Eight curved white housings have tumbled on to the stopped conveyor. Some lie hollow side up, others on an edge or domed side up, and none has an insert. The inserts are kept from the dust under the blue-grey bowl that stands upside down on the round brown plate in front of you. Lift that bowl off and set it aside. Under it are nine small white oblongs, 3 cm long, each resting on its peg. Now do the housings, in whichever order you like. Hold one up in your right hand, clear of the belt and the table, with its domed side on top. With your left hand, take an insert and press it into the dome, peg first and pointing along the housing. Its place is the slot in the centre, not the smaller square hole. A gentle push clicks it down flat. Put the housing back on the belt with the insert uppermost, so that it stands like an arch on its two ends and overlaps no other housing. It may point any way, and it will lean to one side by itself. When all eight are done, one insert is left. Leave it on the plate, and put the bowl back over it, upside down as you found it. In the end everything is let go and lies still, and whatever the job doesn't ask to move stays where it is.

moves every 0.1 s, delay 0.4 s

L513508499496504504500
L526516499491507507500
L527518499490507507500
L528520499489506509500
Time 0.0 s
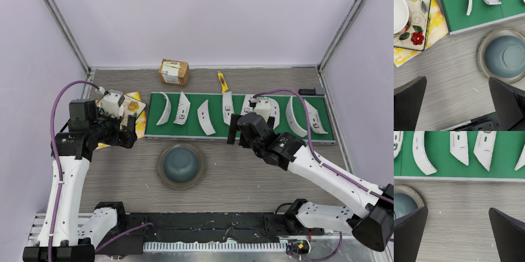C560 R537692360492562578599514499087 L438681355526569568595494469087

L525518500490504510500
L524512500493503509500
L529513501492505509500
L529512502492504509500
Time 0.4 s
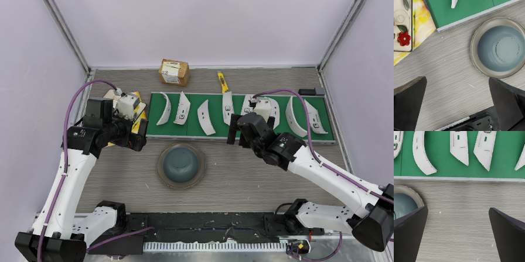C560 R537692360492562578599514499087 L447686354529576558592496460087

L527510503493504509500
L531513501491506509495
L531515500490506509495
L527511500492505508495
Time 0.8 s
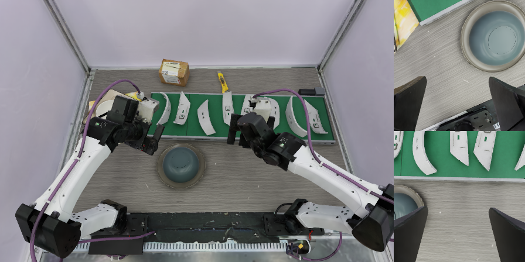C560 R537692360492562578599514499087 L456693352526585547588499453087

L528514499490506509500
L528516498489508510500
L528517498487510512500
L527520497485511513500
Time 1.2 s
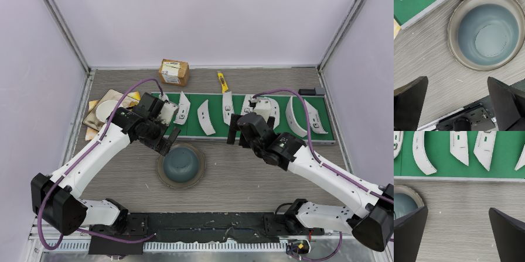C560 R537692360492562578599514499087 L466699352522591534583501445083

L515513496489508510500
L510510495489509509500
L506508493489510509500
L507506494490510508500
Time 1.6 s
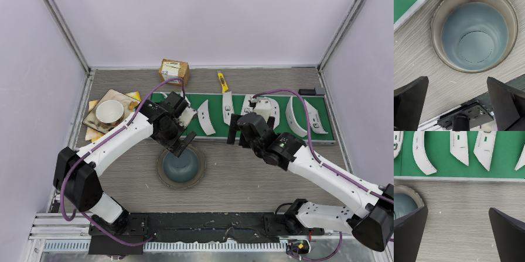C560 R537692360492562578599514499087 L476705352515597521577501437082

L505510493491509507500
L501510491492508506500
L500507493494506504500
L501506495495506503500
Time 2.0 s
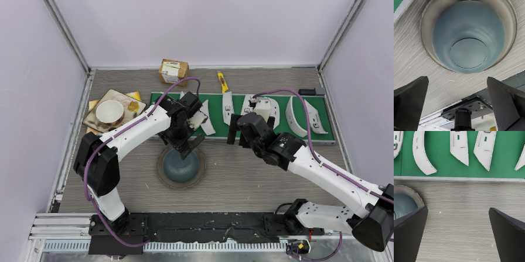C560 R537692360492562578599514499087 L480710353507599510573502432082

L502506496495505503500
L503506496495505502500
L503506496495505502500
L503503496496505502500
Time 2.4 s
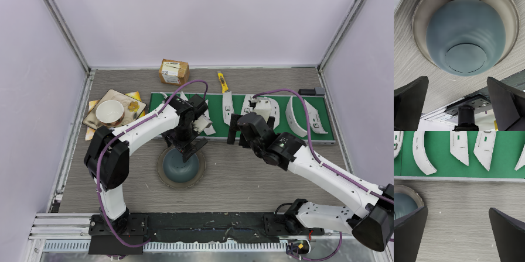C560 R537692360492562578599514499087 L481714352502600504569501428082

L503500496497504501500
L502498496498504501500
L502497496498503501500
L501497497498503501500
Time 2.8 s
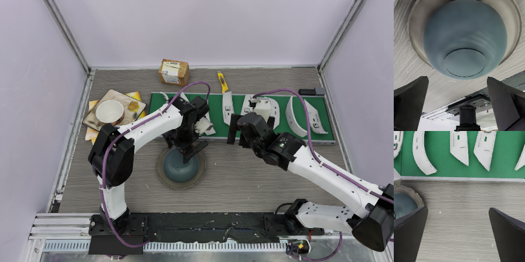C560 R537692360492562578599514499087 L481717351501600501568500426082

L501497497498503501500
L500497497
L499499496
L499500497
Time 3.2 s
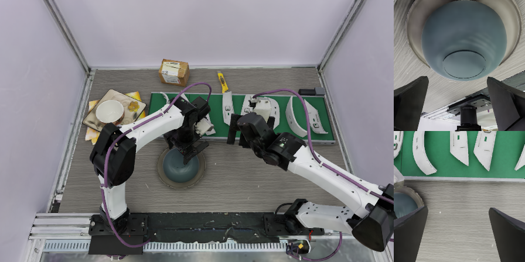C560 R537692360492562578599514499087 L482718351500600500567500426082

hold
hold
hold
hold
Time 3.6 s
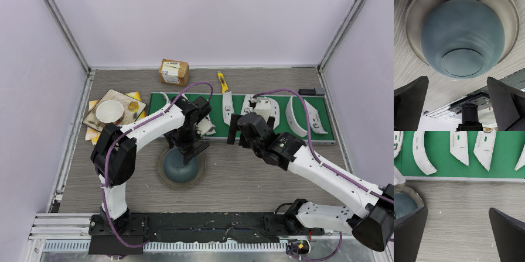C560 R537692360492562578599514499087 L482717351500600499565499424082

L502506500
L503511499
L504515498
L503518497
L501518497
L501517498
L501516499
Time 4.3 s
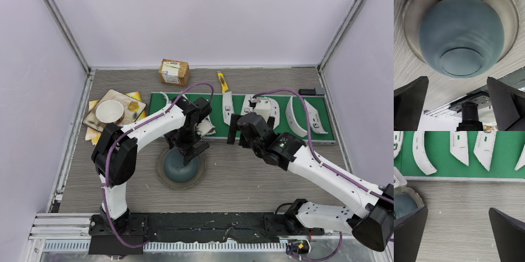C560 R537692360492562578599514499087 L482717350499600498564499423082

L501516499
L500517499
L500514499
L500512499
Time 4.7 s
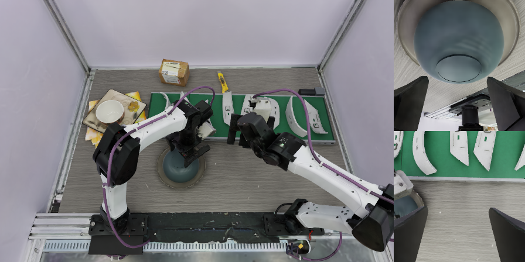C560 R537692360492562578599514499087 L483720350499600498564499423082

L500509499
L499508499
L498508498
L498508497
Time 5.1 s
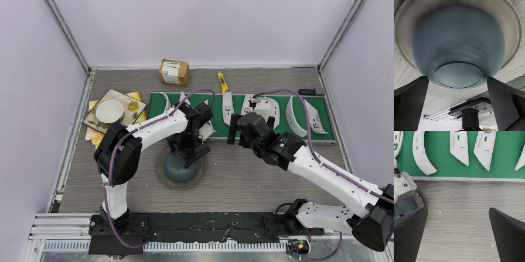C560 R537692360492562578599514499087 L483723350499600498563499423082

L498506498
L500503500
hold
hold
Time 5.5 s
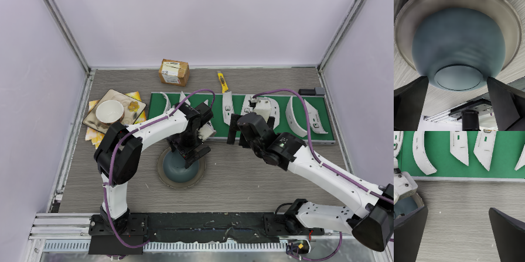C560 R537692360492562578599514499087 L483724350499600498564499423082

L501499501501499499486
L501497501501499499486
L501498501501499499470
L500500501501500500477
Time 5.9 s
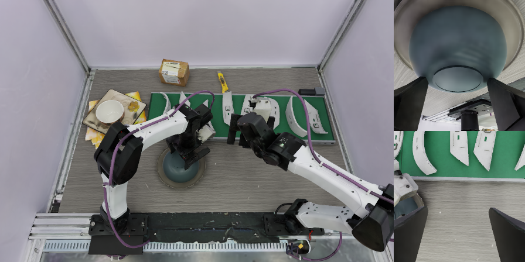C560 R537692360492562578599514499087 L482725349499600497564499423082

L500501501500500500482
L500501500500500500485
L500501501500500500485
L500501501500500500485
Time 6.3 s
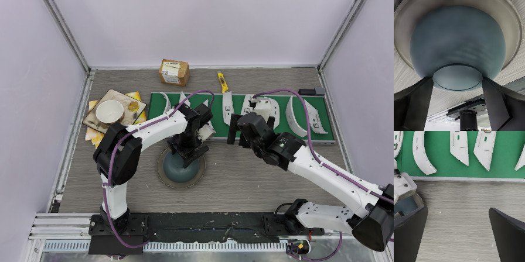C560 R537692360492562578599514499087 L483724349499600498565499424067

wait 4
L500490500
L500479500
L499468500
L499459501
L488457500
L476460497
L460468493
L449470494
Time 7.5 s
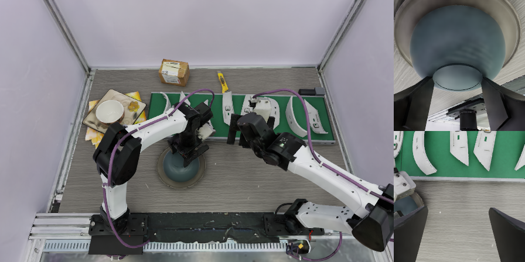C560 R537692360492562578599514499087 L483722350500600498565499424066

L449474494
L448479494
L450483494501503500490
L454485495501504500490
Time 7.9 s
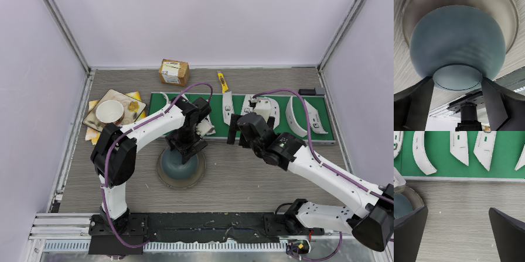C560 R537692360492562578599514499087 L480716350500600498566499425066

L453485497502504499490
L453484499502504499490
L457485498502504499490
L454486497502504499490
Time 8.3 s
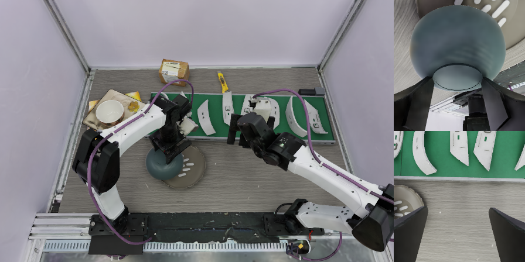C560 R537692360492562578599514499087 L466714348499600497567498426066

L453487496502505500490
L457487495502505500490
L460493496502505500490
L464499496502505500490
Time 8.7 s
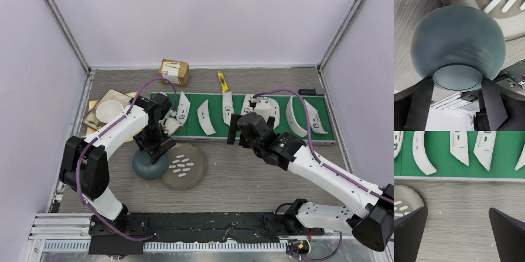C560 R537692360492562578599514499087 L453713349500600497568498427066

L473509496501505500490
L481514499502504500490
L491509502503505500490
L495508505504504500490
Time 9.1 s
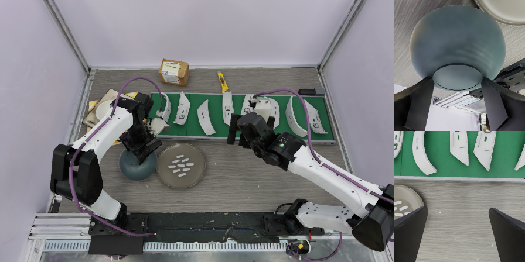C560 R537692360492562578599514499087 L441714348501600497568497427066

L496507505504503500490
L495508504503502500490
L495507502
L495504503
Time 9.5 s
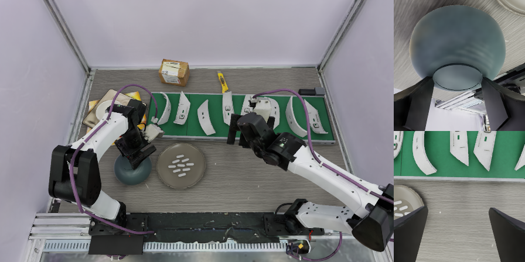C560 R537692360492562578599514499087 L437720346500600495566496425066

L495504503
L495504502
L495505501
L495505501
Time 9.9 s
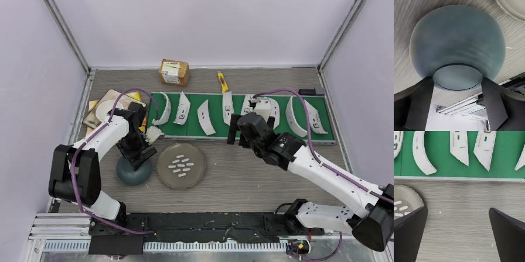C560 R537692360492562578599514499087 L437724346501600497565497424066

L495503500
L495502500
L496502499
L496502499
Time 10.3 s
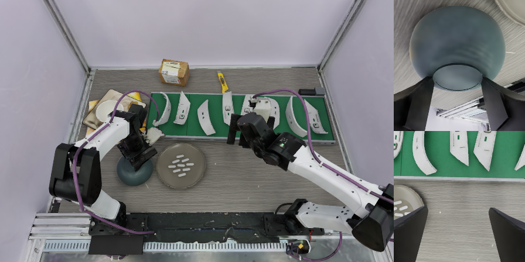C560 R537692360492562578599514499087 L437726347501600498565498424066

L496502499
L496502499
L496502499
L496501499
L496501498
L497502499
L497502498
L497502498
L497502498
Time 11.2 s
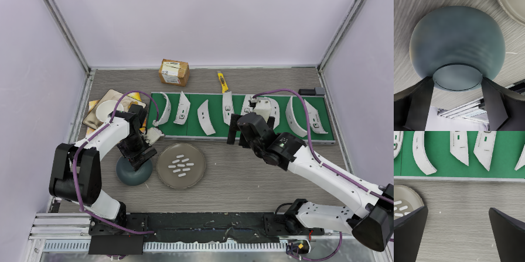C560 R537692360492562578599514499087 L436726347500600499565499424066

R488498509497496498500 L498500499499500500515
R476495518493492496500 L499498499499500500515
R465492526491488495500 L501497500499500500513
R461485530490485496486 L502495501
R462484528489484496486 L502494501
R470486522490485496489 L502494501
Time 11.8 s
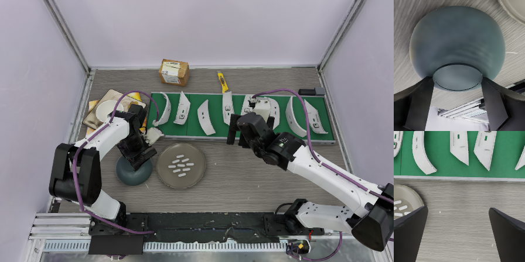C560 R536693360492563577599512500087 L436726347500600499565499424072

R469489520488483495487 L500484500
R470493518485481494487 L498474499
R478493513488484496490 L499474501
R482496510489485496486 L509465502501497495500
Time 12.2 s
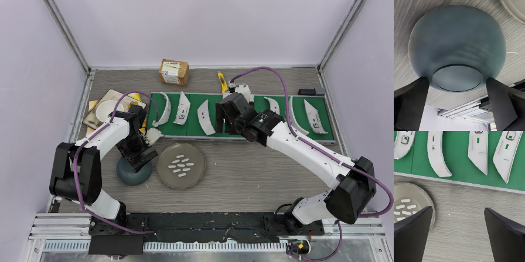C560 R524691370487572569599508511074 L436727347500600498565498424079

R488499503489485496487 L520459503502493491500
R484494508488484496490 L529451502502489488500
R488495508492488498500 L525459500502490490500
R490499506490487497492 L527461504503490488483
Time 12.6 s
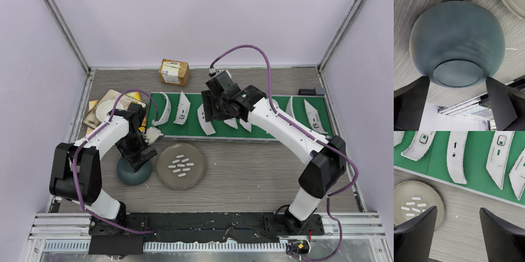C560 R514689377481579558597506524059 L436725347500600497565498424079

R492502502489486497492 L529463508504490486483
R488498506489485498494 L531461514505490485487
R488504507487482498500 L532464525510489483487
R491510503485479497500 L530471531513489481487
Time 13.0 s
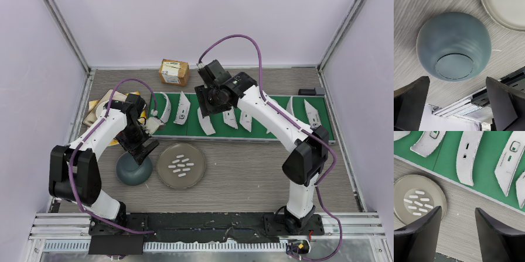C560 R509689380477585547593506536047 L441716350509600500570494429077

R496508499488483497500 L525481534516488481482
R502506494491488498500 L522486541520488480490
R507501489493493498500 L517490544524487481491
R505494492497496500500 L514492542526487481500
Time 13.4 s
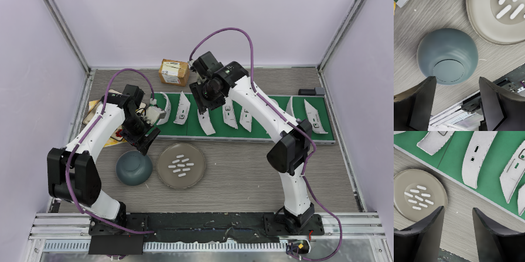C560 R504690384473589536588507547041 L447709355520598506575489435056

R503492497499497502500 L513492542528487481500
R502494499 L512490545529486481500
R502495500 L511489547530486481500
R502495500 L510488546530486482500
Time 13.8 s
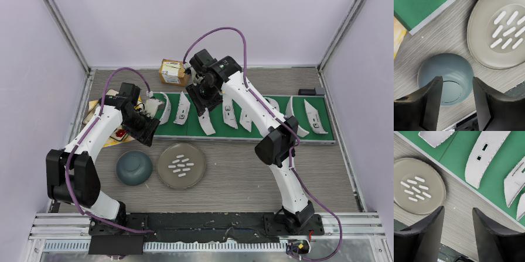C560 R503693384473593525583509555041 L452710363533592521580485441041

R501495500 L509482540526489485500
R500495499 L510478537523492488500
R499495499 L511475536520494490500
R500495499 L511477532517496492500
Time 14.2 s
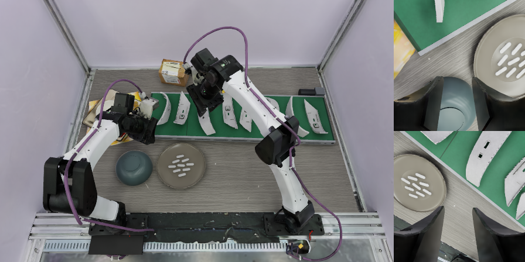C560 R504693383472593524582510557041 L453716370540582541585484449040

R500495499 L510482526513497493500
R500495500 L509485522511497494500
R500496500 L509490519509498495500
R500496500 L509492517508498495500
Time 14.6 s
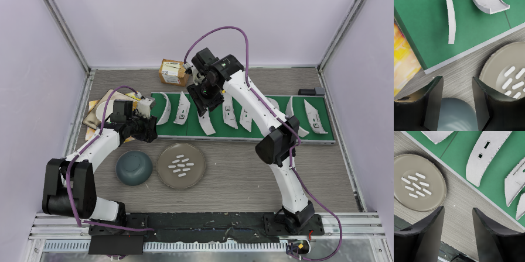C560 R504693383471593523581511557041 L454718376542572555587484454040

R500496500 L509491518508498495500
R500496500 L508489516508498496500
R500498500 L507487514507499496500
L507485512507499497500
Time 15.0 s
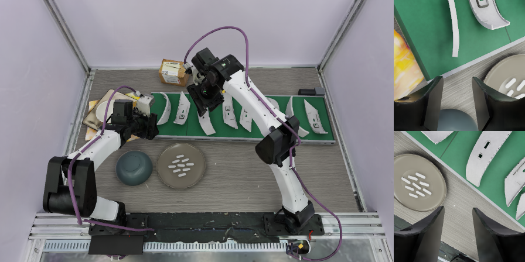C560 R504693383471593523581511557041 L455718380543567561588484455040

L506485511506499497500
L507486509505500498500
L506487508505499498500
L505488508504500498500
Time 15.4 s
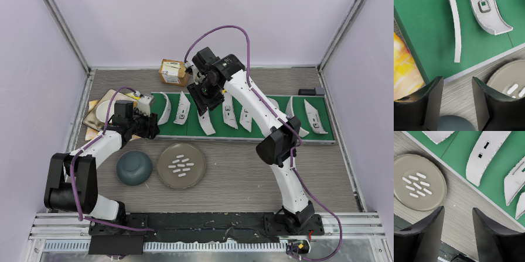C560 R504692383471593524581511557041 L455719382543565563588483456040

L505489507504500499500
L503491505503500499500
L502492504
L501492504
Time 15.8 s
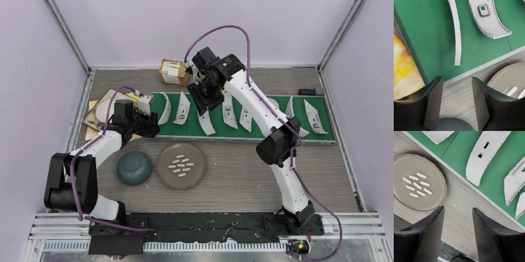C560 R504692383471593524581511557041 L456718383544563564588483456040

L500493504
L500494503
L499496501
hold
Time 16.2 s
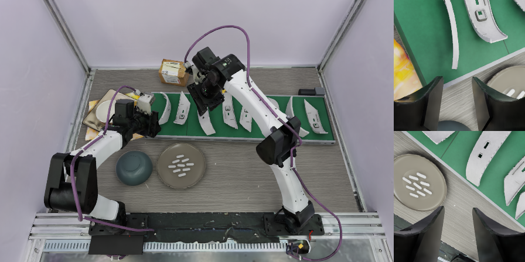C560 R504692383471593524581511557041 L457717383544562565588482456040

hold
hold
L503502505500498501500
L506506510500496501500
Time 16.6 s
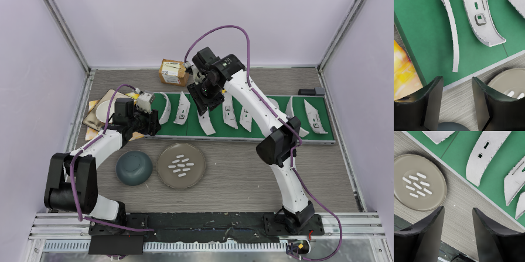C560 R504692383471592524581511557041 L457716385545561566588483456040

L509510515500495500500
L510515518500495500500
L508520519499496500500
L508520519499497500500
L508517520
L507515518
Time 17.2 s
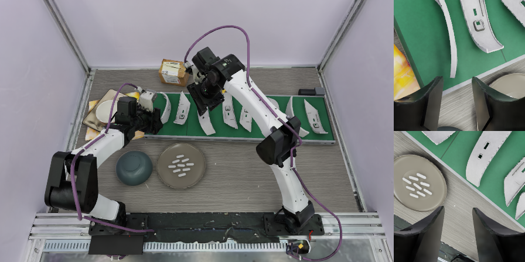C560 R504692383471592524581511557041 L459716387543560567589484457040

L506512513
L505511510
L504511509
L504511509
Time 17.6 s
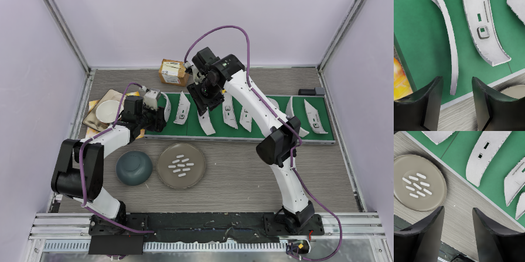C560 R504692383471592524581511557041 L462720391542561568590484459040

L504513509
L504514508
L505514508
L504512506
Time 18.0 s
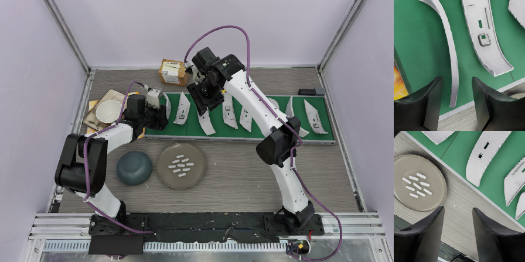C560 R504692383471592524581511557041 L463722394542560568590484460040

L502510504
L501508503
L501508502
L501509502
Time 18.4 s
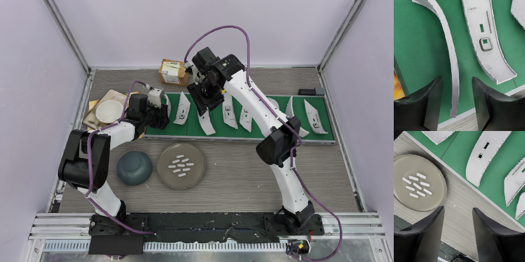C560 R504692383471592524581511557041 L464724396541560568590484460040

L500509501
L500509501
L500505500
hold
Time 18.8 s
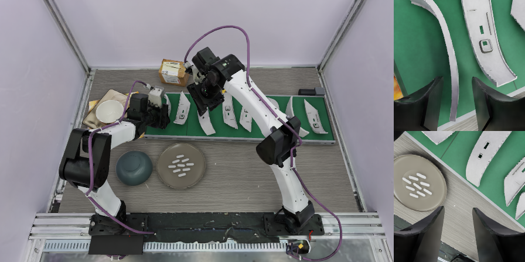C560 R504692383471592524581511557041 L464724397541560569590484460040

hold
L501499500500500500460
L501500500500500500460
L500500500500500500473
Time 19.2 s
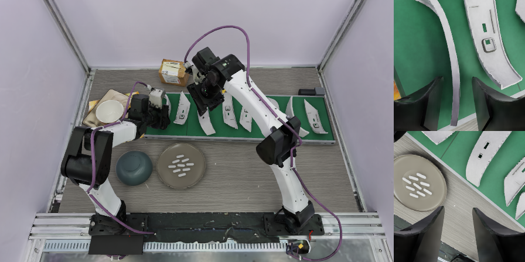C560 R504692383471592524581511557041 L464726397541561568590484460040

hold
hold
hold
hold
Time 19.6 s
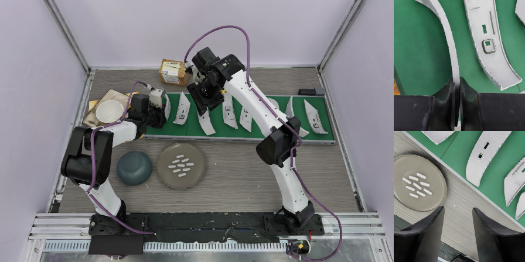C560 R504692383471592524581511557041 L464726397541561568590484460003

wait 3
R498499500505494501500 L500490499
R496499501511488503500 L500479499
R495497502516483505500 L500469499
R491489508521480508500 L500459499
R485484513525478511500 L500453498
R482486514525477511500 L499453496
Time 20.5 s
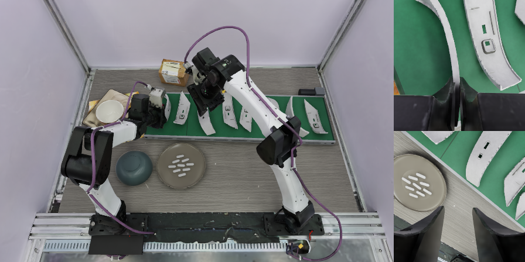C560 R505693383471593524581510558041 L464726397541561568590484460003

R482490513524476511504 L499468494
R481491513523475511500 L498483492
R480490512524475511507 L498494491
R480488511524474511505 L498497492
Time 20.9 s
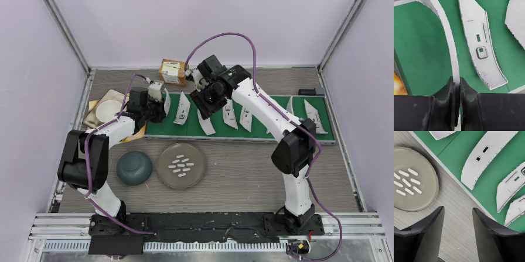C560 R506694381464588531570503571041 L465716399541560569590484460003

R480486510524474511507 L499495494
R481485511524474511500 L499493496
R482485511524475512506 L499492497
R484486510524475511500 L500492498
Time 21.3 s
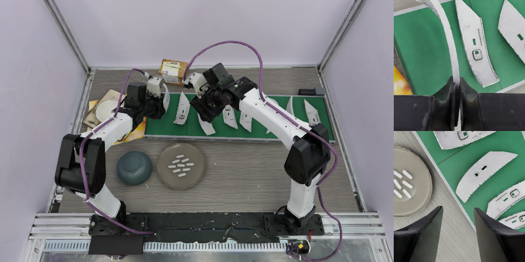C560 R505695382452579537554493584046 L465711398541561568590484460003

R486486511524475511507 L500494500
R486484510524475511505 L500497500
R485484509524475512507
R486485508524475511500
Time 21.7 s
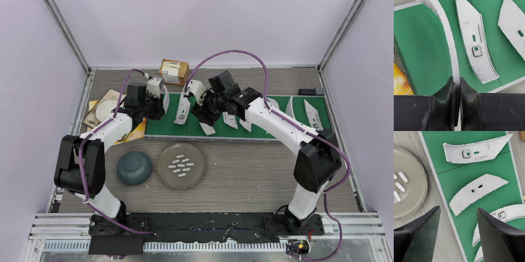C560 R502694382438569538534480592053 L464711397541562567590484460003

R486485506524474511506
R487484505524474511500
R487484504524474511507
R488484503524474511500
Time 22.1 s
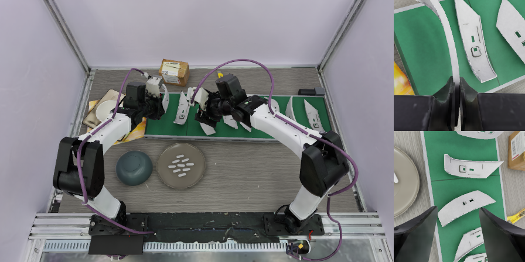C560 R500694383427558536517465592061 L464710397541561568590484460003

R488485502524474511507
R489487501524474511500
R490491500522475510500 L505488493498505498497
R491496499520476509500 L510476485495511495497
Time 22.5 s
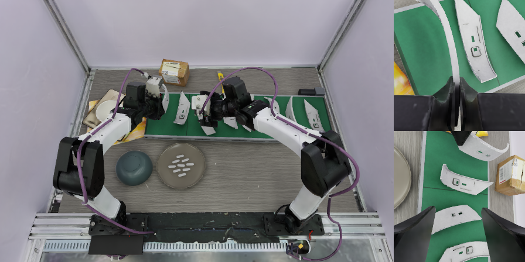C560 R498694384416546529501449586068 L464710397541561568590484460003

R491501499516479507500 L512472482495513495497
R492507499514480505500 L515469473494516494497
R493511499513480505500 L513475464492518494497
R494510499511482504500 L511485463491517495497
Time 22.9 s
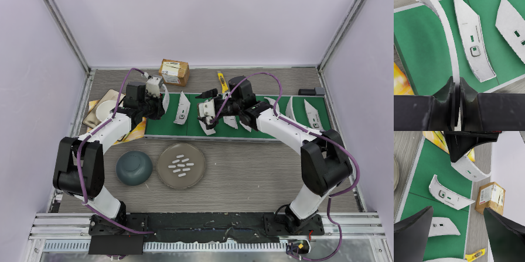C560 R497689385408534519490431571073 L465709396542562567590482459003

R495508500511482505500 L510488461490517495497
R495505501511483505500 L509490462491516495497
R495502501511484505500 L508491464491515495497
R495500503509486505500 L507492470493513496497
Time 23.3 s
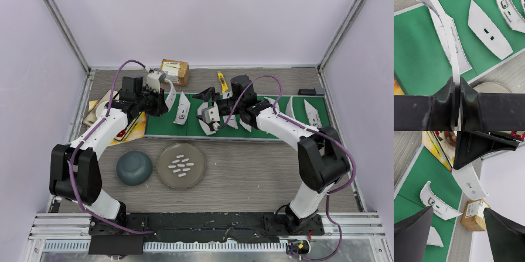C560 R495689384404528508482420558073 L470698391555560558582475448003

R496500502507487504500 L506494475494511496497
R497502502505488504500 L505495479495510497497
R498504501504489503500 L504496481495510497497
R498506501502490503500 L504496483496509497497
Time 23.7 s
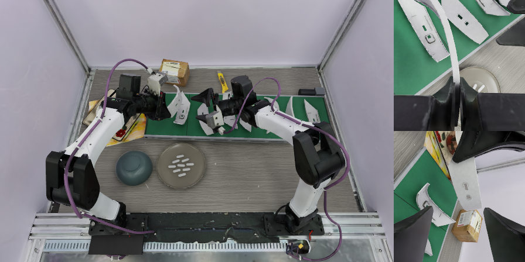C560 R494690384403525499478414545073 L474693381565561545573466440003

R498506501501491502500 L503496485496508497497
R498505502501492502500 L503498486496507498497
R499505502500492502500 L503497486496507498497
R500506502500492502500 L503497487496507498497
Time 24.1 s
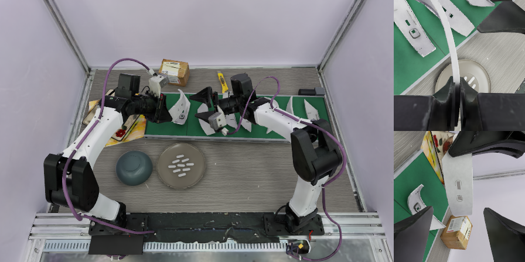C560 R494689384403522493477409535073 L475691376571560537567461436003

R500507502498494502500 L502499489497506498497
R500507502497495502500 L501502492497505499497
R500507501496496502500 L500503494498504499497
R500507501496497501500 L500503495498503499497
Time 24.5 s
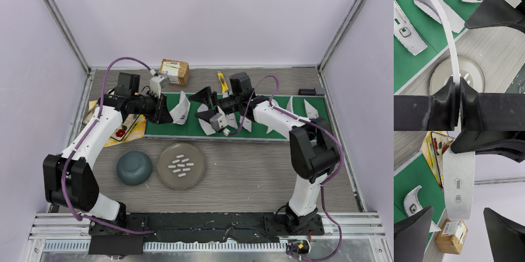C560 R493689384403522489476408529073 L476690373574560532563458434003

R500507502495497501500 L500504496498503499497
R500506502496498501500 L499504497
R500503502497498501500 L499504498
L499504500
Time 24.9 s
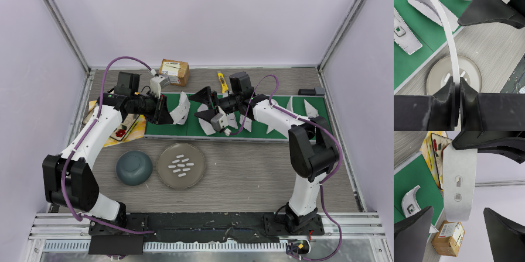C560 R493689384403521487476407527073 L477689372575559530560457433003

R500497499 L499503501
R500498499 L499503501
L499503501
L500502501
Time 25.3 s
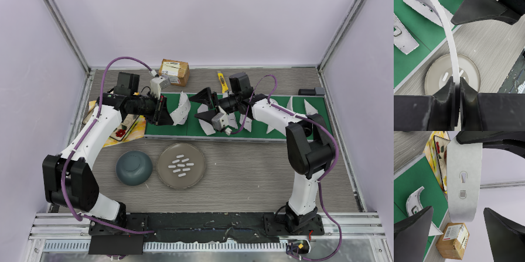C560 R493691385403520484476408530073 L477689371576558528558456432003

hold
hold
hold
R491502499497500499500
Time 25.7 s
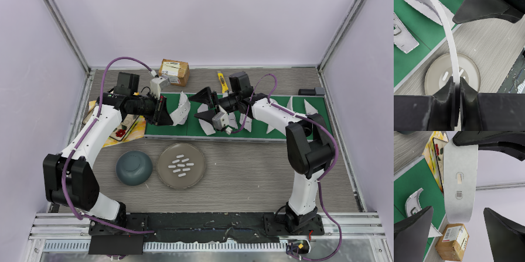C560 R493690385403519483476408530073 L477689371576559527558455432003

R483504498494500499500
R482504499494500498500
R479505499495501499500
R479504499497501499500
R481504500
R483505502499503499500
R486506503500503498500
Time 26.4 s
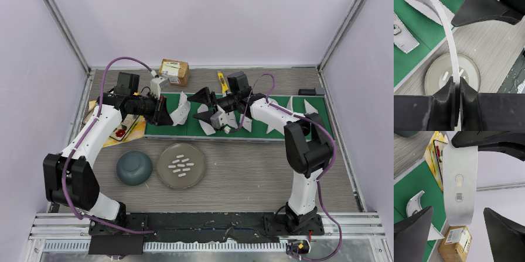C560 R491691384403519482476409534073 L477689371576559527558455432003

R486505504500503498500
R487506503500503498500
R486505503500503499500
R486504503501503499500
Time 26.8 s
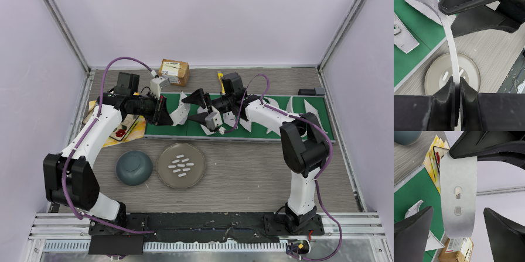C560 R486691383404518480476410535073 L477689371576559527558455432003

R489503504501503499500
R492503505500503499500
R494503505500503499500
R494502505500503499500
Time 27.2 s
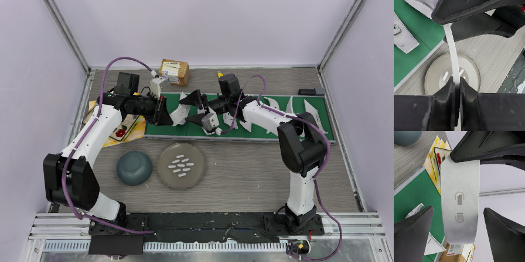C560 R484692382404519480475410536073 L477689371576559527558455432003

R494502505501503499500
R495502505501503499500
R495501504
R496500503
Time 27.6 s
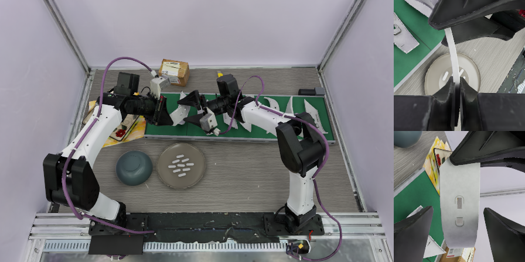C560 R483692382404519480475410536073 L477689371576559527558455432003

R498499502
hold
hold
hold
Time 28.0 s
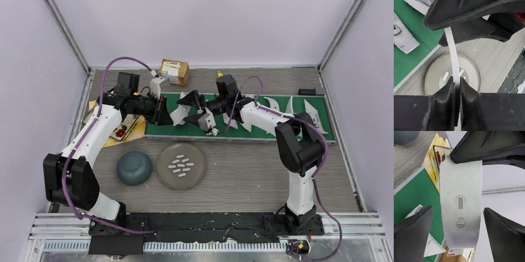C560 R482693383404520482475410536073 L477689371576559527558455432003

R501500499500500500460
R500500499500499500460
R500500499500499500460
R500500499500499500460
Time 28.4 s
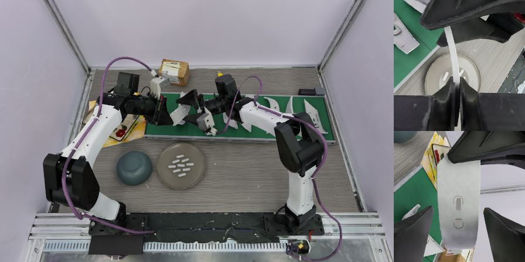C560 R481693383403520483475410536073 L477689371576559527558455432003

R500500498500499500460
R500500498500499500460
hold
hold
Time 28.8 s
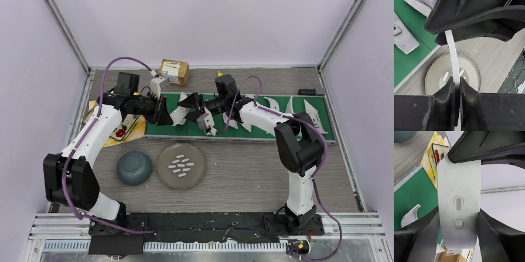C560 R481693384403520483475410536047 L477689371576559527558455432003

hold
hold
L499500500500500501537
L499500500500500501537
L500500500500500501532
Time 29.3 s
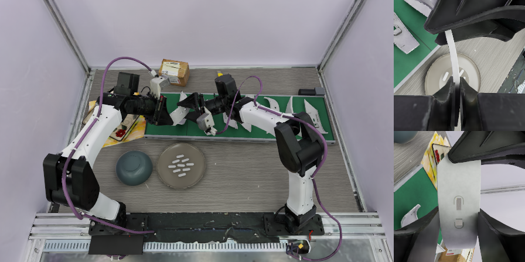C560 R481693384403520483475410536047 L477689371576559527559455432003

hold
hold
hold
hold
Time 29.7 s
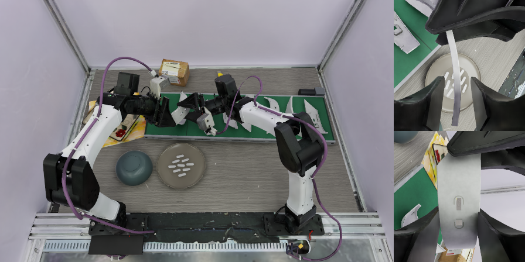C560 R481693383404520483475410536047 L477689371576559527559455433038

hold
hold
L489491495
L479484491
L471477486
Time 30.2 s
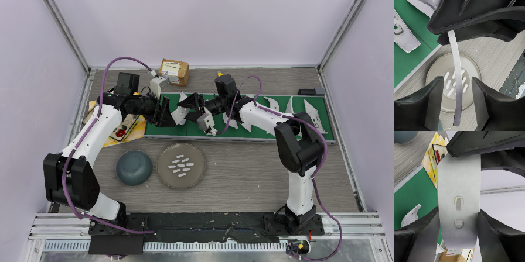C560 R481693383404520483475410536047 L476690371576559528559456433039

L465471483
R508506489504502499490 L478466482498502493508
R516512478508503498490 L492461481496503489508
R523518467512504497490 L503460483493503485506
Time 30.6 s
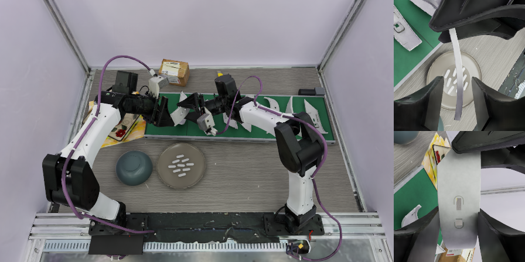C560 R481693383404520483475410536047 L474688371575561528560456433039

R519506476513504498490 L506471485493503487500
R518493479518505501490 L517477485493504485515
R521489480521505502490 L528484485492505482515
R528496471521506502490 L538483484492506480511
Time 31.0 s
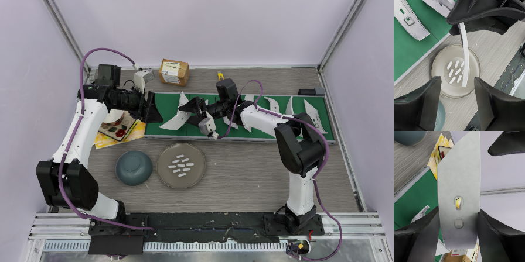C560 R484698379404522482473411536047 L466679370576559529560454435046

R530491469522505504490 L544485484492507478511
R529483471524505507490 L546485482492508478511
R526480475524504508490 L542484482493507479508
R526474478524504510490 L539485482491507479500
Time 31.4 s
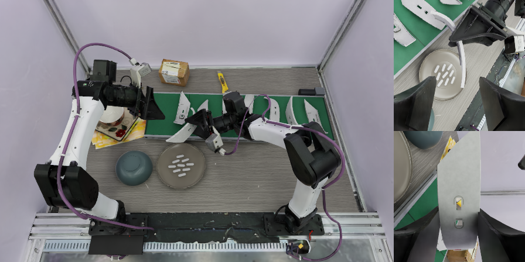C560 R490700369404524486473408527047 L469672368582551525554446435061

R526469480524503512490 L537486481489507479500
R523473485520503511490 L530488483490506482500
R523467489520503513490 L527491483487506482500
R522462490520502515490 L524491481485506483500
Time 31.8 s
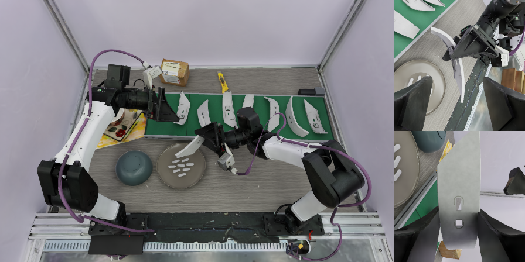C560 R498697357403521490478403512047 L482672365591539516540432439071

R518470492516502513490 L518491483488506486500
R516465499516502514490 L516492482487507486500
R513464505515503514490 L514493483487507487500
R512469508513503512490 L512497483487506489500
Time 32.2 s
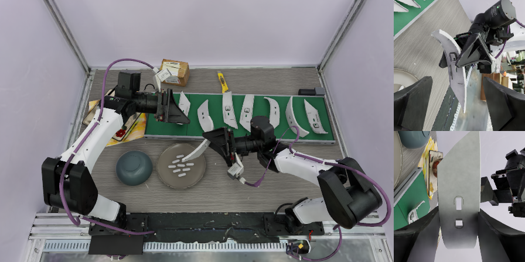C560 R504689352401512494489401494047 L491672361596527509528419448071

R508477513510505509490 L508497485490505492500
R504487517506506507490 L504495490495504494500
R502491520505507505490 L501497493498503496500
R502489522504508505490 L501500493499503497500
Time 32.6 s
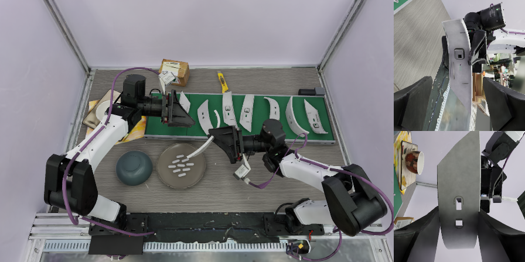C560 R507678351400499494502403477047 L495672358598518503517410459071

R503486522505508505490 L500502493499503498500
R503484521505508505490 L500504492499503499500
R504486522504508504490 L500503493
R504488522503508504490 L500501495
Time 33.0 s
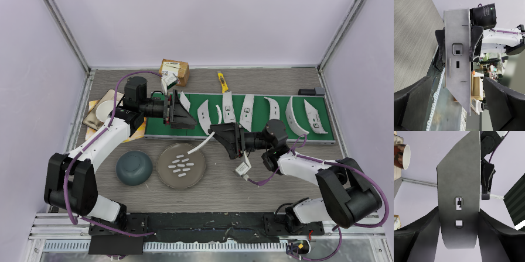C560 R508676353400494494507405470047 L497670357599513500512408464071

R504488522503509504490 L500500497
R503490520502509504490
R504492517501508503490
R504493516500508503490
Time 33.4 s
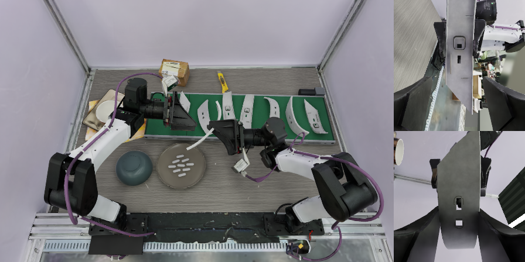C560 R507673355400492495509406466047 L497671356599512498510407465071

R504493515500508503490
R504494515500508502490
R505494515499508502490
R504495514499507502490
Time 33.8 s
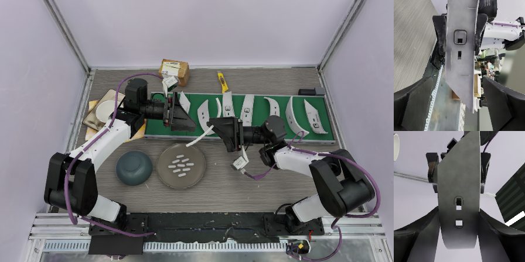C560 R507672357401491495510407464047 L497671355599512497510407465071

R504497511499506501490
R502498506500504501490
R501499503
hold
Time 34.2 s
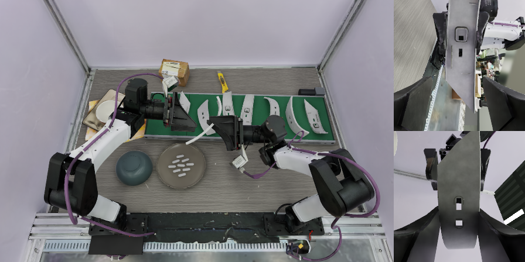C560 R507671359401490498510408463047 L497671355599512497510407465071

hold
hold
R500501498
hold
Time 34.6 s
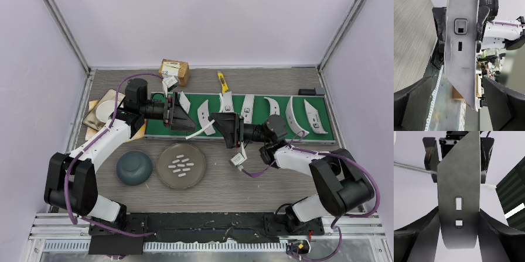C560 R508671361401489503510407463047 L497671355599512497510407464071

hold
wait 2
R500501498
R500501498 L509501497502498499500
R500501499 L516502494504497498500
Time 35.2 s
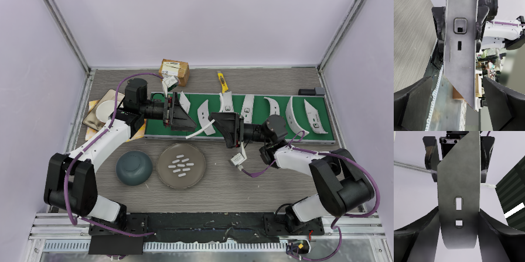C560 R508671361401488503510408463047 L497671355599512497510407464071

R500501499 L516502494504497497500
R500502499 L517500500504497497500
R499501498 L515497507504496498500
R499502498 L516498508503496498500
R499502499 L516500507501497499500
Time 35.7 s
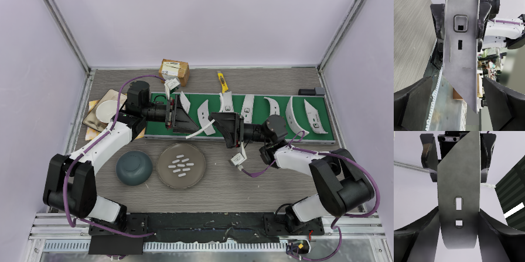C560 R508670361401488503510408463047 L499672353599512497509408463071

R499501499 L513501509500497499500
L511503511499496499500
L511504511499496500500
L512503510499497500500
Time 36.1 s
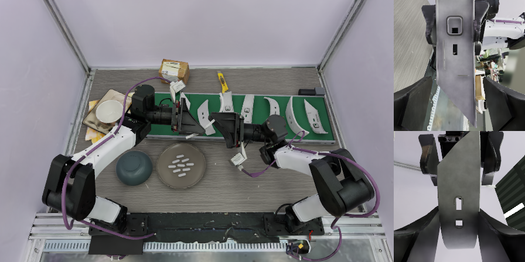C560 R508670361401488503510408463047 L504672351599510497508409460071

L512503509
L509502510
L506500511
L504498511501497499500
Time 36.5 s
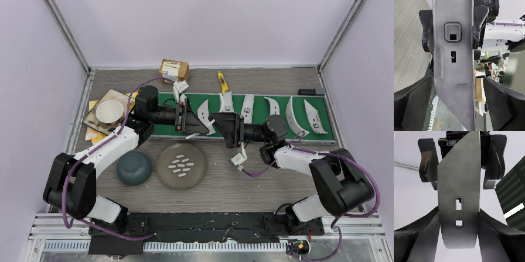C560 R508670361401488503510408463047 L506672351599510498508409460071

L504497511501497498500
L504497511501498498500
L504498509
L502497506
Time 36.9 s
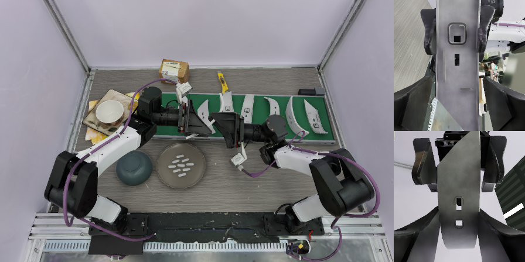C560 R508670361401488503510408462047 L508673351599511498509408461071

L501496503
L500496501
L500498500
hold
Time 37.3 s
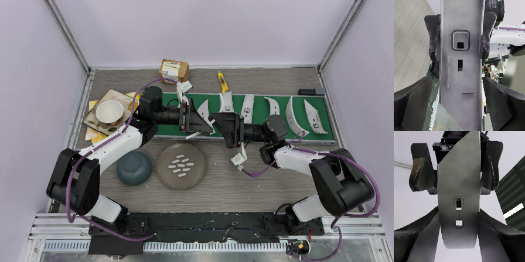C560 R508670361401488503510408462047 L509674353599510500509408461071

hold
L499501500500500501460
L499501500500500501460
L499501500500500501460
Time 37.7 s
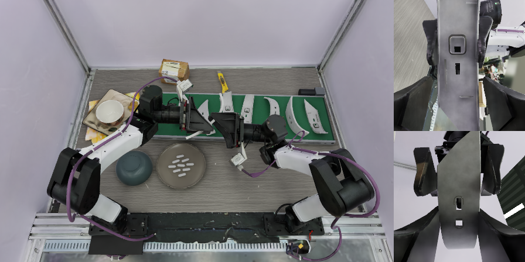C560 R508671361401489503510408463047 L509672353600509500508409460071

L499501499500500501460
L499501499500500501460
L499501499500500500460
hold
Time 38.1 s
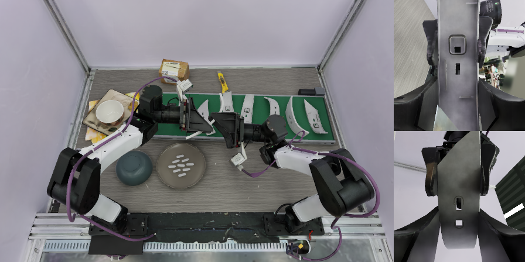C560 R508671361401488503510408463047 L509672354600509500508409460049

hold
hold
hold
R500501500499500500526
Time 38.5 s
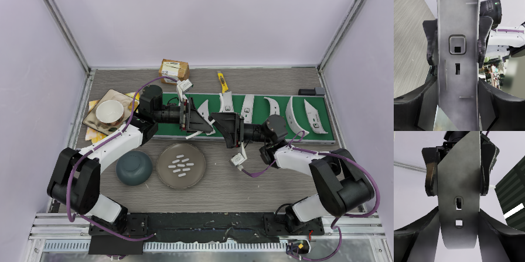C560 R508671361401488503510408463047 L509672354600509500509409460049

R500501500499500500526
R500501500499500500525
hold
hold
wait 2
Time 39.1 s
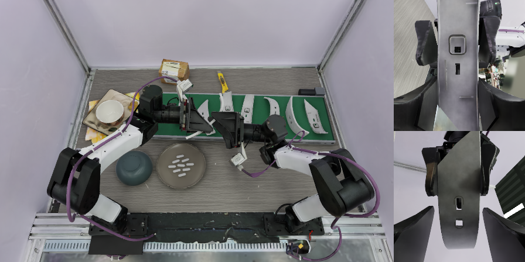C560 R508671361401488503510408463071 L509672354600509500509409460049

hold
hold
R513502500
R524503499 L500498500
R535504498
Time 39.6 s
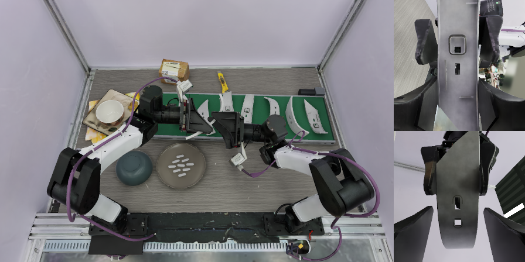C560 R508671361401489503510408463072 L509673353600510500509409460049

R540502496
R528496492503498501500 L494510501500497507490
R515492489505496501500 L488522503499494513490
R507494488497496500500 L479534503499493520490
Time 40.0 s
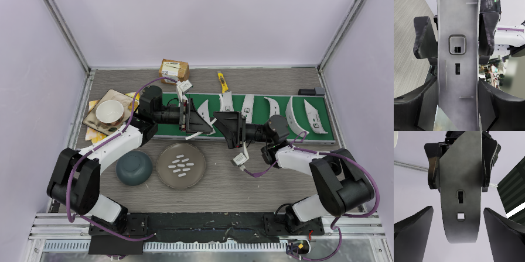C560 R511672362401489504509407465072 L509673353600510500509409460049

R507499490488498498500 L473542505499493524490
R504505495481499495492 L470543507499494527490
R500510498476499493492 L469539507499497528490
R494519504473498491486 L471532504499500528490
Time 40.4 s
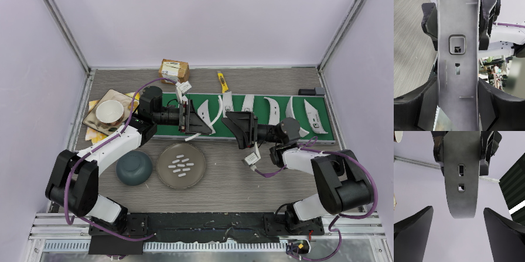C560 R519673362401489504509406466072 L508675353599514502514410460049

R489523509471497490492 L472530502497502529490
R484523510473496489487 L474531501494502529490
R482524509474495488492 L475531499492502530490
R481529509474495488487 L477528497491502530490
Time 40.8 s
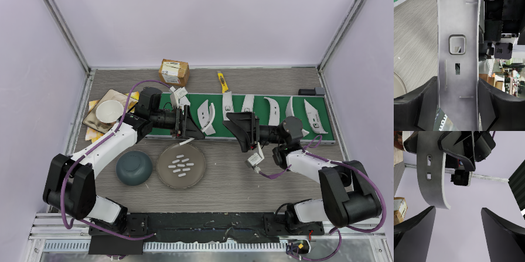C560 R520674361400493504506402480064 L501685354593536508536416460049

R481534510473495487492 L479523496491503530490
R481536507475496488492 L481519495490503529490
R483532505478496489500 L484517492490504526490
R487525503483496491500 L485515490490503523490
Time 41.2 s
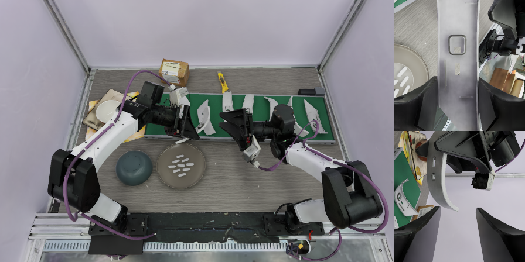C560 R515680364400503501497400507050 L496690356582557507555427459049

R490519502487497493500 L486513490491502519490
R493514501491497495500 L488510491491502516490
R494511499493498497500 L491508492492502513490
R494508499495498498500 L493507493493502511490
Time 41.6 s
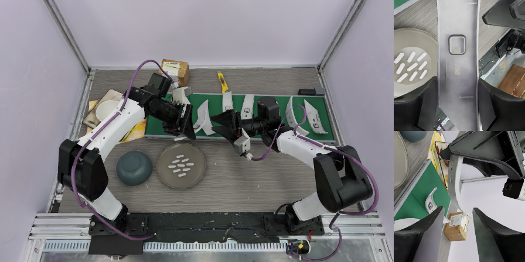C560 R510691366401514495485406532042 L492693358566575504570440460049

R494504501497498499500 L495507493493502510490
R494502502497498499500 L495506493494502509490
R494501503497498499500 L496505495494501509490
R495501502497498499500 L496505494494501508490
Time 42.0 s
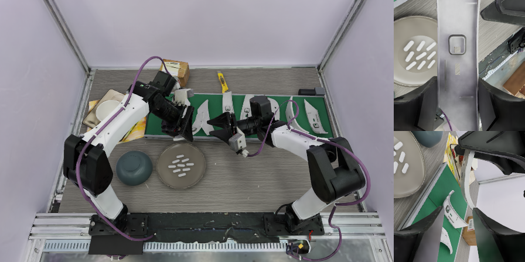C560 R508697367402518491479412543042 L489695357556583501577448462049

R496500501 L497504494494501507490
R497497501 L497504494494501505490
R497495501 L498504494494501504490
R497493501 L499504495494501504490
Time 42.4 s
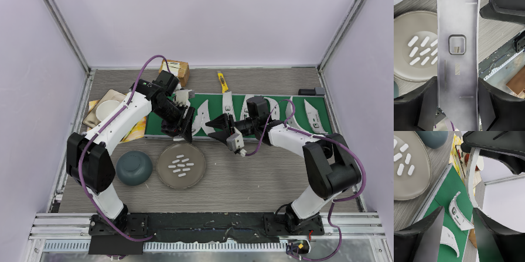C560 R506700367403520489477415547042 L488696357551586500579453462049

R497493502 L499504495495501503490
R498493502 L499504496495501503490
R498493502 L499502495497501502490
R499496500 L499500497
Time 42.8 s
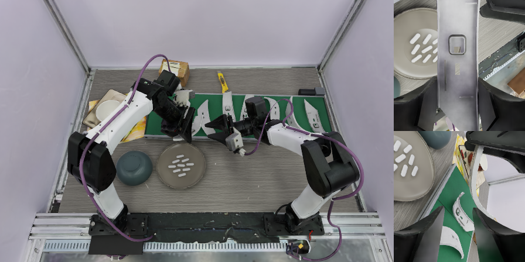C560 R506701366403521488476416549042 L488696357549587499581454462049

R500498499
hold
hold
hold
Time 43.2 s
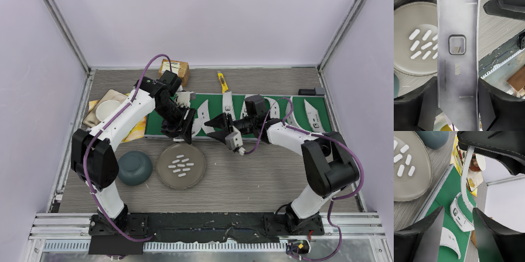C560 R505700367403520488476416548042 L488697356546588495582455464049

hold
R491500499500501502500
R482502498501502503500
R473504497501504503500
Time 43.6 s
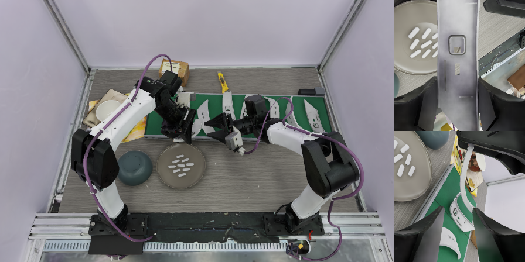C560 R506700367403521488476416548042 L488697355546589495582455463049

R473510498499505502500
R482511502498507501500
R486508506499507500500
R490508506499507500500
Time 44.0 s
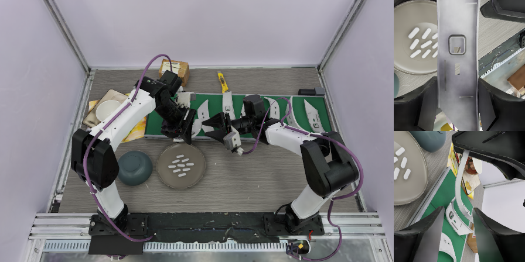C560 R502699366403518487477414546042 L488697355546589495582455463049

R490508505499506499500
R490509503499505499500
R492507503499504499500
R493505504499505500500
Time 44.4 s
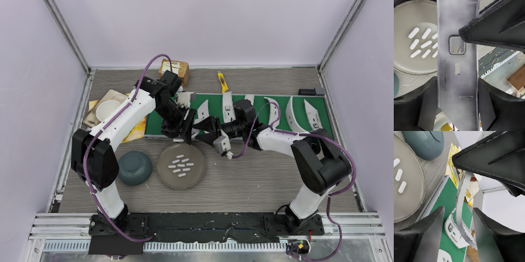C560 R495700365402517487479414546042 L488697355546589495582455463049

R493504505499505500500
R492503505500505500500
R493503505500504500500
R496502506500504500500
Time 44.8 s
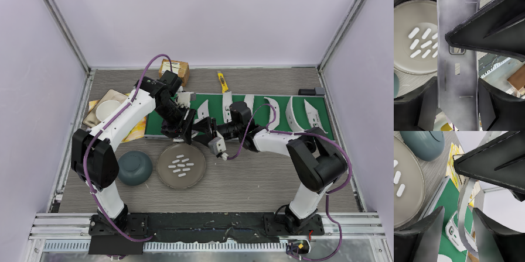C560 R491702364402517488479414546042 L488697355546589495582455463049

R498500507500504500500
R499498508500504501500
R499497508501504501500
R499497507501504501500
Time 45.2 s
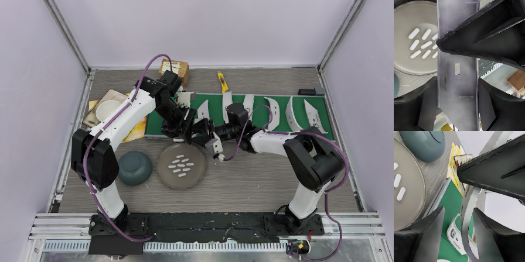C560 R489703364402518488479414547042 L488697356546589495582455463049

R499497507501504501500
R500498506501503500500
R500499504
R500500502
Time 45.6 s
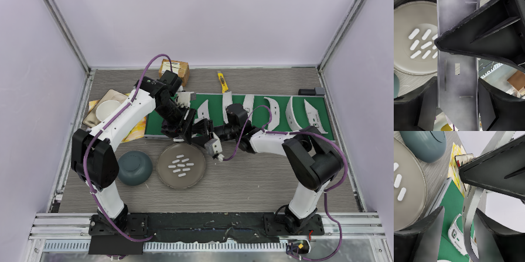C560 R489704364402518488479415548042 L488697356546588495582455463049

hold
hold
R500500500500500500460
R500500499499500500460
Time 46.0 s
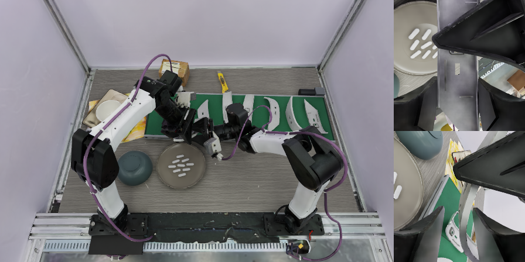C560 R489703366402518491480414547042 L488697356546588495582455463049

R500501499499500500472
L500500498
L500500498
L501500497
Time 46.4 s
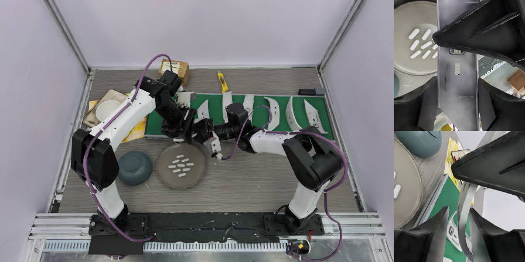C560 R489703366402518492480414548017 L488697356546589496582456463049

L501500497
L501500498
L500500498
L500500498
L500500498
L500500498
L500500498
L500500498
L500500498
L500500498
L500500498
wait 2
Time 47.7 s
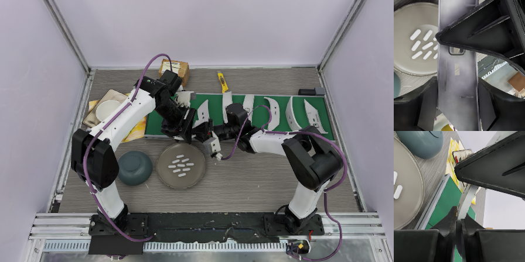C560 R489703366402518492480415548005 L488697356546589496582456463049

L500500498499500500527
L500500498499500499527
L500500499499500499525
R501503499 L498502500
R501505498 L498502501
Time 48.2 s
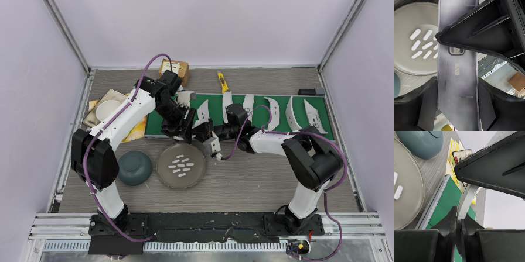C560 R489703366402518492480415549005 L488697356546589496582456463049

R501506497 L497503501
R501506497 L498502501
R501505498 L498502502
R501504499 L498501502
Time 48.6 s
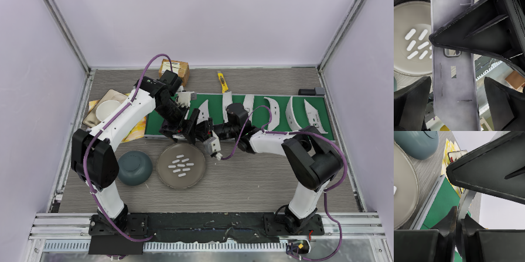C560 R488702366402516492482413546005 L489696355548587494580453463074

L492490503
L487479503
L483468503
L480460505
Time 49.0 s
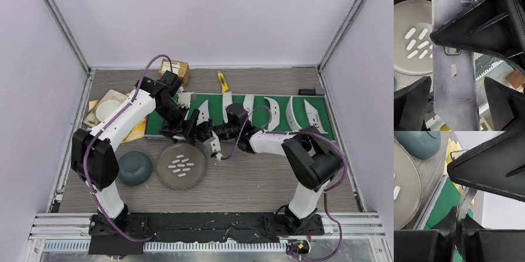C560 R489703366402517492481414548005 L488697355548588494581453464074

R500496502494501503496 L486458505508501497500
R501493504486503506496 L494460502513503494500
R501491506479505508496 L494464498517506490492
R502492507475506509496 L491464497521508487492
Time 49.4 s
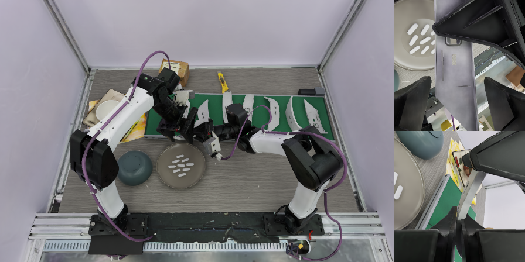C560 R489703366402518492480415549005 L486692355547588494581454463074

R504495508472507509496 L483475494522511484481
R506496508471508510496 L476489492521513483486
R506495508472508510496 L475507490519516486476
R505493508473508509496 L478516490518518488485
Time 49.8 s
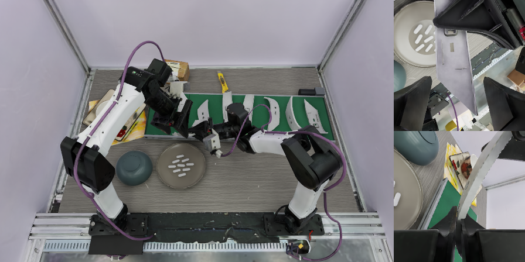C560 R488701366401513492485419557005 L483682355551586502578455456070

R505493509478508508496 L487516493516518490489
R505493510479509508496 L493521494516518493487
R506496511479509507496 L496526495516519495487
R506498512480510506496 L498528494515518497491
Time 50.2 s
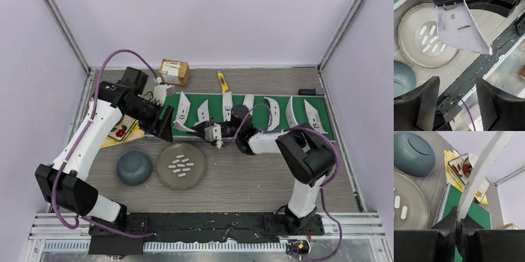C560 R488700367400504495494435575005 L473681350561579510568455443046

R507498514479511507496 L502531495515517499495
R507497514479512507496 L507532498516516501495
R507499514480511507496 L510532499515515502500
R507498515479512507496 L514534500516515505500
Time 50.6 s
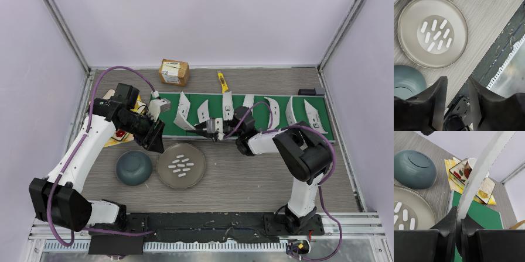C560 R488698367400497497499449586005 L469690344564576507557459429029

R507497515479512507496 L517535504516513507500
R507498515480512507496 L517534505516511507500
R507498515479512507496 L521534508516510508500
R507498515479512508496 L523534510516509509500
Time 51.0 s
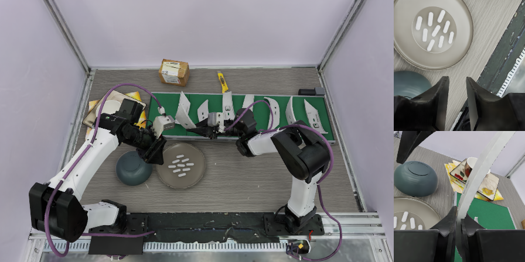C560 R488696368400492502505464593005 L469702339563577504546467418024

R507499515479512508496 L525531511516508509500
R507499514480512508496 L523534512513505508500
R507499514482511507496 L518533514511501506500
R507498513484511507496 L515531514509499504500
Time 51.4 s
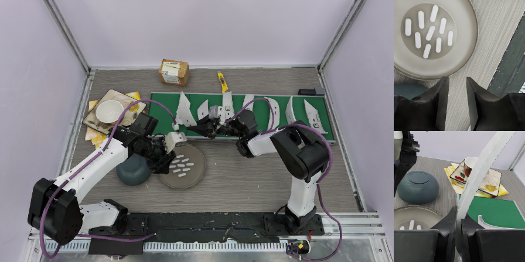C560 R489695369401489510511481597005 L473714335557582503535479409024

R506498512486510506496 L514525513508499502500
R506498510488509506496 L514518512507499501500
R506497511485510507496 L512510511505498500500
R506496511480511509496 L509504510504498499500
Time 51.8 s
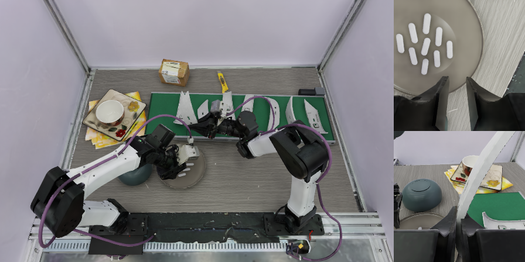C560 R489695370402487517518498598005 L478725334549587506526491404024

R506495512476513511496 L507502508503498498500
R506493512474513512496 L506501506502498499500
R506491513474514512496 L505502505
R506489512474514513496 L505502504
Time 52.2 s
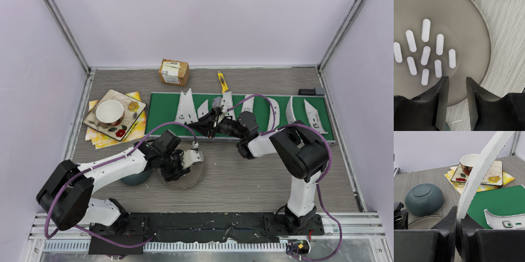C560 R490695372404487523522510597005 L480730336547588509525497403024

R506489512473514513496 L504501504
R507488511473514513496 L503501503
R508486511473514514496 L502500502
R508485511474514514496
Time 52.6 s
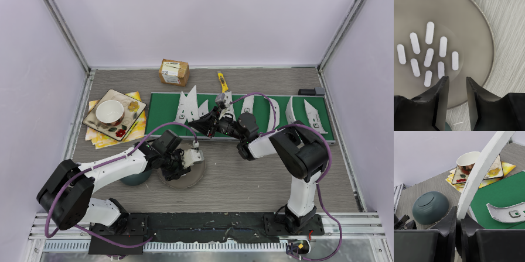C560 R491696374407487534529534590005 L480730337547588511526498403024

R508486511474514514496
R508487511474514514496
R508488510474514514496
R508488510474515514496
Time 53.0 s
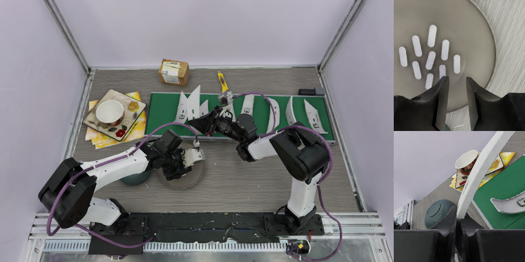C560 R491695376412490546532557575005 L481731337547587512527499404024

R508489508481512511496
R508490507488510508496
R508490506494508506496
R507490505497506505496
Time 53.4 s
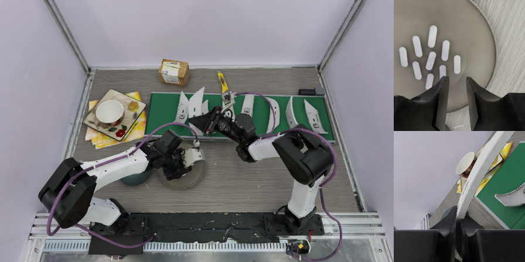C560 R491695377417495555532577556005 L481731337547587512527499404024

R506489504499505504496
R506488504501505504496
R505488503502504503496
R504490502502503503496
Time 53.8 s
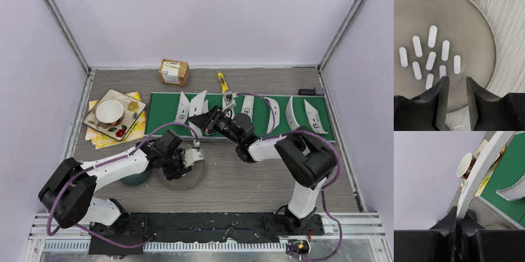C560 R491695378420499560531585543005 L481731337547587512527499404024

R502493502502502502496
R500496501
R500497500
R499498500
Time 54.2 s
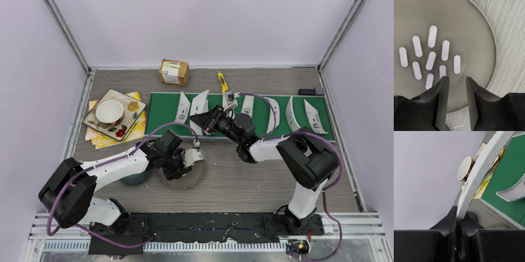C560 R493693379422498563531586541005 L481731337547587512527499404024

hold
hold
hold
R499502499
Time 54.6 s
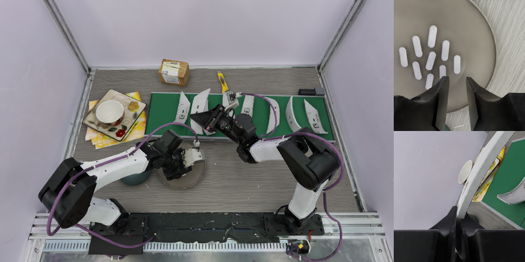C560 R493692380423496564530586541005 L481731337547587512527499404024

R500502499
R499502499
R499502499
R499502499
R500502500 L504503501500500499491
L507507502500501499491
L508507503500501499493
R500502500 L510507505
L511504506
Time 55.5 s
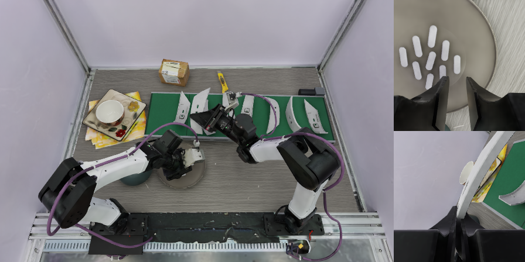C560 R493691379423495564530586542005 L481731337547587512527499404023

L512503507502500497500
L511502507502500497500
L509502507502499497500
L508502507502499497500
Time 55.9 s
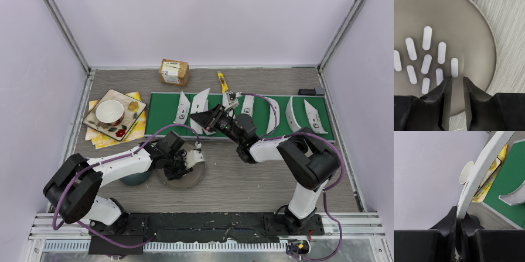C560 R493691379423495564530586542005 L482734337545589509526497404016

L507502506502499497500
L506504505502500497500
L505502504502500497500
L504502503502500498500
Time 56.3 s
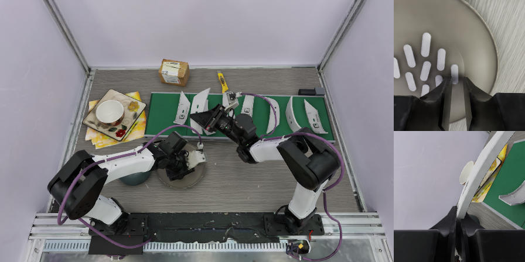C560 R493691379423495564530586542005 L483735337545589509526497403016

L503501502
L502501501
L502502501
L501501501
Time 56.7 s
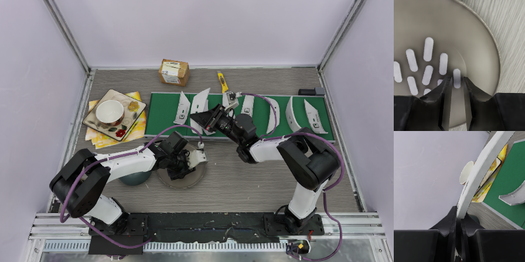C560 R493691379423495564530586542005 L484736338546588510526497403016

L501502501
L500502500
L499503499
L497503498
L497503497
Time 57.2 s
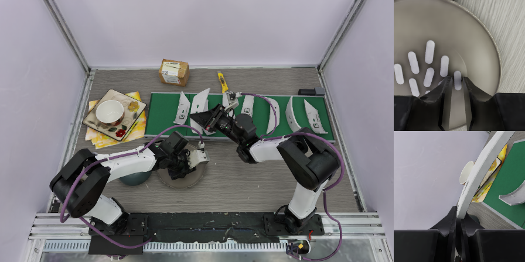C560 R493691379423495564530586542005 L485736339547587511525498403016

L498502498
hold
hold
hold
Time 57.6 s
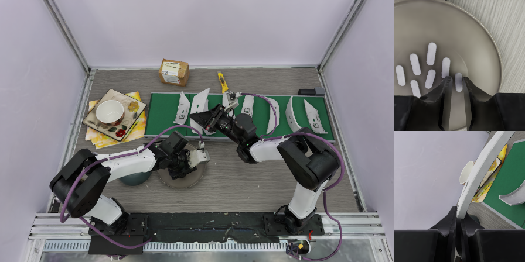C560 R493691379423496564530586542005 L485736339548587511525499403016

L499500499500500500494
L499500499500500500494
L499500499500500500495
hold
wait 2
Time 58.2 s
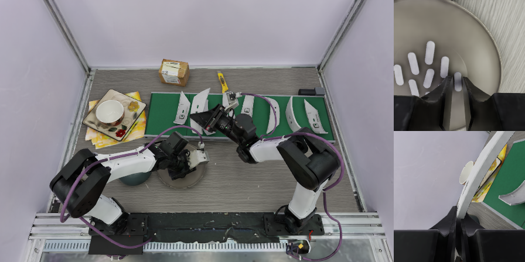C560 R493691379423496564530586542005 L485736339548587511526498403012

L499500500500500500490
L499500500500500500490
L499500500500500500492
L499500500500500500492
L499500500500500500492
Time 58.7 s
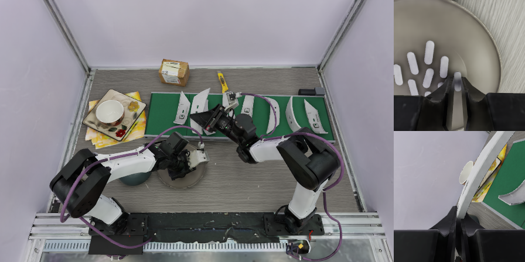C560 R493692379423496564530586542005 L485736339548587511526498403009

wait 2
L500497500
L500494500
L500488500
L500482500
L501474501
L503466504
R500509496498500501496 L505455506503495496492
R500517492497501501496 L504448504504490494492
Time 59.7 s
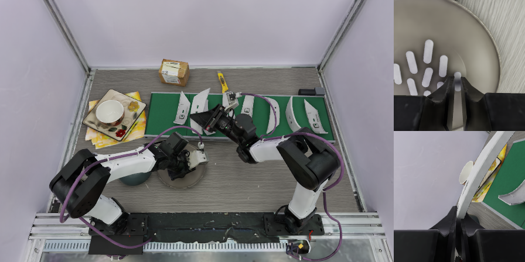C560 R493692379423496564530586542005 L485736338547588510526497403008

R500523489496501502496 L502447502504487493492
R500513491497501503496 L502445504503484492492
R500498497500502505496 L503445505501483493492
R501486502502502506496 L503447506500482493492
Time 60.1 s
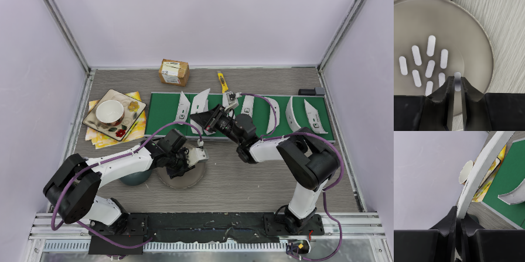C560 R493693379423497564531586541005 L484729338548587512527498404008

R501484503503502506496 L504446508499481494492
R501487503502502505496 L504446510499481494492
R501488502502502505496 L504447512498481495492
R501490502501502504496 L505449516497481495492
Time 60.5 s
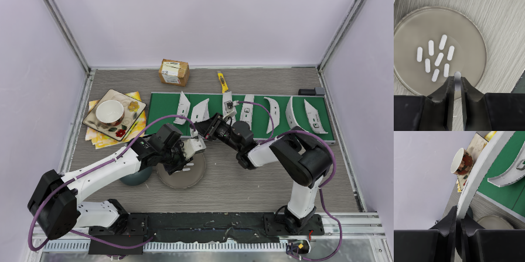C560 R492701375422502563533587537005 L485715339552583522540499408008

R501493502501501503496 L506452520495480496492
R501496501 L506459522493481497492
L508465527491480499492
L506468532490478499492
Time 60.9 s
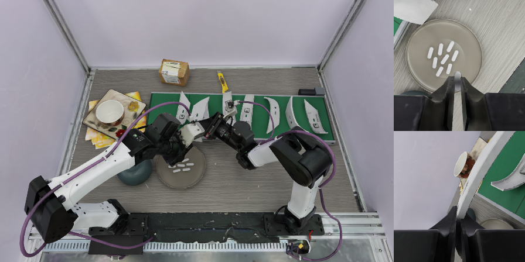C560 R493699376423499564530587538005 L486700342553579530554496416008

L505473531491480499492
L506478534491479498492
L507483536491478498492
L506487531493481499492
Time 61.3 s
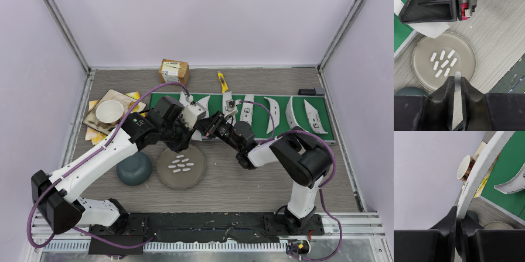C560 R493698376424497565529588538005 L491687348551579534566490426008

L507492533494479497492
L506496533495477497492
L506498536498473495492
L507500538501471494492
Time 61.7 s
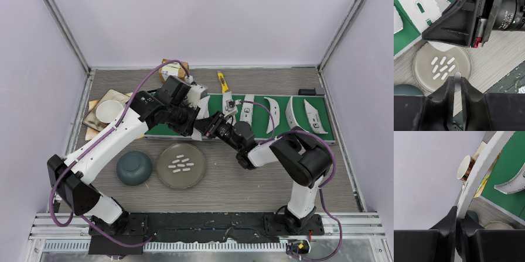C560 R493698376424497565529588538005 L494681358546581536578483440008

L503499528503478495492
L503499528505483494492
L502502527505487495492
L502506526504489496492
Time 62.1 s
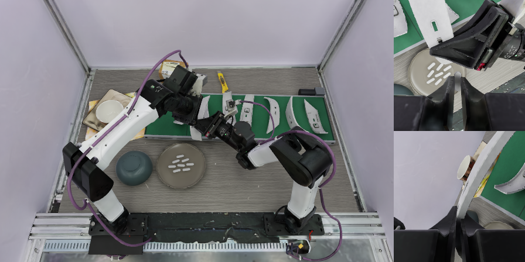C560 R493698376424497565529588538005 L497682366539583539588479457008

L500507525504492498492
L500506524504494498492
L500507522503495499492
L499506521503496499492
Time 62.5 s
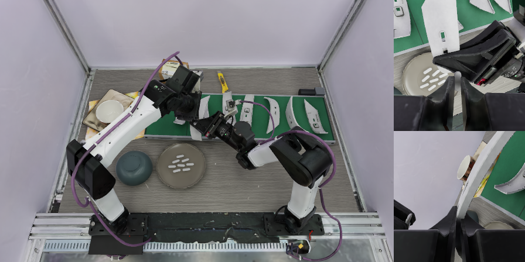C560 R493698376424497565529588538005 L498684370536582545592476470008

L500506520503497499492
L499506519503497499492
L500504517503497499492
L500503515503498499492
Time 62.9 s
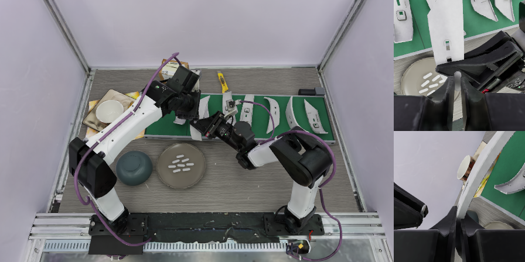C560 R493698376424497565529588538005 L498686373535581547593475473008

L500501513503498499492
L500500512502498499492
L500499512502498499492
L500499512502498499492
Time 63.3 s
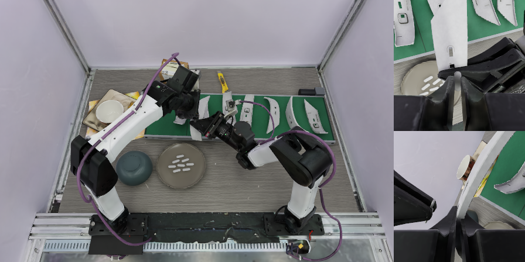C560 R493698376424497565529588538005 L498688375535581547593475474008

L500498511
L501496508
L502494505
L502493503
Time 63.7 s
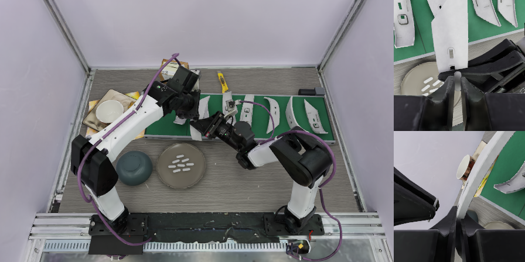C560 R493698376424497565529588538005 L498689376534581548593475475008

L501494502
L500496501
L500498500
hold
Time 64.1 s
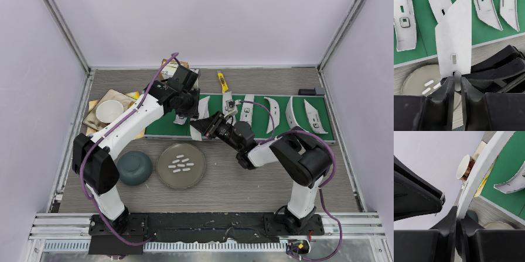C560 R493698376424497565529588538005 L498689378534580548594475475008

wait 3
L500501502
L500503505
L500504508499499500492
L500507510
L500508511498499499492
L500508510
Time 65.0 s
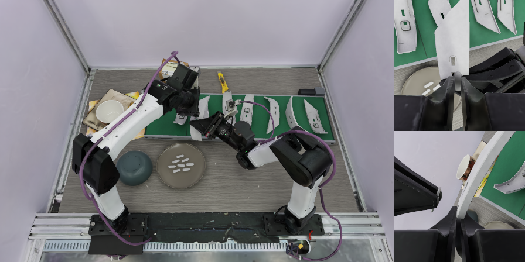C560 R493698376424497565529588538005 L498688379535579550594475475008

L501507509498500498492
L503505509498500498492
L504506507
L504506504
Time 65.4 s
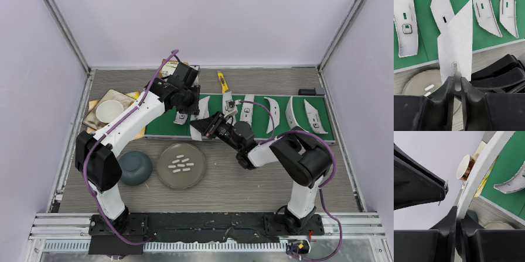C560 R493698376424497565529588538005 L498690382533580550594475477009

L503507501
L503506500
L502507499
L502507498
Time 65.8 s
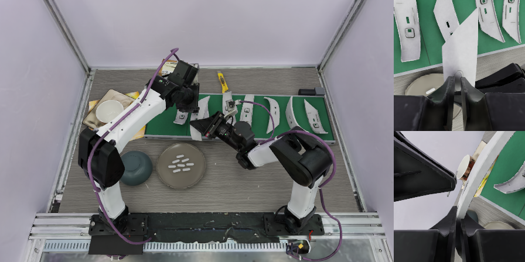C560 R493698376424497565529588538005 L498691385533580550594475479009

L502508498
L501509497497501499492
L502512497497501499492
L502514497497501500492
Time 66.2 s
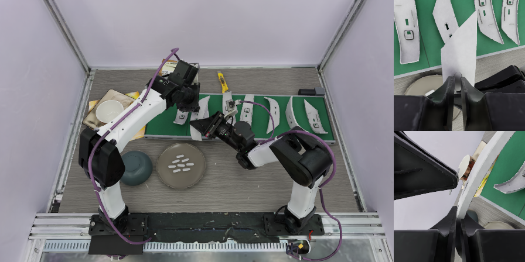C560 R493698376424497565529588538005 L498691385533580551594474478009

L502516497
L502515498
L502513498
L501511497
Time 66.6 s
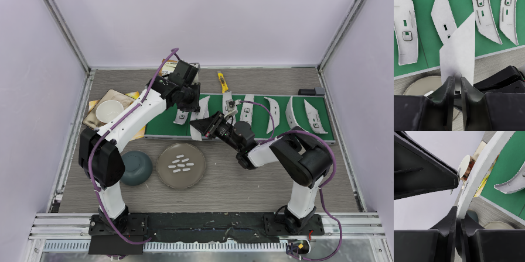C560 R493698376424497565529588538005 L499691385534579550594473478009

R500497500 L501510497
R500497500 L500510496
R500497500 L500510495
R500497500 L500510495497500501492
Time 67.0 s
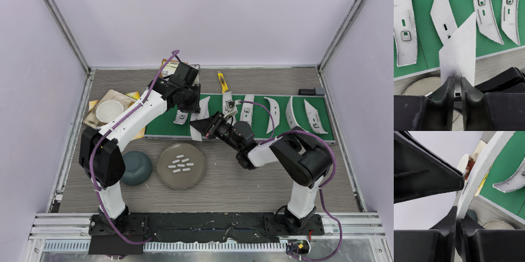C560 R493699376424498565530588537005 L499693386535579550594473478009

R500497500 L499510495497500501492
R500496500 L499509495497500501492
R499495501 L499507495
R499493501 L500505496
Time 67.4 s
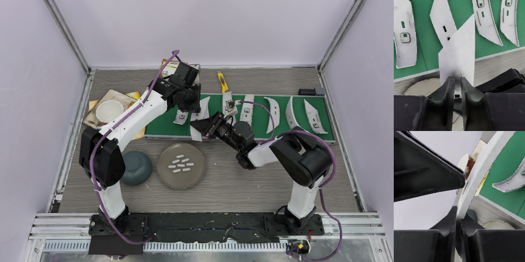C560 R493699376424498565530588537005 L499693386535579551594473478009

R499492501 L500504496
R499492501 L500504496
R499492502 L500503496
R499492501 L500503497
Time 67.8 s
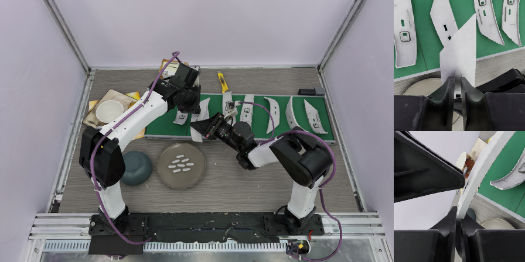C560 R493700376424500565531588536005 L499694386535579550594473478009

R499493501 L499503497
R499493501 L499503497
R499493502 L499503497
R500493502 L499503497
R499493502 L499503497
R499493501 L499503497
R499493501 L499503498
R499493501 L499503498
R499493501 L499503498
R499493501 L499503498
R499493501 L499503498
R499493501 L499502499
R499493501 L500502498
R499494501 L500502499
R499493501 L500502499
R499494501 L499502499
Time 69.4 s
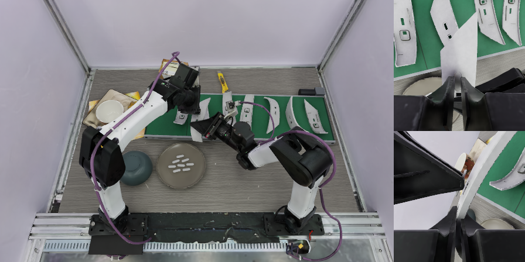C560 R493700376424500565531588536005 L499695385534580550594473479009

R499497500 L499501502
R499497501 L498501502
R499497501 L499501502
R500497501 L499501502
R500497501 L499501502
R499497501 L499501502
R499497500 L499501502
R499497500
R500497500
R500497500
R500497500 L499499501
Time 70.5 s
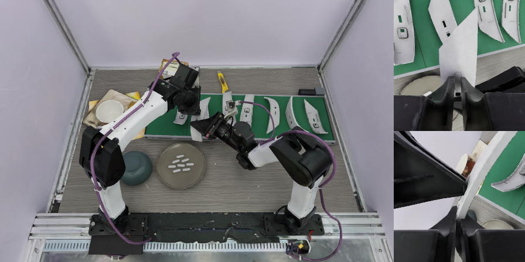C560 R493699376424499565530588537005 L499695385535580548594472479009

R500497500 L499496501
R500497500 L498495501
R500497500 L498493500
R499497500 L498492500
R499498500 L498490500
R500498499 L498491499
L498493499
R501502499 L498495499
R501502499 L498495499
R501502499 L498495499
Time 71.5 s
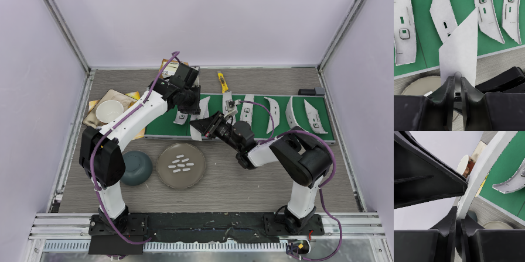C560 R493698377424498565530588538005 L499694385534580549594473479009

R501501498 L498495499
R501502498 L499495499
R501502499 L499496499
R501504499 L499497500
R501505500
R501505500
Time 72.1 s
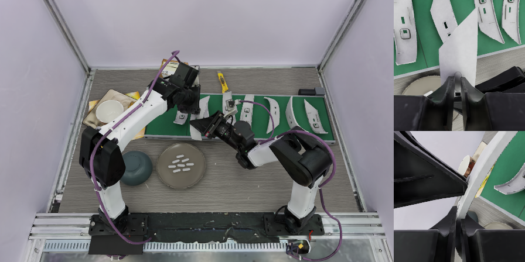C560 R492698377424497565529588538005 L499693385534580549594473479009

R502505500
R502505500
R502505500
R502505500 L500499501501500500520
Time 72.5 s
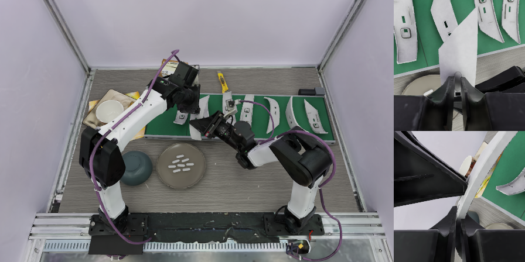C560 R492697376423496564528588539005 L499693385534580549594473479009

R501505500 L500499500501501500520
R501505499 L500499501501500500518
R502504500 L498500502
R502504500 L498499502
R502504500 L498499502
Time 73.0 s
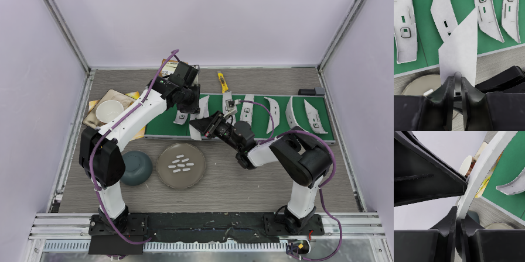C560 R492697376423496564528588539005 L499693384535581548594472478017

R501504500 L498499502
R501504500 L498499502
R501504500 L498499502
R503511500 L494486498
R505517500 L489473494
R505517500 L476472498500497502510
R504517501 L466471505501494502510
R503521502496501497496 L456473511502492502507
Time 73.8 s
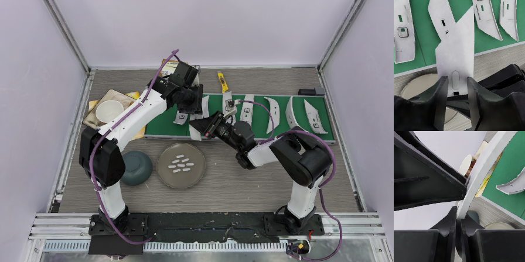C560 R492697376423496564528588539005 L499693384535581547593472478026

R503526503494501495496 L461477511503493502500
R494534507491502490496 L450481519503491506512
R485540513489503486496 L439484527503489509512
R477546518487504482496 L429487535502487511509
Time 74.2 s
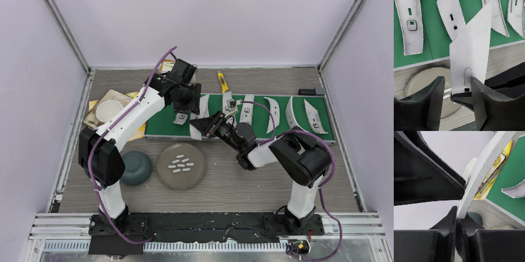C560 R492694375423490563525587543005 L495691383532583545595474480037

R482550518487505482496 L438489535504488510500
R481556519485506480496 L438497538503488512510
R479557520484506479496 L436501541504487513510
R471554524483506478496 L430499547505486514507
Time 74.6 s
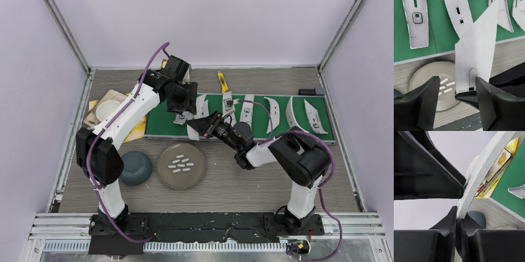C560 R489693375421491561524586544005 L489690383531586541595473483050

R479550519485505481496 L442494541507488512500
R489547512487504483496 L452492535508490511500
R488546511487504483496 L451494537509490511510
R479545516486504482496 L443496544509488512510
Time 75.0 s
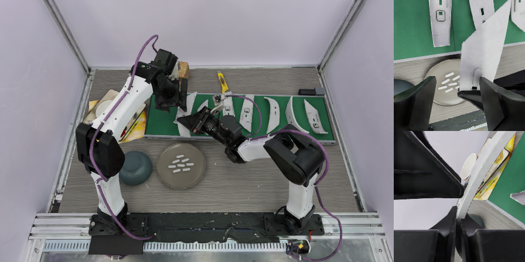C560 R480695379421500562531586540005 L479693387525590535597477490061

R468544521485504481496 L433498550508486513507
R474544514486502482496 L442498545508488512500
R474544511485501482496 L443500544508488513500
R473543509484501481496 L442501545509487513500
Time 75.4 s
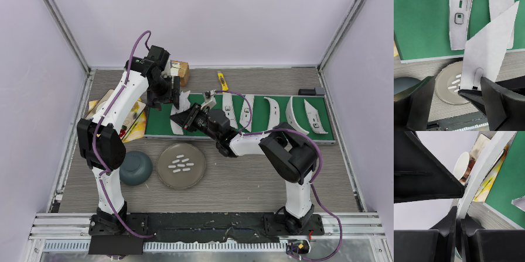C560 R473698383423509563537586534005 L471695391520592532598480495067

R466539512483501481496 L436500552510485514500
R474537508485501483496 L443499547511486512500
R478539502483501483496 L442501545511486513500
R480541498482500483496 L441503547512485513500
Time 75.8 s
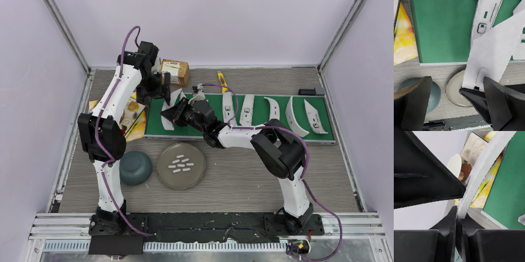C560 R464701389425520564545585527005 L461698397514595529599485502072

R478539499481500483496 L435502553514483514500
R485537496484500485496 L443499550515485512500
R492535490485499486496 L449497545515486512500
R498540486487499488496 L457492541516489512500
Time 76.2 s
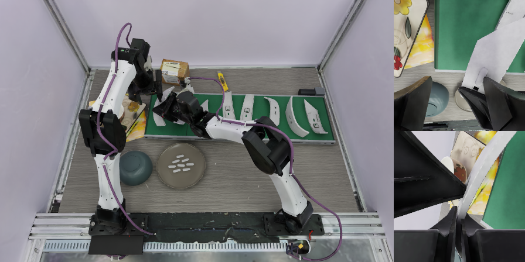C560 R455704395429532563553582519005 L452701403508596527599489509072

R498543488488500489496 L460489541517489511500
R499548490489500490496 L479486530514494505500
R502560489488500488496 L498481523513499500500
R504566489488500488496 L506480521512500498500
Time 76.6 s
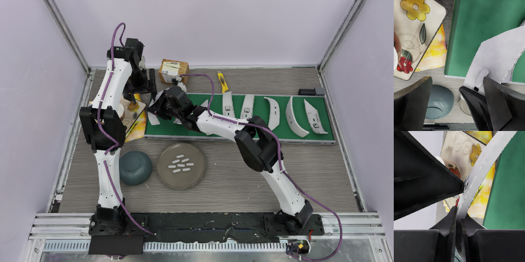C560 R450707398432542560559580512005 L444704408501596527599495516072

R505565490489500488496 L508480520512501497500
R505561490490500489496 L509482518511501497500
R505559489490500489496 L506487513508501497500
R506560489490500489496 L506491506504501497500
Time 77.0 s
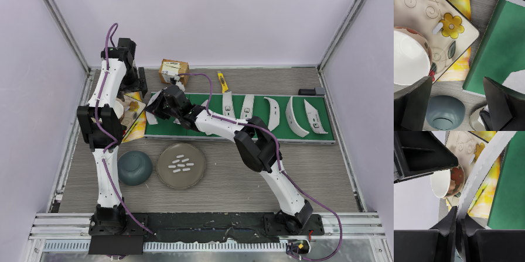C560 R448707398431542560558580511005 L433706412489595530597504524072

R507563488490500489496 L505493502502500498500
R507565487490500488496 L504494500
R508567487489500488496 L503498498
R508565487489500488496 L503500497
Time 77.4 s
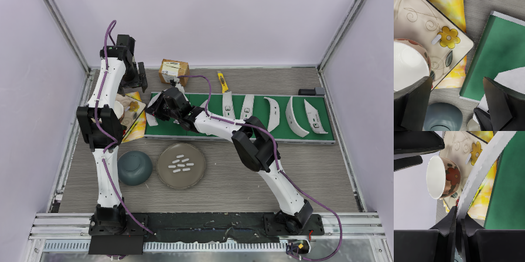C560 R448710398431542560558581511005 L434703417489592537597501524072

R508562487489500488496 L502500496
R508559486489500488496 L501501496
R508558486489500488496 L500501496
R508558486489500487496 L499501496
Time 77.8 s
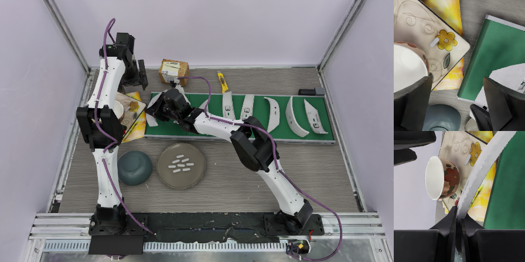C560 R447712398431541560558581512005 L435702418491591540597500524072

R509559486489500487496 L499501497
R509556487489499487496 L499501498
R509544488490499489496
R508525492493500492496
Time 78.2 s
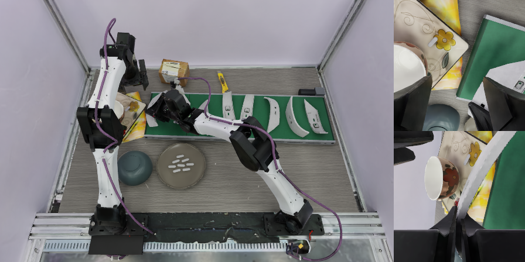C560 R447712398431540560557581512005 L435701418491591540597499524072

R505506496496500496496
R504501497498500498496
R504501497498500498496
R504501497498500498496
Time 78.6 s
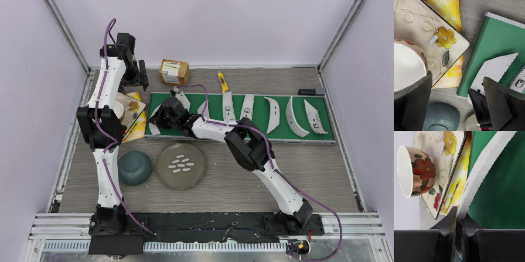C560 R448726396434550556564577506005 L435702417491592539597500524072

R504501497498500498496
R503501497498500498496
R503501497
R503501498
R502501498
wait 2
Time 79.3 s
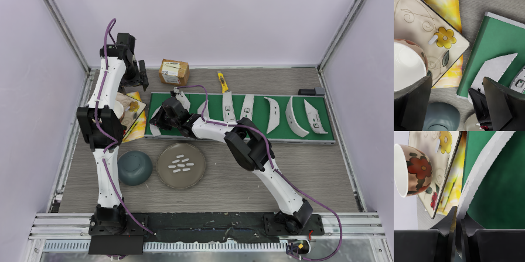C560 R449727395435552556565576505005 L435702417491592539597500524072

hold
hold
R500501500500500500523
R500501500500500500523
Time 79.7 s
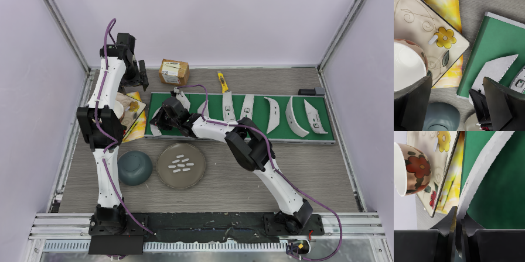C560 R449726395436553555566575504005 L435702417491592539597500524072

R499499501500500501520
R497495503
R497496503
R497496503503499501500
R497496503
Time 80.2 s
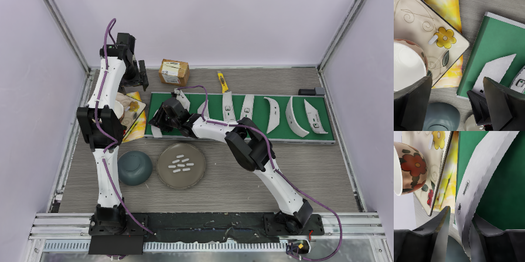C560 R450728394437555554567575502025 L435702417491592539597500524072

R498497502
R500498502
R501499502
R503499501
R510493493
R518487486
R526482480
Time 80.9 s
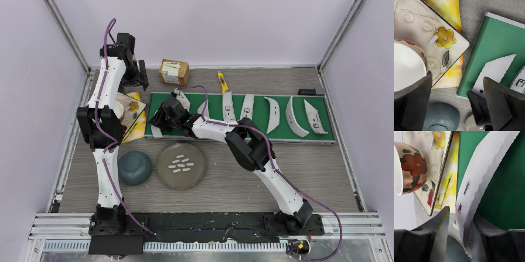C560 R450728394436555554566575502026 L435702417491592539597500524072

R527475479
R527472478505498497500
R527468477509496493500
R525466478511495491500
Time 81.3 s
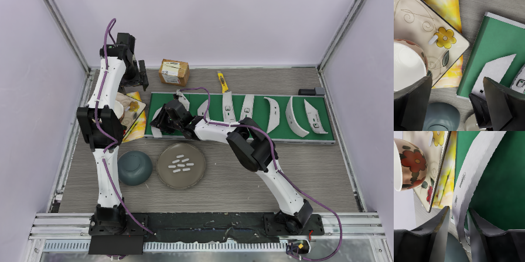C560 R453728391436555554566575503026 L435702417491592539597500524072

R526464478515495488500
R527467476517493485500
R520476484514495488500
R521480487514495486500
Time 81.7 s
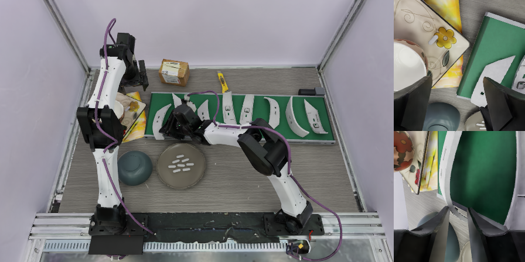C560 R464726382440560552572569503026 L435702417491592539597500524072

R522482489515495484500
R527485487517494481500
R528482488519493480500
R523480490520492480500
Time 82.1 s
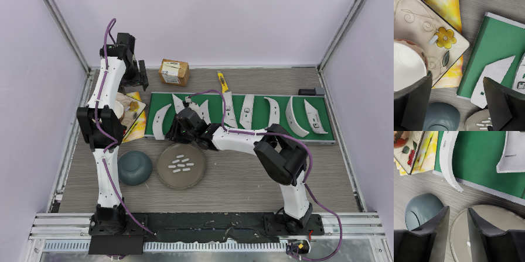C560 R470720373444562554580558516026 L435702417491592539597500524072

R521482493520493479500
R521485496520493479505
R521487497520493478505
R521487499520493478500
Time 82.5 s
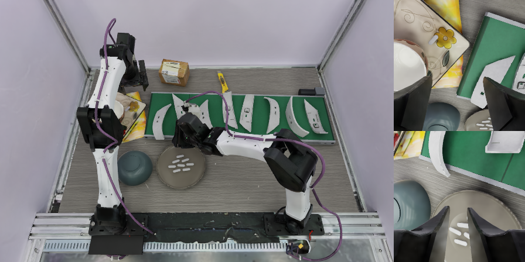C560 R478718368452565558587540528026 L435702417491592539597500524072

R518484501520493478500
R515484503519493481500 L515500502502503499500
R514484505517494483500 L530501504503506497500
R513485505516495484500 L543501506504508496500
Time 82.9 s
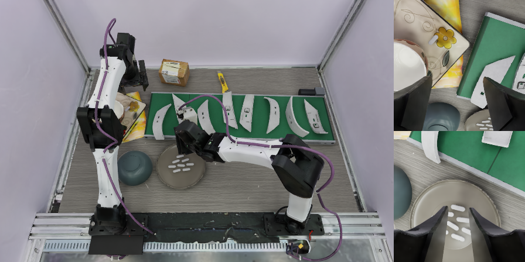C560 R483717364459566564590516541031 L435702417491592539597500524072

R511484506515495485500 L552505504503509495500
R509484505515495486500 L554509502502509493500
R508484504514495486500 L551513501501509492500
R508484504514496487500 L549520500499509493500
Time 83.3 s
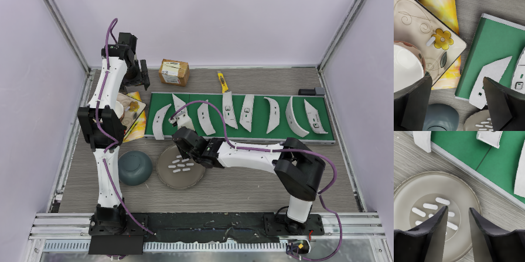C560 R487717362466564569586492550031 L438701418492591541598499522072

R507484505514496487500 L549523499498510494500
R507484506514496487500 L549525499498510495500
R507485506514496486505 L550531498497511497500
R507485506514495486505 L549534498497512500500
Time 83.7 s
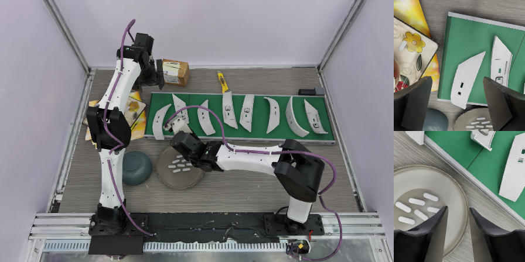C560 R489716362471562573579473555031 L453701419499589545599495512072

R506486506513495486500 L547534497496512501500
R505487506513495486500 L545534498496513504500
R503485506514496487500 L544531499497514505500
R502486506514496487500 L541527499498515507500
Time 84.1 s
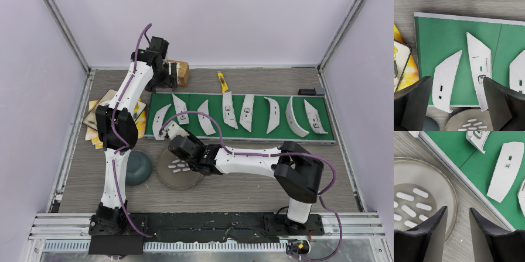C560 R491714362474559577571457556033 L467705419506589545600492502072

R502486506514495484500 L525520495497511507500
R503486507515494482500 L510514493497507506500
R503487507516493479500 L498509492496503504500
R502487507516493478500 L493505494497501503500
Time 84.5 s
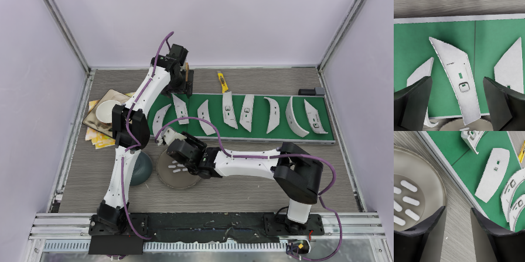C560 R493713361477556580558442557035 L482715419510590542599494490072

R502488506516493477500 L492505495497501503500
R502489506515493476500 L493505495497501503500
R502489506515493475500 L493505495497501502500
R502488506515494475500 L495504496
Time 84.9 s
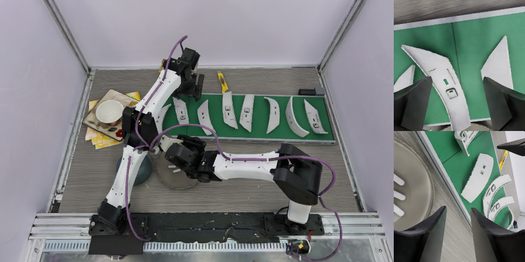C560 R494710362480551584541427554035 L489718419510590542598497482072

R501487505514494475505 L496504497
R501486505514494474505 L497501499
R501485504513495474500
R501484504513495473500 L500497501
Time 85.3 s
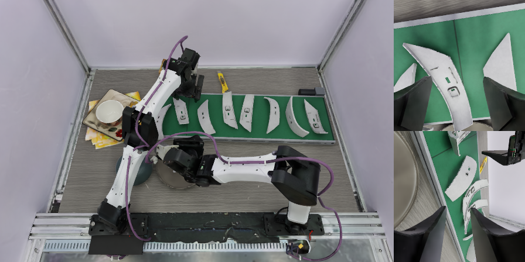C560 R494707362482545587517414548035 L488719418509591541598499481072

R501483503512496473500 L501497501
R501481502512496473500 L502497500
R500478501511497473500 L502497500
R500476500510497472500 L502497500
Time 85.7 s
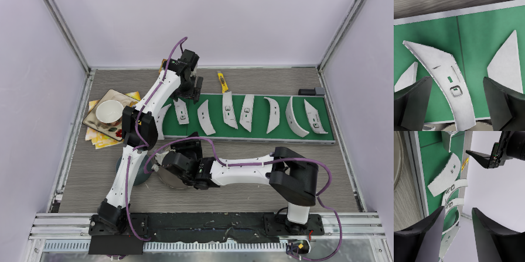C560 R495704362485540590491409539040 L486720417508592539598500481072

R500473499510498472500 L502497500
R499470499509499473500 L502497500
R498466499509500475500 L502497500
R499467498508501477500 L502497500
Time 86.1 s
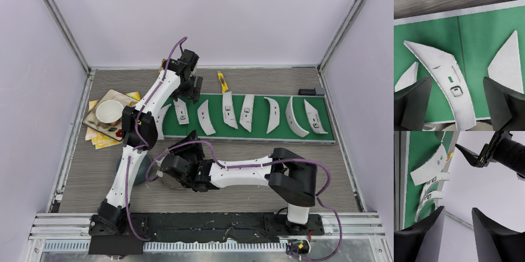C560 R496700362489536593464412530040 L486720417508592539598500482072

R500470498507501479500 L502497500
R501475498507502482500 L501497500
R501478499506502485500 L501497500
R500479499506502488500 L501497501
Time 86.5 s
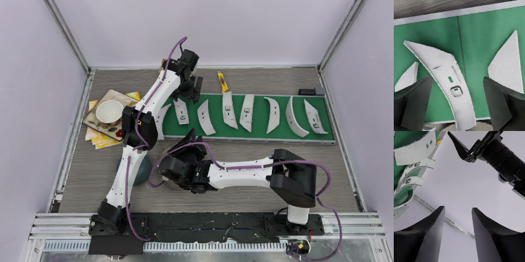C560 R496694361494533594441422524040 L486720417508592539598500482072

R499479499505502490500 L501495502
R499479499505502491500 L501495502
R499479499505502491500 L501495502
R499482500505503494500 L501495502
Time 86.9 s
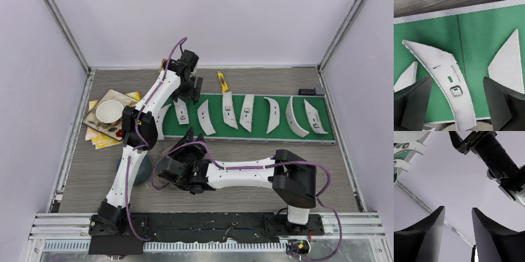C560 R496689360498531595428433520040 L486721417508592538598499481072

R499485500505503496500 L501496502
R498487501504503499500 L501497502
R498490501504502500500 L501498502
R497490501504502500500 L501498502
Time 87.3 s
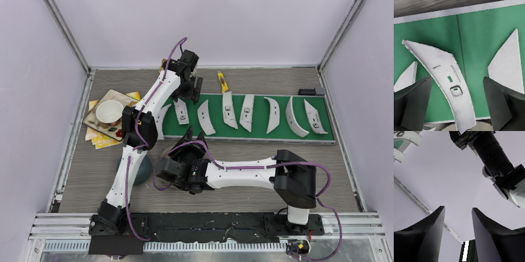C560 R496686359500530595422440519040 L486720417508592538598499481072

R497490501504502501500 L501498502
R497491501504502501500 L501498502
R498494501503502501500
hold
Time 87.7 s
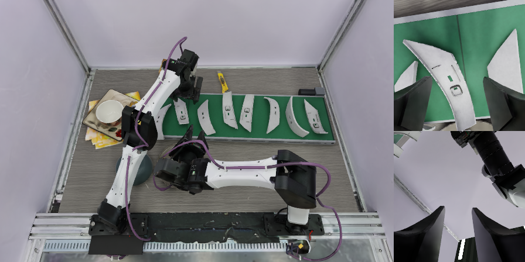C560 R497685359501530595420442519040 L486720417508592538598499481072

L500503499
L500503499
L500503499
L499503499
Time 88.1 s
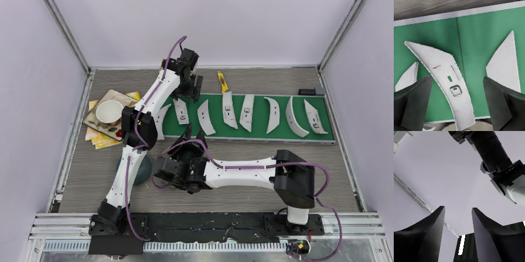C560 R496683360503527596421442518040 L487719417509591540598499481072

L495505498499493501500
L490508497499485501500
L485510497499479501500
L481511496499475502500
L480507499501474501500
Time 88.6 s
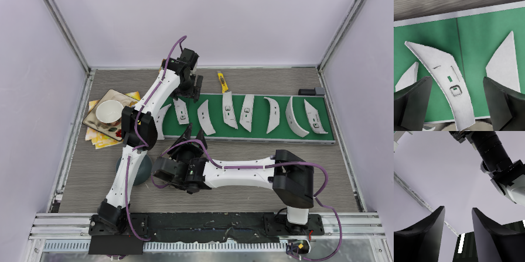C560 R496683360504526597421442519040 L487718417509591540598499482072

L480505501502475501500
L481508503502479501500
L483512504502483502500
L487517504502488502500
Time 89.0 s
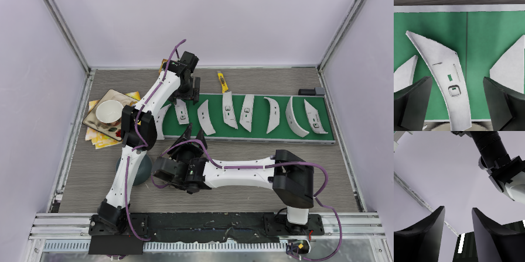C560 R496683360504526597421442519040 L485722416502592538600499497072

L489518503501492502500
L491513503502495502500
L492509504502497502500
L492508504502497502500
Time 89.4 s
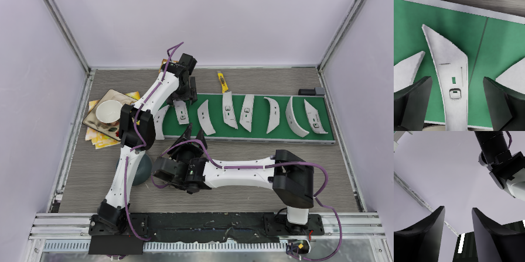C560 R496683360504526597421442519040 L482725416496592538599499514072

L492507504502497502500
L491509503501497502500
L490511502501497502500
L490512501500497503500
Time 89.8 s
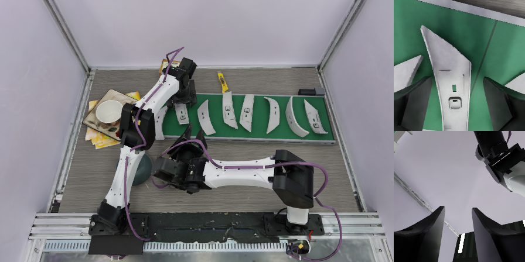C560 R496683360503526597421442518040 L481729416495592538599499517072

L490510501500497503500
L490509500500498503500
L490509500499498503500
L490509499499498503500
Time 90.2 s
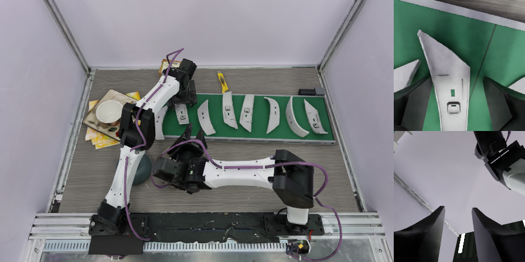C560 R496683360503526597421442518040 L482731417495592540598498517072

L490509499499498503500
L490509499499498503500
L490509498499498503500
L491509498498498503500
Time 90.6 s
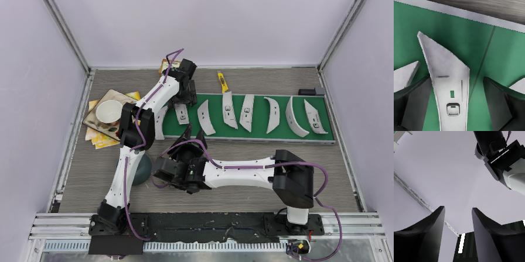C560 R496683360503526597421442519040 L482731418495591540598497517072

L492509498498498502500
L493509497497498502500
L497509496497499502500
L500508495497500501500
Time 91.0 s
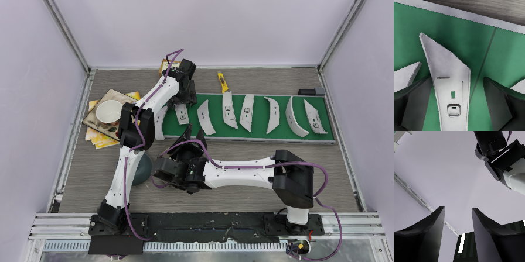C560 R496683360503526597421442519040 L481731418495591542598498518071

L501508495497501501500
L502508495497501501500
L502508495497501501500
L502508495
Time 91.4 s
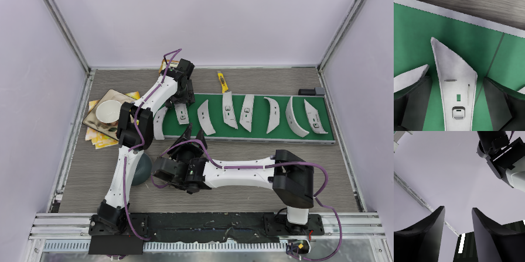C560 R496683360503526597421442519040 L479731419493591542598499520071

L501507495
L501507496
L501507496
L501507496
L501507496
L501507496
L501506497
L501506497
L501507497
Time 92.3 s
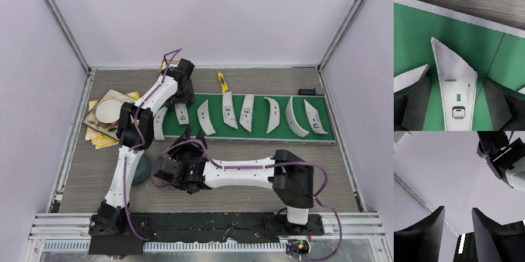C560 R496683360503526596421442519040 L479731419492591542598499520071

L502506497
L501507497
L500504498499500500460
L499501500499500500460
L499501499499501501460
L499501499499501501460
L499502498499501500460
L499501499499501500460
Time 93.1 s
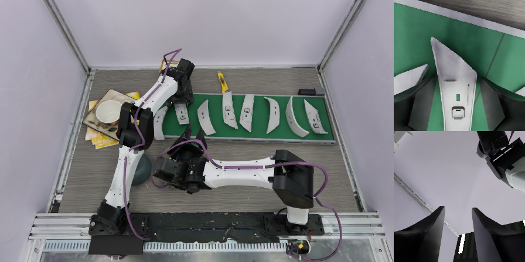C560 R496683360503526596421442519040 L479731419492591541598499521055

hold
L499502498
hold
L500488499
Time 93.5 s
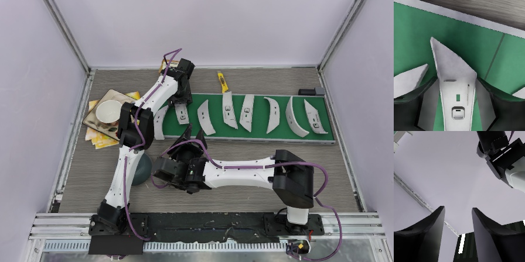C560 R496683360503526596421442519040 L479731419492591541598499521049

L500476499
L500472499
L500470499
L501466502503501499490
L503463507506501497490
L505461511508501497490
L505461511508501496490
L505461511508501496490
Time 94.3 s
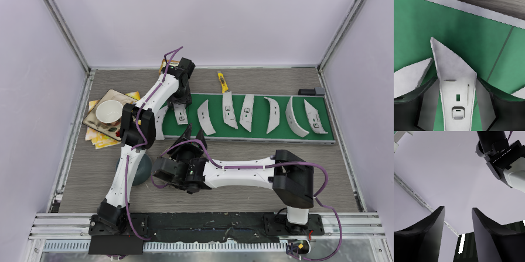C560 R496683360503526596421442519040 L478730416489593535598504521049

L505461511508501496490
L505458501506496492490
L505454493504490487490
L507452484501485483490
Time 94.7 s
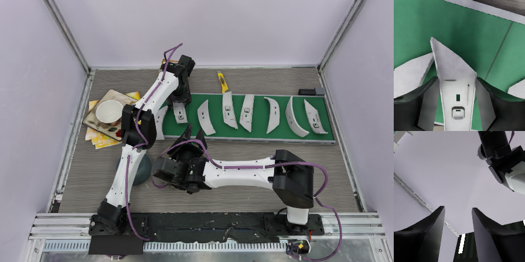C560 R496683360503526596421442519040 L477727416489593534598504521049

L510444479501481479490
L514435478502479478490
L518432477502478477490
L523435476502478477490
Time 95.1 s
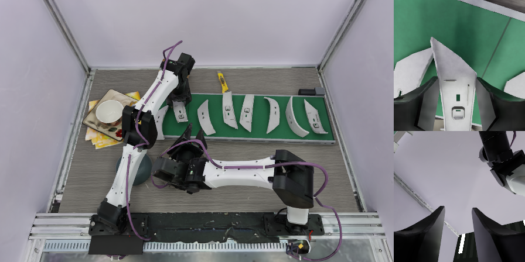C560 R496683360503526596421442519040 L478725414489595530597504524049

L525444473499478477490
L528450470498479478490
L531451472498479478490
L534450472498479478490
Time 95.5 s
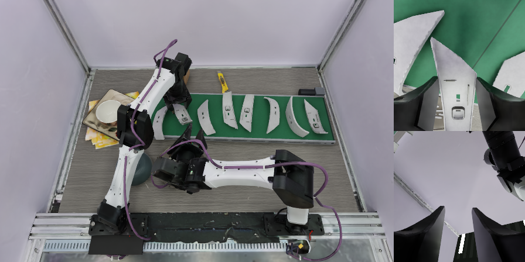C560 R496683360503526596421442519040 L480719405496598520591495541049

L536448473498479477490
L537447472499480477490
L537448472499480476490
R511499499499501497500 L535448477500481477490
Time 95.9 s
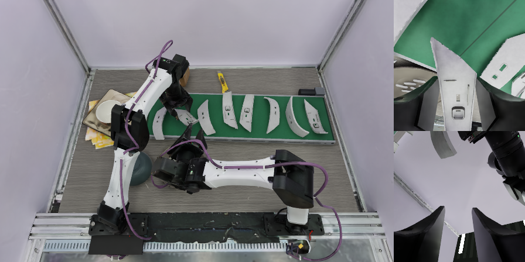C560 R496683360503526596421442519040 L483716396504599509579491560049

R520497499498502495500 L534448484502483477490
R527496498497502493500 L531451490504485479490
R525496498497502494500 L526456495506489483490
R526498498497502494500 L523457497507491484490
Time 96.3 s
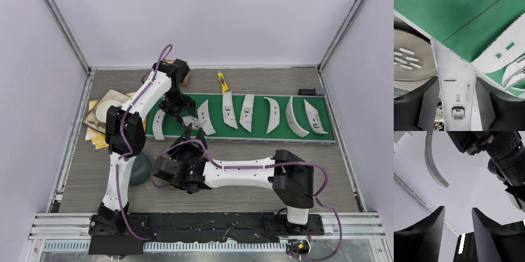C560 R496683360503526596421442519040 L489712386515599499565491576049

R525504499497502493500 L522457499508493485490
R525507499497502491500 L520457497508494485490
R525507500497502492500 L519457497508495486490
R524505501497503493500 L518457497508495486490
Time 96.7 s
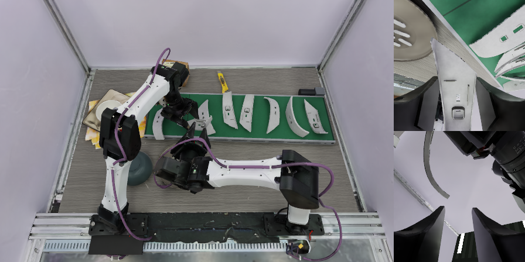C560 R499680359504527596420443520040 L493709381524597496552491585049

R523505501497503493500 L518457498509496486490
R522505501497503493500 L518458498509496486490
R522505501498502493500 L517459498509496487490
R519504501498502494500 L517459499509497488490
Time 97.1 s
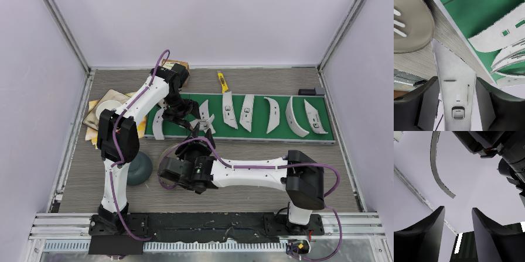C560 R503680358506529596418446521040 L495707379528596496546491588049

R517504501498502495500 L515460501510499488490
R513505501499502495500 L514461502510500489490
R512506501499501496500 L513462502510500489490
R511505501499501496500 L512462502510500490490
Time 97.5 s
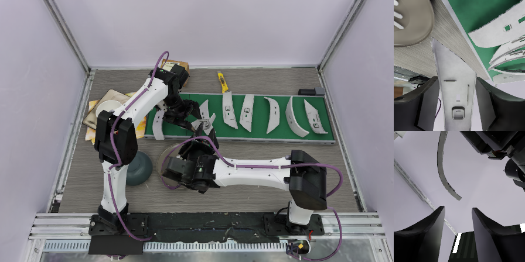C560 R506680358508530595417449523040 L496706378531595496541491591049

R511505501499501496500 L511464501510500491490
R509504501499501497500 L508472500508501493490
R506503501 L504483500505501496490
R503502500 L501495501
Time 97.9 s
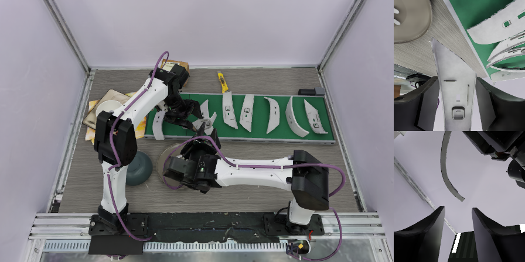C560 R507680358509530595417450523040 L498705378534594497540489591049

L499504501
L499505501
L499505501
L499505501
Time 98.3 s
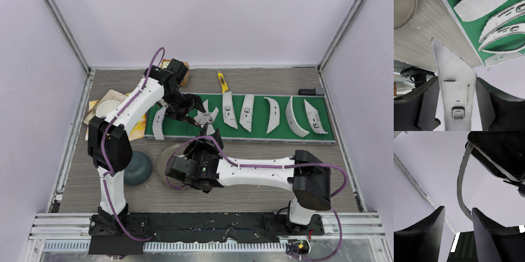C560 R509681358510530595416452525040 L500695378541591505539478589049

L499505501
L499505501
L499505501
L499505501
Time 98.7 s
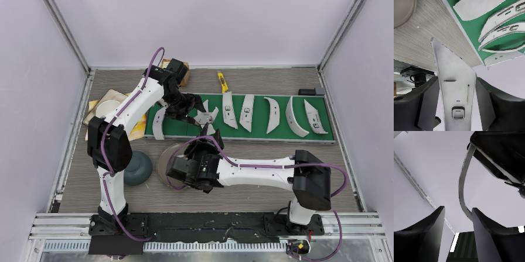C560 R510681358511531595416453525040 L500695378541591505539478589049

L499504501
L499503501
L499501501
hold
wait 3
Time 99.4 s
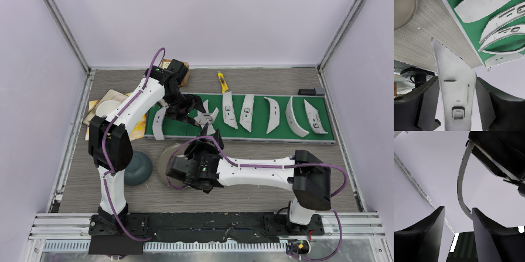C560 R510681358511531595416453525040 L500697378540591504539479590049

hold
R503503511502500502500
R505506521503500503500
R505505521503500503500
R500501523503500504500
R494498521503499504500
R494499520503498504500
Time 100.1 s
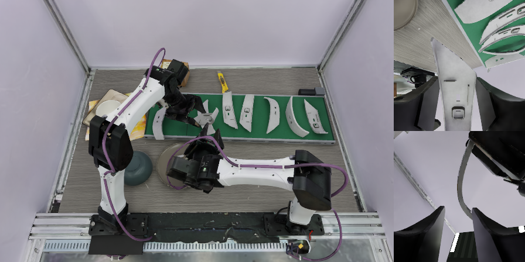C560 R510682359511530595416452525040 L500697378540592504539479590049

R496500519502498502500
R495500515502498502500
R494499512
R495499511
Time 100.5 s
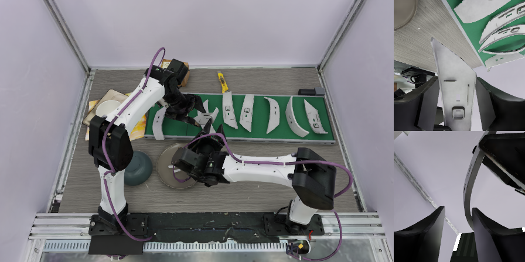C560 R513684365512529595417451525040 L500696378540592504539479590049

R496501512
R497503512
R497503512
R496504509
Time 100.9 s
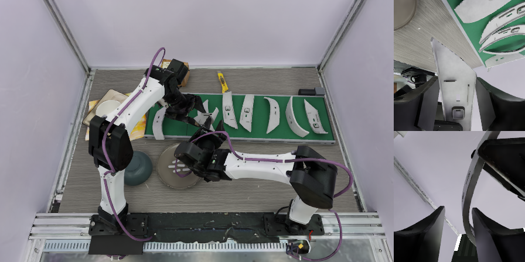C560 R513684369511528595417449524040 L500696378540592504539479589049

R495503506
R495504504
R495504503
R496505503
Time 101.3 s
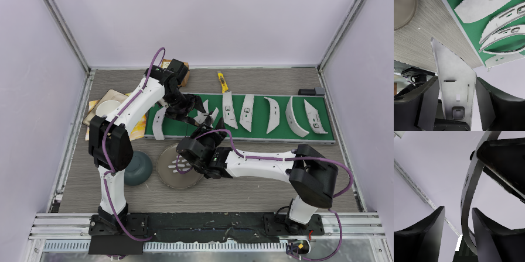C560 R513684372511527596418448524040 L500696378540592504539479589049

R496505503
R497505503
R497505503
R498505502
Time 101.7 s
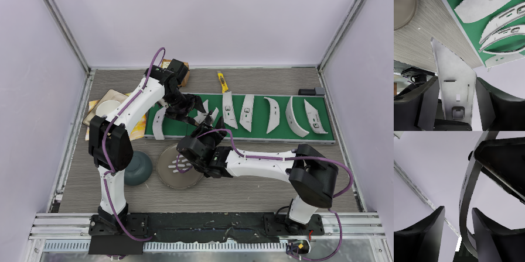C560 R513684373510527596418448523040 L500696378540592504539479589049

R499504501
hold
hold
R500500500500500500461
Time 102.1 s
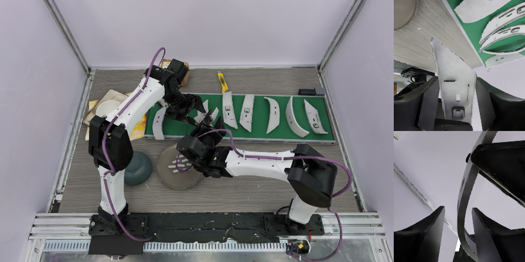C560 R512684373509527596418448523040 L500696378540592504539479589049

R501500500500500500461
R501500499500500500473
R499498499
R499498499
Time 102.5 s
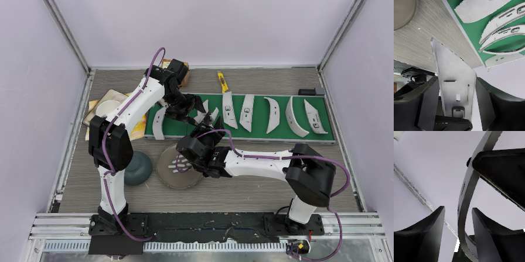C560 R512685374509527596417448523034 L500696378540592504539479589049

R499498499
R499498499
R499498499
R499498499
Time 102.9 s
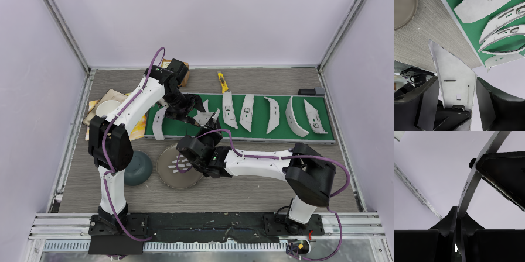C560 R513686374510527596417449523005 L500696378540592504539479590049

R499498499
R499498499
R500498499
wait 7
L500501499500500500527
L500501499500500500527
L500501499500500500525
hold
hold
hold
hold
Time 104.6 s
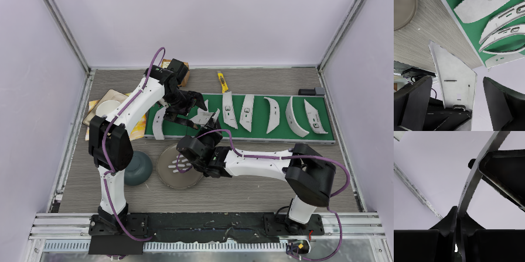C560 R513686374510527596417449523005 L500696378540592504540479589073

hold
L500498501
L495487501
L490476500
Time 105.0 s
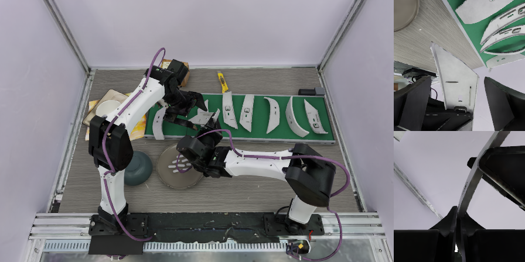C560 R513686374510527596417449523005 L500697378540592504540479589074

L486465498
L483457498
R506508500497501507496 L484468497
R513516500495502515496 L486482495
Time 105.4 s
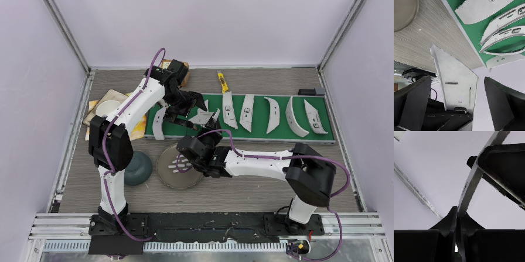C560 R513685374510527596417449523005 L500697378540592504540479589074

R518523500492502522496 L491493493497501501500
R521530500490502525496 L493495494
R521532502490502526496 L495495497
R518533502490502527496 L495494498
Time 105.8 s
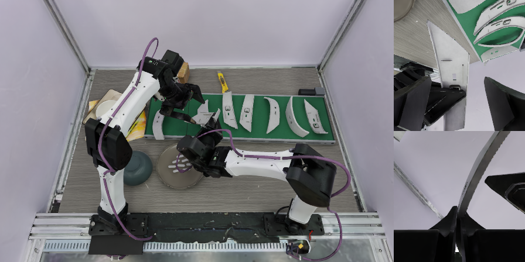C560 R513685374509528596419446523005 L498687379541591506538477589074

R515532502490502528496 L496494499
R511528503491502530496 L497495500
R509525503492502531496 L497495499505507500500
R507523503492501532496 L497495497509514501500
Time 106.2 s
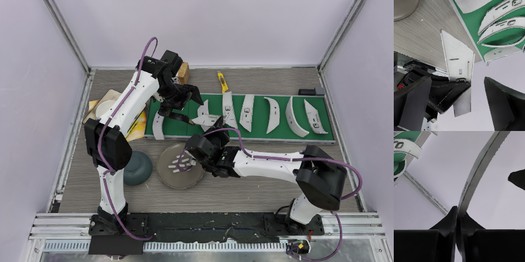C560 R519691373505535593433431529005 L497687377540592504539479590074

R505522503493501532496 L496494495512520501500
R502520504493501532496 L495493495515523502500
R499518504493502533496 L495493493516525502500
R498517505493502533496 L494494493517526502500
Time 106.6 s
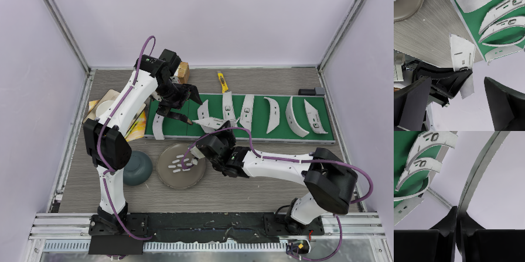C560 R525698373499543590453420537005 L496686377540592503542479588074

R497516504494502533496 L494494492519526502500
R496515504494501533496 L495495492519526502500
R494512504495501533496 L496499492519526502492
R492510505495501534496 L497503493519527502492
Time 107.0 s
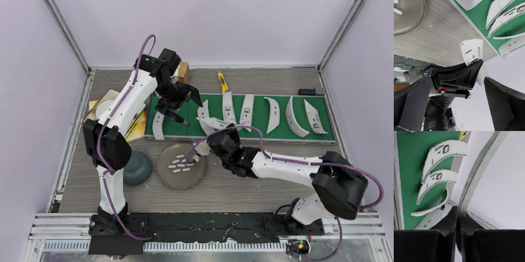C560 R528702373490547588477413544005 L495686375541591504559471575074

R491507506496502534496 L498507493519527502490
R490506506496502534496 L499508494520527502495
R489504506496502534496 L500507494521527501493
R488502507496502534496 L502506494521527500495
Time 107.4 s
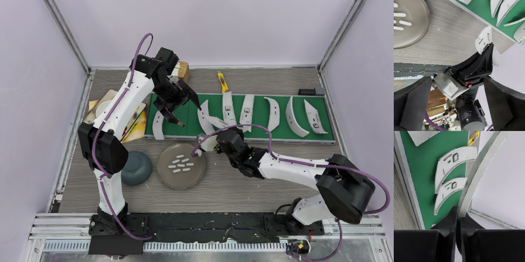C560 R530707374481547586503413549005 L493683372542590507574461555070

R487500507496502534496 L503507494521528500492
R486498507497502534496 L504508495521528500495
R485497507497502534496 L505510495521528500493
R485496507497502534496 L505510494520528500495
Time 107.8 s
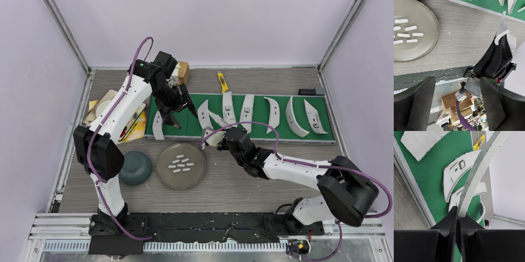C560 R530709375472545585529419552005 L490685369543590509585456530061

R484494508497502534496 L506510494520528499492
R483494509497502534496 L506510494520528499495
R482495509496502533496 L507512493520529498493
R482497509496502533496 L507512493520529498495
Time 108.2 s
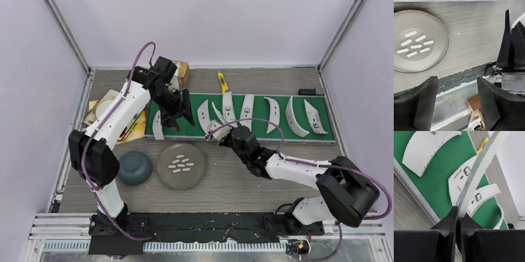C560 R528710376466539585552433552005 L489688366545589511589454502053

R482498509495502532496 L508513493520529498492
R483498508495502532496 L509513493519529498495
R483495509494502532496 L509515493519529498492
R482493509495502532496 L509516493519529498495
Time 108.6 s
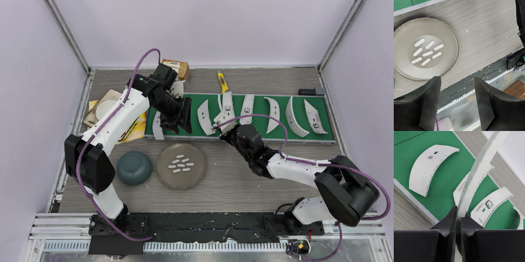C560 R526707379460530587572452550005 L488692362547587512586457474045

R482492510494502532496 L509518493518529498492
R481491511495502532496 L509518493518529498495
R481488512495501532496 L510519493518529498491
R481484514495501532496 L510522493518529498494
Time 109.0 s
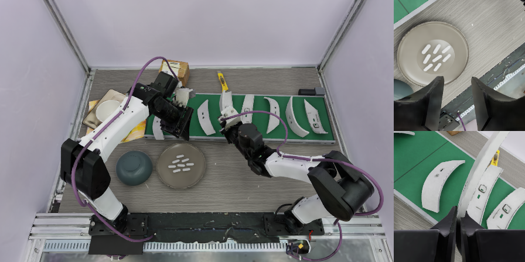C560 R522706381457523587585477548005 L487696358550586511576462448037

R480480515495501533496 L510524492518530498494
R479476517496500534496 L510525493517530498500
R478474518496500534496 L511528494517530499500
R479475518496499533496 L511530494516529500500
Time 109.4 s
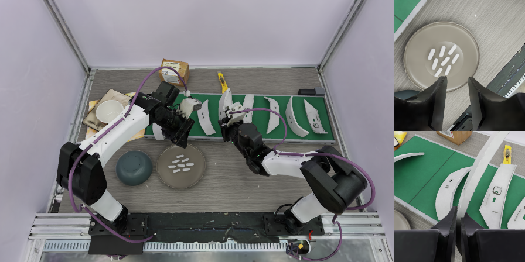C560 R519706382456518588590503544005 L486702355552585508560470426028

R480475517496499533496 L512535494516529501500
R480474517495498533496 L512538495515529502500
R482476516495498531496 L511543498513525502500
R484477515496497528496 L510546501511520502500
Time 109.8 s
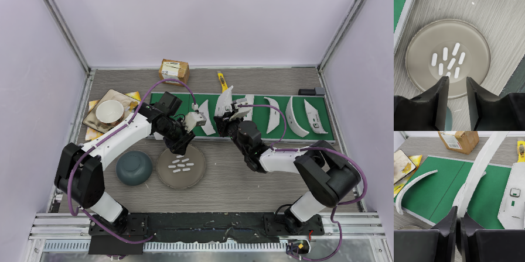C560 R515703385455512589587531539005 L486710351552585504539480410025

R486479513497497524496 L508547502509515503500
R489484510499497517496 L507536502507511502500
R488484511499496519496 L507522504506507501500
R487482514498496523496 L507512504505504500500
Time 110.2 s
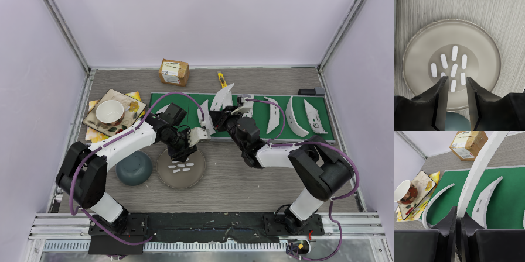C560 R511698389455506589576556534005 L487720349551586500515491402025

R489485513498496519496 L505510502504502500500
R490483513498495520496 L504510500
R490482511499495519496 L504511499
R490482512499495519496 L502510498
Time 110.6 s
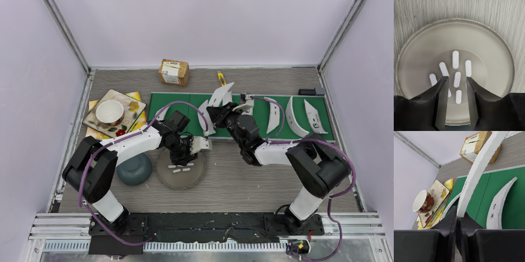C560 R509695391454503589564570531005 L488728349549587498505495400025

R491486510500495515496 L501507499
R492488509500495514496 L500504500
R493487509500495514496
R492486510500495515496
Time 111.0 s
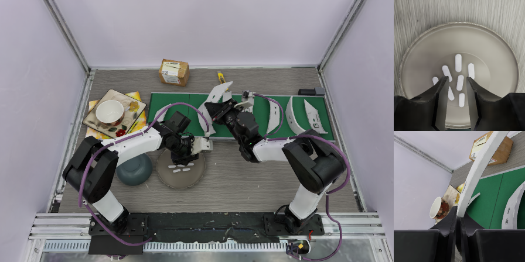C560 R507692394453499588551581528005 L489729349550587500504498400025

R492486511499495515496
R493488509501495512496
R494490507502496508496
R495493505503496505496
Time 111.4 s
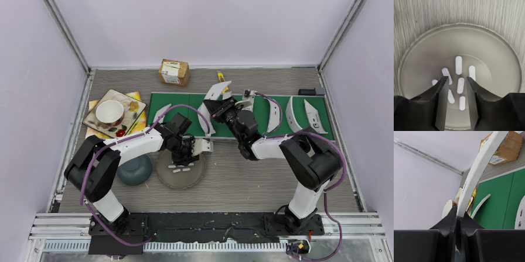C560 R506691395452497588540588525005 L489730349549587501504499400025

R495494504503497503496
R496494504504497503496
R496494504504497502496
R497495504504498502496
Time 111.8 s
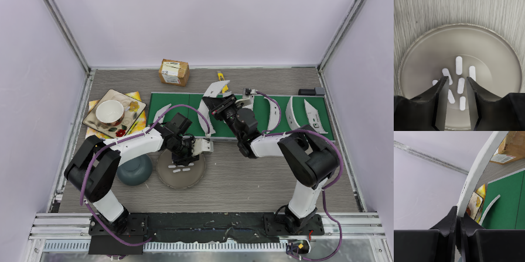C560 R505689397452495587532592522005 L489730349549587501504499400025

R498496502503498501496
R499497500
R499498500
hold
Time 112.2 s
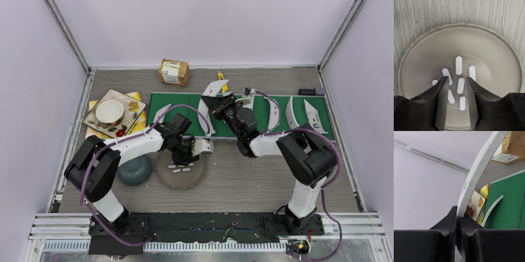C560 R504688397450493587529593524005 L489730349549587501504499400025

hold
R501502500
R501503500
R501503500
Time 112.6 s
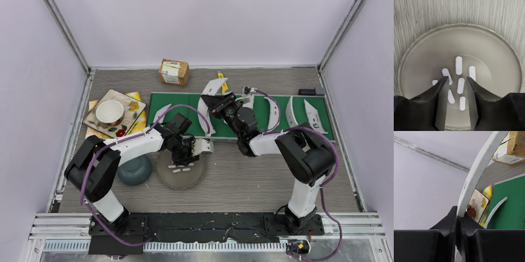C560 R504687398449490585528592527005 L489730349549587501504499400025

R501503500
R501503500
R501503500
R501503500 L504504500499500500488
R501503500 L507507500500500500488
R501503500 L507507500500500500491
R500503500 L509506503
R500503500 L509504507503500498500
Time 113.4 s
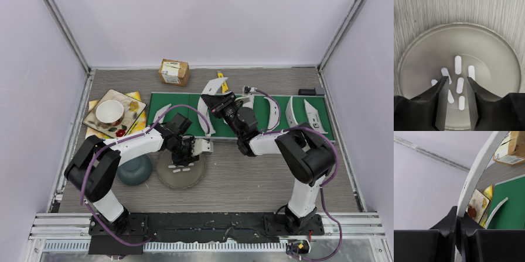C560 R504687398449490585527592527005 L489731349549587500504498400023

R500503500 L510505508503499498500
R500503500 L509503508503499498500
R500502500 L507502508503499498500
R500502500 L506502508504500498500
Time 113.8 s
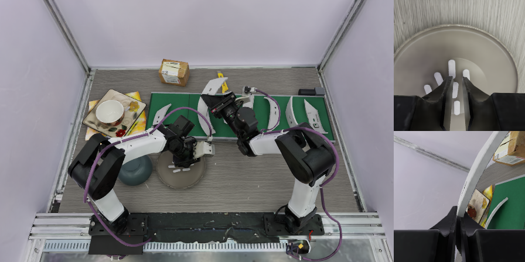C560 R504687398449490585527592527005 L490733347547588497503495400013

R500502500 L505503508504500498500
L504504507504500498500
L504503507503500498500
L504503507503500498500
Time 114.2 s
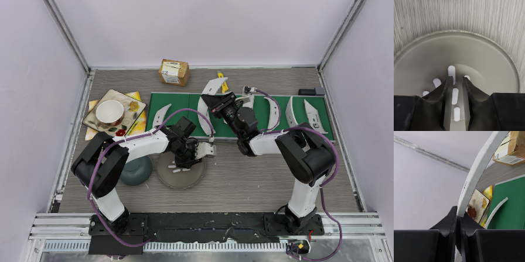C560 R504687398449490585527592527005 L491735347547588497503494400013

L504503507503500498500
L504503507503500498500
L504503507503500498500
L504503507503500498500
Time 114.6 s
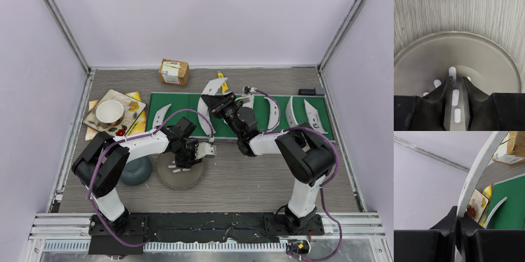C560 R504687398449491585528592527005 L491736347548588497503495400013

L504503507503500498500
L504503507503500498500
L503503506503500498500
L503503506503500499500
L503503506503500499500
L503503506503500499500
L503503506503500499500
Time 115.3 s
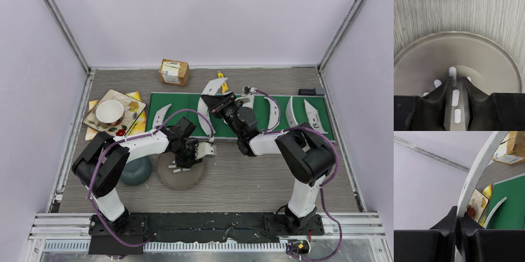C560 R504687398449491585528592527005 L491736348548588498504495400013

L503503506503500499500
L503503506503500499500
L503503506503500499500
L503500506503500499500
L503497506503500499500
L503495506503500499500
L503493506503500499500
L503490506503500499500
L503488506503500499500
L499486506503500499500
L496483506503500499500
L493481506503500499500
L490479505503501499500
L492480506503501498512
L494481507504500498512
L497484507504500497509
L499485506503501497500
L499486506503501498500
L499486506503501498500
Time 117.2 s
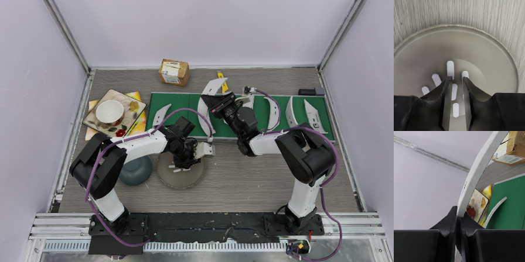C560 R504687398449491585528592527005 L490734347547588497504494400019

L500487506503500497500
L501488506503500497500
L503492505
L503497503
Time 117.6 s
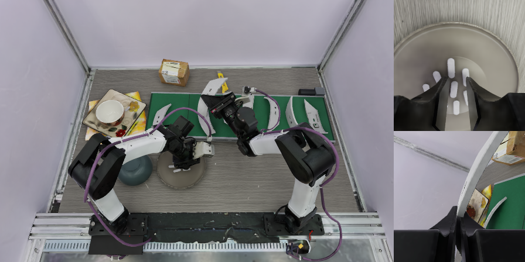C560 R504687398449491585528592527005 L489734347547588497504495400024

L503499502
L502501501
hold
L500503499
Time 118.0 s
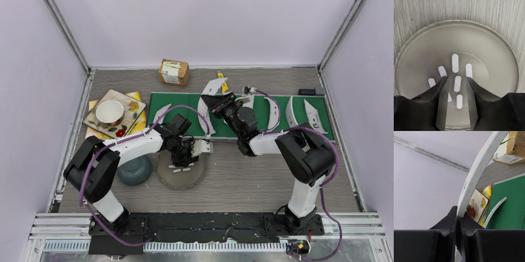C560 R504687398449491585528592527005 L488730348549587500504498400024

L500503500
L500503500
L500502500
L500502500
L500502500
L500502500
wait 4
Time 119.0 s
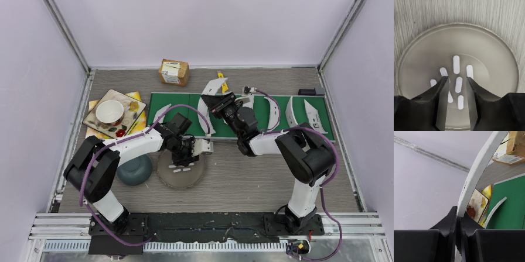C560 R504687398449491585528592527005 L489730349549587500503498400024

L504504501500500500489
L508508501500500500489
L508508501500500500491
L510507501
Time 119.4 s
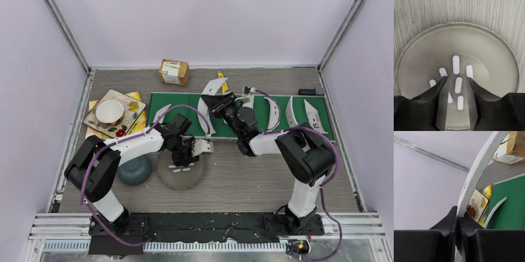C560 R504687398449491585528592527005 L489730349549587499503497400024

L510505502
L512505502
L511505501
L510505500
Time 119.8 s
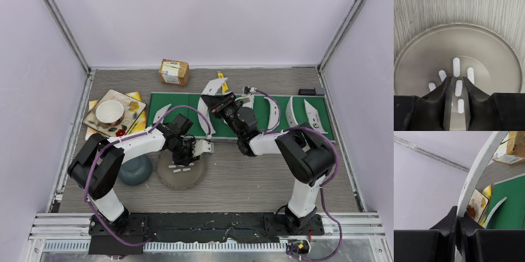C560 R504687398449491585528592527005 L489733349548588498504496400014

L508504501
L506504501
L505506500
L504505499
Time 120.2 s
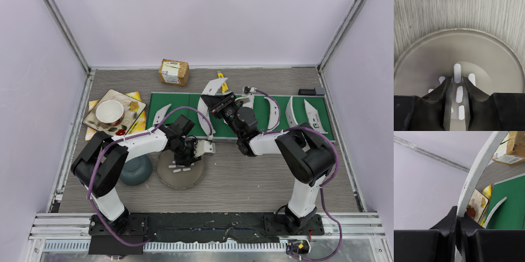C560 R504687398449491585528592527005 L491735349548587498504496400013

L503504498
L502504497
L502504497
L502504497
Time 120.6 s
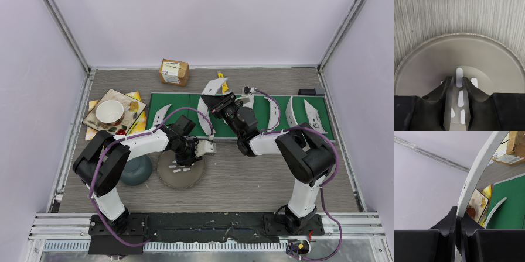C560 R504687398449491585528592527005 L492735350549587499504496400013

L501504497
L498505496
L496505497
L496504498
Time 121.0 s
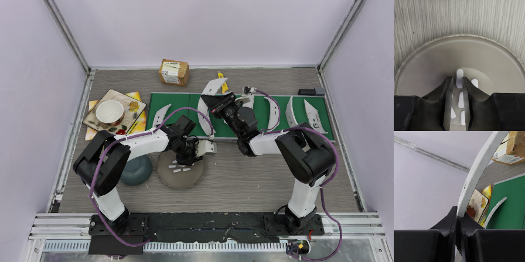C560 R504687398449491585528592527005 L493735350550587499504497400013

L497502499
L497502499
L498501499
L497501499
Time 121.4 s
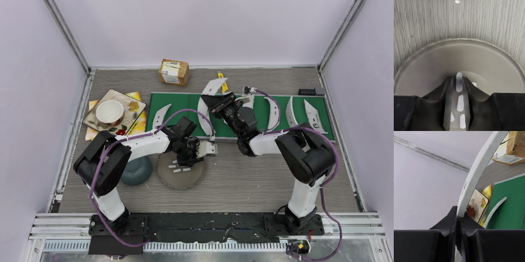C560 R504687398449491585528592527005 L493736350550587500503498400013

L497501499
L498501499
L498501499
L498501499
L498501499
L499500498
hold
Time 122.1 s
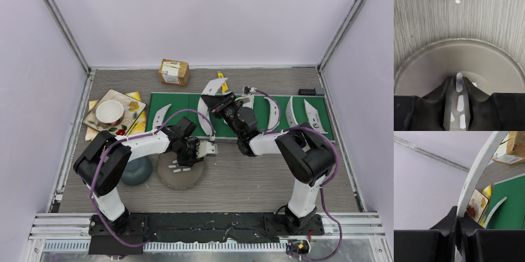C560 R504687398449491585528592527005 L493736350550587500503498400013

hold
hold
hold
hold
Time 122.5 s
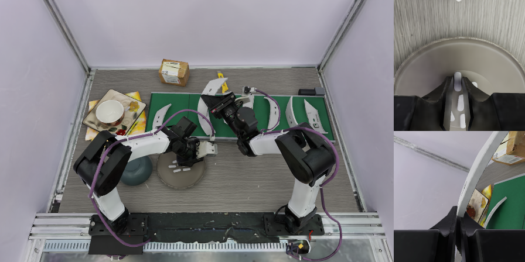C560 R504687398449491585528592527005 L493736350549587500504498400013

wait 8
L500500499500500500486
L500500499500500500486
L500500500500500500492
L500500500500500500492
L500500500500500500492
hold
hold
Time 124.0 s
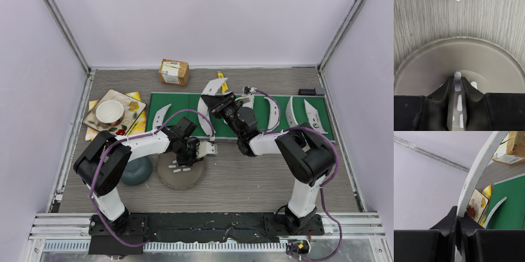C560 R504687398449491585528592527005 L493736350549587500504498400009

L500497500
L500494500
L500488500
L500482500
L501474501
L505466505
L509452515505494496492
L511441523507487494492
L510443525507485493492
L508442526507482493492
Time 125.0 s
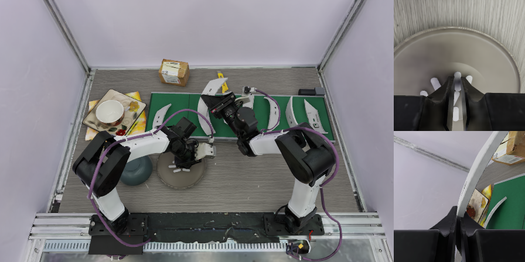C560 R504687398449491585528592527005 L490736346545589495504493400009

L506444526506481494492
L504443528506480495492
L504439531507479494492
L502437532508479493492
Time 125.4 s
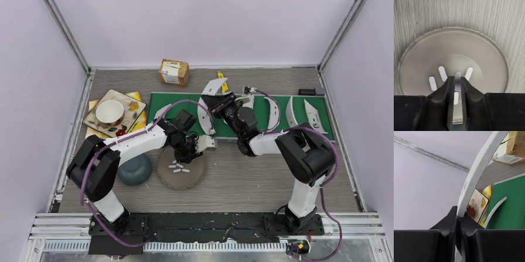C560 R504687398449491585528592527005 L491725349546589500512494401008

L501436532508478493492
L501449526507483493492
L501448527507482493492
L500448527507481493492
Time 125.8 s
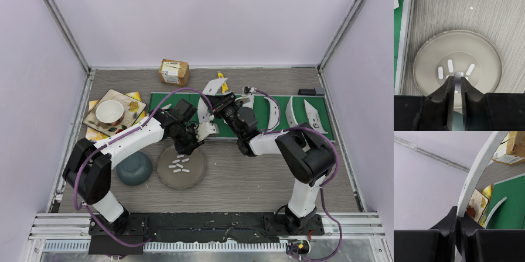C560 R504687398449491585528592527005 L492713353546588508527495404008

L501444529508480493492
R490502488501495500496 L502443532509478492492
R480503477501490500496 L501449531507476493492
R477503473502488500496 L500459528506478494492
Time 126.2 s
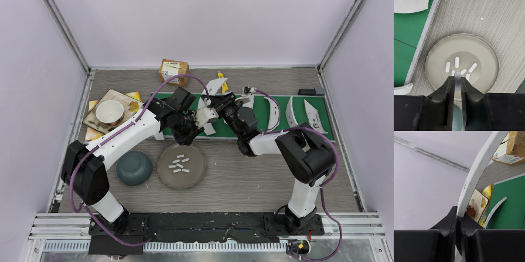C560 R504687398449491585528592527005 L492702357546588516541495409008

R470503466503484500496 L500465528505477494492
R467501462504482501496 L499469526504476494492
R471502466503484501496 L499472525504478494492
R469504464503483501496 L500471525505477493492
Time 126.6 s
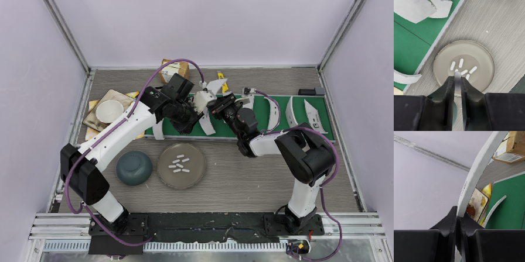C560 R503688396447491584528592527005 L493688362545585528556497417008

R470505465503483501496 L500473524505477493492
R472504467503484501496 L500475524505478493492
R480504476502488500496 L501476524505476493492
R488501485501493500496 L501478524504474493492
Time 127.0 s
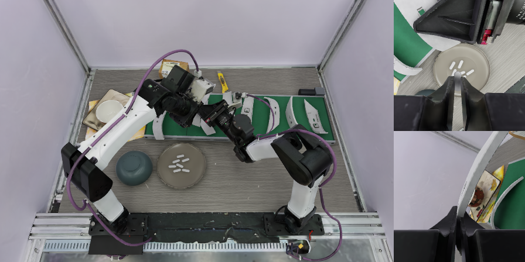C560 R495688386436489576523592533005 L493683366541585534570495429008

R494500492501496500496 L501479523504471493492
R497501495 L502481522503470492492
R497501495 L501488523504474493492
R497501495 L501492525504479493492
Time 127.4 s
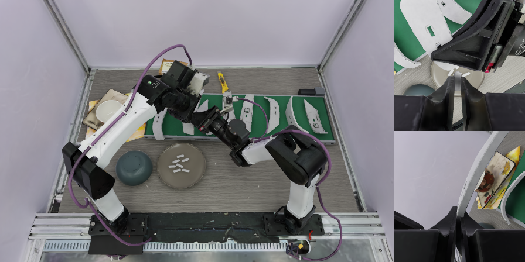C560 R487690379427487567518591537005 L492680368535584540582493443008

R497501496 L502492523506485494492
R498502497 L504493523507490495492
R499502499 L503492524508493495492
R499502500 L503494525508495496492
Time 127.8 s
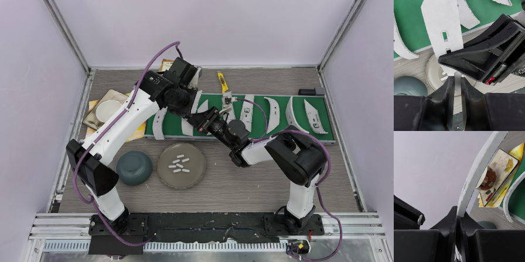C560 R487689378426487566517591538005 L491679371526585545593490464008

L503496526508496496492
L503498528508496496492
L503499528508496496492
L504496527508497496492
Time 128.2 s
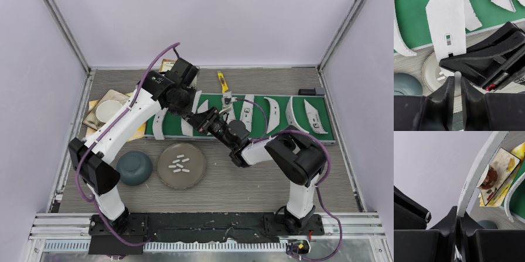C560 R486689377425487565517591538005 L491680372524586546595489471008

L505493525509497495492
L505490523509497495492
L505489521509498495492
L504488521509498495492
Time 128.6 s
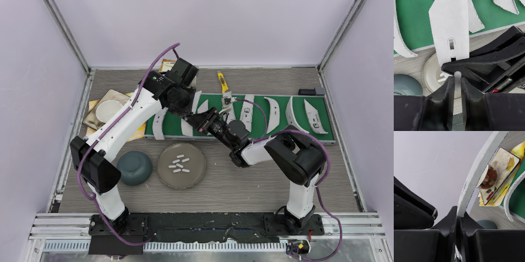C560 R486690377425487565517591538005 L490682374523586545596489473008

L504488520509498496492
L504489519508498496492
L504490514507498497492
L504492510505499498492
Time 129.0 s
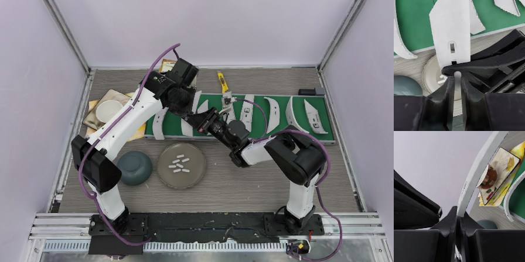C560 R486690377425487565517591538005 L491683374523586546596489473008

L503494507503500499492
L501496504
L501497502
L500497501
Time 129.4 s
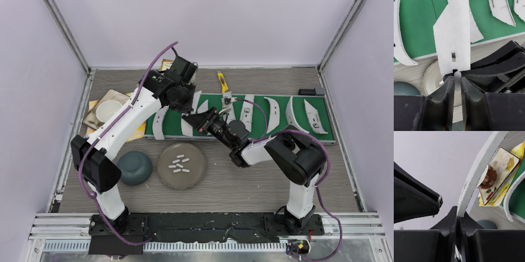C560 R486690377425487565517591538005 L491682378524583550596488474008

hold
hold
hold
L499502498
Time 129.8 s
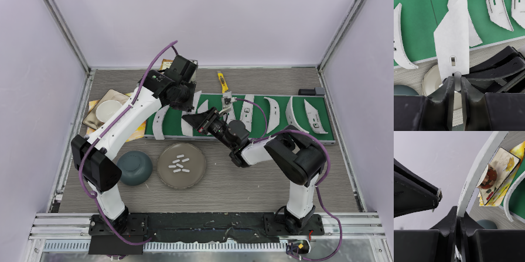C560 R486690377425487565517591538005 L492681379525582552596487474008

L499502498
L499501498
L499501498
L499501498
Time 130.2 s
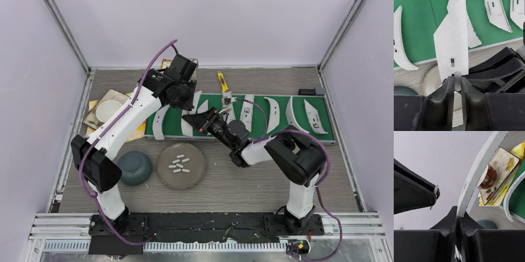C560 R486690377425487565517591538005 L492680380525581553596487474009

L499501498
L499503501499499499492
L499505504499498499492
L499506507498497498492
L501508508497497497492
L502508509497497496492
L504505509498497495492
L505503508499497495492
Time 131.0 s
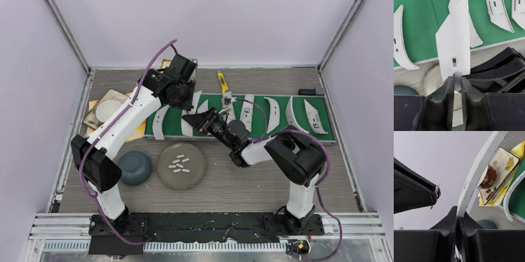C560 R486690377425487565517591538005 L491681380524582552596488475009

L506501509499497494492
L507502508500498494492
L507502507500498495492
L507502505501499495492
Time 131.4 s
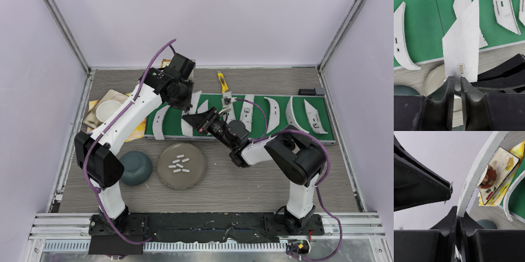C560 R486690377425487565517591538005 L490684383522584550597488478009

L508502503501499496492
L508503502501499496492
L507504501500499496492
L506504500500499497492
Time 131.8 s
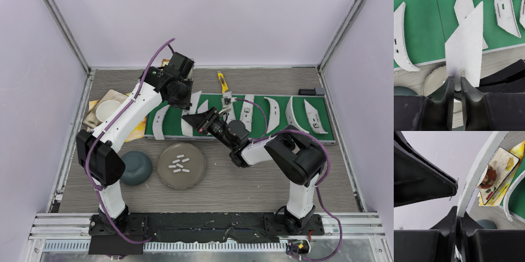C560 R486690377425487565517591538005 L489685384523584550597486479009

L506506500499499497492
L506508499499499497492
L506511499
L507513499
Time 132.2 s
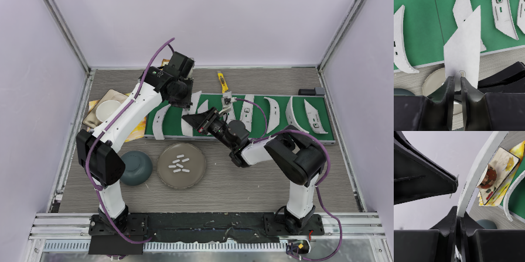C560 R486690377425487565517591538005 L490685385524583551597485479009

L507513499
R501498499 L507509499
R501495499 L507507499500500497492
R501493499 L506505499500500497492
R501493499 L506505498
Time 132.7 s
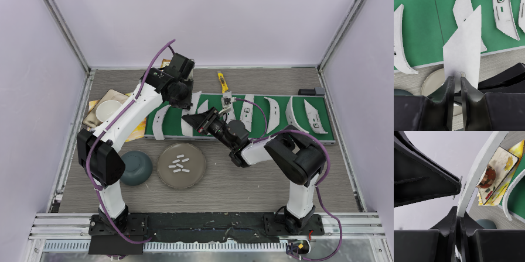C560 R486691377425488565518591537005 L490686385523583550597485480009

R501494499 L505505497
R501494499 L505505497
R501493499 L504505496
R501492499502500503496 L503504495
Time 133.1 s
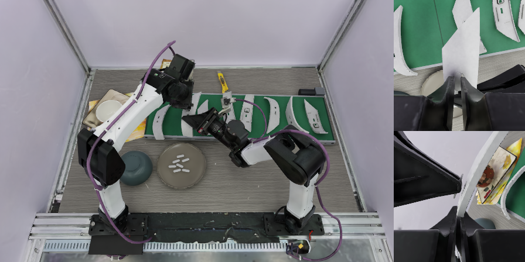C560 R486692377425489565518591536005 L491687386524583551597485480009

R501491499503500503496 L502503494
R501490499503500503496 L501502495
R501491499503500503496 L500502495
R501491499503500503496 L499502496
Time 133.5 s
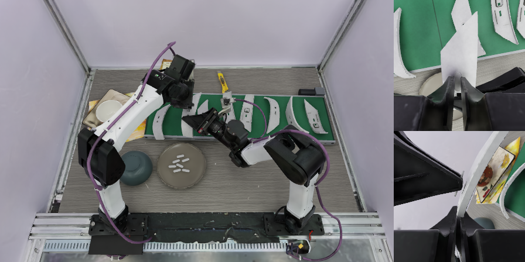C560 R486692377425491565519592535005 L491688387524582552597484480009

R501491499503500503496 L500502496
R501492499502500503496 L499503496
R501493499 L499504497
R500494500 L499505497
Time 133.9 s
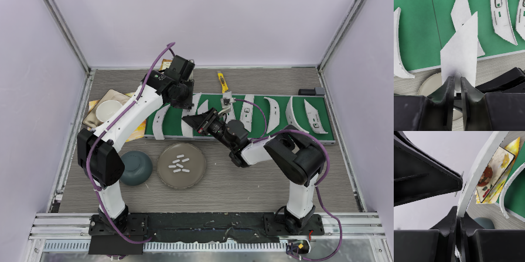C560 R486692377425491565519591536005 L491688386525582552597483481009

R500494500 L499505498
R500494500 L498505498
R500494500 L498505498
R500494500 L499504498
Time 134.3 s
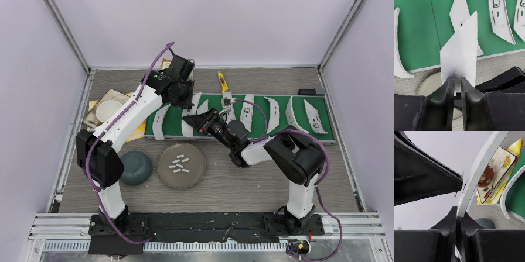C560 R486692377425489565518591536005 L492687386526581552596482481009

R500495500 L499504498
R500494500 L499504498
R500498500 L498503501
R500498500 L498503501
L498503501
L498503501
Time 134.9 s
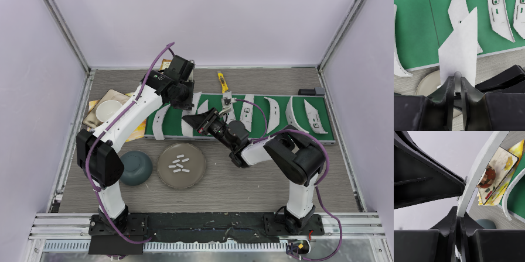C560 R486691377425488565517591537005 L492687385526582551596481480009

L498503501
L498503501
L499503501
L499503501
L499502501
L499502501
R500498500 L499502501
R500497500
R500497500 L498498500
R500496500 L498496500
R500496500 L498494500
R500496500 L498492500
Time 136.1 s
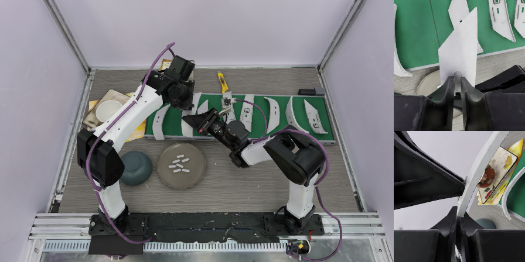C560 R486691377425489565518591537005 L492688385526582550596482480009

R500496500 L498490501
R500496500 L497488501
R500496500 L498489501
R500497500 L498490501
R500498500 L499490501
L499491502
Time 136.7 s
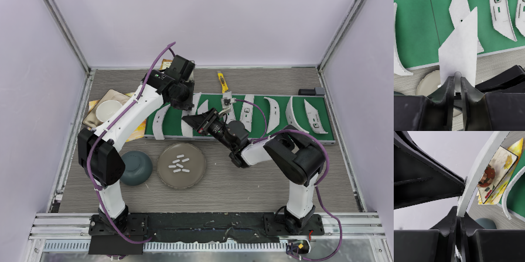C560 R486691377425489565517591537005 L492688385525583549596482481009

L499491502
L500491502
L500492502
L501493501
R500502501 L500495501
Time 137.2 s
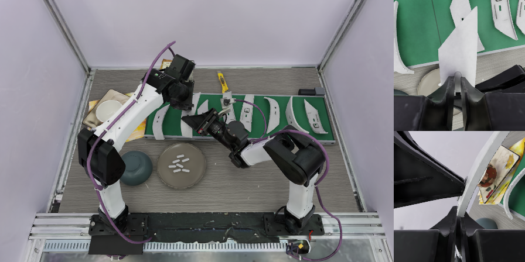C560 R486691377424488564517591537005 L491688385525584549597483481008

R500502501 L501496501
R500502501 L500496502
R500502501 L501496501
R500502501 L500496502
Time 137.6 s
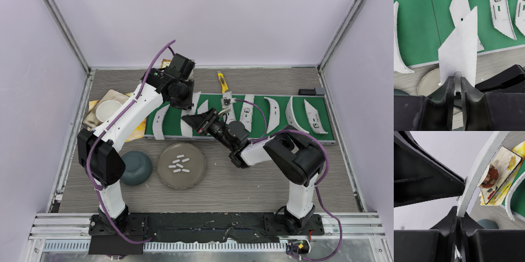C560 R486690376424486564516591538005 L491687385525583549597483481008

R500502501 L501496501
R500502501 L500496501
R500502501 L501496501
R500502501 L500496502
R500502501 L501496501
R500502501 L501496501
R500502500 L501497501
R500502500 L501497501501500499520
R500502500 L501497501501500499520
R500503500 L501497501501500499518
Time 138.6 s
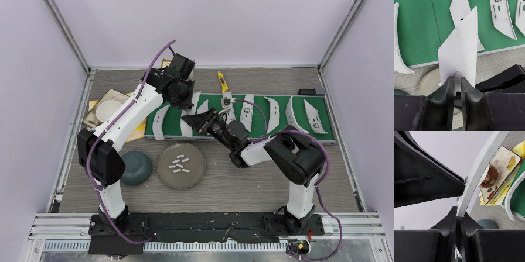C560 R486690377424487564516591538005 L491687385525583549597483480008

R500503500 L499498501
R500503500 L498498502
R500503500 L498498502
R500503500 L499498502
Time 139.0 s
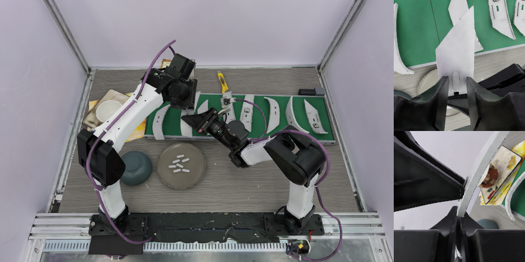C560 R486690377424487564516591538005 L492686384526583549596483479025

R500503500 L499498501
R500503500 L499498501
R502510500 L495485497
R503517500 L492472493
R502522503495499492496 L492471490501506501500
R500534507489498483496 L493476488501514502500
R495551515481497474496 L496489483500521503500
R490559520476496469496 L501493480500526502500
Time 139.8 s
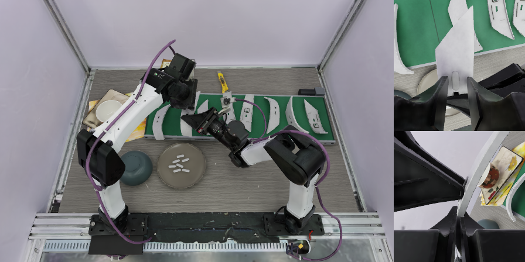C560 R486688376424485564515591539005 L492685384526583550596483479026

R484570525473496468496 L505494478501527501500
R490574519475498472496 L508497478499522499500
R498573511479500477496 L510501480497516498500
R502577500481499480496 L511503487497511498500
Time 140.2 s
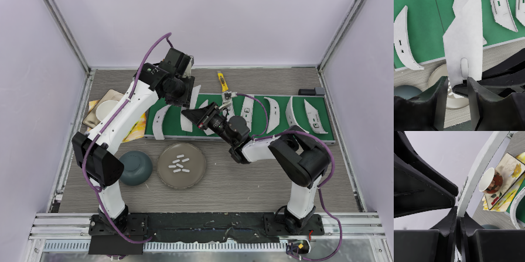C560 R485684379424485563516590541005 L488680383526583549595488471027

R502575496482498482496 L512504490497508497500
R495578507480498480496 L511506486497511498500
R495574507481498481496 L511505486497510498500
R491574515479498480496 L509504484499513499500
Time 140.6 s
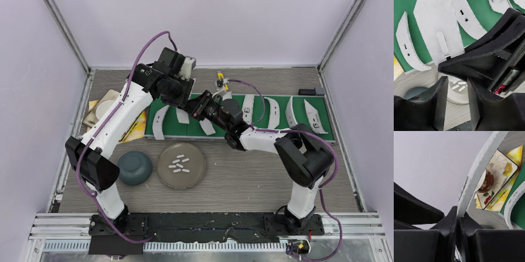C560 R482683386422499563526590534005 L486677380531583547590491457027

R491570516478498478496 L507503480501516499500
R487569522477497475496 L506506474501521500500
R490569517478497476496 L508504477502520499500
R497580505478497476496 L511506475503522499500
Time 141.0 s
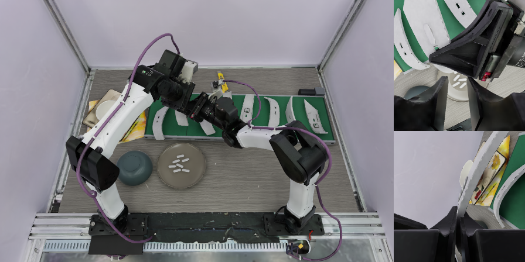C560 R480692388422509562533590528005 L487680378533584542587490452027

R505577493480498480496 L512504483503517498500
R507580490482497481496 L512509477502520498500
R507577490485498485496 L511512473503523498500
R506576491488498487496 L510518465503526499500
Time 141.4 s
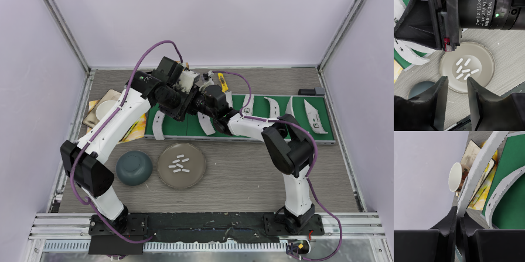C560 R474696398423522560542588521005 L484683371535586536580492440027

R506567491489498489496 L511512471503522498500
R506559491490498491496 L512511472504521497500
R507552490491499492496 L512512475504520497500
R507549490492499493496 L510516473502519498500
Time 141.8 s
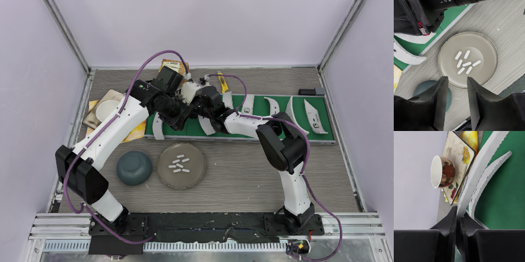C560 R473707398425534557550586515005 L484688363538588529569494428027

R508548489491499492496 L511514474502518498500
R509548488491499492496 L512510480502515496500
R509548487490499491496 L512509482502513496500
R510547487490499491496 L512507485501511496500
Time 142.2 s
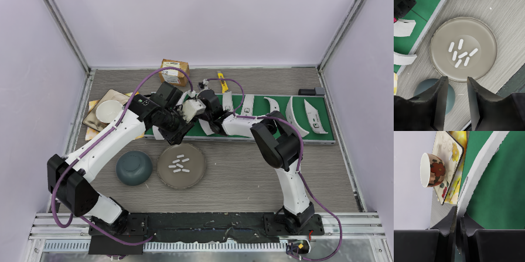C560 R473714398425536556551585514005 L483693353541588523554497416027

R510549487489499491496 L512505488501509496500
R510549487489499490496 L512505489501508496500
R510546487490499491496 L511505489500507496500
R508534489492499493496 L511504489500507496500
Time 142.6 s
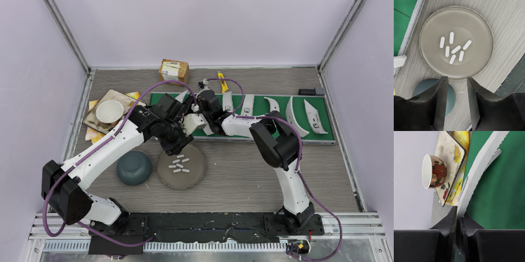C560 R473713399425534557550585515005 L482698347542589519544498410027

R505517493495499496496 L511503490500507496500
R501502498 L511503491500507496500
R500498500 L511502492500506496500
R500498500 L511501494499504496500
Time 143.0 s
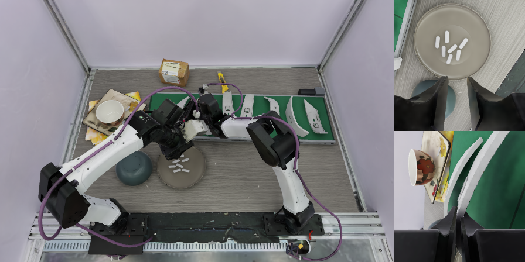C560 R474723396427542554555583510005 L482700344542589517539499408027

R500498500 L511500496499503496500
R500498500 L511499496499503496500
R500498500 L511499496499503496500
R500498500 L511499496499503496500
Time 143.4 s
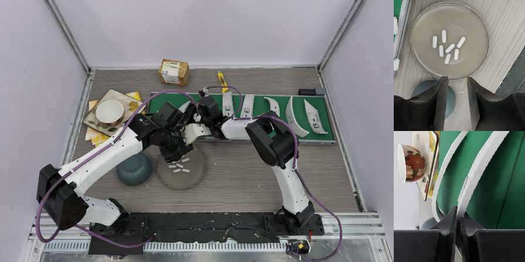C560 R475726395427545552557582508005 L482701342542589516536500407027

R500498500 L510500497499503496500
L506500498499502497500
L503501499
hold
hold
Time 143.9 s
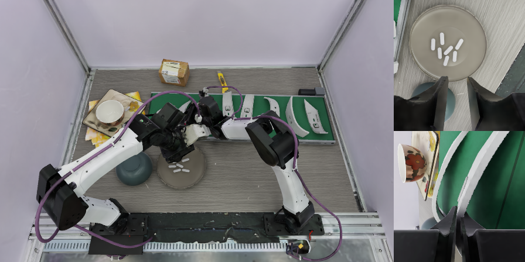C560 R475726395427545552556582508005 L483700342544588515534499406027

hold
hold
hold
R500498500500501500523
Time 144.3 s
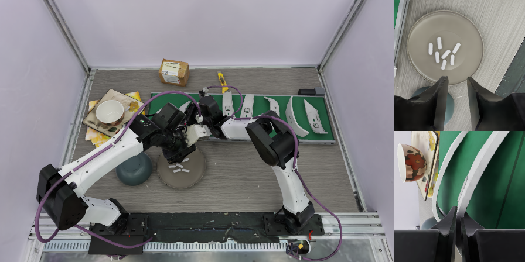C560 R475726395427545552557582508005 L485700341547587514533498406027

R500498500500501500523
R500498500500501500521
R497492503503501502500
R498492503503500502500
R497492503503500502500
R497493503503500502500
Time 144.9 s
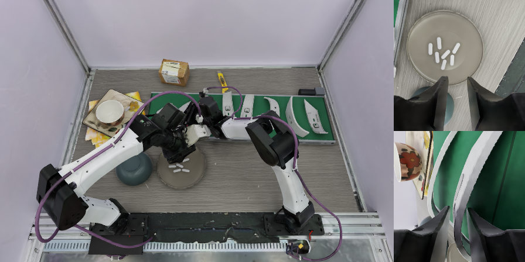C560 R476728394428548551558581506026 L485700341547587514533498405027

R498493503503500502500
R499494502503500502500
R500495502503500502500
R502496501
R508495496 L499514507
R515493491 L499527513
R521490487 L500538519
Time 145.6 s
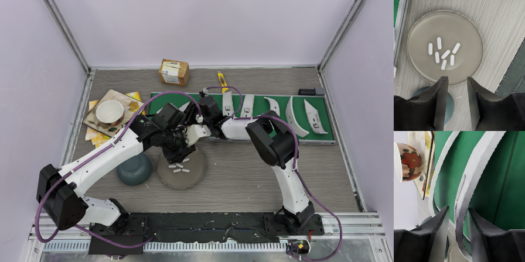C560 R476727395428547551558582506027 L485700341547587514532498405027

R523486488 L501542526
R524484490 L505540529502499497500
R523487489 L507538530503500496500
R529484491500495500500 L508538527504500496500
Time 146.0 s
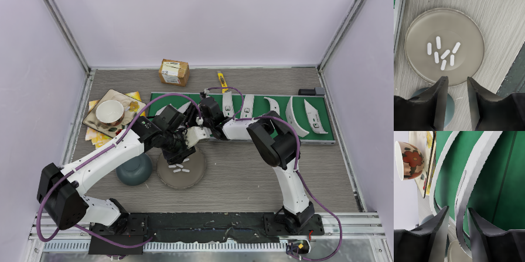C560 R477726393428547551557582506027 L484705342545588513532497405027

R534481494499491499500 L508539525504501496500
R537478497498488499500 L507538522504501496500
R541481495496487498500 L507524518503500495500
R540485490495485498500 L507510515503500495500
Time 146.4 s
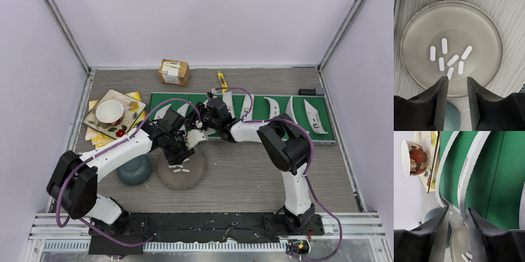C560 R484721390428545553557582507027 L483719347543590512533496406027

R536487488494483497500 L507499512503500495500
R537487490494483498508 L506496509503500496500
R539485492494483499508 L504497507501500497500
R538486492494483500506 L502498505
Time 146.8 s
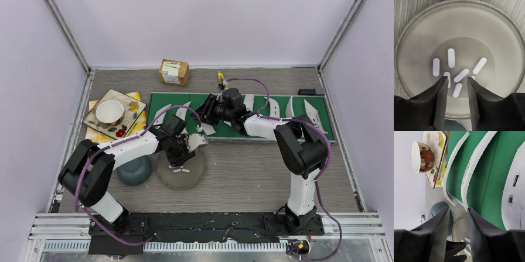C560 R495712392425544550555583510027 L483731351543590512533497406027

R538501491491483501506 L502498504
R533512490489482501506 L502499503
R527523489488483502505 L502499502
R512533488487485501500 L502499502
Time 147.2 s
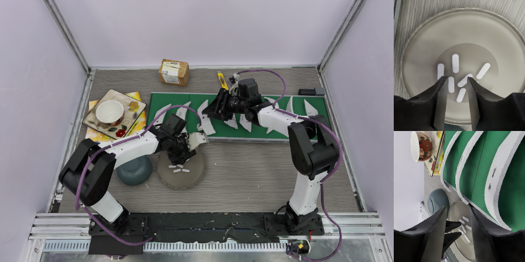C560 R508707393422547540556582513034 L484731352545588514532498405027

R500538486487488501500 L501499502
R491533486489491502500 L501498502
R489524490492493503500 L501498502
R489518493494494503500 L501497502
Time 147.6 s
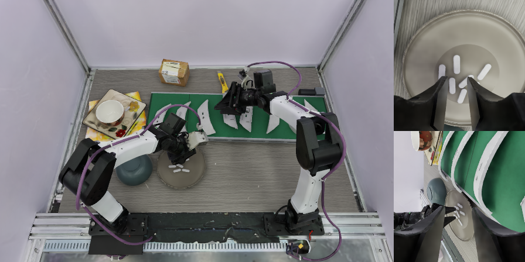C560 R519706395418548531554582516040 L484731353546588513532497405027

R489517494495494503500 L501498502
R489517495495495503500 L500498501
R490517497495495503500
R490516498495495503500
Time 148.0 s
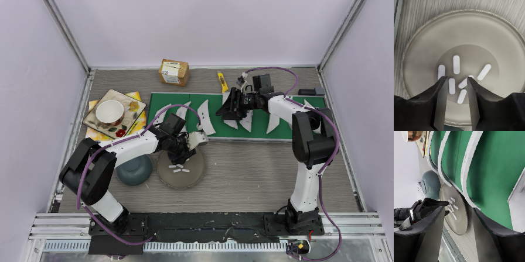C560 R519713393417551523554583512040 L484731353546588513532497405027

R491514498496495503500
R492512497496496503500
R494509495496496503500
R494508495496496503500
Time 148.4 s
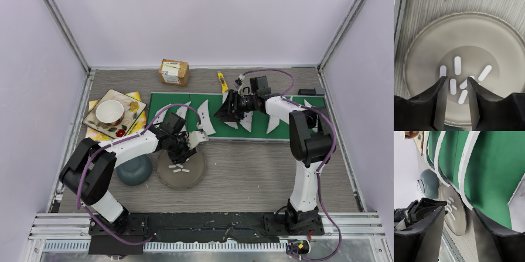C560 R517716393417551521554583512040 L485731353546587514532498405027

R495509495496496503500
R495509495496496503500
R496508495496497502500
R497505497497498502500
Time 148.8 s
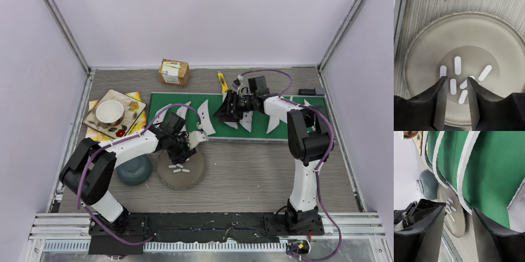C560 R516717393416551521554583512040 L485731353546587514532498405027

R498500498
R499498500
hold
hold
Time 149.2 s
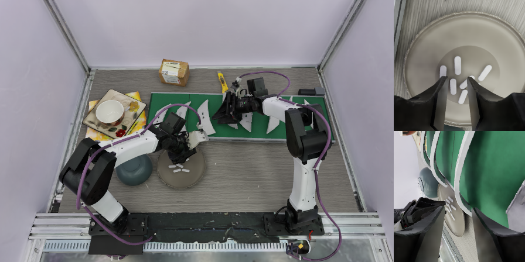C560 R516719392415550517552585511040 L485731353546587514532498405027

hold
hold
R494503499 L503504501500500500487
R488506497 L507509501500500500487
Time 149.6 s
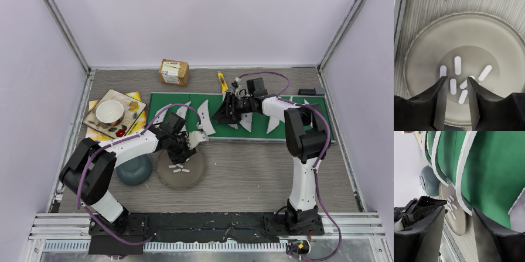C560 R515719392414549516551586511040 L485731353546587514532498405027

R483508496 L510512502500500500490
R481512495499500498500 L513516503
R482516498498501498500 L511516502
R484519501498503497500 L510514502
R486519505499504497500 L509511501
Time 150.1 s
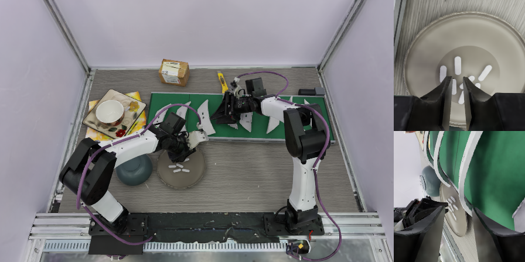C560 R513719392414548515550586512040 L485731354547587514532498405015

R488515507500504497500 L507511500
R492511508501504497500 L505511498
R493509509501504497500 L504510497
R494507510501505497500 L503510496
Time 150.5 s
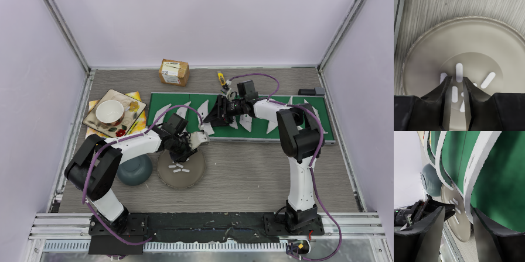C560 R506721389413547512549586513040 L486734355547587513532497405015

R494507509501504497500 L503510495
R494508508501504497500 L502510495
R494509508501504498500 L501510495
R494509508501504498500 L500507496
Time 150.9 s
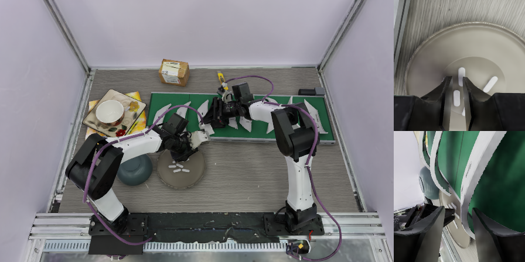C560 R503724390413548512549586512040 L487734356548587515532498405015

R497508508501504498500 L499503499
R499506508501504497500
R501503507501504497500
R501503507501504497500
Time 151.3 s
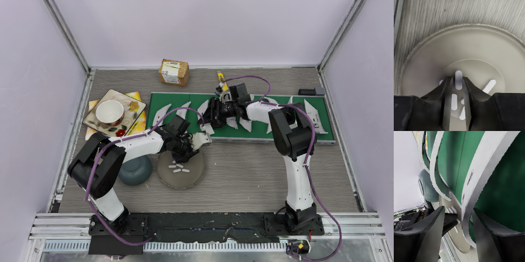C560 R500725390413548512549586512040 L488736355547587514532498405015

R501503506501504497500
R501503506501503497500
R501503505501503498500
R501502504
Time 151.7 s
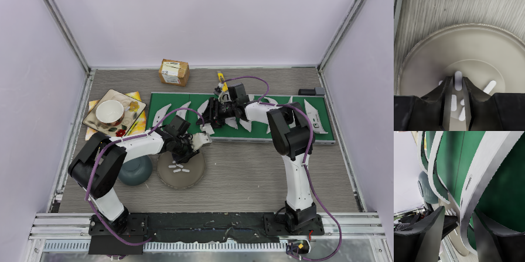C560 R499726391413548512549586512040 L488736355547587514533498406015

R501502501
R501502500
R501502499
R501502499
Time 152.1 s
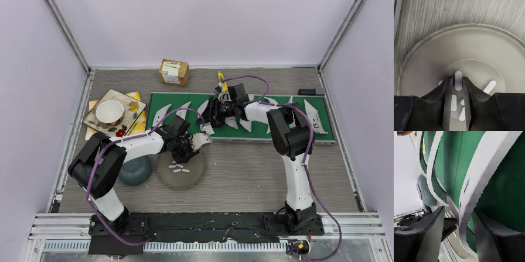C560 R499726392414549515551585512040 L488736355547587514533498406015

R501502499
R501502498
R501502498
R501502498
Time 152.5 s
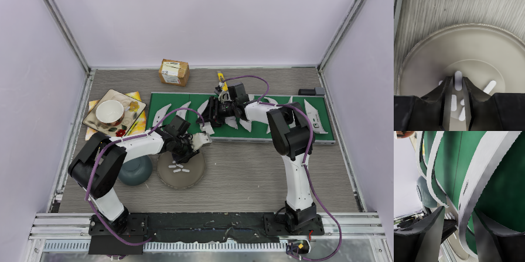C560 R499726392414549516551585511040 L488736355547587514533498406015

R501502498
R501502498
R501502498499500500460
R501502498499500500460
R500502498499500500473
R501502498
R501502497
R501502498
R501502498
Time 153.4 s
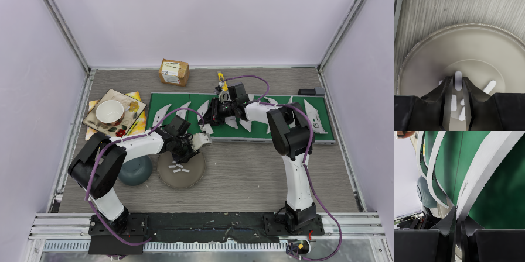C560 R499726392414549516551585512005 L488736355547587514533498406015

R501502498
R501502498
R501502498
R501502498
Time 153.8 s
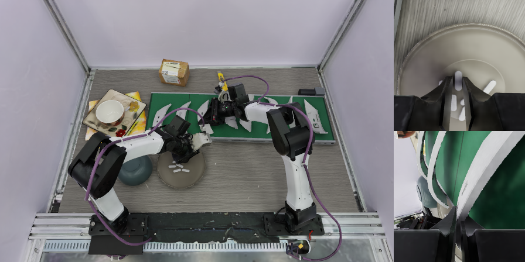C560 R499726392414549516551585512004 L488736355547587514533498406015

R501502498
R501502498
R501502498
R501502498
R501502498
R501502498
R501502498
R501502498
R501491498 L500501499500500500495
R501480498 L500501499500500500495
R501469499 L500501499500500500486
R500459500 L500500499500500500489
R498451503 L500501499500500500492
R496442507505499503497 L500500499500500500492
R494445511508499504497 L500498499500500500492
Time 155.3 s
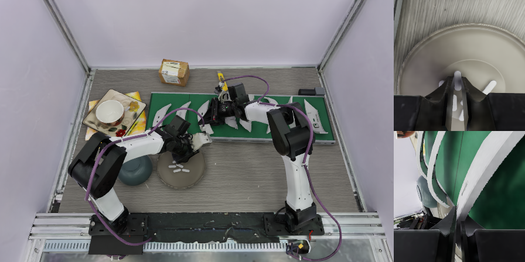C560 R500726392415550515552585511004 L488736355547587514533498406010

R493449514511498506497 L500495499
R492455516513498507497 L500489499
R492460516513498507497 L500483499
R491460516514498507497 L500474499
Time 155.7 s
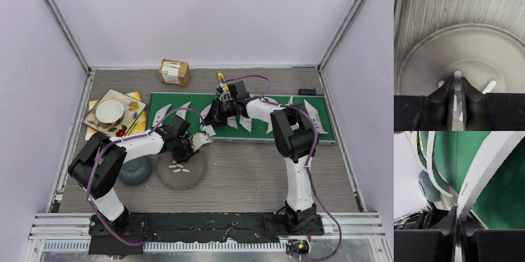C560 R501723388418556511556583501004 L488736355547587514533498406008

R490460517515498508497 L500466500
R491462517514498508497 L504452508502494497492
R493469513512498507497 L508439517505487494492
R495481507508498505497 L509440519506485493492
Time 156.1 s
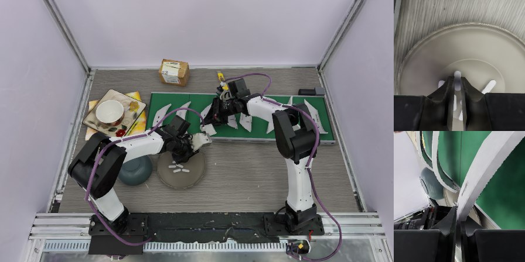C560 R502721388418557509557582500004 L487736354546588513533497406008

R495488497506500507497 L508439518506481493492
R495490490504502510497 L506440515505479494492
R496491487503503511497 L505445514504480495492
R493490481504504513497 L506441514505478494492
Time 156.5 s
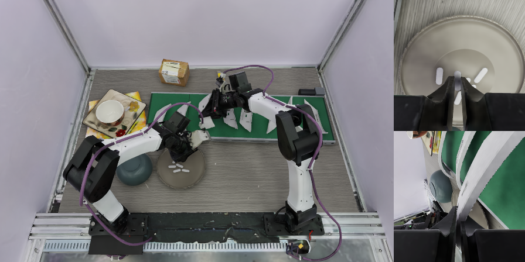C560 R500711392416551516553584509004 L486729353544589513537495407008

R490489480506505515497 L506438512505477493492
R490493481504504513497 L505444510505480494492
R487492476506504515497 L506440509506477493492
R485490474509505516497 L506438508506475493492
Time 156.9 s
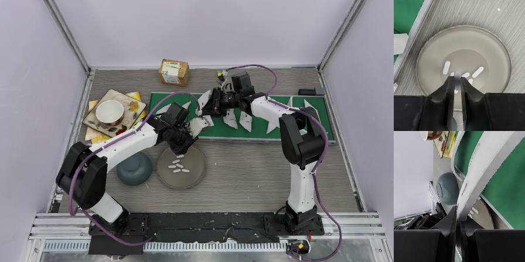C560 R499707391412543520546587515004 L487717356543587522552495415008

R483493464511505517497 L506440507505473493492
R481492462512506517497 L505441508506472493492
R484491473511507515497 L502450507505476494492
R487488475511508514497 L500457506505476495492
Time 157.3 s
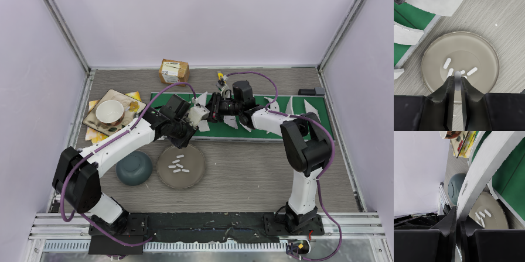C560 R495703383407529524534592520004 L489705358540586530567495426008

R489486476511508514497 L499461506505477495492
R491488476510508513497 L500464507505478495492
R496492487507508509497 L501466509505475494492
R500497497503508506497 L501468511505473494492
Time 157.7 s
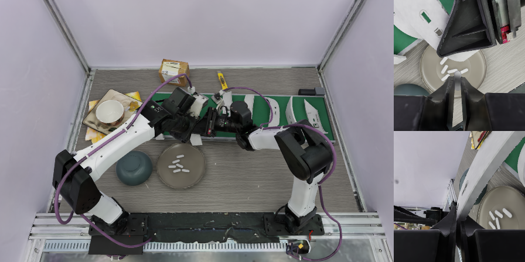C560 R488702368404514524521593530004 L491694358535585539581494442008

R504501506500508503497 L501475513504470494492
R507506509498508501497 L500480514504469494492
R507510507497507500497 L499488517504473495492
R507511507496507499497 L499492519504478495492
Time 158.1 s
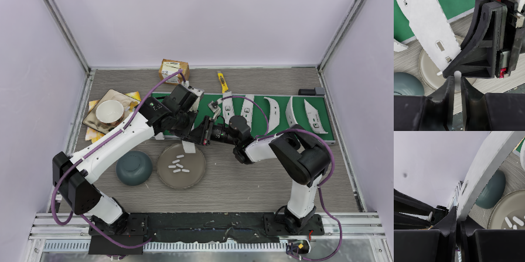C560 R484697359403500524511591540004 L491688358528584546590492458008

R506511506496506499497 L500491519505484496492
R504508506497504499497 L500491519506489496492
R502505504 L501490518507493496492
R501504503 L501489519507495496492
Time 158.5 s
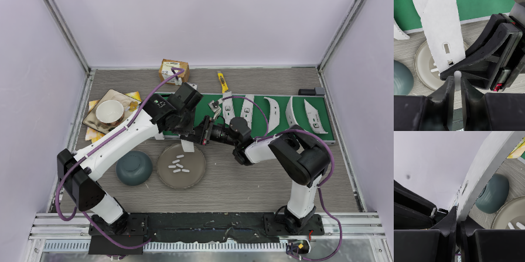C560 R484696360404497527509590542004 L491687360518585550598491481008

R500504501 L501491521507496496492
R500504499 L500493522507496497492
R500504499 L500496522506496497492
R500504499 L501496519506497497492
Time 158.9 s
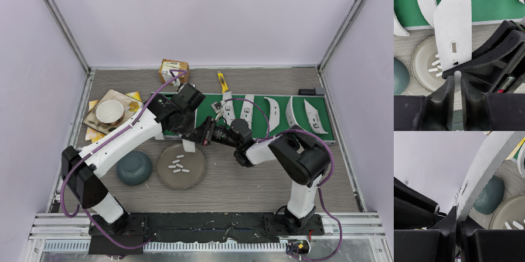C560 R485697361405498531511591539004 L491689361514585551599490488008

R500504499 L501494517506497497492
R499504499 L502491515506498497492
R499504499 L502489514506498497492
R499504499 L502489514506498497492
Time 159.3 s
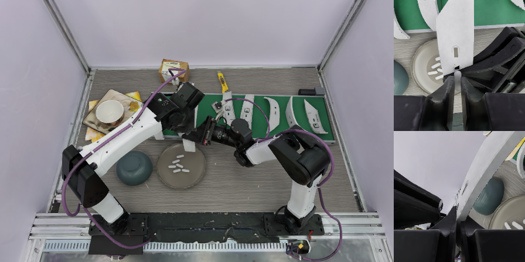C560 R485697362405498532511591539004 L491690363514585551599490490008

R499504499 L502489514506498497492
R499503499 L501490513506498498492
L501491510505498499492
L501492507504499499492
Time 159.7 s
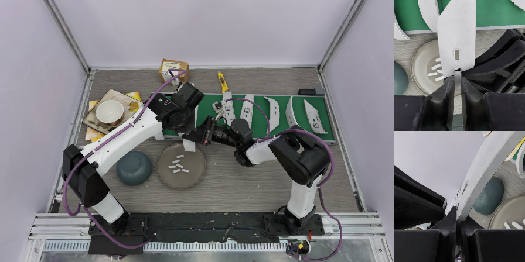C560 R485697362405498532511591539004 L491690364514584552599490490008

L501494504
L501495503
L500496501
L500497500
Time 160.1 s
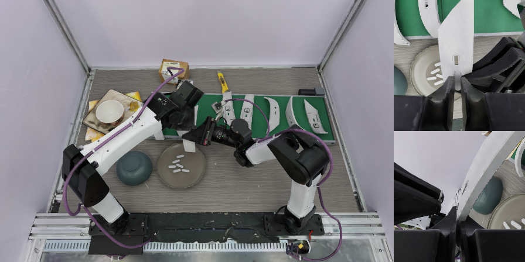C560 R485698362405499532512591539004 L491689367515582555599488491008

hold
hold
hold
L499501502499500500492
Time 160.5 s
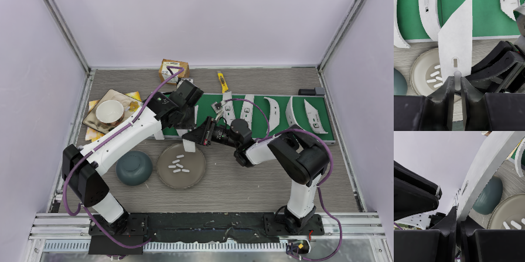C560 R485698362405499532512591539004 L491688368515581556599488491008

L499503505498500499492
L499506508497500498492
L500509508495500498492
L503512507494501497492
L505512507494502497492
L506511504495503497492
L506510502497503497492
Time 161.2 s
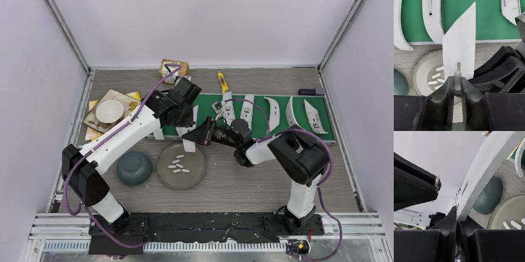C560 R485698362405499532512591539004 L490688370514581557599488493008

L507508499498503497492
L507508498498502498492
L505510496497502499492
L504510495497502499492
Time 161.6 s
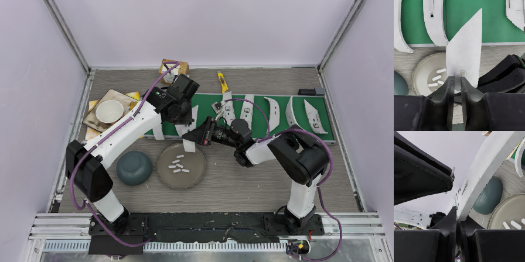C560 R485698362405499532512591539004 L489691373514583554599487495009

L503511495497502499492
L503512495496502499492
L503515494496502500492
L502516494496501500492
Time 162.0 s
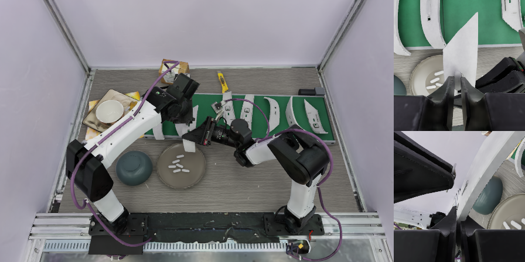C560 R485698362405499532512591539004 L490690374516582555599485494009

L502516495497501500492
L503517496497501500492
L503514496
L503511496
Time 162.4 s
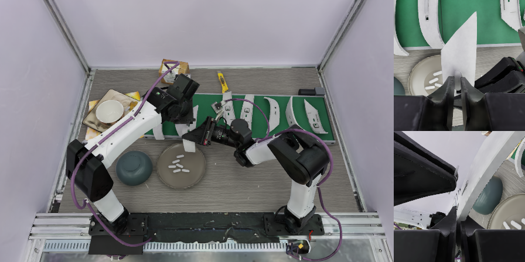C560 R485698362405499532512591539004 L490691374517582554599484493009

R500497500 L502510495
R500497500 L502510495497501500492
R500497500 L502511495497501500492
R500497500 L502510494497501500492
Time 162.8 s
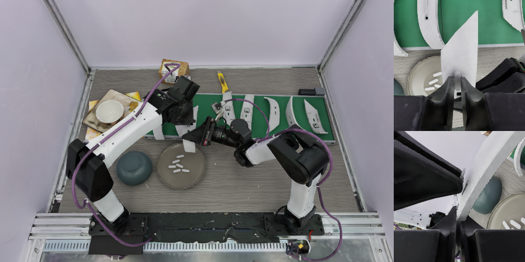C560 R485699362405499532512592538004 L491693374517582554599484493009

R500497500 L502510494497501501492
R500495500 L501507495497501500492
R500493500503500502497 L501506495
R500493500503500502497 L501505496
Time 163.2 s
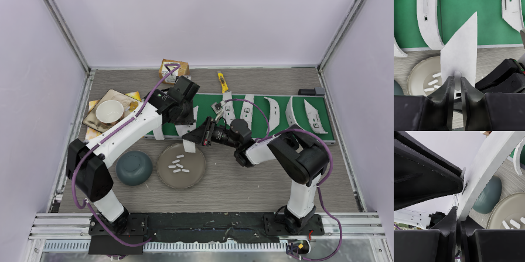C560 R485699362405500532513592537004 L491693374517582555598484493009

R500493500503500502497 L500504496
R500492500503500502497 L500504496
R500492500503500502497 L499504497
R500493500503500502497 L499504497
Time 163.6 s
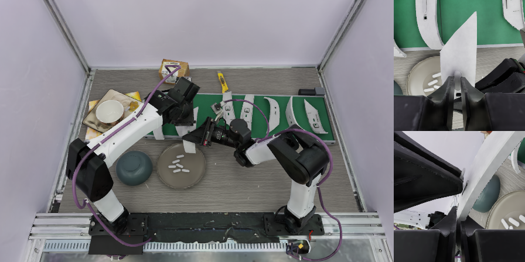C560 R485700362405502532514592536004 L491694374517582554598484493009

R500492501503500502497 L498503498
R500492501503500502497 L498503498
R500492501503500502497 L498503498
R500492500503500502497 L499503498
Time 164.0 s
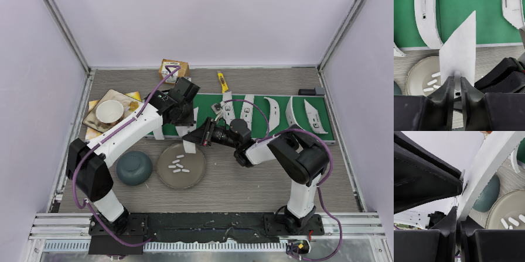C560 R485700362405502532514592536004 L491695373518582554598483493009

R500493500503500502497 L498503498
R500493500503500502497 L498503498
R500493500503500502497 L498503498
R500493500503500502497 L498502498
R500492500503500502497 L498502499
R500493500503500502497 L498502499
R499493500503500502497 L498502499
R499493501503500502497 L499502498
R499493501503500502497 L499502499
R500493501503500502497 L499502499
R500493501502500502497 L497496499
R499493501502500502497 L496490498
R499493501502500502497 L498487496
R499495501 L501483496
L504485493
R500502501 L506488491
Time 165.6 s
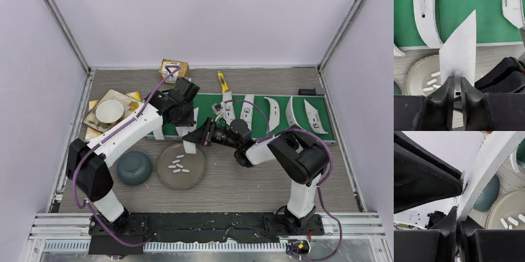C560 R485700361405501532514592537004 L491695373518583553598483493009

R500504501497500498497 L507490492
R500505502497501498497 L506490494
R500505503497501498497 L504491497
R500505504497502498497 L502491499
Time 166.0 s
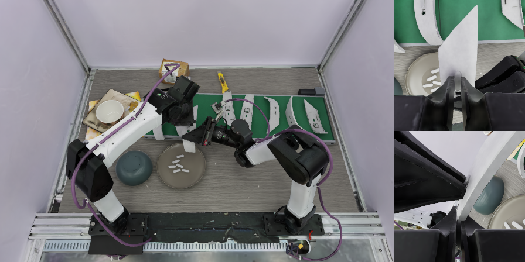C560 R485697361405497531510591541004 L491693372518584552598483494008

R500505504497502498497 L500492501
R500504504497502498497 L498493503
R500504503498502498497 L498495503
R501504503 L499497502
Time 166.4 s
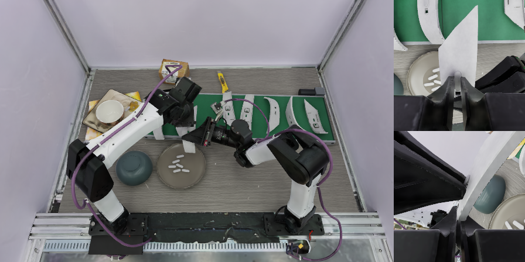C560 R485697360405497530510591541004 L491693371515584553599485495009

R501504503 L500498502
R501504503 L501498502
R501502502 L500497502
R501501502 L500496501
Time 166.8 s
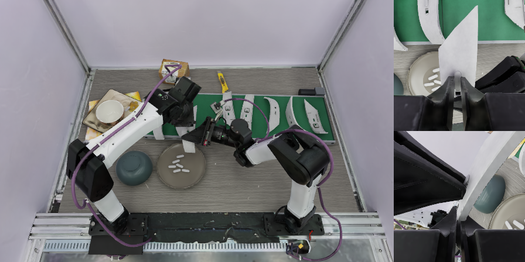C560 R485697360405498530511591540004 L490693372515584552599485495009

R501502502 L500496501
L500496501
L501499500
L501501500
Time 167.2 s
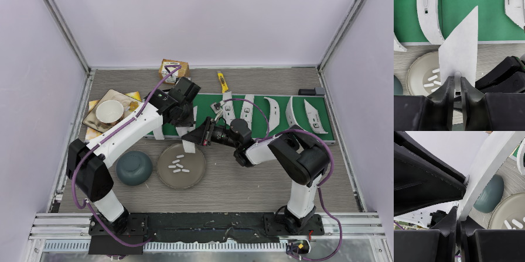C560 R485698361405499530512591539004 L491694372516584552599484495009

L501504500
L501506500
L501504499
R500497498 L501502499
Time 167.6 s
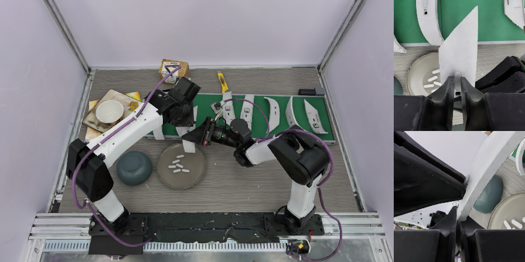C560 R485698361405500531512592538004 L491694372516583553599484494009

R500496498502498502497
R500496498502498502497 L500501498
R500496498502498502497 L500501498
R500496498502498502497 L500501498
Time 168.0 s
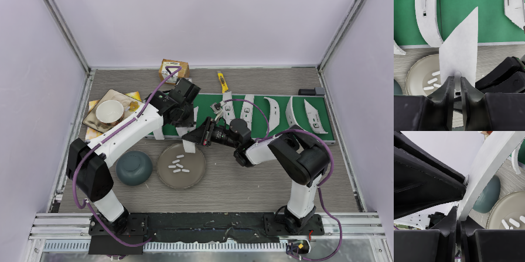C560 R485699362405502532514592537004 L491695373517583553599484494009

R500496497502498502497 L500501498
R500496497502498502497 L500501498
R500496497502498502497 L500501497
R500496497 L500501498
R500497497 L500502497
R500497498 L500502497
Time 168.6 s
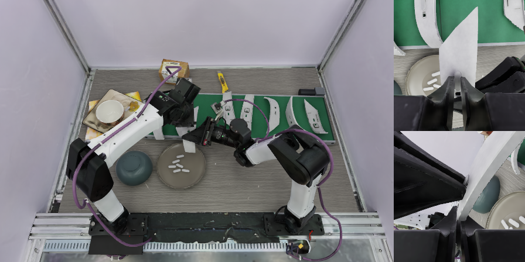C560 R485699362405501533514592537004 L491695373517583553598484493009

R500497498 L500502498
R500497498 L499502498
R500497498 L499502498
R499497499 L499502498
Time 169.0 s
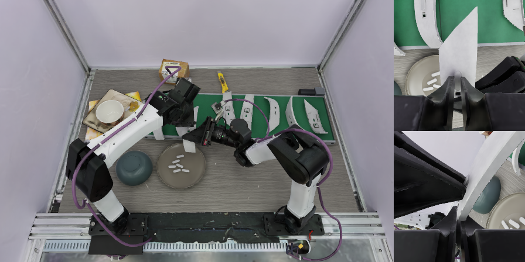C560 R485699362405500532513592538004 L491695373518583554598484493009

R499497499 L499502498
R499497499 L499502498
R499497499 L499502498
R499497499 L499502498
R499497499 L499502498
R499497499 L499500498
R499497499 L499498498
R499497499 L498496498
R499497499 L498494498
R499497499 L498492499
R500498500 L498491499
R500498500 L498491499
L499493499
L499494499
L499494500
L499494500
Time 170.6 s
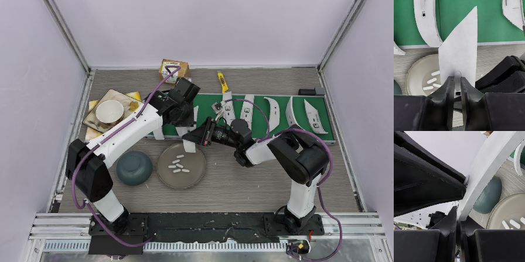C560 R485699362405499532512591539004 L491694373518583553598483493008

L499495500
R500503501 L499497500
R500504501
R500505502498501498497
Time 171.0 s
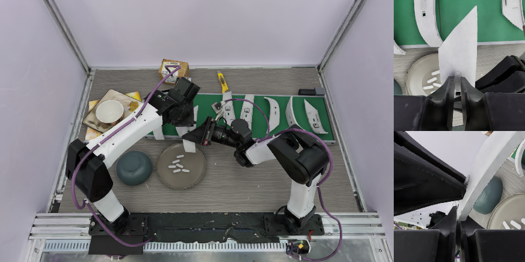C560 R485698361405498531511591540004 L491694372518583553598483493008

R500505502498501498497
R501505502498501498497
R500505501498501498497
R500505501498501498497
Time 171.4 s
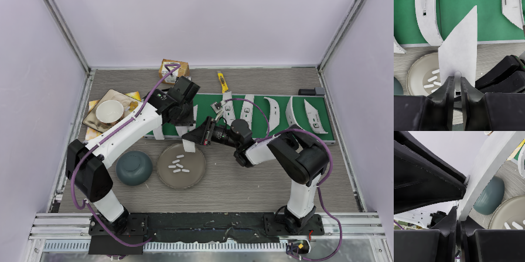C560 R485697361405497531510591541004 L491693372518583553598484493008

R500505501498501498497
R501504501498501498497
R501504501 L500499502
R501504502 L500498502
R501503502 L500498502
R501503502 L500498502
R501503502 L500498502
R500503502 L500498501501500501520
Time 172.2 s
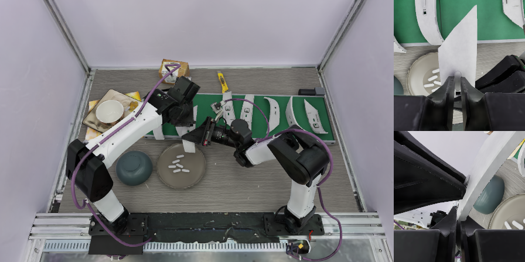C560 R485698361405498531511591540004 L491693372517584552598484493008

R500503502 L500498501501500501520
R500503502 L500498501501500501518
L503497504
L505496504502499497500
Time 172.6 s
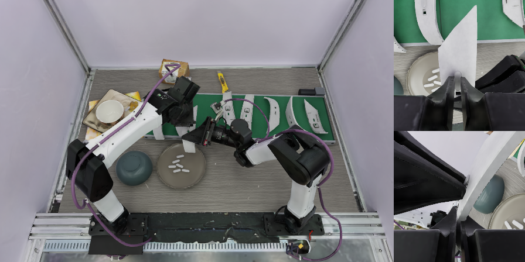C560 R485698361405498531511591540004 L491693372518584552598484493009

L505496504502499497500
L504496504502499497500
L504496504502499497500
L504496504502499497500
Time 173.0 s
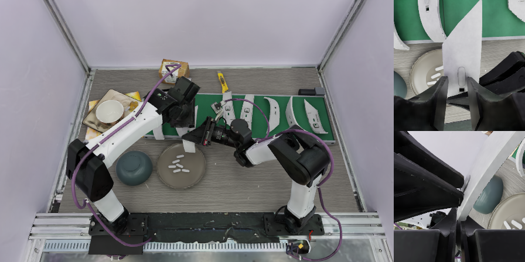C560 R485698361405499531512591539004 L490694371516585550599486492027

R501508500 L502483500502499498500
R502515500 L499469495502499498500
R504521506496499495497 L495471510504496499509
R505530512491498489497 L490481524505493501509
R505535514488497485497 L487496532504491504507
R507537521485497482497 L484510541505488507511
R509539523483497481497 L485515545506487508511
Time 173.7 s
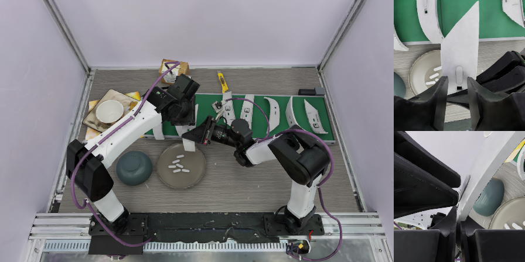C560 R485697362405497532511591541004 L491689372518584552598484492028

R511540526481497480497 L486513547509487508508
R512540528481497481497 L489509551512486507510
R512543528479497481497 L489507554514485507509
R512544527479497482497 L488509554514484507507
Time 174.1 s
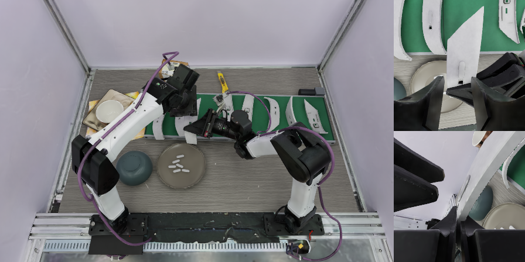C560 R487698371407504536519591538004 L490688380514583555599485498041

R509541513482496486497 L488506541511487506500
R508541508481496486497 L485508540511487507509
R507541505481495485497 L480509542510485508509
R506540510480495484497 L478511551512483509507
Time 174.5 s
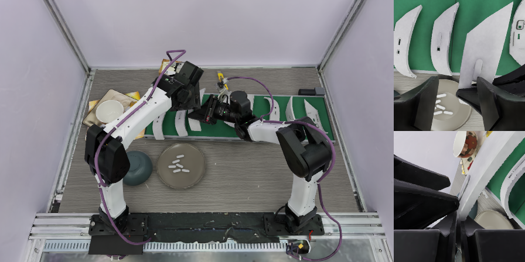C560 R490699386410519539532590529004 L489694392503580560599491506054

R505543504482495487497 L477514556514482509500
R503547492484494490497 L475517556514481510500
R501547482485493492497 L473517554514481510500
R500542482487494494497 L480505540512486506500
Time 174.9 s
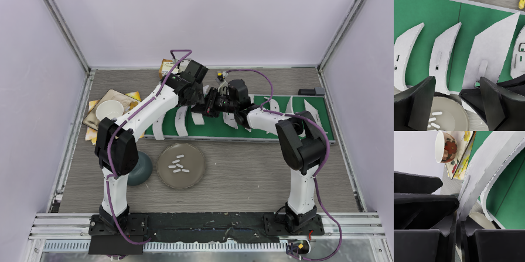C560 R493704395414533539543588519004 L490698401496576565599494512062

R499541483488494496497 L483497535512488504500
R498537483490495497497 L484492531512489503500
R498536484491495498497 L484492533512488503500
R498536484491495499497 L483498530510489503500
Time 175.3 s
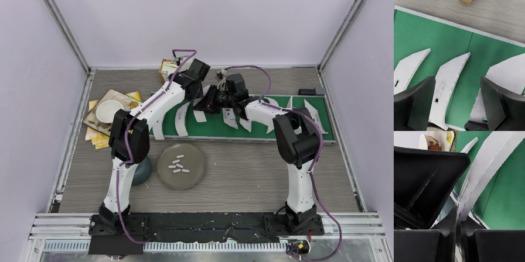C560 R494710399417543536550585513004 L486708416482571568597501525063

R498535484492495499497 L483501524508490504500
R498534483492495499497 L484499520508491503500
R499533482492495499497 L486495518508492503500
R499531482491495499497 L487491515508493502500
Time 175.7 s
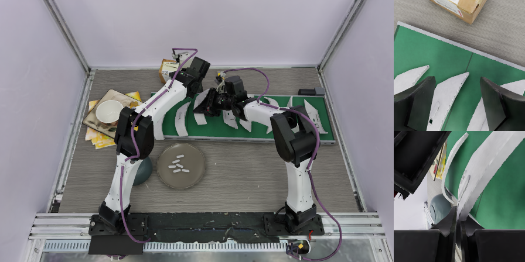C560 R495714399418546535552585512004 L485709424476565572595501531063

R499534481491495499497 L489490512507494502500
R500537480490495498497 L489490509506494502500
R500539480490495498497 L489491508505494502500
R500540479490495498497 L489491507505495502500
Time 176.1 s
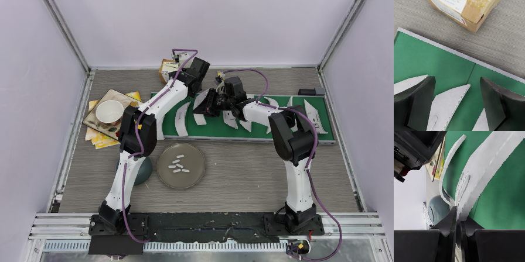C560 R494715400418545535552585513004 L483712428472563572594502535063

R500538479490495498497 L489493506504495502500
R500535479490495499497 L490494504503496502500
R501533478490495498497 L492496503502497501500
R501532478490495498497 L496497502
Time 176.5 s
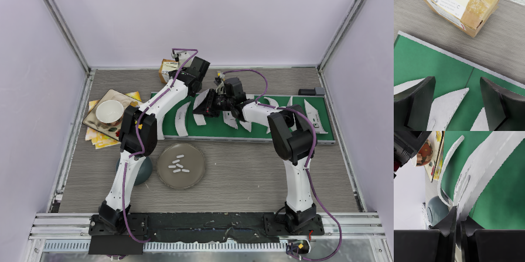C560 R494717400418545535552585513004 L483711429471562573593501536063

R501533477490495498497 L500498501
R501533477490495498497 L502499500
R501530479490496498497 L502499500
R500520485493497499497 L502499500
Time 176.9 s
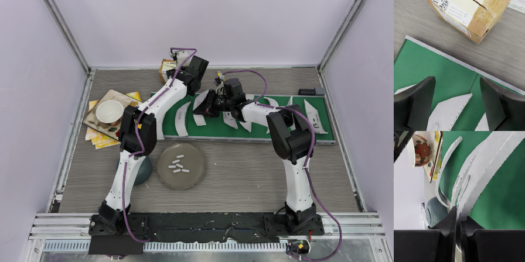C560 R494718400418545535551585513004 L480710430467559574592502539063

R498506492497498500497 L502499500
R498497496 L502499500
R499497498 L502499500
R500498499 L502500500
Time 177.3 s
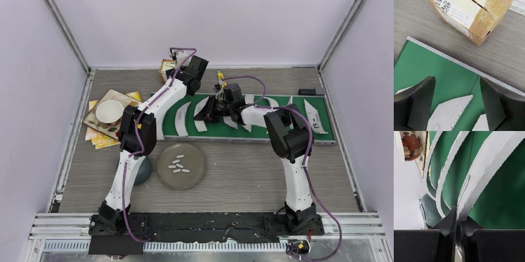C560 R495726396418548530553584508004 L480710431467559574592502540063

R500498500
R500498500 L501501499
R500498500 L501501499
R500498500 L501501499
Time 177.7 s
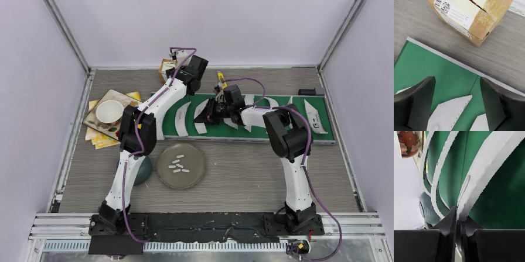C560 R495727395417548529552585508004 L480710431467559574592501540063

R500498500 L501501499
R500498500 L501501499
R500498500 L501501499
R500498500 L501501499
R500498500 L501501499
R500498500500500500524 L493498486497502500500
R500498500500500500524 L486495474495504500500
R500498500500500500521 L478492462493505500500
R501498501 L474478459495507498500
R501497502 L474465464500508496500
R502498502 L473465466501508496500
R502498502 L474472466502510497487
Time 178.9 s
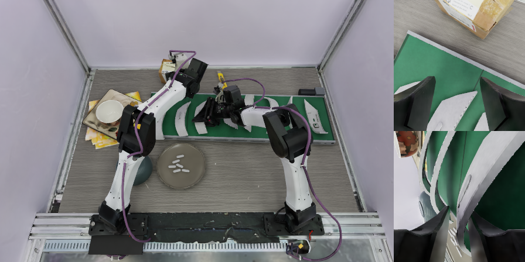C560 R495727395417549528553585507027 L478714426467563571592505538063

R502498501 L475480465502511498487
R501498501 L475485463502513499490
R508494498 L475484464503513499490
R515489496 L476481466505514499490
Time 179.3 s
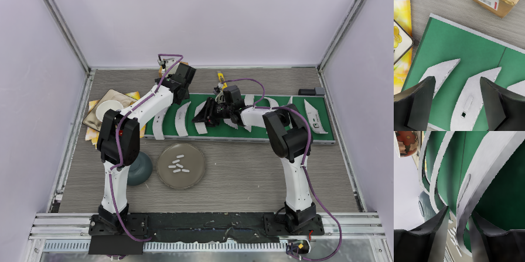C560 R495727395418549528553585507027 L470708414473567569594505533061

R521485495 L476481467506515499493
R525481497 L476483466507516499489
R527481498503499501500 L476485466507516499490
R527484495 L477486466507517499492
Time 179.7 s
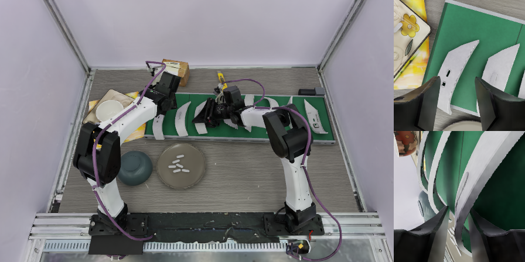C560 R495728394418550527553584506027 L462705401480568571597504523045

R514483497500498496500 L478487466506517499495
R501481502499498492500 L479488465505518499500
R491477506498498488500 L480490464505518499500
R480476507500499485510 L480493463503518500500
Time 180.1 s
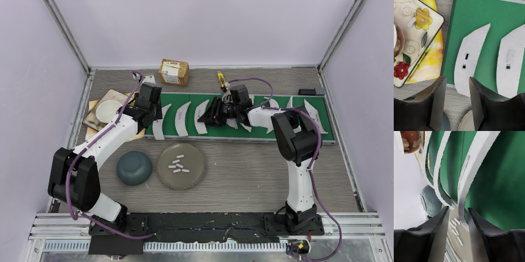C560 R502723392418549529553585506027 L453701389490565575599502511032

R474482500500500483510 L481496462501517500500
R475494493498501482508 L484500463499517501500
R483502493498502483500 L490506468497515501500
R488508499498504486500 L498511476495512501500
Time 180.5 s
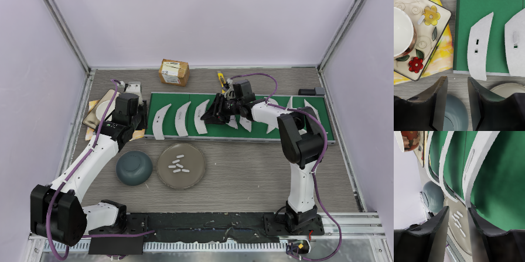C560 R503717392420554527557582505028 L445696379501560580600499499028

R491513505499505489500 L503514485495509501500
R492516508499505490500 L504515490495507501500
R490517509499504492500 L502513493496505501500
R490517510499504493500 L501512494497503501500
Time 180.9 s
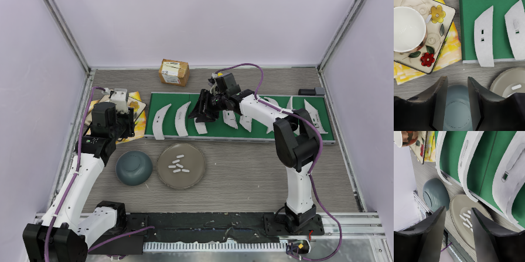C560 R492711388427564524567574507037 L438691370510557582599499489028

R489517508499503494500 L501512495497502501500
R490515508499504495500 L500510495
R491514509499504496500 L500505497
R491513509499504496500
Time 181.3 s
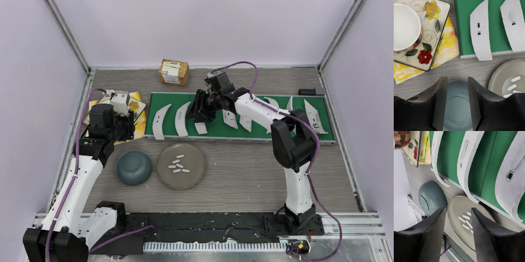C560 R490712388432569526572569505037 L439692368514559580599499484028

R493512510500503496500
R495511510500503497500
R497511509500503497500
R498510510500503498500
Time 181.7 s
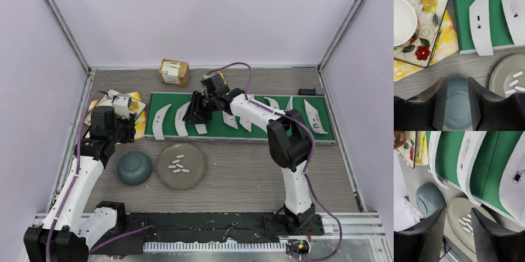C560 R487714388435571526574567505037 L439695367514561578598499482028

R498510509500502498500
R498510509
R498509508
R499506505
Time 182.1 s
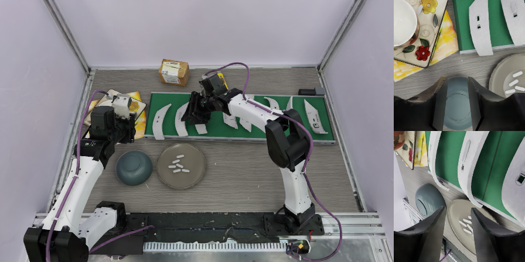C560 R486714388436572526575566504037 L439695367515561578598499482028

R500502503
R500498501
R499497501
R499498500
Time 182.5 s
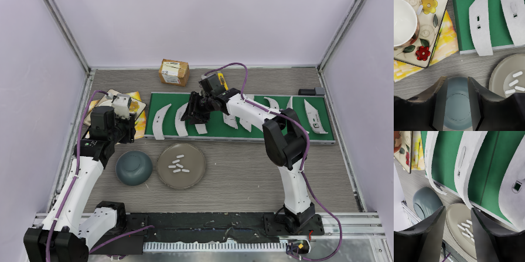C560 R486717389437573527576565503037 L439695367515561578598499482028

hold
hold
hold
R493506502
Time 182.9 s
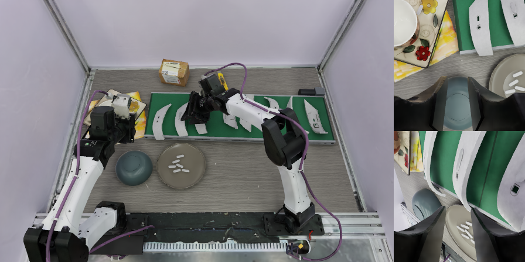C560 R486717390437573527576564503037 L439695367515561578598499482028

R486511504
R482516506
R481519506499499500500
R484517506
R487512508
R490506507
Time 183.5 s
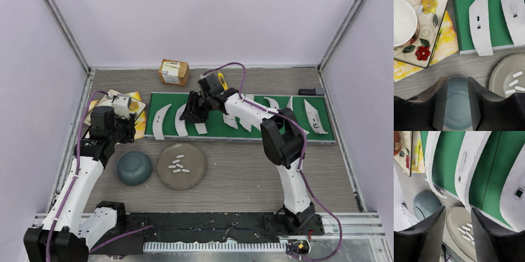C560 R484718391437573527576564503037 L439695367515561578598499482028

R491504507
R491504507503500502500
R491505506
R491506505
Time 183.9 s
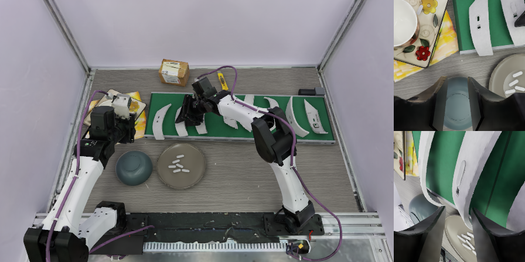C560 R480724391438575524577564502037 L439695367515561578598499482028

R491507506
R491505506
R492503506
R494501505
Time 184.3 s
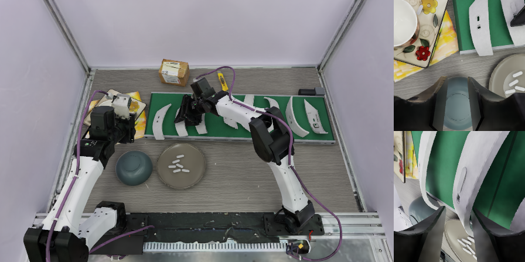C560 R478725392438574525577564502037 L439695367515561578598499482028

R496499505
R497499504
R497499504
R497500503
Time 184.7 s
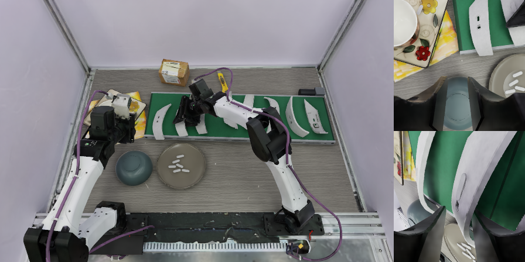C560 R477727393438574525577564502037 L439695367515561578598499482028

R498501502
hold
hold
hold
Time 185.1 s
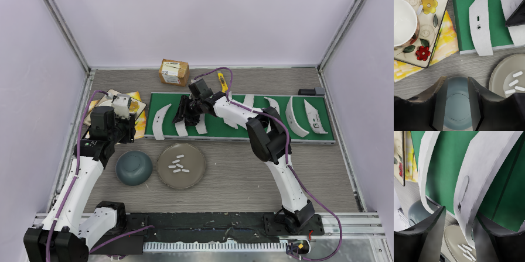C560 R476727394437573526576564503037 L439695367515561578598499482028

R500500499499500500463
R500500499499500500463
R500500499499500500475
R502502499
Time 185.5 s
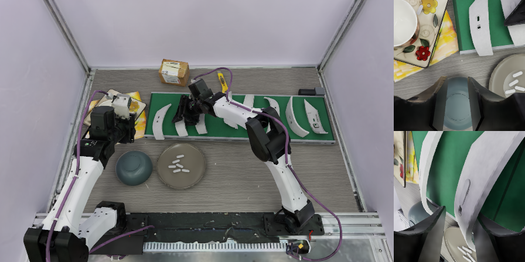C560 R476727394437573527576565504037 L439695367515561578598499482028

R502502499
R502501499
R501501498
R501501498
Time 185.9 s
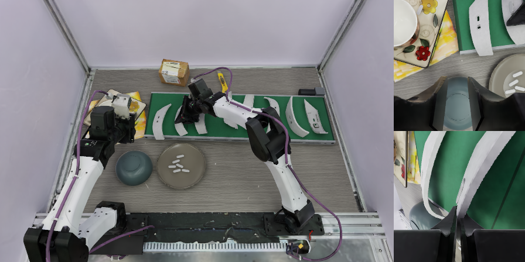C560 R475727394436572527576565504004 L439695367515561578598499482028

R501501498
R501501498
R501501498
R501501498
R501501498
R501501498
R501501498
R501501499
R501501498
R500501498
R500501498
R500495499 L497503515498506502500
R501489500 L495506529495511505500
R500487500 L494506536494514506500
R497486507499502504497 L497499544496518508500
R493486514499503508497 L498495544497521508500
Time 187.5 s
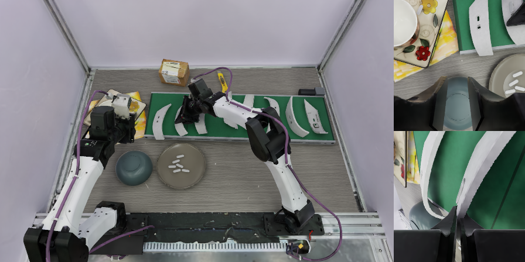C560 R475727394437573527576565503004 L439695367515561578598499482028

R491486517499504510497 L499488541500520507500
R491490520499504511497 L497494541497521508500
R493493521499504511497 L498502537494522508500
R493493523501504511497 L498503533493521508500
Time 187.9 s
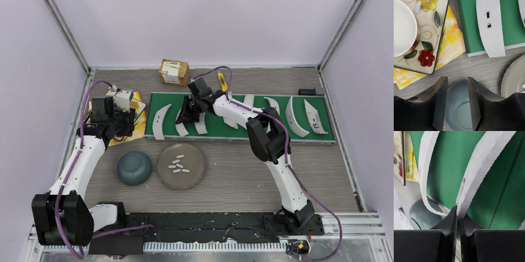C560 R476726393438575524577564501004 L435701376517570569597502474028

R494497520502503509497 L497505534492521508500
R495502517504503507497 L497505532491521508500
R497504515504502505497 L497504529491520507500
R498504513504502504497 L496509528490520509500
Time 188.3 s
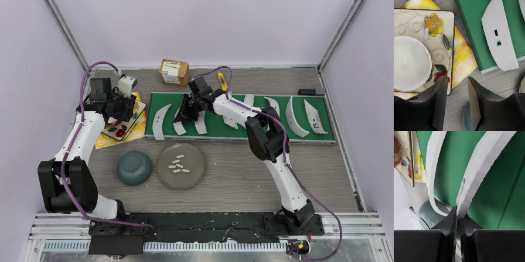C560 R474725395434572522573568495004 L433701391523573565591508459028

R499504511504502503497 L495513525488521510500
R500504511503501503497 L496512519489519509500
R500504510503501503497 L494517515489518510500
R501504510503501502497 L494521507488516511500
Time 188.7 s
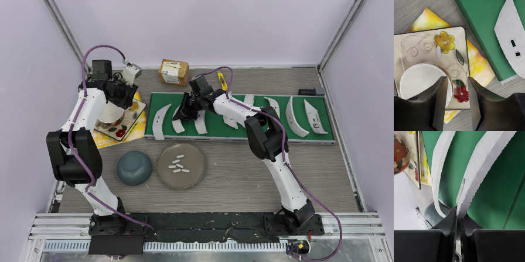C560 R473725397431569523570571494004 L431703404526578556582513444028

R500504510503501502497 L492520506489514511500
R501504509503501502497 L494515502491510509500
R501503507 L496513498492509508500
R502503504 L497510497493508508500
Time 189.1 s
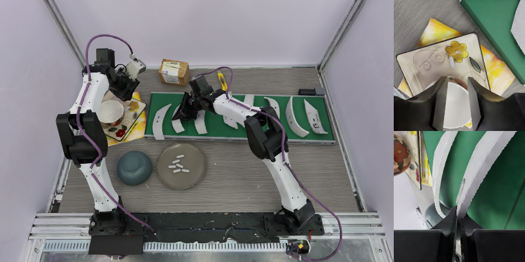C560 R473725397431568523569572494004 L428707414526584547571516432028

R502502502 L498508500494508508500
R502502500 L499510501494507507500
R503502500 L500510498493507506500
R503502500 L501509498494507505500
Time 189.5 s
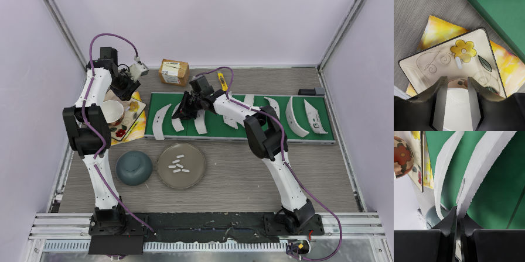C560 R472725399429566525567574496004 L425712417523589540564517425028

R502502499 L501508498494506505500
R502501499 L502507498494506505500
R502501498 L503506497495505504500
R502501499 L504504495495505503500
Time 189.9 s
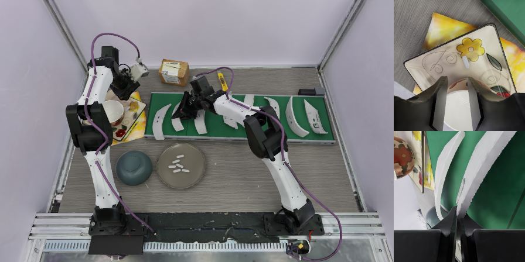C560 R472725400429565525567574496004 L423715419519591537560519422028

R502501499 L506502493495504502500
R502501498 L507502493495504501500
R502501498 L507501494496503501500
R502501499 L507502494496503501500
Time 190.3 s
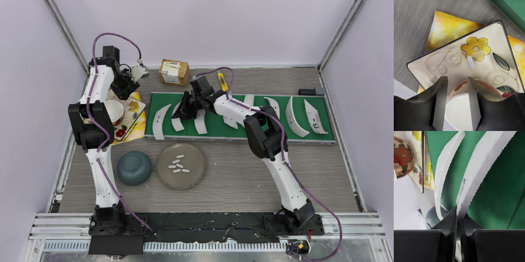C560 R472725400429565525567574496004 L421717421516592535557520420028

R502501499 L507501494496503501500
R502501499 L506501496497502500500
R502501499 L504501497
R502501499 L501501498
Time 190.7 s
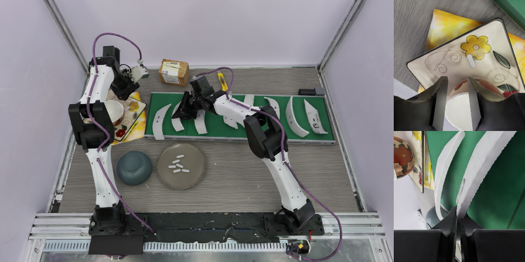C560 R472725400428565525567574496004 L421717420515593534556520420028

R502501499
R502501499
R502501499
R502501499
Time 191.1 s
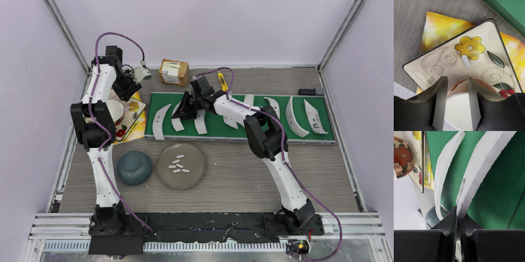C560 R472725400428565525567575496004 L423717419516594531554518418028

R502501499499501499524 L498512502496495504500
R501501499499501499524 L497523503491491508500
R502500499499500500521 L496531503488489510495
R496490502503499503500 L497534499487488510495
R497490501503498504500 L497528491487489508500
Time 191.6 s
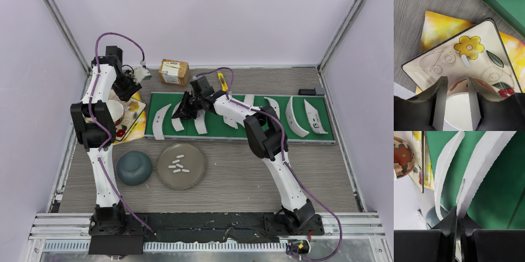C560 R472726399429566525567574496005 L423717419515594530554518418028

R498491501503498504500 L495519490490490507500
R507483498503498504500 L494512492492491506500
R516475495503498503500 L495512493493493505500
R523468492503498503500 L497512494494495503500
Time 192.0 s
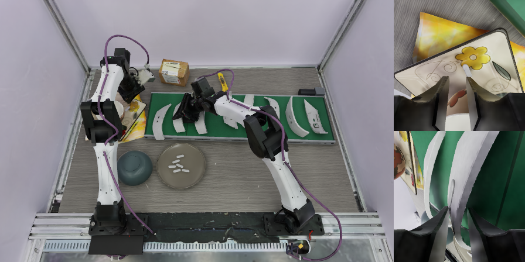C560 R475729399432569524570571492027 L423727422506597522558514420024

R525461492504497503500 L499512493494496502500
R507451491506496503500 L500509493495497501500
R488442490507495504500 L500505496497497500500
R471435488509494504500 L500504497498498500500
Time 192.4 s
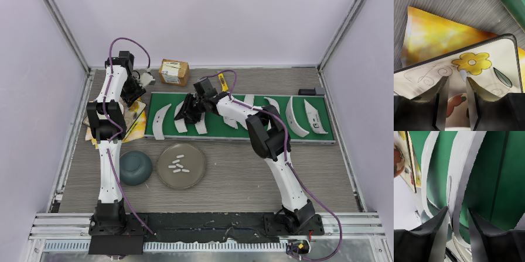C560 R478728397432570524570571490027 L421732421501599515562512423024

R459441484512494506510 L501502497
R449447479516494508510 L500502498
R449456476517495509508 L500501498
R457462483515497509500 L500501498
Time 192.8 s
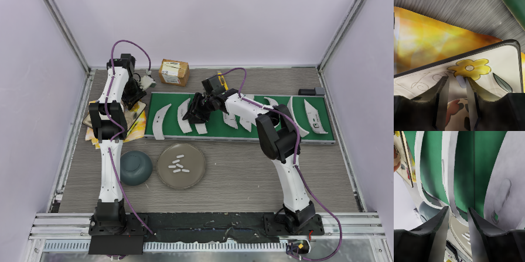C560 R486724395436574523573567486027 L421735420500599511563509423024

R464475494513499508500 L500501498
R470480504513500508500 L500501498
R474483510513501508500 L500501498
R474486509511501507500 L500501498
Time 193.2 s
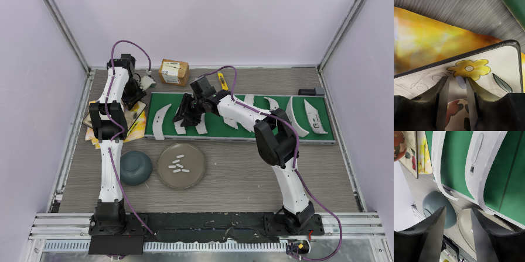C560 R476718387437573525575566495037 L421735420500599511563508423024

R473488506510500507500
R473489504509499507500
R472492503508498507500
R473495504507498507500
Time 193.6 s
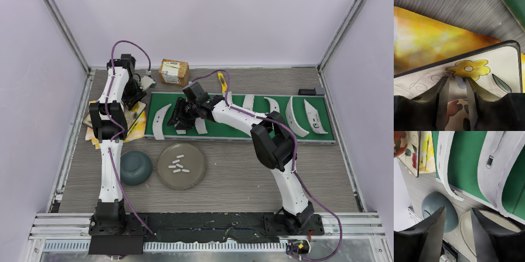C560 R472718385438573529576565498037 L421735419500599511564508424024

R474497504507498506500
R475496504507498506500
R476491504507498507500
R476486504507497508500
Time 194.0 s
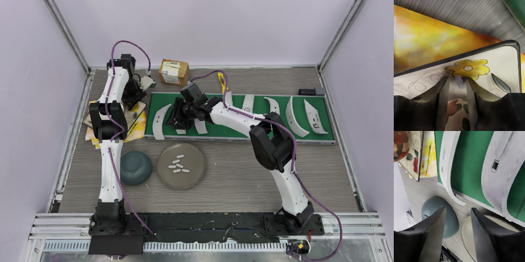C560 R470719386439572533576565499037 L421735419500599510565508424024

R477485504506497509500
R478485504506497509500
R478485504506497509500
R480486503505497508500
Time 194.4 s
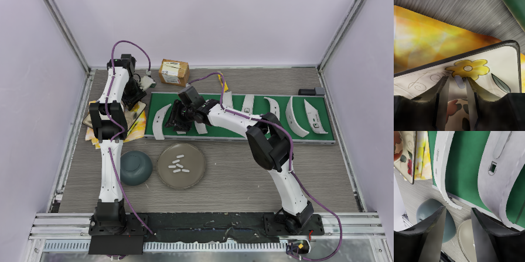C560 R469722385441573534578563499037 L421735419500599510565508424024

R483488503504498507500
R488488504503499505500
R492488505502499504500
R495489504502499503500
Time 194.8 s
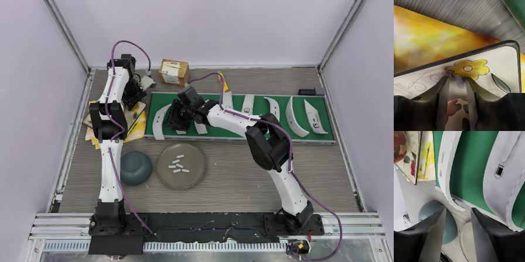C560 R468721386439571535576564501037 L421735419500599510565508424024

R498493501
hold
R502502497
R502502498
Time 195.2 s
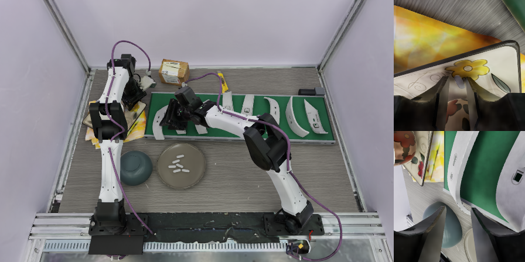C560 R464719387436568537574567504037 L421735419500599510565508424024

R502502498
R502502498
R502502498
R502502498
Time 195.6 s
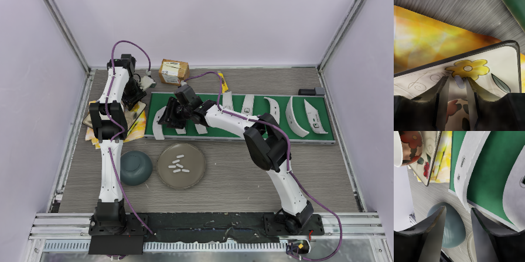C560 R463718387435566537573569505037 L421735419500599510565508424024

R502502499
R503502499
R503502499
R502502498
R493508500498500501500 L500501500
R485513502 L500502499
R481517505498501502500 L500503499
R478518508 L501503499
R479513509500501503500 L500503499
R480505512501501504500 L500503499
R483498513502502504500 L500503499
R485496513502502504500 L500503499
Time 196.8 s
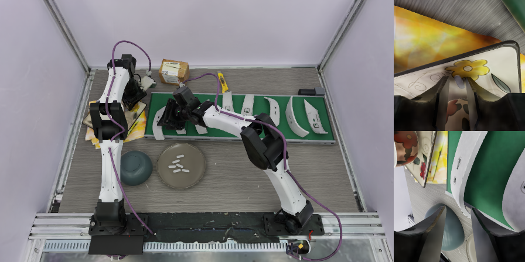C560 R461722387436568535573568504037 L421736419499599510564509424024

R486498511502501503500 L500503499
R487500510502501503500 L500503499
R488503509 L500502500
R489505508 L499503499
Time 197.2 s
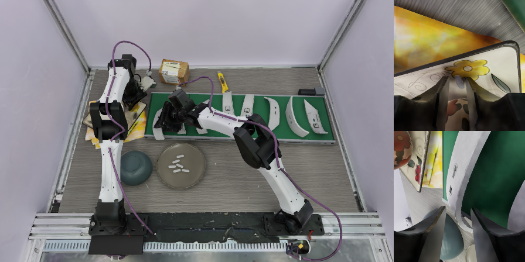C560 R458727388435568534573568503037 L421736419499599511564509424024

R488504508 L500503499
R489502508 L500503499
R492502506 L500502500
R494502505 L500503499
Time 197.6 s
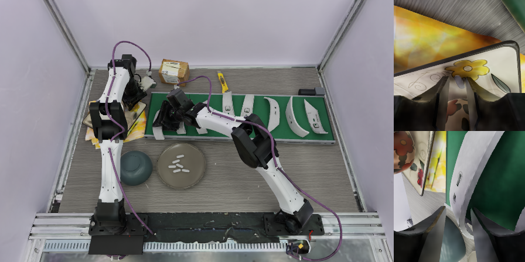C560 R456727390435567535573569504037 L421736419499599511564509424024

R495502505 L500502499
R495502505 L501502499
R495502505 L501502500
R496502504 L500502499
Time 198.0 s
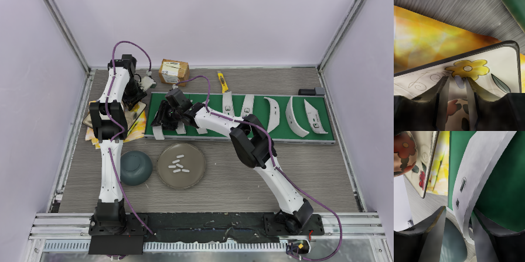C560 R454727390434566535572569504037 L421736419499599511564509424024

R498502503 L500502499
R499502501 L500502500
R500502501 L501502500
R500502500 L501502500
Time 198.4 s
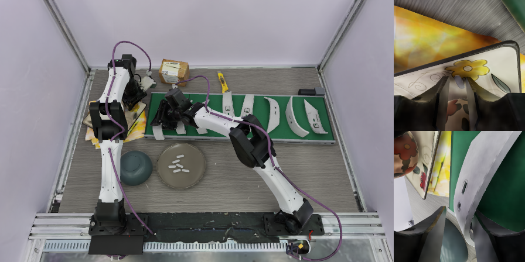C560 R453727391433566535571570504037 L421736419499599511564509424024

R501502500 L501502500
R501502500 L501502500
R501502500 L501502500
R501502500 L502502500
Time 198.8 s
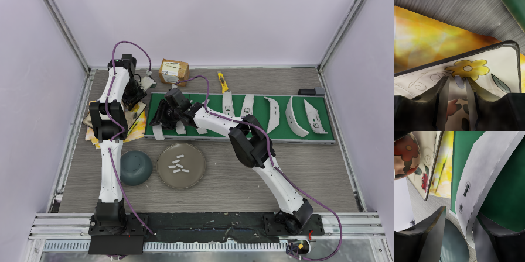C560 R452727391433565536571571504037 L421736419499599511564509424024

R501502500 L502502500
R501502500 L501502500
R501502500 L501502500
R501502500500500499464 L501502500
R501502500500501499464 L501502500
R501501500500500499475 L501502500
R503500500
R503499501 L501502500
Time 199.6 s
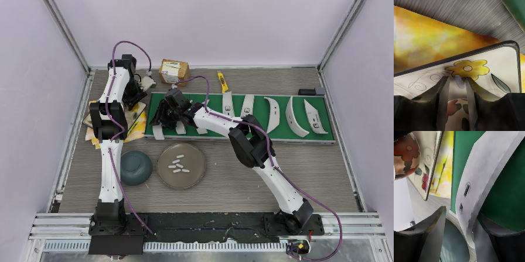C560 R452727391433565536571571504031 L421736419499599511564509424024

R502500500 L502502500
R502499500 L502502500
L501502500
hold
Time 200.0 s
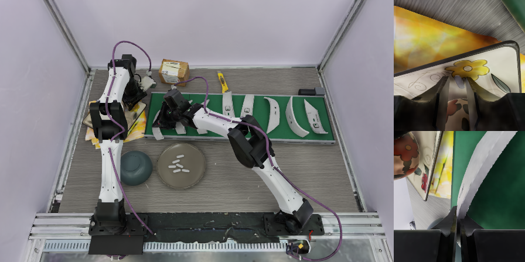C560 R452728391433565536571571504004 L421736419499599511564509424024

hold
L501502500
L501501500
L501501500
hold
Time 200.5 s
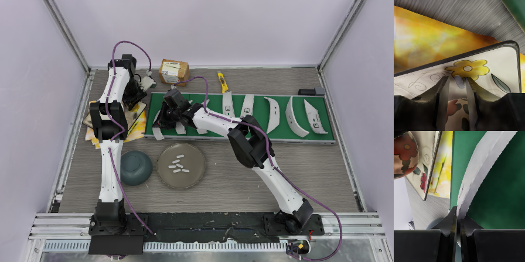C560 R452728391434566536571570504004 L421736419499599510564509424024

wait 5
L501501500500500499492
L501500500500500499492
L500500500500500500488
L499500502501500501493
L499500503501500501495
L497500504
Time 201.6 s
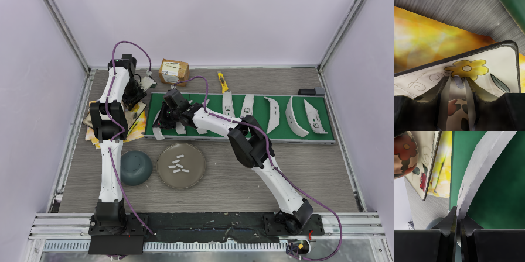C560 R452728391434566535572570504004 L422736419499600510564508424019

L496499505
L496499505
L497499505502499502490
L497499505502500502490
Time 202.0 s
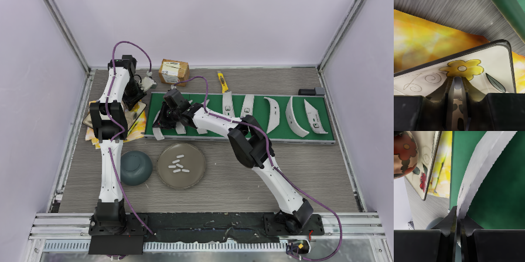C560 R452728391434566535572570504004 L423736418501600508564506424010

L497499505502500502492
L496499505502500502492
L497499505502499502492
L497499505502499502492
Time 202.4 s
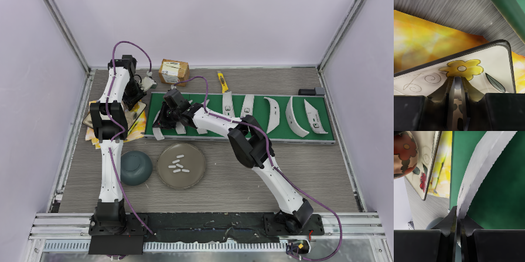C560 R452728391434566535572570504004 L423736418501600508564505423009

L497499505502500502492
L497496505502500502492
L497494505503500502492
L497489505504500502492
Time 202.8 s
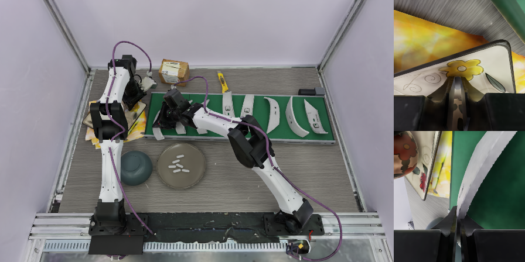C560 R452728391434566535572570504004 L423736418501600508564505423009

L497485505506500502492
L497479506509501502492
L498474507511502501492
L497474507510502501492
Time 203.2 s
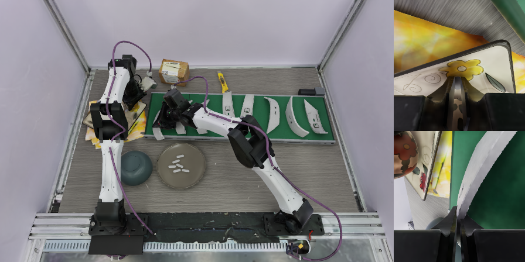C560 R452728391434566535572570504004 L423736418501600507564505423009

L498474507508502501492
L498475507507501501492
L498475507507501501492
L498475507507501501492
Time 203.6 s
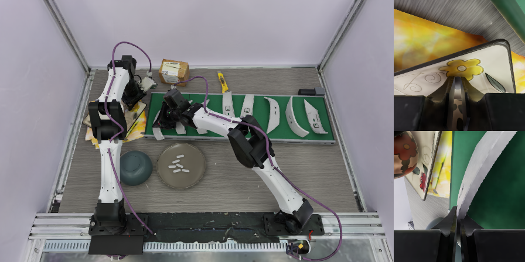C560 R452728391434566535572570504004 L423736418501599510564507423009

L498475507507501501492
L498475507507501501492
L498476507507501502492
L496477505506500502492
L496481502503500503492
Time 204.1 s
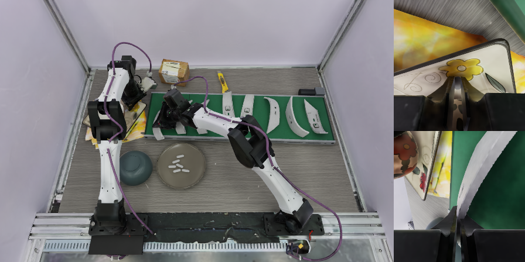C560 R452728391434566535572570504004 L423736418501599511563508423009

L496490500501500503492
L496499498499499503492
L496503497498499502492
L497503497
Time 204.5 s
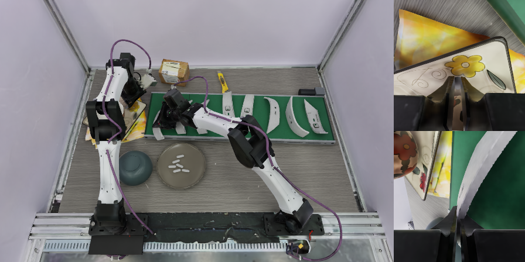C560 R452728391434566535572570504004 L423731420503599517563511423009

L498503497
L499503498
L499503499
L500503500
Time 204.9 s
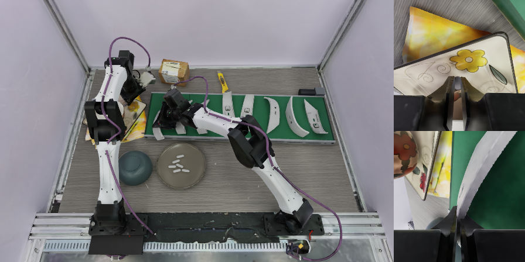C560 R452728391434566535572570504004 L423729420502598519562513423009

L500504500
L500505499
L500505500
R500488500 L502492500503503497492
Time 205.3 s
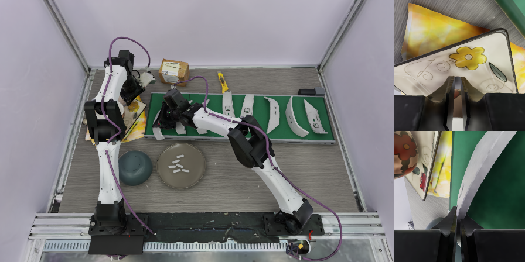C560 R452728391434566535572570504004 L422728420501598518562513423009

R500476500 L504479501507506494492
R500465500 L506466501511508492492
R499454501 L507450504516510489492
R500451505502501503497 L514444499516508490492
R504452508503502504497 L521449491512506492492
R507454510503503504497 L529461480506504495492
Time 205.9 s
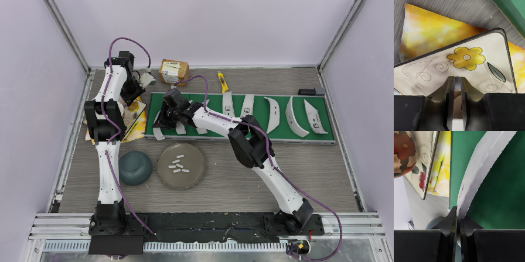C560 R453727390435568534573569503004 L423729418503599517561512422009

R507459510503503504497 L526477483503503496492
R515460522504505504497 L530483480501502496492
R524462533504507505497 L531482477500501496492
R532463542504509505497 L532478472499499496492
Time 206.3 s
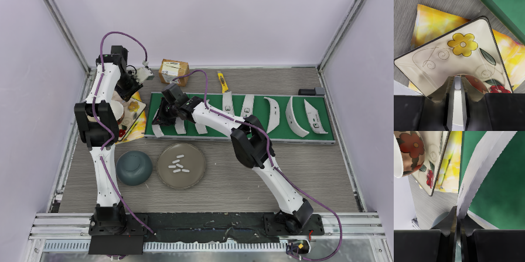C560 R453721390436569533574567502004 L425716416510596526558516420009

R529464538505509505497 L527477477501499497492
R528463537505509505497 L529475473499498497492
R526461534506508505497 L529478469497496497492
R528461536506508505497 L531479463495494497492
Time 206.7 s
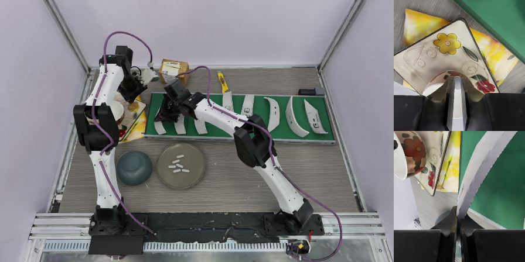C560 R457719394438570535575567499004 L432712410512596525556514419009

R524463532506507505497 L526483467496495498492
R528462536506508505497 L526484466497494497492
R529463536506508504497 L526485465499494496492
R530462538506508504497 L529486462499493495492
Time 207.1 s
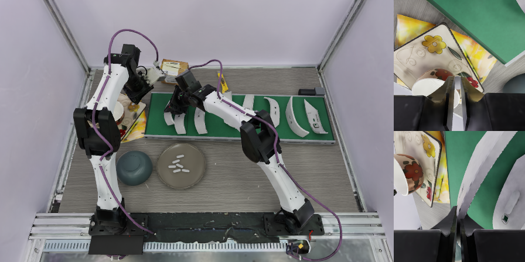C560 R466717403441570539574567492004 L440706405514596524557512419009

R525466533505507504497 L526487469500494495492
R517475522504505503497 L529488472503494494492
R509487511503503502497 L530494471504494493492
R502494504 L534498467505495492492
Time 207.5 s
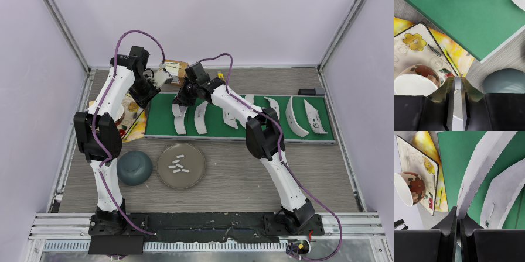C560 R474713412444570545573567487004 L448703396515597521561508421009

R500494503 L530496478506496493492
R499494502 L532497483507496492492
R499494502 L532503484507496493492
R499494502 L535511477506497493492
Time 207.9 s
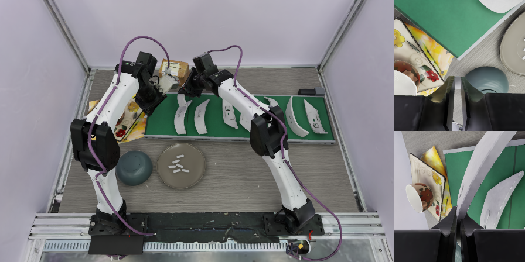C560 R480707419445567549571569486004 L455701385517597520564505424009

R500494502 L529507481506498494492
R500494502 L530508485506498495492
R500492502 L529510488505498497492
R500491502 L532518483503499498492
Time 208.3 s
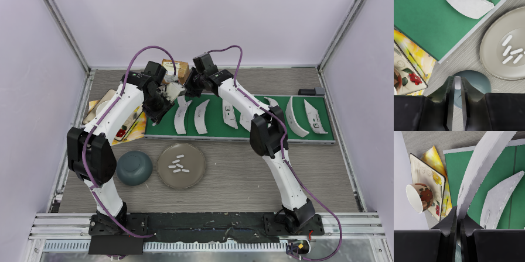C560 R480707419445567549571569485004 L464702377520595523566504425009

R500490502 L527516485
R500492501 L525518485501500501492
R500496501 L524520486500500503492
L527527483498501505492
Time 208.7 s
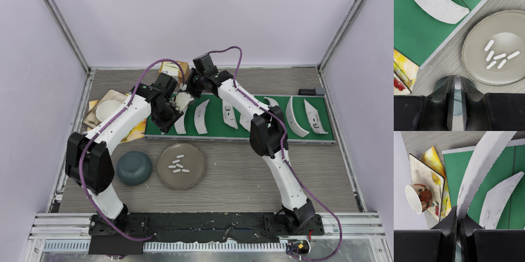C560 R480708419445567550571569485004 L472706370522595524566504425009

R501502501 L522528484496501505492
R505491499501498503497 L520535484493501508492
R510480497503496507497 L518537484491501510492
R513472496505494509497 L520537483491502511492
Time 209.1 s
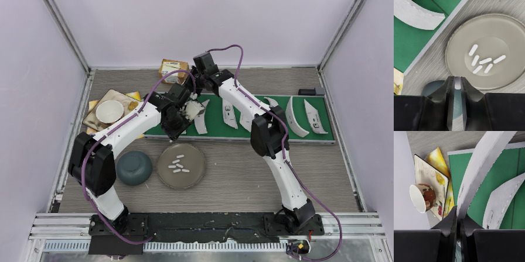C560 R480705419444565551570570487004 L480710365521595522563504423009

R517471490509491513497 L521537482490503511492
R517474485512488517497 L518534483491502510492
R514493472513487516497 L510529490494500507492
R508504469514487516497 L504525494497499505492
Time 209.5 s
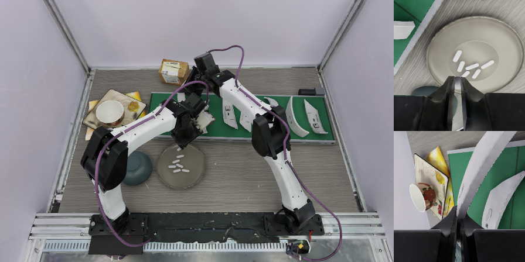C560 R481705418443565551569571487004 L486719359514598514560503420009

R501506472514489514497 L500519496
R496505477513492512497 L500514498
R495500483511495511497 L501515498
R494497486510497509497 L499517496
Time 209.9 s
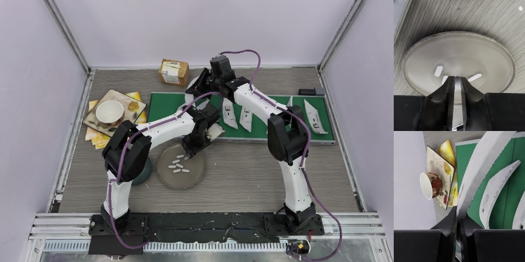C560 R489701411434555551561579494004 L492729355505600505557501418009

R493496486508497508497 L499517496
R493497488506498507497 L498516495
R494500489504498505497 L498515495
R495502490503499504497 L498514495
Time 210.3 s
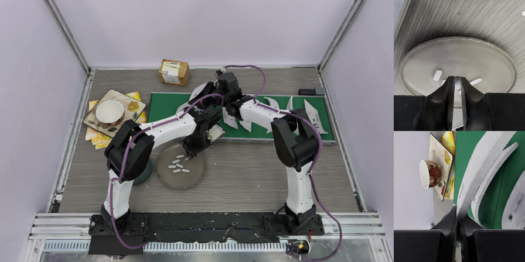C560 R491706404428545552554584503004 L492731355505600505558502419009

R496504491502499503497 L498514495
R497503493502499503497 L498512495
R496502495 L498515495
R497501497 L498517495
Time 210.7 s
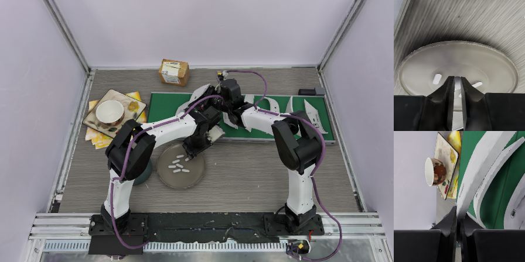C560 R491706401425539554550586507004 L492733355505600505558502419009

R497501498 L498517495
R497502497 L498515495
R497503497 L498512495
R498504497 L498510495
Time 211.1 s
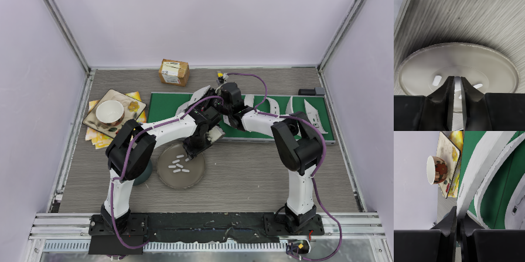C560 R490706399425536555548587508004 L492734356505600506558502419009

R498504498 L498510495
R499504499 L498509495
R500503499 L499506497
R500504500 L500503499
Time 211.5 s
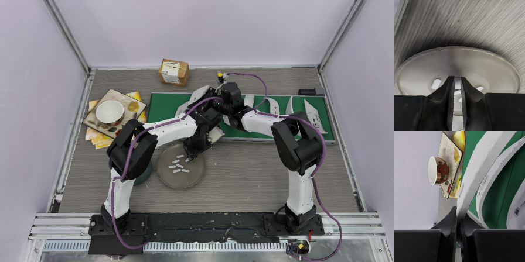C560 R490706399424535555547588509004 L492735356505600505558502419009

R500503499
R500503500
R500503500
R500503499
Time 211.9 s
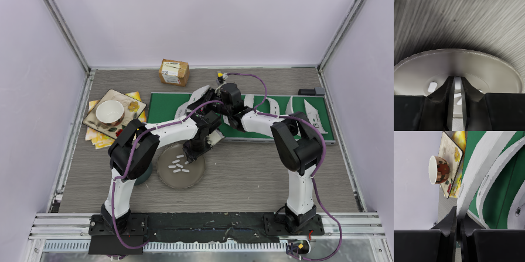C560 R490706399424535555547588510004 L492738354503600505558502419009

R500503499
R500503500
R500503500
R500503500
R504493501502500503497 L500500500500501500514
R508482503505500508497
R512472505507501511497
R515461507510501514497 L502500497498500498493
R514460509510502512497 L502500497
R509463507509501510497 L502500497
R504469504507500507497 L501500499499500499504
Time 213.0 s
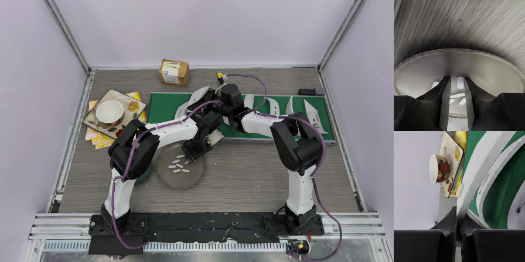C560 R490706398423533554545589510004 L491738355501600507558505419020

R502477502505500505497 L500500500500500500505
R503482502504500503497
R504483502504501502497 L501496499
R504485502503501502497 L501492498
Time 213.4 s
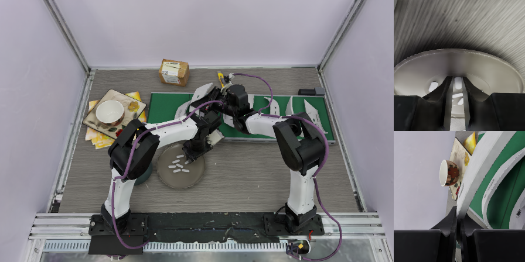C560 R493702400421524557538591514004 L491738354502600505558503419013

R504489502 L501489498
R502495502 L501485498
R501502501 L498472492499501500500
R500505500 L495459486498501502500
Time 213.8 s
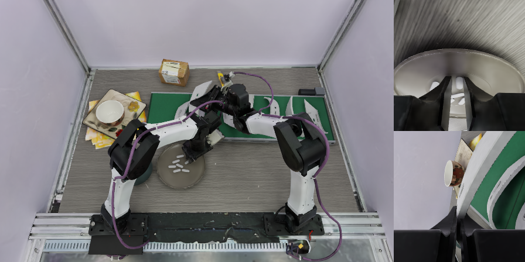C560 R493699399420521557536592516004 L491738355502600506558504419016

R500505500 L493450482
R500505500 L494443484504501495500
R500505500 L493443487509500487500
R500505500 L493458492512499482506
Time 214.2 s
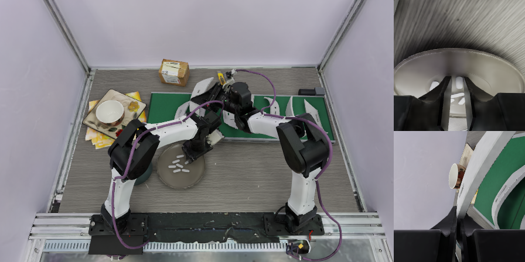C560 R494695400420518558534592519004 L491737354501600505558503419017

R500505500 L494476497513499479506
R500505500 L501493507514499476505
R500504500 L505503515515499474500
R500504500 L508504519513500477500
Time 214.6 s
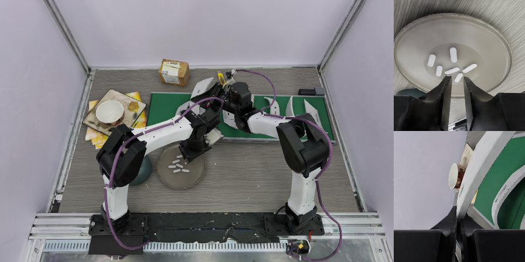C560 R494695400420518558534592519004 L489726349505600508557503418018

R500504500 L513500521512501481500
R500504500 L516495521511502485500
R500504500 L514495518510502488500
R499503500 L509495515508501490500
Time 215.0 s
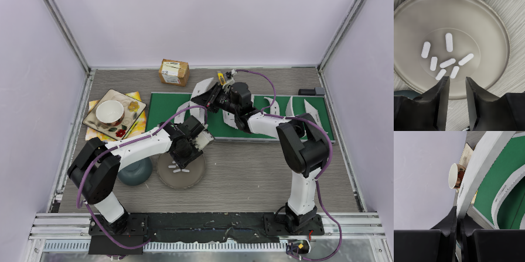C560 R494695400420518558534592518004 L484727346522596516558500419023

R499503500 L506495514507501491500
R500503501 L506493514507500491500
R499503500 L505493513507500492500
R499503500 L505490512506500493500
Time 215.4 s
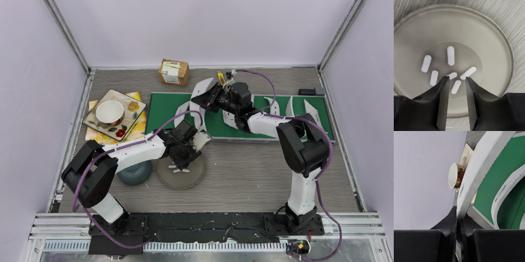C560 R494695400420518558534592518004 L486731348532592521558498418023

R499502501 L505487512506501494500
R499502501 L505485512505500495500
R500502501 L504485510505500495500
L503485509504500496500
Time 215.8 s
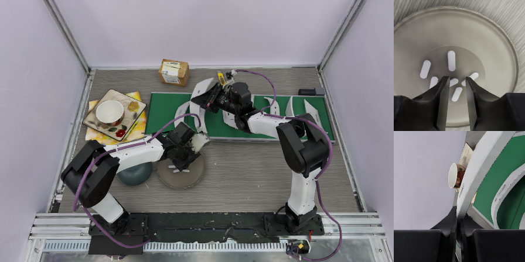C560 R494696400421518558534592518004 L486734348536591523558498418023

L503486509504500496500
L503487508504500497500
L503491506503500498500
L503495504
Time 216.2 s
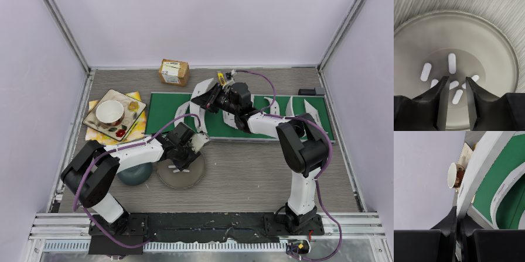C560 R494696400421519558535592518004 L487734349537590524557498418023

L502497504
L502497503
L502497503
L502497503
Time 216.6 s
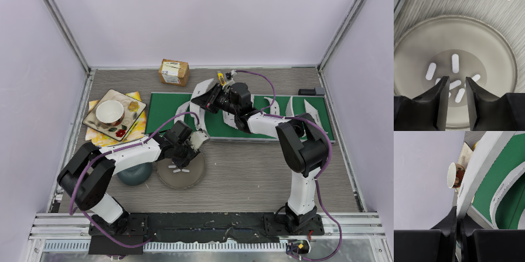C560 R494697400421519558535592517004 L487731350540588526558498418023

L502498502
hold
hold
hold
hold
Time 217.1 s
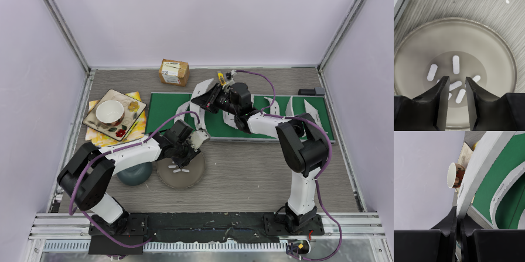C560 R494697400421519558535592517004 L488731351540588527557499418023

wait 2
L502506502500500500494
L504509504500500500494
L505510504500500500495
L505513504
L505513503
L505513504499499501500
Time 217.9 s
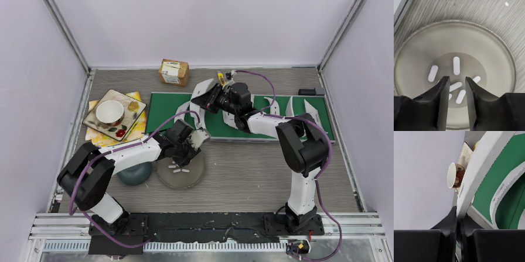C560 R494697400421519558535592517004 L488730351541587527557499418020

L505511503
L504510502
L503509501
L502510500
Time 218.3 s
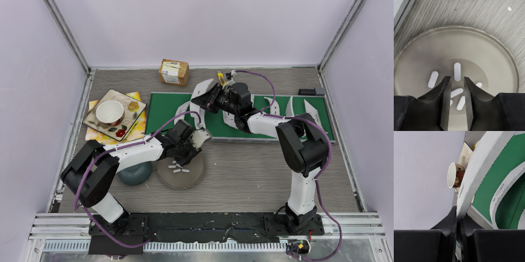C560 R494697400421519558535592517004 L489733353541587527557499418018

L501511499
L500511498
L499510497
L498510496
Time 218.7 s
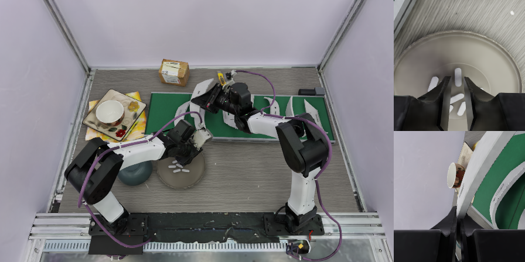C560 R494697400421519558535592517004 L490734354541587527557499418018

L498510496
L498510495
L497509495
L497507495
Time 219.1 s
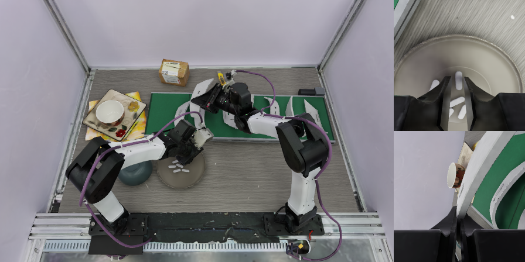C560 R494697400421519558535592517004 L491734354542586528557499418018

L497505496
L498504497
L498503497
hold
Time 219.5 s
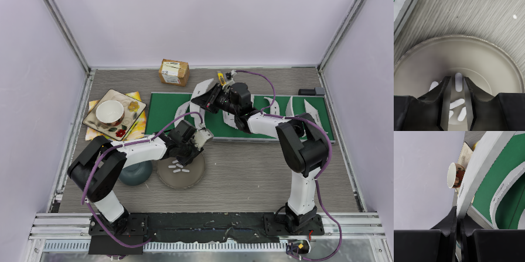C560 R494697400421519558535592517004 L491736354541587528558499418018

hold
hold
hold
hold
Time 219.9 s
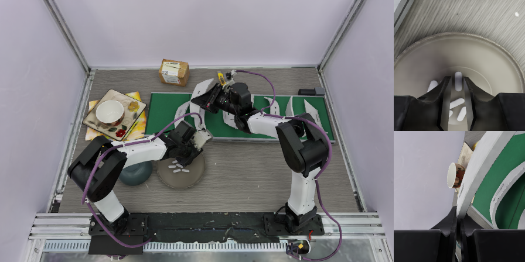C560 R494697400421519558535592517004 L490736354540587527558498419018

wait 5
L499501499500500500492
L499501499500500500492
L499501499499500500494
L498501499
L498501499
L498501499
L498501499499500501490
L498501499499500501490
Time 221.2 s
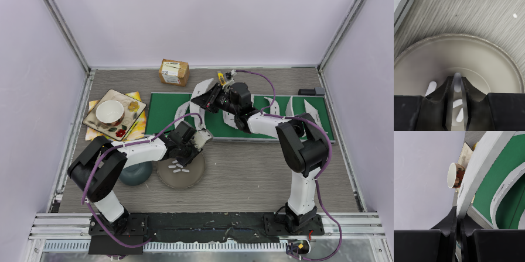C560 R494696400421519558535592517004 L491736354541587528558498419010

L498501499500500501492
L498501499500500501492
L498501499500500501492
L498501499
L498501499
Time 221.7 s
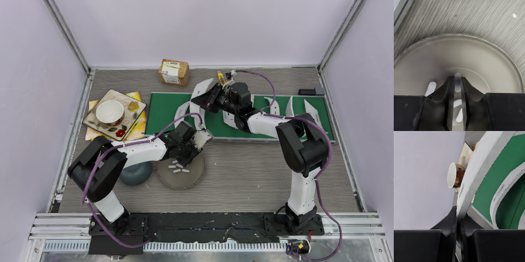C560 R494696400421519558535592517004 L491736354541587527558498419009

L498498499
L498495499
L498489499
L498483499
L498475500
L500466501
L506452508502495497492
L511438516504489493492
L514435519506486491492
L512435519506483491492
L509437517505482492492
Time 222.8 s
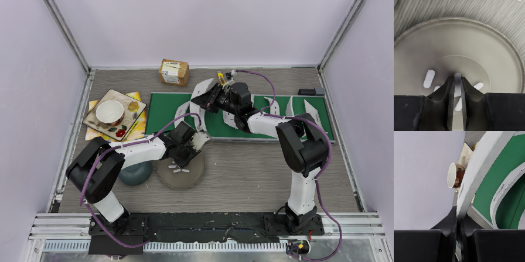C560 R494696400421519558535592517004 L487735351536590524559498419008

L507438517504481493492
L508435520505481493492
L506434520505481493492
L505434520505481494492
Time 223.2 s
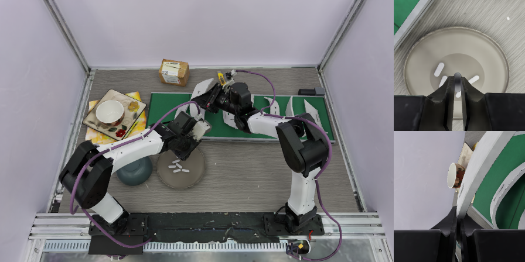C560 R494696400421519558535592517004 L489722355535589530568498426008

R495499488502498503497 L504436521505480495492
R492498477504497506497 L503439521504480496492
R488498467505495509497 L501445522503480497492
R487501457505494511497 L500449523503480498492
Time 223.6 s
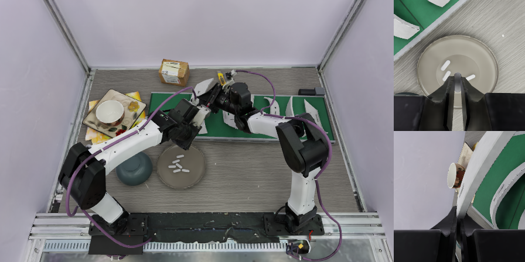C560 R494696400421519558535592517004 L491708359531587537579498438008

R483495452506493513497 L499450525504479499492
R485489456508494513497 L498453525505480499492
R487487459508494513497 L496468523505484498492
R490487463508495512497 L494483518504488498492
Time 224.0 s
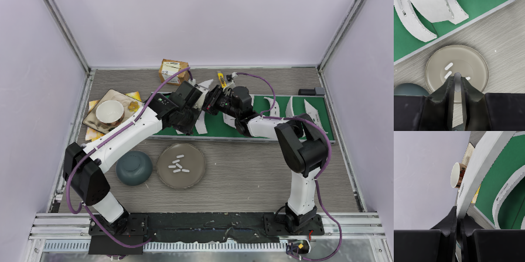C560 R493697397419513557530593521004 L492692366526585545588498452009

R492491467506496511497 L493492515503491498492
R494496471504497509497 L496493517504492497492
R495500476502498507497 L499491517505494497492
R497504483500499504497 L500490517506495496492
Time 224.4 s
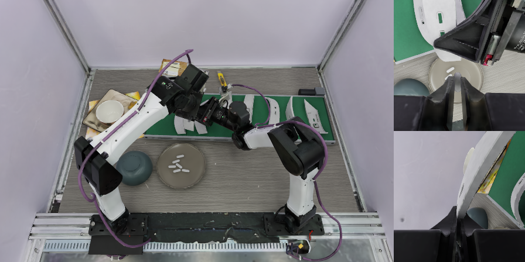C560 R488696385414501552519594529004 L493683372518584551594500466009

R499506489 L501491517506496495492
R501508492 L502491519506496495492
R501510493497501499497 L502493520506497495492
R501512493497500498497 L503495520506497495492
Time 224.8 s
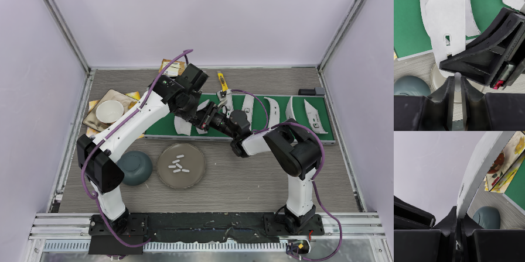C560 R485692378413490548509593536004 L492685374514585550595502470009

R501513493496500498497 L503496519506498495492
R501512494497500498497 L504494517505498495492
R500507495 L505492516505498495492
R499503497 L506490514506499495492
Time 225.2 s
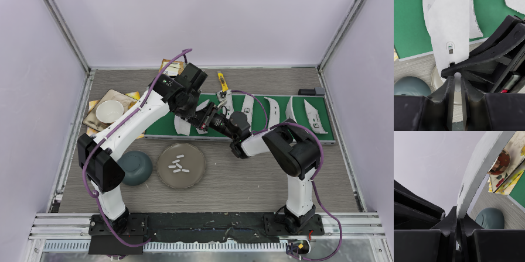C560 R485691378413487548507593537004 L491685375513585551596502472009

L506488514506499495492
L505486513506499494492
L505486513506499495492
L504487511506499495492
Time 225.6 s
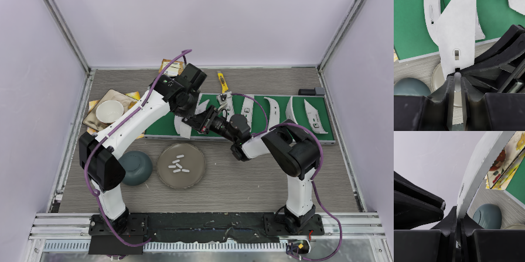C560 R485694376413490548508593535004 L490688376512586550596503473009

L504488508505500496492
L504489506504500497492
L502491503502500498492
L501492501
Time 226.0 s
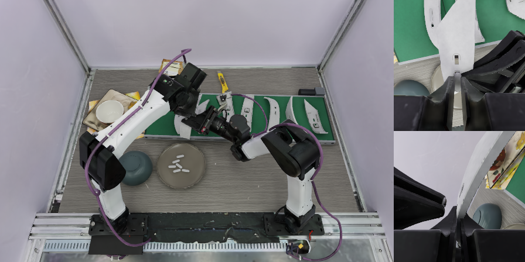C560 R485694376413490548508593535004 L491687378513585552596502473009

L500496500
L499500498
L498502497
L499502497
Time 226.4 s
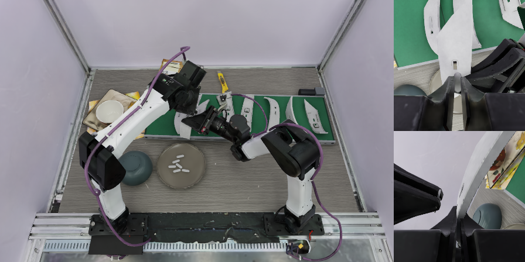C560 R485694376413490548508593535004 L492685380515582555597500474009

L499502497
L499502498
L498502498
L498502498
L499502498
L499502498
L499501498
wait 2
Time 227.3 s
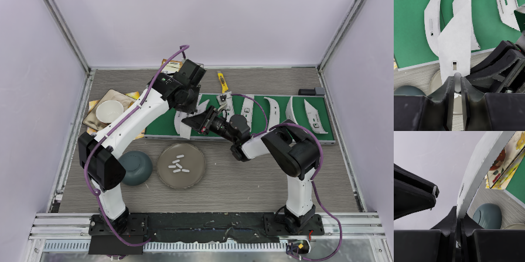C560 R485694376413490548508593535004 L492684380516582555597499474009

hold
hold
L500502503
L500505506500500498492
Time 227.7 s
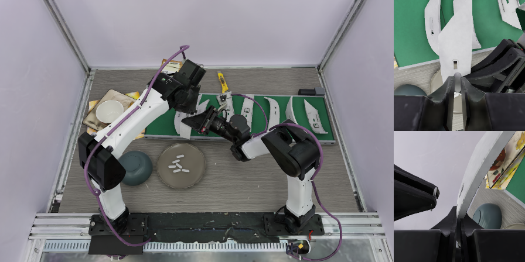C560 R485694376413490548508593535004 L492684380515582555597500474009

L500507508
L500509511499500498492
L502510512
L504512513500501497492
L506514512
L506516510
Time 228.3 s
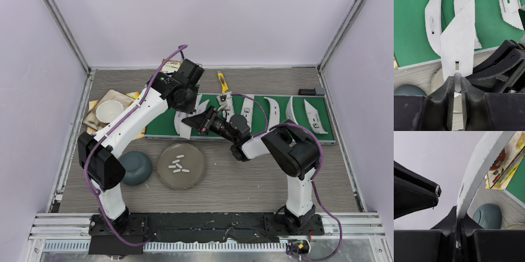C560 R485694376413490548508593535004 L491685381515583554597499475009

L505515508
L506513507
L505511507
L505510506
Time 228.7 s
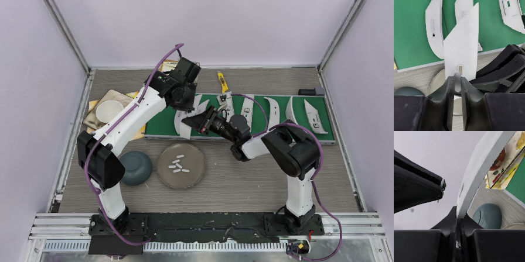C560 R485694376413490548508593535004 L490686383517583554597496475009

L504511506
L504511505
L504513505
L504515505
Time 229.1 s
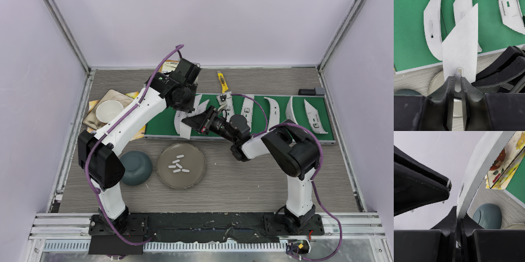C560 R485694376413490548508593535004 L491687383518582554597496474009

L503515505
L504513505
L503512504
R500498500 L502511503
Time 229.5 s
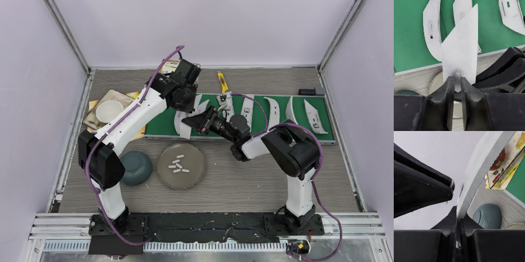C560 R485694376413490548508593535004 L491688383518582554597496474009

R500496500 L501510502
R500496501 L500509501
R500496500 L500509501
R500496500 L500509501
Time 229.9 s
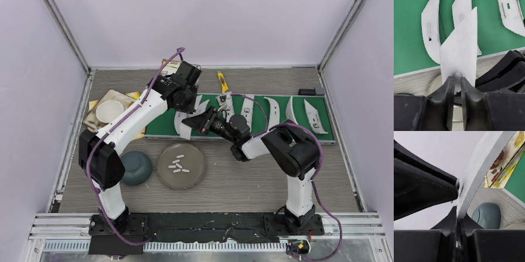C560 R485695376413491549509594533004 L492690384519582555596495474009

R499496500 L500509500
R499496500 L500508500
R500496500 L499507500
R500496501 L499506499
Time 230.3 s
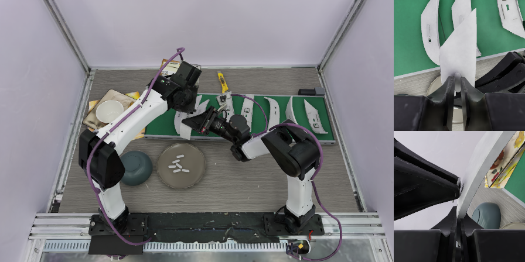C560 R485695376413491549509594533004 L492690384519581555596495474009

R500496500 L499505498
R500496500 L499504498
R499496500 L499504498
R500495500 L499504498
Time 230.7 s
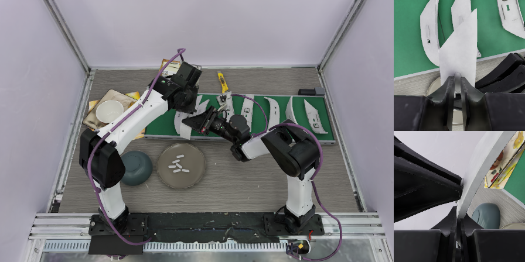C560 R485695376413491549509594533004 L492691385519581555596495474008

R499495500 L499503498
R500495500 L499503498
R500495500 L499503498
R500495500 L499503498
R499495500 L499503498
R499495500 L499502498
R500495500 L499502498
R500495500 L499502498
R500495500 L499502499
R500495500 L499502498
R500495500 L499502498
R500495500 L499502499
R499495500 L499500498
R500495500 L499498498
R500495500 L499496498
R500495500 L498494498
R499495500 L498492498
R500495500 L498491498
R500495500 L499491498
R500496500 L499491498
R499497500 L499492498
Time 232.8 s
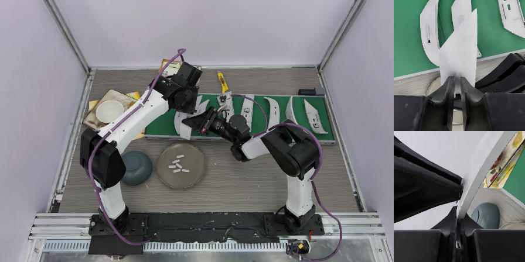C560 R485695376413492549510594533004 L492692385519582554596495474008

R499497500 L499493499
R500497500 L499493499
R500498501 L499493499
R500498501 L499493499
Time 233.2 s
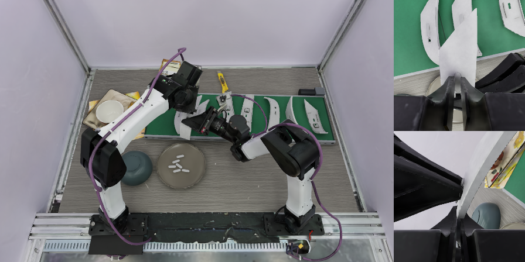C560 R485695376413491549509594533004 L492691385518582554596496474008

L500495499
L500496500
L500497500
L500497500
R500502501 L501498500
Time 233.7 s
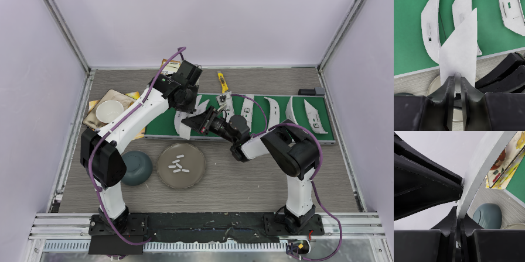C560 R485694376413490548508593535004 L492690384518582554596496474008

R500502501
R500502501
R500502501
R500502501
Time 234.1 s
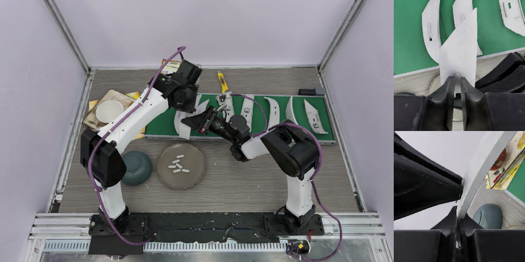C560 R485694376413489548508593535004 L491690384518582554597496474008

R500502500
R500502500
R500502500 L501499500500500500520
R501502500 L501499500500500500520
R500502500 L501499500500500500518
R500502500 L504498501
R501502500 L504498501501499497500
R500502500 L504498501501499497500
R500502500 L505498501501500497500
R500502500 L504498502
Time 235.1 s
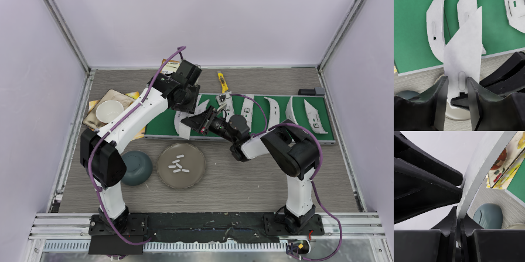C560 R485694375413489548508593535004 L490690384515583554597499474026

R500502500 L504498502
R501509500 L502485497
R501516501 L501471492
R492523509496500495497 L488467500503495499500
R483534517491500489497 L473467511506489502500
R477549522485500484497 L464474518508485504500
R471562526480500480497 L456483525509483505510
R469570528477501479497 L453487528509481506510
R478570522478501480497 L464488521508486505507
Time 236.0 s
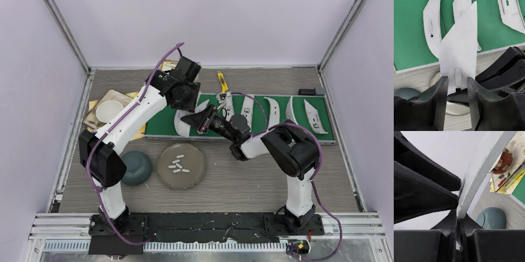C560 R484689376413484547505592539004 L491685383518583553597495474027

R478572523477502480497 L467489522508486504500
R488570515480503482497 L478490516507491503500
R491567512482503484497 L481490515507492503500
R488566516481503483497 L477493521508489503508
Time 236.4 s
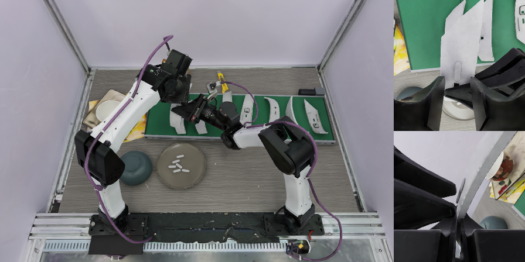C560 R475687384412490546508593536004 L481682390508581558599499487036

R479566522478503481497 L469495530509486503508
R470566529476503480497 L458497539511481504507
R479566521478503481497 L465497534510484504500
R490565508481502484497 L477496524508489504500
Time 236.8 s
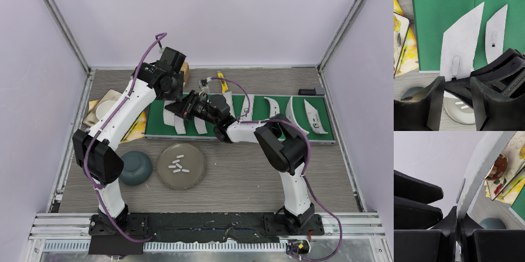C560 R470690388411499546514595528004 L476682392503580560600501494037

R491565505480503482497 L478498525508489504508
R485563510479503480497 L470499532510485503508
R477562516478504478497 L461500540512481503506
R482559508481502481497 L469499534510485503500
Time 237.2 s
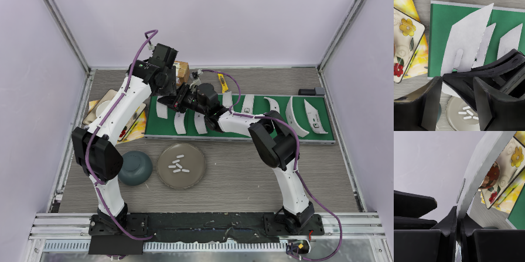C560 R462692397413510548521596520004 L468683399495578563600502506044

R487561502481502480497 L470502534509485503508
R491561499481502479497 L471504535509484503508
R489560503481503477497 L465503540511482503506
R493557500484502481497 L472499532510485502500
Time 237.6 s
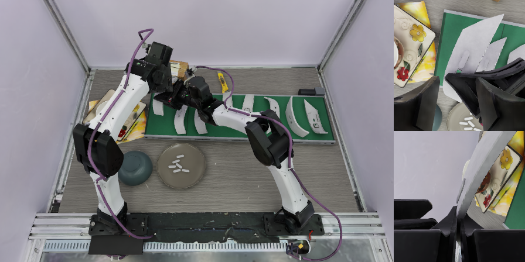C560 R457695403416522550531595510004 L461685405487575565599503516051

R496558494484502479497 L472500532510485503508
R498561489484501477497 L471501534510484504508
R498564492483502474497 L466500540512482504506
R498567490485501477497 L464505542512480504500
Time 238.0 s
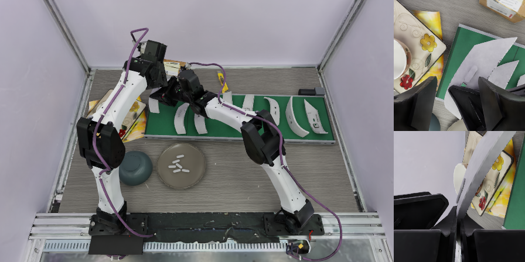C560 R453698407421535550540592500004 L453689414477573565596504529058

R501572486486500478497 L461509541511479504500
R505572484487499481497 L470502530509484504500
R508570487488499483497 L478491520509488504500
R512570491488500484497 L483478512510491504500
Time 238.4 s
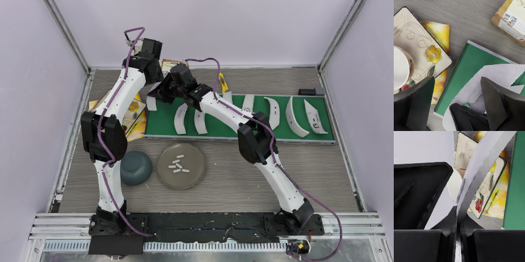C560 R451699409427546550549587492004 L446693422469570564591504541065

R512573493488500484497 L477477518512488505500
R512571494489501485497 L477478518512489505500
R511570495489501485497 L478481516510490505500
R512574494490501485497 L473490517509488505500
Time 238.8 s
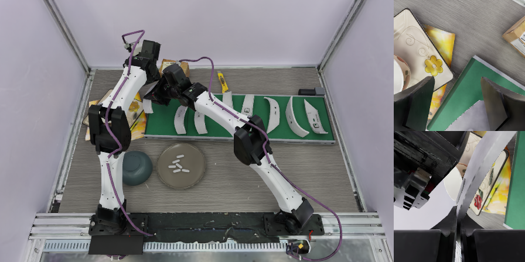C560 R447700406428551547553584491004 L442702429462570560587505550065

R511573494490500486497 L476488516509489505500
R511571493490500486497 L478486514508490505500
R511571493489500486497 L481483510508491505500
R511571493489500486497 L483479508508493505500
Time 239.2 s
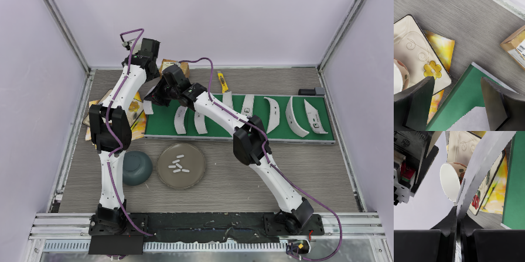C560 R448701406429552547555583490004 L440701431459568561584503553065

R511571493489500486497 L483479506508493505500
R511575493489500487497 L479484511508491506500
R511573493490500487497 L476488516508489505500
R510562493492500489497 L477493518508488504500
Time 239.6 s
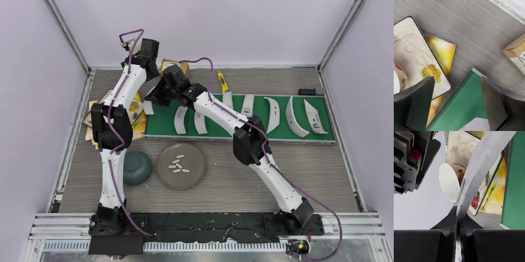C560 R448702406429553547555583490004 L439703434457567560582502557065

R508543496495500493497 L479501516505489504500
R506530497496500495497 L483507509503491504500
R505526497497500496497 L486505506502492503500
R505526498497501497497 L489500501501494503500
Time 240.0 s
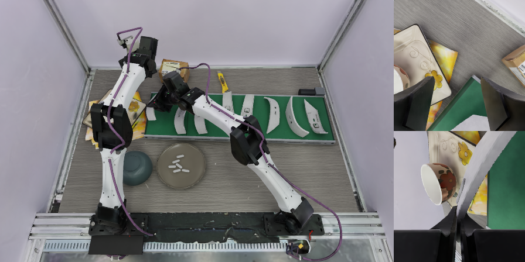C560 R449714405433560544560579486004 L435700436452563561579501561065

R505529498497501497497 L490497501501495503500
R505530498497501496497 L490497499500496503500
R504526499498501497497 L491498497500497503500
R503522499498500497497 L491499497499497503500
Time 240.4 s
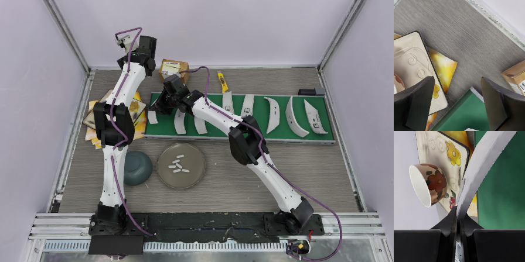C560 R449718405434562543562577485004 L433702440448561560575499566065

R504523499498500497497 L491500497499497503500
R504523498497500497497 L492500497499497503500
R505523498497500497497 L495500498
R505524497497500496497 L498500499
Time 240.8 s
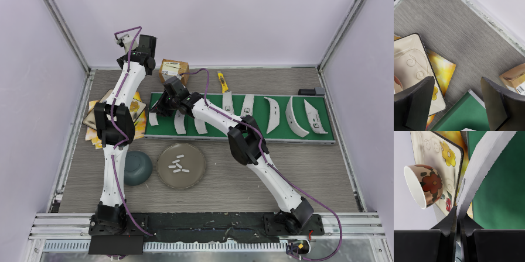C560 R449721405434562543562577485004 L432701441447560560574498567065

R505524497496500496497
R505521497497500496497
R504516498497500497497
R504510498 L502499501
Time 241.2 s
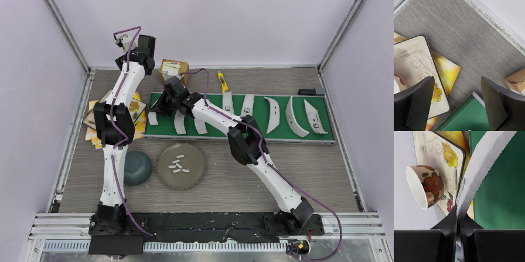C560 R449721405434561543562577485004 L430701440444559558573501569065

R502503500
R502502500
R502502500
R502501500
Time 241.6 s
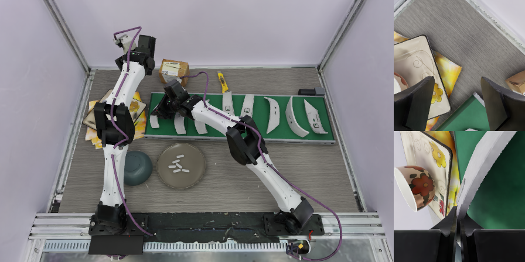C560 R450726404435564542564575484004 L430701440444559558572501569065

R502501500
R502501500
R502501500
R502501500
R502501500
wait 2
R501501500499501499524
R501501500499501499524
R501500500500501500521
R496493503502500503500
R495491503503500503500
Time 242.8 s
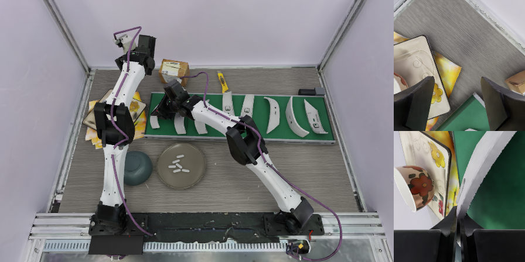C560 R450726404436564542564575484005 L430701440444559558572501569065

R495491503503500503500
R495491503503500503500
R497492502503500503500
R499494501503500502500
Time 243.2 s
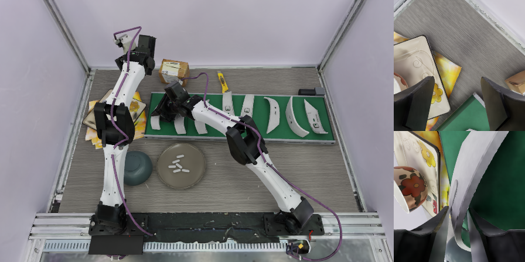C560 R452728403438567540566573481026 L430701440444559558572501569065

R501496500
R504498498
R512487492
R520480487
R529473481
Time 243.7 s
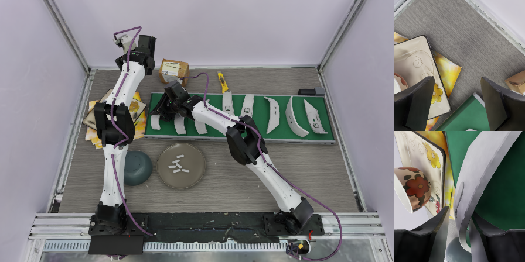C560 R451728404436565541565574483026 L430701440444559558572501569065

R531465481
R529456483509496499500
R527449485517493498500
R525444487524490497500
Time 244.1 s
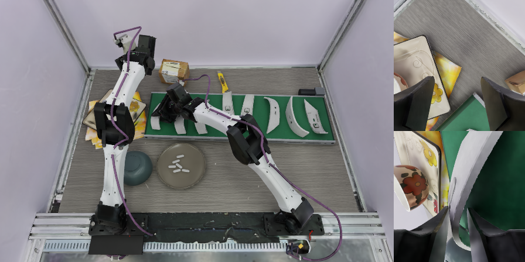C560 R453728402436565541564574482026 L430701440444559558572501569065

R524441489528488496500
R526442490530487495500
R529447490530487494500
R533452490530487492500
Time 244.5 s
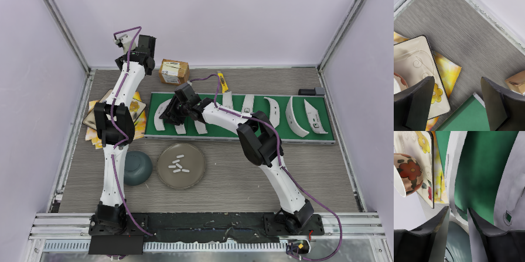C560 R463722396438567542568572486027 L430701440444559558572501569065

R536455492529488491500
R540458494529488490500
R542460494529488490500
R545465494528487489505
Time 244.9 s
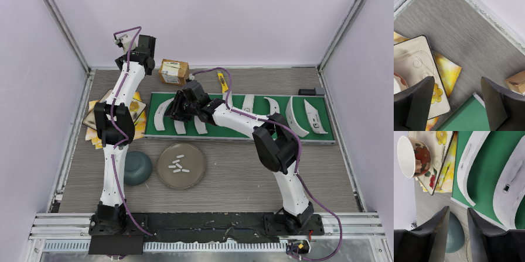C560 R470710392436559549572569510027 L430701440444559558572501569065

R546468494528487489505
R533475496521489492500
R529480495519490493500 L515499499499504502500
R525484494517489493500 L530499497499508504500
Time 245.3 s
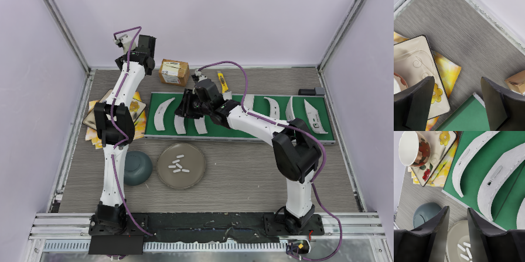C560 R482701390436553555576556533027 L430701440444559558572501569065

R530488491517489492500 L542498496498511506500
R523487492513490494500 L537499496498510506500
R524484494515490495500 L537497493498510507500
R524485494515489495500 L532497492498509508500
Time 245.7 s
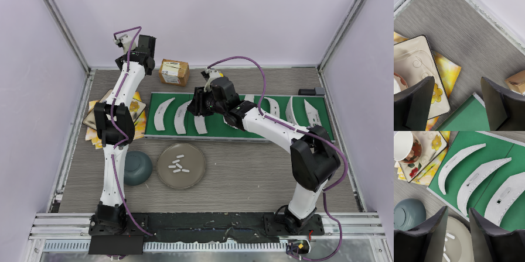C560 R493695390437548561578541548031 L430701440444559558573501569065

R530490492516489493500 L533496490498509509500
R523490493513491495500 L522494491499506508500
R522489494514490495506 L529493489500507507500
R522490494515489495506 L531493488500507507500
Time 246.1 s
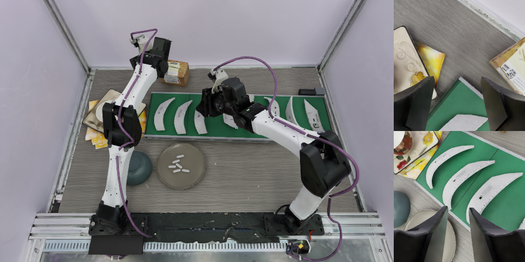C560 R502694390437546563577529556031 L445702440450559564580504559065

R529494494516488493500 L535492486501507508500
R522493494513490495500 L525488489502505507500
R520492494514490495500 L528488487502505506500
R518493493515489495500 L527489486502505506500
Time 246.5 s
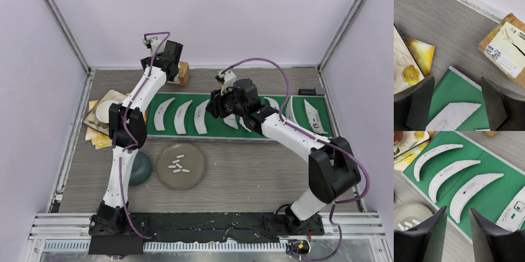C560 R510693390437544564576518562034 L456703438454558567585508552065

R524497493517488493500 L532489484502505506500
R519496494514490495500 L521490487502504505500
R517495495515489495500 L527490484502504505500
R516495494516488495500 L528491483503504504500
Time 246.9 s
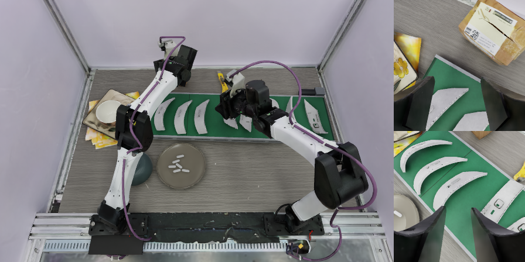C560 R519693391437541566574506567036 L468703435458557571589511545065

R521497494517488494500 L533491481503505504500
R516496494514490496500 L523492485503503504500
R513495494515489496500 L526492484503503503500
R512495494516488495500 L526493484503503502500
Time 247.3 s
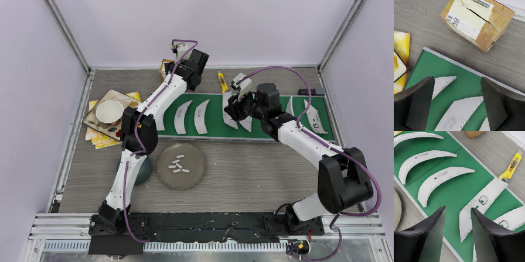C560 R527695391436538567570494571036 L478702431462555574591512539065

R517498493517488494500 L532494482504503501500
R512497494514490496500 L522494486504502501500
R511496493515489496500 L527496484503503501500
R510496493516488495500 L529498484503503500500
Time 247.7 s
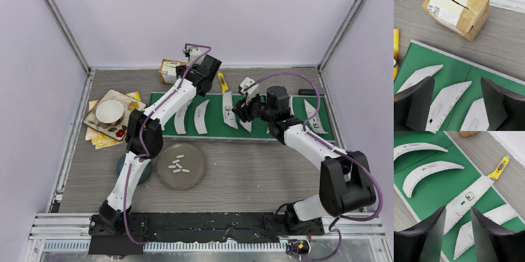C560 R534696392435535567566482573036 L489702426466554577594513532065

R515499493518487494500 L533500483503503500500
R510498493514489496500 L524500488503502500500
R508497492515488496500 L528504487502503499500
R506498492516488496500 L528508486501504499500
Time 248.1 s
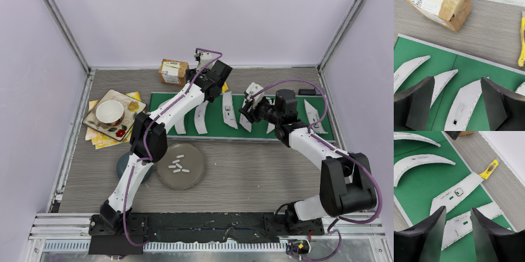C560 R540697393433531568560470574036 L499702421471553580596511527065

R511502492517487495500 L534511485501506498500
R507503492512489496500 L526509489501504499500
R507504493513488496500 L532512489500507497500
R506507492513487495500 L535516490498510495500
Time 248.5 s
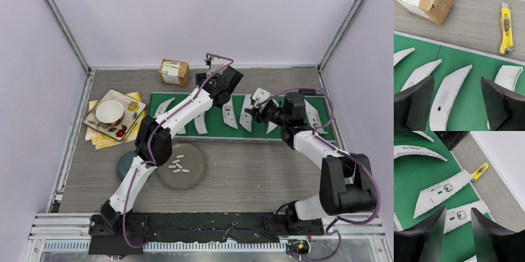C560 R546698394431526567555457572036 L509702417477553582597509522065

R510512492514487495500 L538519492497512494500
R506511491510489496500 L530516494498510495500
R503509490511489496500 L525522496497509497500
R501506490511488496500 L519526498497509499500
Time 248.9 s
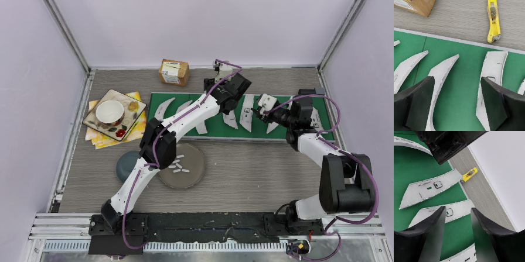C560 R551697394428520567548445568036 L517705413482553583598508516065

R503508490511489497500 L515530500496508500500
R504510491509490497500 L513531500496508501500
R501510489507490498500 L511527500497507501500
R500508489507490498500 L507519499498505501500
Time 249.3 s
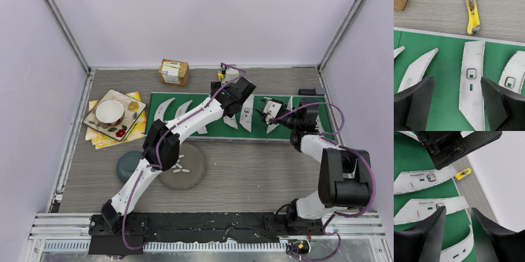C560 R556699395426516565541435564036 L526709411493556583600501508065

R501508489507490498500 L503512499499504501500
R502510489506491498500 L502508499499503501500
R502511489506491498500 L500508499499502502500
R501511489506491498500 L499506499
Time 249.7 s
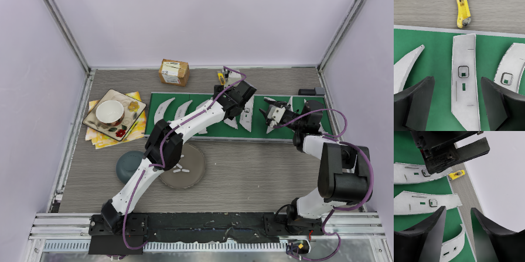C560 R559699395423513563536427559036 L529715412499558581600499502065

R500511489506490498500 L499506499
R498511488503492499500 L499506499
R495509488501493500500 L499505499
R493507488499494501500 L499504499
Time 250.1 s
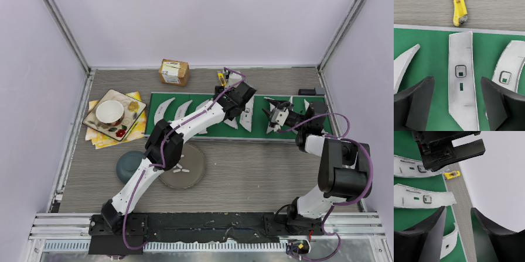C560 R562700395421510561531422554036 L530716411500559581600499501065

R493508489498494501500 L500502499
R494509489497495501500
R494510489497495501500
R495510490496496501500
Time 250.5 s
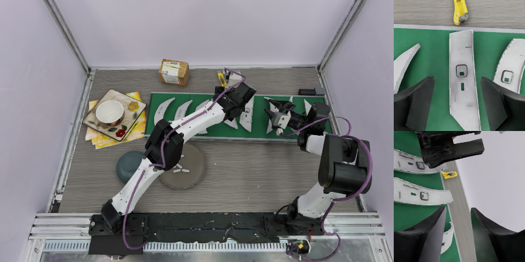C560 R564700395419509559528418550036 L530717411500559581600500500065

R497509493496498501500
R498506496497499501500
R500504498
R500502499
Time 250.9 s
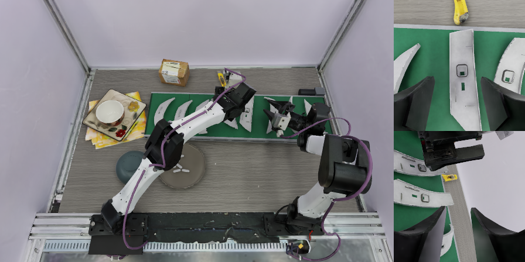C560 R563701394418508556526417550036 L530718411500559581600501499065

hold
hold
hold
hold
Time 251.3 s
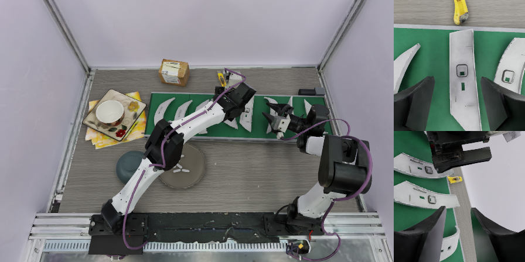C560 R562702392417509554525419552036 L530718411500559581600501499065

L501503493
L503504487500498500500
L505505481
L508496479502496498500
L506493480503495498495
L503489483504493497495
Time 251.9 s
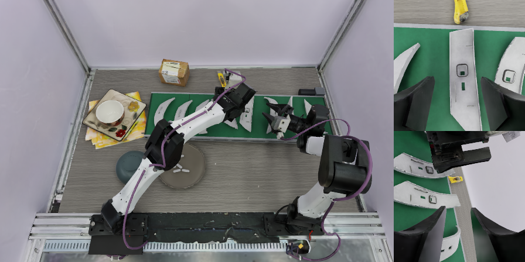C560 R562703392417509554526419552036 L530720411500560580600502499065

L499490491505493497495
L497491498505494497500
L496493504505495497500
L497491508505495496500
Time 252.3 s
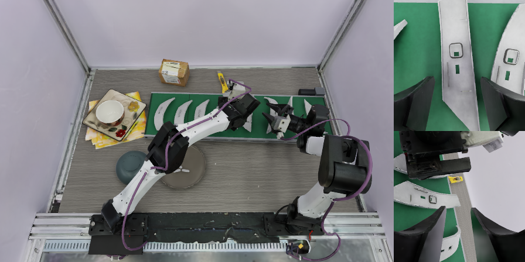C560 R562703392417509554526419553036 L533726403499562578600503499063

L496492508504496497500
L495495507503497498500
L495498506503497499500
L496500505503497499500
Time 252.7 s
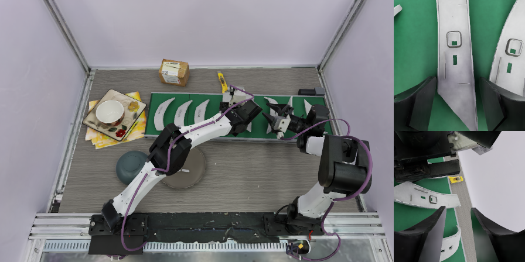C560 R562703392417509554526419553036 L533729401497561579600503501060

L495503505502497500500
L494506505
L493508505
L493508504
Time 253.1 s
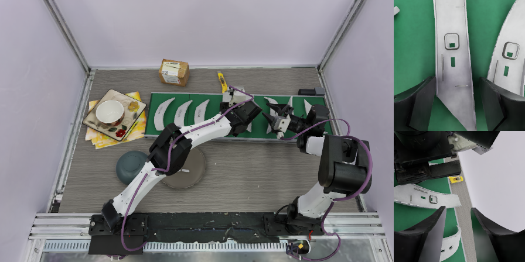C560 R562703392417509554526419553036 L534729402498560580600500502060

L493508504
L492508503
L492508503499498502500
L492508502
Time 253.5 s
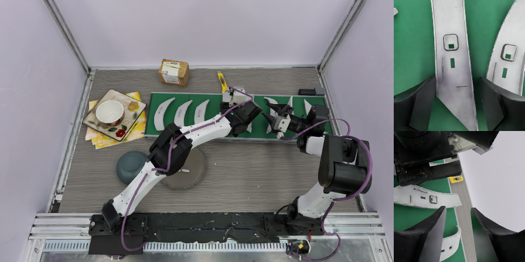C560 R562703392417509554526419553036 L535729402499559581600499502060

L492508502
L492508502
L493508502
L493507502
L493507501
L494507500
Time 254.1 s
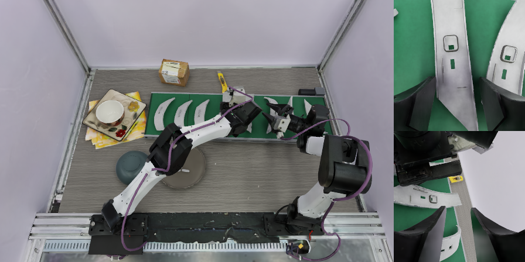C560 R562703392417509555526419553036 L535729403499558582600499503060

L494507500
L494507500
L495507500
L496507499
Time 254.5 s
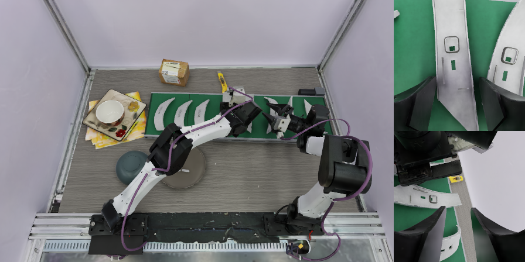C560 R562703392417509555526419553036 L535729403498557582600499503060

L497507497498501502500
L498507497498501502500
L498507497498501502500
L498507497497501502500
L498507497497501502500
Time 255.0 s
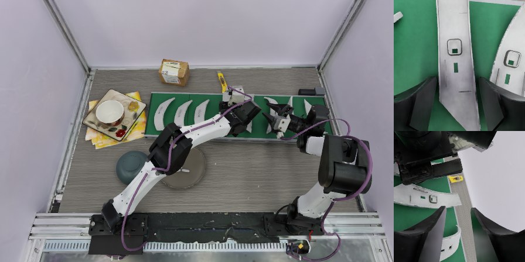C560 R562703392417509555526419553036 L534729404497557582600499505060

L498507497498501502500
L498506497498501502500
L498506497498501502500
L498507497498501502500
L499503498498501501460
L500500499499501501460
L501500499499501500460
L501500498499501501460
L501500498499501501460
L501500498499501501460
hold
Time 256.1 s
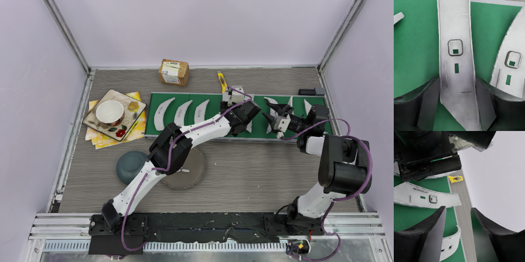C560 R562703392417509555526419553036 L533729404496557582600499505049

L501500498
hold
hold
hold
L501500498
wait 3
L501489498
L501477498
L501471499
L502466499
L503463499
L506460500503501498490
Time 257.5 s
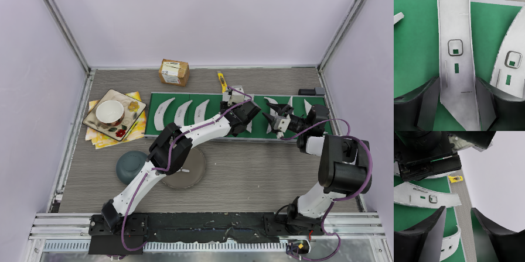C560 R562703392417509555526419553036 L533729404496557582600499505049

L509456501504501496490
L512453502506501494490
L515450504507501493490
L517447505508502492490
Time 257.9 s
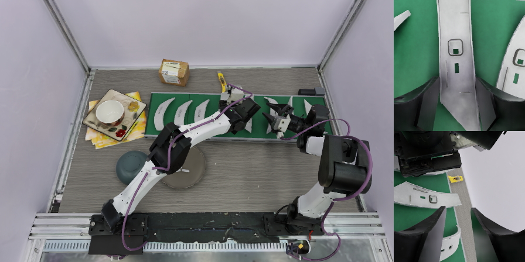C560 R562703392417509555526419553036 L531729403493561579600504506049

L519443506509502491490
L518442506509502491490
L510436498504505489490
L503429490500509488490
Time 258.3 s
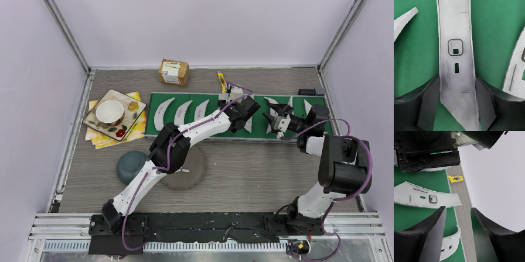C560 R562703392417509555526419553036 L529728402490563577600508505049

L499427486498510487490
L504421491502509487490
L514419498508507485490
L519430501510505487490
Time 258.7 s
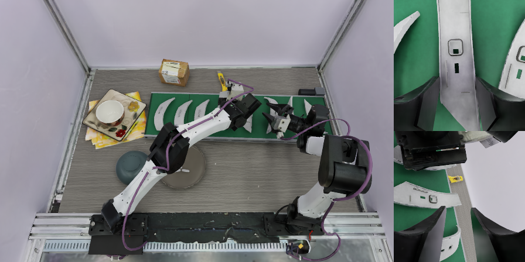C560 R562703392417509555526419553036 L529726401491566575600508504049

R486500495501496501500 L510436493506508488490
R471500489501491501500 L501435487503510488490
R458500484502487502500 L493429481500512487490
R466500487501489502500 L500423491504510485490
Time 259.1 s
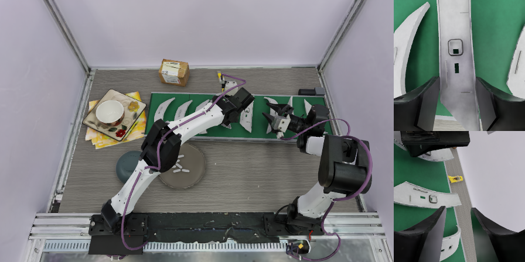C560 R562703392417509555526419553036 L524722398496572569600506500049

R481500492500493502500 L510424499508508485490
R491501495499496501500 L516434501510507487490
R482503491499493502500 L507443492506509489490
R467503486500489502500 L497442485502511488490
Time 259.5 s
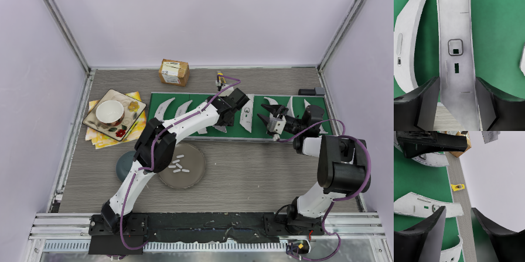C560 R555702390413508549522418553036 L519721393499579561600506494049

R455503481500485503500 L487438479500513487490
R462505483499487502500 L493431487503511486490
R464506484499488502500 L493431487504511486490
R464505484499487502500 L494437484503513486490
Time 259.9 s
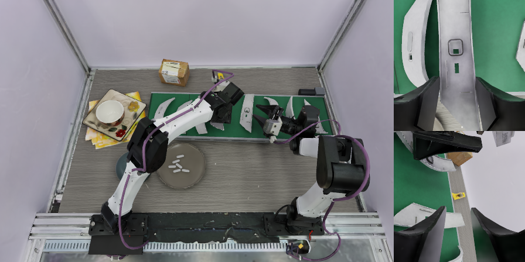C560 R551701389411506545521417551036 L517718391504581558600502491049

R457506481499485502500 L487446477499515488490
R464506483498487502500 L491449482501513489490
R465504485499488502500 L490446484502513488490
R464502486501488502500 L489448481501514487490
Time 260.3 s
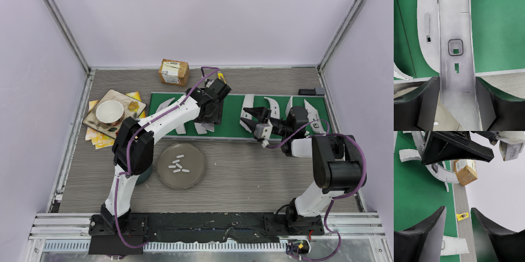C560 R539701385406504534515416551036 L509713385510586549599497486049

R458502485501486502500 L483450475499515488490
R464501488501488502500 L489450482502513488490
R465497490502488502500 L489450481502513488490
R463495491503488503500 L489453478501514488490
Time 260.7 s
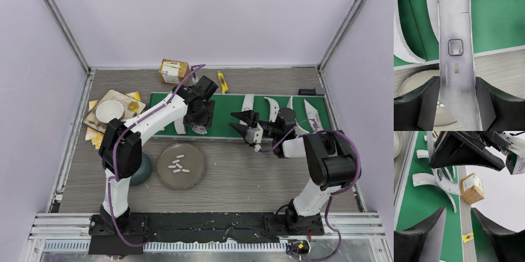C560 R527702379402503522510416553036 L500711379516591538598492480049

R459495490503487503500 L484455474499515488490
R463497490502488502500 L487456480501513489490
R469497491501490502500 L491456482503512489490
R474496494501491502500 L496458484504512489490
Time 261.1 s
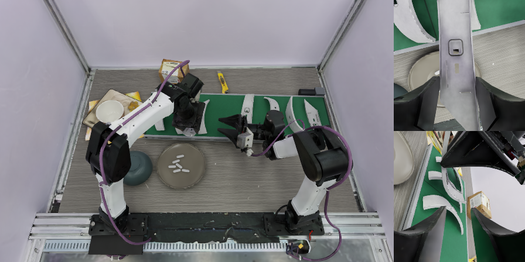C560 R516703374400501510504415553036 L492707373521594526596485475049

R476498496501492502500 L497460484505512490490
R478499496501492501500 L497461487506510490490
R480499495501493501500 L499462489507509490490
R484499497500494501500 L501463491508509491490
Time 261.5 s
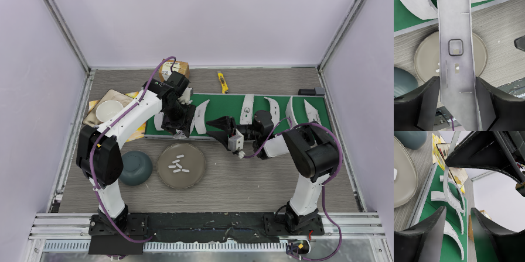C560 R506702370400499498500414551036 L484704366526595515594479472049

R486500498500495501500 L503464493508508491490
R486501498499495500500 L504465495509508491490
R486500498500495500500 L504465496509507491490
R486499498500495500500 L503464496510507491490
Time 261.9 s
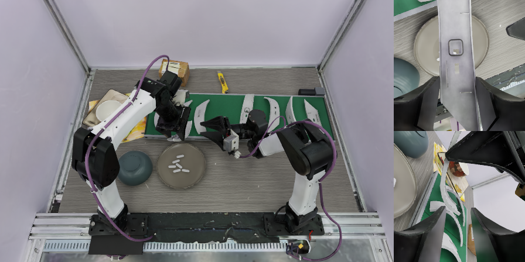C560 R500702369400498492498413550036 L480702362529595507592474470049

R489502499499496500500 L505465498511507491490
R492505499498497499500 L507465500512507491490
R494505500 L509466501512506491490
R495503501 L510467502513505492490
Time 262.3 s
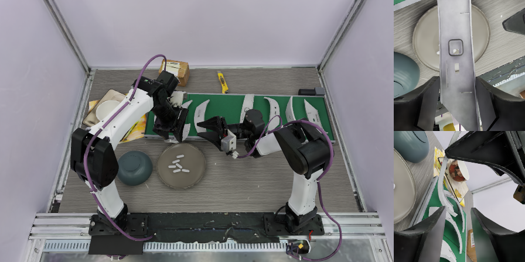C560 R497701368401498489497413548036 L478701360530595502591472469049

R495503501 L510468503513505492490
R495503501 L510468504513505492490
R495503501 L510469504513505492490
R497504500 L510474505511504494490
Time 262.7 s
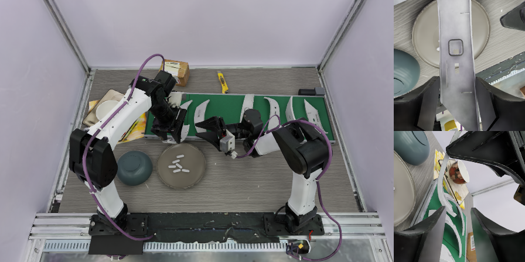C560 R496701368401498487496412548036 L477701359531595501590471468049

R499503500 L508482505508502495490
L507492505505501498490
L505501503
L503504501
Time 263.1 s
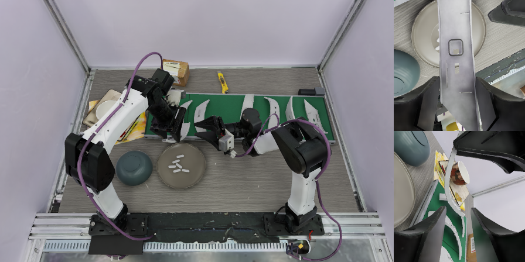C560 R495702368401498486495413549036 L477696358535594505588469465049

L500504502
L499504501
L498504501
L498504500
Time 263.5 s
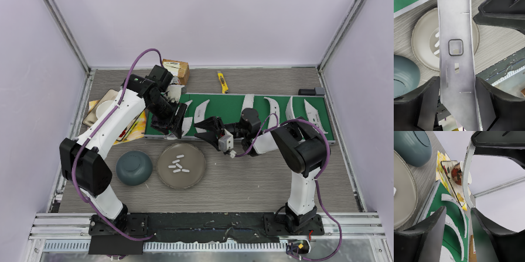C560 R495702368401498486494413549036 L479692359538592510586468461049

L498504500
L498504500
L498504500
L498504500
L499503500
L499503500
L499503500
L499502499
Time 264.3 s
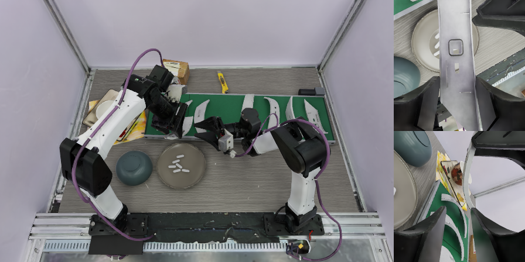C560 R495702368401498486494413550036 L480692360538592511586469461049

hold
hold
hold
R490496499502500499500
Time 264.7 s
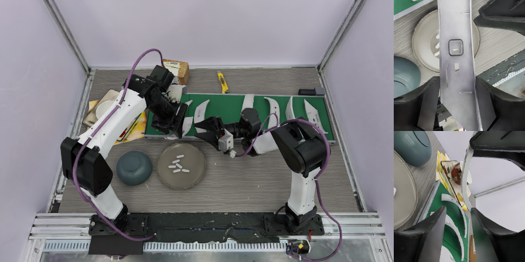C560 R495702368401498486494413550036 L479692360538592511587469461049

R480494498503500498500
R481494499503500498500
R480495499503502498500
R485497502502504499500
R486497504502504499500
R486495505503504500500
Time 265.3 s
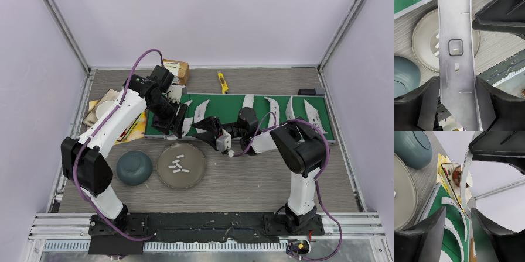C560 R492702367401499483493413549036 L479693360537592510587469461049

R488497504503504500500
R490500504502504500500
R491502504501504499500
R491502505501503499500
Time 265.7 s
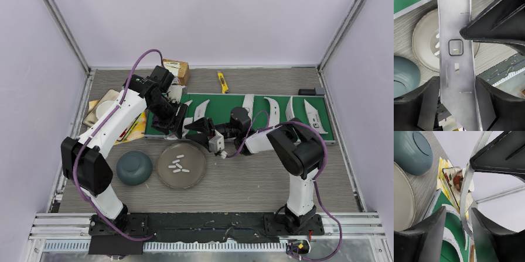C560 R486701365402500482491413549036 L479693360537592510587469461049

R490501504502503500500
R493501504502503500500
R496503504502503500500
R499501505502503500500
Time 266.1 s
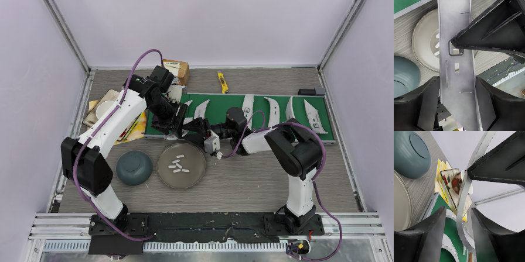C560 R483700365402500482491413548036 L479693360537592510587469461049

R500499506502503500500
R500499505502503500500
R499499505502503500500
R500499504502503500500
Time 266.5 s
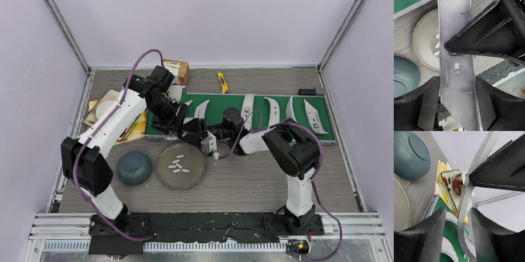C560 R481701365402500482491413549036 L479693360537592510587469461049

R500499503
hold
hold
hold
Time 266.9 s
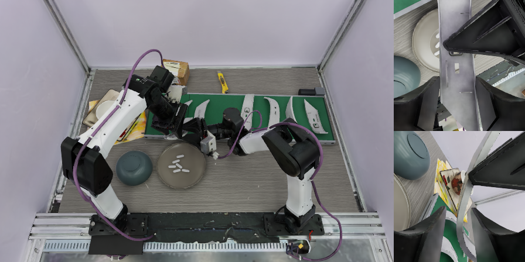C560 R481701365401500484492413548036 L479693360537592510587469461049

hold
R500498499
R500498499
hold
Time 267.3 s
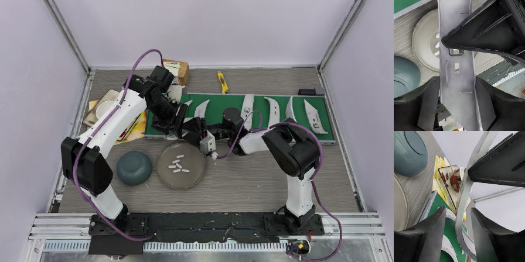C560 R481701366401501486492412547036 L479693360537592510587469461049

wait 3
R500499499500499500464
R500499499500499500464
R500499499500499500475
R500496501
R500496501
R500496501
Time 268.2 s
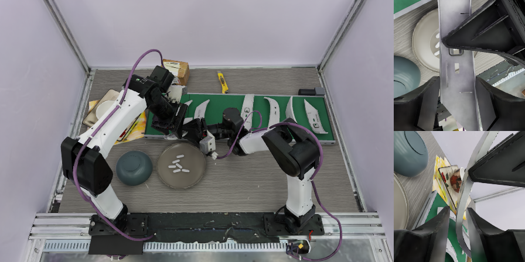C560 R481702366401501485492413548015 L479693360537592510587469461049

R500496501
R499496500
R499496501
R499496501
R500496501
R500496501
R500496501
R499496500
R499496500
R499496500
R500496501
R500496501
R500496501
R500497500 L501500500499501499527
R500496500 L501500500499501499527
R499497500 L501500500499501499525
R501504498 L500500502
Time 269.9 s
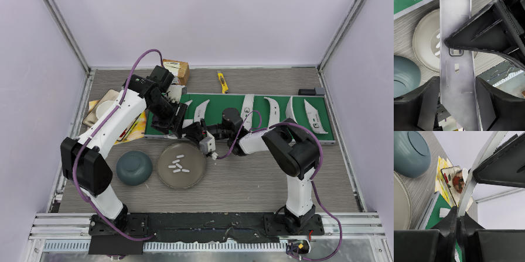C560 R480702366401502485491413548005 L479693360537592511587469462049

R502512497496500497496 L499501504
R502514497495500497496 L499501505
R502514497495500497496 L499501505
R502514497495500497496 L499501505
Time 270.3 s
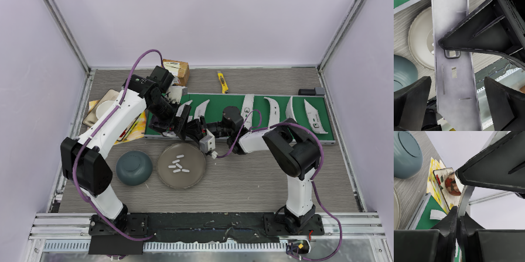C560 R480698367401499485494410544005 L480692358539592508586467461074

R502514497496500497496 L499501505
R502513497496500497496 L495490503
R502511498497500497496 L490479502
R501507499 L486468500
R500505500 L482464497
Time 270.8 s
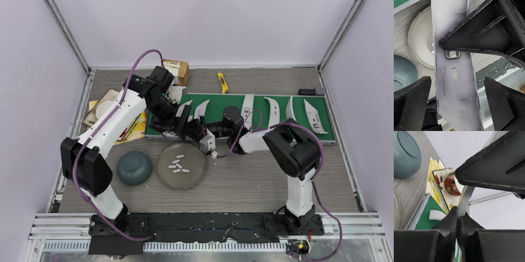C560 R480698366401499485494411544005 L480692358539592508586467461074

R504511501492503498496 L484477494498499502500
R509519502485505497496 L489490492496499502500
R512525503478507497496 L493501492495499502500
R513525506475509497496 L495503495496499502500
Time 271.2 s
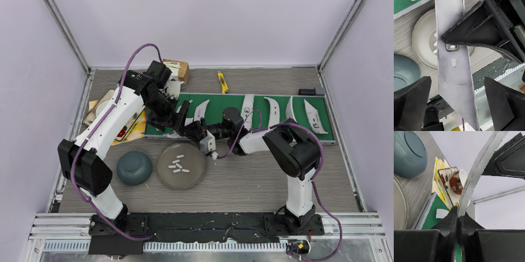C560 R480700366401501485492412547005 L479686360540591512586468459074

R512521511474512499496 L496502497497499501500
R512517513474514500496 L497502499
R510511514475515502496 L497502499
R509507514475516504496 L498502500
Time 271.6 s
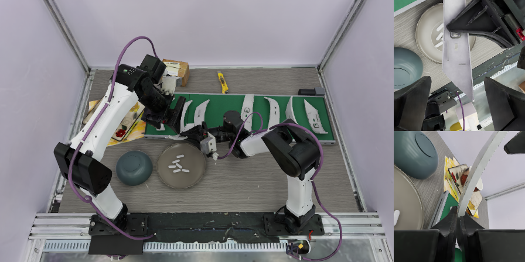C560 R482706364401503487490420560005 L476681359539591511586468460074

R508502516476517506496
R507498516476518507496
R505493516477518509496
R503489516478519510496
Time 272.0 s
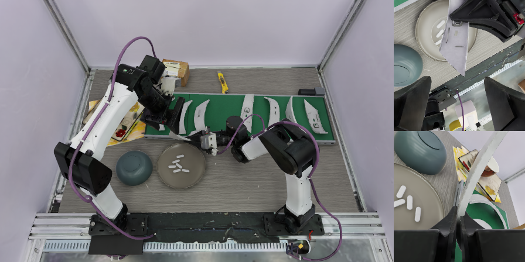C560 R485712364400504496495439579005 L475681358538592510586468461074

R501485515479519512496
R501482515479520513496
R499477514480519514496
R499473515481520515496
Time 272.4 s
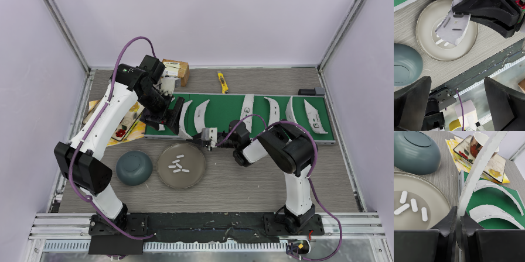C560 R487714367401502511510460591005 L475681358538592510587468461074

R500466516482520517496 L501499498504507499500
R501460516483520518496 L501498496508514498500
R501455516483520520496 L502500492510521497494
R502454516483519520496 L504502489512525496494
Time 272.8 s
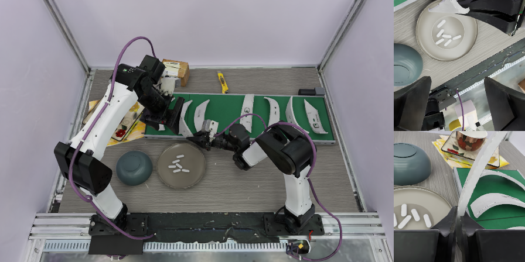C560 R487714369404500528527484595005 L475681358538592510587468461074

R503458516482518520496 L508503487514528494485
R503462515480517519496 L511505486515529494489
R504464515480515519496 L515510486515530494484
R504464515479513520496 L517514486514531494491
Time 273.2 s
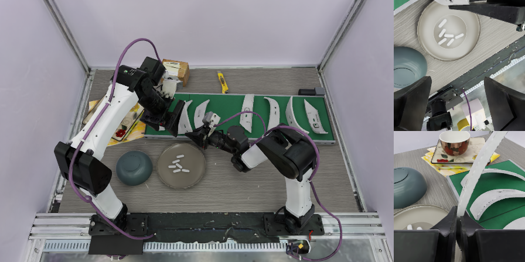C560 R487709372410497544544506590005 L474683357539592507582469452072

R505463515480511521496 L518518488514531494485
R504462515480509522496 L518521489514531494490
R504462514480507523496 L519523489514531494484
R504461514480505523496 L519525489514531494490
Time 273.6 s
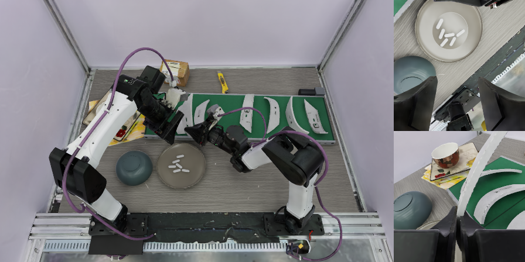C560 R487704374418496557553531579005 L474688352543590505567472431054

R507462514481503524496 L519527491514531494485
R510463516481502524496 L519530492514531494491
R511466514482499524496 L519533494514531493492
R510468512482496524496 L520535495514531493500
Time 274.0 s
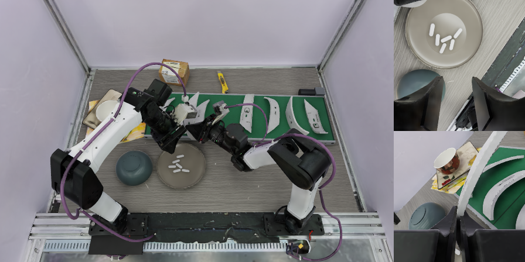C560 R488701374423500563553556564005 L477697348544590498545476414037

R504468507489495519496 L519536497514530492500
R500469504496496514496 L519535499513528492500
R496470502502497510496 L517530501511523493500
R496470502505497508496 L515526502509518494500
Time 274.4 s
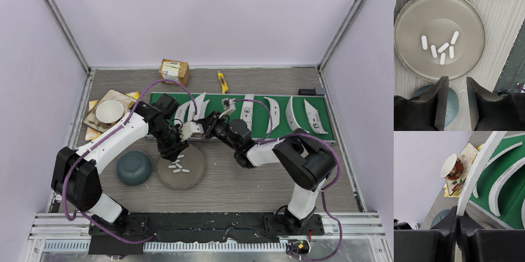C560 R492700378426503567544578545005 L479709344544589492520482404025

R496471503506498507496 L514522502507514495500
R497471504507498506496 L512520500505511495500
R498472505507499505496 L511517499504509496500
R499476504507500504496 L510515498503507496500
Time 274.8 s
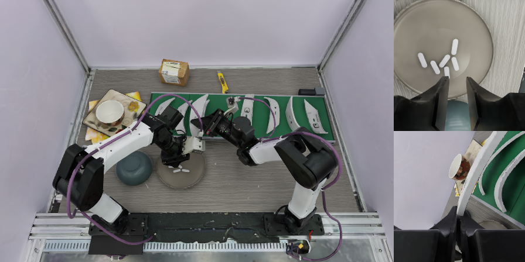C560 R494699378424504565535586536005 L481720343545589489496490401024

R501483503505501503496 L510512497502506496500
R501491501503501502496 L509511496502506497500
L509511495501506497500
R501502501 L508512495501506497500
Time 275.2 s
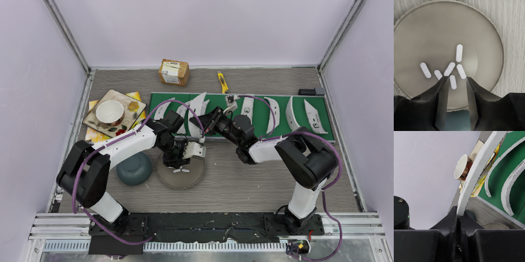C560 R492695379423500564532587538005 L482726344546588490488494401024

R501503501 L507510494500505497500
R501504501 L507507494500504498500
R501504501 L507504494500503498500
R501504501 L507502494500503498500
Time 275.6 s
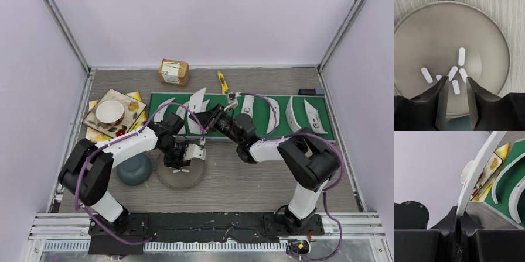C560 R492691379423495564529586542005 L482728345547588490485497401024

R501504501 L506503494500503498500
R500504500 L506503494499503498500
R500503500 L505502494499502498500
R500503500 L503501496
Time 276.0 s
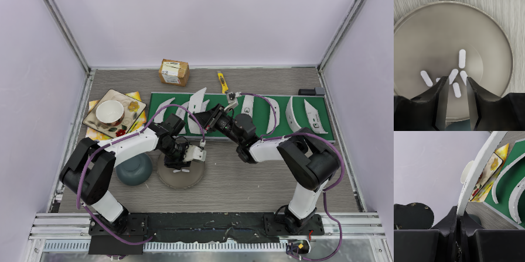C560 R493691379423495564529586542005 L483730345547588490483497401024

R500503500 L502500498
R500503500
R500503500
R500503500
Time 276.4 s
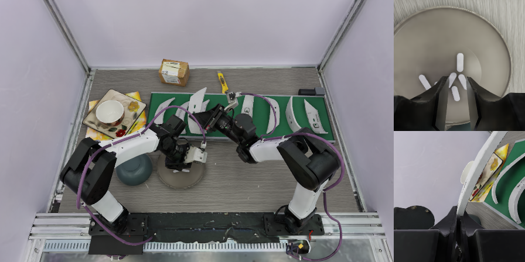C560 R493691379423495564529586542005 L484731344548587488481497402024

R500503500
R500503500
R500503500 L504503499500500500493
R500503500 L507506498500501500493
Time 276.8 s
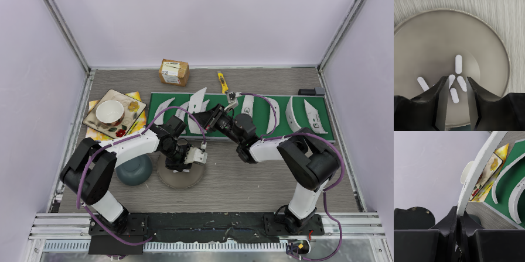C560 R493691379423495564529586542005 L484731343548587488481497402024

R500503500 L507507498500501500494
R500503500 L506509498
R500503500 L505510498
R500503500 L505510498
R500503500 L504509498
R500503500 L502508500
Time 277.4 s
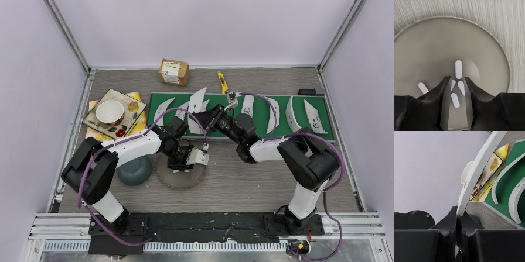C560 R493691379423495564529586542005 L486732343549587487478498402018

R500503500 L500508501
R500503500 L499509501
R500503500 L498510500
R500503500 L498508500
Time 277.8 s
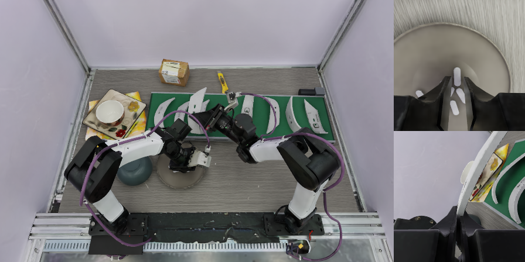C560 R493691379423495564529586542005 L488734342549586487478498403017

R500503500 L499506500
R500502500 L499504501
L498503500
L498504500
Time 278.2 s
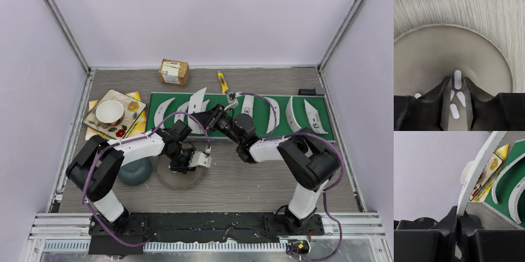C560 R493691379423495564529586542005 L488735342549586487478498402017

L498504500
L498503500
L498502500
L498501501
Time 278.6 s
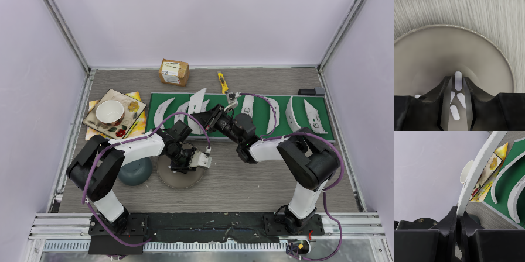C560 R493691379423496564530586541005 L488735342549586487478498402017

L498501501
hold
hold
hold
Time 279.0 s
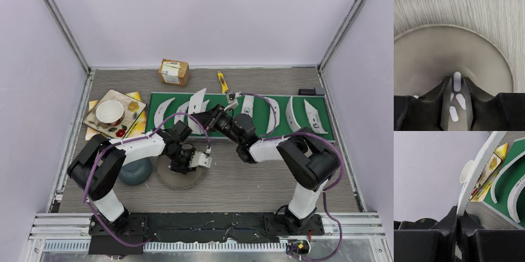C560 R493692379423496564530586541005 L488736342549586487479497402017

hold
L499500501501501501492
L499500501501501501492
L499500500501501501494
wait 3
L499500498500501501490
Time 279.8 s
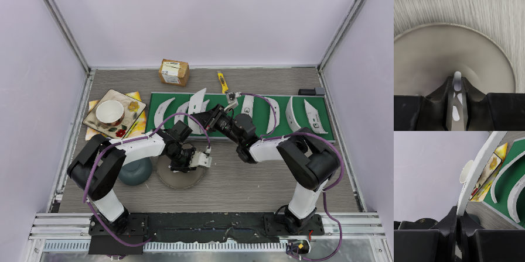C560 R493692379423496564530586541005 L488736342548587488480498402010

L499500498499501500490
L499500498499500500492
L499500498499500500492
L499500498499500500492
hold
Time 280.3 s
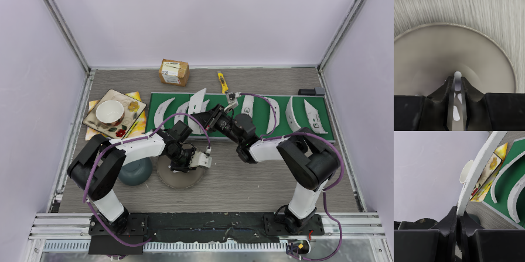C560 R493692379423496564530586541005 L488736342548587488480498402009

hold
L499497499
L499494499
L500488499
L500482499
L501474501
L504466504
R497506492500497500496 L508452509505494494492
R494513484499494501496 L508443510506488492492
R493516480499493501496 L507446509505485491492
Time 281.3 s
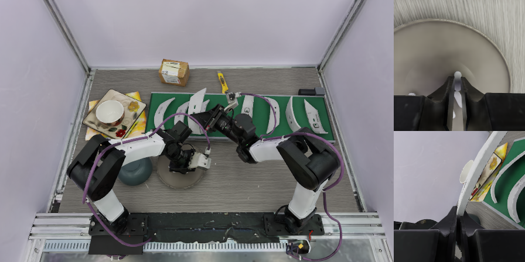C560 R493692379423496564530586541005 L486736340546588485479494402009

R487516474498490502496 L506444509504480491492
R482512469497488503496 L506445510503477491492
R482505470498488504496 L505453510502479493492
R487501478499491504496 L506449512502477492492
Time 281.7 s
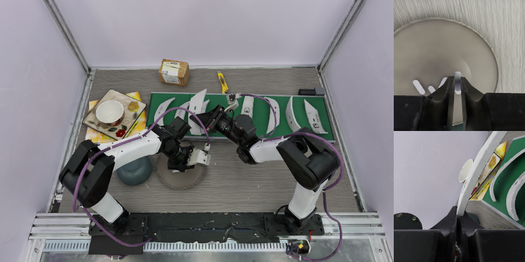C560 R493693378423497564530586540005 L486726340548587488483496402008

R493499487500494504496 L506447514502475491492
R495499492500496503496 L505456512502479492492
R496500493500496502496 L505453514502477492492
R497501494500496501496 L505451515501475492492
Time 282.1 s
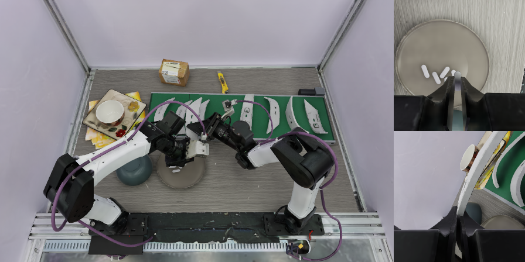C560 R490698372418499558527588540005 L486714340553585498499498400008

R497501494500496501496 L506448519500472491492
R497501495500497501496 L507446521501470491492
R498501496 L506449522500469491492
R499500497 L505453523499468492492
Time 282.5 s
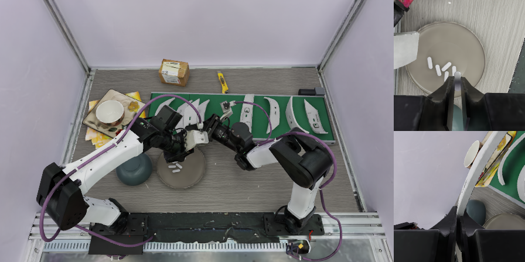C560 R489697370417497556524588540005 L486704342555583507518497402008

L505459524498468492492
L505464526497467493492
L506473527496467493492
L506477529496467494492
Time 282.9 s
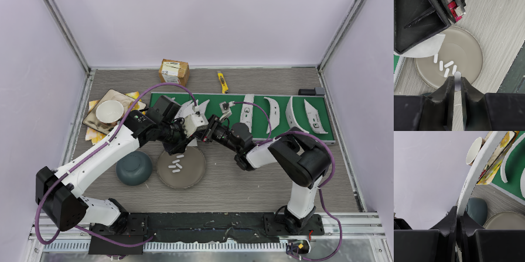C560 R488698369416497554523588541005 L487693346555581520541494409008

L506480530496467493492
L506480531497467493492
L506483532498467492492
L505485532499467492492
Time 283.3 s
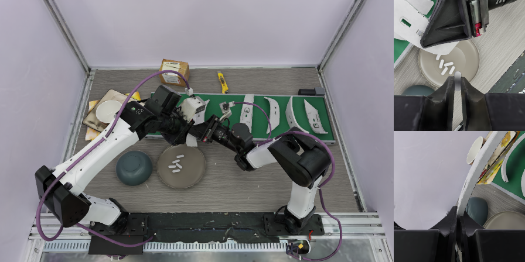C560 R488698369416496554522588541005 L488685351550581530564489424008

L504488532500466492492
L504490532501466492492
L504491532503466492492
L504491531504466492492
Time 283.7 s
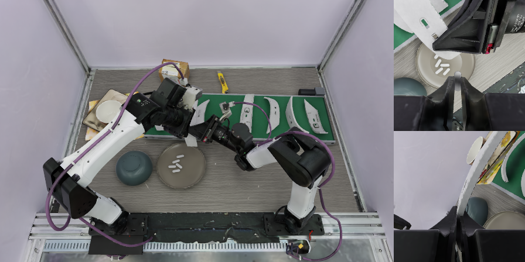C560 R488698369416496554522588541005 L490683356542583537581484444008

L504493532506471492492
L504493532507477492492
L506492530508483492492
L506493529509488493492
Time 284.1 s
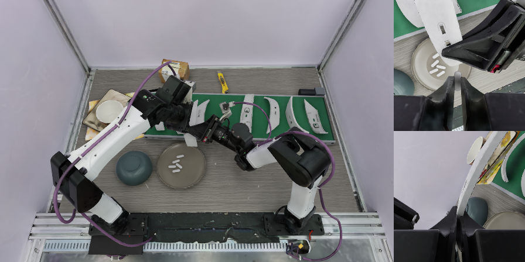C560 R488698369416496554522588541005 L489685361531585543593481469008

L507495527508491494492
L506497526508493494492
L504499526507494495492
L503500526507494495492
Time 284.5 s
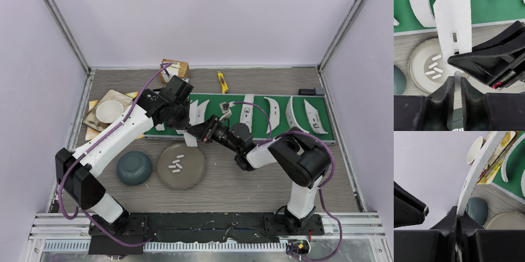C560 R488698369416496554522588541005 L489687365524585548597480486009

L502499527507494495492
L503497525507495495492
L503495523507495495492
L503493521507496495492
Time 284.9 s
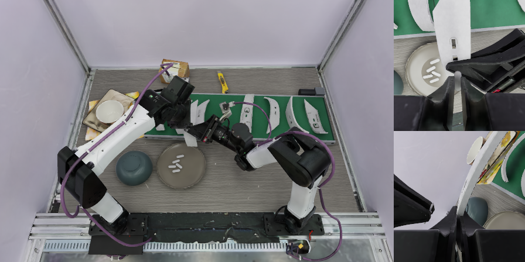C560 R488698369416496554522588541005 L490688367524584549597479488009

L503493520506496496492
L502493519506496496492
L503492519506496496492
L503492517506496496492
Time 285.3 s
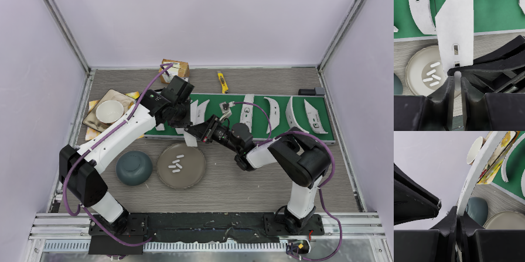C560 R488698369416496554522588541005 L490690368524583550597479489009

L503492513505497496492
L503493509504498497492
L502495505503499498492
L501497502
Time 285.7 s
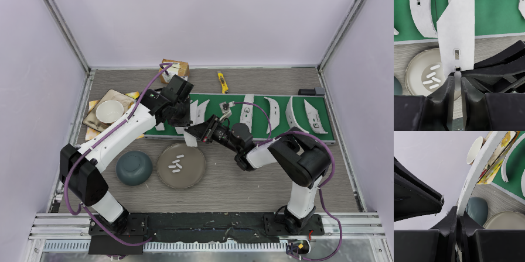C560 R488698369416496554522589541005 L490690370524583551597478490009

L500498500
hold
L499499498
L499499498
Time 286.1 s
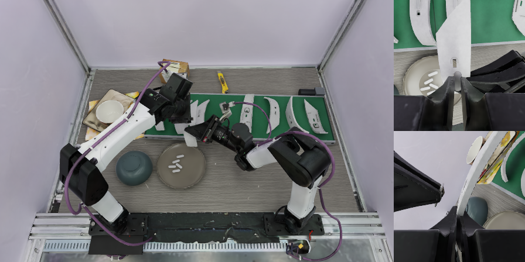C560 R488698369416497554522589541005 L491689373525580555597476491009

L499499498
L499499498
L499500498
L499499498
L499499498
L499499498
L499502501499500500492
L499504504498499499492
L498506506
L499508508498499498492
L501511509497499498492
L503513509497500497492
L505515508497500498492
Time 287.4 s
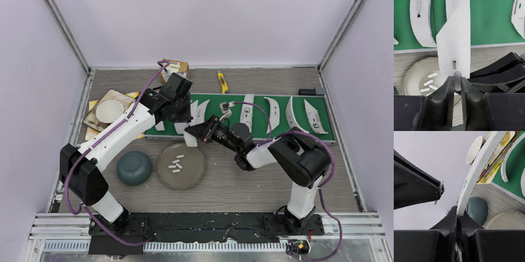C560 R488698369416497554522589541005 L490688374525579556597475492009

L506515507497501498492
L507515505
L506515503
L505514503
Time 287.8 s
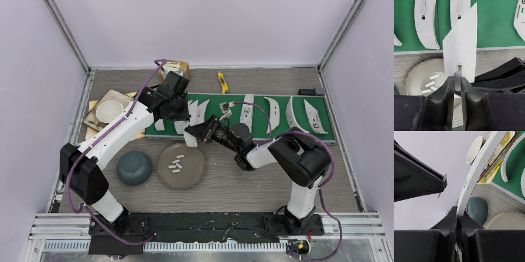C560 R488698369416497554522589541005 L489689376524580555596474494009

L505512502
L505511502
L505512502
L505514502
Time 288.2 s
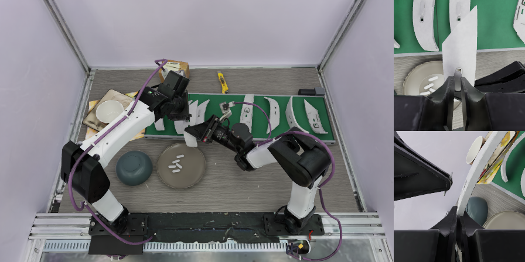C560 R488698369416497554522589541005 L489690377525580555596474494009

L505516502
L505515502
L506513502
L505511502
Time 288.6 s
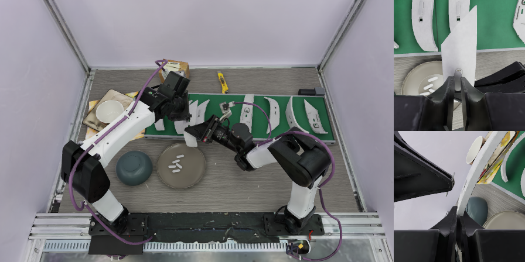C560 R488698369416497554522589541005 L490691377526580555596473494009

R500498500 L505509502
R500497500 L505508501
R500497501 L504508501
R500497501 L504508501
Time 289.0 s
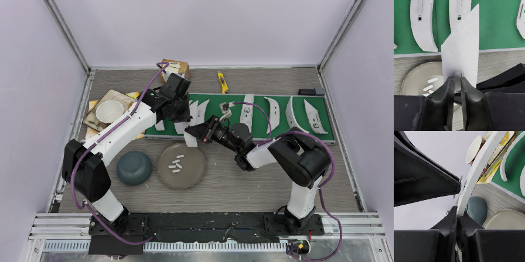C560 R488698369416497554523589540005 L490694377525580554596474494009

R499497500 L504509500
R499497500 L503509500
R499497500 L502507498
R500496501 L501505498
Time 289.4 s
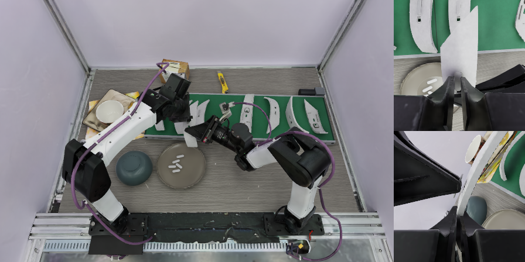C560 R488698369416498554523589540005 L490694378526580555596473494009

R500495501 L500502498
R499495501 L500502498
R499495500 L500502498
R499495500 L500502498
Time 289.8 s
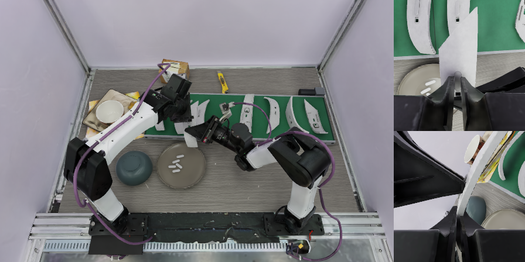C560 R488699369416498554524589539005 L491695378526580554596472494009

R500495501 L500502498
R500495501 L500502498
R499495500 L500502498
R499496500 L499502499
R499496500 L499502499
R500496501 L499502499
R499496500 L499500498
R499496500 L498498498
R499496500 L497496499
R500496501 L497494498
R500496501 L497493498
R500496500 L497491498
R499496500 L497492498
R499496500 L497492498
R500498500 L497493498
R500498501 L497493498
R500498501 L497494498
L497495498
L497497498
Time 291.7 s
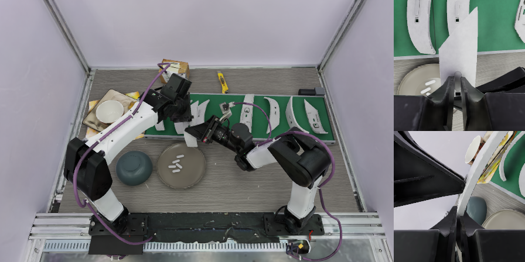C560 R488698369416498554523589540005 L491695378526580554596472494009

R499502500 L497498498
R499503501 L498499499
R500503501 L498499499
R500503502
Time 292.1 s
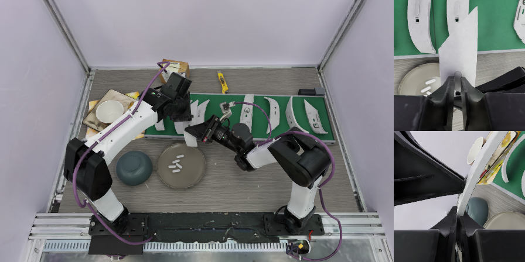C560 R488697369416496554522588541005 L491694378526580554596473494009

R500503502
R500503501
R500502501 L499499500501500500520
R500502501 L499499500501500500520
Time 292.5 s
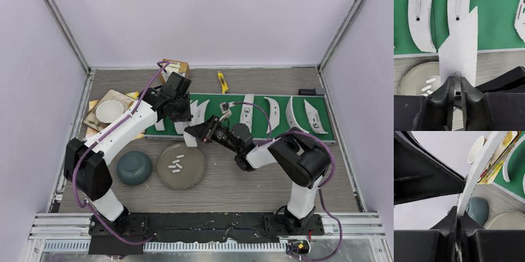C560 R488697369415496553522588542005 L491694378526581553596473494009

R500502500 L499499500501500500518
L499498502
L499498502
L499499502
L499498502
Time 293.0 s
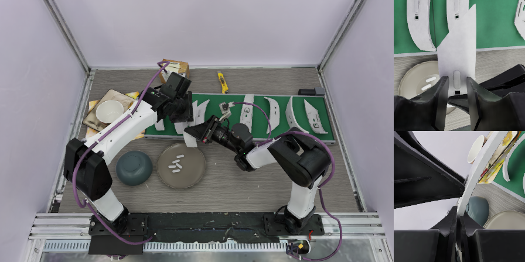C560 R488697368415496553522588541005 L491694377527581552596473493026

L499499502
L499499502
R502508501 L495486497
R504515501 L492472493
R513518513496501496496 L496474503505498501509
R522522525492502493496 L503477517510497503509
R529528534487503488496 L510483530514497503507
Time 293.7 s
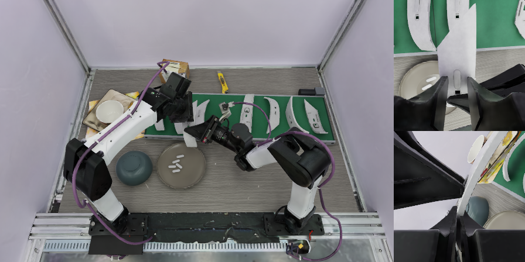C560 R488697368415496553522588541005 L491694377526581552596473493026

R529528536483501487496 L515493539514496505514
R525527532480498487496 L521500547514496506513
R522523529479497489496 L525505551513496506509
R524525527478497488496 L526505552513496506511
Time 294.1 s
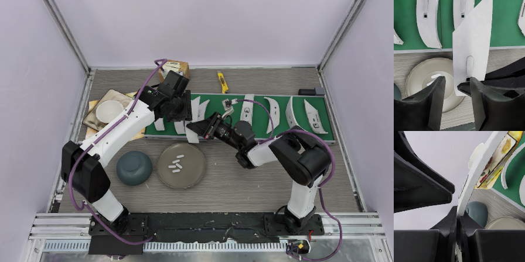C560 R491696374417494555522588542005 L488690377522581554597477495035

R527530524477497487496 L525503552514496506511
R529535522476496486496 L525501552514496506508
R532546514478496483496 L525502551514495505511
R534557507480495481496 L525504551514495505511
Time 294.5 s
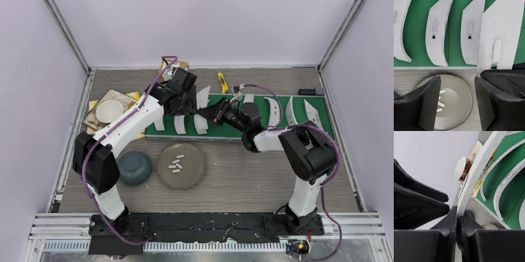C560 R499695388419505559529590533005 L489694387512579561599486499049

R533569499480495479496 L524505549513495505508
R525574493482494482496 L523507549513494505508
R518572489484495486496 L523508550513494504507
R511566486487495490496 L522508546512494503505
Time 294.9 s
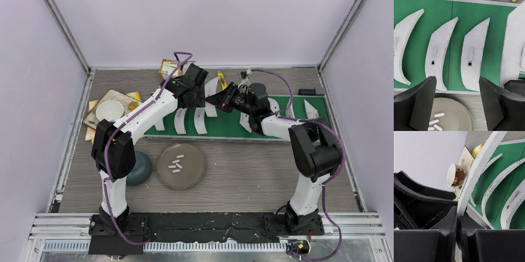C560 R508694400421517559536590523005 L492699400502575566600495503063

R507558485488495493496 L520507542512494501500
R506552485490496495496 L518505536511494499500
R506548485490497496496 L515503531511495498500
R506545485491497496496 L514500528511495497500
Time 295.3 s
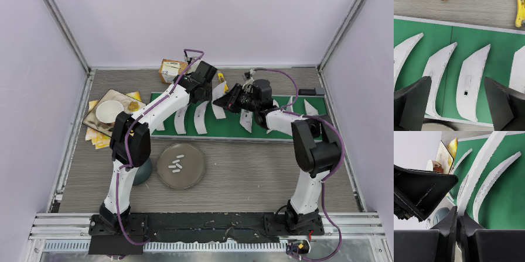C560 R515705402423531556548586517005 L496705413492570571600503508074

R506544484490497497496 L514499525510495496500
R506543484490497497496 L515498523509496496500
R506543483490498497496 L514497521509497495500
R506544483490498497496 L512496516507497496500
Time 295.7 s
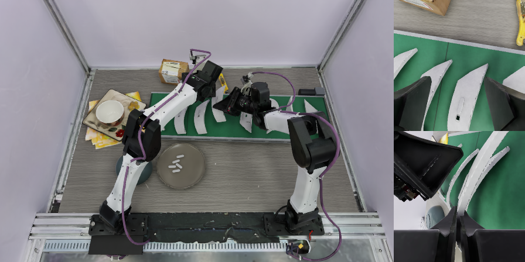C560 R515710403424534555550585517005 L498710421487566574599506513074

R506545482490498497496 L511495512507498496500
R506546483490498497496 L511495511506498496500
R506546483489498497496 L510496509505498496500
R506542483489498497496 L510496509505498496500
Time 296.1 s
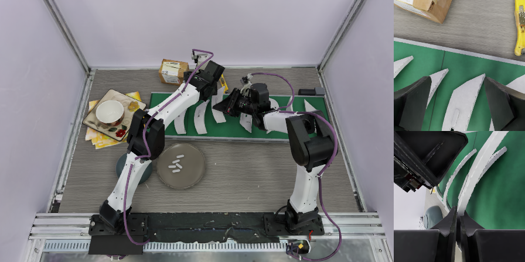C560 R515712403423533555550585517005 L499711425485563576599506515074

R506539483490498497496 L510496509505498496500
R506536483490498497496 L509497508504499496500
R506536482490498497496 L507498505503499497500
R507536482489498497496 L505498503502500498500
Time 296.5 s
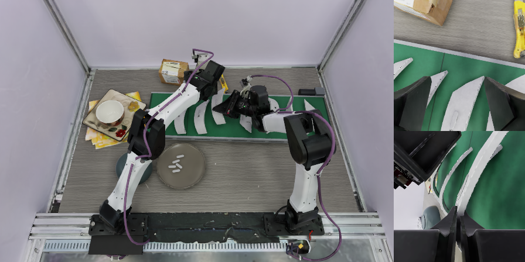C560 R515715403423534555550585517005 L500711426485562577599505516074

R507537482489498497496 L503497501
R506534483490498497496 L501498501
R504523488493498497496
R502509493496499498496
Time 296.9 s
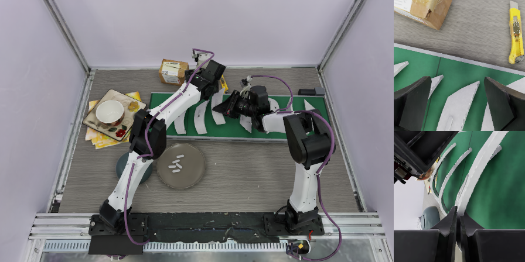C560 R515716403423533555549585518005 L501711428485560578598502518074

R500500498
R500497500
R499497500
R499497500
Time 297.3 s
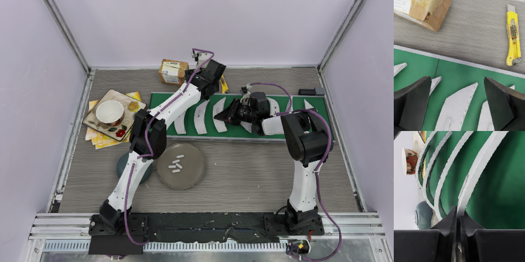C560 R517725399424540551552585511005 L501710428485559579598501518074

R499497500
R499497500
R500497500
R500497500
R499497500
R499497500
R499497501
R499498501
R499498501
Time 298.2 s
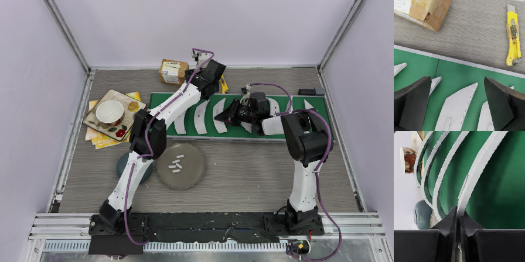C560 R517725398424541550552585511005 L501710428485559579598501518074

R499498501
R499498501
R499498501501500501523
R499498501501500501523
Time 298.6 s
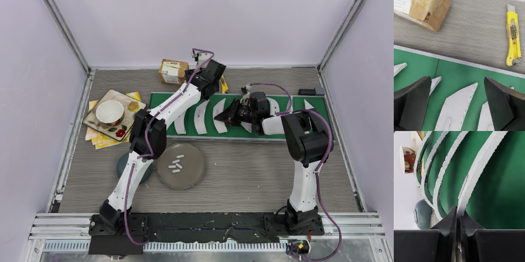C560 R517725398424541550552585510005 L501710428485559579598501518074

R499498501501500501521
R499497502
R499497502
R499497502
R499497502
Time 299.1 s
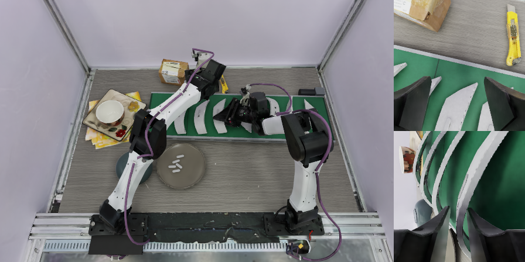C560 R517726398424542549552585509026 L501710428485559579598501518074

R500498502
R501499502
R502500501
R502502500
R512498493
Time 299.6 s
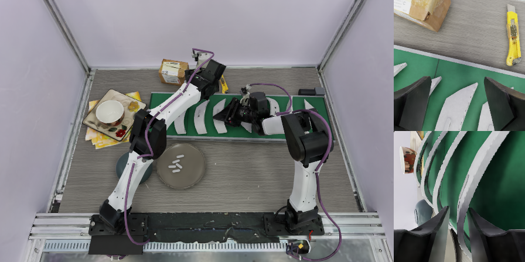C560 R517725398424541550552585509027 L501710428485559579598501518074

R523494487
R532490480
R537486477
R537483476506497494500
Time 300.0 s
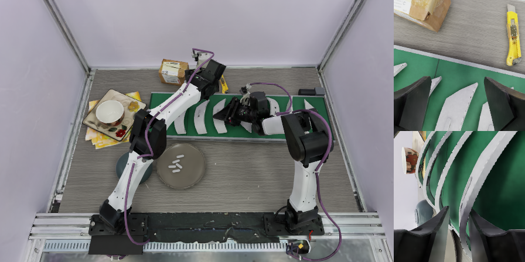C560 R517724398423540550551585511027 L501710428485559579598501518074

R536484474510495490500
R528491476509494489500
R529493476512493487500
R530496476513493485500
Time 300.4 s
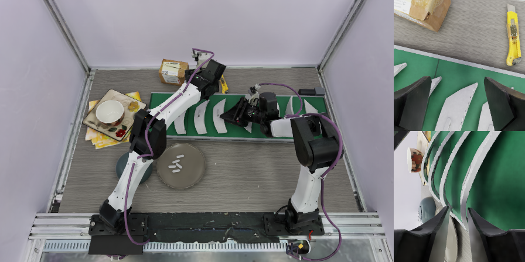C560 R525719395424538553550586511027 L501710428485559579598501518074

R534499475514493482500
R536496476517493481500
R534498479518492481500
R533503479517491480500
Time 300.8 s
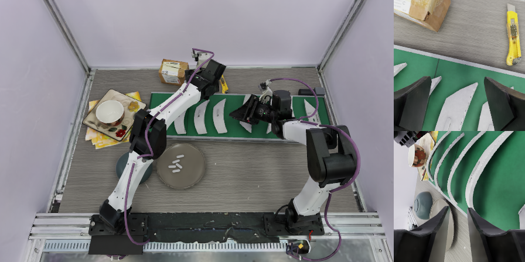C560 R533710391425536556556578526027 L501710428485559579598501518074

R530509481516491480505
R528511483516492480505
R526512484517492481505
R526512486517492481500
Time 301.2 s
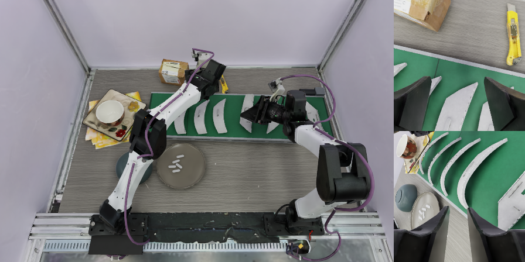C560 R543703387428534561566561543027 L501710428485560579598501518074

R525512489518492481500
R523513491518492481500
R520514491516492483500 L513497491500502500500
R517515492515492484500 L525495483500504499500
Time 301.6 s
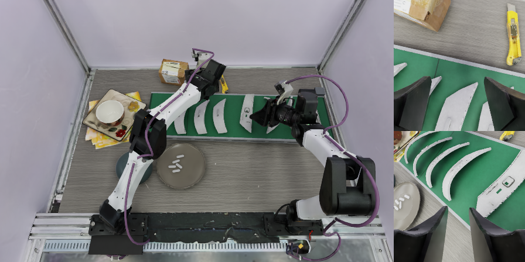C560 R551700385431534564572538557032 L501710428485560579598501518074

R515514493513493486500 L535493477501506499500
R513513494513494487506 L543491473501507499500
R513512495514494487506 L543489472501507499500
R513510496514494488500 L537489475501506499500
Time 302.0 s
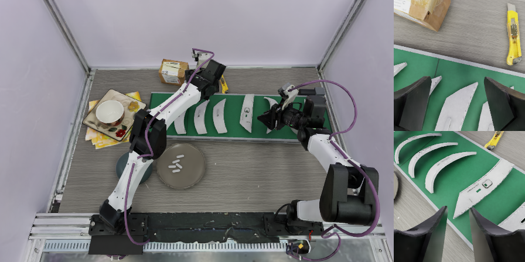C560 R558700384433532567573514567032 L502710428485560579599501517074

R514510497515494488500 L535494476501506499500
R513510497515494488500 L533501475500506500500
R512510497514495488500 L533503475499506501500
R512510497515495488500 L536503474500507501500
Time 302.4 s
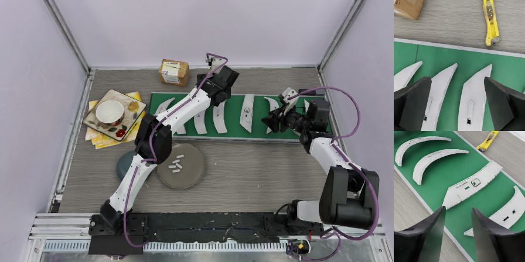C560 R562701384434531568571495571037 L515708419494560580600501507074

R512509497515495488500 L539505475500508501500
R512509497515495488500 L536514475499508502500
R512509497515494488500 L537522476498508503500
R512509497515494488500 L537526476498509503500
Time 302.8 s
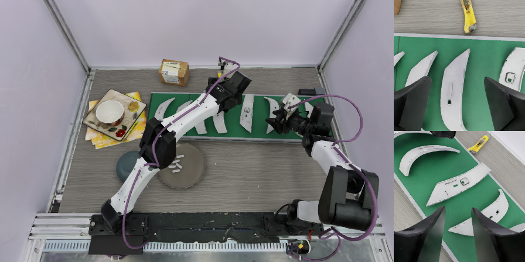C560 R566702384434527570566477571038 L526705412501559581600501499074

R511510496514494489500 L536526478498510503500
R511512496513495489500 L531532483499510503500
R509513495512495490500 L527533490499509501500
R508514496510496491500 L522534496500507500500
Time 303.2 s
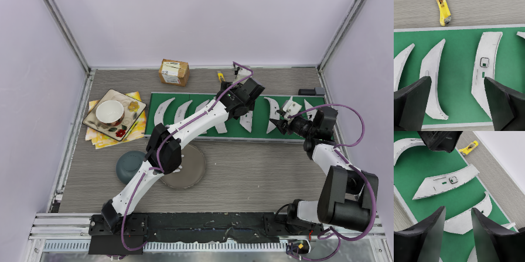C560 R569701385435523572560459568038 L538704404509558581599499490074

R507515496507496493500 L518536499500505500500
R505516496504497495500 L514535500500504501500
R508517495506496494500 L512529499500503501500
R509518494507496493500 L509523498
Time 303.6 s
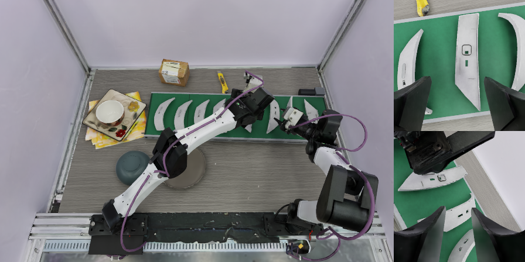C560 R573700385434518573552442562038 L546709398516559579598500480074

R511519494508496492500 L507518498
R510518494508496492500 L505518498
R508516494509496493500 L505518498
R508516494509496493500 L504518498
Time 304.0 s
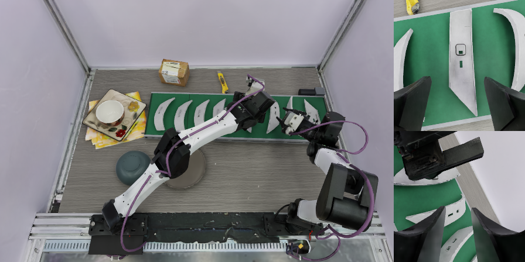C560 R575699385433515573546431556038 L549713398518559579597500478074

R507516494508496494500 L504516498
R505515494504497496500 L503513498
R502514495501498498500 L502508499
R500516495 L500502500
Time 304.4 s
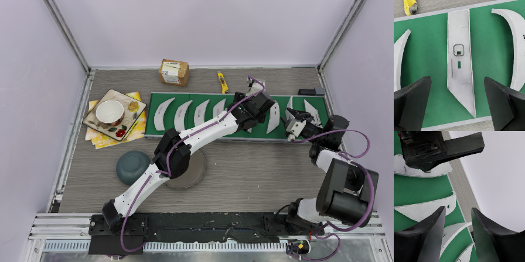C560 R578699385433512573538421548038 L550714398519558579597500477074

R500518495496499501500 L499498501
R500520494494499502500 L499497501
R500521494493500502500 L499498501
R500519495493500502500 L499497501
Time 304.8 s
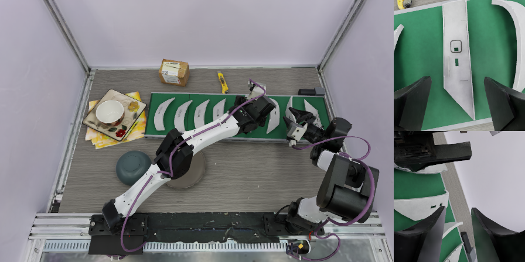C560 R580699385432509572532415541038 L551718397519559578597501476074

R500514496495500502500 L499497501
R500508498496500501500 L499497501
R500504499 L499497501
L499497501
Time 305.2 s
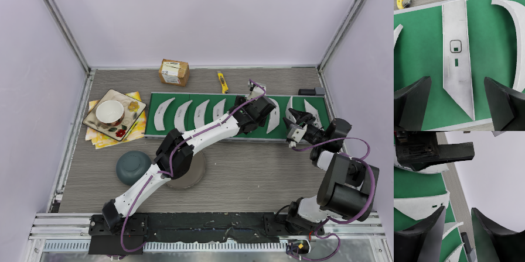C560 R580700384431510572532415542038 L551719398519559579597501476074

R500498500 L499497500
R501496501 L499497500
R501495501 L499497500
R501495501 L499497500
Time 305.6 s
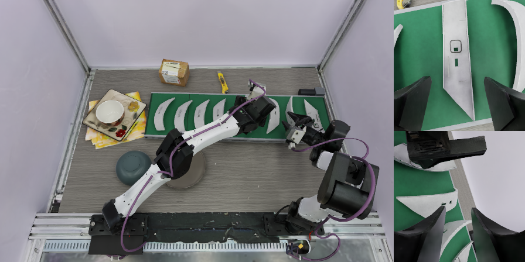C560 R580704383431512571533418546038 L551719398519559579597501476074

R501495502 L499497500
R501495502 L500497500
R501495502 L500498500
R501495502 L500498500
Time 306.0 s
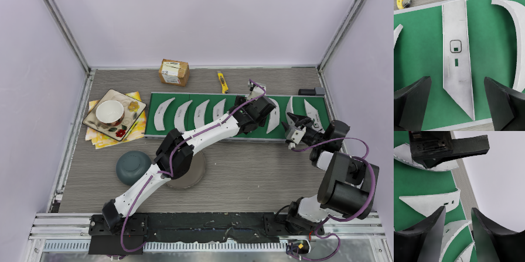C560 R580705383431513571533418547038 L551719398519559579597501476074

R501495502 L499506503500498500500
R501495502 L499514506500495500500
R500496502 L499514506500495500500
R500496501 L500520506500496500500
R500497501 L497526506499496501500
R500498501 L497525505499497501500
L497526506500497501500
L498527507500497500500
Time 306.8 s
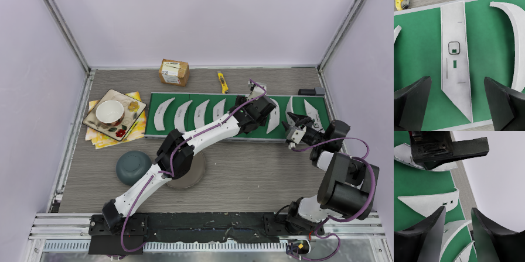C560 R580704383431512571533418546038 L552719398519559579597500477074

L497527508500497500500
L498526508500497500500
L497526508500497500500
L497527509500497500500
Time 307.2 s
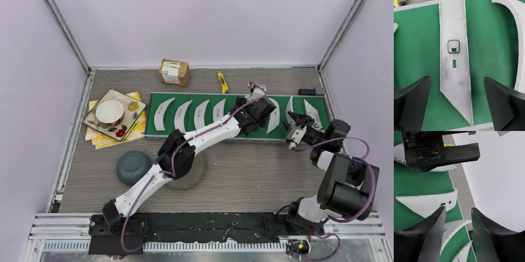C560 R580703383431512571533417545038 L552722398518559578597501477074

L496525508500497501500
L496522508500497501500
L495519507500497501500
L495516507500497500500
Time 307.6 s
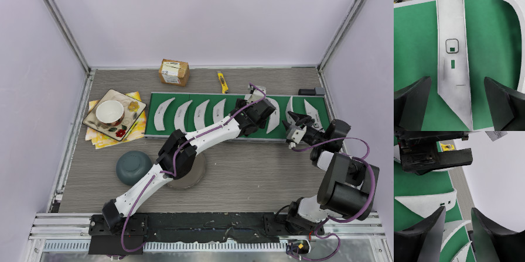C560 R580703383431512571533417545038 L552724398519559579597500477074

L495514507500497500500
L495515507500497500500
L494514507500497501500
L495512505500497501500
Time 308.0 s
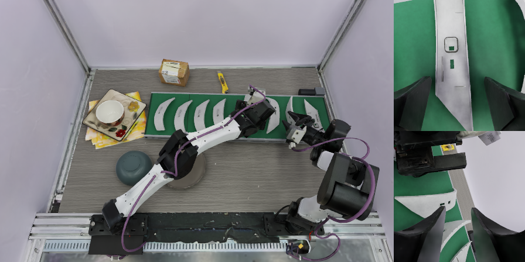C560 R580703383431512571532417545038 L552727399518559578597500477074

L496507503
L497504500
L497504499
L498504499
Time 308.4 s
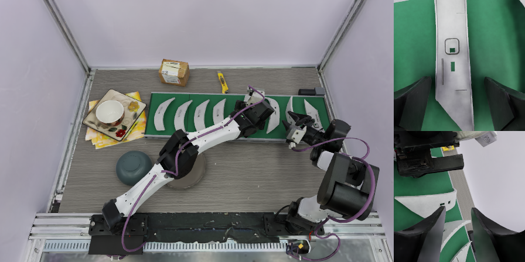C560 R580703383431512571532417545038 L552729400518559579598500478074

L498504499
L498504499
L498504498
L498504498
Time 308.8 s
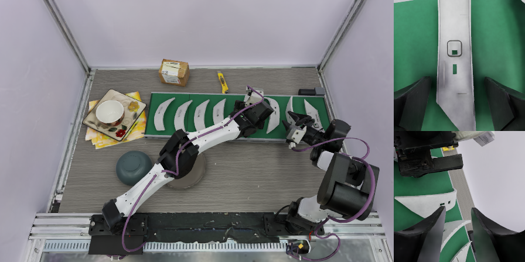C560 R580703383431512571532417545038 L552729401517558580598499480074

L498504498
L498503498
L498503498
L499501499499500501460
L500498499499500501460
L500498499499500501460
L500498499499501501460
L500498499499501501460
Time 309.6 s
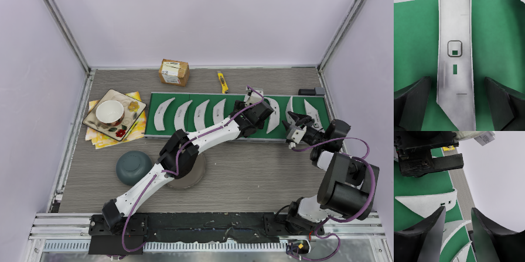C560 R580703383431512571533417545038 L552729401517558580598499480069

L500498499499501501460
L500498499
L500498499
L500498499
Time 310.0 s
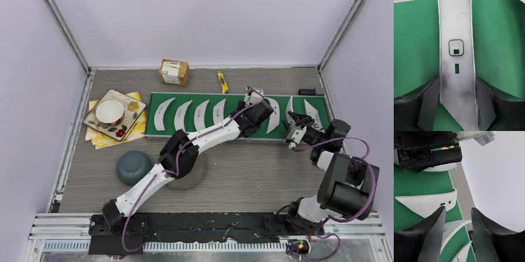C560 R580703383431512571533417545038 L552729401516558580598499480049

L500498499
hold
hold
hold
hold
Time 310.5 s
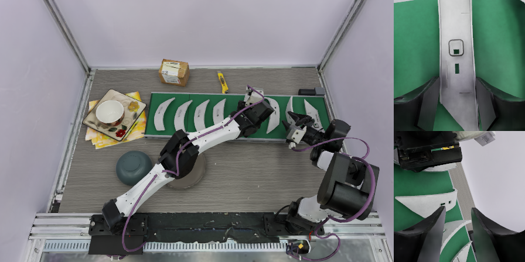C560 R580703383431512571533417545038 L552729401516558580598500480049

hold
L501489500
L501479500
L502477500
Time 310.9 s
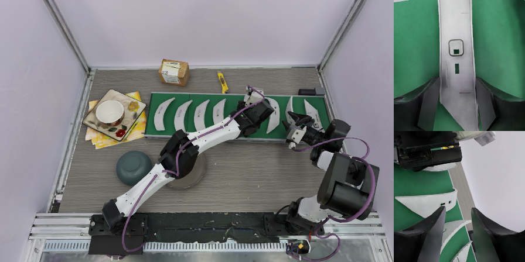C560 R580703383431512571533417545038 L551729401516559579598501480049

L504475502502500497490
L505475503503499495490
L506476504503499495490
L507474504504499494490
L508472505504499493490
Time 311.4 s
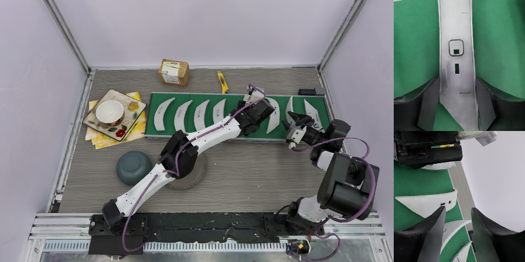C560 R580703383431512571533417545038 L550728400514561578598504479049

L507473505504499494490
L508471505504499493490
L500460502501502492490
L490455497496504492490
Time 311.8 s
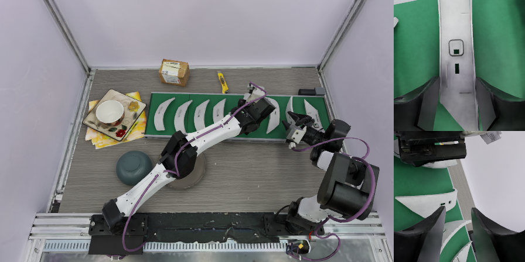C560 R580703383431512571533417545038 L550726399513562577598505479049

L483449493493506492490
R485499498501495500500 L480430493494507489490
R485500498501495500500 L491426496499506486490
R472499496501491500500 L491428492498507486490
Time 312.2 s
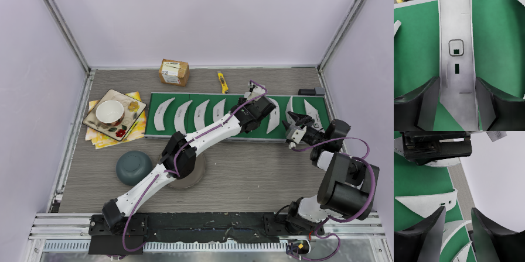C560 R580703383431512571533417545038 L549725399513564576597505478049

R464499495502488500500 L491437488497509488490
R469500495501490500500 L492453487496508490490
R465500493502488500500 L485456485495508491490
R464501493501488500500 L481453484495508491490
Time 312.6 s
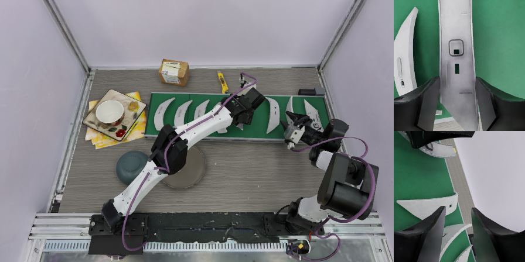C560 R577703383429512569531417546038 L540719397517572567596502474049

R457501492502486500500 L476450480493510491490
R465501493501488500500 L484449485497508490490
R467500494502489500500 L483451484497509489490
R466499495502488500500 L481457480496509490490
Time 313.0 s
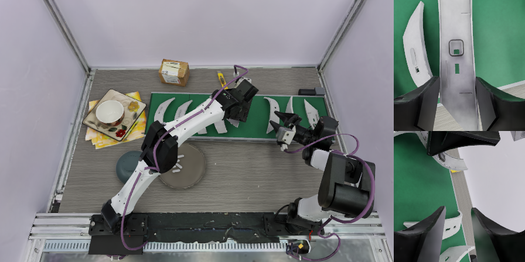C560 R567702383421511560525416548038 L535713393522578559595497468049

R459498495503486500500 L475463475493511491490
R466496497503488500500 L482464482496508491490
R468493500504489500500 L480464482496509490490
R466491500505488500500 L479466480495509490490
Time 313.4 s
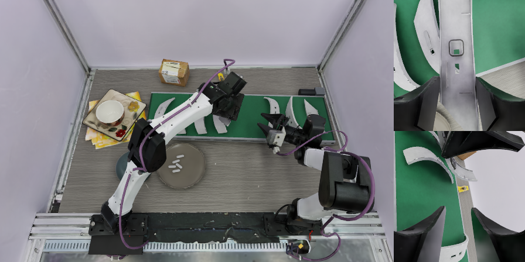C560 R555703380413510549519416551038 L526707389527583549592492462049

R459491500505486500500 L473469475492511491490
R466493499505489500500 L480469481495508491490
R467492499505489500500 L480470482495508491490
R466493499505488500500 L479473479494509491490
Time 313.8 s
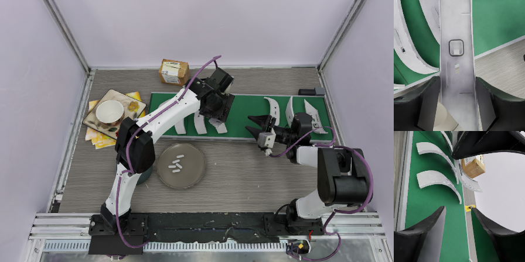C560 R543704378407510536512416553038 L517704383531587538589486457049

R461492500506487500500 L475476476493510491490
R467493499505488500500 L479477480495508491490
R473495498504490499500 L482476483496507491490
R478496499504492499500 L488476485497507491490
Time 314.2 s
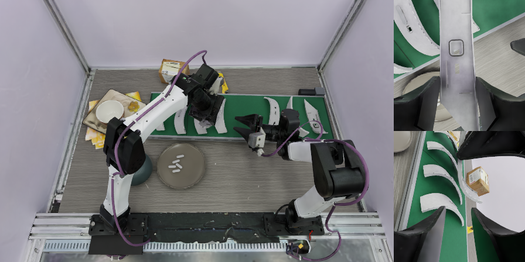C560 R531704377403510524504416553038 L508702379535590526587480454049

R479496500504493499500 L490478486497506492490
R481499499503493499500 L491480487498505492490
R484500499502494500500 L493480488499504492490
R488499500502495500500 L495480489500504492490
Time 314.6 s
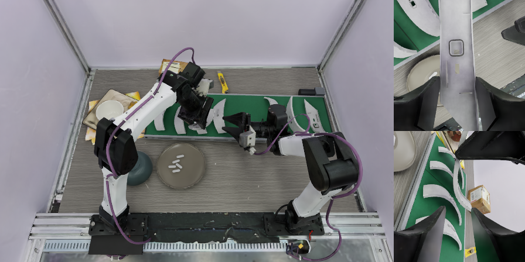C560 R521703376401509512498414551038 L500701374538591515584473453049

R489498500502496500500 L497479491501504492490
R489496500503496500500 L497479492502503493490
R489495501503496500500 L498479492502503493490
R489497500503495500500 L498479492502503493490
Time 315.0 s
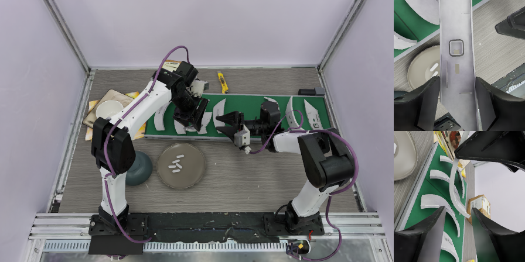C560 R515703376401510505494414550038 L495701372540592507582468452049

R493498501502497500500 L499480493502502493490
R496499501 L501480494503502493490
R498498501 L503480495504501493490
R498498501 L505480496504501493490
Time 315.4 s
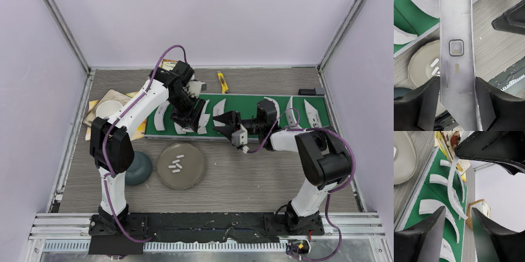C560 R512703376400509502493413549038 L493701371540591503581466451049

R499498501 L505480496505501493490
R499498501 L505480497505501493490
R499498501 L504481498505501494490
R499498501 L505486501504500495490
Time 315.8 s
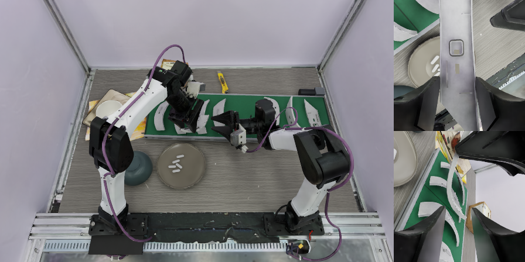C560 R511703376400509500492413549038 L492700370541591501580465451049

L504494503503500497490
L504501504
L502504504
L501504502
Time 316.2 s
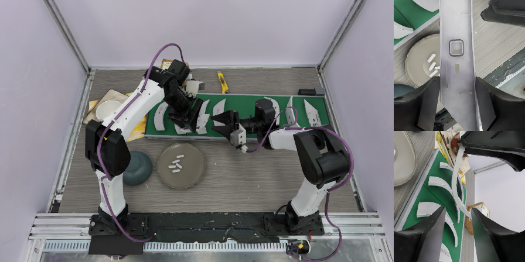C560 R511702376400509500492412548038 L492696368544590503578463450049

L501504501
L500503500
L500503500
L500503500
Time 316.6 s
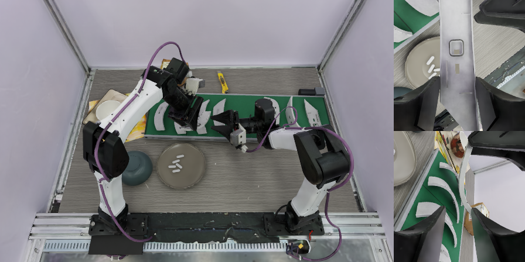C560 R510702376400509500492412547038 L493694369547588505577462449049

L500503500
L500503500
L500503500
L500503500
L500502500
L500502500
L500502500
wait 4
R489502500500502500500
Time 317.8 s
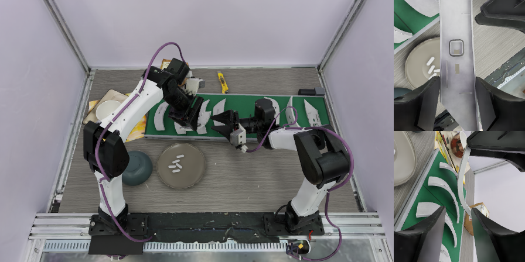C560 R510702376400509500492412547038 L493695369547588505577462449049

R479504501500504500500
R479504502500505500500
R481503506500506500500
R485500510500507500500
R487499512501507500500
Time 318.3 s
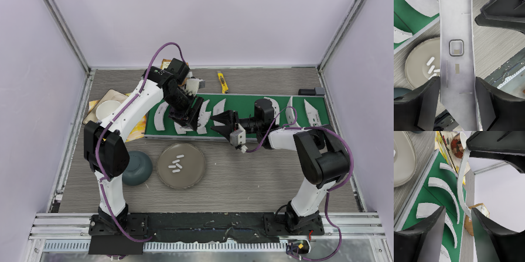C560 R509702375400509499491412547038 L493695369546588505578462449049

R486498511501507500500
R488497509502506501500
R491496510501506501500
R493497511501506501500
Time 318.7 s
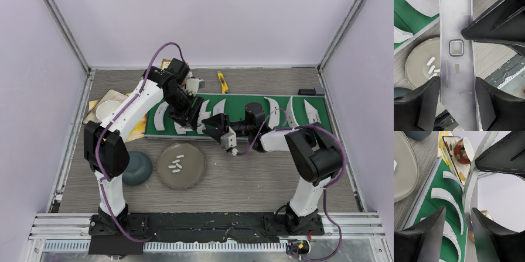C560 R502705374401510498491413549038 L493695369546589505578462449049

R493496511501505501500
R492495510502505501500
R492496509502505501500
R495496508502505501500
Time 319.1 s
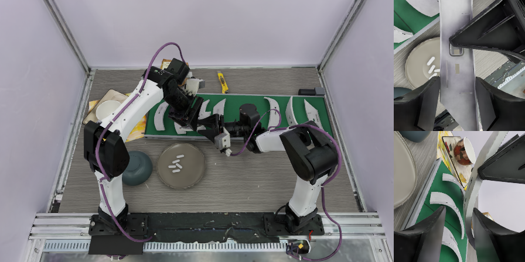C560 R498705374401510499491413549038 L493695369546589505578462449049

R499496509502505501500
R501495509502505501500
R501495509502504501500
R501495508501504501500
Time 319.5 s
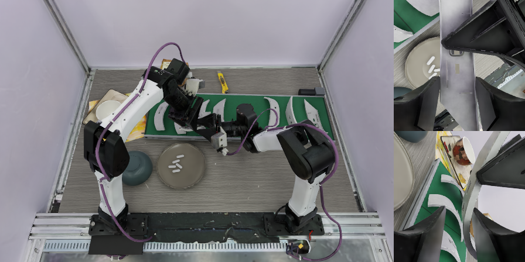C560 R495705374401510500491413549038 L493695369546589505578462450049

R501495508501504501500
R501496507501503500500
R500497505
R500498503
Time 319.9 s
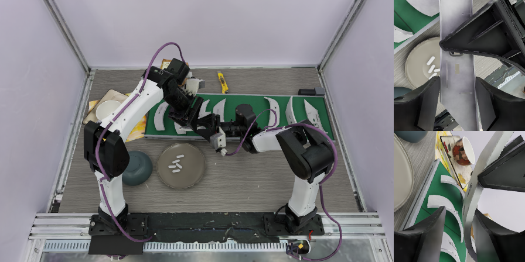C560 R494705374401510501492413549038 L493695369546589505578462449049

hold
hold
hold
R501501498
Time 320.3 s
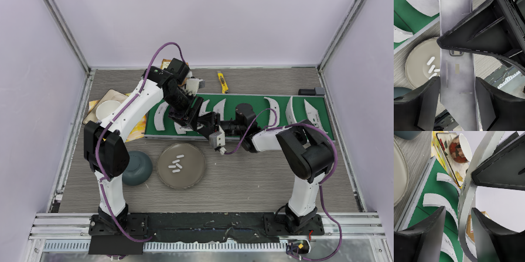C560 R494704376401509503493413548038 L493695369546589505578462449049

R501501498
hold
hold
hold
hold
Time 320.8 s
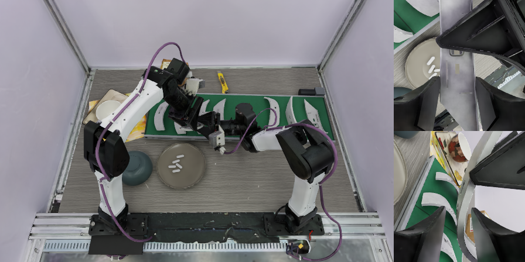C560 R494704376401510504493413548038 L493695369546589505578462449049

hold
R500498499
R500498499501500501463
R500499499501500501463
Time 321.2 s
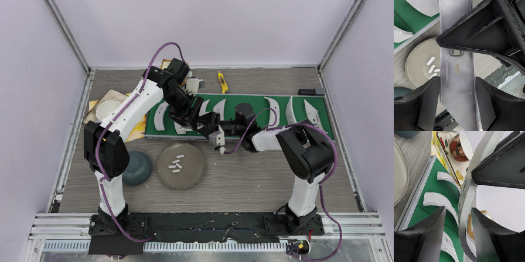C560 R494705376401510504493413549038 L493695369546589505578462449049

R500499499501500501474
R500496501 L500501498
R500496501 L500501498
R500496501 L500501498
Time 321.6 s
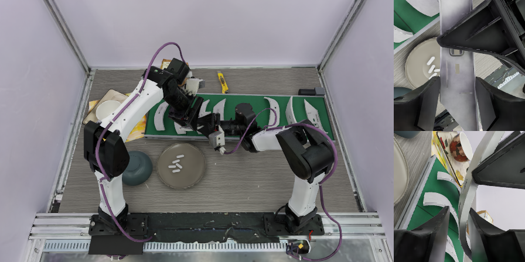C560 R494705376401511503492413549016 L493695370546589506578463449049

R500496501 L500501498
R500496501 L500501498
R500496501 L500501498
R500497501 L500501498
R500497501 L500501498
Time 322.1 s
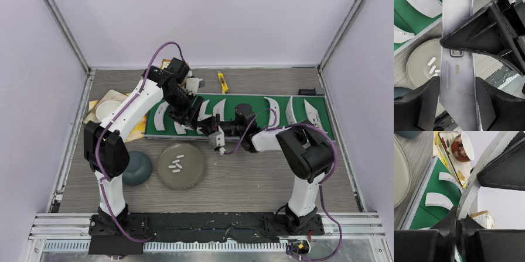C560 R494705376401511503492413549005 L493695370546589506578463449049

R500497501 L500501498
R500497501 L500501498
R500497501 L500501498
R500497501 L500501498
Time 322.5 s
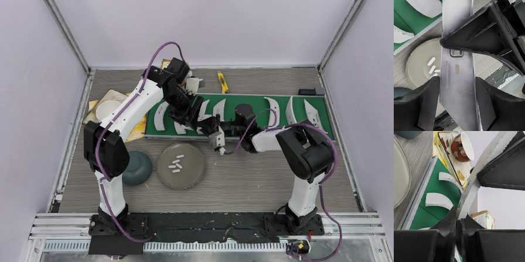C560 R494705376401510504493414550005 L493695370546589506578463449049

R500497501 L500501499
R500497501 L500501499
R500497501
R500497501
R500497501 L500501499499500500527
R500497501 L500501499499500500527
R500497501 L500501499499500500525
R501507499496500498496
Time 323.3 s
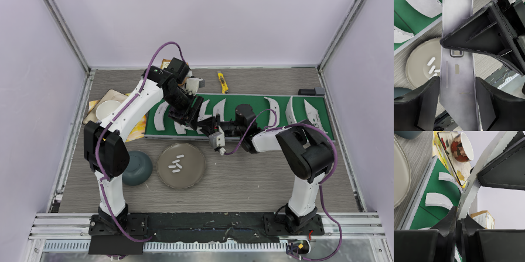C560 R494705376401510504493413550005 L493695370546589506578463449049

R501513498492500496496 L499500502
R501514498492500495496 L499501503
R501514498492500495496 L500501503
R501512498492500496496 L500501503
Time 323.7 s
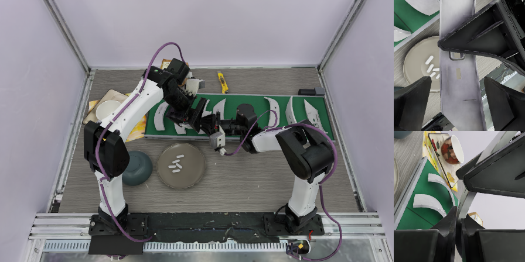C560 R494701376400506504497409542005 L493695369547588504577461450074

R501508499494500497496 L500501503
R500505499496500498496 L494490502
R500502500 L489479501
L483469500
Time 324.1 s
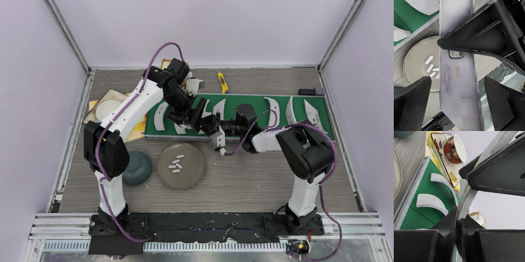C560 R494703376400508504495411545005 L493695369547588504577461450074

R500497500 L480460501
R500495501494502503496 L473463491507504502500
R499493502488503506496 L469469478510509504500
R499492502487504506496 L472477474510510505500
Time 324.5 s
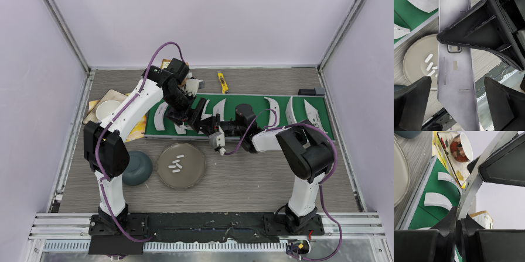C560 R494705376401510503493413549005 L492693368546589503578461450074

R500492503485504507496 L468479469513511505487
R500496503483505507496 L467484469515512505487
R500497504482506507496 L465492467515512506490
R500499504481506508496 L467497470517513505485
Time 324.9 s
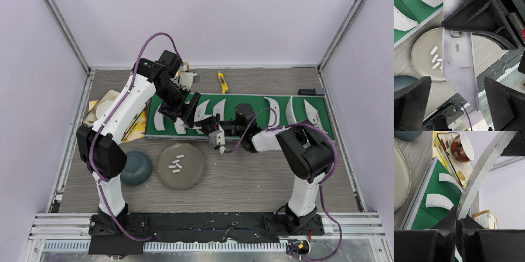C560 R494704376400509504495416554005 L487686367545589506576464446074

R501503504480507507496 L470501474518514503486
R501505505480507507496 L472505475518515503490
R501508505478507507496 L475512478517516503486
R501509504477508507496 L478517480517516502487
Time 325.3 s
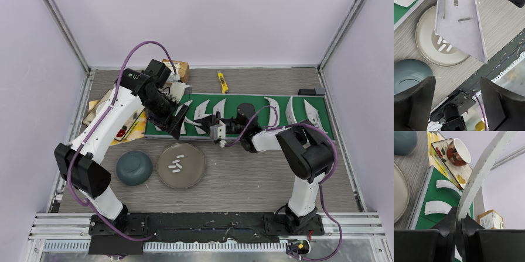C560 R494701376400503505501424565005 L477683355542591508572473436060

R501510504478508507496 L482520483516516502490
R501509504478508507496 L489526488515517501487
R501510503477508507496 L496530494515518500488
R501511502477507507496 L500533498514518500491
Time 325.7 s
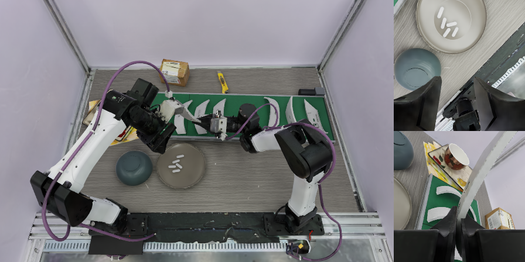C560 R493698376400497508508436576005 L468687343540591512563482424041

R501512501477507507496 L509535504512518499500
R500512500477507508496 L516533511512518497500
R500513500478507507496 L521533515511517496500
R500513500477507508496 L526533519509517495500
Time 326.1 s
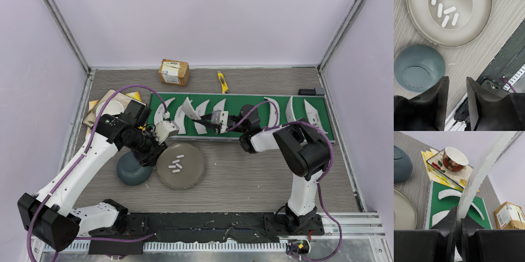C560 R493696378401492513515450585005 L462698335540590513551490415025

R500512501478508508496 L530533521507516495500
R500512500477508508496 L533533523506515494500
R500512500478507507496 L532532522506513494500
R500512499479507507496 L528529520506511493500
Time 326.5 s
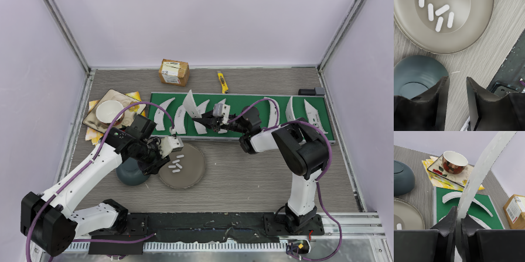C560 R494695378402488519522467592005 L463710334541590511538494407025

R500511500481506507496 L525524518506509493500
R500511499484506506496 L521519515506507494500
R500511499487505505496 L518512513505506494500
R500511499483506506496 L515505510505505495500
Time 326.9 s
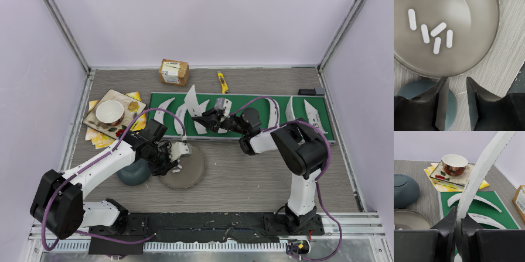C560 R494695379404486525527485595005 L469723338543590506526494404025

R500510499478507508496 L512500507504504496500
R500510499474508510496 L509498505503503496500
R500507499472509512496 L507498503502502497500
R501505499471510512496 L506499502502502497500
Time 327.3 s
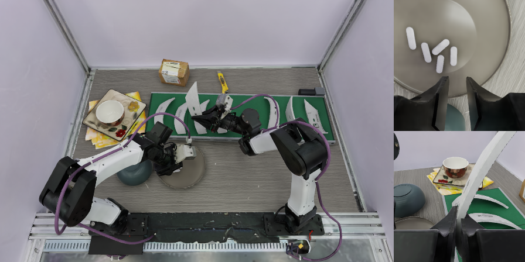C560 R493694379406484530530499595005 L473730340545589505521495402025

R501503500471510513496 L506499502501502497500
R502500500471510513496 L505499501
R503498500471510513496 L504499501
R503496499471510513496 L502499500
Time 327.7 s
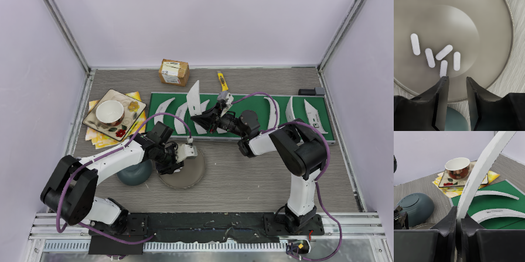C560 R493695379409485537534522592005 L474730342547588507520497402025

R503495499471510514496
R503497498470510513496
R504500499470510513496
R504501499470510512496
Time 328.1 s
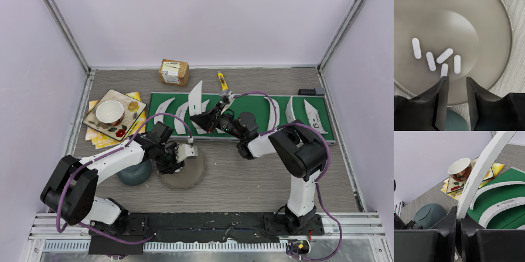C560 R492694380413486547536548580005 L475730342549587507518497402025

R504501499470510512496
R504503498477508509496
R504505498485506506496
R504506498492505503496
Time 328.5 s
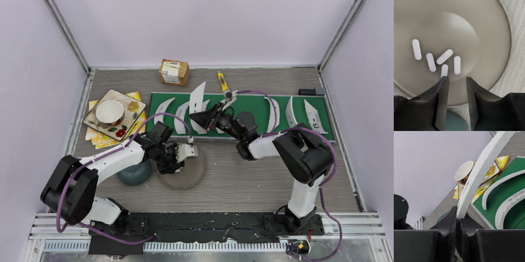C560 R492691380418490556533571562005 L476730342549587506518497402024

R503508498496504501496
R503506497498503501496
R502505497
R502503497
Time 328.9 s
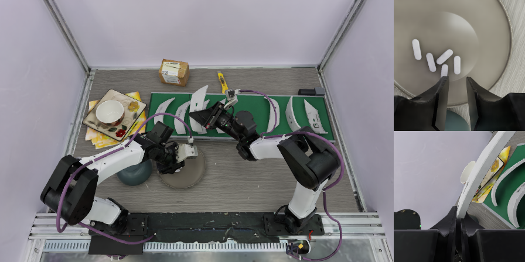C560 R492690380421495561530584545005 L476730342549587506518497402024

R501498498
R501496500
R500494500
R500495500
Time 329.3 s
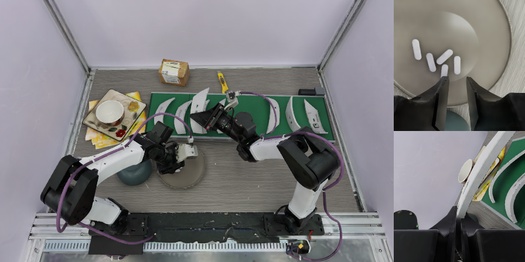C560 R493692380422498563531586541005 L476730342549587506518497402024

R500498500
hold
hold
hold
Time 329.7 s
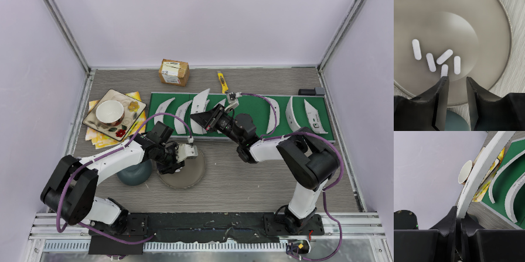C560 R493692380423496564530586541005 L476730342549587506518497402024

hold
L503504501500500501490
L506508501500500501490
L507509501500500501493
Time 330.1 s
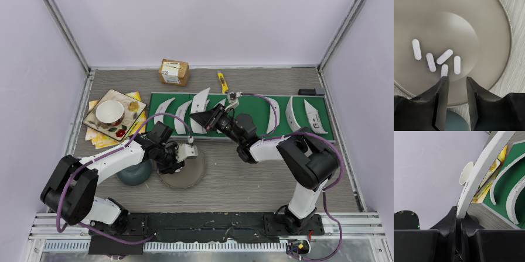C560 R493691380423495564530586542005 L476730342549587506518497402024

L507509504
L506508506
L506508507
L505508506
L503507506
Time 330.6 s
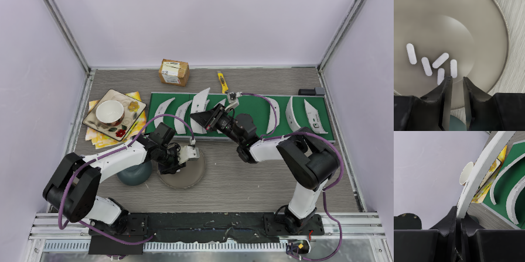C560 R493691380423495564530586542005 L477732341548587504516496401015

L502507506502498500500
L501507506
L501508505
L500506505
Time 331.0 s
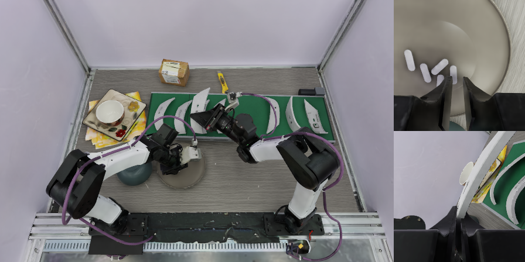C560 R493691380423495564530586542005 L478734341549587504515496401015

L500504505
L501503505
L500502505
L500502504
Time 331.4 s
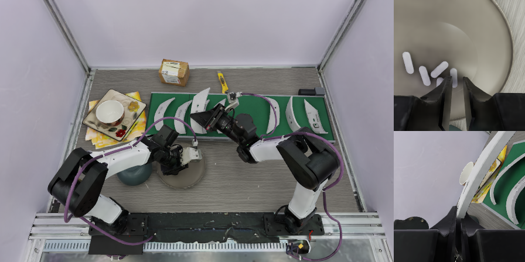C560 R493691380423495564530586542005 L479735341549587504515496401015

L500502504
L500502503
hold
hold
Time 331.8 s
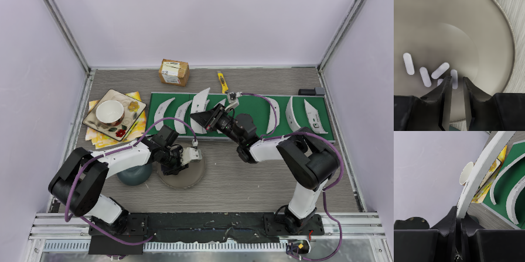C560 R493691380423495564530586542005 L479736342549587505516497401015

hold
hold
hold
L500499499500500500494
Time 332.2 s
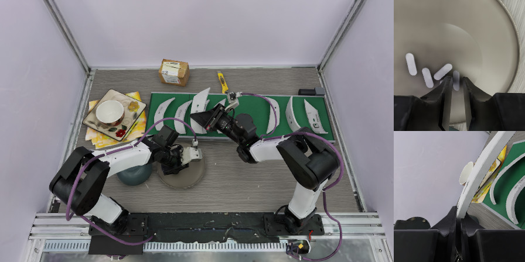C560 R493691380423495564530586542005 L479736343548587506517497401015

L500499499500500500494
L500499499500500500495
hold
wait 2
L500499499500501500490
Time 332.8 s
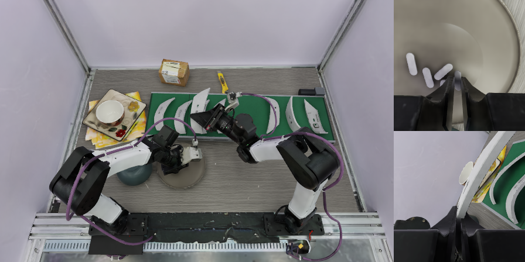C560 R493692380423495564530586542005 L479736343548587506517497402010

L500499499500501500490
L500499499500500500492
L500499499500501500492
L500499499500501500492
hold
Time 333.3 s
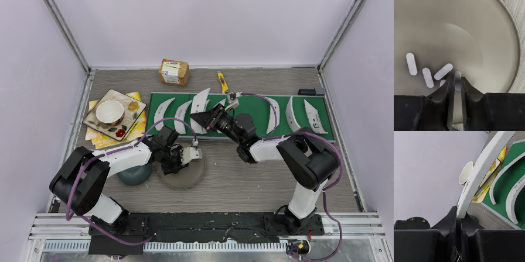C560 R493692380423495564530586542005 L479736343548587506517498402008

hold
L500497499
L500494499
L500488500
L500482501
L502474503
L504467506
R496506493499497499496 L503458507502495496492
R493511487499494499496 L501452506501489495492
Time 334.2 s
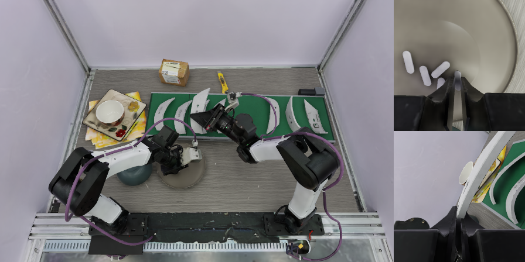C560 R493692380423495564530586542005 L478736341547588505517496402008

R490517482498491499496 L499448504499484494492
R486519476498489500496 L499446506498481494492
R484518472498488501496 L499447508497479495492
R484511472499488502496 L497452508497478496492
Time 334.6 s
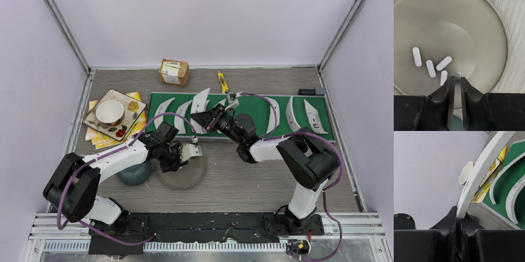C560 R493692380423495564530586542005 L479728342548587507518498402008

R489503479500491503496 L496454511497476497492
R495499488500494503496 L497453513497475498492
R499498494500497502496 L498457514498477498492
R500500496 L501456517498475499492
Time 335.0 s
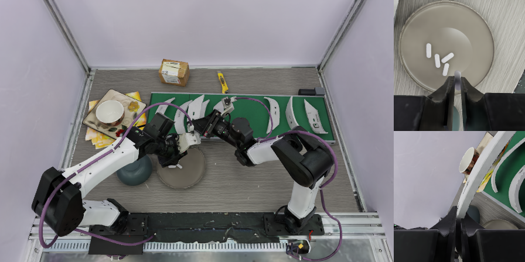C560 R489697374418499557528586542005 L480712343553584514531496405008

R501501497 L502459519497473499492
R501501497 L501469516497477500492
R501501497 L505472520497475501492
L506476522496473502492
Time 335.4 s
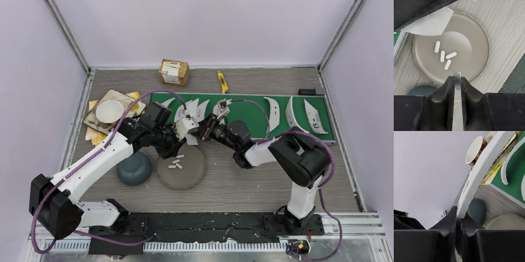C560 R486697370415498552524587544005 L481699345552582523549494413008

L510475528496470501492
L512476533498468500492
L510483532498466498492
L509489531498466498492
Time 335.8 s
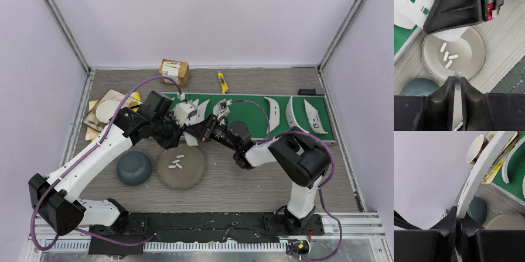C560 R487697369414497552523587544005 L482688349547582532565492425008

L508494529498466495492
L507496529499466494492
L506499527501467491492
L507499527502468489492
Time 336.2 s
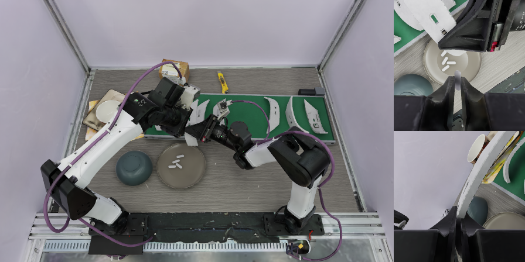C560 R487697369414497551523587544005 L487682357538583540582489444008

L506502528504473490492
L506506529504478491492
L504510527504484494492
L502511526504489496492
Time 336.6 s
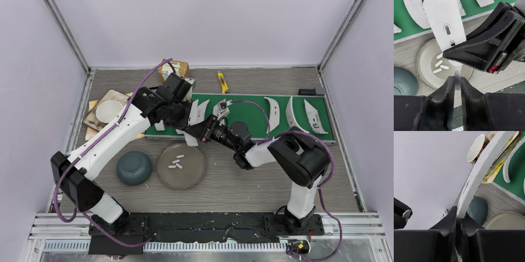C560 R487697369414497551523587544005 L489682362529584546594484470008

L502509525504492498492
L500508525504494498492
L499508525504494499492
L497509525504494499492
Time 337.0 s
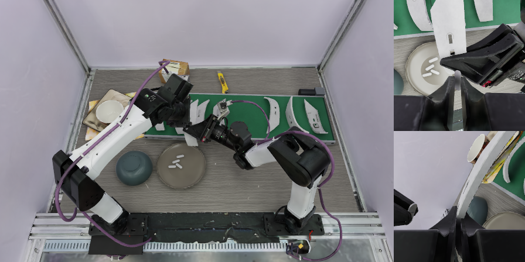C560 R487697369414497551523587544005 L491684365527582551596477486008

L497509524504495500492
L498508522503495500492
L497505521503496500492
L497504519503496500492
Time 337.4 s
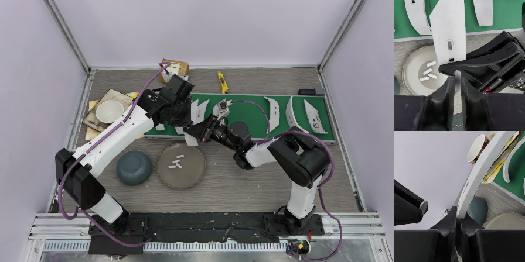C560 R487697369414497551523587544005 L491686367527581552596476488008

L497502517503496499492
L498501517504496499492
L498502516503497500492
L498502514503497500492
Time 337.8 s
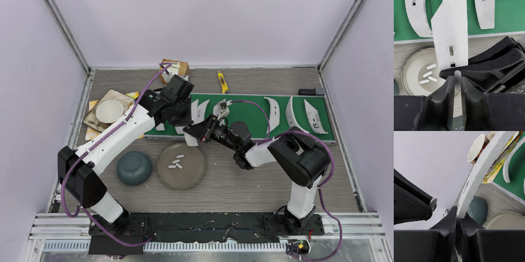C560 R487697369414497551523587544005 L491687369526581552596476489008

L498502510502498501492
L499500505
L499498502
hold
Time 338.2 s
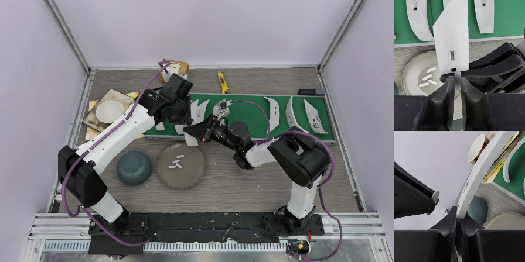C560 R487697369414497551523587544005 L491688371526580553596475490008

hold
hold
hold
hold
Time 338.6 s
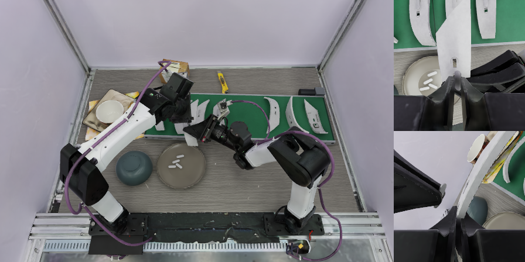C560 R487697369414497551523587544005 L491688373525580555597476492008

R508497513500503500496 L500493499
R516494525500505500496 L500486499
R522492536500508500496 L500479499
R523487540501508501496 L502491490500500503492
R519482540502507502496 L504510480499499507492
R517478540503506502496 L504528469497499511492
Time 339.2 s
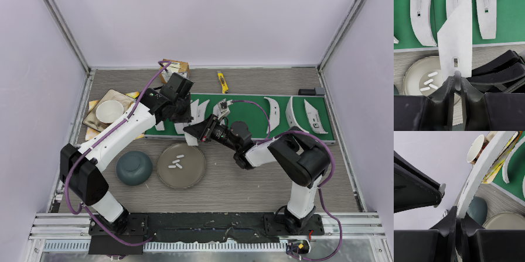C560 R488698370415497552524587543005 L491688373525580555597476491008

R518480540502505502496 L505538464496499511492
R518482539501505501496 L503538467497498509492
R518483539501506501496 L500536472499497508492
R510486526501503501496 L500519483502497504492
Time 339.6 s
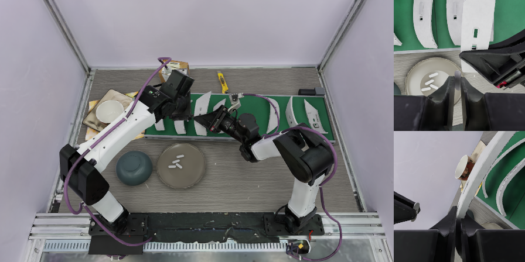C560 R497697382421498562529587539005 L491686373522579557597479491008

R502489514 L502517485503497502492
R496491504 L502520486503496501492
R494491502 L501530482501496502492
R494489502 L502522485501496501492
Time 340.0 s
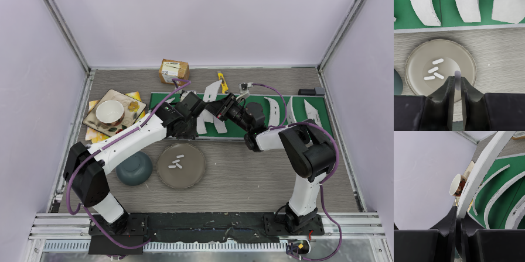C560 R505694395427497568532587537005 L492701362512585551599492490008

R494488502502498501496 L502522487500495500492
R495489502 L501526489500494500492
R496493501 L498537485498494502492
R497496499 L498531486498496502492
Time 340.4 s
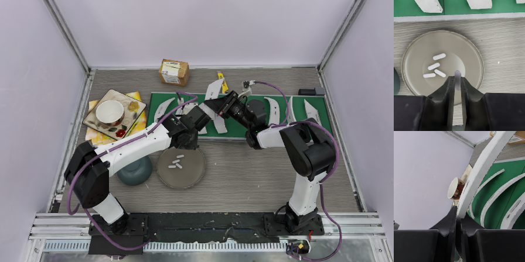C560 R506694397428498569533587536005 L491710358507586551600497492008

R498498498 L500530489498496502492
R498499499 L501527492499496501492
L501527493500496501492
R500498500 L500528493499497501492
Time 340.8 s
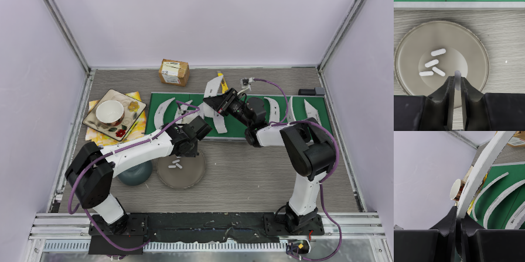C560 R505692397427497568532587538005 L490718354503587550600499495008

R500498500 L501523495
L502518497
L502515497
L502514496
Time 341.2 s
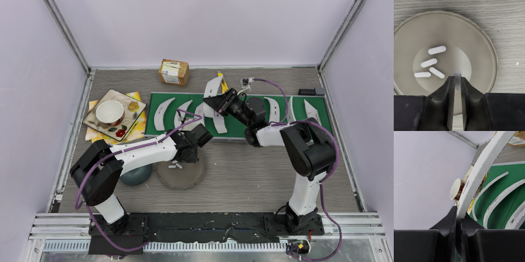C560 R505692397427497568532587538005 L489726352501588548600500498008

L501514496
L500512496
L500512495
L500512495
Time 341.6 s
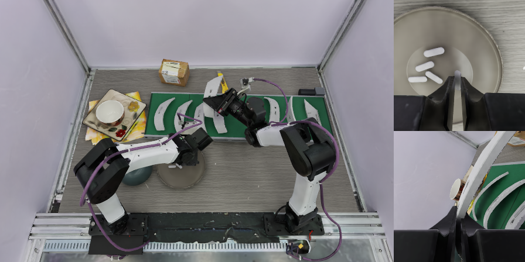C560 R505692398427497568532587538005 L489731352501588548600500499008

L499510495
L499508495
L499506495
L499505495
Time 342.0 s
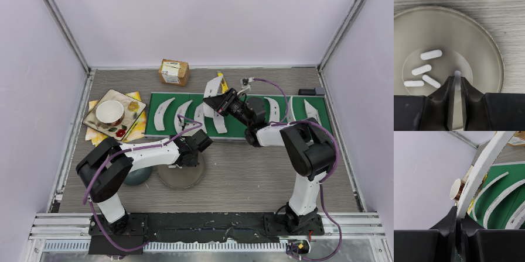C560 R505692398427497568532587538005 L490734352501587549600499499008

L499505494
L498505494
L498504494
L498503495
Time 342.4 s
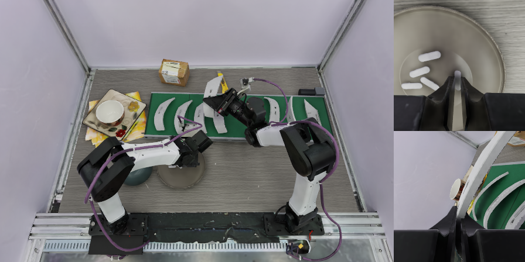C560 R505692398427497568532587538005 L490735353501587549600499499008

L498501497
L497501498
L497501499
L497501499
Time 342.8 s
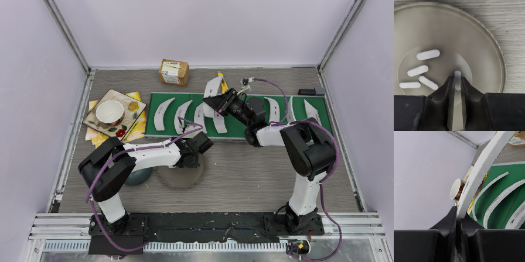C560 R505692398427497568532587538005 L490736352501587549600499499008

L498500499
L498500499
hold
hold
hold
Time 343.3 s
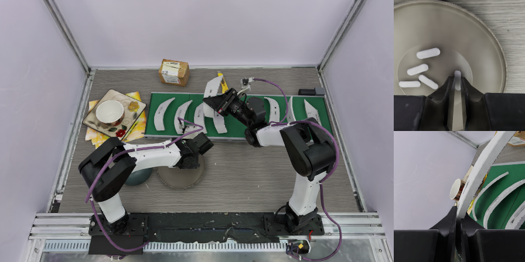C560 R505692398427497568532587538005 L490736351500587549600500500008

L500500501501500500514
L501500501
L501500501
L501500500500500500490
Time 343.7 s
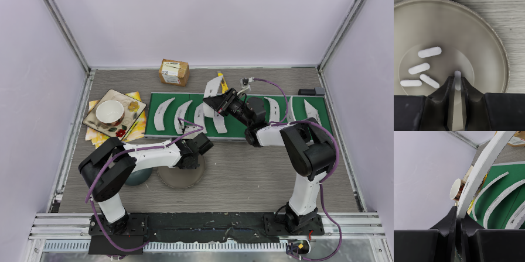C560 R505692398427497568532587538005 L489736351500588548600501500008

L501500500500500499489
L501500500500500499491
hold
hold
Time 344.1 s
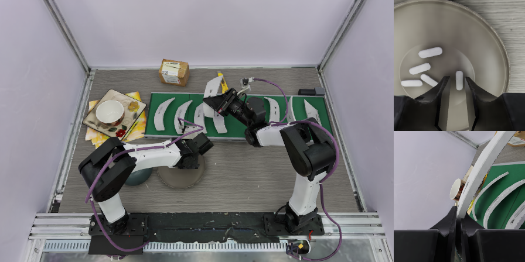C560 R505692398427497568532587538005 L489736351499587548600501500019

hold
hold
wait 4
L501499500500500500508
L501499500500500500508
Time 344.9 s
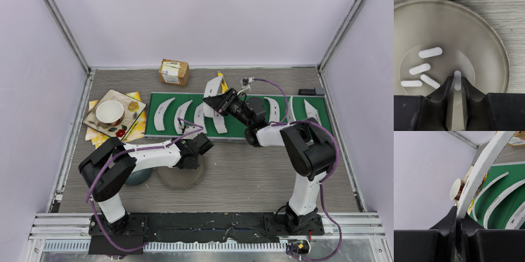C560 R505692398427497568532587538005 L489736351499587549600501500010

L501499500500500500507
hold
hold
hold
L501496500
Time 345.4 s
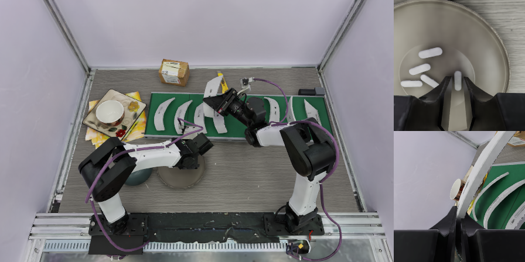C560 R505692398427497568532587538005 L489736351499587549600501500017

L501494500
L501491500
L501489500
L501486500
L502484501
L504482499
L505480496
L505479493502500497500
L505479492502500497500
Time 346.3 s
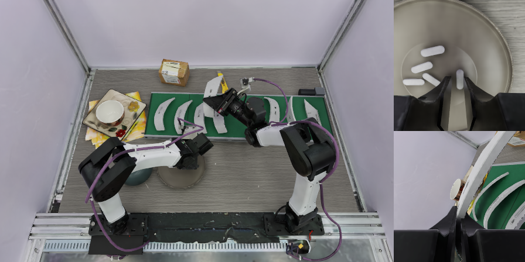C560 R505692398427497568532587538005 L488736351498588548600502500017

L504482495502499497507
L502486499502499498507
L501489501502499499506
L501489502
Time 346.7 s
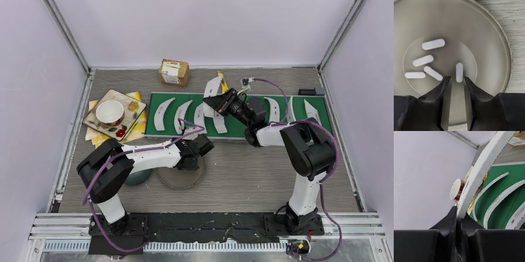C560 R505692398427497568532587538005 L489734348498588547600502499017

L502489503
L502489503
L503489504
L503491504
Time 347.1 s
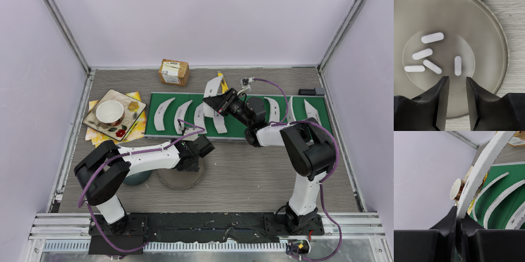C560 R505692398427497568532587538005 L489733347499588547600502500024

L502494503
hold
hold
hold
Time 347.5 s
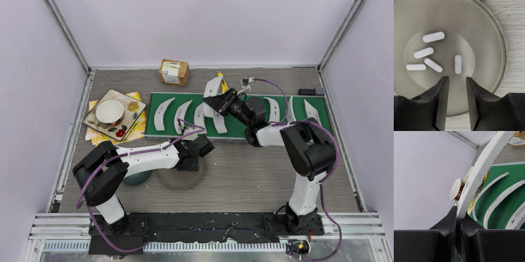C560 R505692398427497568532587538005 L489731347499588548600501500024

hold
hold
L499506504500501500493
L498509507499501500493
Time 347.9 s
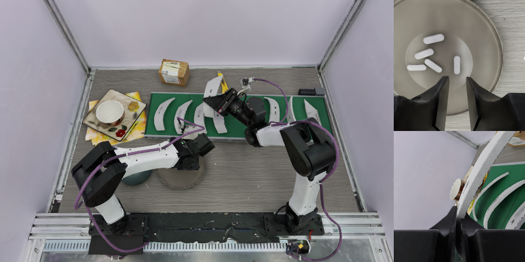C560 R505692398427497568532587538005 L490730348499587549600501500024

L498510507499501500494
L498513507
L497516508
L496519508
L495520507
L495521504497501501500
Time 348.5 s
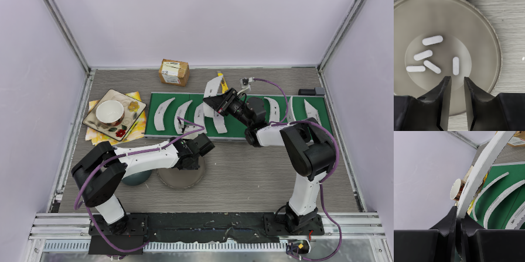C560 R505692398427497568532587538005 L490730348500587550600500500018

L494521502497502501500
L494521500497502502500
L494522498497501502500
L494521498496501502500
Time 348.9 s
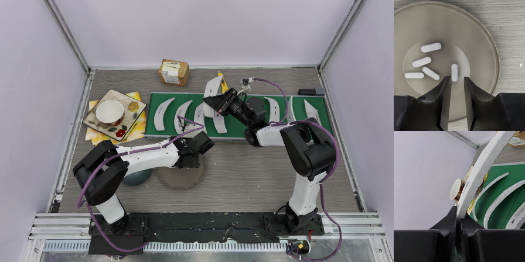C560 R505692397427497568532587538005 L490731351501586551600499500018

L494519498496501502500
L494517498496501502500
L494516498497501502500
L494516498497501501500
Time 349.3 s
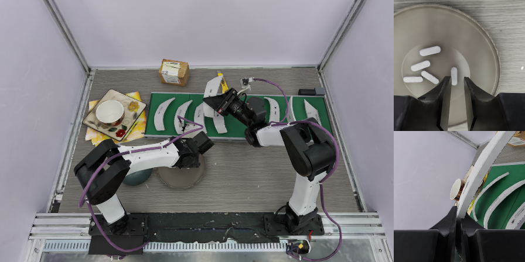C560 R505692397427497568532587538005 L490732351501586551600499499018

L494516498497501501500
L494514498496501502500
L497509499
L501503499
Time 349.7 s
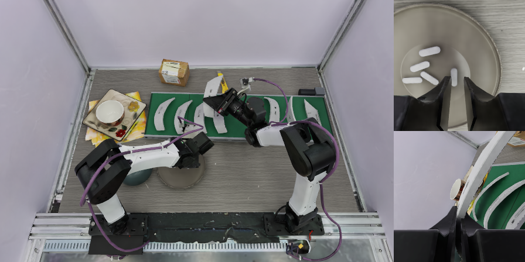C560 R505692397427497568532587538005 L491733351501586551600499499018

hold
hold
L501501499500500499492
L501501499500500499492
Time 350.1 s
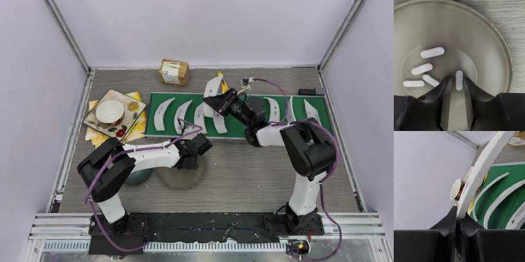C560 R505692397427497568532587538005 L489736351500587549600501499018

L500501499500500500494
L498500499
L497500499
L498500499
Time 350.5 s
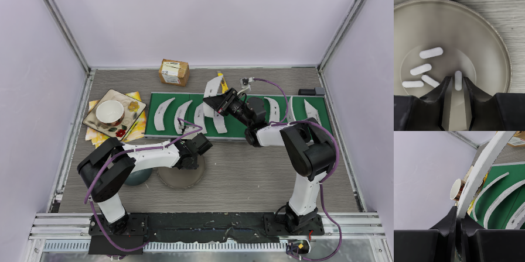C560 R505692397427497568532587538005 L489736351501587549600500498013

L498500499500499501490
L498500499500499501490
L498500499500499501492
L498500499500500501492
L498500499500500501492
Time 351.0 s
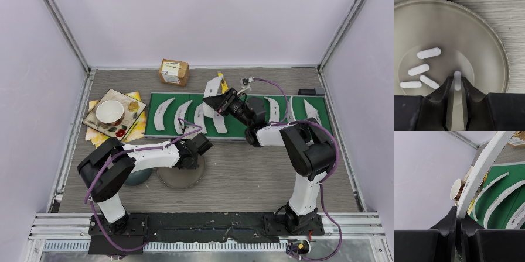C560 R505692397427497568532587538005 L490736351501587549600500498009

L497500499
L498500499
L498498499
L498495499
L498489499
L498483499
L499474500
L500466501
L507452509503500496492
L511442516505500493492
L513437521506500492492
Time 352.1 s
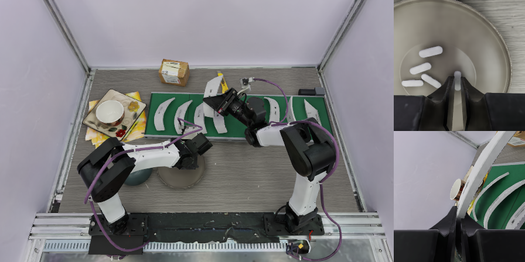C560 R505692397427497568532587538005 L488736350499588547600502498009

L509449517505500493492
L506451517504501494492
L506451516504502494492
L509444520504503492492
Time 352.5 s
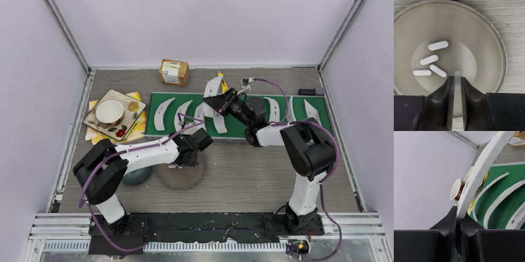C560 R505692397427497568532587538005 L489727351499588547600502499009

L510450518504503492492
R494504486500496500496 L510450517504504491492
R487508473500492500496 L509450517504504491492
R482512461500489500496 L511445520504505489492
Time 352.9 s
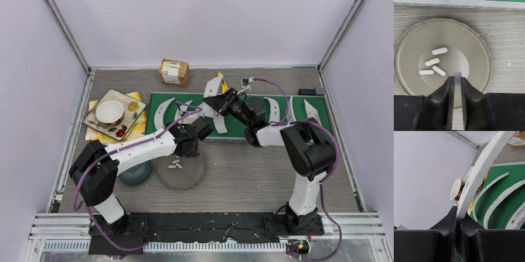C560 R505691397427497568532587538005 L490717356501587549600499500009

R484513462499490500496 L511450519505504489492
R484514461499489500496 L511453519504505489492
R485513461499489500496 L511455519504506489492
R484513459499488500496 L513453522504506489492
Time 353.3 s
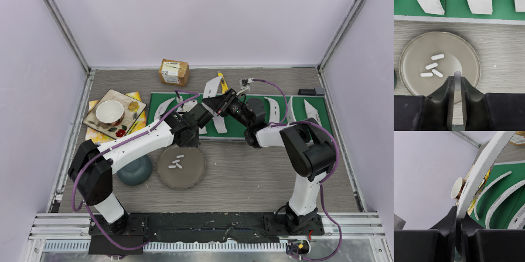C560 R503692395425496567530587539005 L492706361505586551600495499009

R487513464499490500496 L513457522504505489492
R491509475499493500496 L513471522503505491492
R497506486499496500496 L511482521501505493492
R501505492 L510487522501505494492
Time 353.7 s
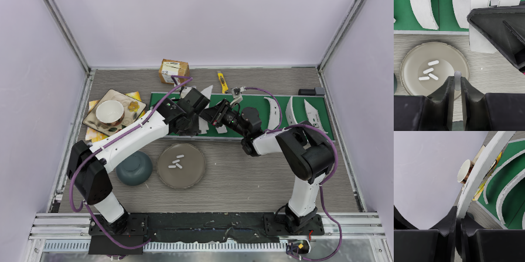C560 R497695384419496558526587542005 L494694366513583554599487497009

R503506495 L510486519502505494492
R503507495 L509487516503504494492
R503507495 L508488513503504494492
R502507496 L508489514504503494492
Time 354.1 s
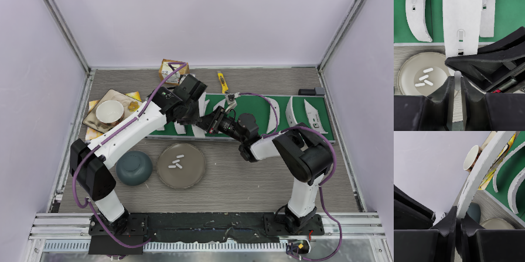C560 R493696377415496552523587544005 L496688372518582554598481496009

R502505498 L508491515504503494492
R501502500 L509491516505503494492
L510492517505503494492
L510492516505503494492
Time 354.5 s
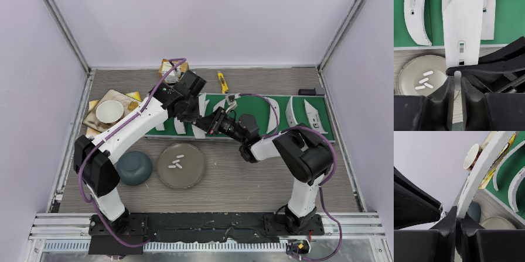C560 R494697376414496552523587544005 L496690375519583552598481495009

L509491514505503494492
R501501501 L509489512505503494492
L509488511505503495492
L508489510505502495492
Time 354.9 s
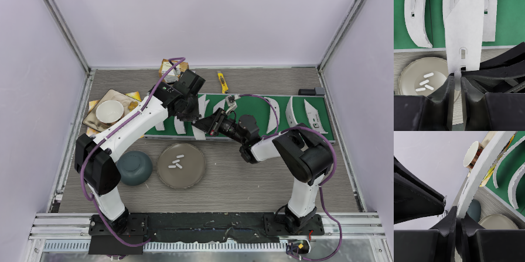C560 R494697375414497551522587543005 L496691376519583552598480495009

L508489510505502495492
L507489509504502495492
L505491507503502496492
L504493504502501497492
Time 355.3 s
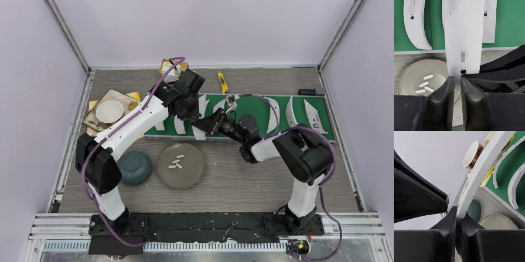C560 R494697375414497551523587543005 L496691377520583552598480494009

L503494502
L502495501
L501495500
L501496500
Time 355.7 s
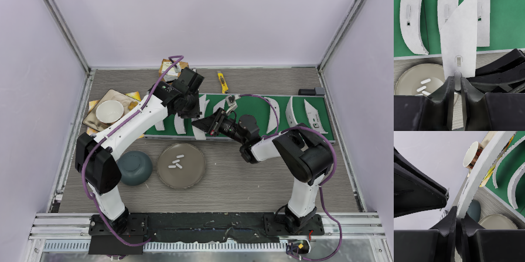C560 R494697375414497551523587543005 L497690379524581554597477492009

L500498499
hold
hold
hold
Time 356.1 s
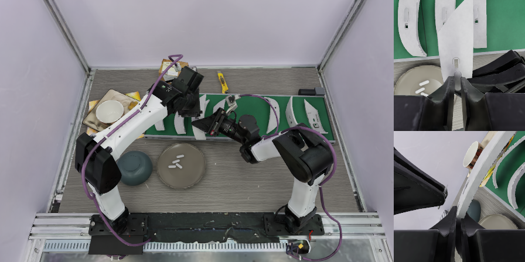C560 R494697375414497551523587543005 L498689380525580555597475491009

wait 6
L499502502
L499504504498499499492
L499505507
L499507510497499498492
L499509513497498498492
L500510514496498497492
L502510511497499498492
L503508509
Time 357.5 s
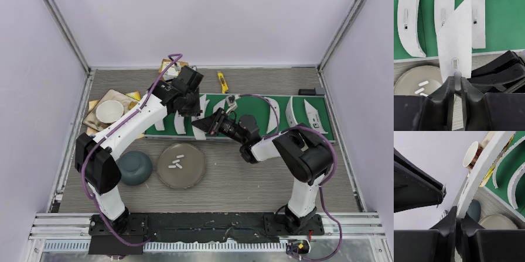C560 R494697375414497551523587543005 L498688380526580555596475492009

L503506507
L503505507
L503505507
L503506507
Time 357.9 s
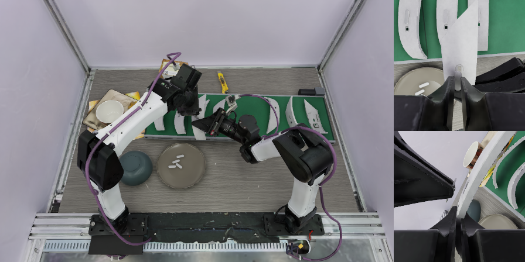C560 R494697375414497551523587543005 L497691382525581553596474493009

L503507507
L502507507
L503510506
L503512506
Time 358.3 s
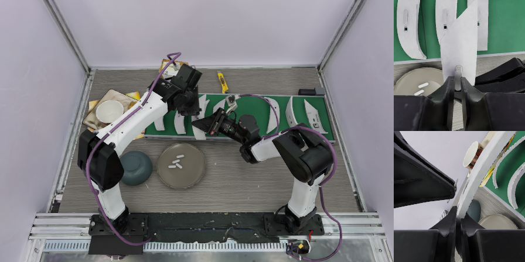C560 R494697375414497551523587543005 L498691382526581552596474493009

L504515506
L503518505
L503519504
L502517503
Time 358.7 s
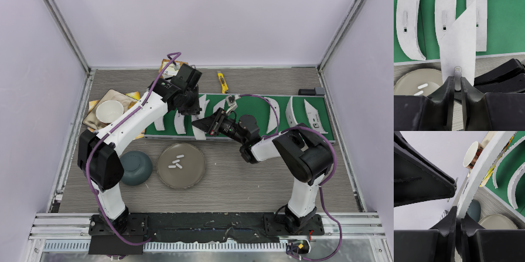C560 R494697375414497551523587543005 L498691383526581553596473493009

L502514503
L502513503
L502513503
L502513503
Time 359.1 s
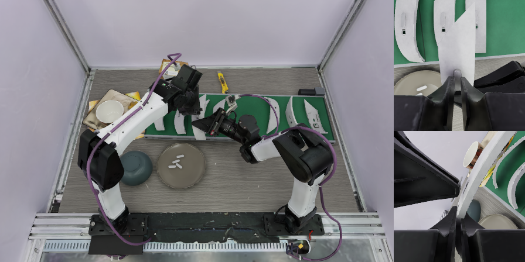C560 R494697375414497551523587543005 L498692383527580553596473493009

L501512502
L500511501
R498496501 L499508500
R498496501 L500505498
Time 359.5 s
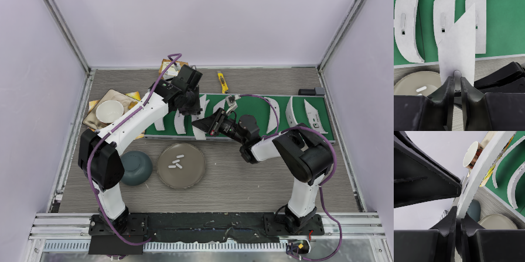C560 R494697375414497551523587543005 L499692384527580554596472493009

R498495501 L499503498
R498494500502499502496 L498501498
R498494500502499502496 L498501498
R498494500 L498501498
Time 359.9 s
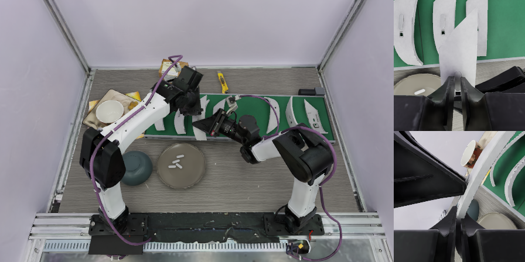C560 R495699375415499552524588542005 L499694385527580553596472494009

R498494500 L498501498
R498495500 L498501498
R498495500 L499501498
R499495500 L499501498
R499495500 L499501498
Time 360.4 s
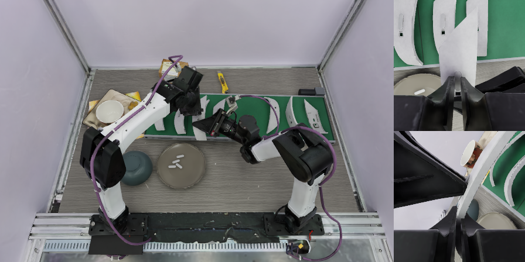C560 R495699375415499552524588542005 L499695385527580553596472494009

R499495500 L499501498
R499495500 L499501498
R499495500 L498499498
R499495501 L498497498
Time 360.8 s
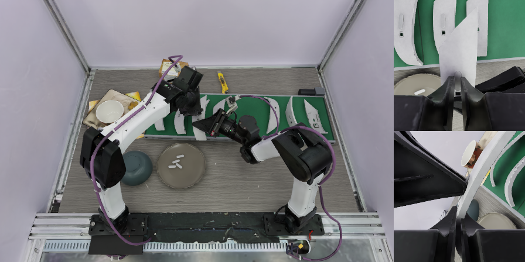C560 R494699375414498552523588542005 L499695385527580553596472495009

R499495501 L497495498
R499495501 L497493498
R500495501 L497492498
R500495501 L497491498
R500497501 L498492498
R501497501 L498493498
L498494498
L499495498
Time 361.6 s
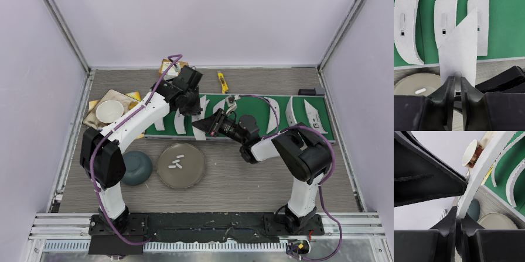C560 R494698375414498551523588542005 L499694385526581553596472495008

L499495498
L499495498
L499495498
L499497498
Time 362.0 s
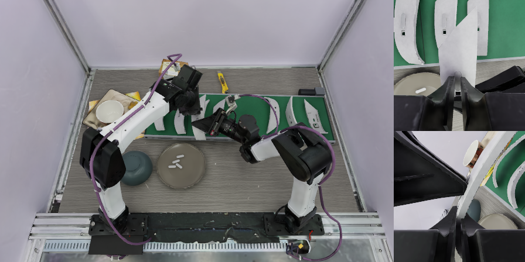C560 R494698375414497550522587543005 L498694385526581553596472495008

R501502501 L499498498
R501503501 L499499499
R501503500 L499499499
R501503500 L499499499
R501503500 L499499499
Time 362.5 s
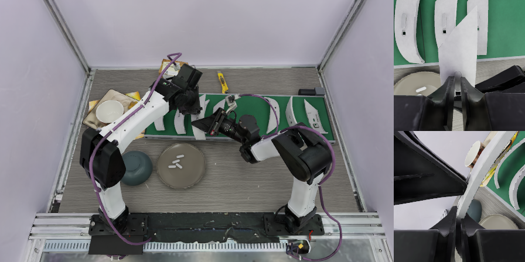C560 R494697375413496550521587544005 L498693384526581553596472495008

R501503500 L499499499
R501503500 L499499499
R501503500 L499499499
R501503501
R501503500
R501503500
R501502500 L500498499500500500520
R501502500 L500498499500500500520
R501502501 L500498500500500499518
L504496502502499497500
L505495503502499497500
L505495504502499497500
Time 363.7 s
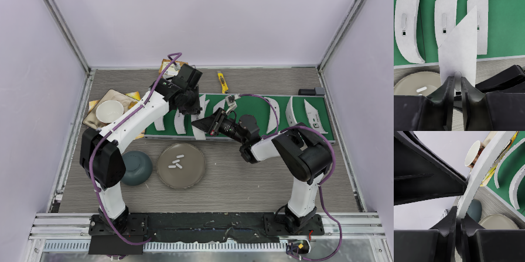C560 R494697375413496550521587544005 L498693384526582552596474494017

L505495504502499497500
L505495504502499497500
L505495503502499497500
R502508500 L501482499502499497500
R504515500 L496469494502499497500
R517517506498500496496 L494471492502504499500
R529523512494500491496 L492476491503510501500
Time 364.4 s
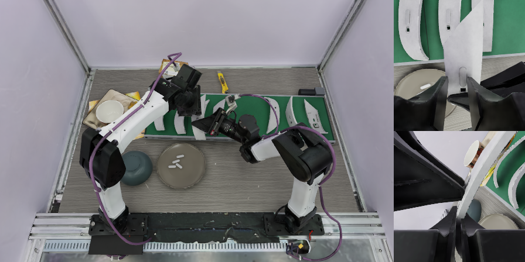C560 R494697375414497550522587543005 L497694383525583551597475494027

R539531515490499485496 L491487492502514503500
R541527512487497485496 L490497492502517506500
R538522507486494486496 L487503492502518506500
R535519505485493488496 L486505491502518506500
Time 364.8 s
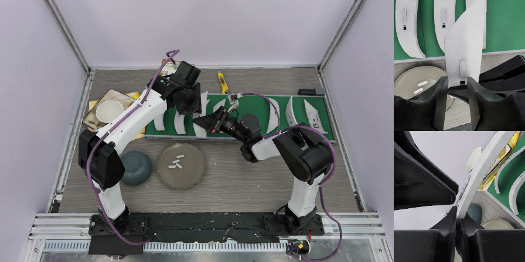C560 R497695378415493553521586546005 L498689382528582550596472492027

R523519501486492490496 L486505492502514506500
R523520502485492491496 L487506492503514505500
R525521502484492491496 L486509490503515505500
R532521506483493491496 L484512488503517506500
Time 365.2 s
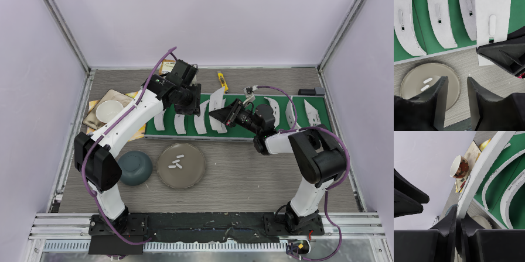C560 R512696386419504558532587538005 L497687379534582546594473478027

R526518503486494493496 L487507494504514504500
R522526501486493492496 L488507495505515503500
R519535500485492491496 L488509493505516503500
R522541505484492490496 L486513490505517504500
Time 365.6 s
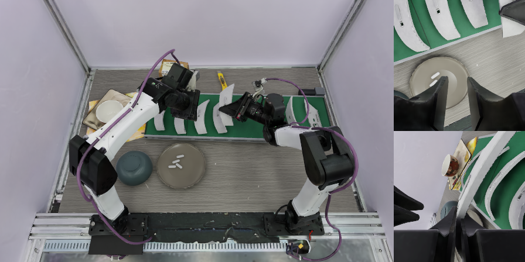C560 R522697391420515558538588530005 L494689374537583541591477465027

R518540504485493492496 L489509494505514503500
R510556498485492493496 L488512492506517503500
R502565491485491493496 L486516489506520503500
R497558489487491495496 L487516490506518503500
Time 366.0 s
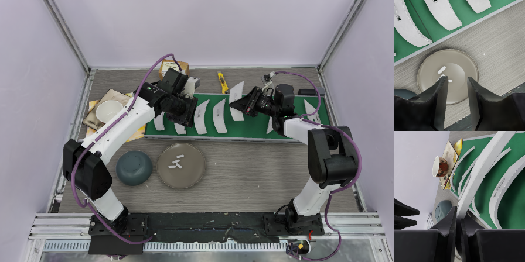C560 R531698397422523558544586524005 L490692369540584536585479452027

R497555490490492497496 L486518487506520503500
R496550490493493499496 L486519487507523502500
R496546490494494500496 L483527483507527503500
R496545489494494501496 L481530481507529504500
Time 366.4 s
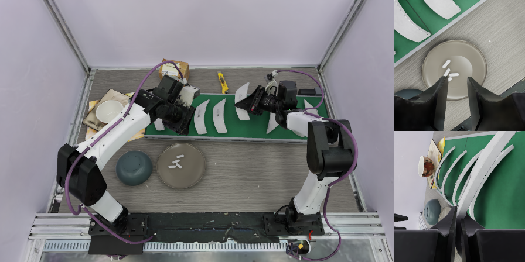C560 R536707400424533556551584519005 L487696364543585530578482439027

R496537486494494501496 L483531483508530503500
R496530485494494501496 L484532484508531503500
R496526484493494501496 L485533486508531502500
R496525483493494501496 L486533488507532502500
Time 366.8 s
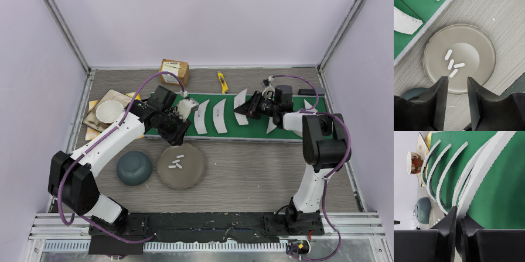C560 R536717401424537554553583517005 L482702357546586523564486425027

R497526483492494501496 L488534490507531502500
R496526483492494501496 L490532493507530501500
R497525483492495501496 L493527495506524501500
R498518486494496501496 L495524498504519500500
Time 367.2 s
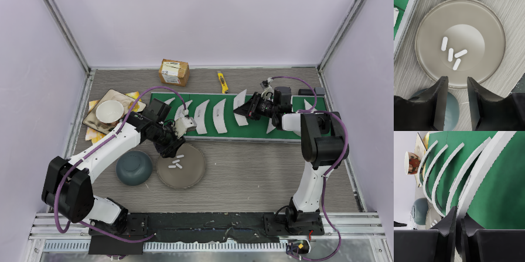C560 R536718402424536554553583518005 L476712350548587513542490410027

R498507492496498501496 L497523500503514500500
R499500497 L497524500501510500500
L496524499500508501500
L496522499499506501500
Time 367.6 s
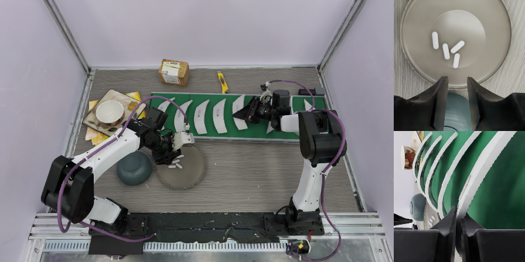C560 R536724399422538550552584516005 L473720347549587505518495402027

L497520499499505501500
R500498501 L496520498499505501500
R500498502 L496520498498505501500
R500498502 L496518497498504501500
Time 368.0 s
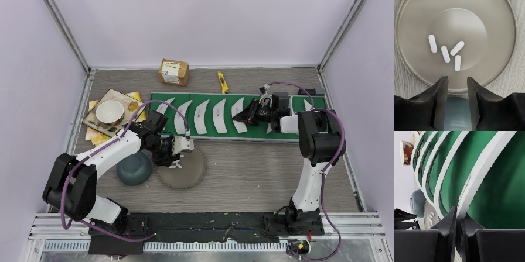C560 R535725397421539548551585516005 L473724347550587503509498400027

R500497502 L496515498498503501500
R500497502 L496513497
R500497502 L496511497
R500497502 L496511497
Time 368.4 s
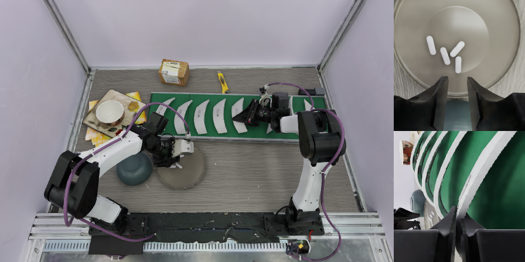C560 R535725397421539547551585515005 L472727347549587502505499400027

R500497502 L496511496497501501500
R500497502 L496510496497501501500
R500498502 L498506497
R500498502 L500502499
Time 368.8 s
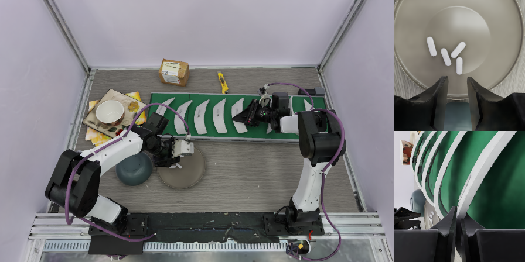C560 R535726397421539547551585515005 L472728347550587502503500400027

R500498502
R500498502
R500498502
R500498502
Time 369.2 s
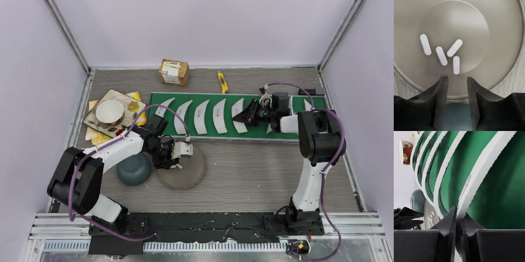C560 R535726397421539547551585515005 L471730346549587499503497400027

R501498502
R500498502501500500523
R500498502501500500523
R501498502501500500521
R500498502
R500498501
R500499501
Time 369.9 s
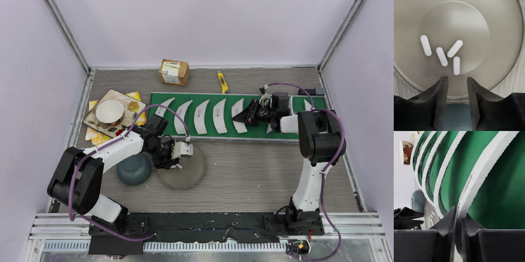C560 R535725397421539547551585514016 L471730346549587499502497400027

hold
R501500500
R502500500
R502501500
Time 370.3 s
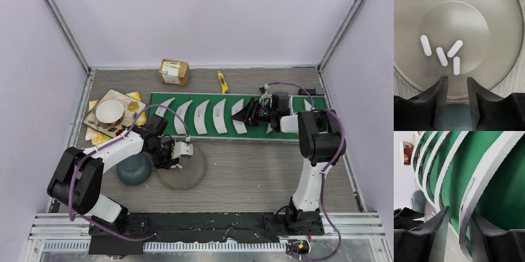C560 R535725397421539548551585515027 L471730346549587499502497400027

R503501500
R513497494
R522492488
R531488481
R532487473
R530493477500495493500
R528500484499493485500
R522503492496493478500
R519500500495495474500
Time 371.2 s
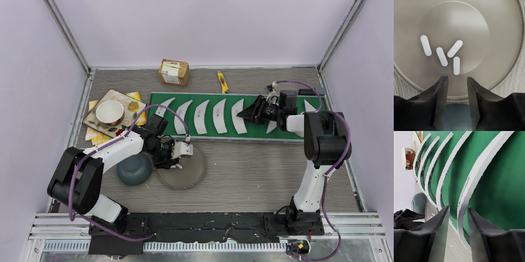C560 R543721398424538552552584515027 L471730346549587499502497400027

R515501500492498472505
R512505497488500471505
R509509494486501470506
R507511493485502470500
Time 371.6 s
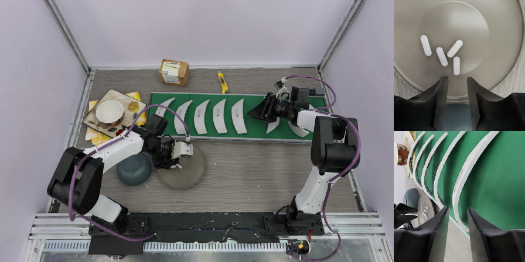C560 R552717398428546552561577518027 L471730346549587499502497400027

R508515492484503469500
R511519492483504469500
R512523492482505469500
R513526492482505468500
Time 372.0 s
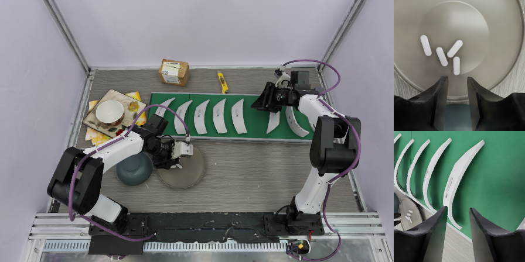C560 R556712403443564551579559515033 L471730346549587499502497400027

R514527491482505468505
R514524491483505467505
R516523491484504467505
R517521490485504466500
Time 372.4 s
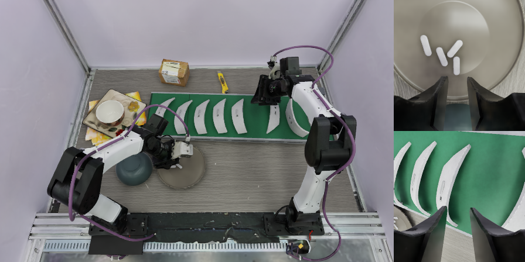C560 R556708406464579549592538508034 L471730346549587499502497400027

R518522489485505466500
R519521489486505465500
R520519490487504465500
R521518489488505465500
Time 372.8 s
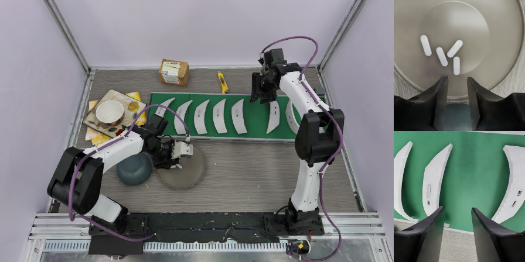C560 R557709408488590543599513502039 L471730346549587499502497400027

R522517489489505464500
R523515490489505464500
R523514490490504463500
R524513490491503463500
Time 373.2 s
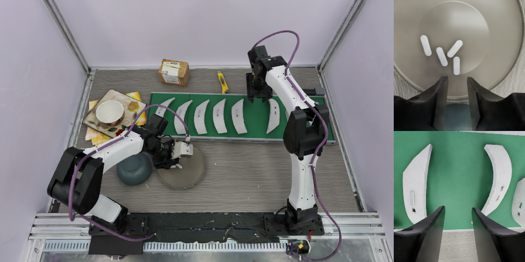C560 R559711409514592537599485499039 L471730346549587499502497400027

R525512489491502462500
R525510490492502462500
R524510493493501468500
R523511493494501474500
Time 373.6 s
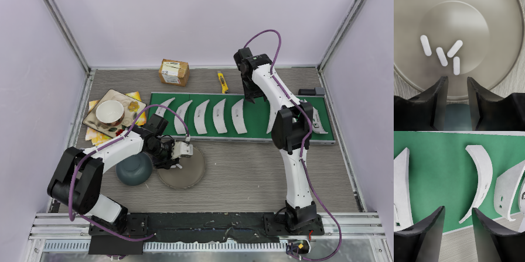C560 R562712410539586533591459498039 L471730346549587499502497400027

R522510493494501480500
R519510494495500483500
R519514494494500484500
R519517494493500485500
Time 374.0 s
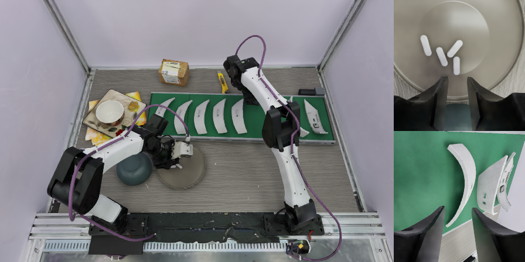C560 R565714410560574530578437499039 L471730346549587499502497400027

R518517495493500486500
R516516495493500487500
R514517494493500488500
R513518493492500489500
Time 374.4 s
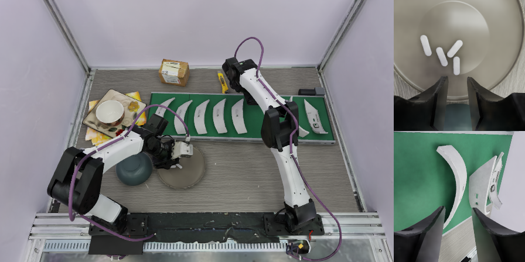C560 R568714410566568531572431498039 L471730346549587499502497400027

R511517492492500490500
R511517492491500490500
R511517492491500490500
R510516492492500491500
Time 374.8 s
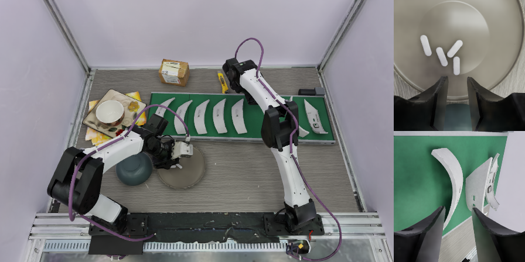C560 R569714411568566531570429497039 L471730346549587499502497400027

R508509493494500494500
R505500495497500496500
R503494498
R501495500
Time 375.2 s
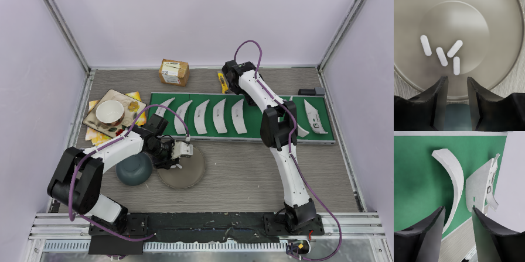C560 R570717411571564530567426499039 L471730346549587499502497400027

R499496500
R499497501
R499497501
R498497501
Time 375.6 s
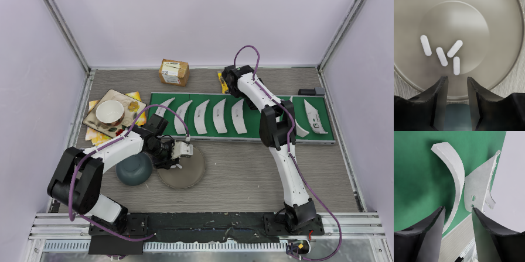C560 R572719409574561527563422503039 L471730346549587499502497400027

R498497501
R499497501
R499497501
R499497501
R499497501
R499497501
R507501505501496502500 L503504500500500500488
R515505509501493502500 L507509500500500500488
R520509511501493502500 L510513500500500500490
R519509516503495503500 L512515501
R513509518505496503500 L510513503
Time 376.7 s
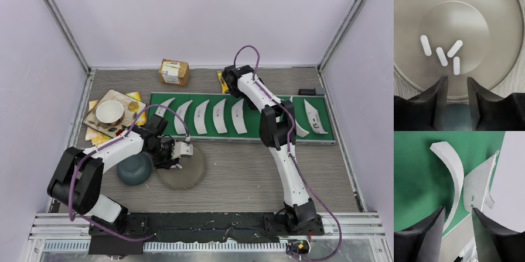C560 R572719409575561526563422503039 L471730346549587499502497400026

R508511515503497503500 L507509506503500499500
R503510509502497503500 L504505507503500499500
R502507508502498503500 L503505506503500499500
R503508506502498503500 L503505505
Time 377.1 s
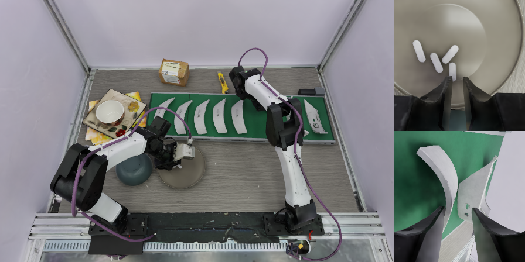C560 R580721410574561528562422507039 L473733345548587496502495400015

R503508505501499503500 L502505504
R504509504501499503500 L502504504
R504508505502499503500 L502503504
R503509505501499503500 L502503504
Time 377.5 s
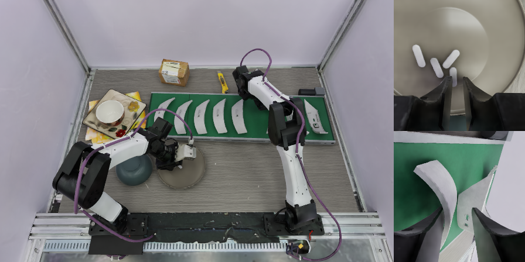C560 R582723413574561530562422507039 L474735345549587497502495400015

R501508503501499503500 L502503504
R499505503501499503500 L502503504
R498505502501499503500 L502503504
R497505501501499503500 L502502504
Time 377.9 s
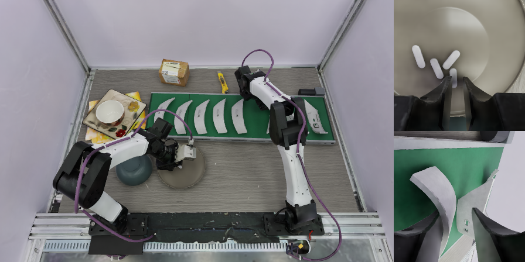C560 R584725414574560531561421507039 L474735345549587497502496400015

R497505501500499503500 L502502504
R497505500500499503500 L502502503
R498504500500499503500 L501502502
R498503500 L500502501
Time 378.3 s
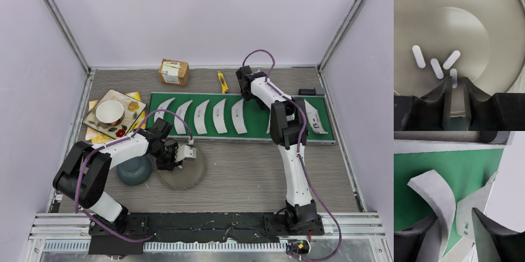C560 R585725414574560531561421507039 L474736346549587497502496400015

L499501498
R499497502 L499499498
R500497501 L499499498
R501497501 L499499498
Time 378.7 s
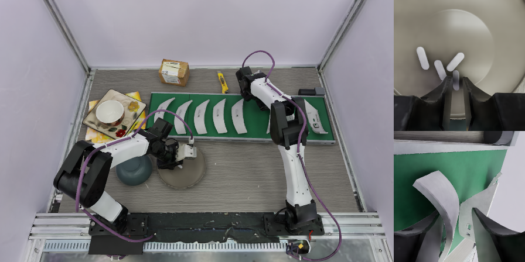C560 R584727414572562531563422508039 L475736347550587499503498400015

R501498500 L499499498
L499499498
L499499498
L499499498
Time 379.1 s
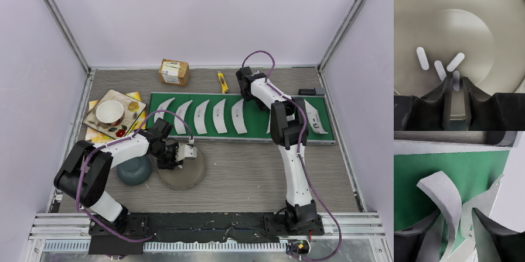C560 R584727414571562532564423508039 L475736347550587499503498400015

L499499498
R500500500500501500461 L499499498
R500500500500500500461 L499499498
R500500500500500500473 L499499498
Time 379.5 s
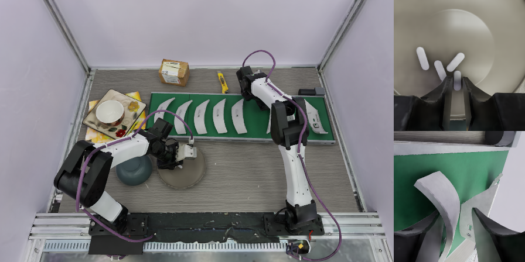C560 R584727415571562532564423507039 L475736347550587499503498400015

L499499498
L499499498
L499499498
L499499498
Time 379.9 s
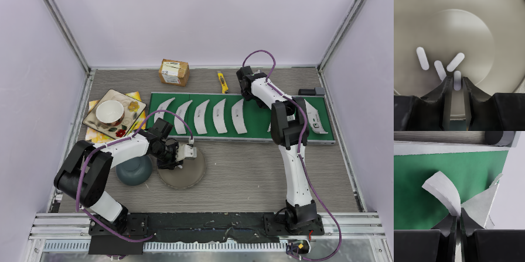C560 R584727415571562532564423507004 L475736347550587499503498400015

L499499498
L499499498
L499499498
L499499498
L499499498
L499499498
L499499498
L499499498
L499499498
L499499498
L499499498
L499499498
R500489500 L499499498500500501494
R500478500 L499499498500500501494
R500468500 L499499497499500501486
R500458501 L498499497499500501490
R500453501 L498499498499500501492
R500453500 L498499498499500500492
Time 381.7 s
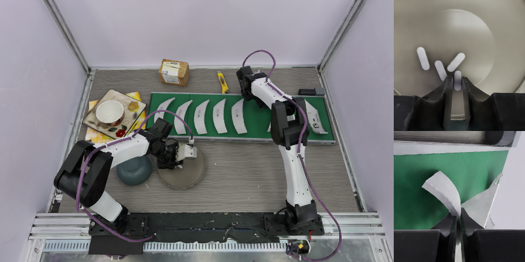C560 R584727414571562532564423508004 L475736347550587500502498400011

R499458491502493498497 L498497498499500500492
R499463482503486496497 L498494498
R497468473504479493497 L498488498
R493466480509475493497 L498482498
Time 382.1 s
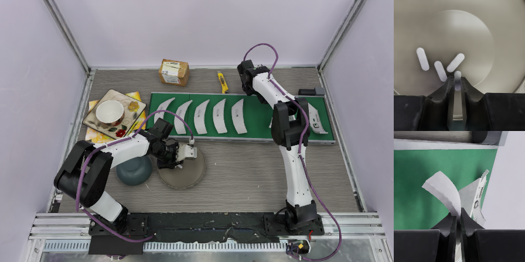C560 R584717415571562532564423507004 L475736347550587499502498400008

R486469489513472494497 L499473499
R483474493512471494497 L501465503
R483481495510474495497 L508454511500499498492
R481484498509477495497 L513449515497498498492
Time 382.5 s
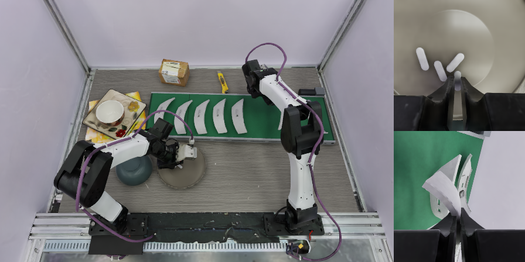C560 R586707405569561539560422515004 L475736346549587499502497400008

R481487499508479496497 L516447516493496499492
R483492502506484497497 L512461509492497499492
R483494499505484497497 L511468504489495500492
R482494497505484497497 L512468501487494499492
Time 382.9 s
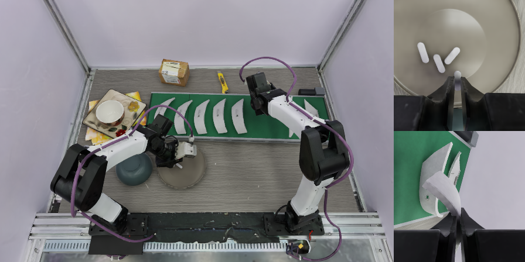C560 R584700397560554560552417523004 L475729347548588498503496400008

R480496490505482497497 L518459508488492497492
R482496494504485498497 L518463508491493496492
R480494495505485498497 L518465507491492495492
R479496495505485498497 L519466505490490495492
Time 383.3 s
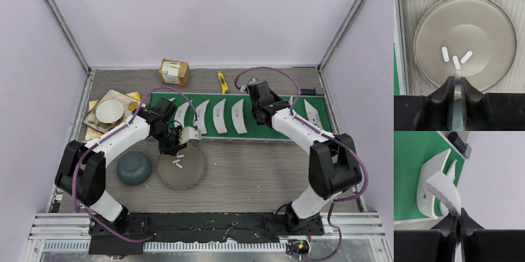C560 R581697394551549571545415526004 L479717353548588497506493400008

R476500489504483496497 L523461511490489494492
R480500492503485497497 L520466509492490494492
R477498492504485497497 L521466510493489493492
R476499492504485498497 L521467509492488494492
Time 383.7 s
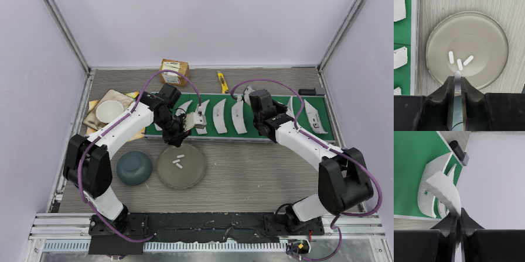C560 R577695390542545579539413530004 L483707358549587495513488402008

R473503487503483497497 L526461515493486493492
R476502491502485497497 L523467513495489493492
R474501491503485497497 L523468512495488493492
R472503490503485497497 L524469511494487493492
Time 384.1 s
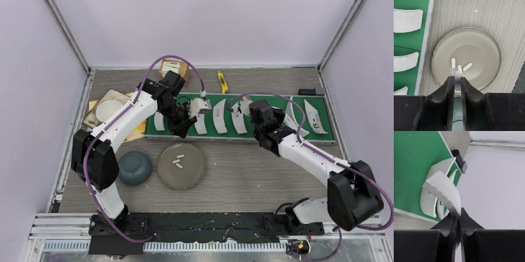C560 R573695384533542585531411533004 L489699363552585497522483404008

R469506486502483496497 L530465518495485492492
R474505490502486497497 L524472513496489492492
R470504489503484496497 L521486504497492494492
R465506487503482496497 L519499497497495496492
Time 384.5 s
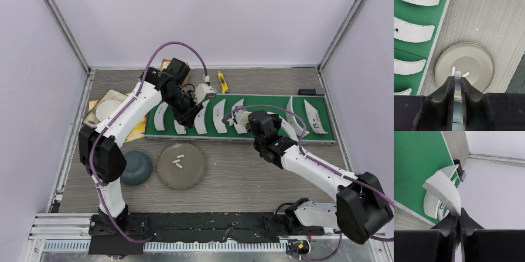C560 R567695379522540589524409535004 L495690368556583501533480408008

R466507487502483496497 L519502496498497497492
R460507486503481495497 L522506498499499497492
R459506486503481495497 L522509502501498497492
R464507488503483495497 L519509505501498497492
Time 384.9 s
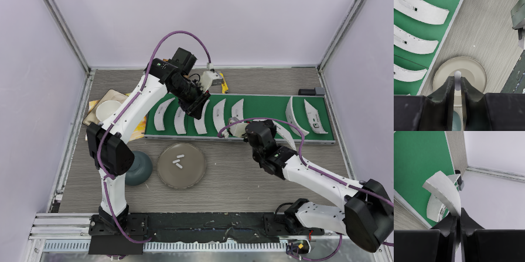C560 R560696374511539592515408537004 L502685372559581505541476412008

R460507488503482494497 L514507506502498498492
R458505489504481495497 L510500508502498497492
R463504492504484496497 L506497509503498497492
R457507492504481494497 L505497507502499497492
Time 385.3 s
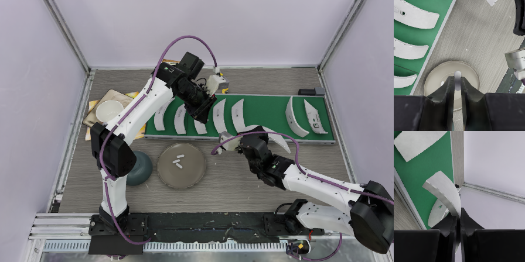C560 R550699368496538592503407538004 L507687369559581503541473413008

R454509494504480492497 L504497507502499498492
R461509496503483493497 L504497506502499498492
R456508497504481493497 L503498506502499498492
R453505498505479493497 L503497505
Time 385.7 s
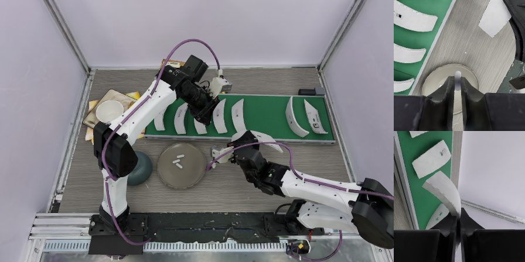C560 R540699364482536592492407535004 L509689369559581503541473413008

R446504500506475492497 L502498504
R443502502507473491497 L500498502
R454497502506479494497
R455491505507480496497
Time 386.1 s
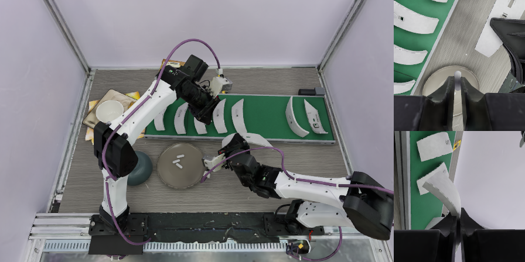C560 R530701362470535588479407530004 L510689370560580504542474413008

R456485507508481498497
R455483509508481499497
R463486507507485500497
R469487508506487500497
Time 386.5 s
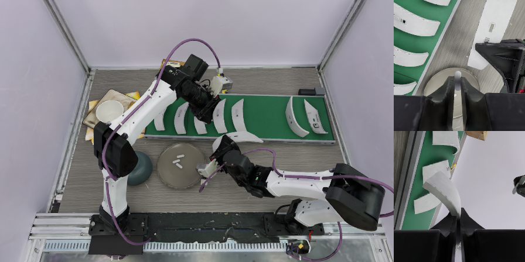C560 R520705362457538582464410523004 L510688371561579505542474413008

R472487508506488500497
R472487510505489500497
R474488509505490501497
R475489508505491501497
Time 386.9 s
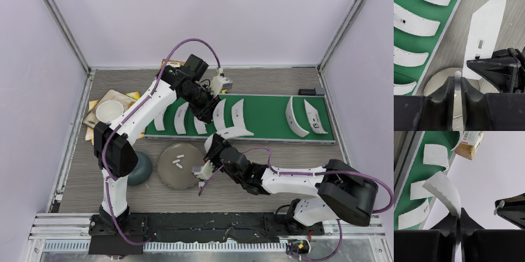C560 R512704363447537577457411513004 L510688371561579505542474413008

R477490508504491501497
R477490508504491501497
R478489509504492501497
R481492507504494502497
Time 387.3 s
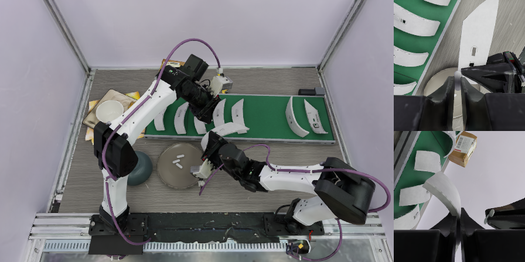C560 R508702365443537573454412508004 L510688371561579505542474413008

R483494505503495502497
R486495505502497502497
R487494505502497503497
R487493505502498503497
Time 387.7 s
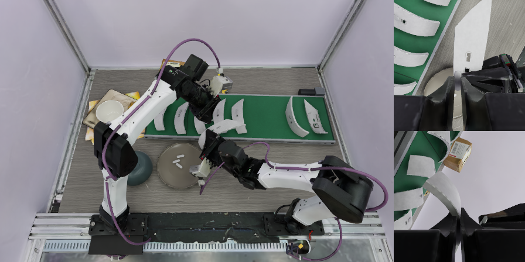C560 R505701366439536571452412504004 L510688371561579505542474413008

R488493505502498503497
R489493505502498503497
R493494503502498503497
R496496502
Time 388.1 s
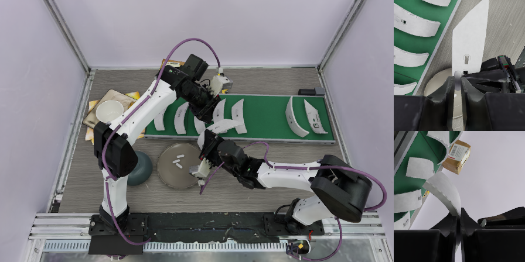C560 R504701366438536570451413502004 L510688371561579505542474413009

R499498501
hold
hold
R501502500
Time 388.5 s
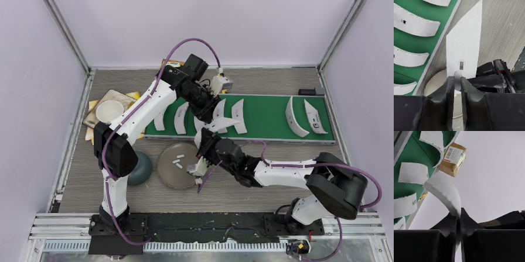C560 R502700367436534569453412500004 L510688371561579505542474413009

R501502500
R501502500
R501502500
hold
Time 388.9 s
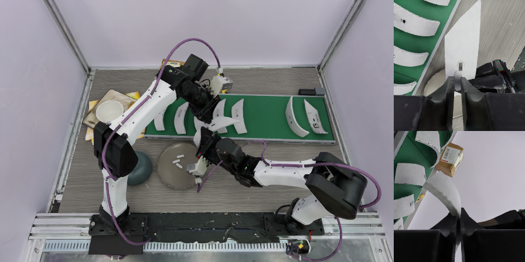C560 R501699367435533569454411499004 L510688371561579505542474413009

R501502500
hold
L503503500500501499492
L506505500499502499492
L509507500499503499492
L511509500499504499492
L511509499499504498492
L511508497500504498492
L510505497501504497492
L509505498501503497492
L507506497500503498492
L506506497500503498492
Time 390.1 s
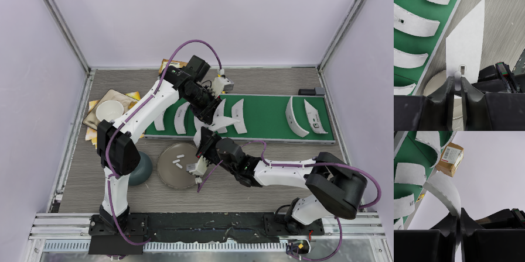C560 R501699367435533569454411499004 L511691371560580504542473413009

L505506497500503498492
L505506497500503498492
L505508496499503499492
L505508495
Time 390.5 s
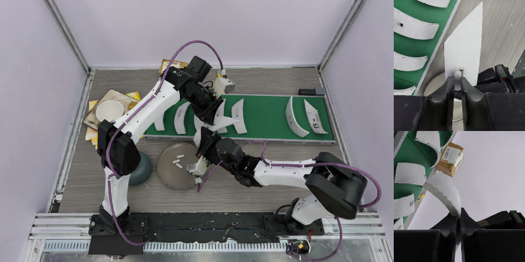C560 R501699367435533569454411499004 L512691371560580504541473413009

L505508496
L504510496
R499496500 L503508496
R499493500 L502505496
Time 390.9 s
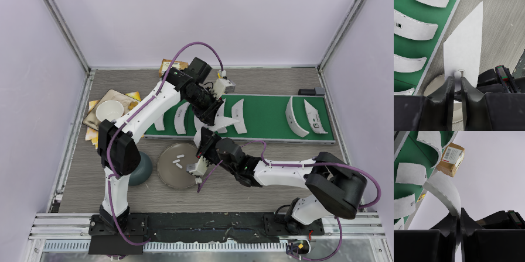C560 R501700367436533569454411500004 L513692371561579503540473412009

R498491500503500503497 L501502496
R498490500503500503497 L500502495
R498491500503500503497 L500502495
R498491500502500503497 L500502495
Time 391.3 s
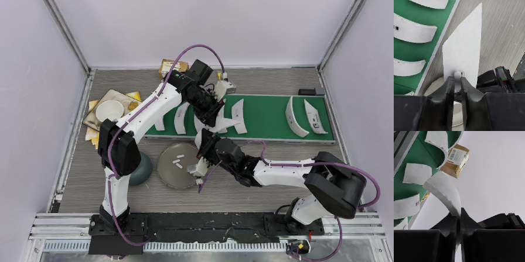C560 R502702367437537568451413502004 L514694371561579503539473412009

R497490500503500503497 L499501495
R497490500503500503497 L498500495
R497490500503500503497 L498500495
R498491501502500502497 L498501495
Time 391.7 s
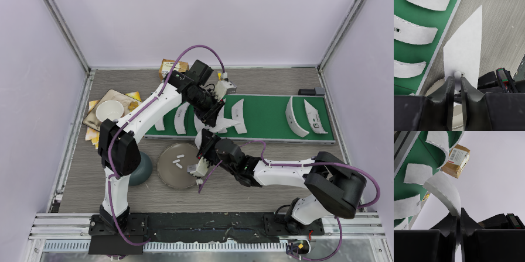C560 R502702367437537568451413502004 L514695371562579503539473412009

R499492501 L499503496
R500495501 L498504498
R500497500 L497503499
R500497501 L497503499
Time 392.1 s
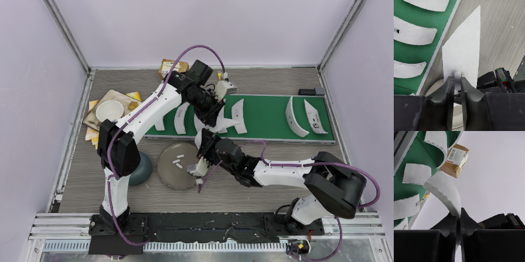C560 R502701367436535568453412502004 L514694371562578503538473411009

R500497501 L497503499
R500497501 L497503499
R500497500 L497503499
R500497500 L498503500
R500497501 L498502500
R500497502 L499502501
R500497502 L499502501
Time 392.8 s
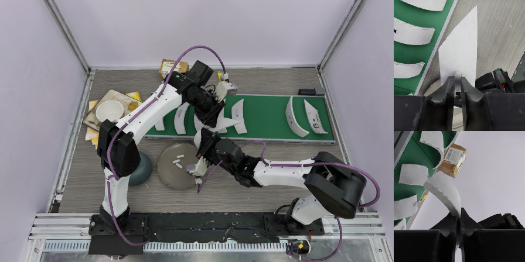C560 R501701367436534568454411501004 L514694370562578502537473411008

R500497502 L499502502
R500497502 L499502502
R500497502 L499502502
R500497502 L499502502
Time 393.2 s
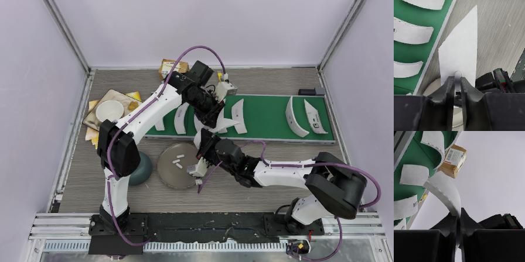C560 R501701366436535568453412501004 L514694369562578502537472412008

R500497502 L499502502
R500497502 L499502502
R500497501 L499502501
R500497501 L499500502
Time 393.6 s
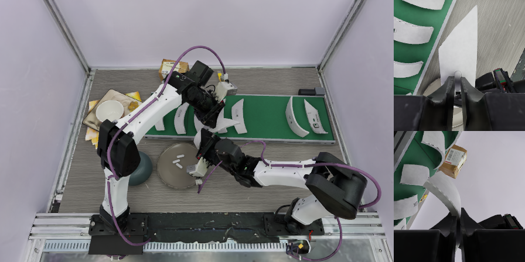C560 R501701366436535568452412501004 L514694369562578502538472412008

R500497501 L498498502
R500497502 L498496502
R500497501 L498494503
R500498501 L499493502
L500493502
L500494502
R501502500 L500495502
R501502500 L501496501
R501503500 L501496501
R502503500 L501496501
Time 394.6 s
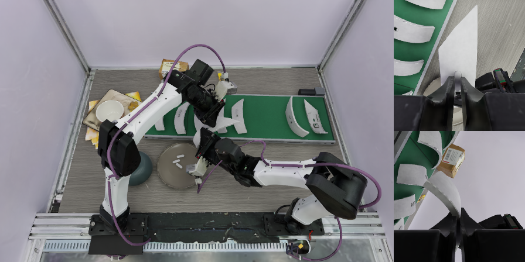C560 R501700367435534568453412500004 L514693370561579502538473412008

R502503500 L501496501
R502503500 L501496501
R501503500 L501497501
R501504499 L501497501
R501504499 L501498501
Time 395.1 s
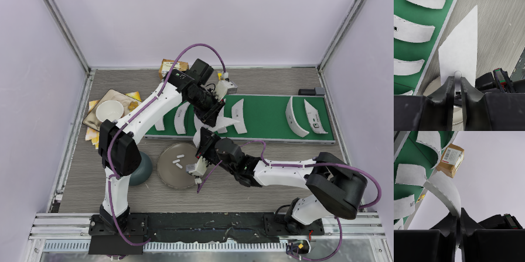C560 R501699367435534568454411500004 L514693370561579502538473412008

R501504499 L501498500
R501504499
R501504499
R501504499
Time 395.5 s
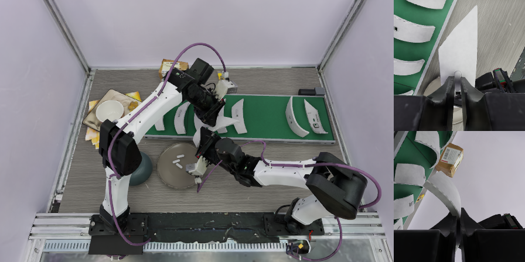C560 R501699367435533569454411499004 L514692370561579502538473412008

R502504499 L500499500500500499520
R501504499 L500499500500500499520
R501504499 L500499500500500499518
R501504499 L498500504503498500500
R501504499 L498501505503498501500
R501504499 L498501505503498501500
R500502499 L498499505503498501500
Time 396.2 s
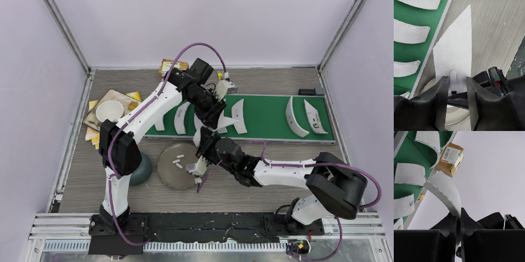C560 R501699367435533569454411500004 L515692368562578499536470412026

L498499505503498501500
L498498505503498501500
R502508498 L492485506503498501500
R503514497 L487472506
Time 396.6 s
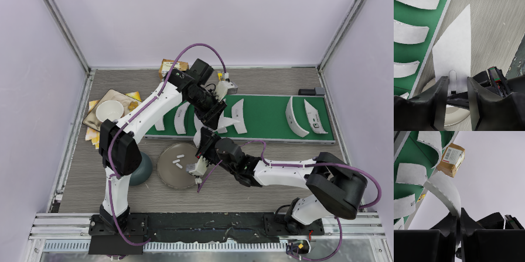C560 R501700367436534569453412500004 L515692368563578498536469412026

R515516505503504502497 L486470504501494501500
R527521513503508502497 L488472502500490500500
R538528520502511501497 L493481497498487501500
R530529517500508498497 L498483493497490499500
R529527516499509498497 L498481491498487499500
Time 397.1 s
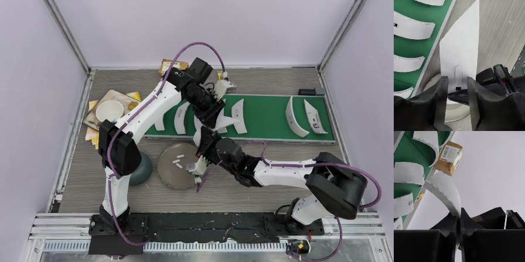C560 R501698368435530570456410498004 L512691370560580503539473412027

R529525515498511499497 L498480489499485498500
R531526516497512499497 L498481489499484498500
R536529519494516499497 L498481489500482498500
R538529520492518500497 L500482491501480497500
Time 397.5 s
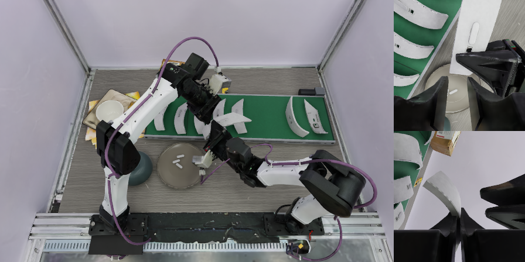C560 R511698374443521579462408497004 L508689372554584509550476417027

R530529514491515500497 L504484491501483497500
R531527516490517501497 L504486491502481496500
R532525517490519502497 L503487492503478496500
R535523521489522503497 L499492489503475497500
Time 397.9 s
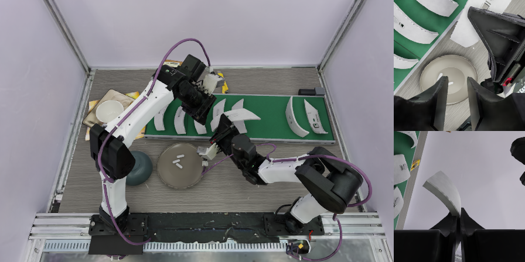C560 R521696381454515588465406498004 L503688371547587516565478428027

R537522524487525503497 L498492488503473497500
R535524522486525503497 L499493489504472496500
R535527520484525503497 L498496490504471496500
R535532518483526503497 L498499490505471496500
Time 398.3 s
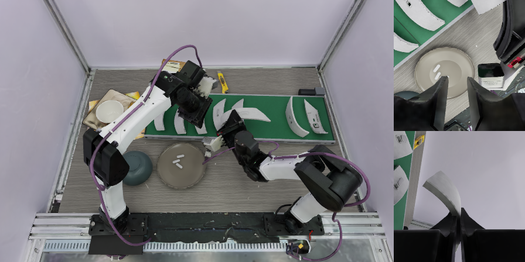C560 R531696386471514595470405505004 L499690368538589524579482442027

R535534517482526502497 L498501491505471496500
R534534515482526503497 L498503491505470496500
R533534513482526503497 L498505491505470496500
R533535511482526503497 L498507491505470497500
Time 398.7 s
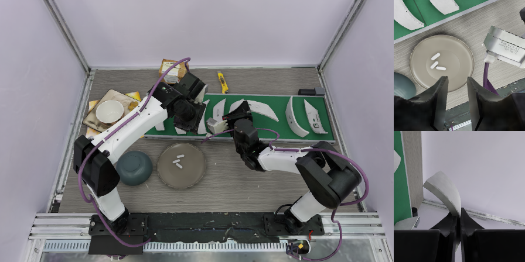C560 R542693394494515599481403514004 L494693363526591533592487464027

R533536510482526504497 L497509491505470497500
R533537508481526504497 L498511491505469497500
R533537506482527504497 L496513490505469497500
R532537505482527504497 L497514490505469497500
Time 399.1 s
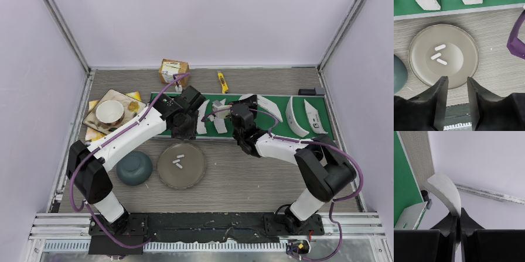C560 R551692400517521596495403523004 L490698359512591540599492490027

R531538503482527505497 L496516490505469498500
R532540501483527505497 L496517490504469499500
R532541498483528505497 L494521489503468500500
R531542496485528505497 L494526488502468501500
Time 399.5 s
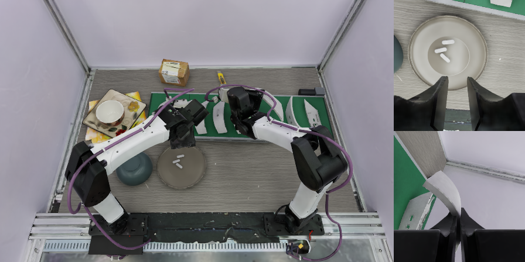C560 R559692407538530588511404528004 L486705355496590543599496517027

R530543495485528505497 L493532487500468503500
R529545492487528505497 L494535488499469504500
R528546491488528505497 L495534489499469504500
R526548488491528504497 L495538490499473504500
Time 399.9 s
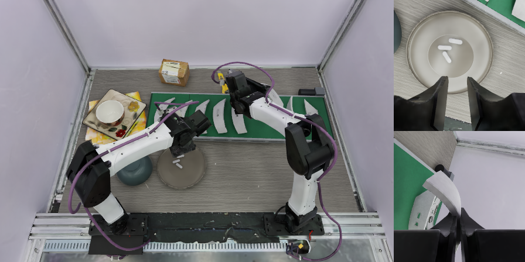C560 R567695413555538575528408527004 L483710353484588544590495543027

R523549487492527503497 L496542490499476503500
R518542482491521501497 L498532491499483503500
R515544480491516499497 L503519494500489501500
R513543478491513498497 L507506498501494499500
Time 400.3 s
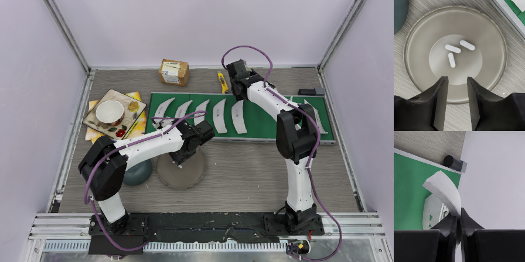C560 R573701418567546559544412518004 L481721351469588537574498567027

R510537481491510497497 L508501498501497498500
R509538483490507496497 L507501497
R508536483489505495497 L506501497
R508533483489503495497 L505501497
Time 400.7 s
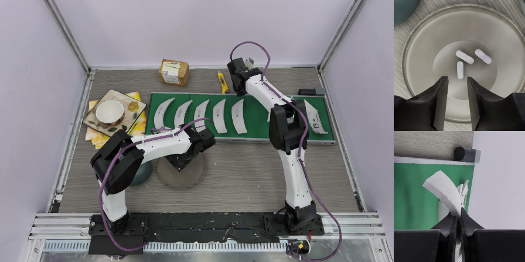C560 R577709419573549547553415507004 L479730349460586530563502578027

R508533483489503495497 L504500498
R508535483489502495497 L503500499
R509536482488502494497 L502499499
R509538481487502494497 L502498499
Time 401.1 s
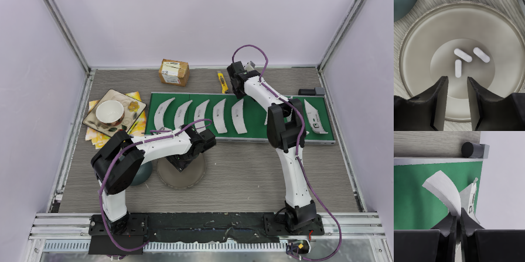C560 R577715419574550544555416503004 L480730349460586531561500579027

R509536482487502494497 L501498499
R509536481487502494497 L501498498
R509533481487502494497 L500499498
R509531480487502494497 L499500498
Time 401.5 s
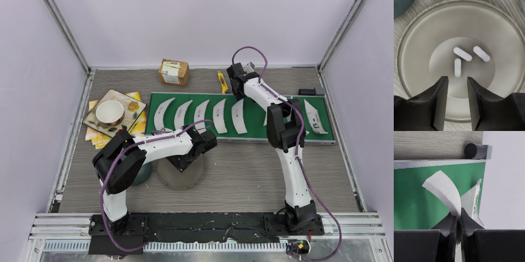C560 R577717419574550545555417501004 L480731349460586531561500579027

R509528480487502494497 L499500498
R509527480487502494497
R509527479486502494497
R509527479486502494497
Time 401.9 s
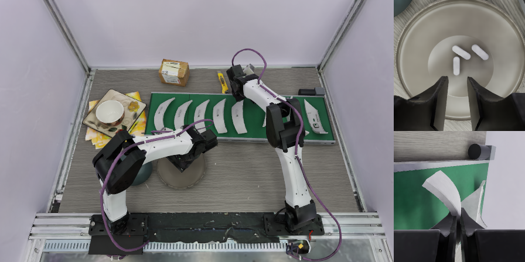C560 R577720420574550545555417501004 L481730349460587530561500579027

R509525480487502494497
R508517482489501495497
R506505488493501496497
R503501491494500499497
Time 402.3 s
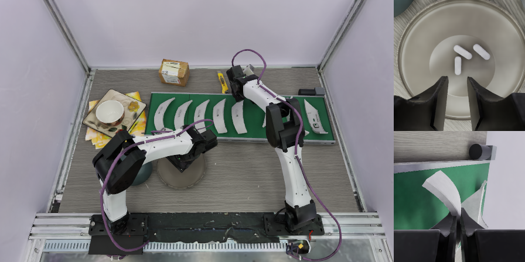C560 R577721419575550544555416501004 L480730349460587530561501579027

R501500495496500500497
R500499498
R500500498
hold
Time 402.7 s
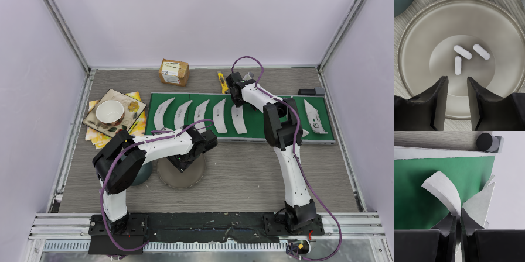C560 R579726416578549539551414507004 L480730349460587530561501579027

hold
hold
R499500500499499501524
R499500501499499501524
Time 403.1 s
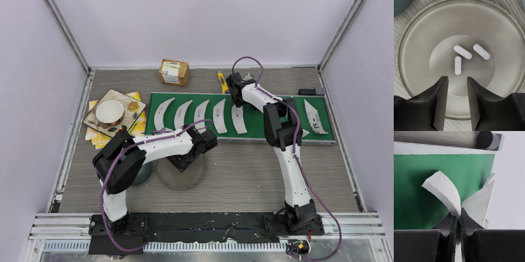C560 R579726415578549538551414507004 L480730349460587530561501579027

R498500502500499501521
R497499505
R496499506503499501500
R496499506504500501500
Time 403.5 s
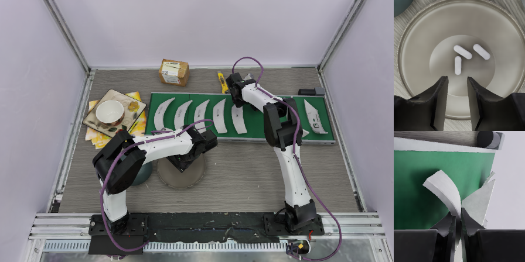C560 R580726414578550537550414510016 L480730349460587530561501579027

R497498506504500501500
R496499505503500501500
R496499504503500501500
R496500503
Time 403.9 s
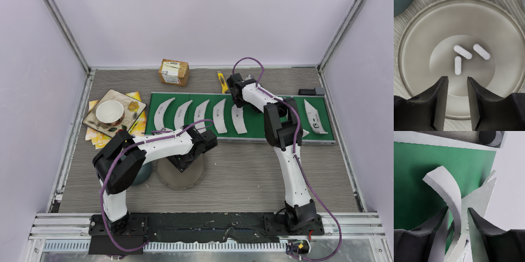C560 R580727413578551536550414512027 L480730349460587530561501579027

R495501501
R486495495
R476489490
R469483485
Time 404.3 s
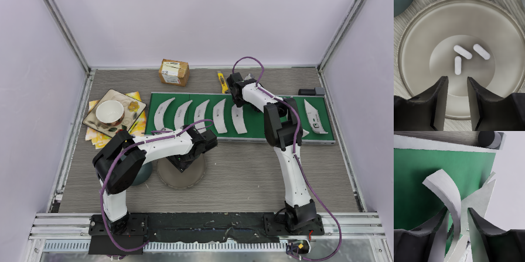C560 R580726414578551537551414511027 L480730349460587530561501579027

R464480480
R468475478500500506500
R474470477501500513500
R484466474502500519500
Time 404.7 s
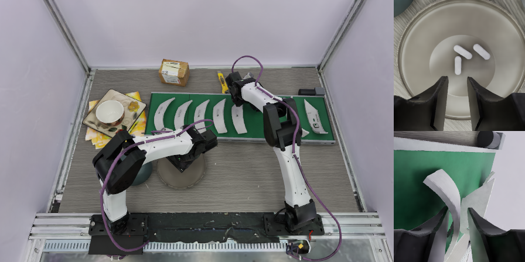C560 R577725414577551538552415509027 L480730349460587530561501579027

R492454473505500524500
R502449468507499527500
R510454465507498529500
R521469466506497528506
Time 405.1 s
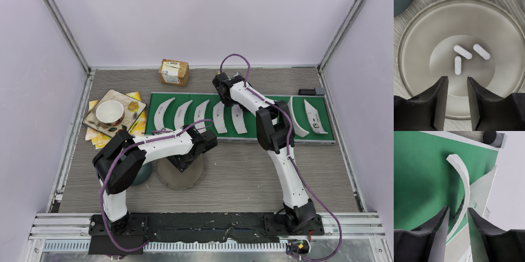C560 R565721411573555540556418511027 L481730349460587530561501579027

R527481468504495525506
R523490475503495521505
R522495477503493520500
R523497479504491519500
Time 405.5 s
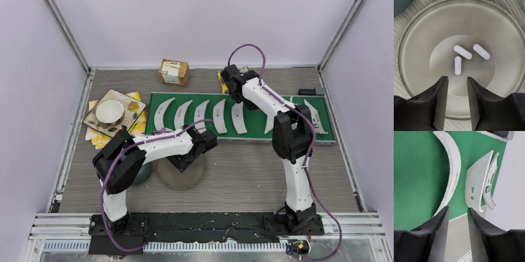C560 R566708401558569544574433507028 L481730349460587530561501579027

R526499477503491519500
R529498478504490519506
R528498481505489520506
R523502483504488519505
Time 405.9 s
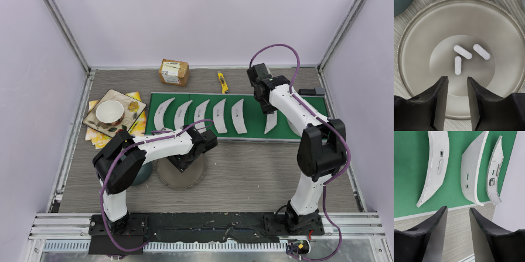C560 R576704392543578546586449507033 L481730349460587530561501579027

R523506483504486521500
R522508485504484523500
R512507489504486518500
R509507492505485519500
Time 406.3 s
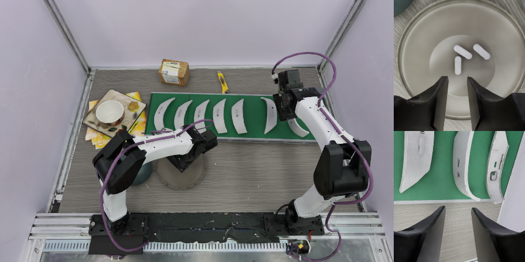C560 R588704384527583549593464509038 L481730349460587530561501579027

R503508496506483520500
R500506497505485518500
R503509497505486519500
R497513499504485521500
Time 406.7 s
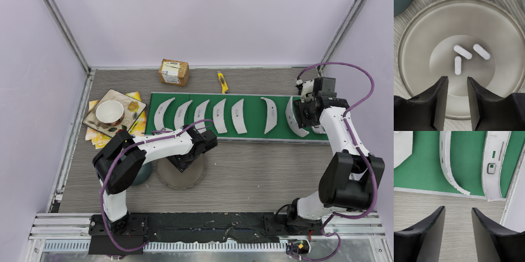C560 R600707378511586550597480513039 L481730349460587530561501579027

R493513500503486519500
R492513502502489516500
R486507505503490512500
R484505507503491510500
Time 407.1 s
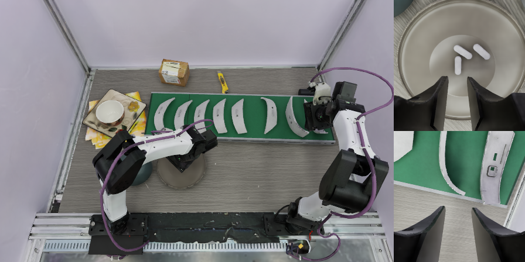C560 R605708377493584554598494521039 L481730349460587530561501579027

R487505507503493509500
R490504508504495508500
R492503509504495507500
R493503509505496507500
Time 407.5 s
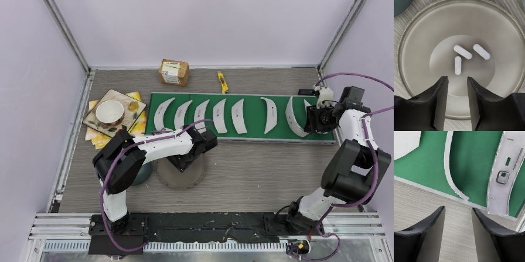C560 R605714377479582553596506528039 L481730349460587530561501579027

R494501507504496506500
R494499506504497505500
R494497504504497504500
R494496504504497504500
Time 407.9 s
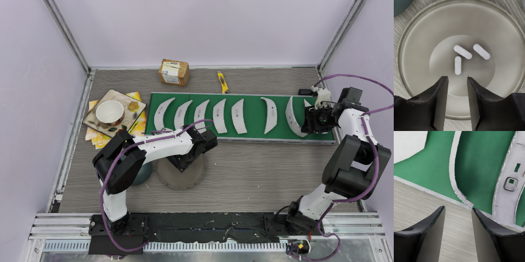C560 R603716379474581552595511531039 L481730349460587530561501579027

R494497503503498504500
R494497503503498504500
R495497502502498503500
R497498501502499503500
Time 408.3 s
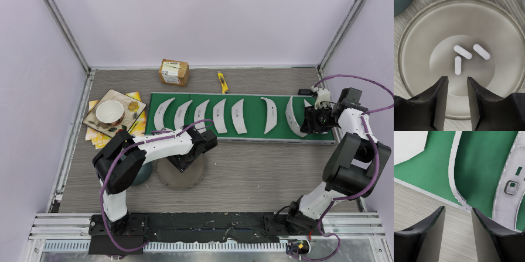C560 R603717379472581552594512532039 L481730349460587530561501579027

R498499500
hold
hold
hold
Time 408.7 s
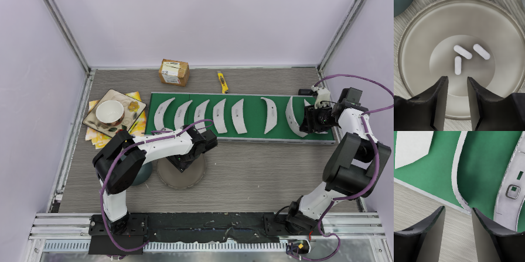C560 R602716380469579553593514533039 L481730349460587530561501579027

R500501499
R500502498
R500501498
R500501499
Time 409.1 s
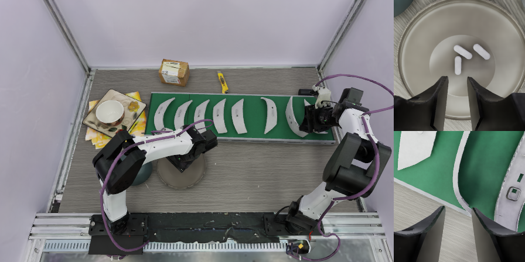C560 R602716381468578554593515534039 L480730349460587530561501579027

R500502498
R500501498
R495506502 L497504503500501500490
R491510506499501499500 L493508506500501500490
R487515510 L491512508500501500492
R486517512499503499500 L492512510
R489520514498503499500 L494510511
R493522514498504499500 L496508510
R496521515498504499500 L499507509
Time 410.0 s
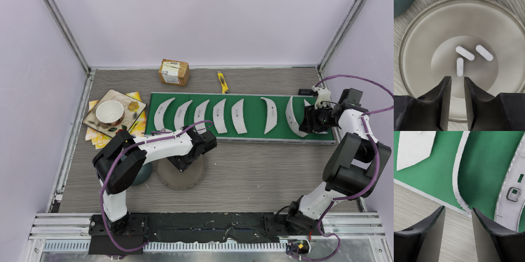C560 R601717381468577555593514534039 L480732348460587529562502579018

R496520513498504498500 L499506508
R498515510499504498500 L498505507
R499512508499504498500 L496505506
R499511507499503498500 L496505505
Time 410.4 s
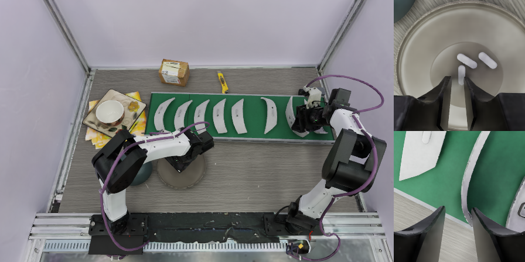C560 R596722385467577554592515535039 L478735349461587530562501578018

R499511507499503499500 L496504505
R498513506498503499500 L496504505
R497513506498503499500 L496504505
R497513506498502499500 L496504505
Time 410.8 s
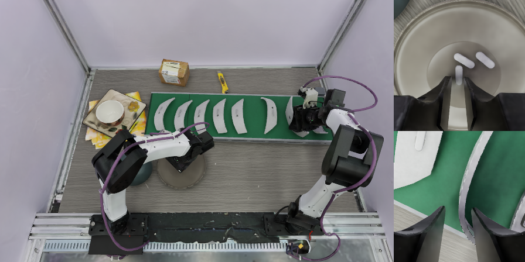C560 R596725387468577555593515534039 L479735349462587530562500578018

R498510504498502498500 L497503503
R499508502498502498500 L498503501
R500506501498503498500
R500505501498503499500
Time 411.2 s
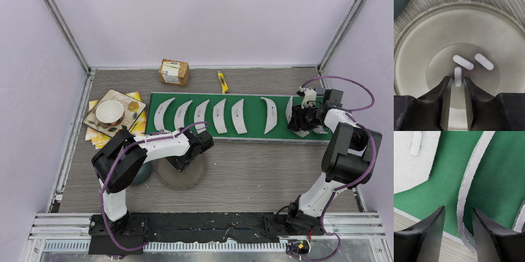C560 R595727389468577555593515534039 L478736350462587530562500578018

R501505500498503499500
R500505500498502499500
R500505500498502499500
R500505499
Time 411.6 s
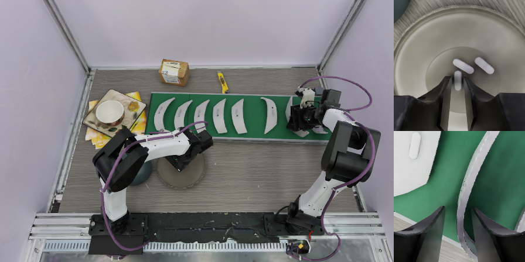C560 R595728390468577555593514534039 L478736351461587530562501578018

R500503499
hold
hold
R501501499499500500462
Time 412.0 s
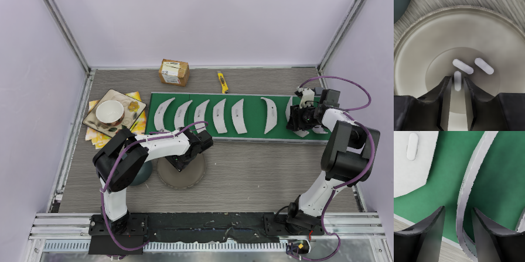C560 R595729390469578555594514532039 L478736351461587530562501578018

R501501499499500500462
R500501499500500500474
hold
hold
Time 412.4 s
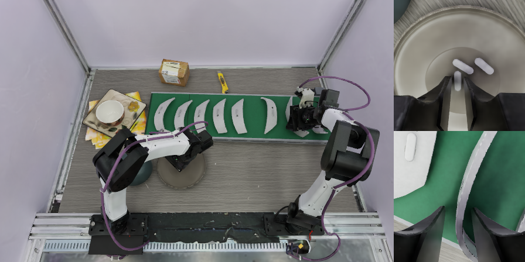C560 R595729390470578555594514531033 L478736351461587530562501578018

hold
hold
hold
hold
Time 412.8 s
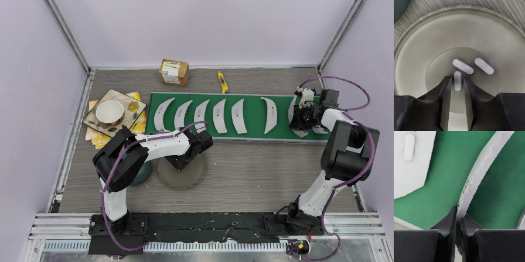C560 R595730390470578555594514531005 L478736351461587530562501578018

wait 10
R499489499 L500500500500500500492
R499479499 L500500500500500500492
R499468498 L500500500500500500484
R499458499 L500500500500500500489
R501446504 L500500500500500500492
R503438510505500498496 L500500500500500500492
R491439506509499504496 L500498500500500500492
R478444500510499510496 L500495500
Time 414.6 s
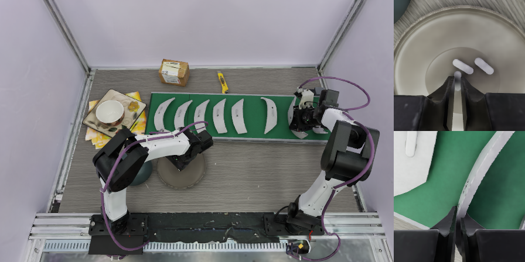C560 R594729388469580552594516531005 L478736351461587530562501578009

R472453495510499513496 L500494500
R461460492510499517496 L500490500
R455468489509498520496 L500486500
R452471490509499520496 L501482501
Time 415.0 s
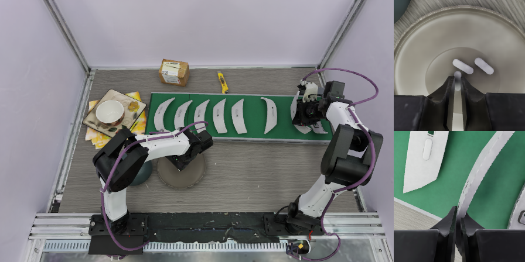C560 R594718389469579553594516531005 L478736351461587530562501578009

R451470493511499520496 L503477502
R451468496512500520496 L505472504
R451468496512500521496 L505469504502500497492
R464470501511500516496 L504473503502500497492
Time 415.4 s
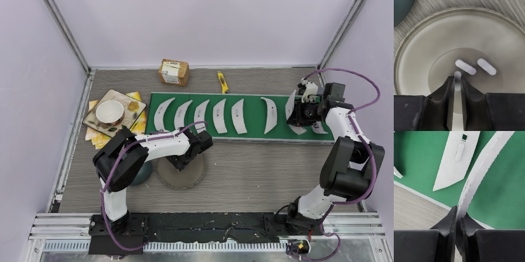C560 R585712384460573556591527531005 L477736350459587529562503578009

R465471502510500516496 L508463504503505496492
R462472501510500517496 L512455505504510495492
R455474496510500519496 L516445507505515494492
R464474498509499516496 L513452506505513495492
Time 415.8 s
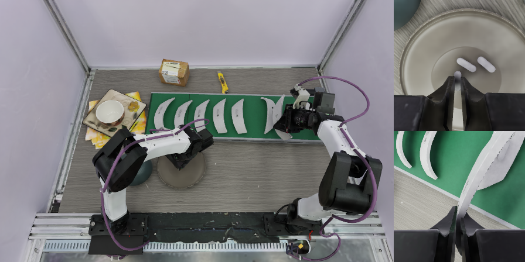C560 R571711378449564558586541531005 L477733350458586528562504578008

R463471501510499516496 L513454504504515496492
R463470503510500517496 L513457503504516497492
R456473497510500518496 L516453505504518497492
R464473499509499515496 L514459505504515496492
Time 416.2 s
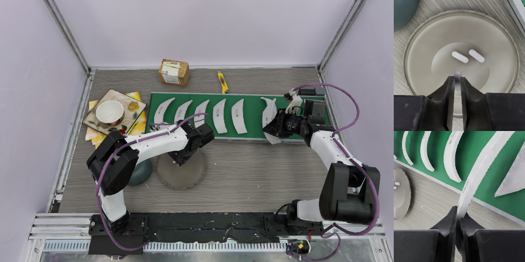C560 R559710374442556559580551530005 L479724352463587533567500575008

R466470502510500515496 L514457506505515496492
R465468506510501516496 L514459505505516496492
R459471501510501518496 L517455506505518496492
R467473502509500515496 L515460505505515495492
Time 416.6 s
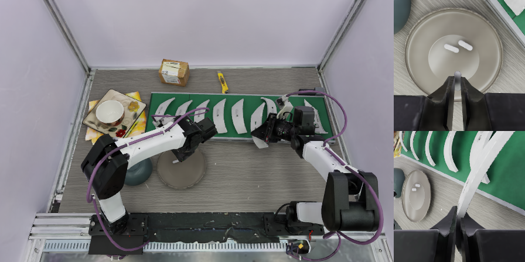C560 R548710370434548558572562531005 L483715352470587538576497565008

R468470505510501516496 L515459505505516495492
R466468508510502517496 L515460505505517495492
R458471504509501519496 L519457506505519494492
R466475504507500515496 L518463505505515493492
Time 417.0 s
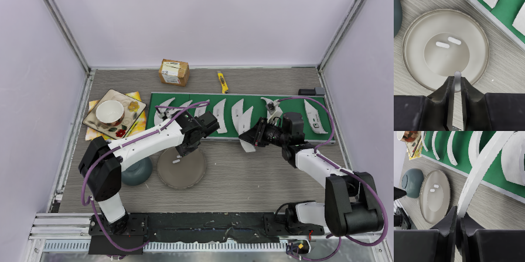C560 R536709366427539557563571532005 L487708354477587543584495555008

R468471507508501516496 L519463504505516493492
R467466509509501518496 L520463503504518492492
R460467506509499520496 L524459505505520491492
R454468501507496522496 L528457507505522489492
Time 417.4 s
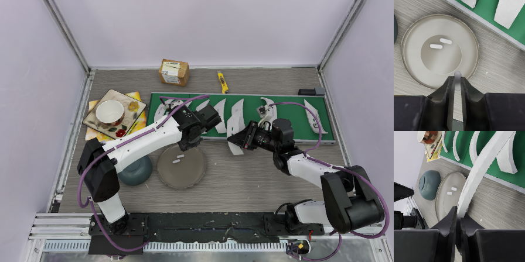C560 R525708363422529555553578534005 L490701356483586548590494543008

R455463503508496523496 L529457509506522488492
R459458506509497523496 L529459509506521488492
R472457510511499519496 L530461512507524487492
R483455514512501516496 L532463514508526486492
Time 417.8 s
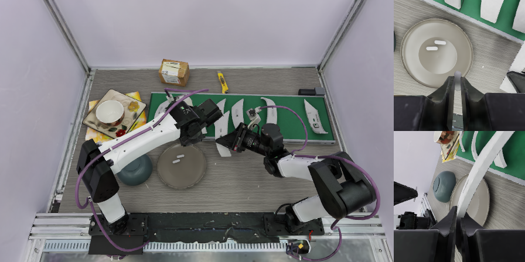C560 R514707361417520552542584534005 L492695357490586551595493530008

R492455517513503513496 L527468513508521487492
R495461517512503510496 L522474517508516487492
R495466516510503508496 L518479518508512487492
R495469515509503507496 L516482519507510487492
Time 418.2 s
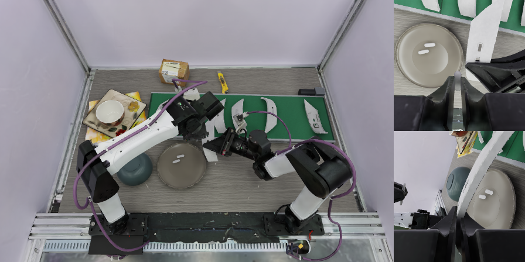C560 R504708358412512546529590533005 L498690358503585552599489512008

R496473513508502506496 L513486517506507489492
R499483507506502504496 L512486515506506490492
R501493503503501501496 L512487513506504490492
R501499501 L511489513505504491492
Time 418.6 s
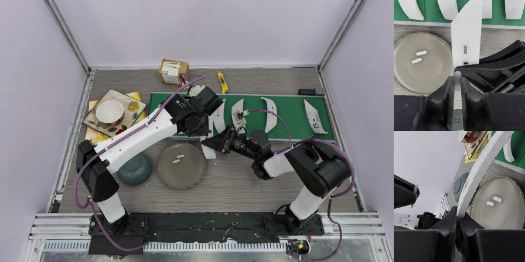C560 R502703360412505547525590537005 L502689361514584552599485498008

L510490513504503491492
L510489514504503491492
L510489512504502491492
L510489510504502492492
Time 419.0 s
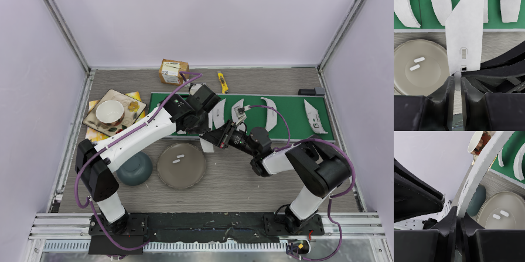C560 R501697362413497549521588542005 L503690363517583553598484494008

L510489508504502493492
L510488508504502493492
L510488508504502493492
L510488507504502493492
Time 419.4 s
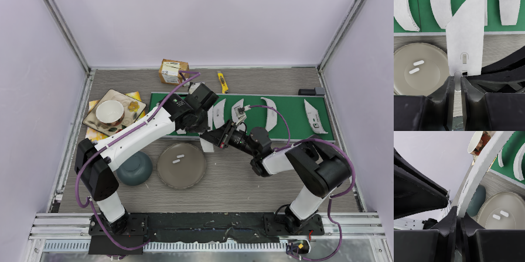C560 R501697362413497549521588542005 L502691365518583553598482494008

L509489507503502493492
L506490505503502495492
L503492503502501496492
L501494500
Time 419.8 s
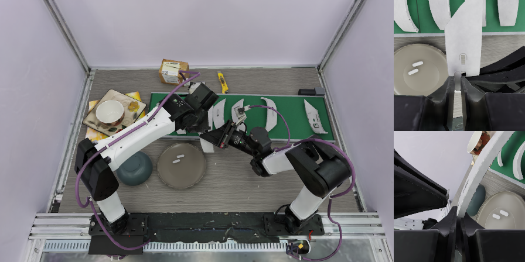C560 R502698362413498549522588542005 L503691366519582553598481494008

L500495499
L498496498
L498497499
L498499499
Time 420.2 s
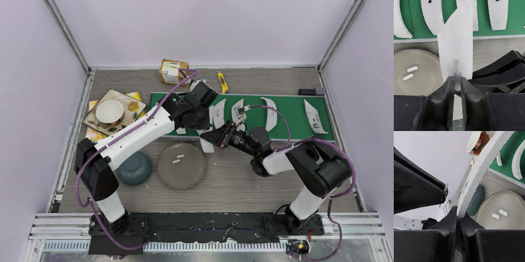C560 R502698362413498549522588542005 L505689367524580555597477492008

hold
L499502499
hold
hold
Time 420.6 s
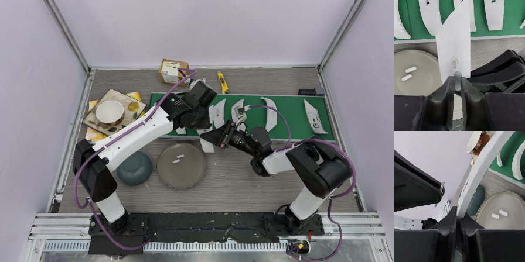C560 R502697362413498549522588542005 L505688367525579555596475491009

hold
L499503503499499500492
L499505506498499499492
L499507508497498498492
L500509510496498497492
L502511510496498496492
L505513510496499496492
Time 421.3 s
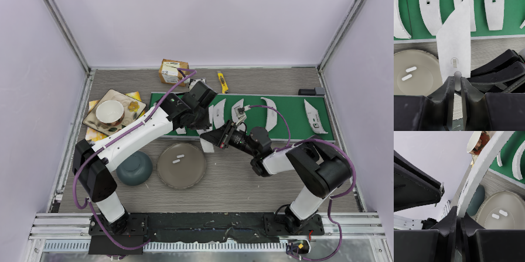C560 R502697362413498549522588542005 L505688367525579555597475491009

L506515508496499497492
L507516506496500498492
L508516504497500499492
L508516504
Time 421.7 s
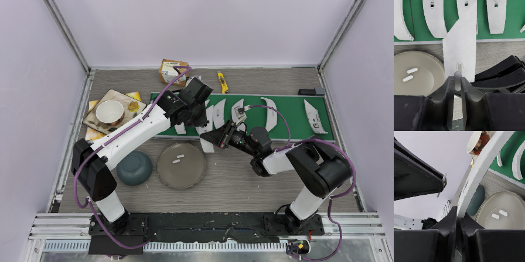C560 R502697362413498549522588542005 L503688370526580555596473494009

L507515503
L507513503
L506513503
L506513503
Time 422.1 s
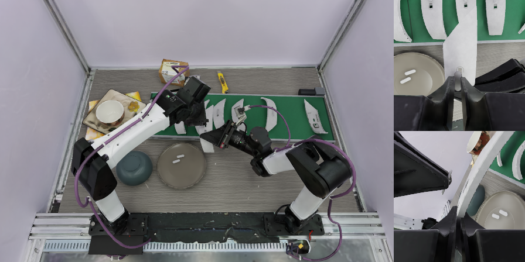C560 R502697362413498549522588542005 L503689371528580554595471495009

L507515503
L507517502
L506515501
L505511500
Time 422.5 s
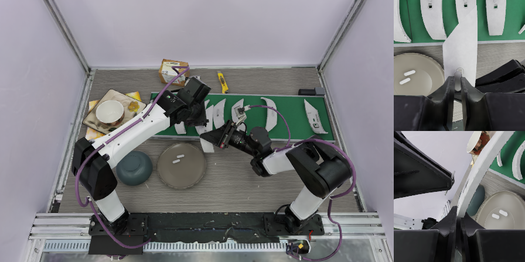C560 R502697362413498549522588542005 L504690371528580554595470495009

R500498499 L504509499
R500497499 L502509498
R500497499 L502508498
R500497499 L502508498
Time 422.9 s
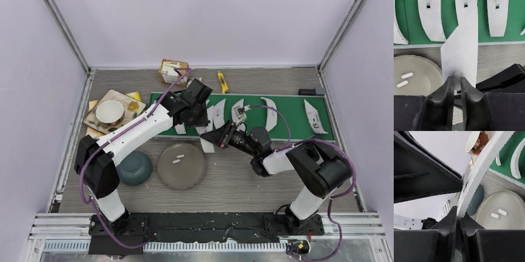C560 R502698362413499549523588541005 L505693372528580553595470495009

R500497499 L501508498
R500497499 L501508498
R500497499 L501508498
R500497500 L501506498
R500498500 L499505498
R500498499 L499505499
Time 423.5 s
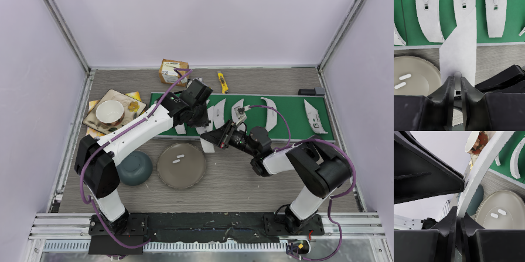C560 R502698363413499550523588541005 L506694372528580553595469495009

R500497499 L498504499
R499497499 L498504499
R499497499 L498504499
R499496500 L498503499
R499496500 L498503499
R499496499 L498503499
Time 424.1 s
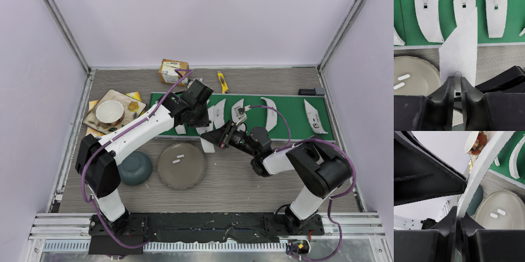C560 R502698363413500550523588541005 L506694372528580553595469496009

R499496500 L498503499
R499497500 L498503499
R499497500 L498503499
R499497500 L498503499
R499497500 L498503499
R499497500 L498502499
R499497500 L498502499
R499497500 L497500499
R500497500 L497498499
R500497500 L496496499
R500497500 L496495498
R499497500 L496493498
R499497500 L496492497
R499497500 L496492498
R500497500 L496492497
R500498500 L496493497
L496493497
L496494497
L496494497
L497494497
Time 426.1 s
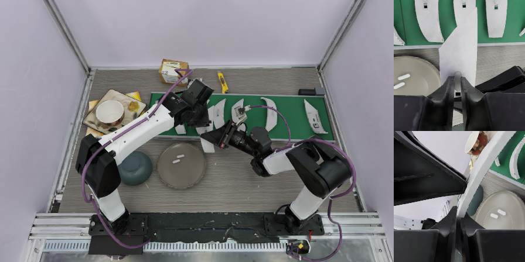C560 R502698363413499550523588541005 L506694372528580553595469496009

L497495498
L498496499
R500502501 L498498499
R501503502 L499498500
R501503502
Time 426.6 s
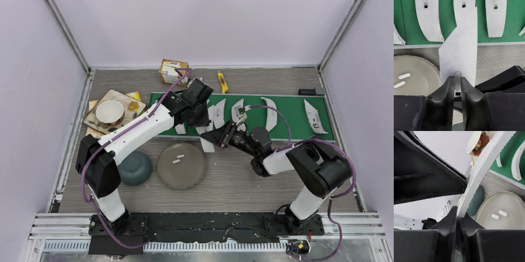C560 R502697362413498549522588543005 L506693372528580553595469496009

R501503502
R501503502
R501503502
R501503501
R501503502
R500503501
R500503501
R500503501
R500503500 L499499500500500500520
R500503501 L499499500500500500520
R500503501 L499499500500500500518
L502497502
L503496503
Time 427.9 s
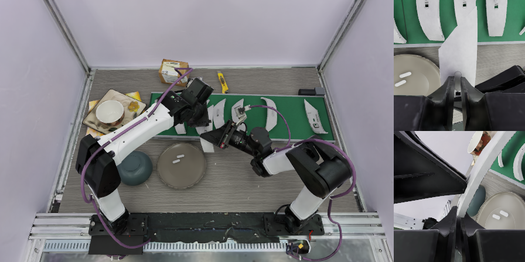C560 R502697362413497549521588543005 L506693372528581552595470496009

L504496503502499497500
L504496503502499497500
L504496503502499497500
L504496503502499497500
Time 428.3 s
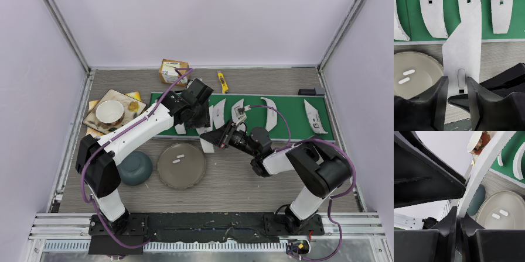C560 R502697362413498549522588543005 L504694371526582551596472496026

R502508501 L499483498
R505514501 L495470494
R519517502497501496496 L496468493501499492500
R534521502494501491496 L499466494502499487500
R546526500491502486496 L502469495502499482500
R534527490490499486496 L505477497502500483500
R531531486488496485496 L511483498501500482500
R531538489484495484496 L516484500502500479500
R541540495482497483496 L518483501502500477500
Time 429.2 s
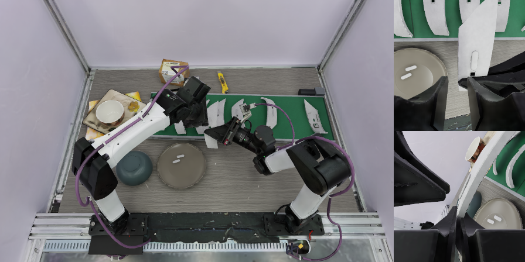C560 R508696367416495553523586545005 L502689369528581551595470497027

R531534494484497487496 L516481502503500479500
R526527494486496489496 L518475504504500478507
R526524496487495490496 L520475503504500477507
R535522501486496489496 L520477502503500475506
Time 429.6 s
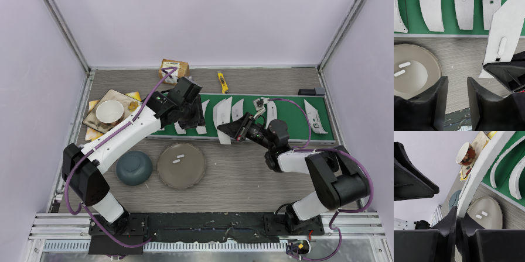C560 R519695369418502557532584543005 L501688368535579550592460500027

R528518498488496491496 L518479502503501479500
R525518496488495492496 L519477503504501478507
R524520494486494493496 L521475503505501476506
R533519499486495493496 L520476502504500475505
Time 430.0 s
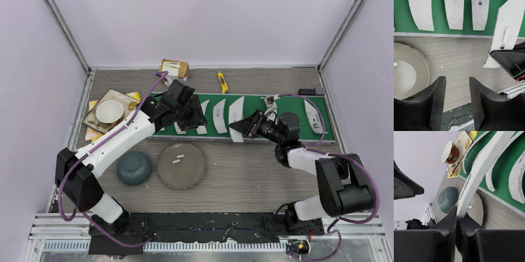C560 R530697374420512559541583538005 L502686367543574551586448502033

R525518497487496495496 L518476503504501478500
R523522496485494495496 L520472504505501477507
R522528494483494496496 L520473504505501476506
R531527500482495496496 L520475501504501475505
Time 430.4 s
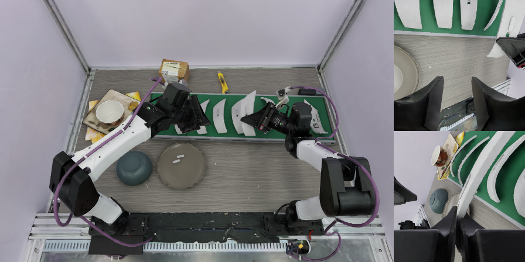C560 R541695379423519561548580535005 L504686367552568551578438504039

R523524495484495498496 L518474502504501478500
R521525493484494499496 L519471502505501477506
R520526492483493499496 L520470502505501476506
R528525497483494499496 L520472501505501474505
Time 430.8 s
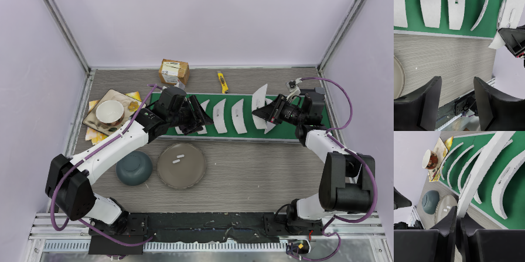C560 R552694385426525562554577533005 L506686367560561552568427507045

R520523493484494501496 L517472501505501478500
R518525489484493502496 L518471501506501477507
R517528487483492503496 L519468501506501476506
R524528493482492502496 L520469499506501474505
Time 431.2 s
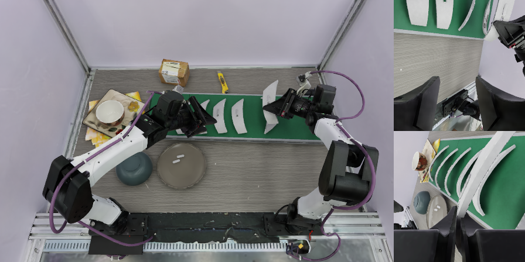C560 R562696391429532563559575529005 L509686366566553553558419510051

R517525489484494504496 L518470498506502478500
R515529484483493504496 L520469497506502477507
R512533480482492505496 L521469497506502476506
R519535485481491505496 L523473495506503475505
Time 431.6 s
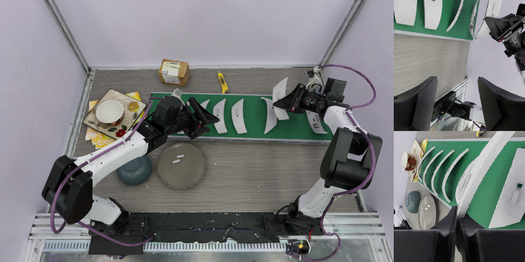C560 R573698397431538561563573526005 L511686367571544555545412512057

R512531483482493506496 L520477494505504480500
R504535476483493507496 L524478494505503477507
R495539473484493508496 L526478494505502473507
R492542476486494508496 L531480492505501468510
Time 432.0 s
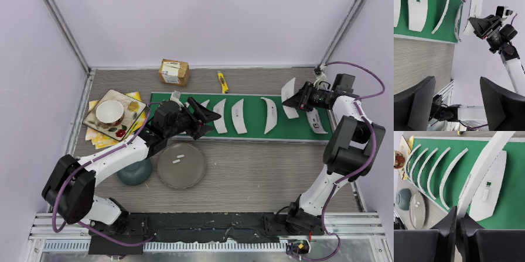C560 R584704401432545558567571523005 L513683368575533558531406513063

R491545478487496508496 L531481493504499467506
R489535478488497508496 L523473495506499472500
R487529478490497508496 L521466496507498470500
R486527478489497508496 L519462496508497470500
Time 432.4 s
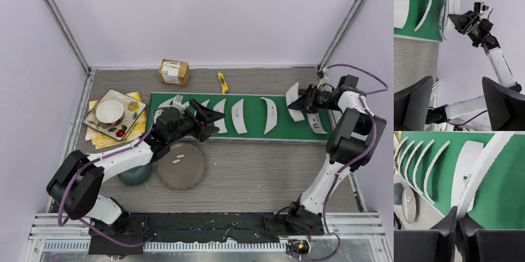C560 R590712401431549553567571521005 L518684367579521558516402514070

R486528476488497508496 L519469495508498472500
R485525475487498509496 L518476492506498477500
R485521474488498509496 L513474493507498479500
R485518475488498509496 L511471493507498480500
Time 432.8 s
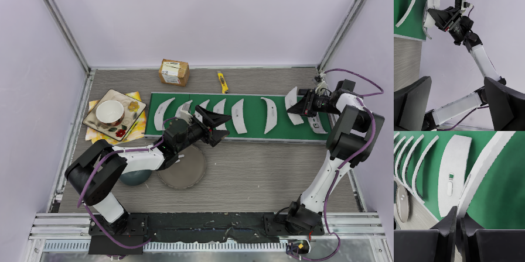C560 R591718402431550552567571522005 L525685367579506561496401515074

R485516475488498509496 L511472493507499481500
R485515475488498509496 L512474493506499483500
R485515475487498509496 L512473493507500483500
R486514477488498509496 L512471493507500483500
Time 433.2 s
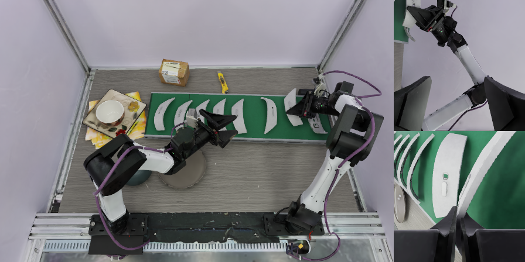C560 R591721402430550552567571522005 L530686367576495564482403514074

R488509481490499508496 L509471494507501485500
R490502486493499506496 L506473493506502488500
R493497491496499505496 L504473493506502490500
R495494496498499503496 L505474493506503491500
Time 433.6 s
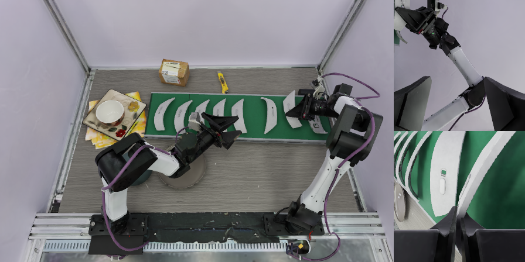C560 R590724400430551550566572520005 L532686366574489567474404512074

R497495498 L505475492506503491500
R499496501 L506476492506503491500
R501497503 L505478492505503492500
R501497504 L503486493504503495500
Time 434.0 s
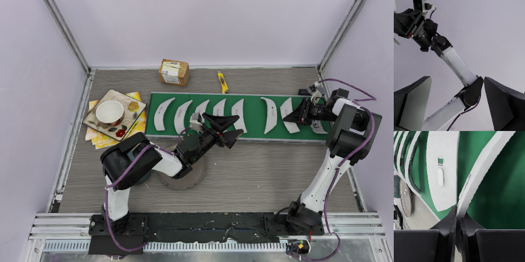C560 R588726396426550545562577515005 L533685367572485568470405511074

R501497504 L501494496502502498500
R501497504
R501497504
R501497504 L501503500
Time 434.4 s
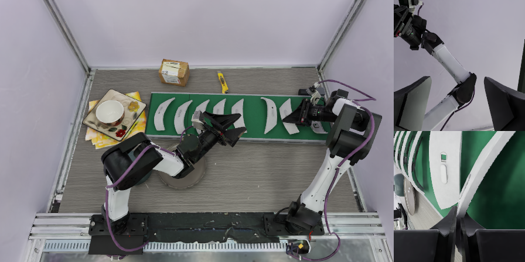C560 R587726395425550544561578514005 L534680366572478566464407508074

R501497504 L501503500
R501498504 L501503500
R501498503 L500503501
R501499502 L500503501
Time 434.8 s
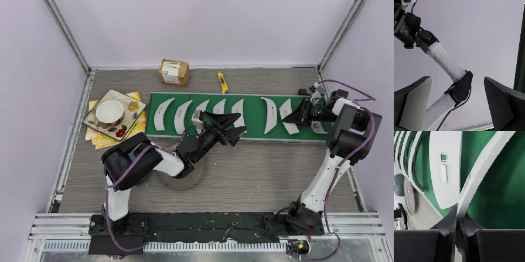C560 R587726395425550544561578514005 L534678365571475565462408506074

L500502501
L500502501
L500502501
L500502501
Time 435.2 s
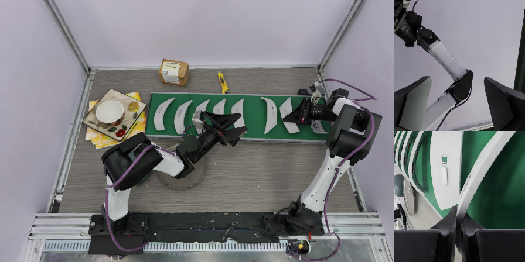C560 R588725395426550545561578515005 L534679365572475565462408507074

R500500500500500500523 L498506500497492502500
R500500500500500500523 L495510500495485502500
R501501500500500500521 L491514500494477503496
R502502500 L487517500493473504500
R504502499 L485515503495477505500
R505503499 L484511508496483504500
R514498493 L485507509498489504500
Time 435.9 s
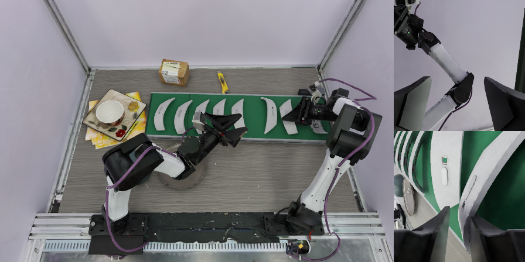C560 R588725396426550545561578515026 L535679364569477569462408507074

R522493486 L487506506499493503500
R530489479497501502500 L490505504499495503500
R532488475496501502500 L491504503500496503500
R525489478493501495500 L493501502500497502500
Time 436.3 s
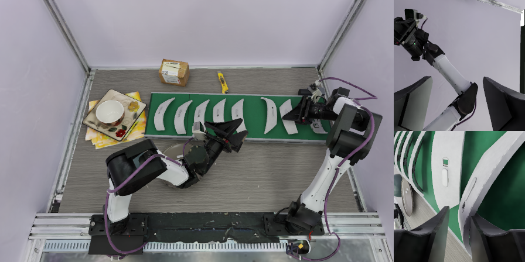C560 R588724396426549545562576518027 L535682363558481579463407505071

R517490484491501488500 L495498501
R514490490490502481505 L496495501
R519486495491503474505 L498494500
R524479502495505471518 L499496500
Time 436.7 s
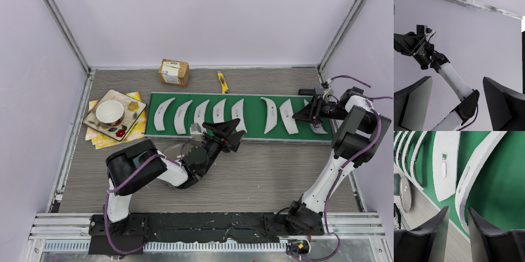C560 R598719394428550549564574519027 L533684364555483582465406504071

R528475507497507470515
R531480511500510470526
R534486514502511471516
R535495517504512471526
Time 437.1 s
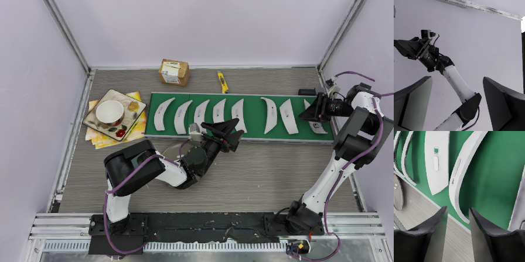C560 R603716394436561547574565516033 L532683364554483582465406504071

R536499520507513471515
R534505518508513470511
R531511512507513471500
R525511507505511477500
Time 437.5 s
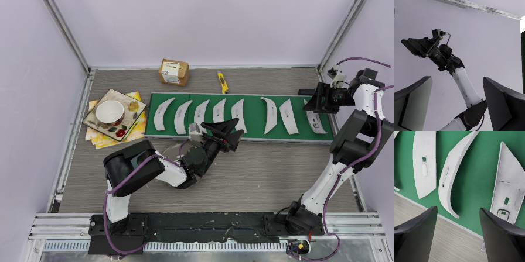C560 R609710398455573551588544515062 L532683364554483582465406503071

R523512506503510482500
R520511505503509486500
R516511502502508488500
R514512499501508490500
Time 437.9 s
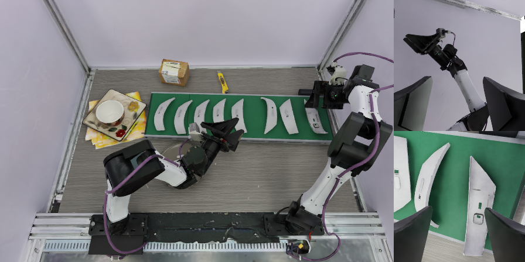C560 R615711402476577559597521512075 L532683364554483582465406503071

R513509499501507490500
R512507500501507491500
R511507500501507491500
R510506499501506492500
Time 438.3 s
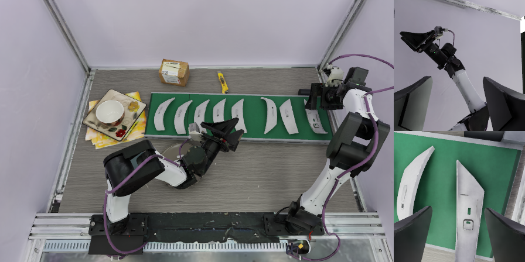C560 R618715404486578561599511510075 L532683364554483582465406503071

R510504497500506493500
R510502496500506494500
R509501496500506495500
R508501496500505495500
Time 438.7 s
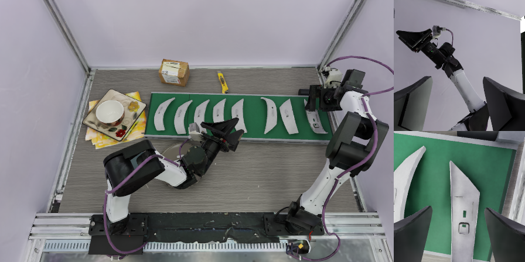C560 R619718405490577562599506508075 L532683364554483582465406503071

R507501495500505496500
R506500495500505497500
R505498498500504498500
R504497500
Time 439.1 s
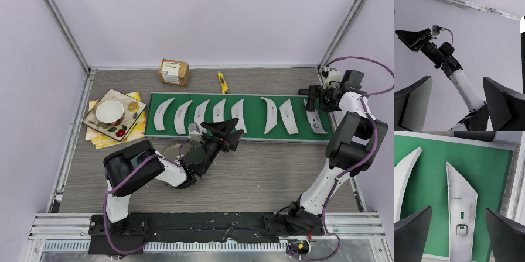C560 R620719405493577563600503508075 L532683364554483582465406503071

R502499501
hold
hold
hold
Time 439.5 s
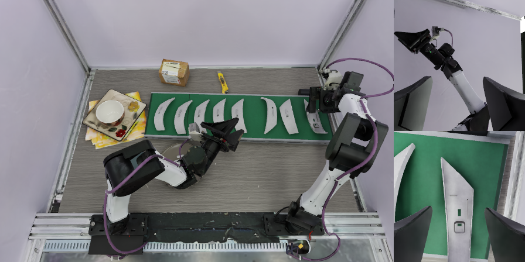C560 R621719404497578563600500504075 L532683364554483582465406503071

R498509503500498500500
R497518506500496500500
R497519505500496500500
R497526504499497501500
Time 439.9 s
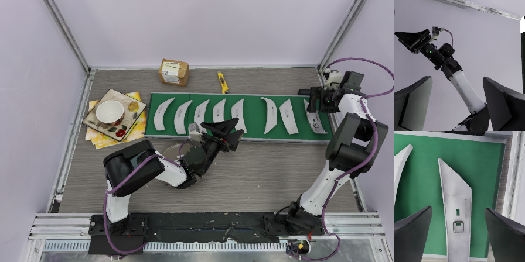C560 R621719404498578563600500503075 L532683364554483582465406503071

R496533502497497502500
R496534501497497502500
R496534501496497502500
R496531500497497502500
R496528501497497501500
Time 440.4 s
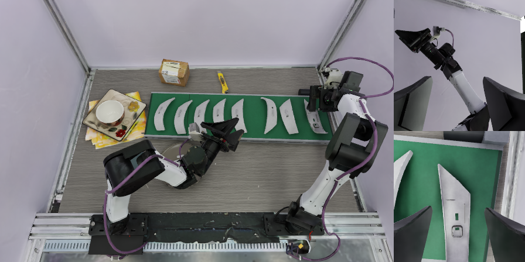C560 R622719406499576565600498503075 L532683364554483582465406503071

R496529500497497501500
R495529500497497502500
R496530499496497502500
R496528499496497502500
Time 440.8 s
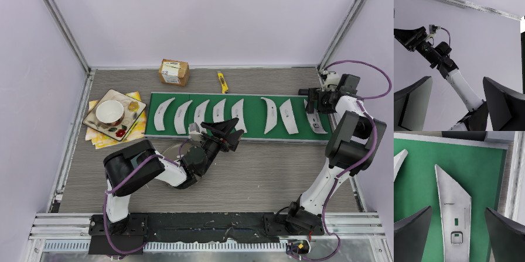C560 R622723407499576565600499503075 L532683364554483582465406503071

R496525498496497502500
R495522497496497502500
R495520497497497502500
R495520497496497502500
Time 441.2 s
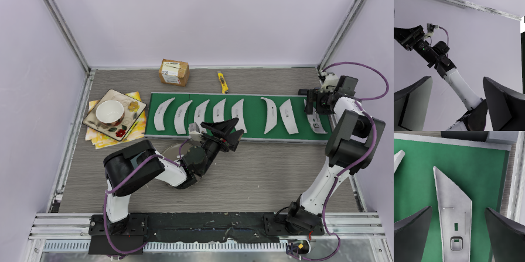C560 R622726408499576565600498504075 L532683364554483582465406503071

R495519496496498502500
R496513497497498501500
R500500500500500500500
R500500500
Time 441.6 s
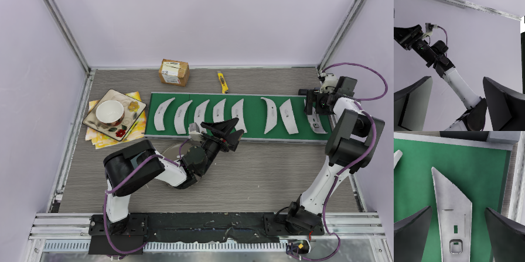C560 R622728408499576565600499504075 L532683364554483582465406503071

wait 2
R501500500500500500460
R500501500500500500460
R500501500500500500460
R500501500500500500460
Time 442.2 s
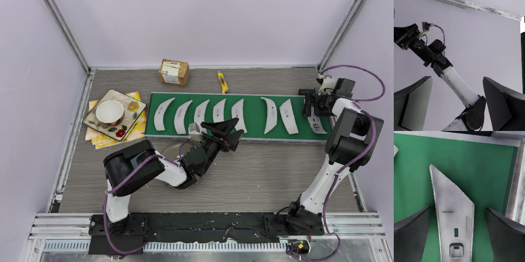C560 R621730408498577564600499504075 L532683364554483582465406503071

R500501500500500500460
R500501500500500500460
R500492500 L491503512500502500500
R500484500 L482505523500505500500
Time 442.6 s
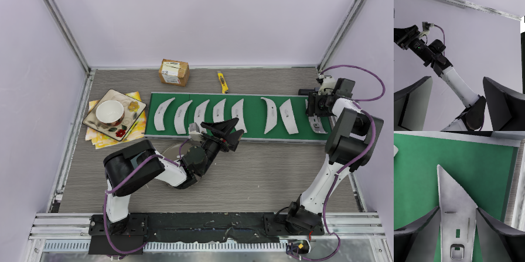C560 R622730408498577564600499504049 L532683364554483582465406503071

R500479500 L478506528500506500500
R500469500 L486504517501507500500
R501458500 L500500500501508500500
R502448502 L509498489501508499500
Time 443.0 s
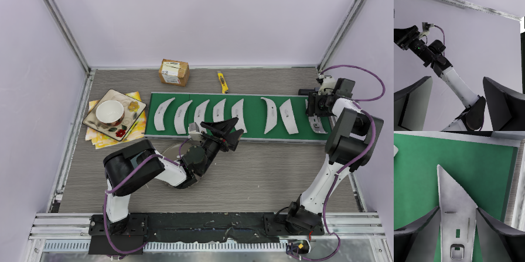C560 R622730408498577564600499504049 L531683366554483583465406504071

R502441503503500499490 L509496489501506499500
R490436501504500504490 L507496490501505499500
R479434499504500510490 L506496491501504499500
R473438497503500513490 L506496492501504499500
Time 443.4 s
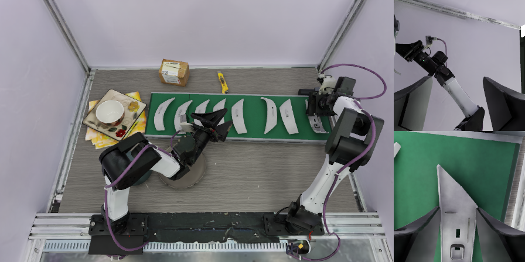C560 R621729407497579561600501504049 L524686375554485583466406505071

R465443496502501517490 L504497494501503499500
R458446494501502520490 L502496496
R458451492501502520490 L500496499
R455451492501502520490 L499496500
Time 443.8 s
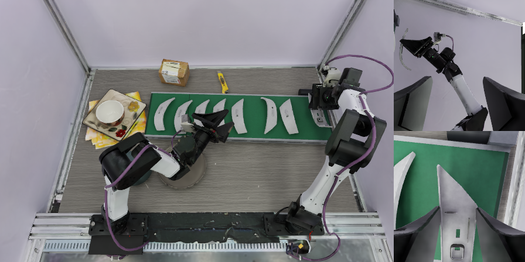C560 R620718408494579561600504505049 L525686373556485581466406506071

R454450492502502520490 L499496500
R455451494503503519490 L499496500
R452452493503503520490 L499497500
R451454493503503521490 L499497500
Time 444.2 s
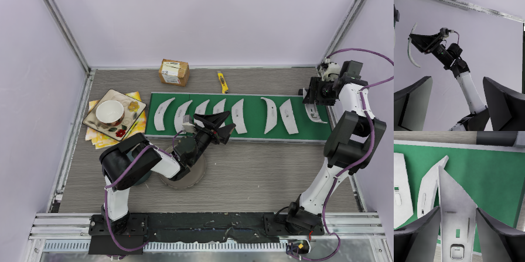C560 R610711407482578560598520504049 L526686372558485580466406506071

R452458491502503520490 L499498500
R449464489501503521490
R448468488500503521490
R449469490501503521490
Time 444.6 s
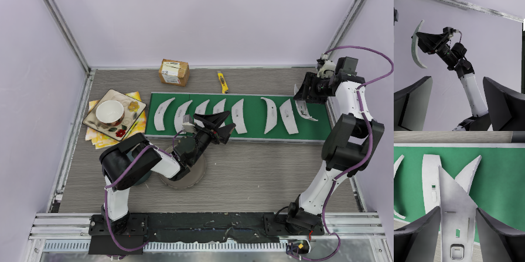C560 R598704406470574560593536502049 L526685372558484580466406506071

R449468492502503521490
R450467493503503521490
R450466493503504521490
R449466494504504521490
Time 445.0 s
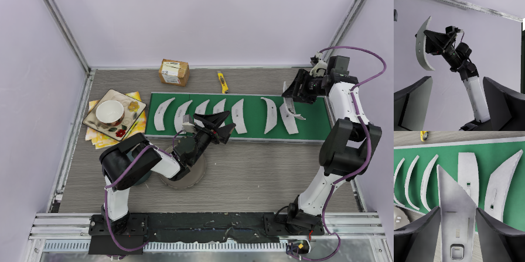C560 R584699404459569559586552499049 L526685372558484580466406506071

R449466495505504521490
R450465495506504521490
R451465496506505521490
R452464497507505521490
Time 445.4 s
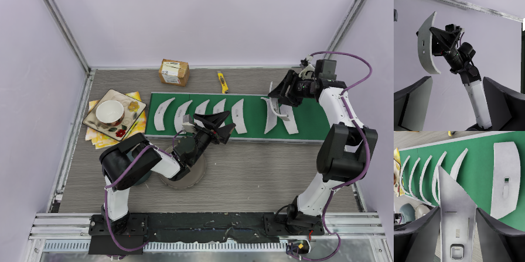C560 R569696402449563558575566496049 L526685372558484580466406506071

R456464498507505520490
R468465500507505516490
R475466502508505514490
R480467502508506512490
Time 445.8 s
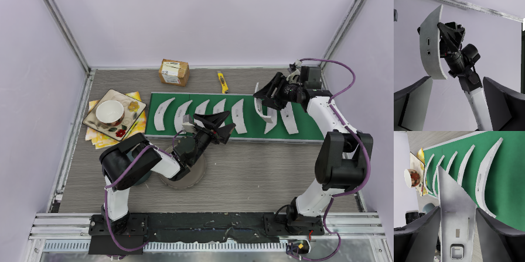C560 R554694399440554560563577493049 L526685372558484580466406506071

R482470501508506511490
R484472502507506509490
R487472502507505508490
R491473503507505506490
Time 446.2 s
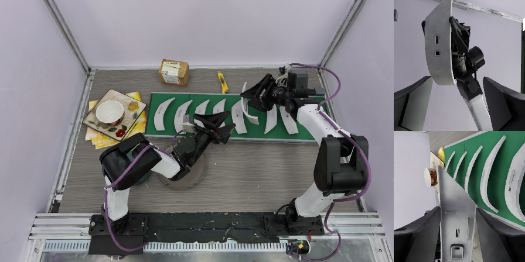C560 R542691398434544561551586493049 L526685372558484580466406506071

R494475503507505506490
R494476502507505505490
R494476501507505505490
R493476501506505505490
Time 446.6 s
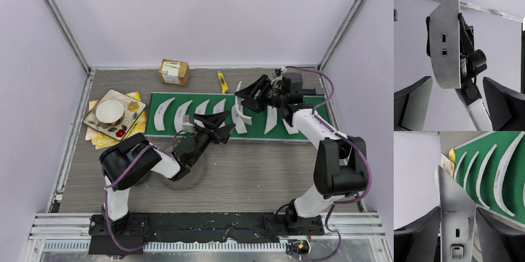C560 R536690397432538563544589493049 L526685372558484580466406506071

R496476501506504504490
R500477502506504503490
R503479502506504502490
R503480502506504501490
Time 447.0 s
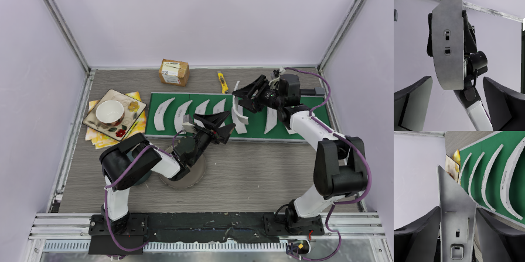C560 R534689397432535564541591493049 L526685372558484580466406506071

R503480501506503501490
R503480501506503501490
R503481501505503501490
R501488501504502501490
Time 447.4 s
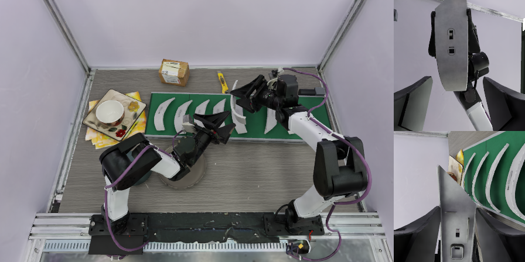C560 R532688397432534565539592493049 L526685372558484580466406506071

R501496501
R500503501
R500505500
R500504500
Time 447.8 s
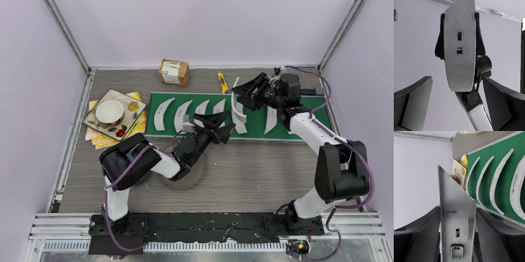C560 R533683397433530568538592497049 L526685372558483580466406506071

R500504500
R500504500
R499503500
R500503501
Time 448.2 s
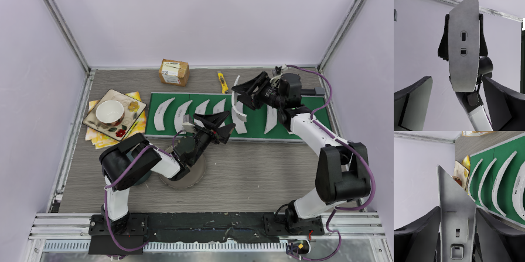C560 R533682397433529569538593498049 L526685372558483580466406506071

R500503501
R500503501
R500503501
R500502501 L506495505501499499500
R500502501 L512490510
R500502501 L515488514
L516490518501499499500
L514500517
L512509517498499503500
L511510515498499503500
L510510515498499503500
L509511515498499503500
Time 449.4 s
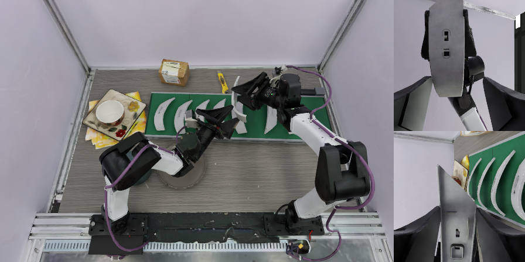C560 R533683398433529569538593497049 L528679374557479579462408503071

L510510516498499503500
L509511516498499503500
L507512515498499503500
L504512513498499503500
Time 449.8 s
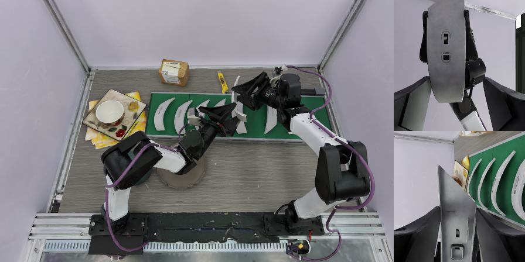C560 R533683398434529569537593497049 L531678376557479579462408503071

L503513512498499502500
L503513512498499502500
L503513512499499502500
L502512512499499502500
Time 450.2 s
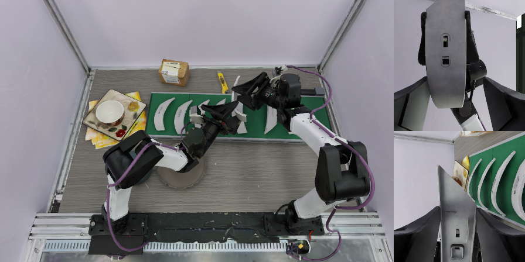C560 R533683398434529569537593497049 L532678377557479579462408503071

L501510510
L500506506
L501501502
L502499499
L502501499
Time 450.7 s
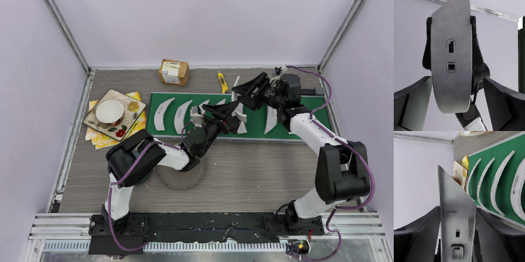C560 R533683398434530569538592497049 L533680379557480580463407503071

L501502499
hold
hold
L500501499499500501460
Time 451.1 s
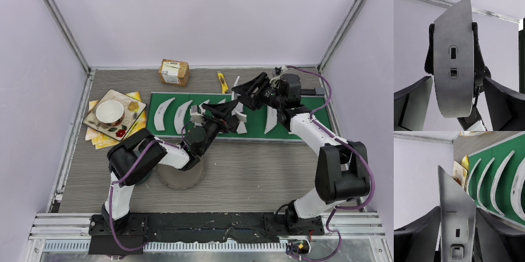C560 R533683398434530569538592497049 L533680380557480580463407503071

L500501500499500501460
L500501500500500501460
L499498499500499500460
L499498499500499500460
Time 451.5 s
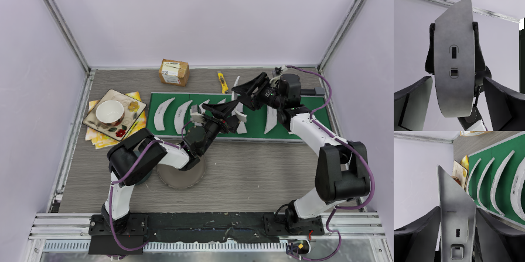C560 R533683398434530569538592497049 L533681380557481580463407504066

L499498500500499500460
hold
hold
hold
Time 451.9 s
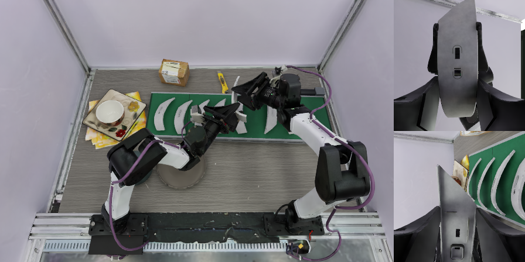C560 R533683398434530569538593497049 L533681380558482580464407504045

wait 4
R500499500500500500527
R500499500500500500527
R500499500500500500526
L499495499
L499493498502501498490
L499493498502501498490
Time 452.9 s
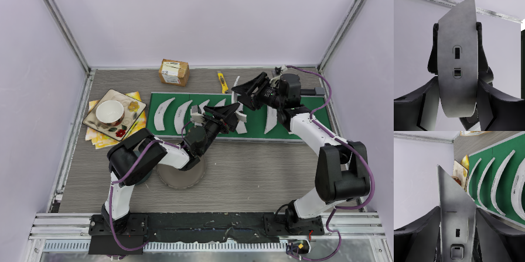C560 R533683398434530569538593497061 L533682380557482580465407505045

L500493498502501498490
L500494497
L500495498
R508497491 L499495498
R516493483 L499496499
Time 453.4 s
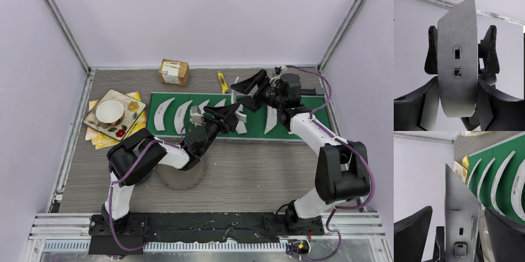C560 R533683398434529569538592497075 L533682381557484581466406505045

R523490475 L500498499
R529487469
R520493471507495498500 L494503496499504507490
R509503477512490496500 L487506493498508514490
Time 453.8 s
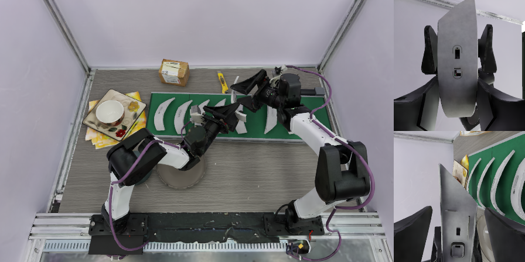C560 R533683397434530568538592496075 L533681380557482580465406504045

R499510482517487494500 L480509491497511521490
R497511486521486493500 L476513494495512526490
R496506489525485493500 L479522494494513529490
R495503491527485493500 L482534491491514532490
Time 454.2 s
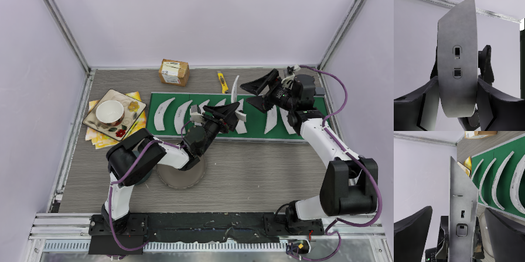C560 R540677392434526571538592501075 L533680379558482579465406504045

R492505491528485493495 L484544489490515534490
R490509490527486493495 L482548488488515535490
R488510489527486493492 L480547488488515535490
R485509488528486493495 L479542488489515534490
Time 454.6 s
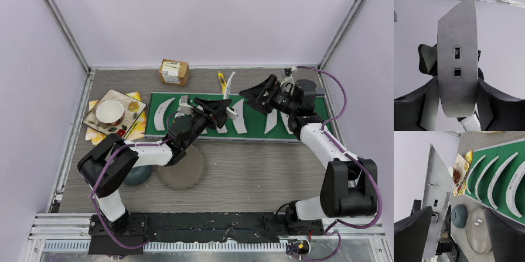C560 R539678389427519566542588521075 L524673377567489573480402503045

R482509487528486493492 L479533488490515532490
R479511486528485492495 L478528487491515531490
R478512486528486492492 L476528486491515531490
R478514486528486493495 L473528485490515531490
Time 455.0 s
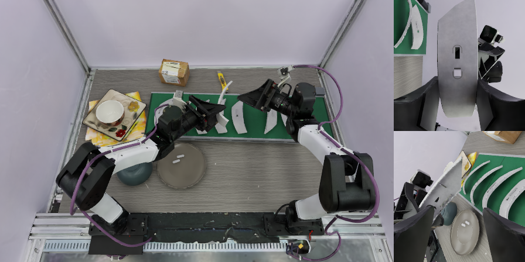C560 R537678388421508560543577546068 L518679375575512565509401508045

R477516486528487493492 L472529484490515531490
R477517486528487493495 L470529483489514531490
R476517485528488494492 L469528481490514531490
R476518485528488494495 L468529481489514531490
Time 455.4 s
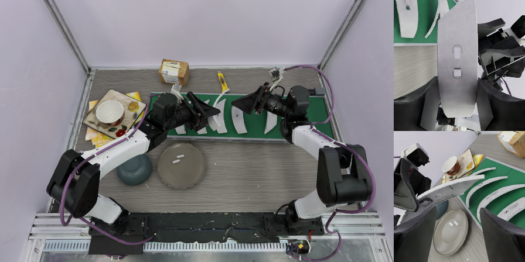C560 R530679386413500550540559570060 L513681373577533555534406508045

R477520485528489494492 L467531481488514532490
R477521485528489494495 L466534482487514532490
R478521485528489495492 L464536482486513533490
R478522486528489495495 L462536481487512534490
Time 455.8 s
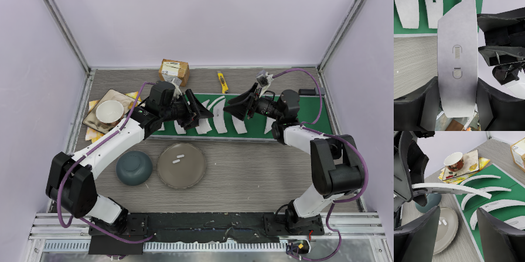C560 R523682384408494538533537587051 L506681370573552545557418503045

R478523486528490496500 L460533482487512534490
R478522487528490496500 L459531482488512534490
R479519487529490497500 L459529481488512534490
R481519489529490497500 L459528480488511534490
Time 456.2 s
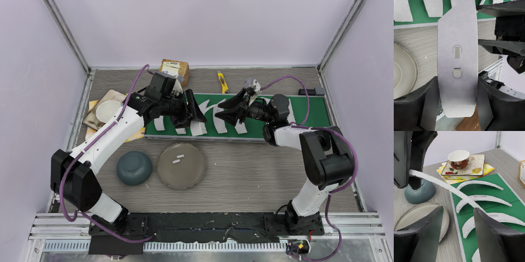C560 R515687381403491524523511597043 L500683367563569535575434496045

R488512493522493499500 L467525482488508527490
R489510494521494499500 L475521484489505519490
R490509494520494499500 L483519486490503513490
R489510493519494499500 L488516488491501510490
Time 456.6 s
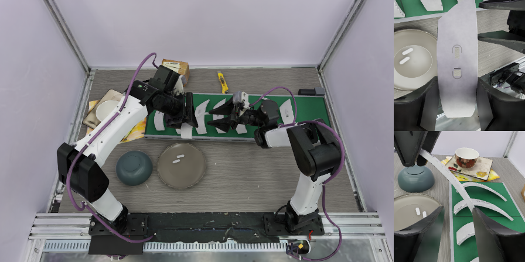C560 R507694377401491511512487598041 L492686365547584527588454488045

R492510495514495499500 L491514491492500508490
R494510495511496499500 L492514492492500507490
R496509496510497499500 L494512493493500506490
R495510496510497500500 L496508494495500504490
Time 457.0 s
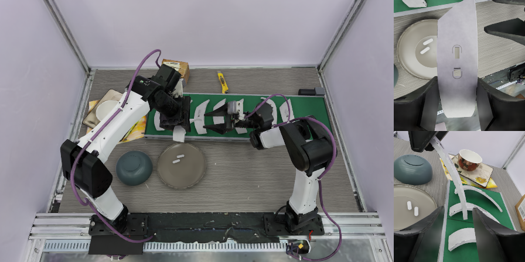C560 R503697376400491502505467594041 L487689363537590522593466485045

R495511496509496499500 L498503496497500502490
R494513495509496499500 L499499497
R495510495508496499500 L501498499
R497508496505498499500
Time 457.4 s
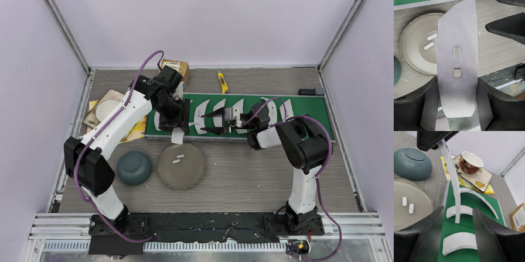C560 R501699375400492497501456590041 L485692361532593517594470486045

R498508497
R500507498
R500507498
R500507498
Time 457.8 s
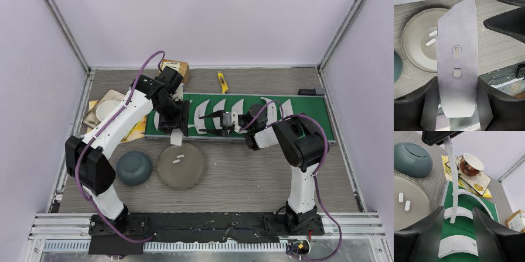C560 R499700374401492493498447585041 L484692360531594515595471486045

R500507498
R500507498497499499500
R500506498497499499500
R501505498
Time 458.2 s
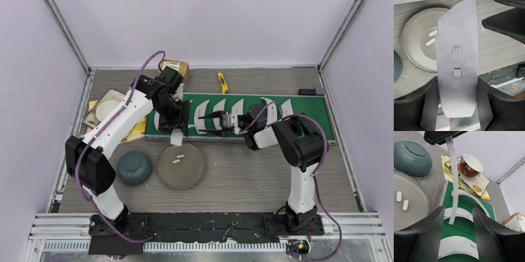C560 R499700374401492492498445583041 L484692360531594515595471486045

R501502498
hold
hold
R490500500498500499500
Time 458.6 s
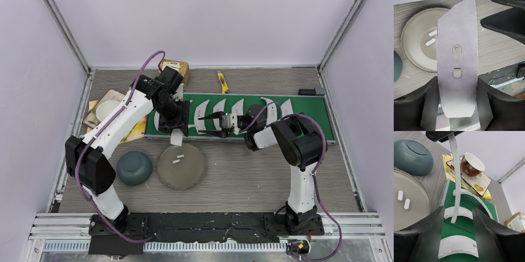C560 R499702374401493492497446584041 L484692360531594515595471486045

R480499501496499499500
R480499502496499499500
R478497505
R482499507498503499500
R483499508498504499500
R484498509499504500500
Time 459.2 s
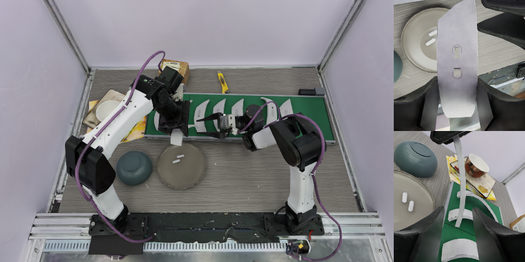C560 R496702372401494489494447585041 L484692360531594515595471486045

R486498509501504500500
R488499509501504500500
R489498509501504500500
R489497509502504501500
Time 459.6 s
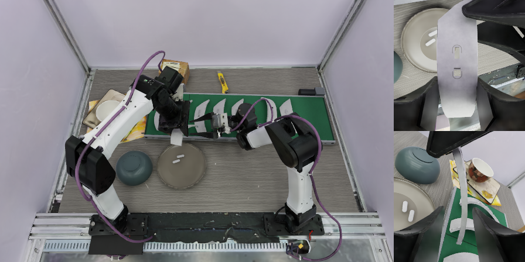C560 R491702371401494487492450586041 L484692360531594516595471486045

R488497508502504501500
R490497508502504501500
R493497508502504501500
R496496509503504501500
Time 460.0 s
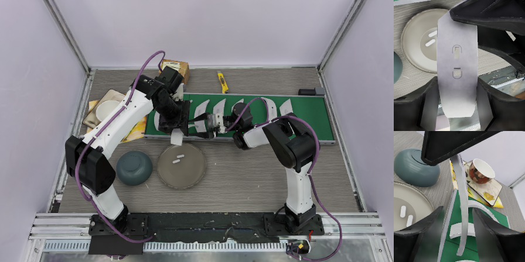C560 R487702371401495487492451587041 L485692361531594516595471486045

R498496509503504501500
R498496509503503501500
R498496509503503501500
R498496508502503501500
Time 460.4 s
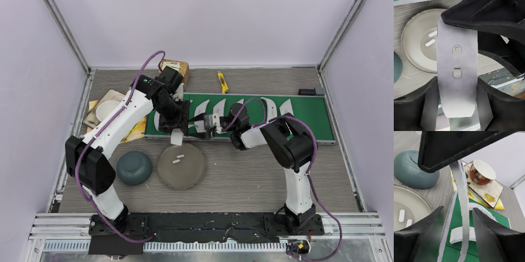C560 R485702371401495488492451587041 L485692361531594516595471486045

R499498505
hold
hold
hold
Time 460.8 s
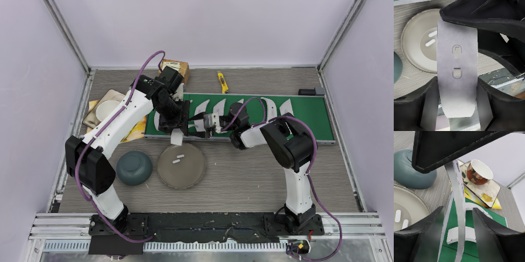C560 R484702372401494489493450586041 L485692361531594516595471486045

hold
R500500499500499500460
R500500499500499500460
R500500499500499500472
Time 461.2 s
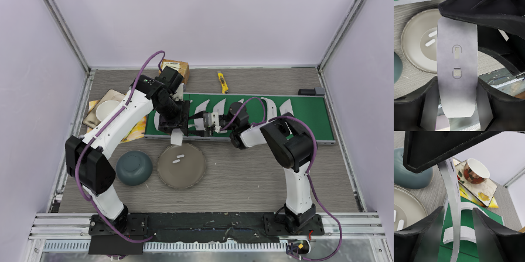C560 R484701373401494491495449586041 L485692361531594516595471486045

hold
hold
L499501498
hold
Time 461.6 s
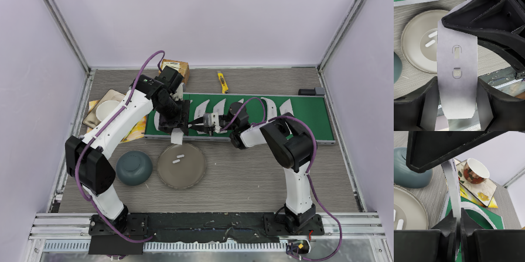C560 R484702373401494491495448585004 L485692361531594516595471487045

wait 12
L499501499500501501526
L499501499500500501526
L499501499500500501525
hold
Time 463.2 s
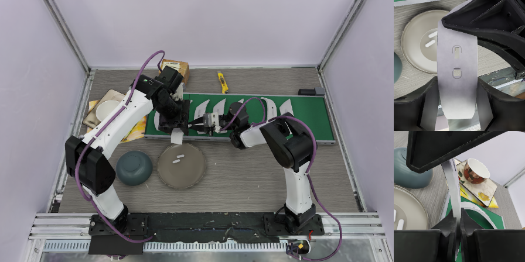C560 R484702373401494491495449586004 L485692361531594517595471487045

R501502499 L501499500499497500500
R501502499 L501498500499497499500
R501502499 L501498501499497499500
R501502499 L501498501500497499500
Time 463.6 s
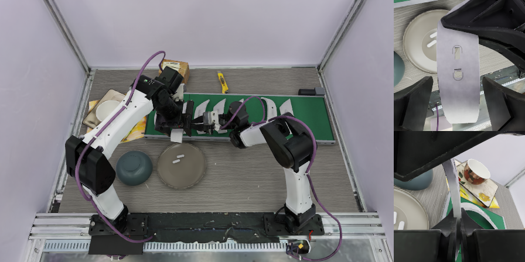C560 R484701374401494491495451587004 L484692361531594516595472484070

R501502499 L501498501
R501503499 L497487499
R501503499 L493476497
R501503498 L490465495
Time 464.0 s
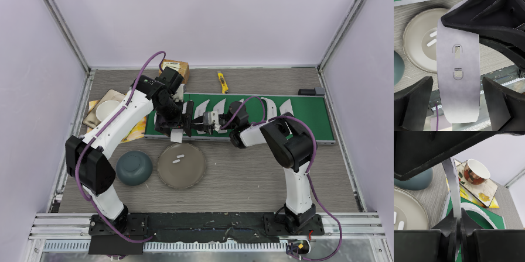C560 R484701374401494491495450587004 L484693360530594515595472485070

R501503498 L488457495
R507500507506503499497 L489469495
R513496517514505500497 L490482496
R517492525520507499497 L491496495502508501500
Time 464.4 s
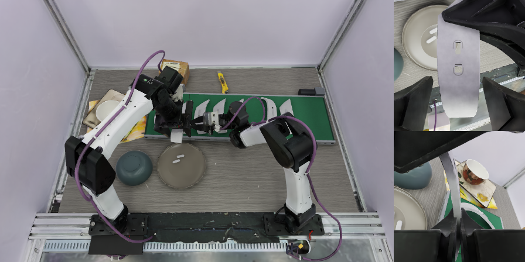C560 R484701374401494491495448586004 L484690360530594515595472487070

R522488531523509499497 L493501496506516501500
R524484534525510499497 L494509497510522500485
R524478533527509500497 L495518497512526500485
R523474532528509500497 L498526501515529499479
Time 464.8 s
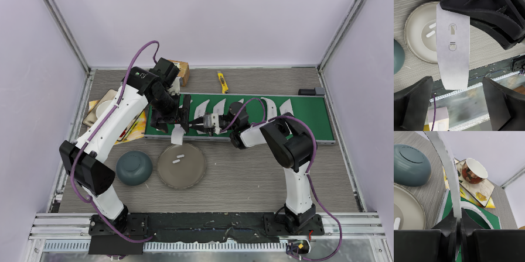C560 R485702375400495492496443582004 L483682358531594516595471486070

R523472532529509499497 L502531506516530498489
R524471533529509499497 L504535509518531498483
R524469533530509499497 L506536510518531497489
R524467533530509499497 L507537510519532497484
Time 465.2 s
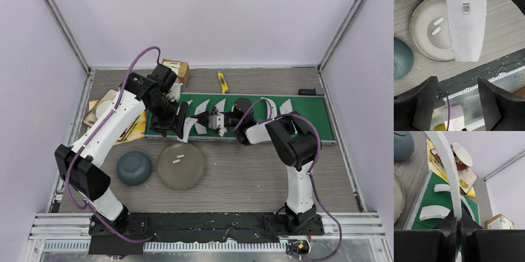C560 R491703383400498499501428570004 L479686354531594514592474470055

R524467532530509498497 L507537511519532496490
R524466531530509498497 L506538511520532496490
R524465531530510498497 L506539511519533496495
R524465530530510498497 L505539511519532496500
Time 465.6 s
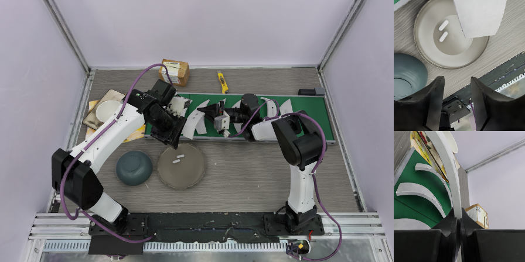C560 R498701390400500506503414551004 L477698352534593514581478446036

R523467528527510499497 L505534511518530496500
R519468524524508499497 L506527512516525495500
R513470518517506500497 L506520513514520495500
R508472513513505501497 L508515514512515495500
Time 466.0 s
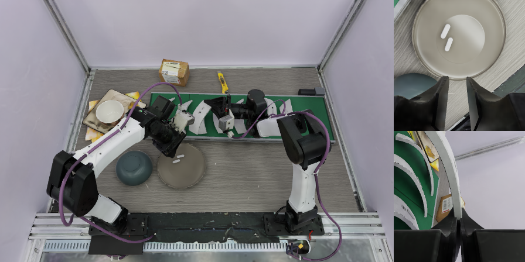C560 R505698397401501513503404529004 L475712350538592513564485424025

R505474510509504501497 L507514512509512496500
R505476509507503502497 L505513510507509496500
R505476509506503502497 L504512509506508497500
R505476509506503502497 L503513507504507497500
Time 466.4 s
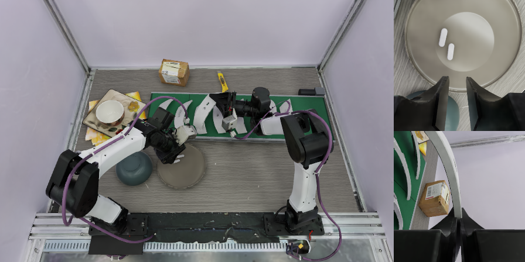C560 R509696402402501518502401513004 L474723349541590513546491412024

R504477508505503502497 L502513507504506498500
R504481506504502501497 L502514506503505498500
R502489503 L501515506502505498500
R501498501 L501513505502504499500
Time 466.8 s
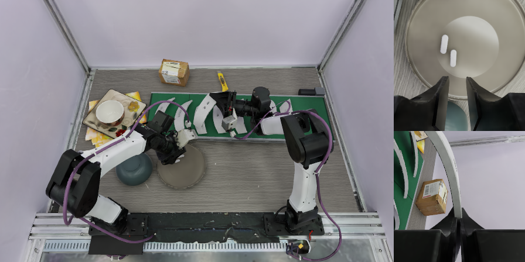C560 R509695402402500518502401510004 L475726350544589514539496408024

R500505500 L501510506501503498500
R500508500 L501507506
R500507500 L501506505
R500506500 L500507505
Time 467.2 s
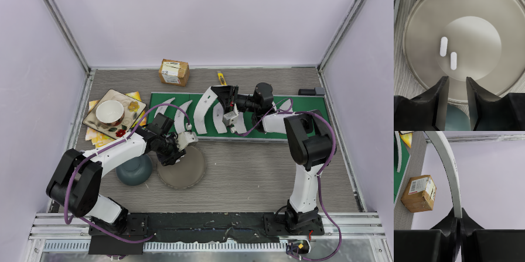C560 R510688404402497520504400504004 L475728350545588515536497407024

R500506500 L500507505
R500505500 L500506504
R500504500 L500504502
R500504500
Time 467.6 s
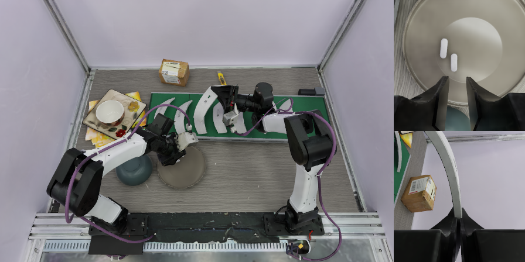C560 R510689404402498520503400505004 L476729351546588515535498406024

R500503500
R500503500
R500503499
R500503499
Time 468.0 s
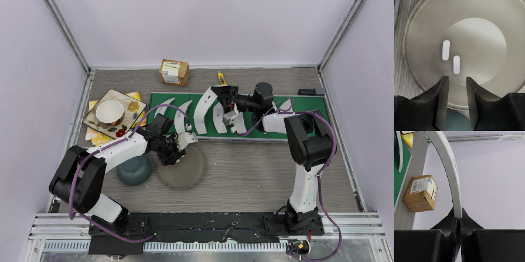C560 R510689404402498520503400505004 L475730352547587514534497406024

R500503499
R500503499
R500503500
R500503500
R499503499 L503504501500500501493
R500503500 L506507502500501501493
R500503499 L506508503500501501495
R500503499 L508508503
R499503499 L509506504
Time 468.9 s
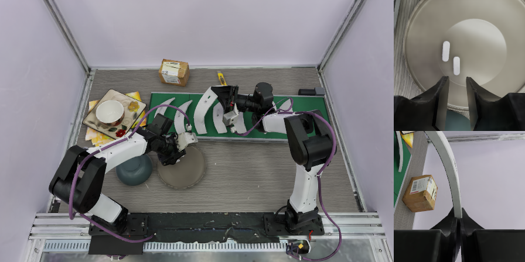C560 R510689404402498520503400505004 L476730352547587514533497406023

R500503500 L510506504
R500503500 L510505504
R500503499 L508505503
R500501499 L506505502
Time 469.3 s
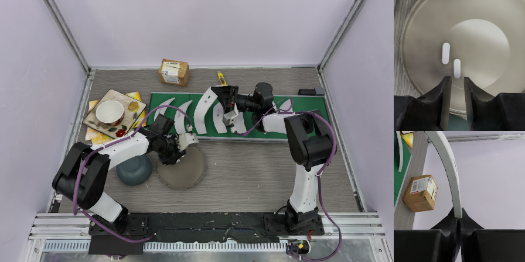C560 R510689404402498520503400505004 L476733352546588513533496406018

L505505501
L505506500
L504506499
L504505499
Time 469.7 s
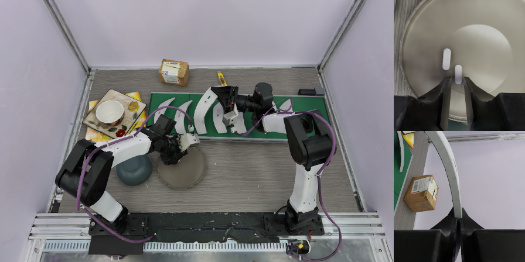C560 R510690404402498520503400506004 L477735353547587513533497405018

L504503499
L503502498
L503502498
L503502498
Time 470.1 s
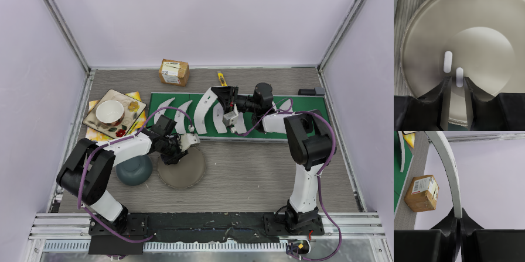C560 R510690404402499521503400506004 L478736354547587514533497405018

L502502499
L501502500
hold
hold
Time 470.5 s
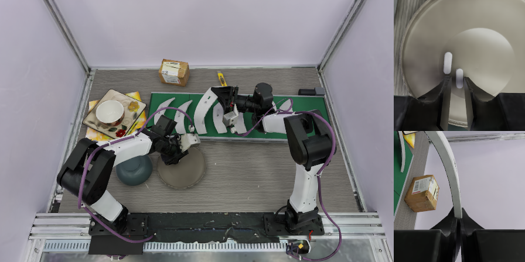C560 R510690404402499521503400506004 L478736354547587514532497405018

hold
hold
L500500500500501500491
L500500500500501500491
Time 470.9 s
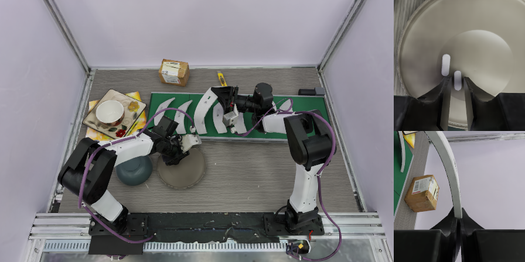C560 R510690404402499521503400506004 L478736353546587514533498406018

L500500500500501500494
hold
hold
hold
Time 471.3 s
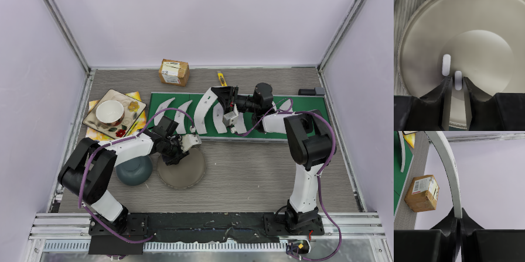C560 R510690404402499521503400506004 L478736353546588514533498406013

L500500500500501500490
L500500500500501500490
L500500500500501500492
L500500500500501500492
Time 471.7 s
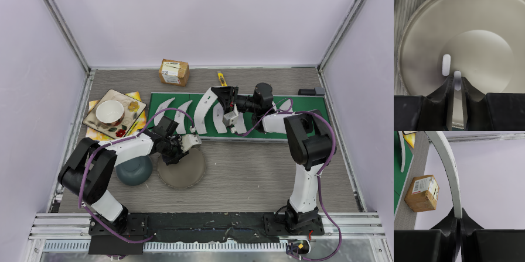C560 R510690404402499521503400506004 L478736353546588514533498406009

L500499500500501500492
hold
hold
L500497499
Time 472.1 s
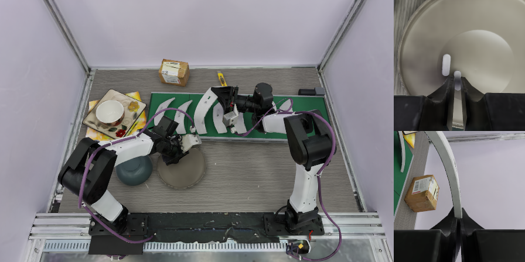C560 R510690404402499521503400506004 L478736353546588514533498406009

L500494500
L500488499
L500482499
L501473500
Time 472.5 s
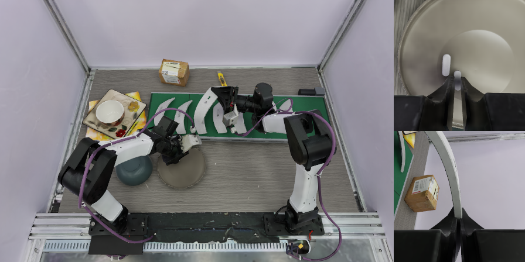C560 R510690404402499521503400506004 L478736353546588514532498405008

L502466502
L507455507502493498492
L510448509503487497492
L510452508502484498492
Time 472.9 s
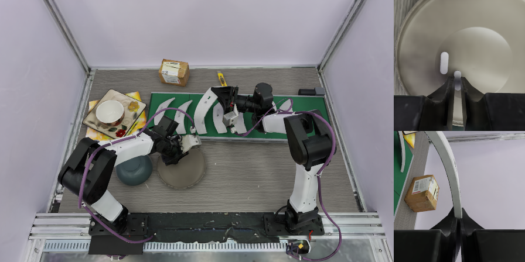C560 R510690404402499521503400506004 L478736353545588512532497405008

L511452508501481498492
L509452509500479499492
L509455510500479499492
L510452512501478498492
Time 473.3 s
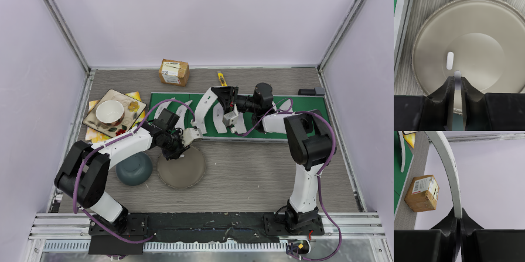C560 R510690404402499521503400506004 L480726355546588515535498406008

L510454511501477498492
L509456511500478499492
L511457514501477499492
L512459515500477499492
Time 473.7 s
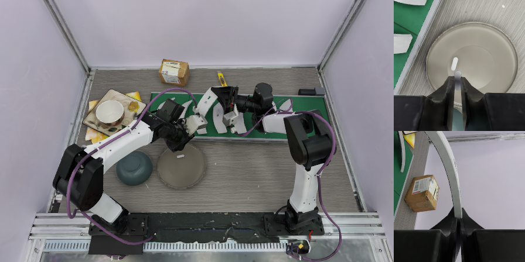C560 R510690404402499521503400506004 L485714359545586523548498412008

L511463514500477499492
R490505490502497501497 L511463515501477499492
R480510479503493501497 L511463516502476499492
R474513473504491501497 L510466516502477499492
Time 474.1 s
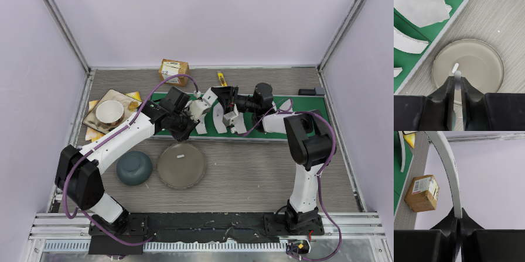C560 R510690404402499521503400506004 L490700363543585532562499422008

R468517469503489501497 L508472516502477499492
R468520470503489501497 L504478514501477500492
R472523473503490501497 L501483512501478500492
R478523479501492500497 L499486509502482500492
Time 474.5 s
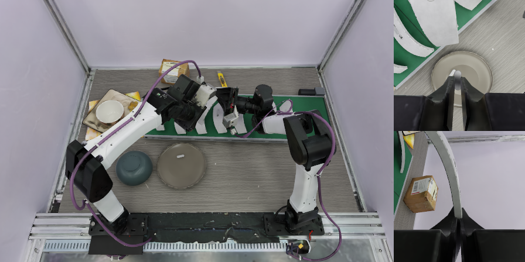C560 R509690402402497519503400504004 L496690368538583540574498433008

R486517487501495500497 L497494510502485500492
R492512493500497500497 L495499512502487500492
R495511496 L496500514503489500492
R497513498 L497501514503491500492
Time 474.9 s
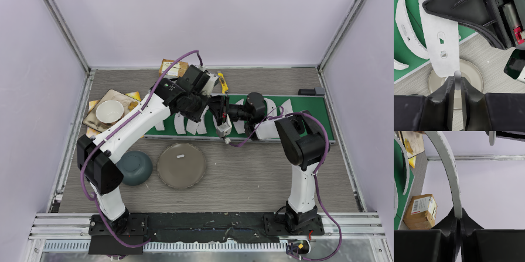C560 R501693394401495510505400500004 L500685373531583546584498446008

R496514498497498498497 L498498514504493499492
R496515498497498498497 L498496514504494498492
R497514498497498498497 L498497515505495498492
R497511499498498498497 L497498517505495498492
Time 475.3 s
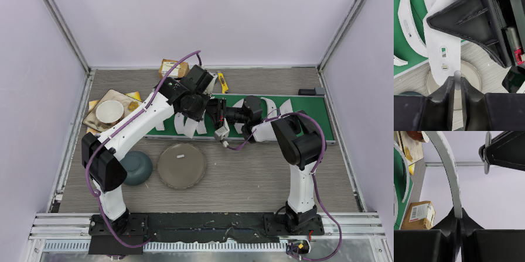C560 R498693391400494507506400497004 L500687374526584547588499452008

R498506499 L497499518505495498492
R499501500 L496500516504494498492
L496500513504495499492
L496499511503495499492
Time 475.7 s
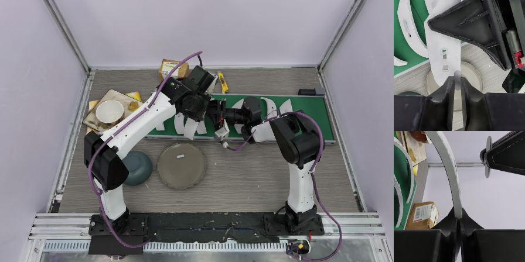C560 R498695391400495506505400499004 L500688375526585547588499453008

R499497501 L495498510503495499492
R499497501 L495498510503495499492
R500496501 L495497510503495499492
R500496501 L495497509503496499492
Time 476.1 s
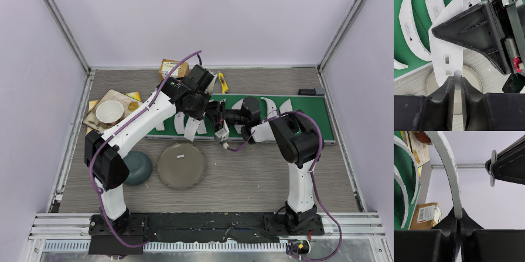C560 R498697391400496505504400500004 L500688376526584548589499454008

R500496501 L496498506502497500492
R499496501 L498499503
R500496501
R500496501
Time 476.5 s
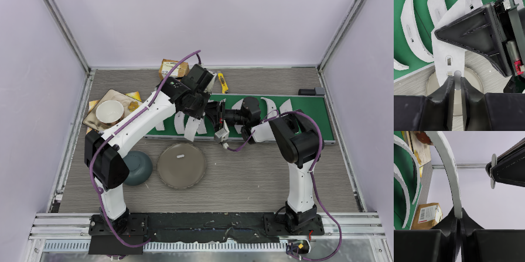C560 R498697391400497505503400501004 L500688378526583549589499455008

R500496501
R500497501
R500497500
R500498500
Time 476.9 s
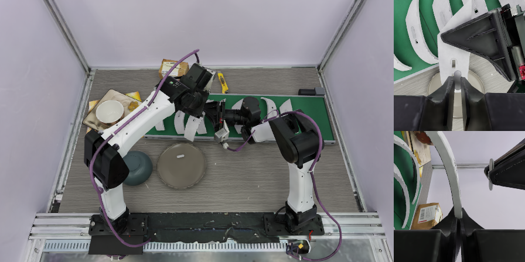C560 R498697391400497505503400501004 L499688379524582551590500457008

hold
hold
hold
hold
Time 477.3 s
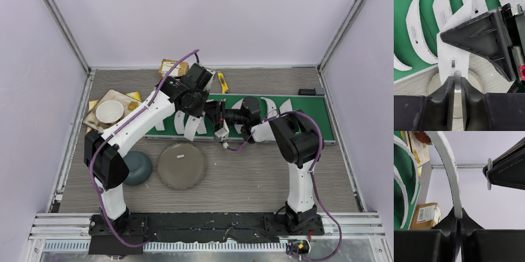C560 R498697391400496505504400500004 L499688379524582551590500457008

hold
L500502502
L500505504499501499492
L500508507
L500510509
L500513510498502499492
L502515509498503499492
L502516507498504499492
L502515505498504499492
L503512504499503499492
L503509503
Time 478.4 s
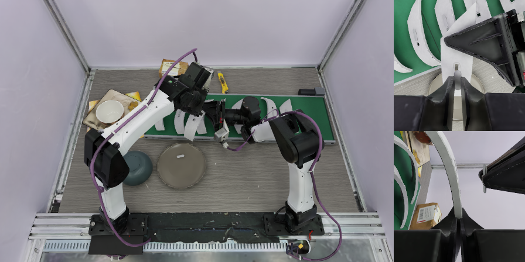C560 R498697391400496505504400500004 L498689381525582551591499459008

L503507503
L502507502
L502506502
L502506501
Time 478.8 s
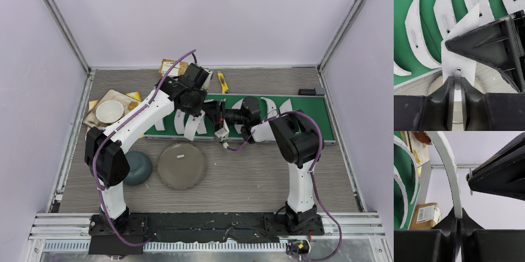C560 R498697391400496505504400500004 L498692383526583550591498458008

L502508501
L502511501
L501513501
L501513501
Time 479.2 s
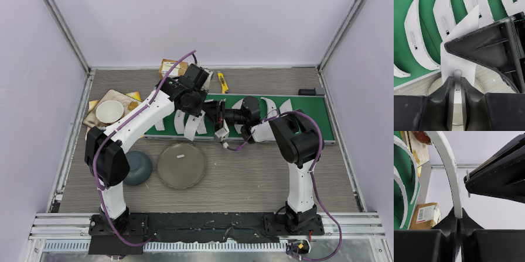C560 R498697391400496505504400500004 L499693383526582551591497458008

L500511500
R500497500 L500509499
R500496500 L500508499
R500496500 L500507499
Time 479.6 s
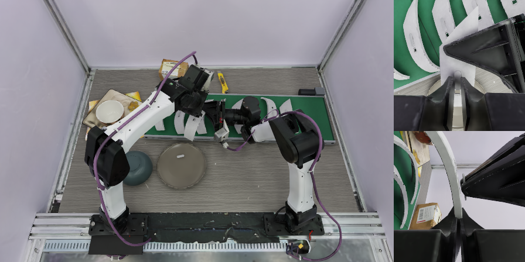C560 R498697391400496505504400500004 L499694384527582551590497457008

R500497500 L500507499
R500497500 L500507499
R500497500 L500506499
R500497500 L500506499
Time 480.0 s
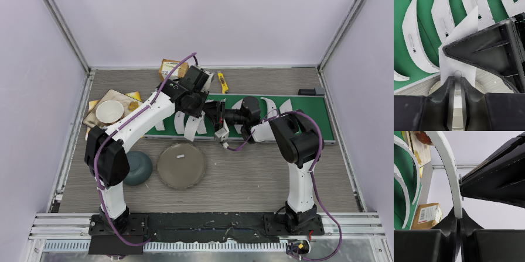C560 R498697391400497505503400501004 L499695384527582551590497456008

R500497500 L499506499
R500497500 L499506499
R500497500 L499505499
R500496500 L499505498
R500496500 L498504498
R500496500 L498504498
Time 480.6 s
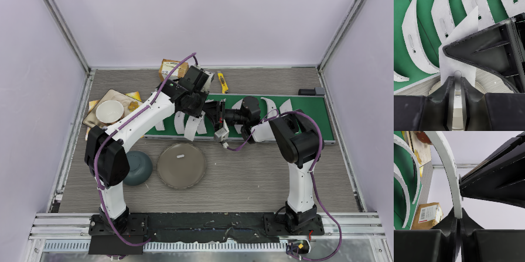C560 R498698391400497506503400501004 L499695384527582551590497456008

R500496500 L498504498
R500496500 L498504498
R500497500 L498504498
R500496499 L498504498
R500496500 L498504498
R500497499 L498504498
R500497499 L498502498
R500497499 L498500498
R500497500 L498498498
R500497500 L498496498
R500497500 L498495497
R500498499 L498494497
L497496497
L498497497
R500503500 L498498497
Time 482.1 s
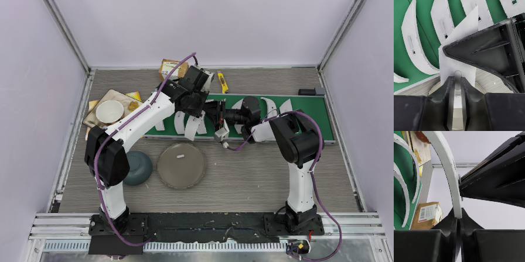C560 R498697391400497506504400501004 L499695384528581551590497456008

R500502500 L498498497
R500503500 L498498497
R500503500 L498498497
R500503500 L498499497
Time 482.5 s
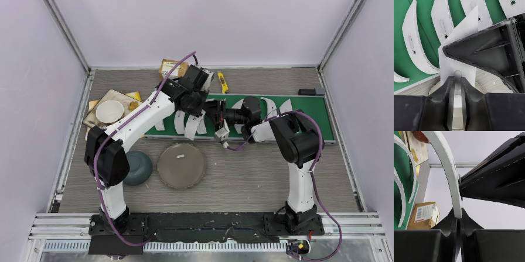C560 R498696391400496506504400499004 L499694384528581551590497456008

R500503500 L498499498
R500503500 L498499498
R500503501 L498499498
R500503501 L499499499
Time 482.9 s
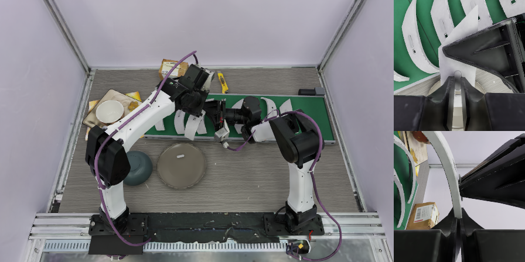C560 R498696391400495505505400498004 L499694384528582550590497456009

R500503501
R500503501
R500503501
R500503501
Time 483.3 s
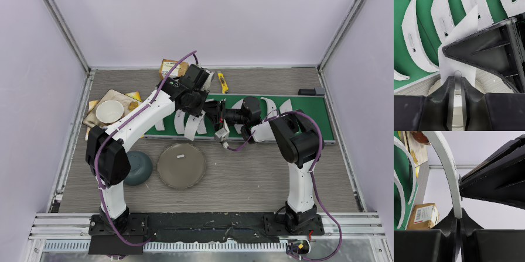C560 R498696391400495505505400498004 L499694384527582550590497456009

R500502501
R501502501 L501498501
R501502501 L501498501
L501498501501501500520
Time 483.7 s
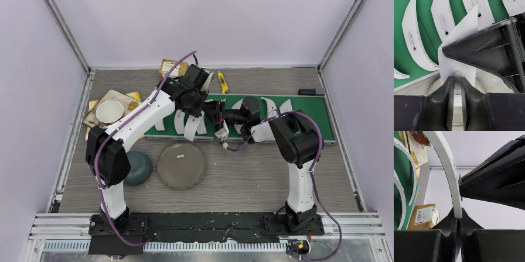C560 R497696390400496504504400499004 L499694383527583549590497456009

L501498501501501500520
L501498501501501500518
L501497502
L501497503
L501497503
L501497503
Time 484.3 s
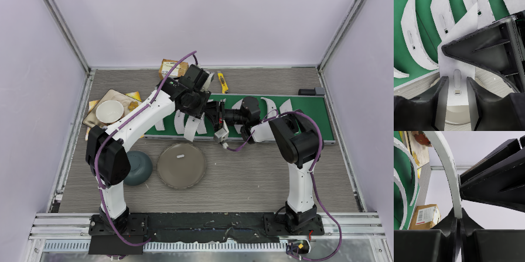C560 R497697390400496504504400500004 L499695383527584548590497456026

L501497502
L501497502
R501507501 L499484498
R501514501 L497470493
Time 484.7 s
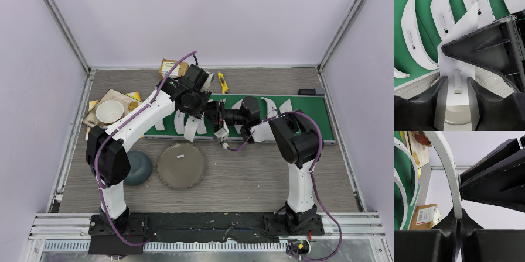C560 R497697390400496504504400500004 L499695383527584548590497456027

R503513508498505502497 L484469485499501502508
R505513515495510503497 L474473478496502505508
R507515521492514504497 L462483470493504508506
R507520520491513503497 L465483473494503506500
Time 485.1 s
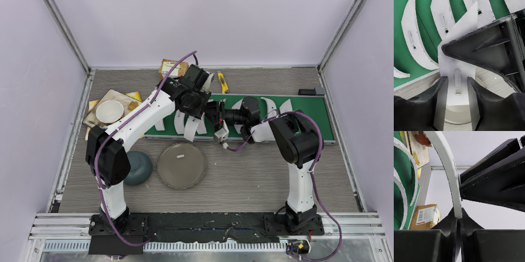C560 R497696390400496504504400499004 L498694382526584548589498455027

R510523521489514503497 L463483473494503506514
R512525522488515503497 L463486470494503506514
R515525524488517503497 L459493466491504509511
R514527520488515502497 L466496470492503507500
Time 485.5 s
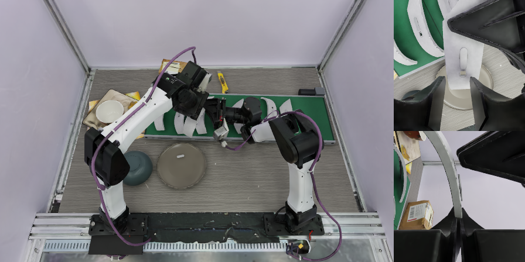C560 R498692393401491510509400496004 L492691378521588543588502453034

R518529519488516502497 L464500470492503508513
R521529518487517502497 L462503470491503508512
R524529518487518502497 L457506467490503510509
R521526515489516502497 L464502472492502508500
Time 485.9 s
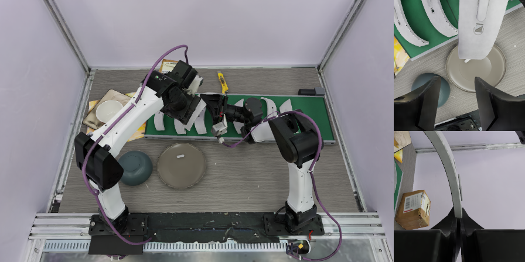C560 R500690398403486521514401498004 L482688372515592537587506451048

R524521514490516502497 L464504472493503507512
R527516513491517503497 L463506472493504507512
R531513513491518503497 L457510470491505508509
R527510511493515503497 L464506476493504507500
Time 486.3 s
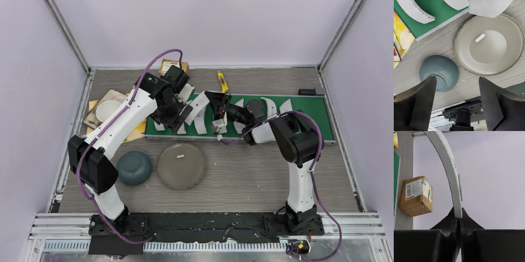C560 R505691402407485534517401503004 L472691365506596528585510447060

R529507510493516503497 L465509477493505506509
R531508509493516504497 L465514477493507505509
R535511509492518504497 L460519475492507505506
R530511508492515503497 L468513480494506503500
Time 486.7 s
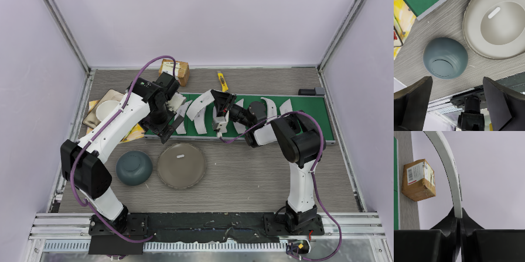C560 R511693406413485546520402507004 L462695359499598519582511443071

R531511508493516503497 L473516486495508500500
R533511507492517503497 L475520488496510497500
R537513506491518503497 L471528486494511496500
R532515505491515502497 L478522489495509496500
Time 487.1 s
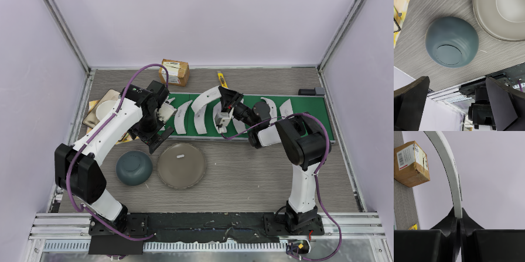C560 R518691408420484558525403507004 L451700352493599509578511438079

R535516506491516502497 L485525494497510494500
R537519506490517502497 L490530497498510492500
R541521505488519503497 L488539495497510491500
R548520505487521503497 L493528497498508492500
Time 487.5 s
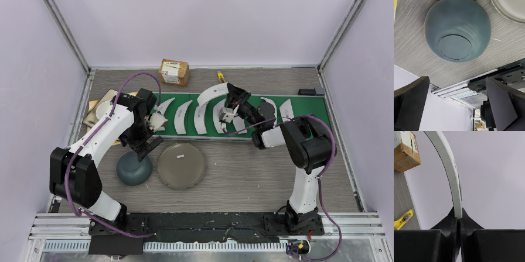C560 R526688410429482568530405506004 L441707348491600502573508432079

R552518504487523504497 L500515501501506493500
R547520503488520503497 L506504503502504494500
R548522502488521503497 L506502500501502495500
R549526502486521503497 L504502497500500496500
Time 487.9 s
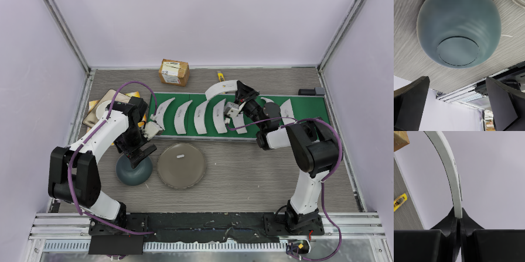C560 R536687412440483578534406505004 L435717346495600496568501426079

R544527500487519503497 L504502496500499497500
R548526499487520504497 L503502495500499497500
R549526498487520504497 L502500496
R544528497487518503497 L501498498
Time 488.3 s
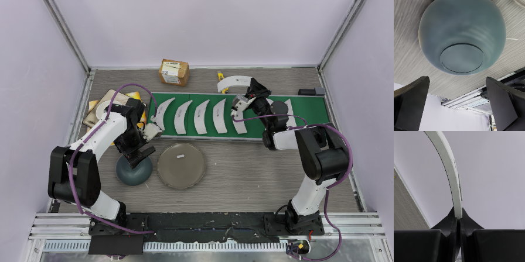C560 R549685414456484588539408503004 L434719348497600498564500423079

R547528496486520504497 L500497500
R548529494486520504497
R543530494486518504497
R547530493486519504497
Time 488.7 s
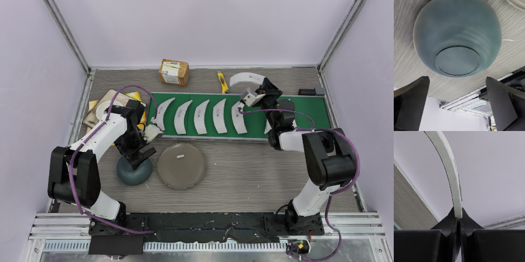C560 R562684414473489595543410502004 L435720347500600497564498423079

R548531493486520504497
R542529493487518504497
R544529492487520504497
R545527492487520505497
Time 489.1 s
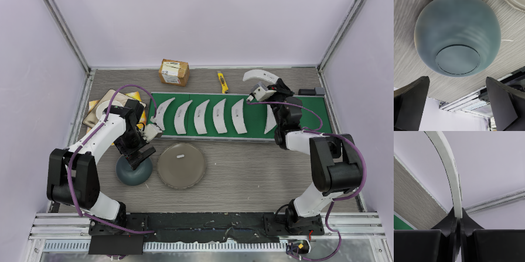C560 R575685414490494599547412500004 L435719347501600498564498423079

R539523493489518505497
R542520493490519505497
R544519492490520506497
R537518493491517505497
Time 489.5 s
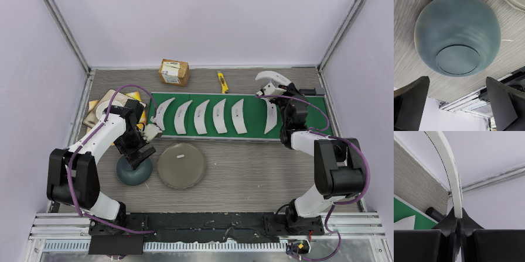C560 R587690412506504600551414500004 L435719347501600498564498423079

R540521491490519505497
R540524489489520506497
R532522490490517505497
R535528488489519506497
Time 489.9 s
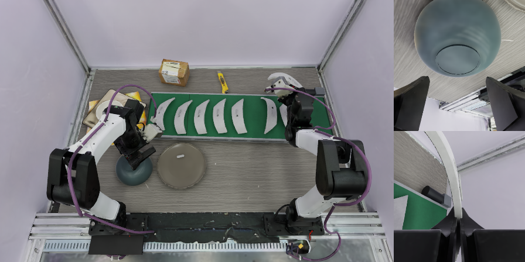C560 R599693409523513596555416498004 L435719347501600498564498423079

R535535485487520507497
R528533488488516506497
R530540485487518507497
R530548483485519509497
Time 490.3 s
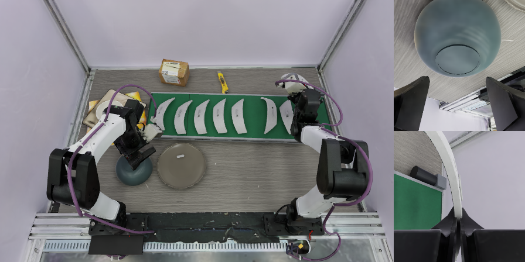C560 R610695407537521590559419494004 L435719347501600498564498423079

R523545486486516507497
R523549483485517508497
R520552480485518509497
R516546484487515508497
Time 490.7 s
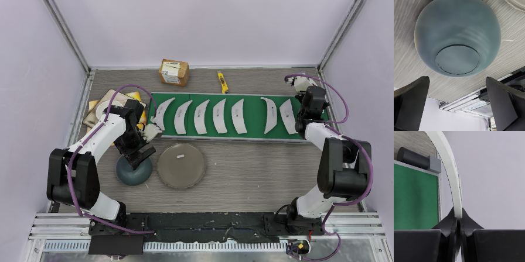C560 R618699403549528583563423490004 L435719347501600498564498423079

R514550485488514506497
R510549487490511504497
R508544490491508503497
R506542492493506501497
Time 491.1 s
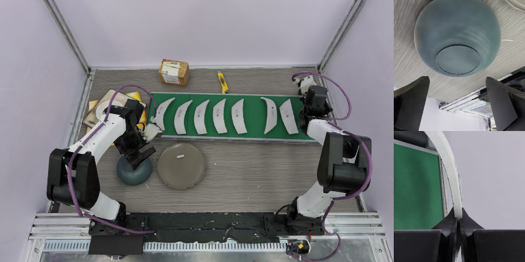C560 R624707399557540572567427487004 L435719347501600498564498423079

R505537493494505500497
R504536494495504500497
R503537493495503500497
R503534492495502499497
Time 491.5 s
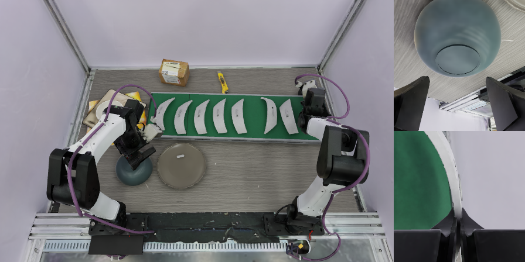C560 R626715397560547565570430486004 L435719347501600498564498424079

R503534491495502499497
R502535490495502499497
R502536490494502499497
R502536489494502499497
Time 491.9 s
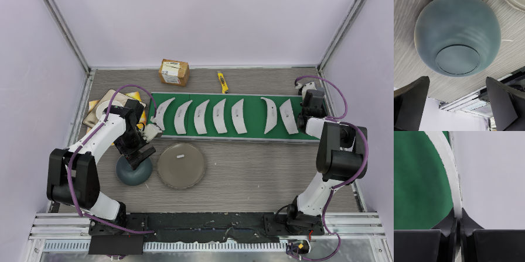C560 R627719398561548564570431485004 L435719347501600498564498424079

R502533489494502499497
R502529489494502499497
R502527489494502499497
R502526489493502499497
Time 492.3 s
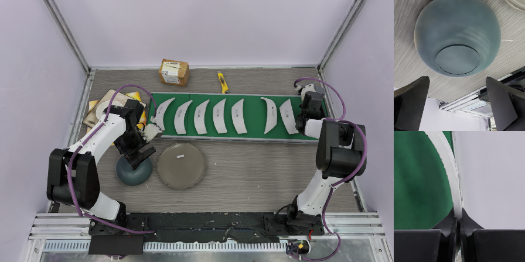C560 R627722398561547564570431484004 L435719347501600498564498424079

R502526489493502499497
R502527488493502499497
R501525488493502500497
R501517491495501500497
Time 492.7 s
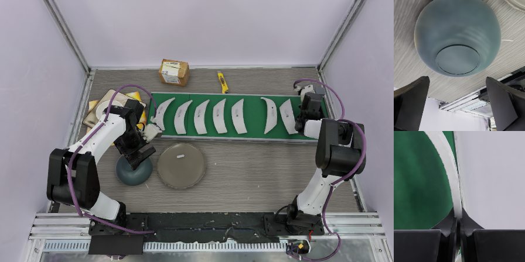C560 R627723398561546564570431483004 L435719347501600498564498424079

R501504497
hold
hold
hold
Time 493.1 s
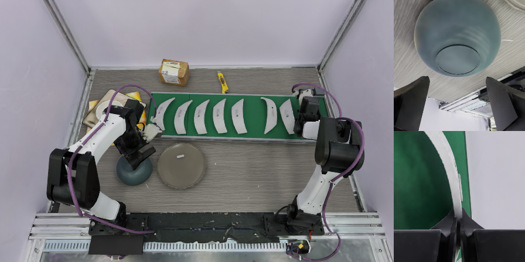C560 R627729396562550561570430486004 L435719347501600498564498424079

hold
R500500500500500500524 L502511501
R500500500500500500524 L503521503
R497499498500500500522 L503527502
R488504495497498502500 L503528503
R484504493497497502500 L503518504
R480503491497497503500 L504509506
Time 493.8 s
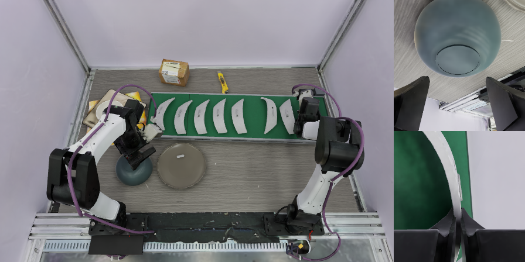C560 R628729395564548560569429485015 L435720347501600498565498424079

R477499485497498503500 L503504505
R475495481497498503500 L503503503
R474491479497499502500 L502503501
R476487478 L502502500
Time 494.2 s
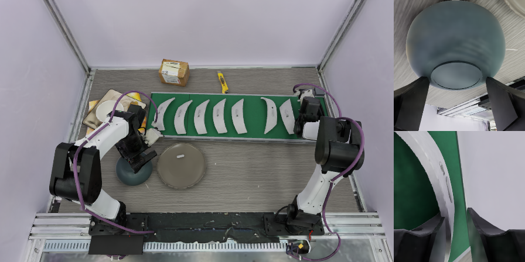C560 R628728395565547560567428483026 L435727346500600497565497424079

R483475485 L502502500
R491466491 L502502500
R496463496 L501502500
R498470499 L501502500
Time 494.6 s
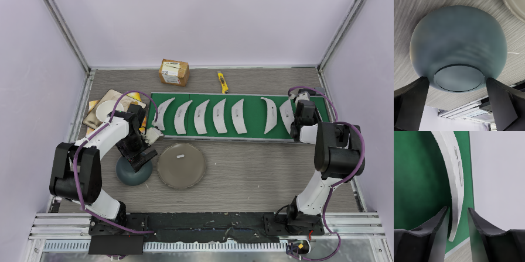C560 R622727390563550560569429487027 L436727347501600498565498424079

R498471503 L501502500
R498472504 L501502500
R498470505503501500500 L501502500
R498468506505501500500 L501502500
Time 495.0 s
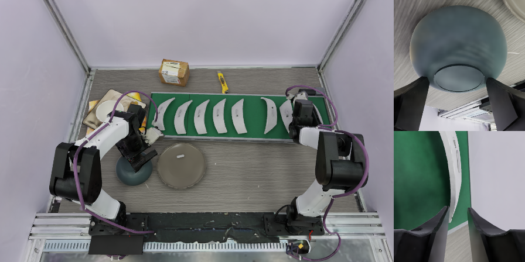C560 R618722387562551559569429489027 L436727347501600498565498424079

R498468507505501500500 L501502500
R498470506505501500500 L500502500
R498471506505500500500 L500502500
R498471506505500500500 L500502500
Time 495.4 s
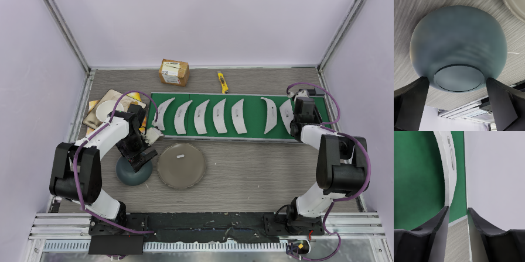C560 R618719386562553558569429490027 L436727347501600498565498424079

R498473506505500500500 L500502500
R498476507505500500500 L500502500
R498478506505500500500 L500502500
R498480506505500500500 L500502500
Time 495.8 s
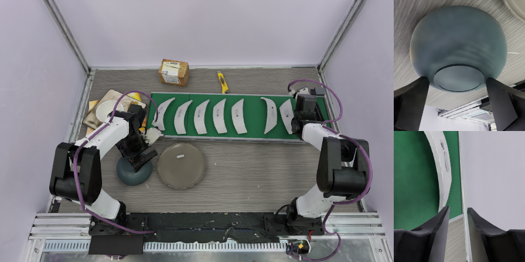C560 R618716386562553558569429490027 L436727347500600498565498424079

R498480506505500500500 L500502500
R498479507506500500500 L500502500
R498481507506500500500 L500502500
R498487505504500500500 L500502500
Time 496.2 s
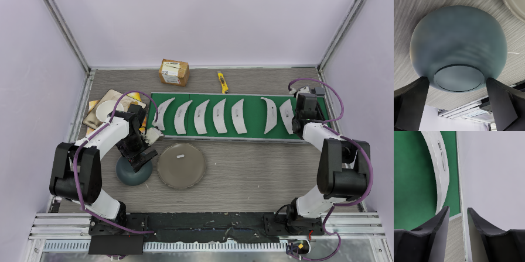C560 R618714386562553558569429490027 L436727347500600498565498424079

R498495502 L500502500
L500502500
R500503499 L500502500
R500503500 L500502500
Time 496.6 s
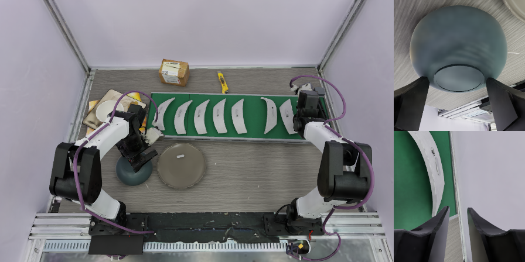C560 R619710387562550560569429487027 L436727347500600498565498424079

R500502500 L500502500
L500502500
L500502500
R500502500 L500502500
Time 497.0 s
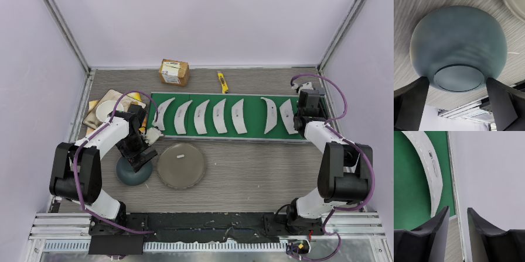C560 R619709388562550560569429486027 L436727347500600498565498424079

R500502500 L500502500
R500502500 L500502500
R500502500 L500502500
R500502500 L500500500499500500488
R500502500 L500498500499500500488
L500498501500500500473
L500498501500500500477
L500499501500500500482
L500499500499501499485
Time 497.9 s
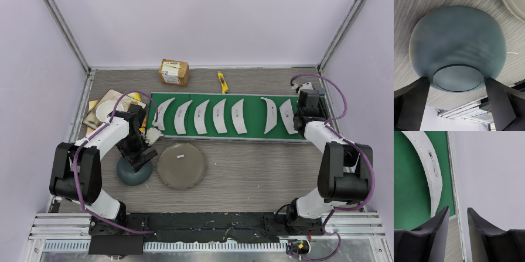C560 R618709388563550560569429486027 L436727347501600498565498424075

L500499500499501500485
L500499500499501499485
hold
hold
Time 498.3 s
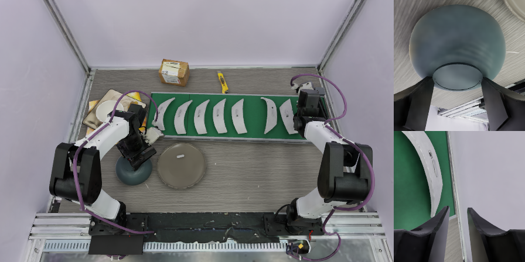C560 R618709388563550560569429486027 L436726347500600498565499424066

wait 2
L501488500
L501477500
L502466501
L501456501
L502454499
L503456496
L517464493
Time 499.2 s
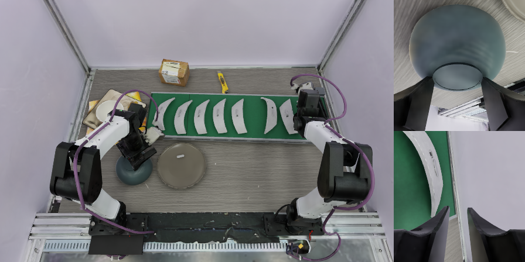C560 R618709388563550560569429486027 L436725348500600497565498424066

L531469492
L530476493
L533482495501496501490
L533487496500494502490
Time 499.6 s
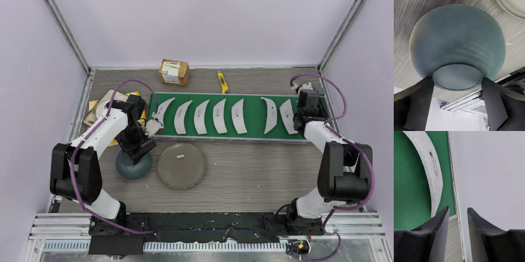C560 R618709388563550560569429486027 L437717350501600498564497424066

L531487497501494502490
L537487499502495501490
L538486500502495501490
L534486501502495501490
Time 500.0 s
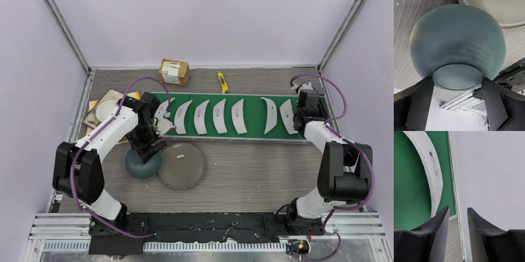C560 R618709388563550560569429486027 L448713349502600497561497421066

L537486501502495501490
L537486499502494501490
L533485499502494501490
L536487499503495501490
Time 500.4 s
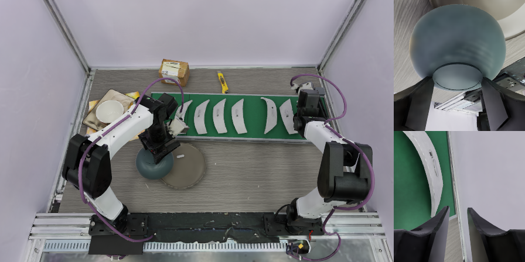C560 R618709388563550560569429486027 L460713349501600496561497421066

L533489499502495501490
L528489499502495501490
L520495499502496501490
L511499499502496500490
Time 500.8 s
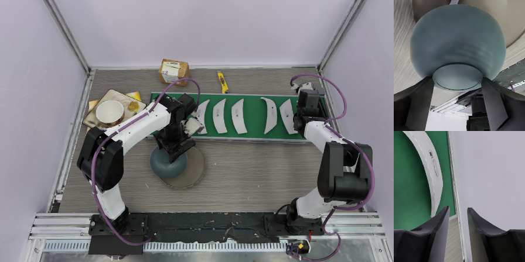C560 R618709388563550560569429486027 L473714350500600496562497421066

L505500499502496500490
L504501501503497499490
L501503500503497500490
L500504499502498500490
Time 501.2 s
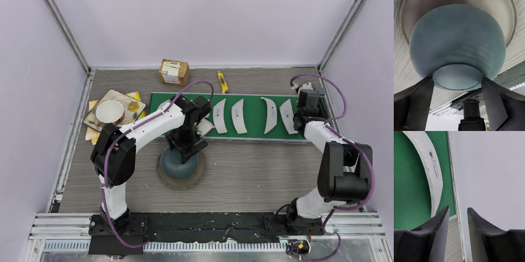C560 R618709388563550560569429486027 L482715349499600496563497422066

L499503499502498501490
L500502500503498500490
L499502500503498500490
L499501499503498500490
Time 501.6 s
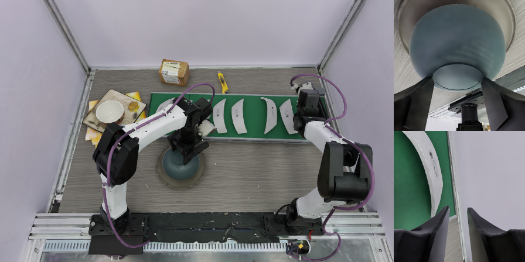C560 R618709388563550560569429486027 L483718349500600496564497423066

L499497499503498500490
L500494500503498500490
L500492500
L499492500
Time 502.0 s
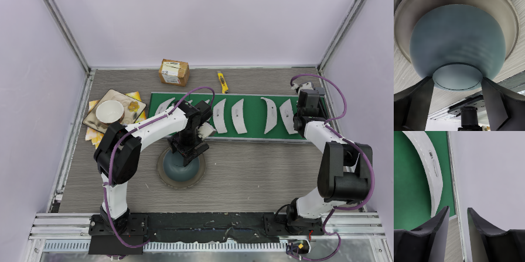C560 R618709388563550560569429486027 L483722349500600496564497423066

L499492499
L499492499
L499492499
L498492500
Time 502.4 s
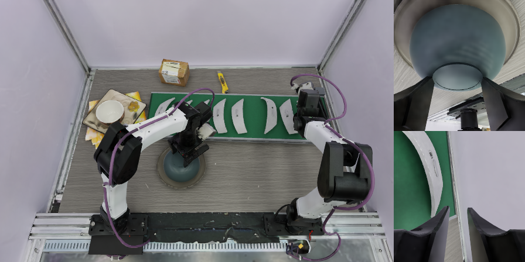C560 R618709388563550560569429486027 L483723349500600496564497423066

L498492500
L498492500
L498492500
L499493500
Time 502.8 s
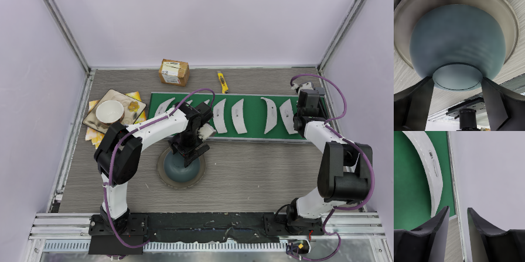C560 R618709388563550560569429486027 L484723349500600497565498424066

L500494500
L500497501
hold
hold
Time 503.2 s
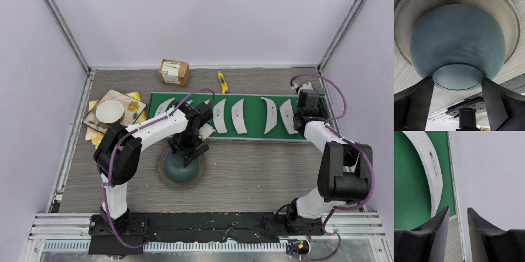C560 R618709388563550560569429486027 L483722349499600497565499424066

hold
hold
hold
hold
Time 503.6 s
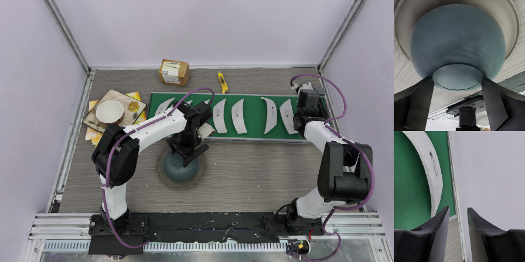C560 R618709388563550560569429486027 L483721349499600498565499424066

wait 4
L502503501
L501507500
L501510500
L501513500
L500512500
L499512498
L497511497
L497511496
L496511496
L497511496
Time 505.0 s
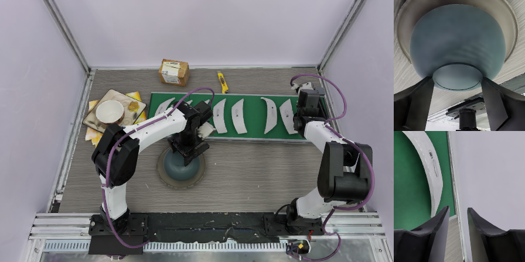C560 R618709388563550560569429486027 L484721350501600499565499424066

L497510497
L498507498
L499505499
L500504499
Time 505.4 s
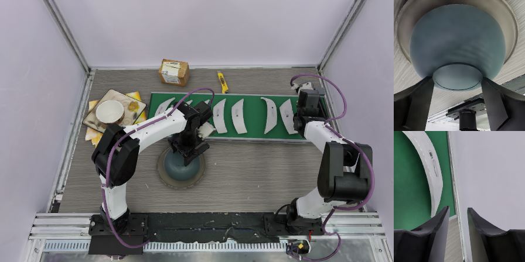C560 R618709388563550560569429486027 L484722350501600499565499424066

L500503500
L500502500
hold
hold
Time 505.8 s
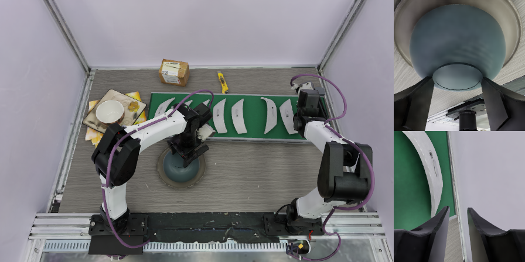C560 R618709388563550560569429486027 L483723349500600499565499424066

hold
L500498500499500500515
L501496500500500500515
L501496500500500500513
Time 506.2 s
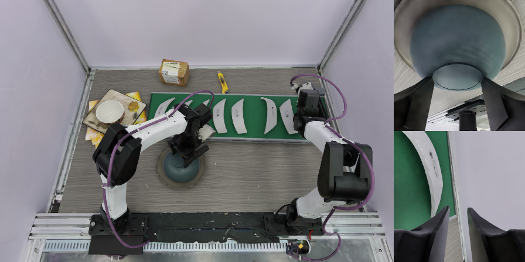C560 R618709388563550560569429486027 L483724349500600498565499424066

L501496500
L501486501
L501475501
L486463496
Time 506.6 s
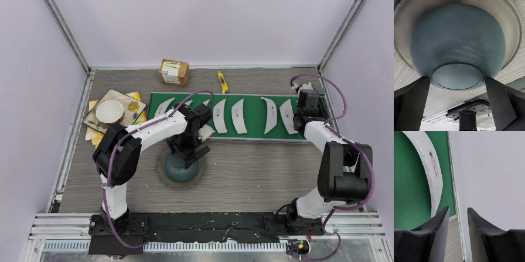C560 R618709388563550560569429486027 L483724349500600498565499424078

L471457490
L470465488
L476474491
L486488494
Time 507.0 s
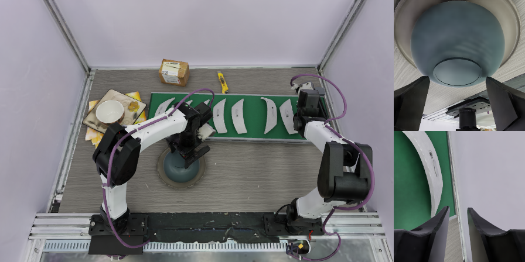C560 R618709388563550560569429486027 L483721349499600498565499424079

L492498495
L493500496
L494499497
L496498499
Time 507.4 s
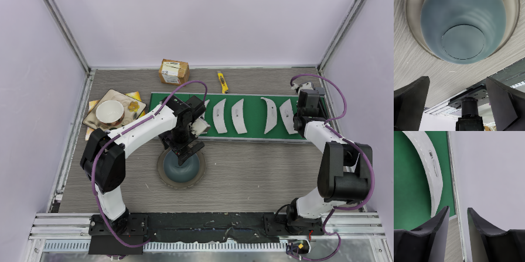C560 R618709388563550560569429486027 L478711347501600500565499424079

L498497500
L500497501
L501497501
L501498501
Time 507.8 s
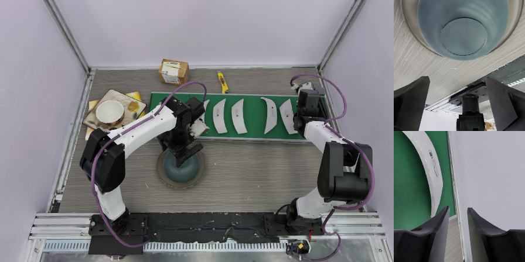C560 R618709388563550560569429486027 L476712346499600498565499424079

hold
hold
hold
hold
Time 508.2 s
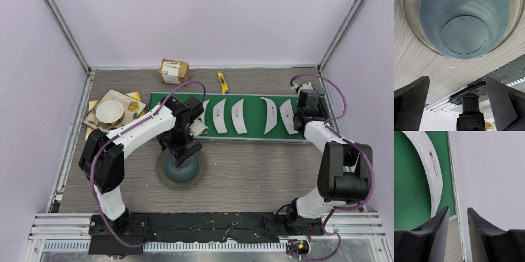C560 R618709388563550560569429486027 L476711346499600498565499424079

hold
hold
hold
hold
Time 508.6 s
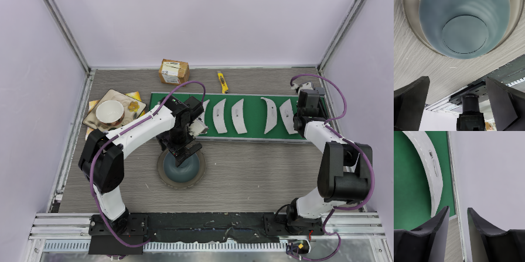C560 R618709388563550560569429486027 L476711346499600498565499424079

hold
hold
hold
hold
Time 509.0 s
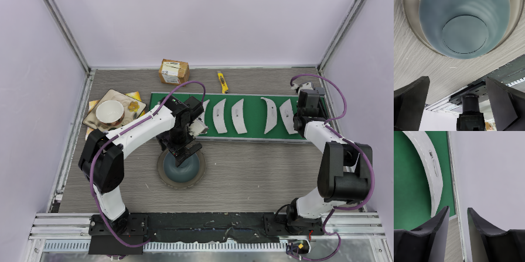C560 R618709388563550560569429486027 L476711346499600498565499424079

hold
hold
hold
hold
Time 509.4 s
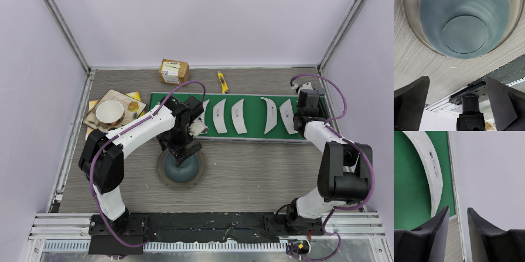C560 R618709388563550560569429486027 L476711346499600498565499424079

done
